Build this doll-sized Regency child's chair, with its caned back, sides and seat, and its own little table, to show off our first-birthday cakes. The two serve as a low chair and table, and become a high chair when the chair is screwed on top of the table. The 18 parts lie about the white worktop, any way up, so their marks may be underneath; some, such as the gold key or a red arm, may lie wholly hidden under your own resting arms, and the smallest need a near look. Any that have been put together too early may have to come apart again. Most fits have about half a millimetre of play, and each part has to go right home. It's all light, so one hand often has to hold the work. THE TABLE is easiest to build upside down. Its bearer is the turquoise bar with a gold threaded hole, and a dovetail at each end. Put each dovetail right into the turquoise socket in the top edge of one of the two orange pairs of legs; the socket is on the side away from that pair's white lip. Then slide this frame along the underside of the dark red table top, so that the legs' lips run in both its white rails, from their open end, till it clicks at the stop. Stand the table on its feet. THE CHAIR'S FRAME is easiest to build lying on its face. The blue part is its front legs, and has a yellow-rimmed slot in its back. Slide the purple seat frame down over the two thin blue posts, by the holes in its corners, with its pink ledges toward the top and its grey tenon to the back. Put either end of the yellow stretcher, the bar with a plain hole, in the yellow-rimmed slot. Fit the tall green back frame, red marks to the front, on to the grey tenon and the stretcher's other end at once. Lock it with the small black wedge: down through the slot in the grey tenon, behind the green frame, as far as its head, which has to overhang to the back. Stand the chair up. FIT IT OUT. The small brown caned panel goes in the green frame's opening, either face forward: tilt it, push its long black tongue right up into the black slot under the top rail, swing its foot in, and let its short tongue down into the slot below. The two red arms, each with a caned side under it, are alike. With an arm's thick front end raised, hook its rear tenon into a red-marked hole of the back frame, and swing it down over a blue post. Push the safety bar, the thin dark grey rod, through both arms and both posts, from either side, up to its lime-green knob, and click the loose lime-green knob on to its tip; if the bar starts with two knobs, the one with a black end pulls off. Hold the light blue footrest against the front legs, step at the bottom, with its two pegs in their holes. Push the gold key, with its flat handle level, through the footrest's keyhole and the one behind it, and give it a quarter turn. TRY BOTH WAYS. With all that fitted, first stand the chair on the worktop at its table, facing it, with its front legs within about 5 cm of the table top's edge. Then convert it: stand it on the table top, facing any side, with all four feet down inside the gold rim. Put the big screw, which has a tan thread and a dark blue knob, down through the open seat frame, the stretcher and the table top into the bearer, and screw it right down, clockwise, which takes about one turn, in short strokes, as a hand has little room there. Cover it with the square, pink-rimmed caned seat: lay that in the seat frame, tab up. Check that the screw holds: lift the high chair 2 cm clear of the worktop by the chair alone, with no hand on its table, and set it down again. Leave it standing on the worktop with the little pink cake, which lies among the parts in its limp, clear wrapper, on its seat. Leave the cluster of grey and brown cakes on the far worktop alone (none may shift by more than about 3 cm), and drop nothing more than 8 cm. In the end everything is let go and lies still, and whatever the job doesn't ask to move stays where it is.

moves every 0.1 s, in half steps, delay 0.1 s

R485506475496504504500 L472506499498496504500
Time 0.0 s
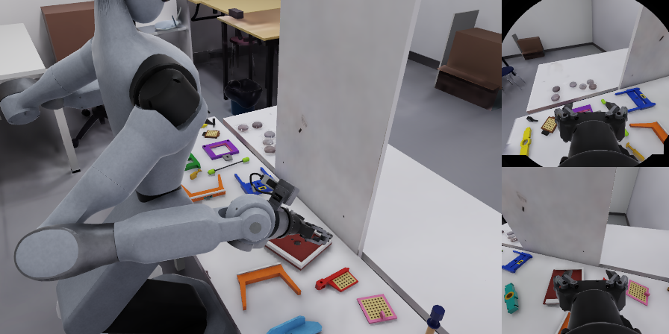C534 R541678440559559556569500427090e410631374 L464674584579558518520502402090e332626514

R467512450494506508500 L442512499496492508500
R459516438493508510500e463426484 L430516498497492510500e474430465
R461514438493508510500e469416478 L430516498497492510500e473422473
R457516438493506510500 L426518496495492510500
R459514438492506508500 L428516498495490510500
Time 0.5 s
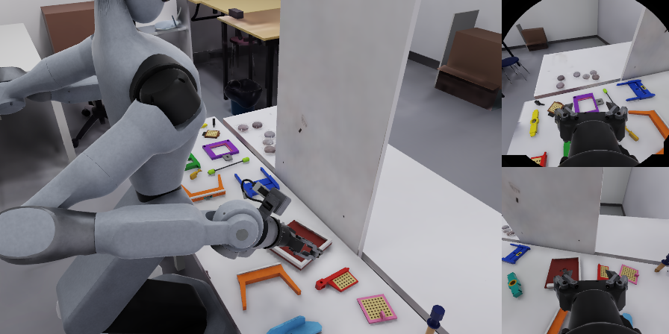C534 R532682426557566549564501424090e403618372 L448678583574565521526501404090e329614507

R459516434493508510500e476424491 L428516500497490510500e487428475
R461516434493508510500e483418485 L428516500497492510500e485418483
R459520434491508512500 L424520498495492512500
R459518434493508510500 L424518500495490510500
R459516436493508510500e488432499 L426518498495490510500e497434482
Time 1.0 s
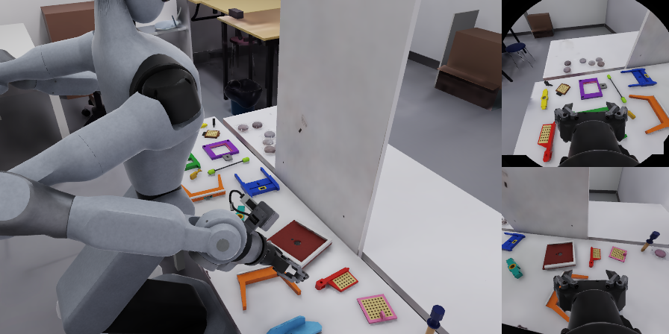C534 R522685411554574541559502420090e398602371 L431682583566571523534500406090e326598500

R459516434493508510500e494426494 L426518500497490510500e496428492
R457516436493506510500 L424518498497492510500
R459516434493508510500 L424518498495492510500
R461516434493510510500e496450504 L424518500495490510500
R459514436493508510500e500450502 L426516500495490510500e504454492
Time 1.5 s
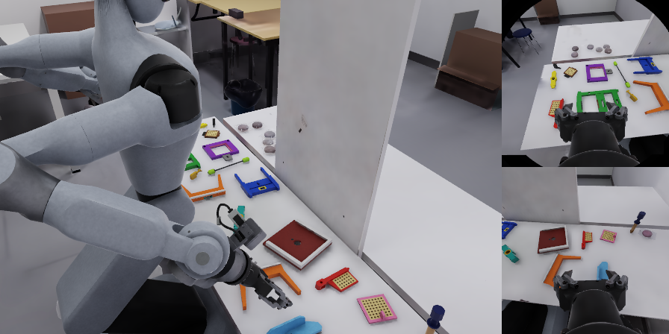C534 R513689395550580533553501415090e395590373 L413686583558577525541499409090e327586496

R457516434491506512500 L428516498495490510500e504452494
R463514440493508510500 L432516499497492510500
R476510459496506506500 L454510500498494506500
R487504483 L462508500498496506500
R496500494 L464508500498496504500
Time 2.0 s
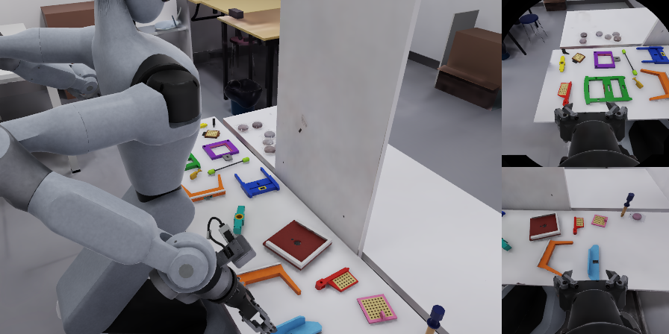C534 R505692384546585527550501413090e394583373 L400689582551582526546499411090e328579494

L464508500498496504500
L468506500498496504500
L476504499
L480504499498498502500
L484504499
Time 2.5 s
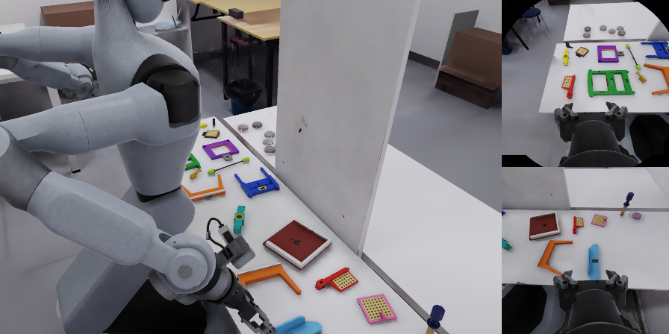C534 R505691384546585527549501413090e394583373 L393690582549583526549499413090e329577493

L486504499498498502500
L486502499
L486502499500498502500
L486502501
L492502500
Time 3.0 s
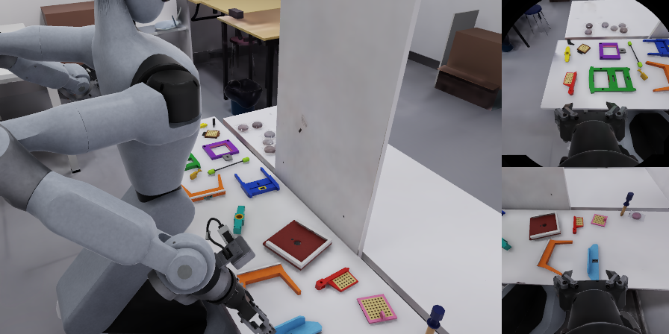C534 R505691384546585527549501413090e394583373 L390691582547584527550500413090e329576492

L494502500
hold
hold
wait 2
L510498496512510499460
L522496493524520495460
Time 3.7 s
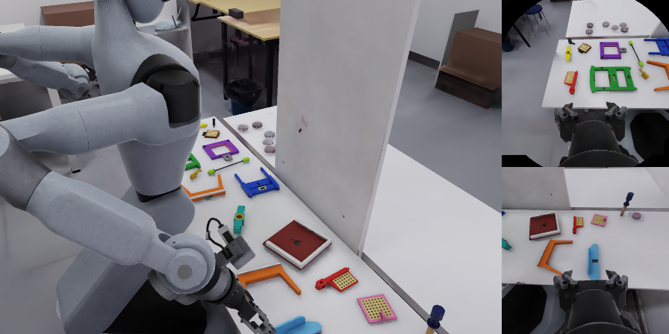C534 R505691384546585527549501413090e394583374 L390691582548583528547503412080e329576491

L529496489528522493460
L528498493528522493468
L528498493528522491480e502494498
L526498493530522491490e497490510
L521502487528524495500
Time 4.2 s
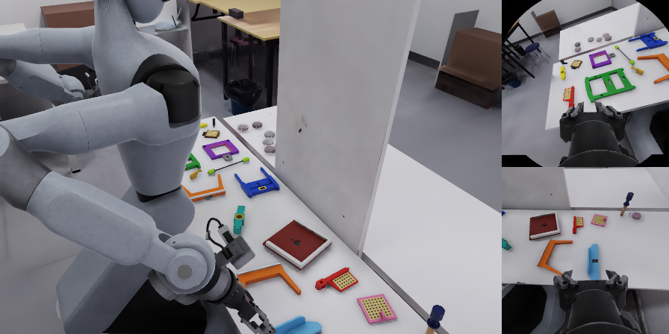C534 R505691384546585527549501413090e394583374 L397689581561570537528525407029e331578487

L523500489528524493500
L526496495528522491500e495512512
L524498495528522493500e489508523
L525500489528524495500
L526500493530522493500
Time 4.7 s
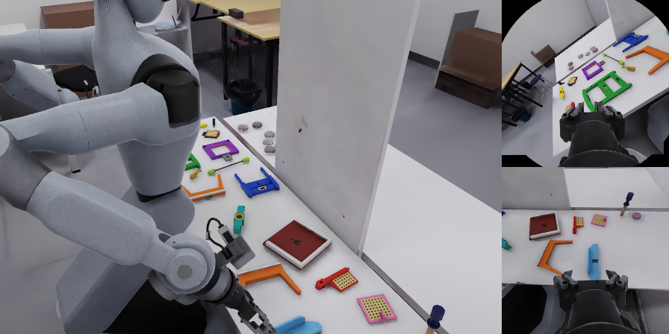C534 R505691384546585527549501413090e394583374 L404688578573557538509548413029e330581489

L526498497530522491500e491530516
L524498497530522491500e488524531
L525502489526526493500
L525504489526524491500
L526502495528524491500e479518567
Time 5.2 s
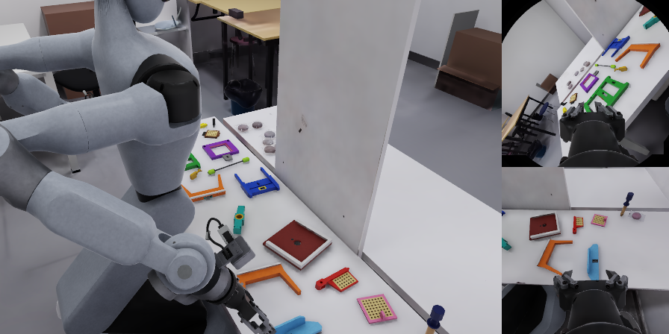C534 R505691384546585527549501413090e394583374 L411688575585541533495569428029e328589493

L524506493526526491500e469496604
L525510483524528491500
L523512483524526491500
L525508489526526491500e493534562
L526506491526528491500e495534564
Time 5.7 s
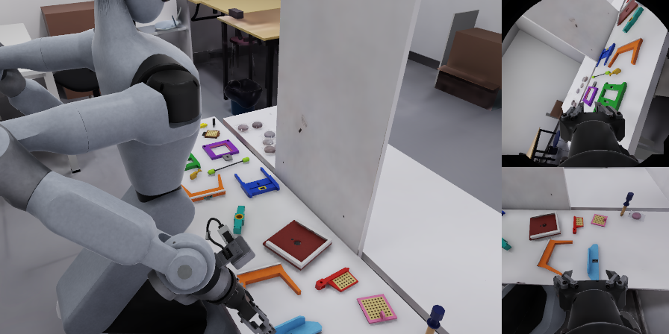C534 R505691384546585527549501413090e394583374 L417689572594526520487585449029e325596509

L525508489526526491500
L528508491525526489500
L528506493525526489500e502528578
L528506495527526489500e503514598
L525508485526528491500
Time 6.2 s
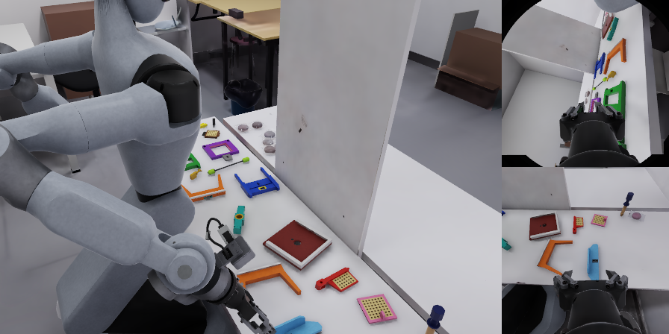C534 R505691384546585527549501413090e394583374 L424690569599515500486596475029e325604524

L525508485526526491500
L528506491528526491500e516518581
L530506491527528489500e518514589
L527508485526530491500
L527506489526526491500
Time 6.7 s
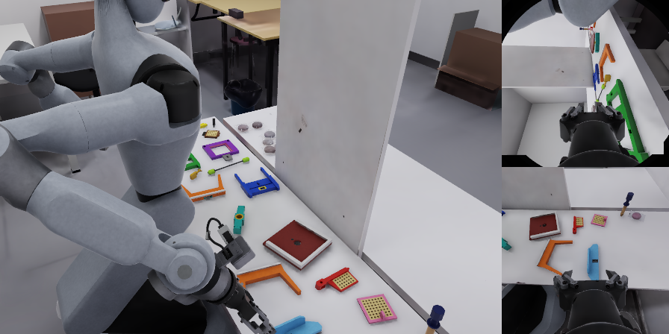C534 R505691384546585527549501413090e394583374 L430692565597509478491600501029e329609543

L528504491527526489500
L528504491527528489500
L528504491525528489500e527516557
L530502491525528489500e527512557
L529504487528528491500
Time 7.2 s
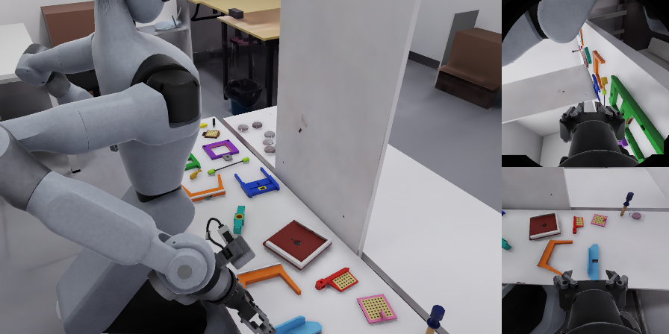C534 R505691384546585527549501413090e394583374 L437693561590508457503597525029e334614555

L529504489527526489500
L527502489527526489500
L527502489527528489500e533500556
L529500489525528489500e535496560
L529502485525530489500
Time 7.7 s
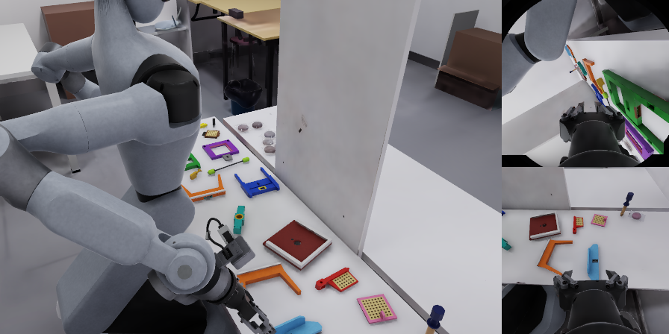C534 R505691384546585527549501413090e394583374 L443695558578514439520587545029e341616566

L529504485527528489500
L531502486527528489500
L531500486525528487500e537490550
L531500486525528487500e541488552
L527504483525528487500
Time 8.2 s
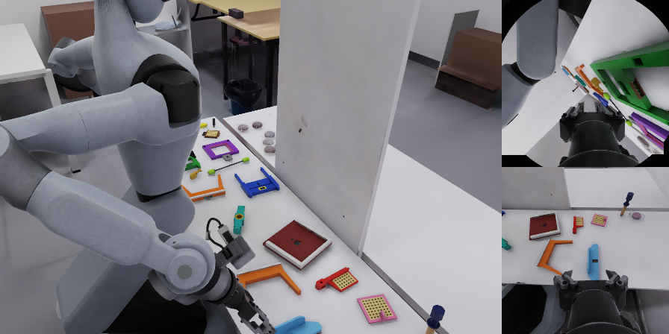C534 R505691384546585527549501413090e394583374 L449697555563524426540572557029e349616577

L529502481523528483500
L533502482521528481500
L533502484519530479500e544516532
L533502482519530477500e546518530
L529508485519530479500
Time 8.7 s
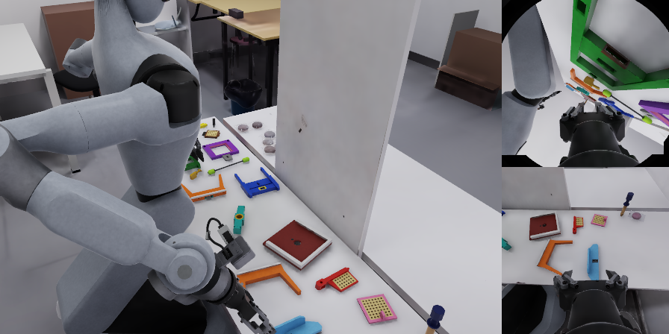C534 R505691384546585527549501413090e394583374 L456699550547530417565552556029e358620583

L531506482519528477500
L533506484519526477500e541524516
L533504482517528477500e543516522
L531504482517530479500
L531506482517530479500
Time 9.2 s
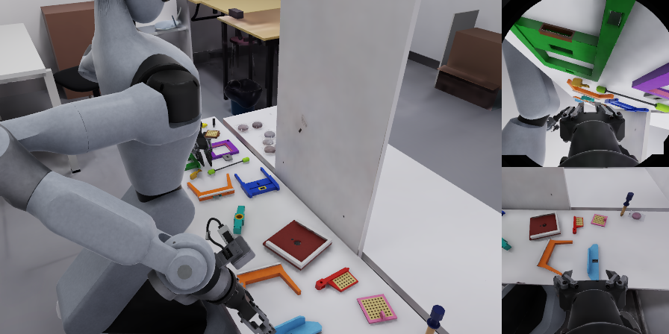C534 R505691384546585527549501413090e394583374 L463701546531537413585530543029e367625587

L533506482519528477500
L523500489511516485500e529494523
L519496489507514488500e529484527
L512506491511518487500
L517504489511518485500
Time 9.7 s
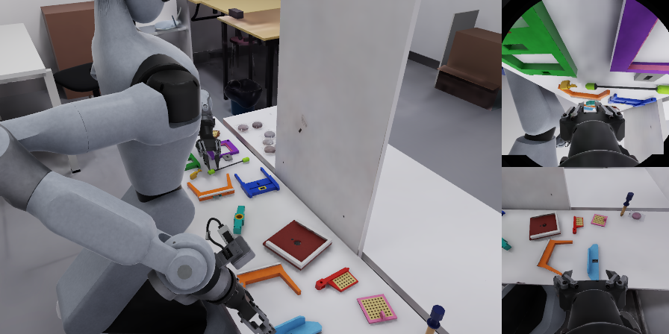C534 R505691384546585527549501413090e394583374 L468704543521544413595513530029e375628591

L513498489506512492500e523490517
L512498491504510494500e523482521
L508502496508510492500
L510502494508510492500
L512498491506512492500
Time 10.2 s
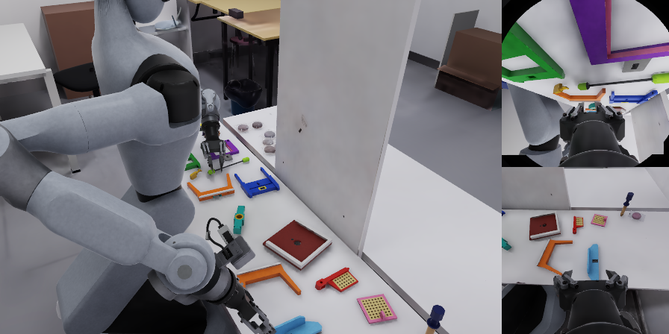C534 R505691384546585527549501413090e394583374 L470704541516548414598505521029e380627593

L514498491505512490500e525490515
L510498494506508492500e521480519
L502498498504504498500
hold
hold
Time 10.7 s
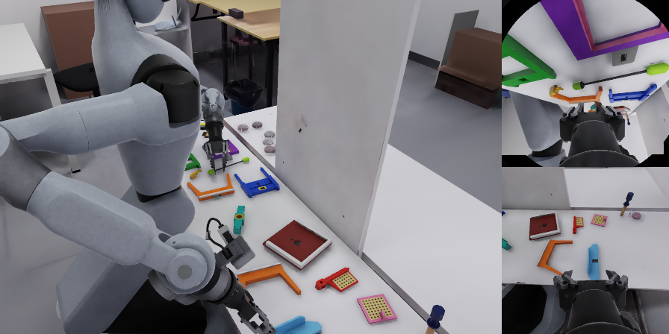C534 R505691384546585527549501413090e394583374 L472705540514551415599500516029e384626595

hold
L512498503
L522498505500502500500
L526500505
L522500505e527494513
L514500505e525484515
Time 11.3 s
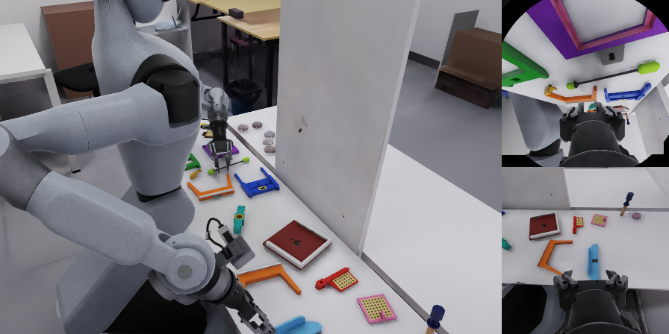C534 R505691384546585527549501413090e394583374 L477704540513550415599500515029e387628595

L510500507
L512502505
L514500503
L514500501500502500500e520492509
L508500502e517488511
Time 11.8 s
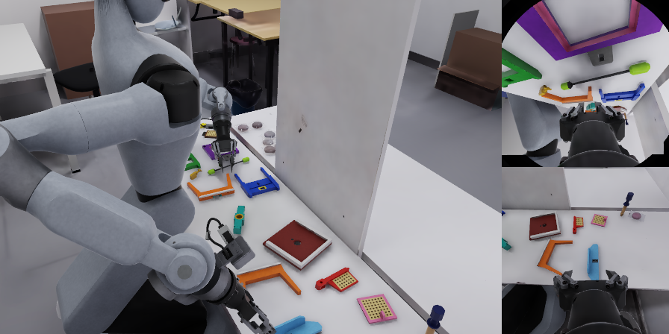C534 R505691384546585527549501413090e394583374 L479704541512550415599500515029e390627597

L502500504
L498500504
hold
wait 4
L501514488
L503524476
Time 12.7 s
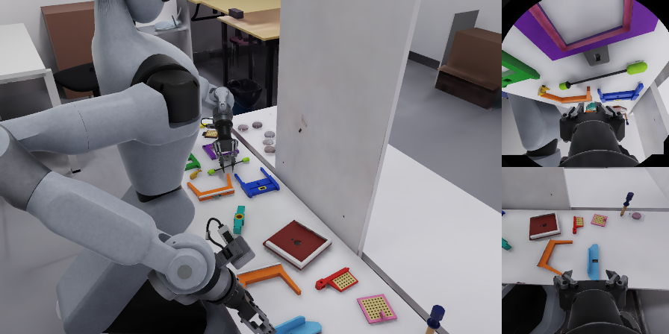C534 R505691384546585527549501413090e394583374 L480705541513551415599500515029e392626598

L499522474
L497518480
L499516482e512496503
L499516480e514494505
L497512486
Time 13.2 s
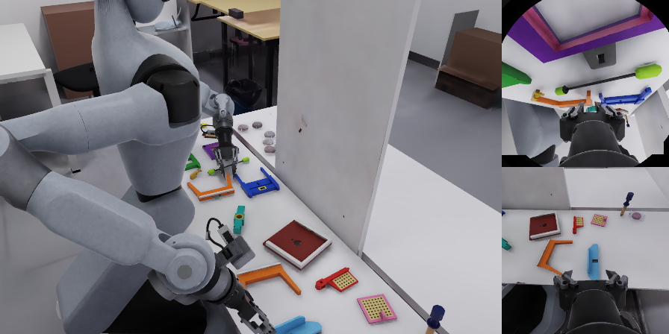C534 R505691384546585527549501413090e394583374 L480710536512551415599500515029e394627598

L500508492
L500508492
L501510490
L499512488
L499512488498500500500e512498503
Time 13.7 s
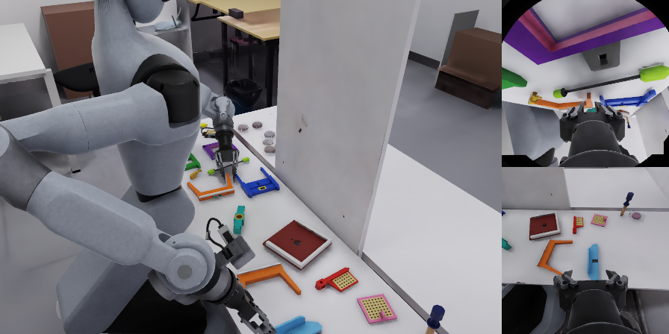C534 R505691384546585527549501413090e394583374 L481711534512551415599500514029e395627598

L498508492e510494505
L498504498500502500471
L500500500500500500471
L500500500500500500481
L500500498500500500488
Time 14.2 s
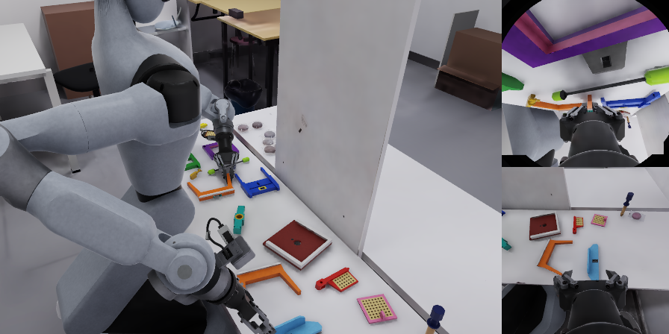C534 R505691384546585527549501413090e394583374 L481712533512550414599500514013e396626598

L498500498500500500488
L498500500500500500488
L498500500
L500500498
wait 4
R498504530502492498500 L500480498500498502490
R495506560506486494500 L500460498498496504490
R492506580510482494500 L502448500498496504490
R495504556506488496500 L502464500
R497504556506486496500 L502478496500492506490
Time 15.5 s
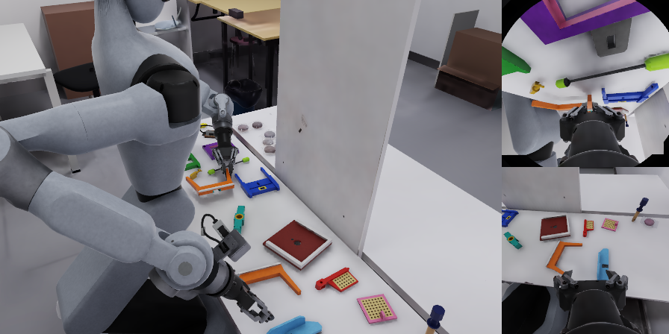C534 R504693395545582534557502418090e394583374 L480705533513550414599503517013e393623599

R497506568508484494500 L502488492499486514490
R494506580510482494500 L497490488497484518490
R495504556508488496500e513496485 L500492490497488512490
R497504556506486496500e517496481 L498496492499488512490
R491506567506484496500 L498496492499484514490
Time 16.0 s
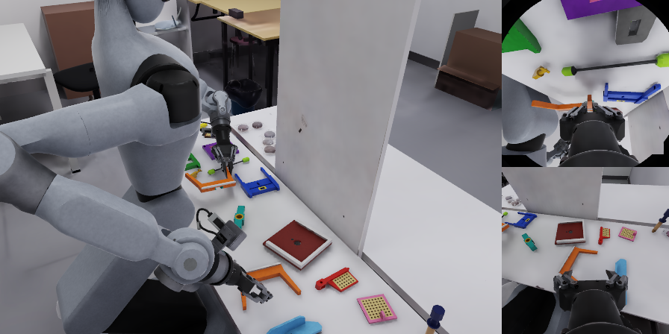C534 R502694409544578544567504426090e396585372 L481703531517551416595515529013e391620600

R492504580510482494500 L495496488497484516490
R497502556508488496500 L496498490497490512490
R497504554506486496500 L498496492499490512490
R495504568508484494500e525514475 L500496492499484516490
R496504582510482492500e529520473 L497496488497482518490
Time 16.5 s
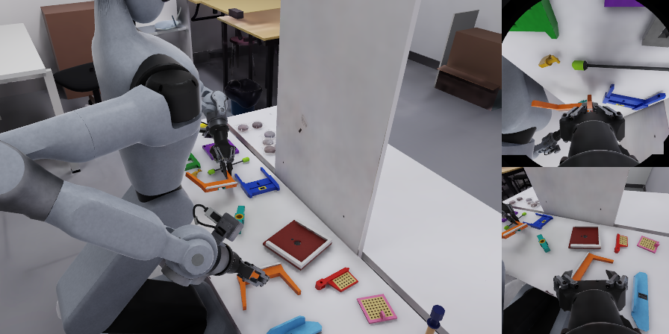C534 R501696425541573554577504436090e399588368 L481702529522552417587528541013e388618600

R495504556506486496500 L496498490497490512490
R495502556506486496500 L498496492499490512490
R495504566508484494500 L500496492499484514490
R494502580510482492500 L497494488497482516490
R497502554508488496500 L496496490497490512490
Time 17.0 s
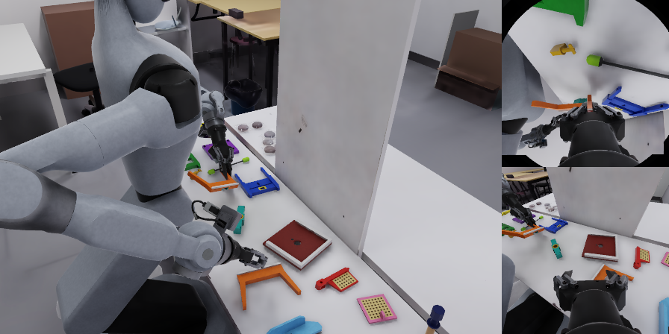C534 R499697440537568564585504447090e405594363 L480702527526554419576540551013e386616600

R497502554508488496500 L498496492499490512490
R493504566508484494500 L502496492499484516490
R492504579508482494500 L499494488497484516490
R497502554506488496500 L498496490497490510490
R497504552506488496500 L498496492499488512490
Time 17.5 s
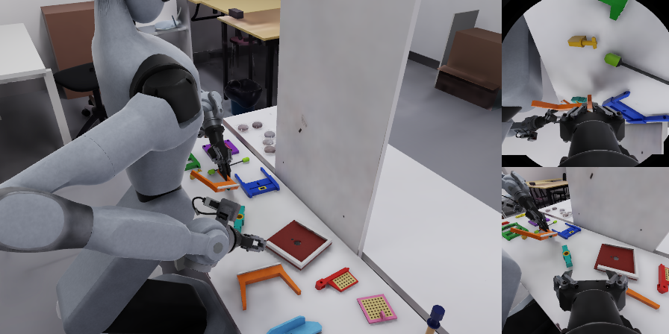C534 R498698455531562572591503458090e411604360 L480701524528555421565550558013e383614600

R495506564508484494500 L500496492499484516490
R494506576510482494500 L497494488497484516490
R497504550506488496500 L498496492499490510490
R499502520 L498496490497484516490
L499494486495476524490
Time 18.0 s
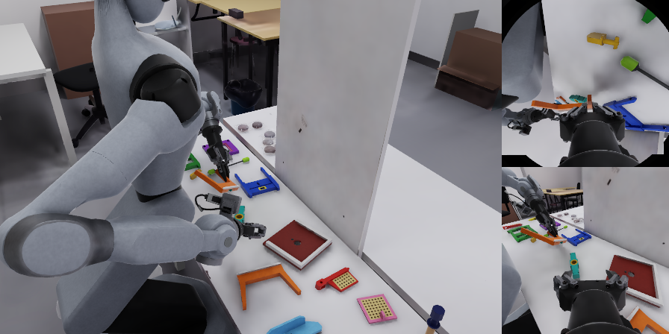C534 R496699467526557578595501468090e416613359 L480701523531558425548559565013e381612600

L495492482495474528490
L497492482497474528490
L497492480497474526490
L497490478495474526490
L495492480495474528490
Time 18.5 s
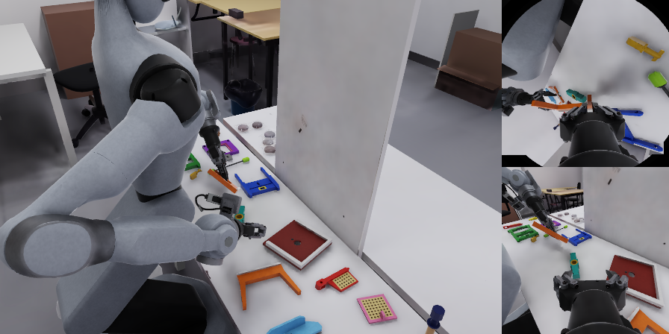C534 R496699467526558578595501468090e417613359 L479700518533564431514569571013e379611600

L497492482495474526490
L497492480495474526490
L497492480495474528490
L499490480495474526490
L501490480495474526490e510500503
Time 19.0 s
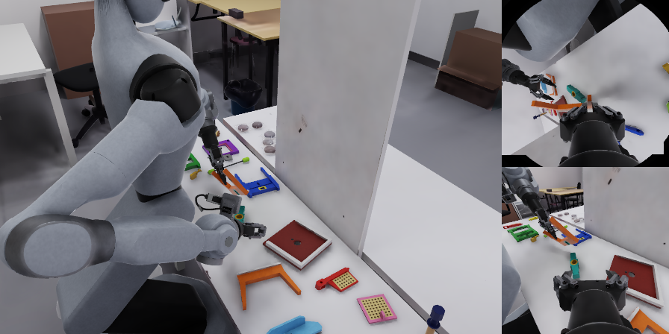C534 R496699467526558578595501468090e417613359 L479699514532570437478571567013e379611600

L499490480495474526490e514502505
L501490480497474526490
L499492480497474526490
L501490480495474526490
L501490482495474526490
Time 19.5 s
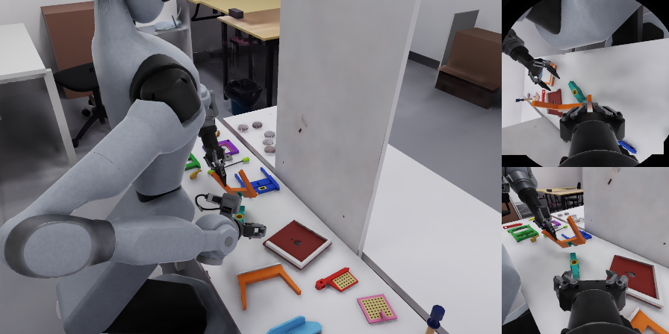C534 R496699467526558578595501468090e417613359 L477698510528576442445563555013e382614600

L503490482495474526490
L503490482495472526490
L503490482497472526490
L501490482497474526490
L503490480495474526490
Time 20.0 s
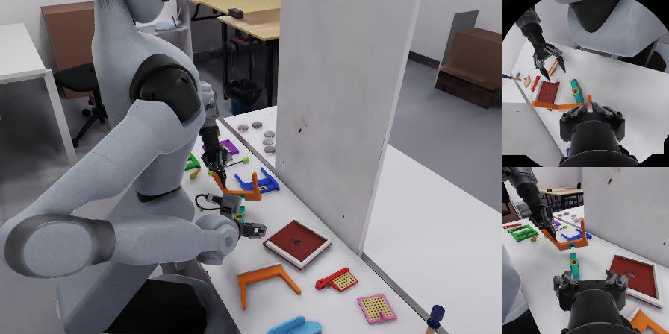C534 R496699467526558578595501468090e417613359 L477696506522581446419546536013e387620599

L503492484495476524490
L503492486497480520490
L503494490499482516490e513530489
L503494490497482516490e511530487
L501494486497482516490
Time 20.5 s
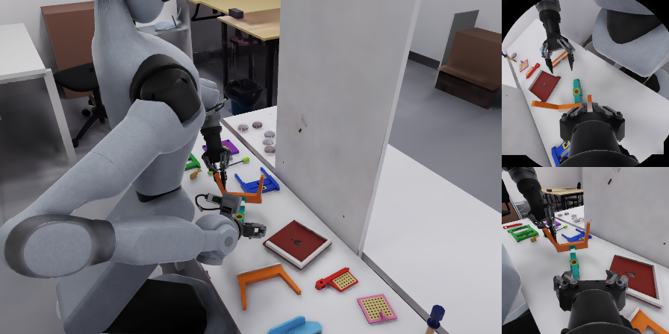C534 R496699467526558578595501468090e417613359 L476695502517583447406530518013e392627597

L501496490497482518490
L502496492499490510490
L506498502
L504500502
hold
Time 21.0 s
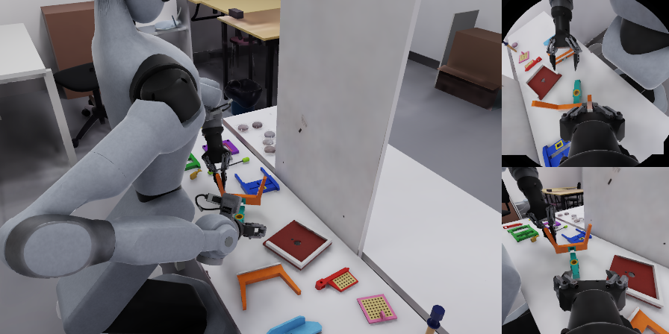C534 R496699467526558578595501468090e417613359 L476695501514584448403523510013e394630596

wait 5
L500502496
L498504492
L498502494
L498500496
L500504498
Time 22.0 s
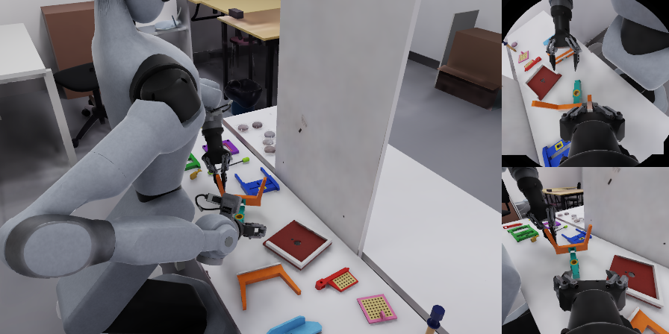C534 R496699467526558578595501468090e417613359 L477695500515584448403523510013e395631596

L500510498
L500512498
L500512498
L500512498
L498512500
L498508500
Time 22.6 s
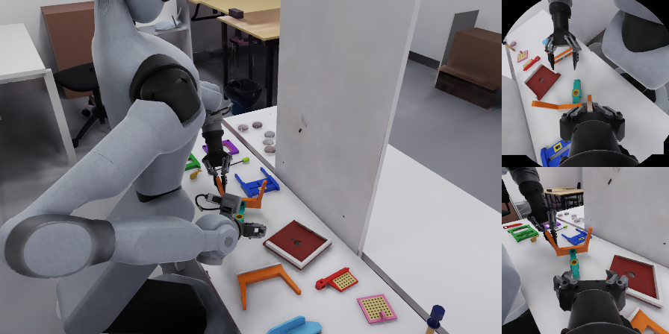C534 R496699467526558578595501468090e417613359 L477698500515584448403523510013e394632595

hold
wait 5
L500508500
L500512500
L500514500
L502512500
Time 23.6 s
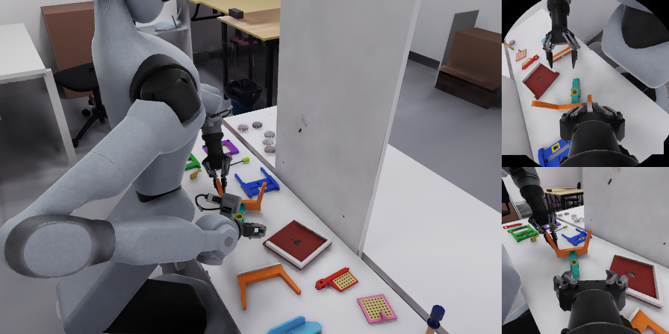C534 R496699467526558578595501468090e417613359 L477700500515584448403523510013e394632595

L500512500498502500490
L500512498
L500512500
L500506498
hold
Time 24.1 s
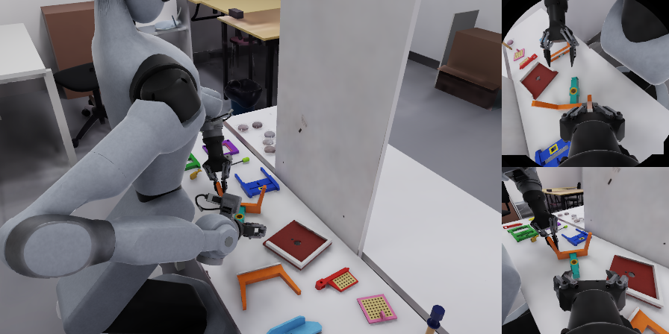C534 R496699467526558578595501468090e417613359 L477702500514584447403523511013e394632595

hold
hold
L500500498500500500514
L500500500500500500512
L500500500500500500510
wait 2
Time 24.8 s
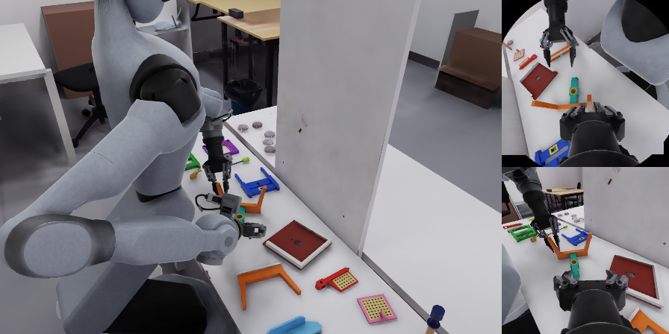C534 R496699467526558578595501468090e417613359 L477703500514584447403523511023e393632595

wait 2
L498486506
L495472512
L491450520
L489436525
L495456518
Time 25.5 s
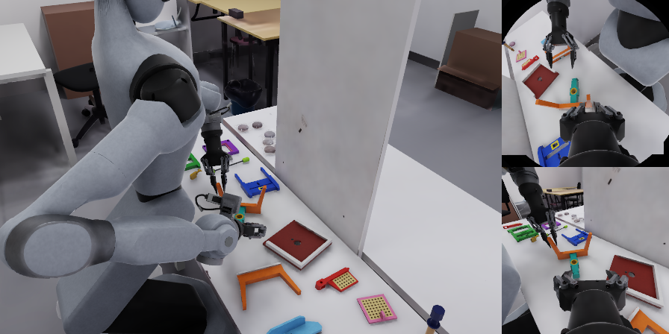C534 R496699467526558578595501468090e417613359 L474695503514583447403523511023e392628596

L500482508
hold
hold
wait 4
R499502470498494500460
R497506442494486500460
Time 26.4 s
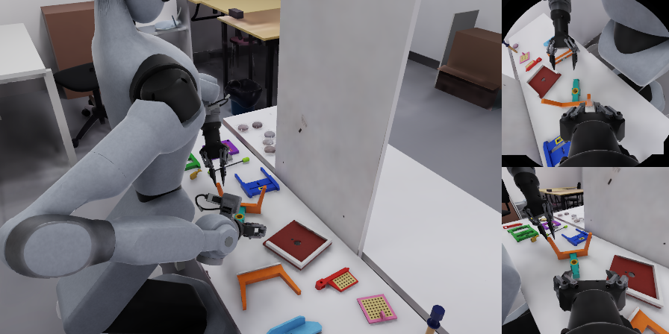C534 R496699466524557578595501470081e418611358 L475692504514584447403523511023e391626598

R498510428492486500460
R498508428492486500468
R496510424492486500479
R498508426492486500489
R496510426492486502500
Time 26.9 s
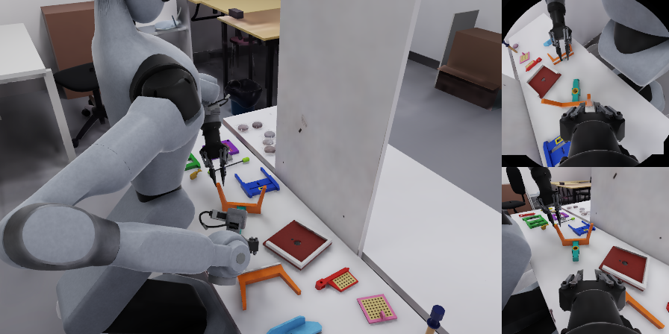C534 R495701448514562577598500483030e422603353 L474692504514584447403523511023e391626598

R496508424492484500500
R498508428492486500500
R498508428492486500500
R496508428492486500500
R499508430492488502500
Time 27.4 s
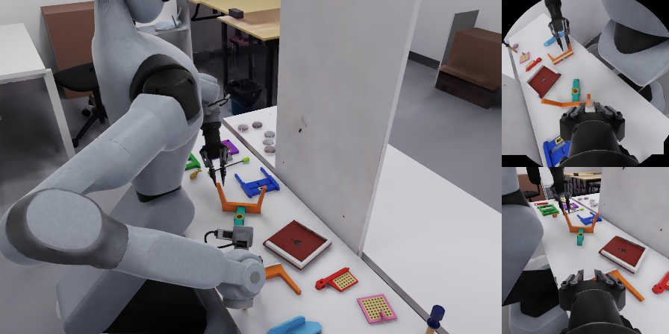C534 R494703431503567574600500496029e427597350 L474692504514584447403523511023e391626598

R500504456496494502500
R500504464496494500500
R494502466498492500500
R498504466496492500500
R499504472
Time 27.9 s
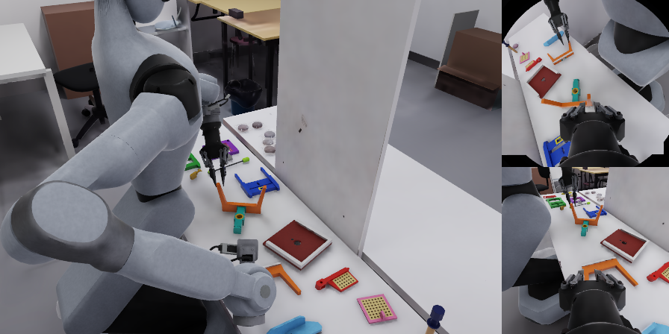C534 R494704421498569572600500503029e430594348 L474692504514584447403523511023e391626598

R499500478498496500500
R497500480
R499500484498496500500
R497502486
R497500488
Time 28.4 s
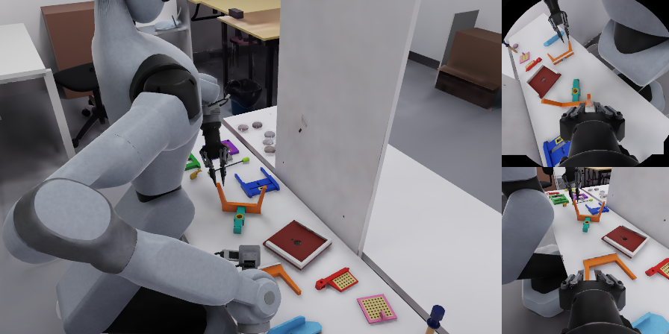C534 R494704417496570571600500506029e431593348 L474692504514584447403523511023e391626598

R495502486498496502500
R497500488
R500500494e498504502
hold
hold
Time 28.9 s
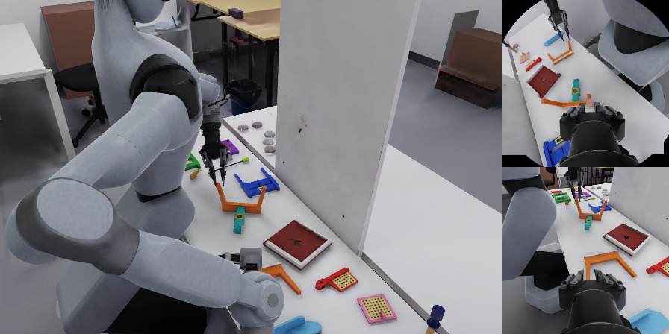C534 R494704415494571570600501508029e432593348 L474692504514584447403523511023e391626598

hold
hold
R496514508
R497526516
R497522516
R499518512
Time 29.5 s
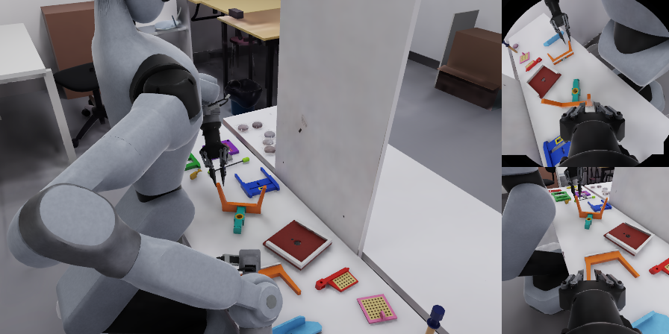C534 R493708417494571570600501508029e432595348 L474692504514584447403523511023e391626598

R499518510
R499518512
R499514510
R500508506
R500508504
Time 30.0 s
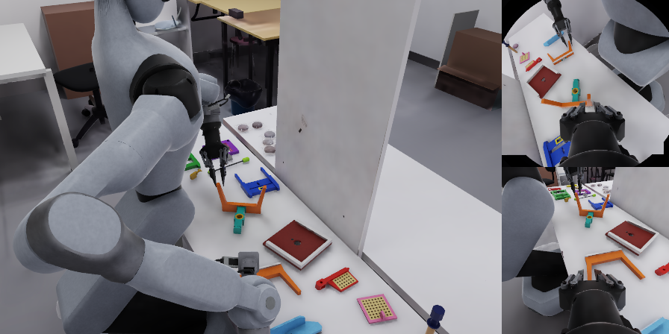C534 R492711419494571570600501508029e434598348 L474692504514584447403523511023e391626598

R502510506
R500510508
R500510506
R500508504
R502504502502500500471
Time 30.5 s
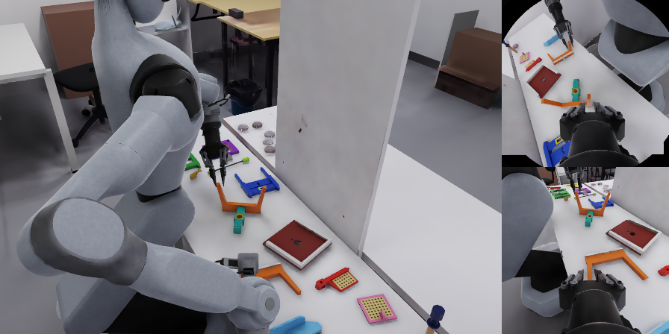C534 R492713420494571570600501508029e434599347 L474692504514584447403523511023e391626598

R502500502502500500471
R502500502500500500481
R500500502500500500488
R500500502500500500488
R500500502500500500488
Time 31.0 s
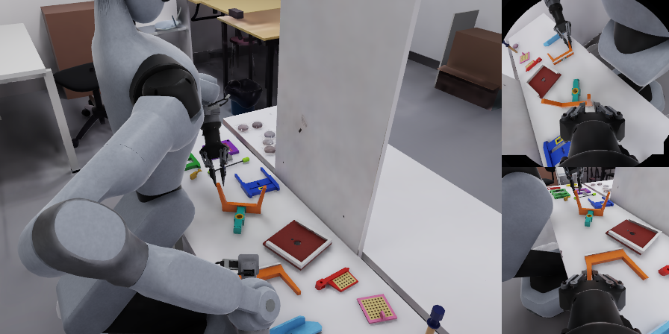C534 R493714420494571570600501508013e433599348 L475692504514584447403523511023e391626598

R500500500
R500500500
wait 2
R498468504500498496490
R496436506498496494490
R487440517495490482490
R481460527495484470490
R476472537494482466490
R478476537494480466490
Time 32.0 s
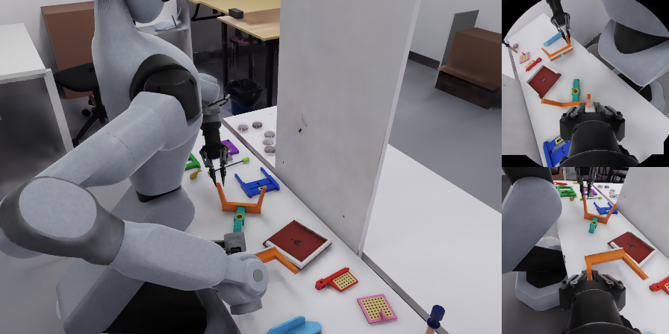C534 R490704424501575566597483518013e423593352 L475692504514584447403523511023e391626598

R476478539494480468490
R476480537494482468490
R478480537494482468490
R480482537496480468490
R488484537499478470490
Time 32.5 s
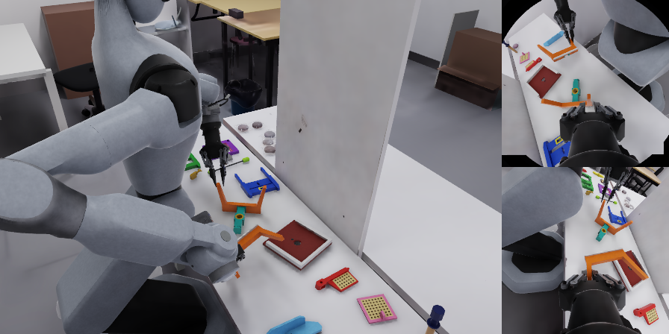C534 R485700432512577563582457537013e408591360 L475692504514584447403523511023e391626598

R492486532499476472490e485486513
R502488532499474472490e510486492
R497492528499472476490
R505496528501470476490
R511496527501470476490e540500468
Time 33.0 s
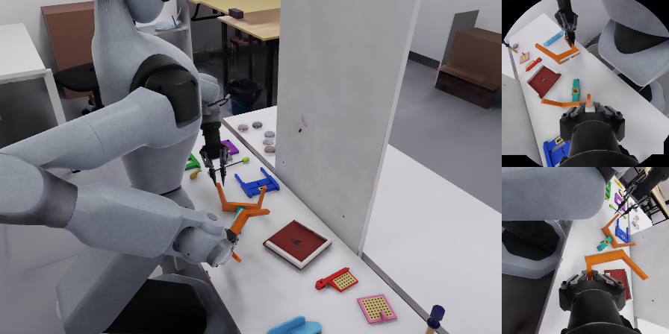C534 R486698440515575565558440555013e407590361 L475692504514584447403523511023e391626598

R513496525501470476490e558488457
R505500522499468478490
R509500522501470478490
R513498523501470476490e562494465
R513500521501470476490e580482456
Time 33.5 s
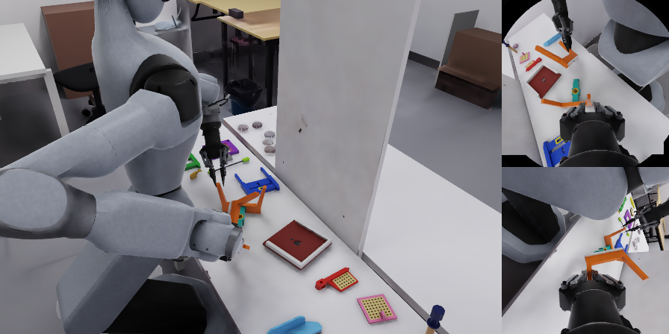C534 R491697446514571569526430567013e417592355 L475692504514584447403523511023e391626598

R503500522499470478490
R507502520499472478490
R513498523501470476490e573494472
R515498523501470476490e585490470
R507502520499468478490
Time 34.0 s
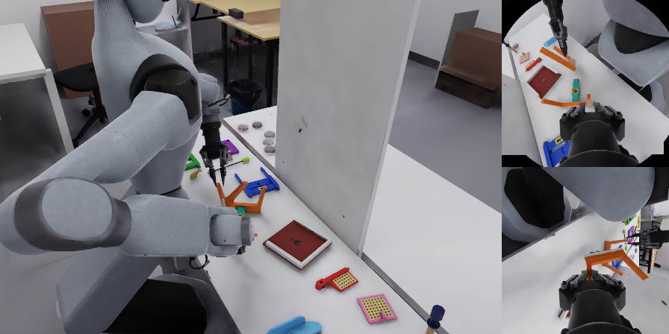C534 R493696453509568572491428569013e434591347 L475692504514584447403523511023e391626598

R509502520499470476490
R515500521499470474490
R513498523499470476490e560506489
R515498523501470476490e562504489
R513500521501470476490
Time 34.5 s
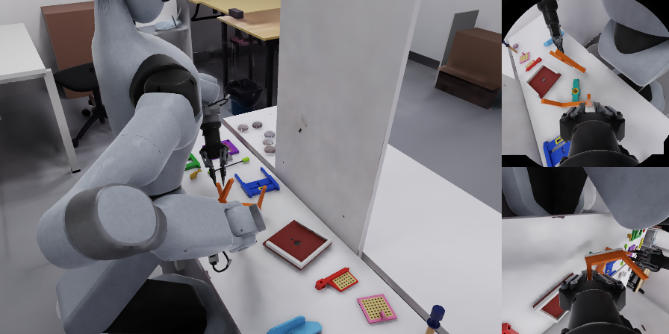C534 R496696459504567574457435562013e449592344 L475692504514584447403523511023e391626598

R513500519499470476490
R513498523499470476490
R515498523501470476490
R515500523501470476490
R515502521499472476490
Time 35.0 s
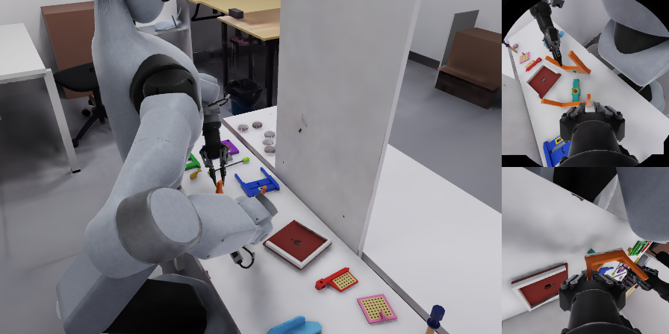C534 R499695464499567574429447546013e464593343 L475692504514584447403523511023e391626598

R515498521501470476490
R513498521501470476490
R515500519499474476490
R511500517499478480490
R511500513499482484490
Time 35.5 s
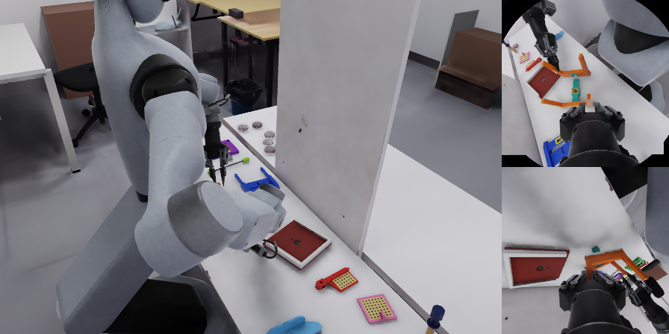C534 R502695470494568573410464526013e477593345 L475692504514584447403523511023e391626598

R508500508500490492490
R506500506500492494490
R506500508500488492490
R508500510501486488490
R510500509501486488490
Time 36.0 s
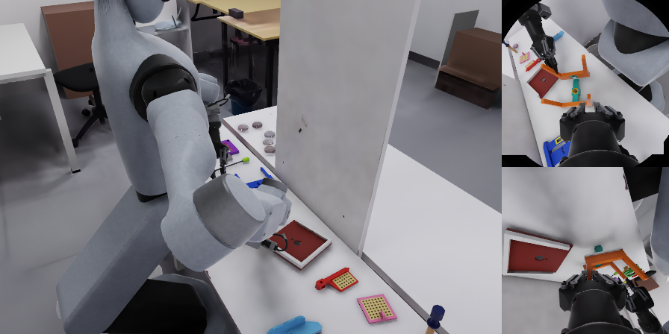C534 R503694473492568573405472516013e485592346 L475692504514584447403523511023e391626598

R506502506500490492490
R506502504500496496490
R502502500
hold
hold
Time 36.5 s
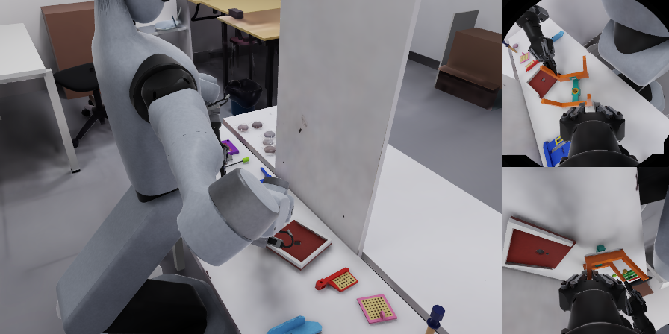C534 R504695473491569572404475511013e489591348 L475692504514584447403523511023e391626598

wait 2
R500504498
R498508498498500498490
R496512498
R494512500
R496510500
R500512498
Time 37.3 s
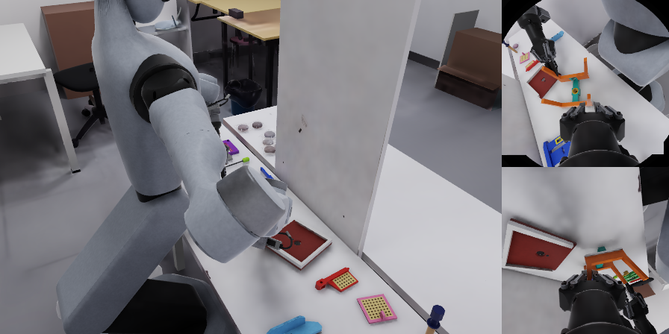C534 R503697473492569572404476512013e492591349 L475692504514584447403523511023e391626598

R500512500
R500510500
R500506500
hold
hold
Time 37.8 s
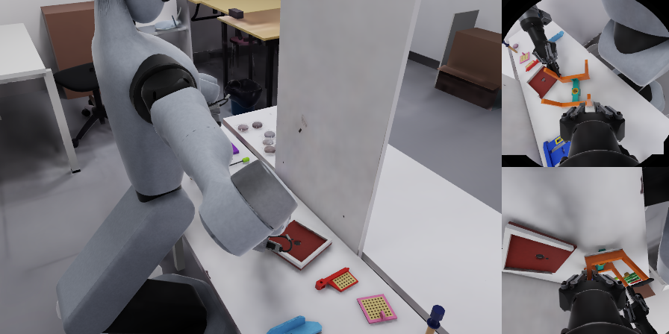C534 R503699473492569572404476512013e496590350 L475692504514584447403523511023e391626598

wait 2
R500506500
R500512500
R500514498
R498510498
R496510496
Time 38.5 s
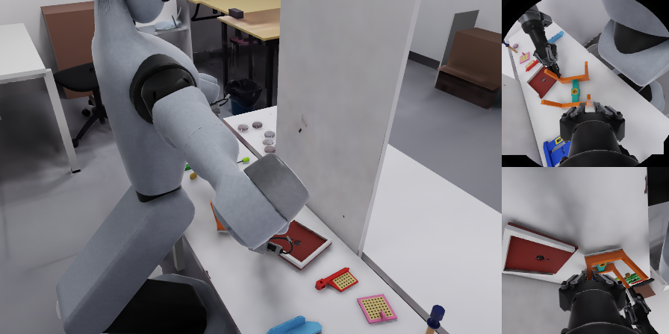C534 R504701474492569572403477512013e501588353 L475692504514584447403523511023e391626598

R496512498
R496516496
R496514496
R496510496
R496504498
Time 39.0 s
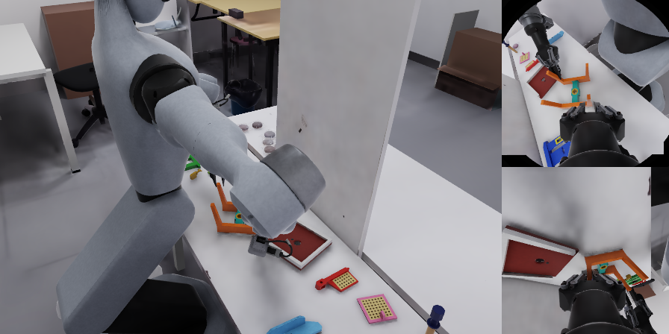C534 R504703474492569572403477512013e506587355 L475692504514584447403523511023e391626598

R496502498
R496502498
R496502496
R498502498
hold
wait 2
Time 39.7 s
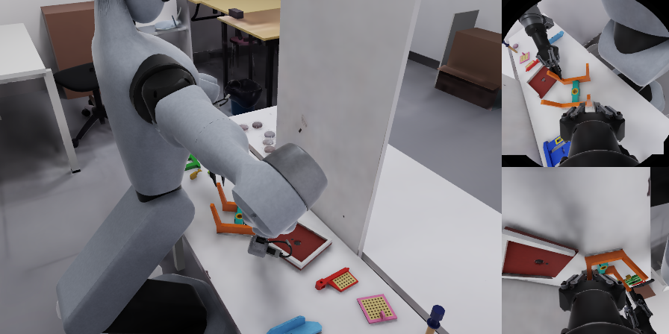C534 R504703473492569572404476512013e506587356 L475692504514584447403523511023e391626598

hold
R500502498500500500514
R500502498500500500513
R500500500500500500510
hold
hold
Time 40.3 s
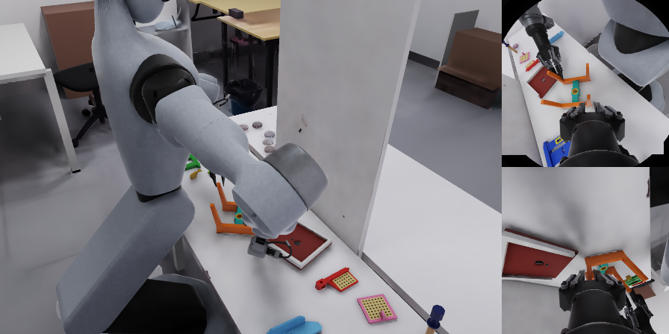C534 R503703473492569571404476512024e502588354 L475692504514584447403523511023e391626598

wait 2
R504486494
R505472484
R513452477
R517438471
R515460481
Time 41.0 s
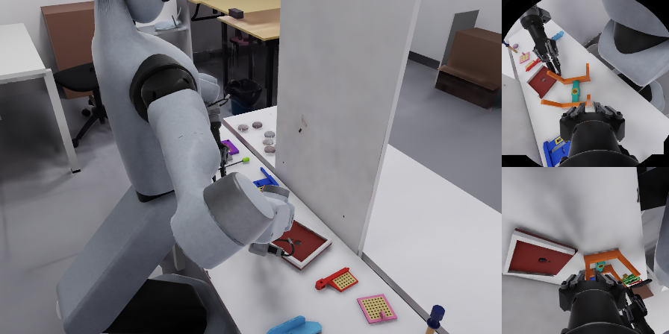C534 R504695468491569571404476511024e484593346 L475692504514584447403523511023e391625598

R508486496
hold
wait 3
R525506483498514496500
R552510467496528490500
R543508472496524492500
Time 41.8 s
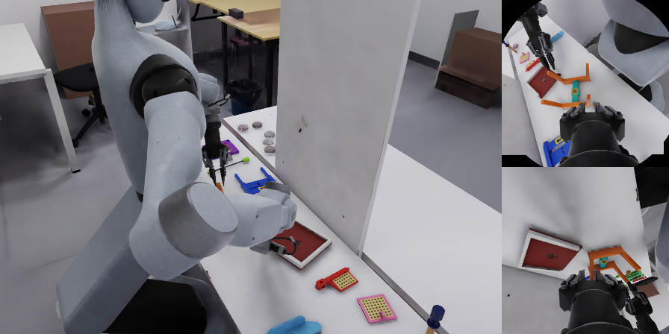C534 R511695464501571571404480521024e472595344 L475692504514584447403523511023e391625598

R541506474496522494500
R554508467496528490500
R541508474498522492500
R539508476498522494500
R555510469498530490500
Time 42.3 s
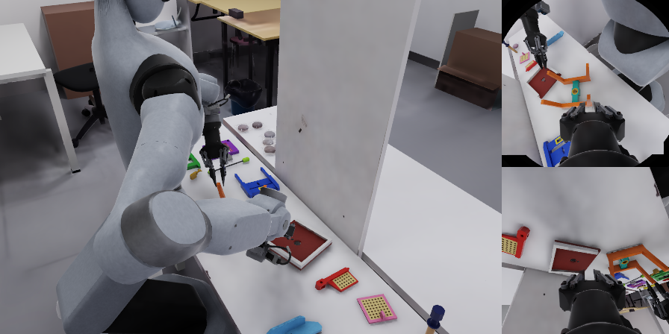C534 R522697457520572566410487541024e462597343 L475692504514584447403523511023e391625598

R541506476498524492500
R537506476498520494500
R545506476498522494500e490510502
R543508474498524494500
R523506485498514496500
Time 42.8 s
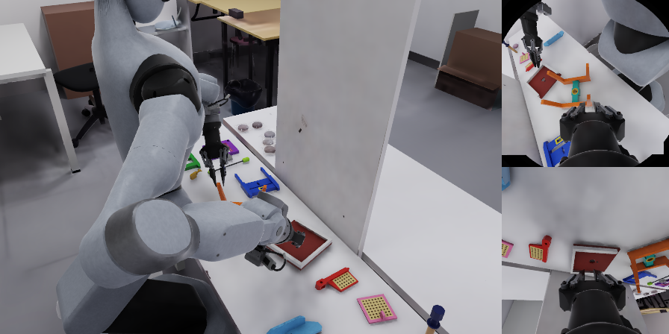C534 R533699450538572558420495560024e457600344 L475692504514584447403523511023e391625598

R517504489500510496500
R521502489500512496500
R523504487500512496500
R519504489500508496500
R516504491498508498500
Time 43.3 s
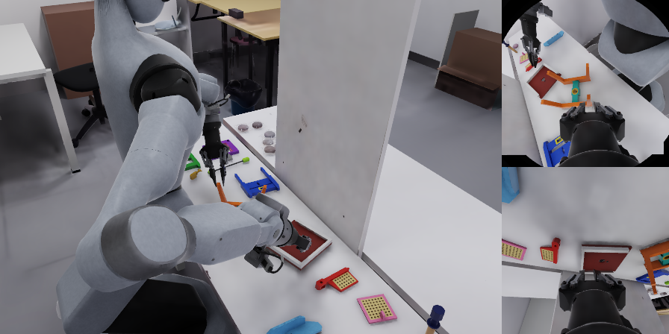C534 R538699447545571554425498566024e455602344 L475692504514584447403523511023e391625598

R514502493498508498500
R510500496
R510500496500504498500
R512502493500506498500
R510502494500506498500
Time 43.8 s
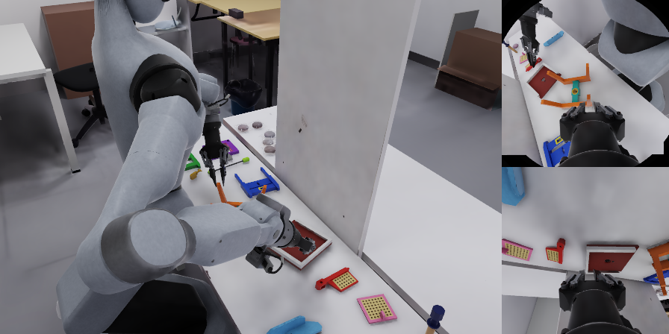C534 R540700445549571550429500570024e455604344 L475692504514584447403523511023e391625598

R506502496
hold
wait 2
R508516506
R513530511
R509524512
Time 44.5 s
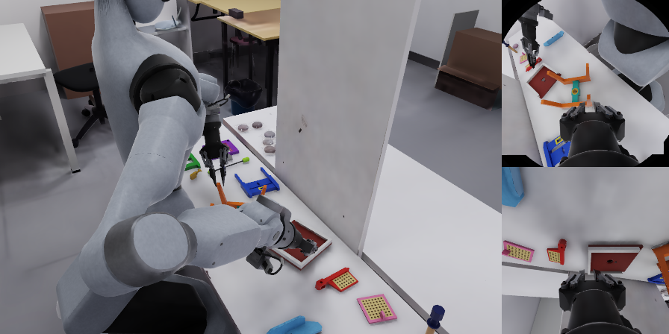C534 R542703446550571549430500571024e457606345 L475692504514584447403523511023e391625598

R506520510
R508520510
R508520508
R506514506
R504508504
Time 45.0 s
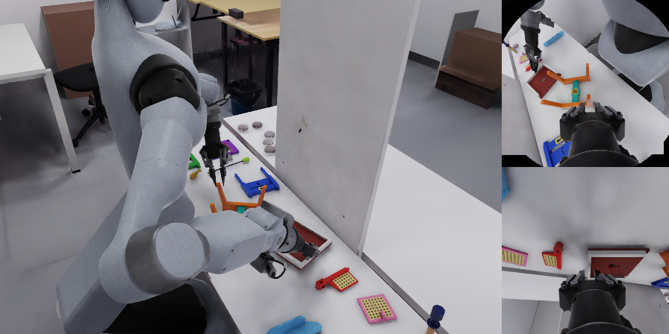C534 R544707448550571549430500571024e461610345 L475692504514584447403523511023e391625598

R504508504
R506510504
R506510504
R506510504502500500500
R504506504
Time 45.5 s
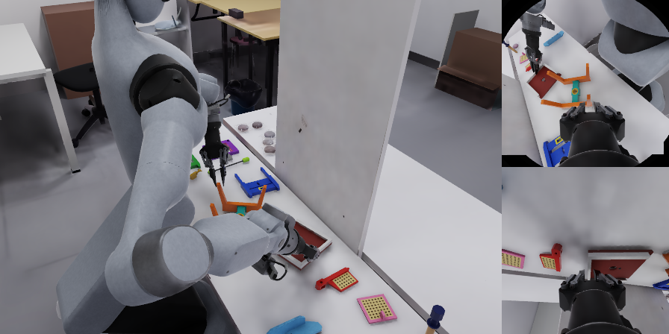C534 R545709449550571550430500571024e462612346 L475692504514584447403523511023e391625598

R502504502500500500476
R500502502500500500476
R500500500500500500485
R500500500500500500494e508494500
R500500500500500500493
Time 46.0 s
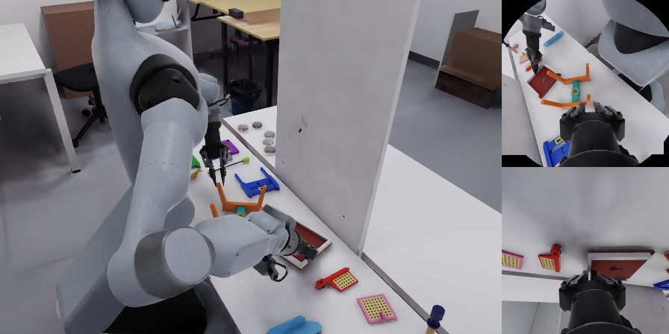C534 R545710449550571550430499571008e463613346 L474692504514584447403523511023e391625598

R500500500500498500493
hold
hold
hold
hold
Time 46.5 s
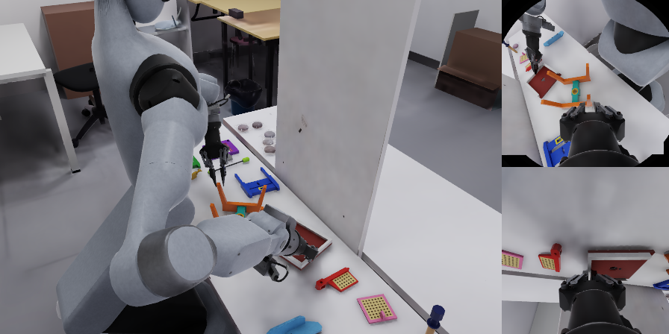C534 R545710449550571550429499571008e463610346 L474692504514584447403523511023e391625598

R498468498500496500493
R494438496500492500493
R486442493500478500493
R475466485500466500493
R477486473500462498493
R478492469500462498493
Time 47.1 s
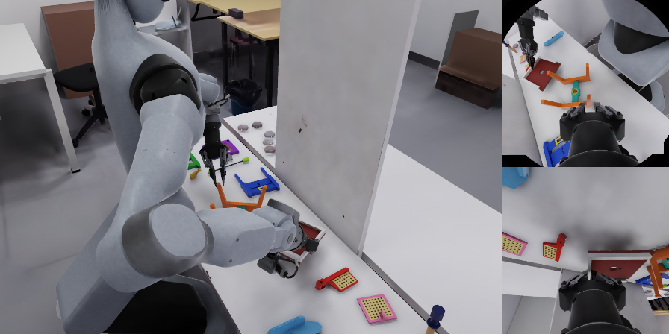C534 R540700447537570561416498553008e462600343 L474692504514584447403523511023e391625598

R480496469498464498493
R487496475498470498493
R489498481498478500493
R495498488500488500493
R496498492500490500493
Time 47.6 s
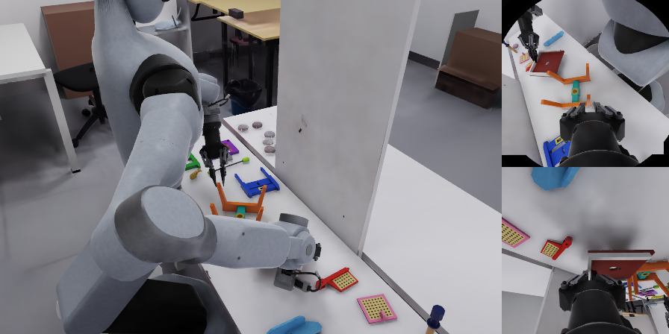C534 R536699442522571567405499532008e462594343 L474692504514584447403523511023e391625598

R492498492500488500493
R492496490500486498493
R494498490500486498493
R494498490500488500493e514488499
R494498492500488500493
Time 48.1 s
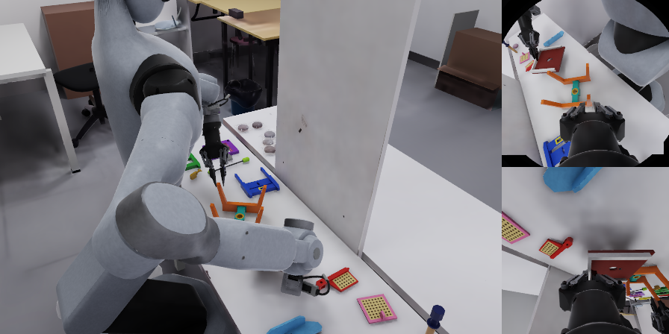C534 R533699440515570569402499521008e463593343 L474692504514584447403523511023e391625598

R496498494500492500493
hold
hold
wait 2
R500518502
R500534502
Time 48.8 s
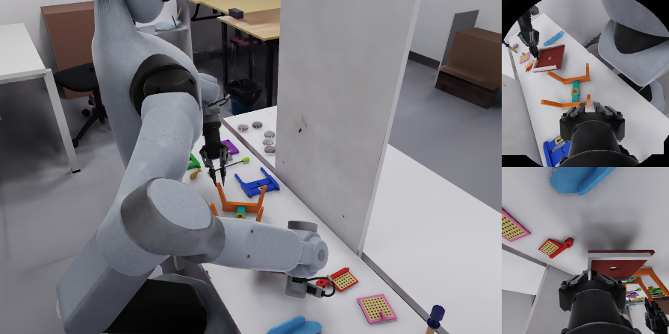C534 R533699440512570570402500518008e466591343 L474692504514584447403523511023e391625598

R498536498
R500528498
R502522500
R502518502
R502514502
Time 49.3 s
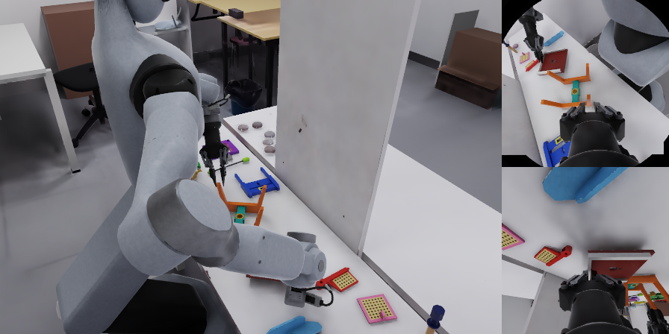C534 R532706439512571570402499518008e472592343 L474692504514584447403523511023e391625598

R502512500
R502510500
R502510502
R502510502
R504508502
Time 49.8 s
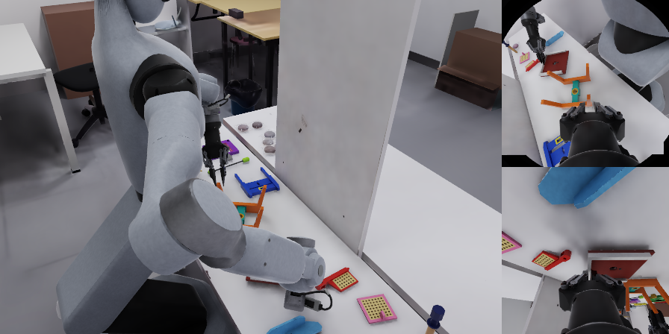C534 R532709439512571570402499518008e474592344 L474692504514584447403523511023e391625598

R504504500
hold
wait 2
R502500500500502500514
R502500500500502500513
R500500500500500500511
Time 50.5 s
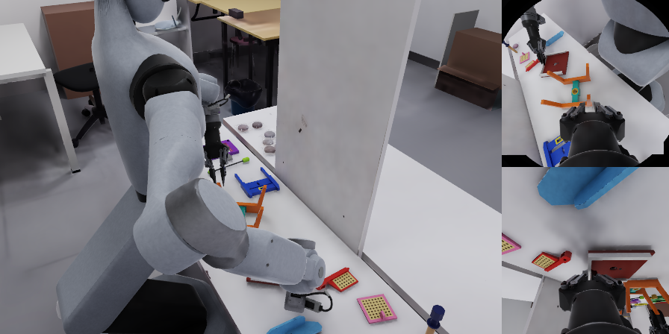C534 R533710439513570570402499518016e475592344 L474692504514584447403523511023e391625598

hold
hold
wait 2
R498486492
R497472484
R497454474
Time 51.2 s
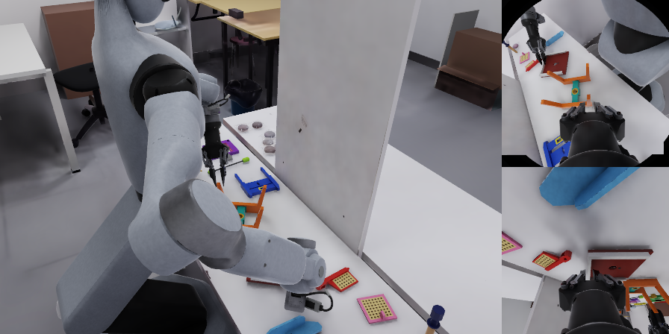C534 R532707438512570570402499518019e472592344 L474692504514584447403523511023e391625598

R496442468
R499462480
R502486494
hold
hold
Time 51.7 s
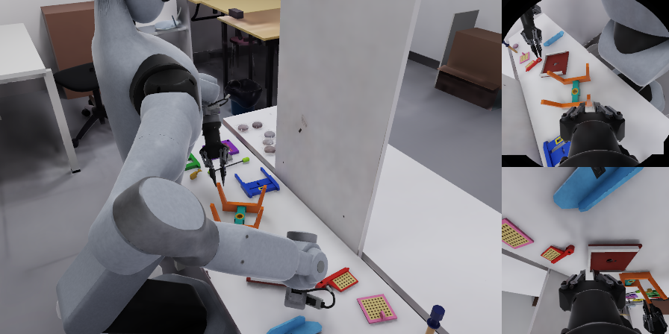C534 R532700434512570570402499518019e462591343 L474692504514584447403523511023e392626598

hold
L506458498498500502522
L510414498496500504522
L541440484491502510516
L559490469485502519500
L551514477489498517500
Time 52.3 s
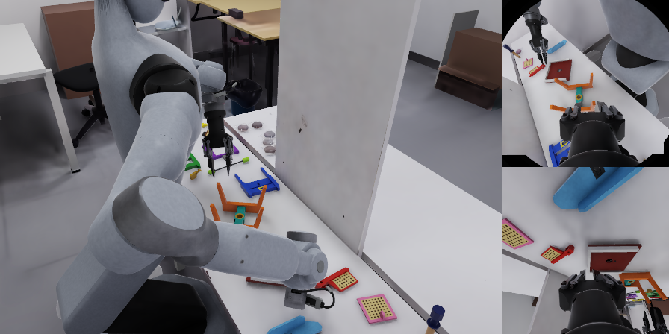C534 R532700434512570570402499518019e462591343 L479682500506581441402515511045e399629597

L539532482491500514500
L533548478489502515500
L535554480487500515500
L519534489492500508500e528506497
L512530493494500506500e522498501
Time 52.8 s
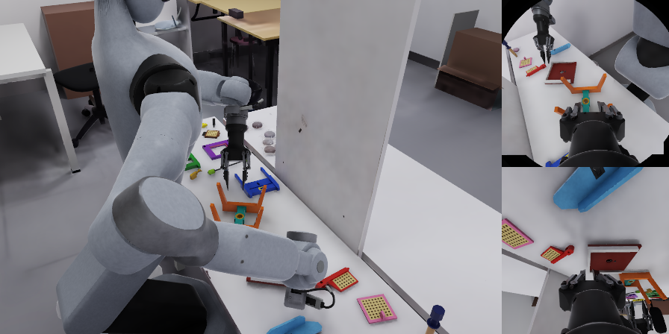C534 R532700434512570570402499518019e462591343 L487691495497575434401505511045e412639592

L512530493496502506500
L514534493496500506500
L512526493494500504500
L508522496496500504500
L506518496e514496501
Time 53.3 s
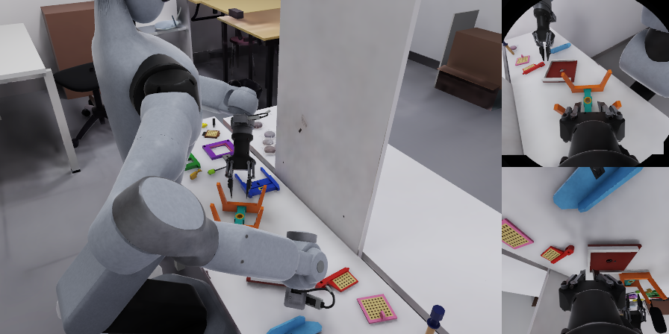C534 R532700434512570570402499518019e462591343 L490698494494572431401502511045e416640591

L504514494496500502500e514494503
L506512498
L506516500498500504500
L508512496
L506510498
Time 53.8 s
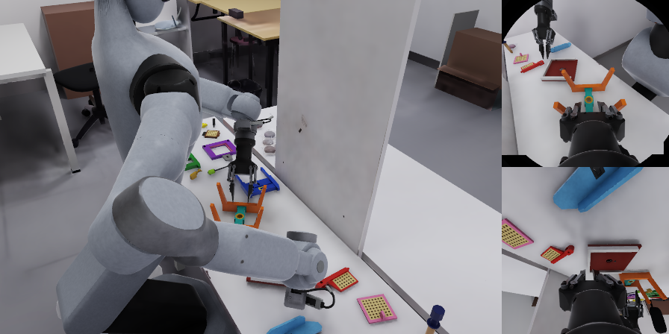C534 R532700434512570570402499518019e462591343 L491701493492571430401500511045e418640591

L502504500
hold
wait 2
L499516488
L497528480
L493524482498500502500
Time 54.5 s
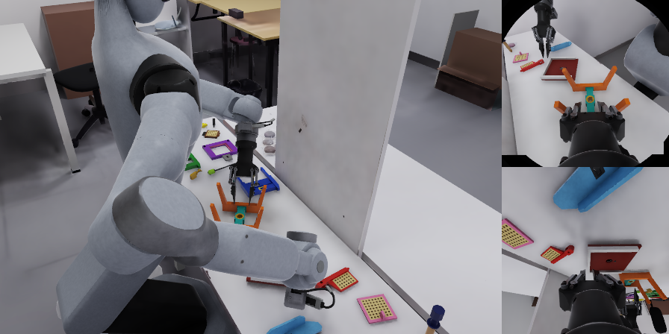C534 R532700434512570570402499518019e462591343 L491704491492571430401500512045e419641590

L495520486
L499520488
L497520486
L498516490
L498510492
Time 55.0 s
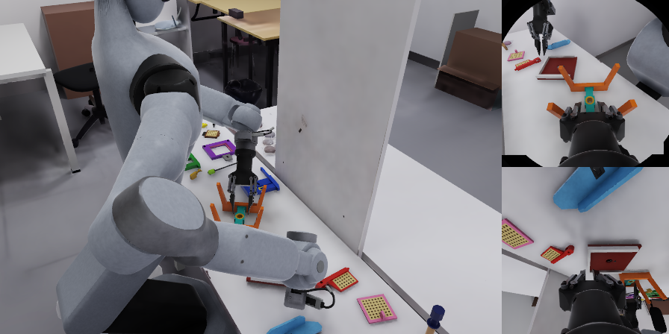C534 R532700434512570570402499518019e462591343 L491708488492570429401500511045e420644588

L498510492
L500512492
L498512492
L498512492
L498508494
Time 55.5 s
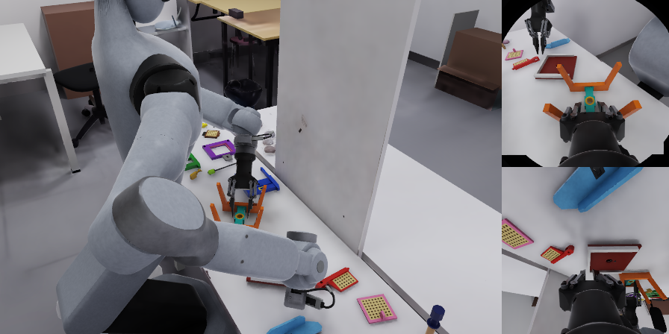C534 R532700434512570570402499518019e462591343 L490710487492570429401500511045e420645587

L500504498498500500470
L500502500498498500470
L500502500498498500479
L500502500500500500487
L500502500500500500487
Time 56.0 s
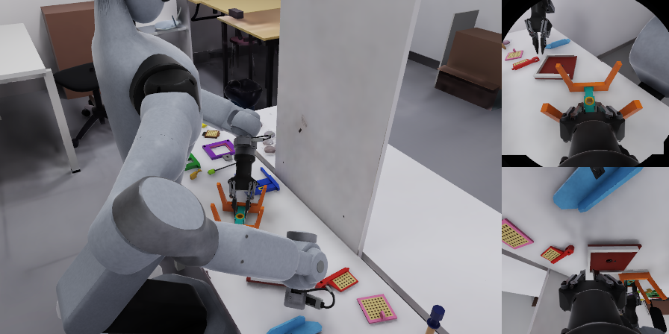C534 R532700434512570570402499518019e463591343 L490711486492570429401500511030e420645587

L500502500500500500487
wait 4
R540476498 L500474498
R580452496 L498446494
R596446497 L493444472500506498490
R580456496 L488462451500510498490
R570462495 L481474439500512500490
R548474496 L486480461498510498490
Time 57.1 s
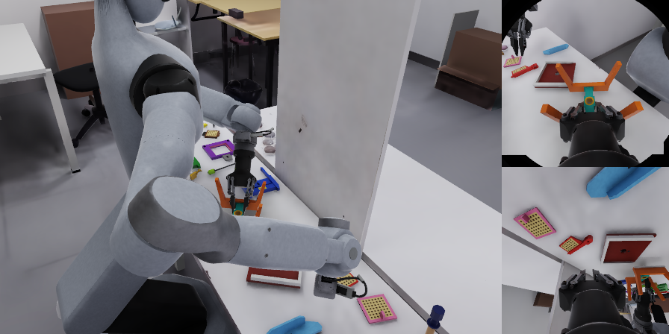C534 R548690433511571570402498518019e468592343 L488703479488570430401499515030e423646585

R524490499 L490488454498508498490
R506498500 L487496441500508500490
L485494431500508500490
L489496432
L493498430
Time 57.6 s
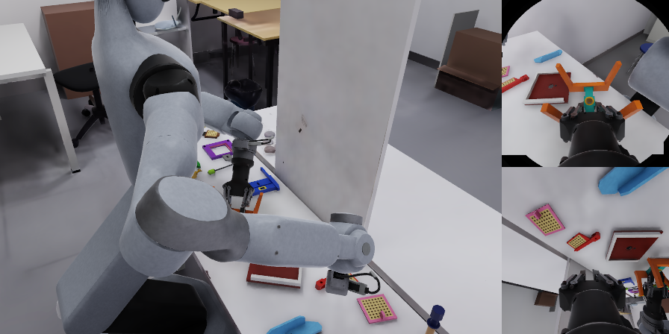C534 R551688433512571570402499518019e470592343 L486703466485571431402499520030e430650580

L491498432
L494498458498500500490
L498500468
L501502470500498500490
L498500466
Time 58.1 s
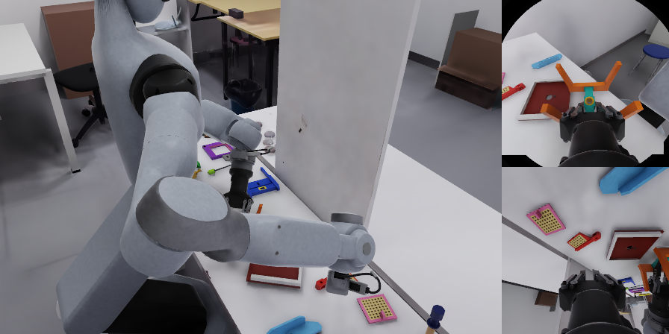C534 R551688433512570570402499518019e470592343 L485704455486570431402499519030e434654574

L497500472498498500490
L499498478
L497498482
L499496484
L499498486
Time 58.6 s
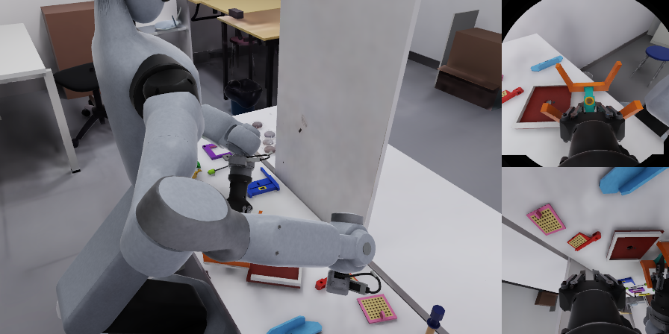C534 R552688433512570570402499518019e471592343 L484705450486570430402499518030e435656570

L499498486500498498490
L499498486
L495494486
L500492492
L500492496
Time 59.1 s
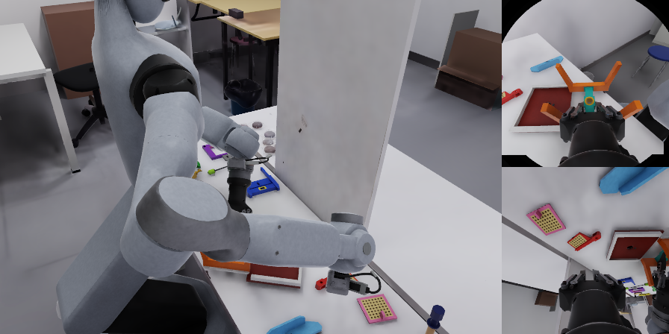C534 R552688433512570570402499518019e471592343 L484705447488570430401500517030e435657569

L500494498
L500494498
L500494498
L500494498
L500494498
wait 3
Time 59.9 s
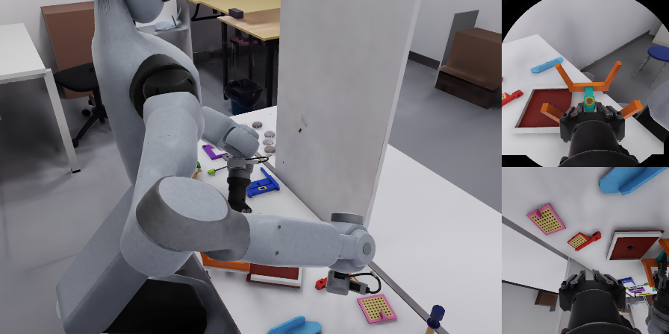C534 R552688433512570570402499518019e473592344 L484705447488570430402500517030e435657569

hold
R484518507497488510481
R469534512495478520481
R465542512493472524489
R462546508493472526500
R478530503495484516500
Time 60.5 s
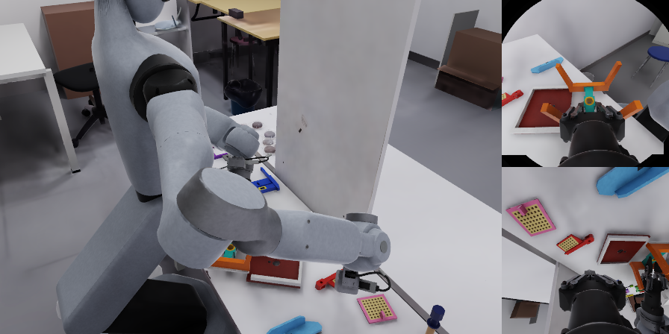C534 R545695437488573568401484500000e486590347 L484705447488570430402500517030e435657569

R480528501495488512500
R474528503495484516500
R474528507497482516500
R488520499496490508500
R486518495496492508500
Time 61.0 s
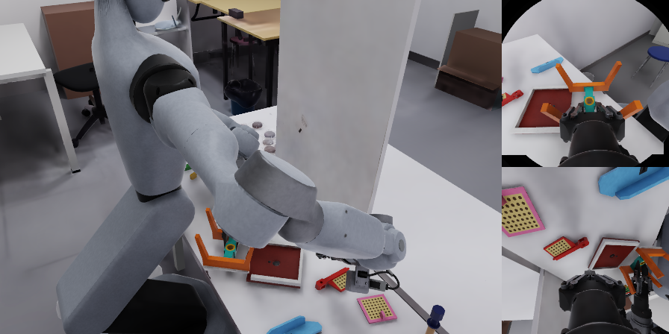C534 R541700438473573563404473489000e501588353 L484705447488570430402500517030e435657569

R484516499498492508500
R486516501498492508500
R486516499496492508500
R488514501498494506500
R488512501498494506500
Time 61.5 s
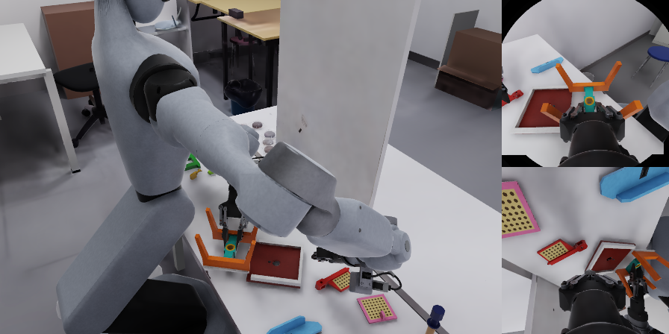C534 R538703439464571560407468483000e508587357 L484705447488570430402500517030e435657569

R488512499498494506500
R490510500498494506500
R492508496
R496506496
R496504496
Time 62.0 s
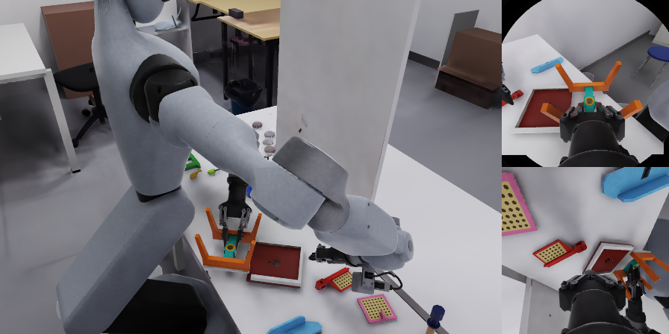C534 R537704439460571558409464480000e513587360 L484705447488570430402500517030e435657569

R494504498
R494502498
R496502498
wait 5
R494516500
R492528502
R492526500
R496520500
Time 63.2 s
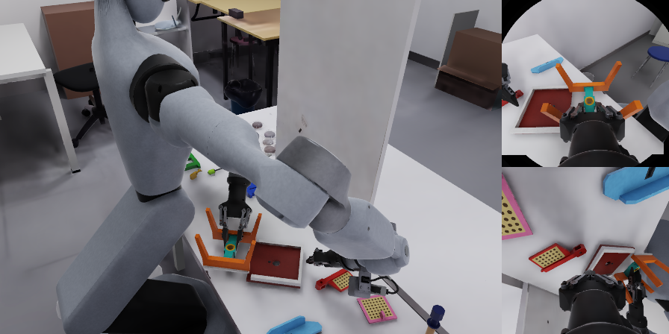C534 R535708439459571558409464480000e514588361 L484705447488570430402500517030e435657569

R498520500
R496518500
R498514500
R498512500
R500508500
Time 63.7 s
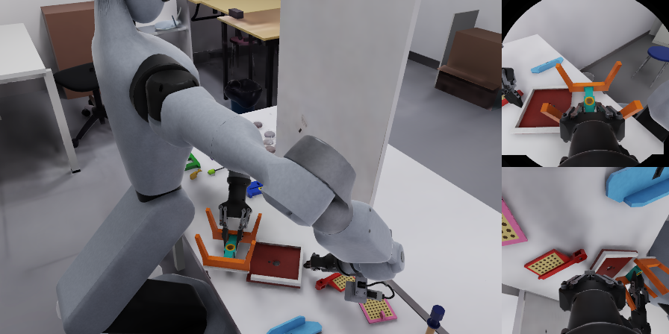C534 R534712440459571558409464480000e517588363 L484705447488570430402500517030e435657569

R498508500
R496508502e510494509
R494508502e510492509
hold
hold
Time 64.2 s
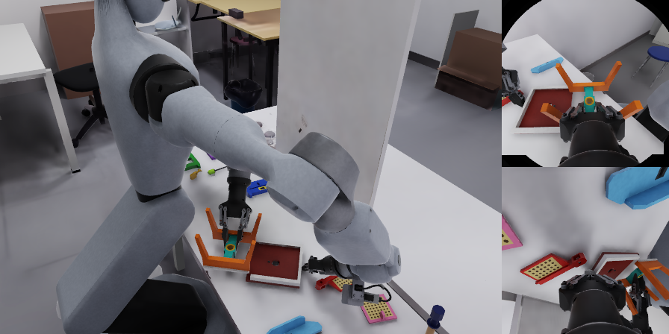C534 R533714439459571558409463480000e518588364 L484705447488570430402500517030e435657569

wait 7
L496502498
L492502496498500500490
L492502496
L496504498
L500510500
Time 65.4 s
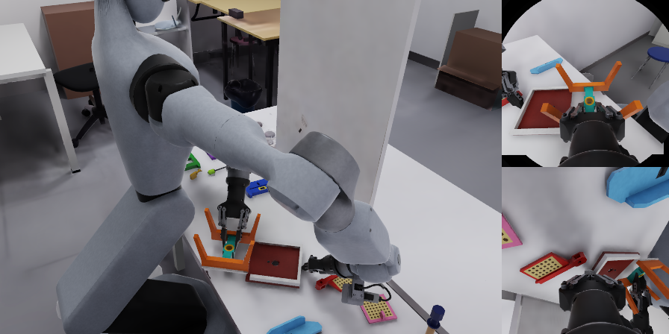C534 R533714440459571558409464480000e518588364 L484704447488570429402500517030e435657569

L502518500
L500518500
L500510500
L506504498
L514504497
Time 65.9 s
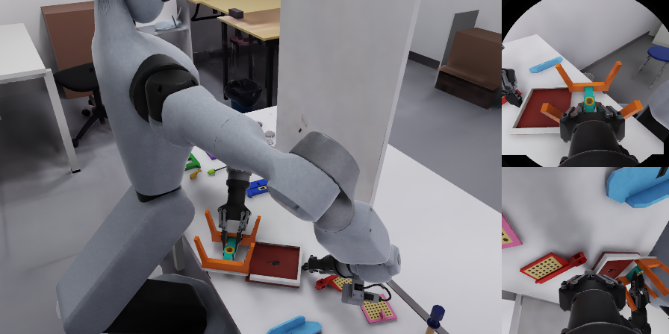C534 R533714440459571558409464480000e518588364 L484706446487569429402500517030e435657568

L516504499
L516502499
L512502499
L512502499
L514502499
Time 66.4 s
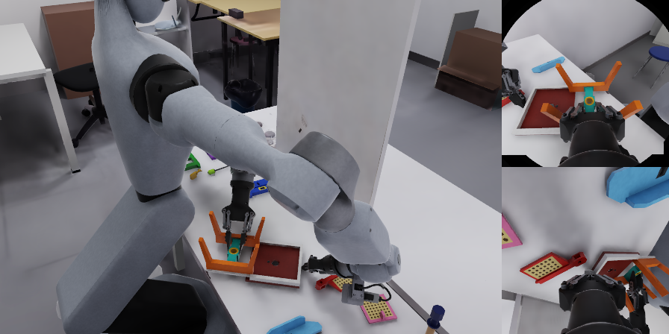C534 R533714440459571558409464480000e518588364 L487707446488570429402500517030e437657567

L512502499
L508502502
L504502502
hold
hold
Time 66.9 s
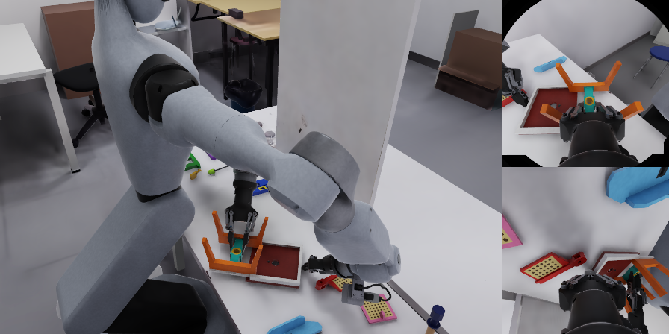C534 R533714440459571558409464480000e518588364 L489707445488569429401500517030e438657566

hold
hold
L500500500
L500500498498498500490
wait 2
L516500497
L530500495
L542500494
L540500494
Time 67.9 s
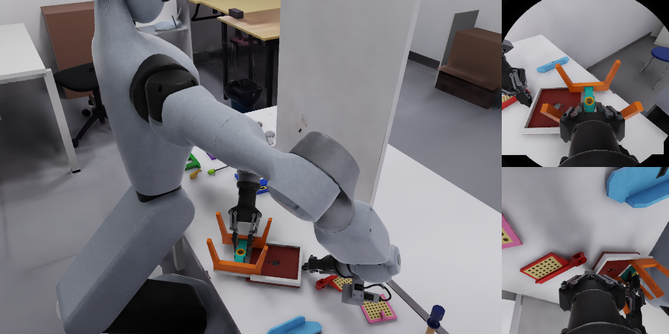C534 R533714440459571558409464480000e518588364 L493707444488569429401500517030e441657564

L540500494
L540500494
L542500494
L542500496
L542500496
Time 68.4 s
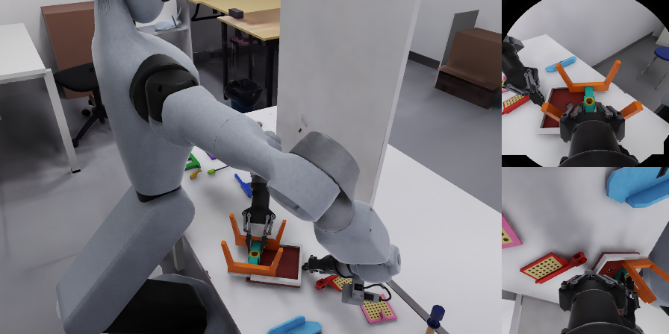C534 R533714440459571558409464480000e518588364 L503707443488569429401500517030e448656560

L542500494
L538500494
L534500496e530484493
L532500498e528484499
L520502501
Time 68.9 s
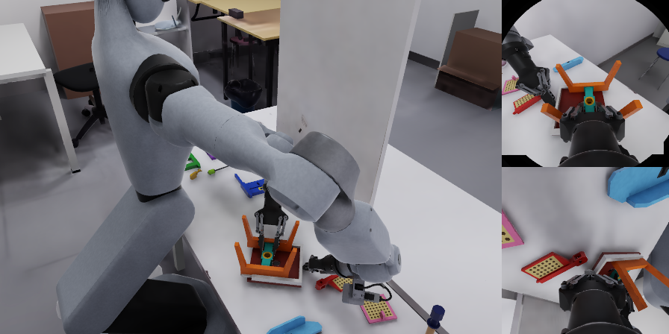C534 R533714440459571558409464480000e518588364 L511707442488569429401500517030e453655558

L512502497
L512500497
L514500497
L518500497
L520500497e520486499
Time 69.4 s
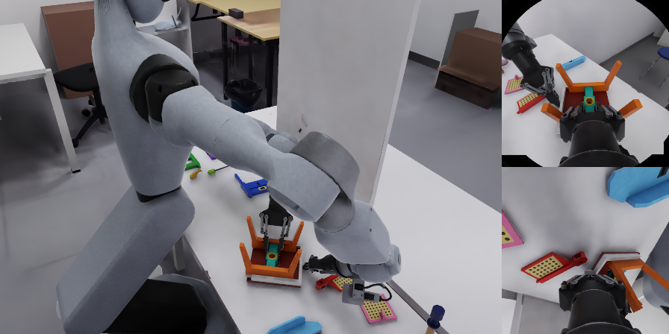C534 R533714440460571558409464480000e518588364 L513707441487569429402500517030e456653557

L520500499e520484503
L512502501
L506500500
hold
hold
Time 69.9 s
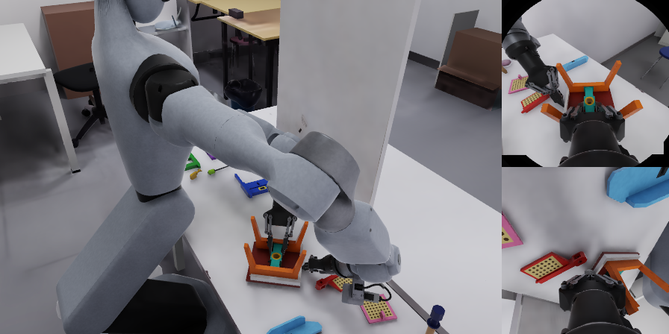C534 R533714440459571558409464480000e517588363 L515707441488569429401500517030e459651557

R514482495
R528462491
R531428488
R529406489
R518434499
R514474507
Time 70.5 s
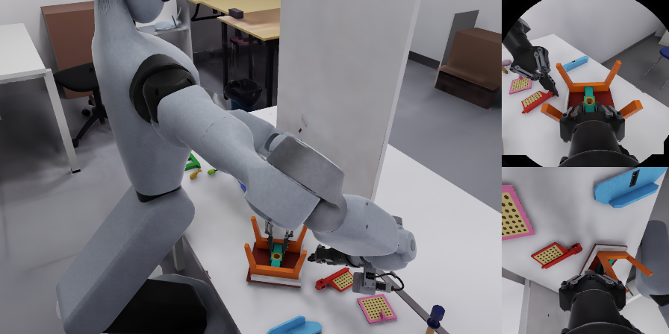C534 R537699437459571557409463480000e510586358 L516707441488569429401500517030e459651557

R506496502
R506498500
R506498502
R506498502
R506498500
R504498500
hold
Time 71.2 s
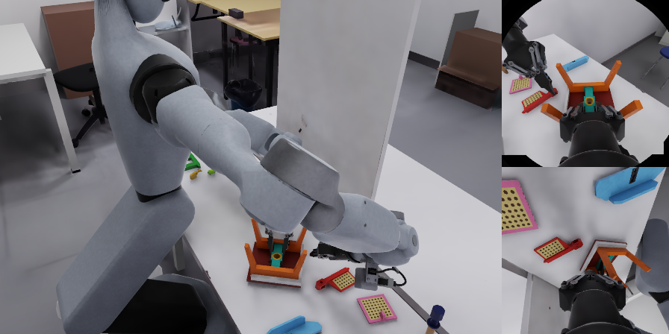C534 R537699437459571558409463480000e508587357 L516707441488569429401500517030e459651558

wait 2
L498472502
L498444504500500498490
L493430518499504482490
L488434533500506468490
L480446541502506462490
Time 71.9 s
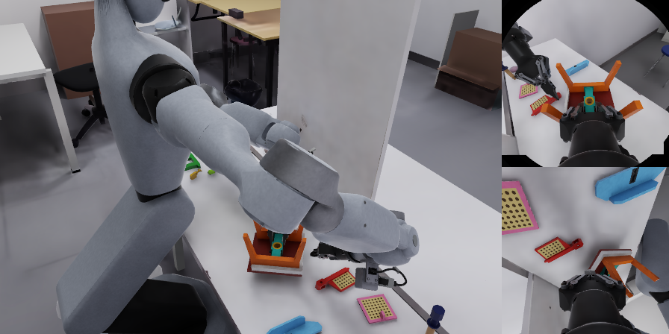C534 R537698437459571558409464480000e508587357 L515697445495571429402510517030e456648564

L478448537500508460490
L474454539500508460490
L474458539500506462490
L472458537500508462490
L472458537500508462490
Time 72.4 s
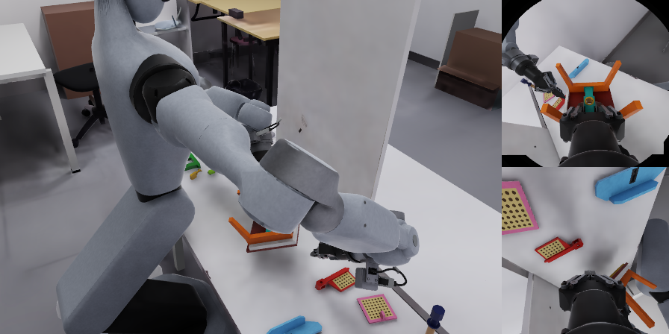C534 R537698437459571558409464480000e508587357 L512686456517569430413544522030e443644579

L472458537500506462490
L472458537500506464490
L472458537500508464490
L474458537500506462490
L472460537502506464490
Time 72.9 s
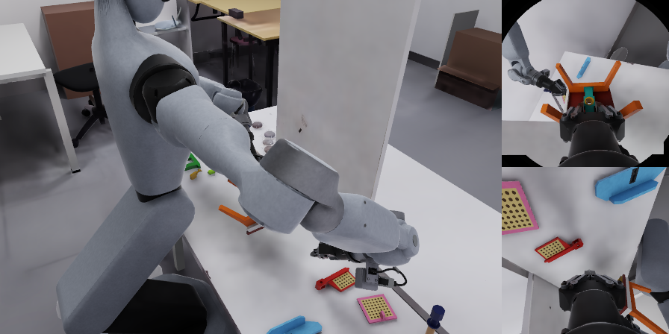C534 R537698437459571558409464480000e508587357 L508675467537561430434571526030e426637591

L470460538502506464490
R479482513504502510529 L478464533500506468490
R457464526509504520529 L477472527499506474490
R449458531511504521523 L481476525501504476490e437476513
R451458530511504521506 L481478523501504476490e438476509
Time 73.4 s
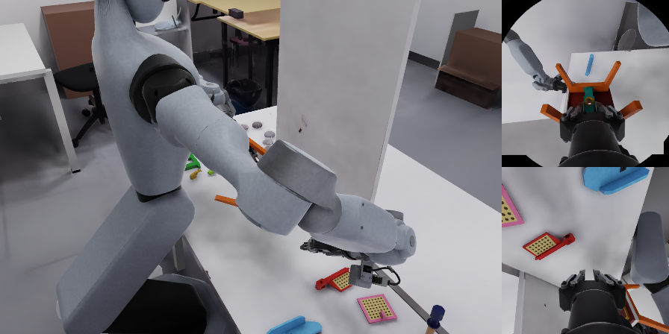C534 R531693441454563562413455480028e507587356 L504667476550549429458586530030e408628599

R450456533511504523500 L483474521499504476490
R449458531511504523500 L485478523501502476490
R445458529511504523500 L485482519501502476490
R443458527511506525500 L483484515501504476490
R445460527511504525500 L485486515501502478490
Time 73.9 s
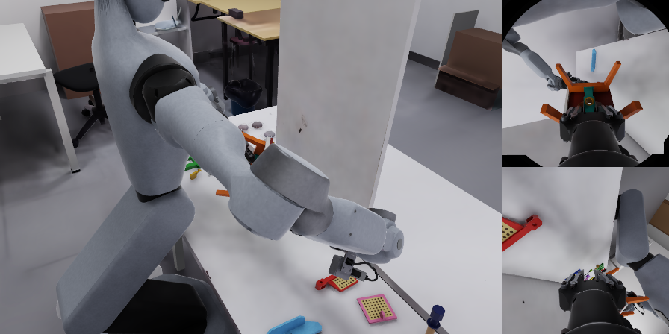C534 R519682449446546570422441479028e504587354 L502661482559537428480593531030e396622600

R445462527509504524500 L487490513501502476490
R443458529509504526500 L486490509499502476490
R443458529511504525500 L489496513499500478490
R445460527511504523500 L491498512501500478490
R443458527511506525500 L491498510501500476490
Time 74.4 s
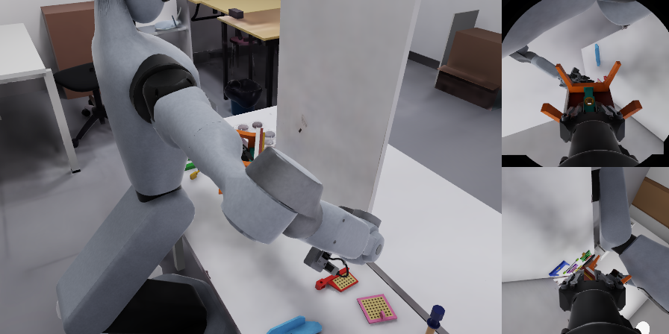C534 R507671457441528576435428476028e502588353 L500658485564523427502595532030e389618600

R445458527511504525500 L491498510501500476490
R443458527511504523500 L491502510501500478490
R443456529511504523500 L493500510501500476490
R445458529511504525500 L493498510501500478490
R451464526509504524500 L492500508501500480490
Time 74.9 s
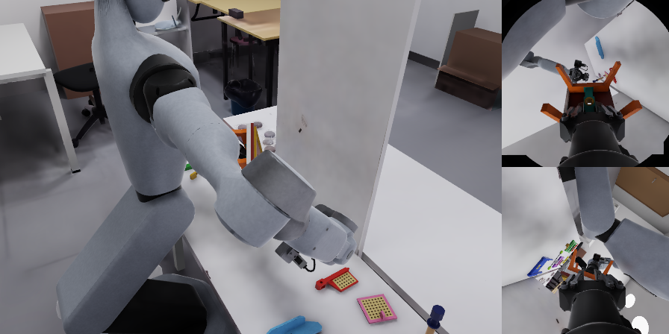C534 R494660464442507581450419471028e501588352 L498656487568509427523592532030e386618600

R457470522507504520500 L492500508501500482490e488510493
R465474518507502516500 L494502506501500486490e488512493
R471478513507502512500 L496498506499500488490
R477482511504502510500 L498496504500500490490
R480486509502502508500 L498498502500500492490
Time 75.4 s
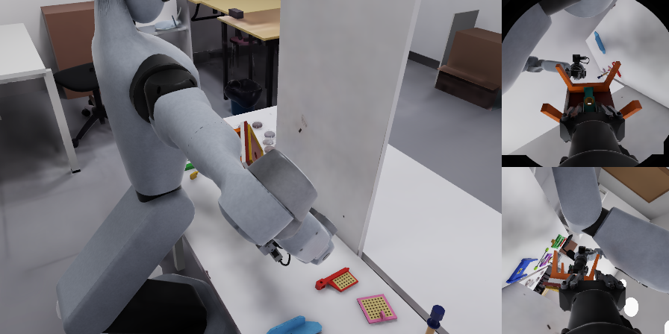C534 R486654469443495582459415467028e502588353 L497656489568500427535588533030e384620598

R490494504 L494494504501500482490
R496498500 L492492508501500476490
L492498508501500478490
L492500508501500478490
L492498508501500478490
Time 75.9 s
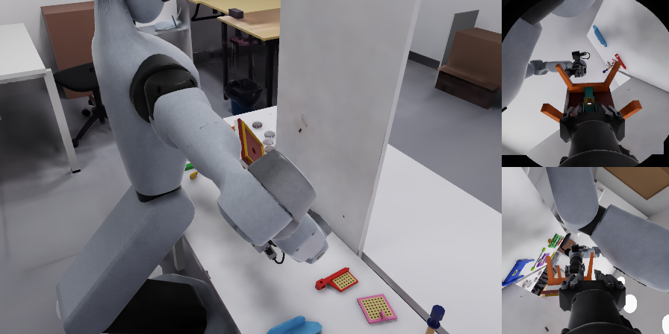C534 R485653469444494583460415467028e501588353 L496653491567488427551579534030e385622597

L494498508501500478490
L496498506499500484490
hold
hold
hold
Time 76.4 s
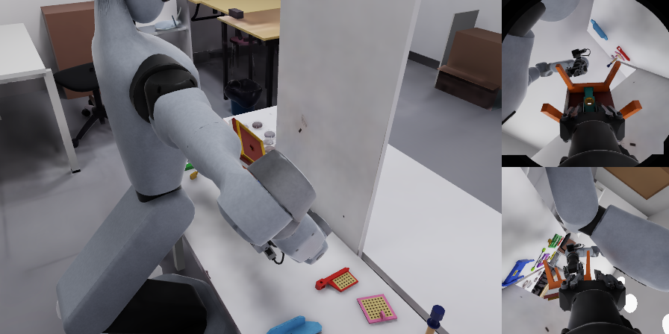C534 R485653469444494583460414467028e502588353 L495653492565481427559573534030e385625597

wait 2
R489500517500498502500
R481500529
R481498525
R485498521500496500500
R487500521
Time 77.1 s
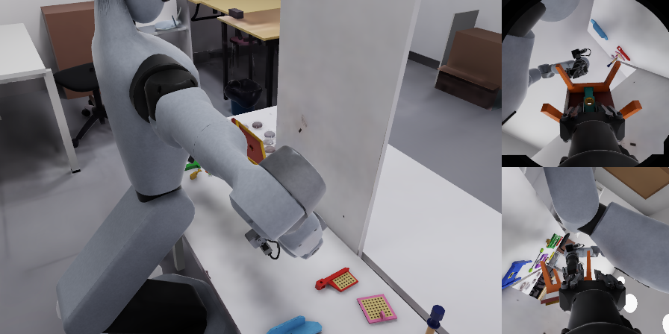C534 R482653474443494582461414467028e506588356 L495653492565481427560573534030e385625596

R487500519
R489500515
R493500510
R492500508
R492500508
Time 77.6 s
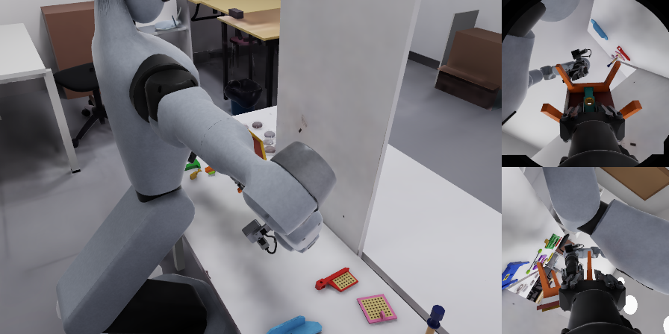C534 R480653477442494582461414466028e510588358 L495653492565481427560573534030e385625596

R493498510
R493498510
R492500508
R494500506500498500472
R498500502500498500472
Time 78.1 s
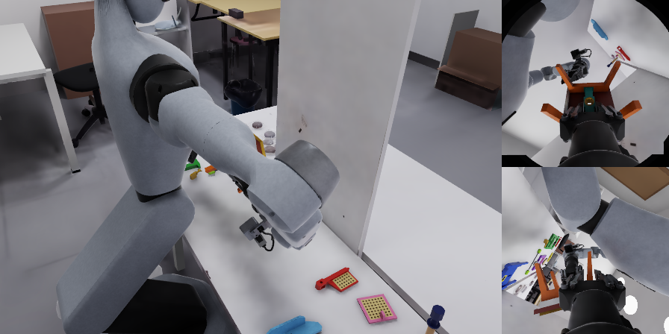C534 R479652479442493581462414466018e512588359 L495653492565481427560573534030e385625596

R500500502500500500482
R500500500500500500488
R500500500500500500488
R500502500500500500488
hold
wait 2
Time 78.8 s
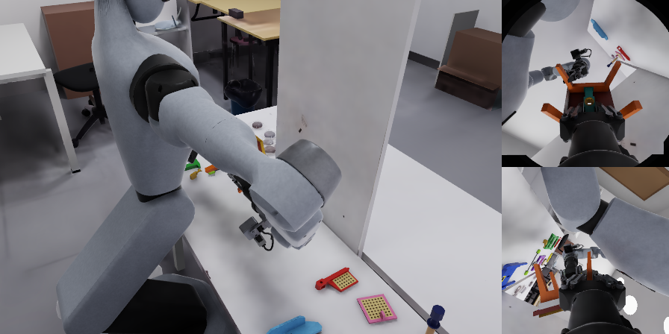C534 R478652479442493581462414466013e512588359 L495653492565480427560573534030e385625596

hold
L500500498500500500514
L500500498500500500511
L500500500500500500508
L500504502
L500504502
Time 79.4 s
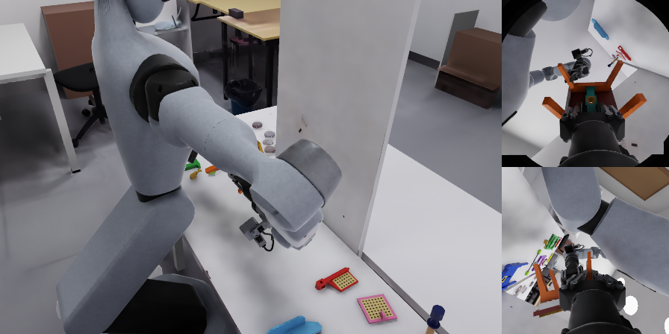C534 R479653479442494581462414466013e512588360 L495653491565480427560573533040e385624597

L500504502
L500504502
L489508515
L479510525
L479512527
L489508517
L491506514
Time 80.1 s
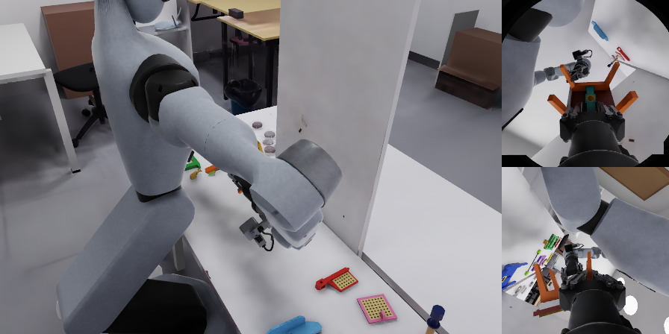C534 R479653479442493581462414466013e512588360 L491654496565480427560573533040e383621597

L489506515
L491508514
L493506512
L493506512
L493506512
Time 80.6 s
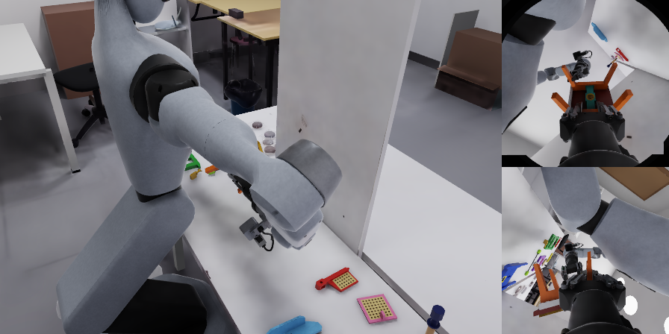C534 R479653479442493581462414466013e512588360 L489654498565480427560573533040e381619598

L493506512
L494504508
L498504506
L500504502e490502497
L500504502e492502494
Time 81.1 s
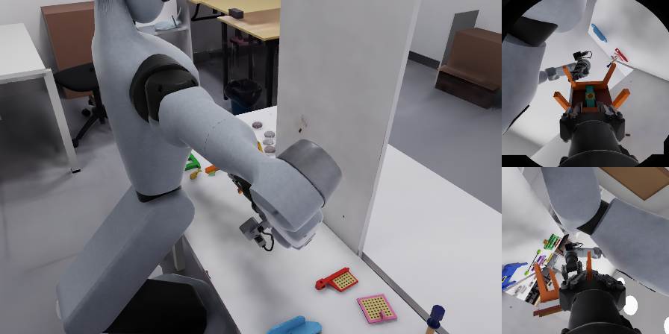C534 R479653479442493581462414466013e512588360 L487655500565480427560573534040e380618598

hold
hold
hold
hold
L494500504494506490500
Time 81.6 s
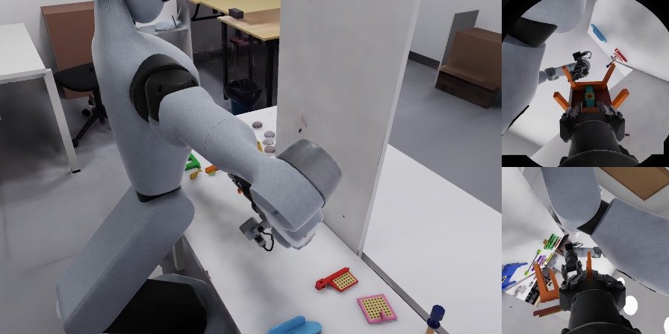C534 R479653479442493581462414466013e512588360 L488655500565480427560573534040e381620597

L486500507487510479500
L487508515487510473500
L487510517487510473500
R517520489495506488490 L492510530487510475500
R535540476491512474490 L494508544487508477500e515552473
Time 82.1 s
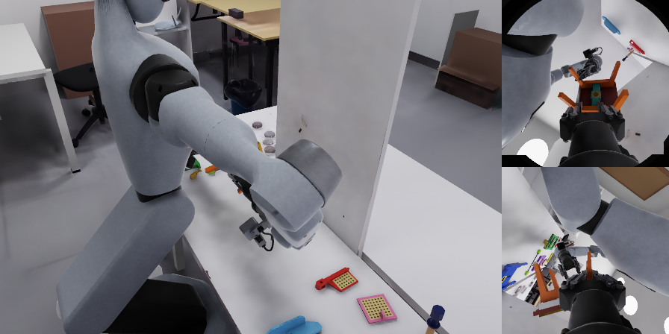C534 R479654478443496582459415467013e509588357 L483654503549457425578560516040e384628594

R547550472488518469490 L513516551502498498500e492510490
R549548472490518468490 L527526551511490517500
R547546472491516470490 L522520535515490525500
R547548472489516471490 L521518515515488527500
R549550472488516469490 L516514507515490525500
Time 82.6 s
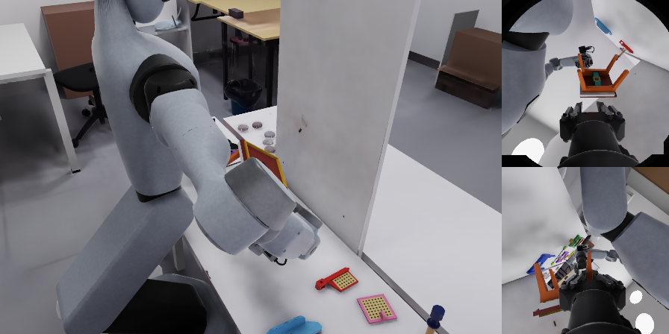C534 R490667471456518588434427482013e491589348 L488660513559469425569568527040e382626594

R549548472488516469490 L514514503515490525500
R547546472490516468490 L508506500509494516500
R545548470491518470490 L498494496
R545548470489518471490 L498498496
R544548468489516471490
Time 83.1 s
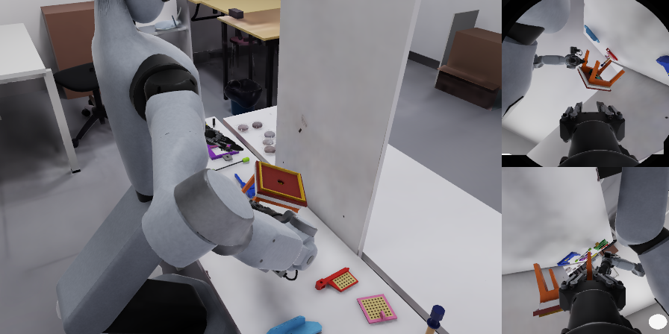C534 R502679463477536590415448500013e477589344 L490662514565481427559573534040e379619597

R541542472491514472490
R533540474491512476490
R527534479493510482490
R515520487496506490490
R515516487496506492490e484506499
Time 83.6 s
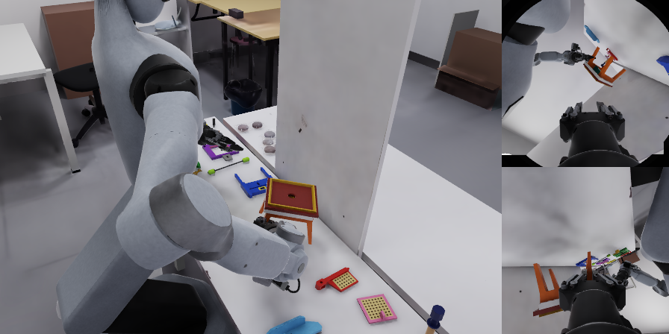C534 R509687458492545589407464510013e471589343 L490662514565481427559573534040e379619597

R517516487496506490490
R517516489498506490490
R516514491498506492490
R514512491498504492490
R512510491498504494490
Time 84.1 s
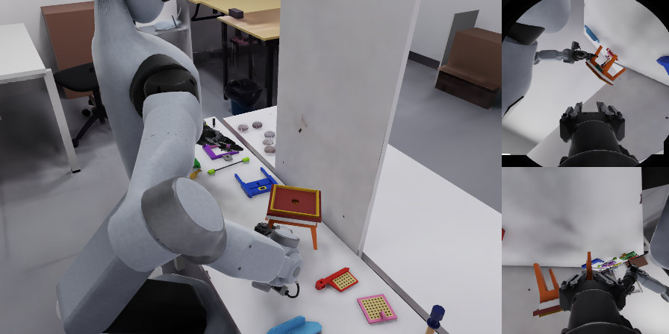C534 R511690456499547588405471514013e468590343 L490662514565481427559573534040e379619597

R512510491498504494490
R512512491498504494490
R512510493498504494490
R510506494
R508502496
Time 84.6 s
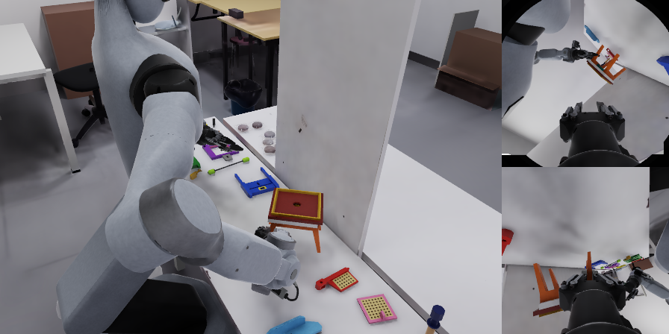C534 R513692455502548588405475517013e468590343 L490662513565481427559573534040e379619597

R506502498
R506502498
R506502498
R506502498
hold
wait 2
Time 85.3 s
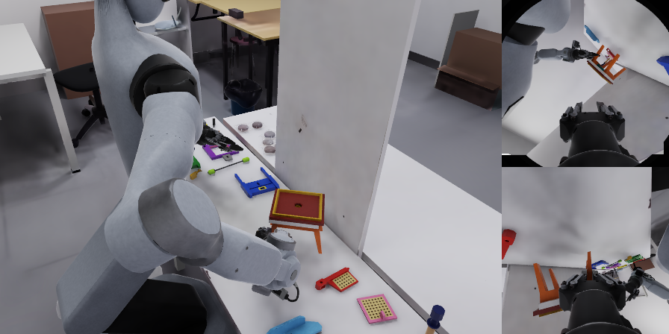C534 R514692454503548587405475517013e469591343 L490662513565481427559573534040e379619597

hold
R500516500504500498490
R500528500508500498490
R496536496508498500490
R498522496
R500518496
R500516500504502500490e498520500
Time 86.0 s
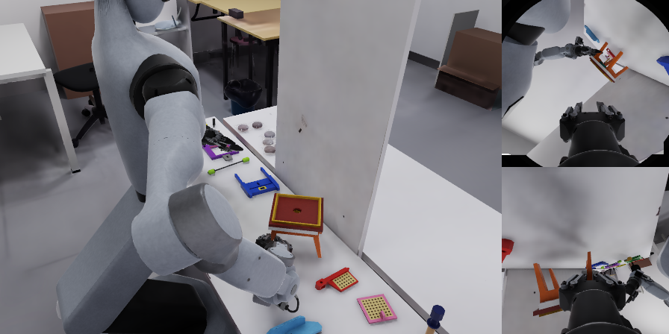C534 R514698455503544590404476515013e475594344 L490662513565481427559573534040e379619597

R500516500e490526500
R498514498504500500490
R500512500
R498510498
R498508500e474522499
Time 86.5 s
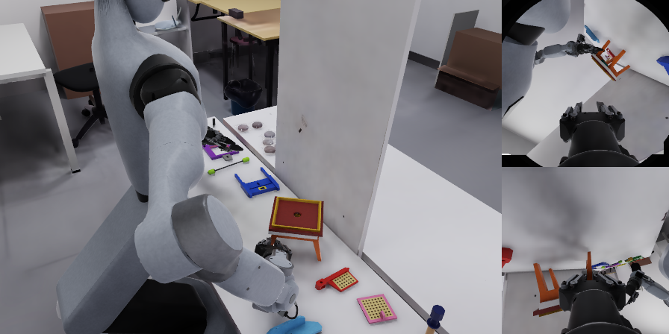C534 R514701454504541591404476514013e474598344 L490662513565481427559573534040e379619597

R500510500e468528500
R502508500
R500504500
R496502498
R496502498
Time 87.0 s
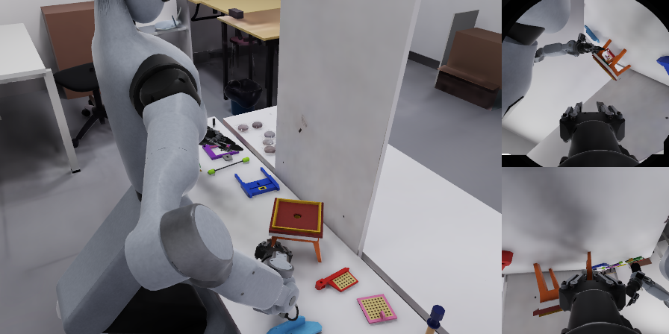C534 R514702455504541591404477514013e471601344 L490662513565481427559573534040e379619597

R496502498
R496502498
hold
hold
R498502500500500500514
R498502500500500500512
R500502500500500500510
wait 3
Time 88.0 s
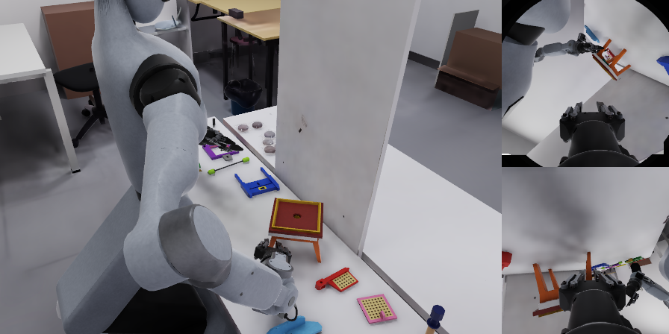C534 R514702455504541591404477514024e470600344 L490662513565481427559573534040e379619597

hold
R501488488
R501478478
R502464462
R504454452e442470493
R504470468e454484496
R503490490
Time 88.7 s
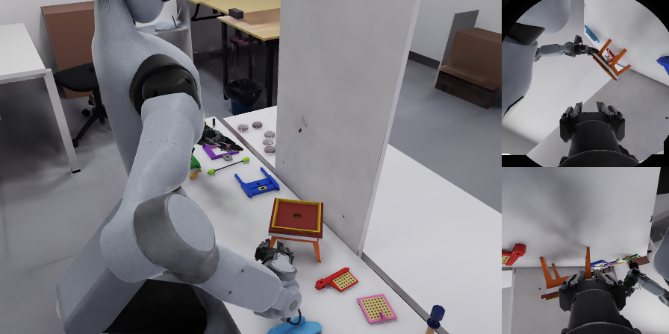C534 R514695446504541591404477514024e465596343 L490662513565481427559573534040e379619597

hold
hold
hold
L508516508510492507540
L515530513521484515540
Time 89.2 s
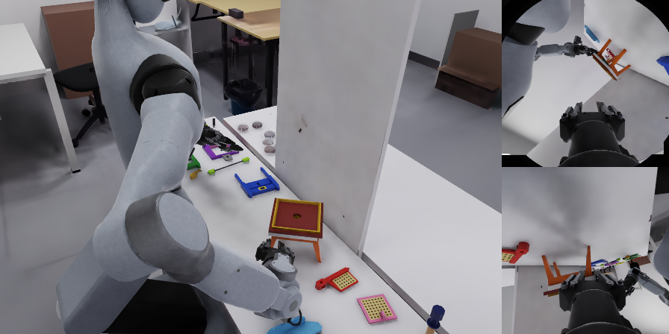C534 R514695446504541591404477514024e463595343 L491664514567485428557573538050e378617597

L515532513525480517531
L514530509525480517511
L512530509525480519500
L513528511525480519500
L514528509523480517500
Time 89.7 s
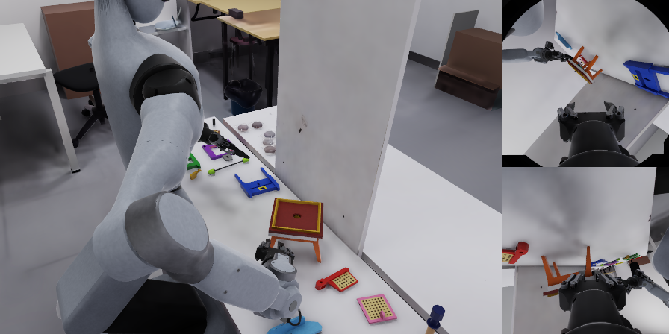C534 R514695446504541591404477514024e463595343 L495674519580514442534568564080e375609598

L514528507523482517500
L512530507523482517500
L514528509525480517500
L516530509523480519500
L516528503523482517500
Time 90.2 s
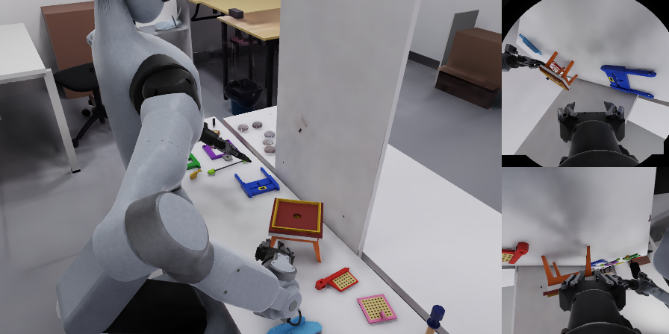C534 R514695446504541591404477514024e463595343 L499683524585540464509555583080e375609598

L518526507525482517500
L516526507523480517500
L518526507523480515500e519576479
L518530505523482517500e525588471
L518530507523480517500
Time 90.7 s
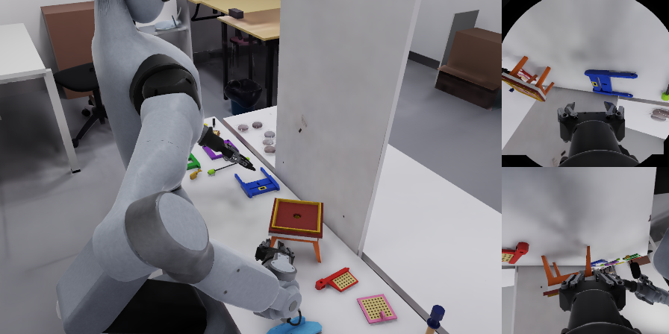C534 R514695446504541591404477514024e463595343 L503693528580559492485533593080e380623594

L520528509523480517500
L518526505521482515500
L518524507519486513500
L514522505515488511500
L510514503508494506500
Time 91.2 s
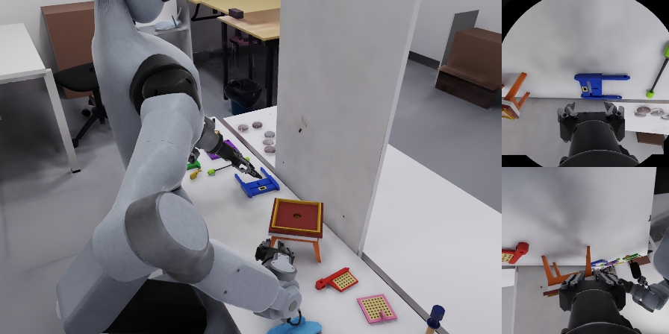C534 R514695446504541591404477514024e463595343 L506699531571568516468512594080e390642586

L508512502506496504500
L506512506508494506500
L508512504508494506500
L506512504508494506500
L506514504508494506500e512534467
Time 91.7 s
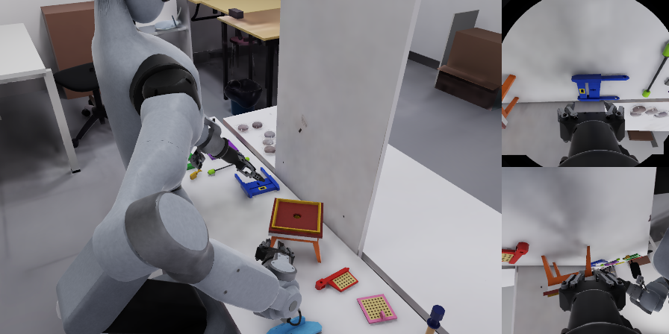C534 R514695446504541591404477514024e463595343 L507702532567570524463504593080e395650581

L508512502506494506500e508534464
L504512504504494506500
L502506502
hold
hold
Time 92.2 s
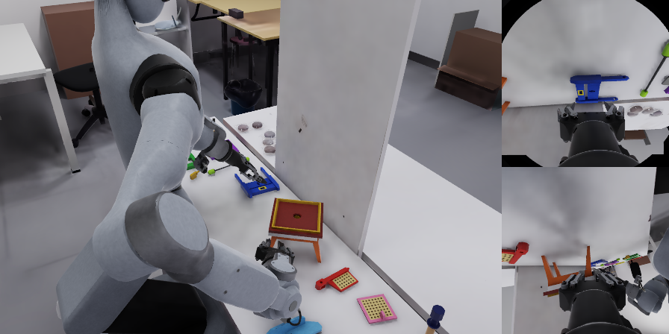C534 R514695446504541591404477514024e463595343 L508703532564571529460500591080e397654576

hold
L510518501
L516530505
L514524507
L514518505
L514516503e491510486
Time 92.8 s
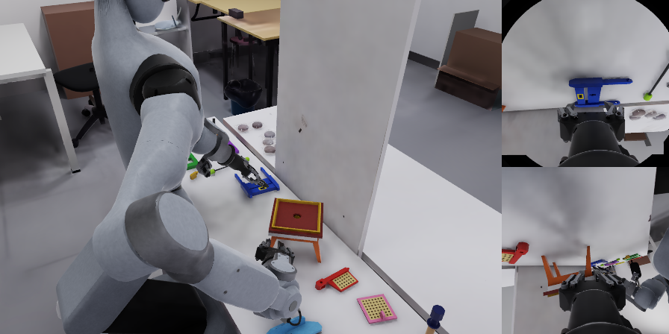C534 R514695446504541591404477514024e463595343 L511708533564572528460500592080e397655575

L512518503e487510485
L506518502498500498500
L506510502
L504508506
L506510504
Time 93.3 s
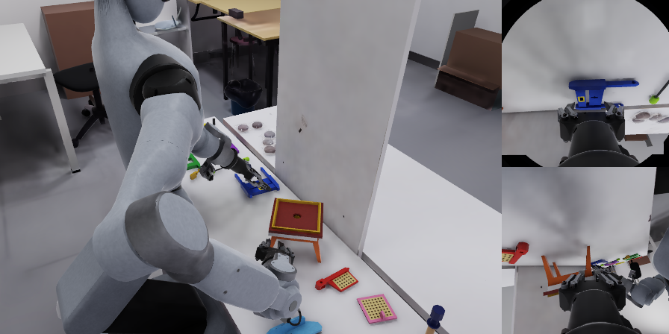C534 R514695446504541591404477514024e463595343 L513711533565571528460501592080e396656573

L506512506
L508510504e497508488
L508504502502500500471e495508488
L502504500500500500471
L500500502500500500479
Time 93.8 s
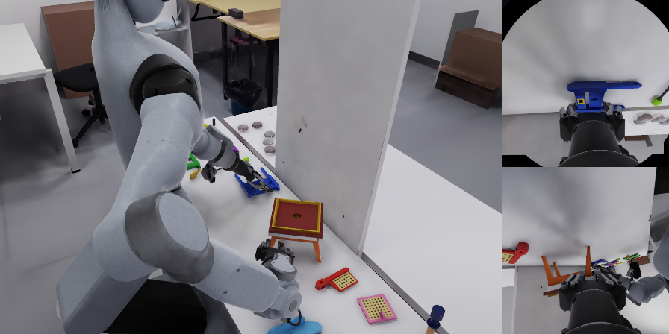C534 R514695446504541591404477514024e463595343 L514713534565571528460500592065e396657572

L500500502500500500487
L500500502500500500487
L500500502500500500487
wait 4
L498472498
L496442498500504500490
L488442491500520498490
L479462489500532498490
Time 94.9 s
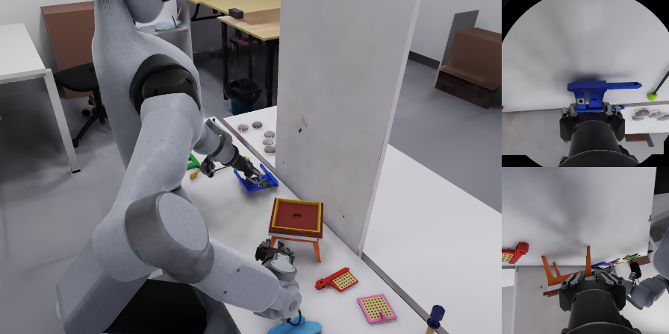C534 R514695446504541591404477514024e463595343 L513706533566571524466500594065e394653576

L467484490500536500490
L469490488500536498490
L467494490502536498490e460430546
L465494490502534500490e464430542
L465496488500534500490
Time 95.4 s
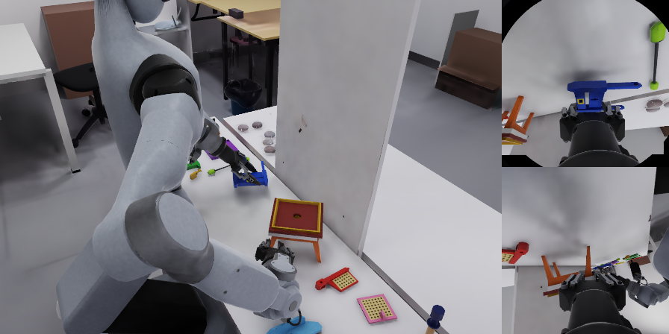C534 R514695446504541591404477514024e463595343 L504704530570571502497500600065e385636589

L467496488500536500490
L468496492502536500490
L470494492502534498490
L472494491500532498490
L476498493500526500490
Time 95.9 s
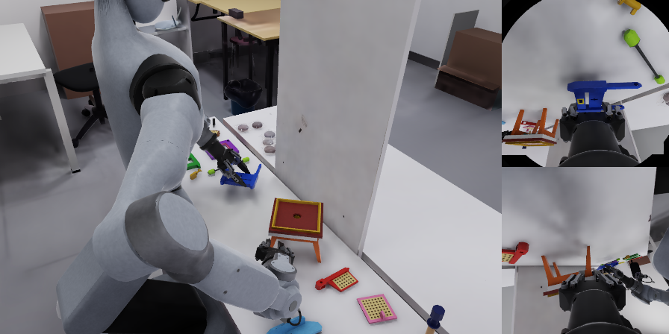C534 R514695446504541591404477514024e463595343 L496704526567571479529501596065e380620597

L482500499502520500490
L492498498502512500490
L494498500502510500490
L492498496500512498490
L490500499500512498490
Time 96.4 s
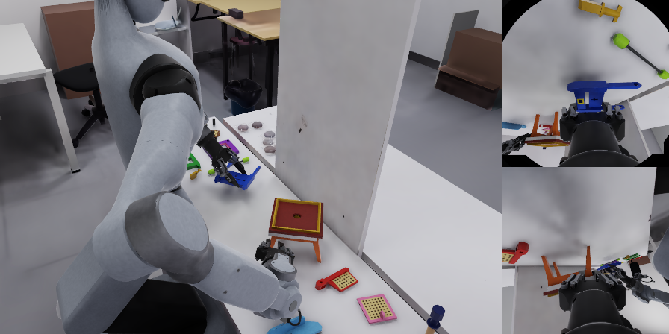C534 R514695446504541591404477514024e463595343 L492703525564571471542500591065e379614599

L488500499500512500490
L490498499500514500490
L494498498502510500490
hold
hold
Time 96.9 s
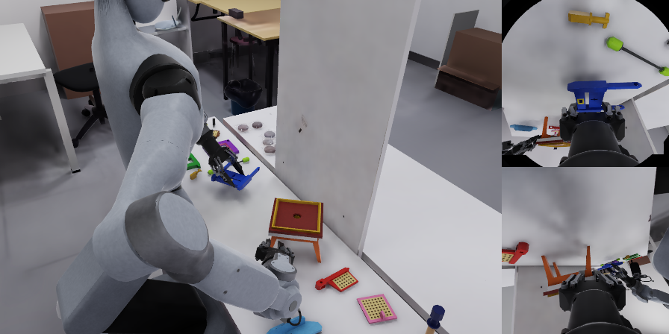C534 R514695446504541591404477514024e463595343 L490704525561572466549500587065e378611599

hold
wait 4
L500516500
L500528500
L498534502
L498522502
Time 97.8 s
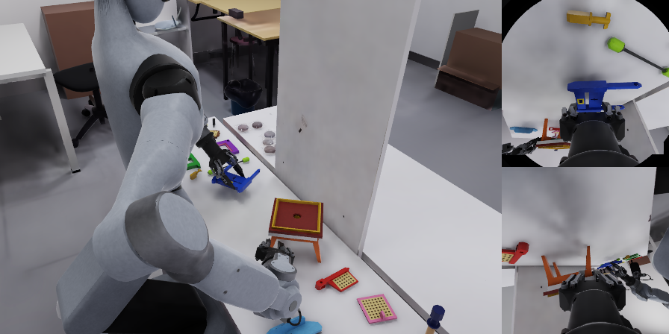C534 R514695446504541591404477514024e463595343 L490707525561571466550499587065e379613599

L498518502500498500490
L498518502
L498520502
L498516502
L498514502
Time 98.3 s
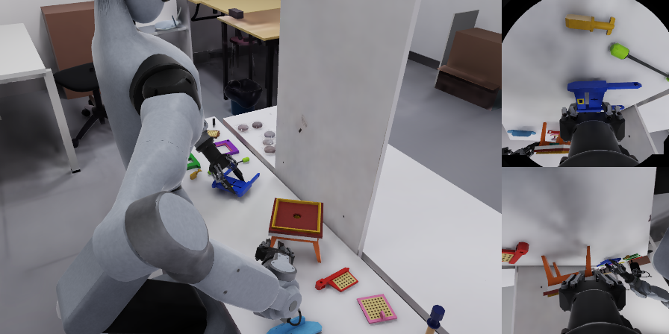C534 R514695446504541591404477514024e463595343 L490710525561571466549499587065e379615598

L498514502
L500516502
L498512500
L498506502
hold
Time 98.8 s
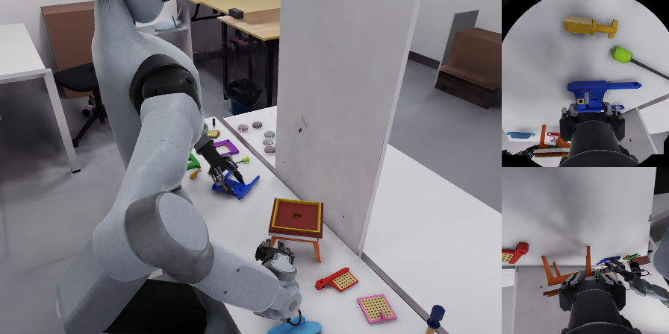C534 R514695446504541591404477514024e463595343 L490713525561571466549499587065e380616598

hold
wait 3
L498502500500498500514
L500500500500498500513
L500500500500500500510
hold
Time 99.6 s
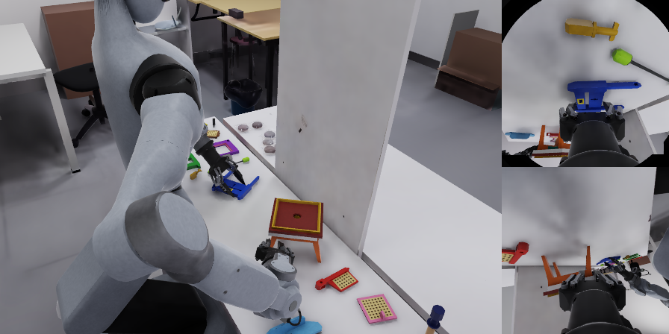C534 R514695446504541591404477514024e463595343 L490713525562571466548499587076e379616598

hold
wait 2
L494486504
L486474507
L477452511
L471440513
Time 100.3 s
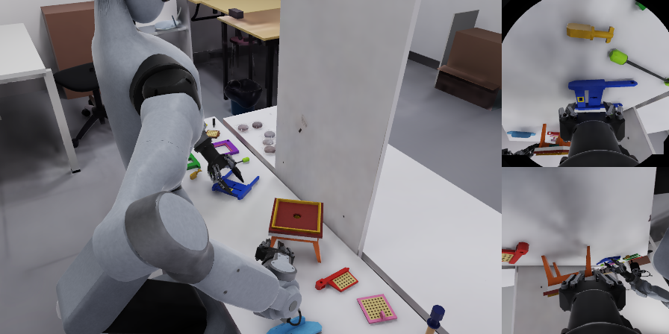C534 R514695446504541591404477514024e463595343 L487708527562571467548499588076e378612599

L480460507
L494486498
L500498496
hold
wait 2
R481504479496506504522 L495488518
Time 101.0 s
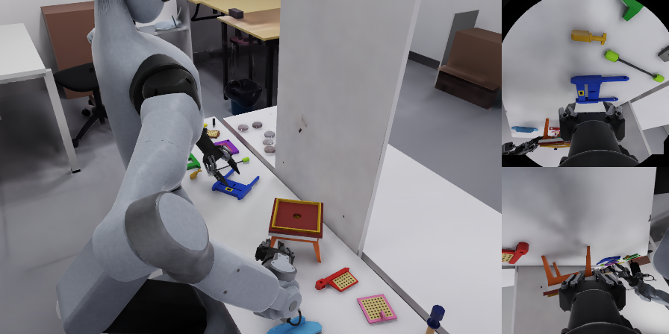C534 R514695446504541591404477514024e460594343 L485703528562571467549499587076e374603599

R460508456492512506522 L492476540
R447512445490514508516 L495470558
R466506462494510506500 L498480540
R462504504492500502500 L496478544
R452502536490492499500e476490503 L491470557
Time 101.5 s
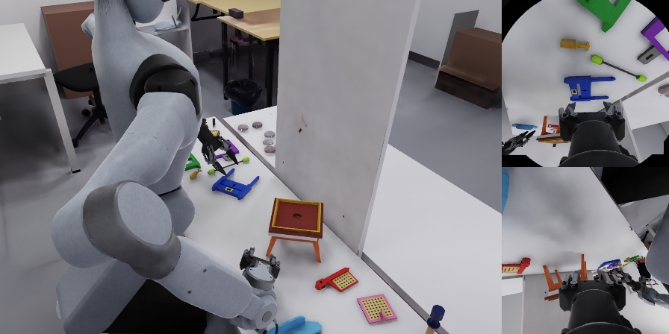C534 R505697438509548587406474524045e451590343 L483697537561571465549500587076e371593599

R448496545492492498500e478494503 L493472564
R463500554498492498500 L495474558
R469504566502488496500 L495474556
R474504575504484496500 L495472562
R481502553504490498500 L496482546
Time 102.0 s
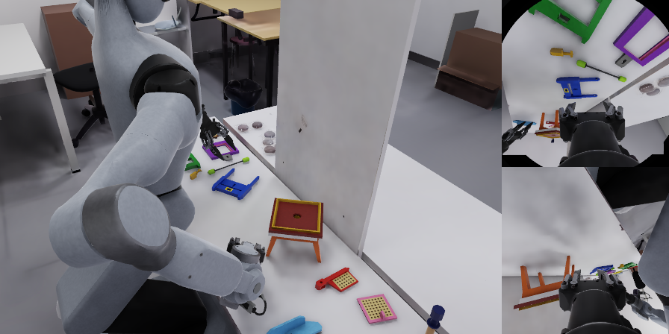C534 R496698452502550587404477516045e452593343 L481690551561571466549500587076e368581597

R483504551506490498500 L496482544
R479512561508488496500 L494476548
R478512571510486496500 L493472562
R482510549506492498500e544534504 L496480546
R486508549502494498500e540530506 L496482544
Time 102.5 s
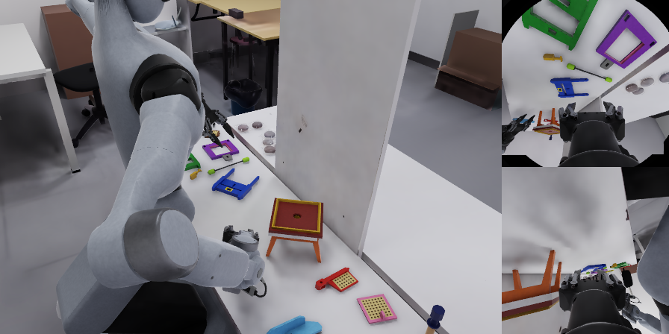C534 R491700466496545589402479507045e461602344 L480684561561571466549499587076e365572595

R481506561502490498500 L494476548
R480500575504488498500 L493472562e500460490
R489498553502494498500 L496480546e504470494
R487498553502494496500 L495496522
R483502563500492496500e519550517 L498502506
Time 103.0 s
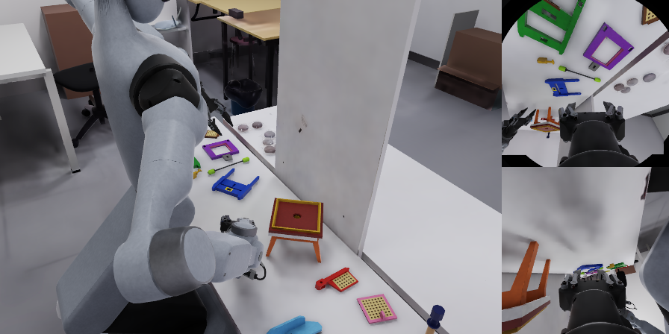C534 R487702480491545589402481500045e466613347 L479679570562571466549499587076e364567593

R482498577502492496500e525560523 L498502504
R487496553500494498500
R487498553500494498500
R485500563500492496500
R480496577502490498500e526566535
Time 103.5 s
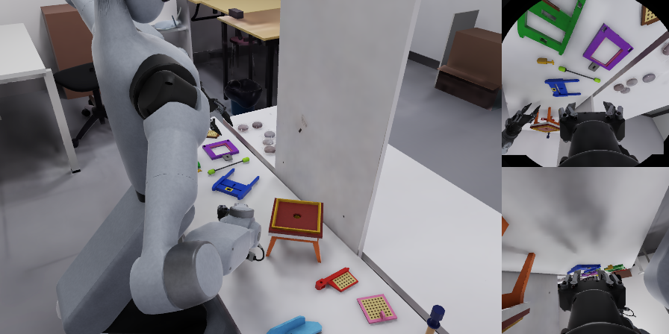C534 R483702495487546588402483494045e468626352 L478679571562571466549499587076e365566593

R487496555502494498500e539538524
R489500553502494496500
R481506559500492498500
R482500573500490498500e534560548
R489500551500494498500e550532534
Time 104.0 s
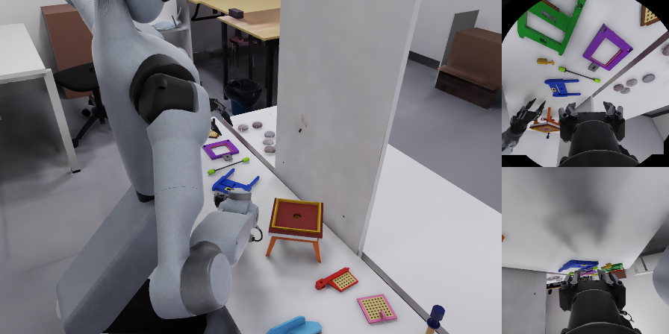C534 R479703511482546587402485488045e473640361 L478679571562571466549499587076e365566593

R489502551500494496500
R481508559498492496500
R482502573500490496500e541552560
R489502551500492498500e552526541
R492504548500492498500
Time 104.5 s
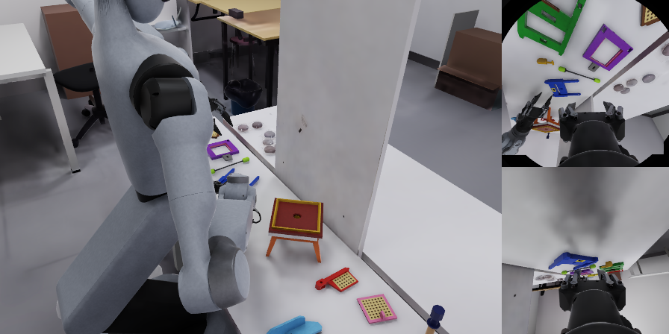C534 R475702525478547586402488482045e482650373 L478679571562571466549499587076e365566593

R487506561500492496500
R486504575500492496500e548538572
R491504551500494498500e559514551
R502506548500490494500
R505506560500488494500
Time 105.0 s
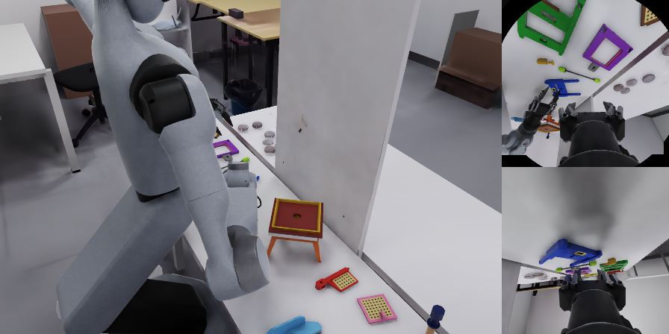C534 R472704539473548584404490475045e493657386 L478679571562571466549499587076e365566593

R512502576500488494500
R510506550498492496500e563498559
R516506549500492494500e577486558
R521510557500488492500
R523504569500488492500
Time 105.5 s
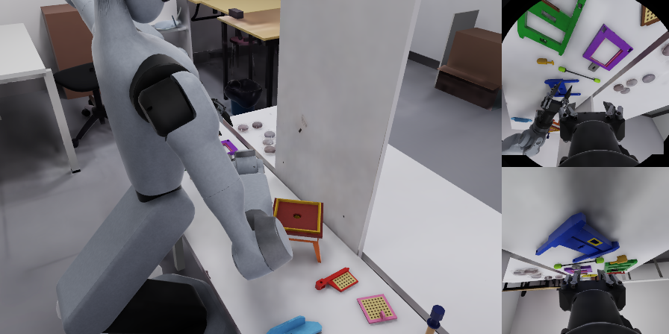C534 R475704555468549581406494466045e504658402 L478679571562571466549499587076e365566593

R518504549500492494500e551484560
R518506539500494496500e555476551
R516508535498492494500
R516504535500492496500
R511504527500494496500
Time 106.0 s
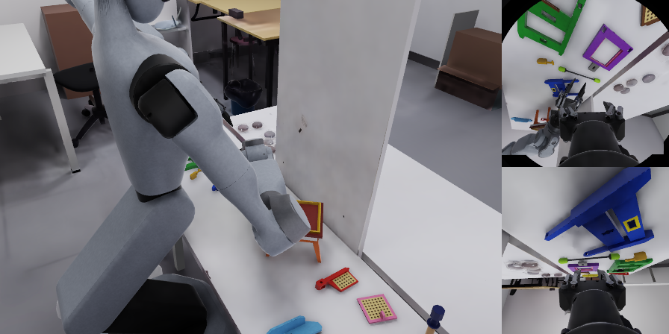C534 R478703566464550579409497460045e514656416 L478679571562571466549499587076e365566593

R513508521e530480531
R507504518e531478526
R509504514500496496500
R507502512
R507502512
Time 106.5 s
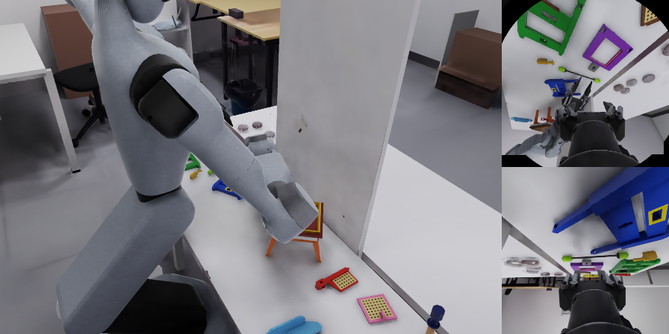C534 R480704570463551578409499458045e519653422 L478679571562571466549499587076e365566593

R507502512
R507502512500498498500e519484519
R506500510e521482515
R506502504
hold
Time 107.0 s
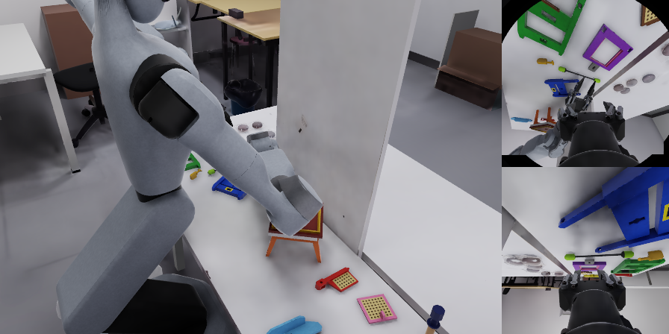C534 R480704573462551577410499457045e521652426 L478679571562571466549499587076e365566593

hold
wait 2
R495514510
R489526519500498502500
R489524515
R493524510
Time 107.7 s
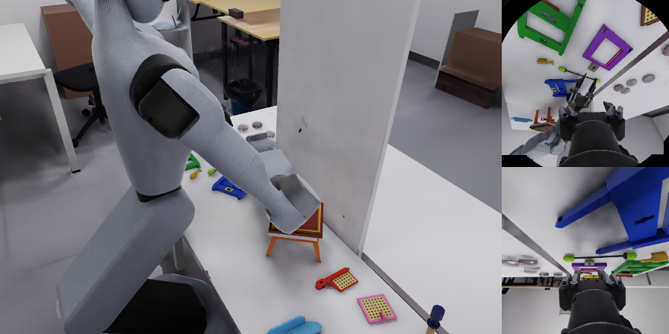C534 R479707575462550577410499456045e521652428 L478679571562571466549499587076e365566593

R491520510
R487520511e503498518
R492518508e507494516
R496512506
R498508506
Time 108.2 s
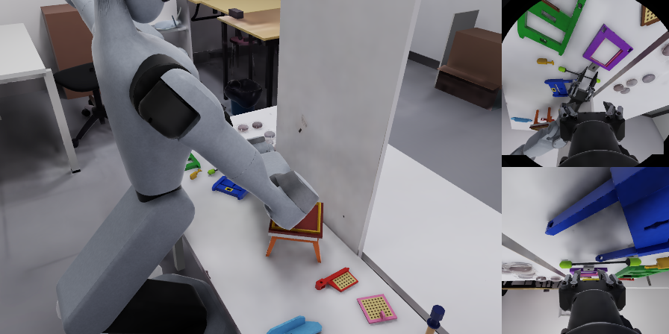C534 R477711578461550577410499456045e520653432 L478679571562571466549499587076e365566593

R496508506
R496510506
R496510506
R496510504
R496506502500500500471
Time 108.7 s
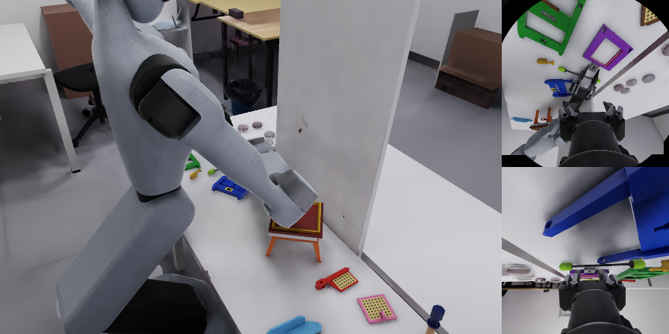C534 R477713579461550577410499456045e520653434 L478679571562571466549499587076e365566593

R496504500500500500470e504496504
R496504498500500500479e506494502
R498504498500498500487
R498502498500498500487
R500502498500500500487
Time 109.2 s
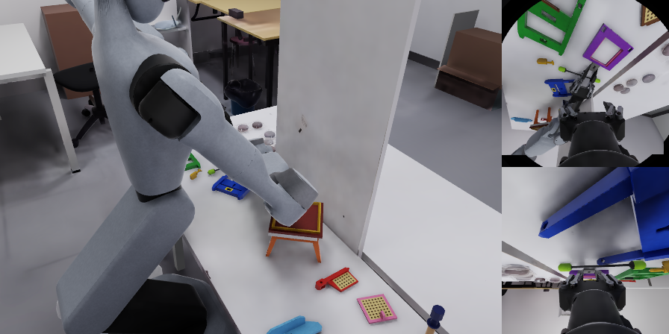C534 R476713579461550578410499456030e520652434 L478679571562571466549499587076e365566593

hold
hold
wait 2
R502470494 L495482472488492509460
R503436488500500502490 L491464444477482517460
R513426473502502510490 L495460438477484515462
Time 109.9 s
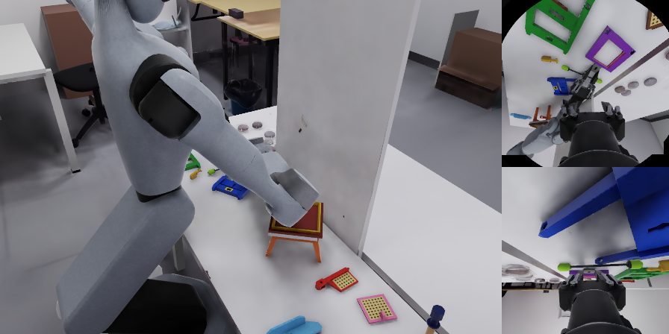C534 R476709577461551577410498456030e521651431 L477677566559572465542510590046e364565592

R522436459503504516490 L500470452483488513481
R525456443501506518490 L500478464485488513492
R512468463503504512490 L503484476490494506500
R510470463502504510490 L503490482490494506500
R516466451499506514490 L503490480487488511500
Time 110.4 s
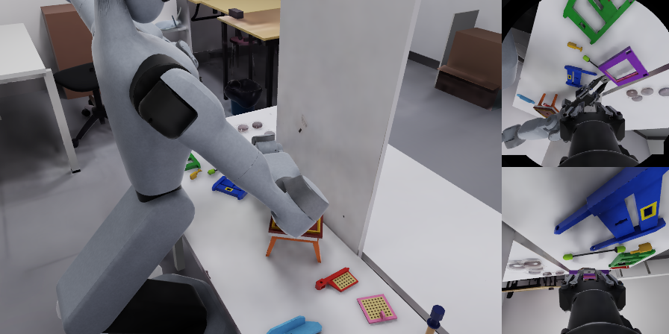C534 R481699566459546579409488460030e524648418 L477672559556573461531525592028e363562591

R527466439499508516490 L507488474485488513500
R516472459501506512490 L505490480488494509500
R518478459494510508490 L507490484488492507500
R523478449488516509490 L507492484485488511500
R531478440488520509490 L509492480483486513500
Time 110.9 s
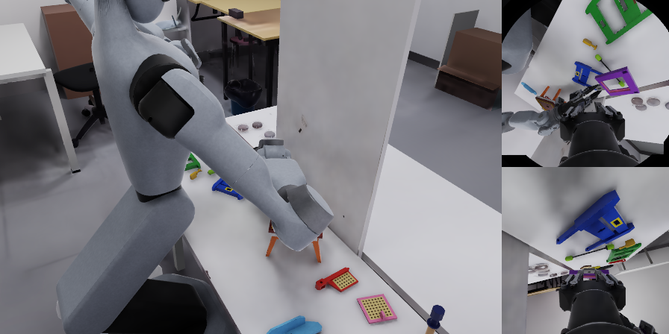C534 R488695552462547580407476471030e523644404 L477670554552573457518540590028e363565591

R527478441486520509490 L511492479481486515500
R529480438482522509490 L511492477479484515500
R524480457486518505490 L511492485485488511500e510506507
R520476457484518509490 L507492484485488513500e510506509
R521470449483522513490 L507494480479484517500
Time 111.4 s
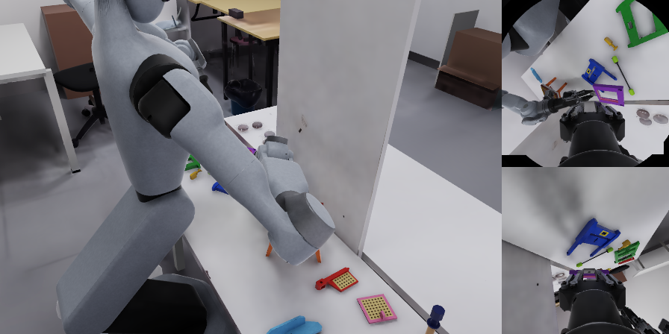C534 R495693538473557577406466492030e521637390 L480668549549572451500556583028e365569593

R520474463488516509490 L507496482485488513500
R512468465489514513490e509464474 L507496484485488513500
R516462455483520521490e512452469 L509492476477482517500
R524452451483522523490 L511490473473480519500
R518448455485520525490 L509492474475480521500
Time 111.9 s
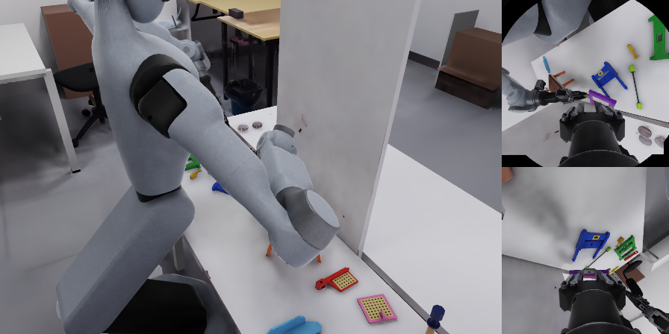C534 R500686525476565572414452516030e521629381 L482666543547569444478570568028e366573595

R520446457485520525490 L511492473475480521500e513516511
R520446457483522525490e511438471 L511490471473482519500e512516509
R520446457483522525490e513430471 L509492474473482519500
R522448455483520523490 L509492474475480521500
R519452449481520521490 L509492474475480519500
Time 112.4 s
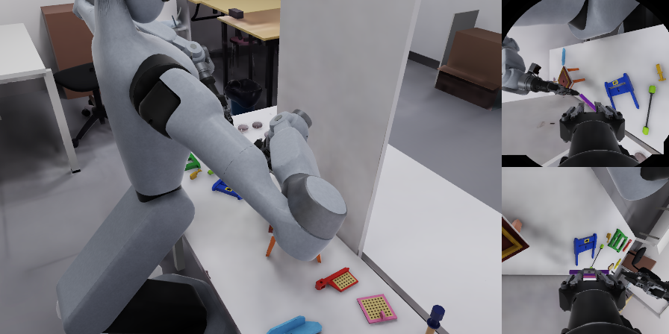C534 R503675512473571565433437540030e521616374 L484664537545563437453577544028e368578598

R517452447479520519490 L511490471475482517500
R512464467489512511490 L505496480485490513500
R508468466486508505490 L505496484487490511500
R503466448476510507490 L507492482481486515500
R506466456480508503490 L505494482483488513500
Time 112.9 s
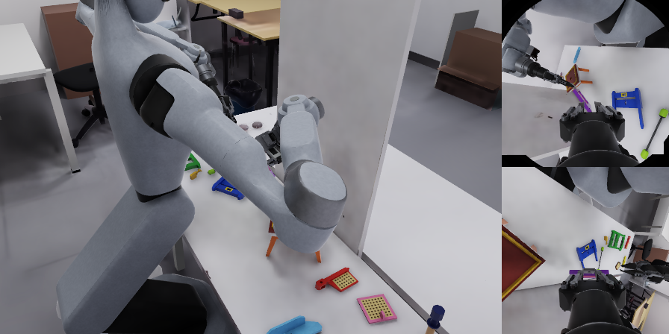C534 R505667499471579554448439560030e522607370 L486662532546558432438575522028e369583598

R496460466478510497490 L509494480483486513500
R484452467470512494490 L509494476477482519500
R467440488467510488490 L506490468473480521500
R464442506471510485490 L507490472475482517500
R469458512484504491490e560462575 L503494478485490511500
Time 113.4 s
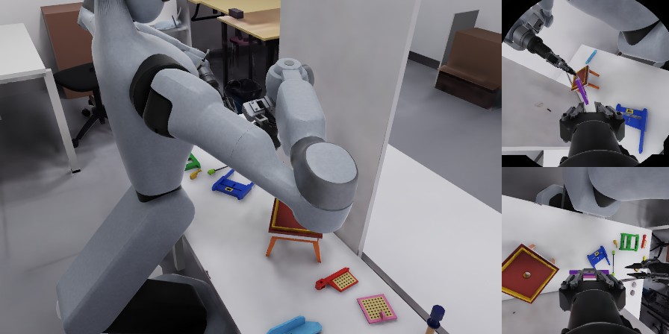C534 R501657492481592534453462580030e530601379 L489660527549551429426567496028e370587599

R477468511488504493490e547446564 L501498482489492511500
R482472509486506491490 L501496482487492511500
R479472511488504491490 L501496482488494509500
R482478509490504495490e527442555 L501498486490494506500
R488482507492502494490e518438541 L501496488492496504500
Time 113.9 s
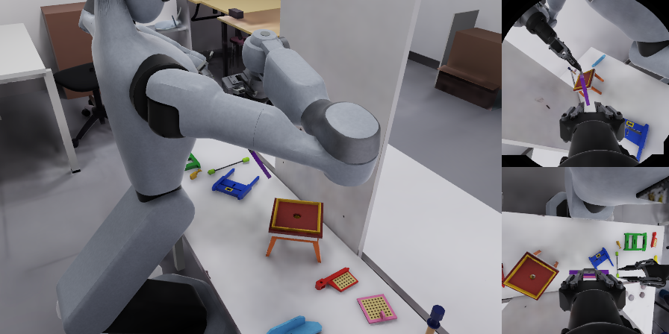C534 R496650494488596523455474585030e541592396 L490659524550548428421560485028e370589599

R496486506494502494490 L500496490494496504500
R496492504 L501496488492496506500
R498496502e498460498 L501496486490494506500
Re494452490 L501496484488492507500
R504496500 L501496484488492509500
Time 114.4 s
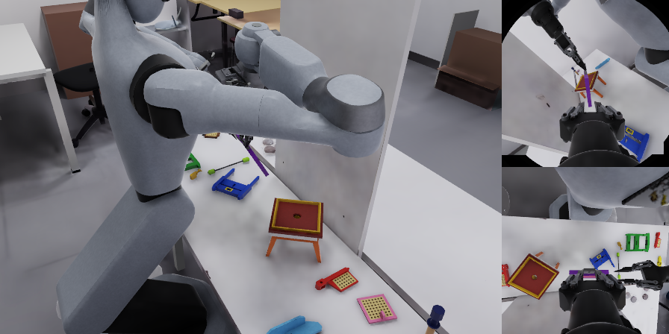C534 R495649495490597521455477586030e543583401 L491658522552545428420554475028e370590599

L501496484488494509500
Re492464492 L499496488492496504500
Re492462492 L498498492
R506498500 L498500496
L498498496
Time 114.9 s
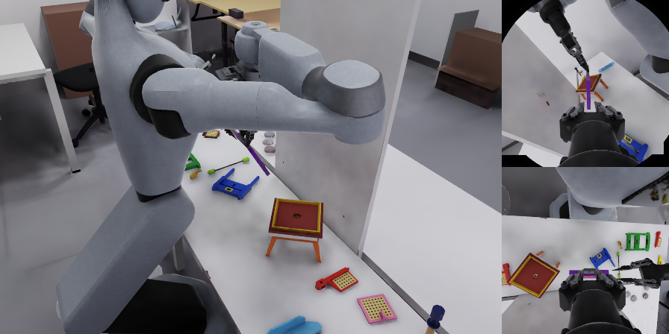C534 R495649495490597521455477586030e542577400 L491658520553544428419549470028e370591599

L498498496
L498498496
hold
hold
hold
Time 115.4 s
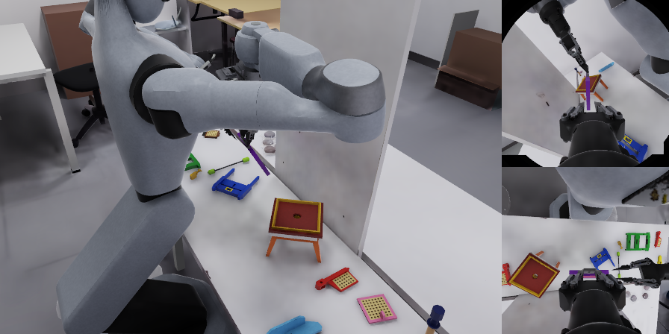C534 R495649495490597521455477586030e542576400 L491657520553544427418549470028e370592599

hold
hold
L511508485
L521512473
L519506475
L515504481
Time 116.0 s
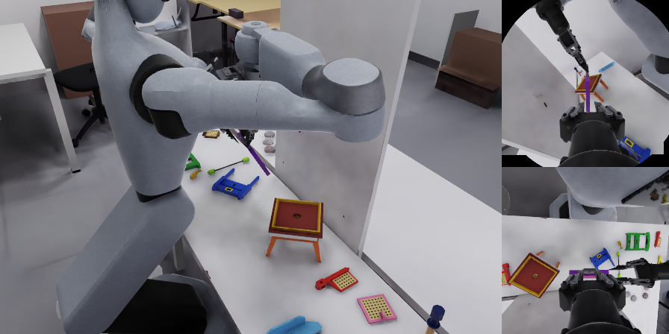C534 R495649495490597521455477586030e542576400 L493659516553543427418549469028e371598599

L513506483
L513506483500500498500
L511504487
L508502492
L508502494
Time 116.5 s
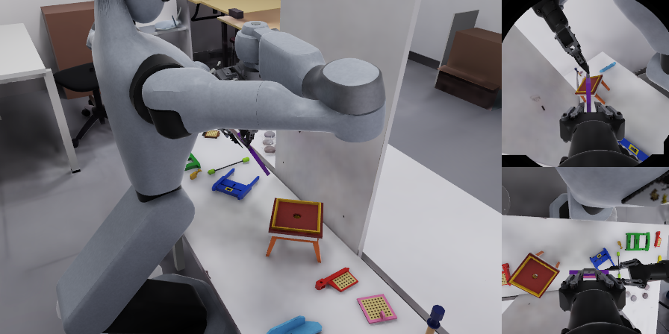C534 R495649495490597521455477586030e542576400 L496661513554543427419550469028e373606598

L508506494
L508506492
L508506494
L508504496
L504502500500500498472
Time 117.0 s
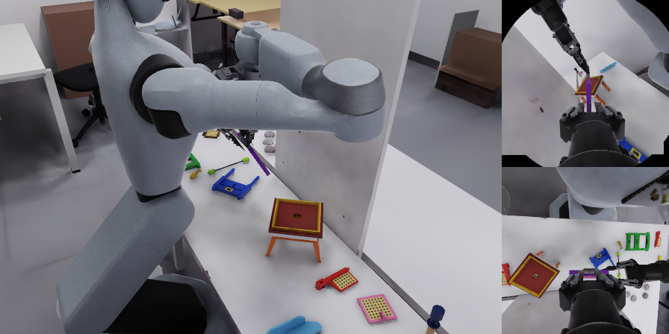C534 R495649495490597521455477586030e542576400 L497662511554543427419550469028e374610598

L502502502502500498472
L502504504502500500482
L502504504500500500489
L502502504500500500489
L500502504500500500489
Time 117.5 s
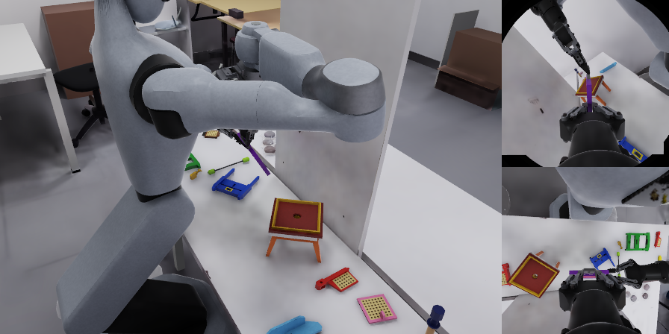C534 R495649495490597521455477586030e542576400 L498662511554542427419550470012e374610598

L500502502
L502502502
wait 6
R498500500500500500514
R498500500500500502511
R498500500500500502508
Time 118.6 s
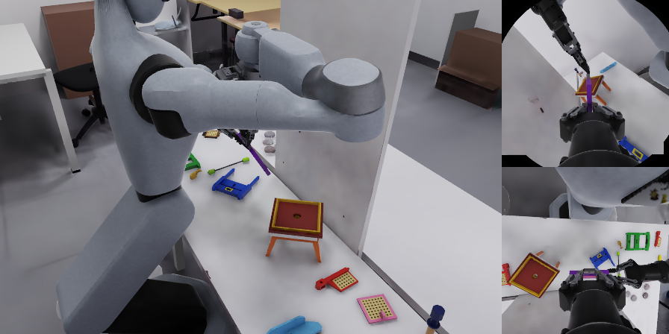C534 R495648495490597521455477586039e542576400 L498663512554543428419550469012e374611598

L496494492
L496494492
L498496494
L498496496
R504480494
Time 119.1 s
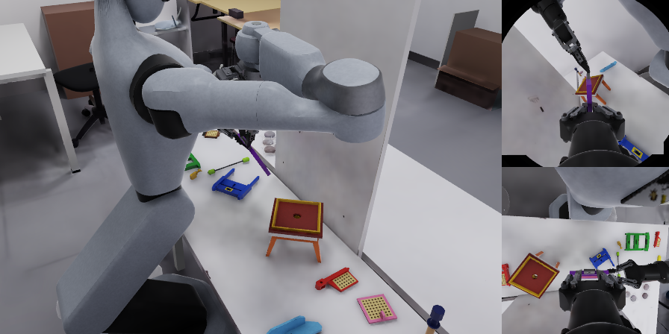C534 R495648495490597521455477586039e541575399 L498662511554543427419550470012e374610598

R505458490
R512444491
R510442492e479446477
R508464496e483454483
R510488501
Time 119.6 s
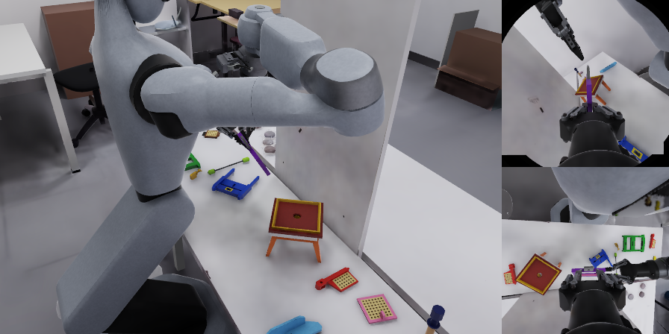C534 R496638492489597521456476586039e539570396 L498662511554542427419550470012e374610598

hold
hold
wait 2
L497520522494492504490
L492540544486484507490
L489558559485482511490
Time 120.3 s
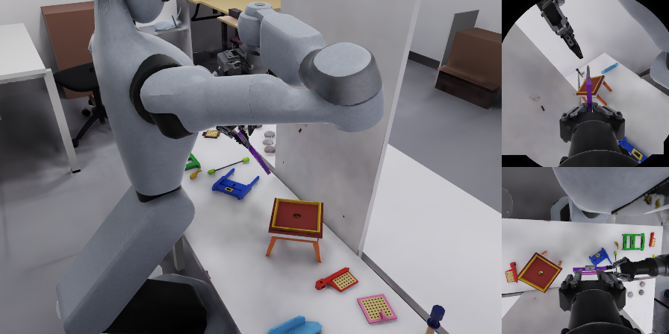C534 R496638492489597521456477586039e538568395 L497664515557539428420548463012e373608598

L487560559485482511490
L489558561484480509490
L487558559485480511490
L487558557485480511490
L489558559484480509490
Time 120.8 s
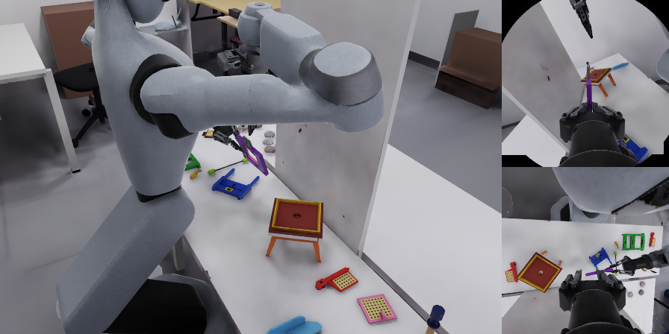C534 R496638492489597521455477586039e538568395 L495676528566533432425535444012e370604597

L487558557485482511490
L489558559485482511490
L489556559484482509490
L487558557484480509490
L485558555484480509490e487532483
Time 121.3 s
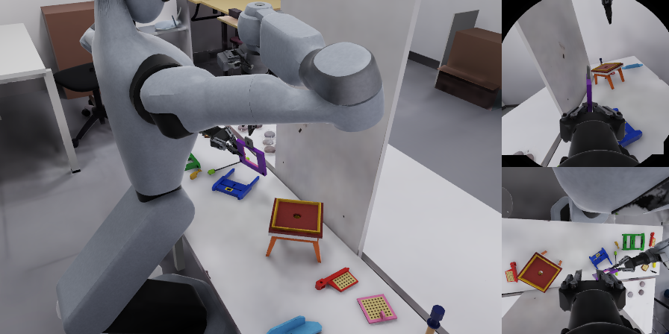C534 R496638492489597521455477586039e538568395 L493688542574528439434521428012e369607596

L487558555484482509490e485536481
L489552553486484509490
L494534538492488506490
L493528528492490504490
L493526524492492502490
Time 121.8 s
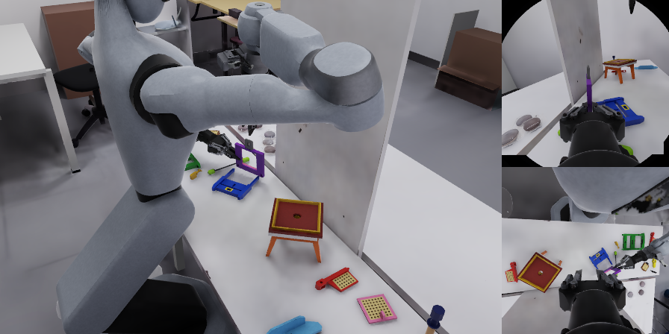C534 R496638492489597521455477586039e538568395 L491697552580526446443509418012e367613593

L491530524492492504490
L493524522494494504490e489522485
L495520516496496504490e487522483
L497516516496494502490
L495516514496496502490
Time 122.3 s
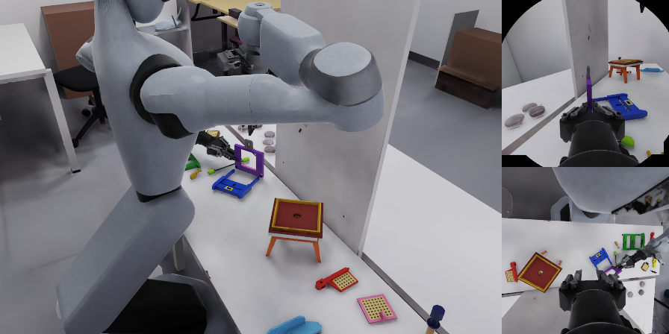C534 R496638492489597521455477586039e538568395 L490702557583525450447503415012e365617590

L495514510496496502490
L497512510
L496512508498496502490
L496510506e489516485
L496510504e489516485
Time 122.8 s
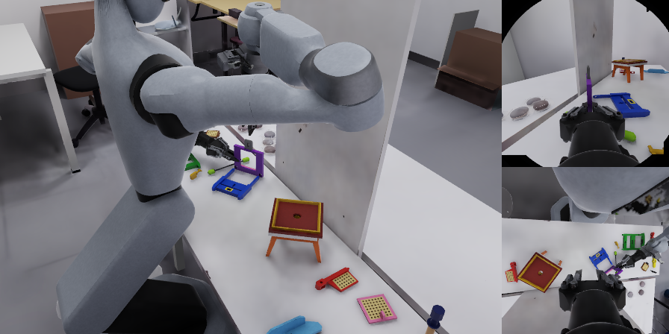C534 R496638492489597521455477586039e538568395 L489704559584524451450501414012e365618589

L496508504
L498508504
L498508502
L496508502
L496508502
L498508502
L498508502
L498508502
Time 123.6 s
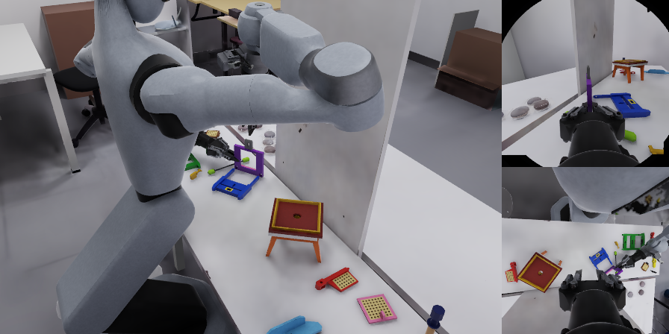C534 R496638492489597521455477586039e538569395 L489704559584524451450501414012e364620588

L496508502
L496506502
L496506502
L496508502
R495526512504502500461 L496508502
R491554524508504502461 L496508502
R483570521506504504472 L496508502
R483570519506506504492e509510516 L496508502
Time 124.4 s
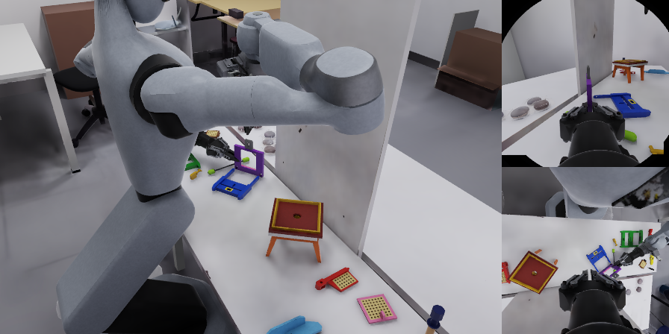C534 R496646497490596526458472586000e540571397 L489704559584524451450501414012e364620588

R481570521506506506500e509512518 L496506502
R485568519504504504500 L496506502
R483568521506504504500 L496508502
R481570523506506504500 L496508502
R481570519506506506500 L496508502
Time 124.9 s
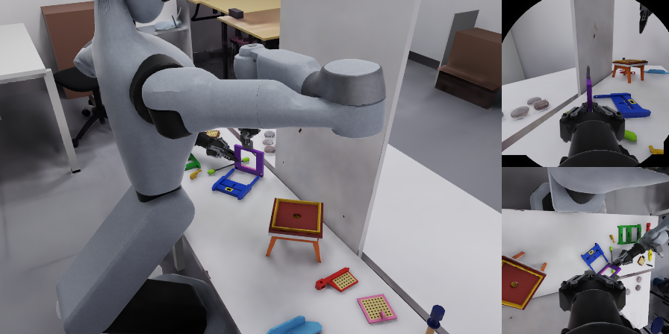C534 R493662505490593534463465586000e543578402 L489704559584524451450501414012e364620588

R481570521506504506500e513558521 L496506502
R485570523506506506500e511562521 L496508502
R483568523506506506500 L496508502
R483570523506506504500 L496508502
R483570523506506504500 L496508502
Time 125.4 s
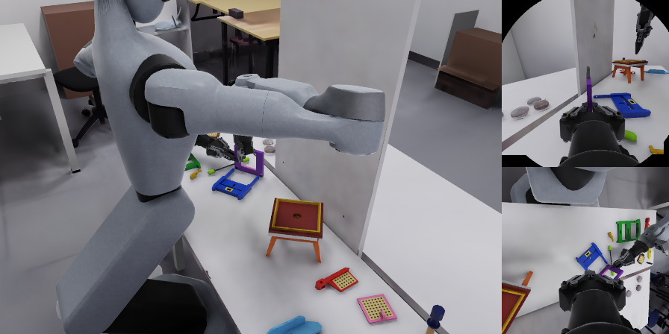C534 R490678512490590542467457584000e545590408 L489704559584524451450501414012e364620588

R481570521504506506500 L496506502
R477570519504508506500e499566522 L496506502
R473568517504506506500e495570522 L496508502
R469562514502506506500 L496508502
R482540507 L496508502
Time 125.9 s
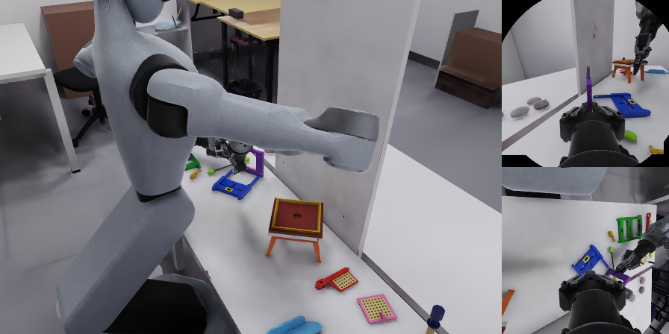C534 R485694518489587547473451583000e545603414 L489704559584524451450501414012e364620588

R480532503500502504500 L496508502
R480530505 L496508502
R478532503498504504500 L496506502
R482524503e490538502 L496506502
R486520501e490534497 L496508502
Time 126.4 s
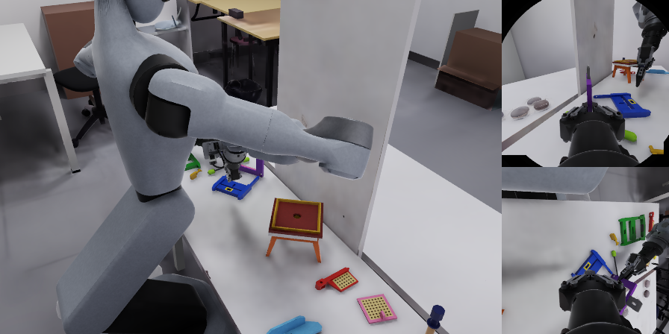C534 R481701519488587548476451584000e545610418 L489704559584524451450501414012e364620588

R486516501500502504500 L496508502
R490512500 L496506502
R492510502 L496508502
R492510502 L496508502
R492512500 L496508502
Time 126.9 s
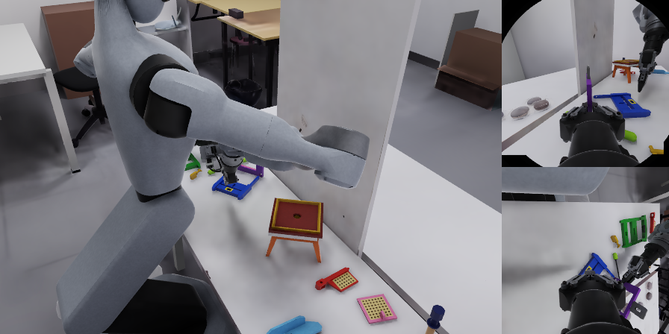C534 R478704520487587548477450584000e543615418 L489704559584524451450501414012e364620588

R492512498500502502500e492524492 L496508502
R494508498e492520490 L496506502
R498504498 L496508502
L496508502
L496508502
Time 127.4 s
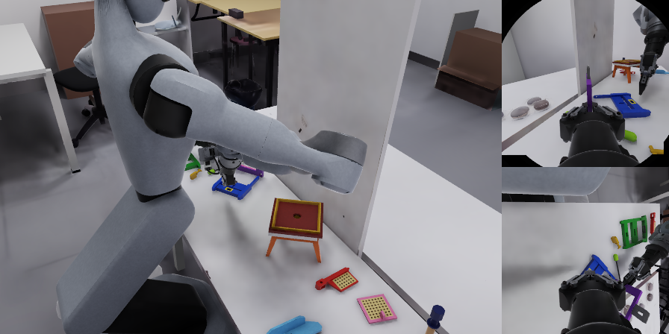C534 R477705520487586549478450583000e542618418 L489704559584524451450501414012e364620588

L496508502
L496506502
L496506502
L496508502
L496508502
L496508502
L496508502
L496508502
L496508502
R500516500 L496506502
R500528502 L496506502
R498526502 L496508500
R498520504 L496508502
R498518504 L496506502
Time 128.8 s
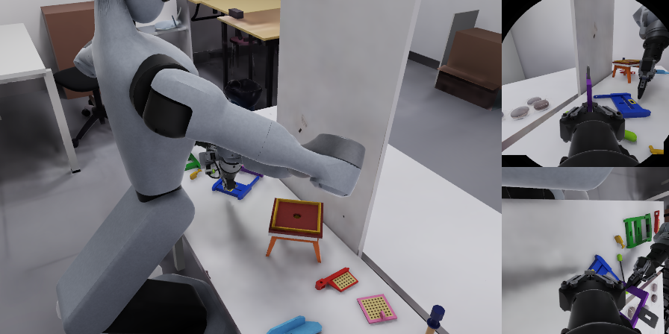C534 R478710520487587548478450584000e541620418 L489704559584524451450501414012e364620588

R498518502e490522497 L496508502
R498516502e490522495 L496508502
R500514502 L496508502
R502506504 L496506502
R502504506 L496508502
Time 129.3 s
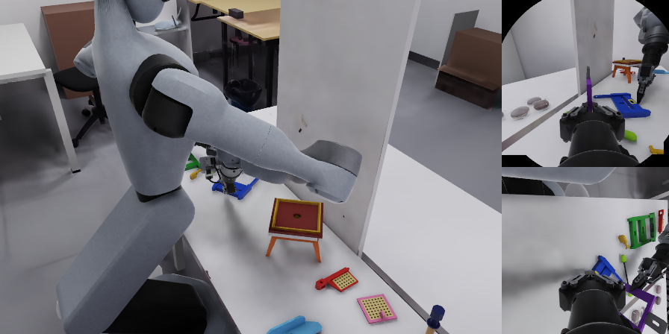C534 R478714520487587548478450584000e540623417 L489704559584524451450501414012e364620588

R500506510 L496508502
R502506510 L496506502
R500502508 L496508502
R498500504 L496508500
L496506502
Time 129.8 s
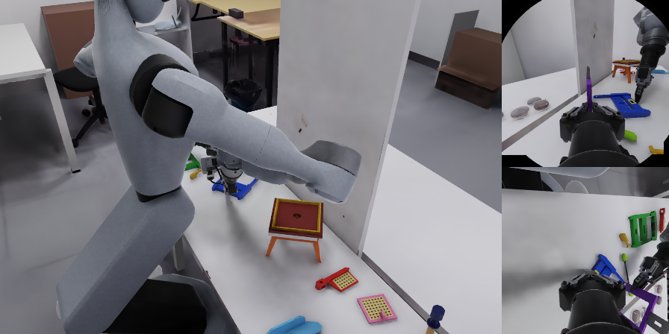C534 R478715522487587548478450584000e540623418 L489704559584524451450501414012e364620588

L496506502
L496508502
L496508500
L496508502
L496506502
L496506502
L496508502
L496508502
L496506502
L496506502
L498502498
L498498494500498500490
L493498488
L491500482
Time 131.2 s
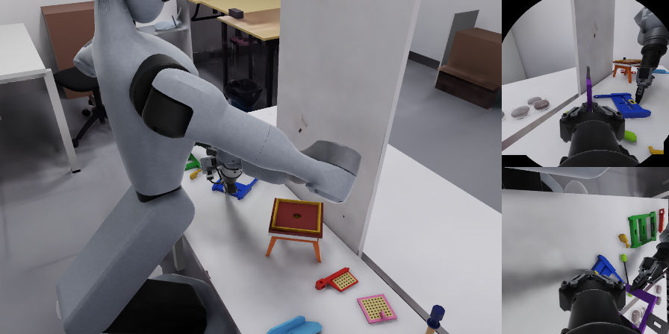C534 R478715522487587548478450584000e540623418 L489704559585524453451501413012e363620587

L489500479e485508485
L489500479e483510483
L491500482
L491500482
L491500480
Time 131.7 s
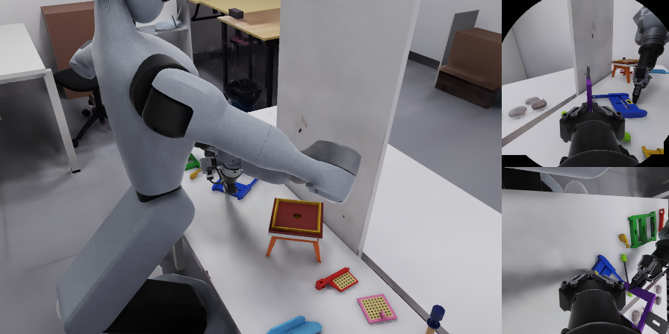C534 R478715522487587548478450584000e540623418 L488704557585524453451501413012e361621585

L491500480
L493500486e489508487
L496500490e489508489
L496500492
L496500492
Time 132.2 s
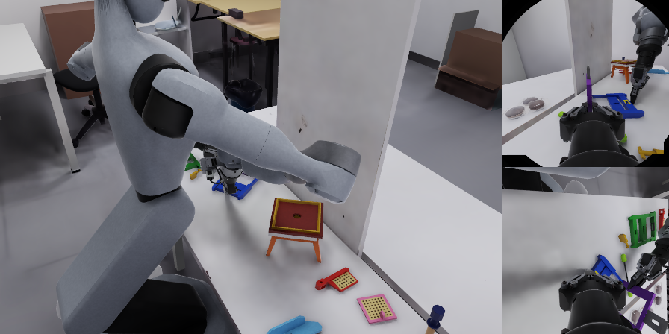C534 R478715522487587548478450584000e540623418 L487704555585524453451501413012e360621584

L496500492
L498500492
L498500494
hold
hold
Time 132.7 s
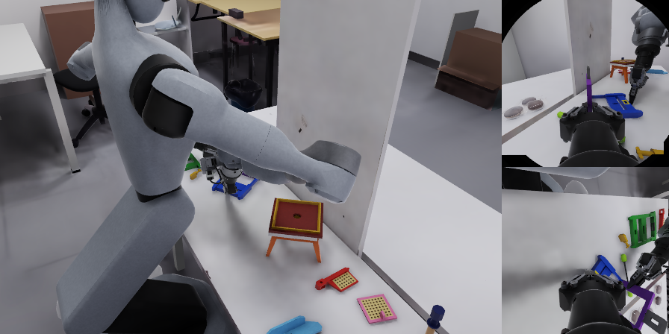C534 R478715522487587548478450584000e540623418 L487704554585524452451501413012e359621584

hold
L493500488
L489500479
L485500475
L485500475
L485500473e479504479
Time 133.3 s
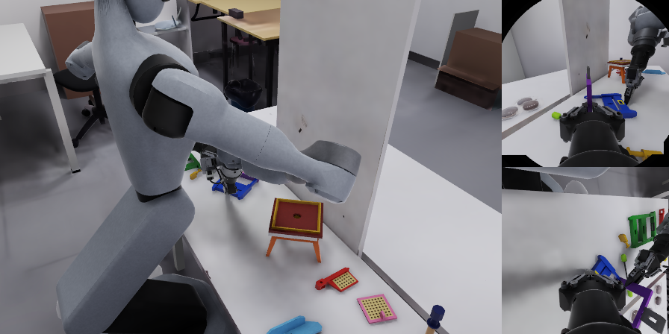C534 R478715522487587548478450584000e540623418 L484704550584524452451501413012e358620583

L485500473e477508475
L491498484
L494500490
L493500488
L493500486e485506481
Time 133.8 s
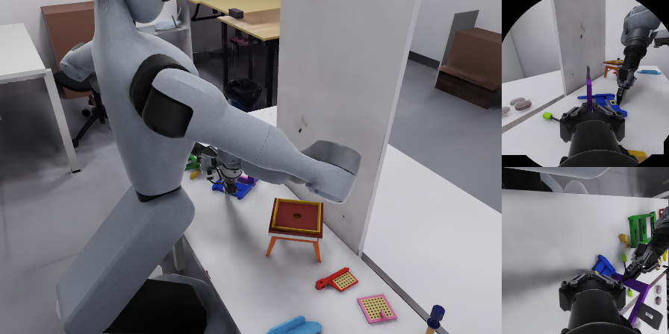C534 R478715522487587548478450584000e540623418 L481704545584524452450501413012e354621580

L496500492e485510479
L498500494
L496500492
L496500490498500500490
L494500490
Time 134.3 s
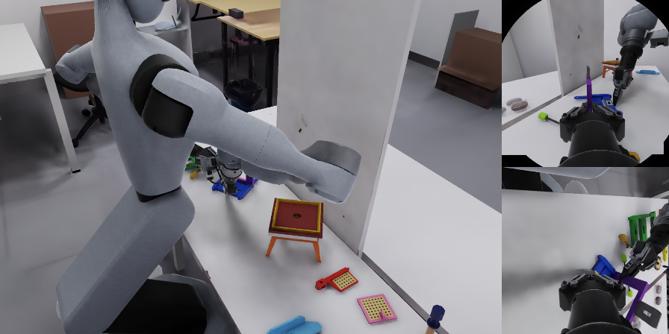C534 R478715522487587548478450584000e540623418 L480704543584524452450500413012e352622577

L494500490e485508479
L496500492e487508481
hold
hold
hold
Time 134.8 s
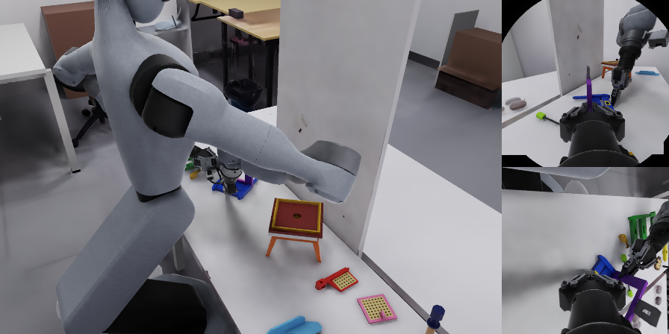C534 R478715522487587548478450584000e540623417 L480704542585523452451500413012e351622575

R495480488 L500500498500500502514
R491460474 L500500498500500502513
R495438478 L494492506500500500511
R499434488 L495482514e488488495
R502438496e501488482 L491482514e486490491
R502452496e497496482 L495484512
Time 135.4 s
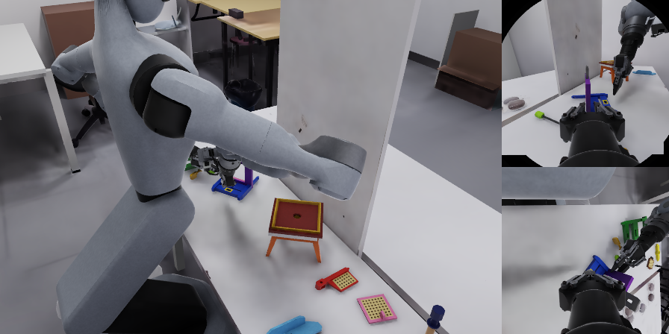C534 R477702518487587548478450584000e541619414 L477703542584525451449499414023e349620575

R498472498 L500488510
R498490498 L497484512
L491480514e486486491
L491480514e483490485
L495484514
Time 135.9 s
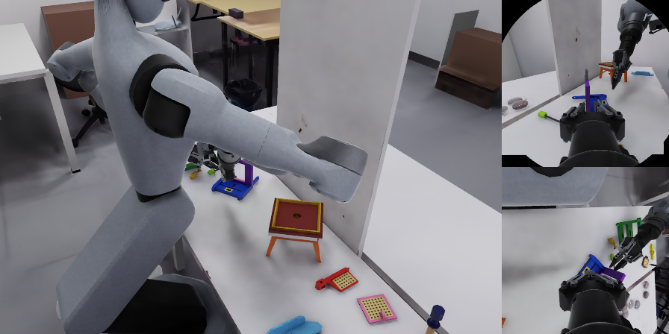C534 R477699518487586549478450584000e541619412 L474700543584524451449499414023e347617574

L497486512
L497486510
Re494512494 L499486510e487500483
Re494512494 L499486510e485504477
R496502498 L499486512
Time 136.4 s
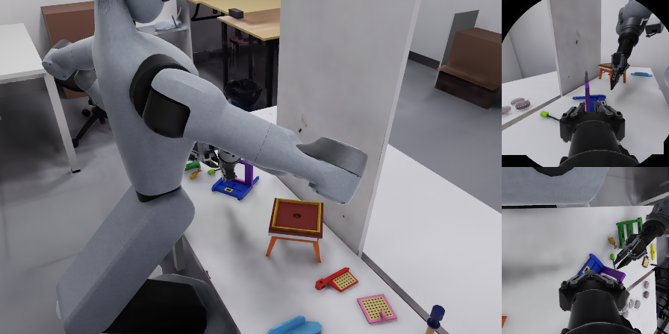C534 R477699518487587548478450584000e541619412 L471698544584524451450499414023e345616571

L500490510
L504492506
L506494506e495508488
L506494506e495508488
L506494508
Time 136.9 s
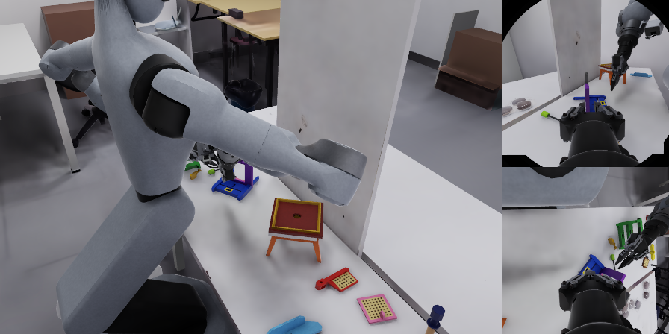C534 R477699518487587548478450584000e540620411 L471698544584524451450499414023e343616570

L506496508
L504496506
L504496502
L502498502
hold
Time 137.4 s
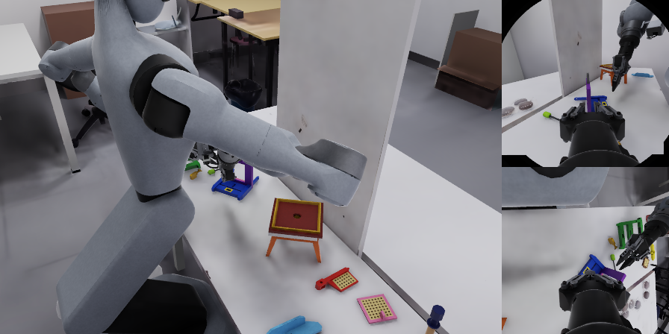C534 R477699517487587548478450584000e540620411 L471697545584524452450499413023e343616569

hold
hold
L491502518516506499514
L482504537532510500514
L478502547538512500510
L476502541538514500500e483480489
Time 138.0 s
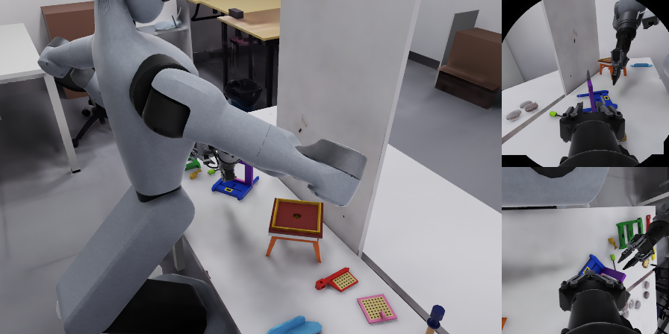C534 R477699517487587548478450584000e540620411 L469698551581533452445515418037e342613570

L476502543538514500500e481488479
L478502545536512500500
L478502545536512500500
L478500545538512500500
L478500543538512500500
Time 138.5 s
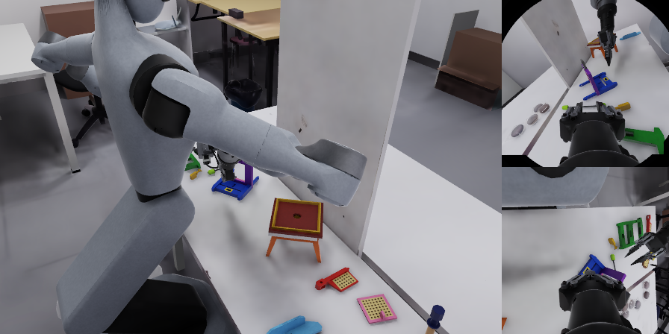C534 R477699517487587548478450584000e540620411 L462699563575550456436540435037e339608567

L480500543536512500500
L480500543536512500500
L478500543538514498500e485500473
L478500543536514498500
L480500543536512500500
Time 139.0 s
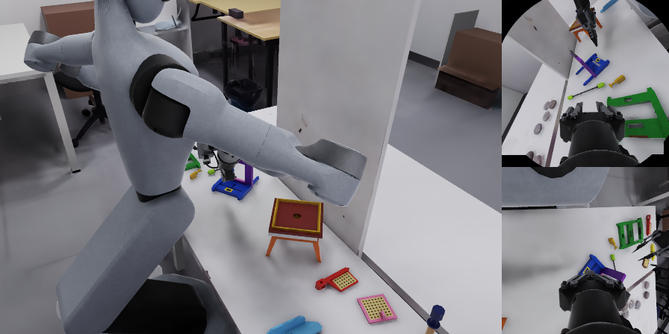C534 R477699517487587548478450584000e540620411 L457701574570563467429558460037e335607561

L480500543538512500500
L480498541536512498500
L478500541536512500500e492480490
L478500541536514500500e492472498
L478502539536516502500
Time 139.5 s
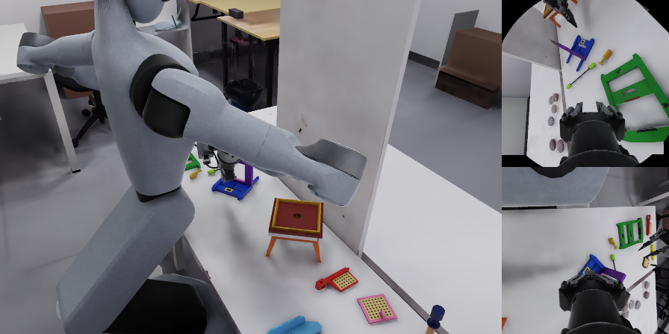C534 R477699517487587548478450584000e540620411 L451701586567572483426566490037e332605556

L478504541536514500500
L478502541536512498500e492474492
L478502541536512500500e494464502
L476504537536514502500
L478502537536514500500
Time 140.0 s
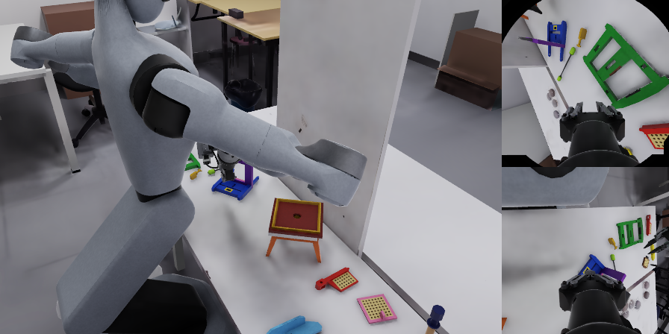C534 R477699517487587548478450584000e540620411 L446702598566576500426564522037e330601554

L476504541536512500500e494482492
L476504541536512500500e496480498
L474506539536514502500
L474508541536512502500
L472508541534512502500
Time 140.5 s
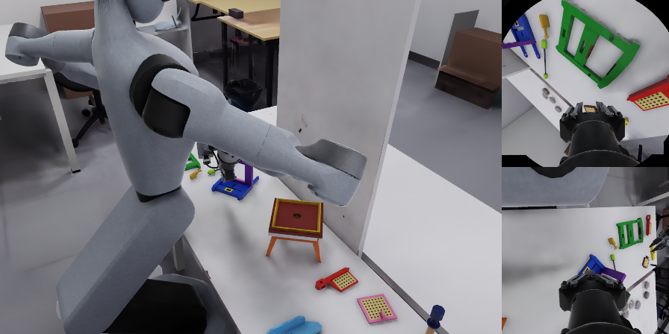C534 R477699517487587548478450584000e540620411 L441702609567572518431551551037e329598552

L472508539534512502500
L472508541536512502500
L472510539536512502500
L472510541534512500500
L474508543534512500500
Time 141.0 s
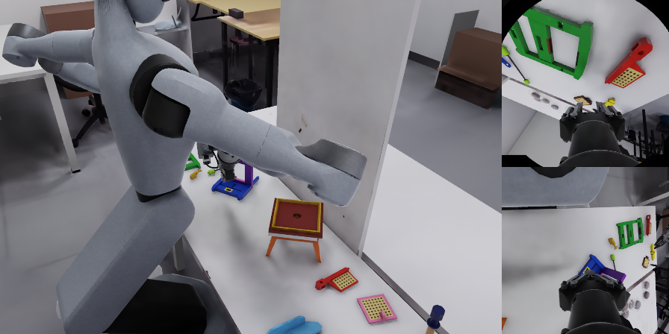C534 R477699517487587548478450584000e540620411 L435703620569564533438529573037e329598550

L481508527520506501500
L483508521518506501500
L485504525522508501500
L481508525522506501500
L489506513512504501500
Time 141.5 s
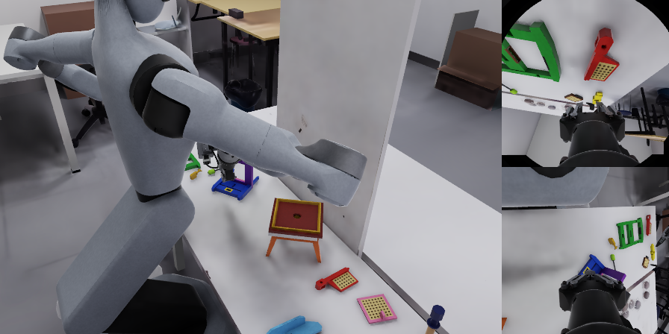C534 R477699517487587548478450584000e540620411 L431703628572556541443512581037e329600550

L491506510508504502500e502498510
L493502514512504501500
L489506513510504501500
L490506508508504502500
L493504510510504501500
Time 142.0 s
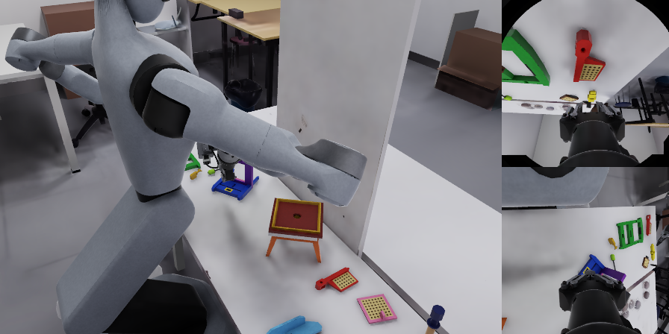C534 R477699517487587548478450584000e540620411 L429704631573553544446505584037e329602551

L495504510510504500500
L493504510510504500500
L494504506
L498504502
hold
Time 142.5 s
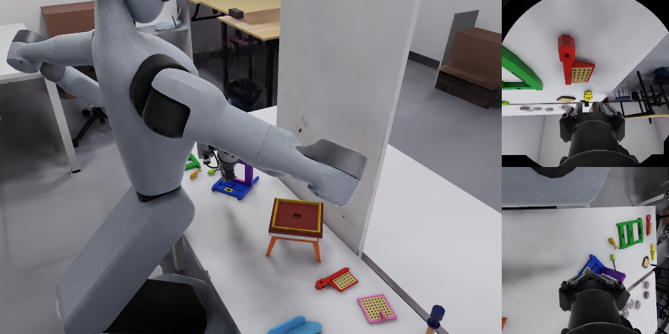C534 R477699517487587548478450584000e540620411 L428704633574550546448500585037e330604552

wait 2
L510516503
L520526507
L516520507
L512518507498502500500
L512518507
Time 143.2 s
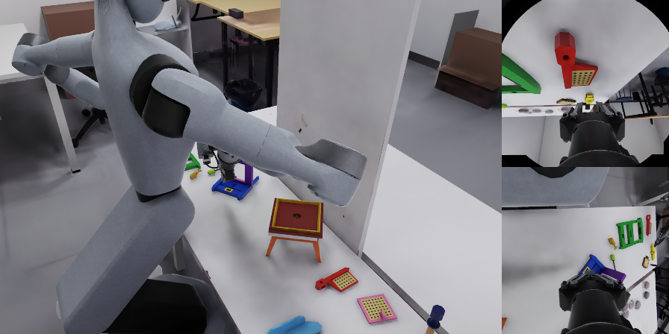C534 R477699517487587548478450584000e540620411 L431708634574550545448500586037e332607554

L512516509
L508516506
L504512504
L504510504
L504510504
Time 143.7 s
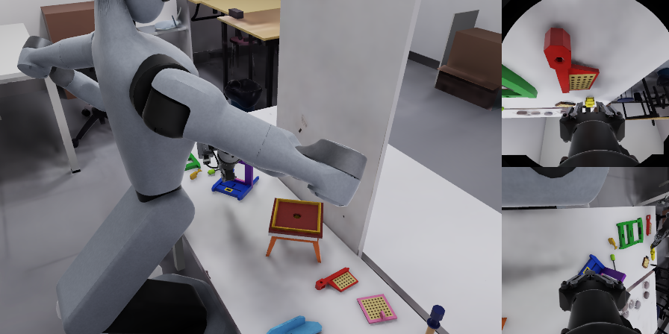C534 R477699517487587548478450584000e540620411 L434711635575550544449501586037e334609557

L506510506
L506512504
L504508504
L500504502500500500472
L498502502500500500472
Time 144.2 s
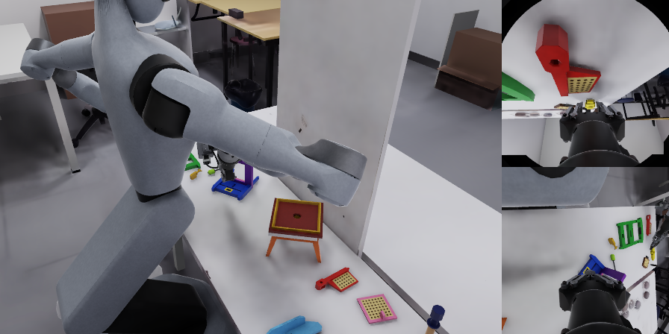C534 R477699517487587548478450584000e540620411 L435713636574550544449500586029e334611558

L500502500500500500480
L500502498500500500488
L500502498500500500488
L498502500500500502488
hold
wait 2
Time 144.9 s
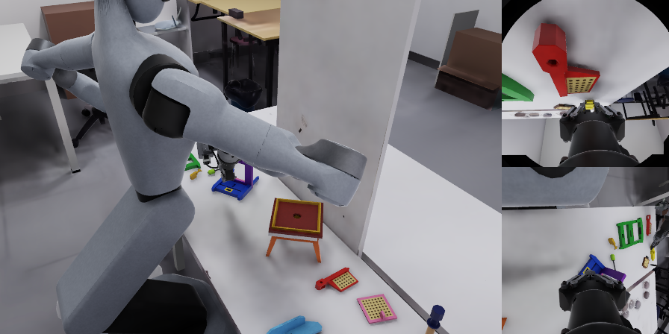C534 R477699517487587548478450584000e540619410 L435713636574550544449500586021e334609557

hold
R528506497 L500472494498500502490
R554512493 L501442488494498502490
R556510497 L510442492
R556510497 L514456469488494507490
R562512495 L513466447477488513490
R556512497 L523466449482494507490
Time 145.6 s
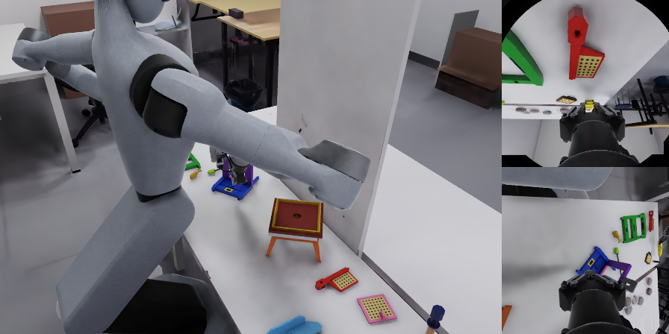C534 R489702515486587548477450584000e540616404 L435704630567561542443506582021e331601555

R526504501 L524468451480492509490
R506500502 L515474441473486515490
L524470453484494507490
L524472453484494507490e498478502
L513478443475486515490e500480506
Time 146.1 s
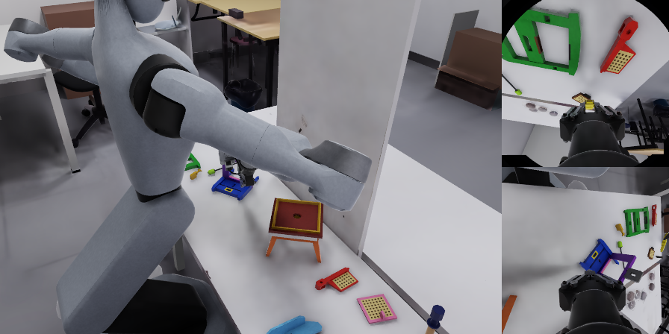C534 R492703515487587548478450584000e539614401 L437700619556574536434514574021e329594553

L524474455482494509490
L526472455484496507490
L517478443477490513490
L526476453482494509490
L530476454484496509490
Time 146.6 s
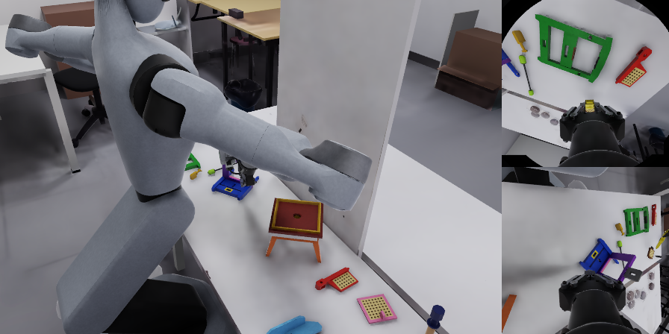C534 R492703515487587548478450584000e539614402 L441695605545586525427519566022e331592557

L525478443479492513490e523484553
L531476448482494509490e525474555
L525482449483496511490
L525484441479494515490
L529480444483496513490
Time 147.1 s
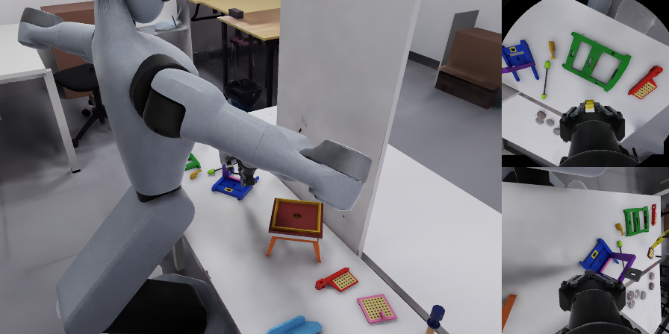C534 R492703515487587548478450584000e539614402 L444692591531595510419521555022e337590568

L531480446483496511490
L531480438479494513490e553490567
L529482446483494511490e551490562
L527484447483494513490
L525484439479492515490
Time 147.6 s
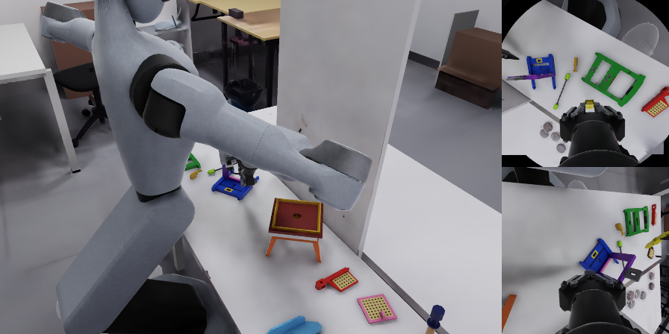C534 R492703515487587548478450584000e539614401 L450688576519598493414520547022e349589583

L528484451483494513490
L528484451481494513490
L529482442479492515490
L528484453483494513490
L526486451483494513490
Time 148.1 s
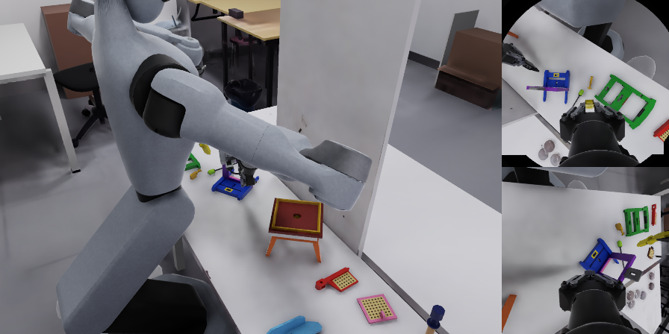C534 R492703515487587548478450584000e539614401 L456684561506597476409516538022e365588596

L527486443479492515490
L526486451481494513490
L528490453485496513490
L533492444485496515490
L535494438483498515490
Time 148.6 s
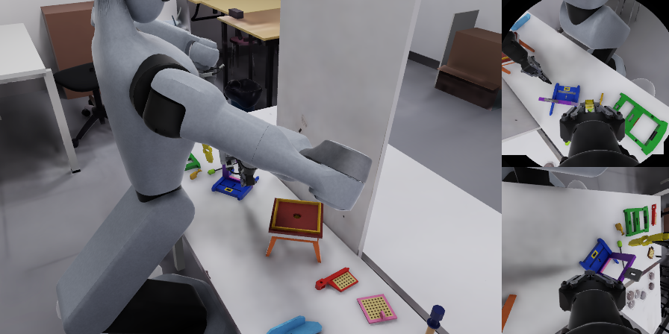C534 R492703515487587548478450584000e539614401 L462681545495591459406509532022e382587604

L522498467488498509490
L529508471494504506490
L540512456496510506490
L545516446496514508490
L534512462496508506490
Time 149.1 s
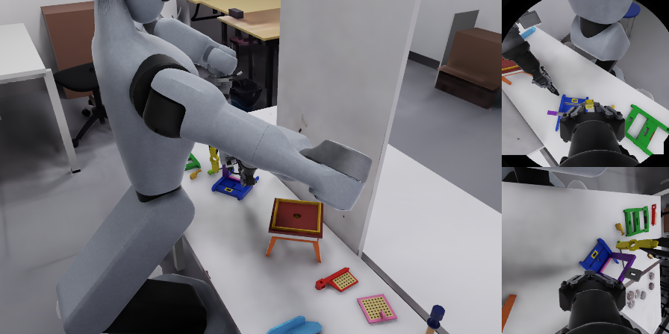C534 R492703515487587548478450584000e539614402 L470683534485587453407504537022e403586608

L533512472498508504490
L531512476500508504490e572494498
L529512477500508502490e568494495
L523510485502506502490
L519508487500506502490
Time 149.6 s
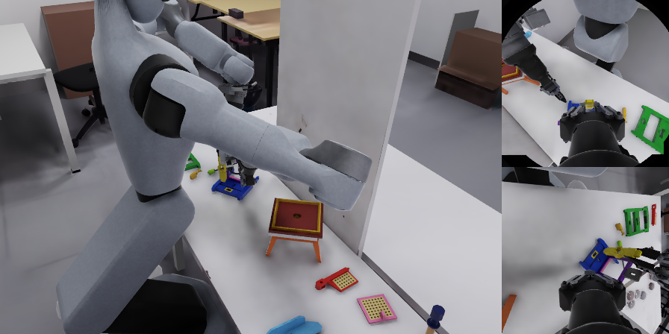C534 R492703515487587548478450584000e539614402 L476686527479586454410501544022e421586608

L515506487
L511504489500502500490
L512502491500502500490
L514504491500502500490
L512504491500502500490
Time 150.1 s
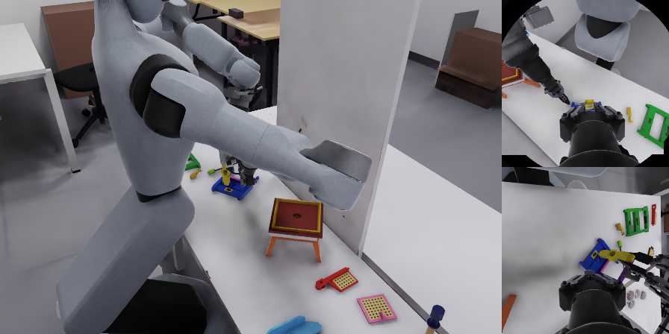C534 R492703515487587548478450584000e539614402 L479687525476586455412501547022e428587607

L512502491500502502490
L510502494
L506500498
hold
hold
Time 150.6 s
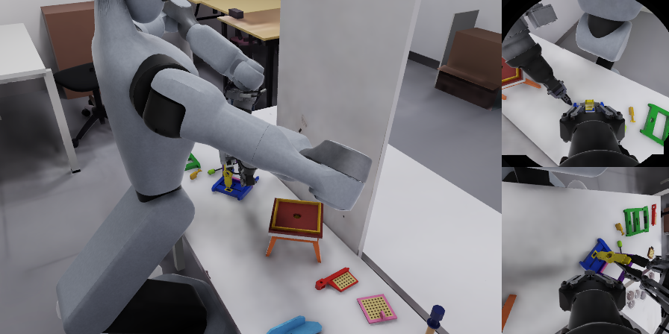C534 R492703515487587548478450584000e539614402 L480688524475586455412500548022e431587606

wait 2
L502504498
L502508496
L500514496
L500516500
L500518500
L500516500
L498512500
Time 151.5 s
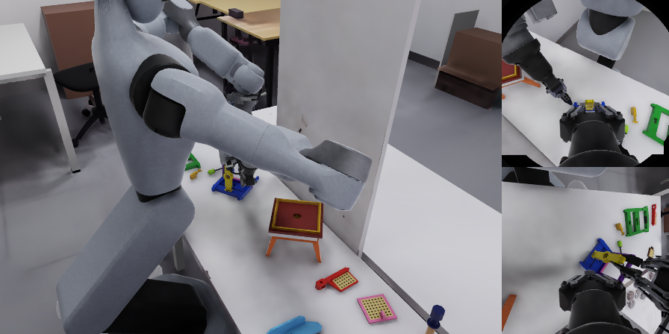C534 R492703515487587548478450584000e539614402 L480691523475586455412500548022e432588606

L500512500e510490498
L500514500e512490497
L500510502
L500506502
hold
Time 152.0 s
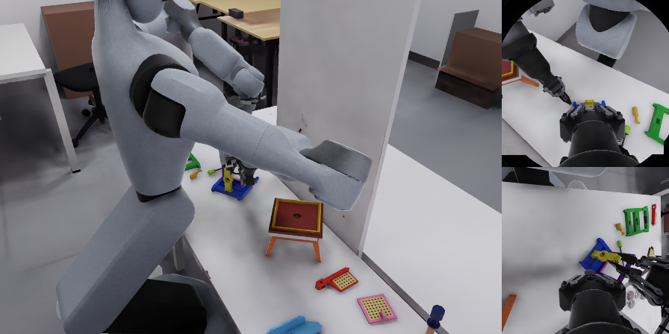C534 R492703515487587548478450584000e539614402 L480693523475586455412500548022e434588606

hold
hold
L500502502502502498514
L500502502502502498513
L500502500500500500510
hold
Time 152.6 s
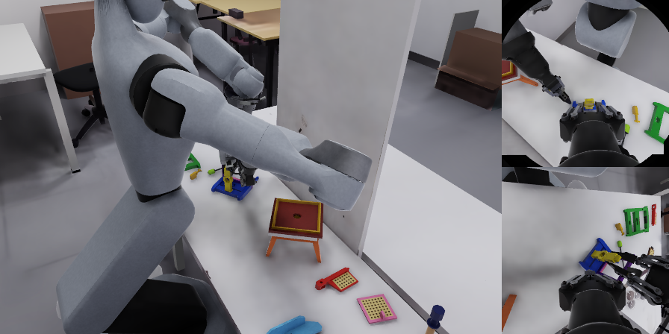C534 R492703515487587548478450584000e539614402 L480694523475586456413500548033e434587606

hold
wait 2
L502484504
L504470508
L511448517
L513436521
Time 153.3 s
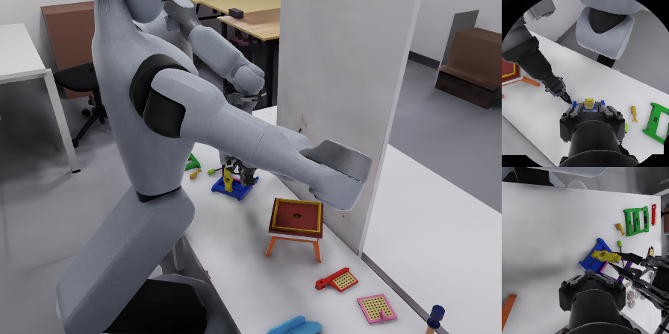C534 R492703515487587548478450584000e539614402 L480689525475586455412499548033e433586606

L513456515
L506484504
hold
hold
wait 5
L479478529495490510500
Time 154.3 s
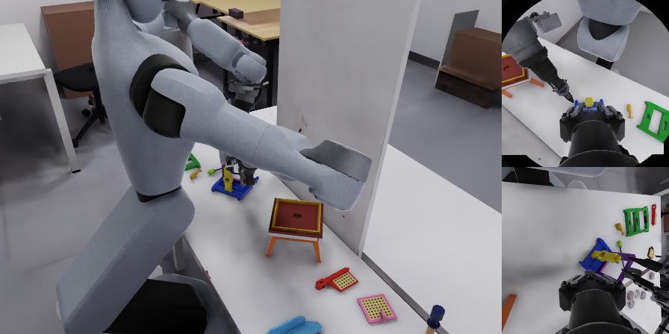C534 R492703515487587548478450584000e539614402 L482683526475586456413500548033e427583607

L461456556489480521500
L459466568491472516500
L457482558493472512500
L458492540493480510500e430488501
L456506532494480502500e424492498
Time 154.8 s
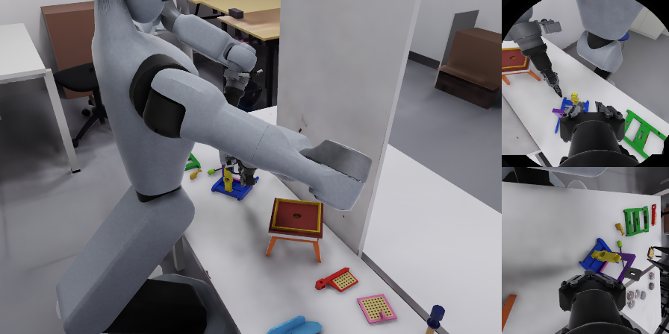C534 R492703515487587548478450584000e539614401 L470676539473578443405491531033e409582608

L450520537496474498500
L443526531496476500500
L447528525496478498500
L445532525496476496500
L443532525496474498500
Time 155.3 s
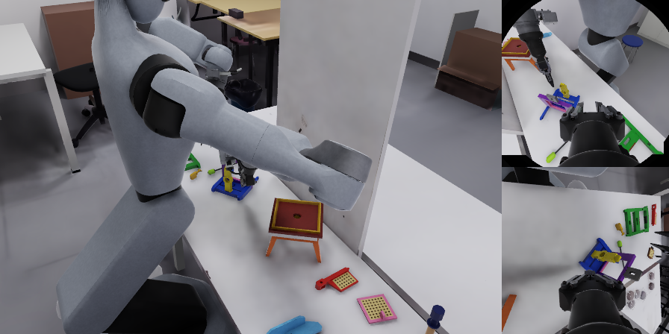C534 R492703515487587548478450584000e539614401 L458682547488577437401494511033e386584605

L443532523496476498500
L443532525496476496500
L445532525496476496500
L445532525496474498500
L443534529496472498500
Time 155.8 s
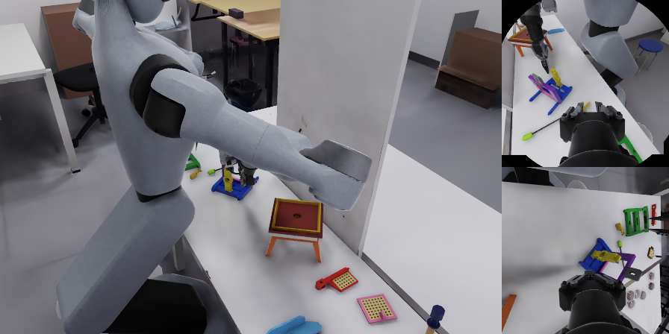C534 R492703515487587548478450584000e539614401 L444690554505575434401497489033e363588594

L443534529496474498500
L443534531496474498500
L443534531498474496500
L445534529498476498500
L465522518498486500500
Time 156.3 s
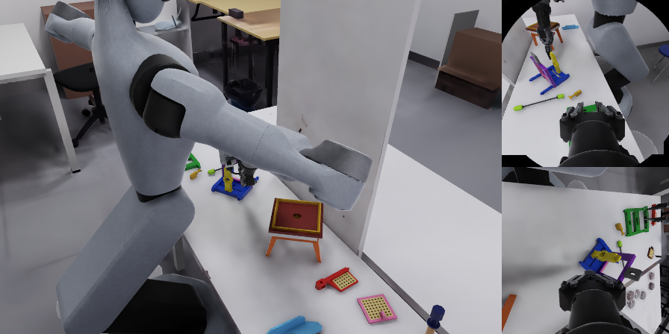C534 R492703515487587548478450584000e539614402 L431697560522572434405499468033e348590582

L471518515498488500500
L473518515498488498500e477510473
L469520516498488500500e477512471
L479514515500490500500
L483510511500492500500
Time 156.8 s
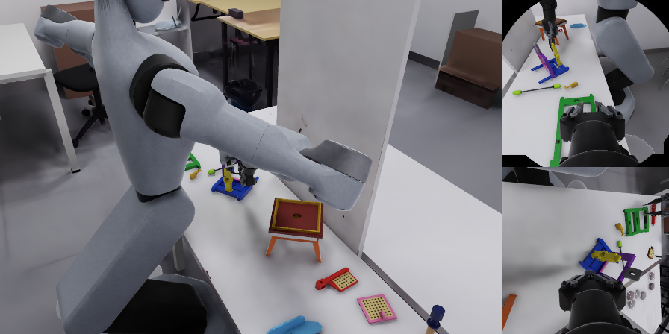C534 R492703515487587548478450584000e539614402 L425701564528571435409499459033e342591576

L484510509500494498500
L486510509500494500500
L486508509
L488508507500496500500
L486508507500494498500e489512483
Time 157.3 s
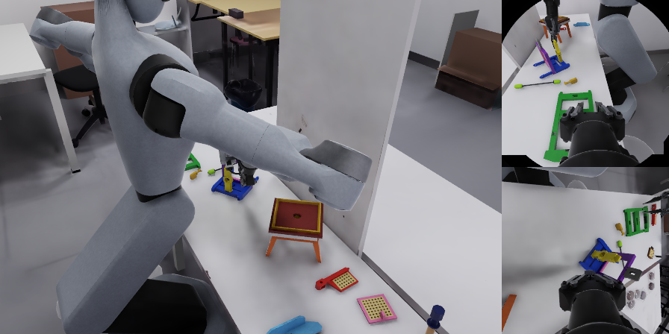C534 R492703515487587548478450584000e539614402 L422702565531570436410500456033e340592573

L488508505e489514483
L494504504
hold
hold
hold
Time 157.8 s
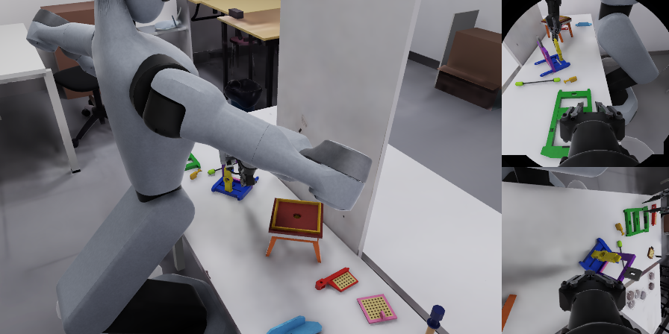C534 R492703515487587548478450584000e539614402 L421703566533570437411500454033e339593572

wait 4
L506516492
L509528484
L507522484
L505518488
L505520490
L505518488e502516500
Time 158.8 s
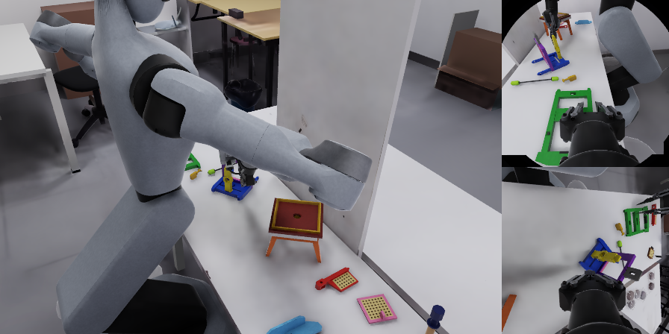C534 R492703515487587548478450584000e539614402 L423709563533570437411501454033e340595573

L503514490498498502500e500518496
L504508494
L502510496
L504512496
L504512494
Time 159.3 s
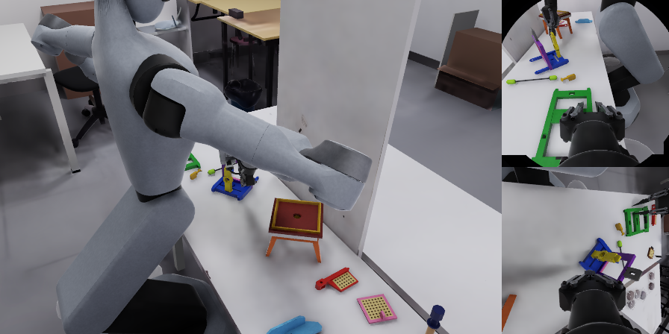C534 R492703515487587548478450584000e539614402 L423712561533570437412500453033e341597573

L504512494
L502508496e498512494
L502502500500500500467e496510492
L502500502500500500467
L500500500500500500478
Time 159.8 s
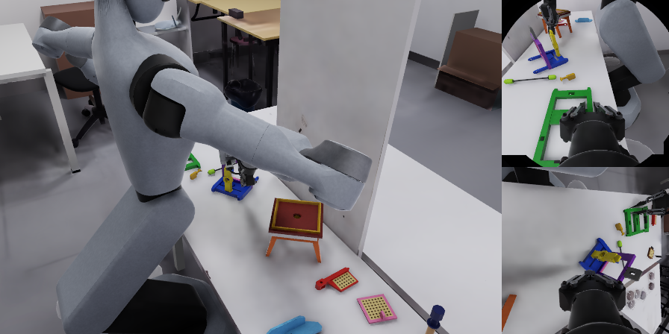C534 R492703515487587548478450584000e539613401 L424713560533570437412500453014e340598573

L500500500500500500487
L500500500500500500487
L500500500500500500487
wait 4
R513458487498500502538 L504468496502502500490
R527418473500500502538 L506436494504504500490
R533390474504502506531 L529426477510518500490
R519390471503504512512 L544436464518530501490
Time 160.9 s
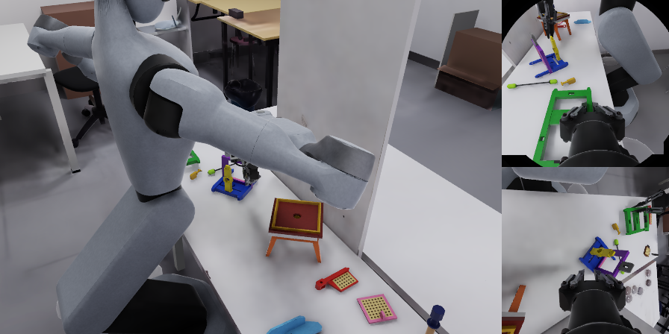C534 R495690510483586547481450584036e537608394 L425705559529573438410500457014e340596572

R505398482503508520500e473474439 L556440453520536499490
R487408489505510528500e471488447 L554446449520536499490
R474428495506512534500 L550450451520536501490
R468442498504514534500 L552450451520538501490
R464458504504512532500 L552452453520536499490
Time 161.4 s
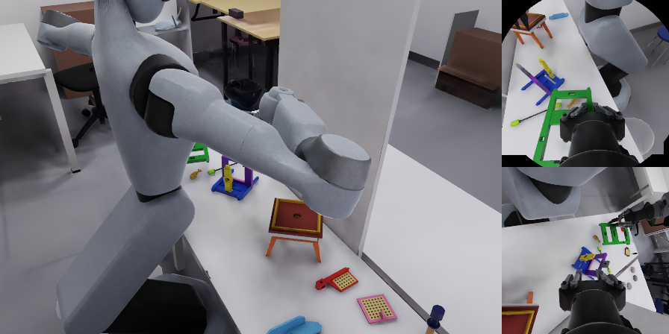C534 R491669507467578552503445584038e532602381 L437692549509584447401502487014e347594580

R460470506504512532500 L550452453520536499490
R474486503501506522500 L531468470514524499490
R468502508501508522500 L531468470514524499490
R453510516503510528500 L536464466518528501490
R458512510501506522500 L531468470512524499490
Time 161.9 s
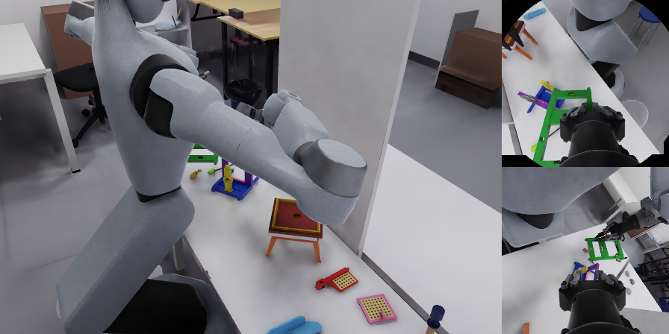C534 R482666510454567558523446581038e530604379 L447683540497591459401502511014e364589595

R461520512499506518500e498536508 L525474475510520500490
R457526518501508520500e497542512 L525474477512520501490
R453528516501506522500 L529472475512522501490
R469522512501504514500 L519482483508514500490
R484510505500502508500 L517484487508512500490
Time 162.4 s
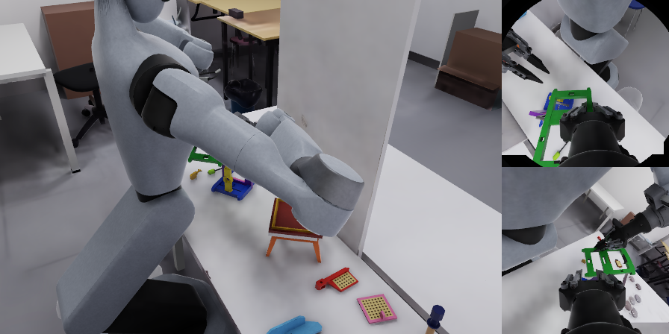C534 R473671513447559561535450579038e529610381 L453678535490594468404499527014e386581605

R494504500 L515484485508512500490
L517484485508512500490
L511486487504510500490
L512488491504508500490
L510492494504506500490
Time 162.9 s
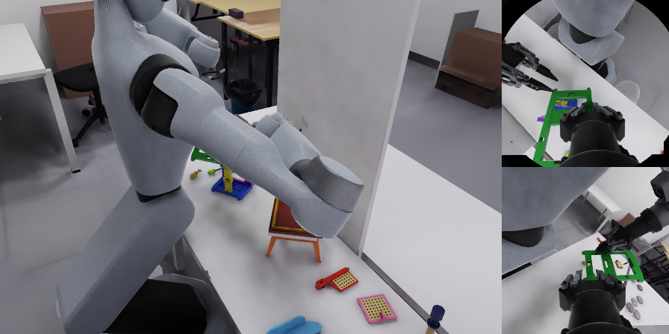C534 R472671514447558561536450579038e529612381 L456674532487596474406497535014e399576607

L508492496504506500490
L508492494504506500490
L510492494504506500490e532476498
L508494496
L504496502
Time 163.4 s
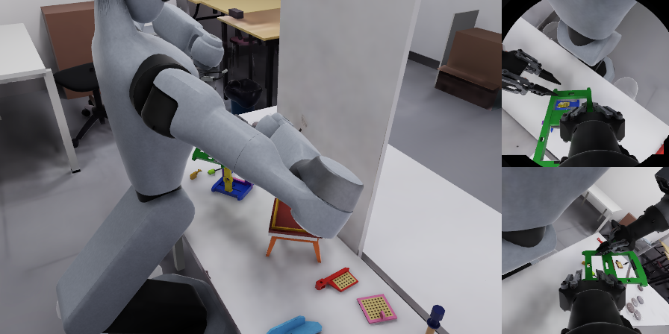C534 R472671514447558561536450579038e529612381 L458673530486596478408496539014e406573608

hold
hold
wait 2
R489510513
R481518523
R483518517
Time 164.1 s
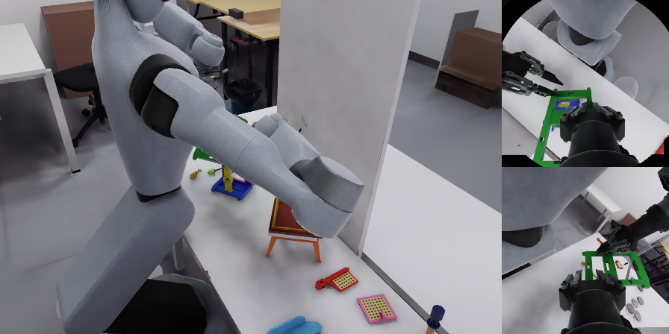C534 R470673516447558561536450579038e530613383 L458672530486597478408496539014e406572607

R489514515
R489514515498498500500
R489514513
R495512510
R496508506
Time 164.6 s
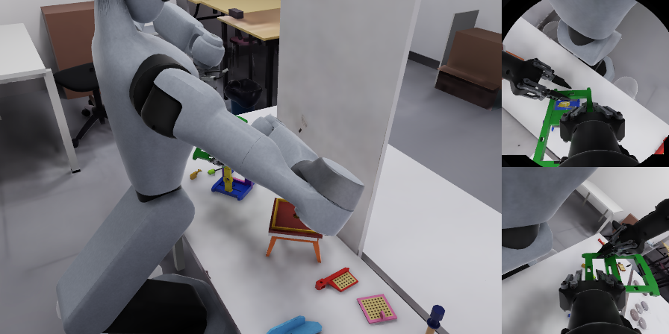C534 R467676519446558560536451579038e532617389 L458672530486597478408496539014e406572607

R496506506
R496508506
R496508506
R496510506
R496508506
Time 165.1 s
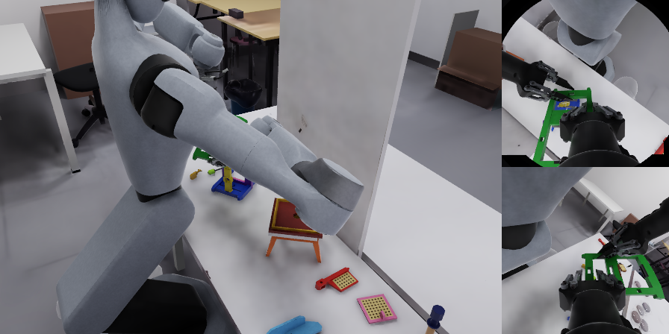C534 R466677521446558560536451579038e533619391 L458672530486597478408496539014e406572607

R498504504500500500471
R502502502500500500471
R502502500500500498480
R502500500500500498488
R502500500500500500488e496506496
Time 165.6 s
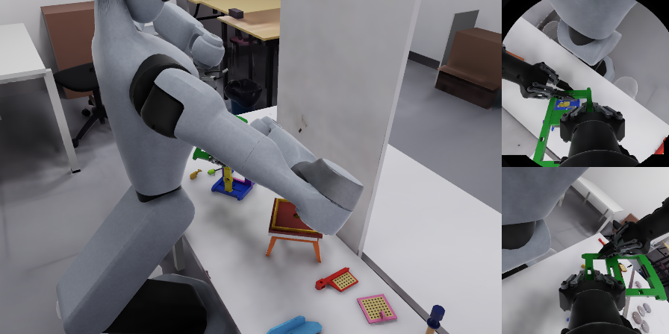C534 R465678521446558560536451579022e533620392 L458672531486597478408496539014e406572607

R500500500500500500488e494506496
hold
hold
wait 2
L500500500500500500514
L500500500500500500511
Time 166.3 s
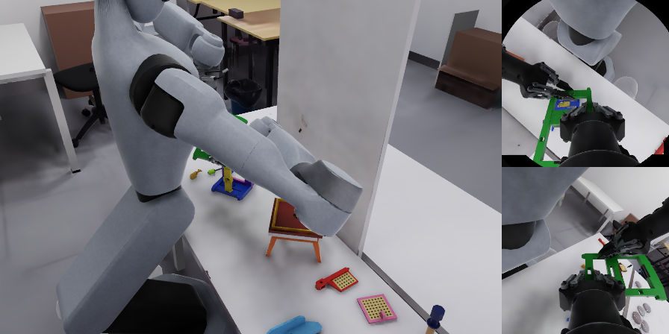C534 R465678521446558560535451579022e532620391 L458672531486597478408496539015e406572607

L500500500500500500509
hold
hold
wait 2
L502480504
L506458510
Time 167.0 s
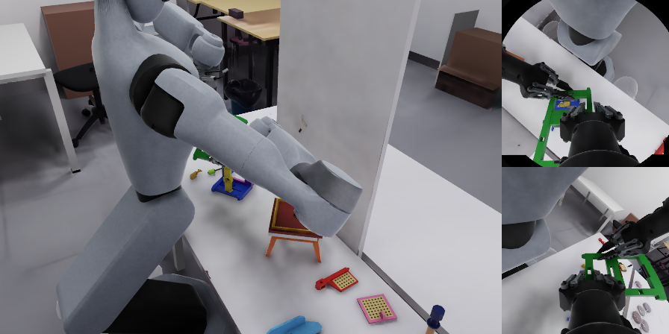C534 R466678521446558560536451579022e532621391 L457671531485596478408495539023e405572607

L513446513
L515444515
L510466509e490480495
L508490504e500484496
hold
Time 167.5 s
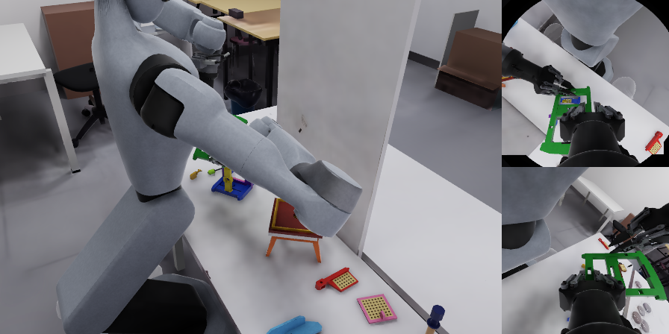C534 R465678521446558560536451579022e533621392 L459662533486597478408496539023e402569607

hold
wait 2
R514500503486504505490
R528500505472506509490
R539498512472506507490 L501510528502496500500
R537498512476506507490 L501518558504494500500
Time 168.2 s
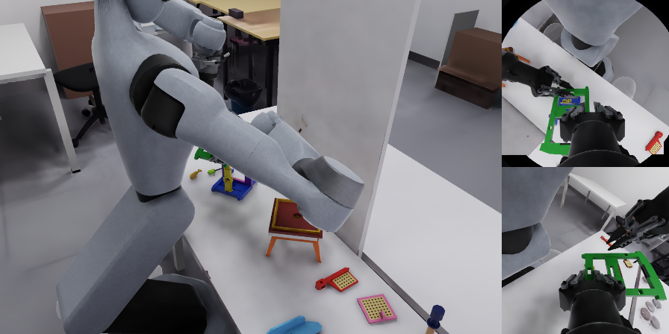C534 R468678521444563553540465585022e535620396 L459662535487597478408496539023e399569606

R530500508478504507490 L500522572504492500500e444514495
R530500508478504505490 L501524570504490498500e448512493
R531500510476506505490 L502524572504490498500
R531498510476506507490 L499524570504490500500
R530500508478504507490 L499524570504490500500
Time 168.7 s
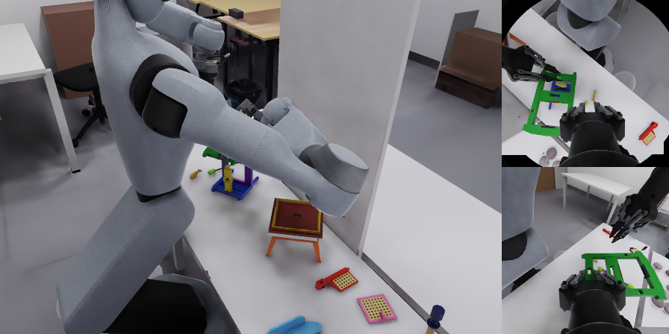C534 R474677523440569541545487588022e539619405 L460668552489598481405496532023e388574605

R530500508478506507490e510500536 L499524570504492500500
R530500508476506507490e510498536 L500524572504490500500
R520498507486504503490 L498524572504490500500
R512500505 L498524572504490500500
R504500500 L498526570504492500500e478506493
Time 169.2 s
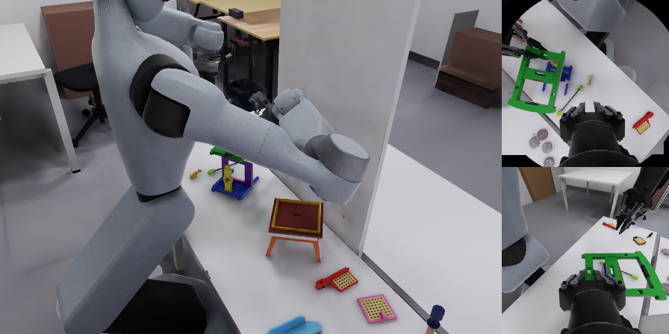C534 R478677524438571533548501587022e541618412 L460674570492598484403496525023e380579603

L498526572504492500500e482504493
L498524574504490498500
L500524572504490498500
L500524572504490500500
L498526572504490500500
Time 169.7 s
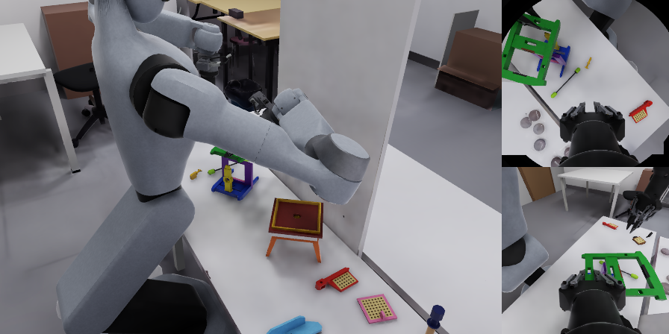C534 R479677524438571533549501587022e541618412 L460680587494599487402496519023e377581602

Re506486502 L496526572504492500500
Re506484502 L496526572504492500500
L496526574504490500500
L496526572504490500500
L496526572504492500500
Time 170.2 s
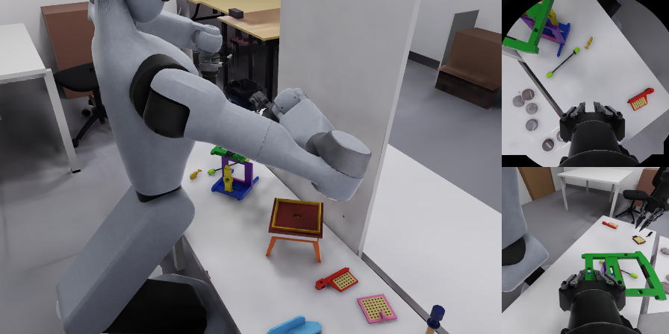C534 R479677524439572533549501587022e542616412 L460686605496599490401497511023e378581602

L496526574506492500500
L496526574506490500500e522480507
L494526572504492500500e526478509
L494524576504492500500
L496524576504490500500
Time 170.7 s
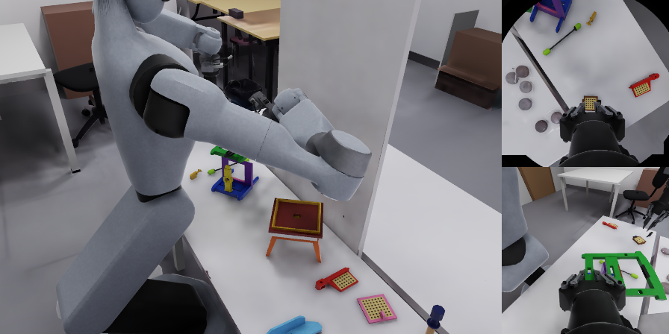C534 R479677524438571533549501587022e542616412 L460692623498600494400499505023e383578604

Re504486502 L494526572504490502500
Re506486502 L492526573506492502500
L491526569506492502500
L492518546502494502500
L494514536502496500500
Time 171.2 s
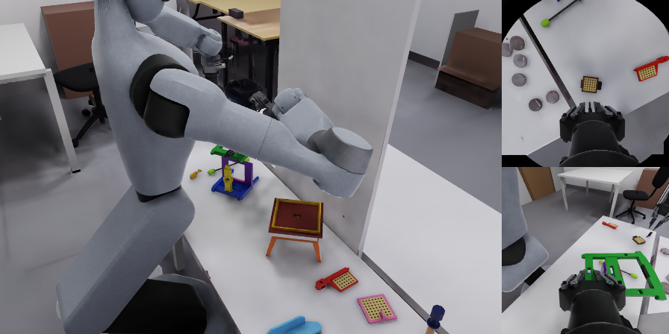C534 R479677524439571533549501587022e542615412 L460697639499600497400499498023e390575606

L496512536
L496512534502496500500
L497510528
L497508522
L497508518502498502500
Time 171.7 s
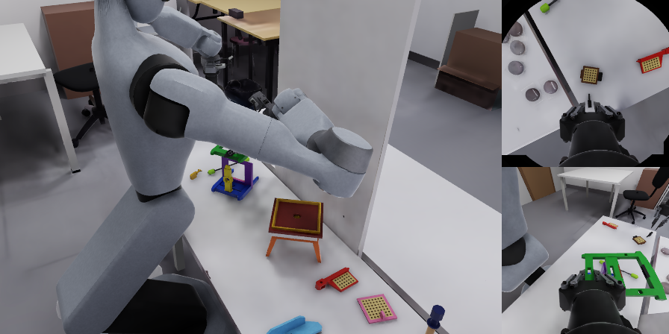C534 R479677524438571533549501587022e542614412 L460699646500600498400499496023e394575606

L499506514
Re504486502 L499506512
Re504486504 L499504514500498500500
L499504512
L499504512
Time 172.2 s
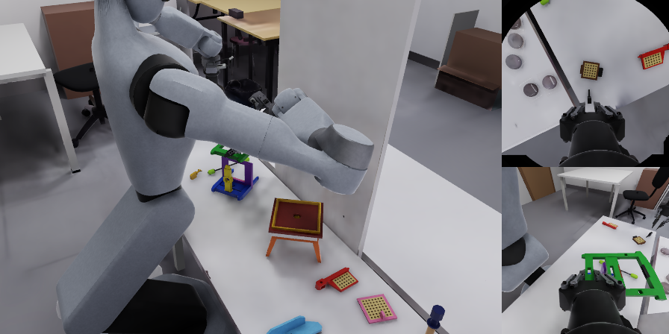C534 R479677524438571533549501587022e543613412 L459700649499600499400499495023e397575607

L498504506
L498502502
hold
hold
hold
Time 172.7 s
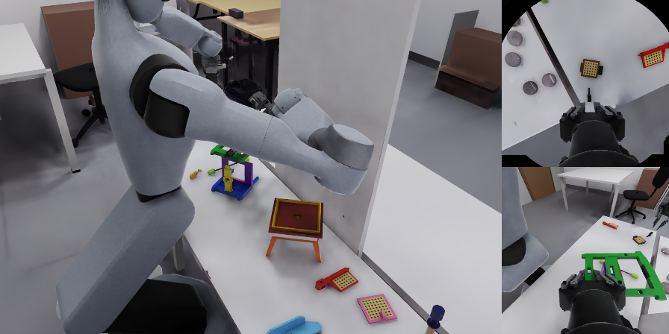C534 R479677524438571533549501587022e543613412 L459701650499600499400499495023e398576607

hold
L500520498502498498500
L498536498
L494532494
L494524498
L498522502
L496522500
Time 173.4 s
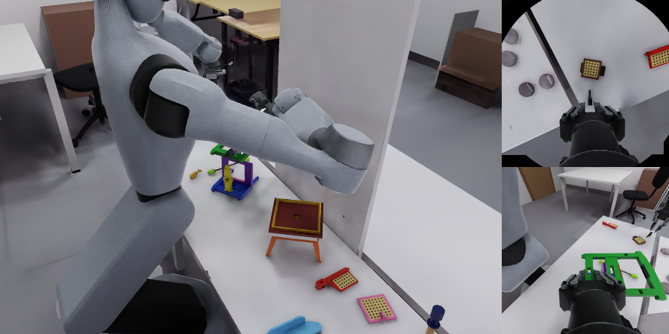C534 R479677524438571533549501587022e543613412 L459707649500600500400500494023e399577608

L498518500
L498510502
L498510502
L500512502
L500514502
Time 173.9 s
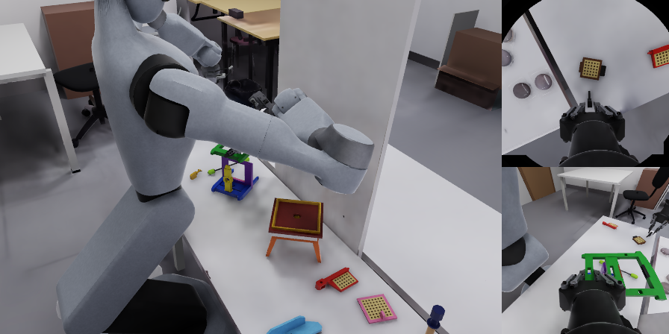C534 R479677524438571533549501587022e543613412 L459711649500600500400500494023e401578608

L500512502
L500508502
L500504502500500500476
L500500502500500500476
L500500502500500500486
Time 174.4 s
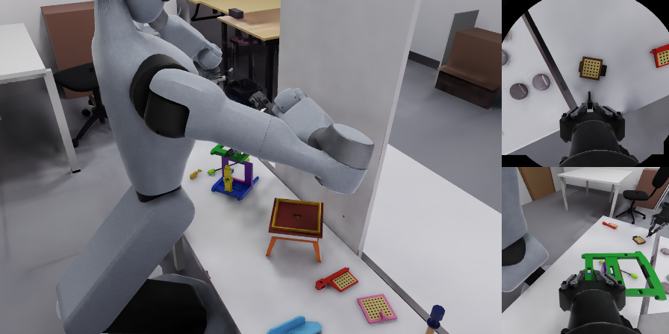C534 R479677524438571533549501587022e543613412 L459713649500600500400500494011e402578608

L500500500500500500489
L500500500500500500489
L500500500500500500489
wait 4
L502466496
L504434492
L528428461500508498490
L544438428500514498490
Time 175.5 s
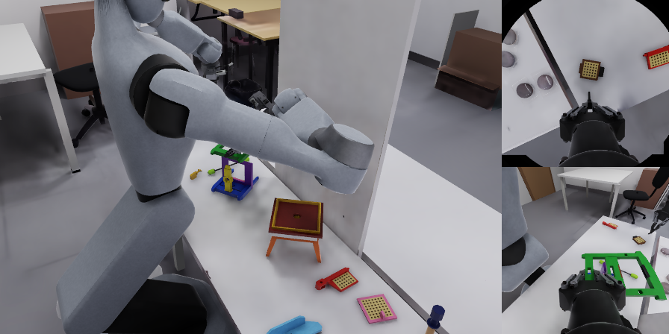C534 R479677524438571533549501587022e543613412 L460703647499600500400499495012e398576607

L546454416500516498490
L540462428500514498490
L533468434500512498490
L524478457500508498490
L524478457498508500490
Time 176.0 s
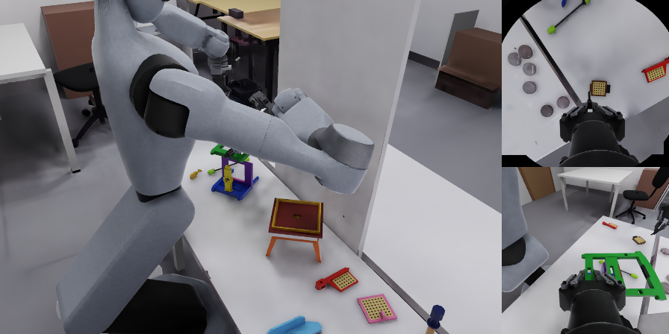C534 R479677524438571533549501587022e543613412 L469694630501600500400501506012e394573606

L525474449500510502490
L537466438500512500490
L524478455500508498490
L524478457500508498490
L525474449500510500490
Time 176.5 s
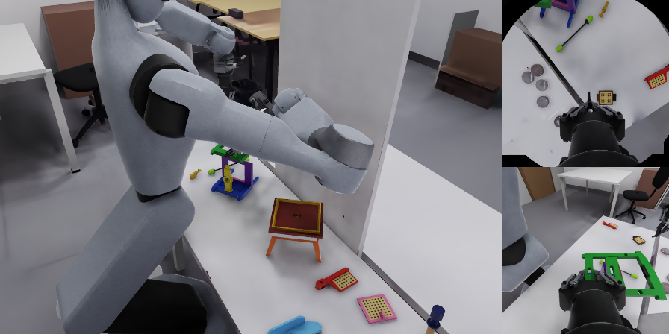C534 R479677524438571533549501587022e543613412 L475689619500600499401500513012e396570606

L535466438500512500490
L524476459500508500490
L522478457500508500490
L525474449500510500490
L535466436500512500490
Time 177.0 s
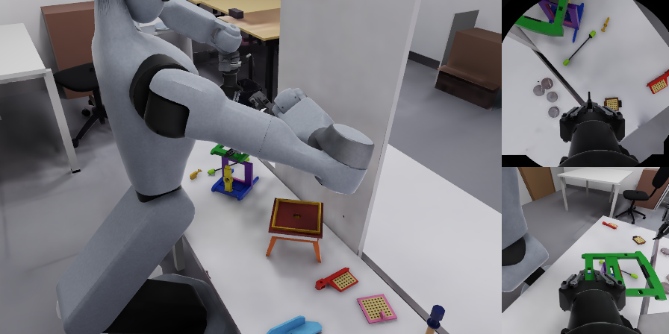C534 R479677524438571533549501587022e543613412 L482682606500600499402500521012e400567606

L522478459502508500490
L522478459502508500490
L525474449500510500490
L533466438500512500490
L520478459500508500490
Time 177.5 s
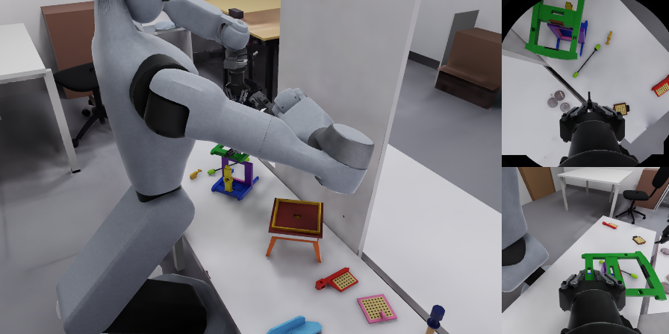C534 R479677524438571533549501587022e543613412 L489675593500600499404500529012e407562605

L522478459500508500490
L526474451500510500490
L533468438502512500490
L520478459502508500490
L518482455500508500490
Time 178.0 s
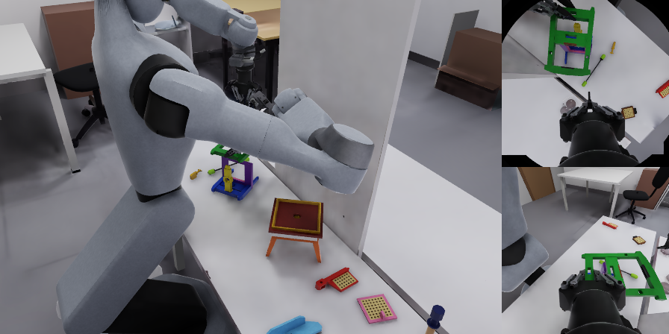C534 R479677524438571533549501587022e543613412 L495670581500600500407500536012e415557603

L519482445500508500490
L523480435500512500490
L512488453500510500490
L504498462500506500490
L500504462500504500490
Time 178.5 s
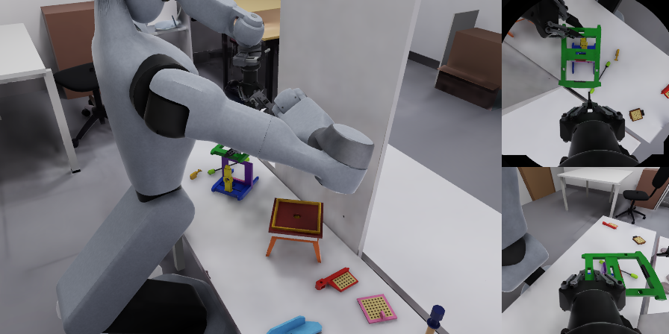C534 R479677524438571533549501587022e543613412 L499666570500600499409500542012e422554601

L500504460500506502490
L498504468
L499504474500504500490
L499504480
L499502484
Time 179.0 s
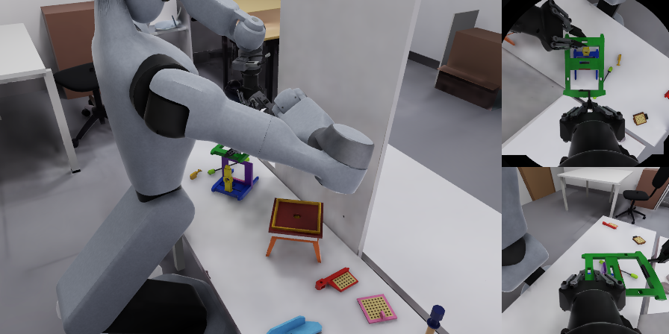C534 R479677524438571533549501587022e543613412 L499667562500600499411500545012e426553600

L499502486500502500490
L499502484
L499502484
L499502486500502500490
L500502492
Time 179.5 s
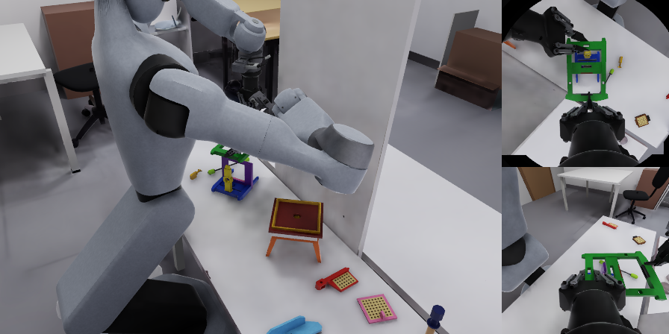C534 R479677524438571533549501587022e543613412 L499667559500600499411500546012e428553600

hold
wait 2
R496502500502500502490
R492504500
R492504498
R494502498
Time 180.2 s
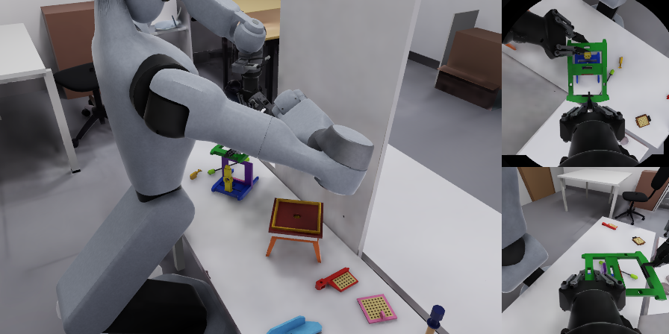C534 R478677524438571534549501587022e543613412 L499667559500600499412500547012e428553600

R498510500
R498516500
R498518500
R498516500
R500514500
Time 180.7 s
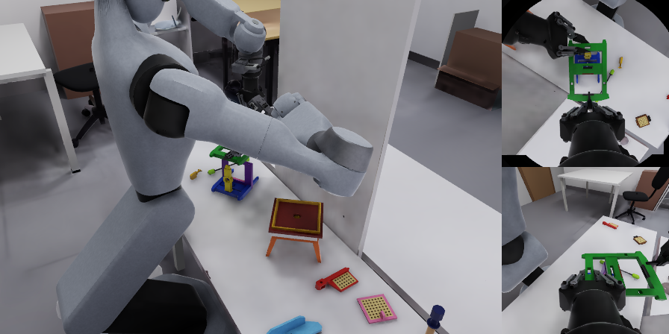C534 R478680524438571534549501587022e542614412 L499667559500600499412500547012e428553600

R500512500
R500512502
R500514502
R500512500
R500506500
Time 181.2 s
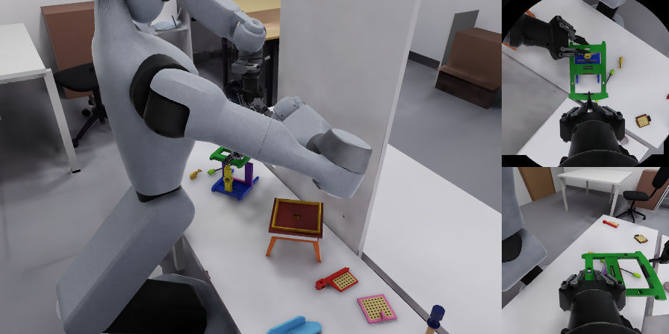C534 R478683524438571534549501587022e542615412 L499667559500600499412500547012e428553600

hold
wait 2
R500510500
R500516500
R498520500
R498516500
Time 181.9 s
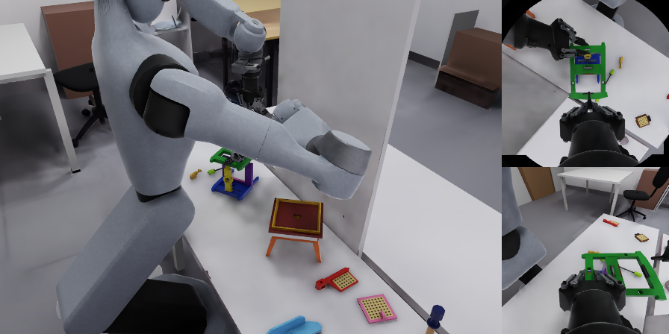C534 R478685524438571534549501587022e542616413 L499667559500600499412500547012e428553600

R498514500
R500512500
R500512500
R500512500
R498510500
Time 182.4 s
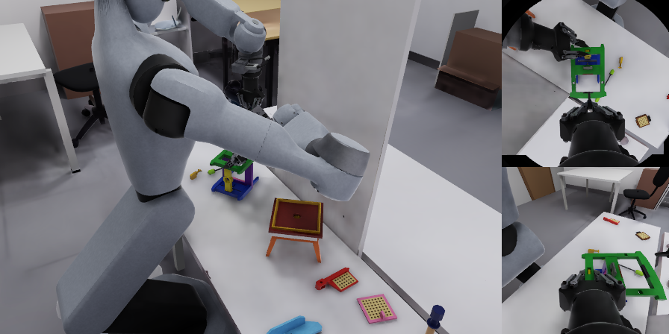C534 R478689524438571534549501587022e541617413 L499667559500600499412500547012e428553600

R498504500
hold
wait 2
L493526486500502500490
L487546477498502500490
L479552473
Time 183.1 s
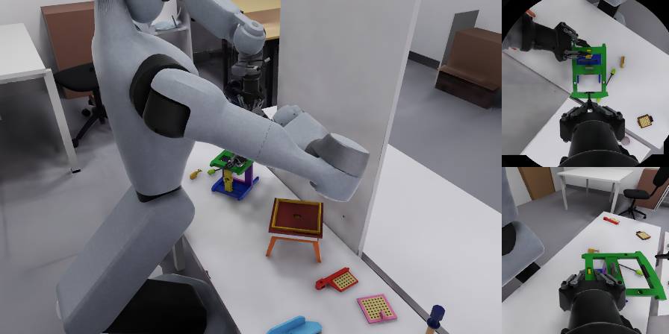C534 R478689524438571534549501587022e541618413 L498672556500600499412501547012e430554600

L487530487
L489524489498502502490
L493526488
L489528487
L491522488498502500490
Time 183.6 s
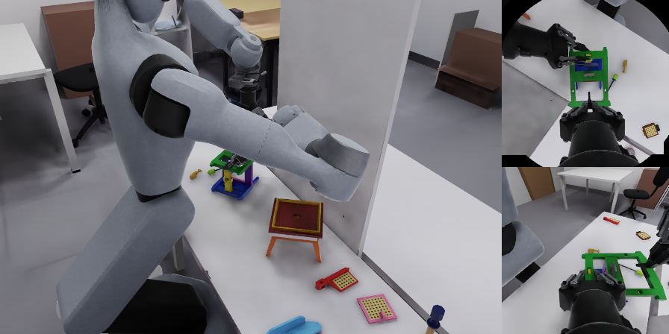C534 R478689524438571534549501587022e541618413 L496679553500600498412501548012e433557600

L492516492
L492514494
L494512496
L496512496
L496512494
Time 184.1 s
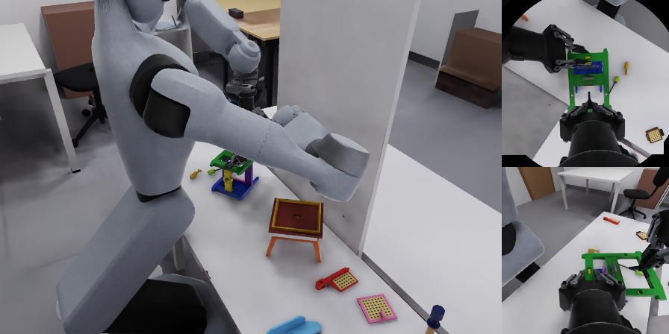C534 R478689524438571534549501587022e541618413 L495682551500600497413501549012e434558600

L496512494
L496508498
hold
hold
hold
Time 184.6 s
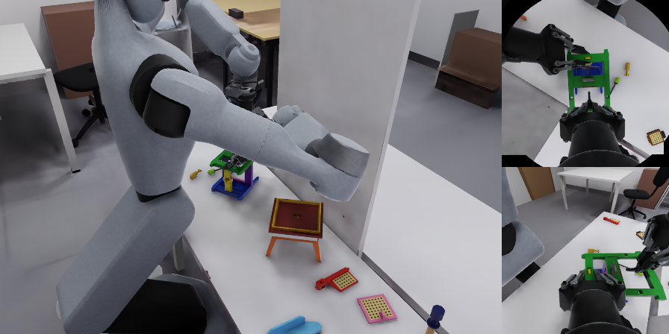C534 R478689524438571534549501587022e541618413 L495684551500600497413501549012e435559600

L496500496
L496500494500500498490
L493500488
L491500486
L491498484
L491498484
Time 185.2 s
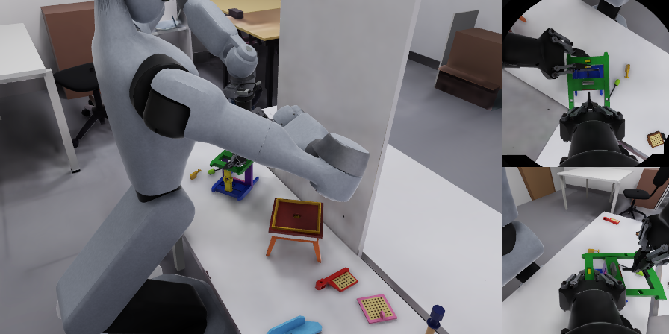C534 R478689524438571534549501587022e541618413 L493684548501600497413502549012e435559600

L491498484
L491500482
L493500482
L493500484
L496498490
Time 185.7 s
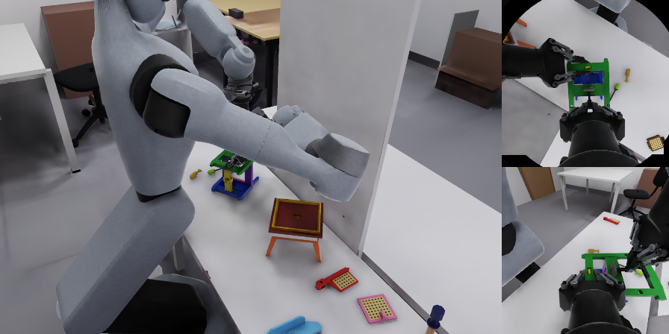C534 R478689524438571534549501587022e541618413 L491684545501600497413502549012e436559600

L494500490
L493500488
L493500486
L494500490
L498500496
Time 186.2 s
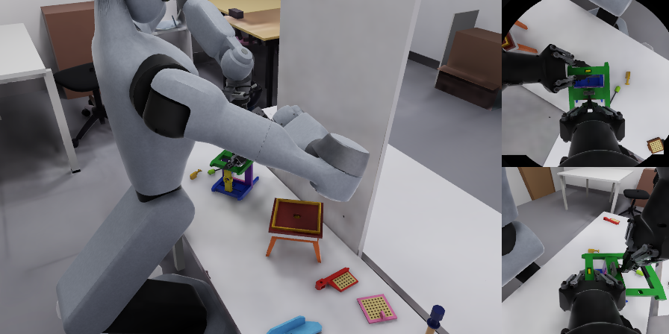C534 R478689524438571534549501587022e541618413 L490684543501600497413502549012e437559600

hold
hold
L496500494
L493500488
L491502486
L491502486
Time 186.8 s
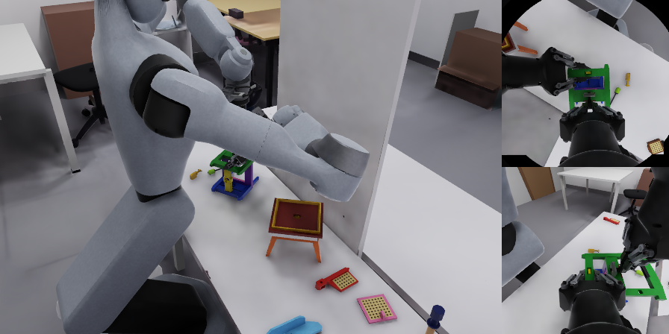C534 R478689524438571534549501587022e541618413 L490684541501600497413502549012e438559600

L491502488
L491502486
L493502488
L494502492
L496502494
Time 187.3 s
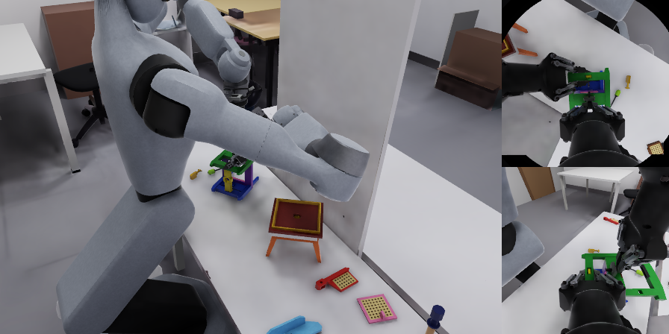C534 R478689524438571534549501587022e541618413 L489684539501600498413502549012e439559599

L496502496
L496502496
L496502496
L496502496
L496500496
L496500496
L496502496
L496502496
L496500496
L496500496
L498502498
L498502498500500500514
L496500496500500500507
L498500498500500500505
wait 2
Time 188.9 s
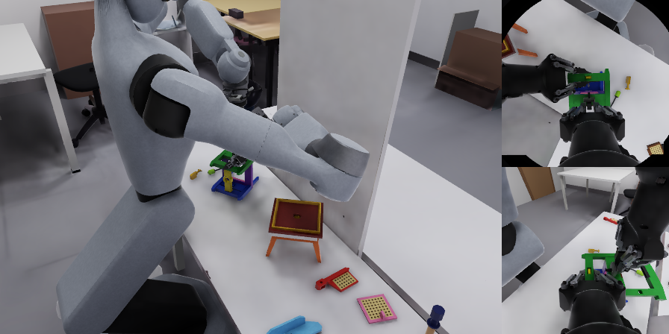C534 R478689524438571534549501587022e541618413 L488684539501600497412502548019e438559599

hold
L498484500
L498468500
L500444500
L502430502
L508454506
L510482505
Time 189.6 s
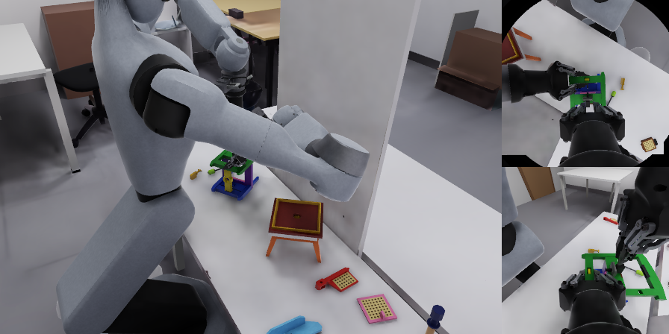C534 R478689524438571534549501587022e541618413 L487673538501600497413502549019e434555599

L504498506
L504498506
L504498506
L504498506
L504498506
L504498504
L504500502
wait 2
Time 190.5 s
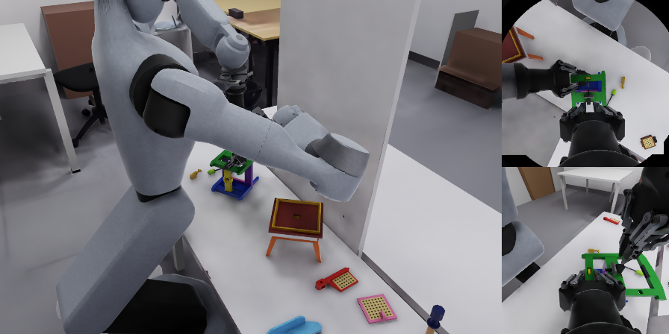C534 R478689524438571534549501587022e541617413 L488673539501600497413502549019e431554600

hold
hold
R502472498 L496458490486498505523
R502444498 L491416478472496507523
R503444484512506503490 L503406482472494503517
R505460472520512507490 L501420484478496503500
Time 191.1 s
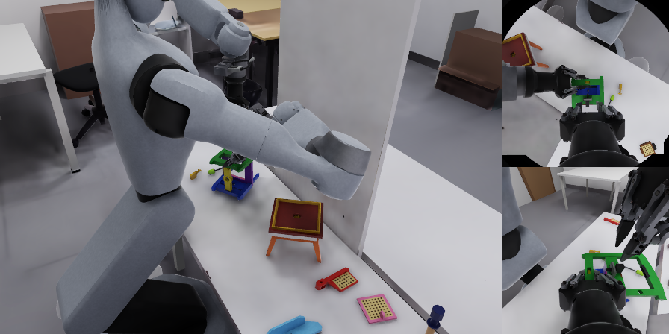C534 R478683523438570537550499587022e540616408 L486661535496598483412505546041e424554601

R500478458518512509490 L499430486480496505500
R496480462522510507490 L499430486478496505500
R500486464526512505490e449502400 L499428486478496505500
R500492462524512505490e447498407 L499430486480496503500
R498490456528516505490 L495436474476496507500
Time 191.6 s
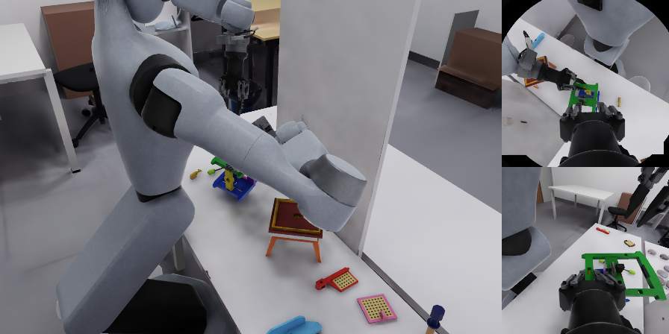C534 R479682512440558555560487579022e530614385 L484643531492593465410508542041e415555602

R501490448532518502490 L486440463471496511500
R499494446528516503490 L484488459477498513500e508496498
R498492456526514503490 L482534455485500513500e530494497
R498492468524512501490 L476548457489502515500
R499496470522510499490 L476550457489504515500
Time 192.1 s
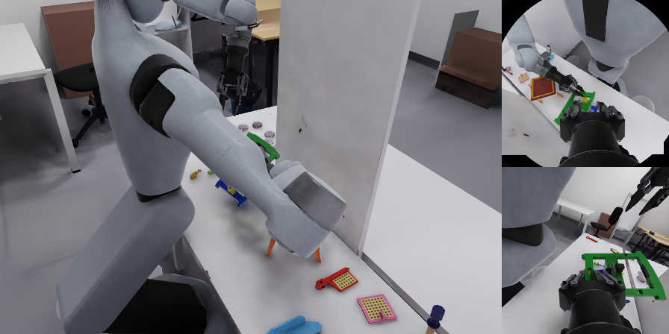C534 R480682501449541576570469564022e517608366 L480642521483584448408506540041e417555602

R501496474524510497490 L478556457491502512500
R505500476524512495490 L478558459493502512500
R503500482522510493490 L476558459493504512500
R501500486522510491490 L476558457491504512500
R501500488521510489490 L478556459491502512500
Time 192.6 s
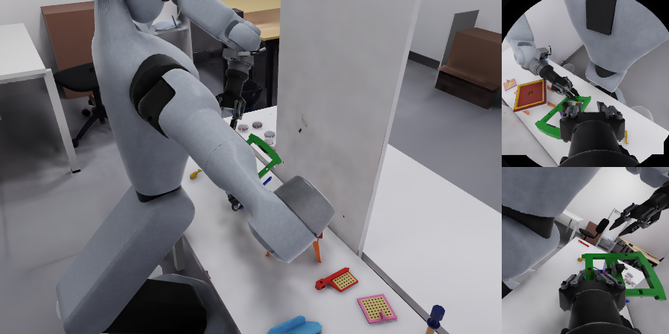C534 R481683496459528587572452550022e511605361 L476656510474578443409500542041e428559602

R499504488523510485490 L487532477494502508500
R502506492527512481490 L494512494
R500508492529512481490
R500508494529512479490
R502508492527512477490e484536501
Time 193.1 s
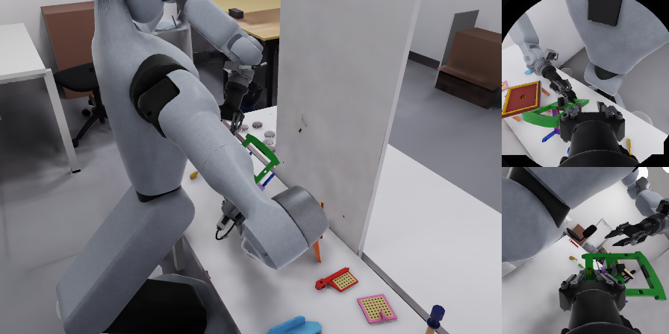C534 R481686493472513595565430529022e509608360 L475660507471576441409498542041e433562602

R500506492527510477490e482538501
R500502490521508473490
R497496488516504467490
R493482484508498466490
R495478486500494468490
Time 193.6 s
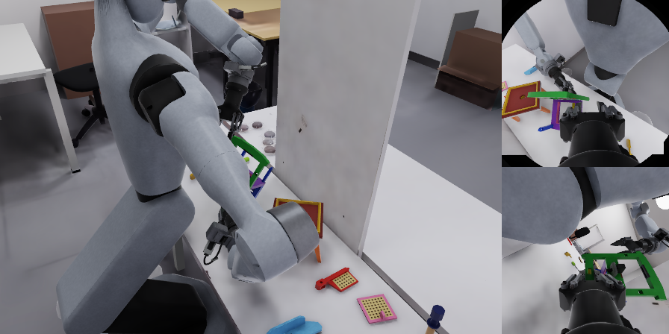C534 R478687489477504597544411515022e506612359 L474660507470575441410498543041e433562602

R498476494499496478490
R498474502501492478490
R496474504501488476490
R502474508503490478490
R505478514505492482490
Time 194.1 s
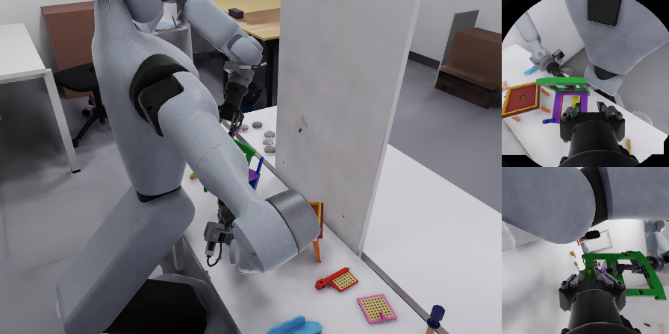C534 R476684487470512595524405519022e506606357 L474660507470575441409498542041e433562602

R505482516505492484490
R507482518507490486490
R507482518507490486490
R507486516505492490490
R507488512504496494490
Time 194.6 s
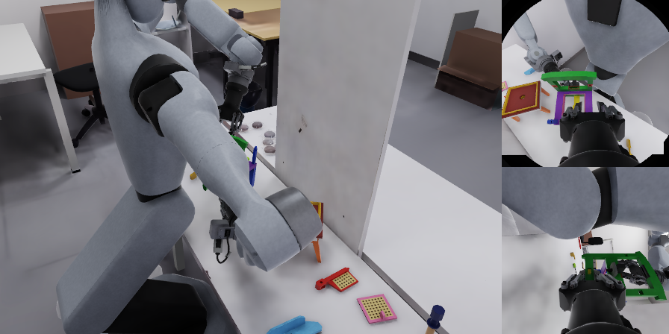C534 R476682489464513592511402518022e506605357 L474660507470575441409498542041e433562602

R506488508
R506490506
R506490506
R506490508
R504490506
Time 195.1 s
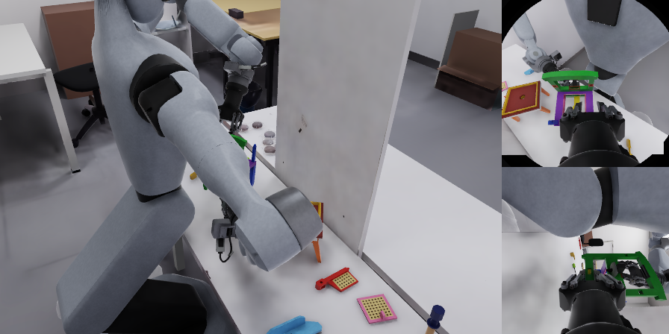C534 R476682490464513592510402517022e507606358 L474660507470575441409498542041e433562602

R502494504
hold
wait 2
L495514488
L491526478500498498500
L487522479
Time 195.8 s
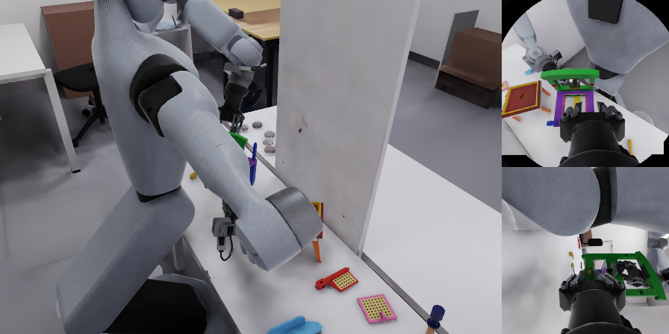C534 R476681490464512592510402517022e507606358 L474663506472576441409499542041e434563602

L487518483
L491518484500500498500
L489516485
L491512486
L496508490
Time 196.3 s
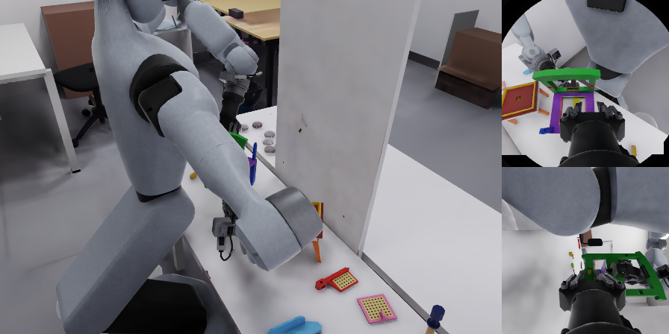C534 R476681490464512592510402517022e507606358 L472667502473576441409499541041e436565602

L496508492
L494510492
L494510490
L494510490
L496508492
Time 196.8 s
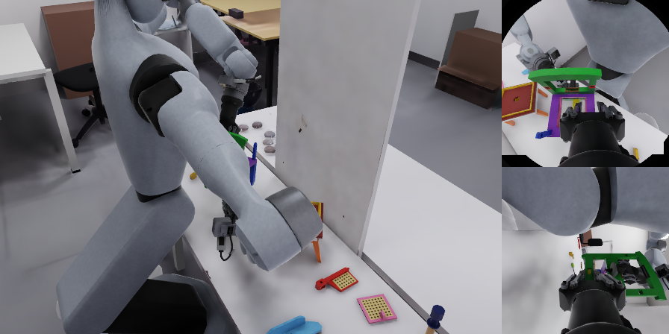C534 R476681490464512592510402517022e507606358 L472669501473576441409499541041e437566602

L496504494500500500470
L498500496500500500470
L498500498500500500479
L500500498500500500487
L500500498500500500487
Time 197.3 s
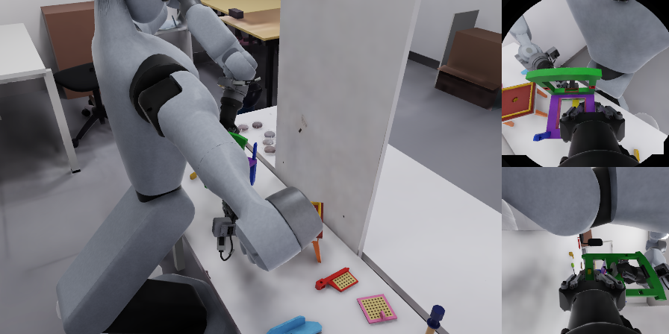C534 R476681490464512592510402517022e507606358 L471669500472576441409499541026e438566602

L500500498500500500487
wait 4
R500500500500500500514
R500500500500500500511
R500500500500500500508
R500504498
R500504496
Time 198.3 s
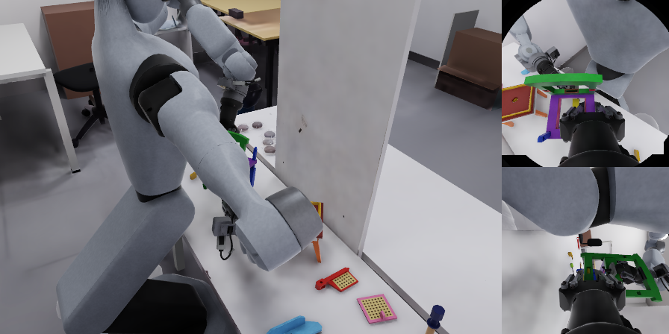C534 R476680491464511592510402516031e507605358 L471670500473576441409499541026e438566602

R500504498
R500504498
R507502482
R512498467
R514500465
R505502480
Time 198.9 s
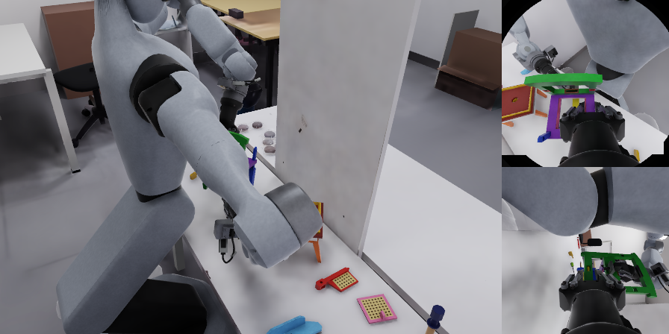C534 R478680486464512593510402516031e506602357 L471670500472576441409499541026e438566602

R503502484
R503500482
R505502480
R503502484
R503502486
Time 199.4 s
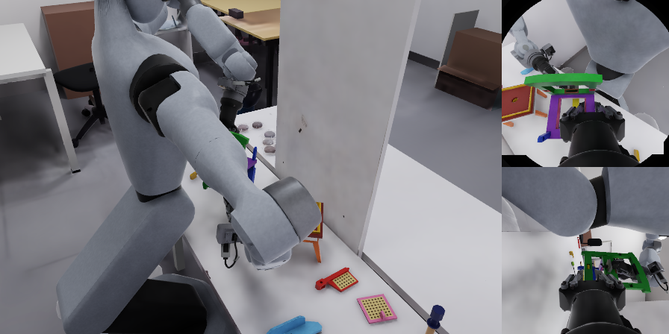C534 R480679483464512593509402516031e505599356 L471669500472576441409499541026e438566602

R503500486
R503500486
R501502486
R500502492
R498502496
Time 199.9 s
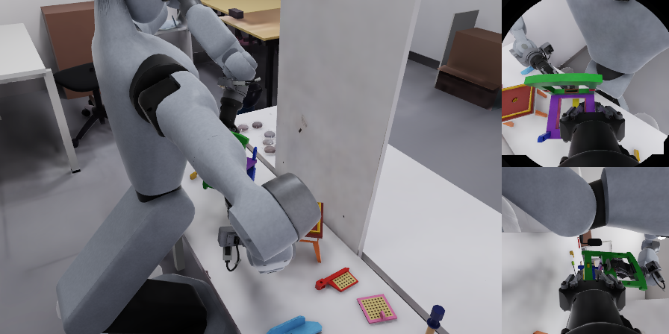C534 R481679480464512593509402516031e504596355 L471669500472576441409499541026e437566602

R498502498
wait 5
R481492477 L503504518504486502490
R462482456 L508508534508472506490
R466484464 L503508528506476506490
R466482466 L503508526504478506490
R460478456 L506512534506472508490
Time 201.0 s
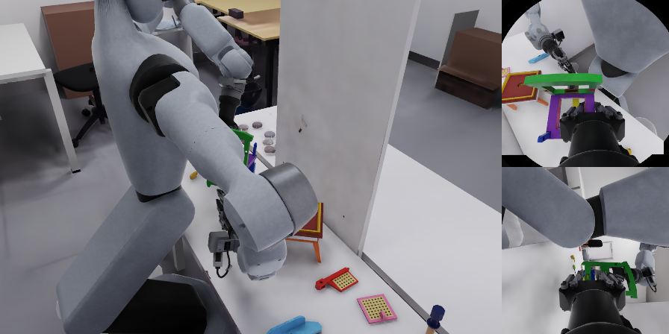C534 R474676472464512592509402516031e503591354 L473671506480577440403494525026e430566604

R466486464 L505510528506476506490
R485492487 L503510530506476508490
R498496500 L504512538508468510490
L508514546510462509490
L508512544508462508490
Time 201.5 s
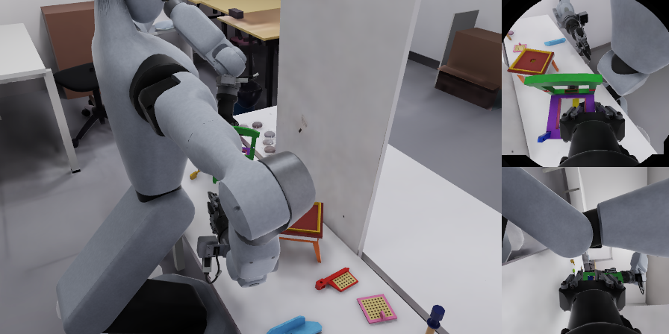C534 R470675467464512592510402517031e502586353 L475673516491581442401486497026e419567606

L508512544508464510490
L506514546508464510490
L508514546510462509490
L506514546510462509490
L506512544510464507490
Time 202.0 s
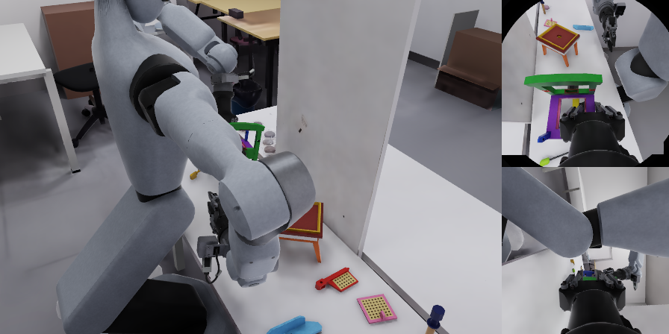C534 R470675468464512592510402517031e502586353 L478677527503585448409480463026e407569607

L506512546508464506490
L506512546508464506490
L506512548510462505490e466496494
L504512546512462501490e466492494
L502512548512464501490
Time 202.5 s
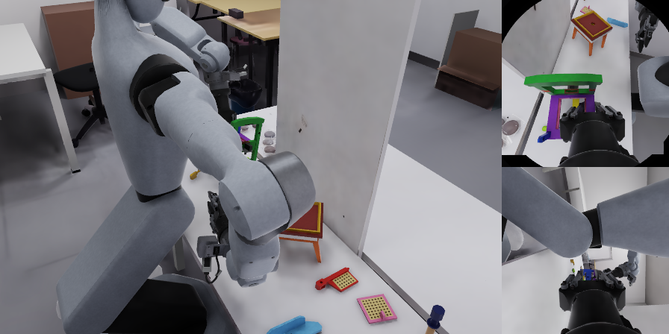C534 R470675468464512592510402517031e502586353 L481679540517590459428482433026e397571606

L500512546510464501490
L504510550510462500490
L502510548512464499490e488472491
L500512550512464501490e496472492
L500512548512464501490
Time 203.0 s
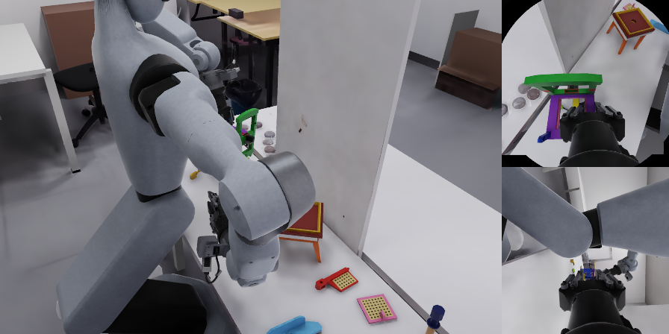C534 R470675468464512592510402517031e502586353 L482682553528593475456489411026e390569605

L502512550512464501490
L502510546512464499490e504488498
L502510548512464499490e518476499
L499510550510466500490
L499510552510464498490
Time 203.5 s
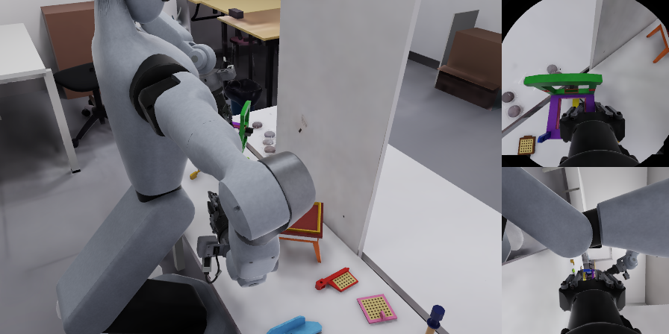C534 R470675468464512592510402517031e502586353 L484684566534594495489499401026e390567604

L499508552508462496490e506488498
L496508548506464494490e504484498
L493506556506466492490
L491506555503464490490
L493504550501466490490
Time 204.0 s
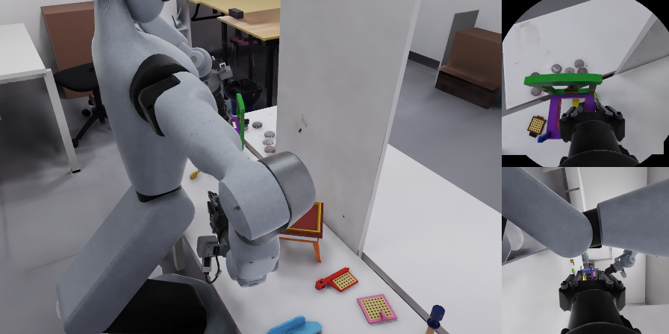C534 R470675468464512592510402517031e502586353 L484686580540591512523503403026e387569603

L494502542501472490490
L496500536502478492490
L497502520500488496490e488506497
L497500518502490496490e494504498
L497500520502490496490
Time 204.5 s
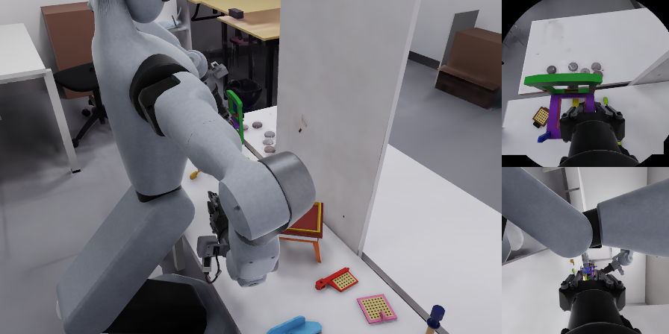C534 R470675468464512592510402517031e502586353 L483686587543588520540501408026e379575602

L497502518502490498490
L497500516502490498490
L497502516502492498490e488516497
L497502514500492498490
L499500514502494498490
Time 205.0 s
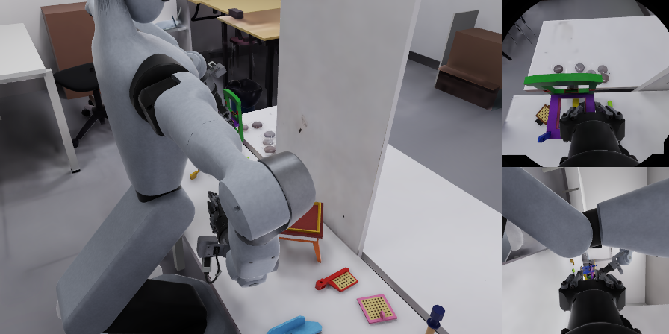C534 R470675468464512592510402517031e502586353 L482686590543587523548500412026e377578602

L499500514502494498490
L499500510
L498500506
hold
hold
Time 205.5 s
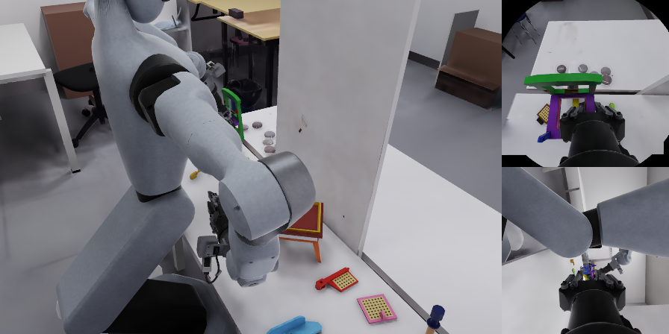C534 R470675468464512592510402517031e502586353 L482686592544586525550500413026e377578602

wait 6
L500516500498498502490
L500530500496498506490
L498534498496500508490
L500520500
L500516498
L502516498498500502490
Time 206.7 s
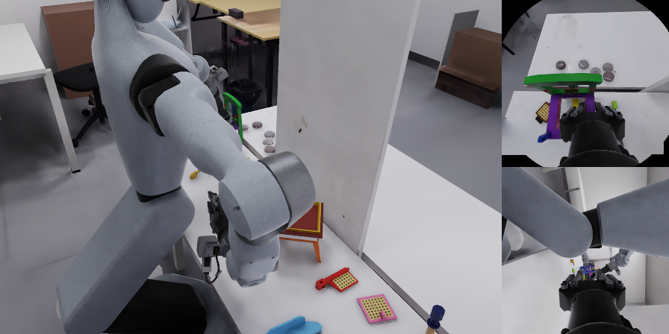C534 R470675468464512592510402517031e502586353 L482691592540588524551500414026e387572604

L500518498
L502514500498498502490
L498516498
L500514498
L498516498
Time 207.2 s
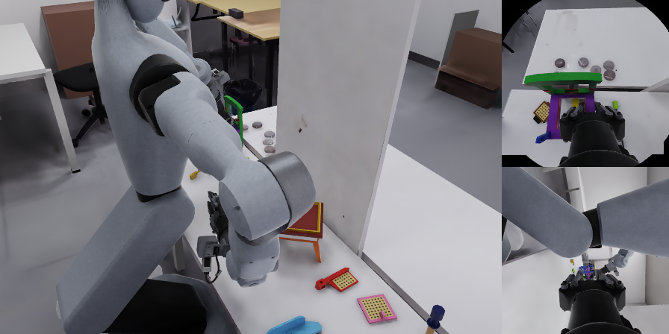C534 R470675468464512592510402517031e502586353 L483695592539589524551500414026e391571605

L498510498
L498506496
L498504496
L498504496
L498502496
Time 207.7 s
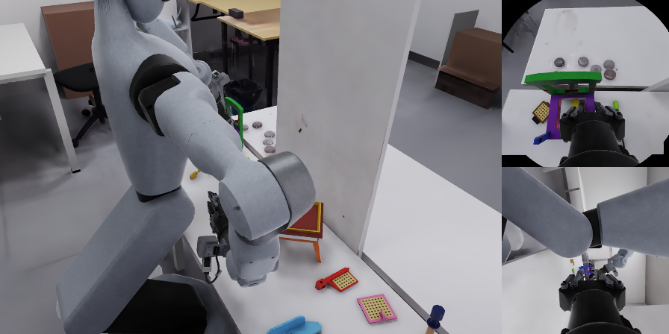C534 R470675468464512592510402517031e502586353 L483696592539589523551500414026e392571605

L498502496
L498502496
L498502498
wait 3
L498502498498500500514
L498502498498500500513
L500500502500500500510
L504496504
L502498504
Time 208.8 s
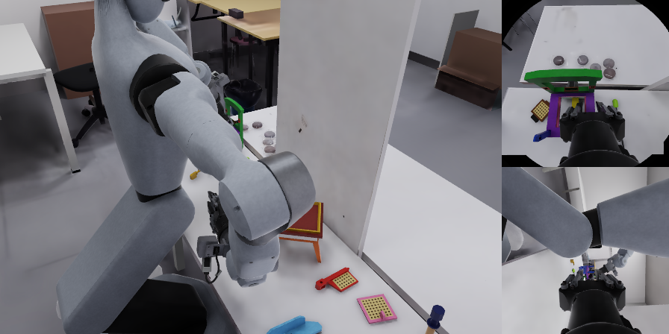C534 R470675468464512592510402517031e502586353 L482696592538590522551499414037e392571605

hold
hold
L496484498
L492470494
L489448489
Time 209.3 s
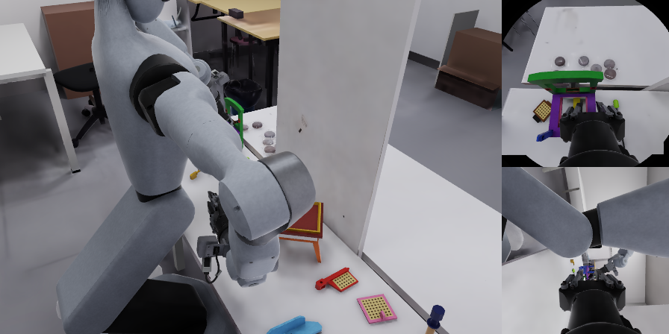C534 R470675468464512592510402517031e502586353 L481694592538590523551500414037e387573604

L485436485
L495454488
L505482490
hold
hold
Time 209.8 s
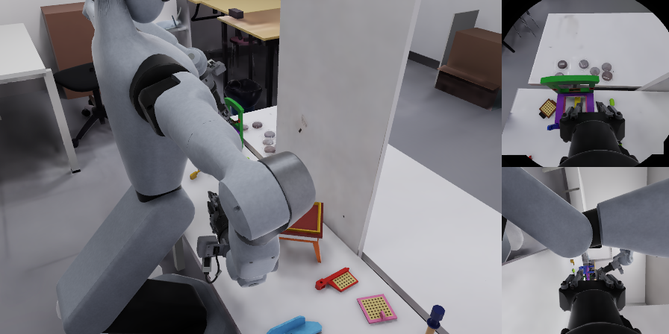C534 R470675468464512592510402517031e502586353 L480685591539589523551500414037e372583600

hold
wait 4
L494454508500500500535e422638458
L489408517500500500535e401670439
L490396539499508488525e403540435
L475414563503520484507
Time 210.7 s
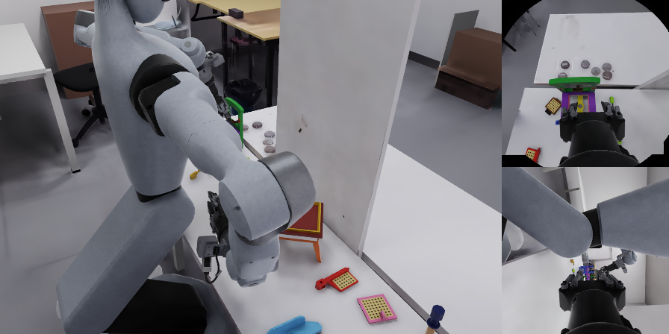C534 R470675468464512592510402517031e502586353 L478673593540589522550499414071e361596592

L447468569503530488500e413350434
L434488583507540486500e408364420
L428498588509542490500e418384422
L413516592512544493500e430408425
L410530589510540496500e447440439
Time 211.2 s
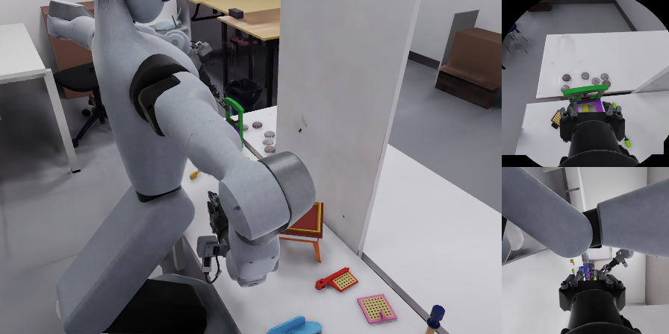C534 R470675468464512592510402517031e502586353 L473671604555582514532495405071e348586582

L421536572506530496500e464474456
L437544563504522494500
L455550552501522490500
L456550548500520492500
L460560544500516494500e502532508
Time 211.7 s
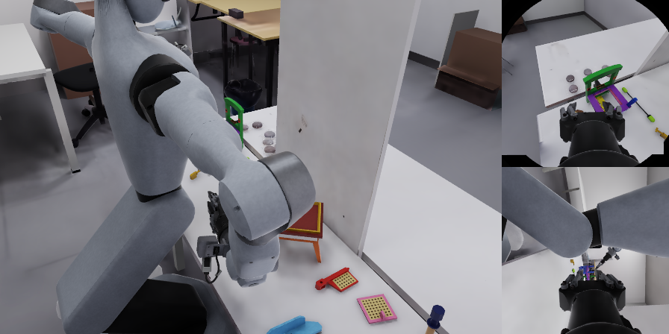C534 R470675468464512592510402517031e502586353 L460680617564577502506497400071e343581576

L468566538502516494500e507542512
L478564531502514492500
L481546525502508496500
L481540519500506498500
L489536515500508496500e515518515
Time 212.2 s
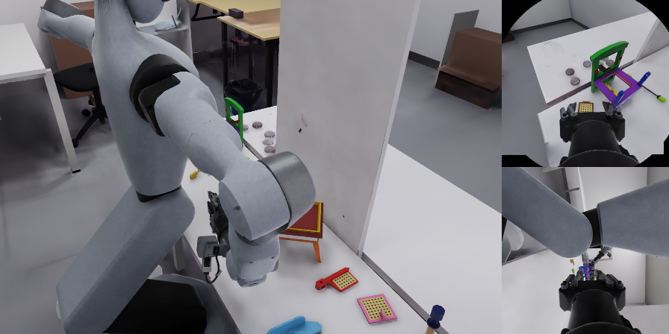C534 R470675468464512592510402517031e502586353 L456693623568573495493499400071e346586581

L487538515500508498500e515520515
L491530514500506498500
L491522512
L491518510500502498500
L494516506
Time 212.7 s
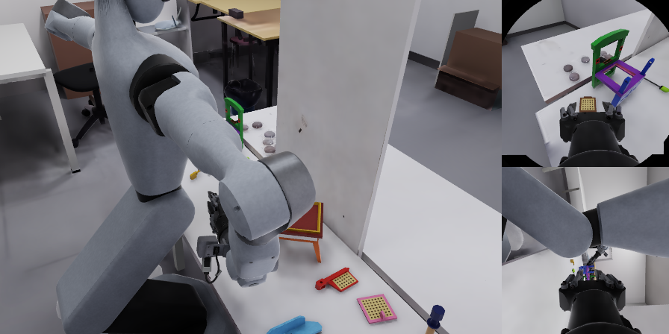C534 R470675468464512592510402517031e502586353 L454700625570571491488499401071e350588584

L494516506500502500500
L496512506502504500500
L496512508
L494512506500502498500
L496506506
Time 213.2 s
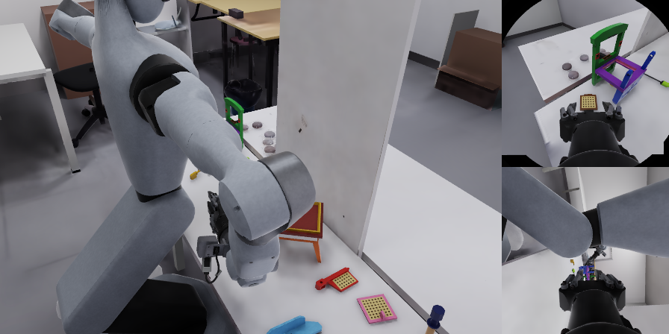C534 R470675468464512592510402517031e502586353 L453703626570570489485500401071e352588587

L494504506
hold
hold
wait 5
L512514497
L520528497
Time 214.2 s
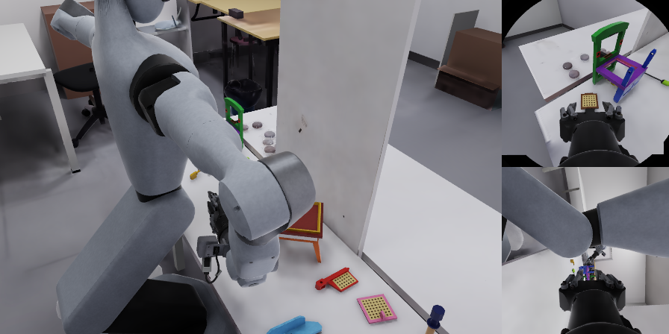C534 R470675468464512592510402517031e502586353 L453704626570570490485500401071e354588588

L514524497
L508522500
L508520502
L510520498500498502500
L504518498
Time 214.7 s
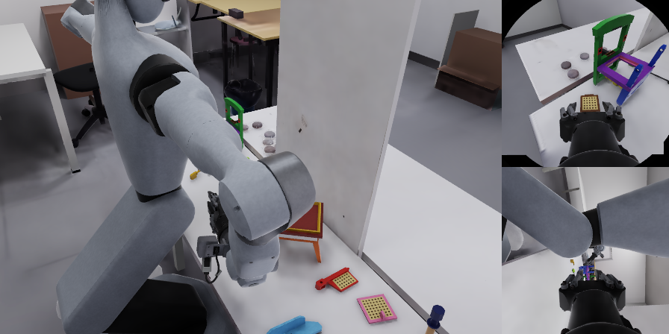C534 R470675468464512592510402517031e502586353 L457709626570570490486500401071e360588593

L502512496
L502510498
L504512500
L504514500
L502514498
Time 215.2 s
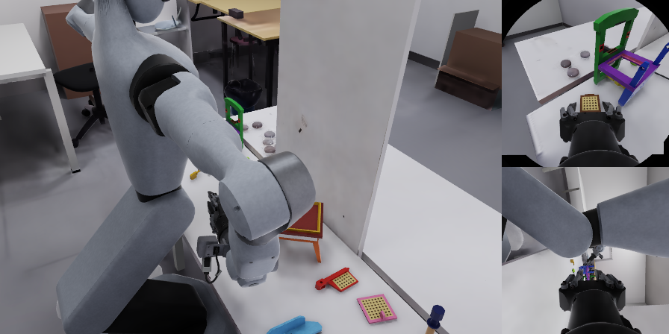C534 R470675468464512592510402517031e502586353 L459711625570570490486500401071e363588595

L498510500
L496506500500500500471
L498504500500500500471
L498504500500500502479
L498502500500500502487
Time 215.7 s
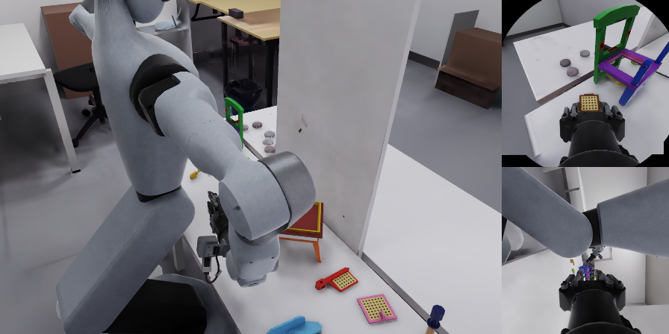C534 R470675468464512592510402517031e502586353 L459712625570570490486500401055e365587596

L496502500500500502487
L496502500500500500487
L496502500
L496502500
hold
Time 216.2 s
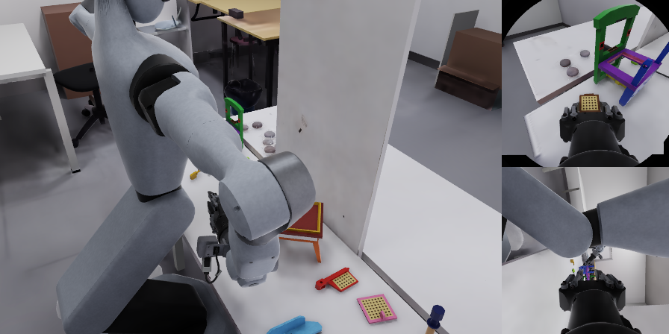C534 R470675468464512592510402517031e502587353 L459712626570570490486500401055e363588595

hold
R505504530496502506500 L498480500502500500490
R509508560493506512500 L498458500504502500490
R510504576493506512500 L510438500504504498490
R510506572493504510500 L520442499512510493490
R512506574493504510500 L518456499518516493490
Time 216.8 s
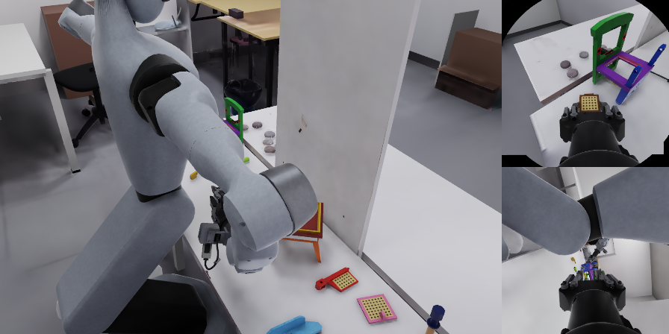C534 R472677480467515593519404523031e504594354 L457705626569572491482504402055e357588590

R512506574493504512500 L512466497520518495490
R510504574495504512500 L514468499520518495490
R512506572493504510500 L512470497520518493490
R512508572493504510500 L510474498520518493490
R514506573493504510500 L508476498520518495490
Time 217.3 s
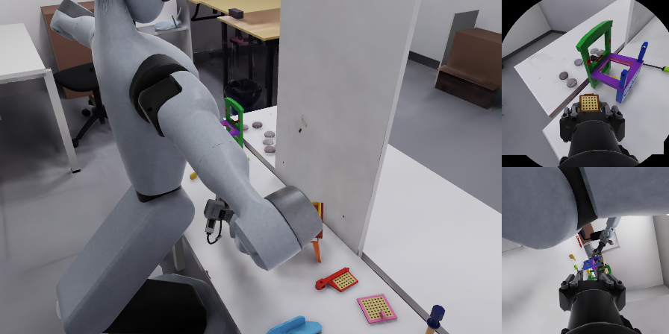C534 R474680498468519593531409529031e507608359 L458700626569572492467522408055e352588586

R514508573493506512500 L510474498520518495490
R516508571493506510500e503564528 L512474497520518495490
R514512571493504510500e502566532 L510476498518518495490
R516512571493506512500 L510474498518518495490
R516512571491506512500 L508474498520518495490
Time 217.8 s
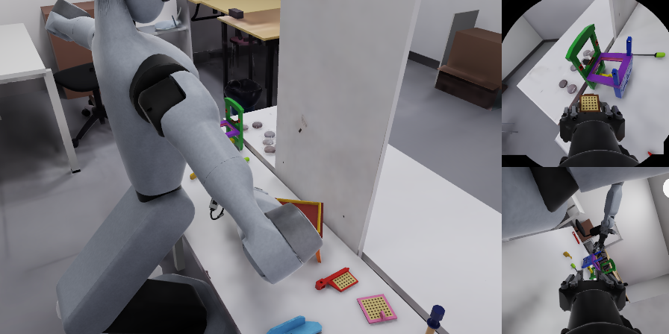C534 R476683517470523593543416534031e510624367 L458695626569572494454538420055e349588583

R516510571491506510500 L508474496520518495490
R516510573493506510500 L510474496520518495490
R516512571493506510500 L510474498520518495490
R518512571491506510500 L510474498520518495490
R518512571491504510500 L508476498520518495490
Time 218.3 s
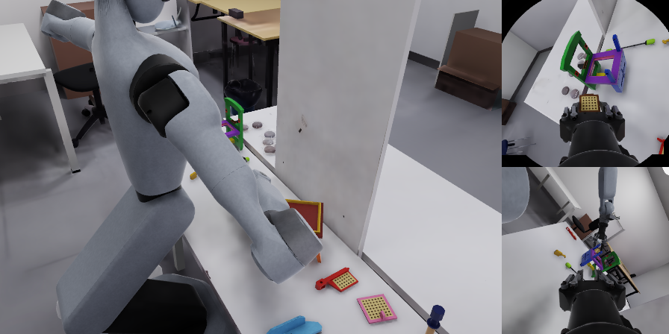C534 R479686534472527592553425538031e512638380 L458691626570571496443552436055e346588581

R518510573491504510500e499554560 L508476496518518495490
R518512573491506510500e495552560 L508476496518518497490
R516512573493508512500 L510474498520520497490
R515516569491506512500 L510472498520520495490
R520514571491506512500 L510472498520518495490
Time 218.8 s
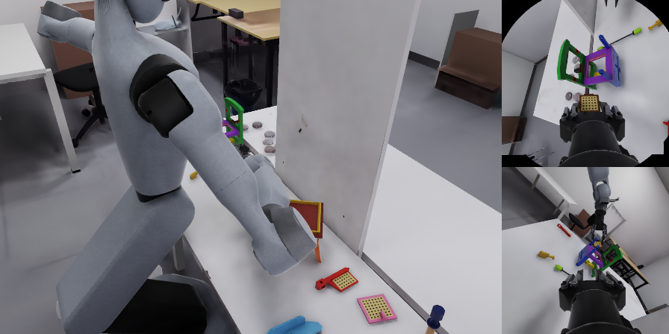C534 R481689553473532591563435542031e513649396 L458687625570571496435562457055e344588578

R520512573491506510500 L510474498520518495490
R518514571491506510500 L512472495520518493490
R518512571491506512500 L508474498520518495490
R520514573491506512500e490528573 L508474496520518495490
R520514573491506510500e486526573 L510472498518520495490
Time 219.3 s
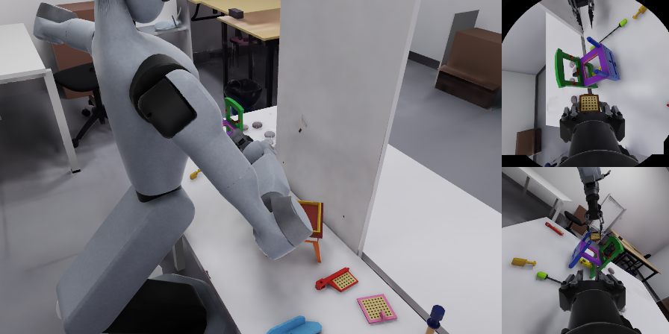C534 R484691571473536589571445544031e513656413 L458683625571570498431569479055e342589575

R516510543494504506500 L510470496522522495490
R509506512 L510466500528526495490
R508504500 L508464496530528495490
R504502500 L510464498530526493490
R504502498 L510464496528526493490
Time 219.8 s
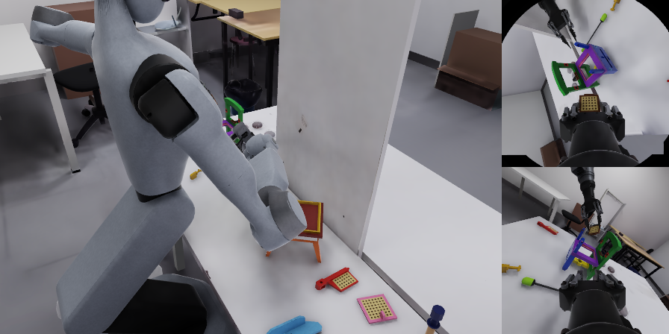C534 R485693576473538589574449544031e512659420 L458677625573569499432572512055e340590572

L510466496528528495490e498484498
L510464498530528495490e500474500
L506470494530526497490
L509476488528526501490
L513482483528524503490e500484500
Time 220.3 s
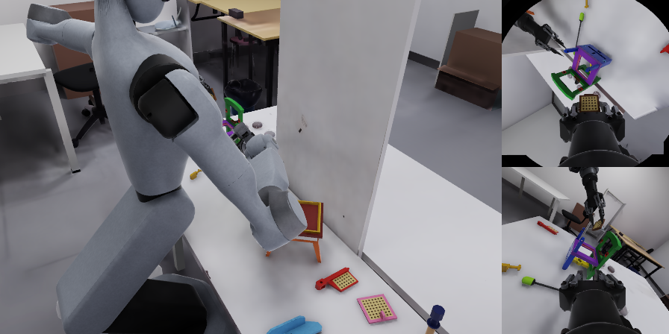C534 R486693576473538589574449544031e512659420 L458671625573568499440565546055e339588571

L525490473530524506490e504480506
L528504463531522512490
L536512452529520517490
L539518448529518519490
L543522442529516521490
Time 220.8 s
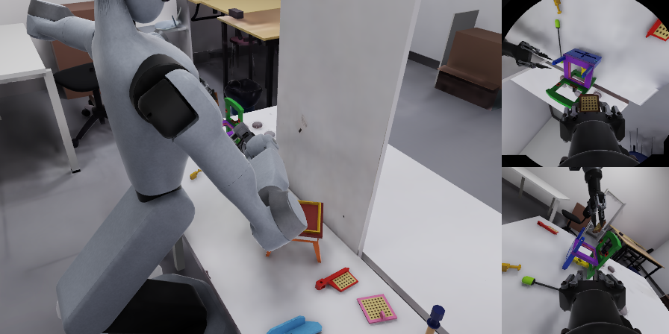C534 R486693576473538589574449544031e512659420 L464674618564576508442541570055e340585574

L543524440529516521490
L541522440525516519490
L533520446521512517490
L528516457517510513490e530514535
L519508471508508508490e517516517
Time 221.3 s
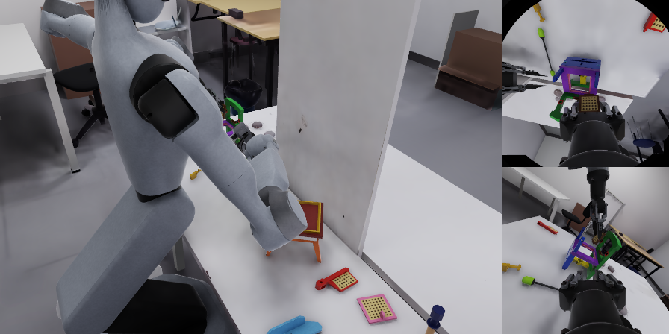C534 R486693576473538589574449544031e512659420 L471680608551583520444514582055e347585582

L517504479506506506490
L515504483510506505490
L517504477508506506490
L511506479506504506490
L511504483506504504490
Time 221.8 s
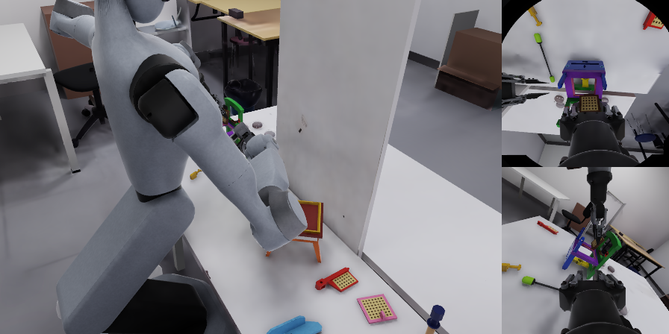C534 R486693576473538589574449544031e512659420 L474682604547585525447505584055e352587587

L511504483504504504490
L509502486504504504490
L509502486504504504490
L509502488504504502490
L507500490
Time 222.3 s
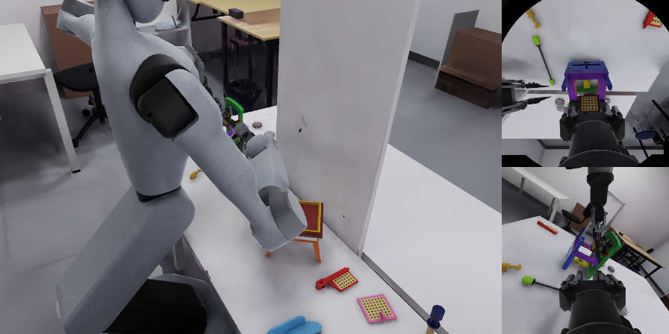C534 R486693576473538589574449544031e512659420 L475683602545585527448500586055e356587590

L504498494
L504498496
L504498498
L504498498
L502496498
L502496498
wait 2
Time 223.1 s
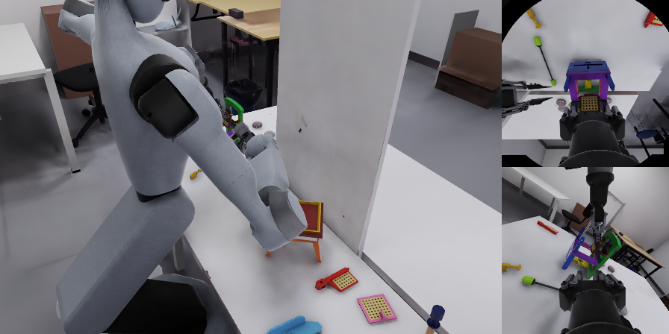C534 R486693576473538589574449544031e512659420 L476683601545585527449500586055e357587591

hold
L504500502
L506502504498498502490
L510502507
L515500511502500500490
L508500508
L506502508
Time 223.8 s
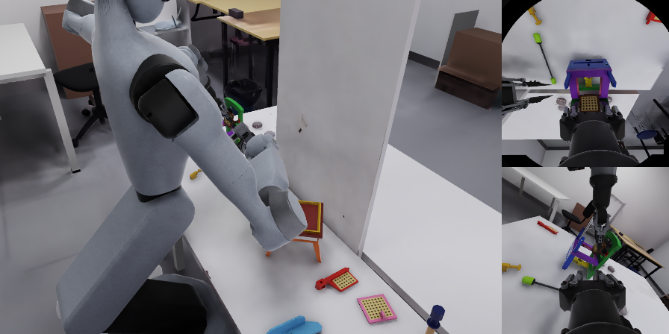C534 R486693576473538589574449544031e512659420 L478683602545585527449500586055e359587592

L508502510
L508500508500500498490
L508500508
L510500509
L508500508
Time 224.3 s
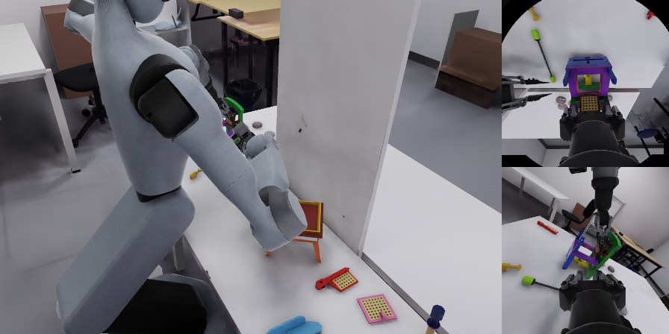C534 R486693576473538589574449544031e512659420 L480683603545585527449500586055e360587593

L506500504
hold
hold
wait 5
L500500500502500498490
hold
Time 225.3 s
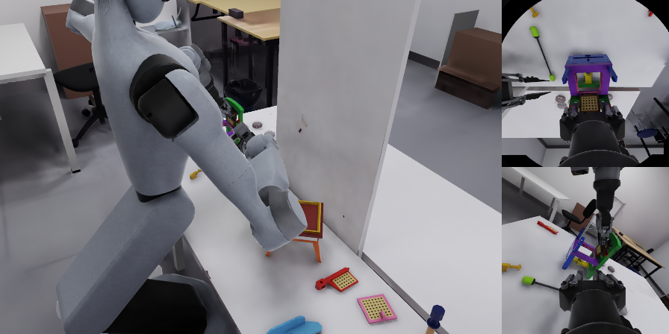C534 R486693576473538589574449544031e512659420 L481683604546584528449500586055e361587594

L498502496
hold
L500498498
L500494500502500498490
L502492502
L502492502502500496490
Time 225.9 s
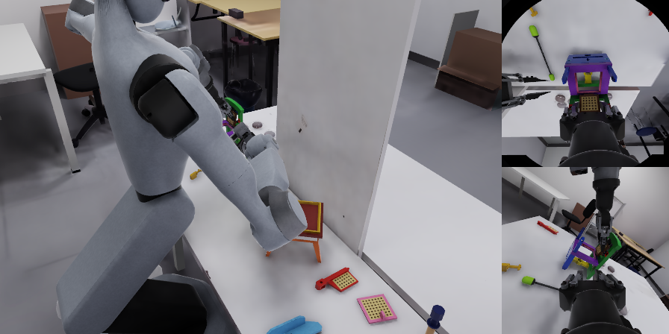C534 R486693576473538589574449544031e512659420 L480683604547584528449500586055e361587593

L502492502
L502492502502500496490
L504488502504500494490
L506482504506500492490
L502490500
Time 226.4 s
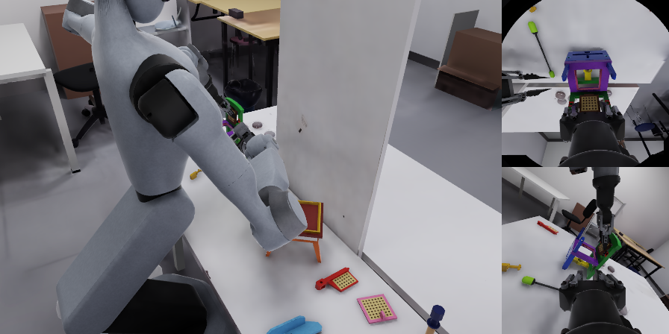C534 R486693576473538589574449544031e512659420 L481680605551581530449500586055e359587592

hold
hold
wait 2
L502500502502500494490
L504500502505500490490
L500502502507498490490
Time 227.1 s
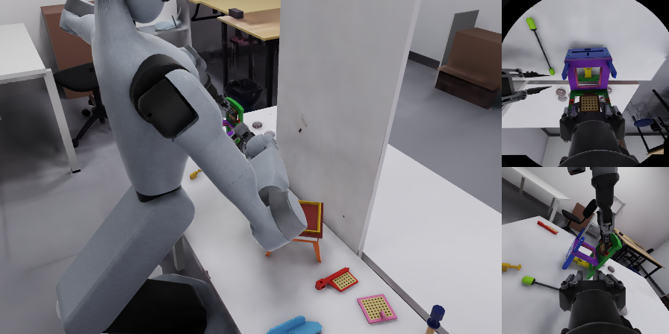C534 R486693576473538589574449544031e512659420 L482679605554578532449500586055e357587591

L502502498507500490490
L502502500505500490490
L502502500505500490490
L500502500504500494490e492508494
Le494510494
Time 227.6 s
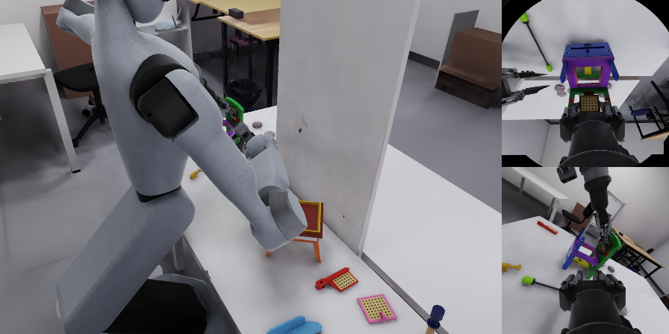C534 R486693576473538589574449544031e512659420 L482680605560571536449500586055e356586590

hold
hold
hold
L502504500
L502508500502498498490
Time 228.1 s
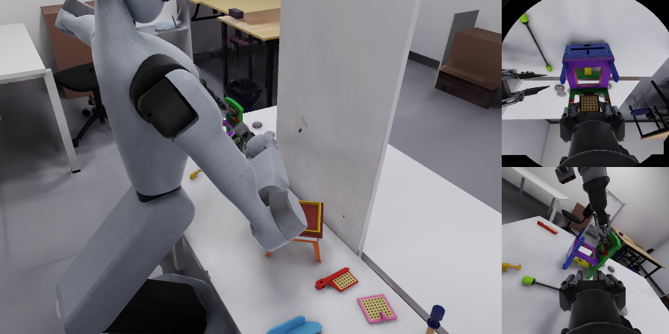C534 R486693576473538589574449544031e512659420 L482680605561571536449500586055e356587589

L500512502
L496514500
L496510502
L496510500
L496510500
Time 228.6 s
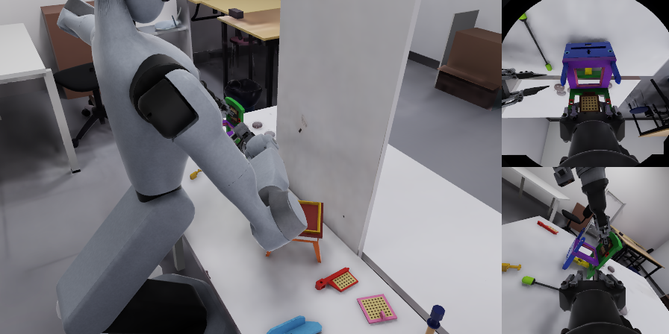C534 R486693576473538589574449544031e512659420 L483680605562569538448500585055e357587590

L494510500
L494510500
L494510500
L494510500
L494510498
L494510498
L494510498
L494508498
L494508498
L494510498
L494504498
L502494502
L504488502
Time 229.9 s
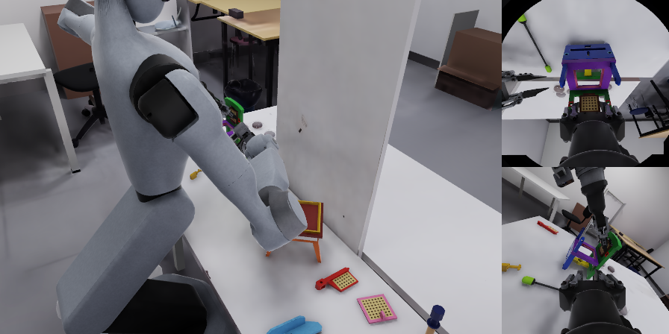C534 R486693576473538589574449544031e512659420 L482681605561570537448499585055e357587590

L506484504500500500490
L506486504
L504490504
L502494502
L504494502
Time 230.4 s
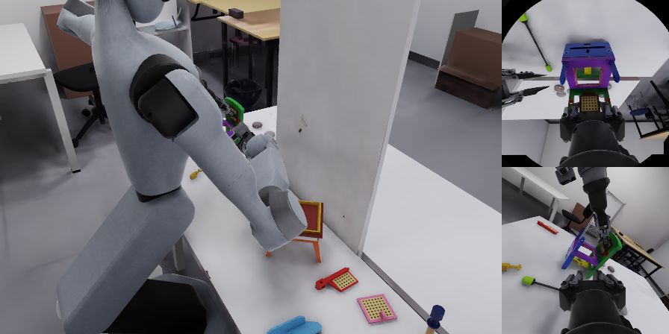C534 R486693576473538589574449544031e512659420 L483680606560571537448499585055e356587590

L504494502
L504494502
L502494500
L502496500
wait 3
L500500500
L498500498
hold
hold
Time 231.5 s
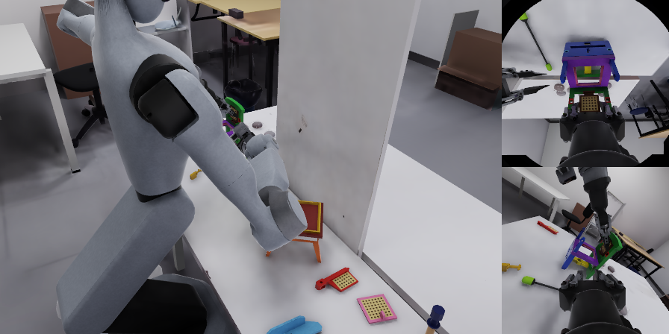C534 R486693576473538589574449544031e512659420 L483679605561570537448499585055e356587590

L498506500
L498510500
L498516500
L496516500
L496510500
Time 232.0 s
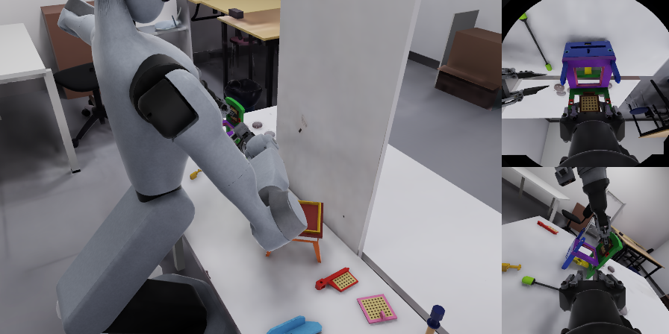C534 R486693576473538589574449544031e512659420 L483680606561569538448500585056e357587591

L494510498
L494510498
L494510498
L494510498
L494510498
L494510498
L494510498
L494510498
L494508498
L494508498
L494510498
L494508498
L494506496494500508490
L494502496493500512490
L500492500493502512490
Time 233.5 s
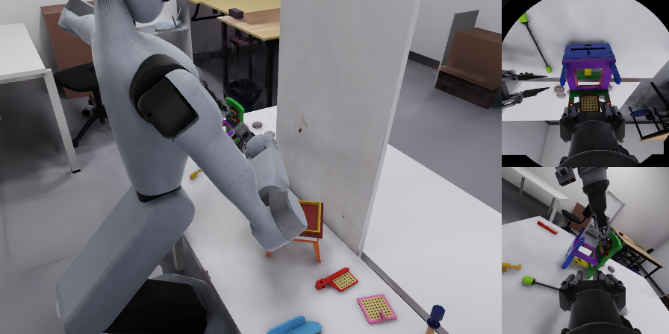C534 R486693576473538589574449544031e512659420 L482681605558574535448500585055e358587591

L500490502493502512490
L502486504495500510490
L504484506495500510490
L508486506
L510488507
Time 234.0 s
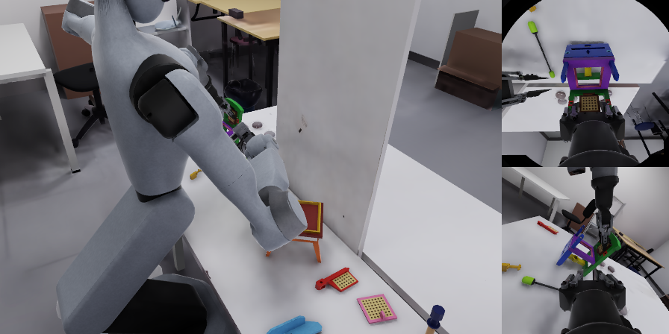C534 R486693576473538589574449544031e512659420 L482680605550581530449500586055e359588592

L504494506
L504494504
L504494504
L504494504
L502494504
L502496502
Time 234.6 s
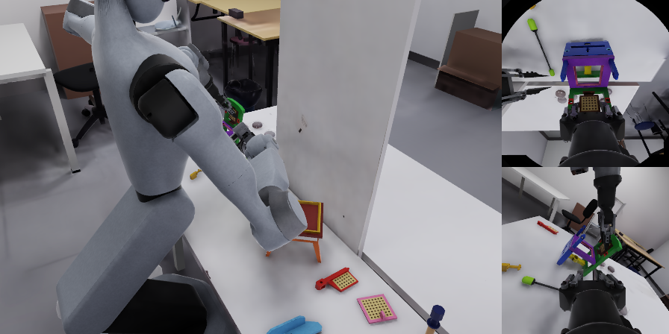C534 R486693576473538589574449544031e512659420 L482680605550581530449500586055e359588592

hold
hold
hold
hold
hold
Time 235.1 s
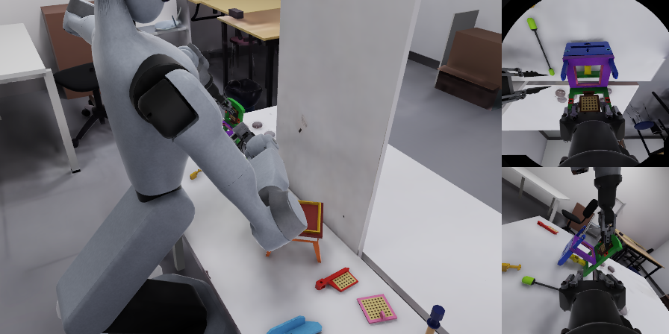C534 R486693576473538589574449544031e512659420 L482680605550581530449500586055e359588592

hold
hold
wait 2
L494500496504500496490
L488500493505500490490
L483504487503500490490
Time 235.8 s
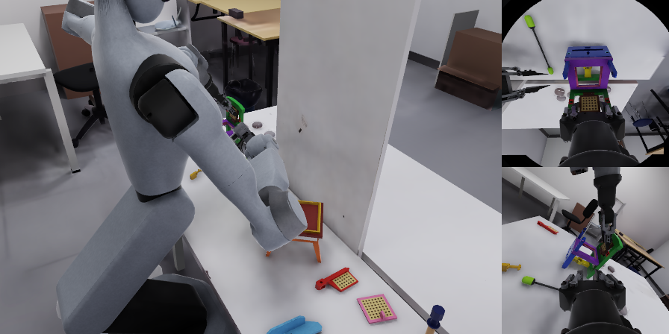C534 R486693576473538589574449544031e512659420 L482678606554578533449499586055e357588591

L483508485504502494490
L487506487504502494490
L487508487502500494490
L485508487502500494490
L485508487502502496490
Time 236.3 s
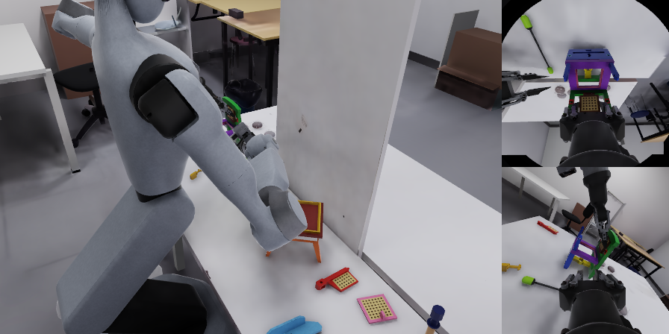C534 R486693576473538589574449544031e512659420 L480678604559572536449499586055e353587587

L487510487
L494510490
L496508492
L496508492
L496508492
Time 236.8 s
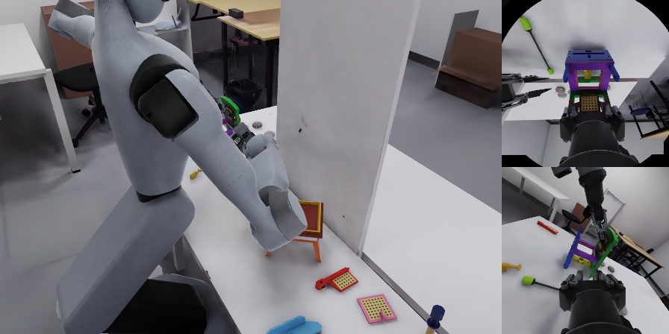C534 R486693576473538589574449544031e512659420 L478679603560571536449499586055e351587586

L498506494
L500502496
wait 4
L502502500
L504504502498502504490
L504504506496502506490
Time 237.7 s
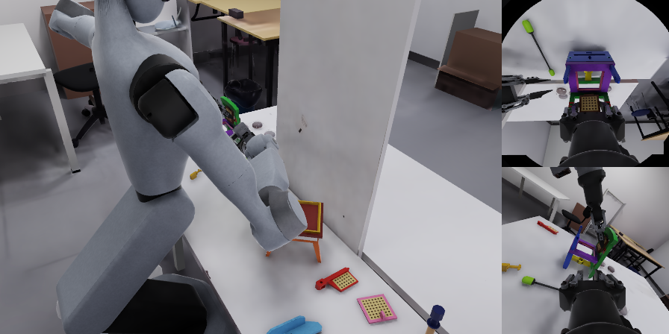C534 R486693576473538589574449544031e512659420 L479680602559573535450499587055e352587586

L506502510
L508500510498500504490
L508498510
L509498514500500504490
L509498516500500504490
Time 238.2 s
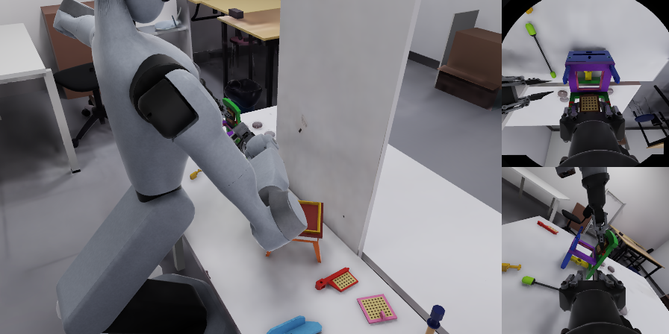C534 R486693576473538589574449544031e512659420 L480681602556576531451500587055e354588589

L509496516498500504490
L509494516498500504490
L511494515500500504490
L511494515500500504490
L509492514
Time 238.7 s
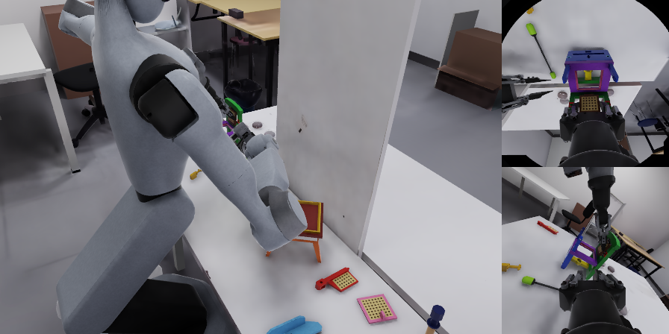C534 R486693576473538589574449544031e512659420 L481681603553580529452500588055e357588591

L509492516500500504490
L507492514
L507492514
L502494510
L502494510
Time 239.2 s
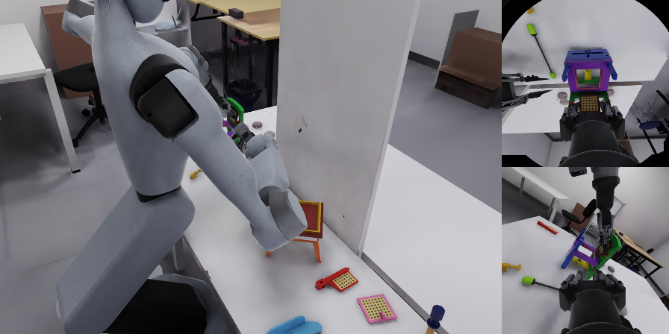C534 R486693576473538589574449544031e512659420 L482681604551581528453499588055e359588592

L504494510
L504494510
L502494510
L500496508
L500498504
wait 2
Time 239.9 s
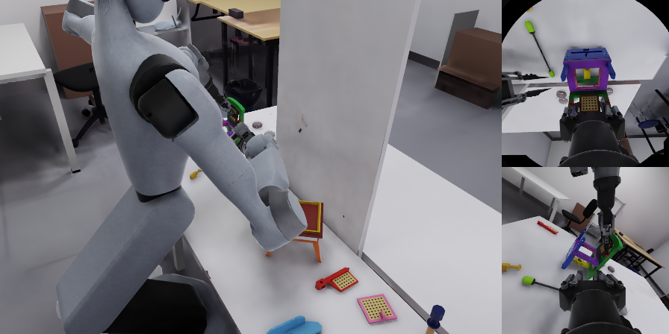C534 R486693576473538589574449544031e512659420 L482680605551581529452499588055e359588592

L500498498
L500496496
L500494492500498500490
L498494490
L500496492
L500498496
L502500496500500498490
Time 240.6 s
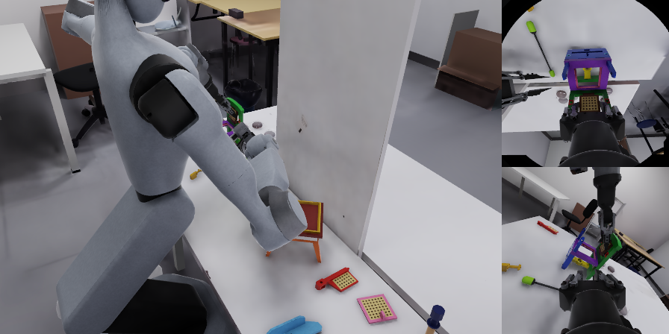C534 R486693576473538589574449544031e512659420 L482679604551581530452499587055e358588592

L502500496502500494490
L502500496504500494490
L500502496502500496490
L502502496502500494490
L502502496502500494490
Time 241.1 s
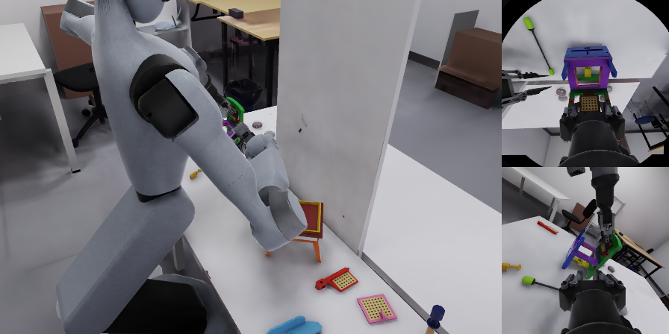C534 R486693576473538589574449544031e512659420 L483679605555577532451499587055e357588591

L500504494502502494490
L502502496504502494490
L500504496502500494490
L500502494502500494490
L500502494
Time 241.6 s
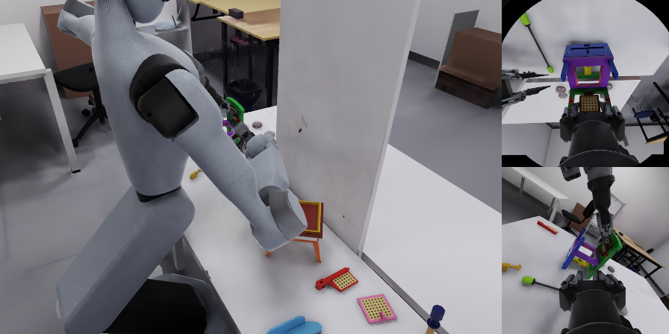C534 R486693576473538589574449544031e512659420 L483679605559573534451499587055e356588590

L500502494
L500502496
L500502494
L500502494
L500502496
hold
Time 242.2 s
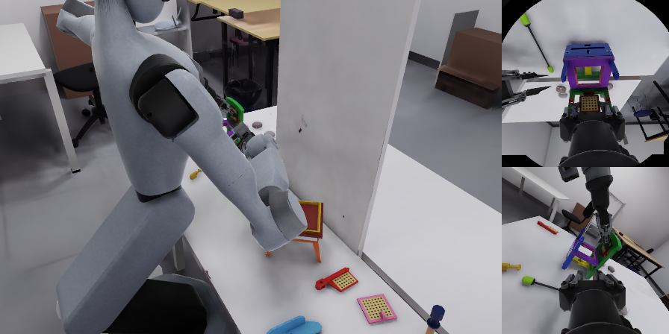C534 R486693576473538589574449544031e512659420 L483679605559573534451499587055e356588590

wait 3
L500502500
L498502500
L498506500
L498508500
L498510502
L498510502
L498508500
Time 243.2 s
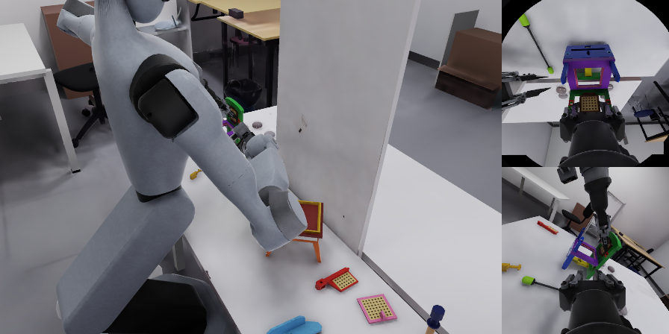C534 R486693576473538589574449544031e512659420 L483681605560573534451499587055e356587590

L498506498
L500504498
L500504498
hold
hold
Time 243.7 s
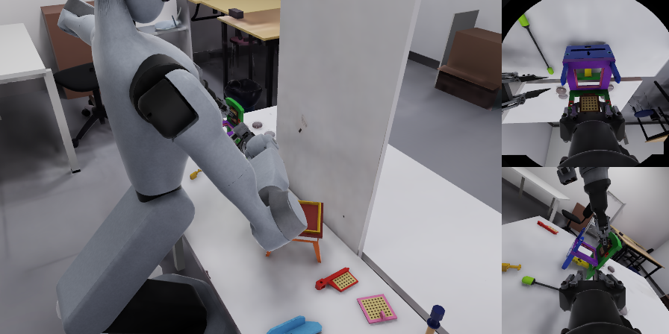C534 R486693576473538589574449544031e512659420 L483681604560573534451499587055e357587590

hold
L498502500500500502514
L498502500500500502513
L500500500500500500511
hold
hold
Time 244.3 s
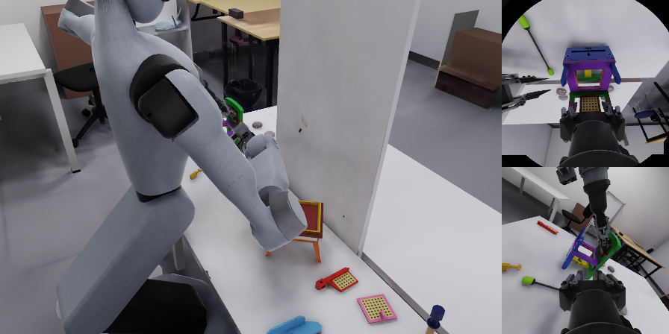C534 R486693576473538589574449544031e512659420 L483682604559573534451499587067e356587590

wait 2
L494484498
L488470495
L481450485
L477438479
L487456485
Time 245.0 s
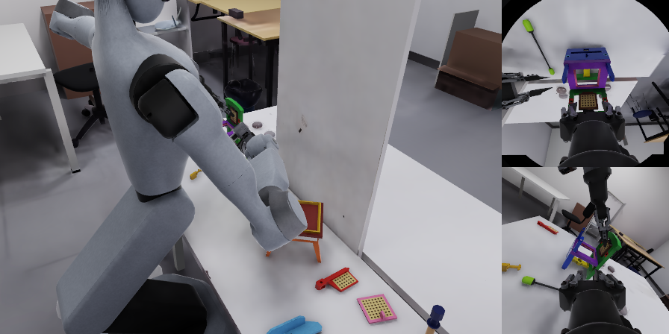C534 R486693576473538589574449544031e512659420 L478674603558574534451499587067e351588585

L502480494
L502496498
hold
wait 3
L474512503498502502500
L446524507496504504500
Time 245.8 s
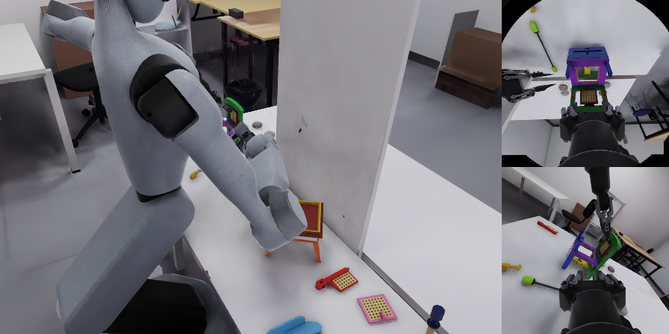C534 R486693576473538589574449544031e512659420 L477672601560573533453500588067e345587580

L427534516494502506500
L449526515496500506500
L449526517496500506500
L440528511494504504500e467500450
L423536520494502506500e463500442
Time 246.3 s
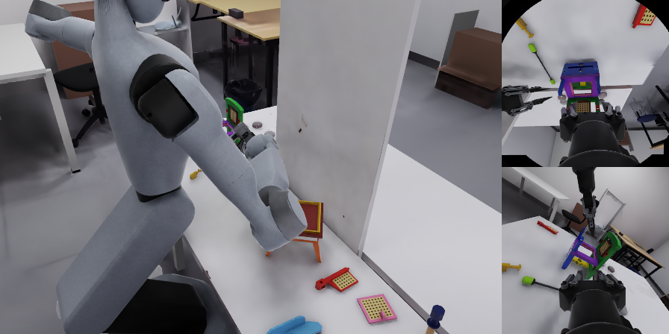C534 R486693576473538589574449544031e512659420 L463679603558577527456502590067e337585569

L449524515
L449524515498500504500
L438528511496504504500
L423534518496502506500e478496453
L447524515e482510463
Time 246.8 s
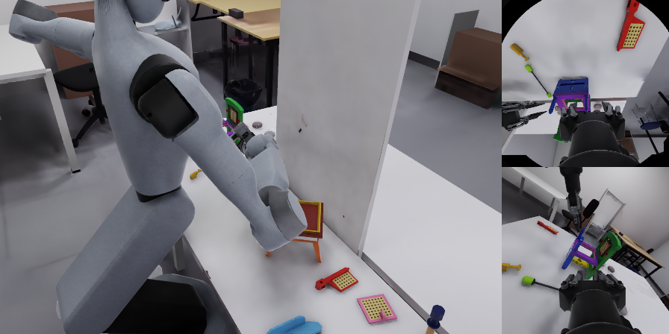C534 R486693576473538589574449544031e512659420 L448685606556580522459503591067e332583559

L449522513498500500500
L440524511498502498500
L421532518498500500500
L442524511e486512461
L442522511498500498500e484520457
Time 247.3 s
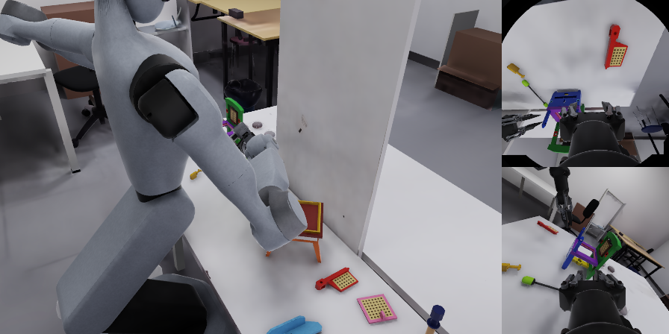C534 R486693576473538589574449544031e512659420 L434690608557580520460505592067e328583550

L441520513500502492500
L423528518500500494500
L440524511
L440524511500500498500e493512472
L436522509500502496500e493518470
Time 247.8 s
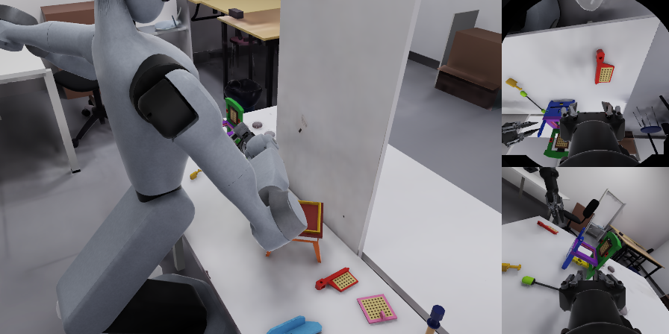C534 R486693576473538589574449544031e512659420 L422694609562576518464508593067e326584543

L425528518500500496500
L447520513
L450518510500500498500
L458514508
L456518510502498498500
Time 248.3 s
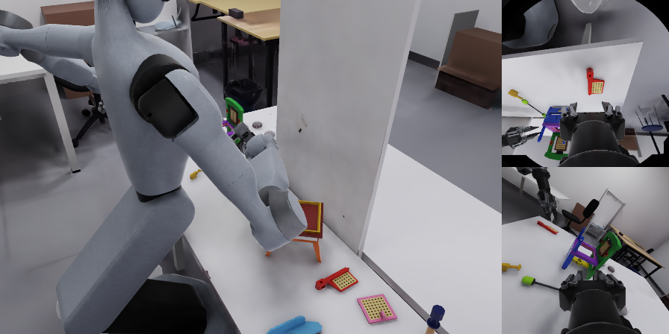C534 R486693576473538589574449544031e512659420 L409699612565574517465509593067e325587539

L466514506e497514488
L472512503500500498500
L480506505
L482506505
L484506503
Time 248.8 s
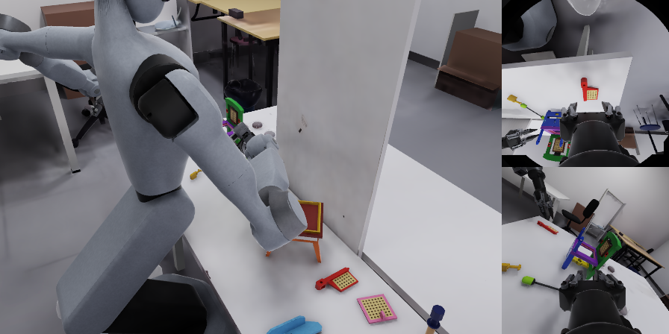C534 R486693576473538589574449544031e512659420 L403701613566573517465509593067e324589537

L484508503
L484508503500502498500
L484506503
L488506505
L496502502
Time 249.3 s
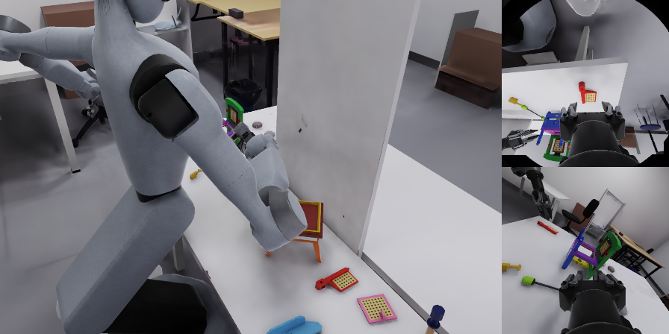C534 R486693576473538589574449544031e512659420 L400702613567572517466510593067e325590538

hold
hold
L510518500
L518530501
L516524501
L510520501
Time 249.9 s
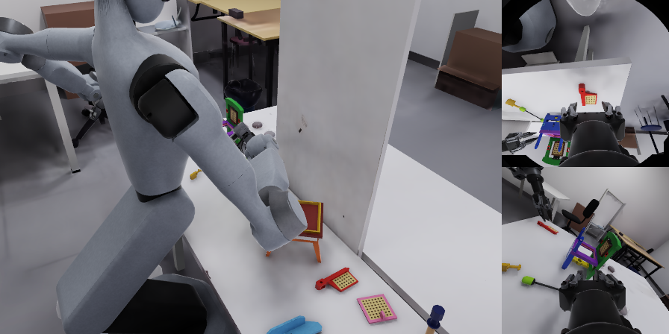C534 R486693576473538589574449544031e512659420 L403706613567572517466510594067e325592539

L510522501
L510520501
L508516502
L504512502
L504510502
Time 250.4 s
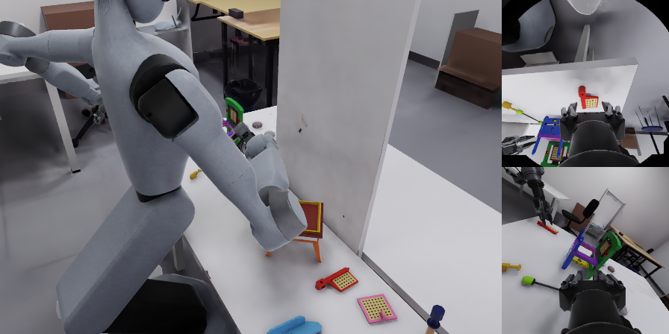C534 R486693576473538589574449544031e512659420 L405710613567572517466510593067e326595541

L504512504
L504512504
L504512502
L502510502
L500506502500498500469
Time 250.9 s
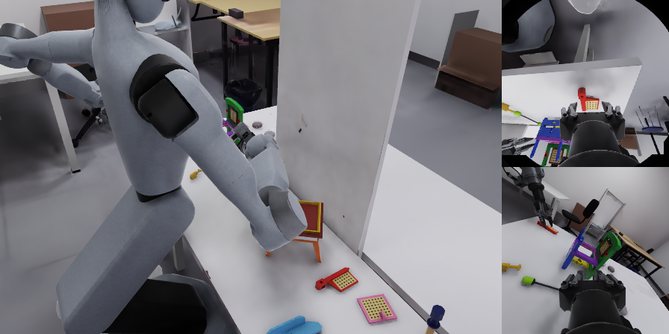C534 R486693576473538589574449544031e512659420 L406712614567572517466510593067e326596542

L500502502500498500469
L498500500500500500477
L498502500500500500488
L498502500500500500488
L498500500500500500488
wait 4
R505494472494498508535 L502478498
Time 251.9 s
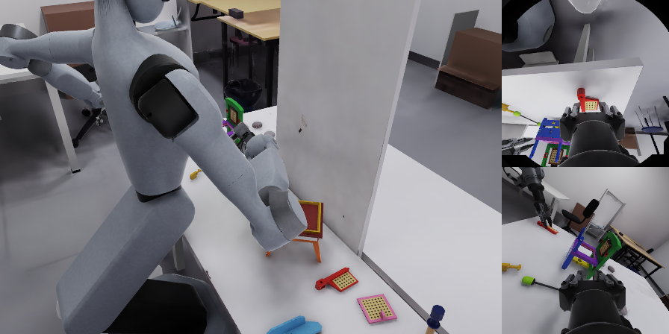C534 R486693576473538589574449544031e513658418 L406712614567572517466510593049e326596542

R507488442489494519535 L506456496498498502490
R515484437489494519525 L510448494496500500490
R513480439489494517508 L531460476488500503490
R511478435489494517500 L544472460480496505490
R515480435491496516500e500484450 L558472451480496505490
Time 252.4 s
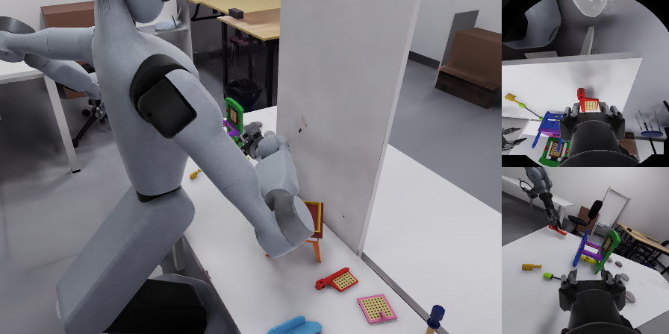C534 R487690560462542583578467553066e514654408 L410704610564575512462517591049e325590541

R515486435496506508500e481488433 L556478449478498505490
R515490431500518502500 L559480447476498505490
R506490428502520500500 L560482449478496505490
R501488440504520500500 L559482447478496505490
R499490448504522498500 L559482445476498505490
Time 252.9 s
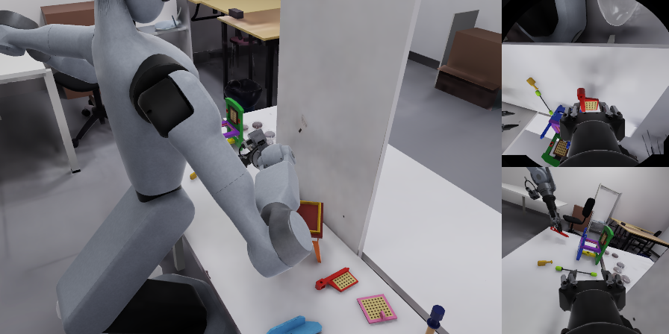C534 R492687544472541587585469542066e509649390 L422700598560580500456533583049e326588545

R496494454504522498500 L558482449478498505490
R490496464506522498500 L560482451478496505490
R489498475506522498500 L559482447476496505490e519482555
R485498479504522500500 L560480449478498505490e525470565
R485498481504522500500e449508473 L551486445478500507490
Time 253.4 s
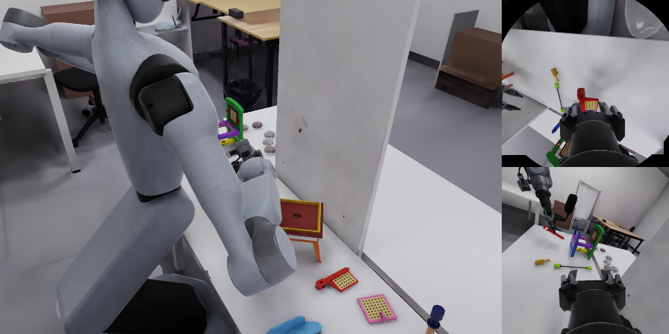C534 R492687536493538592591465521066e499646377 L436696586556582485450547572049e330587555

R483500483504524500500e445512477 L553486445476498507490
R485500487504524500500 L554484449478496507490e531486559
R486498493504512502500 L556482449478494507490e537480564
R490498499 L551484445477494511490
L544486452480496509490
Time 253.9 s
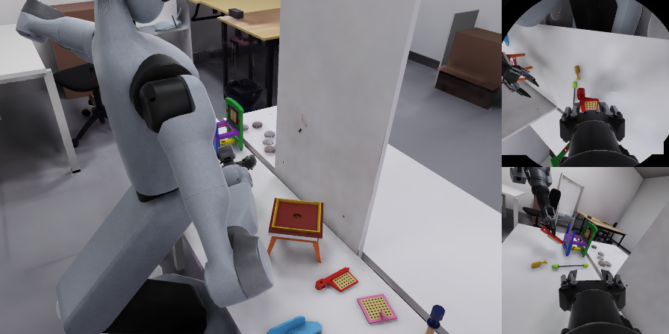C534 R490687533506535593593465508066e491648373 L448693574551581471441557557049e337584569

L548484456481492511490
L554482453479488515490
L544484462484494509490
L542484462485492511490
L548484460481484517490
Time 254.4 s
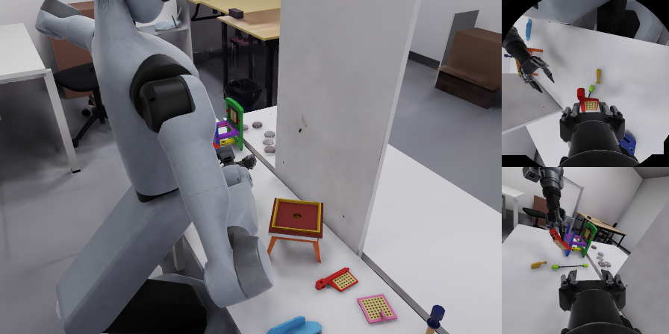C534 R490687533506535593593465507066e491648373 L459690564545581463429558540049e346586581

L538486466486492509490
L534488466487492511490
L546486458479484517490
L536486468487492511490
L537488470487492511490
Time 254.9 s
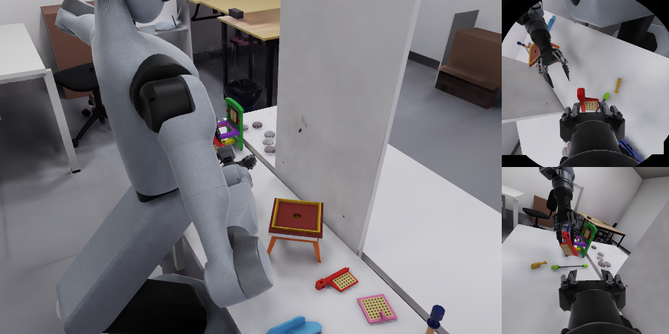C534 R490687533506535594593465507066e491648373 L469686555540580455419554523049e357586591

L546484462481484517490
L537486470487492511490
L533488474488492509490
L535490472487488513490
L537488470487490511490
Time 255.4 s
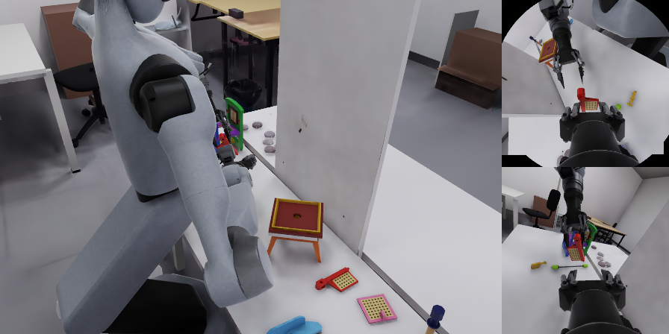C534 R490687533506535594593465507066e491648373 L478683547537577448411546505049e368587598

L521492485492496506490
L517494487494496506490
L519492485492494506490
L519492483492496504490
L515496489494496504490
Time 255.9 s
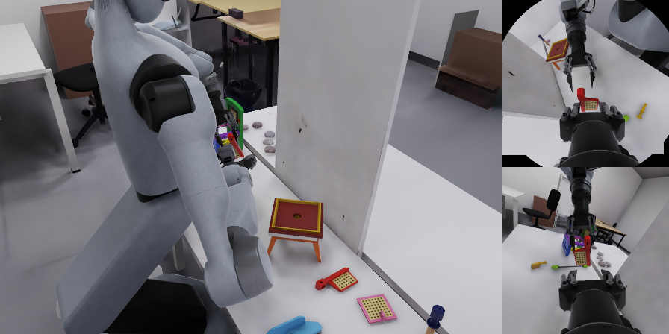C534 R490687533506535594593465507066e491648373 L483682543535575444408540497049e376588602

L514496491496498504490
L512496491496498502490
L512494491496498502490
L510494492496496502490
L510496492496498502490
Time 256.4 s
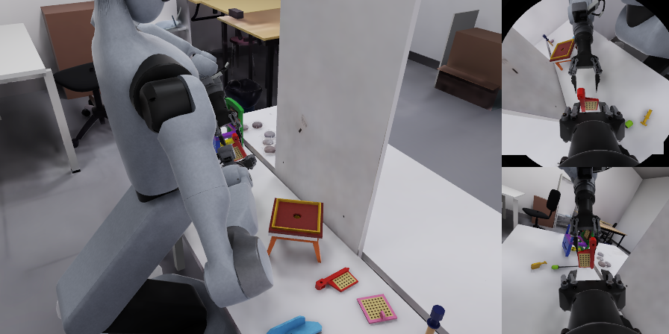C534 R490687533506535594593465507066e491648373 L486681542534574443407537493049e379588603

L508496492
L504498496
hold
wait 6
R499506520500498500500
R498512536
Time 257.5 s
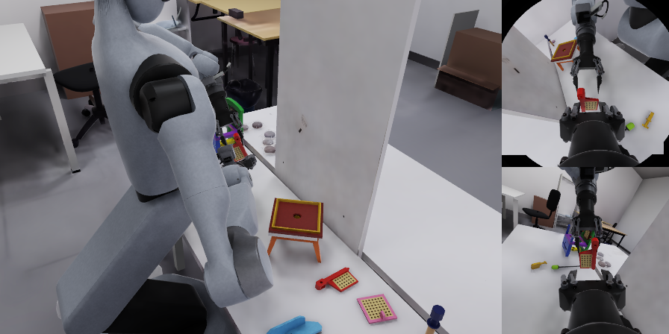C534 R490687534505535594593465508066e491649375 L487681541534574442407537492049e380588604

R499510530
R499510524500498498500
R499510524
R501508524498498500500
R501508518
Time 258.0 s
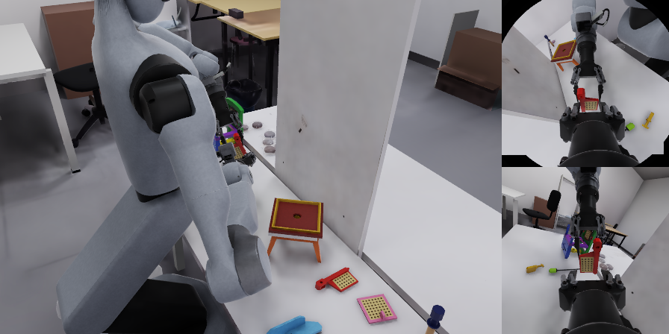C534 R489690541504535594593465509066e491654381 L487681541534574442407537492049e380588604

R501504512
R498506508
R500504510
R501504512
R501504512
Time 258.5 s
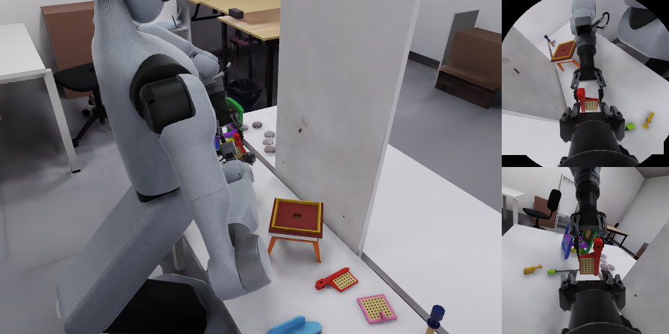C534 R490690544504535594593465509066e491656384 L487681541534574442407537492049e380588604

R500506510
R500504506500498498470
R500502502500498498470
R500500500500498498479
R500500500500498500488
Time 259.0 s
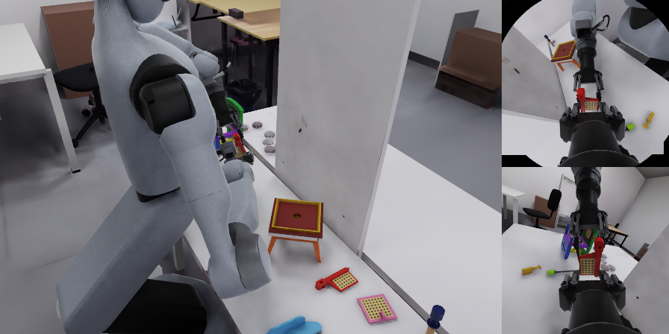C534 R490691545504535594593465509050e491657385 L487681541534574442407537492049e380588604

R500500500500498500488
R500500500500500500488
hold
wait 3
L500500500500500502514
L500500500500500502512
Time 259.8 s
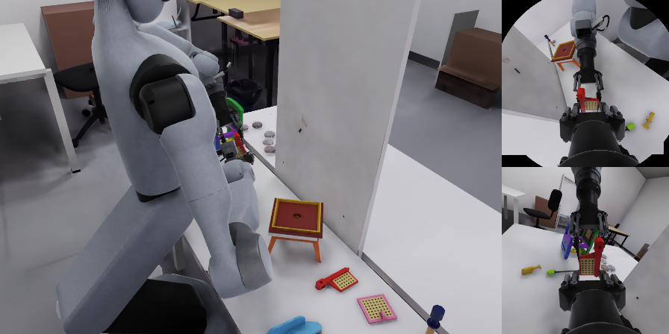C534 R490691545503535594593465510050e491657385 L487681541534574442407536492051e380588604

L502500500500498500509
hold
hold
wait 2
L493484514
L483466527
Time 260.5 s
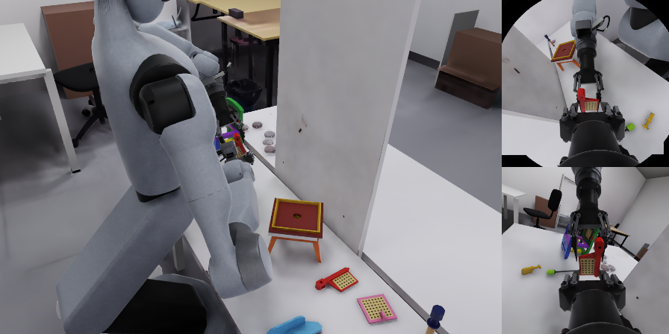C534 R490691545504535594593465509050e491657385 L486680541534574442407536492060e379588603

L486454533
L486454531
L493472518
L500490508
hold
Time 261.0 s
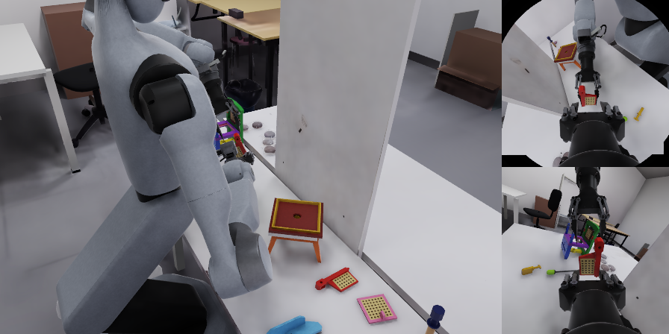C534 R490691545504535594593465509050e492656384 L483673547534574442407536491060e372587600

hold
R519508479497500488490 L502494494510512498473
R538516458495500478490 L505490488520524495473
R547520446493502474490 L509484482526530493481
R545518448495502474490 L507486484526530493495
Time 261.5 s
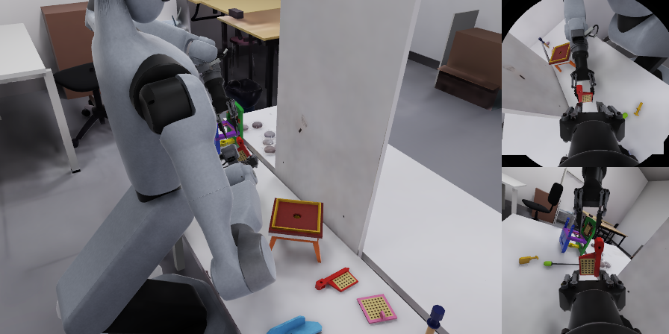C534 R497693539509537593588454510050e493653381 L484672546529580447408538508034e376587602

R524512469497500484490 L507486482524528493500
R505508488 L507488482524528493500
L507486482524530493500
L507486482524530493500
L507486484524528493500
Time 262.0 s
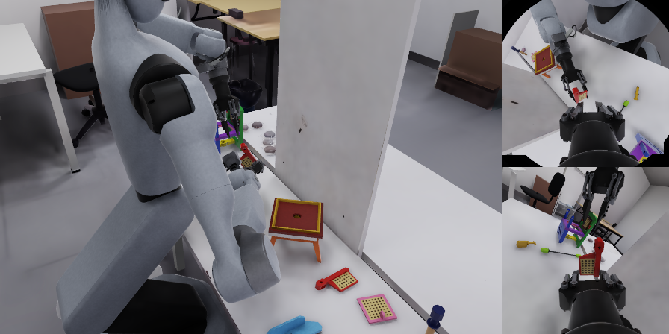C534 R500694535512537592585448510050e494649377 L485669542522589459416538539033e385585605

L505488482524528493500
L507488482524528493500
L507488482524530493500
L507486484526530493500
L505486484526530493500
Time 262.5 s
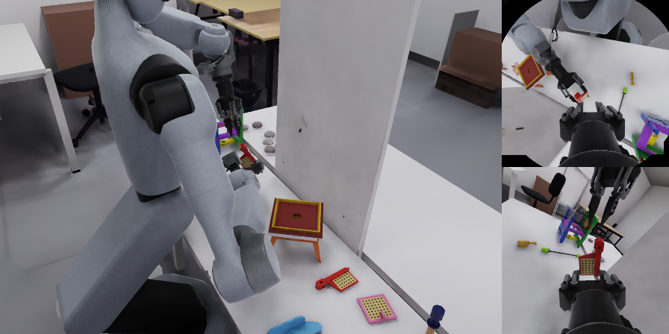C534 R500695535512537592585448510050e494649377 L487666539518595475432531566033e397582608

L505486482524528493500
L507488482524528493500
L507488484524530493500
L505488484524530493500
L505490484524528493500
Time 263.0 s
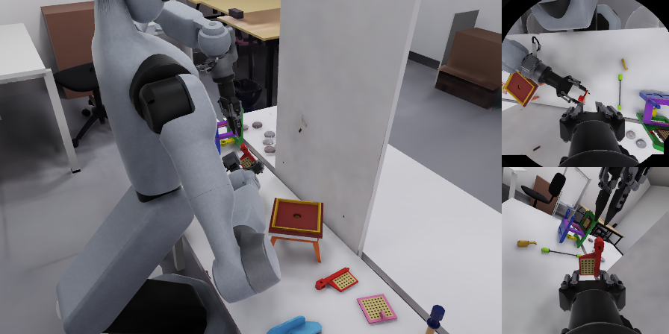C534 R500695535512537592585448510050e494649377 L488663535520598491452518586033e412577608

L505494482526528495500e572460490
L507498482524528495500e573456486
L505500486520526495500
L501502490516518495500
L500504492514516497500
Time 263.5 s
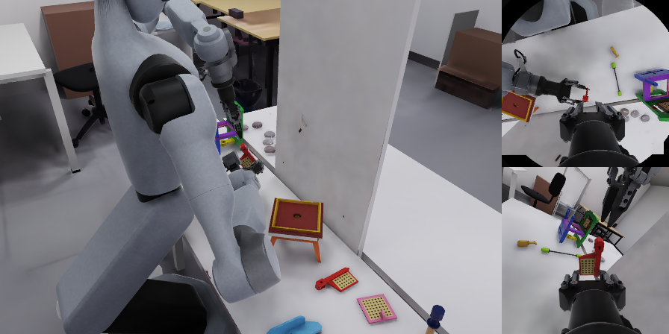C534 R500695535512537592585448510050e494649377 L490663532524597504473503596033e427570605

L501506490514516497500e545466482
L503506490514516497500e547460478
L502506494512514497500
L500504496506506498500
hold
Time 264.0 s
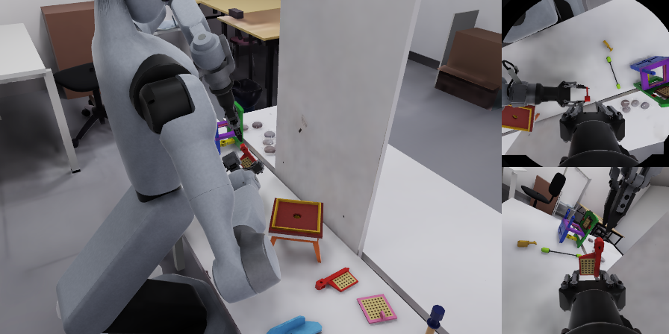C534 R500695535512537592585448510050e494649377 L491664530528596511483494598033e436565602

hold
hold
hold
L504518500
L508532498
L506530498
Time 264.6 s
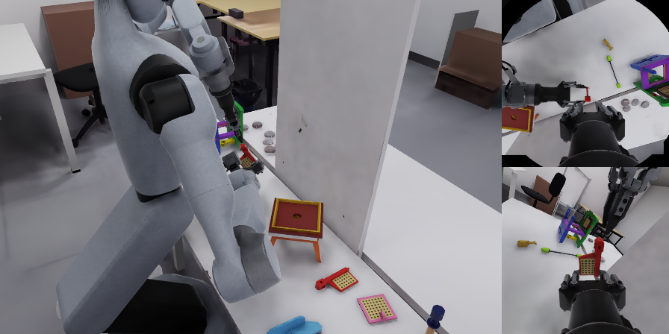C534 R500695535512537592585448510050e494649377 L491667530528595511483493598033e438565601

L506524498e514492493
L508522500e512488491
L508518504
L508514502500500498500
L504510500
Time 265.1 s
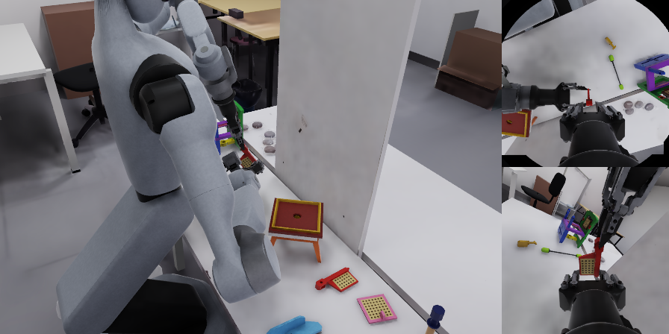C534 R500695535512537592585448510050e494649377 L493672529528595511484493598033e442566600

L502510500
L504510500
L506514502e508494496
L506514502e508494496
L504506504
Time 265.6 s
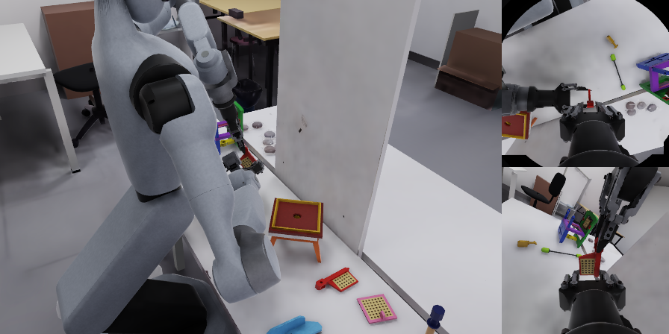C534 R500695535512537592585448510050e494649377 L493675530528595511484494598033e443566600

L504502502500500500473
L502500500498500500473
L502500500500500500482
L502500500500500500490
L502500500500500500490
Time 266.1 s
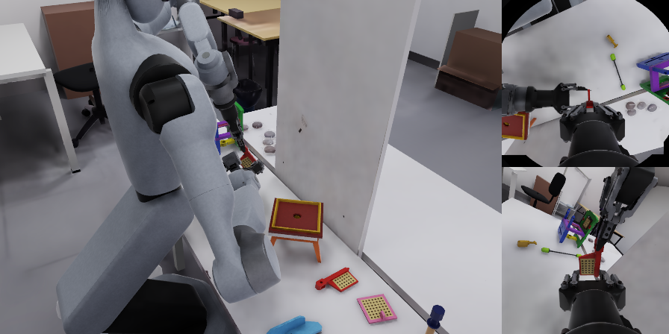C534 R500695535512537592585448510050e494649377 L494675530528595511484494598017e443566600

L502500500500500500490
hold
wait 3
R500498500500500500514
R500498500500500500512
R500500500500500500509
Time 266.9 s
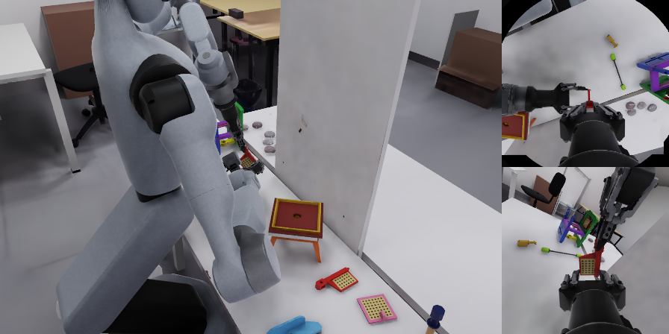C534 R500695535512537592585448510058e494649377 L494675530528595511484494598017e444566600

R500500500
hold
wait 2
R497494484
R497488470
R494486468
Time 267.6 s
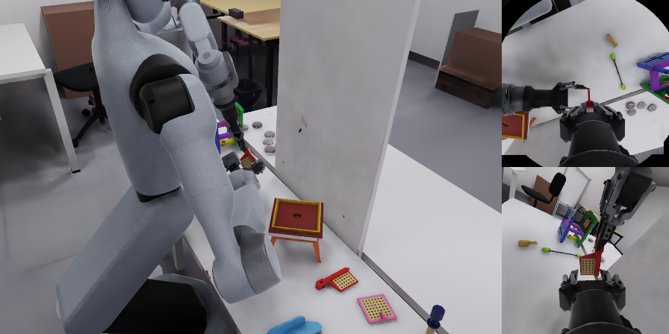C534 R499694532512537592584448510060e494647375 L494675530528595511484494598017e444566600

R495490482
R497492486
R499492484
R497492484
R497494488
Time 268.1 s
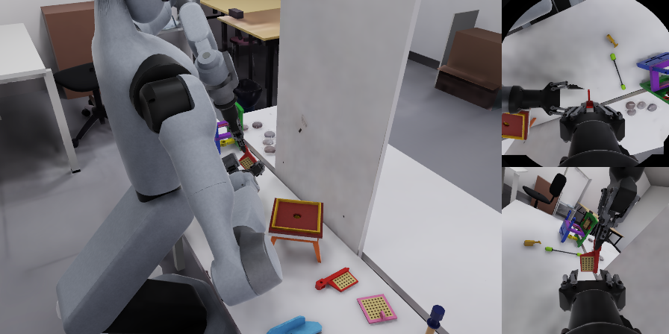C534 R499692527512537592584447510060e494643371 L494675530528595511484494598017e444566600

R497494488
R499494488
R497494488
R498496490
R498498494
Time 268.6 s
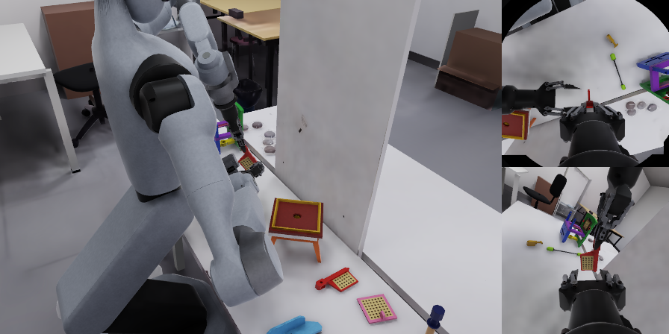C534 R498691525512537592584447510060e495640368 L494675530528595511484494598017e443566600

hold
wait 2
R512500495494494504500 L505496530504496498490
R522502493486488507500 L511494560506492494490
R538496494484486505500 L512492578508490494490
R528496497490492502500 L505496552506494498490
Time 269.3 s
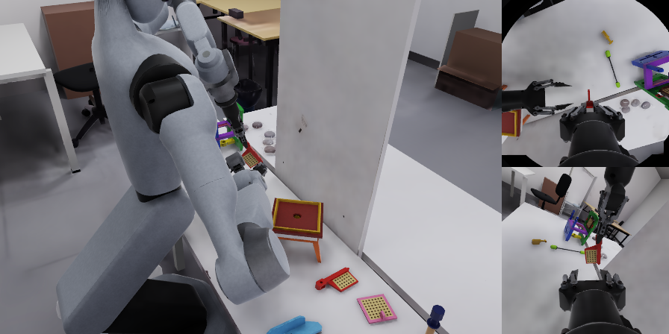C534 R500691523503545589586454521060e498637368 L495674539531594515480491598017e437566602

R530498495490492502500 L509496552508494496490
R526506491486488507500 L511494568510494494490
R542500492486488505500 L512494580510490494490
R530502495490492502500 L509496554506492496490
R520500499 L509496554506494498490
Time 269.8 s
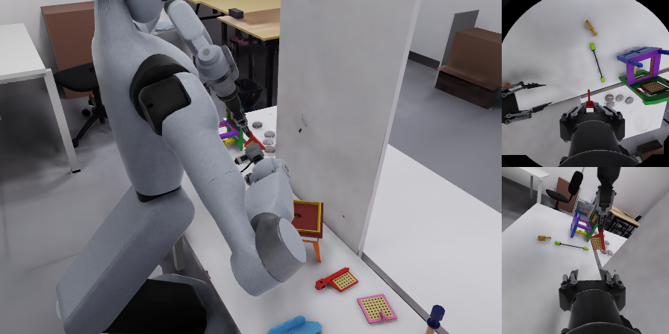C534 R506691521493553585586460532060e504634370 L498672553534591523474486596017e426566605

R506502498 L511494568508494496490
R504502500 L514492579508490494490
R504502500 L507496554506492496490
L505494554506492496490
L503492566508492494490
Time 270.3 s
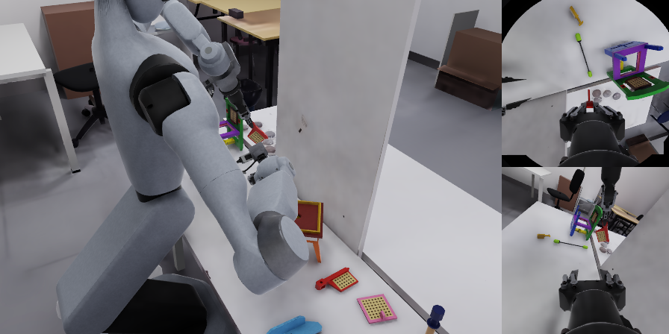C534 R507691521493553584585460533060e505634370 L500671567537588530469481593017e417567606

L506492580510492494490
L503496554506494496490
L497492554506494494490
L491488565506492494490
L488488575506490494490
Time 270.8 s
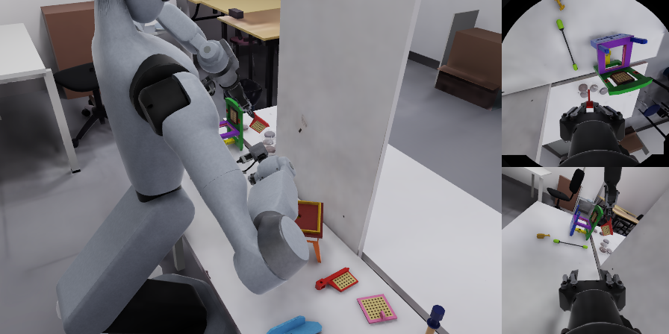C534 R507691521493553584585460533060e505634370 L500668582540584538463477590017e405570607

L495490554506494494490
L487492553506494494490
L481490561506494492490
L475488569505492490490
L482492547504494494490
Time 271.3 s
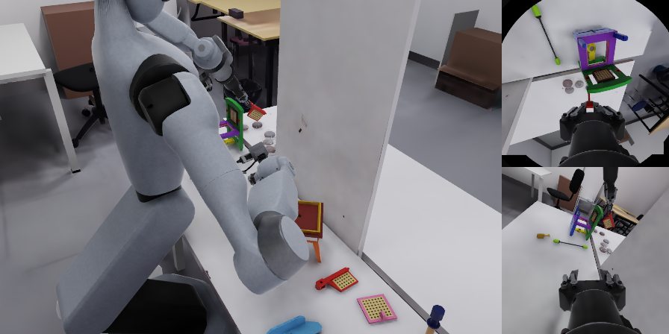C534 R507691521493553584585460533060e505634370 L497665598544578545457475587017e388577605

L474494545504494492490
L465492556503496488490
L453496560501494488490
L468496540502494492490
L464498536501496490490
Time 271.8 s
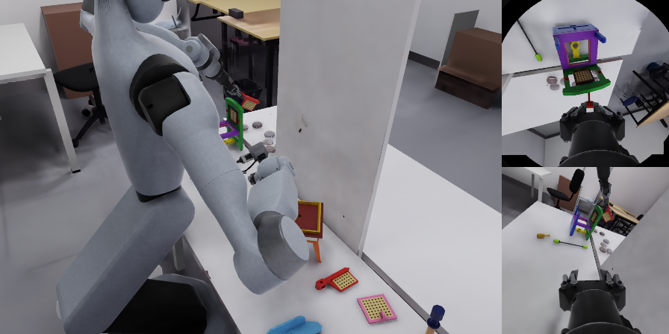C534 R507691521493553584585460533060e505634370 L490663610549572549451476584017e366590596

L456496542503498488490
L440498551501492486490
L460498534500494490490
L451508520498498490490
L439512515499500484490e419510402
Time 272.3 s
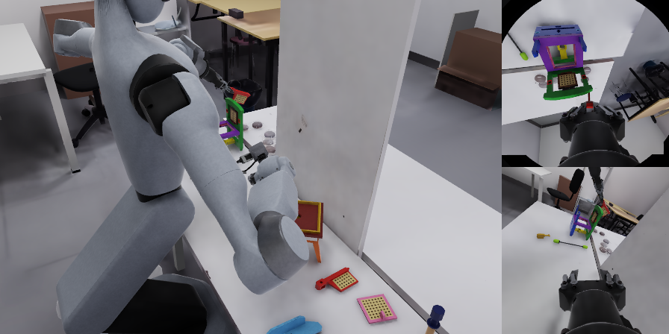C534 R507691521493553584585460533060e505634370 L481661619557565551449479583017e347602579

L419522516497498482490e414492388
L446516509498500492490
L446522497496500494490
L445522479493504486490
L431534473491502486490
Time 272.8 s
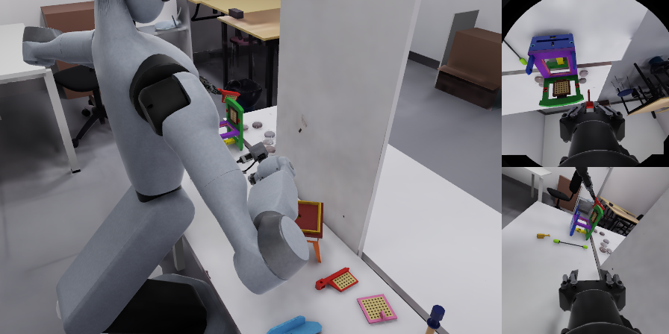C534 R507691521493553584585460533060e505634370 L467665618566558548449489585017e333602559

L449526485496500492490
L461524482496500496490
L471520475494504494490
L471522477494502494490
L473520485496500496490
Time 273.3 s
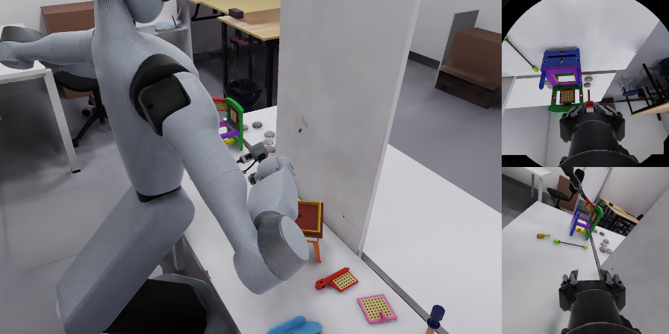C534 R507691521493553584585460533060e505634370 L458669612571555544450496587017e327598545

L479518485e493480484
L481514489498502498490e496482490
L486512491
L486512495
L488510493498500498490
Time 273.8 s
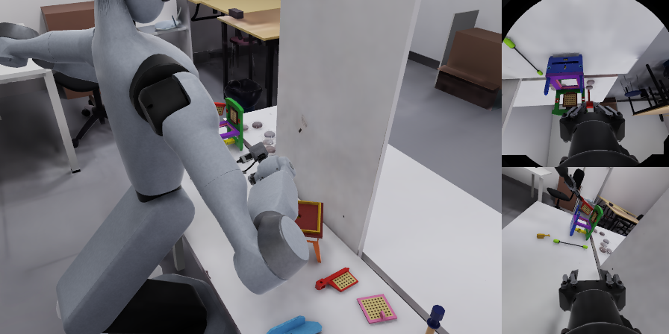C534 R507691521493553584585460533060e505634370 L455672610573554542452498587017e326595541

L488508491
L486510493496500500490
L492508494
L494504500
L494502502
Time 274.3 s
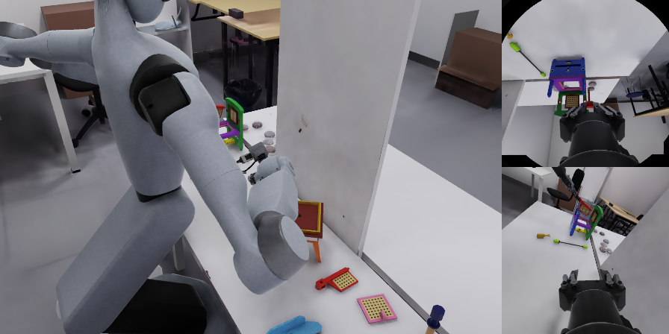C534 R507691521493553584585460533060e505634370 L453673608574554540452500588017e325594539

L496502502
L496504502
L496504502
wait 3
L502502498
L504504494
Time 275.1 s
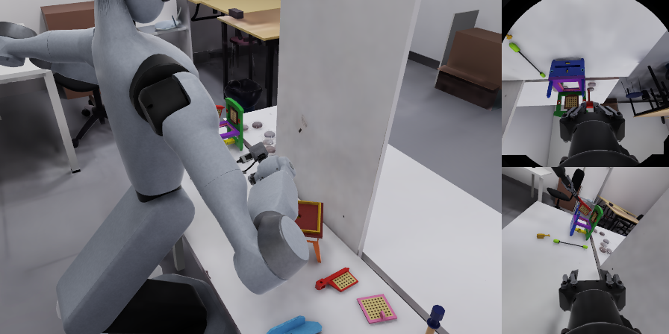C534 R507691521493553584585460533060e505634370 L453673608574554540452500588017e325594539

L507504488
L511504483502500498490
L513502481
L511502483502502498490
L509500488
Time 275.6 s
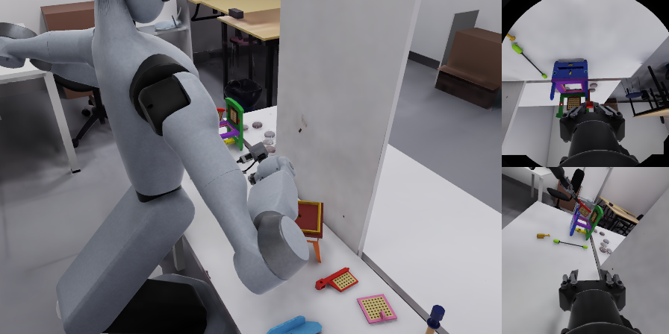C534 R507691521493553584585460533060e505634370 L454675605574553541452499588017e325595539

L504500494
L504498498
L506498502
L510500503500500498490
L512504505
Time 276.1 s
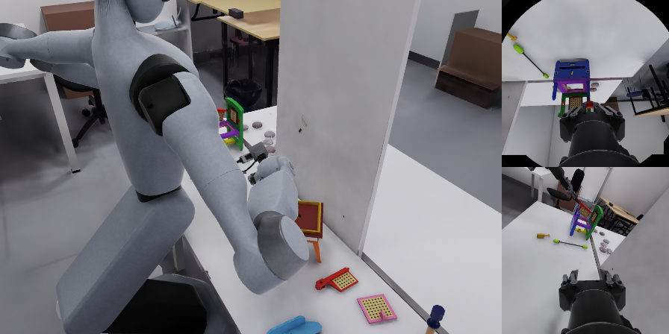C534 R507691521493553584585460533060e505634370 L455675604575553541452500588017e325596540

L512506505
L508502504
hold
hold
hold
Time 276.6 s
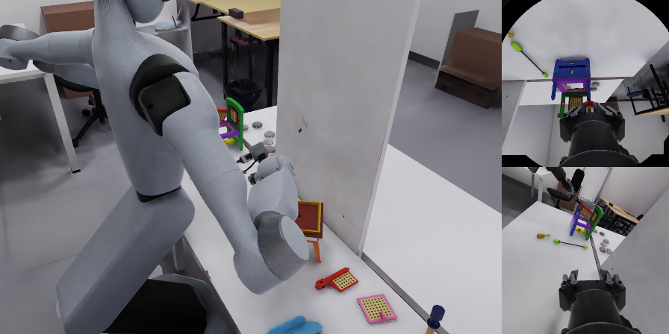C534 R507691521493553584585460533060e505634370 L457676605575552541452500588017e326598541

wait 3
L500506500504500494490
L500510500507500488490
L496516498507500486490
L496516498505500486490
L496516500505500486490
L498516500507500486490
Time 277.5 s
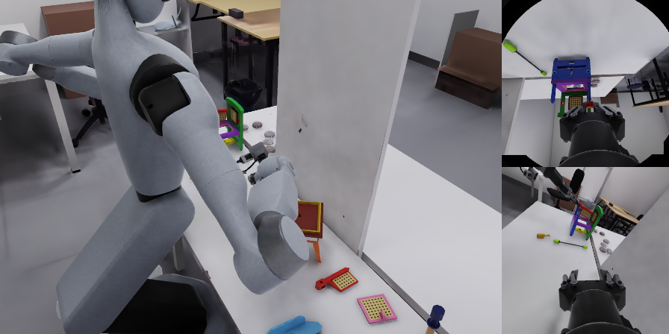C534 R507691521493553584585460533060e505634370 L457678605581540543453500588017e326602539

L498512500504500492490
L498510500504500492490
L500508500505500490490
L498510500504498492490
L500510498504500492490
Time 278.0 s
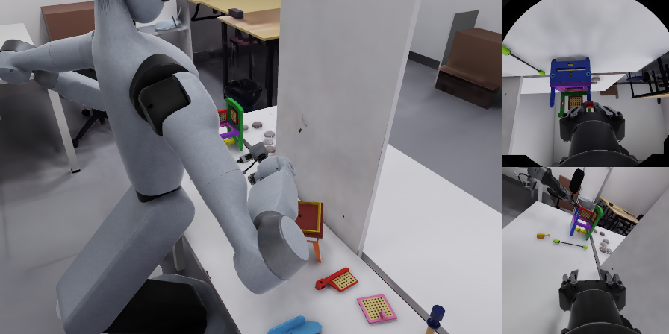C534 R507691521493553584585460533060e505634370 L457681605583532545452500588017e327607537

L500512498505500490490
L498512500504500492490
L500506500
hold
hold
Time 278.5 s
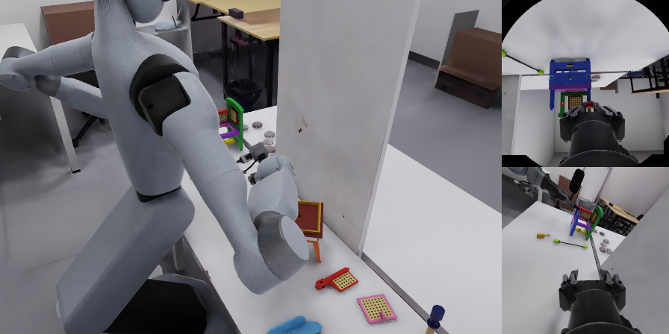C534 R507691521493553584585460533060e505634370 L457682605585526546453500588017e327611536

hold
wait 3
L498502498500500500514
L498502498500500500513
L500500500500500500510
hold
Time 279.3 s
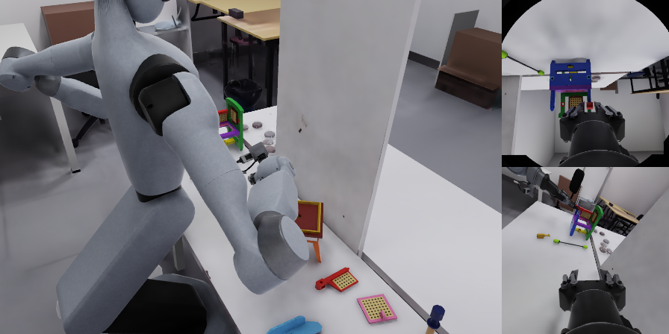C534 R507691521493553584585460533060e505634370 L457682605585526546453501588028e327610536

hold
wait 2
L490488495
L479480487
L461468480
L453460474
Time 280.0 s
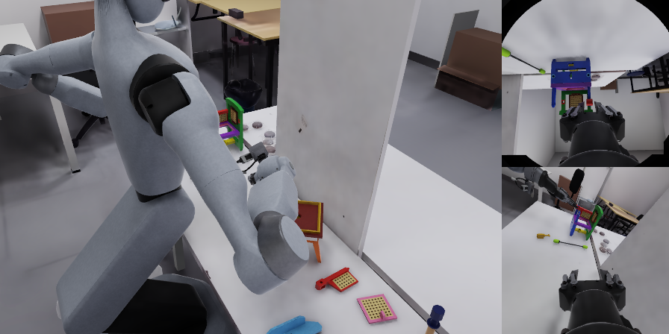C534 R507691521493553584585460533060e505634370 L453678603585526545453500588028e326607533

L467474484e490468456
L490490495e497494476
hold
hold
hold
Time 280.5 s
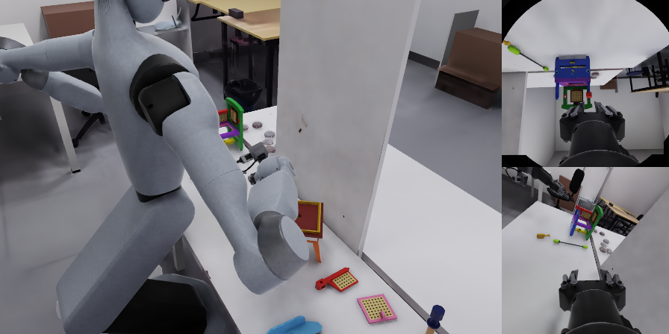C534 R507691521493553584585460533060e505631368 L449675601585526546453500588028e324601527

hold
R507458484500500500507
R516414469500500500507
R533402448498508502505
R541418434496516506500
R541460430494522508500
R535488434495524510500
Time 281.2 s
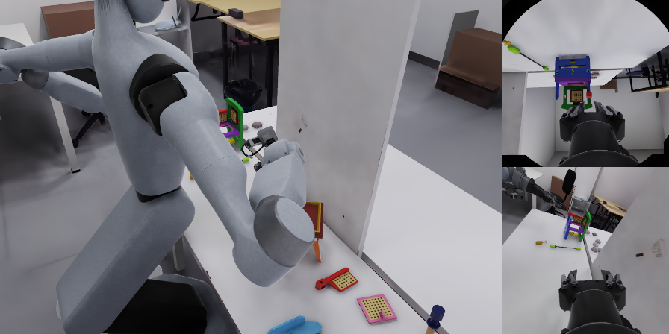C534 R516674508499555583591465524066e505613359 L449675601585526546453500588028e324602527

R525502445497520510500
R527504443495522510500
R531508438495524512500
R525508447495520510500
R525510445495520510500
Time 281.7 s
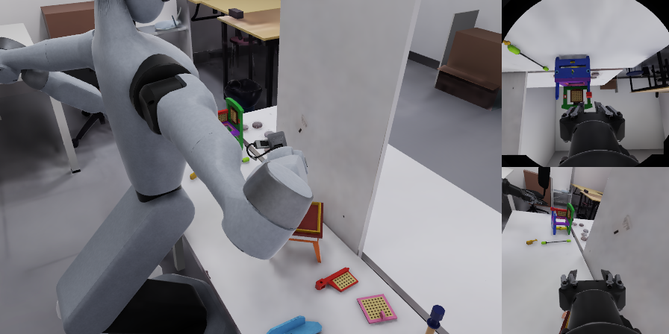C534 R524675494510559580597476506066e502591354 L449675601585526546453500588028e324602527

R529508440495524512500
R525510445493522510500
R523508445495520510500
R527508441495522512500e503414518
R529510442493522510500e505426518
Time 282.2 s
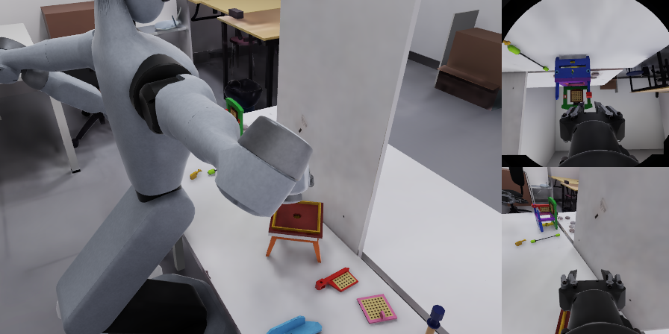C534 R531676480519564575598486486066e501573354 L449675601585526546453500588028e324602527

R529510444492522508500
R531510440495524510500
R529508446495520510500
R533506444495522510500
R535506438495524510500
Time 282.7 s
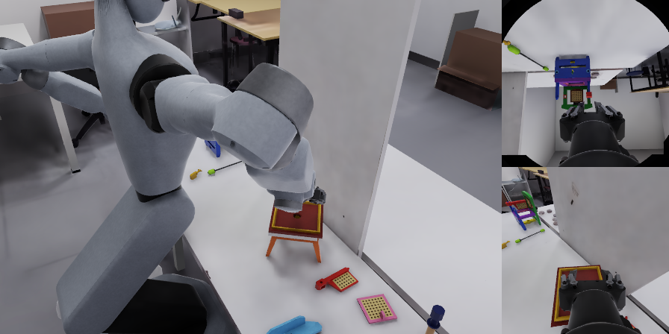C534 R538678466527569567594495467066e500559358 L449675601585526546453500588028e324602527

R531506444494520508500
R531506444495522510500
R535506440495524512500
R531506444494520508500
R533506442494522508500
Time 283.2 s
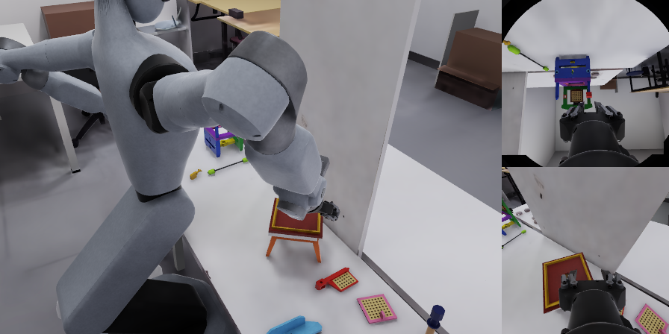C534 R546680452532575558586502450066e498551360 L449675601585526546453500588028e324602527

R535506438495526512500
R533506444495522510500
R533508444492522508500e500482510
R533514438493524510500e502484510
R529512446495520510500
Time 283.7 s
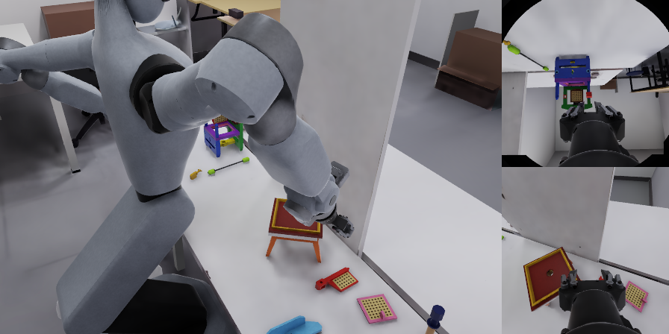C534 R554682438536581546573507432066e497548361 L449675601585526546453500588028e324602527

R524530455495520510500
R522548459495522510500
R518552465495520510500
R513546477496516506500
R507540488498510504500
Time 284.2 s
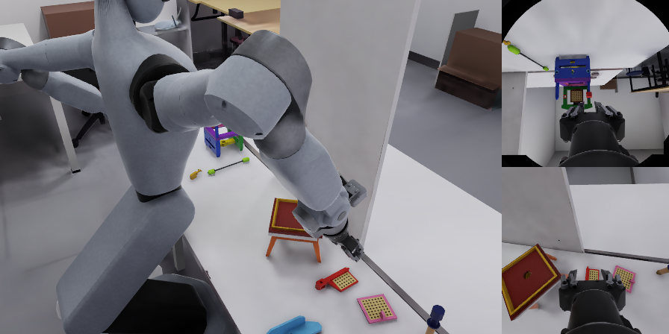C534 R559692429536586537559509420066e499554360 L449675601585526546453500588028e324602527

R500538494498508504500
R504530494498506502500
R500524496498504502500
R502520494498504502500
R502514496
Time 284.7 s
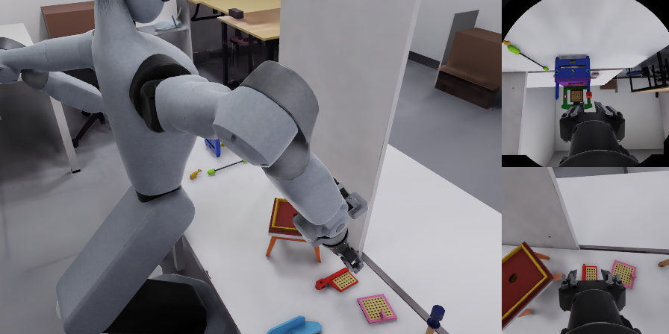C534 R559699428536587534555510417066e501561358 L449675601585526546453500588028e324602527

R502512496498502502500
R502514496498504502500
R500514498
R500514496
R500508496
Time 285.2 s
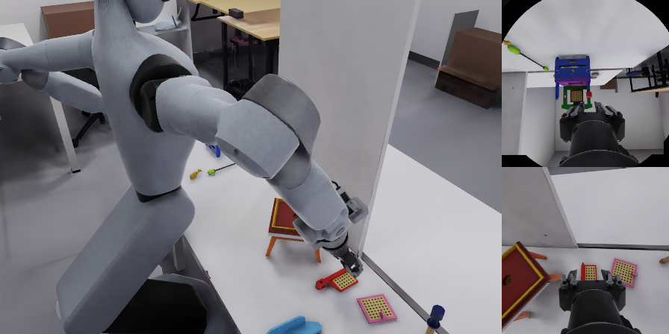C534 R560702428535587533553510416066e502565357 L449675601585526546453500588028e324602527

R500504498
hold
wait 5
R504518504
R506530510
R504526506
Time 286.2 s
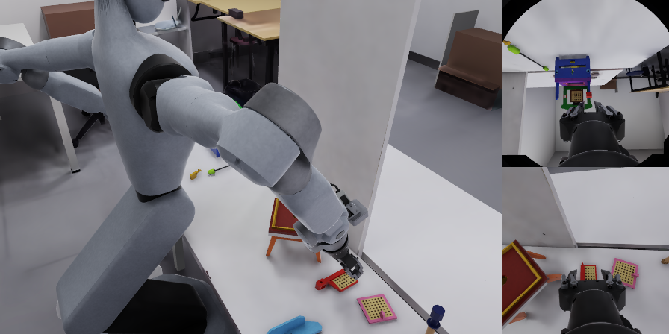C534 R560706428535587533553510416066e502568356 L449675601585526546453500588028e324602527

R506520504
R506522504
R504522504
R506516502
R504510500
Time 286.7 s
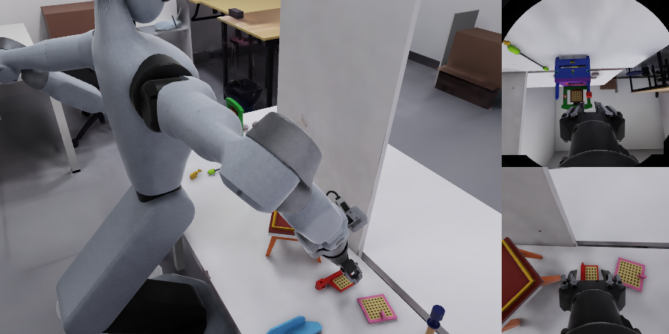C534 R561710430535587533553510416066e502576354 L449675601585526546453500588028e324602527

R502508500
R502510500
R504512500
R504512500
R504510500
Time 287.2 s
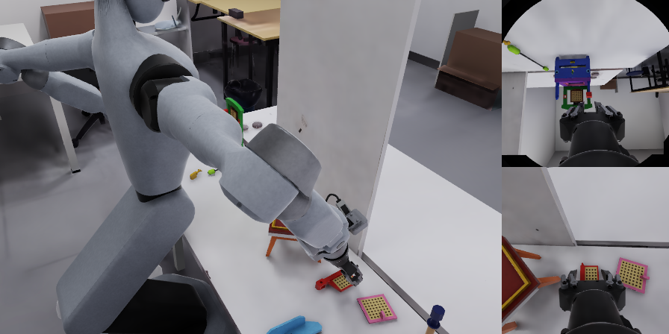C534 R562713430536587533553510416066e502580354 L449675601585526546453500588028e324602527

R502506500498502500470
R500502498498502500471
R498500502500500502479
R498500502502500502488
R500500500502500500488
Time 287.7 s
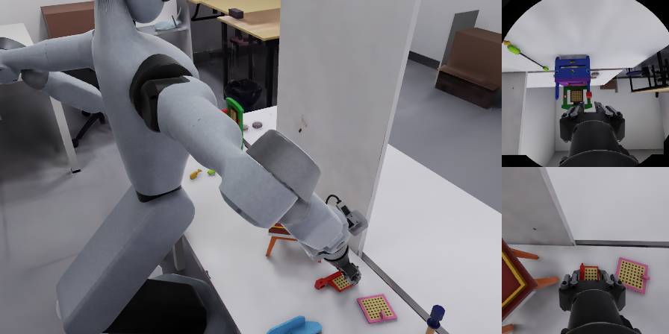C534 R562713431535588533553510416050e502581354 L449675601585526546453500588028e324602527

R500500498500500500488
hold
hold
hold
hold
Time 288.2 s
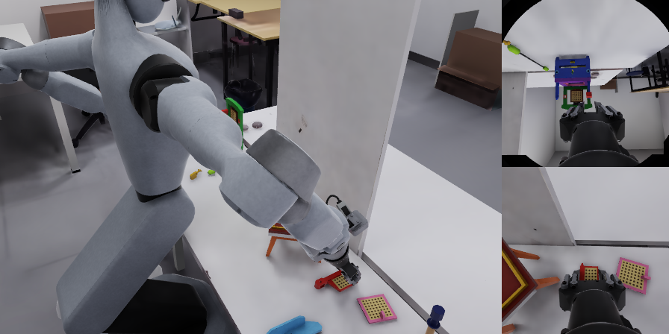C534 R562713430535588533553510416050e502579354 L449675601585526546453500588028e324600529

R498470500 L503492488490508504500
R496440500502500502490 L507484478478518509500
R500448506 L507482482486516507500
R486454509506498506490 L505486486490514506500
R470444509513498511490 L505488480482516509500
R474432505512496509490 L507484482482516509500
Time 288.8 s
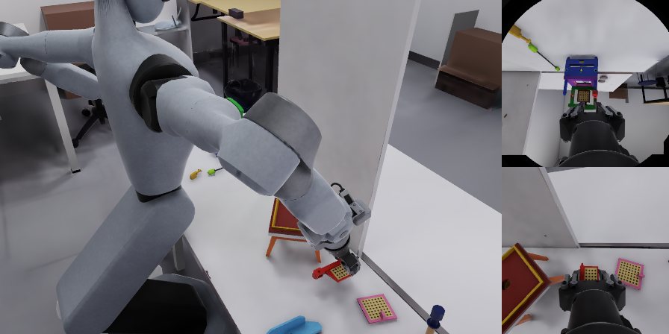C534 R559700431530588537552517417050e501566357 L450672596588538529464512592028e324591534

R466438508513496511490 L511486475484516509500
R463438512515498515490 L512488469482514509500
R463436512515498515490 L516488467482514509500
R478462505508498508490 L511492479490510506500e500504498
R475470519510498507490 L517496471490508508500e498512494
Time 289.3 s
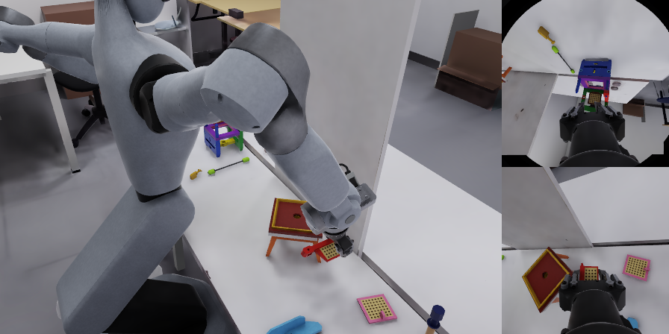C534 R551686432520586547552532420050e497549361 L453670590587548513473523594028e325584540

R462464538515496511490 L524496457485506511500
R460454546515496511490 L533494442481510511500
R461466554514496509490 L535500436483508513500
R463476564512496507490 L535504434483506515500e505514524
R461480570512496509490e508508500 L538504428483508513500e507522526
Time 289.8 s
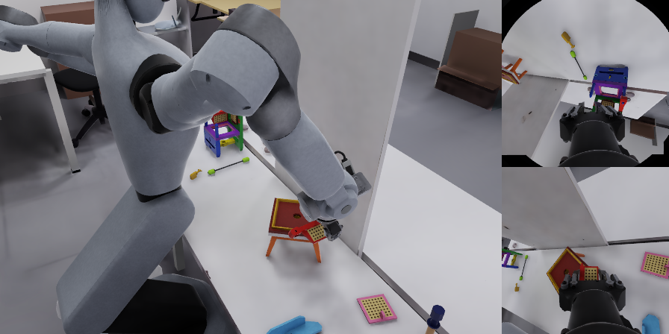C534 R541678443511581557550545426050e495546362 L459671577581559501474534590028e326585544

R476486547510496505490e508504502 L528498459490504506500
R474490543508496506490 L526500455488504509500
R469486556510498505490 L529506442485504513500
R461482570512496507490 L540502428483508513500
R474488545508496504490 L526502453490506506500
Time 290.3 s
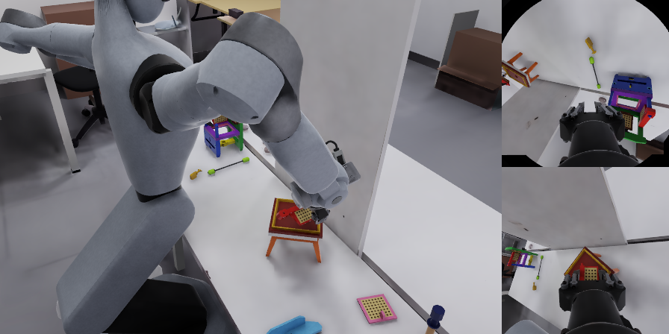C534 R534675457505576564549554432050e497549361 L467672563574567490473543586028e329589553

R476488545508498504490 L526502455490504508500
R471486556510498505490 L529508444485502513500
R461480570514496507490 L538502426483508513500
R474488543508496506490 L524502455490506508500e537496566
R474488543508496506490 L524502455490506508500e546492572
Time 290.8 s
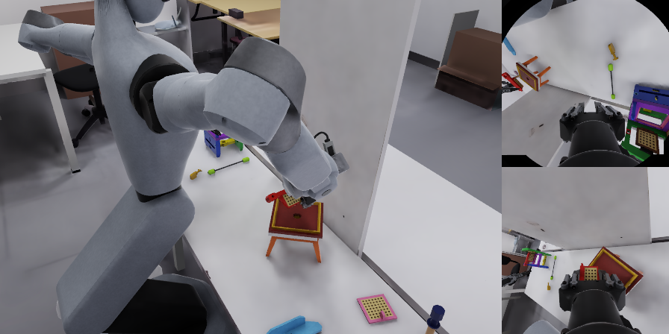C534 R528671469500571570548562438050e498556358 L474673551567571481472549582028e338592569

R471486556510498505490 L527508445485504513500
R459482568512496507490 L535506430483506515500
R472488543508496506490 L522504457490504508500
R476492545508498506490 L524510459494500506500
R473496557508500508490 L529518448491494510500
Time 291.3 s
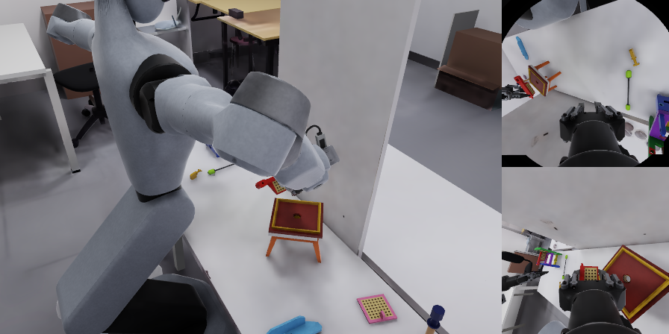C534 R522669480496566575546568443050e501567356 L480675540560575473466555577028e355590587

R461494570512500509490 L533520430489498513500
R476494545508500506490 L518514457494500508500
R480510541506504506490 L518520463500494506500
R481526553504508508490 L528530457500484508500
R471530566506510510490 L525538433499486512500
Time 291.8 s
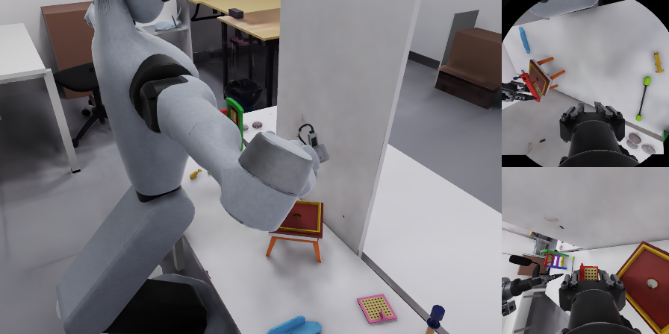C534 R516672493494562579539574445050e502588354 L488680528557578474456555571028e380586603

R482514543506506506490 L512526455498492508500
R486520539504506506490 L501510480
R488536547502510508490
R483544559504512510490e473630529
R492526536502508506490e479580519
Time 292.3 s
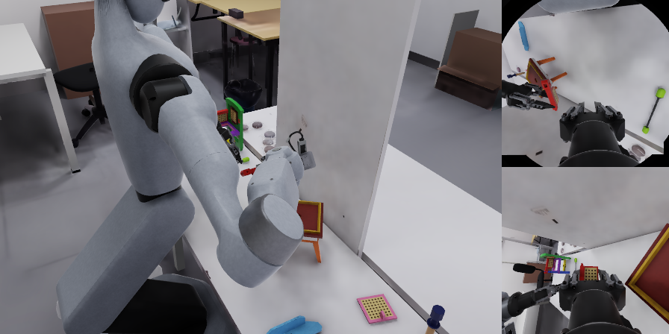C534 R511680505496559581531578445050e499616357 L490683522555580475452554569028e401585608

R490526535502510508490
R490536545502512508490
R481542553504512510490
R490528535502508506490
R493524528500506504490
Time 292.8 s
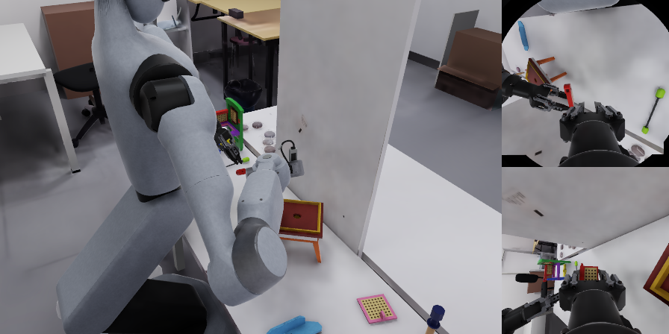C534 R507688515498557582521581444050e494635364 L490683523555580476452554569028e401585608

R497522528502506504490
R493520528502506504490
R497518522500506504490
R497512518
R499510514502504502490e485522513
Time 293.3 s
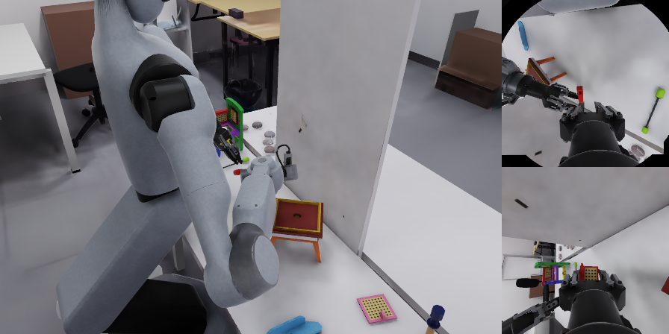C534 R506693521500557582516581444050e492643369 L490683523555580476452554569028e401585608

R501508512e485520511
R499508510
R500506510500504502490
R499508510
R499508510
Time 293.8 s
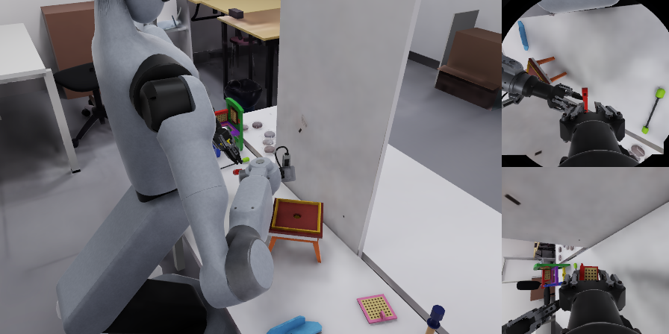C534 R506695523501556583514582444050e490646371 L490683523555580476452554569028e401585608

R500506504
hold
R504498502
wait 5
L512512491
L519522487500502502500
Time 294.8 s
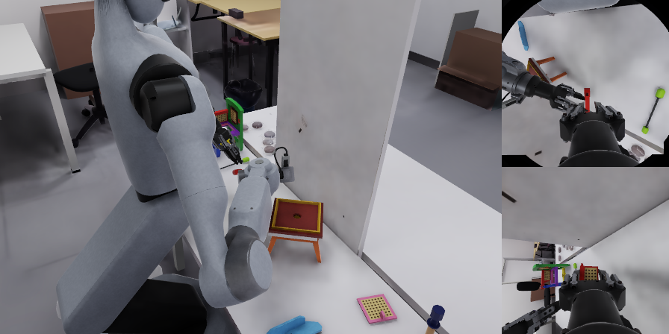C534 R506695524501556583513582444050e489647372 L491684522555580476452554569028e403586608

L515520487
L516516491
L514514491500502500500
L512514491
L510510494
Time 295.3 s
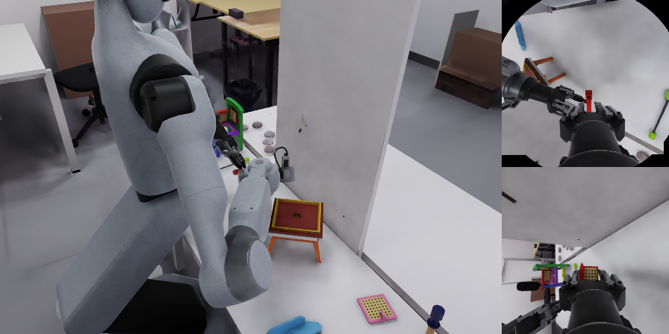C534 R506695524502556583513582444050e489647372 L494688520554581475452553570028e413587609

L506506496
L506506498
L506508496
L508510496
L508510496e524496499
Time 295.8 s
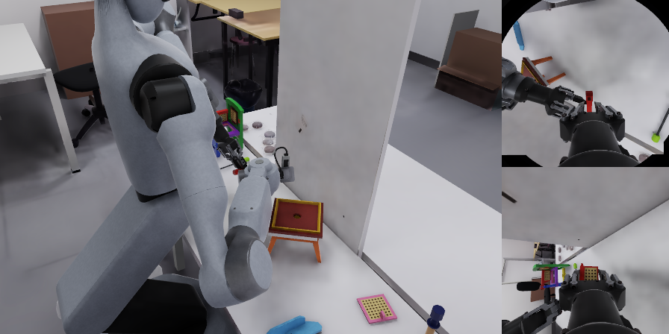C534 R506695524502556583513582444050e489647372 L496690519554581475452553570028e417588609

L506506498500502502472e518494499
L502502500500502502472
L502498502500500500482
L500498500500500498484
L500498500500500498484
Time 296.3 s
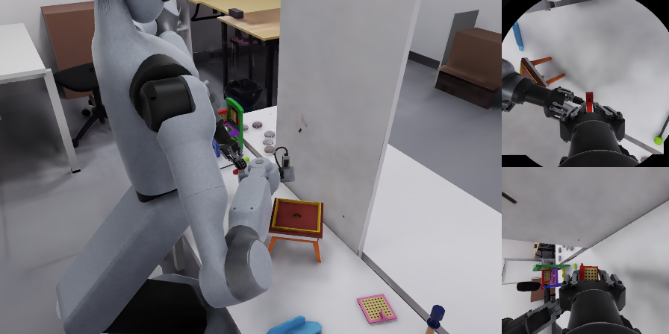C534 R506695524502556583513582444050e489647372 L496691518553581475452553570017e419588608

L500498500500500500484
hold
hold
hold
hold
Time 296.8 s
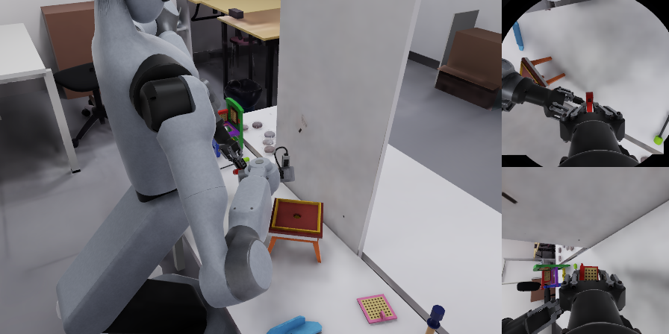C534 R506695524502556583513582444050e489647372 L496691519553581475452553570017e419588608

R498502500500500500514
R498502500500502500512
R498502500500502502509
hold
hold
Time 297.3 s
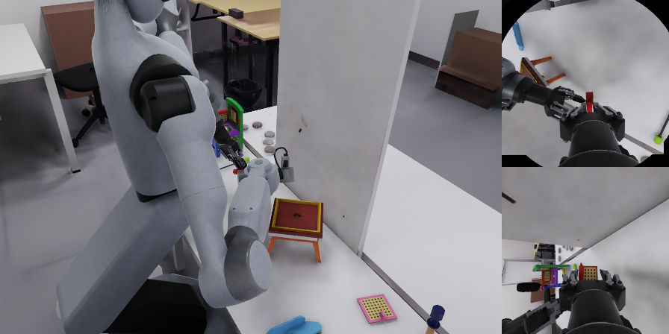C534 R506696524502556583512582444060e489646371 L496691519553581475452553570017e419588608

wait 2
R501486480
R500474462
R500466454
R498466454
R499478472
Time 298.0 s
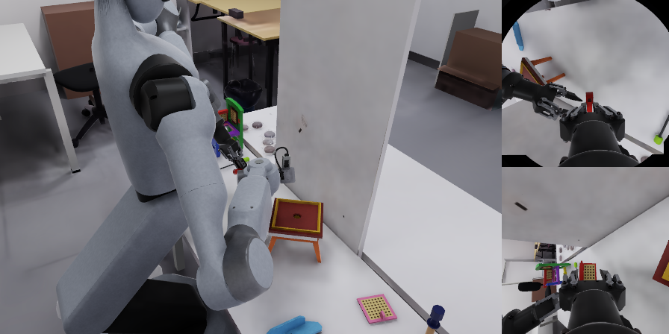C534 R505690516502556583512582444060e489640366 L496691519553581475452553570017e418588609

R500492492
hold
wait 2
R504498500498492490500 L485490525502506508490
R508498500495486480500 L470480550507512518490
R512496499493484478500 L475472563509510518490
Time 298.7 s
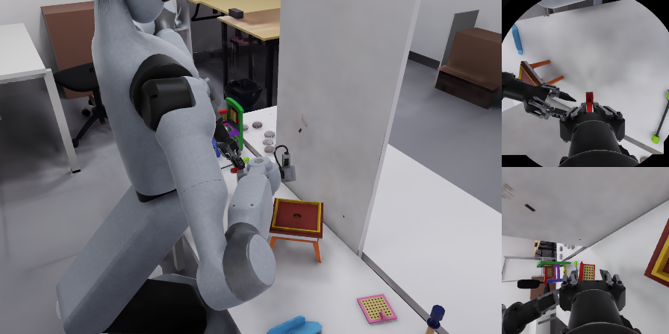C534 R506689515502557582520580444060e491637364 L492690523546585474452548573017e413585609

R508496500493486480500 L477472563509510516490
R510496501493486478500 L475476565511508515490
R506498500493484480500 L480476571511508513490
R506496502495490488500 L490484547506504508490
R506498500495490486500 L493488550508502506490
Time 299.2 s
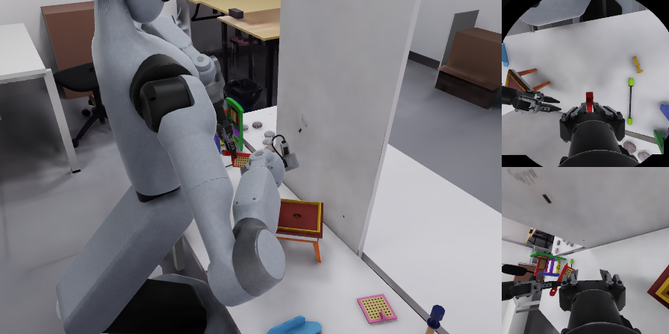C534 R508689514502562579539572443060e495636365 L486684537532592477453536581017e398578607

R506498500495486482500 L479488559512506509490
R508496500493484480500 L482482573514504509490
R508496500495490486500 L490486549508502506490
R506496502497490486500 L490488549508502506490
R506498500495488482500 L481488561512504509490
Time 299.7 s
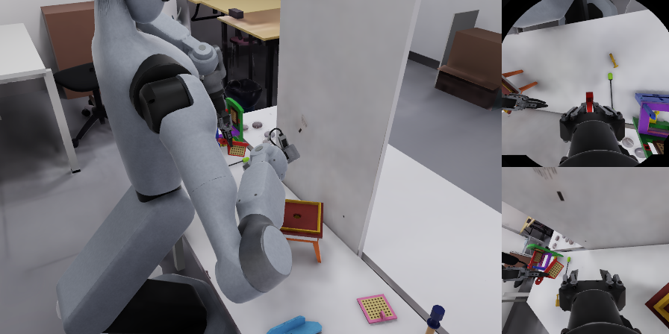C534 R509689514502565576554563445060e499636367 L480681549524596484456525586017e389578606

R508496500493486478500e532484508 L482484573514504509490
R504496500495490486500e532480506 L490488547508502506490
R506498500495490486500 L492488548510500503490
R508498500493486482500 L485488561514500505490
R508496500493484480500 L486486573514500505490
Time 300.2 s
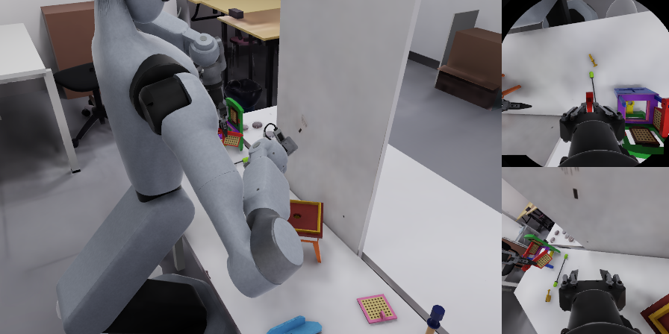C534 R511689514504569573569551448060e504633368 L476678564517598495457512590017e384579604

R506494502497490486500e526482507 L492492546508500504490
R504496502497492488500e530478506 L500498544510496498490
R506498500495490486500 L500500546512494495490
R506498500495490486500 L498502544512494495490
R504498500496492490500 L498502534510496496490
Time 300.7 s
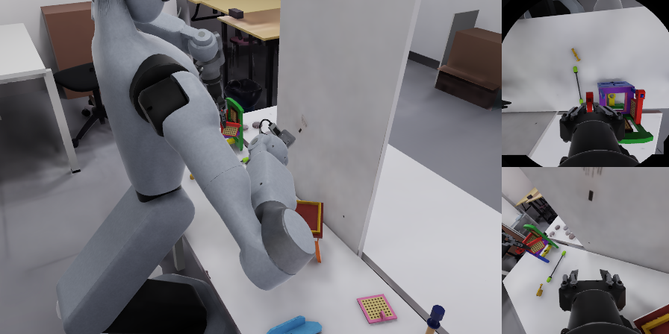C534 R512688514506571571579540453060e509630370 L475677577518598506455503589017e378582603

R502498500498494492500e524480507 L497502526506496498490
R504498502498494492500e526474505 L499502520506496498490
R504500498498496494500 L501500516
R508498500495490484500 L498502504
R512498497491480472500
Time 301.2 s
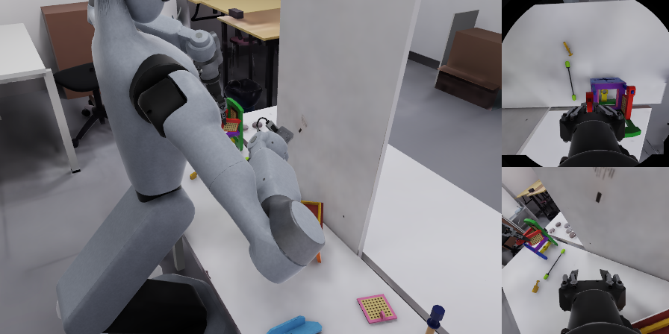C534 R513688514508572569584532457060e513627372 L475677581520597511453500588017e376583602

R510494501491476470500e535478518
R510494503491478470500e539472520
R508496500493486480500
R506496500493486482500
R510496500491480474500
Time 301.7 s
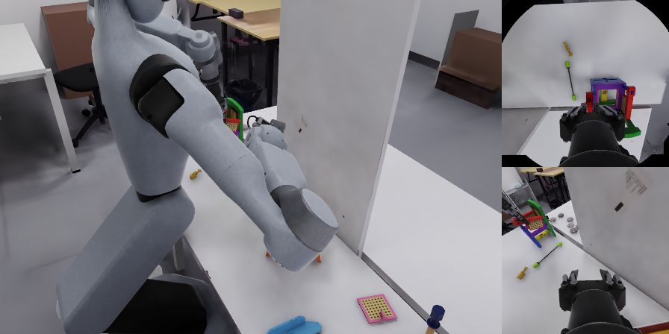C534 R516688513513575565595509470060e519624375 L475677581520597511453500588017e376583602

R506496502495486482500e529472515 Le504490502
R500498502500494494500e522472507 Le504490502
R504500498 L502496502
R502500498
hold
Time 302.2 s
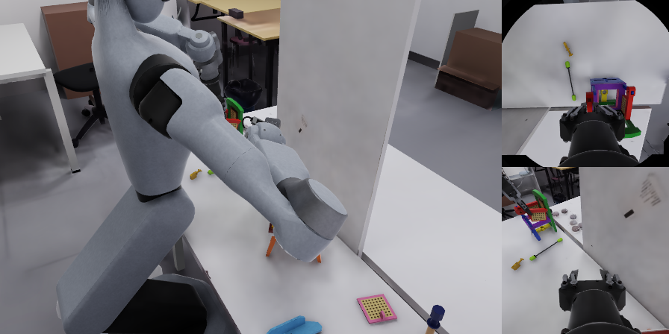C534 R516687514515575564597501476060e522621377 L475677581520597511453500588017e376582602

hold
hold
hold
hold
L500502498498500498490
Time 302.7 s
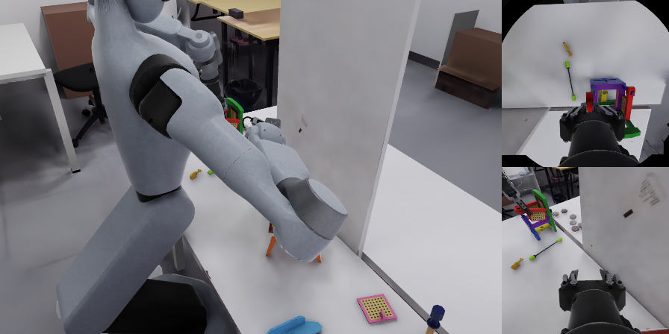C534 R517687514515575564597501476060e522621377 L475677581520597511453500588017e375583601

L498502498
L494504506
L493504514500498498490
L491506516500498496490
L493504516
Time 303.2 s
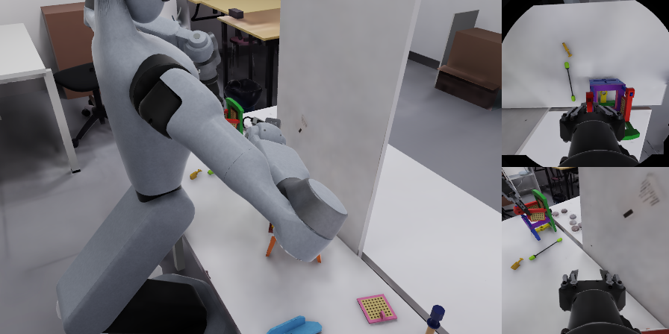C534 R517687514515575564597501476060e522621377 L473678583521597510453501588017e372585600

L495504510
L498502508
L500500506
L504502506
L508504508502500498490
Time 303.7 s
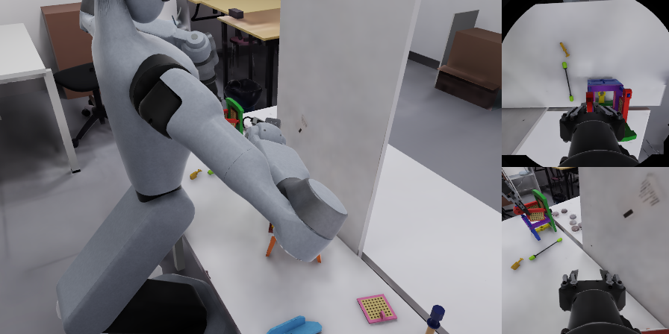C534 R517687514515575564597501476060e522621377 L473679584522597510453502588017e370587599

L510504509
L508506508
L506504508
L500504506
L500502504
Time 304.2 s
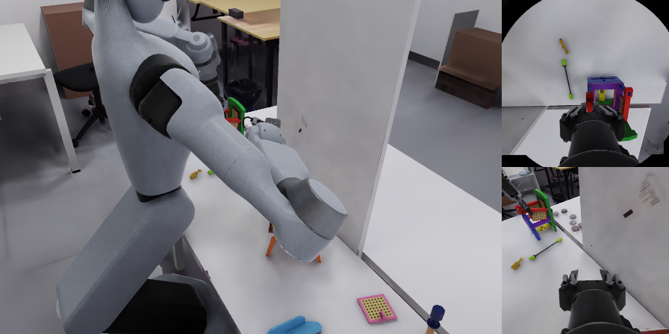C534 R517687514515575564597501476060e522621377 L475679585523597511453501588017e372586600

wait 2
L500502500
L502502498
L500502500
L498502502
L496502504
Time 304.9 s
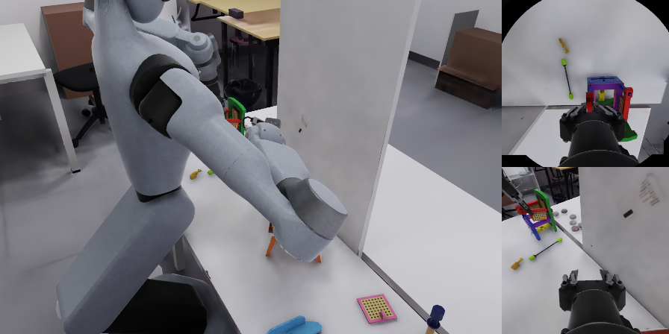C534 R517687514515575564597501476060e522621377 L475679585523597511453501588017e372585600

L496498506
L500496502
L504494500
L504496498
L504500496
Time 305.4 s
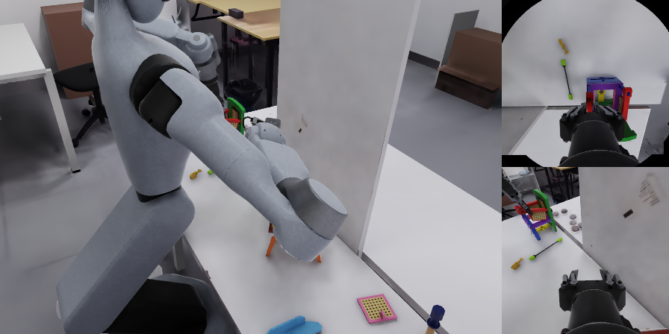C534 R517687514515575564597501476060e522621377 L474679585522597511453501588017e371586600

L502500498
L498500500
hold
hold
hold
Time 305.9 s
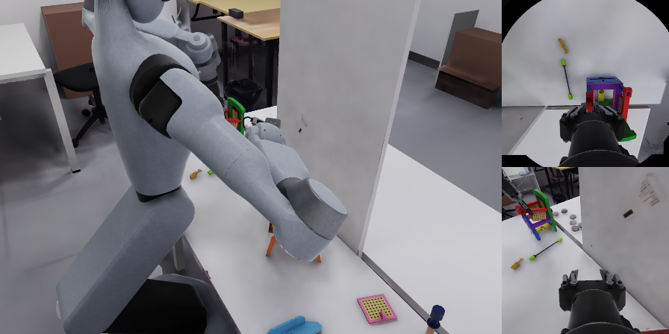C534 R517687514515575564597501476060e522621377 L474680585522597511453501588017e372586600

hold
L506500502
L510500503498498500490
L506500504
L502500504
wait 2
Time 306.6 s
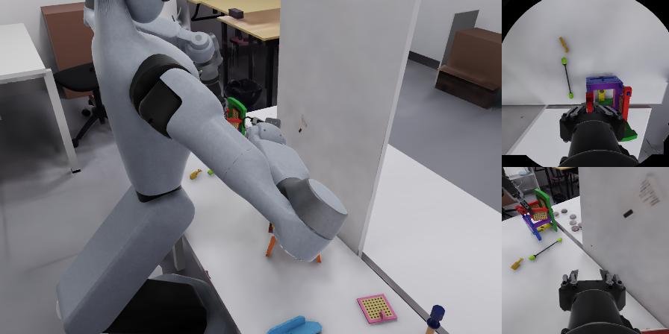C534 R517687514515575564597501476060e522621377 L476679585522597510452502588017e373584601

L500498496
L501494488500498502490
L501496488
L501494490500498500490
L499496488
L501494486500498502490
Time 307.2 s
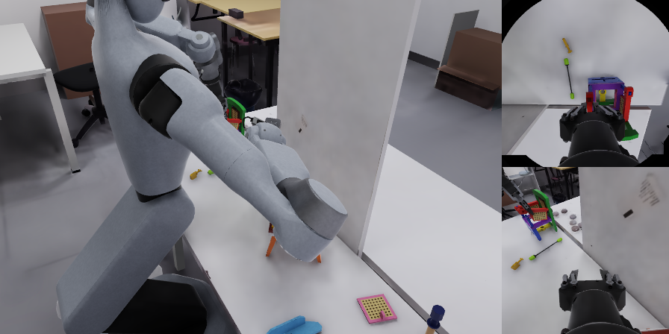C534 R517687514515575564597501476060e522621377 L476678583521597510450502587017e375583601

L501494488
L501494490
L499496486498498502490
L500496490
hold
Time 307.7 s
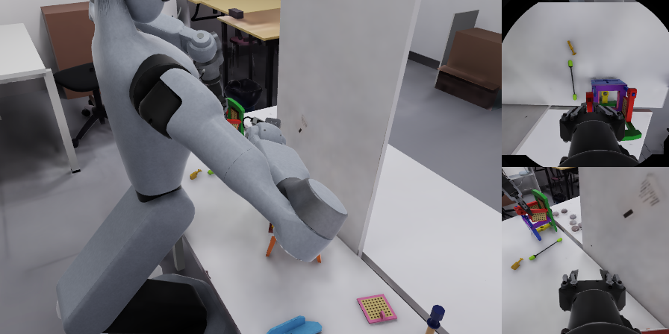C534 R517687514515575564597501476060e522621377 L476678580519598510449502586017e377581602

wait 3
L498500502
L496502504502502498490
L495504510
L491506510
L491506512500500498490
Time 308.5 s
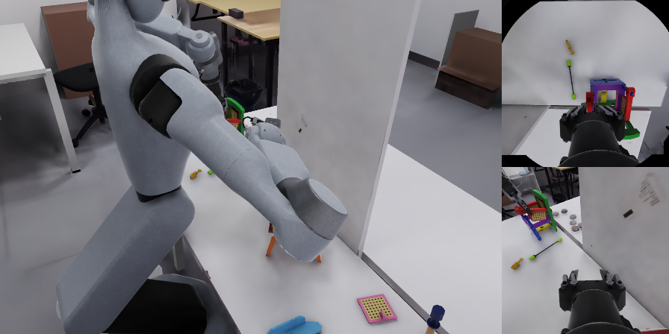C534 R517687514515575564597501476060e522621377 L475678582520597510450501587017e375583601

L491506514
L492504508
L496502504
hold
L504504506
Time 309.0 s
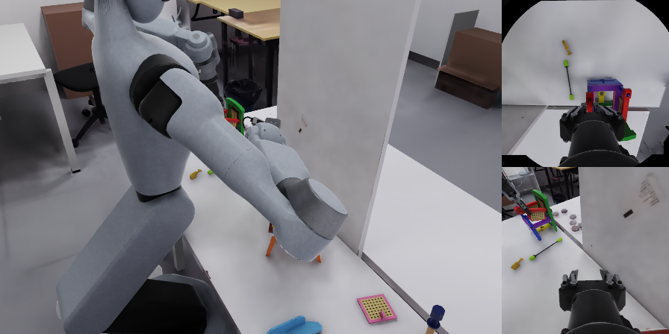C534 R517687514515575564597501476060e522621377 L473678584521597511450502586017e372586600

L508504508502500498490
L508506508
L506508504
L504506504
L500504504
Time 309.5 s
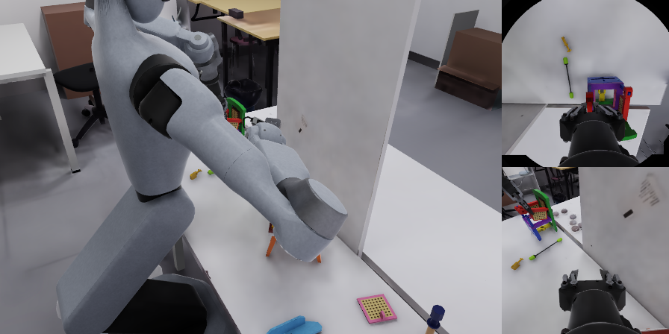C534 R517687514515575564597501476060e522621377 L476679585522597511450501587017e373584601

L498504502
L498504502
L498502502
hold
L500502498
L500502496
L500502498
L498504500
L496502504
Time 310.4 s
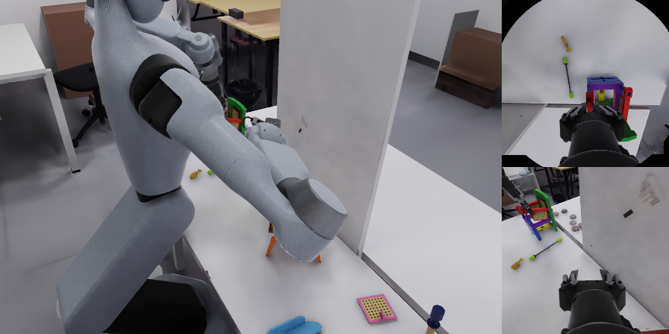C534 R517687514515575564597501476060e522621377 L476679585522597511450501586017e374584601

L496498506
L500496502
L504494498
L506496496
L506498494
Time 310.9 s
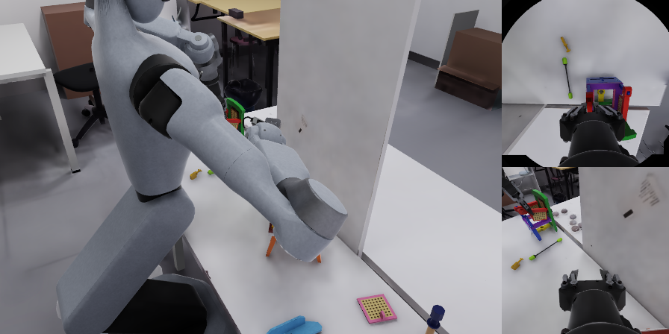C534 R517687514515575564597501476060e522621377 L475679585522597511450501586017e373584601

L502500496
L498500500
hold
hold
hold
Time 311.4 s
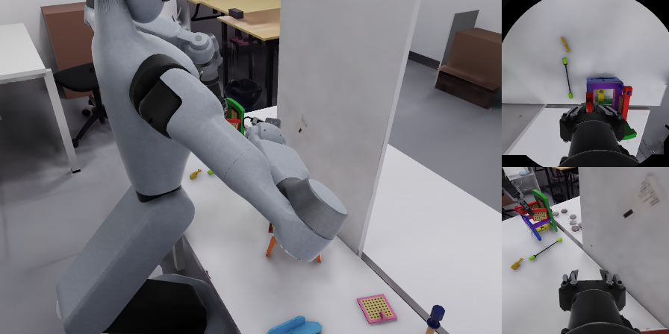C534 R517687514515575564597501476060e522621377 L475680585522597511450501586017e373585600

hold
L502502500504500494490
L502506500505500488490
L498512492505500488490
L498512490505500488490
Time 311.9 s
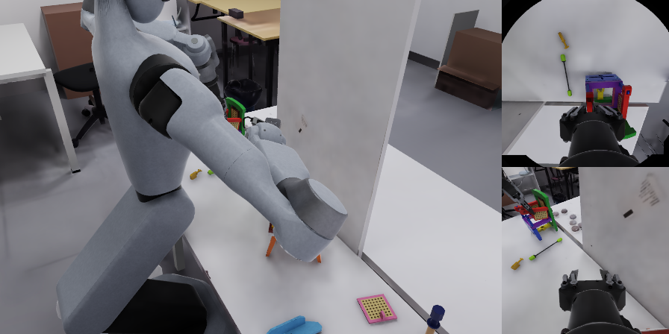C534 R517687514515575564597501476060e522621377 L476680586528595515450501586017e369588598

L498512490505500488490
L498512492505500488490
L498512492505500488490
L498512494505498488490
L498512494505498488490
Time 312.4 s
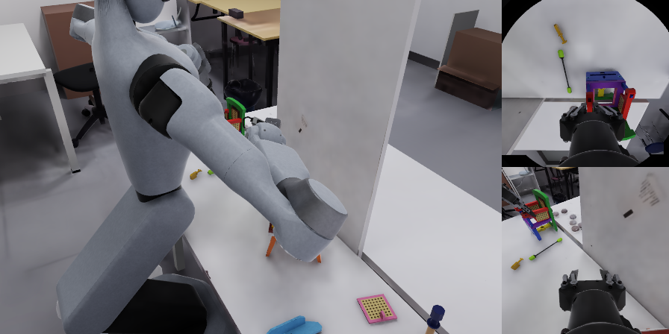C534 R517687514515575564597501476060e522621377 L476682586539589522450501586017e361594594

L498512494505500488490
L498510492504500494490
L496506492e498496500
L498502496
hold
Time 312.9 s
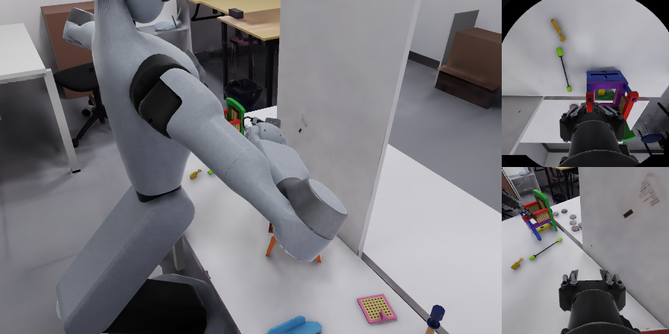C534 R517687514515575564597501476060e522621377 L476684586544586525449501586017e358596591

hold
hold
L500500498498500500514
L500500498498500500510
L500500498500500500508
hold
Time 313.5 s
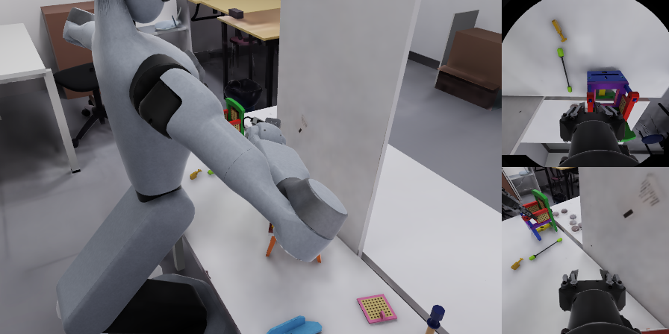C534 R517687514515575564597501476060e522621377 L476684585544586524449502586025e357596590

hold
hold
L496486498
L490470497
L486448491
L483434489
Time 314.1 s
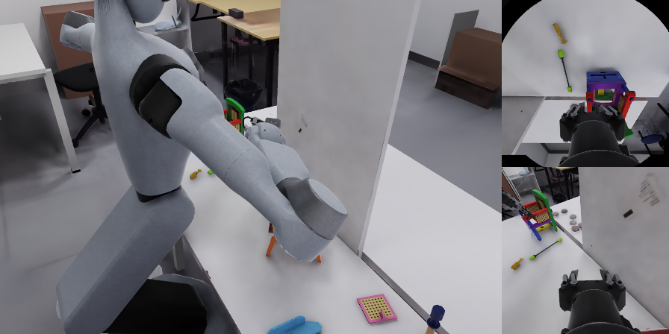C534 R517687514515575564597501476060e522621377 L473679584543587524449501586025e354598588

L494454494
L504480500e492492494
L502496502e500486502
hold
hold
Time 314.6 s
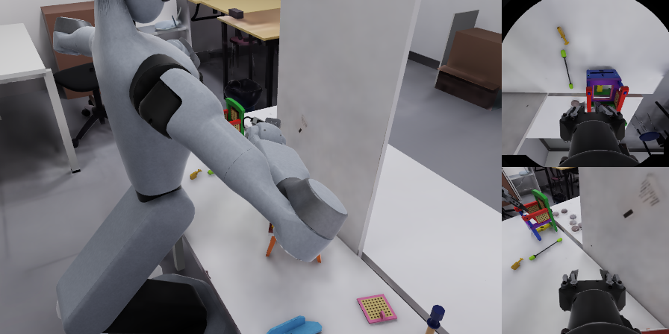C534 R517687514515575564597501476060e522621377 L472674584544586525449501586025e353599586

hold
hold
L527506487494500508507
L553514475491498516507
L556510489497498516506
L542530492497498514500
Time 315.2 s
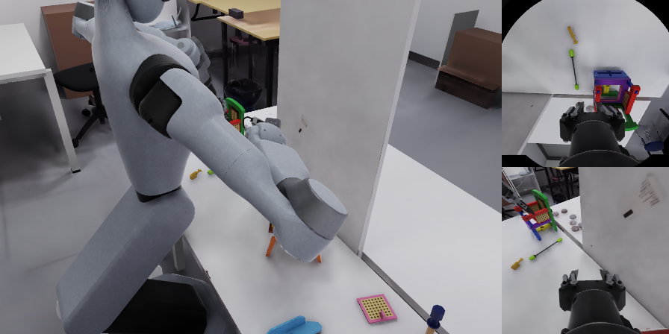C534 R517687514515575564597501476060e522621377 L480675579537591520448502585032e370588598

L536552490497498512500
L526556491497498512500
L521560489497498512500
L524560491496498508500
L522558491496498508500
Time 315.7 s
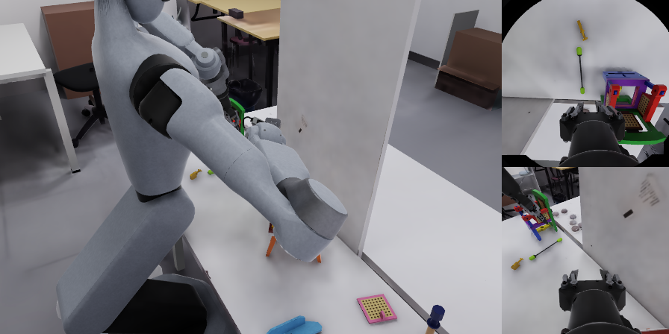C534 R517687514515575564597501476060e522621377 L488688575528594516447501585032e398574607

L512536497498498506500
L512528499
L512528495498500504500
L510530496
L512522499500498502500
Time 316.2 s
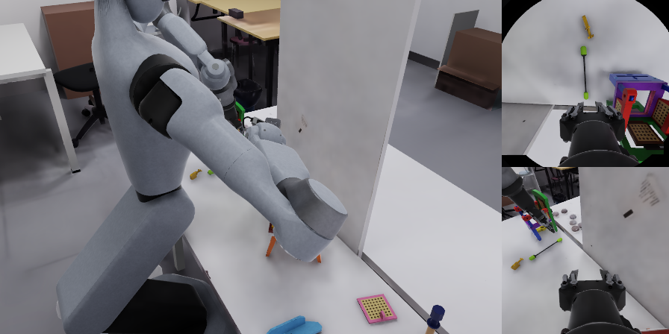C534 R517687514515575564597501476060e522621377 L491696573524596515447500585032e411574608

L508520498500498502500
L508516498
L506514500498500502500
L506512500
L506512502
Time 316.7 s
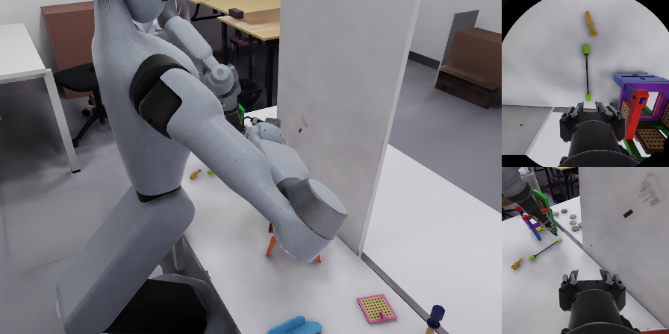C534 R517687514515575564597501476060e522621377 L492700572523596514446500584032e417575608

L506512498500498502500
L504508500
L504504502
L502502504
hold
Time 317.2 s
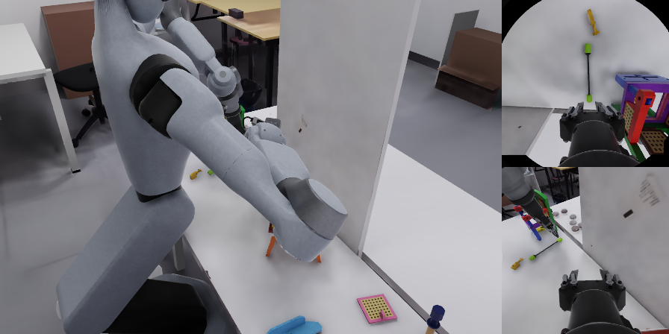C534 R517687514515575564597501476060e522621377 L493702572522597514446500584032e420576608

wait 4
L502518502
L504532504
L502528502
L502524504
L504522502
L502522502
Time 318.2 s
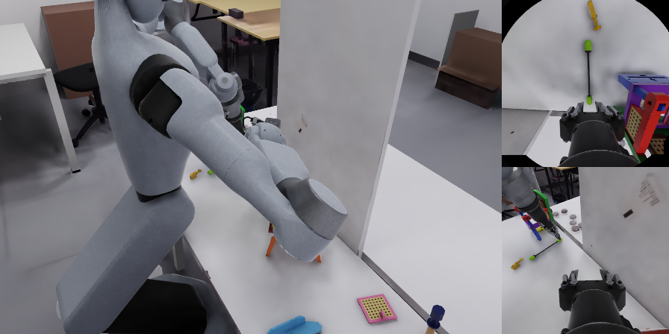C534 R517687514515575564597501476060e522621377 L494708573522597514445500584032e423578608

L502518502
L502510502
L502510502
L502512500
L502514500
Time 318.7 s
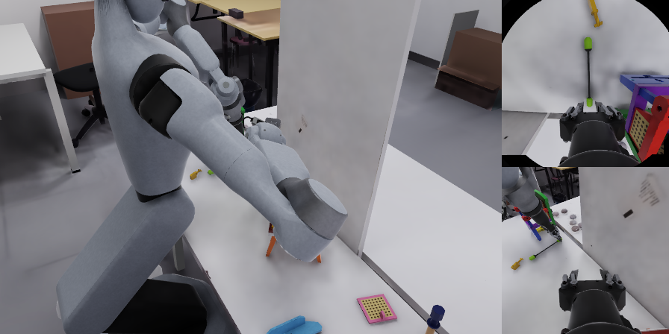C534 R517687514515575564597501476060e522621377 L495711573521597514445500584032e425580607

L502512502
L502508502500500498474
L500502500500500498474
L498502498498500500482
L498500498498500500491
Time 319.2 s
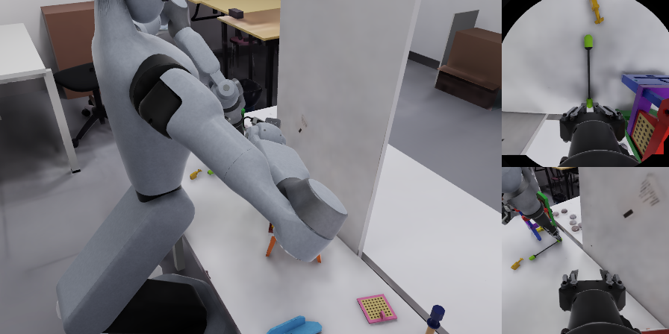C534 R517687514515575564597501476060e522621377 L495713573522596514445500584016e426581607

L498500498500500500491
L498500498500500500491
hold
hold
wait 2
R497488474506506510473 L500478496498500502490
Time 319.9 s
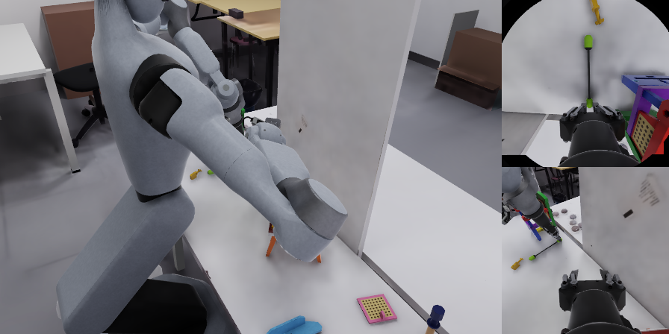C534 R517687514515575564597501476060e520618374 L495713573522596514445500584016e425581607

R491478446513510517473 L502456494496498502490
R493480438513508517481 L510448496498496498490
R491478440513508517495 L515468477492488498490
R493476434515510519500 L518486459484480501490
R491482442513510517500 L520492465486482501490
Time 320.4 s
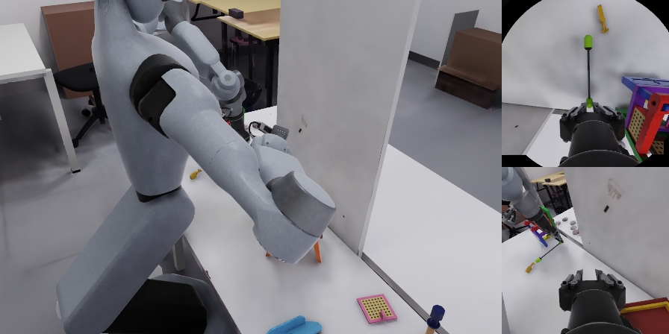C534 R515681500509568573593520470034e511603361 L496705567519598508438506578016e423579607

R489488448511514517500 L522498465484480503490
R484486453515520521500 L524502453480474503490
R482494461515524523500 L527502447478472501490
R481502471513526523500 L525504445476472503490
R479506485511526523500 L527504447476470503490
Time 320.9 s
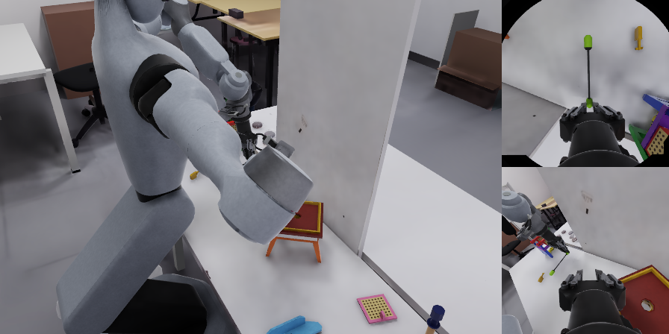C534 R512677490512559580582540458034e502587353 L500706555516599494422516561016e428583607

R478508491511528521500 L529504448478470503490
R478508497511530519500 L527504447478472503490
R474510499509528522500 L527504445478472503490
R476510499511528523500 L527504445476472503490
R478508499511528521500 L525504445476472503490
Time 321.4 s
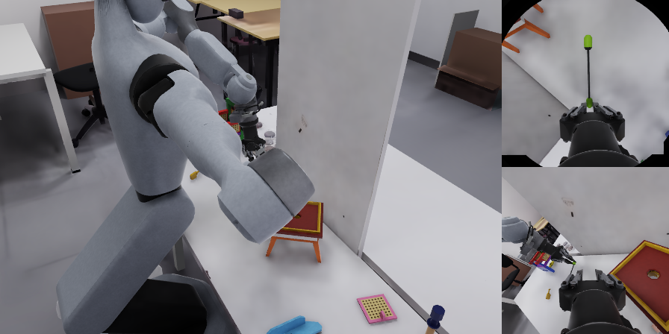C534 R509678490523553581560558445034e502588353 L506707540516596477409523535016e432588606

R478510497509528522500 L526506451478472503490e520514495
R478508499509524520500 L522504453482474501490e522506493
R482508499507518514500 L517504471488482501490
R486506501504514510500 L511502473488486503490
R488504501504512510500 L513502475490488502490
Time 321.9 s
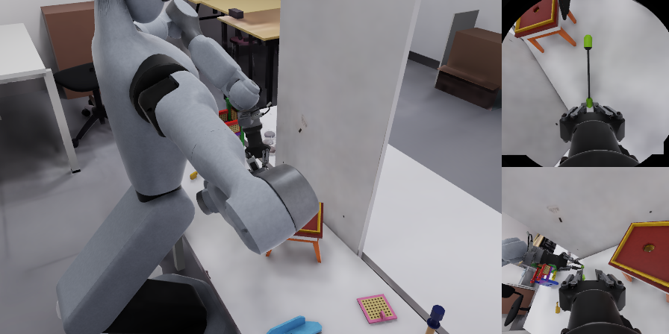C534 R506680489533551579540569439034e504594354 L510707529520592466404525512016e436592605

R490504500504510510500 L513502479492488500490e518496495
R490504500504510508500 L511502483492490500490e518490495
R492502500504508506500 L506502492496494502490
R492504500502506506500 L508500494496494500490
R494502500 L508500494498494500490
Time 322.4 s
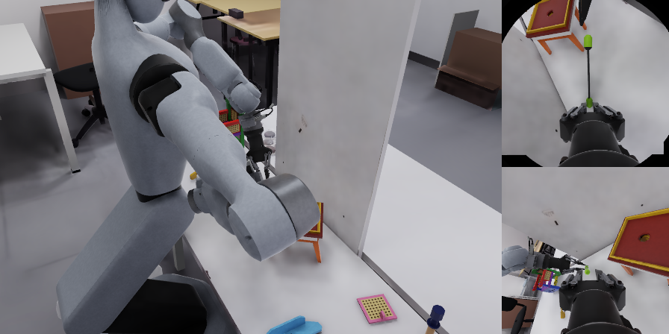C534 R504680489536551578531573439034e505599355 L512708525522590461403525503016e438592604

R490504500504510508500 L504502498e512486497
R488504499507518512500 L504500500e516480495
R484508499507520516500 L504498504
R488506501504510510500e488524499 L504498504
R492504500e488510495 L504498502
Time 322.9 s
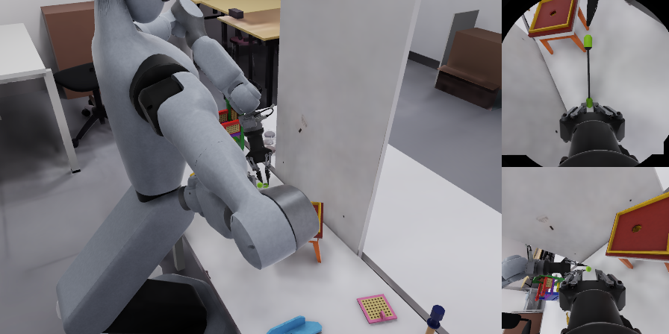C534 R502681489541550576518578439034e505604356 L512708524522590462403524502016e440590604

hold
hold
hold
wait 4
R507508516
R513516527
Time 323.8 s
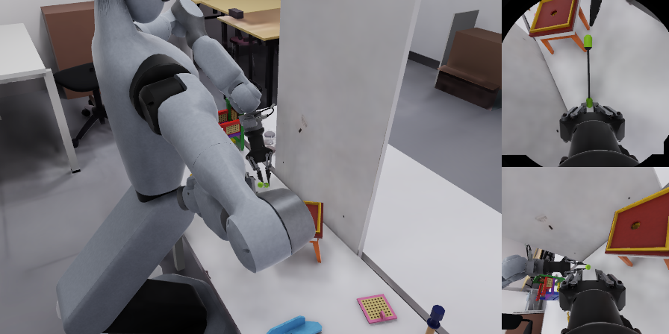C534 R502682490540550576518578439034e504606356 L512708525522590462403524502016e440590604

R515512525
R513510519
R511510517
R511510517502502502500e488528503
R511508513e484524499
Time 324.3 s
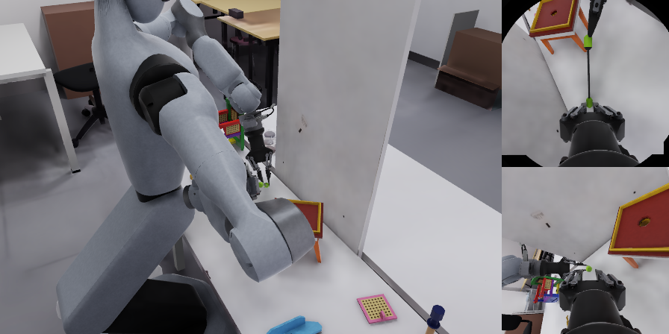C534 R505684495540550577518578440034e504613358 L512708524522590462403524502016e440590604

R506506508
R504506506
R502508508
R504508508
R506506510
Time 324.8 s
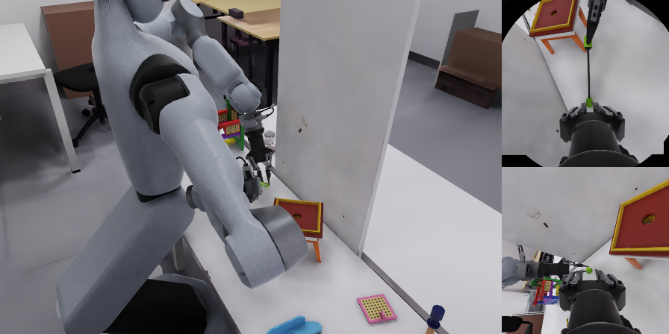C534 R506686497540550577517578440034e502617358 L512708524522590462403524502016e440590604

R506504508e484516497
R504502504500500500473e484510495
R502502500500500500473
R502500500500500500481
R500500500500500500491
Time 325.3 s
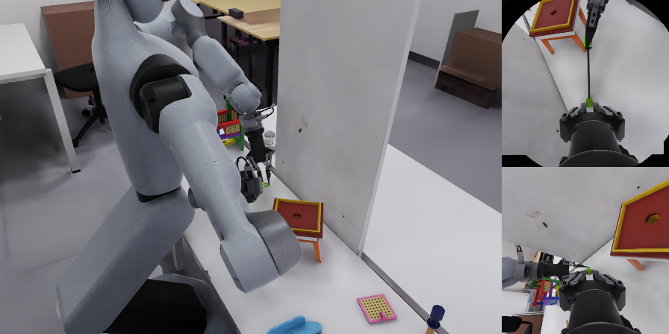C534 R507686498540550577517578440017e500618358 L512708525522590462403524502017e440590604

R500500500500500500491
R500500500500500500491
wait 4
R500496496 L500504504
R500494490 L500508508
R497492488 L501510512
R497492488 L501512516
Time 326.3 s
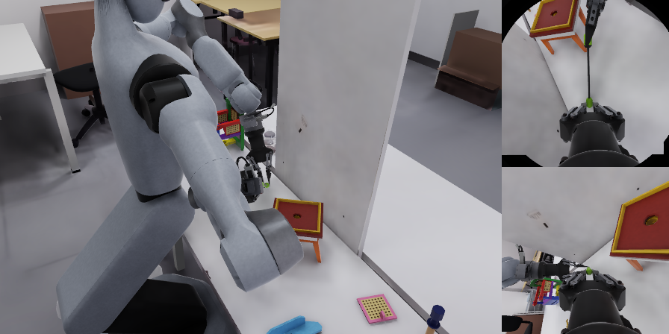C534 R507686497540550577518578440017e500617357 L513708525522590461403525502017e440590604

R496492490 L501510514e506490498
R496492490e487490489 L501510514e508488498
R498494492e486494491 L503506512
R498492494 L502506510
R498492492 L502508508
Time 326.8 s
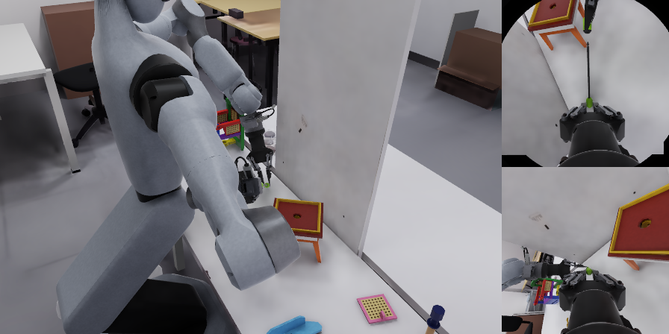C534 R506684495540550577517578440017e499613355 L513710528522590462403524502017e441589603

R498492494 L500506508
R500496496 L498504504
Le504492498
Le504492498
hold
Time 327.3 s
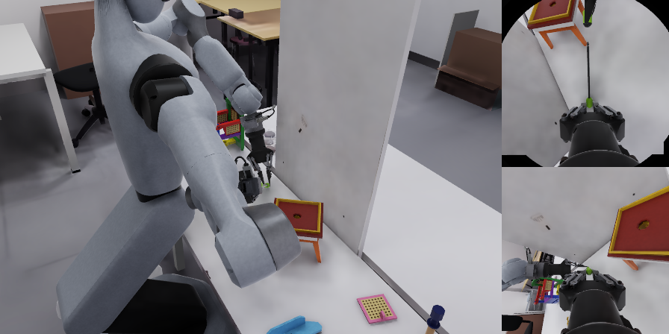C534 R506683494540550577518578440017e499613355 L513711529522590462403524502017e440588604

hold
hold
R489500529504494504490 L506476506498490496490
R477498557510488507490 L513452511496480492490
R477496569514488507490 L515440511496476490490
R479498567512488507490 L514438507496476490490
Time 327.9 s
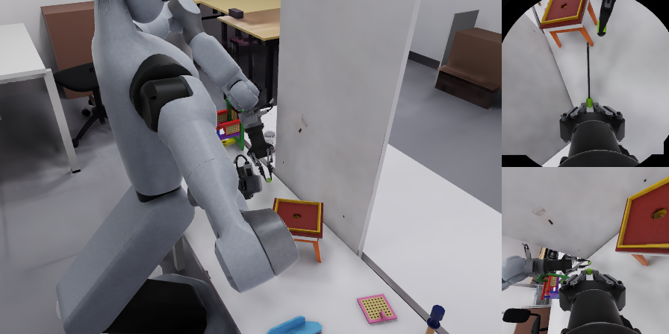C534 R502683503533547582517582446017e498619357 L515704531530588463405528490017e435587605

R477500569512486509490 L514436505493476488490
R481498567512486507490e483560523 L514438505493478488490
R481500565512486507490e481562525 L510438509496478490490
R479500565512486509490 L509436512496476490490
R479502565512488507490 L509438512496476490490
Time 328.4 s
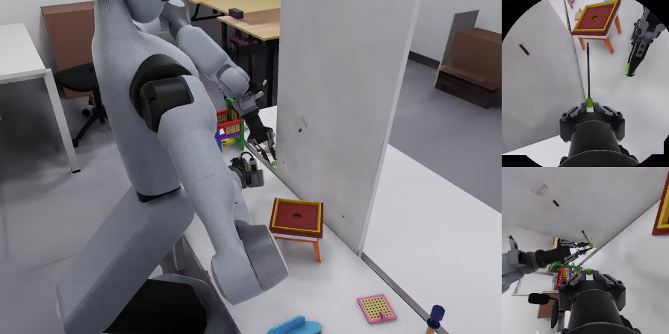C534 R494682519518540590516589458017e496634364 L519689535546583468412536468017e421584608

R481498567512488505490 L493442522496478490490
R475502567512486509490 L482442535498478490490
R477500567512486509490 L476446539498478492490e422482500
R479502563510486507490 L470454540500484492490e420482494
R479502563510486507490e488552547 L460466548502486494490
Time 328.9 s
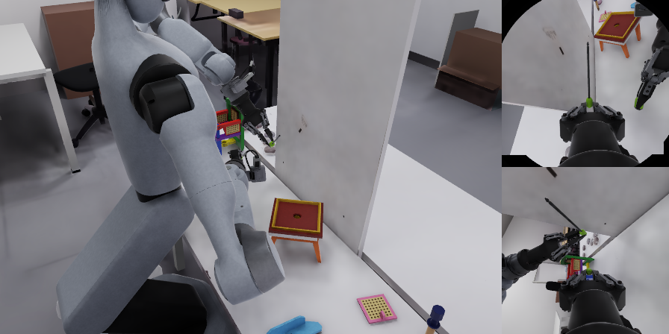C534 R488681536504530595513594470017e495646375 L516676544558578476423542452017e403583608

R479502563512488507490e484552549 L454472550500486496490
R490504543508494506490 L469480530500492496490
R488506541506492506490 L470480532500492496490
R481500553510488505490 L462476540500490496490
R477500565512486507490 L456470550500486494490
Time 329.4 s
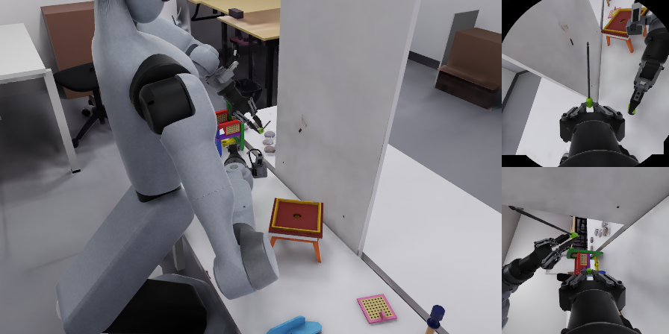C534 R483681549493520598510598480017e494656385 L506670556562576483430545445017e382584604

R486506543506490506490 L471478529500492496490
R486504543506492504490e490528543 L471480529498492496490
R479502553510488505490e487532553 L464474540500490494490
R477500565512488509490 L459468552500486492490
R492506542506492506490 L473476529500490494490
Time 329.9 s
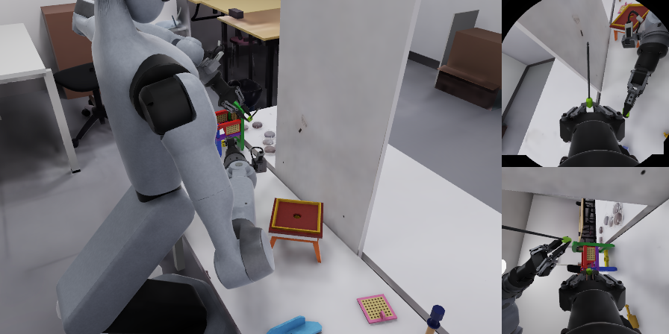C534 R477681562482511598505599490017e493663398 L497664567567574489437548438017e361590593

R486504543506492506490 L476478533500490496490
R479502553508488506490 L466474540500490496490
R473500565510486507490 L461468554502486494490
R488504545506492506490 L474476533502490494490
R497508518e493508522 L474478531500492494490
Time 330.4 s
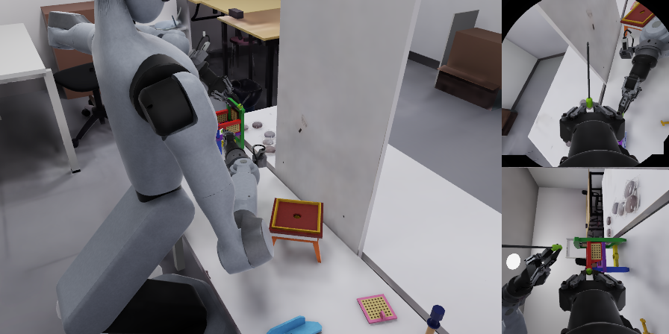C534 R473680574474502596499600498017e493667410 L489658578570571497446551433017e346596579

R498506502 L464476540500490496490
L457472556500486494490
L472480537500490496490
L470482540502490496490
L464478546502490496490
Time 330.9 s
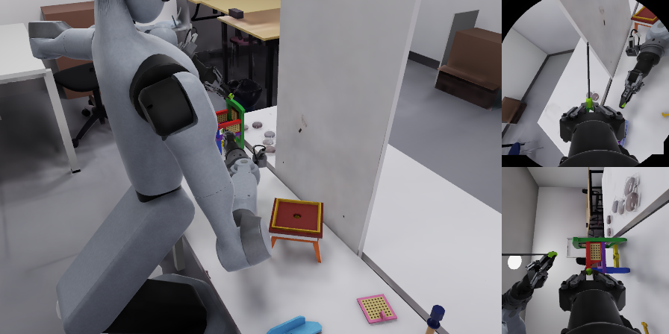C534 R473681574473502596499600497017e493668412 L481653587573568503453553429017e337600567

L457476556502486496490
L472482539500490496490
L470492540502492500490
L462500550506492502490
L455502560508488502490e486512465
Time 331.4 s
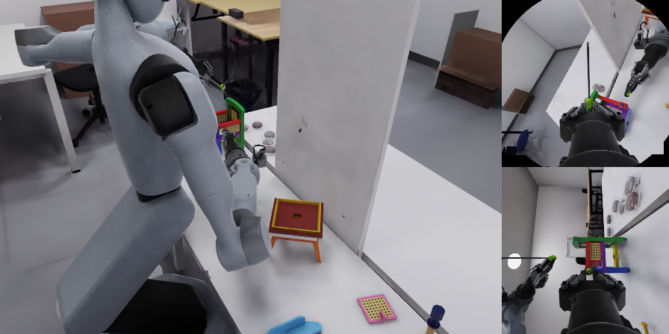C534 R473681574473502596499600497017e492668412 L472649599574567511461556427017e332602558

L468502538504492502490e491512476
L474512535506496504490
L468526546512498507490
L459536556515494511490
L472524535508496508490
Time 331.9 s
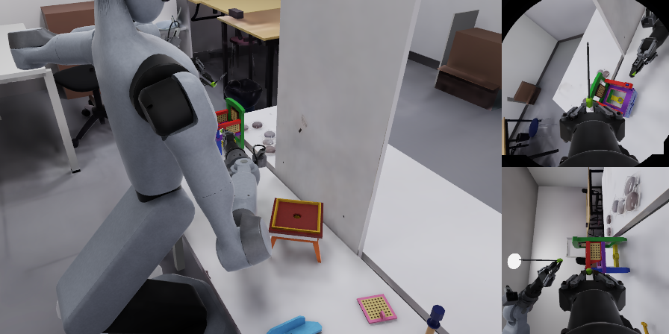C534 R473681574473502596499600497017e492668412 L462654612569569522461561431017e330602553

L474526531510498507490
L468536542516500509490
L462546548517500511490
L474532531510500507490
L473532529510500509490
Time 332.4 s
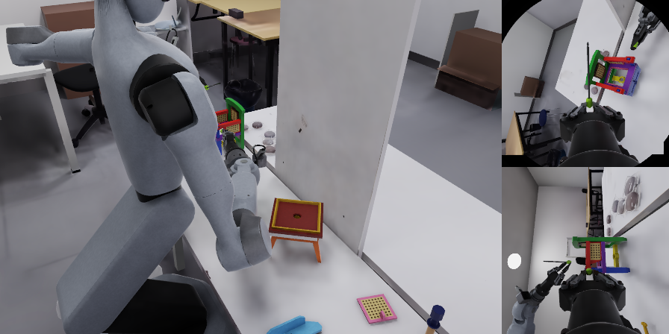C534 R473681574473502596499600497017e493668412 L455661621564571531457566438017e330599553

Re510496501 L468538536517502511490
Re510496501 L460548542519502513490
L471534525512500509490
R504500500 L471534523510500509490
L464538532517502513490
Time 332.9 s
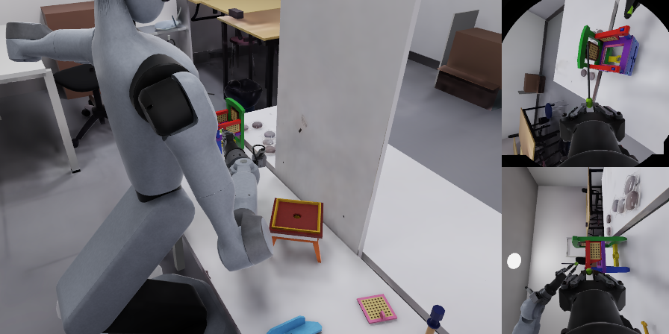C534 R473681574473502596499600497017e493668412 L448669630557571541450570449017e329596553

L458546536517500515490
L471534521510500509490
L477528517508500508490
L477526519510502507490
L477526517508500508490
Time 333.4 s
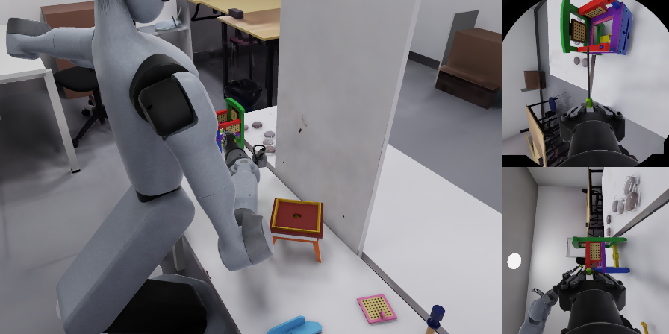C534 R473681574473502596499600497017e494668412 L440676638551570549443571458017e329594554

L481522513506500506490
L487516511504500504490
L488516509504500504490
L492512506
L494510504502500502490
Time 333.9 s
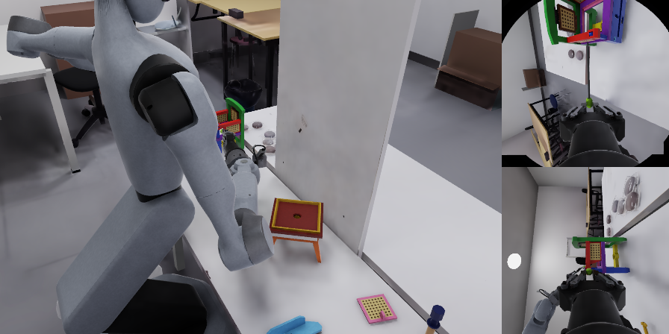C534 R473681574473502596499600497017e494668412 L436680641549570553440570462017e330593555

L494508504504500504490
L494510504
L494510502502502502490
L496508502
L498506500
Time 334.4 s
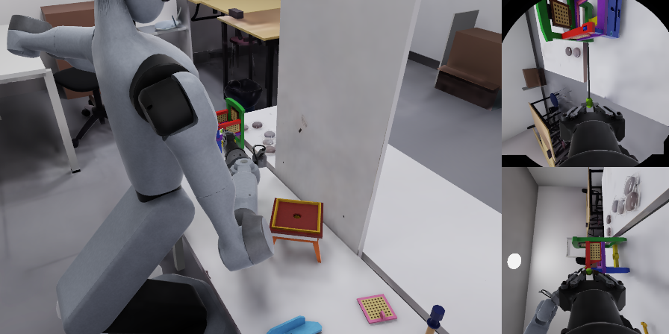C534 R473681574473502596499600497017e494668412 L434682642547569554439570464017e330593555

hold
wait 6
R498500506
R497500510502500500490
R493498514
R491500514
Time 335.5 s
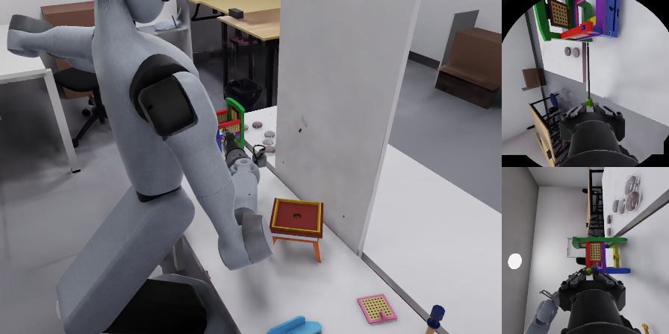C534 R473681575473502596499600498017e493668414 L434682642547569554438570464017e330593555

R491498514
R491500512
R493500510
R493500510
R493500512
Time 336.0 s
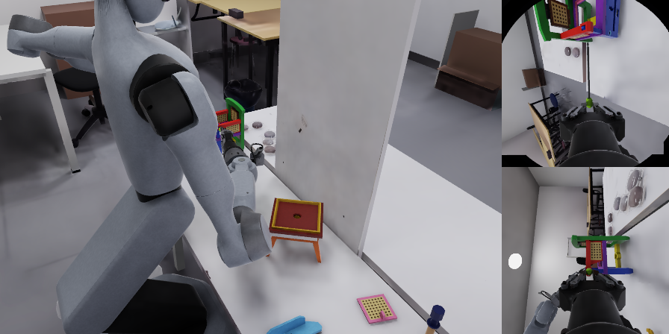C534 R471681578473502596499600498017e493669416 L434682642547569554438570464017e330593555

R493500510
R496500506
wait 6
L504500500
L508498498
L506498500
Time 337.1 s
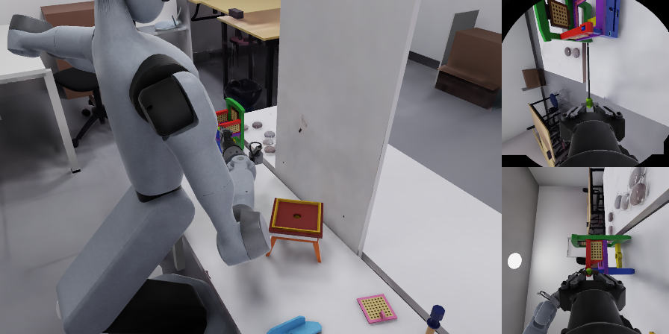C534 R470681579473502596499600498017e492669417 L435682642547569554438570464017e330593556

L504498498
hold
hold
L502500498
L504498494
L507498488
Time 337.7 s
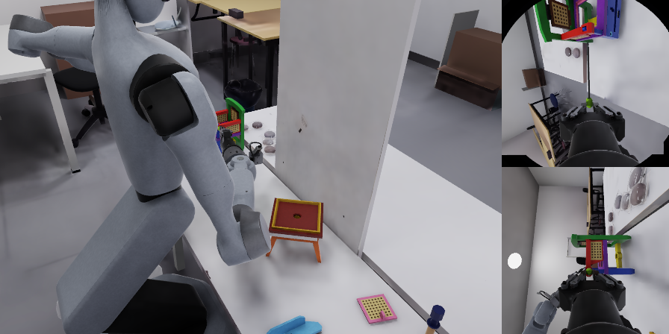C534 R470681579473502596499600498017e492669418 L435682642547569554438570464017e330593556

L509498484
L509500482
L509500482
L509502484
L507502484
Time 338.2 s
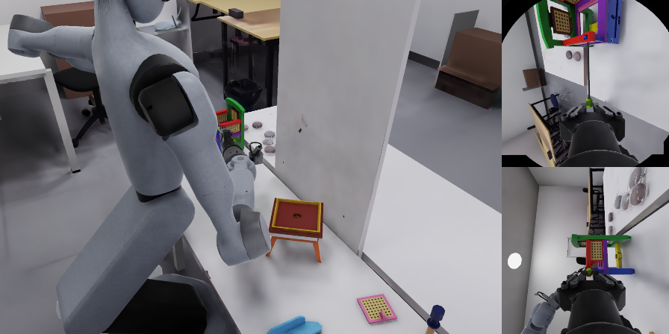C534 R470681579473502596499600498017e492669418 L437682638547569555439570464017e330593556

L509502482
L511500483
L509500486
L509498486
L506498492
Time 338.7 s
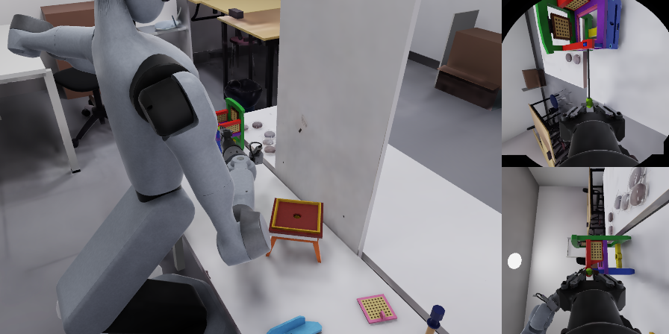C534 R470681579473502596499600498017e492669418 L439682635547569554439570464016e330593556

L504498496
L502500496
L502500496
hold
hold
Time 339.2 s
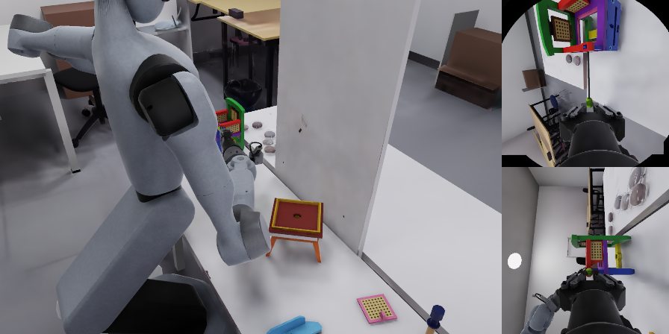C534 R470681579473502596499600498017e492669418 L439682634547570554438570464016e330593556

hold
hold
L498498498
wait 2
L507498490
L513498479
L518500469
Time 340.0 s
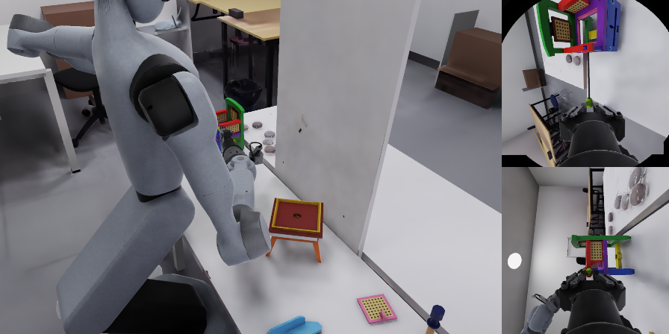C534 R470681579473502596499600498017e492669418 L440681633547569555439570464016e330593556

L518502469
L518502469
L518500469
L518500469
L518500469
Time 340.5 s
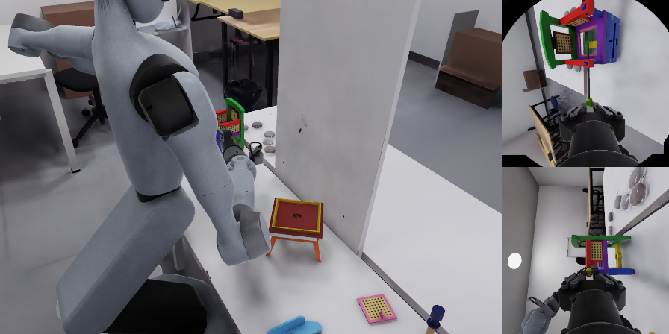C534 R470681579473502596499600498017e492669418 L444681626547569555439570464016e331593557

L511502479
L511502483e498516492
L509500484e498520492
L511498481
L505500490
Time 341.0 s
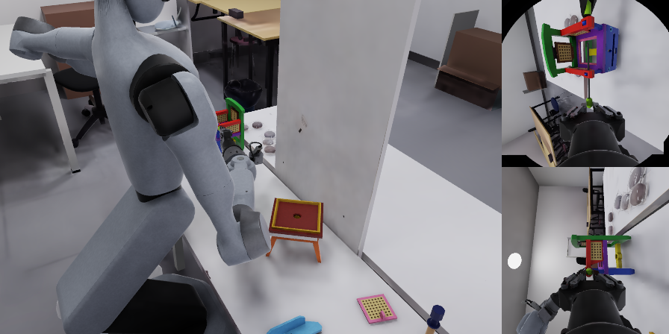C534 R470681579473502596499600498017e492669418 L447682621547569554438570464016e331595557

L506500492
L505500490
L509500488e498520490
L509502488e497524486
L507500488
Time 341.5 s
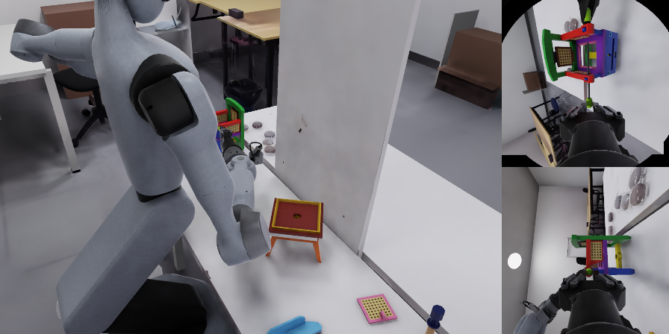C534 R470681579473502596499600498017e492669418 L448682619547569554438570464016e331597557

L504500492
hold
hold
hold
L500502500498500498490
L500502502498502498490
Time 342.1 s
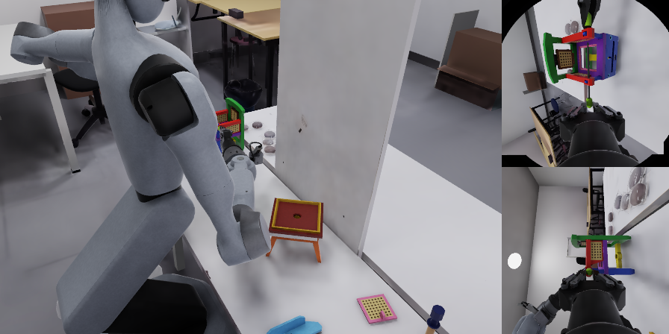C534 R470681579473502596499600498017e492669418 L449682618548569554439570464016e331599556

hold
L498500504e498508492
L504500492e498512492
L511500481
L517500473
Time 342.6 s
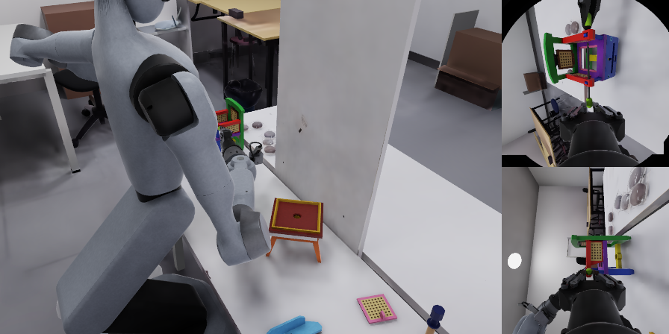C534 R470681579473502596499600498017e492669418 L449682617548569554439570464016e331600555

L519500471
L517500473e501526490
L515500477e499532482
L513500479
L509500488
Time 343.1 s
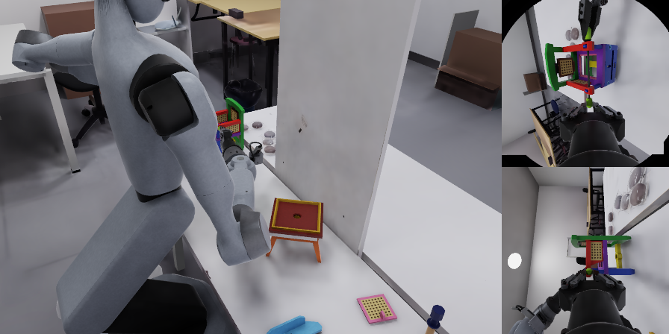C534 R470681579473502596499600498017e492669418 L452682612548569554439570464016e331605554

L509500486
L511500483e499532480
L513500481e499540472
L513500479
L509500488
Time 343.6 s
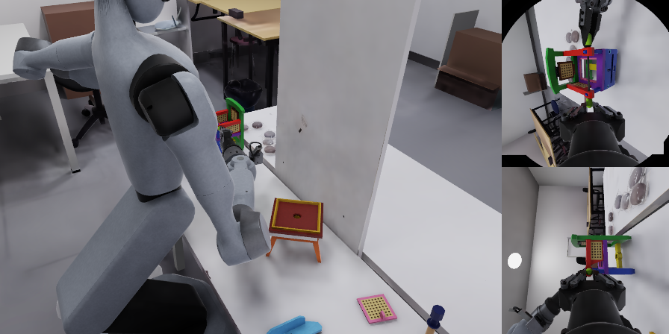C534 R470681579473502596499600498017e492669418 L453682610548569554439570464017e331609551

L506500492
L506500494e499516486
L504500496e499516486
L504500496
L504500496
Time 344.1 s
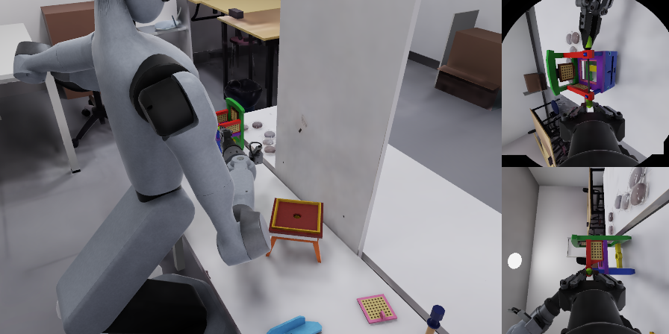C534 R470681579473502596499600498017e492669418 L454682609548569554439570464017e331611550

L504500496
L502500496
L502500496
L502500496
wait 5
R500500500500500500514 L502500498500500500514
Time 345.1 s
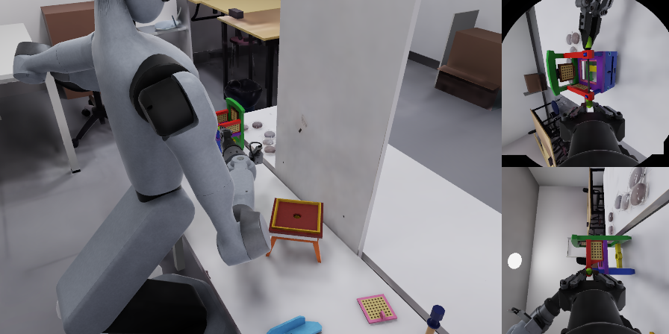C534 R470681579473502596499600498017e492669418 L454682609548569554439570464017e331611550

R500500500500500500513 L502500498500500500513
R498500500500500500511 L500500500500500500510
L493500510
L493502510
L494502506
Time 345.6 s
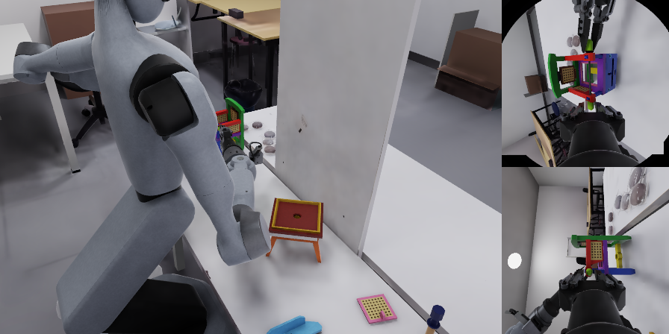C534 R470681579473502596499600498028e492669417 L455681608549569553439570464028e331611549

L496502504
R503500484 L490490495
R508500470 L483478487
R507500476 L489480489e490508458
R507496480 L491484488e492514456
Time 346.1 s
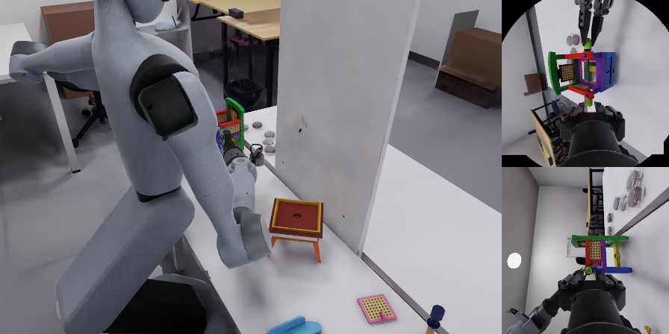C534 R471681576473502596500600498028e493668414 L452680607548570553438570464028e330610545

R505496478 L492482490
R509500476 L491480488
R505498482 L491484488
R505496486 L494488490e497508470
R503498486 L496490490e499512470
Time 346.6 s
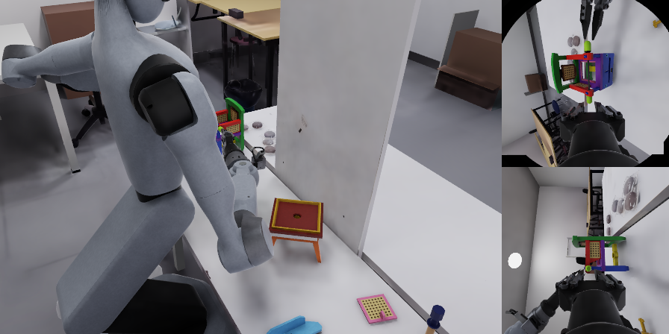C534 R472681572473502596500600498028e493667410 L449676604548570553438570464028e328611538

R503498486 L498486494
R503498486 L498486494
R504496492e498500492 L498492496e501514476
R502498496 L500498496
L504496500
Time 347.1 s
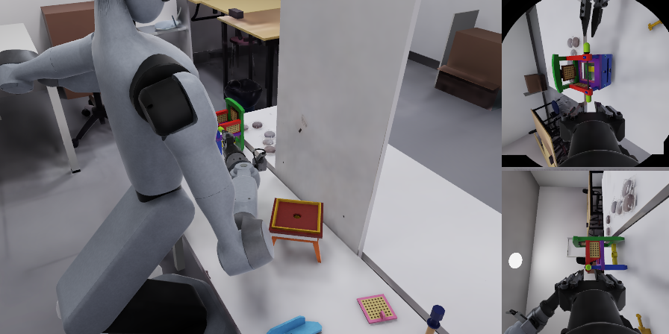C534 R473681569473502596500600498028e493667408 L448675604548570553439570464028e327612533

L504498498
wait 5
R500498500500500500494 L500500500500500500495
R500498500500500500494 L500500500500500500495
R500500500500500500495
hold
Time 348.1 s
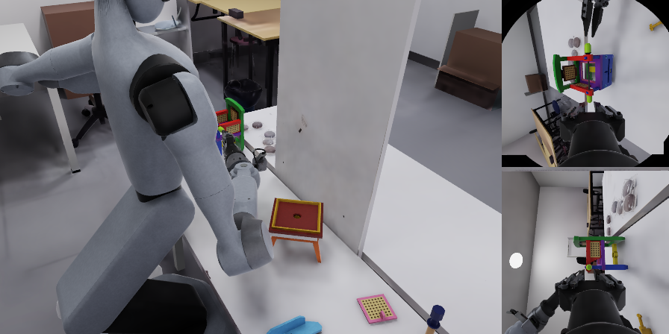C534 R473681569473501596499600498023e493666407 L449674604548569553439570464024e327613532

hold
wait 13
R506496470498502496500 L488522495498504502500
R513492441494502492500 L476542491498508504500
R516486427493504488500 L462558492498508506500
R510480453498504492500 L470544496498504504500
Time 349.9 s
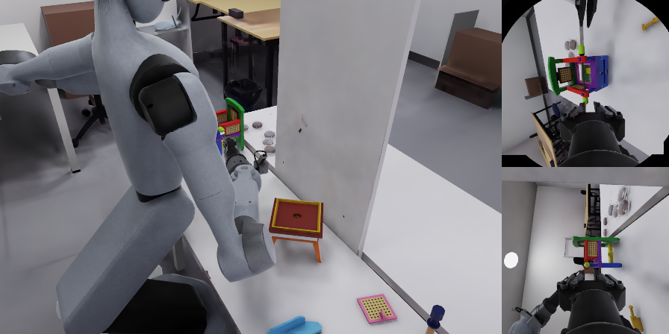C534 R476681560475507597504600494023e494663399 L446680602551570550436570467024e327610530

R508482454496502494500 L484526491498510506500
R513484441494504492500 L497512484498518508500
R518482429494506490500e488462426 L497508484499522512500
R508484452496502492500e484476451 L498506490498514508500
R508484452496502494500 L498504492498514508500
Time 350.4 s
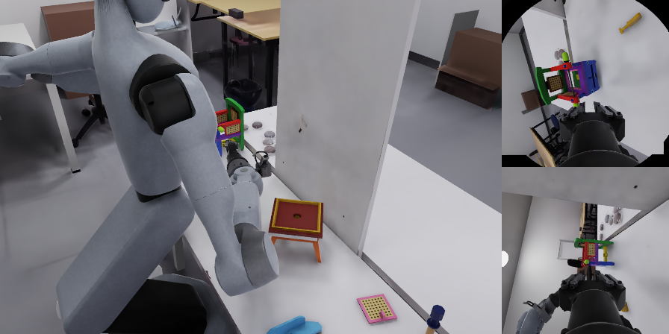C534 R478678546479514597511599489023e494654384 L445684598552574543428565475024e325605531

R513484439496504492500 L499506486497520510500
R516486429494504490500 L501506486499522510500
R510484453496502492500 L500504492500514506500
R510482453496504492500 L500504490498514508500
R511484439494504490500 L501506486499520510500
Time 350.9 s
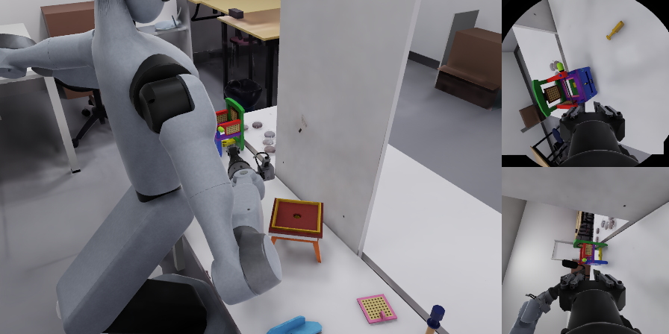C534 R482676532483520596517597483023e494643371 L446685594553579532420559486024e325601536

R514486429492504490500 L501506484499522510500
R510484453496502494500e492452460 L498504490498514508500
R508488454496504492500e490448462 L500504490498514508500
R513490439493506488500 L501506484499520510500
R514492427491504488500 L501508480499522512500
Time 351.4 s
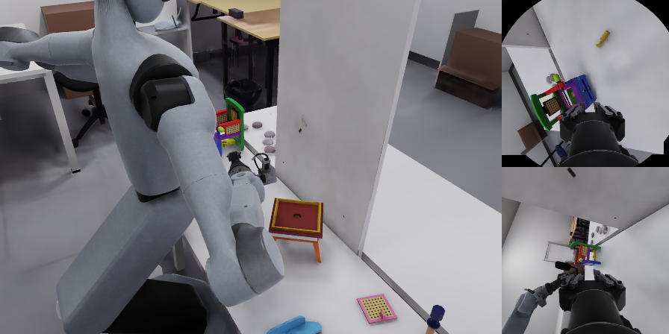C534 R485674517489528595524594475023e495627360 L447686589551583522415552500024e326597543

R508492452496502492500 L499506488498514508500
R508498454494504490500 L499506486498514508500
R511500441489506487500 L497510478500518510500
R510502429487506485500 L501510474501522512500
R504498452494502490500 L501506480499514510500
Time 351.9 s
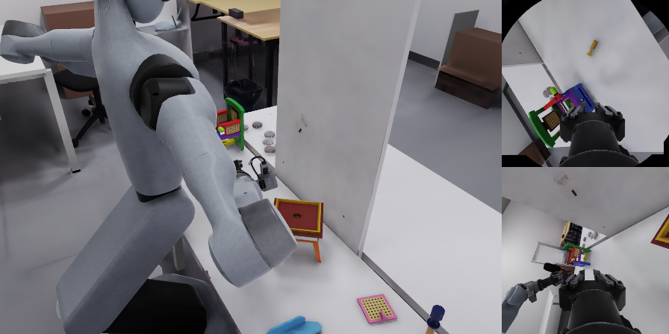C534 R489675501497537593533588467023e498605353 L446688584546588514411544513024e328595550

R504502452492502490500 L503504480499514510500
R511504439489506487500 L501508472501518512500
R510506429487506487500 L502510466501522512500
R504504452492504492500 L501508474498516508500
R504504452492504490500 L501508476499514510500
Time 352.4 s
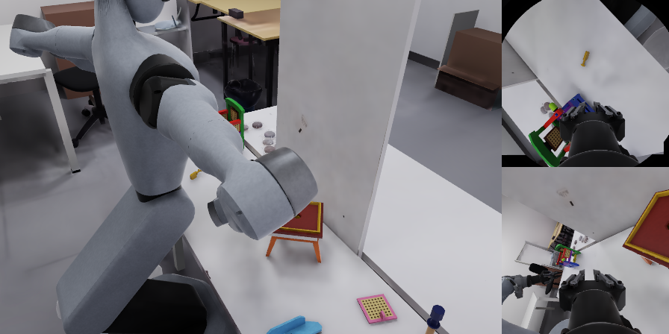C534 R492676488504544590540581458023e503583354 L447689578540592507411537526024e332593559

R509504439491506486500 L499510470501518512500
R508508427487506485500 L502510464501522512500
R503506450490504491500e523448527 L501508472500514510500
R504506452492504492500e521454527 L502508470499514510500
R511506441489506489500 L502512462499518514500
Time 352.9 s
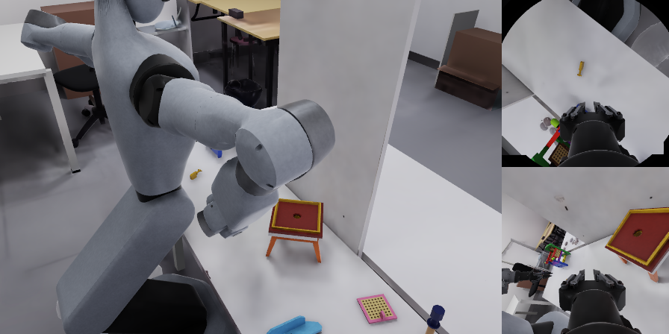C534 R495677474514550585547573450023e508568360 L447692571531595503412527538024e338592569

R512510427487506485500 L502512458501520516500
R507508450492504490500 L502508468500514510500
R507510448490504491500 L502508462499512510500
R513506437489506487500e488472503 L502514452501512516500
R514512423485508487500e476472495 L505514442501516520500
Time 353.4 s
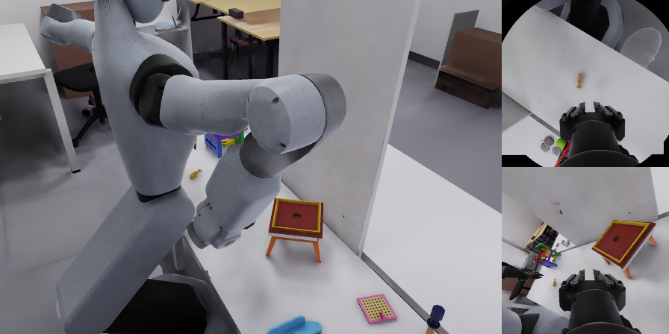C534 R497679458524556580552562441023e510560364 L447695562518598500415516550024e352590585

R513508447491506488500 L502510456499514514500
R513508449491506488500 L502512456501512514500
R515512439487508485500 L499516442501510520500
R518514427485510483500 L501518430501514522500
R513508449491506486500 L500514454503510516500
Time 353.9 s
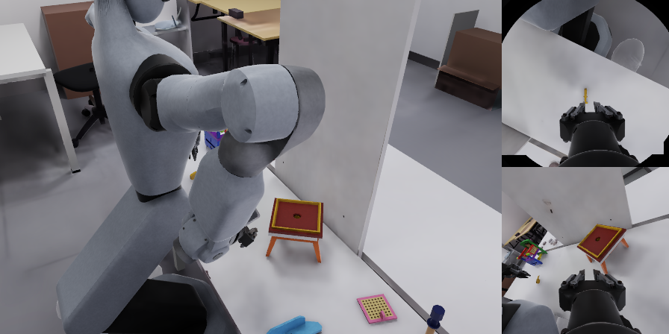C534 R500682443535560572555548432023e500556359 L448698547502600499419502558024e379586603

R513512449491506486500e438500471 L499508484502504506500
R513518441487508483500
R514526427485512481500
R510514455491508486500e435508475
R510516455491508486500
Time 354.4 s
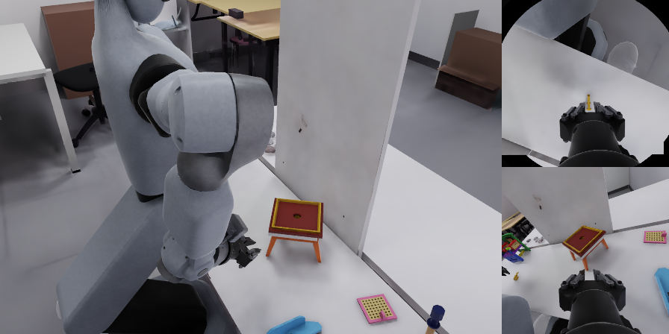C534 R503687429547562563557534425023e484557352 L447699545500600500420500560024e394585607

R511520443487508483500
R510528429485510481500
R512526429485510479500e409524477
R512526429485510479500e409528481
R510528429485510481500
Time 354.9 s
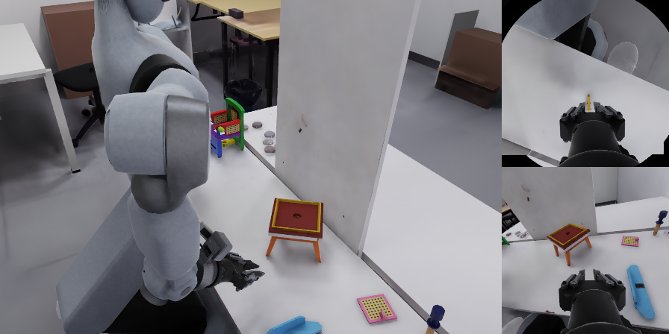C534 R505693413561560552555514418023e466562348 L447699545500600500420500560024e394585607

R510528429485510481500
R510528429485510479500e404538493
R509526435485510481500e392538499
R508518458491508488500
R508512468494506490500
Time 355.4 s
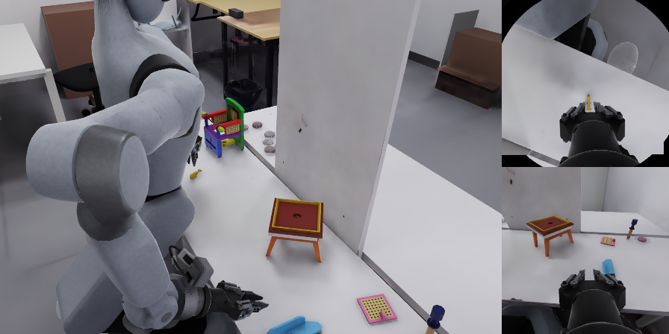C534 R506699397573556539550496413023e446569346 L447699545500600500420500560024e394585607

R508510468493504488500e419528512
R504512468494504490500e403530519
R508510470494504490500
R509506480496502492500
R505504484498504494500e439522519
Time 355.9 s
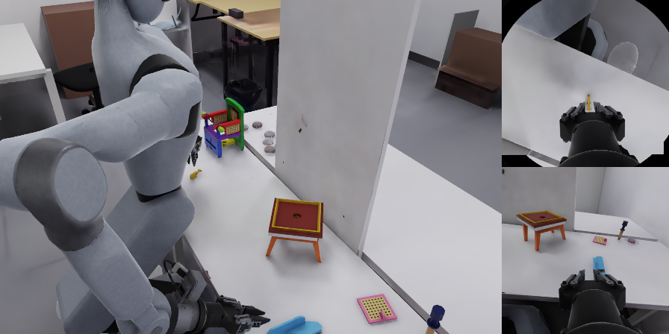C534 R507702390578552535547487413023e431575349 L447699545500600500420500560024e394585607

R503504488498502496500e427524526
R507502488498502494500
R509500490498502494500
R505502490e455522520
R503502490498502496500e445524527
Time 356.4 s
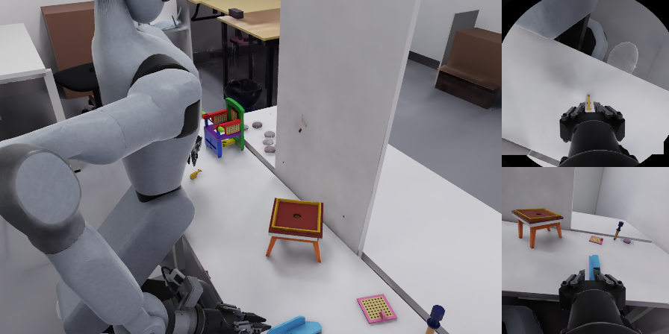C534 R507703388580551533546485413023e421579353 L447699545500600500420500560024e394585607

R507500490498502496500
R506500500
R504498502
R504498502
R504498502
R504500504
R502500502
hold
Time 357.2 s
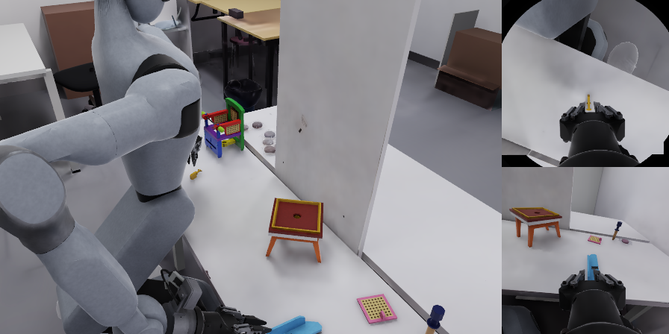C534 R508703386581550532545483412023e416581356 L447699545500600500420500560024e394585607

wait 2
L502518500
L502532500500502500500
L498528500
L498522500
L500520500
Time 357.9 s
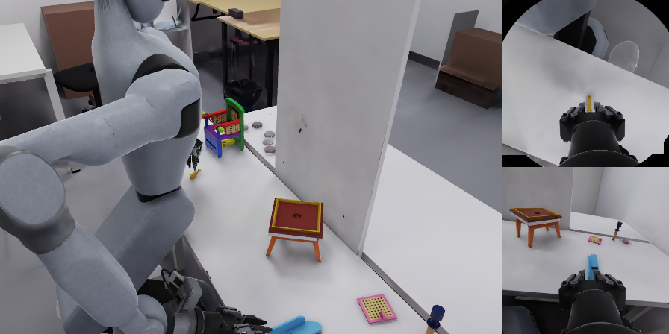C534 R508703386581550532545483412023e416581356 L448704545500600500420500560024e398586608

L500520502
L500518500
L500512500
L498510500
L500510500
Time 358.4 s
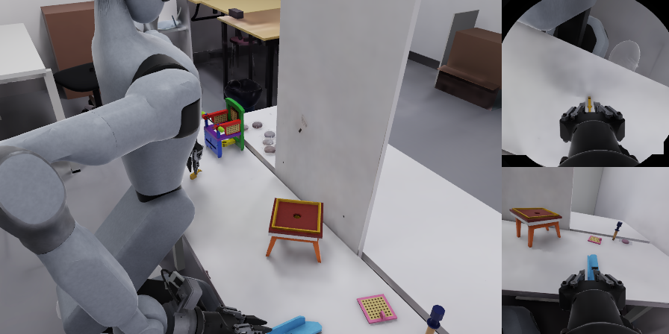C534 R508703386581550532545483412023e416581356 L448708545500600500420500560024e401588608

L500512500
L500512500
L498508500500502500476
L498504500500502500476e512494501
L500500498500502500486e510492501
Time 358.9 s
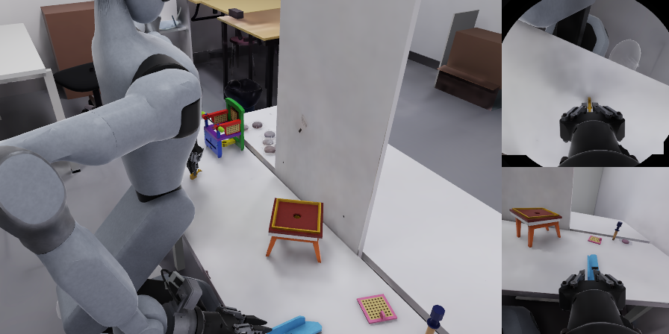C534 R508703386581550532545483412023e416581356 L448710545500600500420500560007e403588609

L500500500500502502494
L500500500500500502494
L500500500500500500494
hold
hold
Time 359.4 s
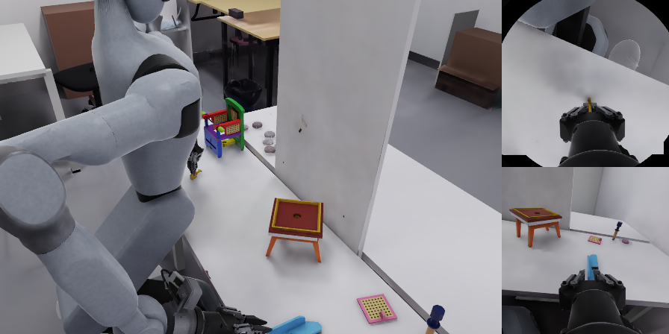C534 R508703386581550532545483412023e416581356 L448710545500600500421500561007e403587609

hold
hold
L496468504500500502493
L494436508500500504493
L482426533499496516493
L465432558497494526493
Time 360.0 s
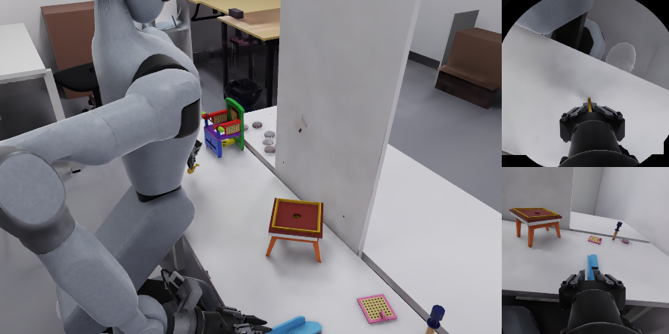C534 R508703386581550532545483412023e416581356 L443701548491600499420494560007e396585607

L472450572499494524493
L477464567501494520493
L473468563499494518493
L486480541500496510493
L494496538492506492493e418522468
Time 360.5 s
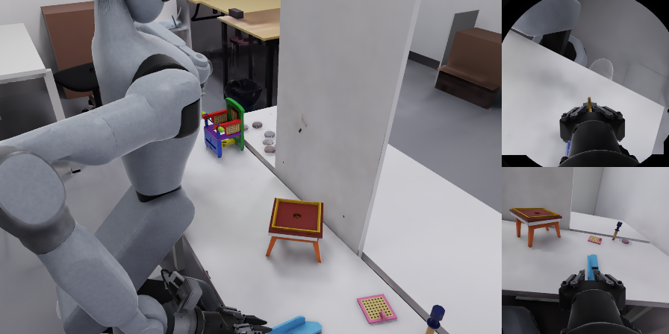C534 R508703387581550532545483412023e416581356 L436692562473596497420479557007e378585601

L486504541481516483493
L490512537479512475493
L501518524480512469493
L503520516482514469493
L501520516483514471493
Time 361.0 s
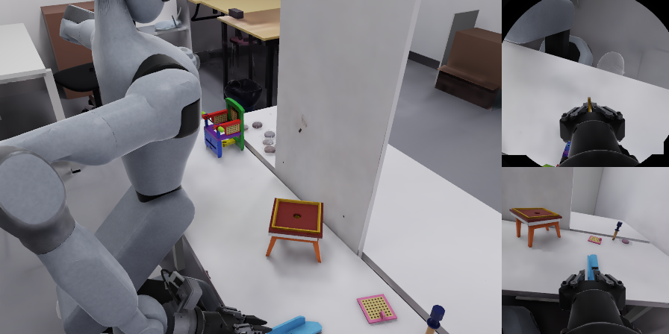C534 R508703387581550532545483412023e416581356 L434695569493598483429507570007e355591588

L501520516481514471493
L497528512486516465493e498376494
L492522504489514475493e498418492
L482512501493510488493e500452494
L484504501
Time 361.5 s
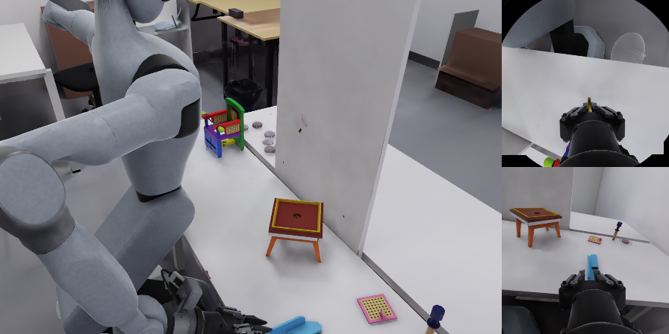C534 R508703387581550532545483412023e416581356 L434699571511596475437526573007e349579583

hold
hold
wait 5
L502502506496492492493
L507506512491484484493
L503512522491478482493
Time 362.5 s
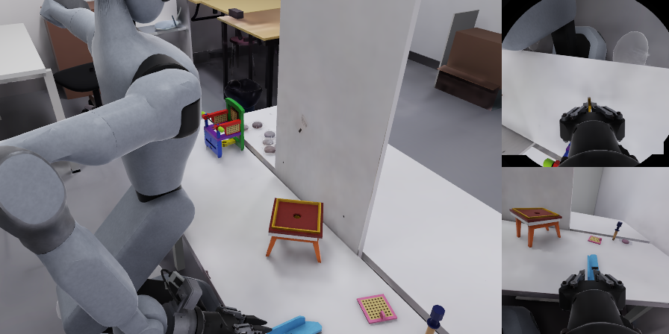C534 R508703387581550532545483412023e416581356 L435699571518594472436532569007e348578581

L505512522491478482493e464522462
L503514518493484486493e466532468
L506514510496490490493
L506514506498492492493
L504514506498492494493
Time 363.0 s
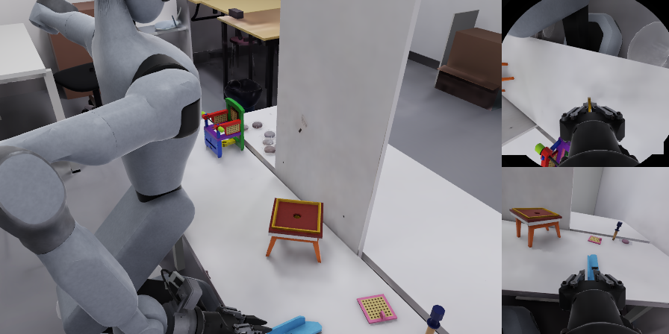C534 R508703387581550532545483412023e416581356 L437702574532590470432543559007e342581576

L502514506498494494493e492516492
L504514506498494494493e492518492
L504508506498494496493
L502504506
L502502504
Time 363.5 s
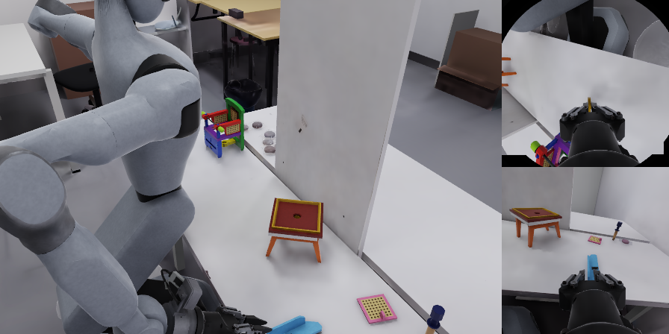C534 R508703387581550532545483412023e416581356 L437705574535589470431546556007e341583575

hold
hold
L502500504
hold
hold
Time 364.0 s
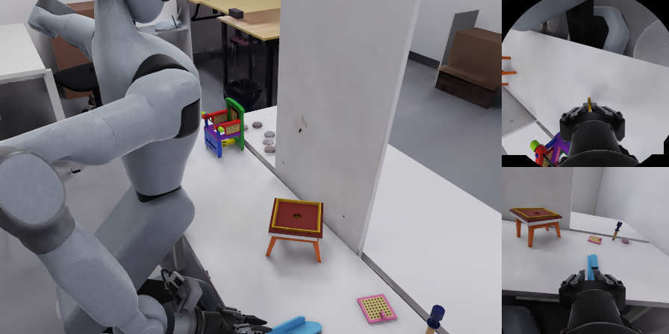C534 R508703387581550532545483412023e416581356 L437705575536588470431547555007e342583575

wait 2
L500508500
L500516500
L498518500
L498516500
L498514500
L498510498
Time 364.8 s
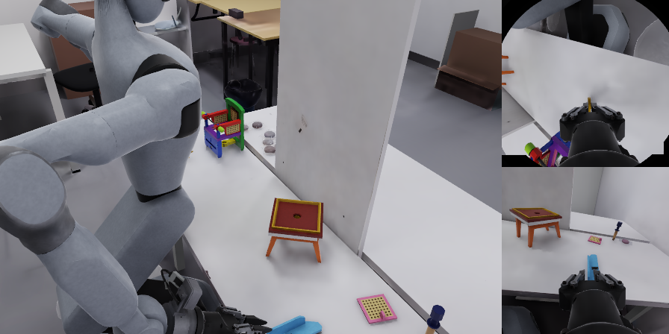C534 R508703387581550532545483412023e416581356 L437709575536588470431547555007e343584577

L498510498
L500512500e500510500
L500508500e498510498
hold
L496502500
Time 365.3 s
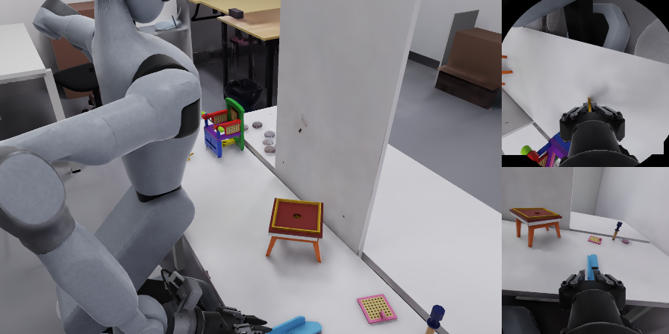C534 R508703387581550532545483412023e416581356 L438710574537588470431547555007e344585578

L496502500
L496502500
L496502500
L496502500
L496502500
L496502500
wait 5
L498502500500500500529
L498502500500500500529
L500500500498498500524
L504498500500500498507
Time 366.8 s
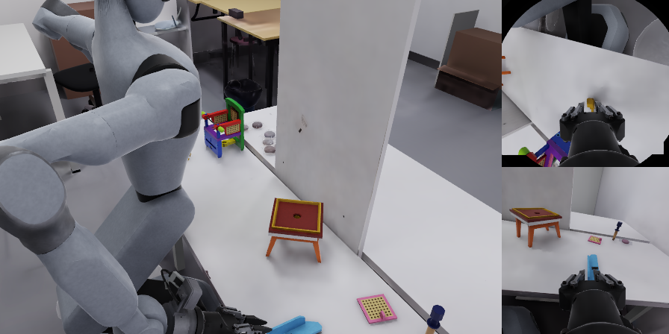C534 R508703387581550532545483412023e416581356 L437711574536588470431547555034e344585578

L504498500
L504498500
L504498498
L500488500
L498480502
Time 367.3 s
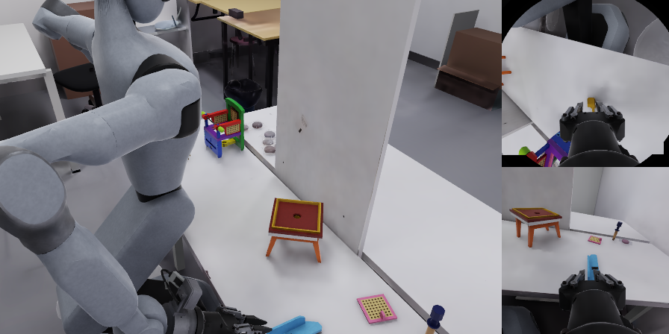C534 R508703387581550532545483412023e416581356 L437710575536588470431547555035e342584576

L492454506
L489430511
L495452510
L500484506
hold
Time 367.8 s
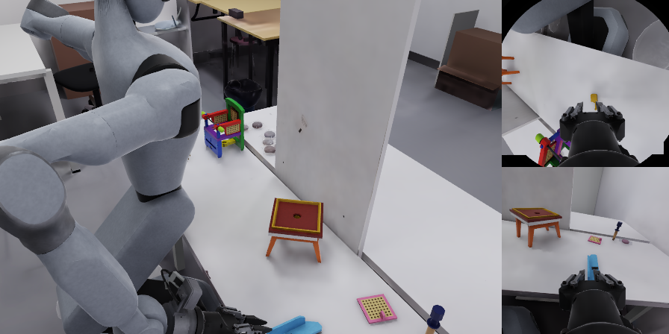C534 R508703387581550532545483412023e415581356 L435700576537588470431547555035e338583570

hold
R500498500
hold
Re475508515
Re475510515
R502496500
R502498502
hold
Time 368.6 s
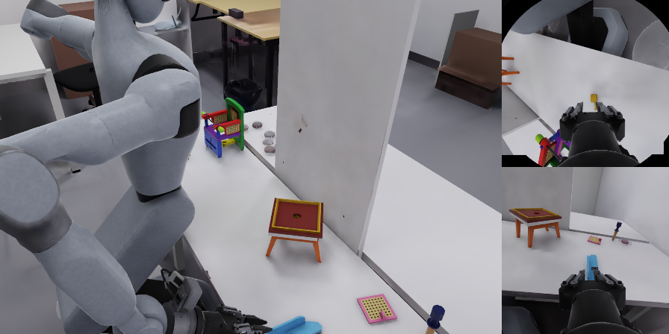C534 R508703387581549532545483412023e413582357 L435700576536588470431547556035e338583570

hold
hold
hold
hold
hold
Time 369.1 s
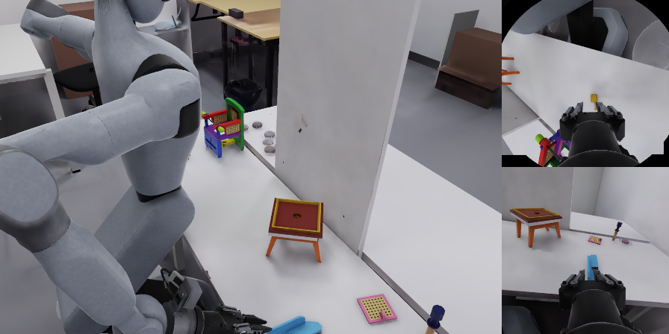C534 R508703387581550532545483412023e412583358 L435700576536588470431547556035e338583570

R512514503500502498500
R522524507
R518520507e481538513
R514516505e475534517
R514514501
R516514501
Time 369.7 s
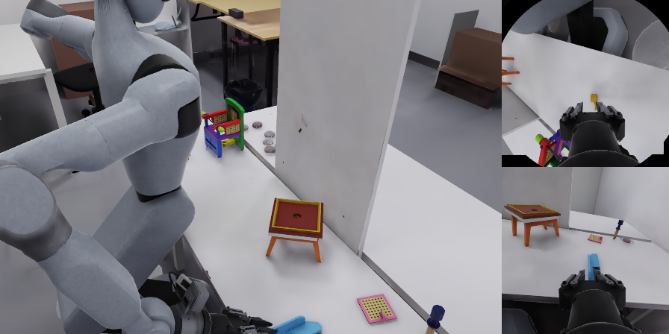C534 R512707388582549531544483412023e409590360 L435700576536588470431547556035e338583570

R512514501
R506510502e483520515
R504508502e477522519
R508506500
R510508501
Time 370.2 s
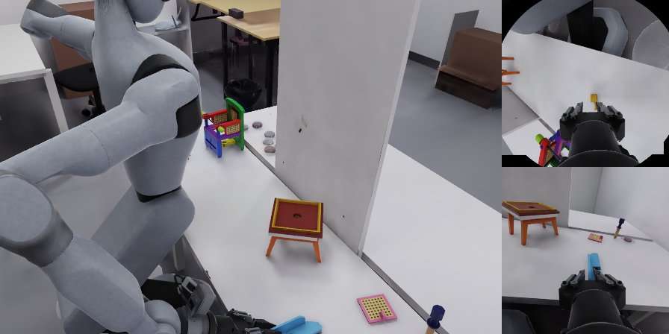C534 R514710389581549531544483412023e407595362 L435700576536588470431547556035e338583570

R508508502
R504508500e491516510
R502504500500500500477e489512511
R502502498500502500477
R500500498498500500486
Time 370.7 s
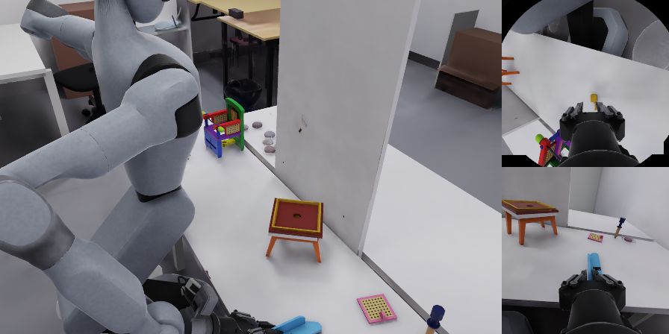C534 R516711389582549531544483412006e406598363 L435700576536588470431547556035e338583570

R500500500498500500495
R500502500500500500495
R498502500500500500495
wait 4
R500480502 L519490477496498496487
R500460504 L538482454494496490487
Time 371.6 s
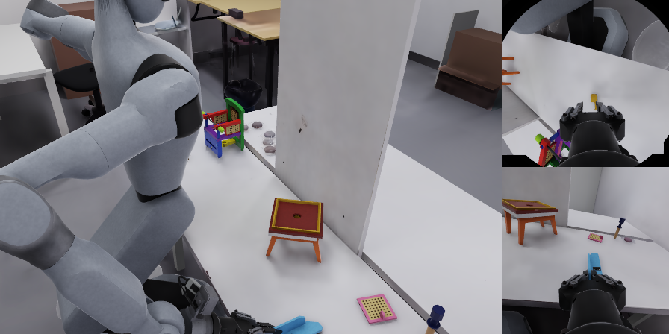C534 R515710389581549531544482412006e405597363 L436700575537588470431548555032e338583570

R502446506 L545478442493496488490
R502464506 L528486463496498494500
R501466528500492496495e485488513 L530484462496498494500e504494506
R500462548498484492495e483490515 L540482456496498490500e504496508
R501454556498482490495 L545478440493498488500
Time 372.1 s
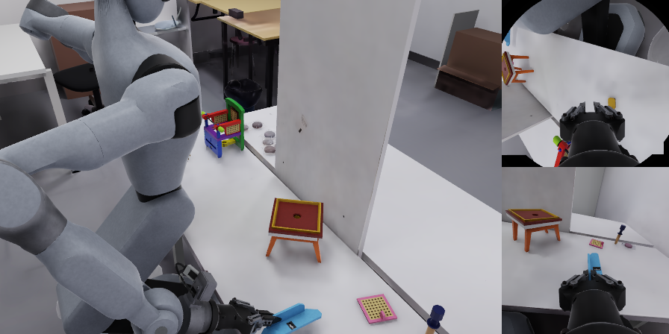C534 R515701394581548534548480415006e403591364 L445695564545583467434556551023e338583569

R502468536500490494495 L528486461496498492500
R502470542500488494495 L530484460496500492500
R501466556498484492495 L540482454494498490500
R501458568498482490495 L547476440492498490500
R502470544498488494495 L528486463496498494500
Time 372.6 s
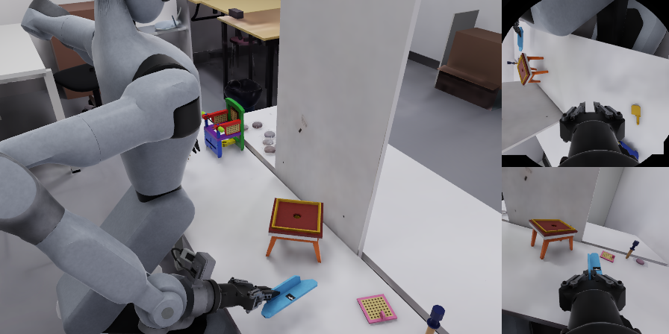C534 R515694407578544544558475422006e402588365 L454691552552577464438563546023e339584571

R502470544500488494495 L530484462496498492500e500514502
R501466554498484492495 L538482454496496490500e504518506
R501458568498480490495 L547476442493498488500
R502470544500488492495 L530484458494500494500
R502472544500488492495 L528484463494500496500
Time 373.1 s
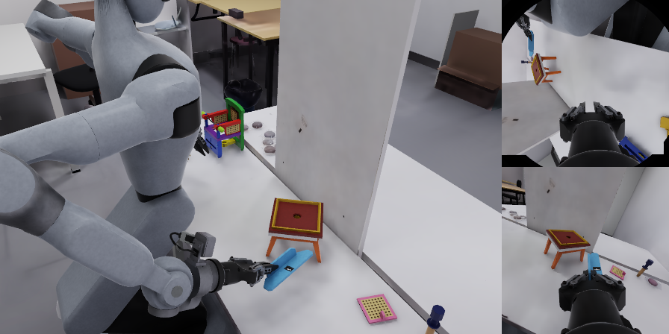C534 R514687419575541553565470430006e402587366 L463686541558572462442570542023e341586574

R499468556498484492495 L538482456492498496500
R501458570498480490495 L545476442490500495500
R500472546498486494495 L528484463494502496500
R496478548498488492495 L528484463492502502500
R491478561496484490495 L540480458488502507500
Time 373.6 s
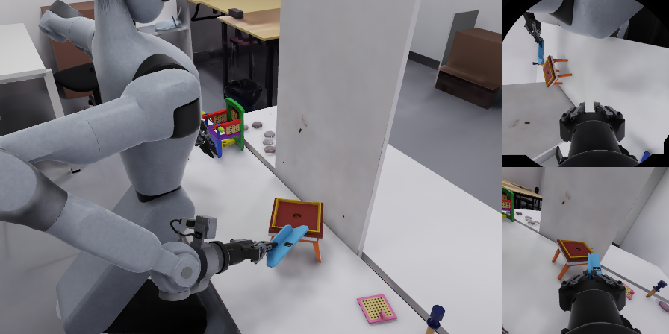C534 R513681431570538561572464441006e402587365 L471682532560568457442573536023e349588583

R494470574497482488495e511508489 L547470446484506507500
R500478548500488492495e515504487 L530482468492506504500
R495484550500488492495 L530484468492506506500
R487488563495486488495 L540478460485504511500
R488484577497484486495 L550472455485508511500
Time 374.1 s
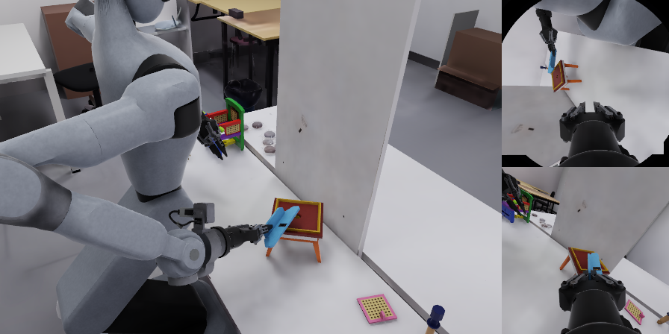C534 R511678445564535568576455452006e403590364 L480676520553565446438573528023e367588596

R494486548500490492495e510516494 L533486478492506506500
R494488548500490492495e513516489 L533486476492506506500
R485490563495486488495 L540480462487504513500
R486486577497484486495 L552474455487506511500
R492486548500490492495 L535484476492504506500
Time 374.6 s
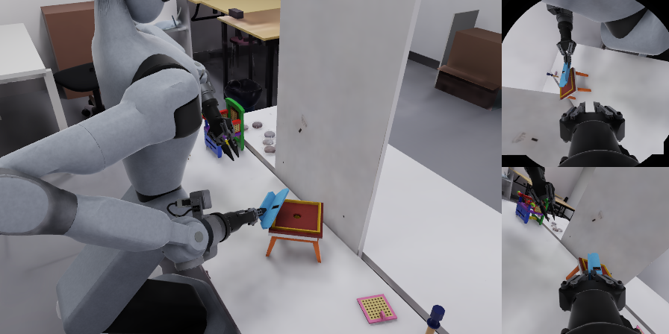C534 R507677460559532574576447463006e404597364 L490670509543563435433570523023e390584606

R492488548498490492495 L535486478490504506500
R487490563495486488495 L542480464487506511500
R488484571497486488495 L548476460487506511500
R490488549500490492495e516526493 L533484474490504506500
R492488540500492492495e518522491 L516498491
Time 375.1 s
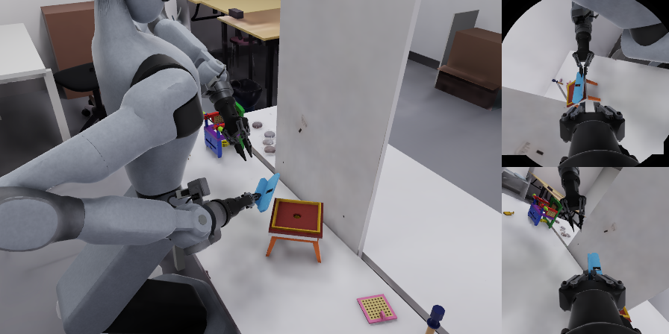C534 R504675473554531579575440472006e405604365 L498665501536558427428567518023e407581609

R492492538498490492495 L506502502
R494488538500492494495
R496490532500494494495
R495492526500494496495
R497492520500496496495
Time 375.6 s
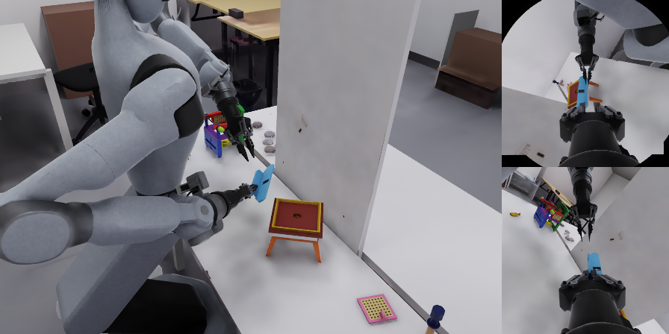C534 R503675480550530581574436478006e407609364 L499665501536558427428567518023e410581609

R499492516
R499492514500498498495
R499492514500496496495
R499492514
R499494514500496498495
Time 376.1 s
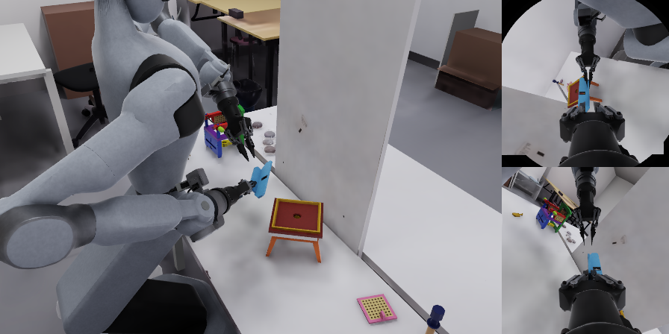C534 R502674484549529582572434480006e407612365 L499665501536558427428567518023e410581609

R499496510
R500494506e491506510
R500496502e489502511
R504494500
R502494500
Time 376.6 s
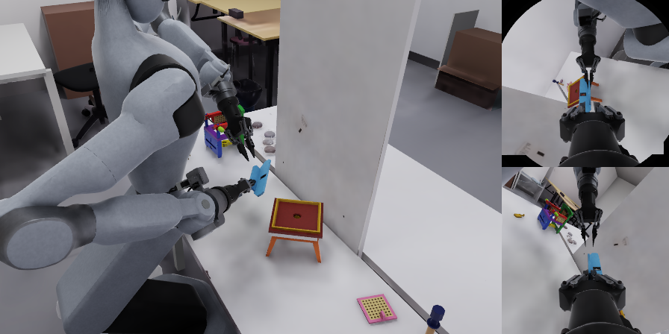C534 R502674485548530583573434482006e407613366 L499665501536558427428567518023e410581609

R502494502
R502496502
hold
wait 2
L507512484
L513520471
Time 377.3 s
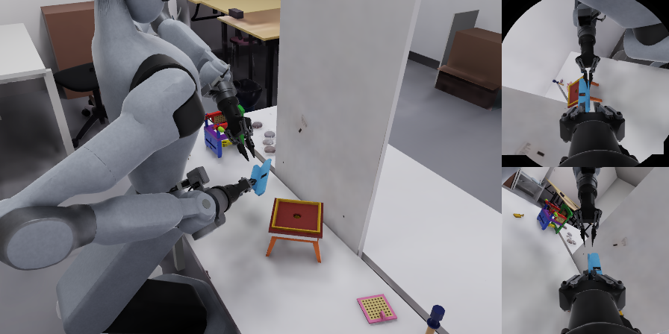C534 R502674485548529583572434482006e407613366 L500666500536558427428567518023e412582609

L509518476
L507516482
L509514484
L507514482500502500500
L507512486
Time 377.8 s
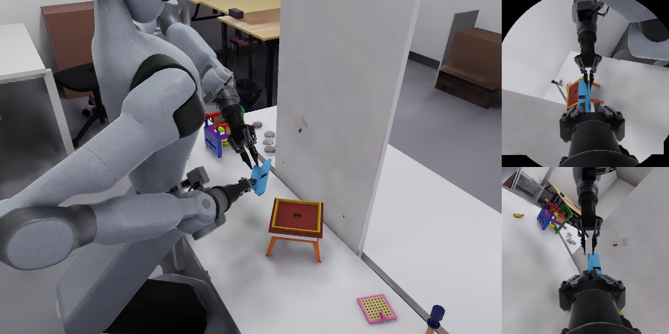C534 R502674485548529583572434482006e407613366 L502669494535558427428567519023e420583608

L506508492
L504508494
L506508492
L506510492
L506508492
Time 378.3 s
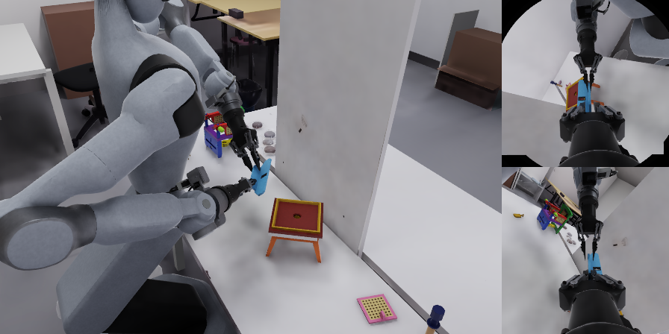C534 R502674485548529583572434482006e407613366 L503671492535558426428567519023e424584608

L504506494
L502504496498500500477
L500502500498500500477
L500502500500498500487
L502500500500498498495
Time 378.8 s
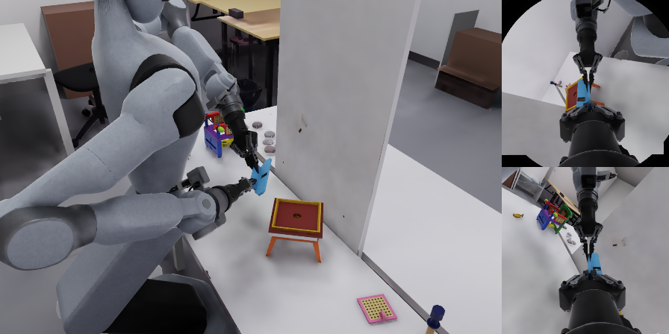C534 R502674485548529583572434481006e407613366 L503672491535558426428567519006e426585608

L500500500500500498495
L500500500500500500495
hold
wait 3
R498500500500500500514
R498500500500500500511
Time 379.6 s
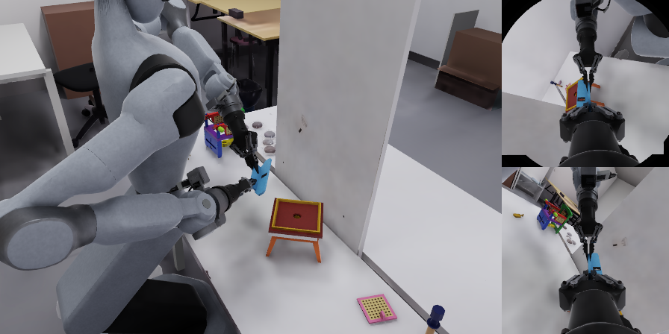C534 R502674485548529583572433482007e407613366 L503672491535558426428567518006e426585608

R500500500500500500509
hold
hold
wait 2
R491494484
R485490473
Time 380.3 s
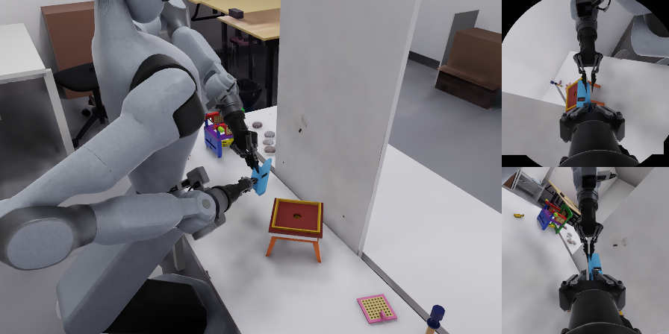C534 R501673484548529583572433481016e406611366 L504672491536558426429567518006e426585608

R483492471
R491494482
R491494486
R491492486
R491494486
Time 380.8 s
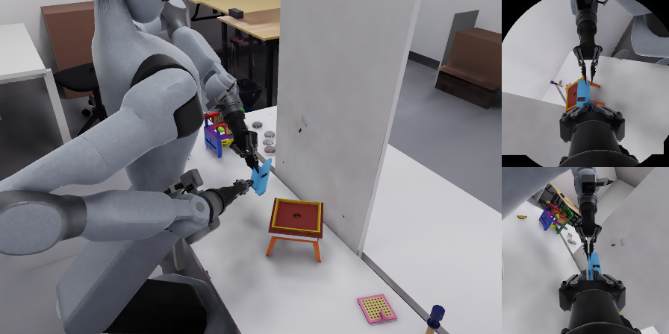C534 R498672479548529583572434482016e405603364 L504672491536558426429567518006e426585608

R493496488
R496496490
R496496490
R494496490
R494496490
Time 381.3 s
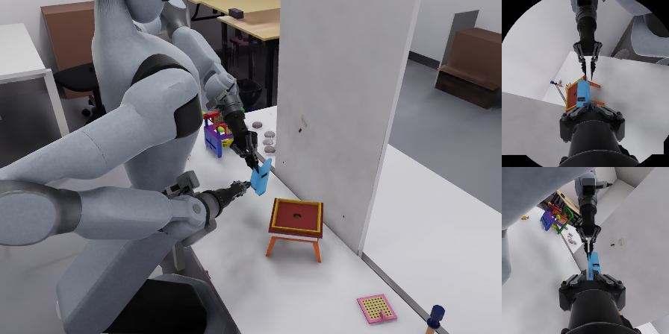C534 R497671476548529583572434482016e404599364 L504672491536558426429567518006e426585608

R498496494
hold
hold
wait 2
R500486490512506509506 L483504521499498484495
R499474478525510517506 L466506540501494470495
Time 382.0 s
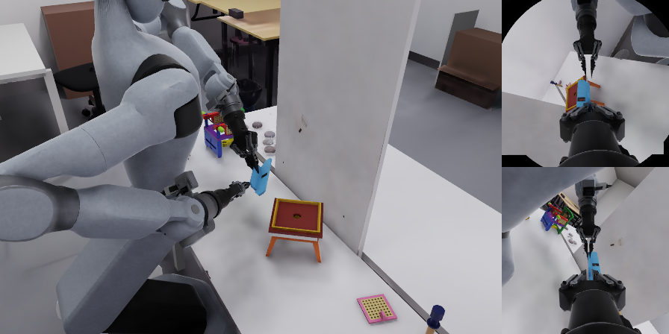C534 R497669475549527583574436477017e406595363 L504671493539555426433572519006e420586608

R497478472525510521505 L446514549499490470495
R495482472523510523500e536460468 L448512547498492468495
R489484485523502527500e560464455 L448514549498492468495
R482490495521496529500 L450514551500492468495
R480496509515488529500 L450516551500492468495
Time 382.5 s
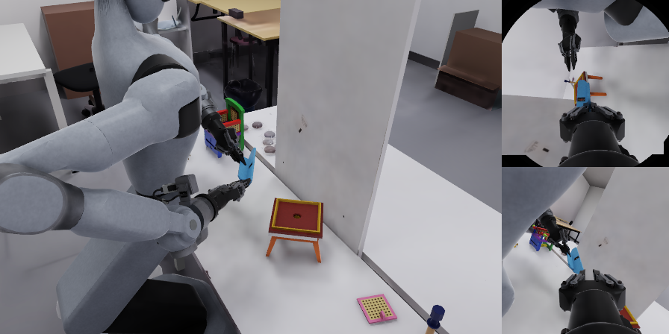C534 R495662471548518586583461461021e416588356 L492673505559539429459590516006e397589608

R477502517511482529500e598490449 L453518554500490468495e451496488
R475508529505476526500e612498450 L451522557500490468495e474496493
R472514535501472526500 L451522557502492468495
R474514543495470524500 L451524557502492468495
R476516545493470518500 L453524554501492470495
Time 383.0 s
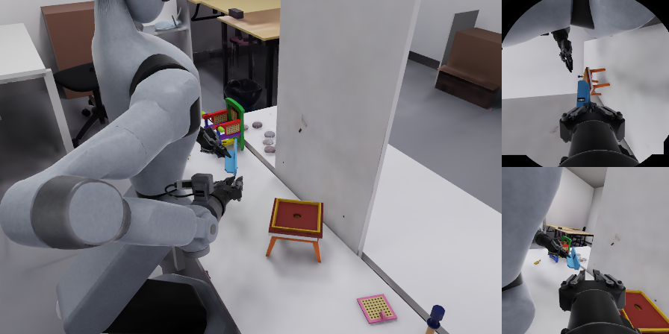C534 R489665478525525594597487478021e439588346 L481673517573516434490599513006e388590606

R486506531496482508500 L466522534501496484495e534506508
R487510527494484508500 L483518513e539496510
R484514531491482512500 L496506502
R486510533492480508500 L498504502
R491504520496488504500 L498504504
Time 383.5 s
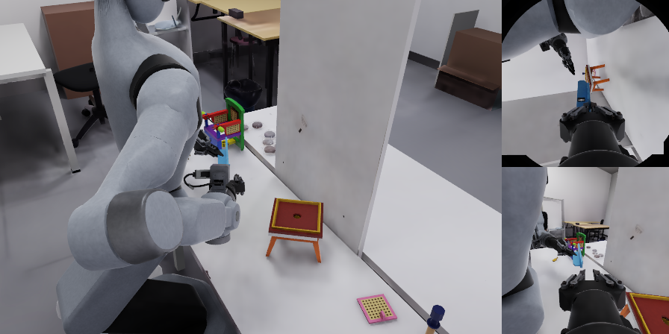C534 R485668485506532594600496495021e458593343 L477676521575511435497599513006e393591607

R493506516496492504500 L500502504e528492505
R491508516496490506500 Le534492506
R491506516496490504500
R495508512496492502500
R497506510496494504500
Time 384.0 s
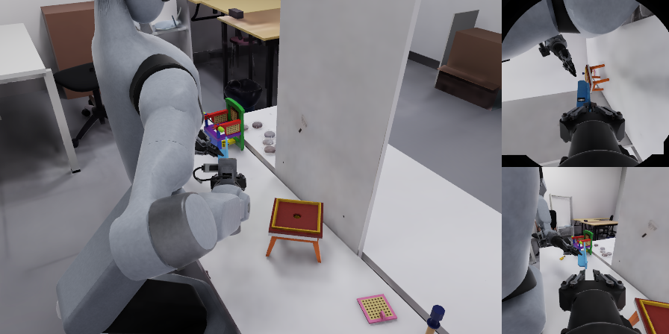C534 R483670489498535594600500502021e469596344 L477676522575511435497599514006e396590608

R497506510496494504500 Le528494505
R494506508496494502500e542502506 Le530494504
R494506508498492502500e544502508
R498506506
R502506502
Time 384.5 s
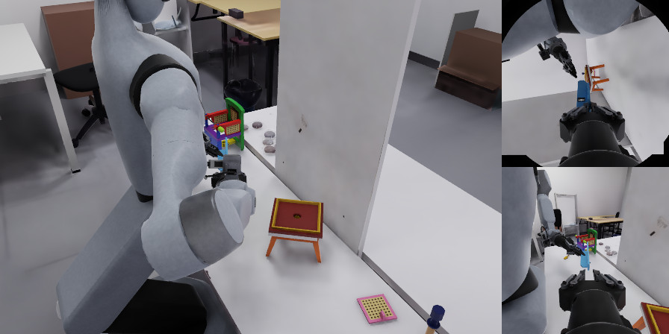C534 R482671491492537593600503508021e477596345 L477676521575512435497599514006e399590608

hold
hold
hold
hold
hold
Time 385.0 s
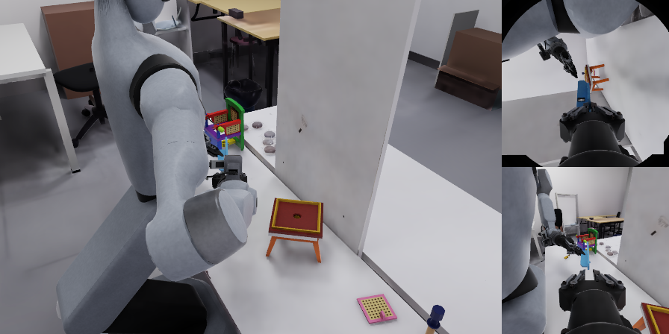C534 R482671491492537593600503508021e478599345 L477676522575512435497599514006e399590608

hold
R499506518
R496512534498500502500
R493508528
R497502526e440570501
R497506524e422578502
R503502524
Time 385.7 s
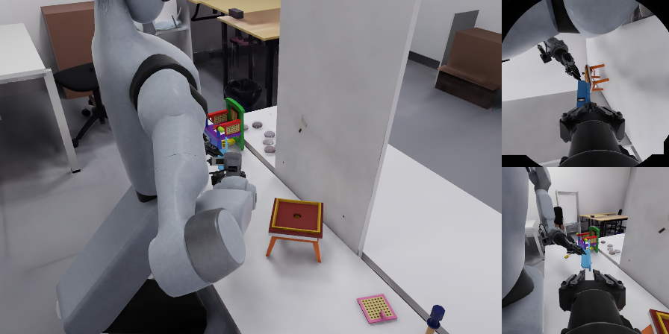C534 R481674498491538592600504508021e475609347 L477676522575512435497599514006e399589608

R503504518
R501502512e448544509
R499502510e434548511
R502502510
R500504510
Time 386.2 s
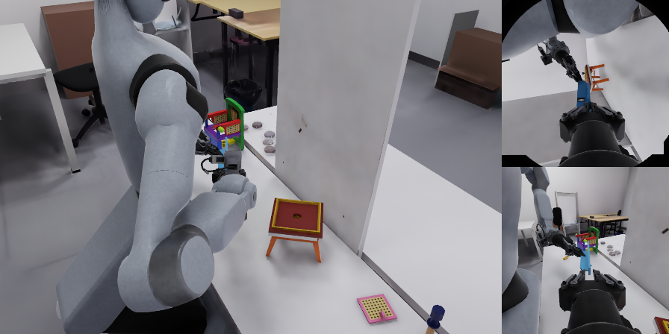C534 R481675501491538592600504508021e463621349 L477676522575512435497599514006e399589608

R499504512e451540518
R499502510e437546521
R506498506500502500478
R502500500500502500478
R500500500500500500487
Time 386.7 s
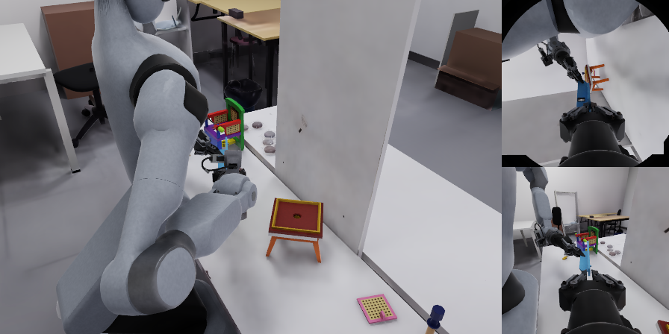C534 R481676503491538592600504508006e456627352 L477676522575512435497599514006e399589608

R500498502500500500495
R500498502500500500495
R500498500500500500495
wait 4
L500500498500500500514
L500500498500500500511
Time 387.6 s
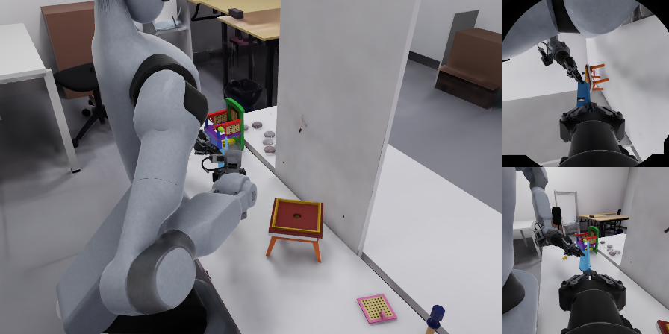C534 R481675503491538592600504508006e456627352 L477676522575511435497599514007e399589608

L498500500500500500508
L498500500
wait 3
L487498511
L475496521
L475498525
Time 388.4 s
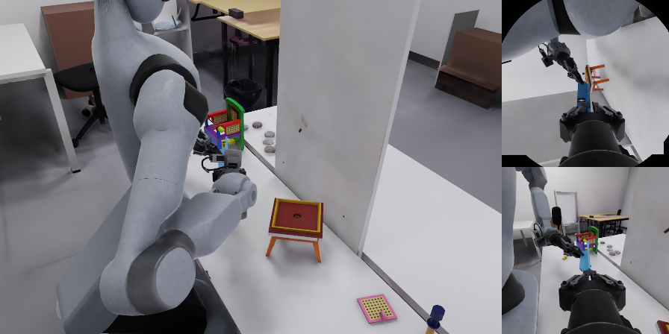C534 R481675503491538592600504508006e456627352 L474676523575511435497599513015e397589608

L489500517
L491500512
L487498513
L487498515
L491498512
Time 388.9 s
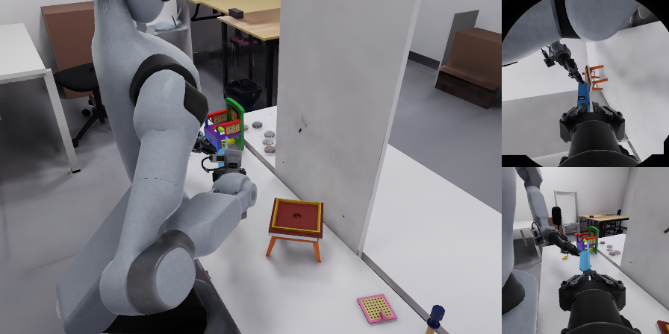C534 R481675503491538592600504508006e456627352 L471675526575512435497599514015e391587607

L493498510
L491500510
L491498510
L492498508
L498500506
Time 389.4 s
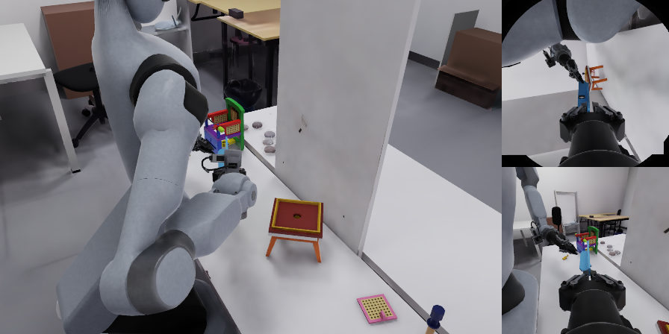C534 R481675503491538592600504508006e456627352 L469675528575512435497599514015e387586606

L500500502
hold
hold
R501484476500498504495 L485510487508500506517
R502468452500494506495 L469520474517502511517
R505458440500492506495 L462518464517502513512
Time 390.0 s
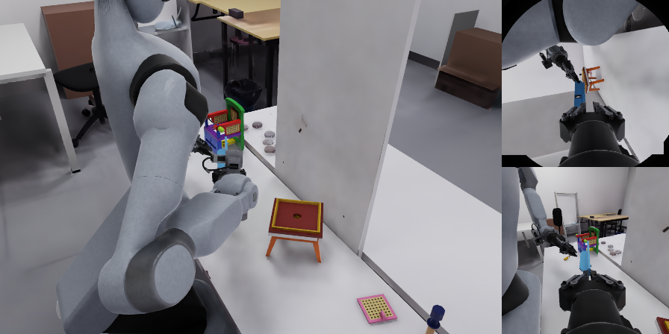C534 R480672498488538592599507510006e455622350 L465678526574519435492598520029e385584605

R506470458e487446483 L479508475512500509500
R506472456498496502495e477452487 L473512473513502511500
R505462448500494506495 L466520470517502513500
R507460440500494506495 L460522464519504515500
R510474457 L473512471512502509500
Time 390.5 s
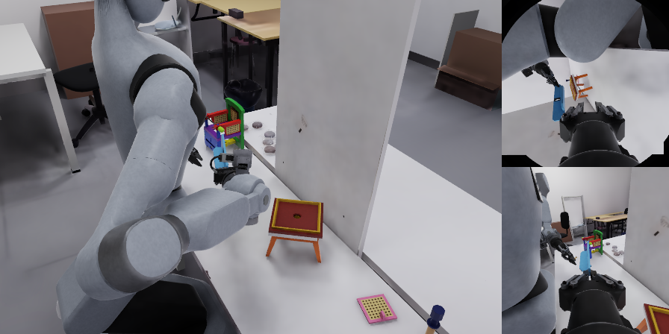C534 R480663485480536591598513516006e451607345 L457683520570537439482592535031e390578606

R512472457498494500495 L475512477512502509500e506490500
R507460448498488502495e484464497 L469524482519502511500
R515458441496490502495e482462497 L467524480521500511500
R512476461496494500495 L477514485512500507500
R516488495495486488495 L469524488517500511500
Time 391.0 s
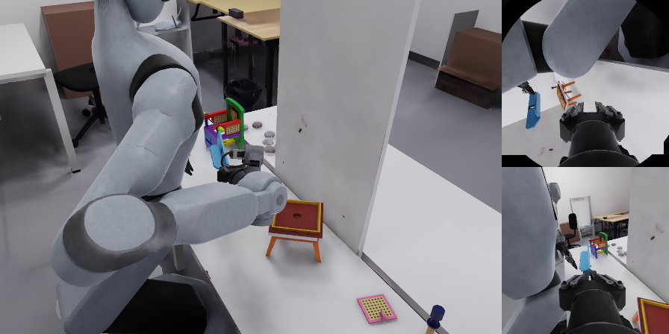C534 R482655474473537589596516523006e451599345 L451688516566551445476584548031e392576606

R517488519493474480495 L460544494529500517500e472508495
R520490543493470472495 L454542494533496518500e456514492
R519498557495470470495 L464536504535494514500
R507508566495474474495 L475524511529494511500
R501514570497480480495 L481516513524492509500
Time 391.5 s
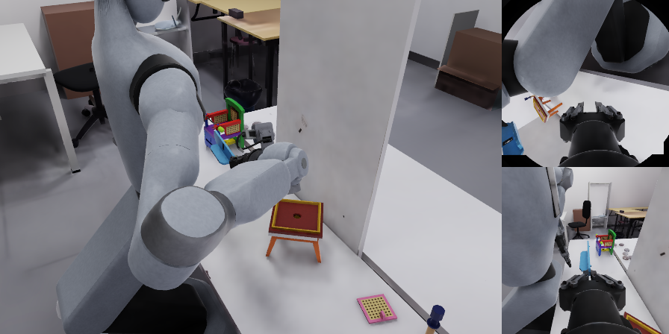C534 R486654484462549579590499544006e479596347 L441699518559573465465562570031e386579605

R497514562497484486495e657434554 L485512515522494507500e457516488
R491522559498490492495 L489506515520494507500e457514486
R487530561 L491506522520492505500
R481534561 L493504522520492505500
R486526541 L495502514514494503500
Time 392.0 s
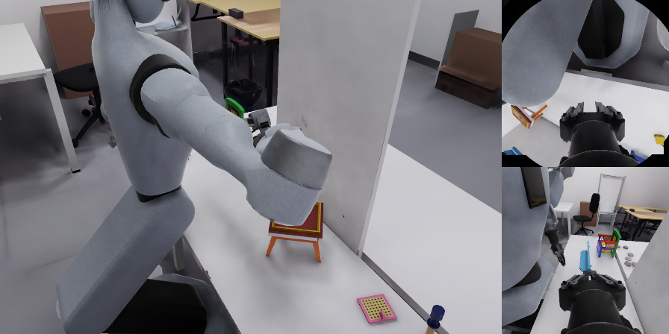C534 R484660501461552576587494549006e515584362 L438702524556582485457544579031e377583602

R486526541500496502495 L497500514514494503500
R489530555 L493504526518492505500
R485536561 L493504528520490503500
R488524543e545520558 L495502518514492501500
R488524545e539528556 L495502520512492503500
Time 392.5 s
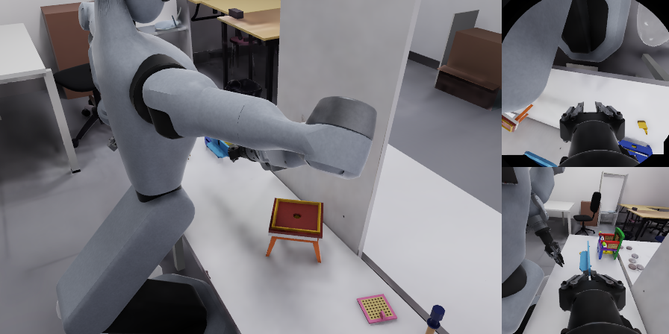C534 R481667513459552575586495551006e534582383 L437703530555584501451531582031e368588598

R489530557500500500495 L498502532518490503500
R483534563 L502502538520488501500
R490524545498500502495 L501500526514490501500
R490524545 L499502528514490501500
R491530557e521544561 L500502538518488501500
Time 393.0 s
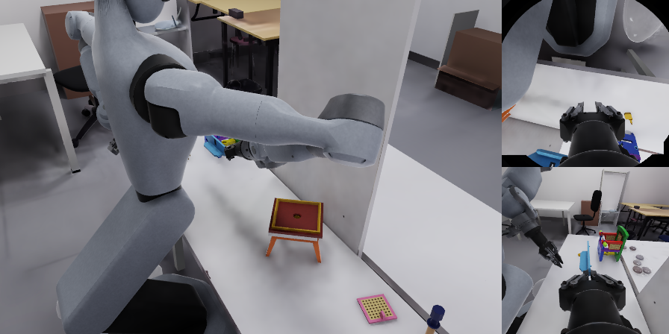C534 R478674525458552575586496551006e542589399 L436703538552583518444517581031e359594592

R485536565e519554569 L500502544520486501500
R492524546 L500502532514490499500
R492524546500500502495 L498502534514490499500
R491530557 L496502544516486501500
R485536565 L497502550518484501500e458526452
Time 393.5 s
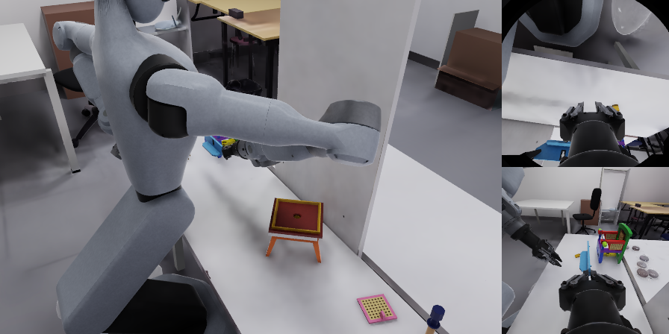C534 R474682538457552574586498551006e546599414 L435703548548580536435505576031e351600584

R492524546e500538542 L500500536514490499500e466518460
R492524546e496542538 L492502538514488499500
R491530557500502502495 L492500548516484499500
R485534565 L495500554518482499500
R494524546 L500500538514488499500
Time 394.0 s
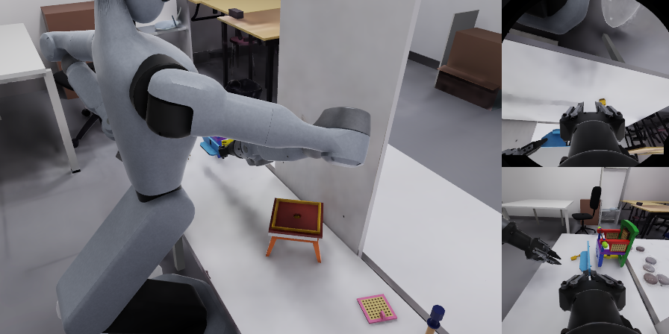C534 R470690552457552574586499551006e546608428 L435703559543573553426496567031e343606574

R492524548 L498500538514488499500e472520451
R491530559500500502495 L494498548516486499500e467522442
R487534563e481550551 L489500555516482499500
R496524548e483542529 L492500540512488499500
R494520540 L499500520506494500500e482510463
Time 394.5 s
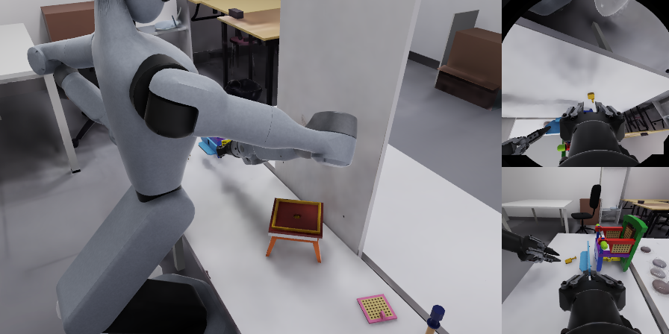C534 R467697564456551574586500551006e543617440 L434703569537566565419489557031e338611564

R494518538 L500500506e480504461
R494516534 L496502502
R497514528500502502495
R497508522e488524509
R497508518e488524505 Le487496475
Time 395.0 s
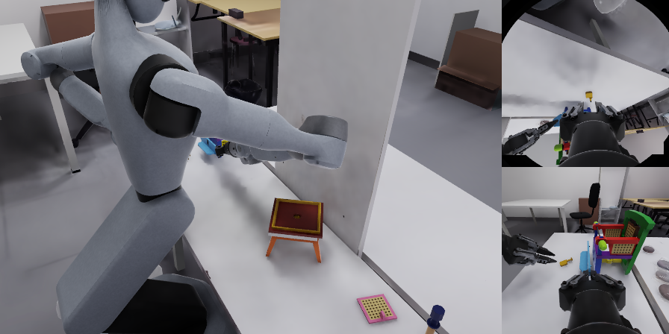C534 R466701571456551574586501551006e540622446 L434703570536565566418489556031e335612558

R499506516 Le485496471
R499504514
R499502512
R499502512
R499504514e490520500 Le489498477
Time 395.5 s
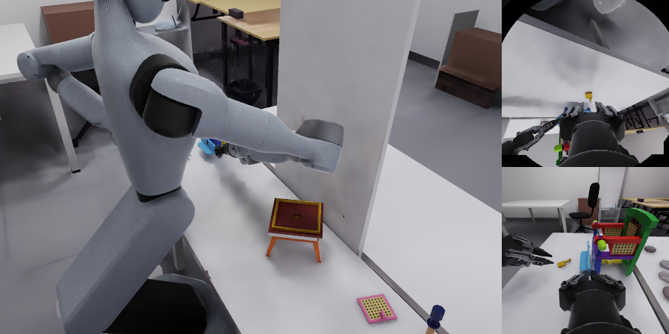C534 R465703574456551574586501551006e538625447 L433703570536565566418488556031e334612556

R499502510e490522497 Le489498475
R498500506
R502498504
R504498502
hold
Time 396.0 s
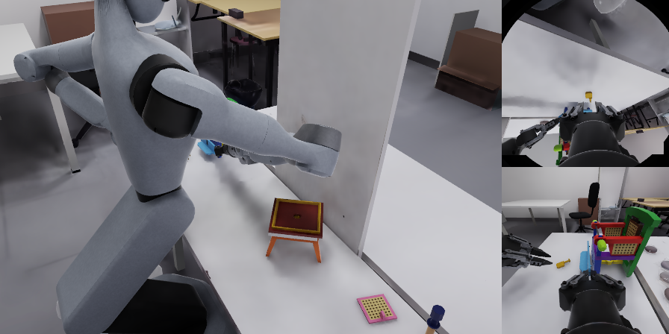C534 R465703575456551574586501551006e537628447 L434703570536565566418489556031e333612553

hold
hold
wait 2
L504514508
L509526516500498500500
L507522518
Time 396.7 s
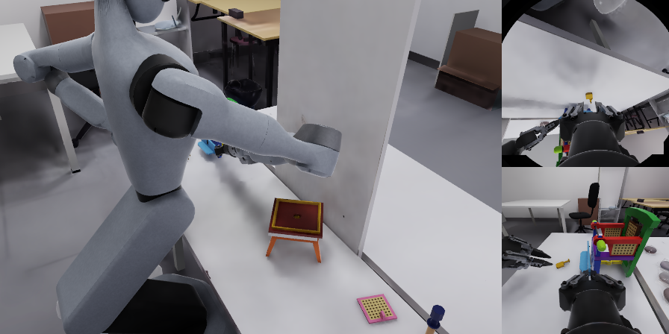C534 R465703575456551574586501550006e537628447 L434706571536566566418488556031e333613552

L507518514502496498500e501522482
L507518512e501522480
L507516512
L505512512
L504508508
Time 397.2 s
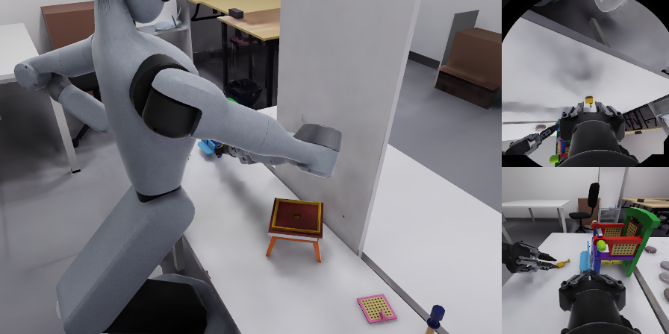C534 R465703575456551574586501551006e537628447 L435710574535565567417489555031e334618550

L504508506
L504510506500498500500
L502512508
L504510508
L502506504500500500478
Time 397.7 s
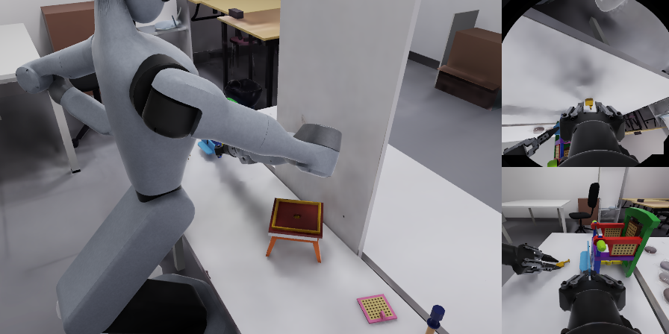C534 R465703575456551574586501551006e537628447 L436712575535565568417488554031e334619550

L502502502500500500478
L502500500500500500484
L502500500500500500488
L502500500500500498488
L502500500500498498488
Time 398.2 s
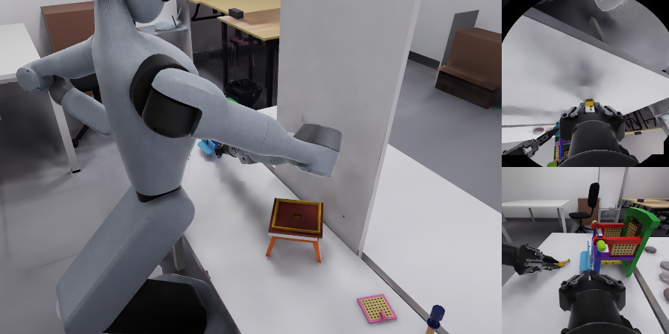C534 R465703575456551574586501551006e537628447 L436712575535565568417489554022e334620550

hold
hold
hold
hold
L502468502498504500490
L506436504498508500490
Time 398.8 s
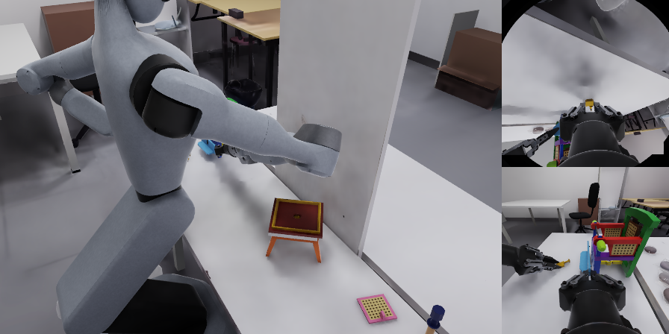C534 R465703575456551574586501551006e537628447 L436711575535565567417489554022e335616553

L521438511494522498490
L529462515490534497490
L529476521492536496490
L523484517492530498490
L519488513494524500490
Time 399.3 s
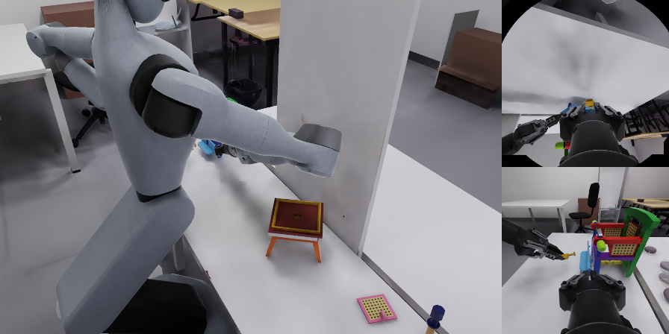C534 R465703575456551574586501551006e537628447 L442702579551569551432495573022e339596571

L512492507498514500490e509462516
L508494508498512498490e496472496
L508496508496512498490
L507496514498512500490
L508494510498512500490
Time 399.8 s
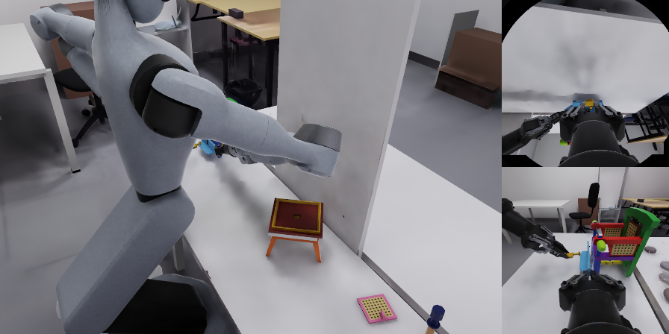C534 R465703575456551574586501551006e537628447 L445701580558570542443498582022e341586575

L506494510498512500490e470486459
L504496510498512500490e466494452
L503494512
L502496510
hold
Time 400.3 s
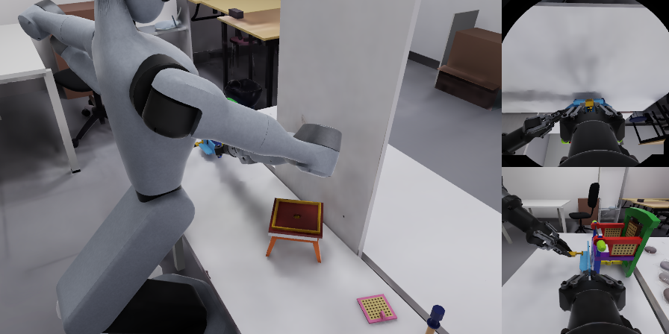C534 R465703575456551574586501551006e537628447 L446700582560571536449499586022e338583570

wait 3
R494500502
R490498504500498502495
R492498504
R498500504
hold
hold
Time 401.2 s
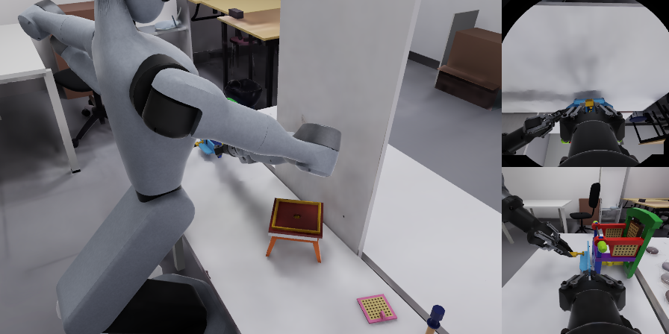C534 R464703575455551574586501551006e537628448 L446700582561571536449499586022e338583570

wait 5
R500500500
R500500502
R506500506
R510500507498500502495
R512500507
R514498507e496512492
R514498507498500502495e496514492
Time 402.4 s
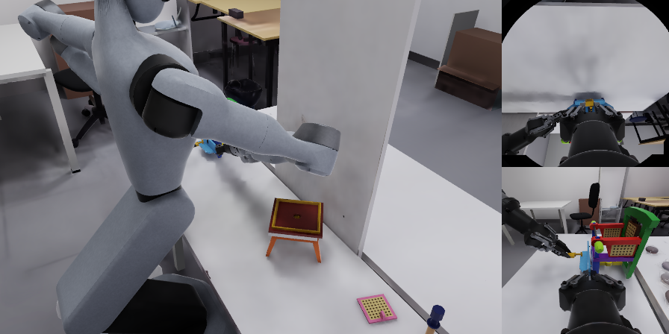C534 R465702577454550573586502552006e537628448 L446700582561571536449499586022e338583570

R514500505
R514502505
R508502502
R506502502
R506502502
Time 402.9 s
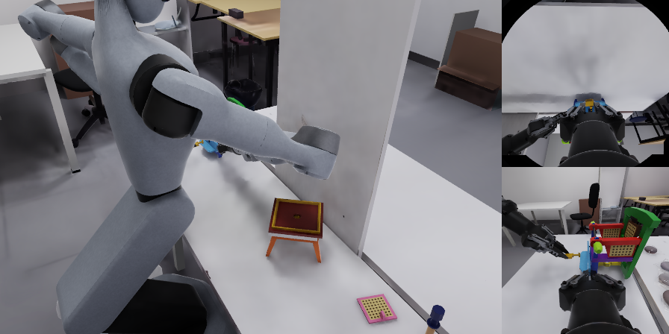C534 R467703578454550573586504551006e536629447 L446700582561571536449500586022e338583570

R506502502
R506502500
R504502500
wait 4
R504500498
R504500496
R502502498
R498504502
R496502504
R494500504e494514498
R498498500e494514492
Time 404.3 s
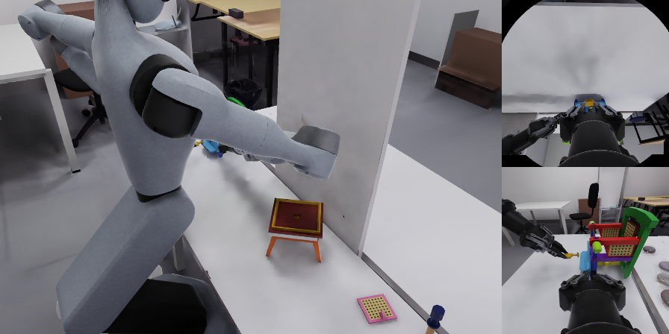C534 R467703578454551573586504551006e536630447 L446700582561571536449500586022e338583570

R498496496
R500498494
R498502492
R496502496
R492500500
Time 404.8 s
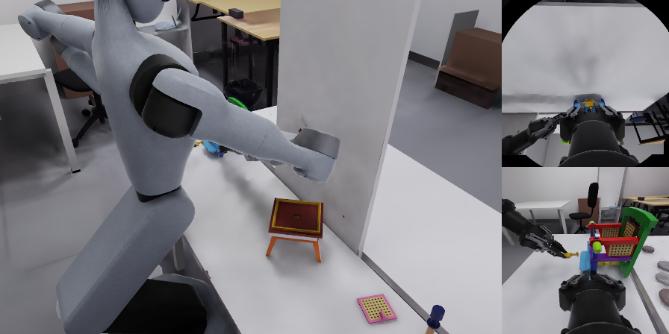C534 R468702578454551573586504551006e536631446 L446700582561571536449500586022e338583570

R492500500
R492500500e494512496
R492500500e494512496
R494500498
R494500498
R494500498
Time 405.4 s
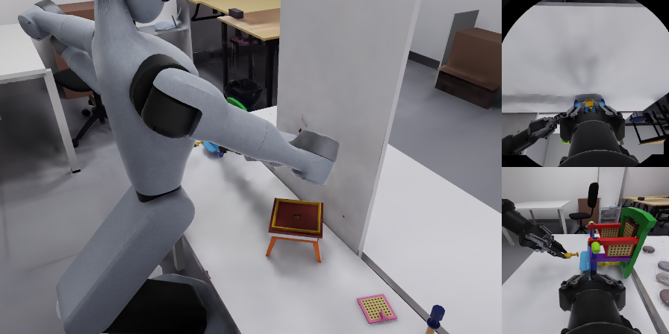C534 R468703578454551573586504551006e535632446 L446700582561571536449500586022e338583570

R496500498
R496500498
hold
hold
hold
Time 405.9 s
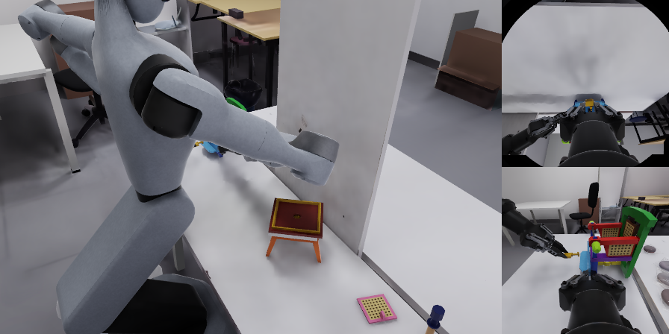C534 R467703578454551573586504551006e535632446 L446700582561571536449500586022e338583570

hold
R504498502
R508498506
R512498507
R512498509
R510498507
R508500506
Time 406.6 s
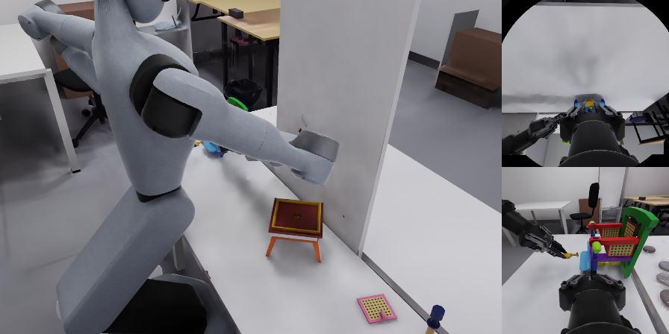C534 R468703578453550573585505552006e535632446 L446700582561571536449500586022e338583570

R506500504
R506500504
R506500504
R506500504
R506500502
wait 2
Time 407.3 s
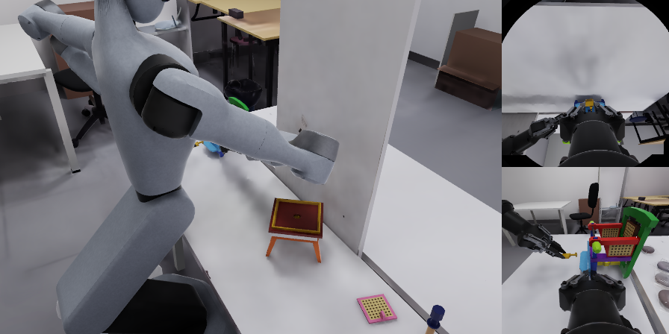C534 R469702579454551573586504551006e535632446 L446700582561571536449500586022e338583570

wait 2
R494500496
R488500493502500498495
R483500489
R484500491
R484500493500498498495
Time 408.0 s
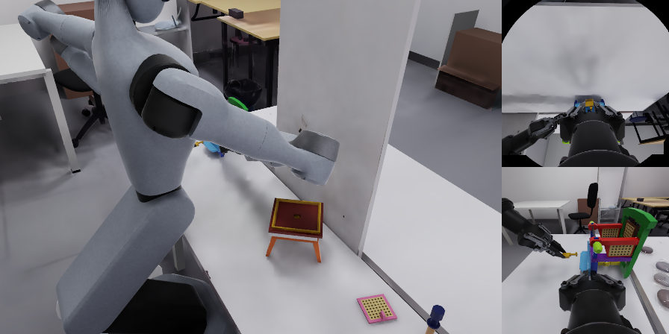C534 R468703578455551574586503551006e535632445 L446700582561571536449500586022e338583570

R482500491
R477498489502498498495e491518488
R479500489e491520486
R484500493
R490498497
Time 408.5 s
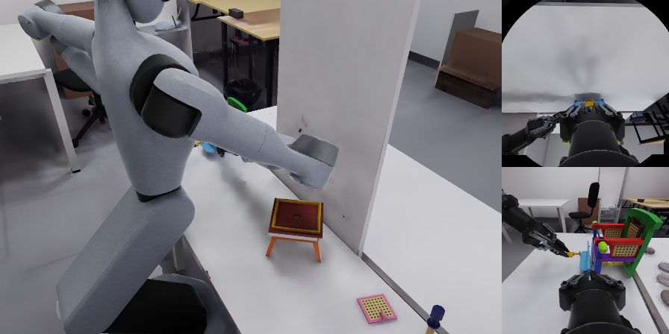C534 R466703577456551574586500551006e534634444 L446700582561571536449500586022e338583570

R492498498
R492498496
R492498496
R494500498
hold
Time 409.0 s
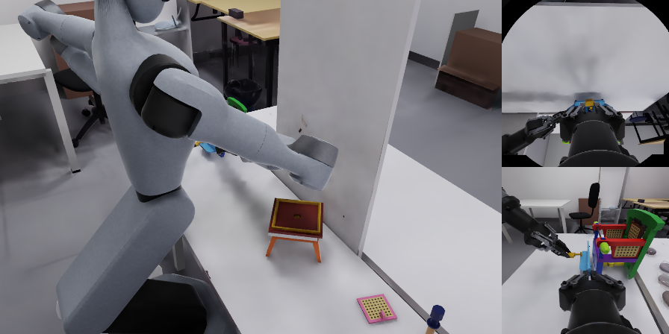C534 R465703576456551574586500551006e534634444 L446700582561571536449500586022e338583570

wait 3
R506500504
R512500507500496500495
R516500509500496502495
R519498511
R516498509498502502495
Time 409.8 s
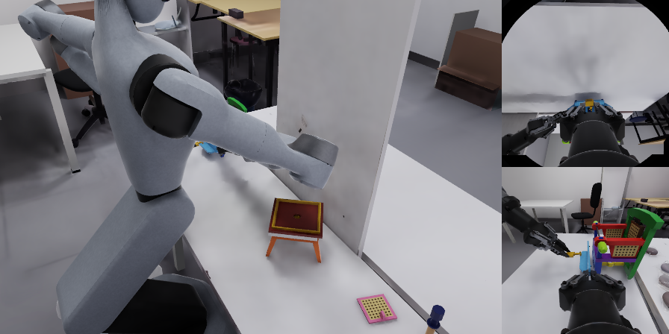C534 R467703577454551573585502553006e534634444 L446700582561571536449500586022e338583570

R512496509
R515496511498500502495e496508500
R514498509e494510500
R510500507
R504500504
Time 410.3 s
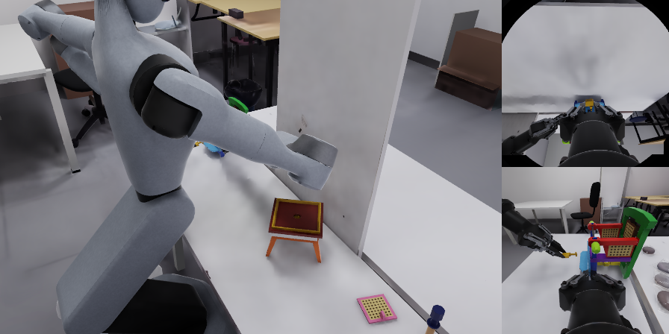C534 R469703579453551572585504553006e534635445 L446700582561571536449500586022e338583570

hold
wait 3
L506498500498498504490
L510496501498498506490
L520490501500500504490e496518492
L518492501500500506490e494522490
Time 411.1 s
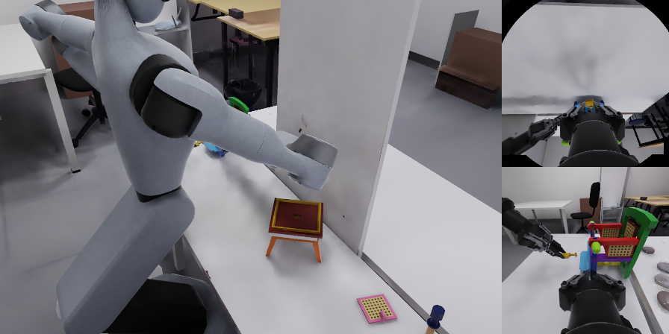C534 R470703579453551572585504553006e534635445 L447700582557573536448498586022e338584570

L516492503500498506490
L516492501
L512494499
L506498500
hold
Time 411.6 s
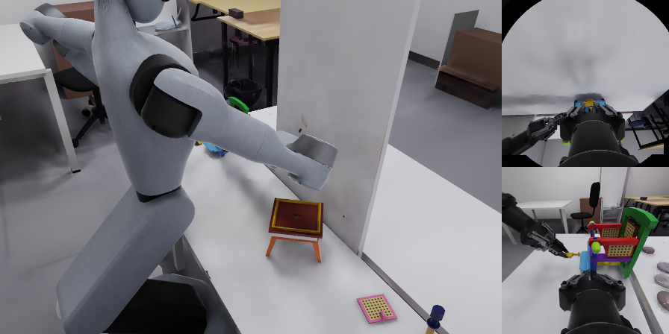C534 R470703579453551572585504553006e534635445 L449699582555575537447497585022e338587570

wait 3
L502500500500500502490
L504500502
L512498505
L516500509
L519500513
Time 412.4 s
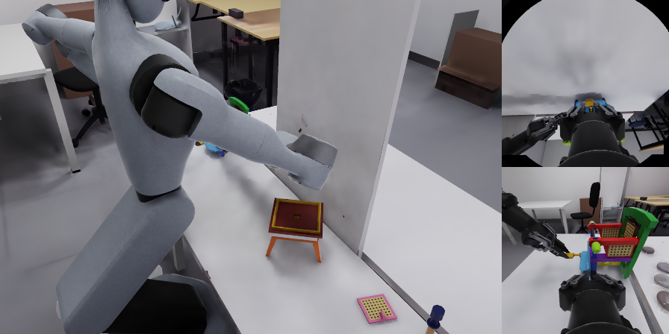C534 R470703579453551572585504553006e534635445 L451699583555575537447497585022e339588572

L515502513
L513502513
L511502511
L508502510
L508502508
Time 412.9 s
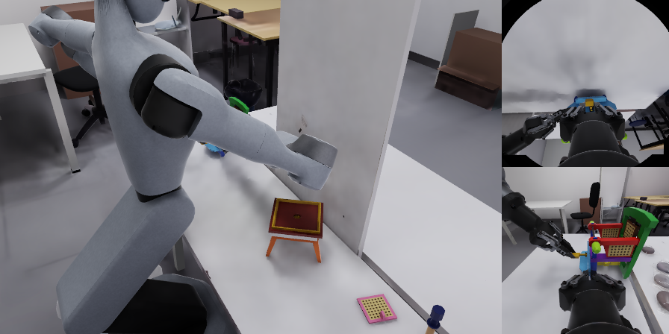C534 R470703579453551572585504553006e534635445 L455699585555575537448497585022e341590575

L508502510
L510502509
R496500498 L508500508
R496500498 L504498504
R494500498 L502498502
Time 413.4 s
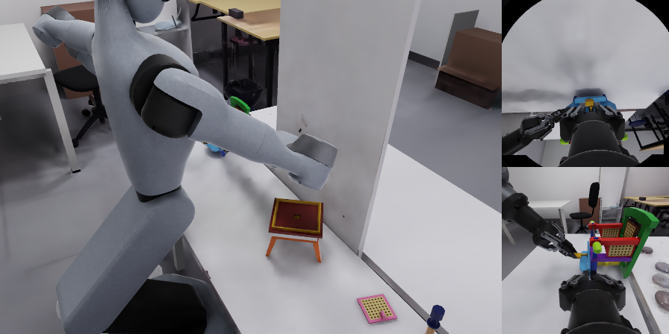C534 R470703579453551572585503552006e534635445 L456699586554576537447496585022e343591577

R496500498
R496500498
R496500498
R496500498
R496500498
R496500498
R496500498
R496500498
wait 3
L502500498
L504500496
L502502498
L500502500
L500500504
L498500504
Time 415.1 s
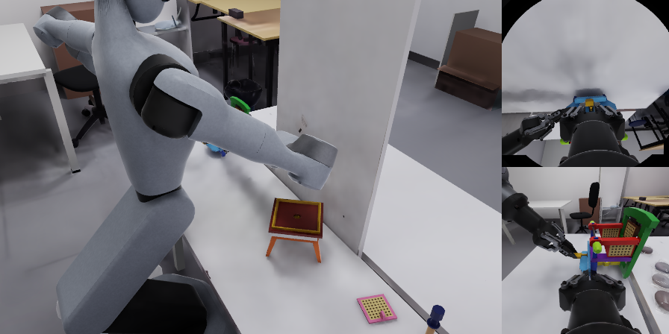C534 R471703579453551572585503552006e534635445 L456699586554575537447496585022e343591577

L498498502
L500496500
L502498498
L504500496
L504500500
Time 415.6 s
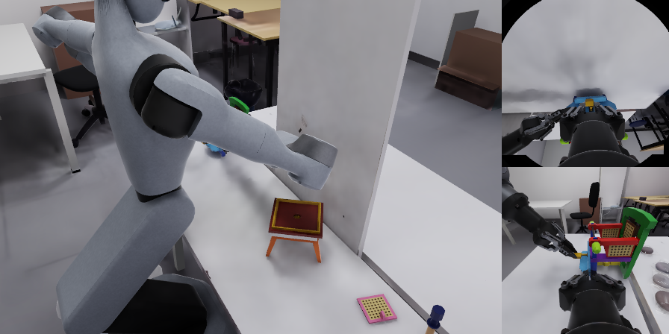C534 R470703579453551572585504553006e534635445 L456699586554576537447496585022e343591577

L502500502
hold
hold
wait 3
L502502502
L504502502502500500490
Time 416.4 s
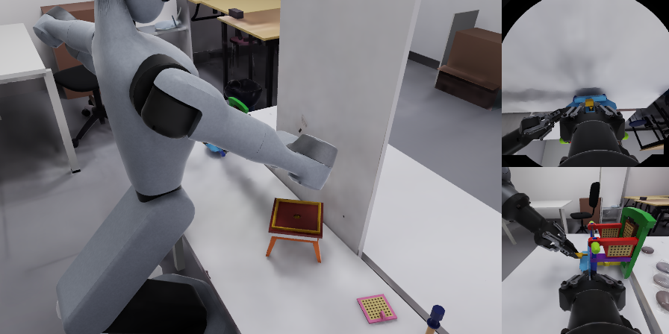C534 R470703579453551572585504553006e534635445 L457699587554575537447496585022e343591577

L504502502
hold
R508500504 L504502502
R510500503 L508502504
R508500504 L508502504
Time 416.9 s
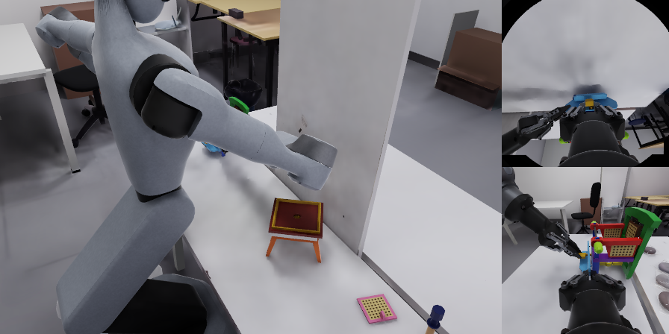C534 R469703579452551572585504553006e533635445 L458699588555575538447495585022e345592579

R508500502 L508502502
R506500502 L510502503
R504500502 L510502503
L504502502
R498500498
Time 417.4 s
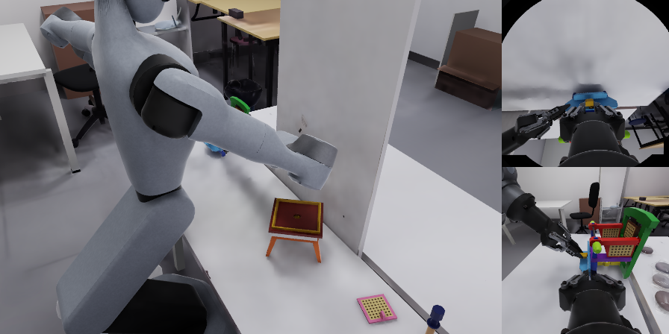C534 R470703580453551572585503552006e534635445 L460699589554575538447495585022e347592581

R496500496
R496500498
R496500498
R496500498
hold
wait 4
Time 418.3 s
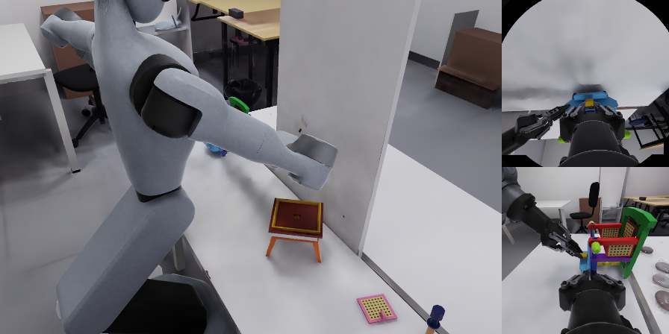C534 R470703579453551572585504552006e534635445 L460700589554575538447495585022e346592580

hold
hold
L500500500490500493490
L500500500477500485490
L498498502471500483490
L498498502473500483490
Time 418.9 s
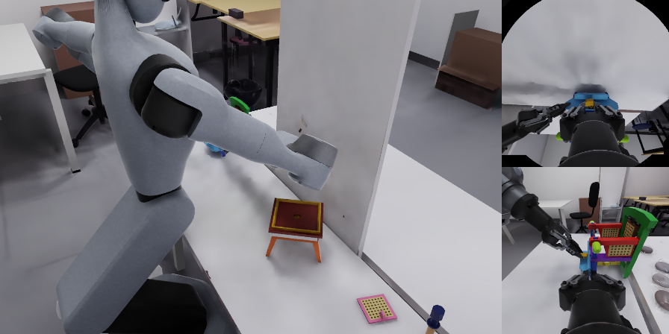C534 R471703579453551572585503552006e534635445 L460700589561575528448511585022e341592575

L498498502473500483490
L498498502473500483490
L498498502473500483490
L498500502473500483490
L498500502473500483490
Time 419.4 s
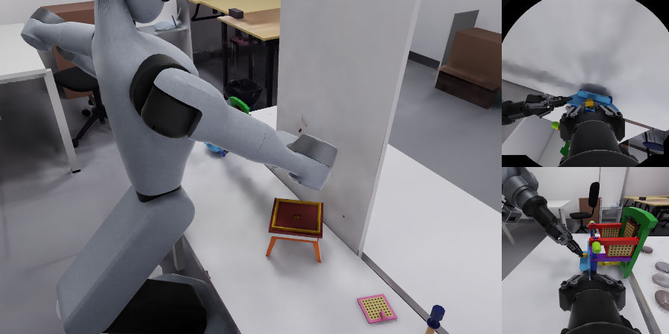C534 R470703579453551572585503552006e534635445 L460699589572569510452539579022e337591569

L498500502473500483490
L498500502471500483490
L498500502471500483490
L498500504473500483490
L498500504473500483490
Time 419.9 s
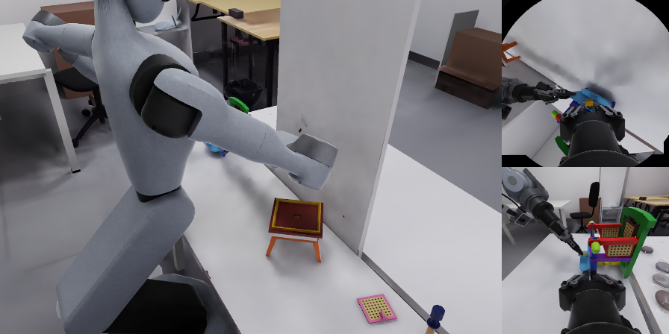C534 R470703579453551572585504553006e534635445 L460699589581558493460564566022e338594570

L500502504473500483490
L500502504473500483490
L500502504473500483490
L500502504473500483490
L500502504473500483490
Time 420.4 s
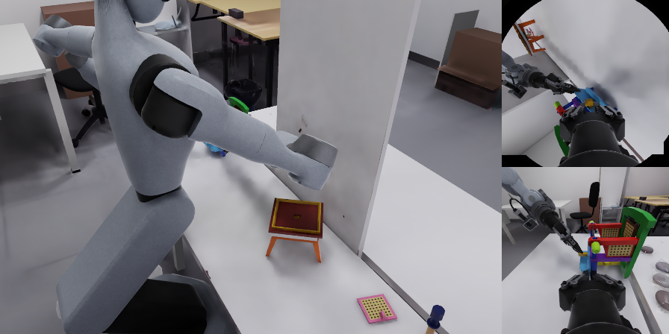C534 R470703579453551572585504553006e534635445 L460699590589541480472583548022e343599575

L500502504473500485490
L500502504471498485490
L500502504471498483490
L500502504473500481490
L500504504473500483490
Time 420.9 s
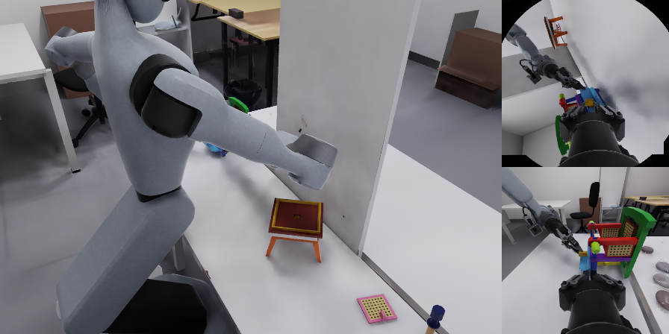C534 R470703579453551572585504553006e534635445 L459699590594521472486596526022e348610577

L502504504473498483490
L502504504473498483490
L502504504484498491490
L502504504494498496490
hold
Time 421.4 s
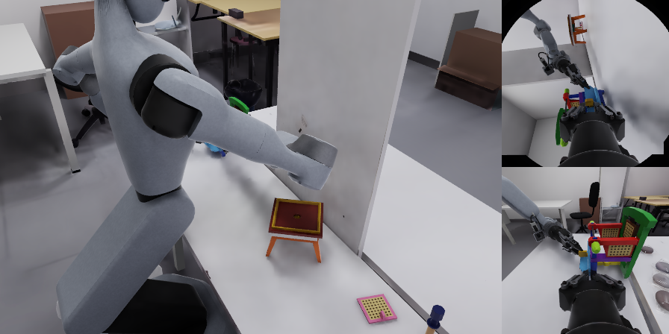C534 R470703579453551572585504552006e534635445 L459699590595506470496600509022e350622575

hold
hold
hold
R500500500500500502514 L500502500500500502514
R500500500500500502513 L500502500500500502508
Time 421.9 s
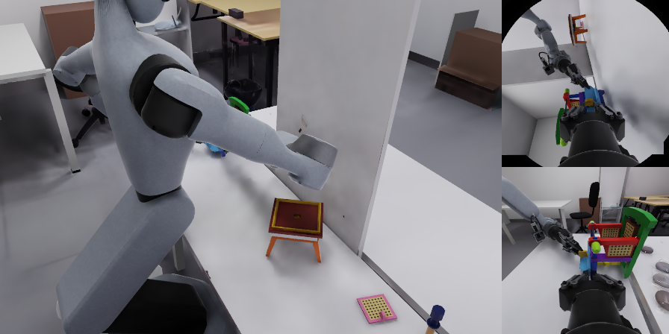C534 R470702579453551572585504553007e534635445 L459699590595506470496600509023e351623575

R504502500500502500510 L500502500500500500505
R518504503
R516504501
R514504501
R512502501
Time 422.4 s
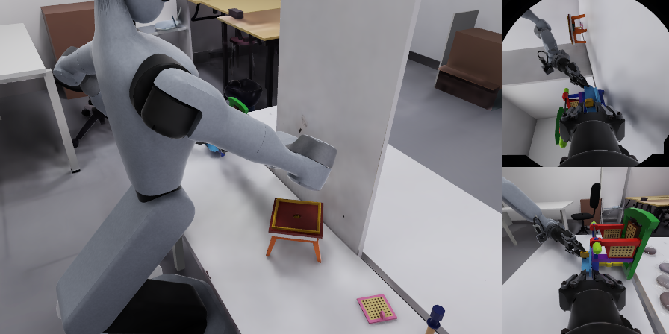C534 R469702579452550572585505553017e534635444 L459699590595506470496600509029e350622575

R514488493 L488500493
R515476485 L475500485
R509480490 L481500487
R503480490 L486498493
R503480488 L486496499
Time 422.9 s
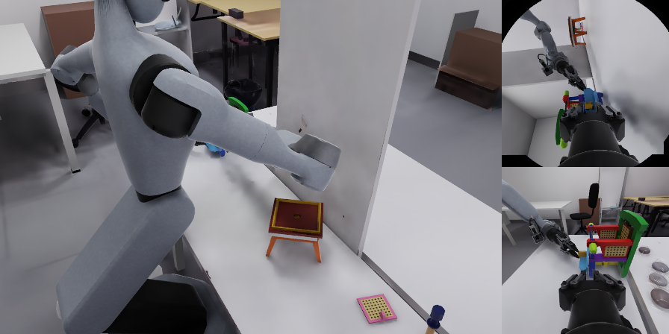C534 R472700577453551572585504552017e535633442 L456699589595506470496600509029e349621574

R507478488 L482500499
R503482490 L484500501
R502486492 L486500501
R502488494e499504488 L488500501
R502488494e499504488 L490500500
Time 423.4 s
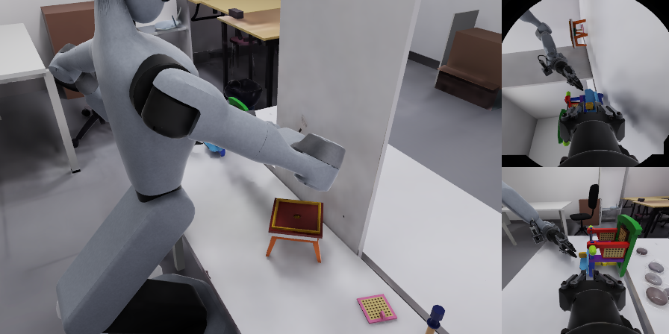C534 R474696574453551572585504552017e537631439 L452699588595506470496600509029e348620574

R500490492 L490500500
R498490490 L490500500
R498492494 L492502502
R498494498 L496500502
hold
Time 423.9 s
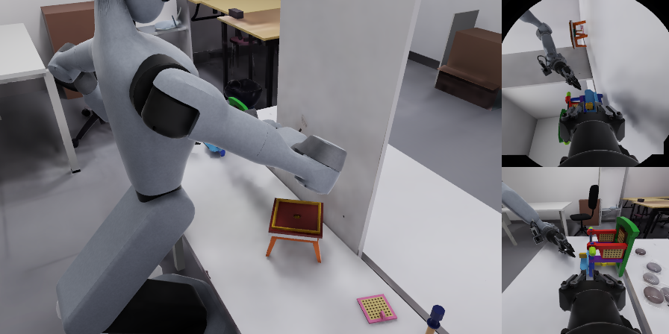C534 R474694573453551572585504552017e537631437 L451699588595506470496600509029e348618574

hold
hold
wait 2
L498472534514496505500
L494444570529494513500
L494432578535496514500
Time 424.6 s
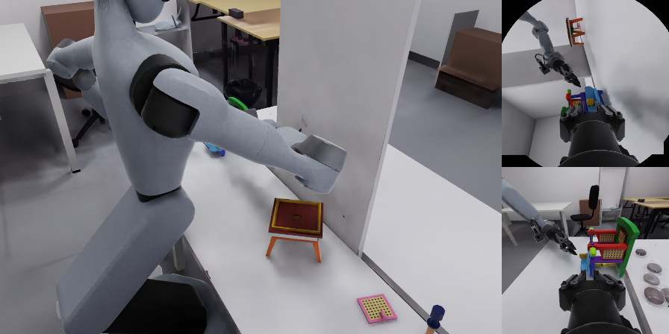C534 R474694573453551572585504552017e537631437 L450694596596513474492598519029e346611575

L493438568535498514500
L497450552533496514500
L504454546535494512500e462454462
L508460532535494512500
L511462527535494512500
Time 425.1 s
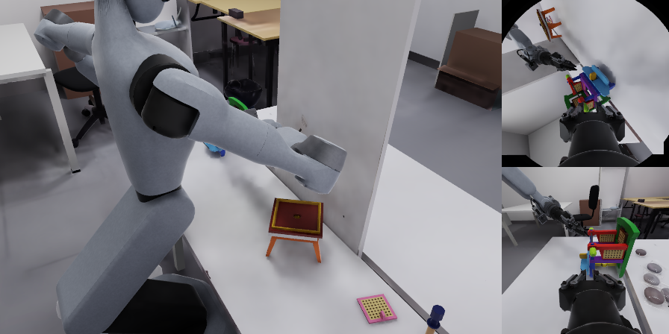C534 R474694573453551572585504552017e537631437 L449683610593533485478585547029e341593574

L515464519535496510500
L515468517535494510500
L515472513533494512500
L516474509533496512500
L520476505535496510500
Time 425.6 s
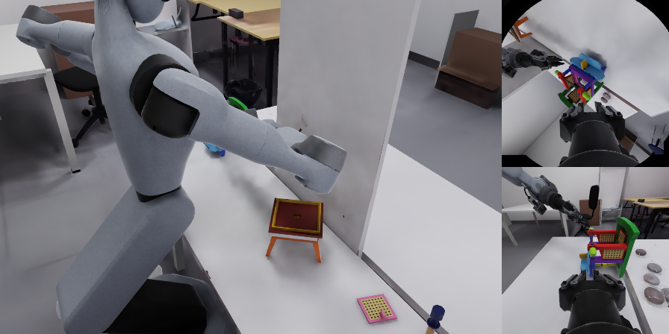C534 R474694573453551572585504552017e537631437 L453676615589546502466564569029e334588564

L522480499535494510500
L524486491533494512500
L525488485533496512500
L527492481533496512500e489508477
L527496477533496512500e491512482
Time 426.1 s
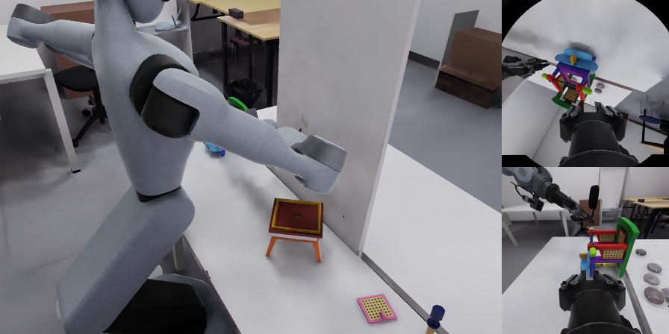C534 R474694573453551572585504552017e537631437 L457674615582553522455534583029e331587558

L529494477530496508500
L525496477524496507500
L519498481518498507500
L513498485510500503500
L511498489508498502500
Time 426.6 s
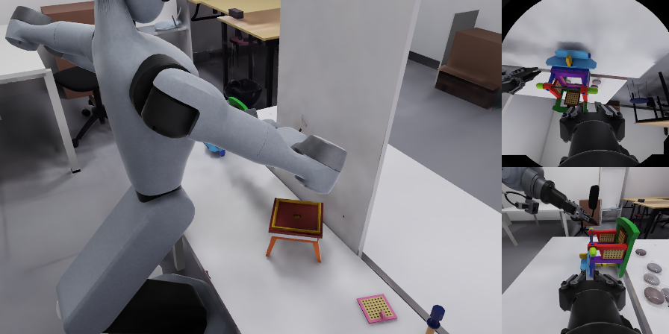C534 R474694573453551572585504552017e537631437 L462673611577552536451513586029e331588558

L510500494512498505500
L513500489512500505500
L513500489512498505500
L511500489512498503500
L509498490508500502500
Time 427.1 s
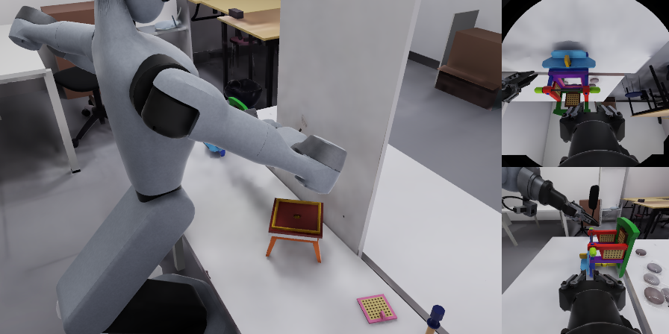C534 R474694573453551572585504552017e537631437 L464673610574551543449501586029e332588560

L504500496
hold
hold
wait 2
L510514505
L520526509498502500500
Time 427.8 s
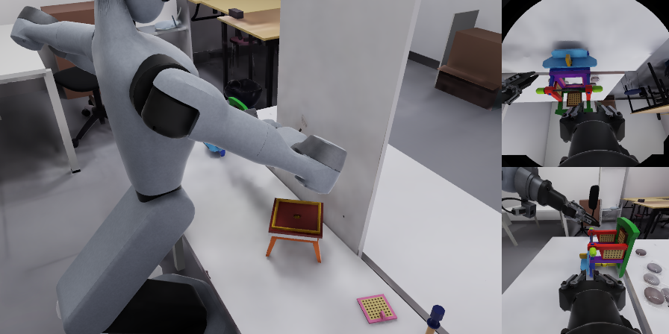C534 R474694573453551572585504552017e537631437 L466674609574551544449500586029e334589563

L517522511
L511518511
L512516509
L510516509
L508514510
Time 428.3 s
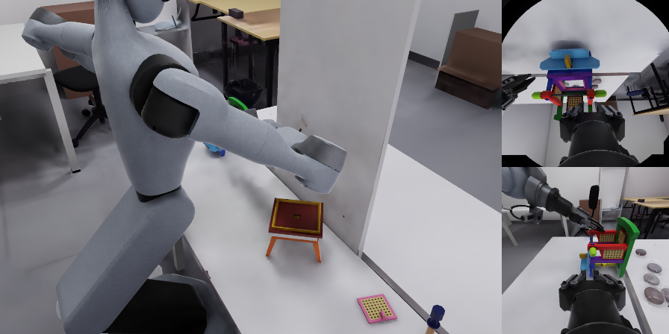C534 R474694573453551572585504552017e537631437 L470679611575551543450500587029e338591570

L504510508
L504508506
L504510508
L504512508500500500500
L504512508
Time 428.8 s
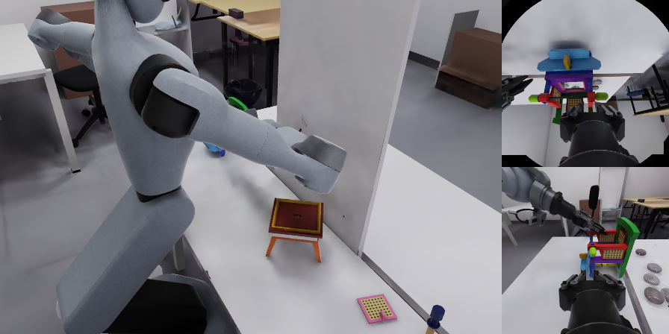C534 R474694573453551572585504552017e537631437 L472681612575551542450500587029e340592573

L502506506
L500502504500500500471
L498502504500500500470
L498502504500500500481
L500500502500500500487
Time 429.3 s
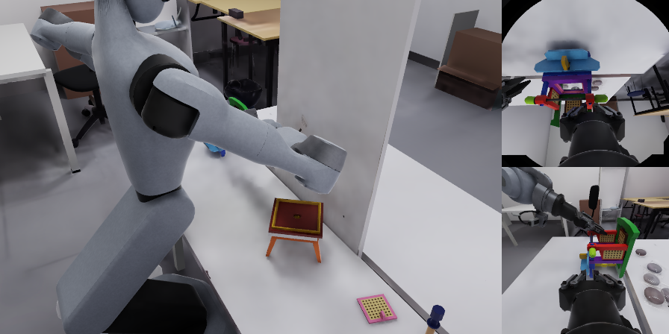C534 R474694573453551572585504552017e537631436 L472682612575551542451500587014e341592574

L500500502500500500487
L500500502500500500487
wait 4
R509494472500494492513 L500480498
R517486445499490484513 L500460496
R521482435499488482509 L504446494500502498490
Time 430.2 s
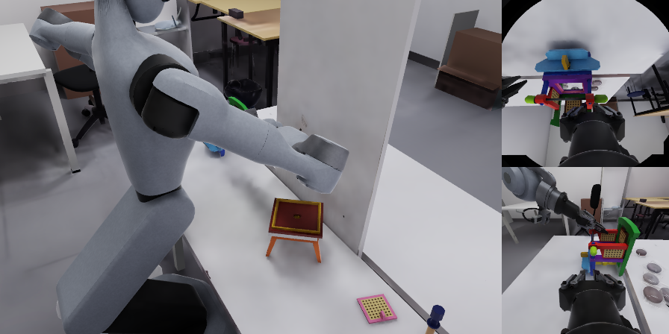C534 R476693568454554571584500555027e538628433 L471680613574553542450500587014e339592572

R513478433499488482500 L511446475502512498490
R515478431499488482500 L512448461504520500490
R515476431499488482500e507470444 L510452453504522500490
R517478433499488482500e503474442 L512456453506522498490
R515474435501488484500 L511462449506524498490
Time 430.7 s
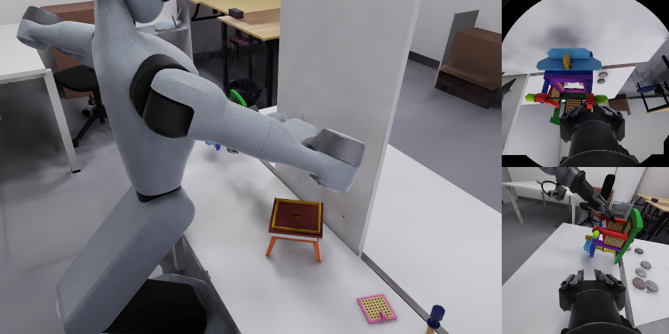C534 R481688551456562565576488563029e542617420 L473669604579552532464498593014e334589564

R517476435501488482500 L509466447506524500490
R511470435499486482500 L509464449506524500490
R503464436499484480500 L511462445504526500490
R503462446499486482500 L510464451504524500490
R488454457497482484500 L509464449506524500490e489508475
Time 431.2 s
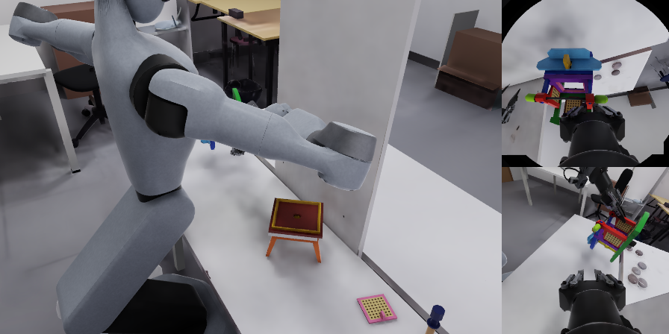C534 R484680535459569560565477572029e544607409 L475662591584552515486494599014e332586560

R476444467497478482500 L511462445506526500490e489512475
R475448479499482484500e506468506 L514462451506522498490
R469446486499482486500e509470518 L512462455506522498490
R461442488497478486500 L509466449504524500490
R464436494497478486500 L510466451506522500490
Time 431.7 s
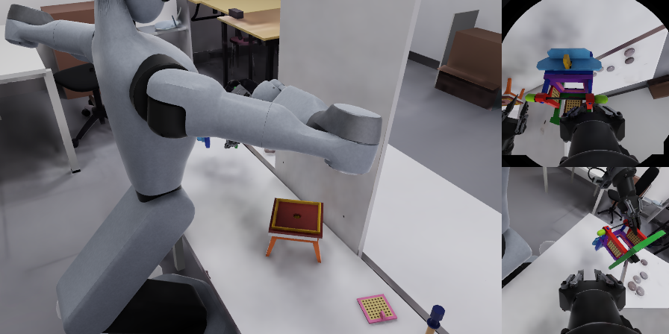C534 R478667528459576550549472583029e545597411 L476654579585552499507490599014e330586556

R462440500497480488500 L509466449506522500490e498514494
R460440504497480488500 L509466445504524500490e498518496
R458440506497478488500 L511462449506524498490
R463440520494480492500 L509476472504514498490
R470442532492484496500e498426582 L505488488
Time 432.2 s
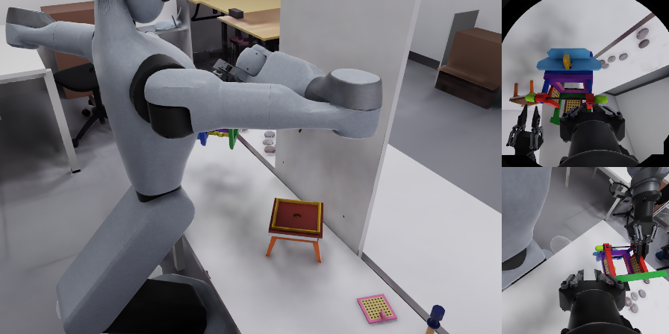C534 R467653528457582538530473591029e548585424 L478648569584553486524486596014e330587556

R480446539494488496500e492424575 L504496496
R495470524496492496500 L502496496
R507486528494498500500 L502496498
R516490531490500504500 L502496498
R518490533492502504500e492464530 L502496498
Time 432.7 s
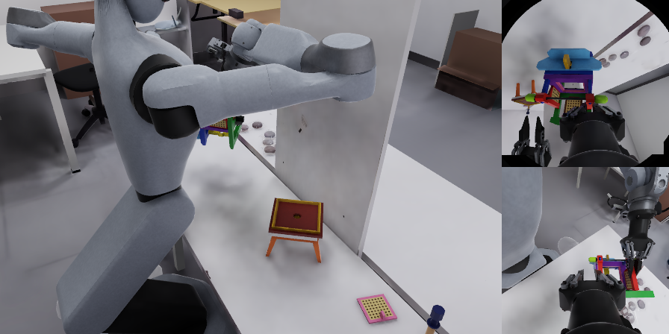C534 R466645535455584530524479595029e547574437 L478648568584553486524486596014e330588556

R515492529494502504500e489462523 L502496498e498512496
R515496523 Le498512496
R511498517496500502500
R509498514
R507498514496502502500e493476514
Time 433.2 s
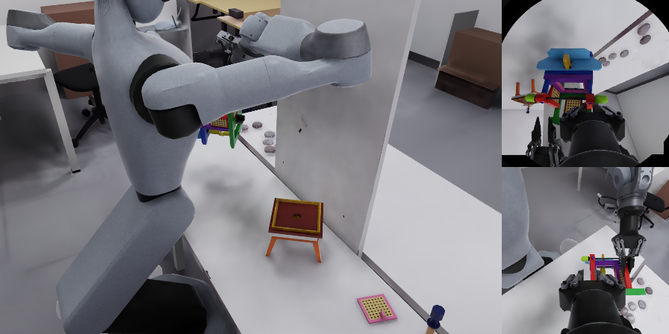C534 R468643540453584527525484595029e545569442 L478647568584552486524486596014e330589556

R507498512e491472514
R509498514496500500500
R507498514
R504500510
R502500504
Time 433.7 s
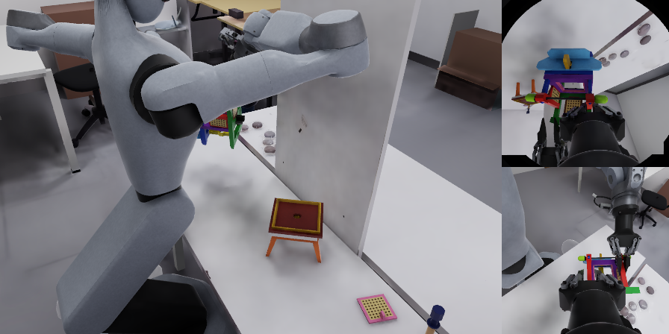C534 R470643543452584525526487596029e544566445 L478647568584552486525486596014e330589556

hold
hold
R490520506502500498500
R481534511506500498500
R480532503
R484528501502498498500
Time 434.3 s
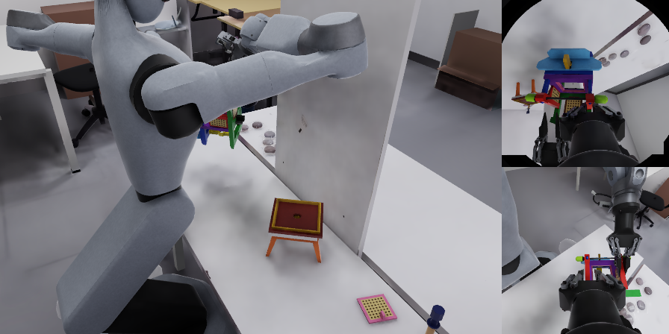C534 R467647544453584527526484595029e544567447 L478647568584552486525486596014e330589556

R486526507e497498516
R484526505502500498500e495496516
R488518503
R492512500
R492510502
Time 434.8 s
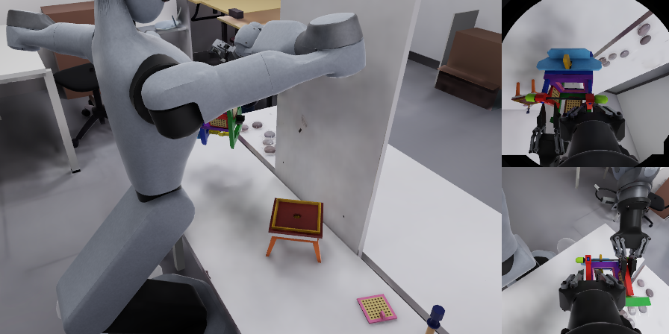C534 R465651545454584529526482595029e543568449 L478647568584552486525486596014e330589556

R492512502
R494514504
R494514504
R494514504e495492510
R496510502e494488508
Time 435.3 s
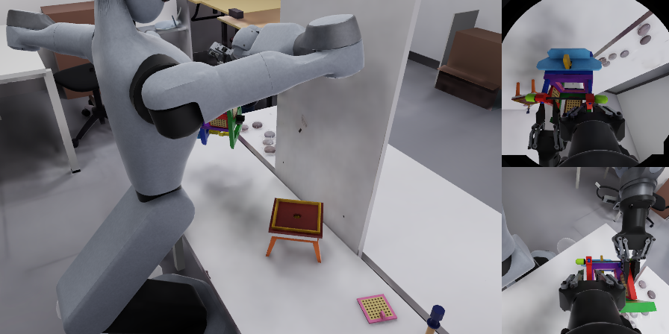C534 R463654546454584528526482595029e543568451 L478647568584552486525486596014e330589556

R500504502500500498471
R500500502502500500471
R500500502502500500481
R500502500500500500487
R500502500500500500487
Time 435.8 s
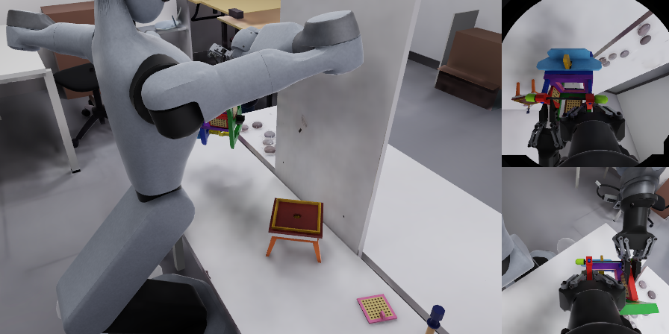C534 R463654546455584529526481595014e543567452 L478647568584552486525486596014e330589556

R500502500500500500487
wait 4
L500500500500500500514
L500500500500500500511
L500500500500500500509
R498494504
R500494504
R500496502
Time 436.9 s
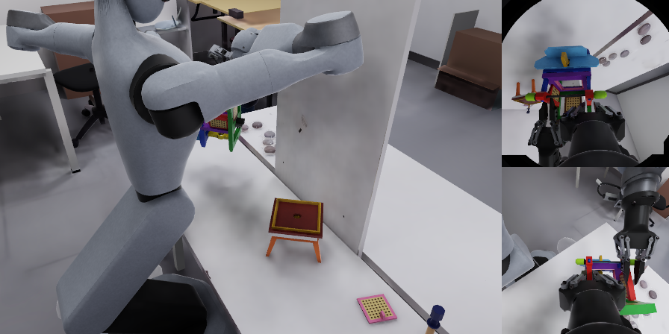C534 R463655546455584528526482595014e543567452 L478647568584552486525486596023e329589554

hold
L480490505
L462478508
L452472510
L452472510
L472484507
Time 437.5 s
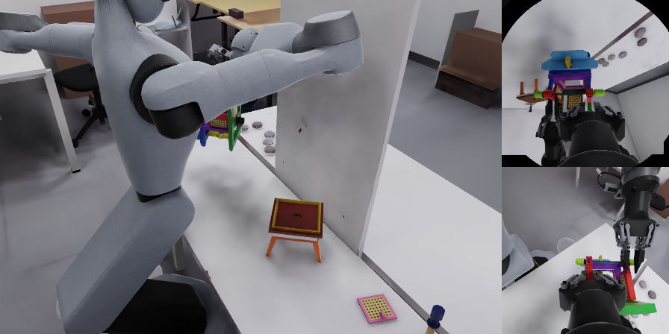C534 R463654546455584529526482595014e543567451 L470642569584552485525486596023e327588546

L490496504
hold
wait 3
R513492475500506502490 L485488515
R528482451500512504490 L471474527
R535480436500514504490 L464468544
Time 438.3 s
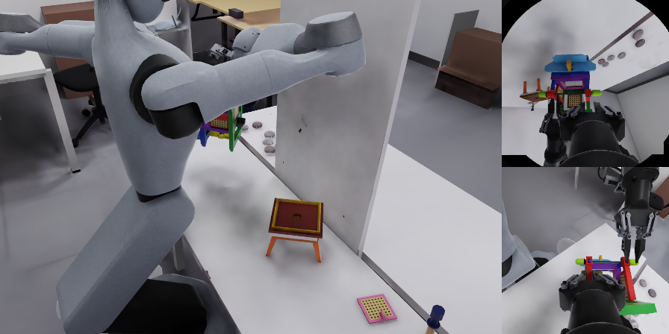C534 R466653542454584531530482594014e544567445 L466639571584552485525487596023e325587541

R520488457500508504490 L476478531
R518488457500510504490 L489490519
R525484445498512504490e498488418 L498498504e500516498
R533482434498514504490e493486402 Le500516498
R520490455500510502490
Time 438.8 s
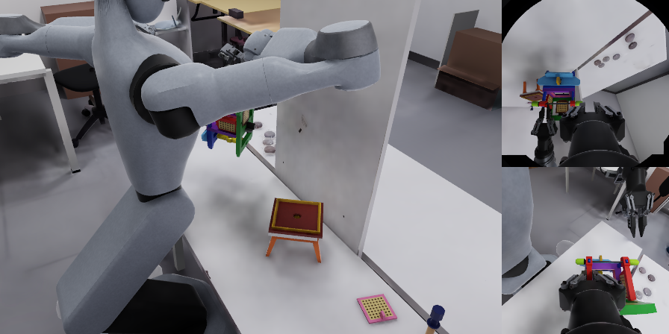C534 R473648529455582536541483590014e545566425 L463636575584552486525486596023e325588538

R520490455500510504490
R525486445498512504490
R535482436498514504490
R520488455500510502490
R520490457500510504490
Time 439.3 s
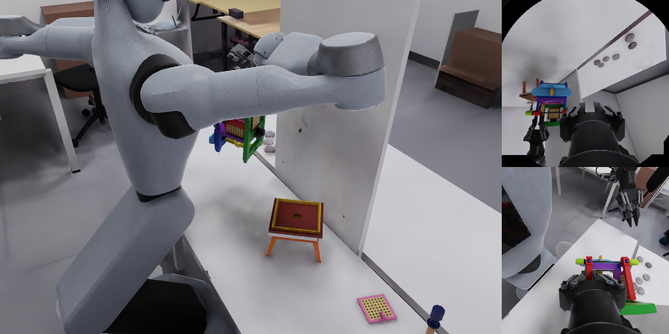C534 R480644517456580540550485585014e540566403 L463636575584552486525486596023e325588538

R525486445498512504490e466500414
R533482436498516506490e455506398
R520488457500510504490
R520492457500510504490
R525490445500514504490
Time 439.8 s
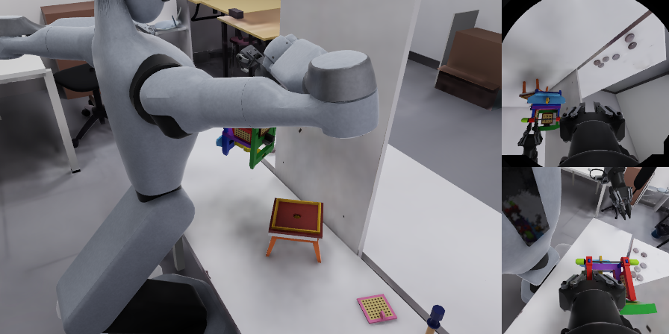C534 R486640505457579544559487580014e532569384 L463636575584552486525486596023e325589538

R533486436500518504490
R520492455498510502490
R520492457498512502490
R525492445500516504490
R533490436500518506490
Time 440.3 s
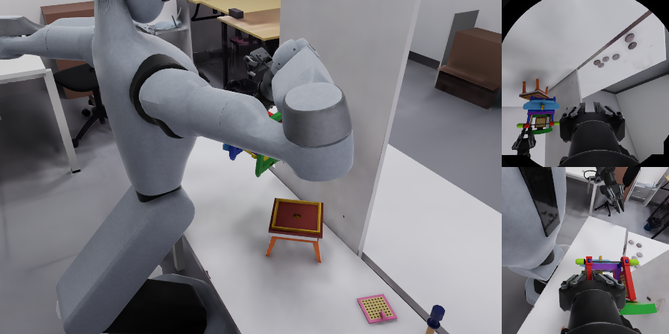C534 R493637491461578550569489571014e518576366 L463636575584552486525486596023e325589538

R520494457500512504490
R522498459498514502490
R525500443496518500490
R531500434498522500490
R518498459500514502490
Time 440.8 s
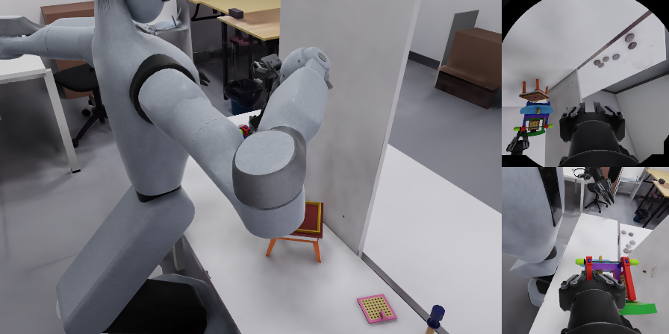C534 R500636477467578554579491561014e500589353 L463636575584552486525486596023e325589538

R518504459498516500490
R525508443494522498490
R529508434496526498490
R516506459498516498490e435506481
R518508459496516498490e433486481
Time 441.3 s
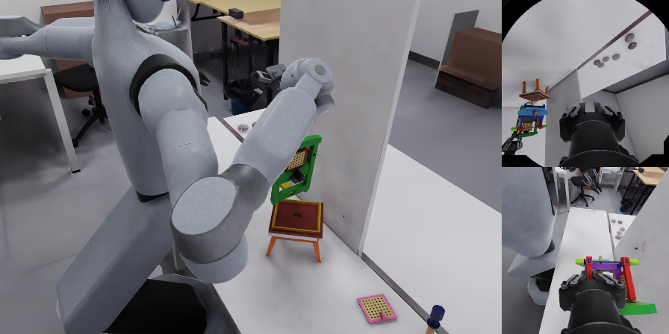C534 R505637464478579557588491547014e481600346 L463636575584552486525486596023e325589538

R521514443494520498490
R527516431494526498490
R514510459496516500490e437484491
R514514461496516498490e436464493
R519522443492522496490
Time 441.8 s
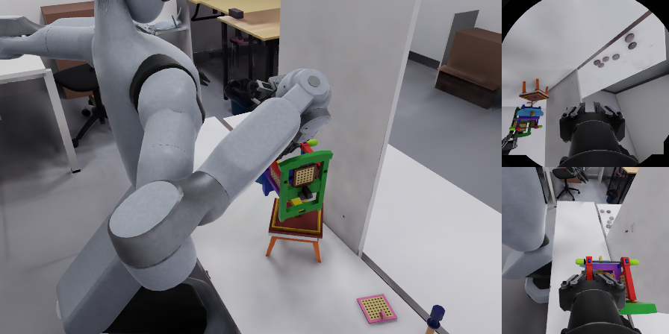C534 R510639452488582556594490533014e463597344 L463636575584552486525486596023e325589538

R521526435492528496490
R515530441492526498490e412458504
R515538441492526496490e412438508
R511538443490524499490
R507540448490524499490
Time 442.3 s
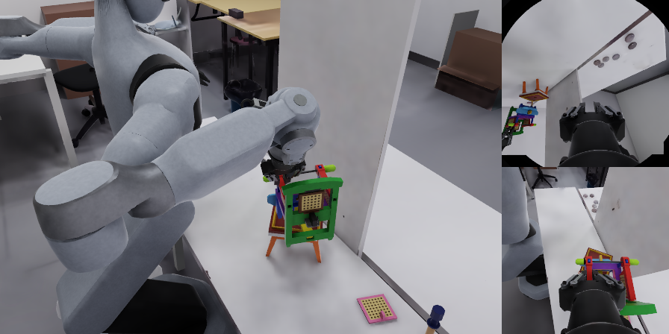C534 R516647436505586551599488511014e442589345 L463636575584552486525486596023e325589538

R507546448492526498490e435446519
R503546450492524498490e441438521
R490558462494520504490
R485568477498518506490
R479570481498516508490
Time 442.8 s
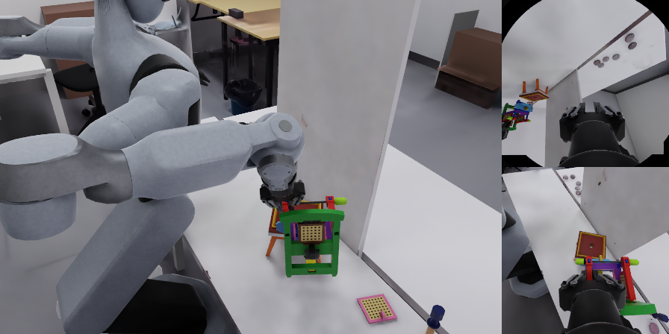C534 R518659426516588545599486492014e430580349 L463636575584552486525486596023e325589538

R483548487498510506490e492472506
R482540497502506506490e504472502
R480540503502504506490
R480540501502504508490
R484532501500504506490
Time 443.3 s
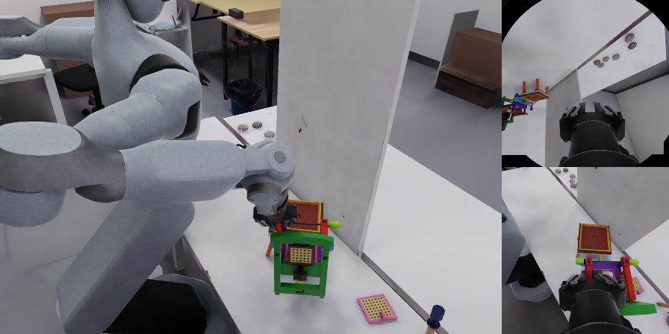C534 R514670425515588545598490485014e429577350 L463636575584552486525486596023e325589538

R488526501
R488522501500502504490
R488518503
R490516502502500504490
R492516500
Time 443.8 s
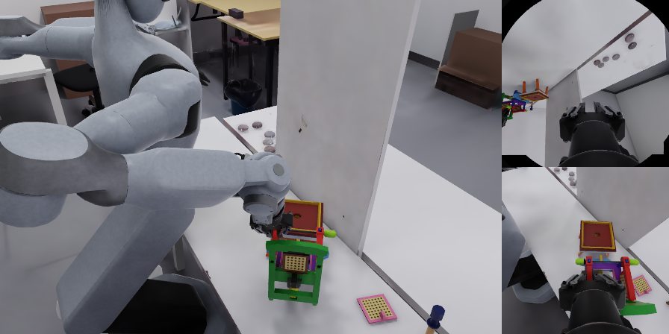C534 R513674425514588545598493483014e430576349 L463636575584552486525486596023e325589538

R492516500e512488497
R492514500500502504490e512488497
R490510500
R494506500
R496504500
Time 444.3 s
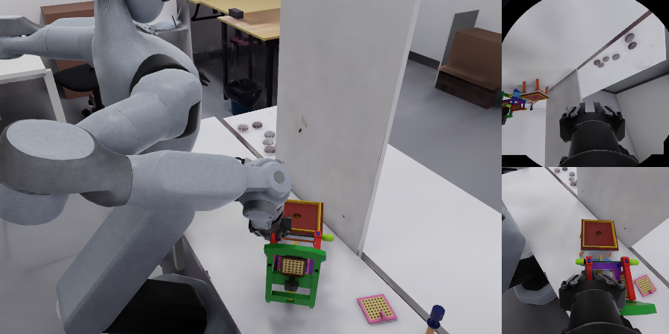C534 R512676425513588546598494482014e431575349 L463636575584552486525486596023e325589538

R496504500
R496504500
R496504500
R498502500
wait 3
R500512510
R503520518498500498490
R501520522
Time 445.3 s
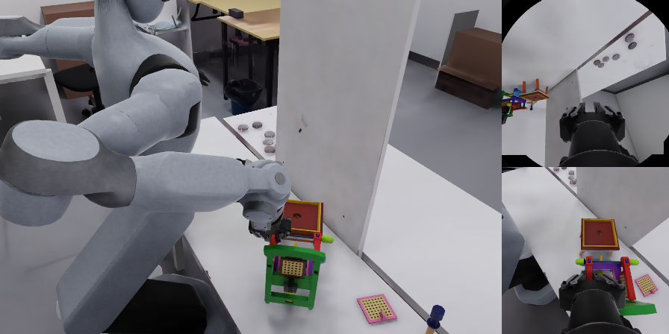C534 R512679426513589545598494482014e434575348 L463636575584552486525486596023e325589538

R501508518
R501508514
R502510510e524496495
R502510510e526494495
R498510508
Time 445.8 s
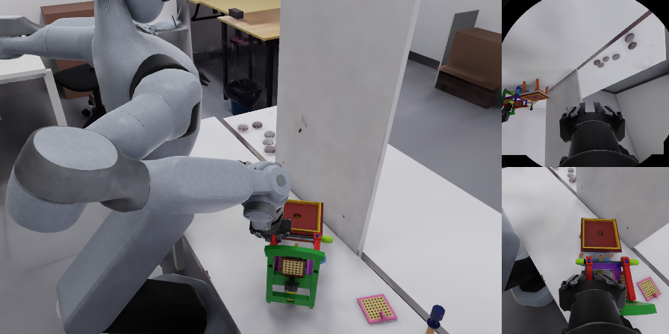C534 R512682429514588545598494482014e439576346 L463636575584552486525486596023e325589538

R500508508
R500510504
R502510502
R502506500
Re510492500
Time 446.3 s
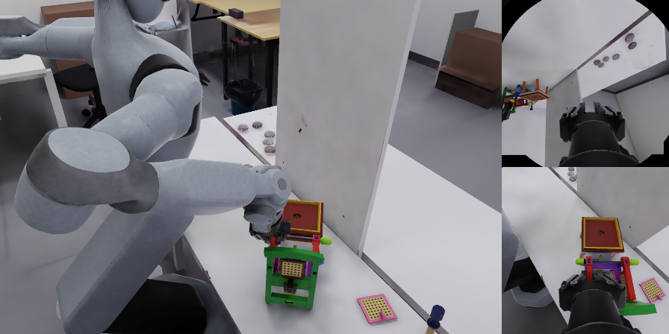C534 R512684430513588545598494482014e442576346 L463636575584552486525486596023e325589538

Re510492500
hold
hold
hold
R502500500498500500514
R502500500498500500513
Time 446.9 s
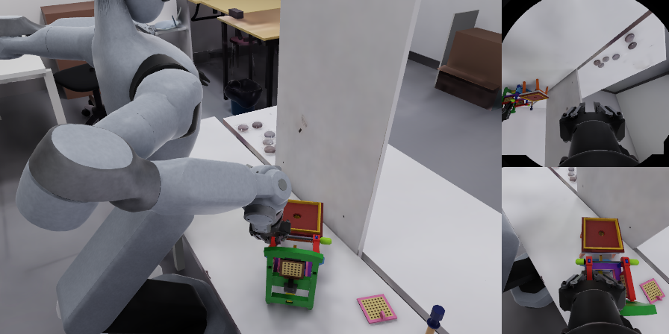C534 R512684430513589545598494482014e442575346 L463636575584552486525486596023e325589538

R500500500500500500511
hold
hold
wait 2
R498486494
R496472490
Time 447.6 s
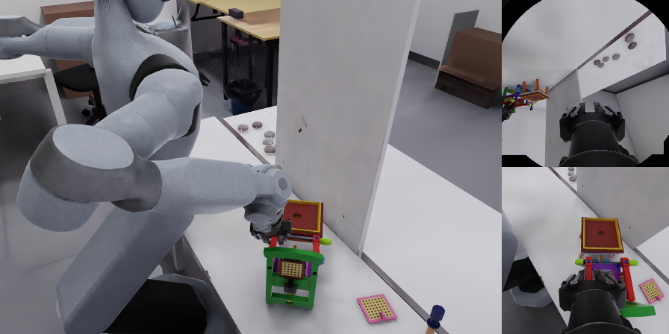C534 R512683430513589544598494482025e441574346 L463636575584552486525486596023e325589538

R495450486
R493436482
R499456488e469472516
R502484496e496480506
hold
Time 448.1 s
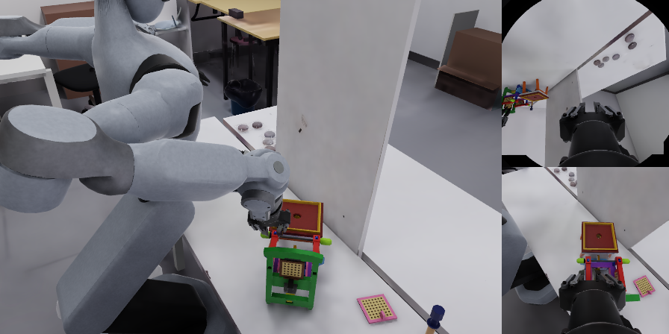C534 R511673426513589544598494482025e433571349 L463636575584552486525486596023e325589538

hold
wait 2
R502500498504500504505
R504500494508500508505
R505500486508502510500
R505500490506502506500
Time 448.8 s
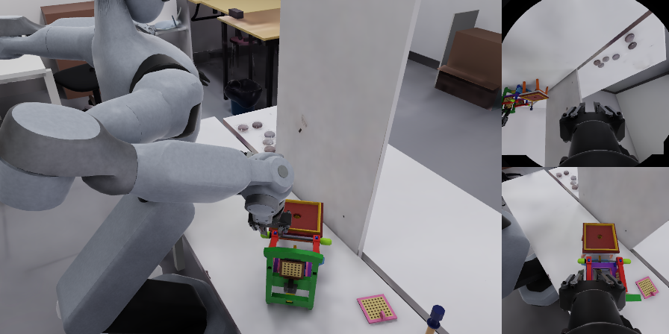C534 R511673426509587548598499482029e434570349 L463636575584552486525486596023e325589538

R506500496
hold
hold
hold
R500518508
R501530514
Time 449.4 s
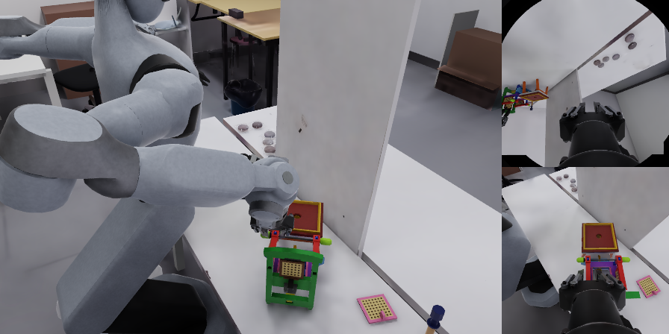C534 R512674426509586549598500482029e435571348 L463636575584552486525486596023e325589538

R499524512
R500520508
R502522508
R500520508502500500500
R500516506
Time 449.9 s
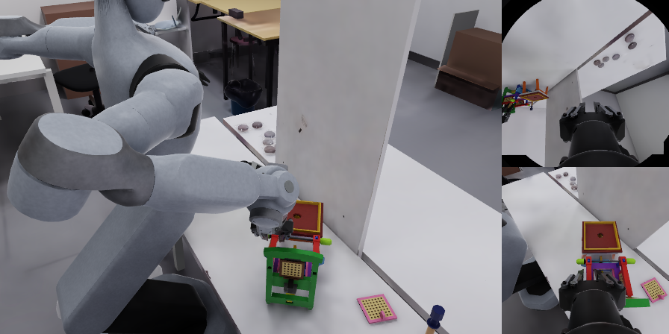C534 R512680429509586550598500482029e440572347 L463636575584552486525486596023e325589538

R502510502
R502508502
R502510502e518496497
R502512504e520496497
R498514502
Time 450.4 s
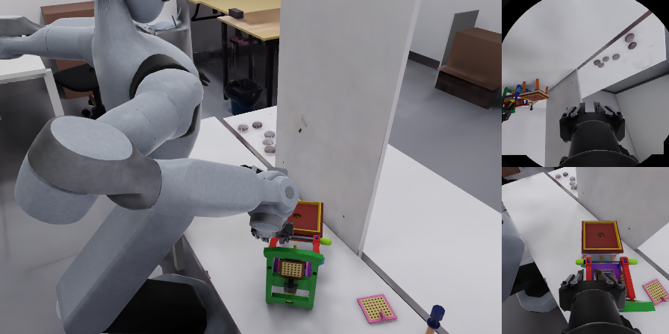C534 R512682430509586551598500482029e443573346 L463636575584552486525486596023e325589538

R500510502
R500506500500500500471
R500502498500500500471
R500502498498500500481
R500500498498500500487
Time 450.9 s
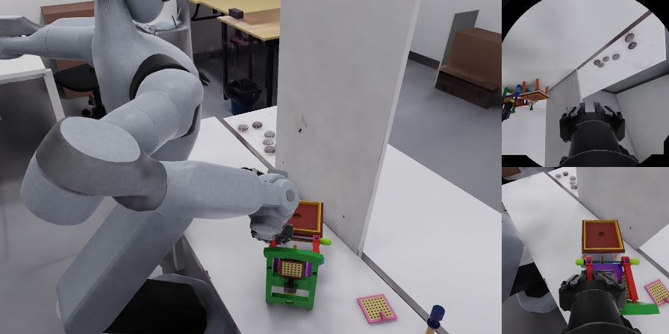C534 R512683430509586551598500482014e445572346 L463636575584552486525486596023e325589538

R500500498500500500487
R500500498500500500487
hold
hold
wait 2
R497478480498496502490
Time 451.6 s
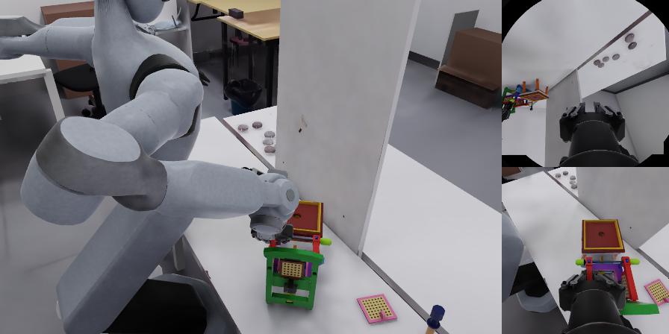C534 R512683430509586550598500482014e444572346 L463636575584552486525486596023e325589538

R494454462498494502490
R502458468
R509456478496488500490 L525492485496502498506
R505446480494478504490 L551486471492502496506
R513438477494476502490e518476501 L564480457490504495505
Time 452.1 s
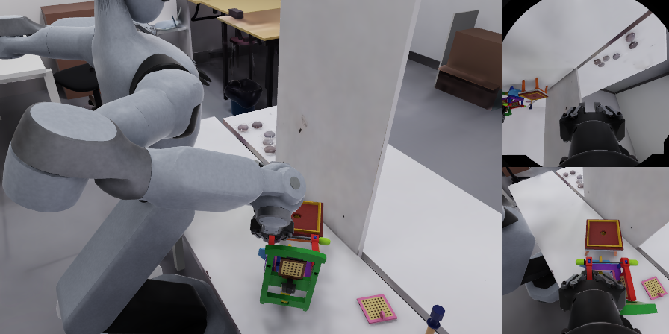C534 R510672422500588548600504492014e440569348 L468635574585551485524489596028e326589542

R511462485496486500490e512480501 L539488470494504498500
R509464486496486500490 L539488470494504498500
R503452484494480504490 L554484467492502496500
R511442479494476504490 L564480457490504495500
R511464489496484500490e524472503 L539488470494504496500
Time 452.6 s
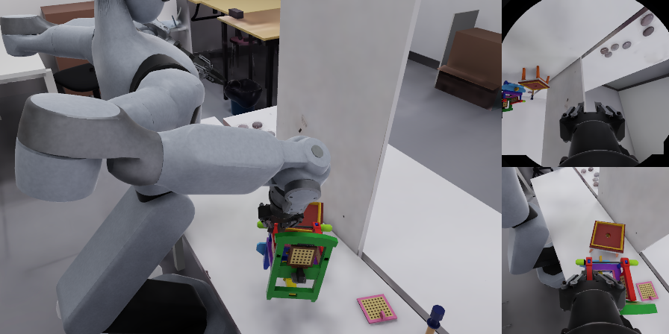C534 R511661417489590542599508509014e444565348 L481631566586547480525495597029e330592555

R511464487496486500490e524462507 L539488470494504496500
R501452482494480504490 L552486465492502496500
R509442478494476504490 L562482453490504497500
R511464489496486502490e525458513 L536490468494504498500
R510464492496486500490e527444519 L534492466496506500500
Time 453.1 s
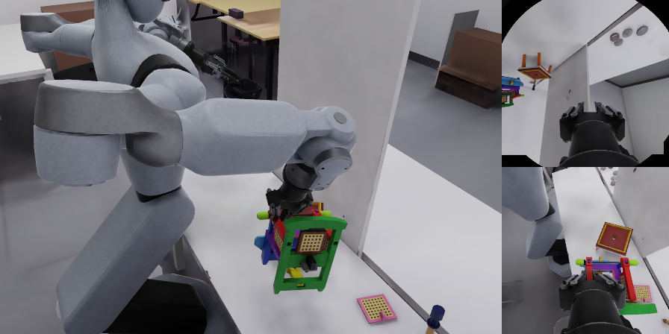C534 R513650414481591537597511523014e450559349 L492628559587543475527501596029e338593569

R501456484494478504490 L548492460494504502500
R507444484494476504490 L557488447494508500500
R510466494498486502490e521460517 L532494464496506500500
R505478512500484500490e521458519 L528500463498506504500
R497478522502478500490 L540502452498508508500
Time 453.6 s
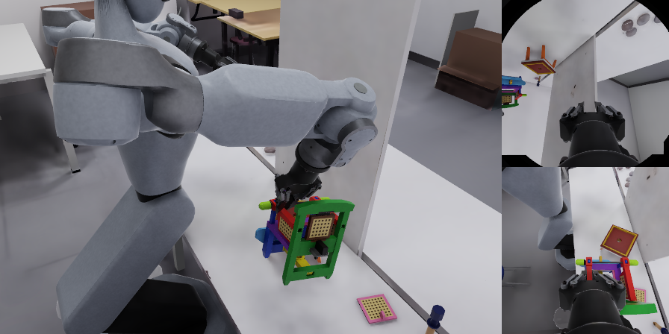C534 R513641411472592529591516538014e457549352 L502627551585544471530506595029e349592583

R498472532502474500490 L547500436499512510500
R499484522502484500490e519456525 L528498461500508506500
R494498538506484498490e521462523 L524498461504506508500
R491506559508482496490 L529502448505504512500
R486506577512478495490 L533500430507508514500
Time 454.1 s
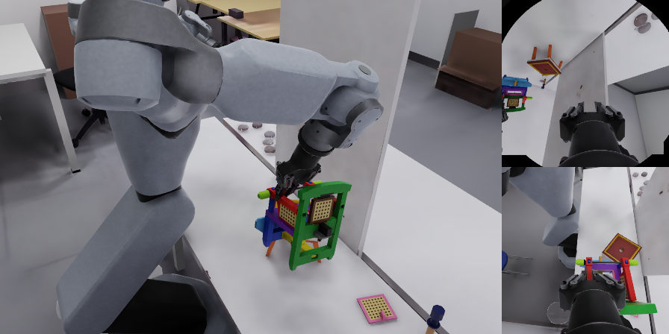C534 R512639420469591527584512553014e463542356 L511627539579552467534508594029e367588596

R491504551508486498490e527476517 L518500453504508510500
R492504548508486498490e529464525 L516498453508506510500
R491508559508482498490 L519502447511502515500
R486508577514478497490 L518498427515506517500
R491506553510484498490e535490512 L511498449510504509500
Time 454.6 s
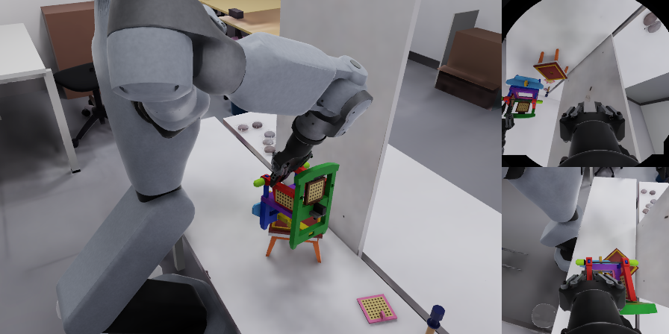C534 R510641435467590530575505566014e473540358 L515628525569565469536506593029e392581606

R493506552508484498490e537482520 L510498453512504507500
R489508563508482498490 L507504446515504513500
R486508577514478495490 L509500433519506513500
R491504551510486498490 L510498459512504507500e585428482
R491504553510486498490e545504514 L504500458514504507500e577420472
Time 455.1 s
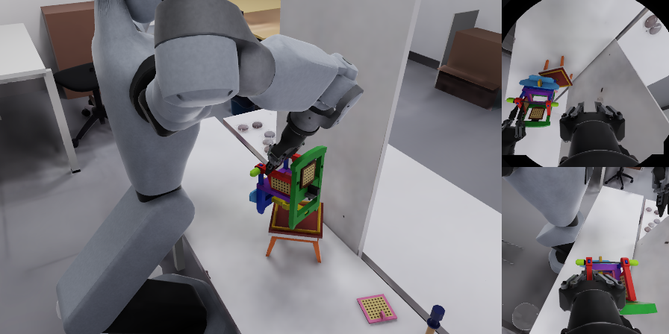C534 R508643449465588532565498576014e485543360 L517629512562574474539500592029e419568605

R491506567510482496490e561506521 L502506456519502511500
R488508573512478497490 L501504444520506509500
R489506553510486498490 L504500462514504505500
R492504542508490498490 L502500468512502503500e550438455
R494502540506488498490 L501502472510500505500e544438452
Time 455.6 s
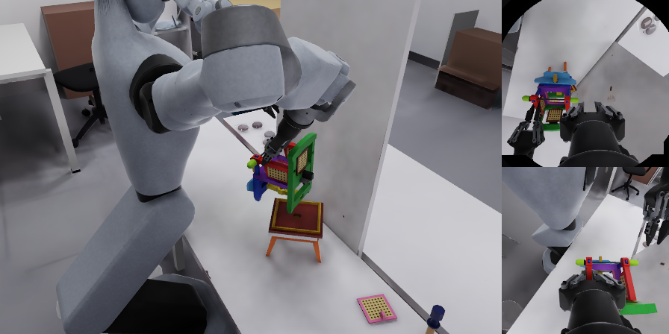C534 R506645462464587533554490584014e497545364 L517630502555582483541491591029e438552596

R494502540506488500490 L501502476510502505500
R498500532506492498490 L503500480508502504500
R497500526506494498490 L501500482508502502500
R497500522504494500490 L501500484506500502500
R497500518504494500490 L501500488e511470473
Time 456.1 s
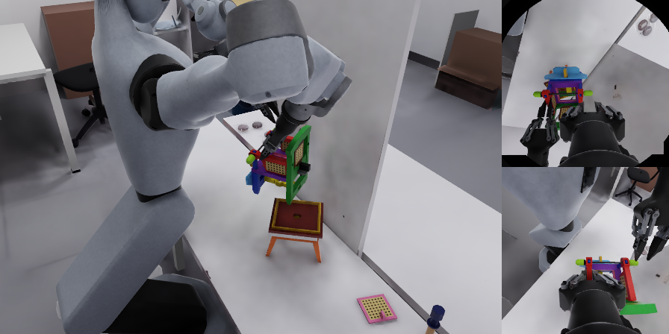C534 R505646469462586533547487587014e504544368 L516631497552585489543486589029e446542587

R499498518 L501500490504500500500e507472476
R499498516504496498490 L500500492506502502500
R499498516 L500502492
R499498516504496500490 L502500492502500502500
R499498512 L500500494e503480482
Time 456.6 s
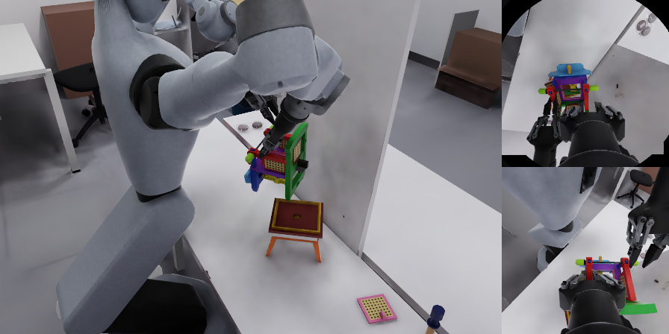C534 R505646472462586534544485588014e506543371 L516632495550586491543484589029e448538583

R500498508 L502498496e499484486
R502496504
R502496504
R502496504
R500496504
R500498504
R500498504
hold
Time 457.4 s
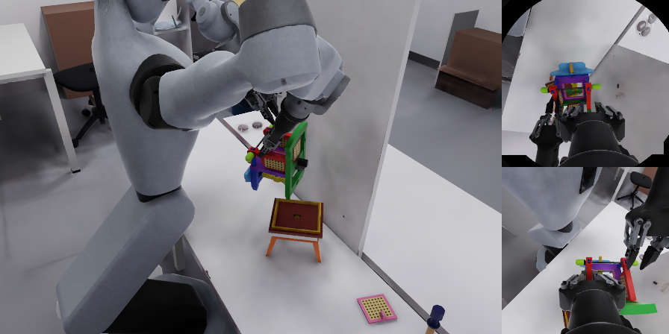C534 R505646473461586534544484588014e507543372 L517631494551586491543484589029e449537581

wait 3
L512518497498500502500
L520534495494502502500
L514532495494500504500
L510526498494500504500
L512522495
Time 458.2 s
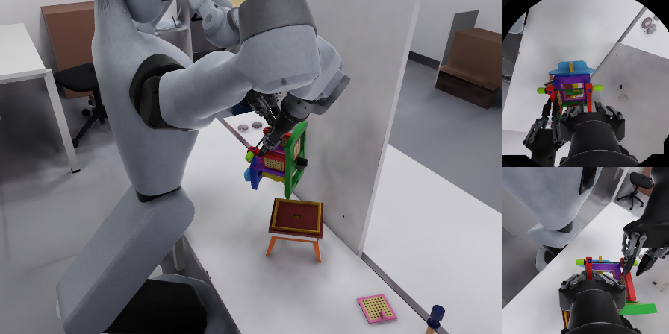C534 R505646473461586534544484588014e507543372 L520636493549586488544487589029e452540582

L510524498496500502500e510508498
L508520496e508502496
L506512500498500502500
L504510498
L506512500
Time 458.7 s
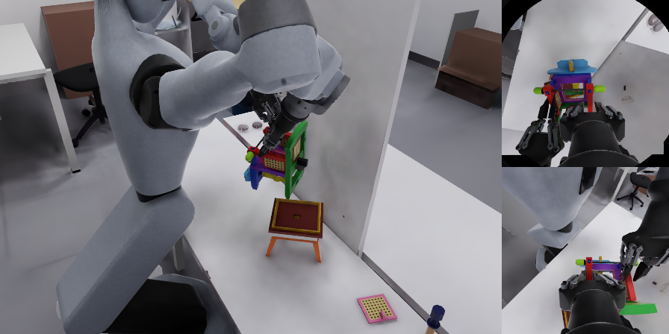C534 R505646473461586535544484588014e507543372 L522640493548586486544489589029e454542582

L506514498
L504514498
L504512498e506496492
L502506498500500500470e502492494
L502500500500500500470
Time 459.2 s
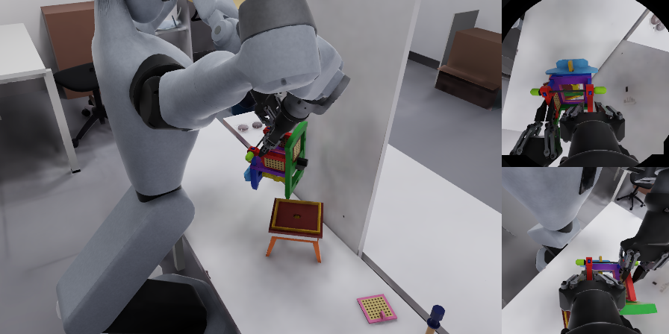C534 R505646473461586535544484588014e507543372 L523643492548587486544490589019e456542581

L500500500500500500481
L498500498500500500487
L498500498500500500487
L498500498500502500487
hold
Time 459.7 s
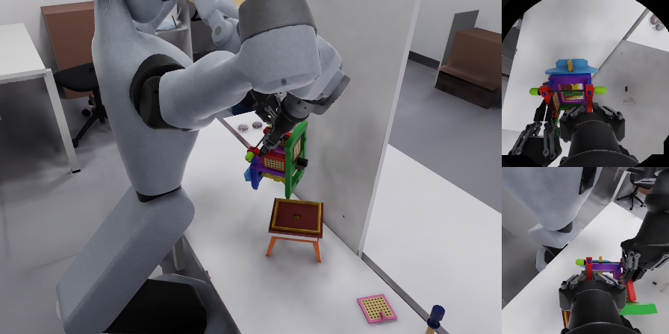C534 R505646473461586535544484588014e507543372 L524643493548587486544489589014e456542581

hold
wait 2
R500500500500500500514
R500500500500500500511
R500500500500500500509
L504498502
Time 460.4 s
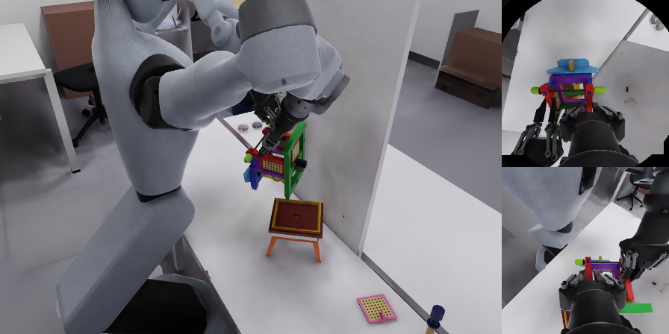C534 R505646474461585535544484588023e507543371 L523643492548587486545490589014e456542581

L504498502
L504498502
L504498502
R509482490 L504498502
R517462483
R525450485
R525452483
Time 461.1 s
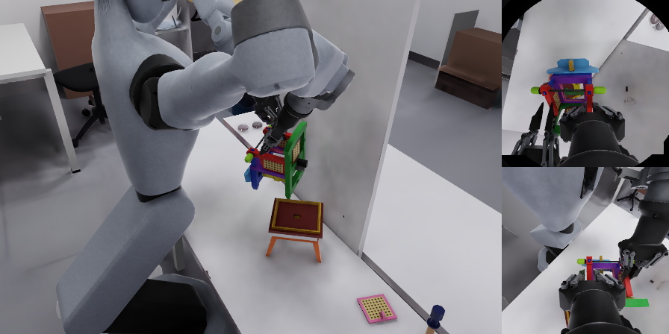C534 R507640471461585534544485589023e504543369 L523643492548587486545490589014e456542581

R517472489
R508490498
hold
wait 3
R505476486499512510500
R510454469495522522500
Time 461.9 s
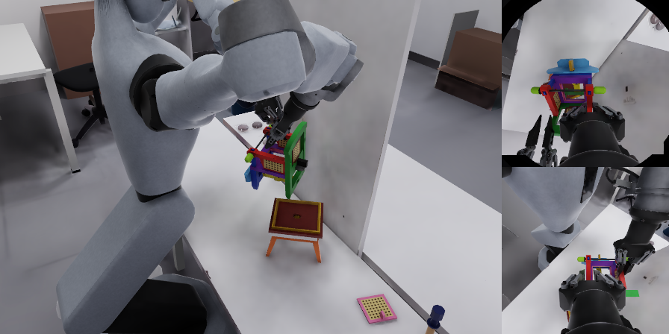C534 R508634468459584535547487587023e500544366 L523643492548587486545490589014e458542579

R520444465495528524500 L513508473494488500490
R522446463495530524500e459482490 L523514449488476503490
R524456457495532522500e454472496 L529518432488474503490
R529468448491532520500 L531518434488474501490
R531494442491532516500 L529516436488476501490e568544457
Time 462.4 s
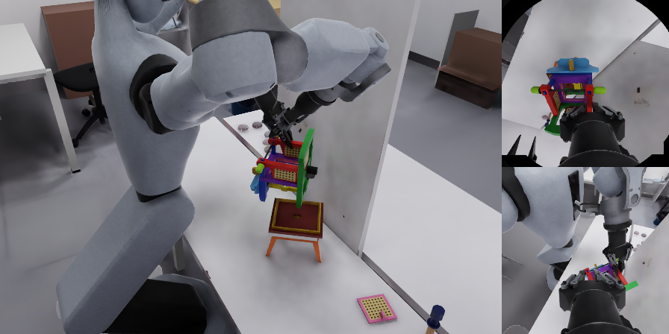C534 R512622458451576542569504573023e491542363 L529646481550586488528498596014e467544572

R535516438493530512500 L525516443488478503490e560554465
R524518451494522508500e469466514 L518512453490484502490
R524526455494520504500e473454523 L507504478496494500490
R527540449490522502500 L502500494
R527546443490522504500 Le508528510
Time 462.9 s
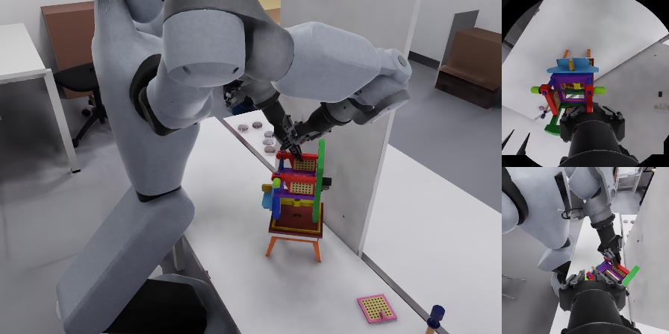C534 R518628445455575548582513556023e484536364 L532648473550586488517504599014e477551565

R518528463494514502500 Le509534514
R520528463496514500500e495472520 L496502496
R526536453494518500500e497468526
R527546441490524504500
R518530463494514504500 Le506528510
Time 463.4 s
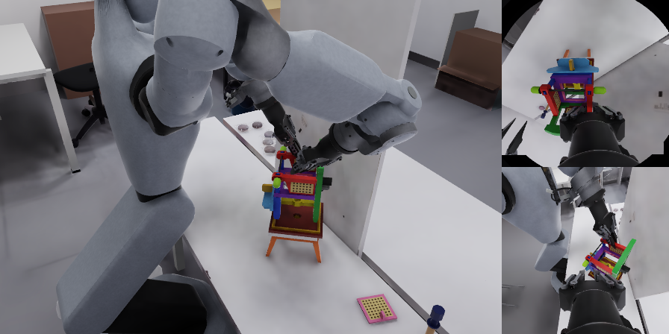C534 R524637434461577551589517542023e483533367 L532648473550586488517504599014e478555567

R516536467494512500500 Le509534512
R520550463494514496500e511488513
R520560455494516496500e513490513
R510536469494510498500
R504542494498500490500
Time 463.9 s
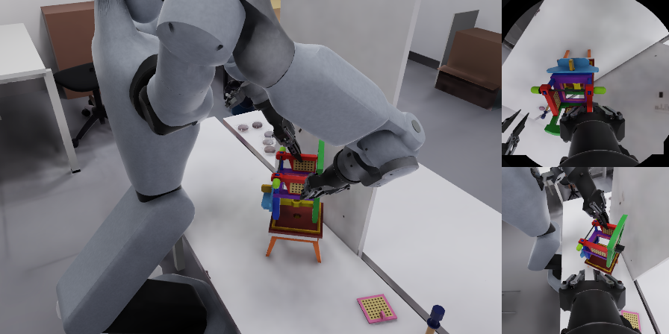C534 R528647426468579552593517532023e485532368 L532648473550586488517504598014e479558568

R502558508501494482500 Le506530510
R491562512503492484500 Le506532510
R492540508501496490500
R493530510502496492500
R497530512501494490500
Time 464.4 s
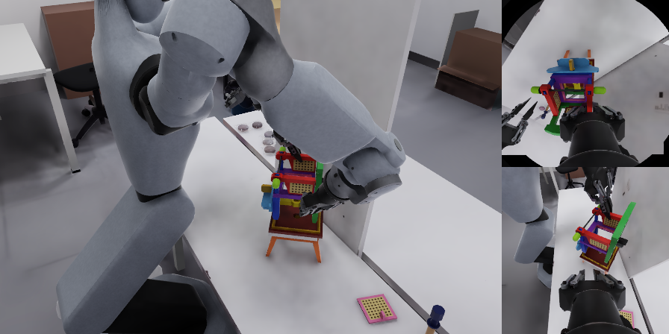C534 R529659427477583551593504536023e486535366 L532649473550586488517504598014e479562569

R493528514501494490500
R495522510500496492500 Le504524506
R494518508500496494500 Le504524506
R496516506500496494500
R496512506
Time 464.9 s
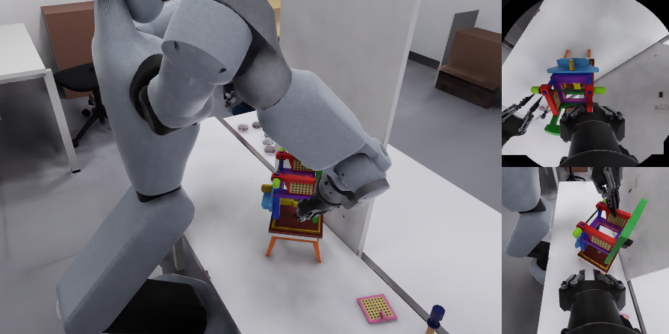C534 R528664430481584550592497540023e487537365 L532649473550586488517504598014e480564570

R496510506502498496500
R498512504
R496512504500498496500
R498510504
R498504502
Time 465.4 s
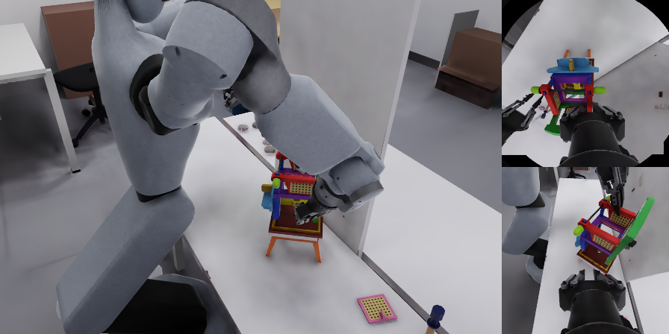C534 R528667431482584551591494542023e487538364 L532648473550586488517504598014e480564570

hold
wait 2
L506498498498500502490
L510498496496500502490
L508498496
hold
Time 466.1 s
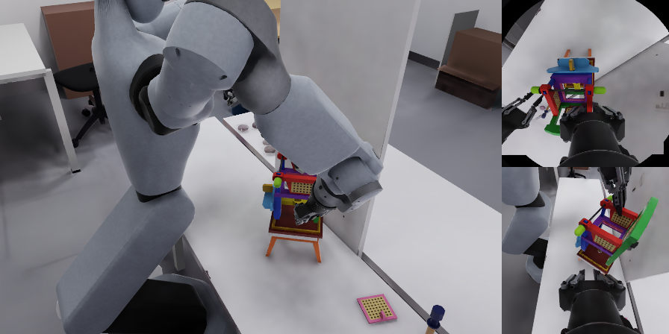C534 R528667431483585551591494541023e487538364 L533648473549586487517505598014e480565570

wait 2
L502502498
L502504498
L502510500
L500516500
L498518500e506526504
L498518500e506528504
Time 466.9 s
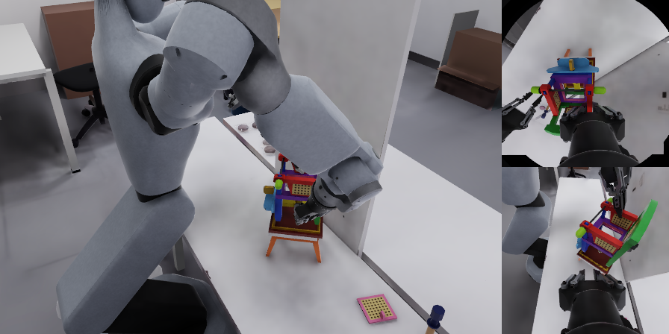C534 R528667431483585550591494542023e487538364 L534650473550586487517505598014e480567570

L498518498
L498514500
L498512500
L498512500
L498514498
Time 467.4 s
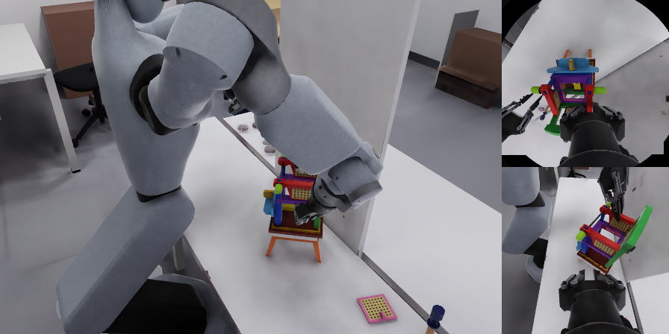C534 R528667431483585550591494542023e487538364 L534653473550586487517505598014e481571570

L498514498e504522502
L498508498e502520504
L498504500
hold
hold
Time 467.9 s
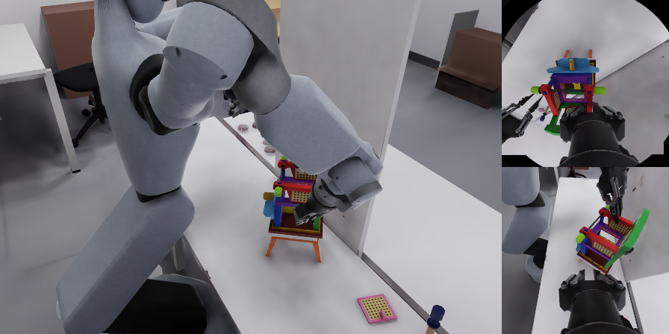C534 R528667431483585550591494542023e487538364 L534655472550586487517506598014e481573571

hold
L498502502500500502514
L498502502500500502513
L500502500500500500511
hold
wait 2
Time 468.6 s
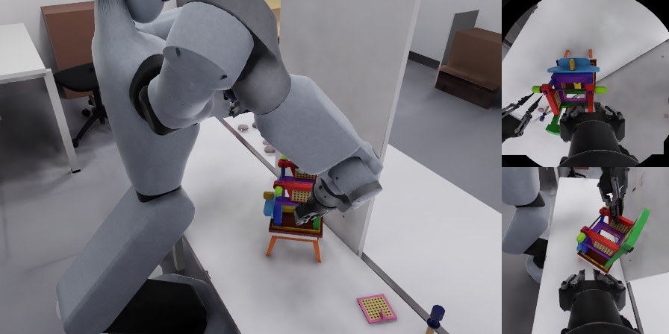C534 R528667431483585550591494542023e487538364 L534655473549586487517506598025e481572571

hold
L492486500
L488472503
L486446507
L480432509
L488452505
L498480502
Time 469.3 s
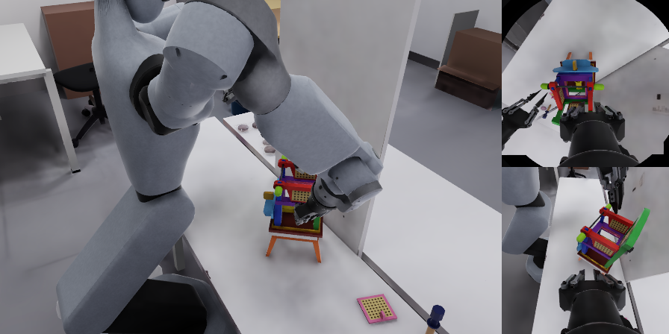C534 R528667431483585550591494542023e487538364 L530645473549586486517506598025e479569573

L500498504
L502498504
hold
hold
R512502493493492486517
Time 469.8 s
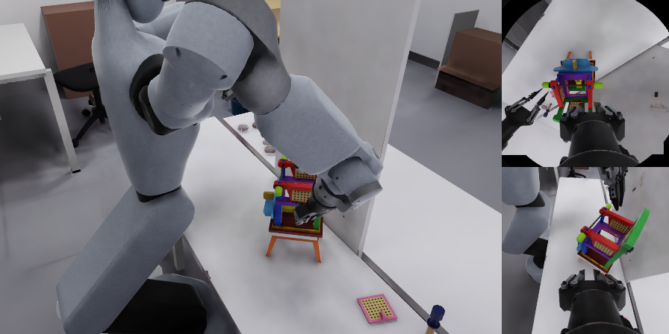C534 R528667431483585550591494542023e486537364 L530645474549586487517506598025e478568573

R521504487485486475517
R525502489482484469512
R524502491484484469500
R522500491485484471500
R522500491483484471500
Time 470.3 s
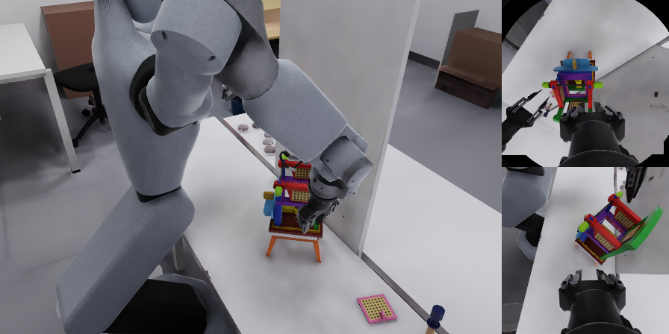C534 R535668426500594535581479555039e483533366 L530645474549586487517506598025e478568573

R524502491483484471500
R522502491485484471500
R524502491485482471500
R521502489485482471500
R521504489487480473500
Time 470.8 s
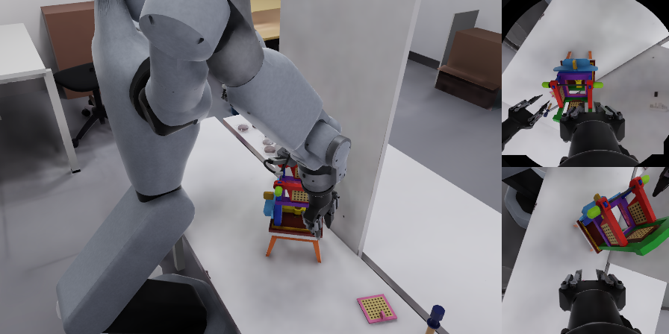C534 R542669423523595522563468571039e480530368 L530645474549586487517506598025e478568573

R519506487487478475500
R519506483487476475500
R519506483489476477500
R519508483489476477500
R521508481489476477500
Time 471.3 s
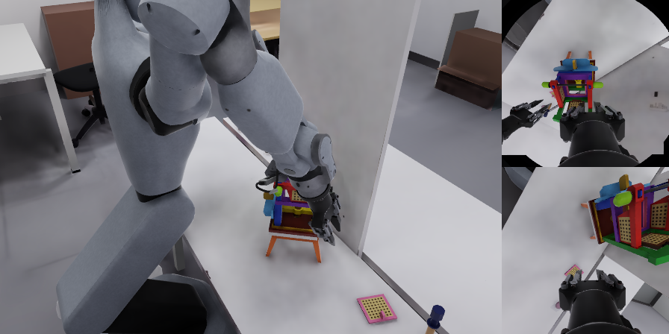C534 R550669419542589519537465586039e481529370 L530645474549586487517506598025e478568573

R517508481489476479500
R521508481487476477500
R521508481487474479500
R519510483489472481500
R525510477489472481500
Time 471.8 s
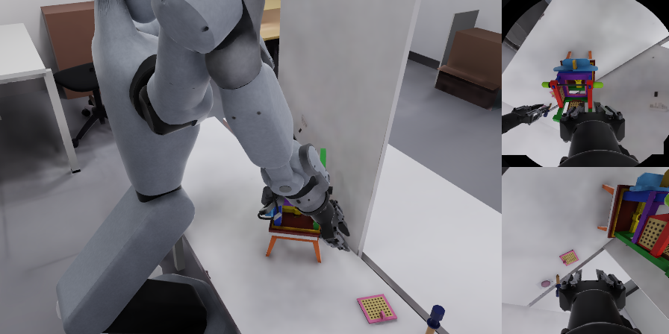C534 R556670416555580522506470595039e485529371 L530645474549586487517506598025e478568573

R525512475487472483500
R527510473487470485500
R527508475487468487500
R529508471487470487500
R529508473487470487500
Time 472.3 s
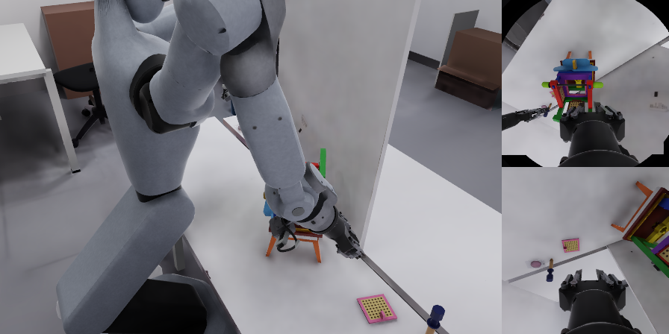C534 R563671412559575531474482595039e491530373 L530645474549586487517506598025e478568573

R529508473485468489500
R529508473485468489500
R533506474485468489500
R533506474485468489500
R535504474486466491500e505518488
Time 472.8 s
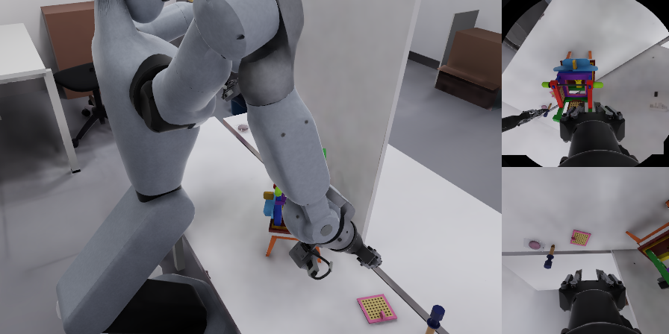C534 R570672407556573540445497583039e496533373 L530645474549586487517506598025e478568573

R533506474484466495500e503518486
R537502474484468495500
R537502474482468497500
R533508472480468499500
R535504474480468499500
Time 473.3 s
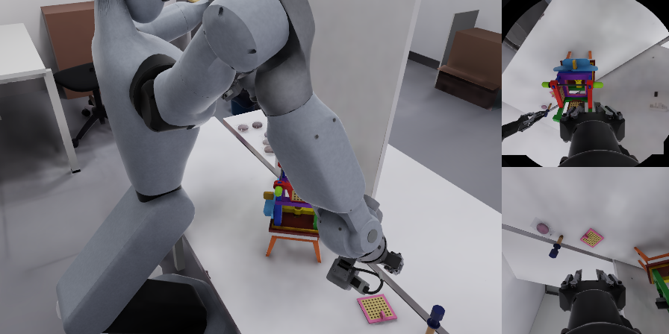C534 R576674402544578544422510561039e500536372 L530645474549586487517506598025e478568573

R535506474482468501500
R535504474482468501500
R537504472480468501500
R537504474478468501500
R537506474476470503500
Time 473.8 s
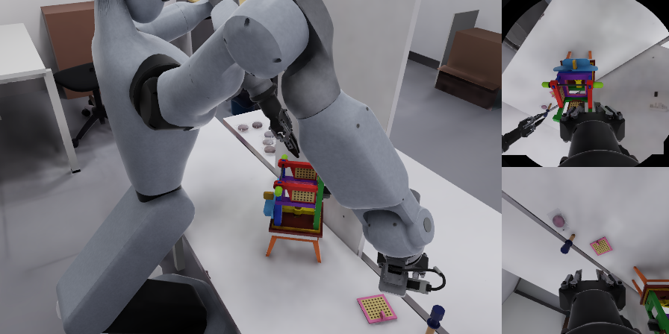C534 R583675397529586541407516532039e506538375 L530645474549586487517506598025e478568573

R535506474476472505500
R537504472474474507500
R539502472472476509500
R539502474472476509500
R537502474472474509500
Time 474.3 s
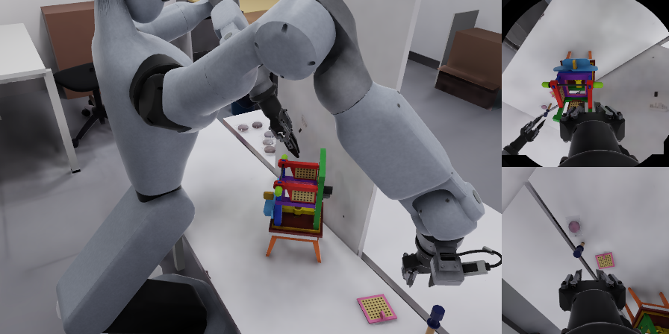C534 R590677391513596525401512505039e515541381 L530645474549586487517506598025e478568573

R523502483484486505500
R523500487486488503500
R519504481482486505500
R525500485482484505500
R516500491490492502500
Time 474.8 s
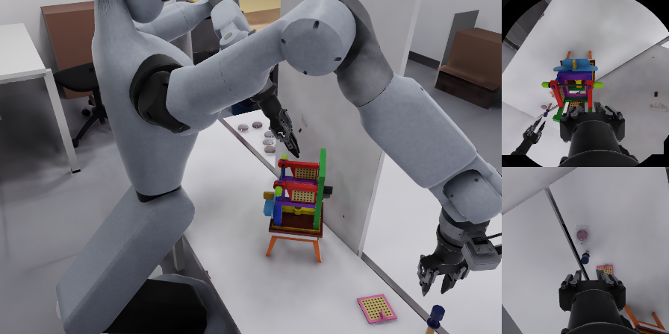C534 R595678388505599511401506489039e523543389 L530645474549586487517506598025e478568573

R512502491492494502500
R511502489492492502500
R514500491492490502500
R514500491490492502500
R514500491490492502500
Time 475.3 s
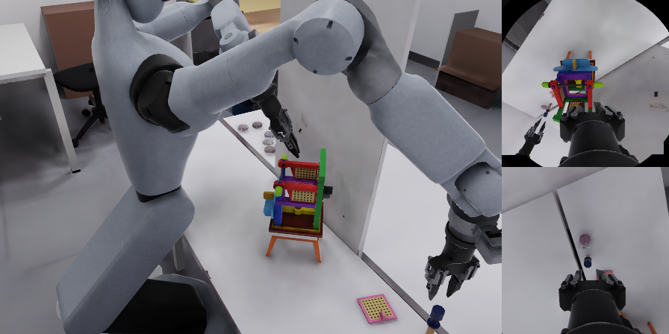C534 R597678386501600504402502482039e527544394 L530645474549586487517506598025e478568573

R514500491490492502500
R508500492494496502500
R506500498
hold
hold
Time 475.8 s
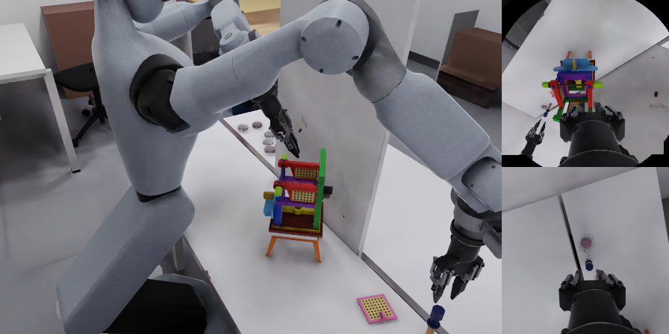C534 R598679385500600500402499478039e529546397 L530645474549586487517506598025e478568573

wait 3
R498516498
R496530498
R496528498
R498524498
R500522498
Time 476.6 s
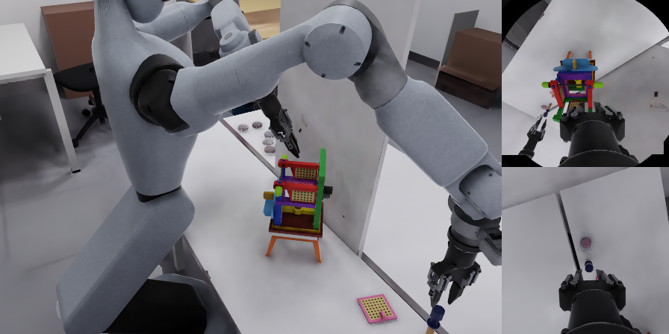C534 R598683385500600500402500478039e531548397 L530645474549586487517506598025e478568573

R498522496
R498518496
R500510496
R500510498
R502510498
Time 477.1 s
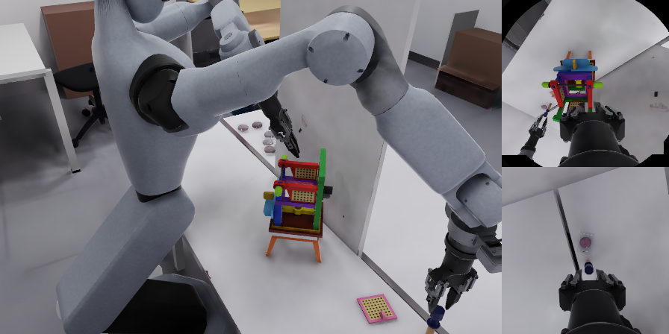C534 R598687385500600500402500478039e532550397 L530645474549586487517506598025e478568573

R500514498
R502514496
R500510498
R502504498500500498471
R502500498500500498471
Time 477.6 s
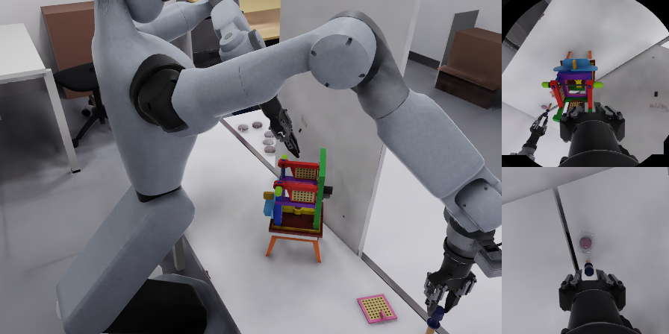C534 R598689384500600500402500478032e533552397 L530645474549586487517506598025e478568573

R498500498500500500479
R500500498498500500487
R500500498498500500487
R500500498500500500487
hold
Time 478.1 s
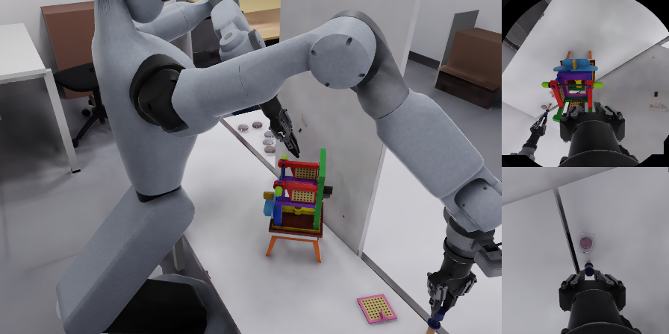C534 R598689384500600500402500478024e532550397 L530645474549586487517506598025e478568574

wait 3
R496470502 L505504514494488506500
R494440504 L509510528489478513500
R500444508 L511508523490482508500
R487454521500492498490 L509508520492486508500e491494510
R466454532500488500490 L507508520493484510500e490490508
R462446542502486500490 L515508527492480508500
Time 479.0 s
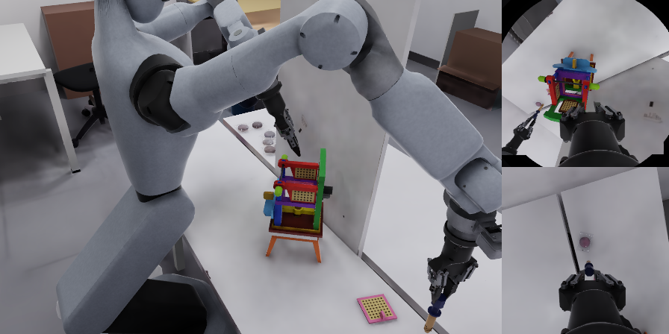C534 R594677387500600499403500474024e527542398 L532646479543589487501514599025e476569577

R475466527502492500490 L509506516494488504500
R473468527500492502490 L505508516494488506500
R464460534500490502490 L505510518492484508500
R462448544502486500490 L509510524491480510500
R470466532502490500490 L507506516492486506500e490494508
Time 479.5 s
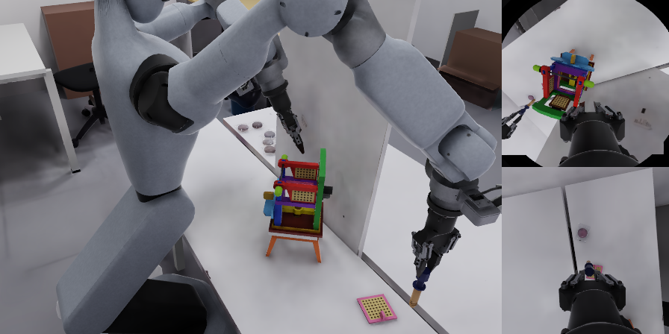C534 R586667395500600500406500465024e519531401 L534648484539591487487520597025e474570579

R470466532500490500490 L509506516492488506500e490492508
R464458536500488500490 L507506522492486508500
R460448544502486500490 L511508525492482508500
R469466530500490500490 L507508516494486506500
R469466528500490500490 L507508516494486508500
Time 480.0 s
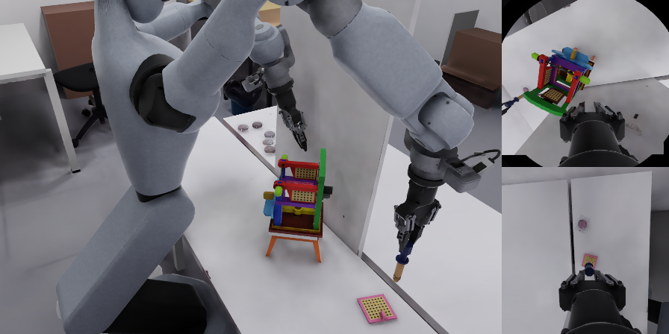C534 R578657403500600500410500456024e510521404 L536650489536592486474524593025e471571582

R464458534500488502490e456470498 L507508520492484508500
R460448542502486500490e448468497 L511508523490482508500
R474466533502490500490 L505508516492488506500
R470466532500490500490 L504504506496494502500e496492502
R464458536500488500490 Le500488496
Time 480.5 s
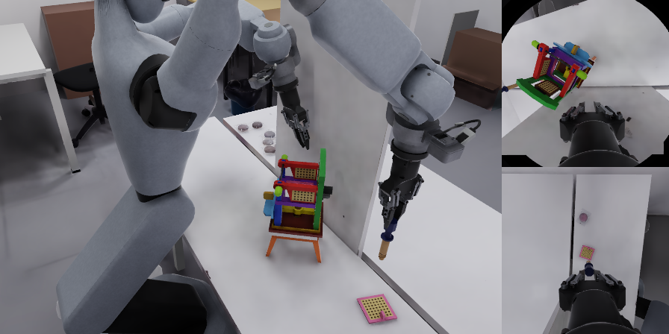C534 R570648410499600500414499448024e500515404 L537651493532593484463528588025e470573584

R460448544502486500490
R472466531500490500490e461486488
R472466531500490500490e461488484
R464458538502488500490
R460448544502486500490
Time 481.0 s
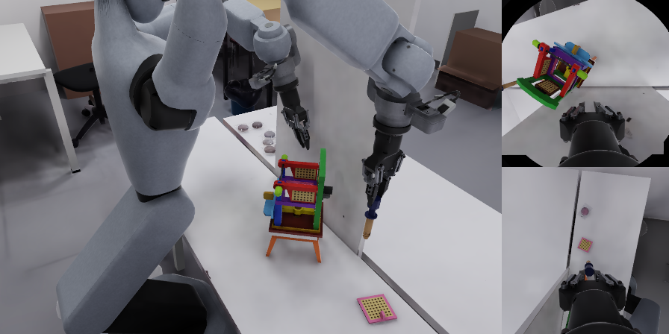C534 R562637419499600501420500440024e490511404 L537651493532593485462528588025e470572584

R472464531502490500490
R472466531500490500490e463494486
R464460536500488500490e457494482
R462450546502486500490
R472464531502490500490
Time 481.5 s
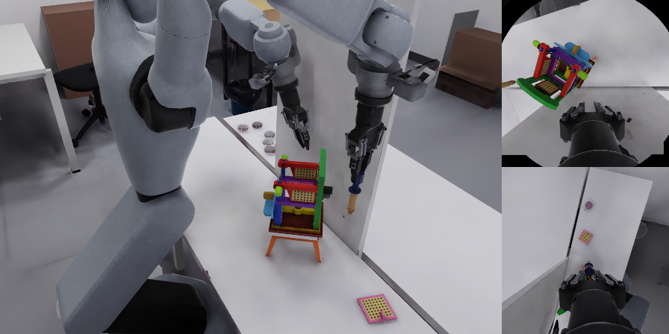C534 R553627428498600501427499432024e479508402 L537651493532593484462528588025e470572584

R471464529500490500490
R464458536500488500490e463500480
R462450544500486498490e459504472
R472466533502490500490
R472470535502490500490
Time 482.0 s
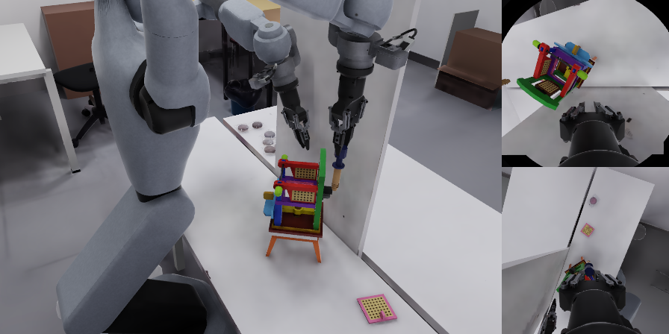C534 R545617435498600501433500426024e470507399 L537651493532593485462528588025e470571584

R462466542500488500490
R458460550500486498490e470502492
R472474533500490500490e483506483 Le500490498
R478506539502494500490 Le500490498
R477530551500494498490
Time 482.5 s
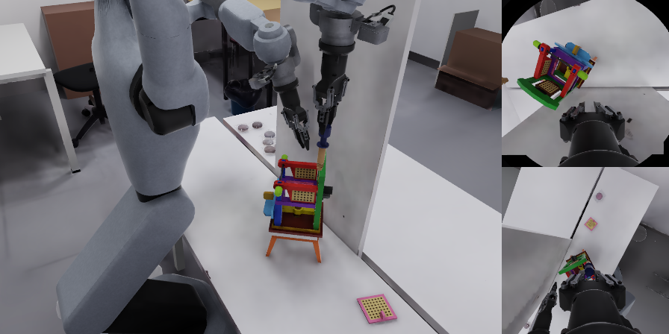C534 R538612445499600502439501420024e466507399 L537651493532593484462528588025e470571584

R467540560498492498490
R476526537
R483536527e524500507
R488554531498498500490e538502508
R480564535
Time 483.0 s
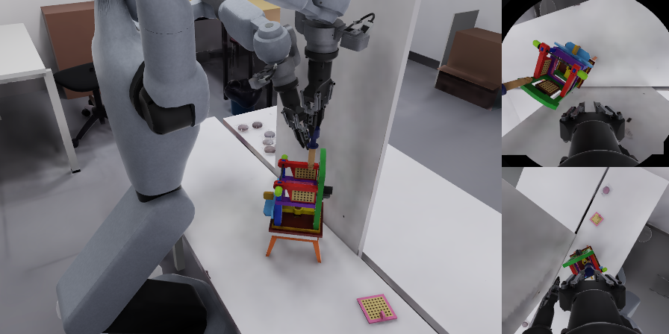C534 R534621455500600501442501418024e469506403 L537651493532593485462528588025e469570584

R483546525
R487540515498496500490
R491540512
R488538509e532506502
R492530506498498502490e530506497
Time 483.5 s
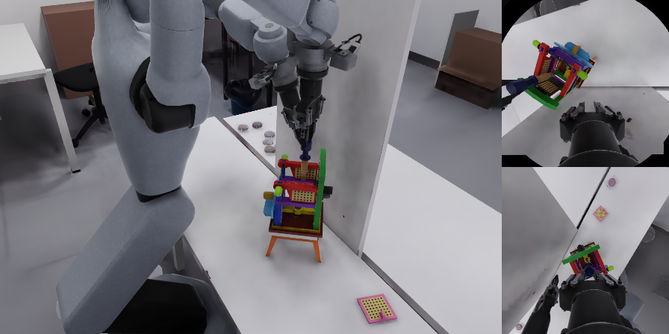C534 R531632460500600500444500417024e476506407 L537651493532593485462528588025e469570584

R492524508
R494520506500498500490
R494518504
R494514504
R496514504
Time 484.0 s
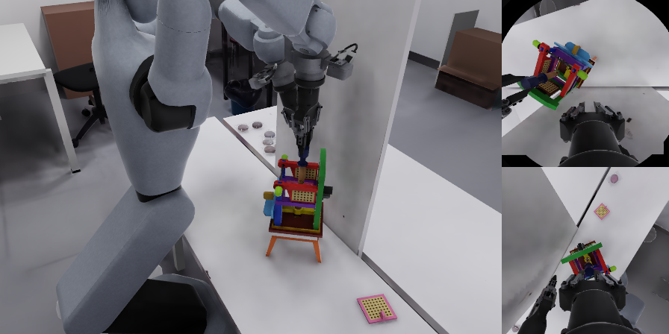C534 R530636461500600500445500417024e481507407 L537651493532593485462528588025e469570584

R496514504
R496514502500498500490
R496508502e512504495
R498504500
hold
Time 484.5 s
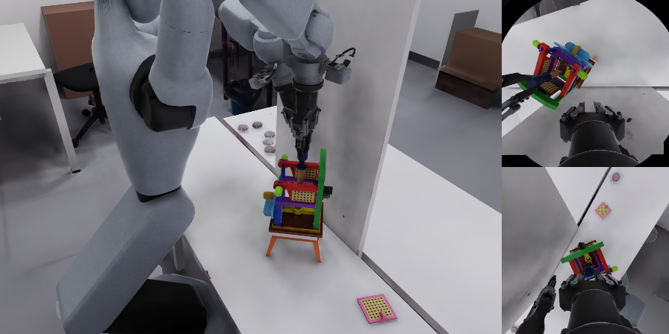C534 R530638462500600501446501416024e483507408 L537651493532593485462528588025e469570584

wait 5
R498504500
R500506502498498500490
R500512502
R502516502
R502518500
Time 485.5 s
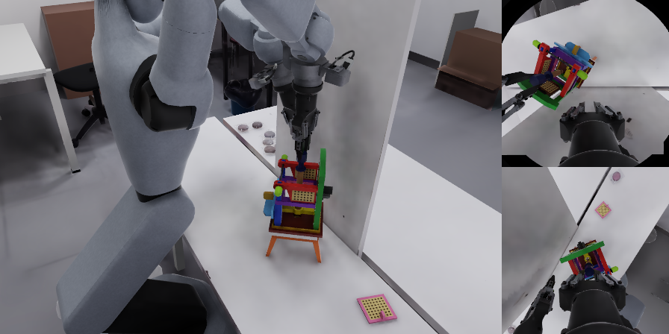C534 R530641462500600500446500416024e485507408 L537651493532593485462528588025e469570584

R500520498
R500520498
R500520500
R500518500
R500518498
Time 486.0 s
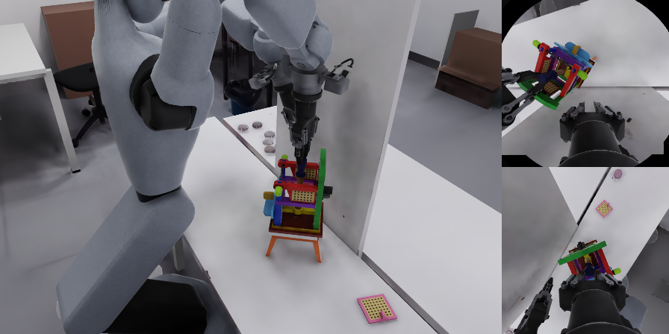C534 R530645462500600500446500416024e488508410 L537651493532593485462528588025e469570584

R500520498
R500520498
R500518500
R500516500
R500512500
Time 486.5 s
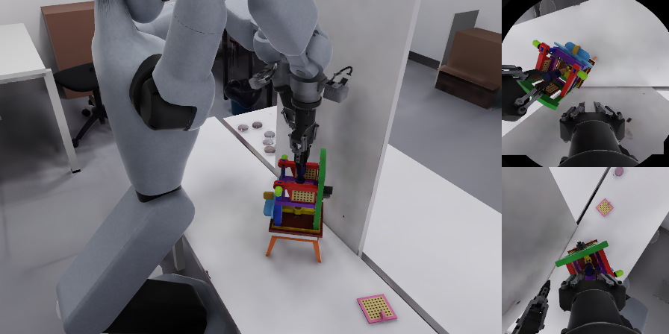C534 R530650462500600500446500416024e492509412 L537651493532593485462528588025e469570584

R500512500
R502512500
R500512498
R500508498
R500504500
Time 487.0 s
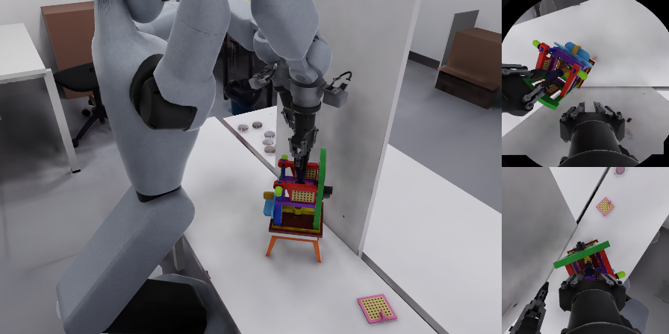C534 R530652462500600500446500416024e494509413 L537651493532593485462528588025e469570584

hold
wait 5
R500510500
R500518500
R498522496
R498514496
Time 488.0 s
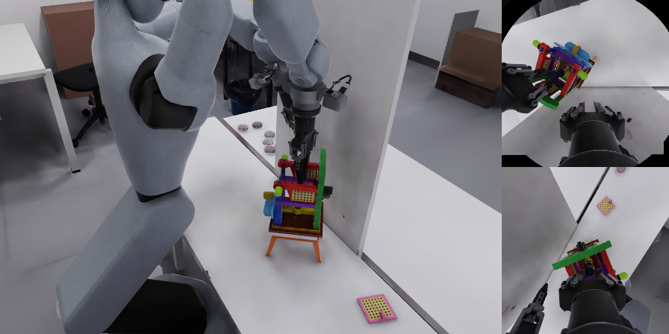C534 R530655463500600500446500416024e496510414 L537651493532593485462528588025e469570584

R498510496
R498510498
R498512498
R498514498
R498514498
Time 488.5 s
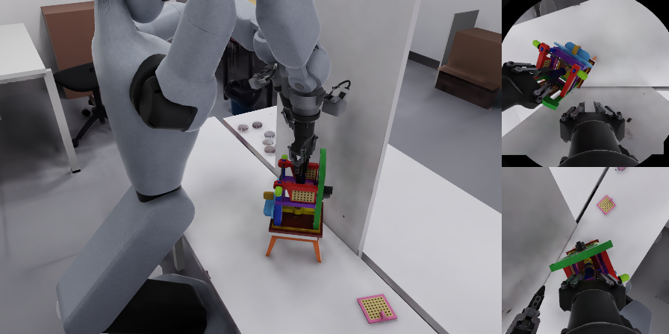C534 R530658462500600500446500416024e498511416 L537651493532593485462528588025e469570584

R498510498
R498504498
hold
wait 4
R500512500
R500522500
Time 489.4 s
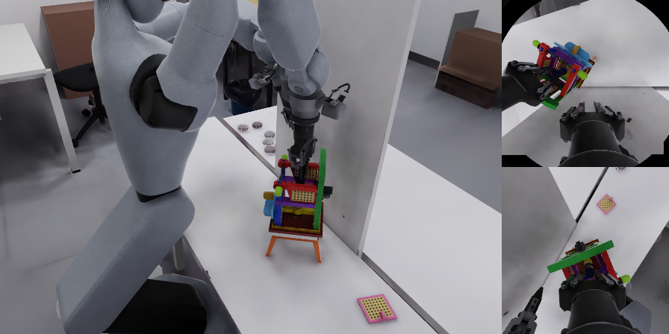C534 R530660462500600500446500416024e500512417 L537651493532593485462528588025e469570584

R498524498
R498514498
R498512500
R500512500
R498514500
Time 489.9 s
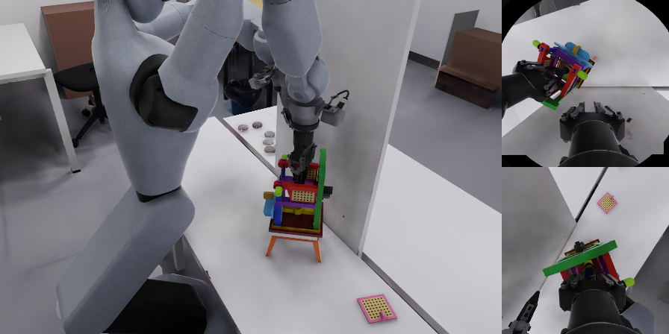C534 R530664462500600500446500416024e503513418 L537651493532593485462528588025e469570584

R500512500
R500512500
R500512500
R500508500
hold
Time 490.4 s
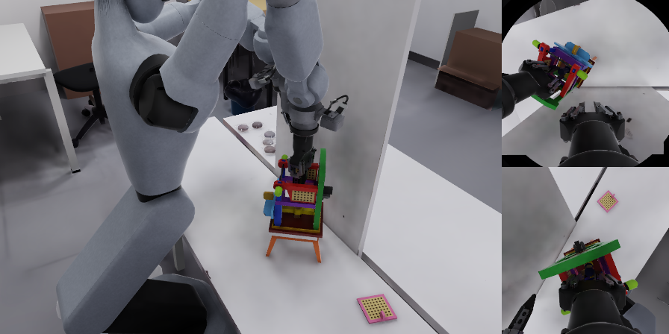C534 R530667462500600500446500416024e506514420 L537651493532593485462528588025e469570584

hold
hold
R500500500500500500514
R500500500500500500508
R500500500500500500506
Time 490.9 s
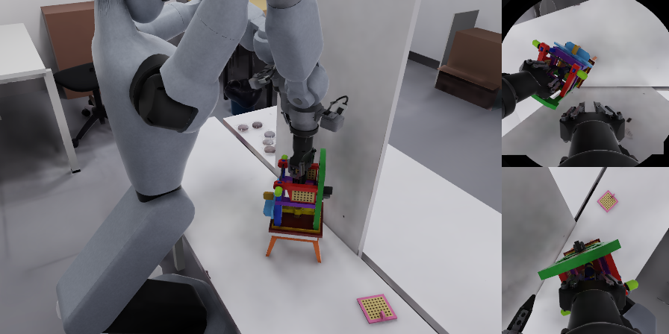C534 R530667462500600500446500416031e506514420 L537651493532593485462528588025e469570584

hold
hold
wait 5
R500504500
R502510500
R500508500502454500500
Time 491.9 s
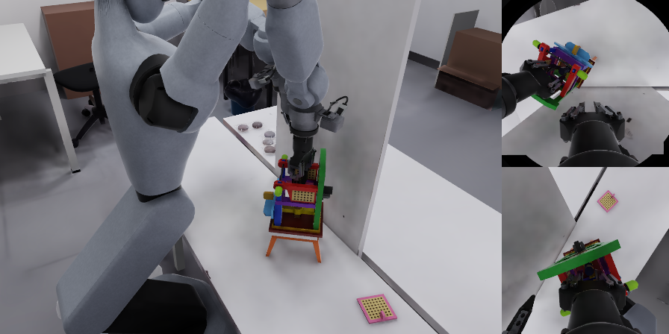C534 R530668462500600499446500416031e506514421 L537651493532593485462528588025e469570584

R500502500502410500500
R498498500500398502500
R498498504496400502500
R500498504500440500500
R503498484496478498481e415480686
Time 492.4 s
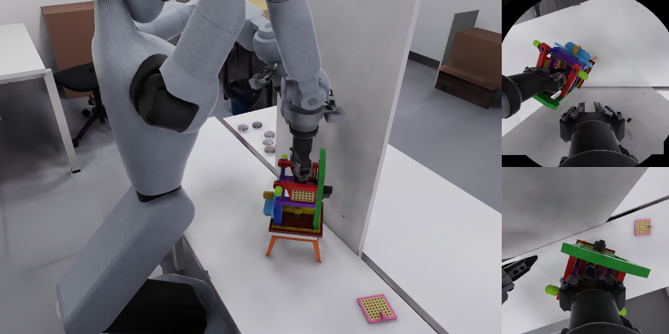C534 R529668464499600501520502402031e502512433 L537651493532593485462528588025e469570584

R507496480496496498481
R500498492502498502486
R500498496502498502489
R500498496502512502489
R500500496502528502489
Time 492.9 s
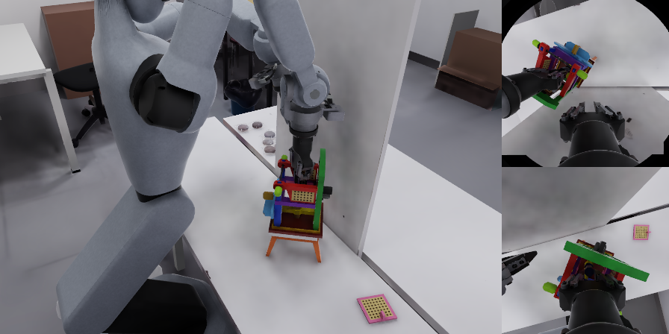C534 R530668462500600500518500402024e494510450 L537651493532593485462528588025e469570584

R500500498500536500490e518498457
R500500498500534500490e523498447
R496500502502534500490
R496502502500536500490
R496502500500536500490e520502455
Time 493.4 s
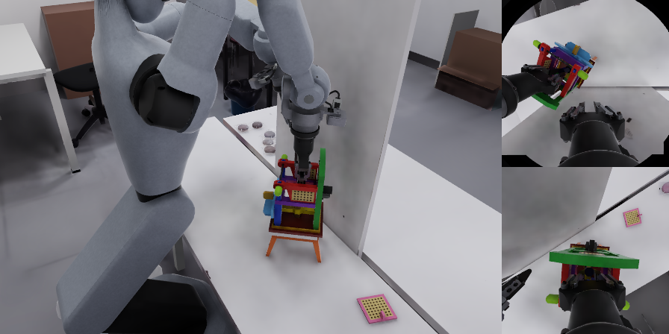C534 R530668462500600500484500401024e497510443 L537651493532593485462528588025e469570584

R496502498500534502490e531504432
R496502500500536502490
R496502502500536502490
R496504502500534500490e523510449
R496504500500534500490e531514430
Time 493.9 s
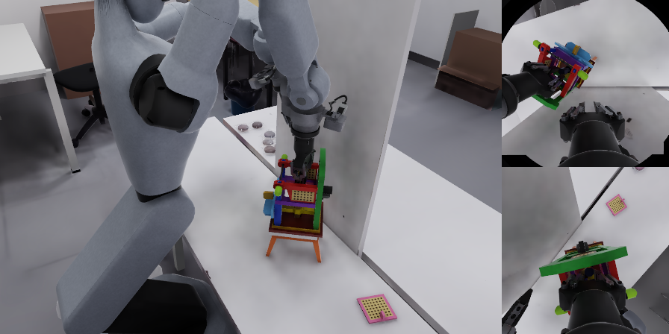C534 R531668462501600499454500411024e500511436 L537651493532593485462528588025e469570584

R494502502502520502514
R492502502500506502508
R494502500500500502505
hold
hold
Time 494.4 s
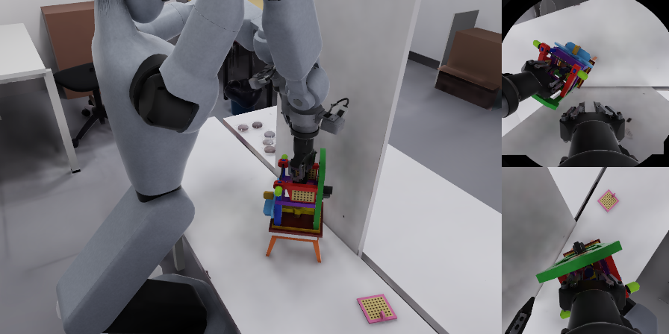C534 R530668462500600500446500416032e503512429 L537651493532593485462528588025e469570584

hold
R498500500500456500500
R498500500500410500500
R500500502500396500500e516512465
R500500502500396500500e452484623
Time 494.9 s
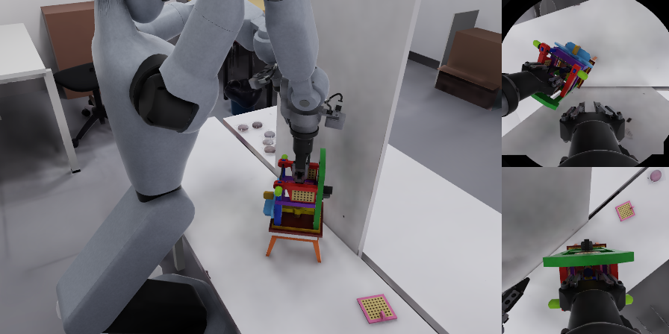C534 R530668461500600499496499400032e502512433 L537651493532593485462528588025e469570584

R500498508502442502480
R501494486496474500480e433490646
R507496488498494498486e476500543
R504498494502498500489
R504500498502512500489
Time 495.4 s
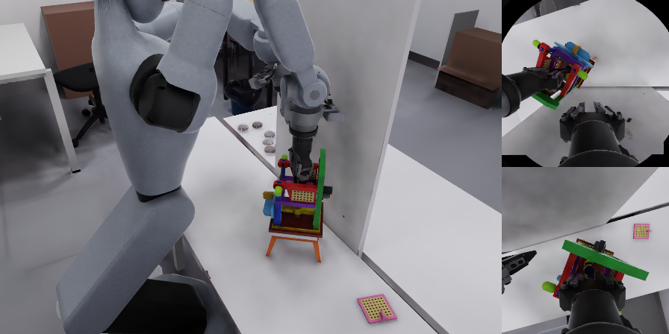C534 R529668462500600499520499402024e495510450 L537651493532593485462528588025e469570584

R504500498502526500489
R504500498500534500490e518498459
R502500498498536500490e523498447
R502500504502536500490
R502500504502534498490
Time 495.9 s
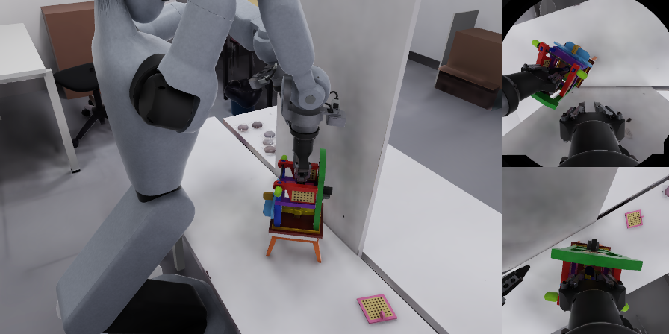C534 R530668462499600500491500400024e498510444 L537651493532593485462528588025e469570584

R502500500500534498490e516502455
R502500500498534500490e525504439
R502500502500536500490
R502500504500534498490
R502500502500534498490e519508449
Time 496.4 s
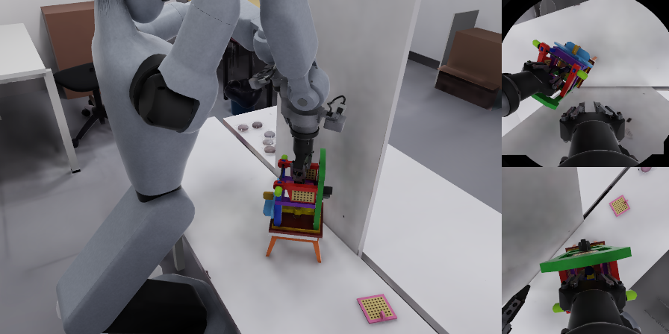C534 R530668462500600500459500409024e501511436 L537651493532593485462528588025e469570584

R500500500500534500490e529512430
R500500502502520500514
R502500502502504500508
R502500502500500500505
hold
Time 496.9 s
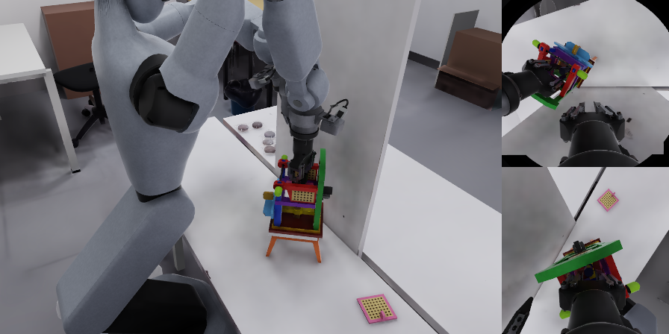C534 R530668462499600500446500416032e504512429 L537651493532593485462528588025e469570584

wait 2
R502498500500456498500
R502498500500410500500
R498500502500396502500e516510461
R500500504502396500500e450484623
R496498506504442502481
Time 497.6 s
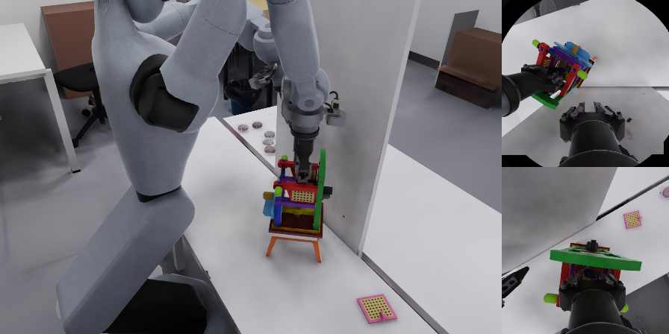C534 R530669464500600502509502400032e503513432 L537651493532593485462528588025e469570584

R499494484496472500481e429488646
R505496482496492498486
R502498494500496500489
R502500496502512500489
R502500498502528500489
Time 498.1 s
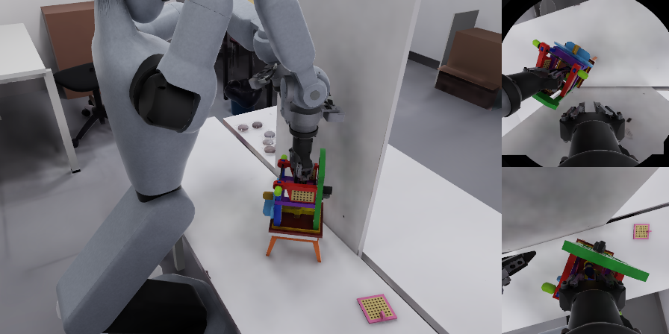C534 R529668462500600500517500402024e495511450 L537651493532593485462528588025e469570584

R502500498500536500490e518498459
R500500498498534500490e523498447
R500500502502534500490
R500500502502534500490
R500500500500536500490e518502455
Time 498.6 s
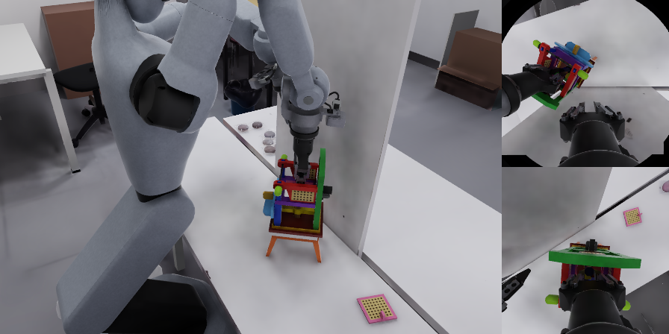C534 R530668462500600500485500401024e498511444 L537651493532593485462528588025e469570584

R500500498500536500490e525504439
R498498504502534500490
R498498502500534500490
R500500500500534500490e521508449
R500500500500534500490e529512430
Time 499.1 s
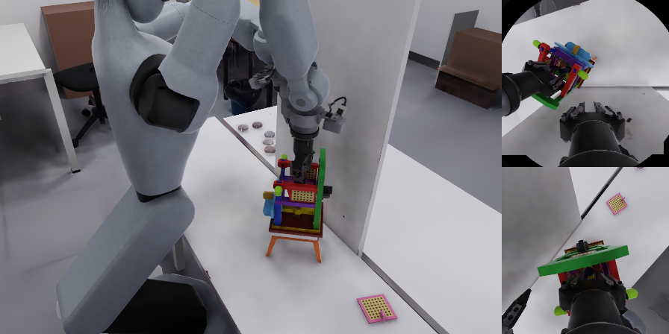C534 R530669461500600499454499411024e501511436 L537651493532593485462528588025e469570584

R498500504502522500514
R498500504500506500508
R498500502500500500505
hold
hold
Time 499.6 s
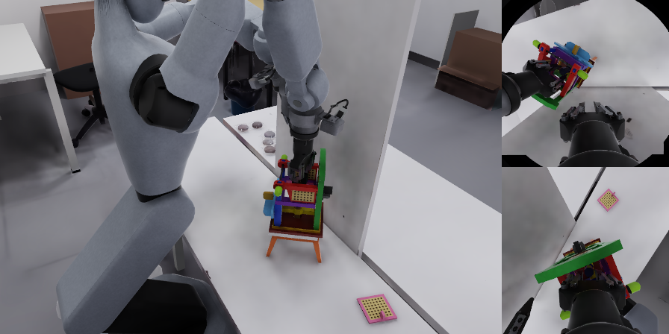C534 R530669462500600500446500416032e504512430 L537651493532593485462528588025e469570584

hold
R500500500500454500500
R500500500500410500500
R498500500500396502500e516512461
R500500502500396502500e448486625
R498500506502442502500
R501496486496474500500e457490592
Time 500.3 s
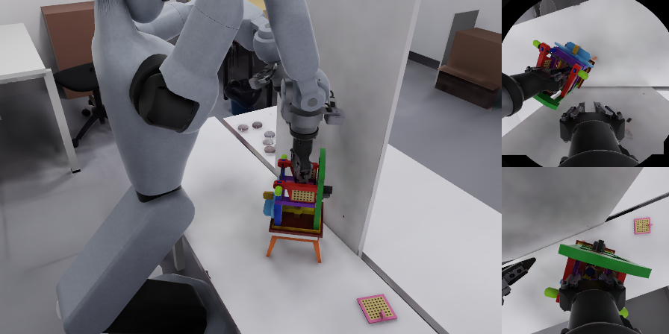C534 R529669464500600501519501402031e501512437 L537651493532593485462528588025e469570584

R503498484498494500500e503500486
R502500494e521498449
Re521498449
Re521498449
R500498500500500500481
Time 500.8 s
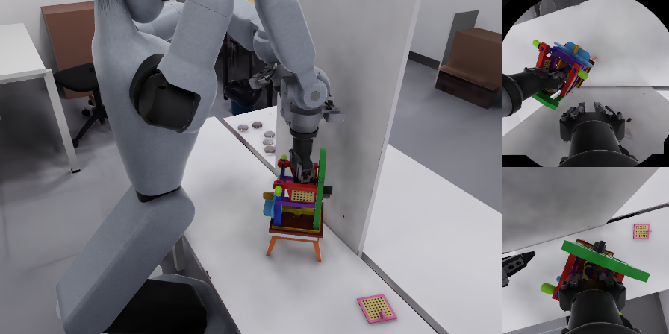C534 R529669462500600499520499402031e495511451 L537651493532593485462528588025e469570584

R500496500500500500481
R502496500500500500486e507498478
R502498500500500500489e505498484
R502500502500514500489
R502500502500530498489
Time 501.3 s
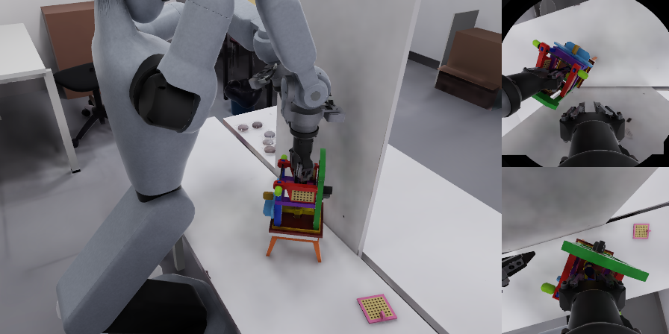C534 R529668462499600499516499401024e496511448 L537651493532593485462528588025e469570584

R502502498500536498490e518498457
R500502496500534500490e527500439
R498500502502534500490
R500500504500536500490
R498500500500536500490e520504453
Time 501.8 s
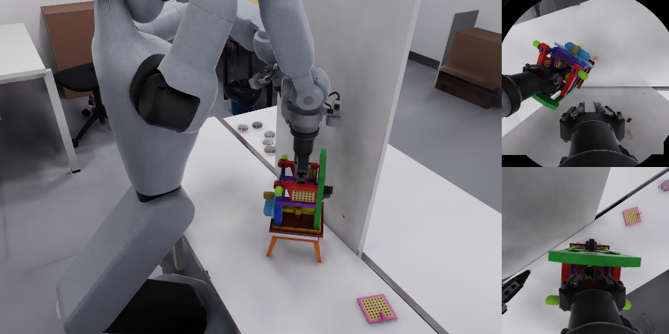C534 R530668462500600499483499401024e499511443 L537651493532593485462528588025e469570584

R498500500500534500490e529506432
R498500504500536500490
R498500504500534500490
R498500500500534500490e523510447
R498502500500536500490e529514432
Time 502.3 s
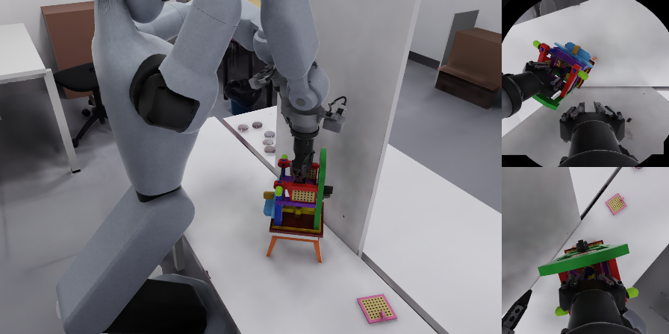C534 R530669462500600499453499412024e502512435 L537651493532593485462528588025e469570584

R496502504502520500514
R496500502500504500508
R496500500500500500505
hold
hold
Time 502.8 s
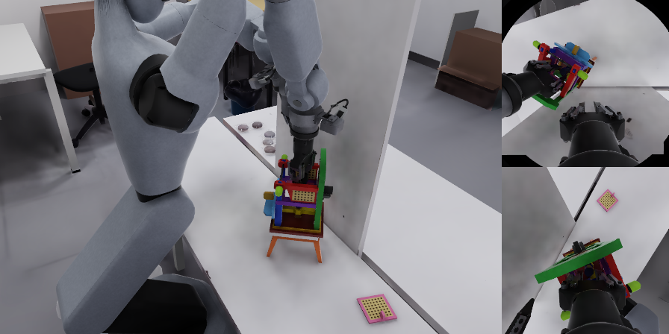C534 R530669462500600499445499417032e505513428 L537651493532593485462528588025e469570584

hold
R500500500500456500500
R500500500500410502500
R498500500500396502500e514510469
R502500500500396502500e463484596
R496500504500442502481
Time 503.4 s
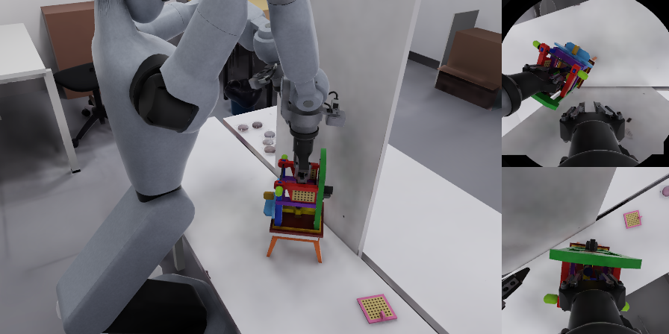C534 R530669464500600502510502401032e504513430 L537651493532593485462528588025e469570584

R501496484494478500481
R502498492498496500486e473496555
R502498494498500500489
R502500496500514500489
R502502496500530500489
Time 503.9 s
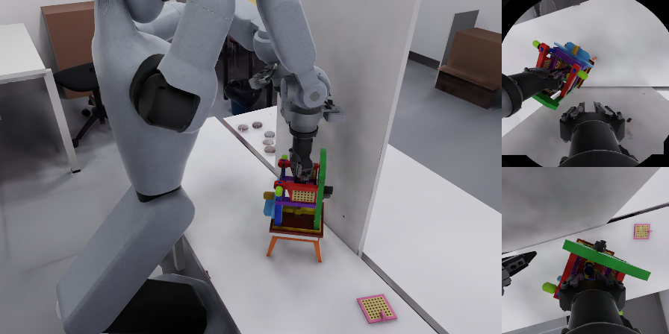C534 R529668462499600500516500401024e497511447 L537651493532593485462528588025e469570584

R502502496498536498490e514500469
R502502496498536498490e524500451
R498500502500534500490
R498500500500534500490
R500500498500534500490e520504455
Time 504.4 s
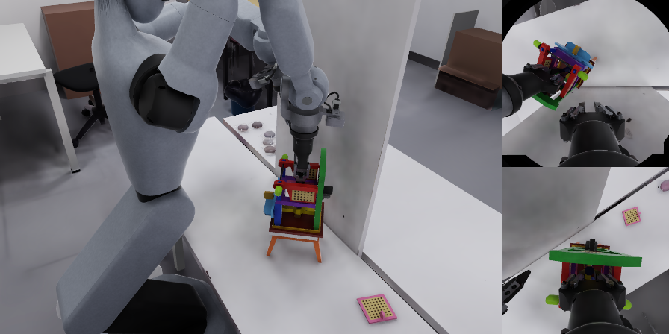C534 R530669462500600499483499401024e499511441 L537651493532593485462528588025e469570584

R500502498500534500490e529508434
R498500502502536500490
R498500502500534500490
R498502498500534500490e522512453
R498502500500534500490e529516438
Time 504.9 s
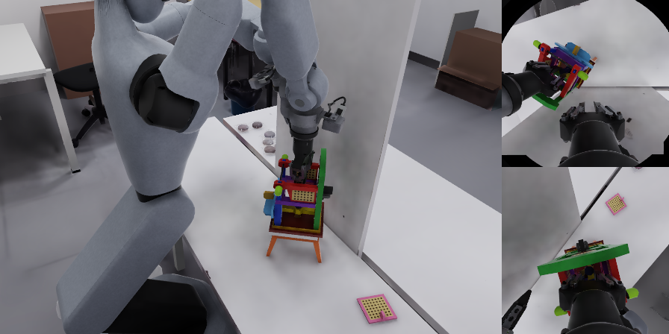C534 R530669462501600499453499412024e503512434 L537651493532593485462528588025e469570584

R496502502500520502514
R498500502500504502508
R500500500500500502505
hold
hold
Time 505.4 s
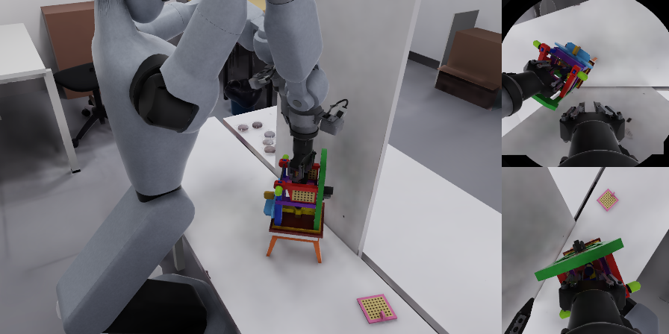C534 R530669462500600499445499416032e506513427 L537651493532593485462528588025e469570584

hold
R500502498500456500500
R500502500500410500500
R498500500500396502500e513508475
R498500500500398502500e457482604
R498498506502442502481
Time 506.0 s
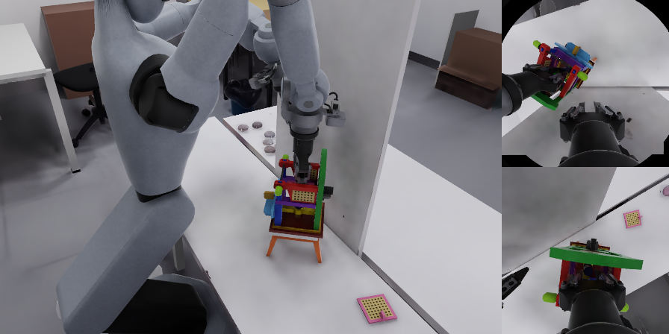C534 R530669464500600502510502401031e504513431 L537651493532593485462528588025e469570584

R499496486494478500481e446486615
R503498490498496498486
R504500496500500498489
R502500496498514500489e505500490
R502500498498530500489e516500465
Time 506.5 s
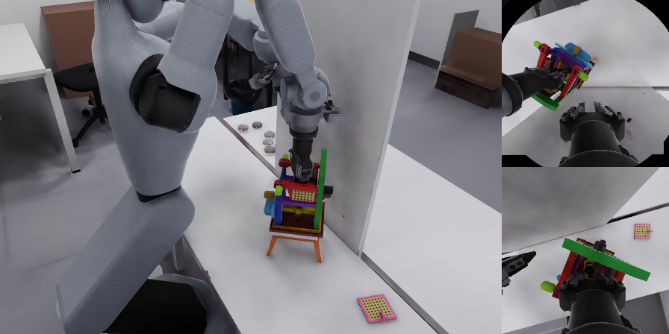C534 R529669462500600499516499401024e496511449 L537651493532593485462528588025e469570584

R502500502500534500490
R500500502502534498490
R502500500500534498490e518500457
R500500496498534500490e525502441
R500500502502536500490
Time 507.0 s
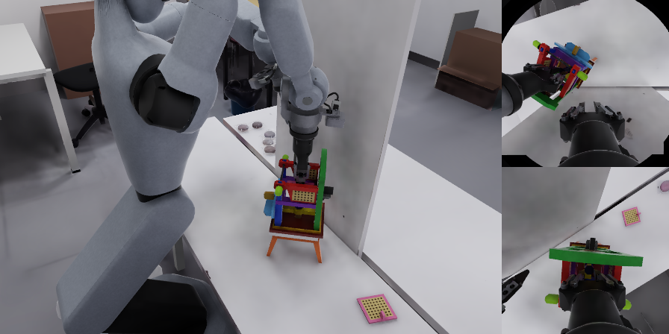C534 R530669462500600499483499401024e499511442 L537651493532593485462528588025e469570584

R500502502500534498490
R500502500500534500490e522508451
R500502498500534500490e531512432
R500502500500536500490
R498502500500534498490
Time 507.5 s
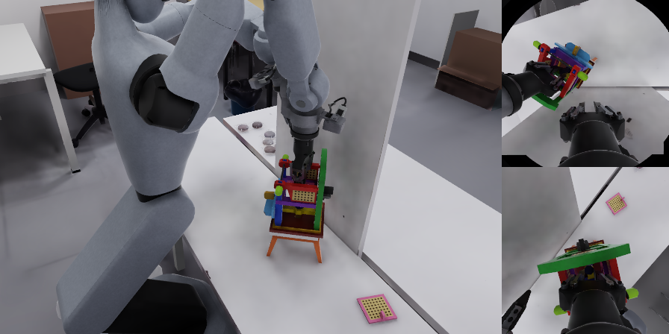C534 R530669462500600500453499412024e504512432 L537651493532593485462528588025e469570584

R500502500500520500490e514508469
Re514508469
hold
hold
hold
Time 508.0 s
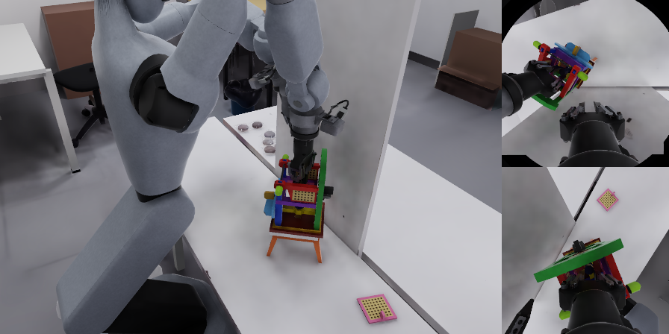C534 R530669462500600500445500416024e505513428 L537651493532593485462528588025e469570584

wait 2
R498500500500500500514
R498500500500500500508
R500500498500500500505
R500500500
hold
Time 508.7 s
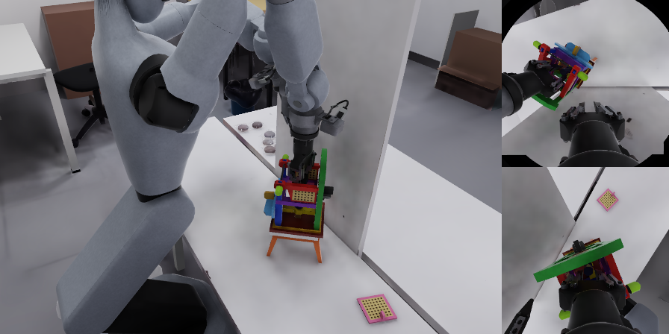C534 R530669462500600500445500416032e505513429 L537651493532593485462528588025e469570584

hold
R502500500
R504500500
R504500500500454500500
R504500500500410500500e515510471
R502500500500396500500e516512467
R500500504500396502500
R498498504500442502481
R501494486494476500481e428486654
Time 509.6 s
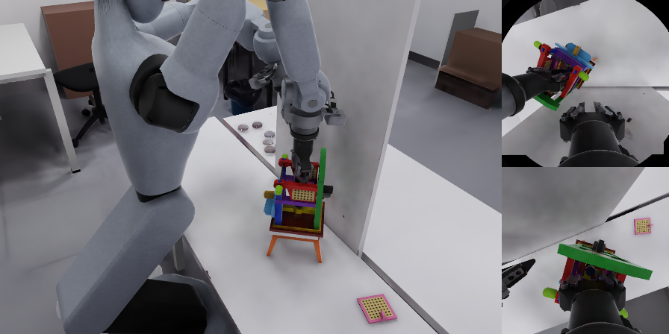C534 R529669463499600500518500402027e503512436 L537651493532593485462528588025e469570584

R505496488498496498486e469498560
R508498494498500498489
R504498498500514500489
R504498500500528500489
R504498498500534498490e516498459
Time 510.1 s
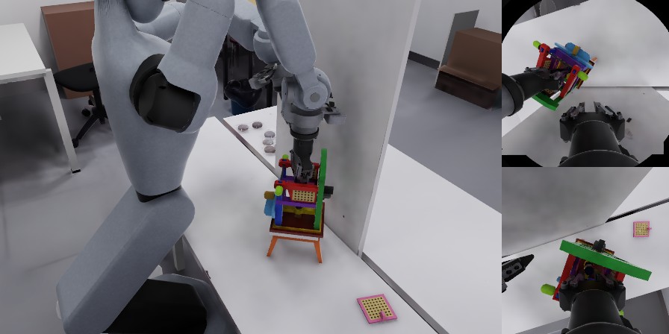C534 R530669462499600500510500400024e496511451 L537651493532593485462528588025e469570584

R506500498500536498490e523498445
R502498502500536500490
R502498502500534500490
R502500502500534498490e518502453
R504500500500534498490e527504435
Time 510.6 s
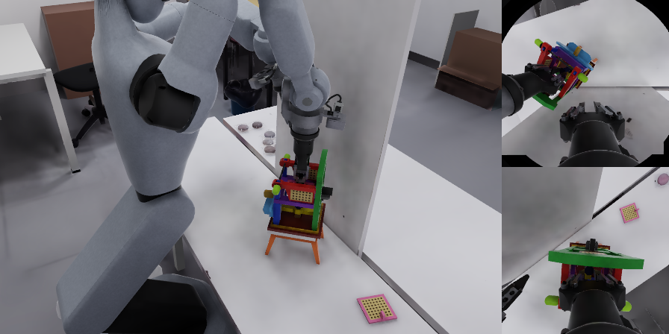C534 R530669462500600499477499403024e499511444 L537651493532593485462528588025e469570584

R500498502502534500490
R500498502500534500490
R500500500500536500490e521508449
R502500500500536500490e529512432
R500500504502520500490
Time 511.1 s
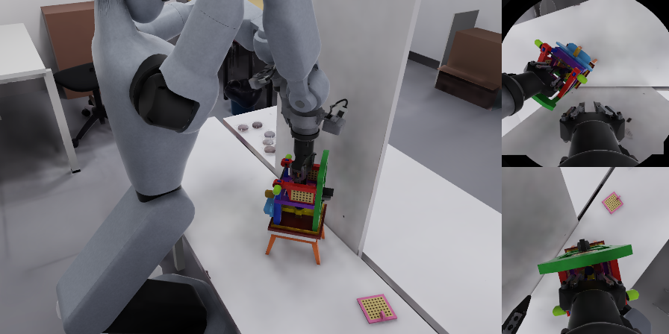C534 R531670462500600499447499415024e504512434 L537651493532593485462528588025e469570584

hold
hold
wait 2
R500500500500510500490
R500500500500518500490
R502500502500520500490e514510469
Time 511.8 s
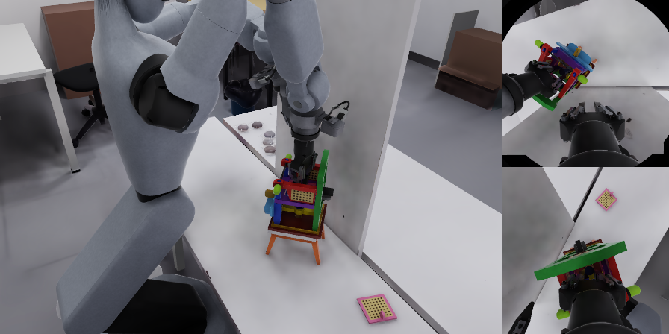C534 R531670462500600500440500420024e506513429 L537651493532593485462528588025e469570584

R502500502500522500490e518512461
R500500502500514500490
hold
hold
hold
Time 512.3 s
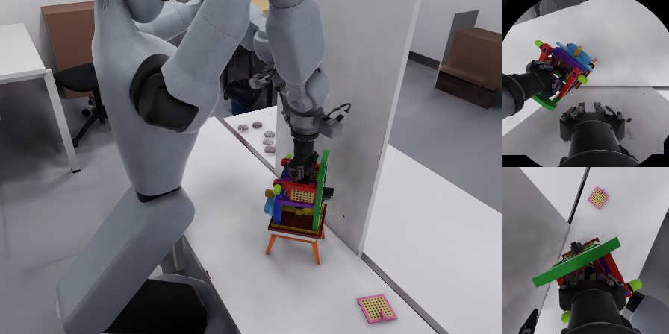C534 R531670462500600499433499426024e507515425 L537651493532593485462528588025e469570584

hold
R502498500500500500514
R502498500500500500508
R502500500500500500505
hold
hold
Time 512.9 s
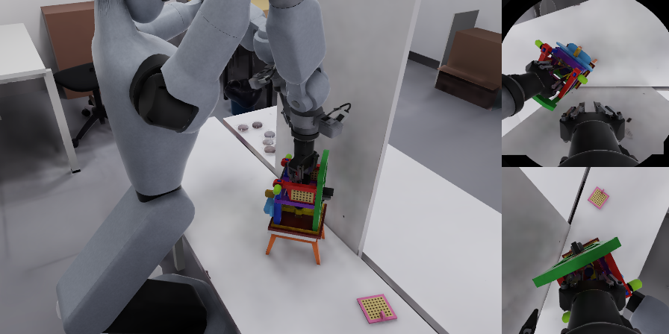C534 R531669462500600499433499426032e508515425 L537651493532593485462528588025e469570584

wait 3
R500500500500454500500
R500500500500410500500e507506484
R498500498498396502500e509506482
R498500502500396502500
R500498504502442502481
R496498504502488502481
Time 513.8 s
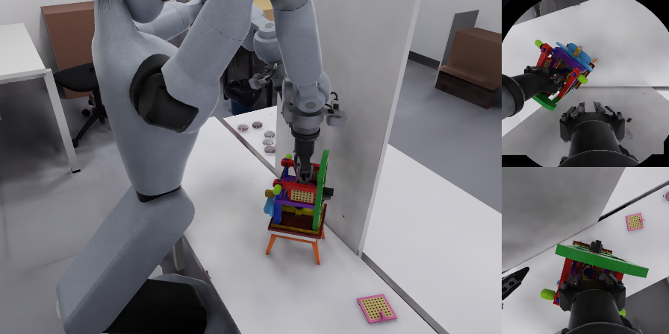C534 R530669462500600499505499400026e508516423 L537651493532593485462528588025e469570584

R500498504502500500486e493494510
R500498502500500500489e493494512
R500498502500516498489
R500500502500532498489
R500500502500536500490
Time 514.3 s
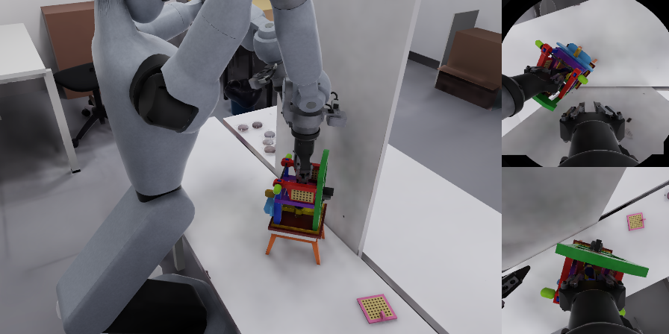C534 R530669462500600499493499400024e508515424 L537651493532593485462528588025e469570584

R500500500500536500490
R502502500500538498490
R502502500500538498490
R502502498500536500490e507506482
R502502498500536500490e509508478
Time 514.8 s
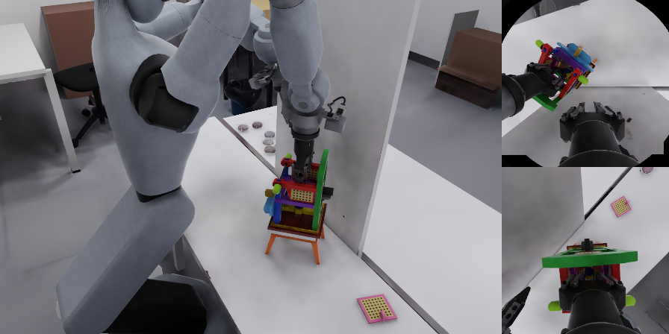C534 R531670462500600499460499408024e508515424 L537651493532593485462528588025e469570584

R500502502500538498490
R500502502500538498490
R500500500500520500490
R502500500
hold
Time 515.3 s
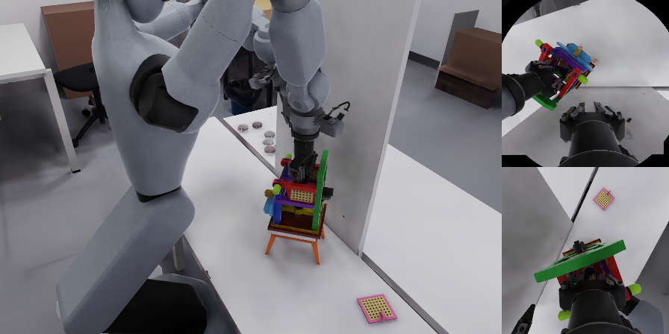C534 R531670462499600499440499420024e509516422 L537651493532593485462528588025e469570584

hold
hold
R500502500500500498514
R500502500500500498508
R500500500500500500505
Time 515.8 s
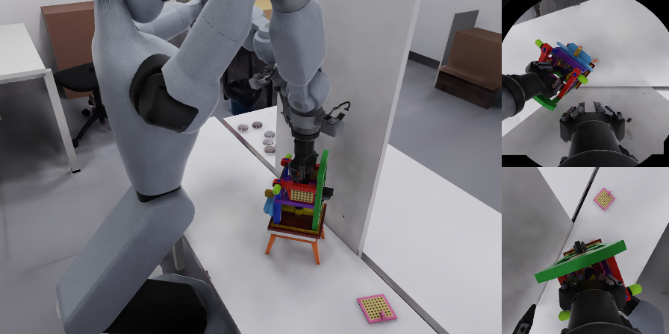C534 R531670462500600499440499420031e509516422 L537651493532593485462528588025e469570584

hold
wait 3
R498500500
R498500500500456500500
R498500500500410500500
R498500498500396502500
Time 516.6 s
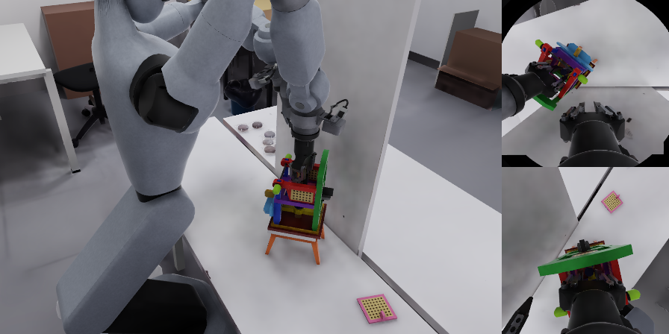C534 R531670462500600499469499405031e509516422 L537651493532593485462528588025e469570584

R498500500500396502500
R502498502500442500481
R500496504500486500481
R500496502500500500486e491492512
R500496502500500500489e491494512
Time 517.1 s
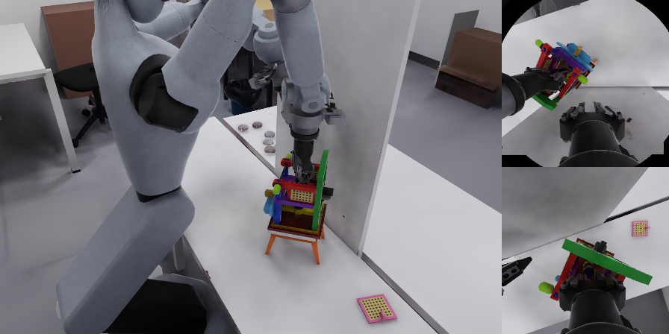C534 R530670462500600499514499401024e509516422 L537651493532593485462528588025e469570584

R500498502502516500489
R500498502502532500489
R502500502500538500490
R502500502500536500490
R502500500500536498490
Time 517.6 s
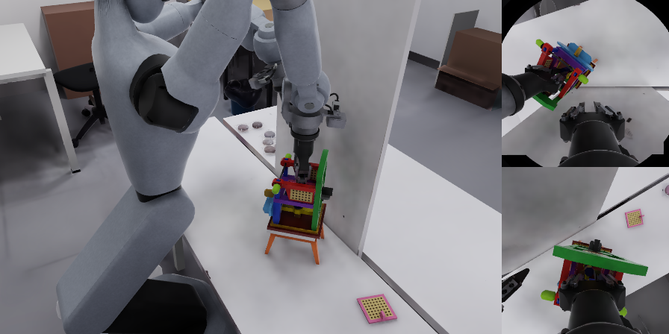C534 R530670462499600499488499401024e508515424 L537651493532593485462528588025e469570584

R502500500500538498490
R502500500500538498490
R502500500500536500490
R502500500500520500490e505504486
Re505504486
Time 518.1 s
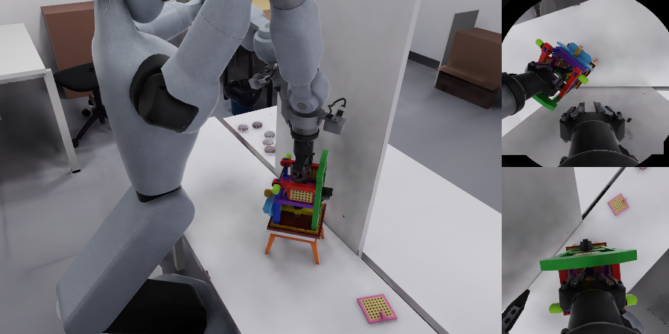C534 R530670462500600499459499409024e508515424 L537651493532593485462528588025e469570584

hold
hold
hold
R500498502500512500490
R500500502500524500490
R500500502500528498490
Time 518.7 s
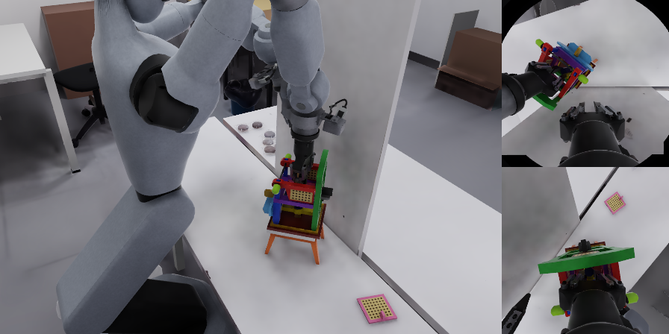C534 R530670462500600499451499413024e509516423 L537651493532593485462528588025e469570584

R500500502500528498490
R500500502500528500490
R500500502500528500490e505506486
R500500502502516500490e505506486
hold
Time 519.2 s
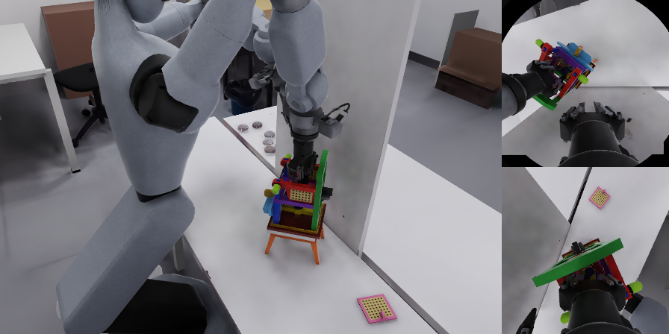C534 R531670462500600499433499426024e509516422 L537651493532593485462528588025e469570584

hold
hold
hold
R500500502500500500514
R500500502500500500508
R498500500500500500505
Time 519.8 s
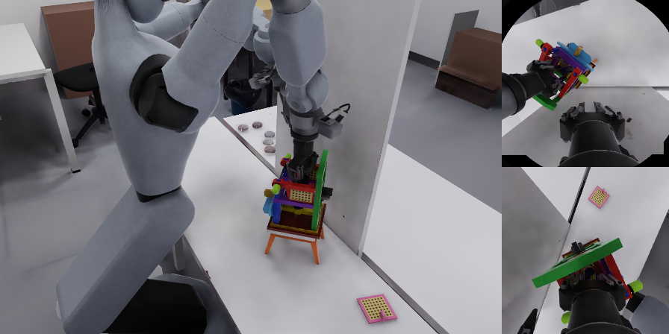C534 R531670463500600499433500426032e510516421 L537651493532593485462528588025e469570584

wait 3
R500500500
hold
R500500500500456500500
R500500500500410500500
R500500498498396500500
R502498500500396500500
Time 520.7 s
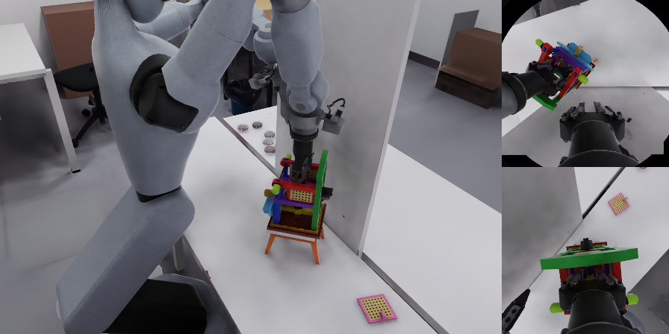C534 R530670462500600499479499402032e509516422 L537651493532593485462528588025e469570584

R502498500500442502481
R502496502500488502481
R504498502500500500486e493494512
R502498502500500498489e493494512
R502498500500516498489
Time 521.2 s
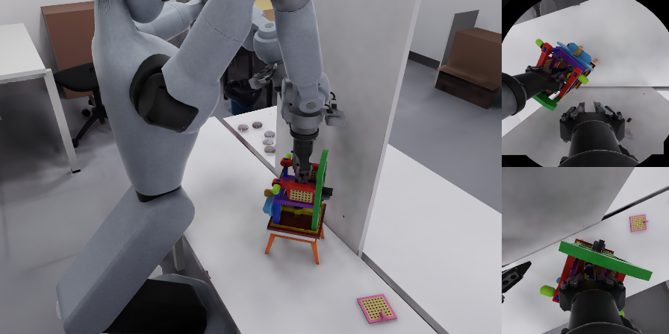C534 R530670462500600499505499400024e509516423 L537651493532593485462528588025e469570584

R502500500500532498489
R504500500500538500490
R504500500500536500490
R504500500500536498490
R504502500500538498490
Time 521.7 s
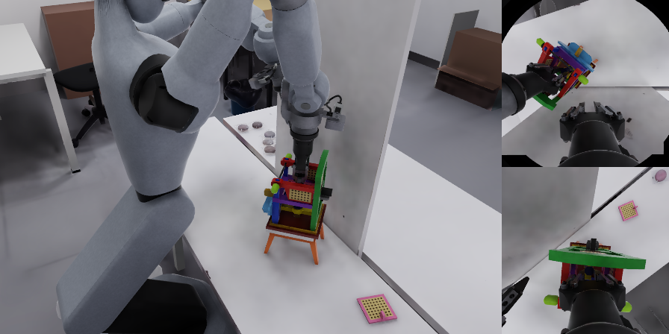C534 R530670463499600499473499404024e509516423 L537651493532593485462528588025e469570584

R502502500500538498490
R502502500500538498490e507506486
R502500498500520500490e507506486
hold
hold
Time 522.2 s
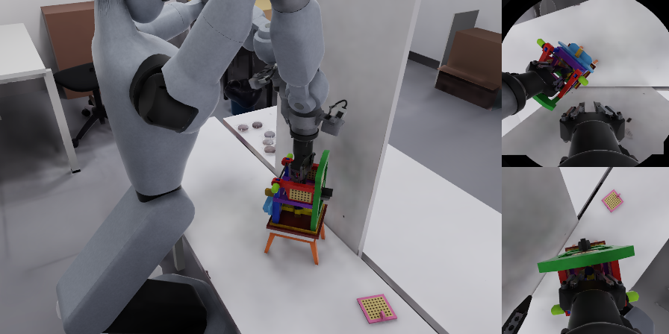C534 R530670463500600500451499413024e509516422 L537651493532593485462528588025e469570584

hold
hold
R502500500500512498490
R502500500500524498490
R502500500500528500490
R502500500500528500490
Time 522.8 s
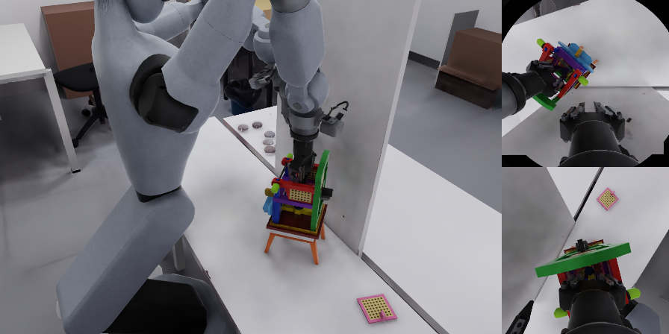C534 R530670463500600500440500420024e509516422 L537651493532593485462528588025e469570584

R502500500500516500490
hold
hold
hold
R502500502500500498514
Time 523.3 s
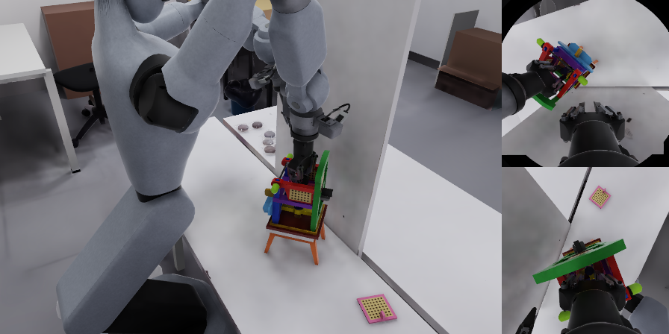C534 R530670462499600500434499424024e509516421 L537651493532593485462528588025e469570584

R502500502500500498508
R500500502500500500505
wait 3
R498500498
R498500496
R498500496500456500500
R498500498500410500500
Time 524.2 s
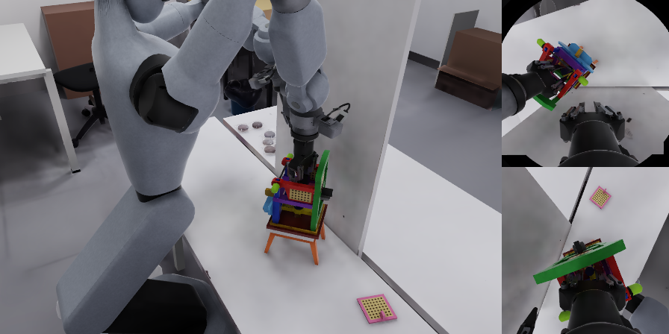C534 R531670463500600500445500416032e509516422 L537651493532593485462528588025e469570584

R500498498498396500500
R502498498498396500500
R502498500500442500480
R500498502502488502480
R500498502502500500486e493494510
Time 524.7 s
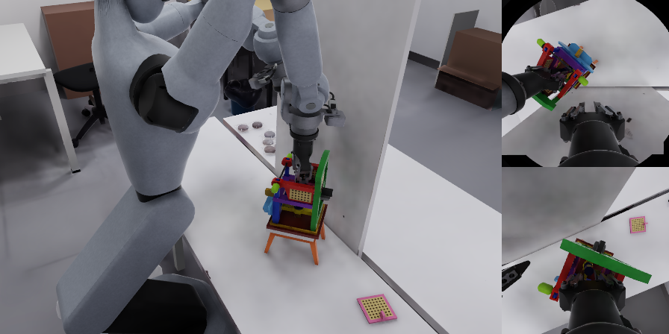C534 R530670462500600499507499400024e509516422 L537651493532593485462528588025e469570584

R502498502500500500489e493494512
R502498502500514500489
R502498502500526500489
R502500502500530498490
R504500500500530498490
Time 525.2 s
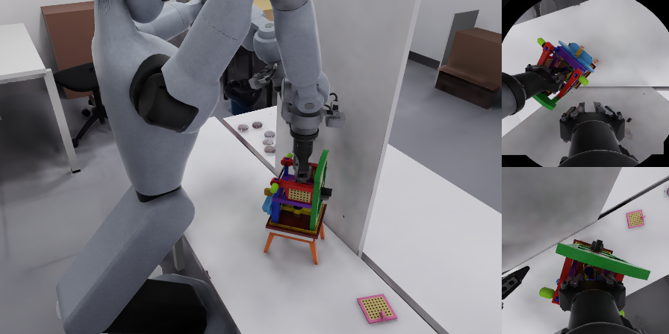C534 R530670462500600499491499400024e509516424 L537651493532593485462528588025e469570584

R502500500500530498490
R502500498500532500490
R502500498500532500490
R504500498500532498490
R504500498500530498490e505506486
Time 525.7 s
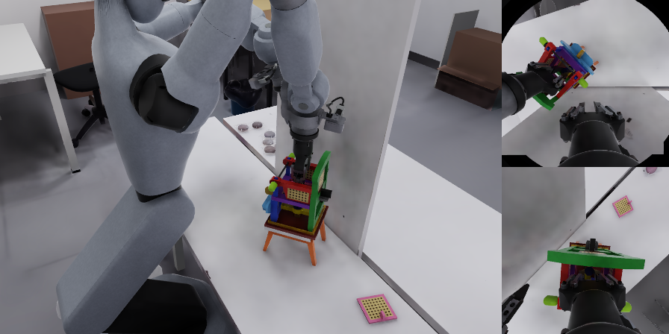C534 R530670463499600500463499407024e509516424 L537651493532593485462528588025e469570584

R502502498500530498490e507506484
R502502500500518500490
hold
hold
hold
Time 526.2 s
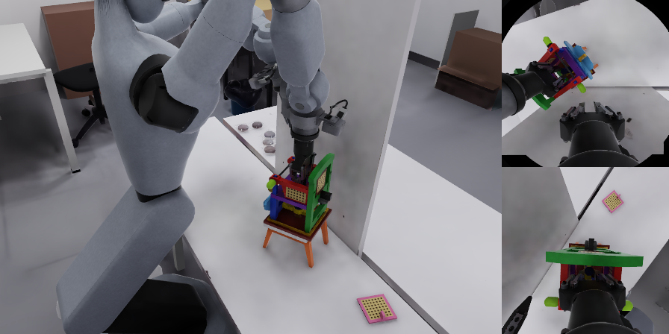C534 R531670463500600499452499412024e509516422 L537651493532593485462528588025e469570584

hold
R500500500500514500490
R502500502500528500490
R504500500500520500490
hold
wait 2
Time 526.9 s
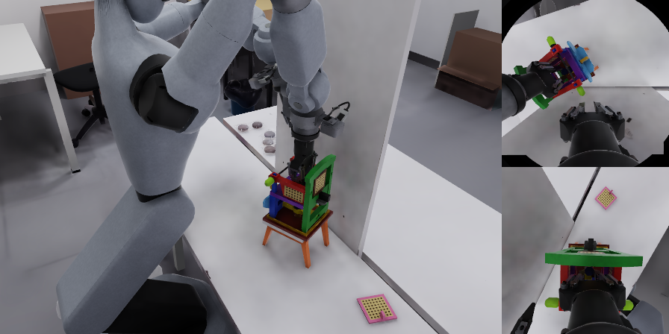C534 R531670463499600500441499419024e510516422 L537651493532593485462528588025e469570584

hold
R502500498498500498514
R502500498498500498509
R500500500500498500506
hold
hold
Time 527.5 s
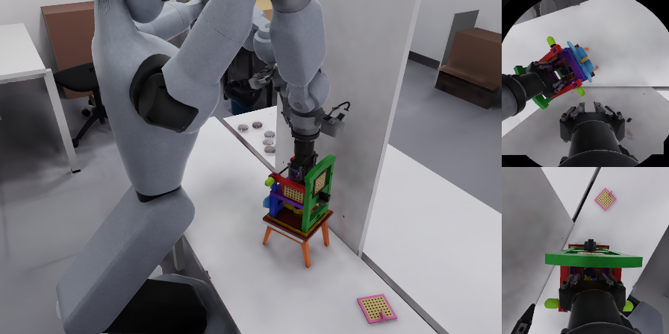C534 R531670463500600499441499419032e507515421 L537651493532593485462528588025e469570584

hold
R500458502
R500414502
R506392506
R506392506
R506434506
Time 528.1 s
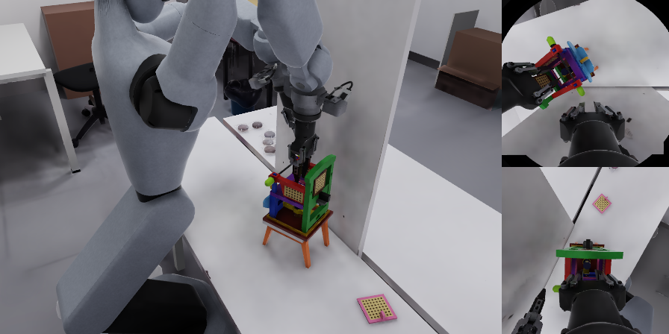C534 R530652462498600499441498419032e497510415 L537651493532593485462528588025e469570584

R508476506
hold
hold
R509454484498498500490
R518412467498494500490
R540418460502500496493
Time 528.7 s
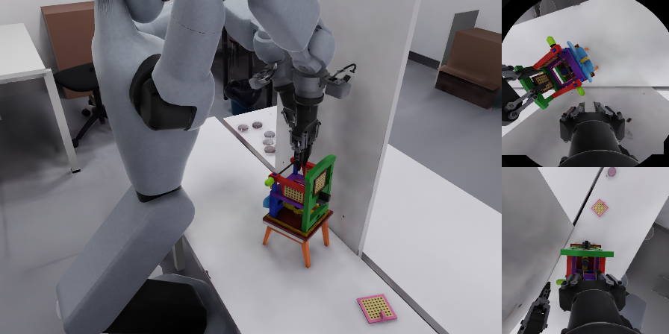C534 R531641459498600498443497418024e488508409 L537651493532593485462528588025e469570584

R542448452500506496500
R536466450498508498500
R538496454500512498500
R540526452500516498500
R535542448500518498500
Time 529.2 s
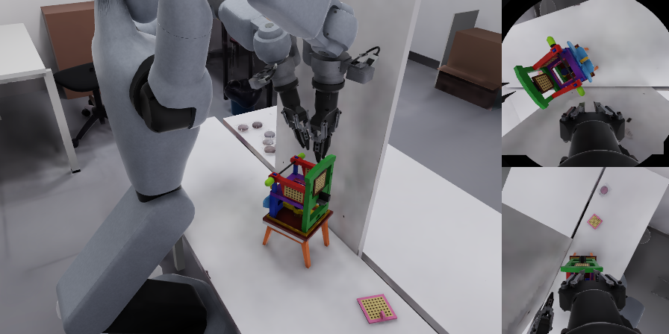C534 R541636447501600497437498423023e483509402 L537651493532593485462528588025e469570584

R522528467500512500500
R522528467498514500500
R532536458498516498500
R533546448498518500500
R522532465500512500500
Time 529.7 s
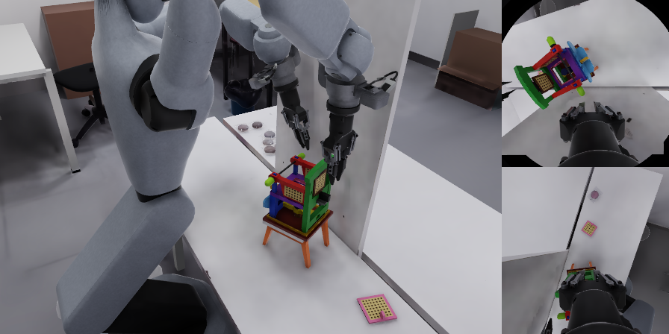C534 R549645437501600496427498432023e489511401 L537651493532593485462528588025e469570584

R524530465500514500500
R532536458500516498500
R535546448498518498500
R522530465498512500500
R522530465498514500500
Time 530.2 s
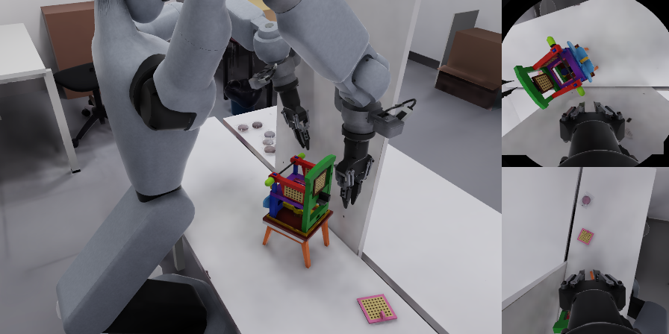C534 R555653428501600495419498441023e497515399 L537651493532593485462528588025e469570584

R532538458498516498500
R534548450498518500500
R524530467500512500500
R522534469500512498500
R526546465500516498500
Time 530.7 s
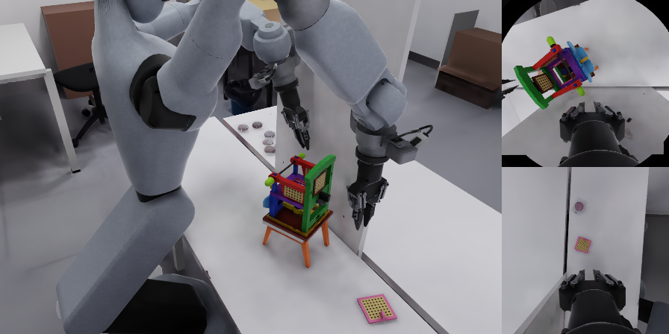C534 R562661419502600495413499451023e504520398 L537651493532593485462528588025e469570584

R526558455498518500500
R521538471498512500500
R517542475498510500500
R521554475500512498500
R518566469500516500500
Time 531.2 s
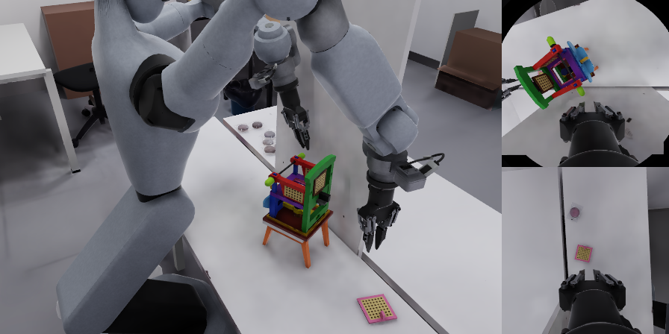C534 R568674411502600493408499462023e513527396 L537651493532593485462528588025e469570584

R513544479498512500500
R517544479498510498500
R521554479500512498500
R517564471500514500500
R515544479500510500500
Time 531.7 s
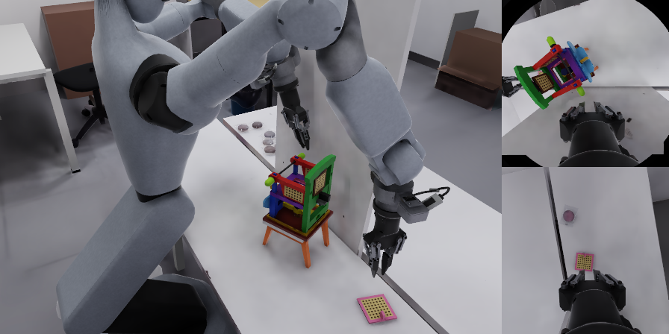C534 R572688405502600492404500472023e521536394 L537651493532593485462528588025e469570584

R513536483498508500500
R515534485498508498500
R511534485500508498500
R509526488500506500500
R507520490500506500500
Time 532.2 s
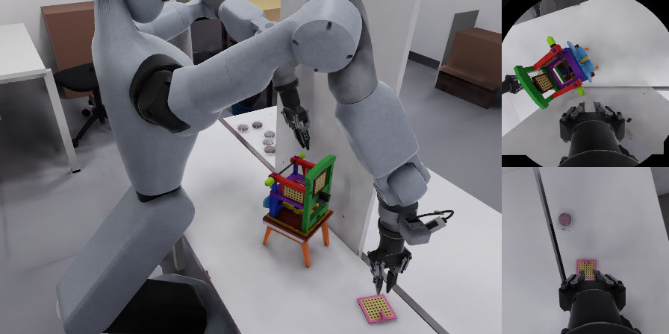C534 R574696401502600492402500478023e526544393 L537651493532593485462528588025e469570584

R506516494
R504514494
R506512496500504500500
R506512496
R504512494
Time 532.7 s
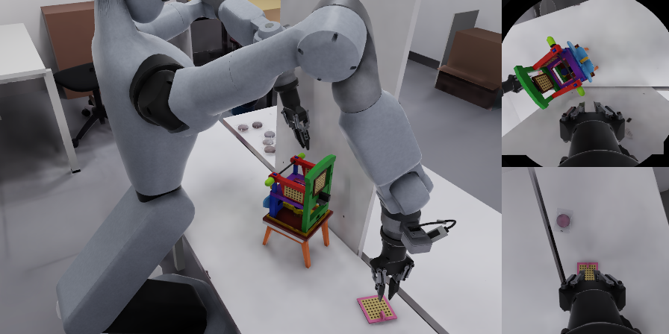C534 R576699400501600492402500481023e528547392 L537651493532593485462528588025e469570584

R504512494500502500500
R504508496
R502504500
hold
hold
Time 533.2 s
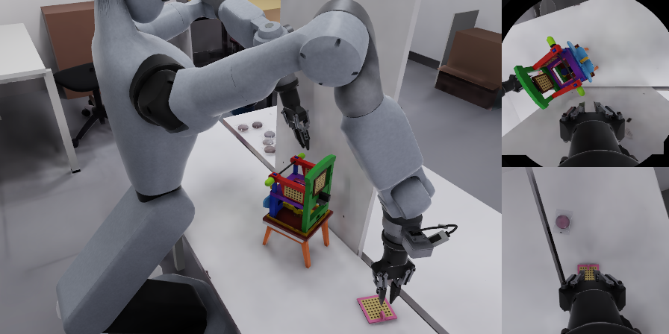C534 R576700399501600491402500482023e529549392 L537651493532593485462528588025e469570584

hold
R500520500
R498534498
R496530496
R500522498
R502520498
R500522496
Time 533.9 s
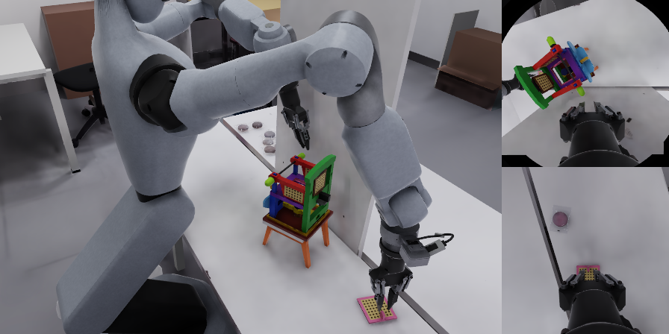C534 R576707399501600492402500482023e531553392 L537651493532593485462528588025e469570584

R500518496
R500510498
R500508500
R502510500
R502514498
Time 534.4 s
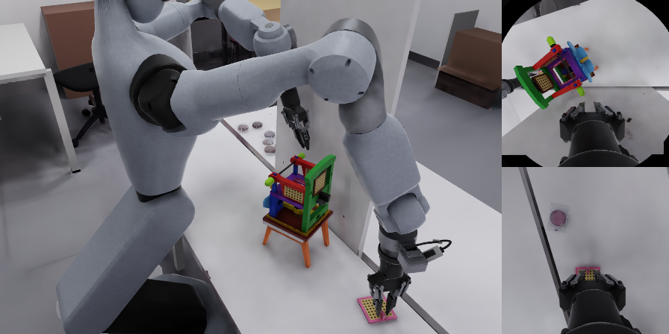C534 R576710399501600492402500482023e532555392 L537651493532593485462528588025e469570584

R502514498
R500510500
R500504500500500500477
R502500500500500498477
R502500500498500498486
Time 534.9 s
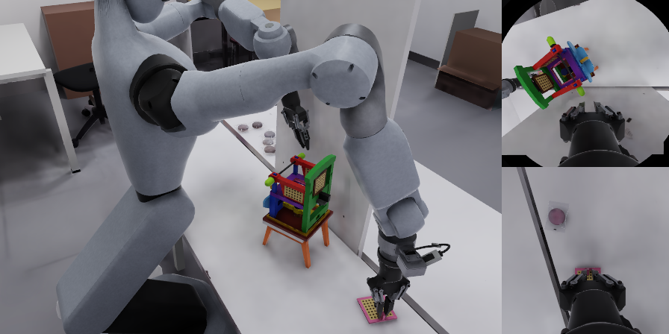C534 R576712399502600492402500482006e533557393 L537651493532593485462528588025e469570584

R500500500498500500495
R500500500500500500495
R500500498500500500495
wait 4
R498478500500502500495 L479516513504500496500
R498458502 L457534524506500492500
R502448506502504498495 L439546529506502492500
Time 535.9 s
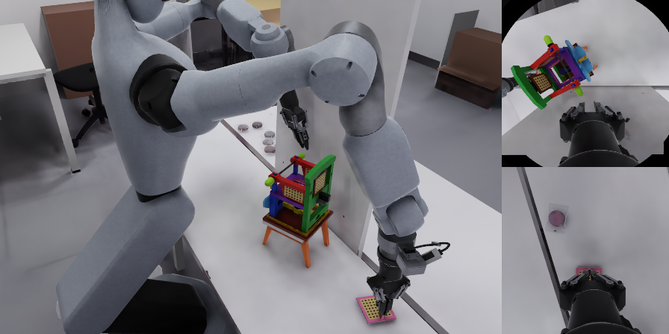C534 R575708398502600491401500483006e532554392 L535654496536592487463527589025e468571585

R502464506 L455532518504504496500
R496468508502512498495 L458540502500502504500
R493464510502520498495 L462552492494500508500
R495460514504522496495 L451566490493498512500
R495474510504516498495 L468544494496498508500
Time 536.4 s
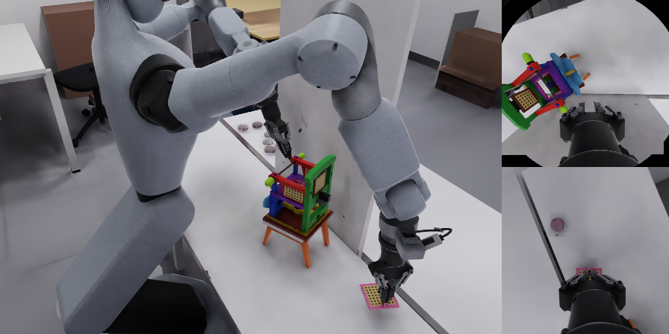C534 R575699399503600492400503495006e526547389 L524665497533593485463527589025e464575589

R493468512504522496495 L484520497
R491458516504532496495 L498504498
R491450522506536494495
R491450520506536492495
R487450521506536494495
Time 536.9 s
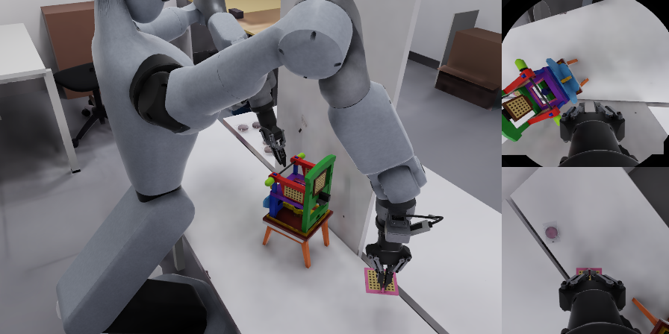C534 R573689402506600494403507523006e518541385 L522668496532594485462527589025e464577590

R487450523508536494495
R489450521508536492495
R489450519506538494495e469456516
R489450521506536494495e474446533
R493448514504534492495
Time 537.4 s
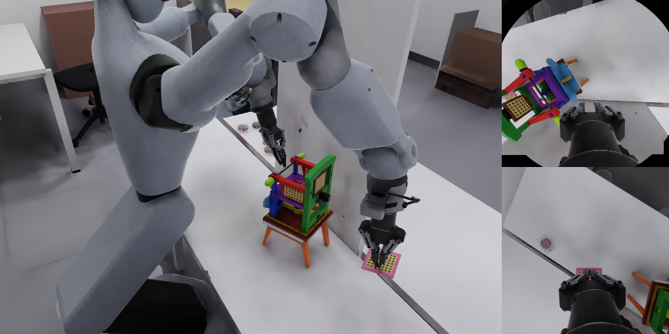C534 R571676406510599497417510555006e509533384 L522668496532594485462527588025e464577590

R487450515504536494495
R487450519506536494495e468448540
R491448520506536492495e471440560
R491450510502536494495
R487452515504536494495
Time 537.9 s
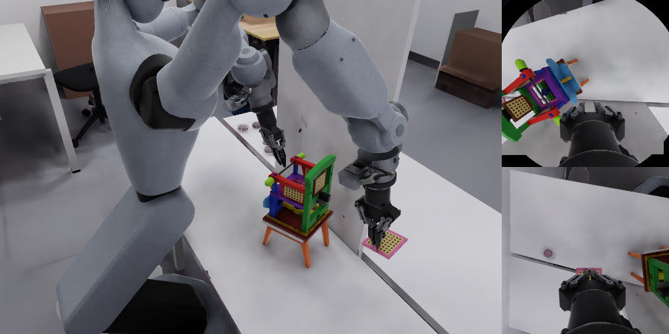C534 R568664410515599497442511580006e501521392 L522668496532594485462527588025e464577590

R489450517504536494495e463454552
R489450517504536494495e461450566
R493450512504536492495
R489452515504536492495
R489450515504536492495e455464556
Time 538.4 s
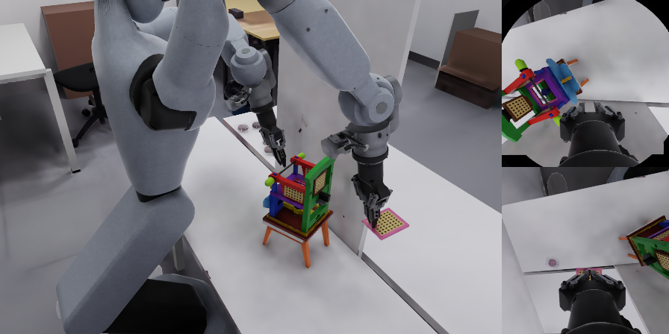C534 R565652413519598495473510596006e491511404 L522668496532594485462527588025e464577590

R489450519506534494495e455466560
R489450517504536494495
R481450527506536498495
R474452537506534500495e451482526
R470460550508528504495e460490504
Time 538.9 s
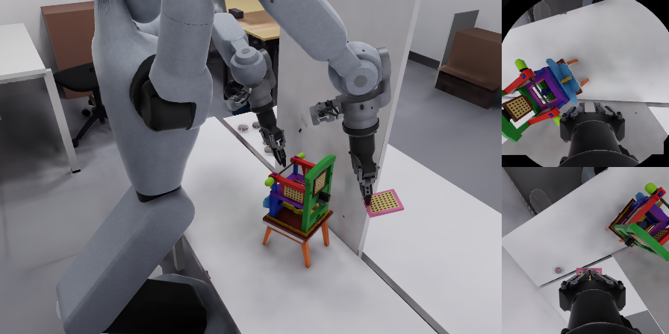C534 R560640419520598493508505600006e481505416 L522668496532594485462527588025e464577590

R465470562510522509495
R467474560510518509495
R469476558508514510495e483500487
R465480560509514512495e490504464
R465480570515514511495
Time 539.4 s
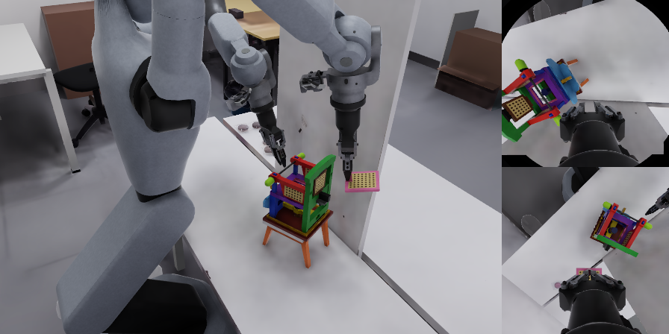C534 R550634433510600499526498597006e475503417 L522668496532594485462527588025e464577590

R480486545508508506495
R480486539506508506495e499506470
R469482554508512510495e502508456
R465478570513514511495
R480484545508508506495
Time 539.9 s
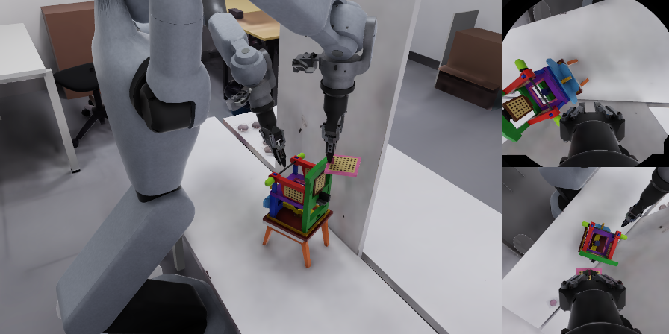C534 R542630447501600508537492592006e474504412 L522668496532594485462527588025e464577590

R480486539506508506495e508510460
R469484554508514510495e515516443
R462482572513514511495
R478486545508508506495
R478490539506510506495e509508480
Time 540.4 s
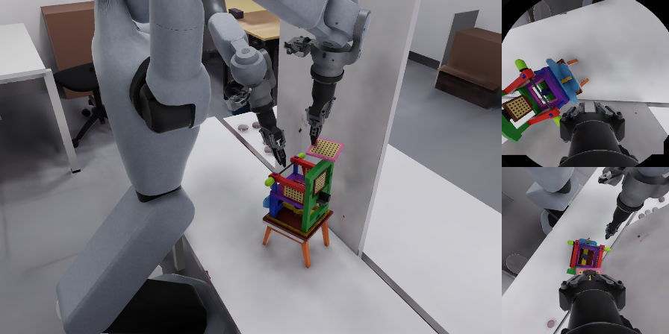C534 R535627458495599515547489588006e475505407 L522668496532594485462527588025e464577590

R467490554508514510495e513508477
R457488568511514513495
R472494541506508508495
R477524521498508506495
R471550519492512508495
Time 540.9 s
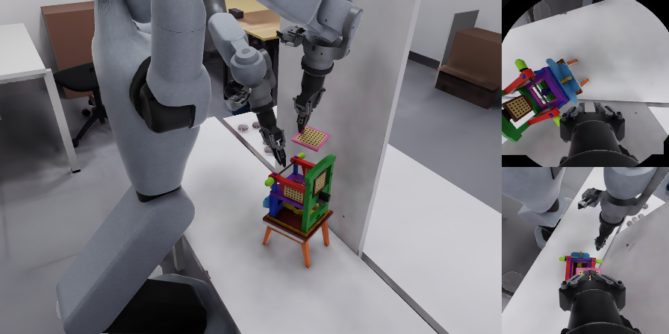C534 R529627469490597521558488581006e478506406 L522668496532594485462527588025e464577590

R469554518493512510495e545504520
R482546503492506506495e544510504
R494538492492500502495
R497534488492500500495
R498528490494500500495
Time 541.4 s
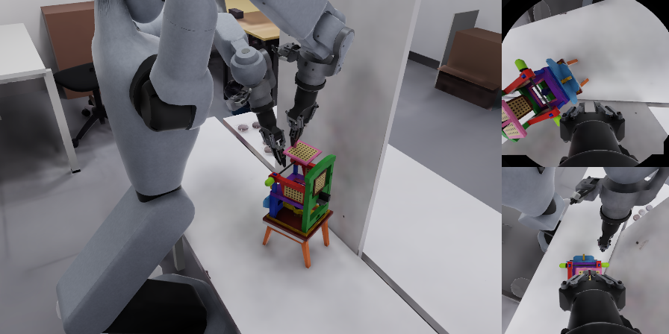C534 R525638469487598515563497578006e485507410 L522668496532594485462527588025e464577590

R498522492494500500495e522508499
R498518492e522508495
R496514496
R498514496498500502495
R498514496496500502495
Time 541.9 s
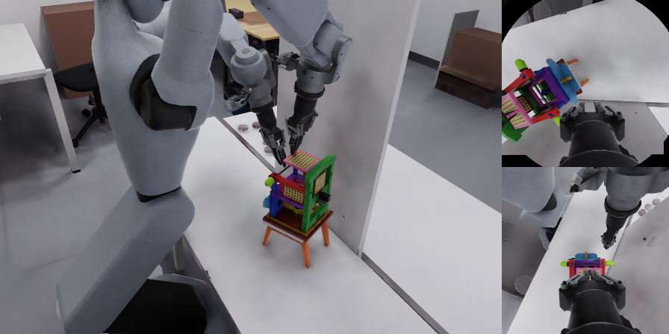C534 R525642467486598512563499578006e489508411 L522668496532594485462527588025e464577590

R500512498
R502510498498500498495
R502506498
R498504498e508504496
Re508504494
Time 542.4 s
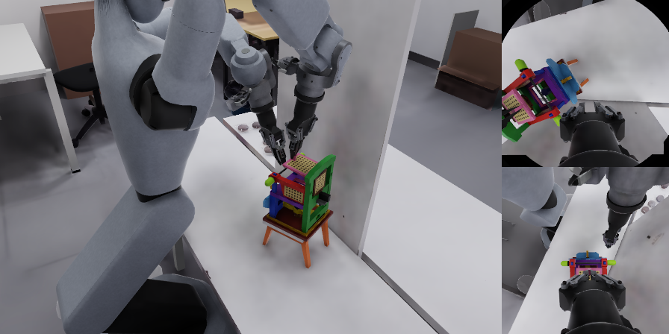C534 R525644466487599510564501577006e490508413 L522668496532594485462527588025e464577590

hold
hold
hold
R496504504498498502495
R496508504
R500514504
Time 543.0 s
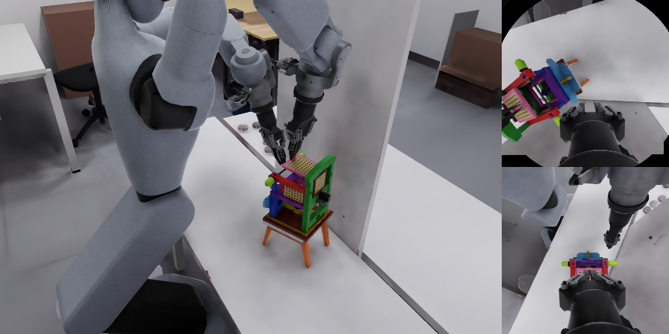C534 R524645467485599509563502578006e492509413 L522668496532594485462527588025e464577590

R502518504
R500520500
R500520500
R500520500
R500520498e520510495
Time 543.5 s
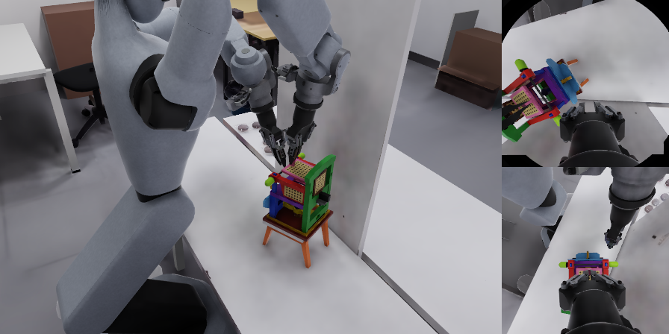C534 R524650467486599509563502578006e496510414 L522668496532594485462527588025e464577590

R500520498e520510495
R498520502
R498520502
R500520500
R500518500
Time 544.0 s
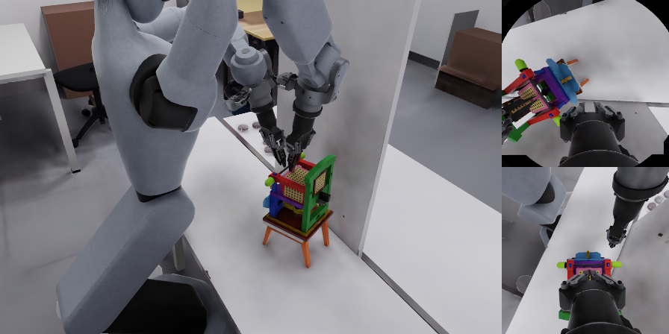C534 R524655467486599509563502578006e500512415 L522668496532594485462527588025e464577590

R500514500
R500512500
R500512500
R500514500
R500514500
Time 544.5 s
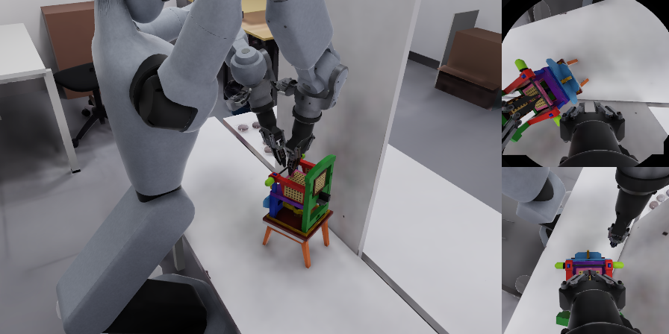C534 R524658467486599509563502578006e502513416 L522668496532594485462527588025e464577590

R500508500
hold
hold
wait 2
R500510500
R500516500
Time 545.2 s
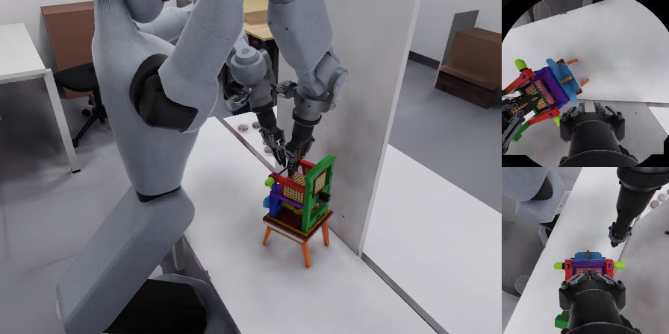C534 R525659467486599509563501578006e504513417 L522668496532594485462527588025e464577590

R498518498
R500510498
hold
R502500498
R504500498
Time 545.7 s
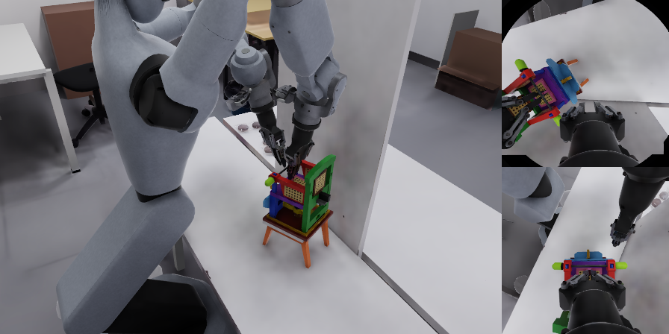C534 R524662467486599509563502578006e505514418 L522668496532594485462527588025e464577590

hold
hold
R500504500498498496495
R500508502494498492495
R496510500491500488495
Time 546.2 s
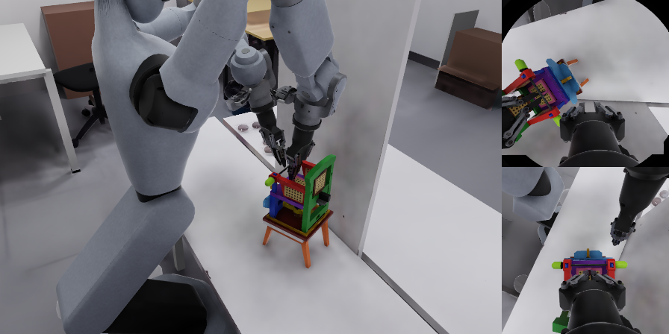C534 R525663466488599507563502578006e505514419 L522668496532594485462527588025e464577590

R496510502491500488495
R496506500494498494495e504502506
Re508506494
hold
hold
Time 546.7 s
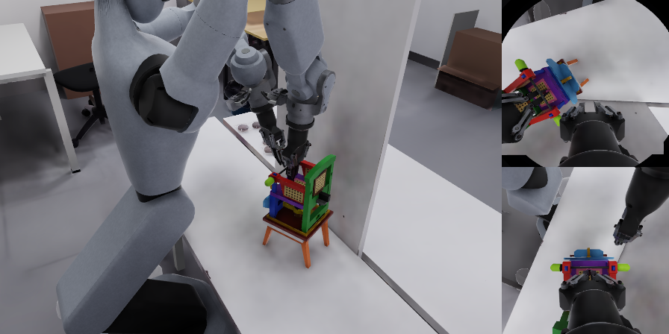C534 R525664466494600503562502578006e505514422 L522668496532594485462527588025e464577590

hold
R500500502500500500514
R500500502500500500513
R500500500500500500511
hold
hold
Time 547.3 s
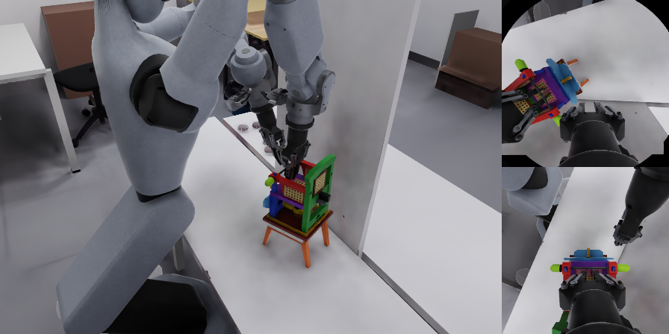C534 R524664467493600503562502578017e505513422 L522668496532594485462527588025e464577590

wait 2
R502484500
R502468500
R504446504
R506432502e455486448
R508454504e474494459
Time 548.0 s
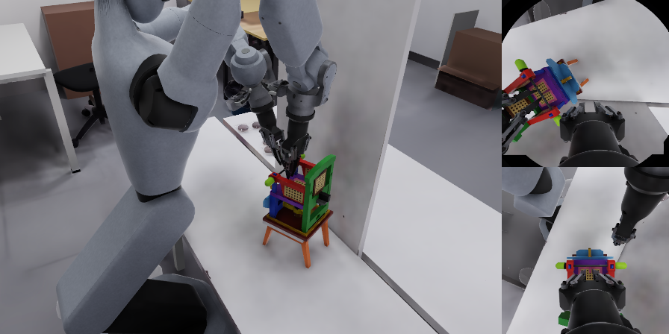C534 R524655466492600502562503578017e500511419 L522668496532594485462527588025e464577590

R506484508
hold
hold
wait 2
R499486480500500498512 L483484517
R496476462498500496512 L467470530
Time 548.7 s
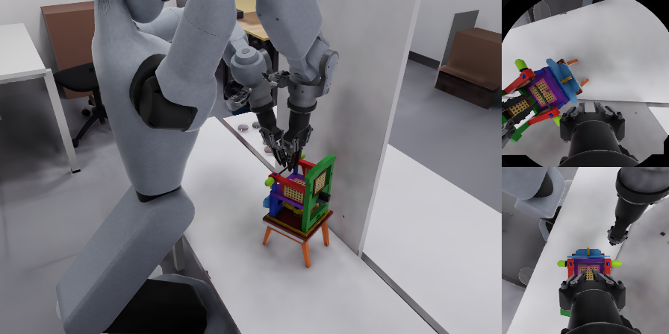C534 R525652465494600503562502578021e496510413 L521667497532594485462527588025e463577591

R494474458498502496509 L468466534
R495482472 L477476521
R495488474500500496500 L491488510
R495490474 L498496502
R491492476498500498500
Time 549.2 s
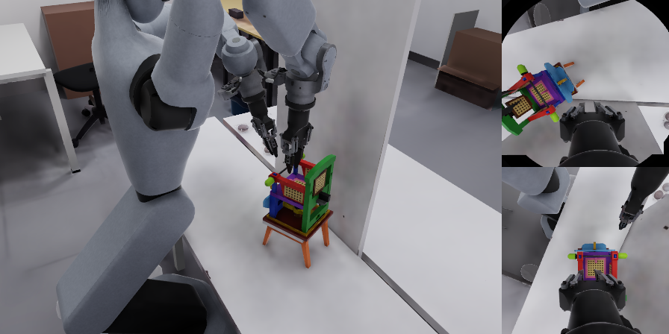C534 R524647457497600502563500578029e488509407 L516662502532594485462527588025e457574595

R493494480
R495494482498500498500e487502481
R497496486
R495496488500500498500
R495496486
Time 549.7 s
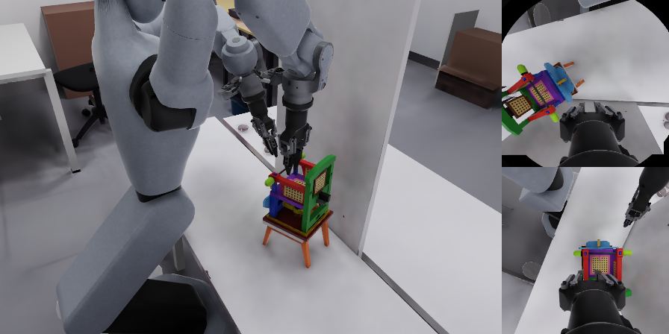C534 R523646453499600500563500578029e485509403 L516662502532594485462527588025e457574595

R495496486498500498500
R496498490
R498498494
R500500496
hold
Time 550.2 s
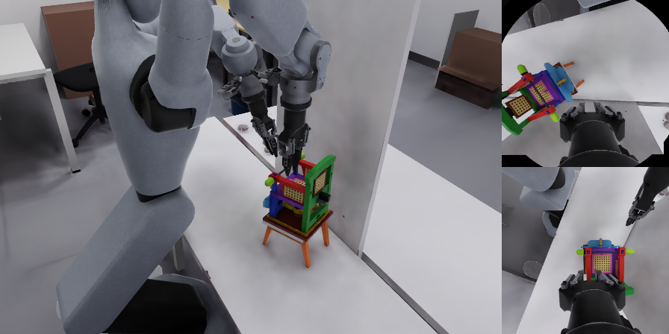C534 R523645452500600500563500578029e484509402 L516662502532594485462527589025e456574595

hold
R500518498
R500534500
R494530498
R494526498
R498524500
R496524500
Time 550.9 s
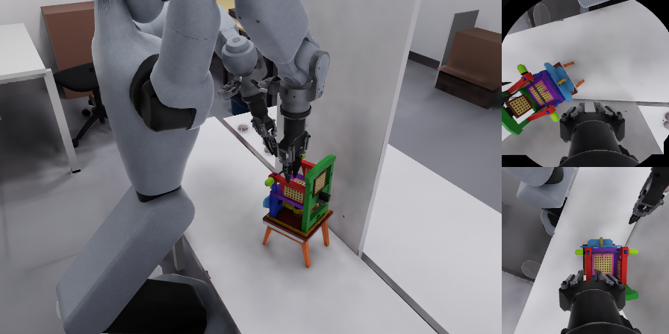C534 R523652452500600500563500578029e488510404 L516662502532594485462527588025e456574595

R498520500e524510497
R498514500e518508493
R496510502
R498512500
R498514500
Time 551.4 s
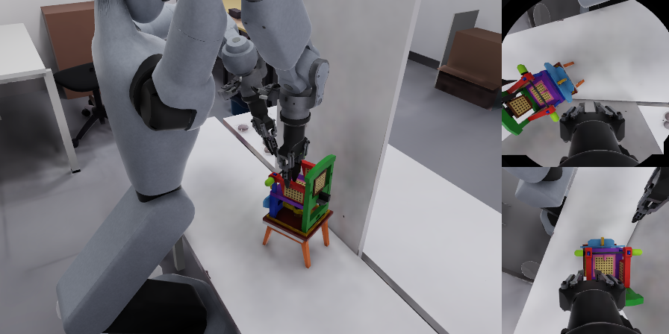C534 R523655452500600499563500578029e492511405 L516662502532594485462527588025e456574595

R498514500
R498510500
R496506500500498502471
R498504500500498502471
R498502500500500500481
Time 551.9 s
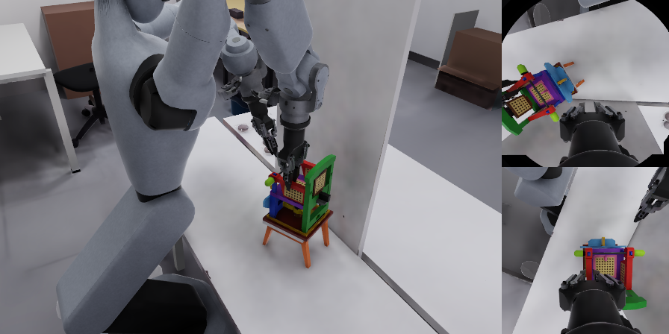C534 R523657452500600499562501578014e494511405 L516662502532594485462527588025e456574595

R498502500500500500487
R498502502500500500487
R498502502502500500487
R498502500
hold
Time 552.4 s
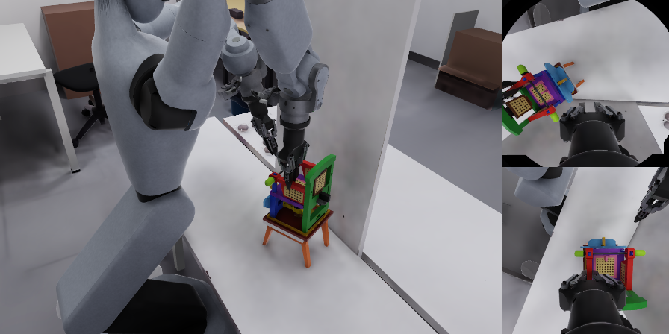C534 R523657452500600500563500578014e494511405 L516662502532594485462527589025e456574595

hold
hold
R498490502
R498478502
R500470500
R504468502
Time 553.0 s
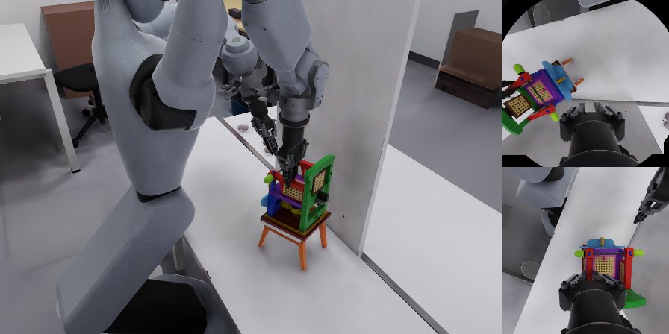C534 R522654451499600499563501578014e491511403 L516662502532594485462527589025e456574595

R508468504
R508466506
R506466506
R508466506
R508478506e491502484
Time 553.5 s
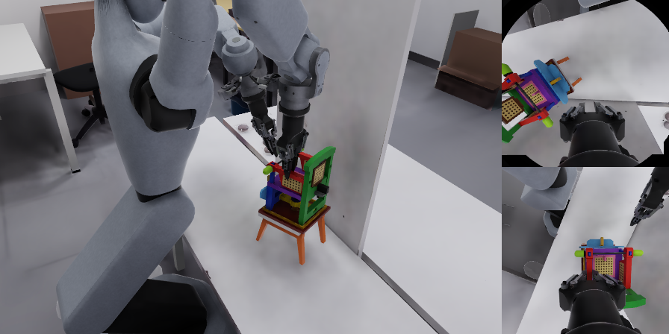C534 R522647451499600499563501578014e485510401 L516662502532594485462527588025e456574595

R508490506e500504490
R506494506
R506494504
R506496504
R506496506
R506496504
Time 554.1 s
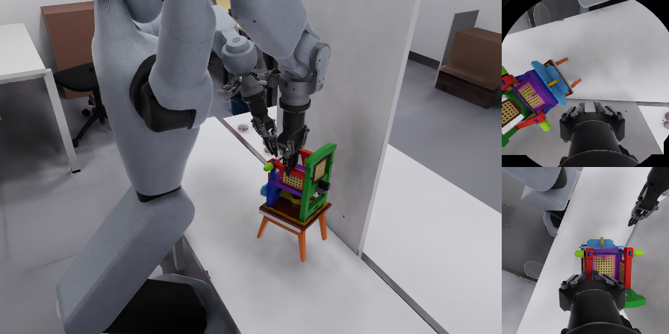C534 R522646451499600500563501578014e484510399 L516662502532594485462527588025e456574595

R504498502
hold
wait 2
R500514500
R500528500
R496538496
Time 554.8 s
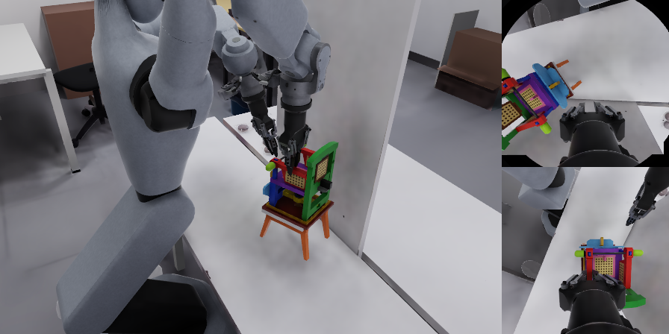C534 R524648452501600501562499578014e485510400 L516662502532594485462527588025e456574595

R492536496
R494524496
R492518494
R492516494
R490516493
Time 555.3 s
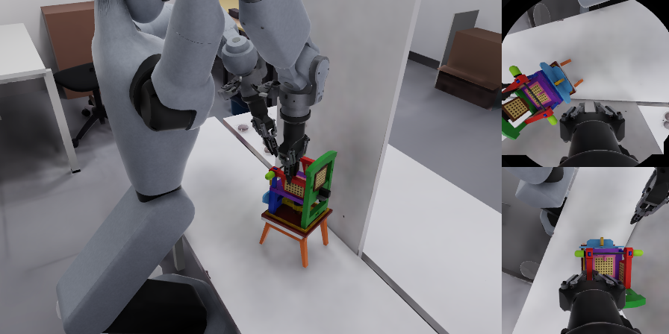C534 R523653452500600500563499578014e490511402 L516662502532594485462527589025e456574595

R488514491
R490512491
R490512491
R492510494
R490510493e512506493
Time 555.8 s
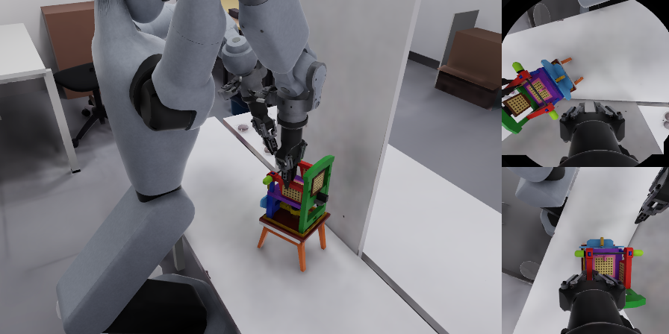C534 R522656451500600501563499578014e491512401 L516662502532594485462527589025e456574595

R488510491e512508493
R490510493
R492506494
R494504496
R494504496
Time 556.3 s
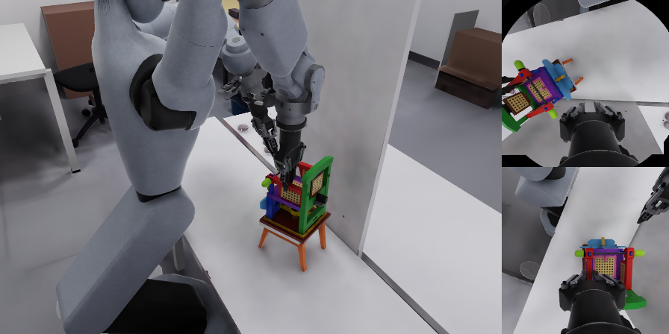C534 R521657450500600500563500578014e492513400 L516662502532594485462527589025e456574595

R494504496
R494504496
R494504496
R494502498
R496502498
R496502498
R496502498
R496502498
R496502498
R496502498
R496502498
R496502498
R496502500
R496502500498500502514
R496502498498500502513
R496502498500500502511
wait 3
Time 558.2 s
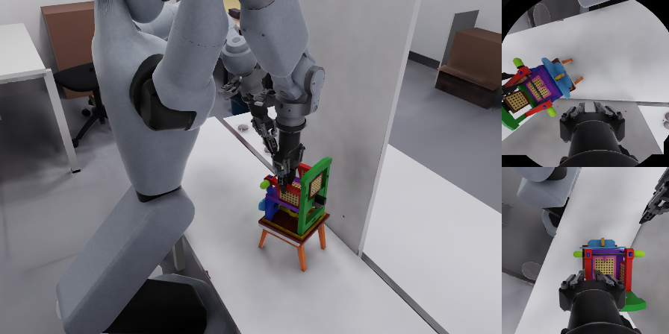C534 R520657449499600500563501578025e491512400 L516662502532594485462527589025e456574595

hold
R500484500
R500468500
R504446502
R506432502
R508454504
R508484504e491504488
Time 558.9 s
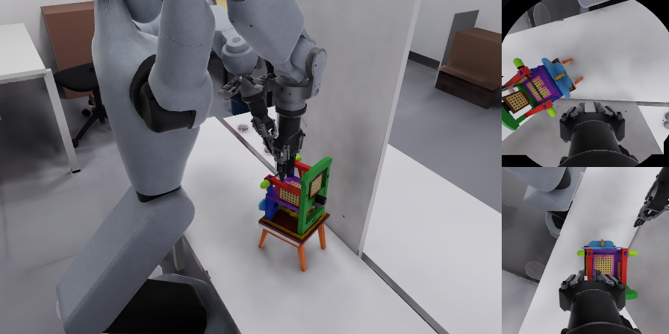C534 R520646449499600500562501578025e483511397 L516662502532594485462527589025e456574595

Re506504494
hold
hold
hold
R523464477498502498536
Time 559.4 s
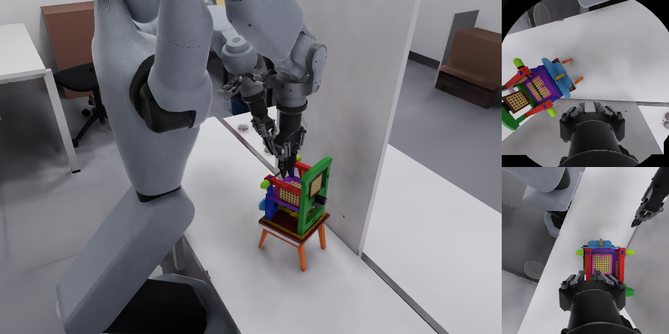C534 R520646449499600500563501578025e481512394 L516662502532594485462527589025e456574595

R544428452498504498536
R560434449502506496526
R558460451502508496508e484520457
R552474451500508500500e498520464
R533484472
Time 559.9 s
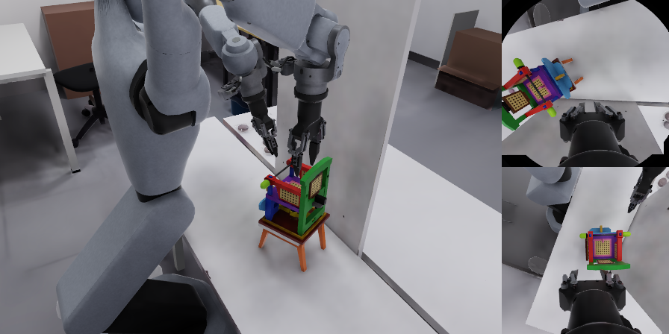C534 R531634437500600498565502576060e475514387 L516662502532594485462527589025e456574595

R533510472502504498500
R538530462500504498500
R542538456500508500500
R529526471500506502500
R529530471500504502500
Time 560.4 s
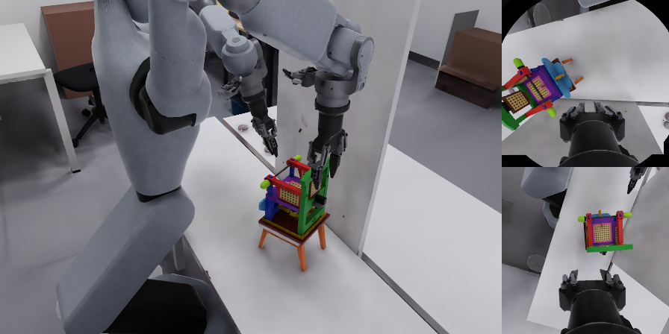C534 R540638429501600498569501573060e480517384 L516662502532594485462527589025e456574595

R538538462500504500500
R540546456498508500500
R527530471498506500500
R529530471500504500500e527524481
R538538462500506500500e533530476
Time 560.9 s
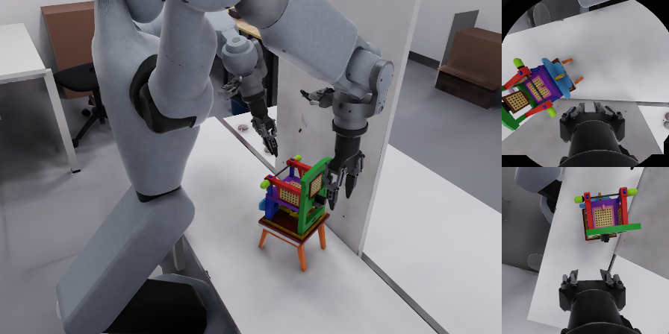C534 R549646420502600497571501571060e487520382 L516662502532594485462527589025e456574595

R542546456500508500500
R530530468
R529532471500504500500
R536538464500506500500
R540546454498508500500
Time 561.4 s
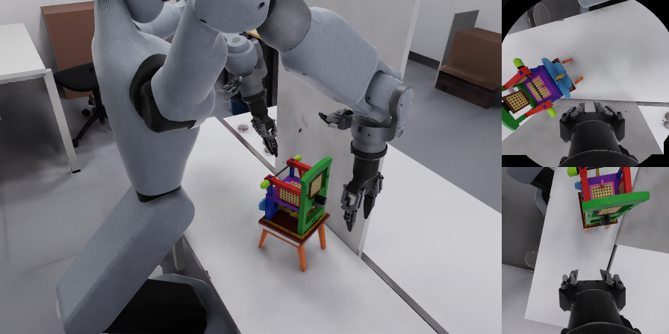C534 R558656411502600497574500567060e494526379 L516662502532594485462527589025e456574595

R530530468
R528532469500504500500
R538538464500504500500e529536483
R542546454500506500500
R529530471
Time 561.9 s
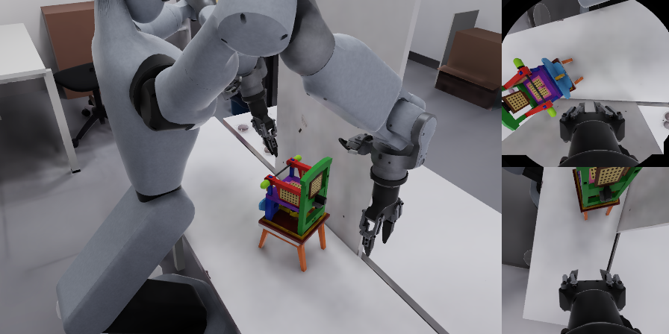C534 R567665402503600496577500564060e502533376 L516662502532594485462527589025e456574595

R530530468500506500500
R538538462498506500500
R544546456498506500500
R531530470
R531530470500504498500
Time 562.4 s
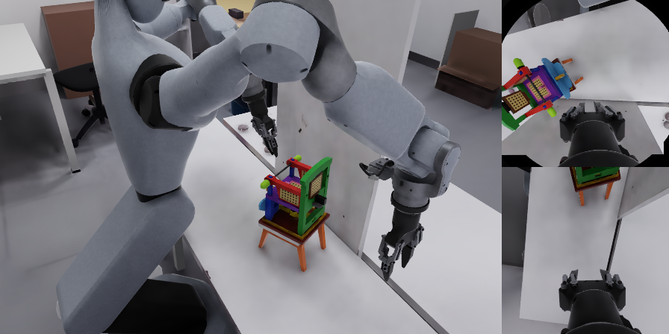C534 R576673393503600495580501561060e509541374 L516662502532594485462527589025e456574595

R538536464500506498500
R542546456500508500500
R530532468
R530530468498504500500
R538538464498504498500
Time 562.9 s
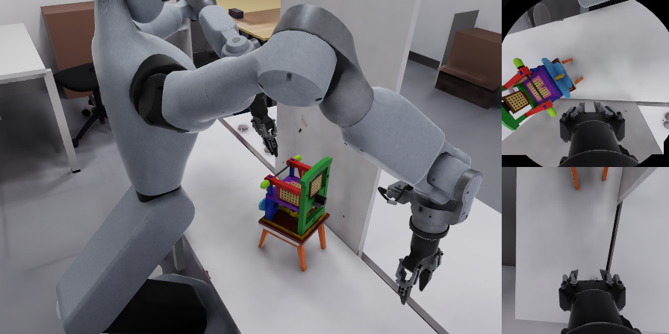C534 R584681385503600494582501557060e515550373 L516662502532594485462527589025e456574595

R544546456498506498500e528552495
R528532469e518540493
R530532468500504500500
R538538464500504500500
R540544456500508500500
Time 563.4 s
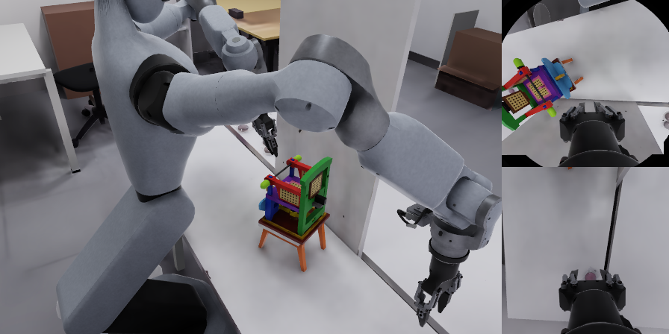C534 R594690377504600493584500554060e521559374 L516662502532594485462527589025e456574595

R530532466
R527526471498504498500
R525524477
R521522479
R517518481500502500500
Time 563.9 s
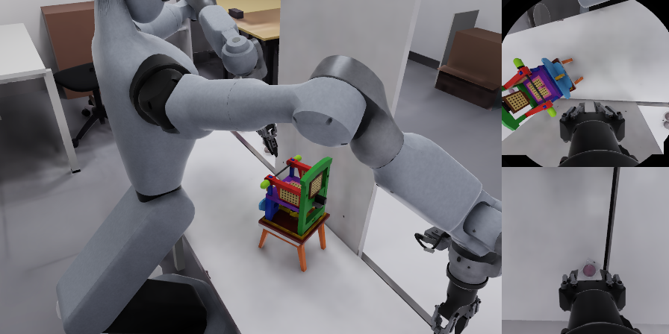C534 R600697370504600493586500552060e527566378 L516662502532594485462527589025e456574595

R515514485
R513512489500502500500
R510510492
R508508494
R508508494500502500500
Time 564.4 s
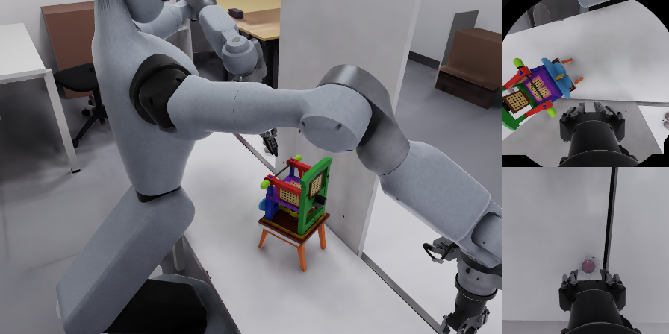C534 R603700367504600492587500550060e530569380 L516662502532594485462527589025e456574595

R508508496
R508508494
R506506496
R502504500
hold
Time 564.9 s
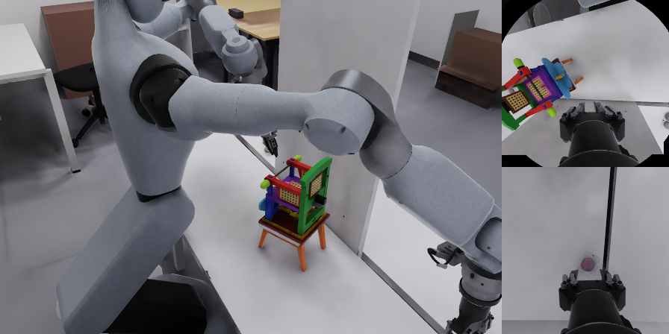C534 R604701365504600492587500549060e531572381 L516662502532594485462527589025e456574595

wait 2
R498518502
R496532502500498498500
R496528498
R494524498
R498522498
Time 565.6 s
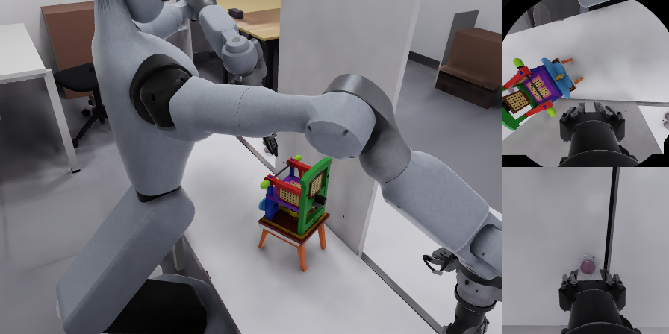C534 R604707366505600492586499550060e532573382 L516662502532594485462527589025e456574595

R498520498498498500500
R500516498
R500510500
R500508498
R502510498
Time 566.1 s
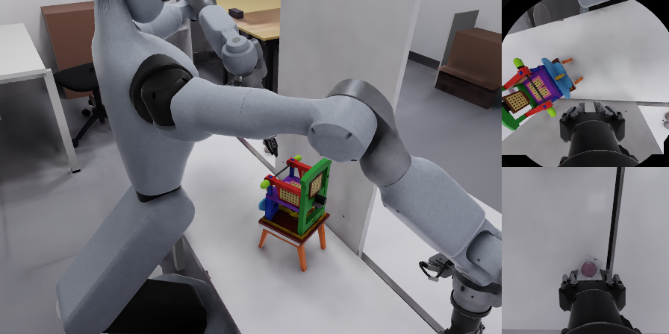C534 R603710366505600492586500551060e534576384 L516662502532594485462527589025e456574595

R502512498
R500512500
R500508500
R500504500500500500476
R502500500500500500476
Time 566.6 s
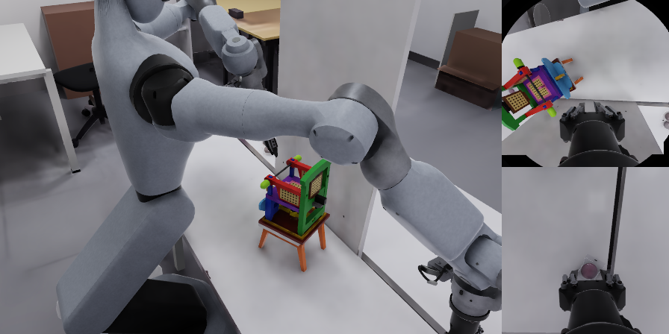C534 R603712365505600491586500551055e534577384 L516662502532594485462527589025e456574595

R502500500502500500483
R500500500502500500495
R500500498500500500495
hold
R500500500500500500506
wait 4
R496468502
R494436504
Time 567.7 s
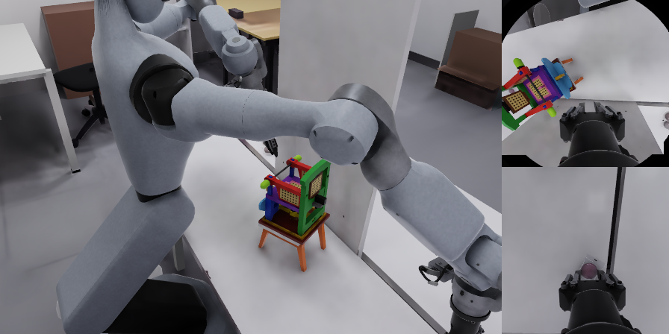C534 R603711365505600492586500551042e532574383 L516662502532594485462527589025e456574595

R477420529502494500500
R455424552502486502500
R437430569504484504500
R434432573504484502500
R430432574504482502500e429454451
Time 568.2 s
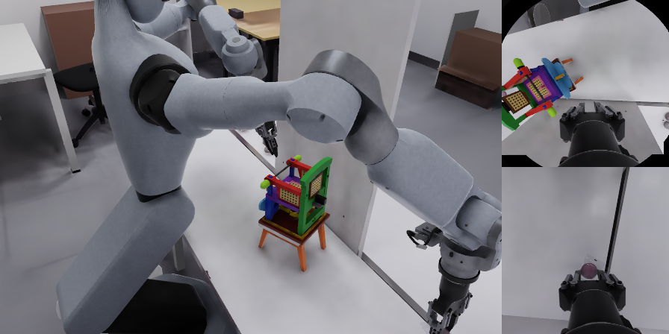C534 R593691375505600492581501559042e521560374 L516662502532594485462527589025e456574595

R428432574504482502500e432456459
R432432576504482502500
R431428572502482502500
R433428567502482502500
R429430566502482504500
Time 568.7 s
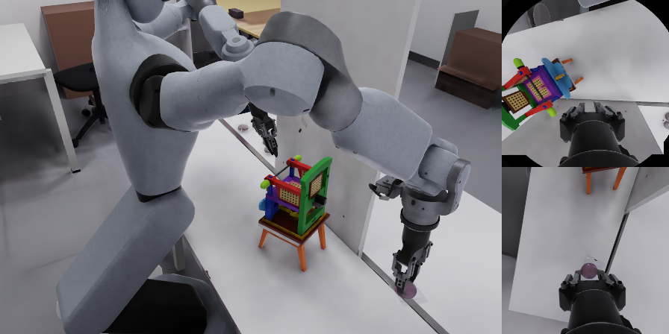C534 R576674392504600495571501571042e506546369 L516662502532594485462527589025e456574595

R429430566502482504500
R431430568502482502500
R431432568502482502500e446458501
R429432566502482502500e446464501
R431430568502482502500
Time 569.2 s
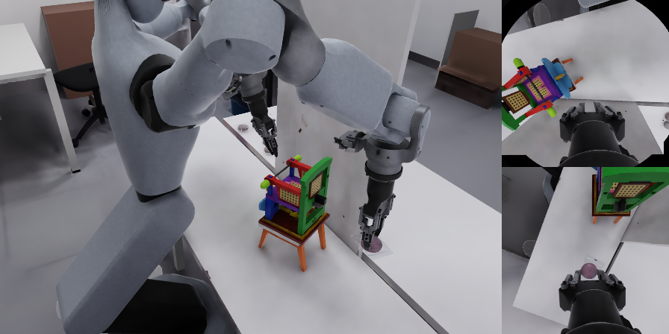C534 R559657408502600497560501580042e494534371 L516662502532594485462527589025e456574595

R433428567502482502500
R433432569502480500500
R433434571502480500500
R443446563500482500500
R455458552500486498500
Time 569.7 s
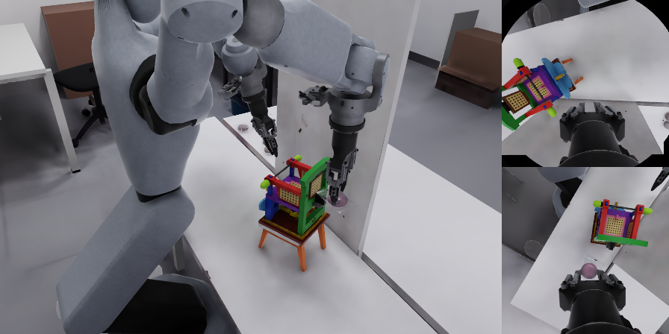C534 R543641425502600498547501588042e483526373 L516662502532594485462527589025e456574595

R456464550500488500500
R472476531500492500500
R474476531500490498500
R464470542500490500500
R458462550500486498500
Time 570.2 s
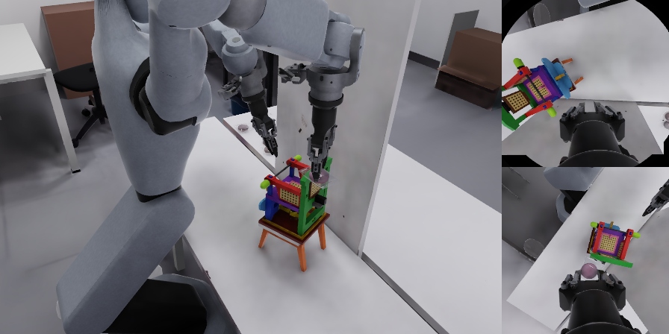C534 R534633436501600499539500592042e478522377 L516662502532594485462527589025e456574595

R476476531500490498500e477476523
R474480533500492498500e479474527
R464478544500490500500
R459474554500486500500
R476484531498492500500
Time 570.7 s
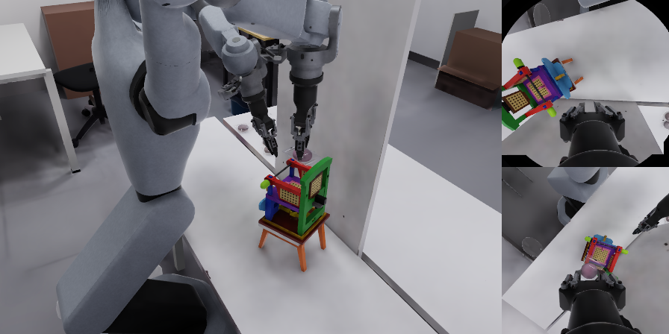C534 R526627447502600500531499595042e475517383 L516662502532594485462527589025e456574595

R495520528498496496500
R504548536498496494500e539478550
R500556536496494496500e549478558
R499534520
R503530512496498498500
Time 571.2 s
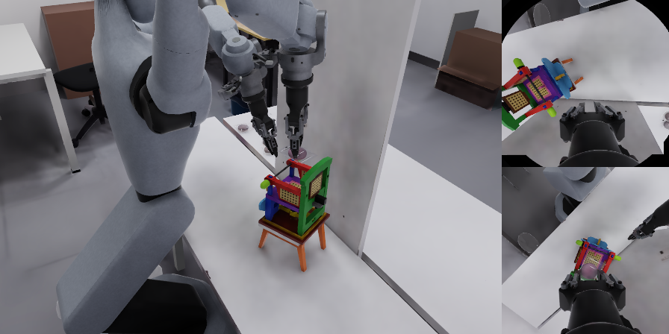C534 R526634455506600499528500596042e481513391 L516662502532594485462527589025e456574595

R509532512
R506534508
R506526508498500498500
R506520506
R502518506e520504509
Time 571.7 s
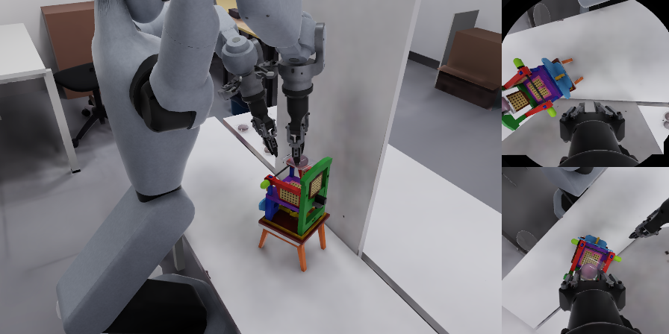C534 R528641457508600497528500596042e487512397 L516662502532594485462527589025e456574595

R502516504
R500512504
R502510504500500498500
R504512506
R502512504
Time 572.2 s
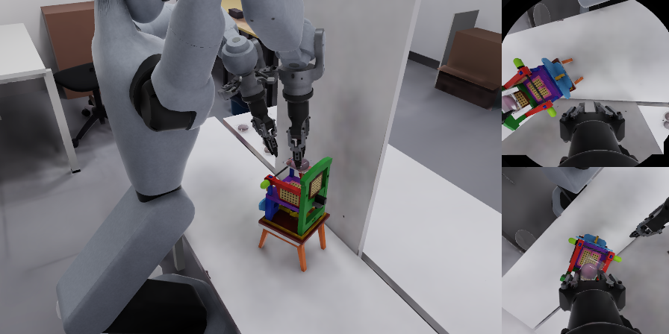C534 R529644458509600497528500596042e491512399 L516662502532594485462527589025e456574595

R500508502
hold
hold
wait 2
R502520498
R502540496
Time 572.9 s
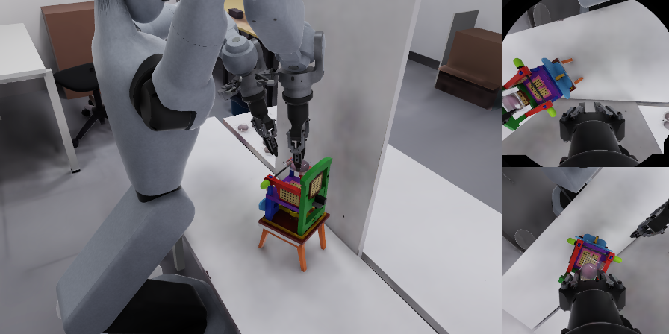C534 R530646459510599498528500596042e493513401 L516662502532594485462527589025e456574595

R496554494
R494550496
R494538496
R496530496
R498526496
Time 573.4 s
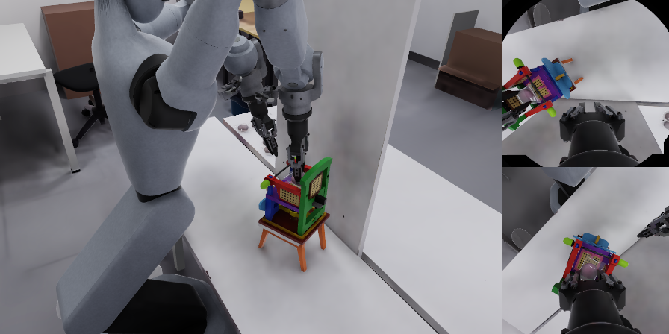C534 R530657459510600497528500596042e501515405 L516662502532594485462527589025e456574595

R498524496e524514503
R498520496e522512501
R496516500
R496510500
R498510500
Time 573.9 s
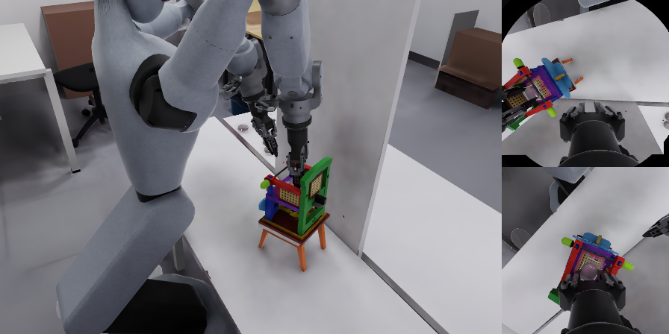C534 R530661458509600497528500596042e505517407 L516662502532594485462527589025e456574595

R498512500
R498512498
R498508498
R498504498
hold
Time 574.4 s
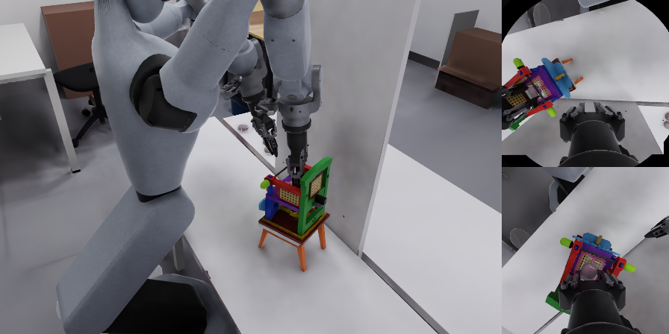C534 R530663458509600497528500596042e507518408 L516662502532594485462527589025e456574595

hold
hold
R498502498498502500516
R498502498498502500516
R498500500500500500512
hold
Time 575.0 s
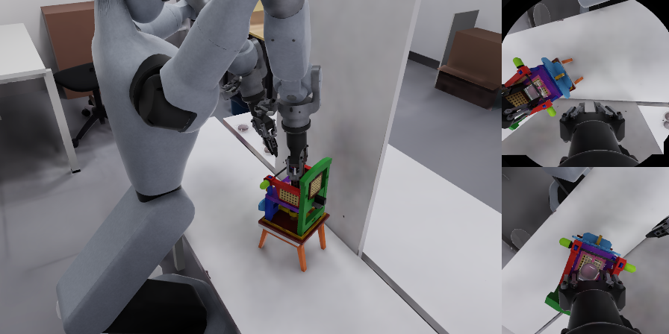C534 R530663458509600496528501596056e506517408 L516662502532594485462527589025e456574595

hold
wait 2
R500468502
R498438502
R500408506
R500394508
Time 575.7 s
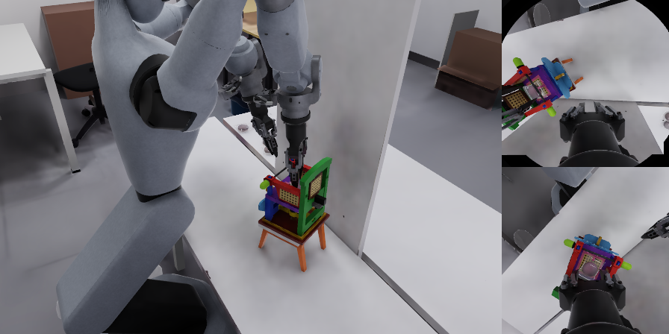C534 R528653457508600496529502596056e499515403 L516662502532594485462527589025e456574595

R502388510e431496435
R502388510e443506437
R502432510
R506474508
hold
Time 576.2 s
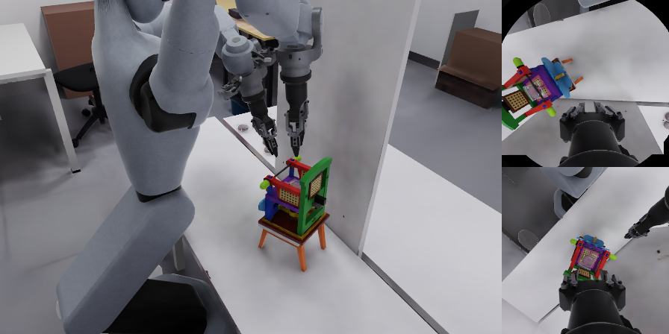C534 R528633458509599496528501596056e486514392 L516662502532594485462527589025e456574595

hold
hold
hold
hold
hold
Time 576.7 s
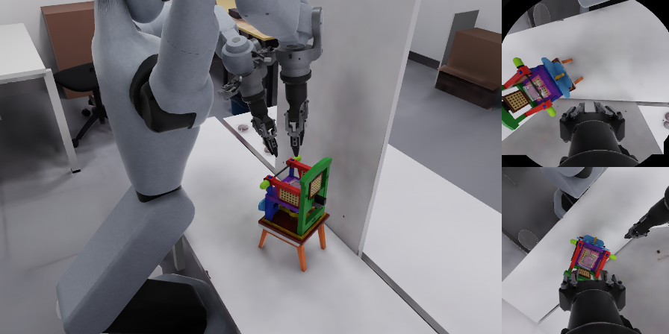C534 R528633458509599496528501596056e486514392 L516662502532594485462527589025e456574595

hold
hold
hold
hold
hold
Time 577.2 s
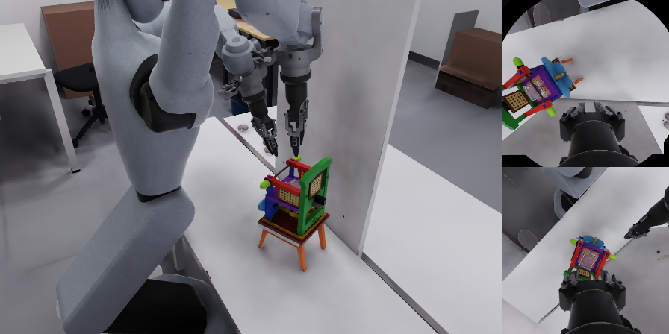C534 R528633459509600497528501596056e486514392 L516662502532594485462527589025e456574595

hold
hold
hold
hold
hold
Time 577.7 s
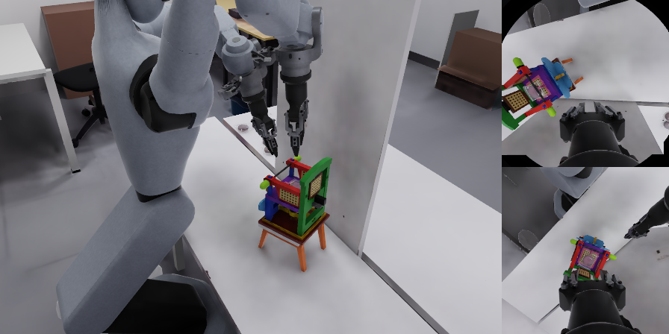C534 R528633459509600497528501596056e486514392 L516662502532594485462527589025e456574595

done
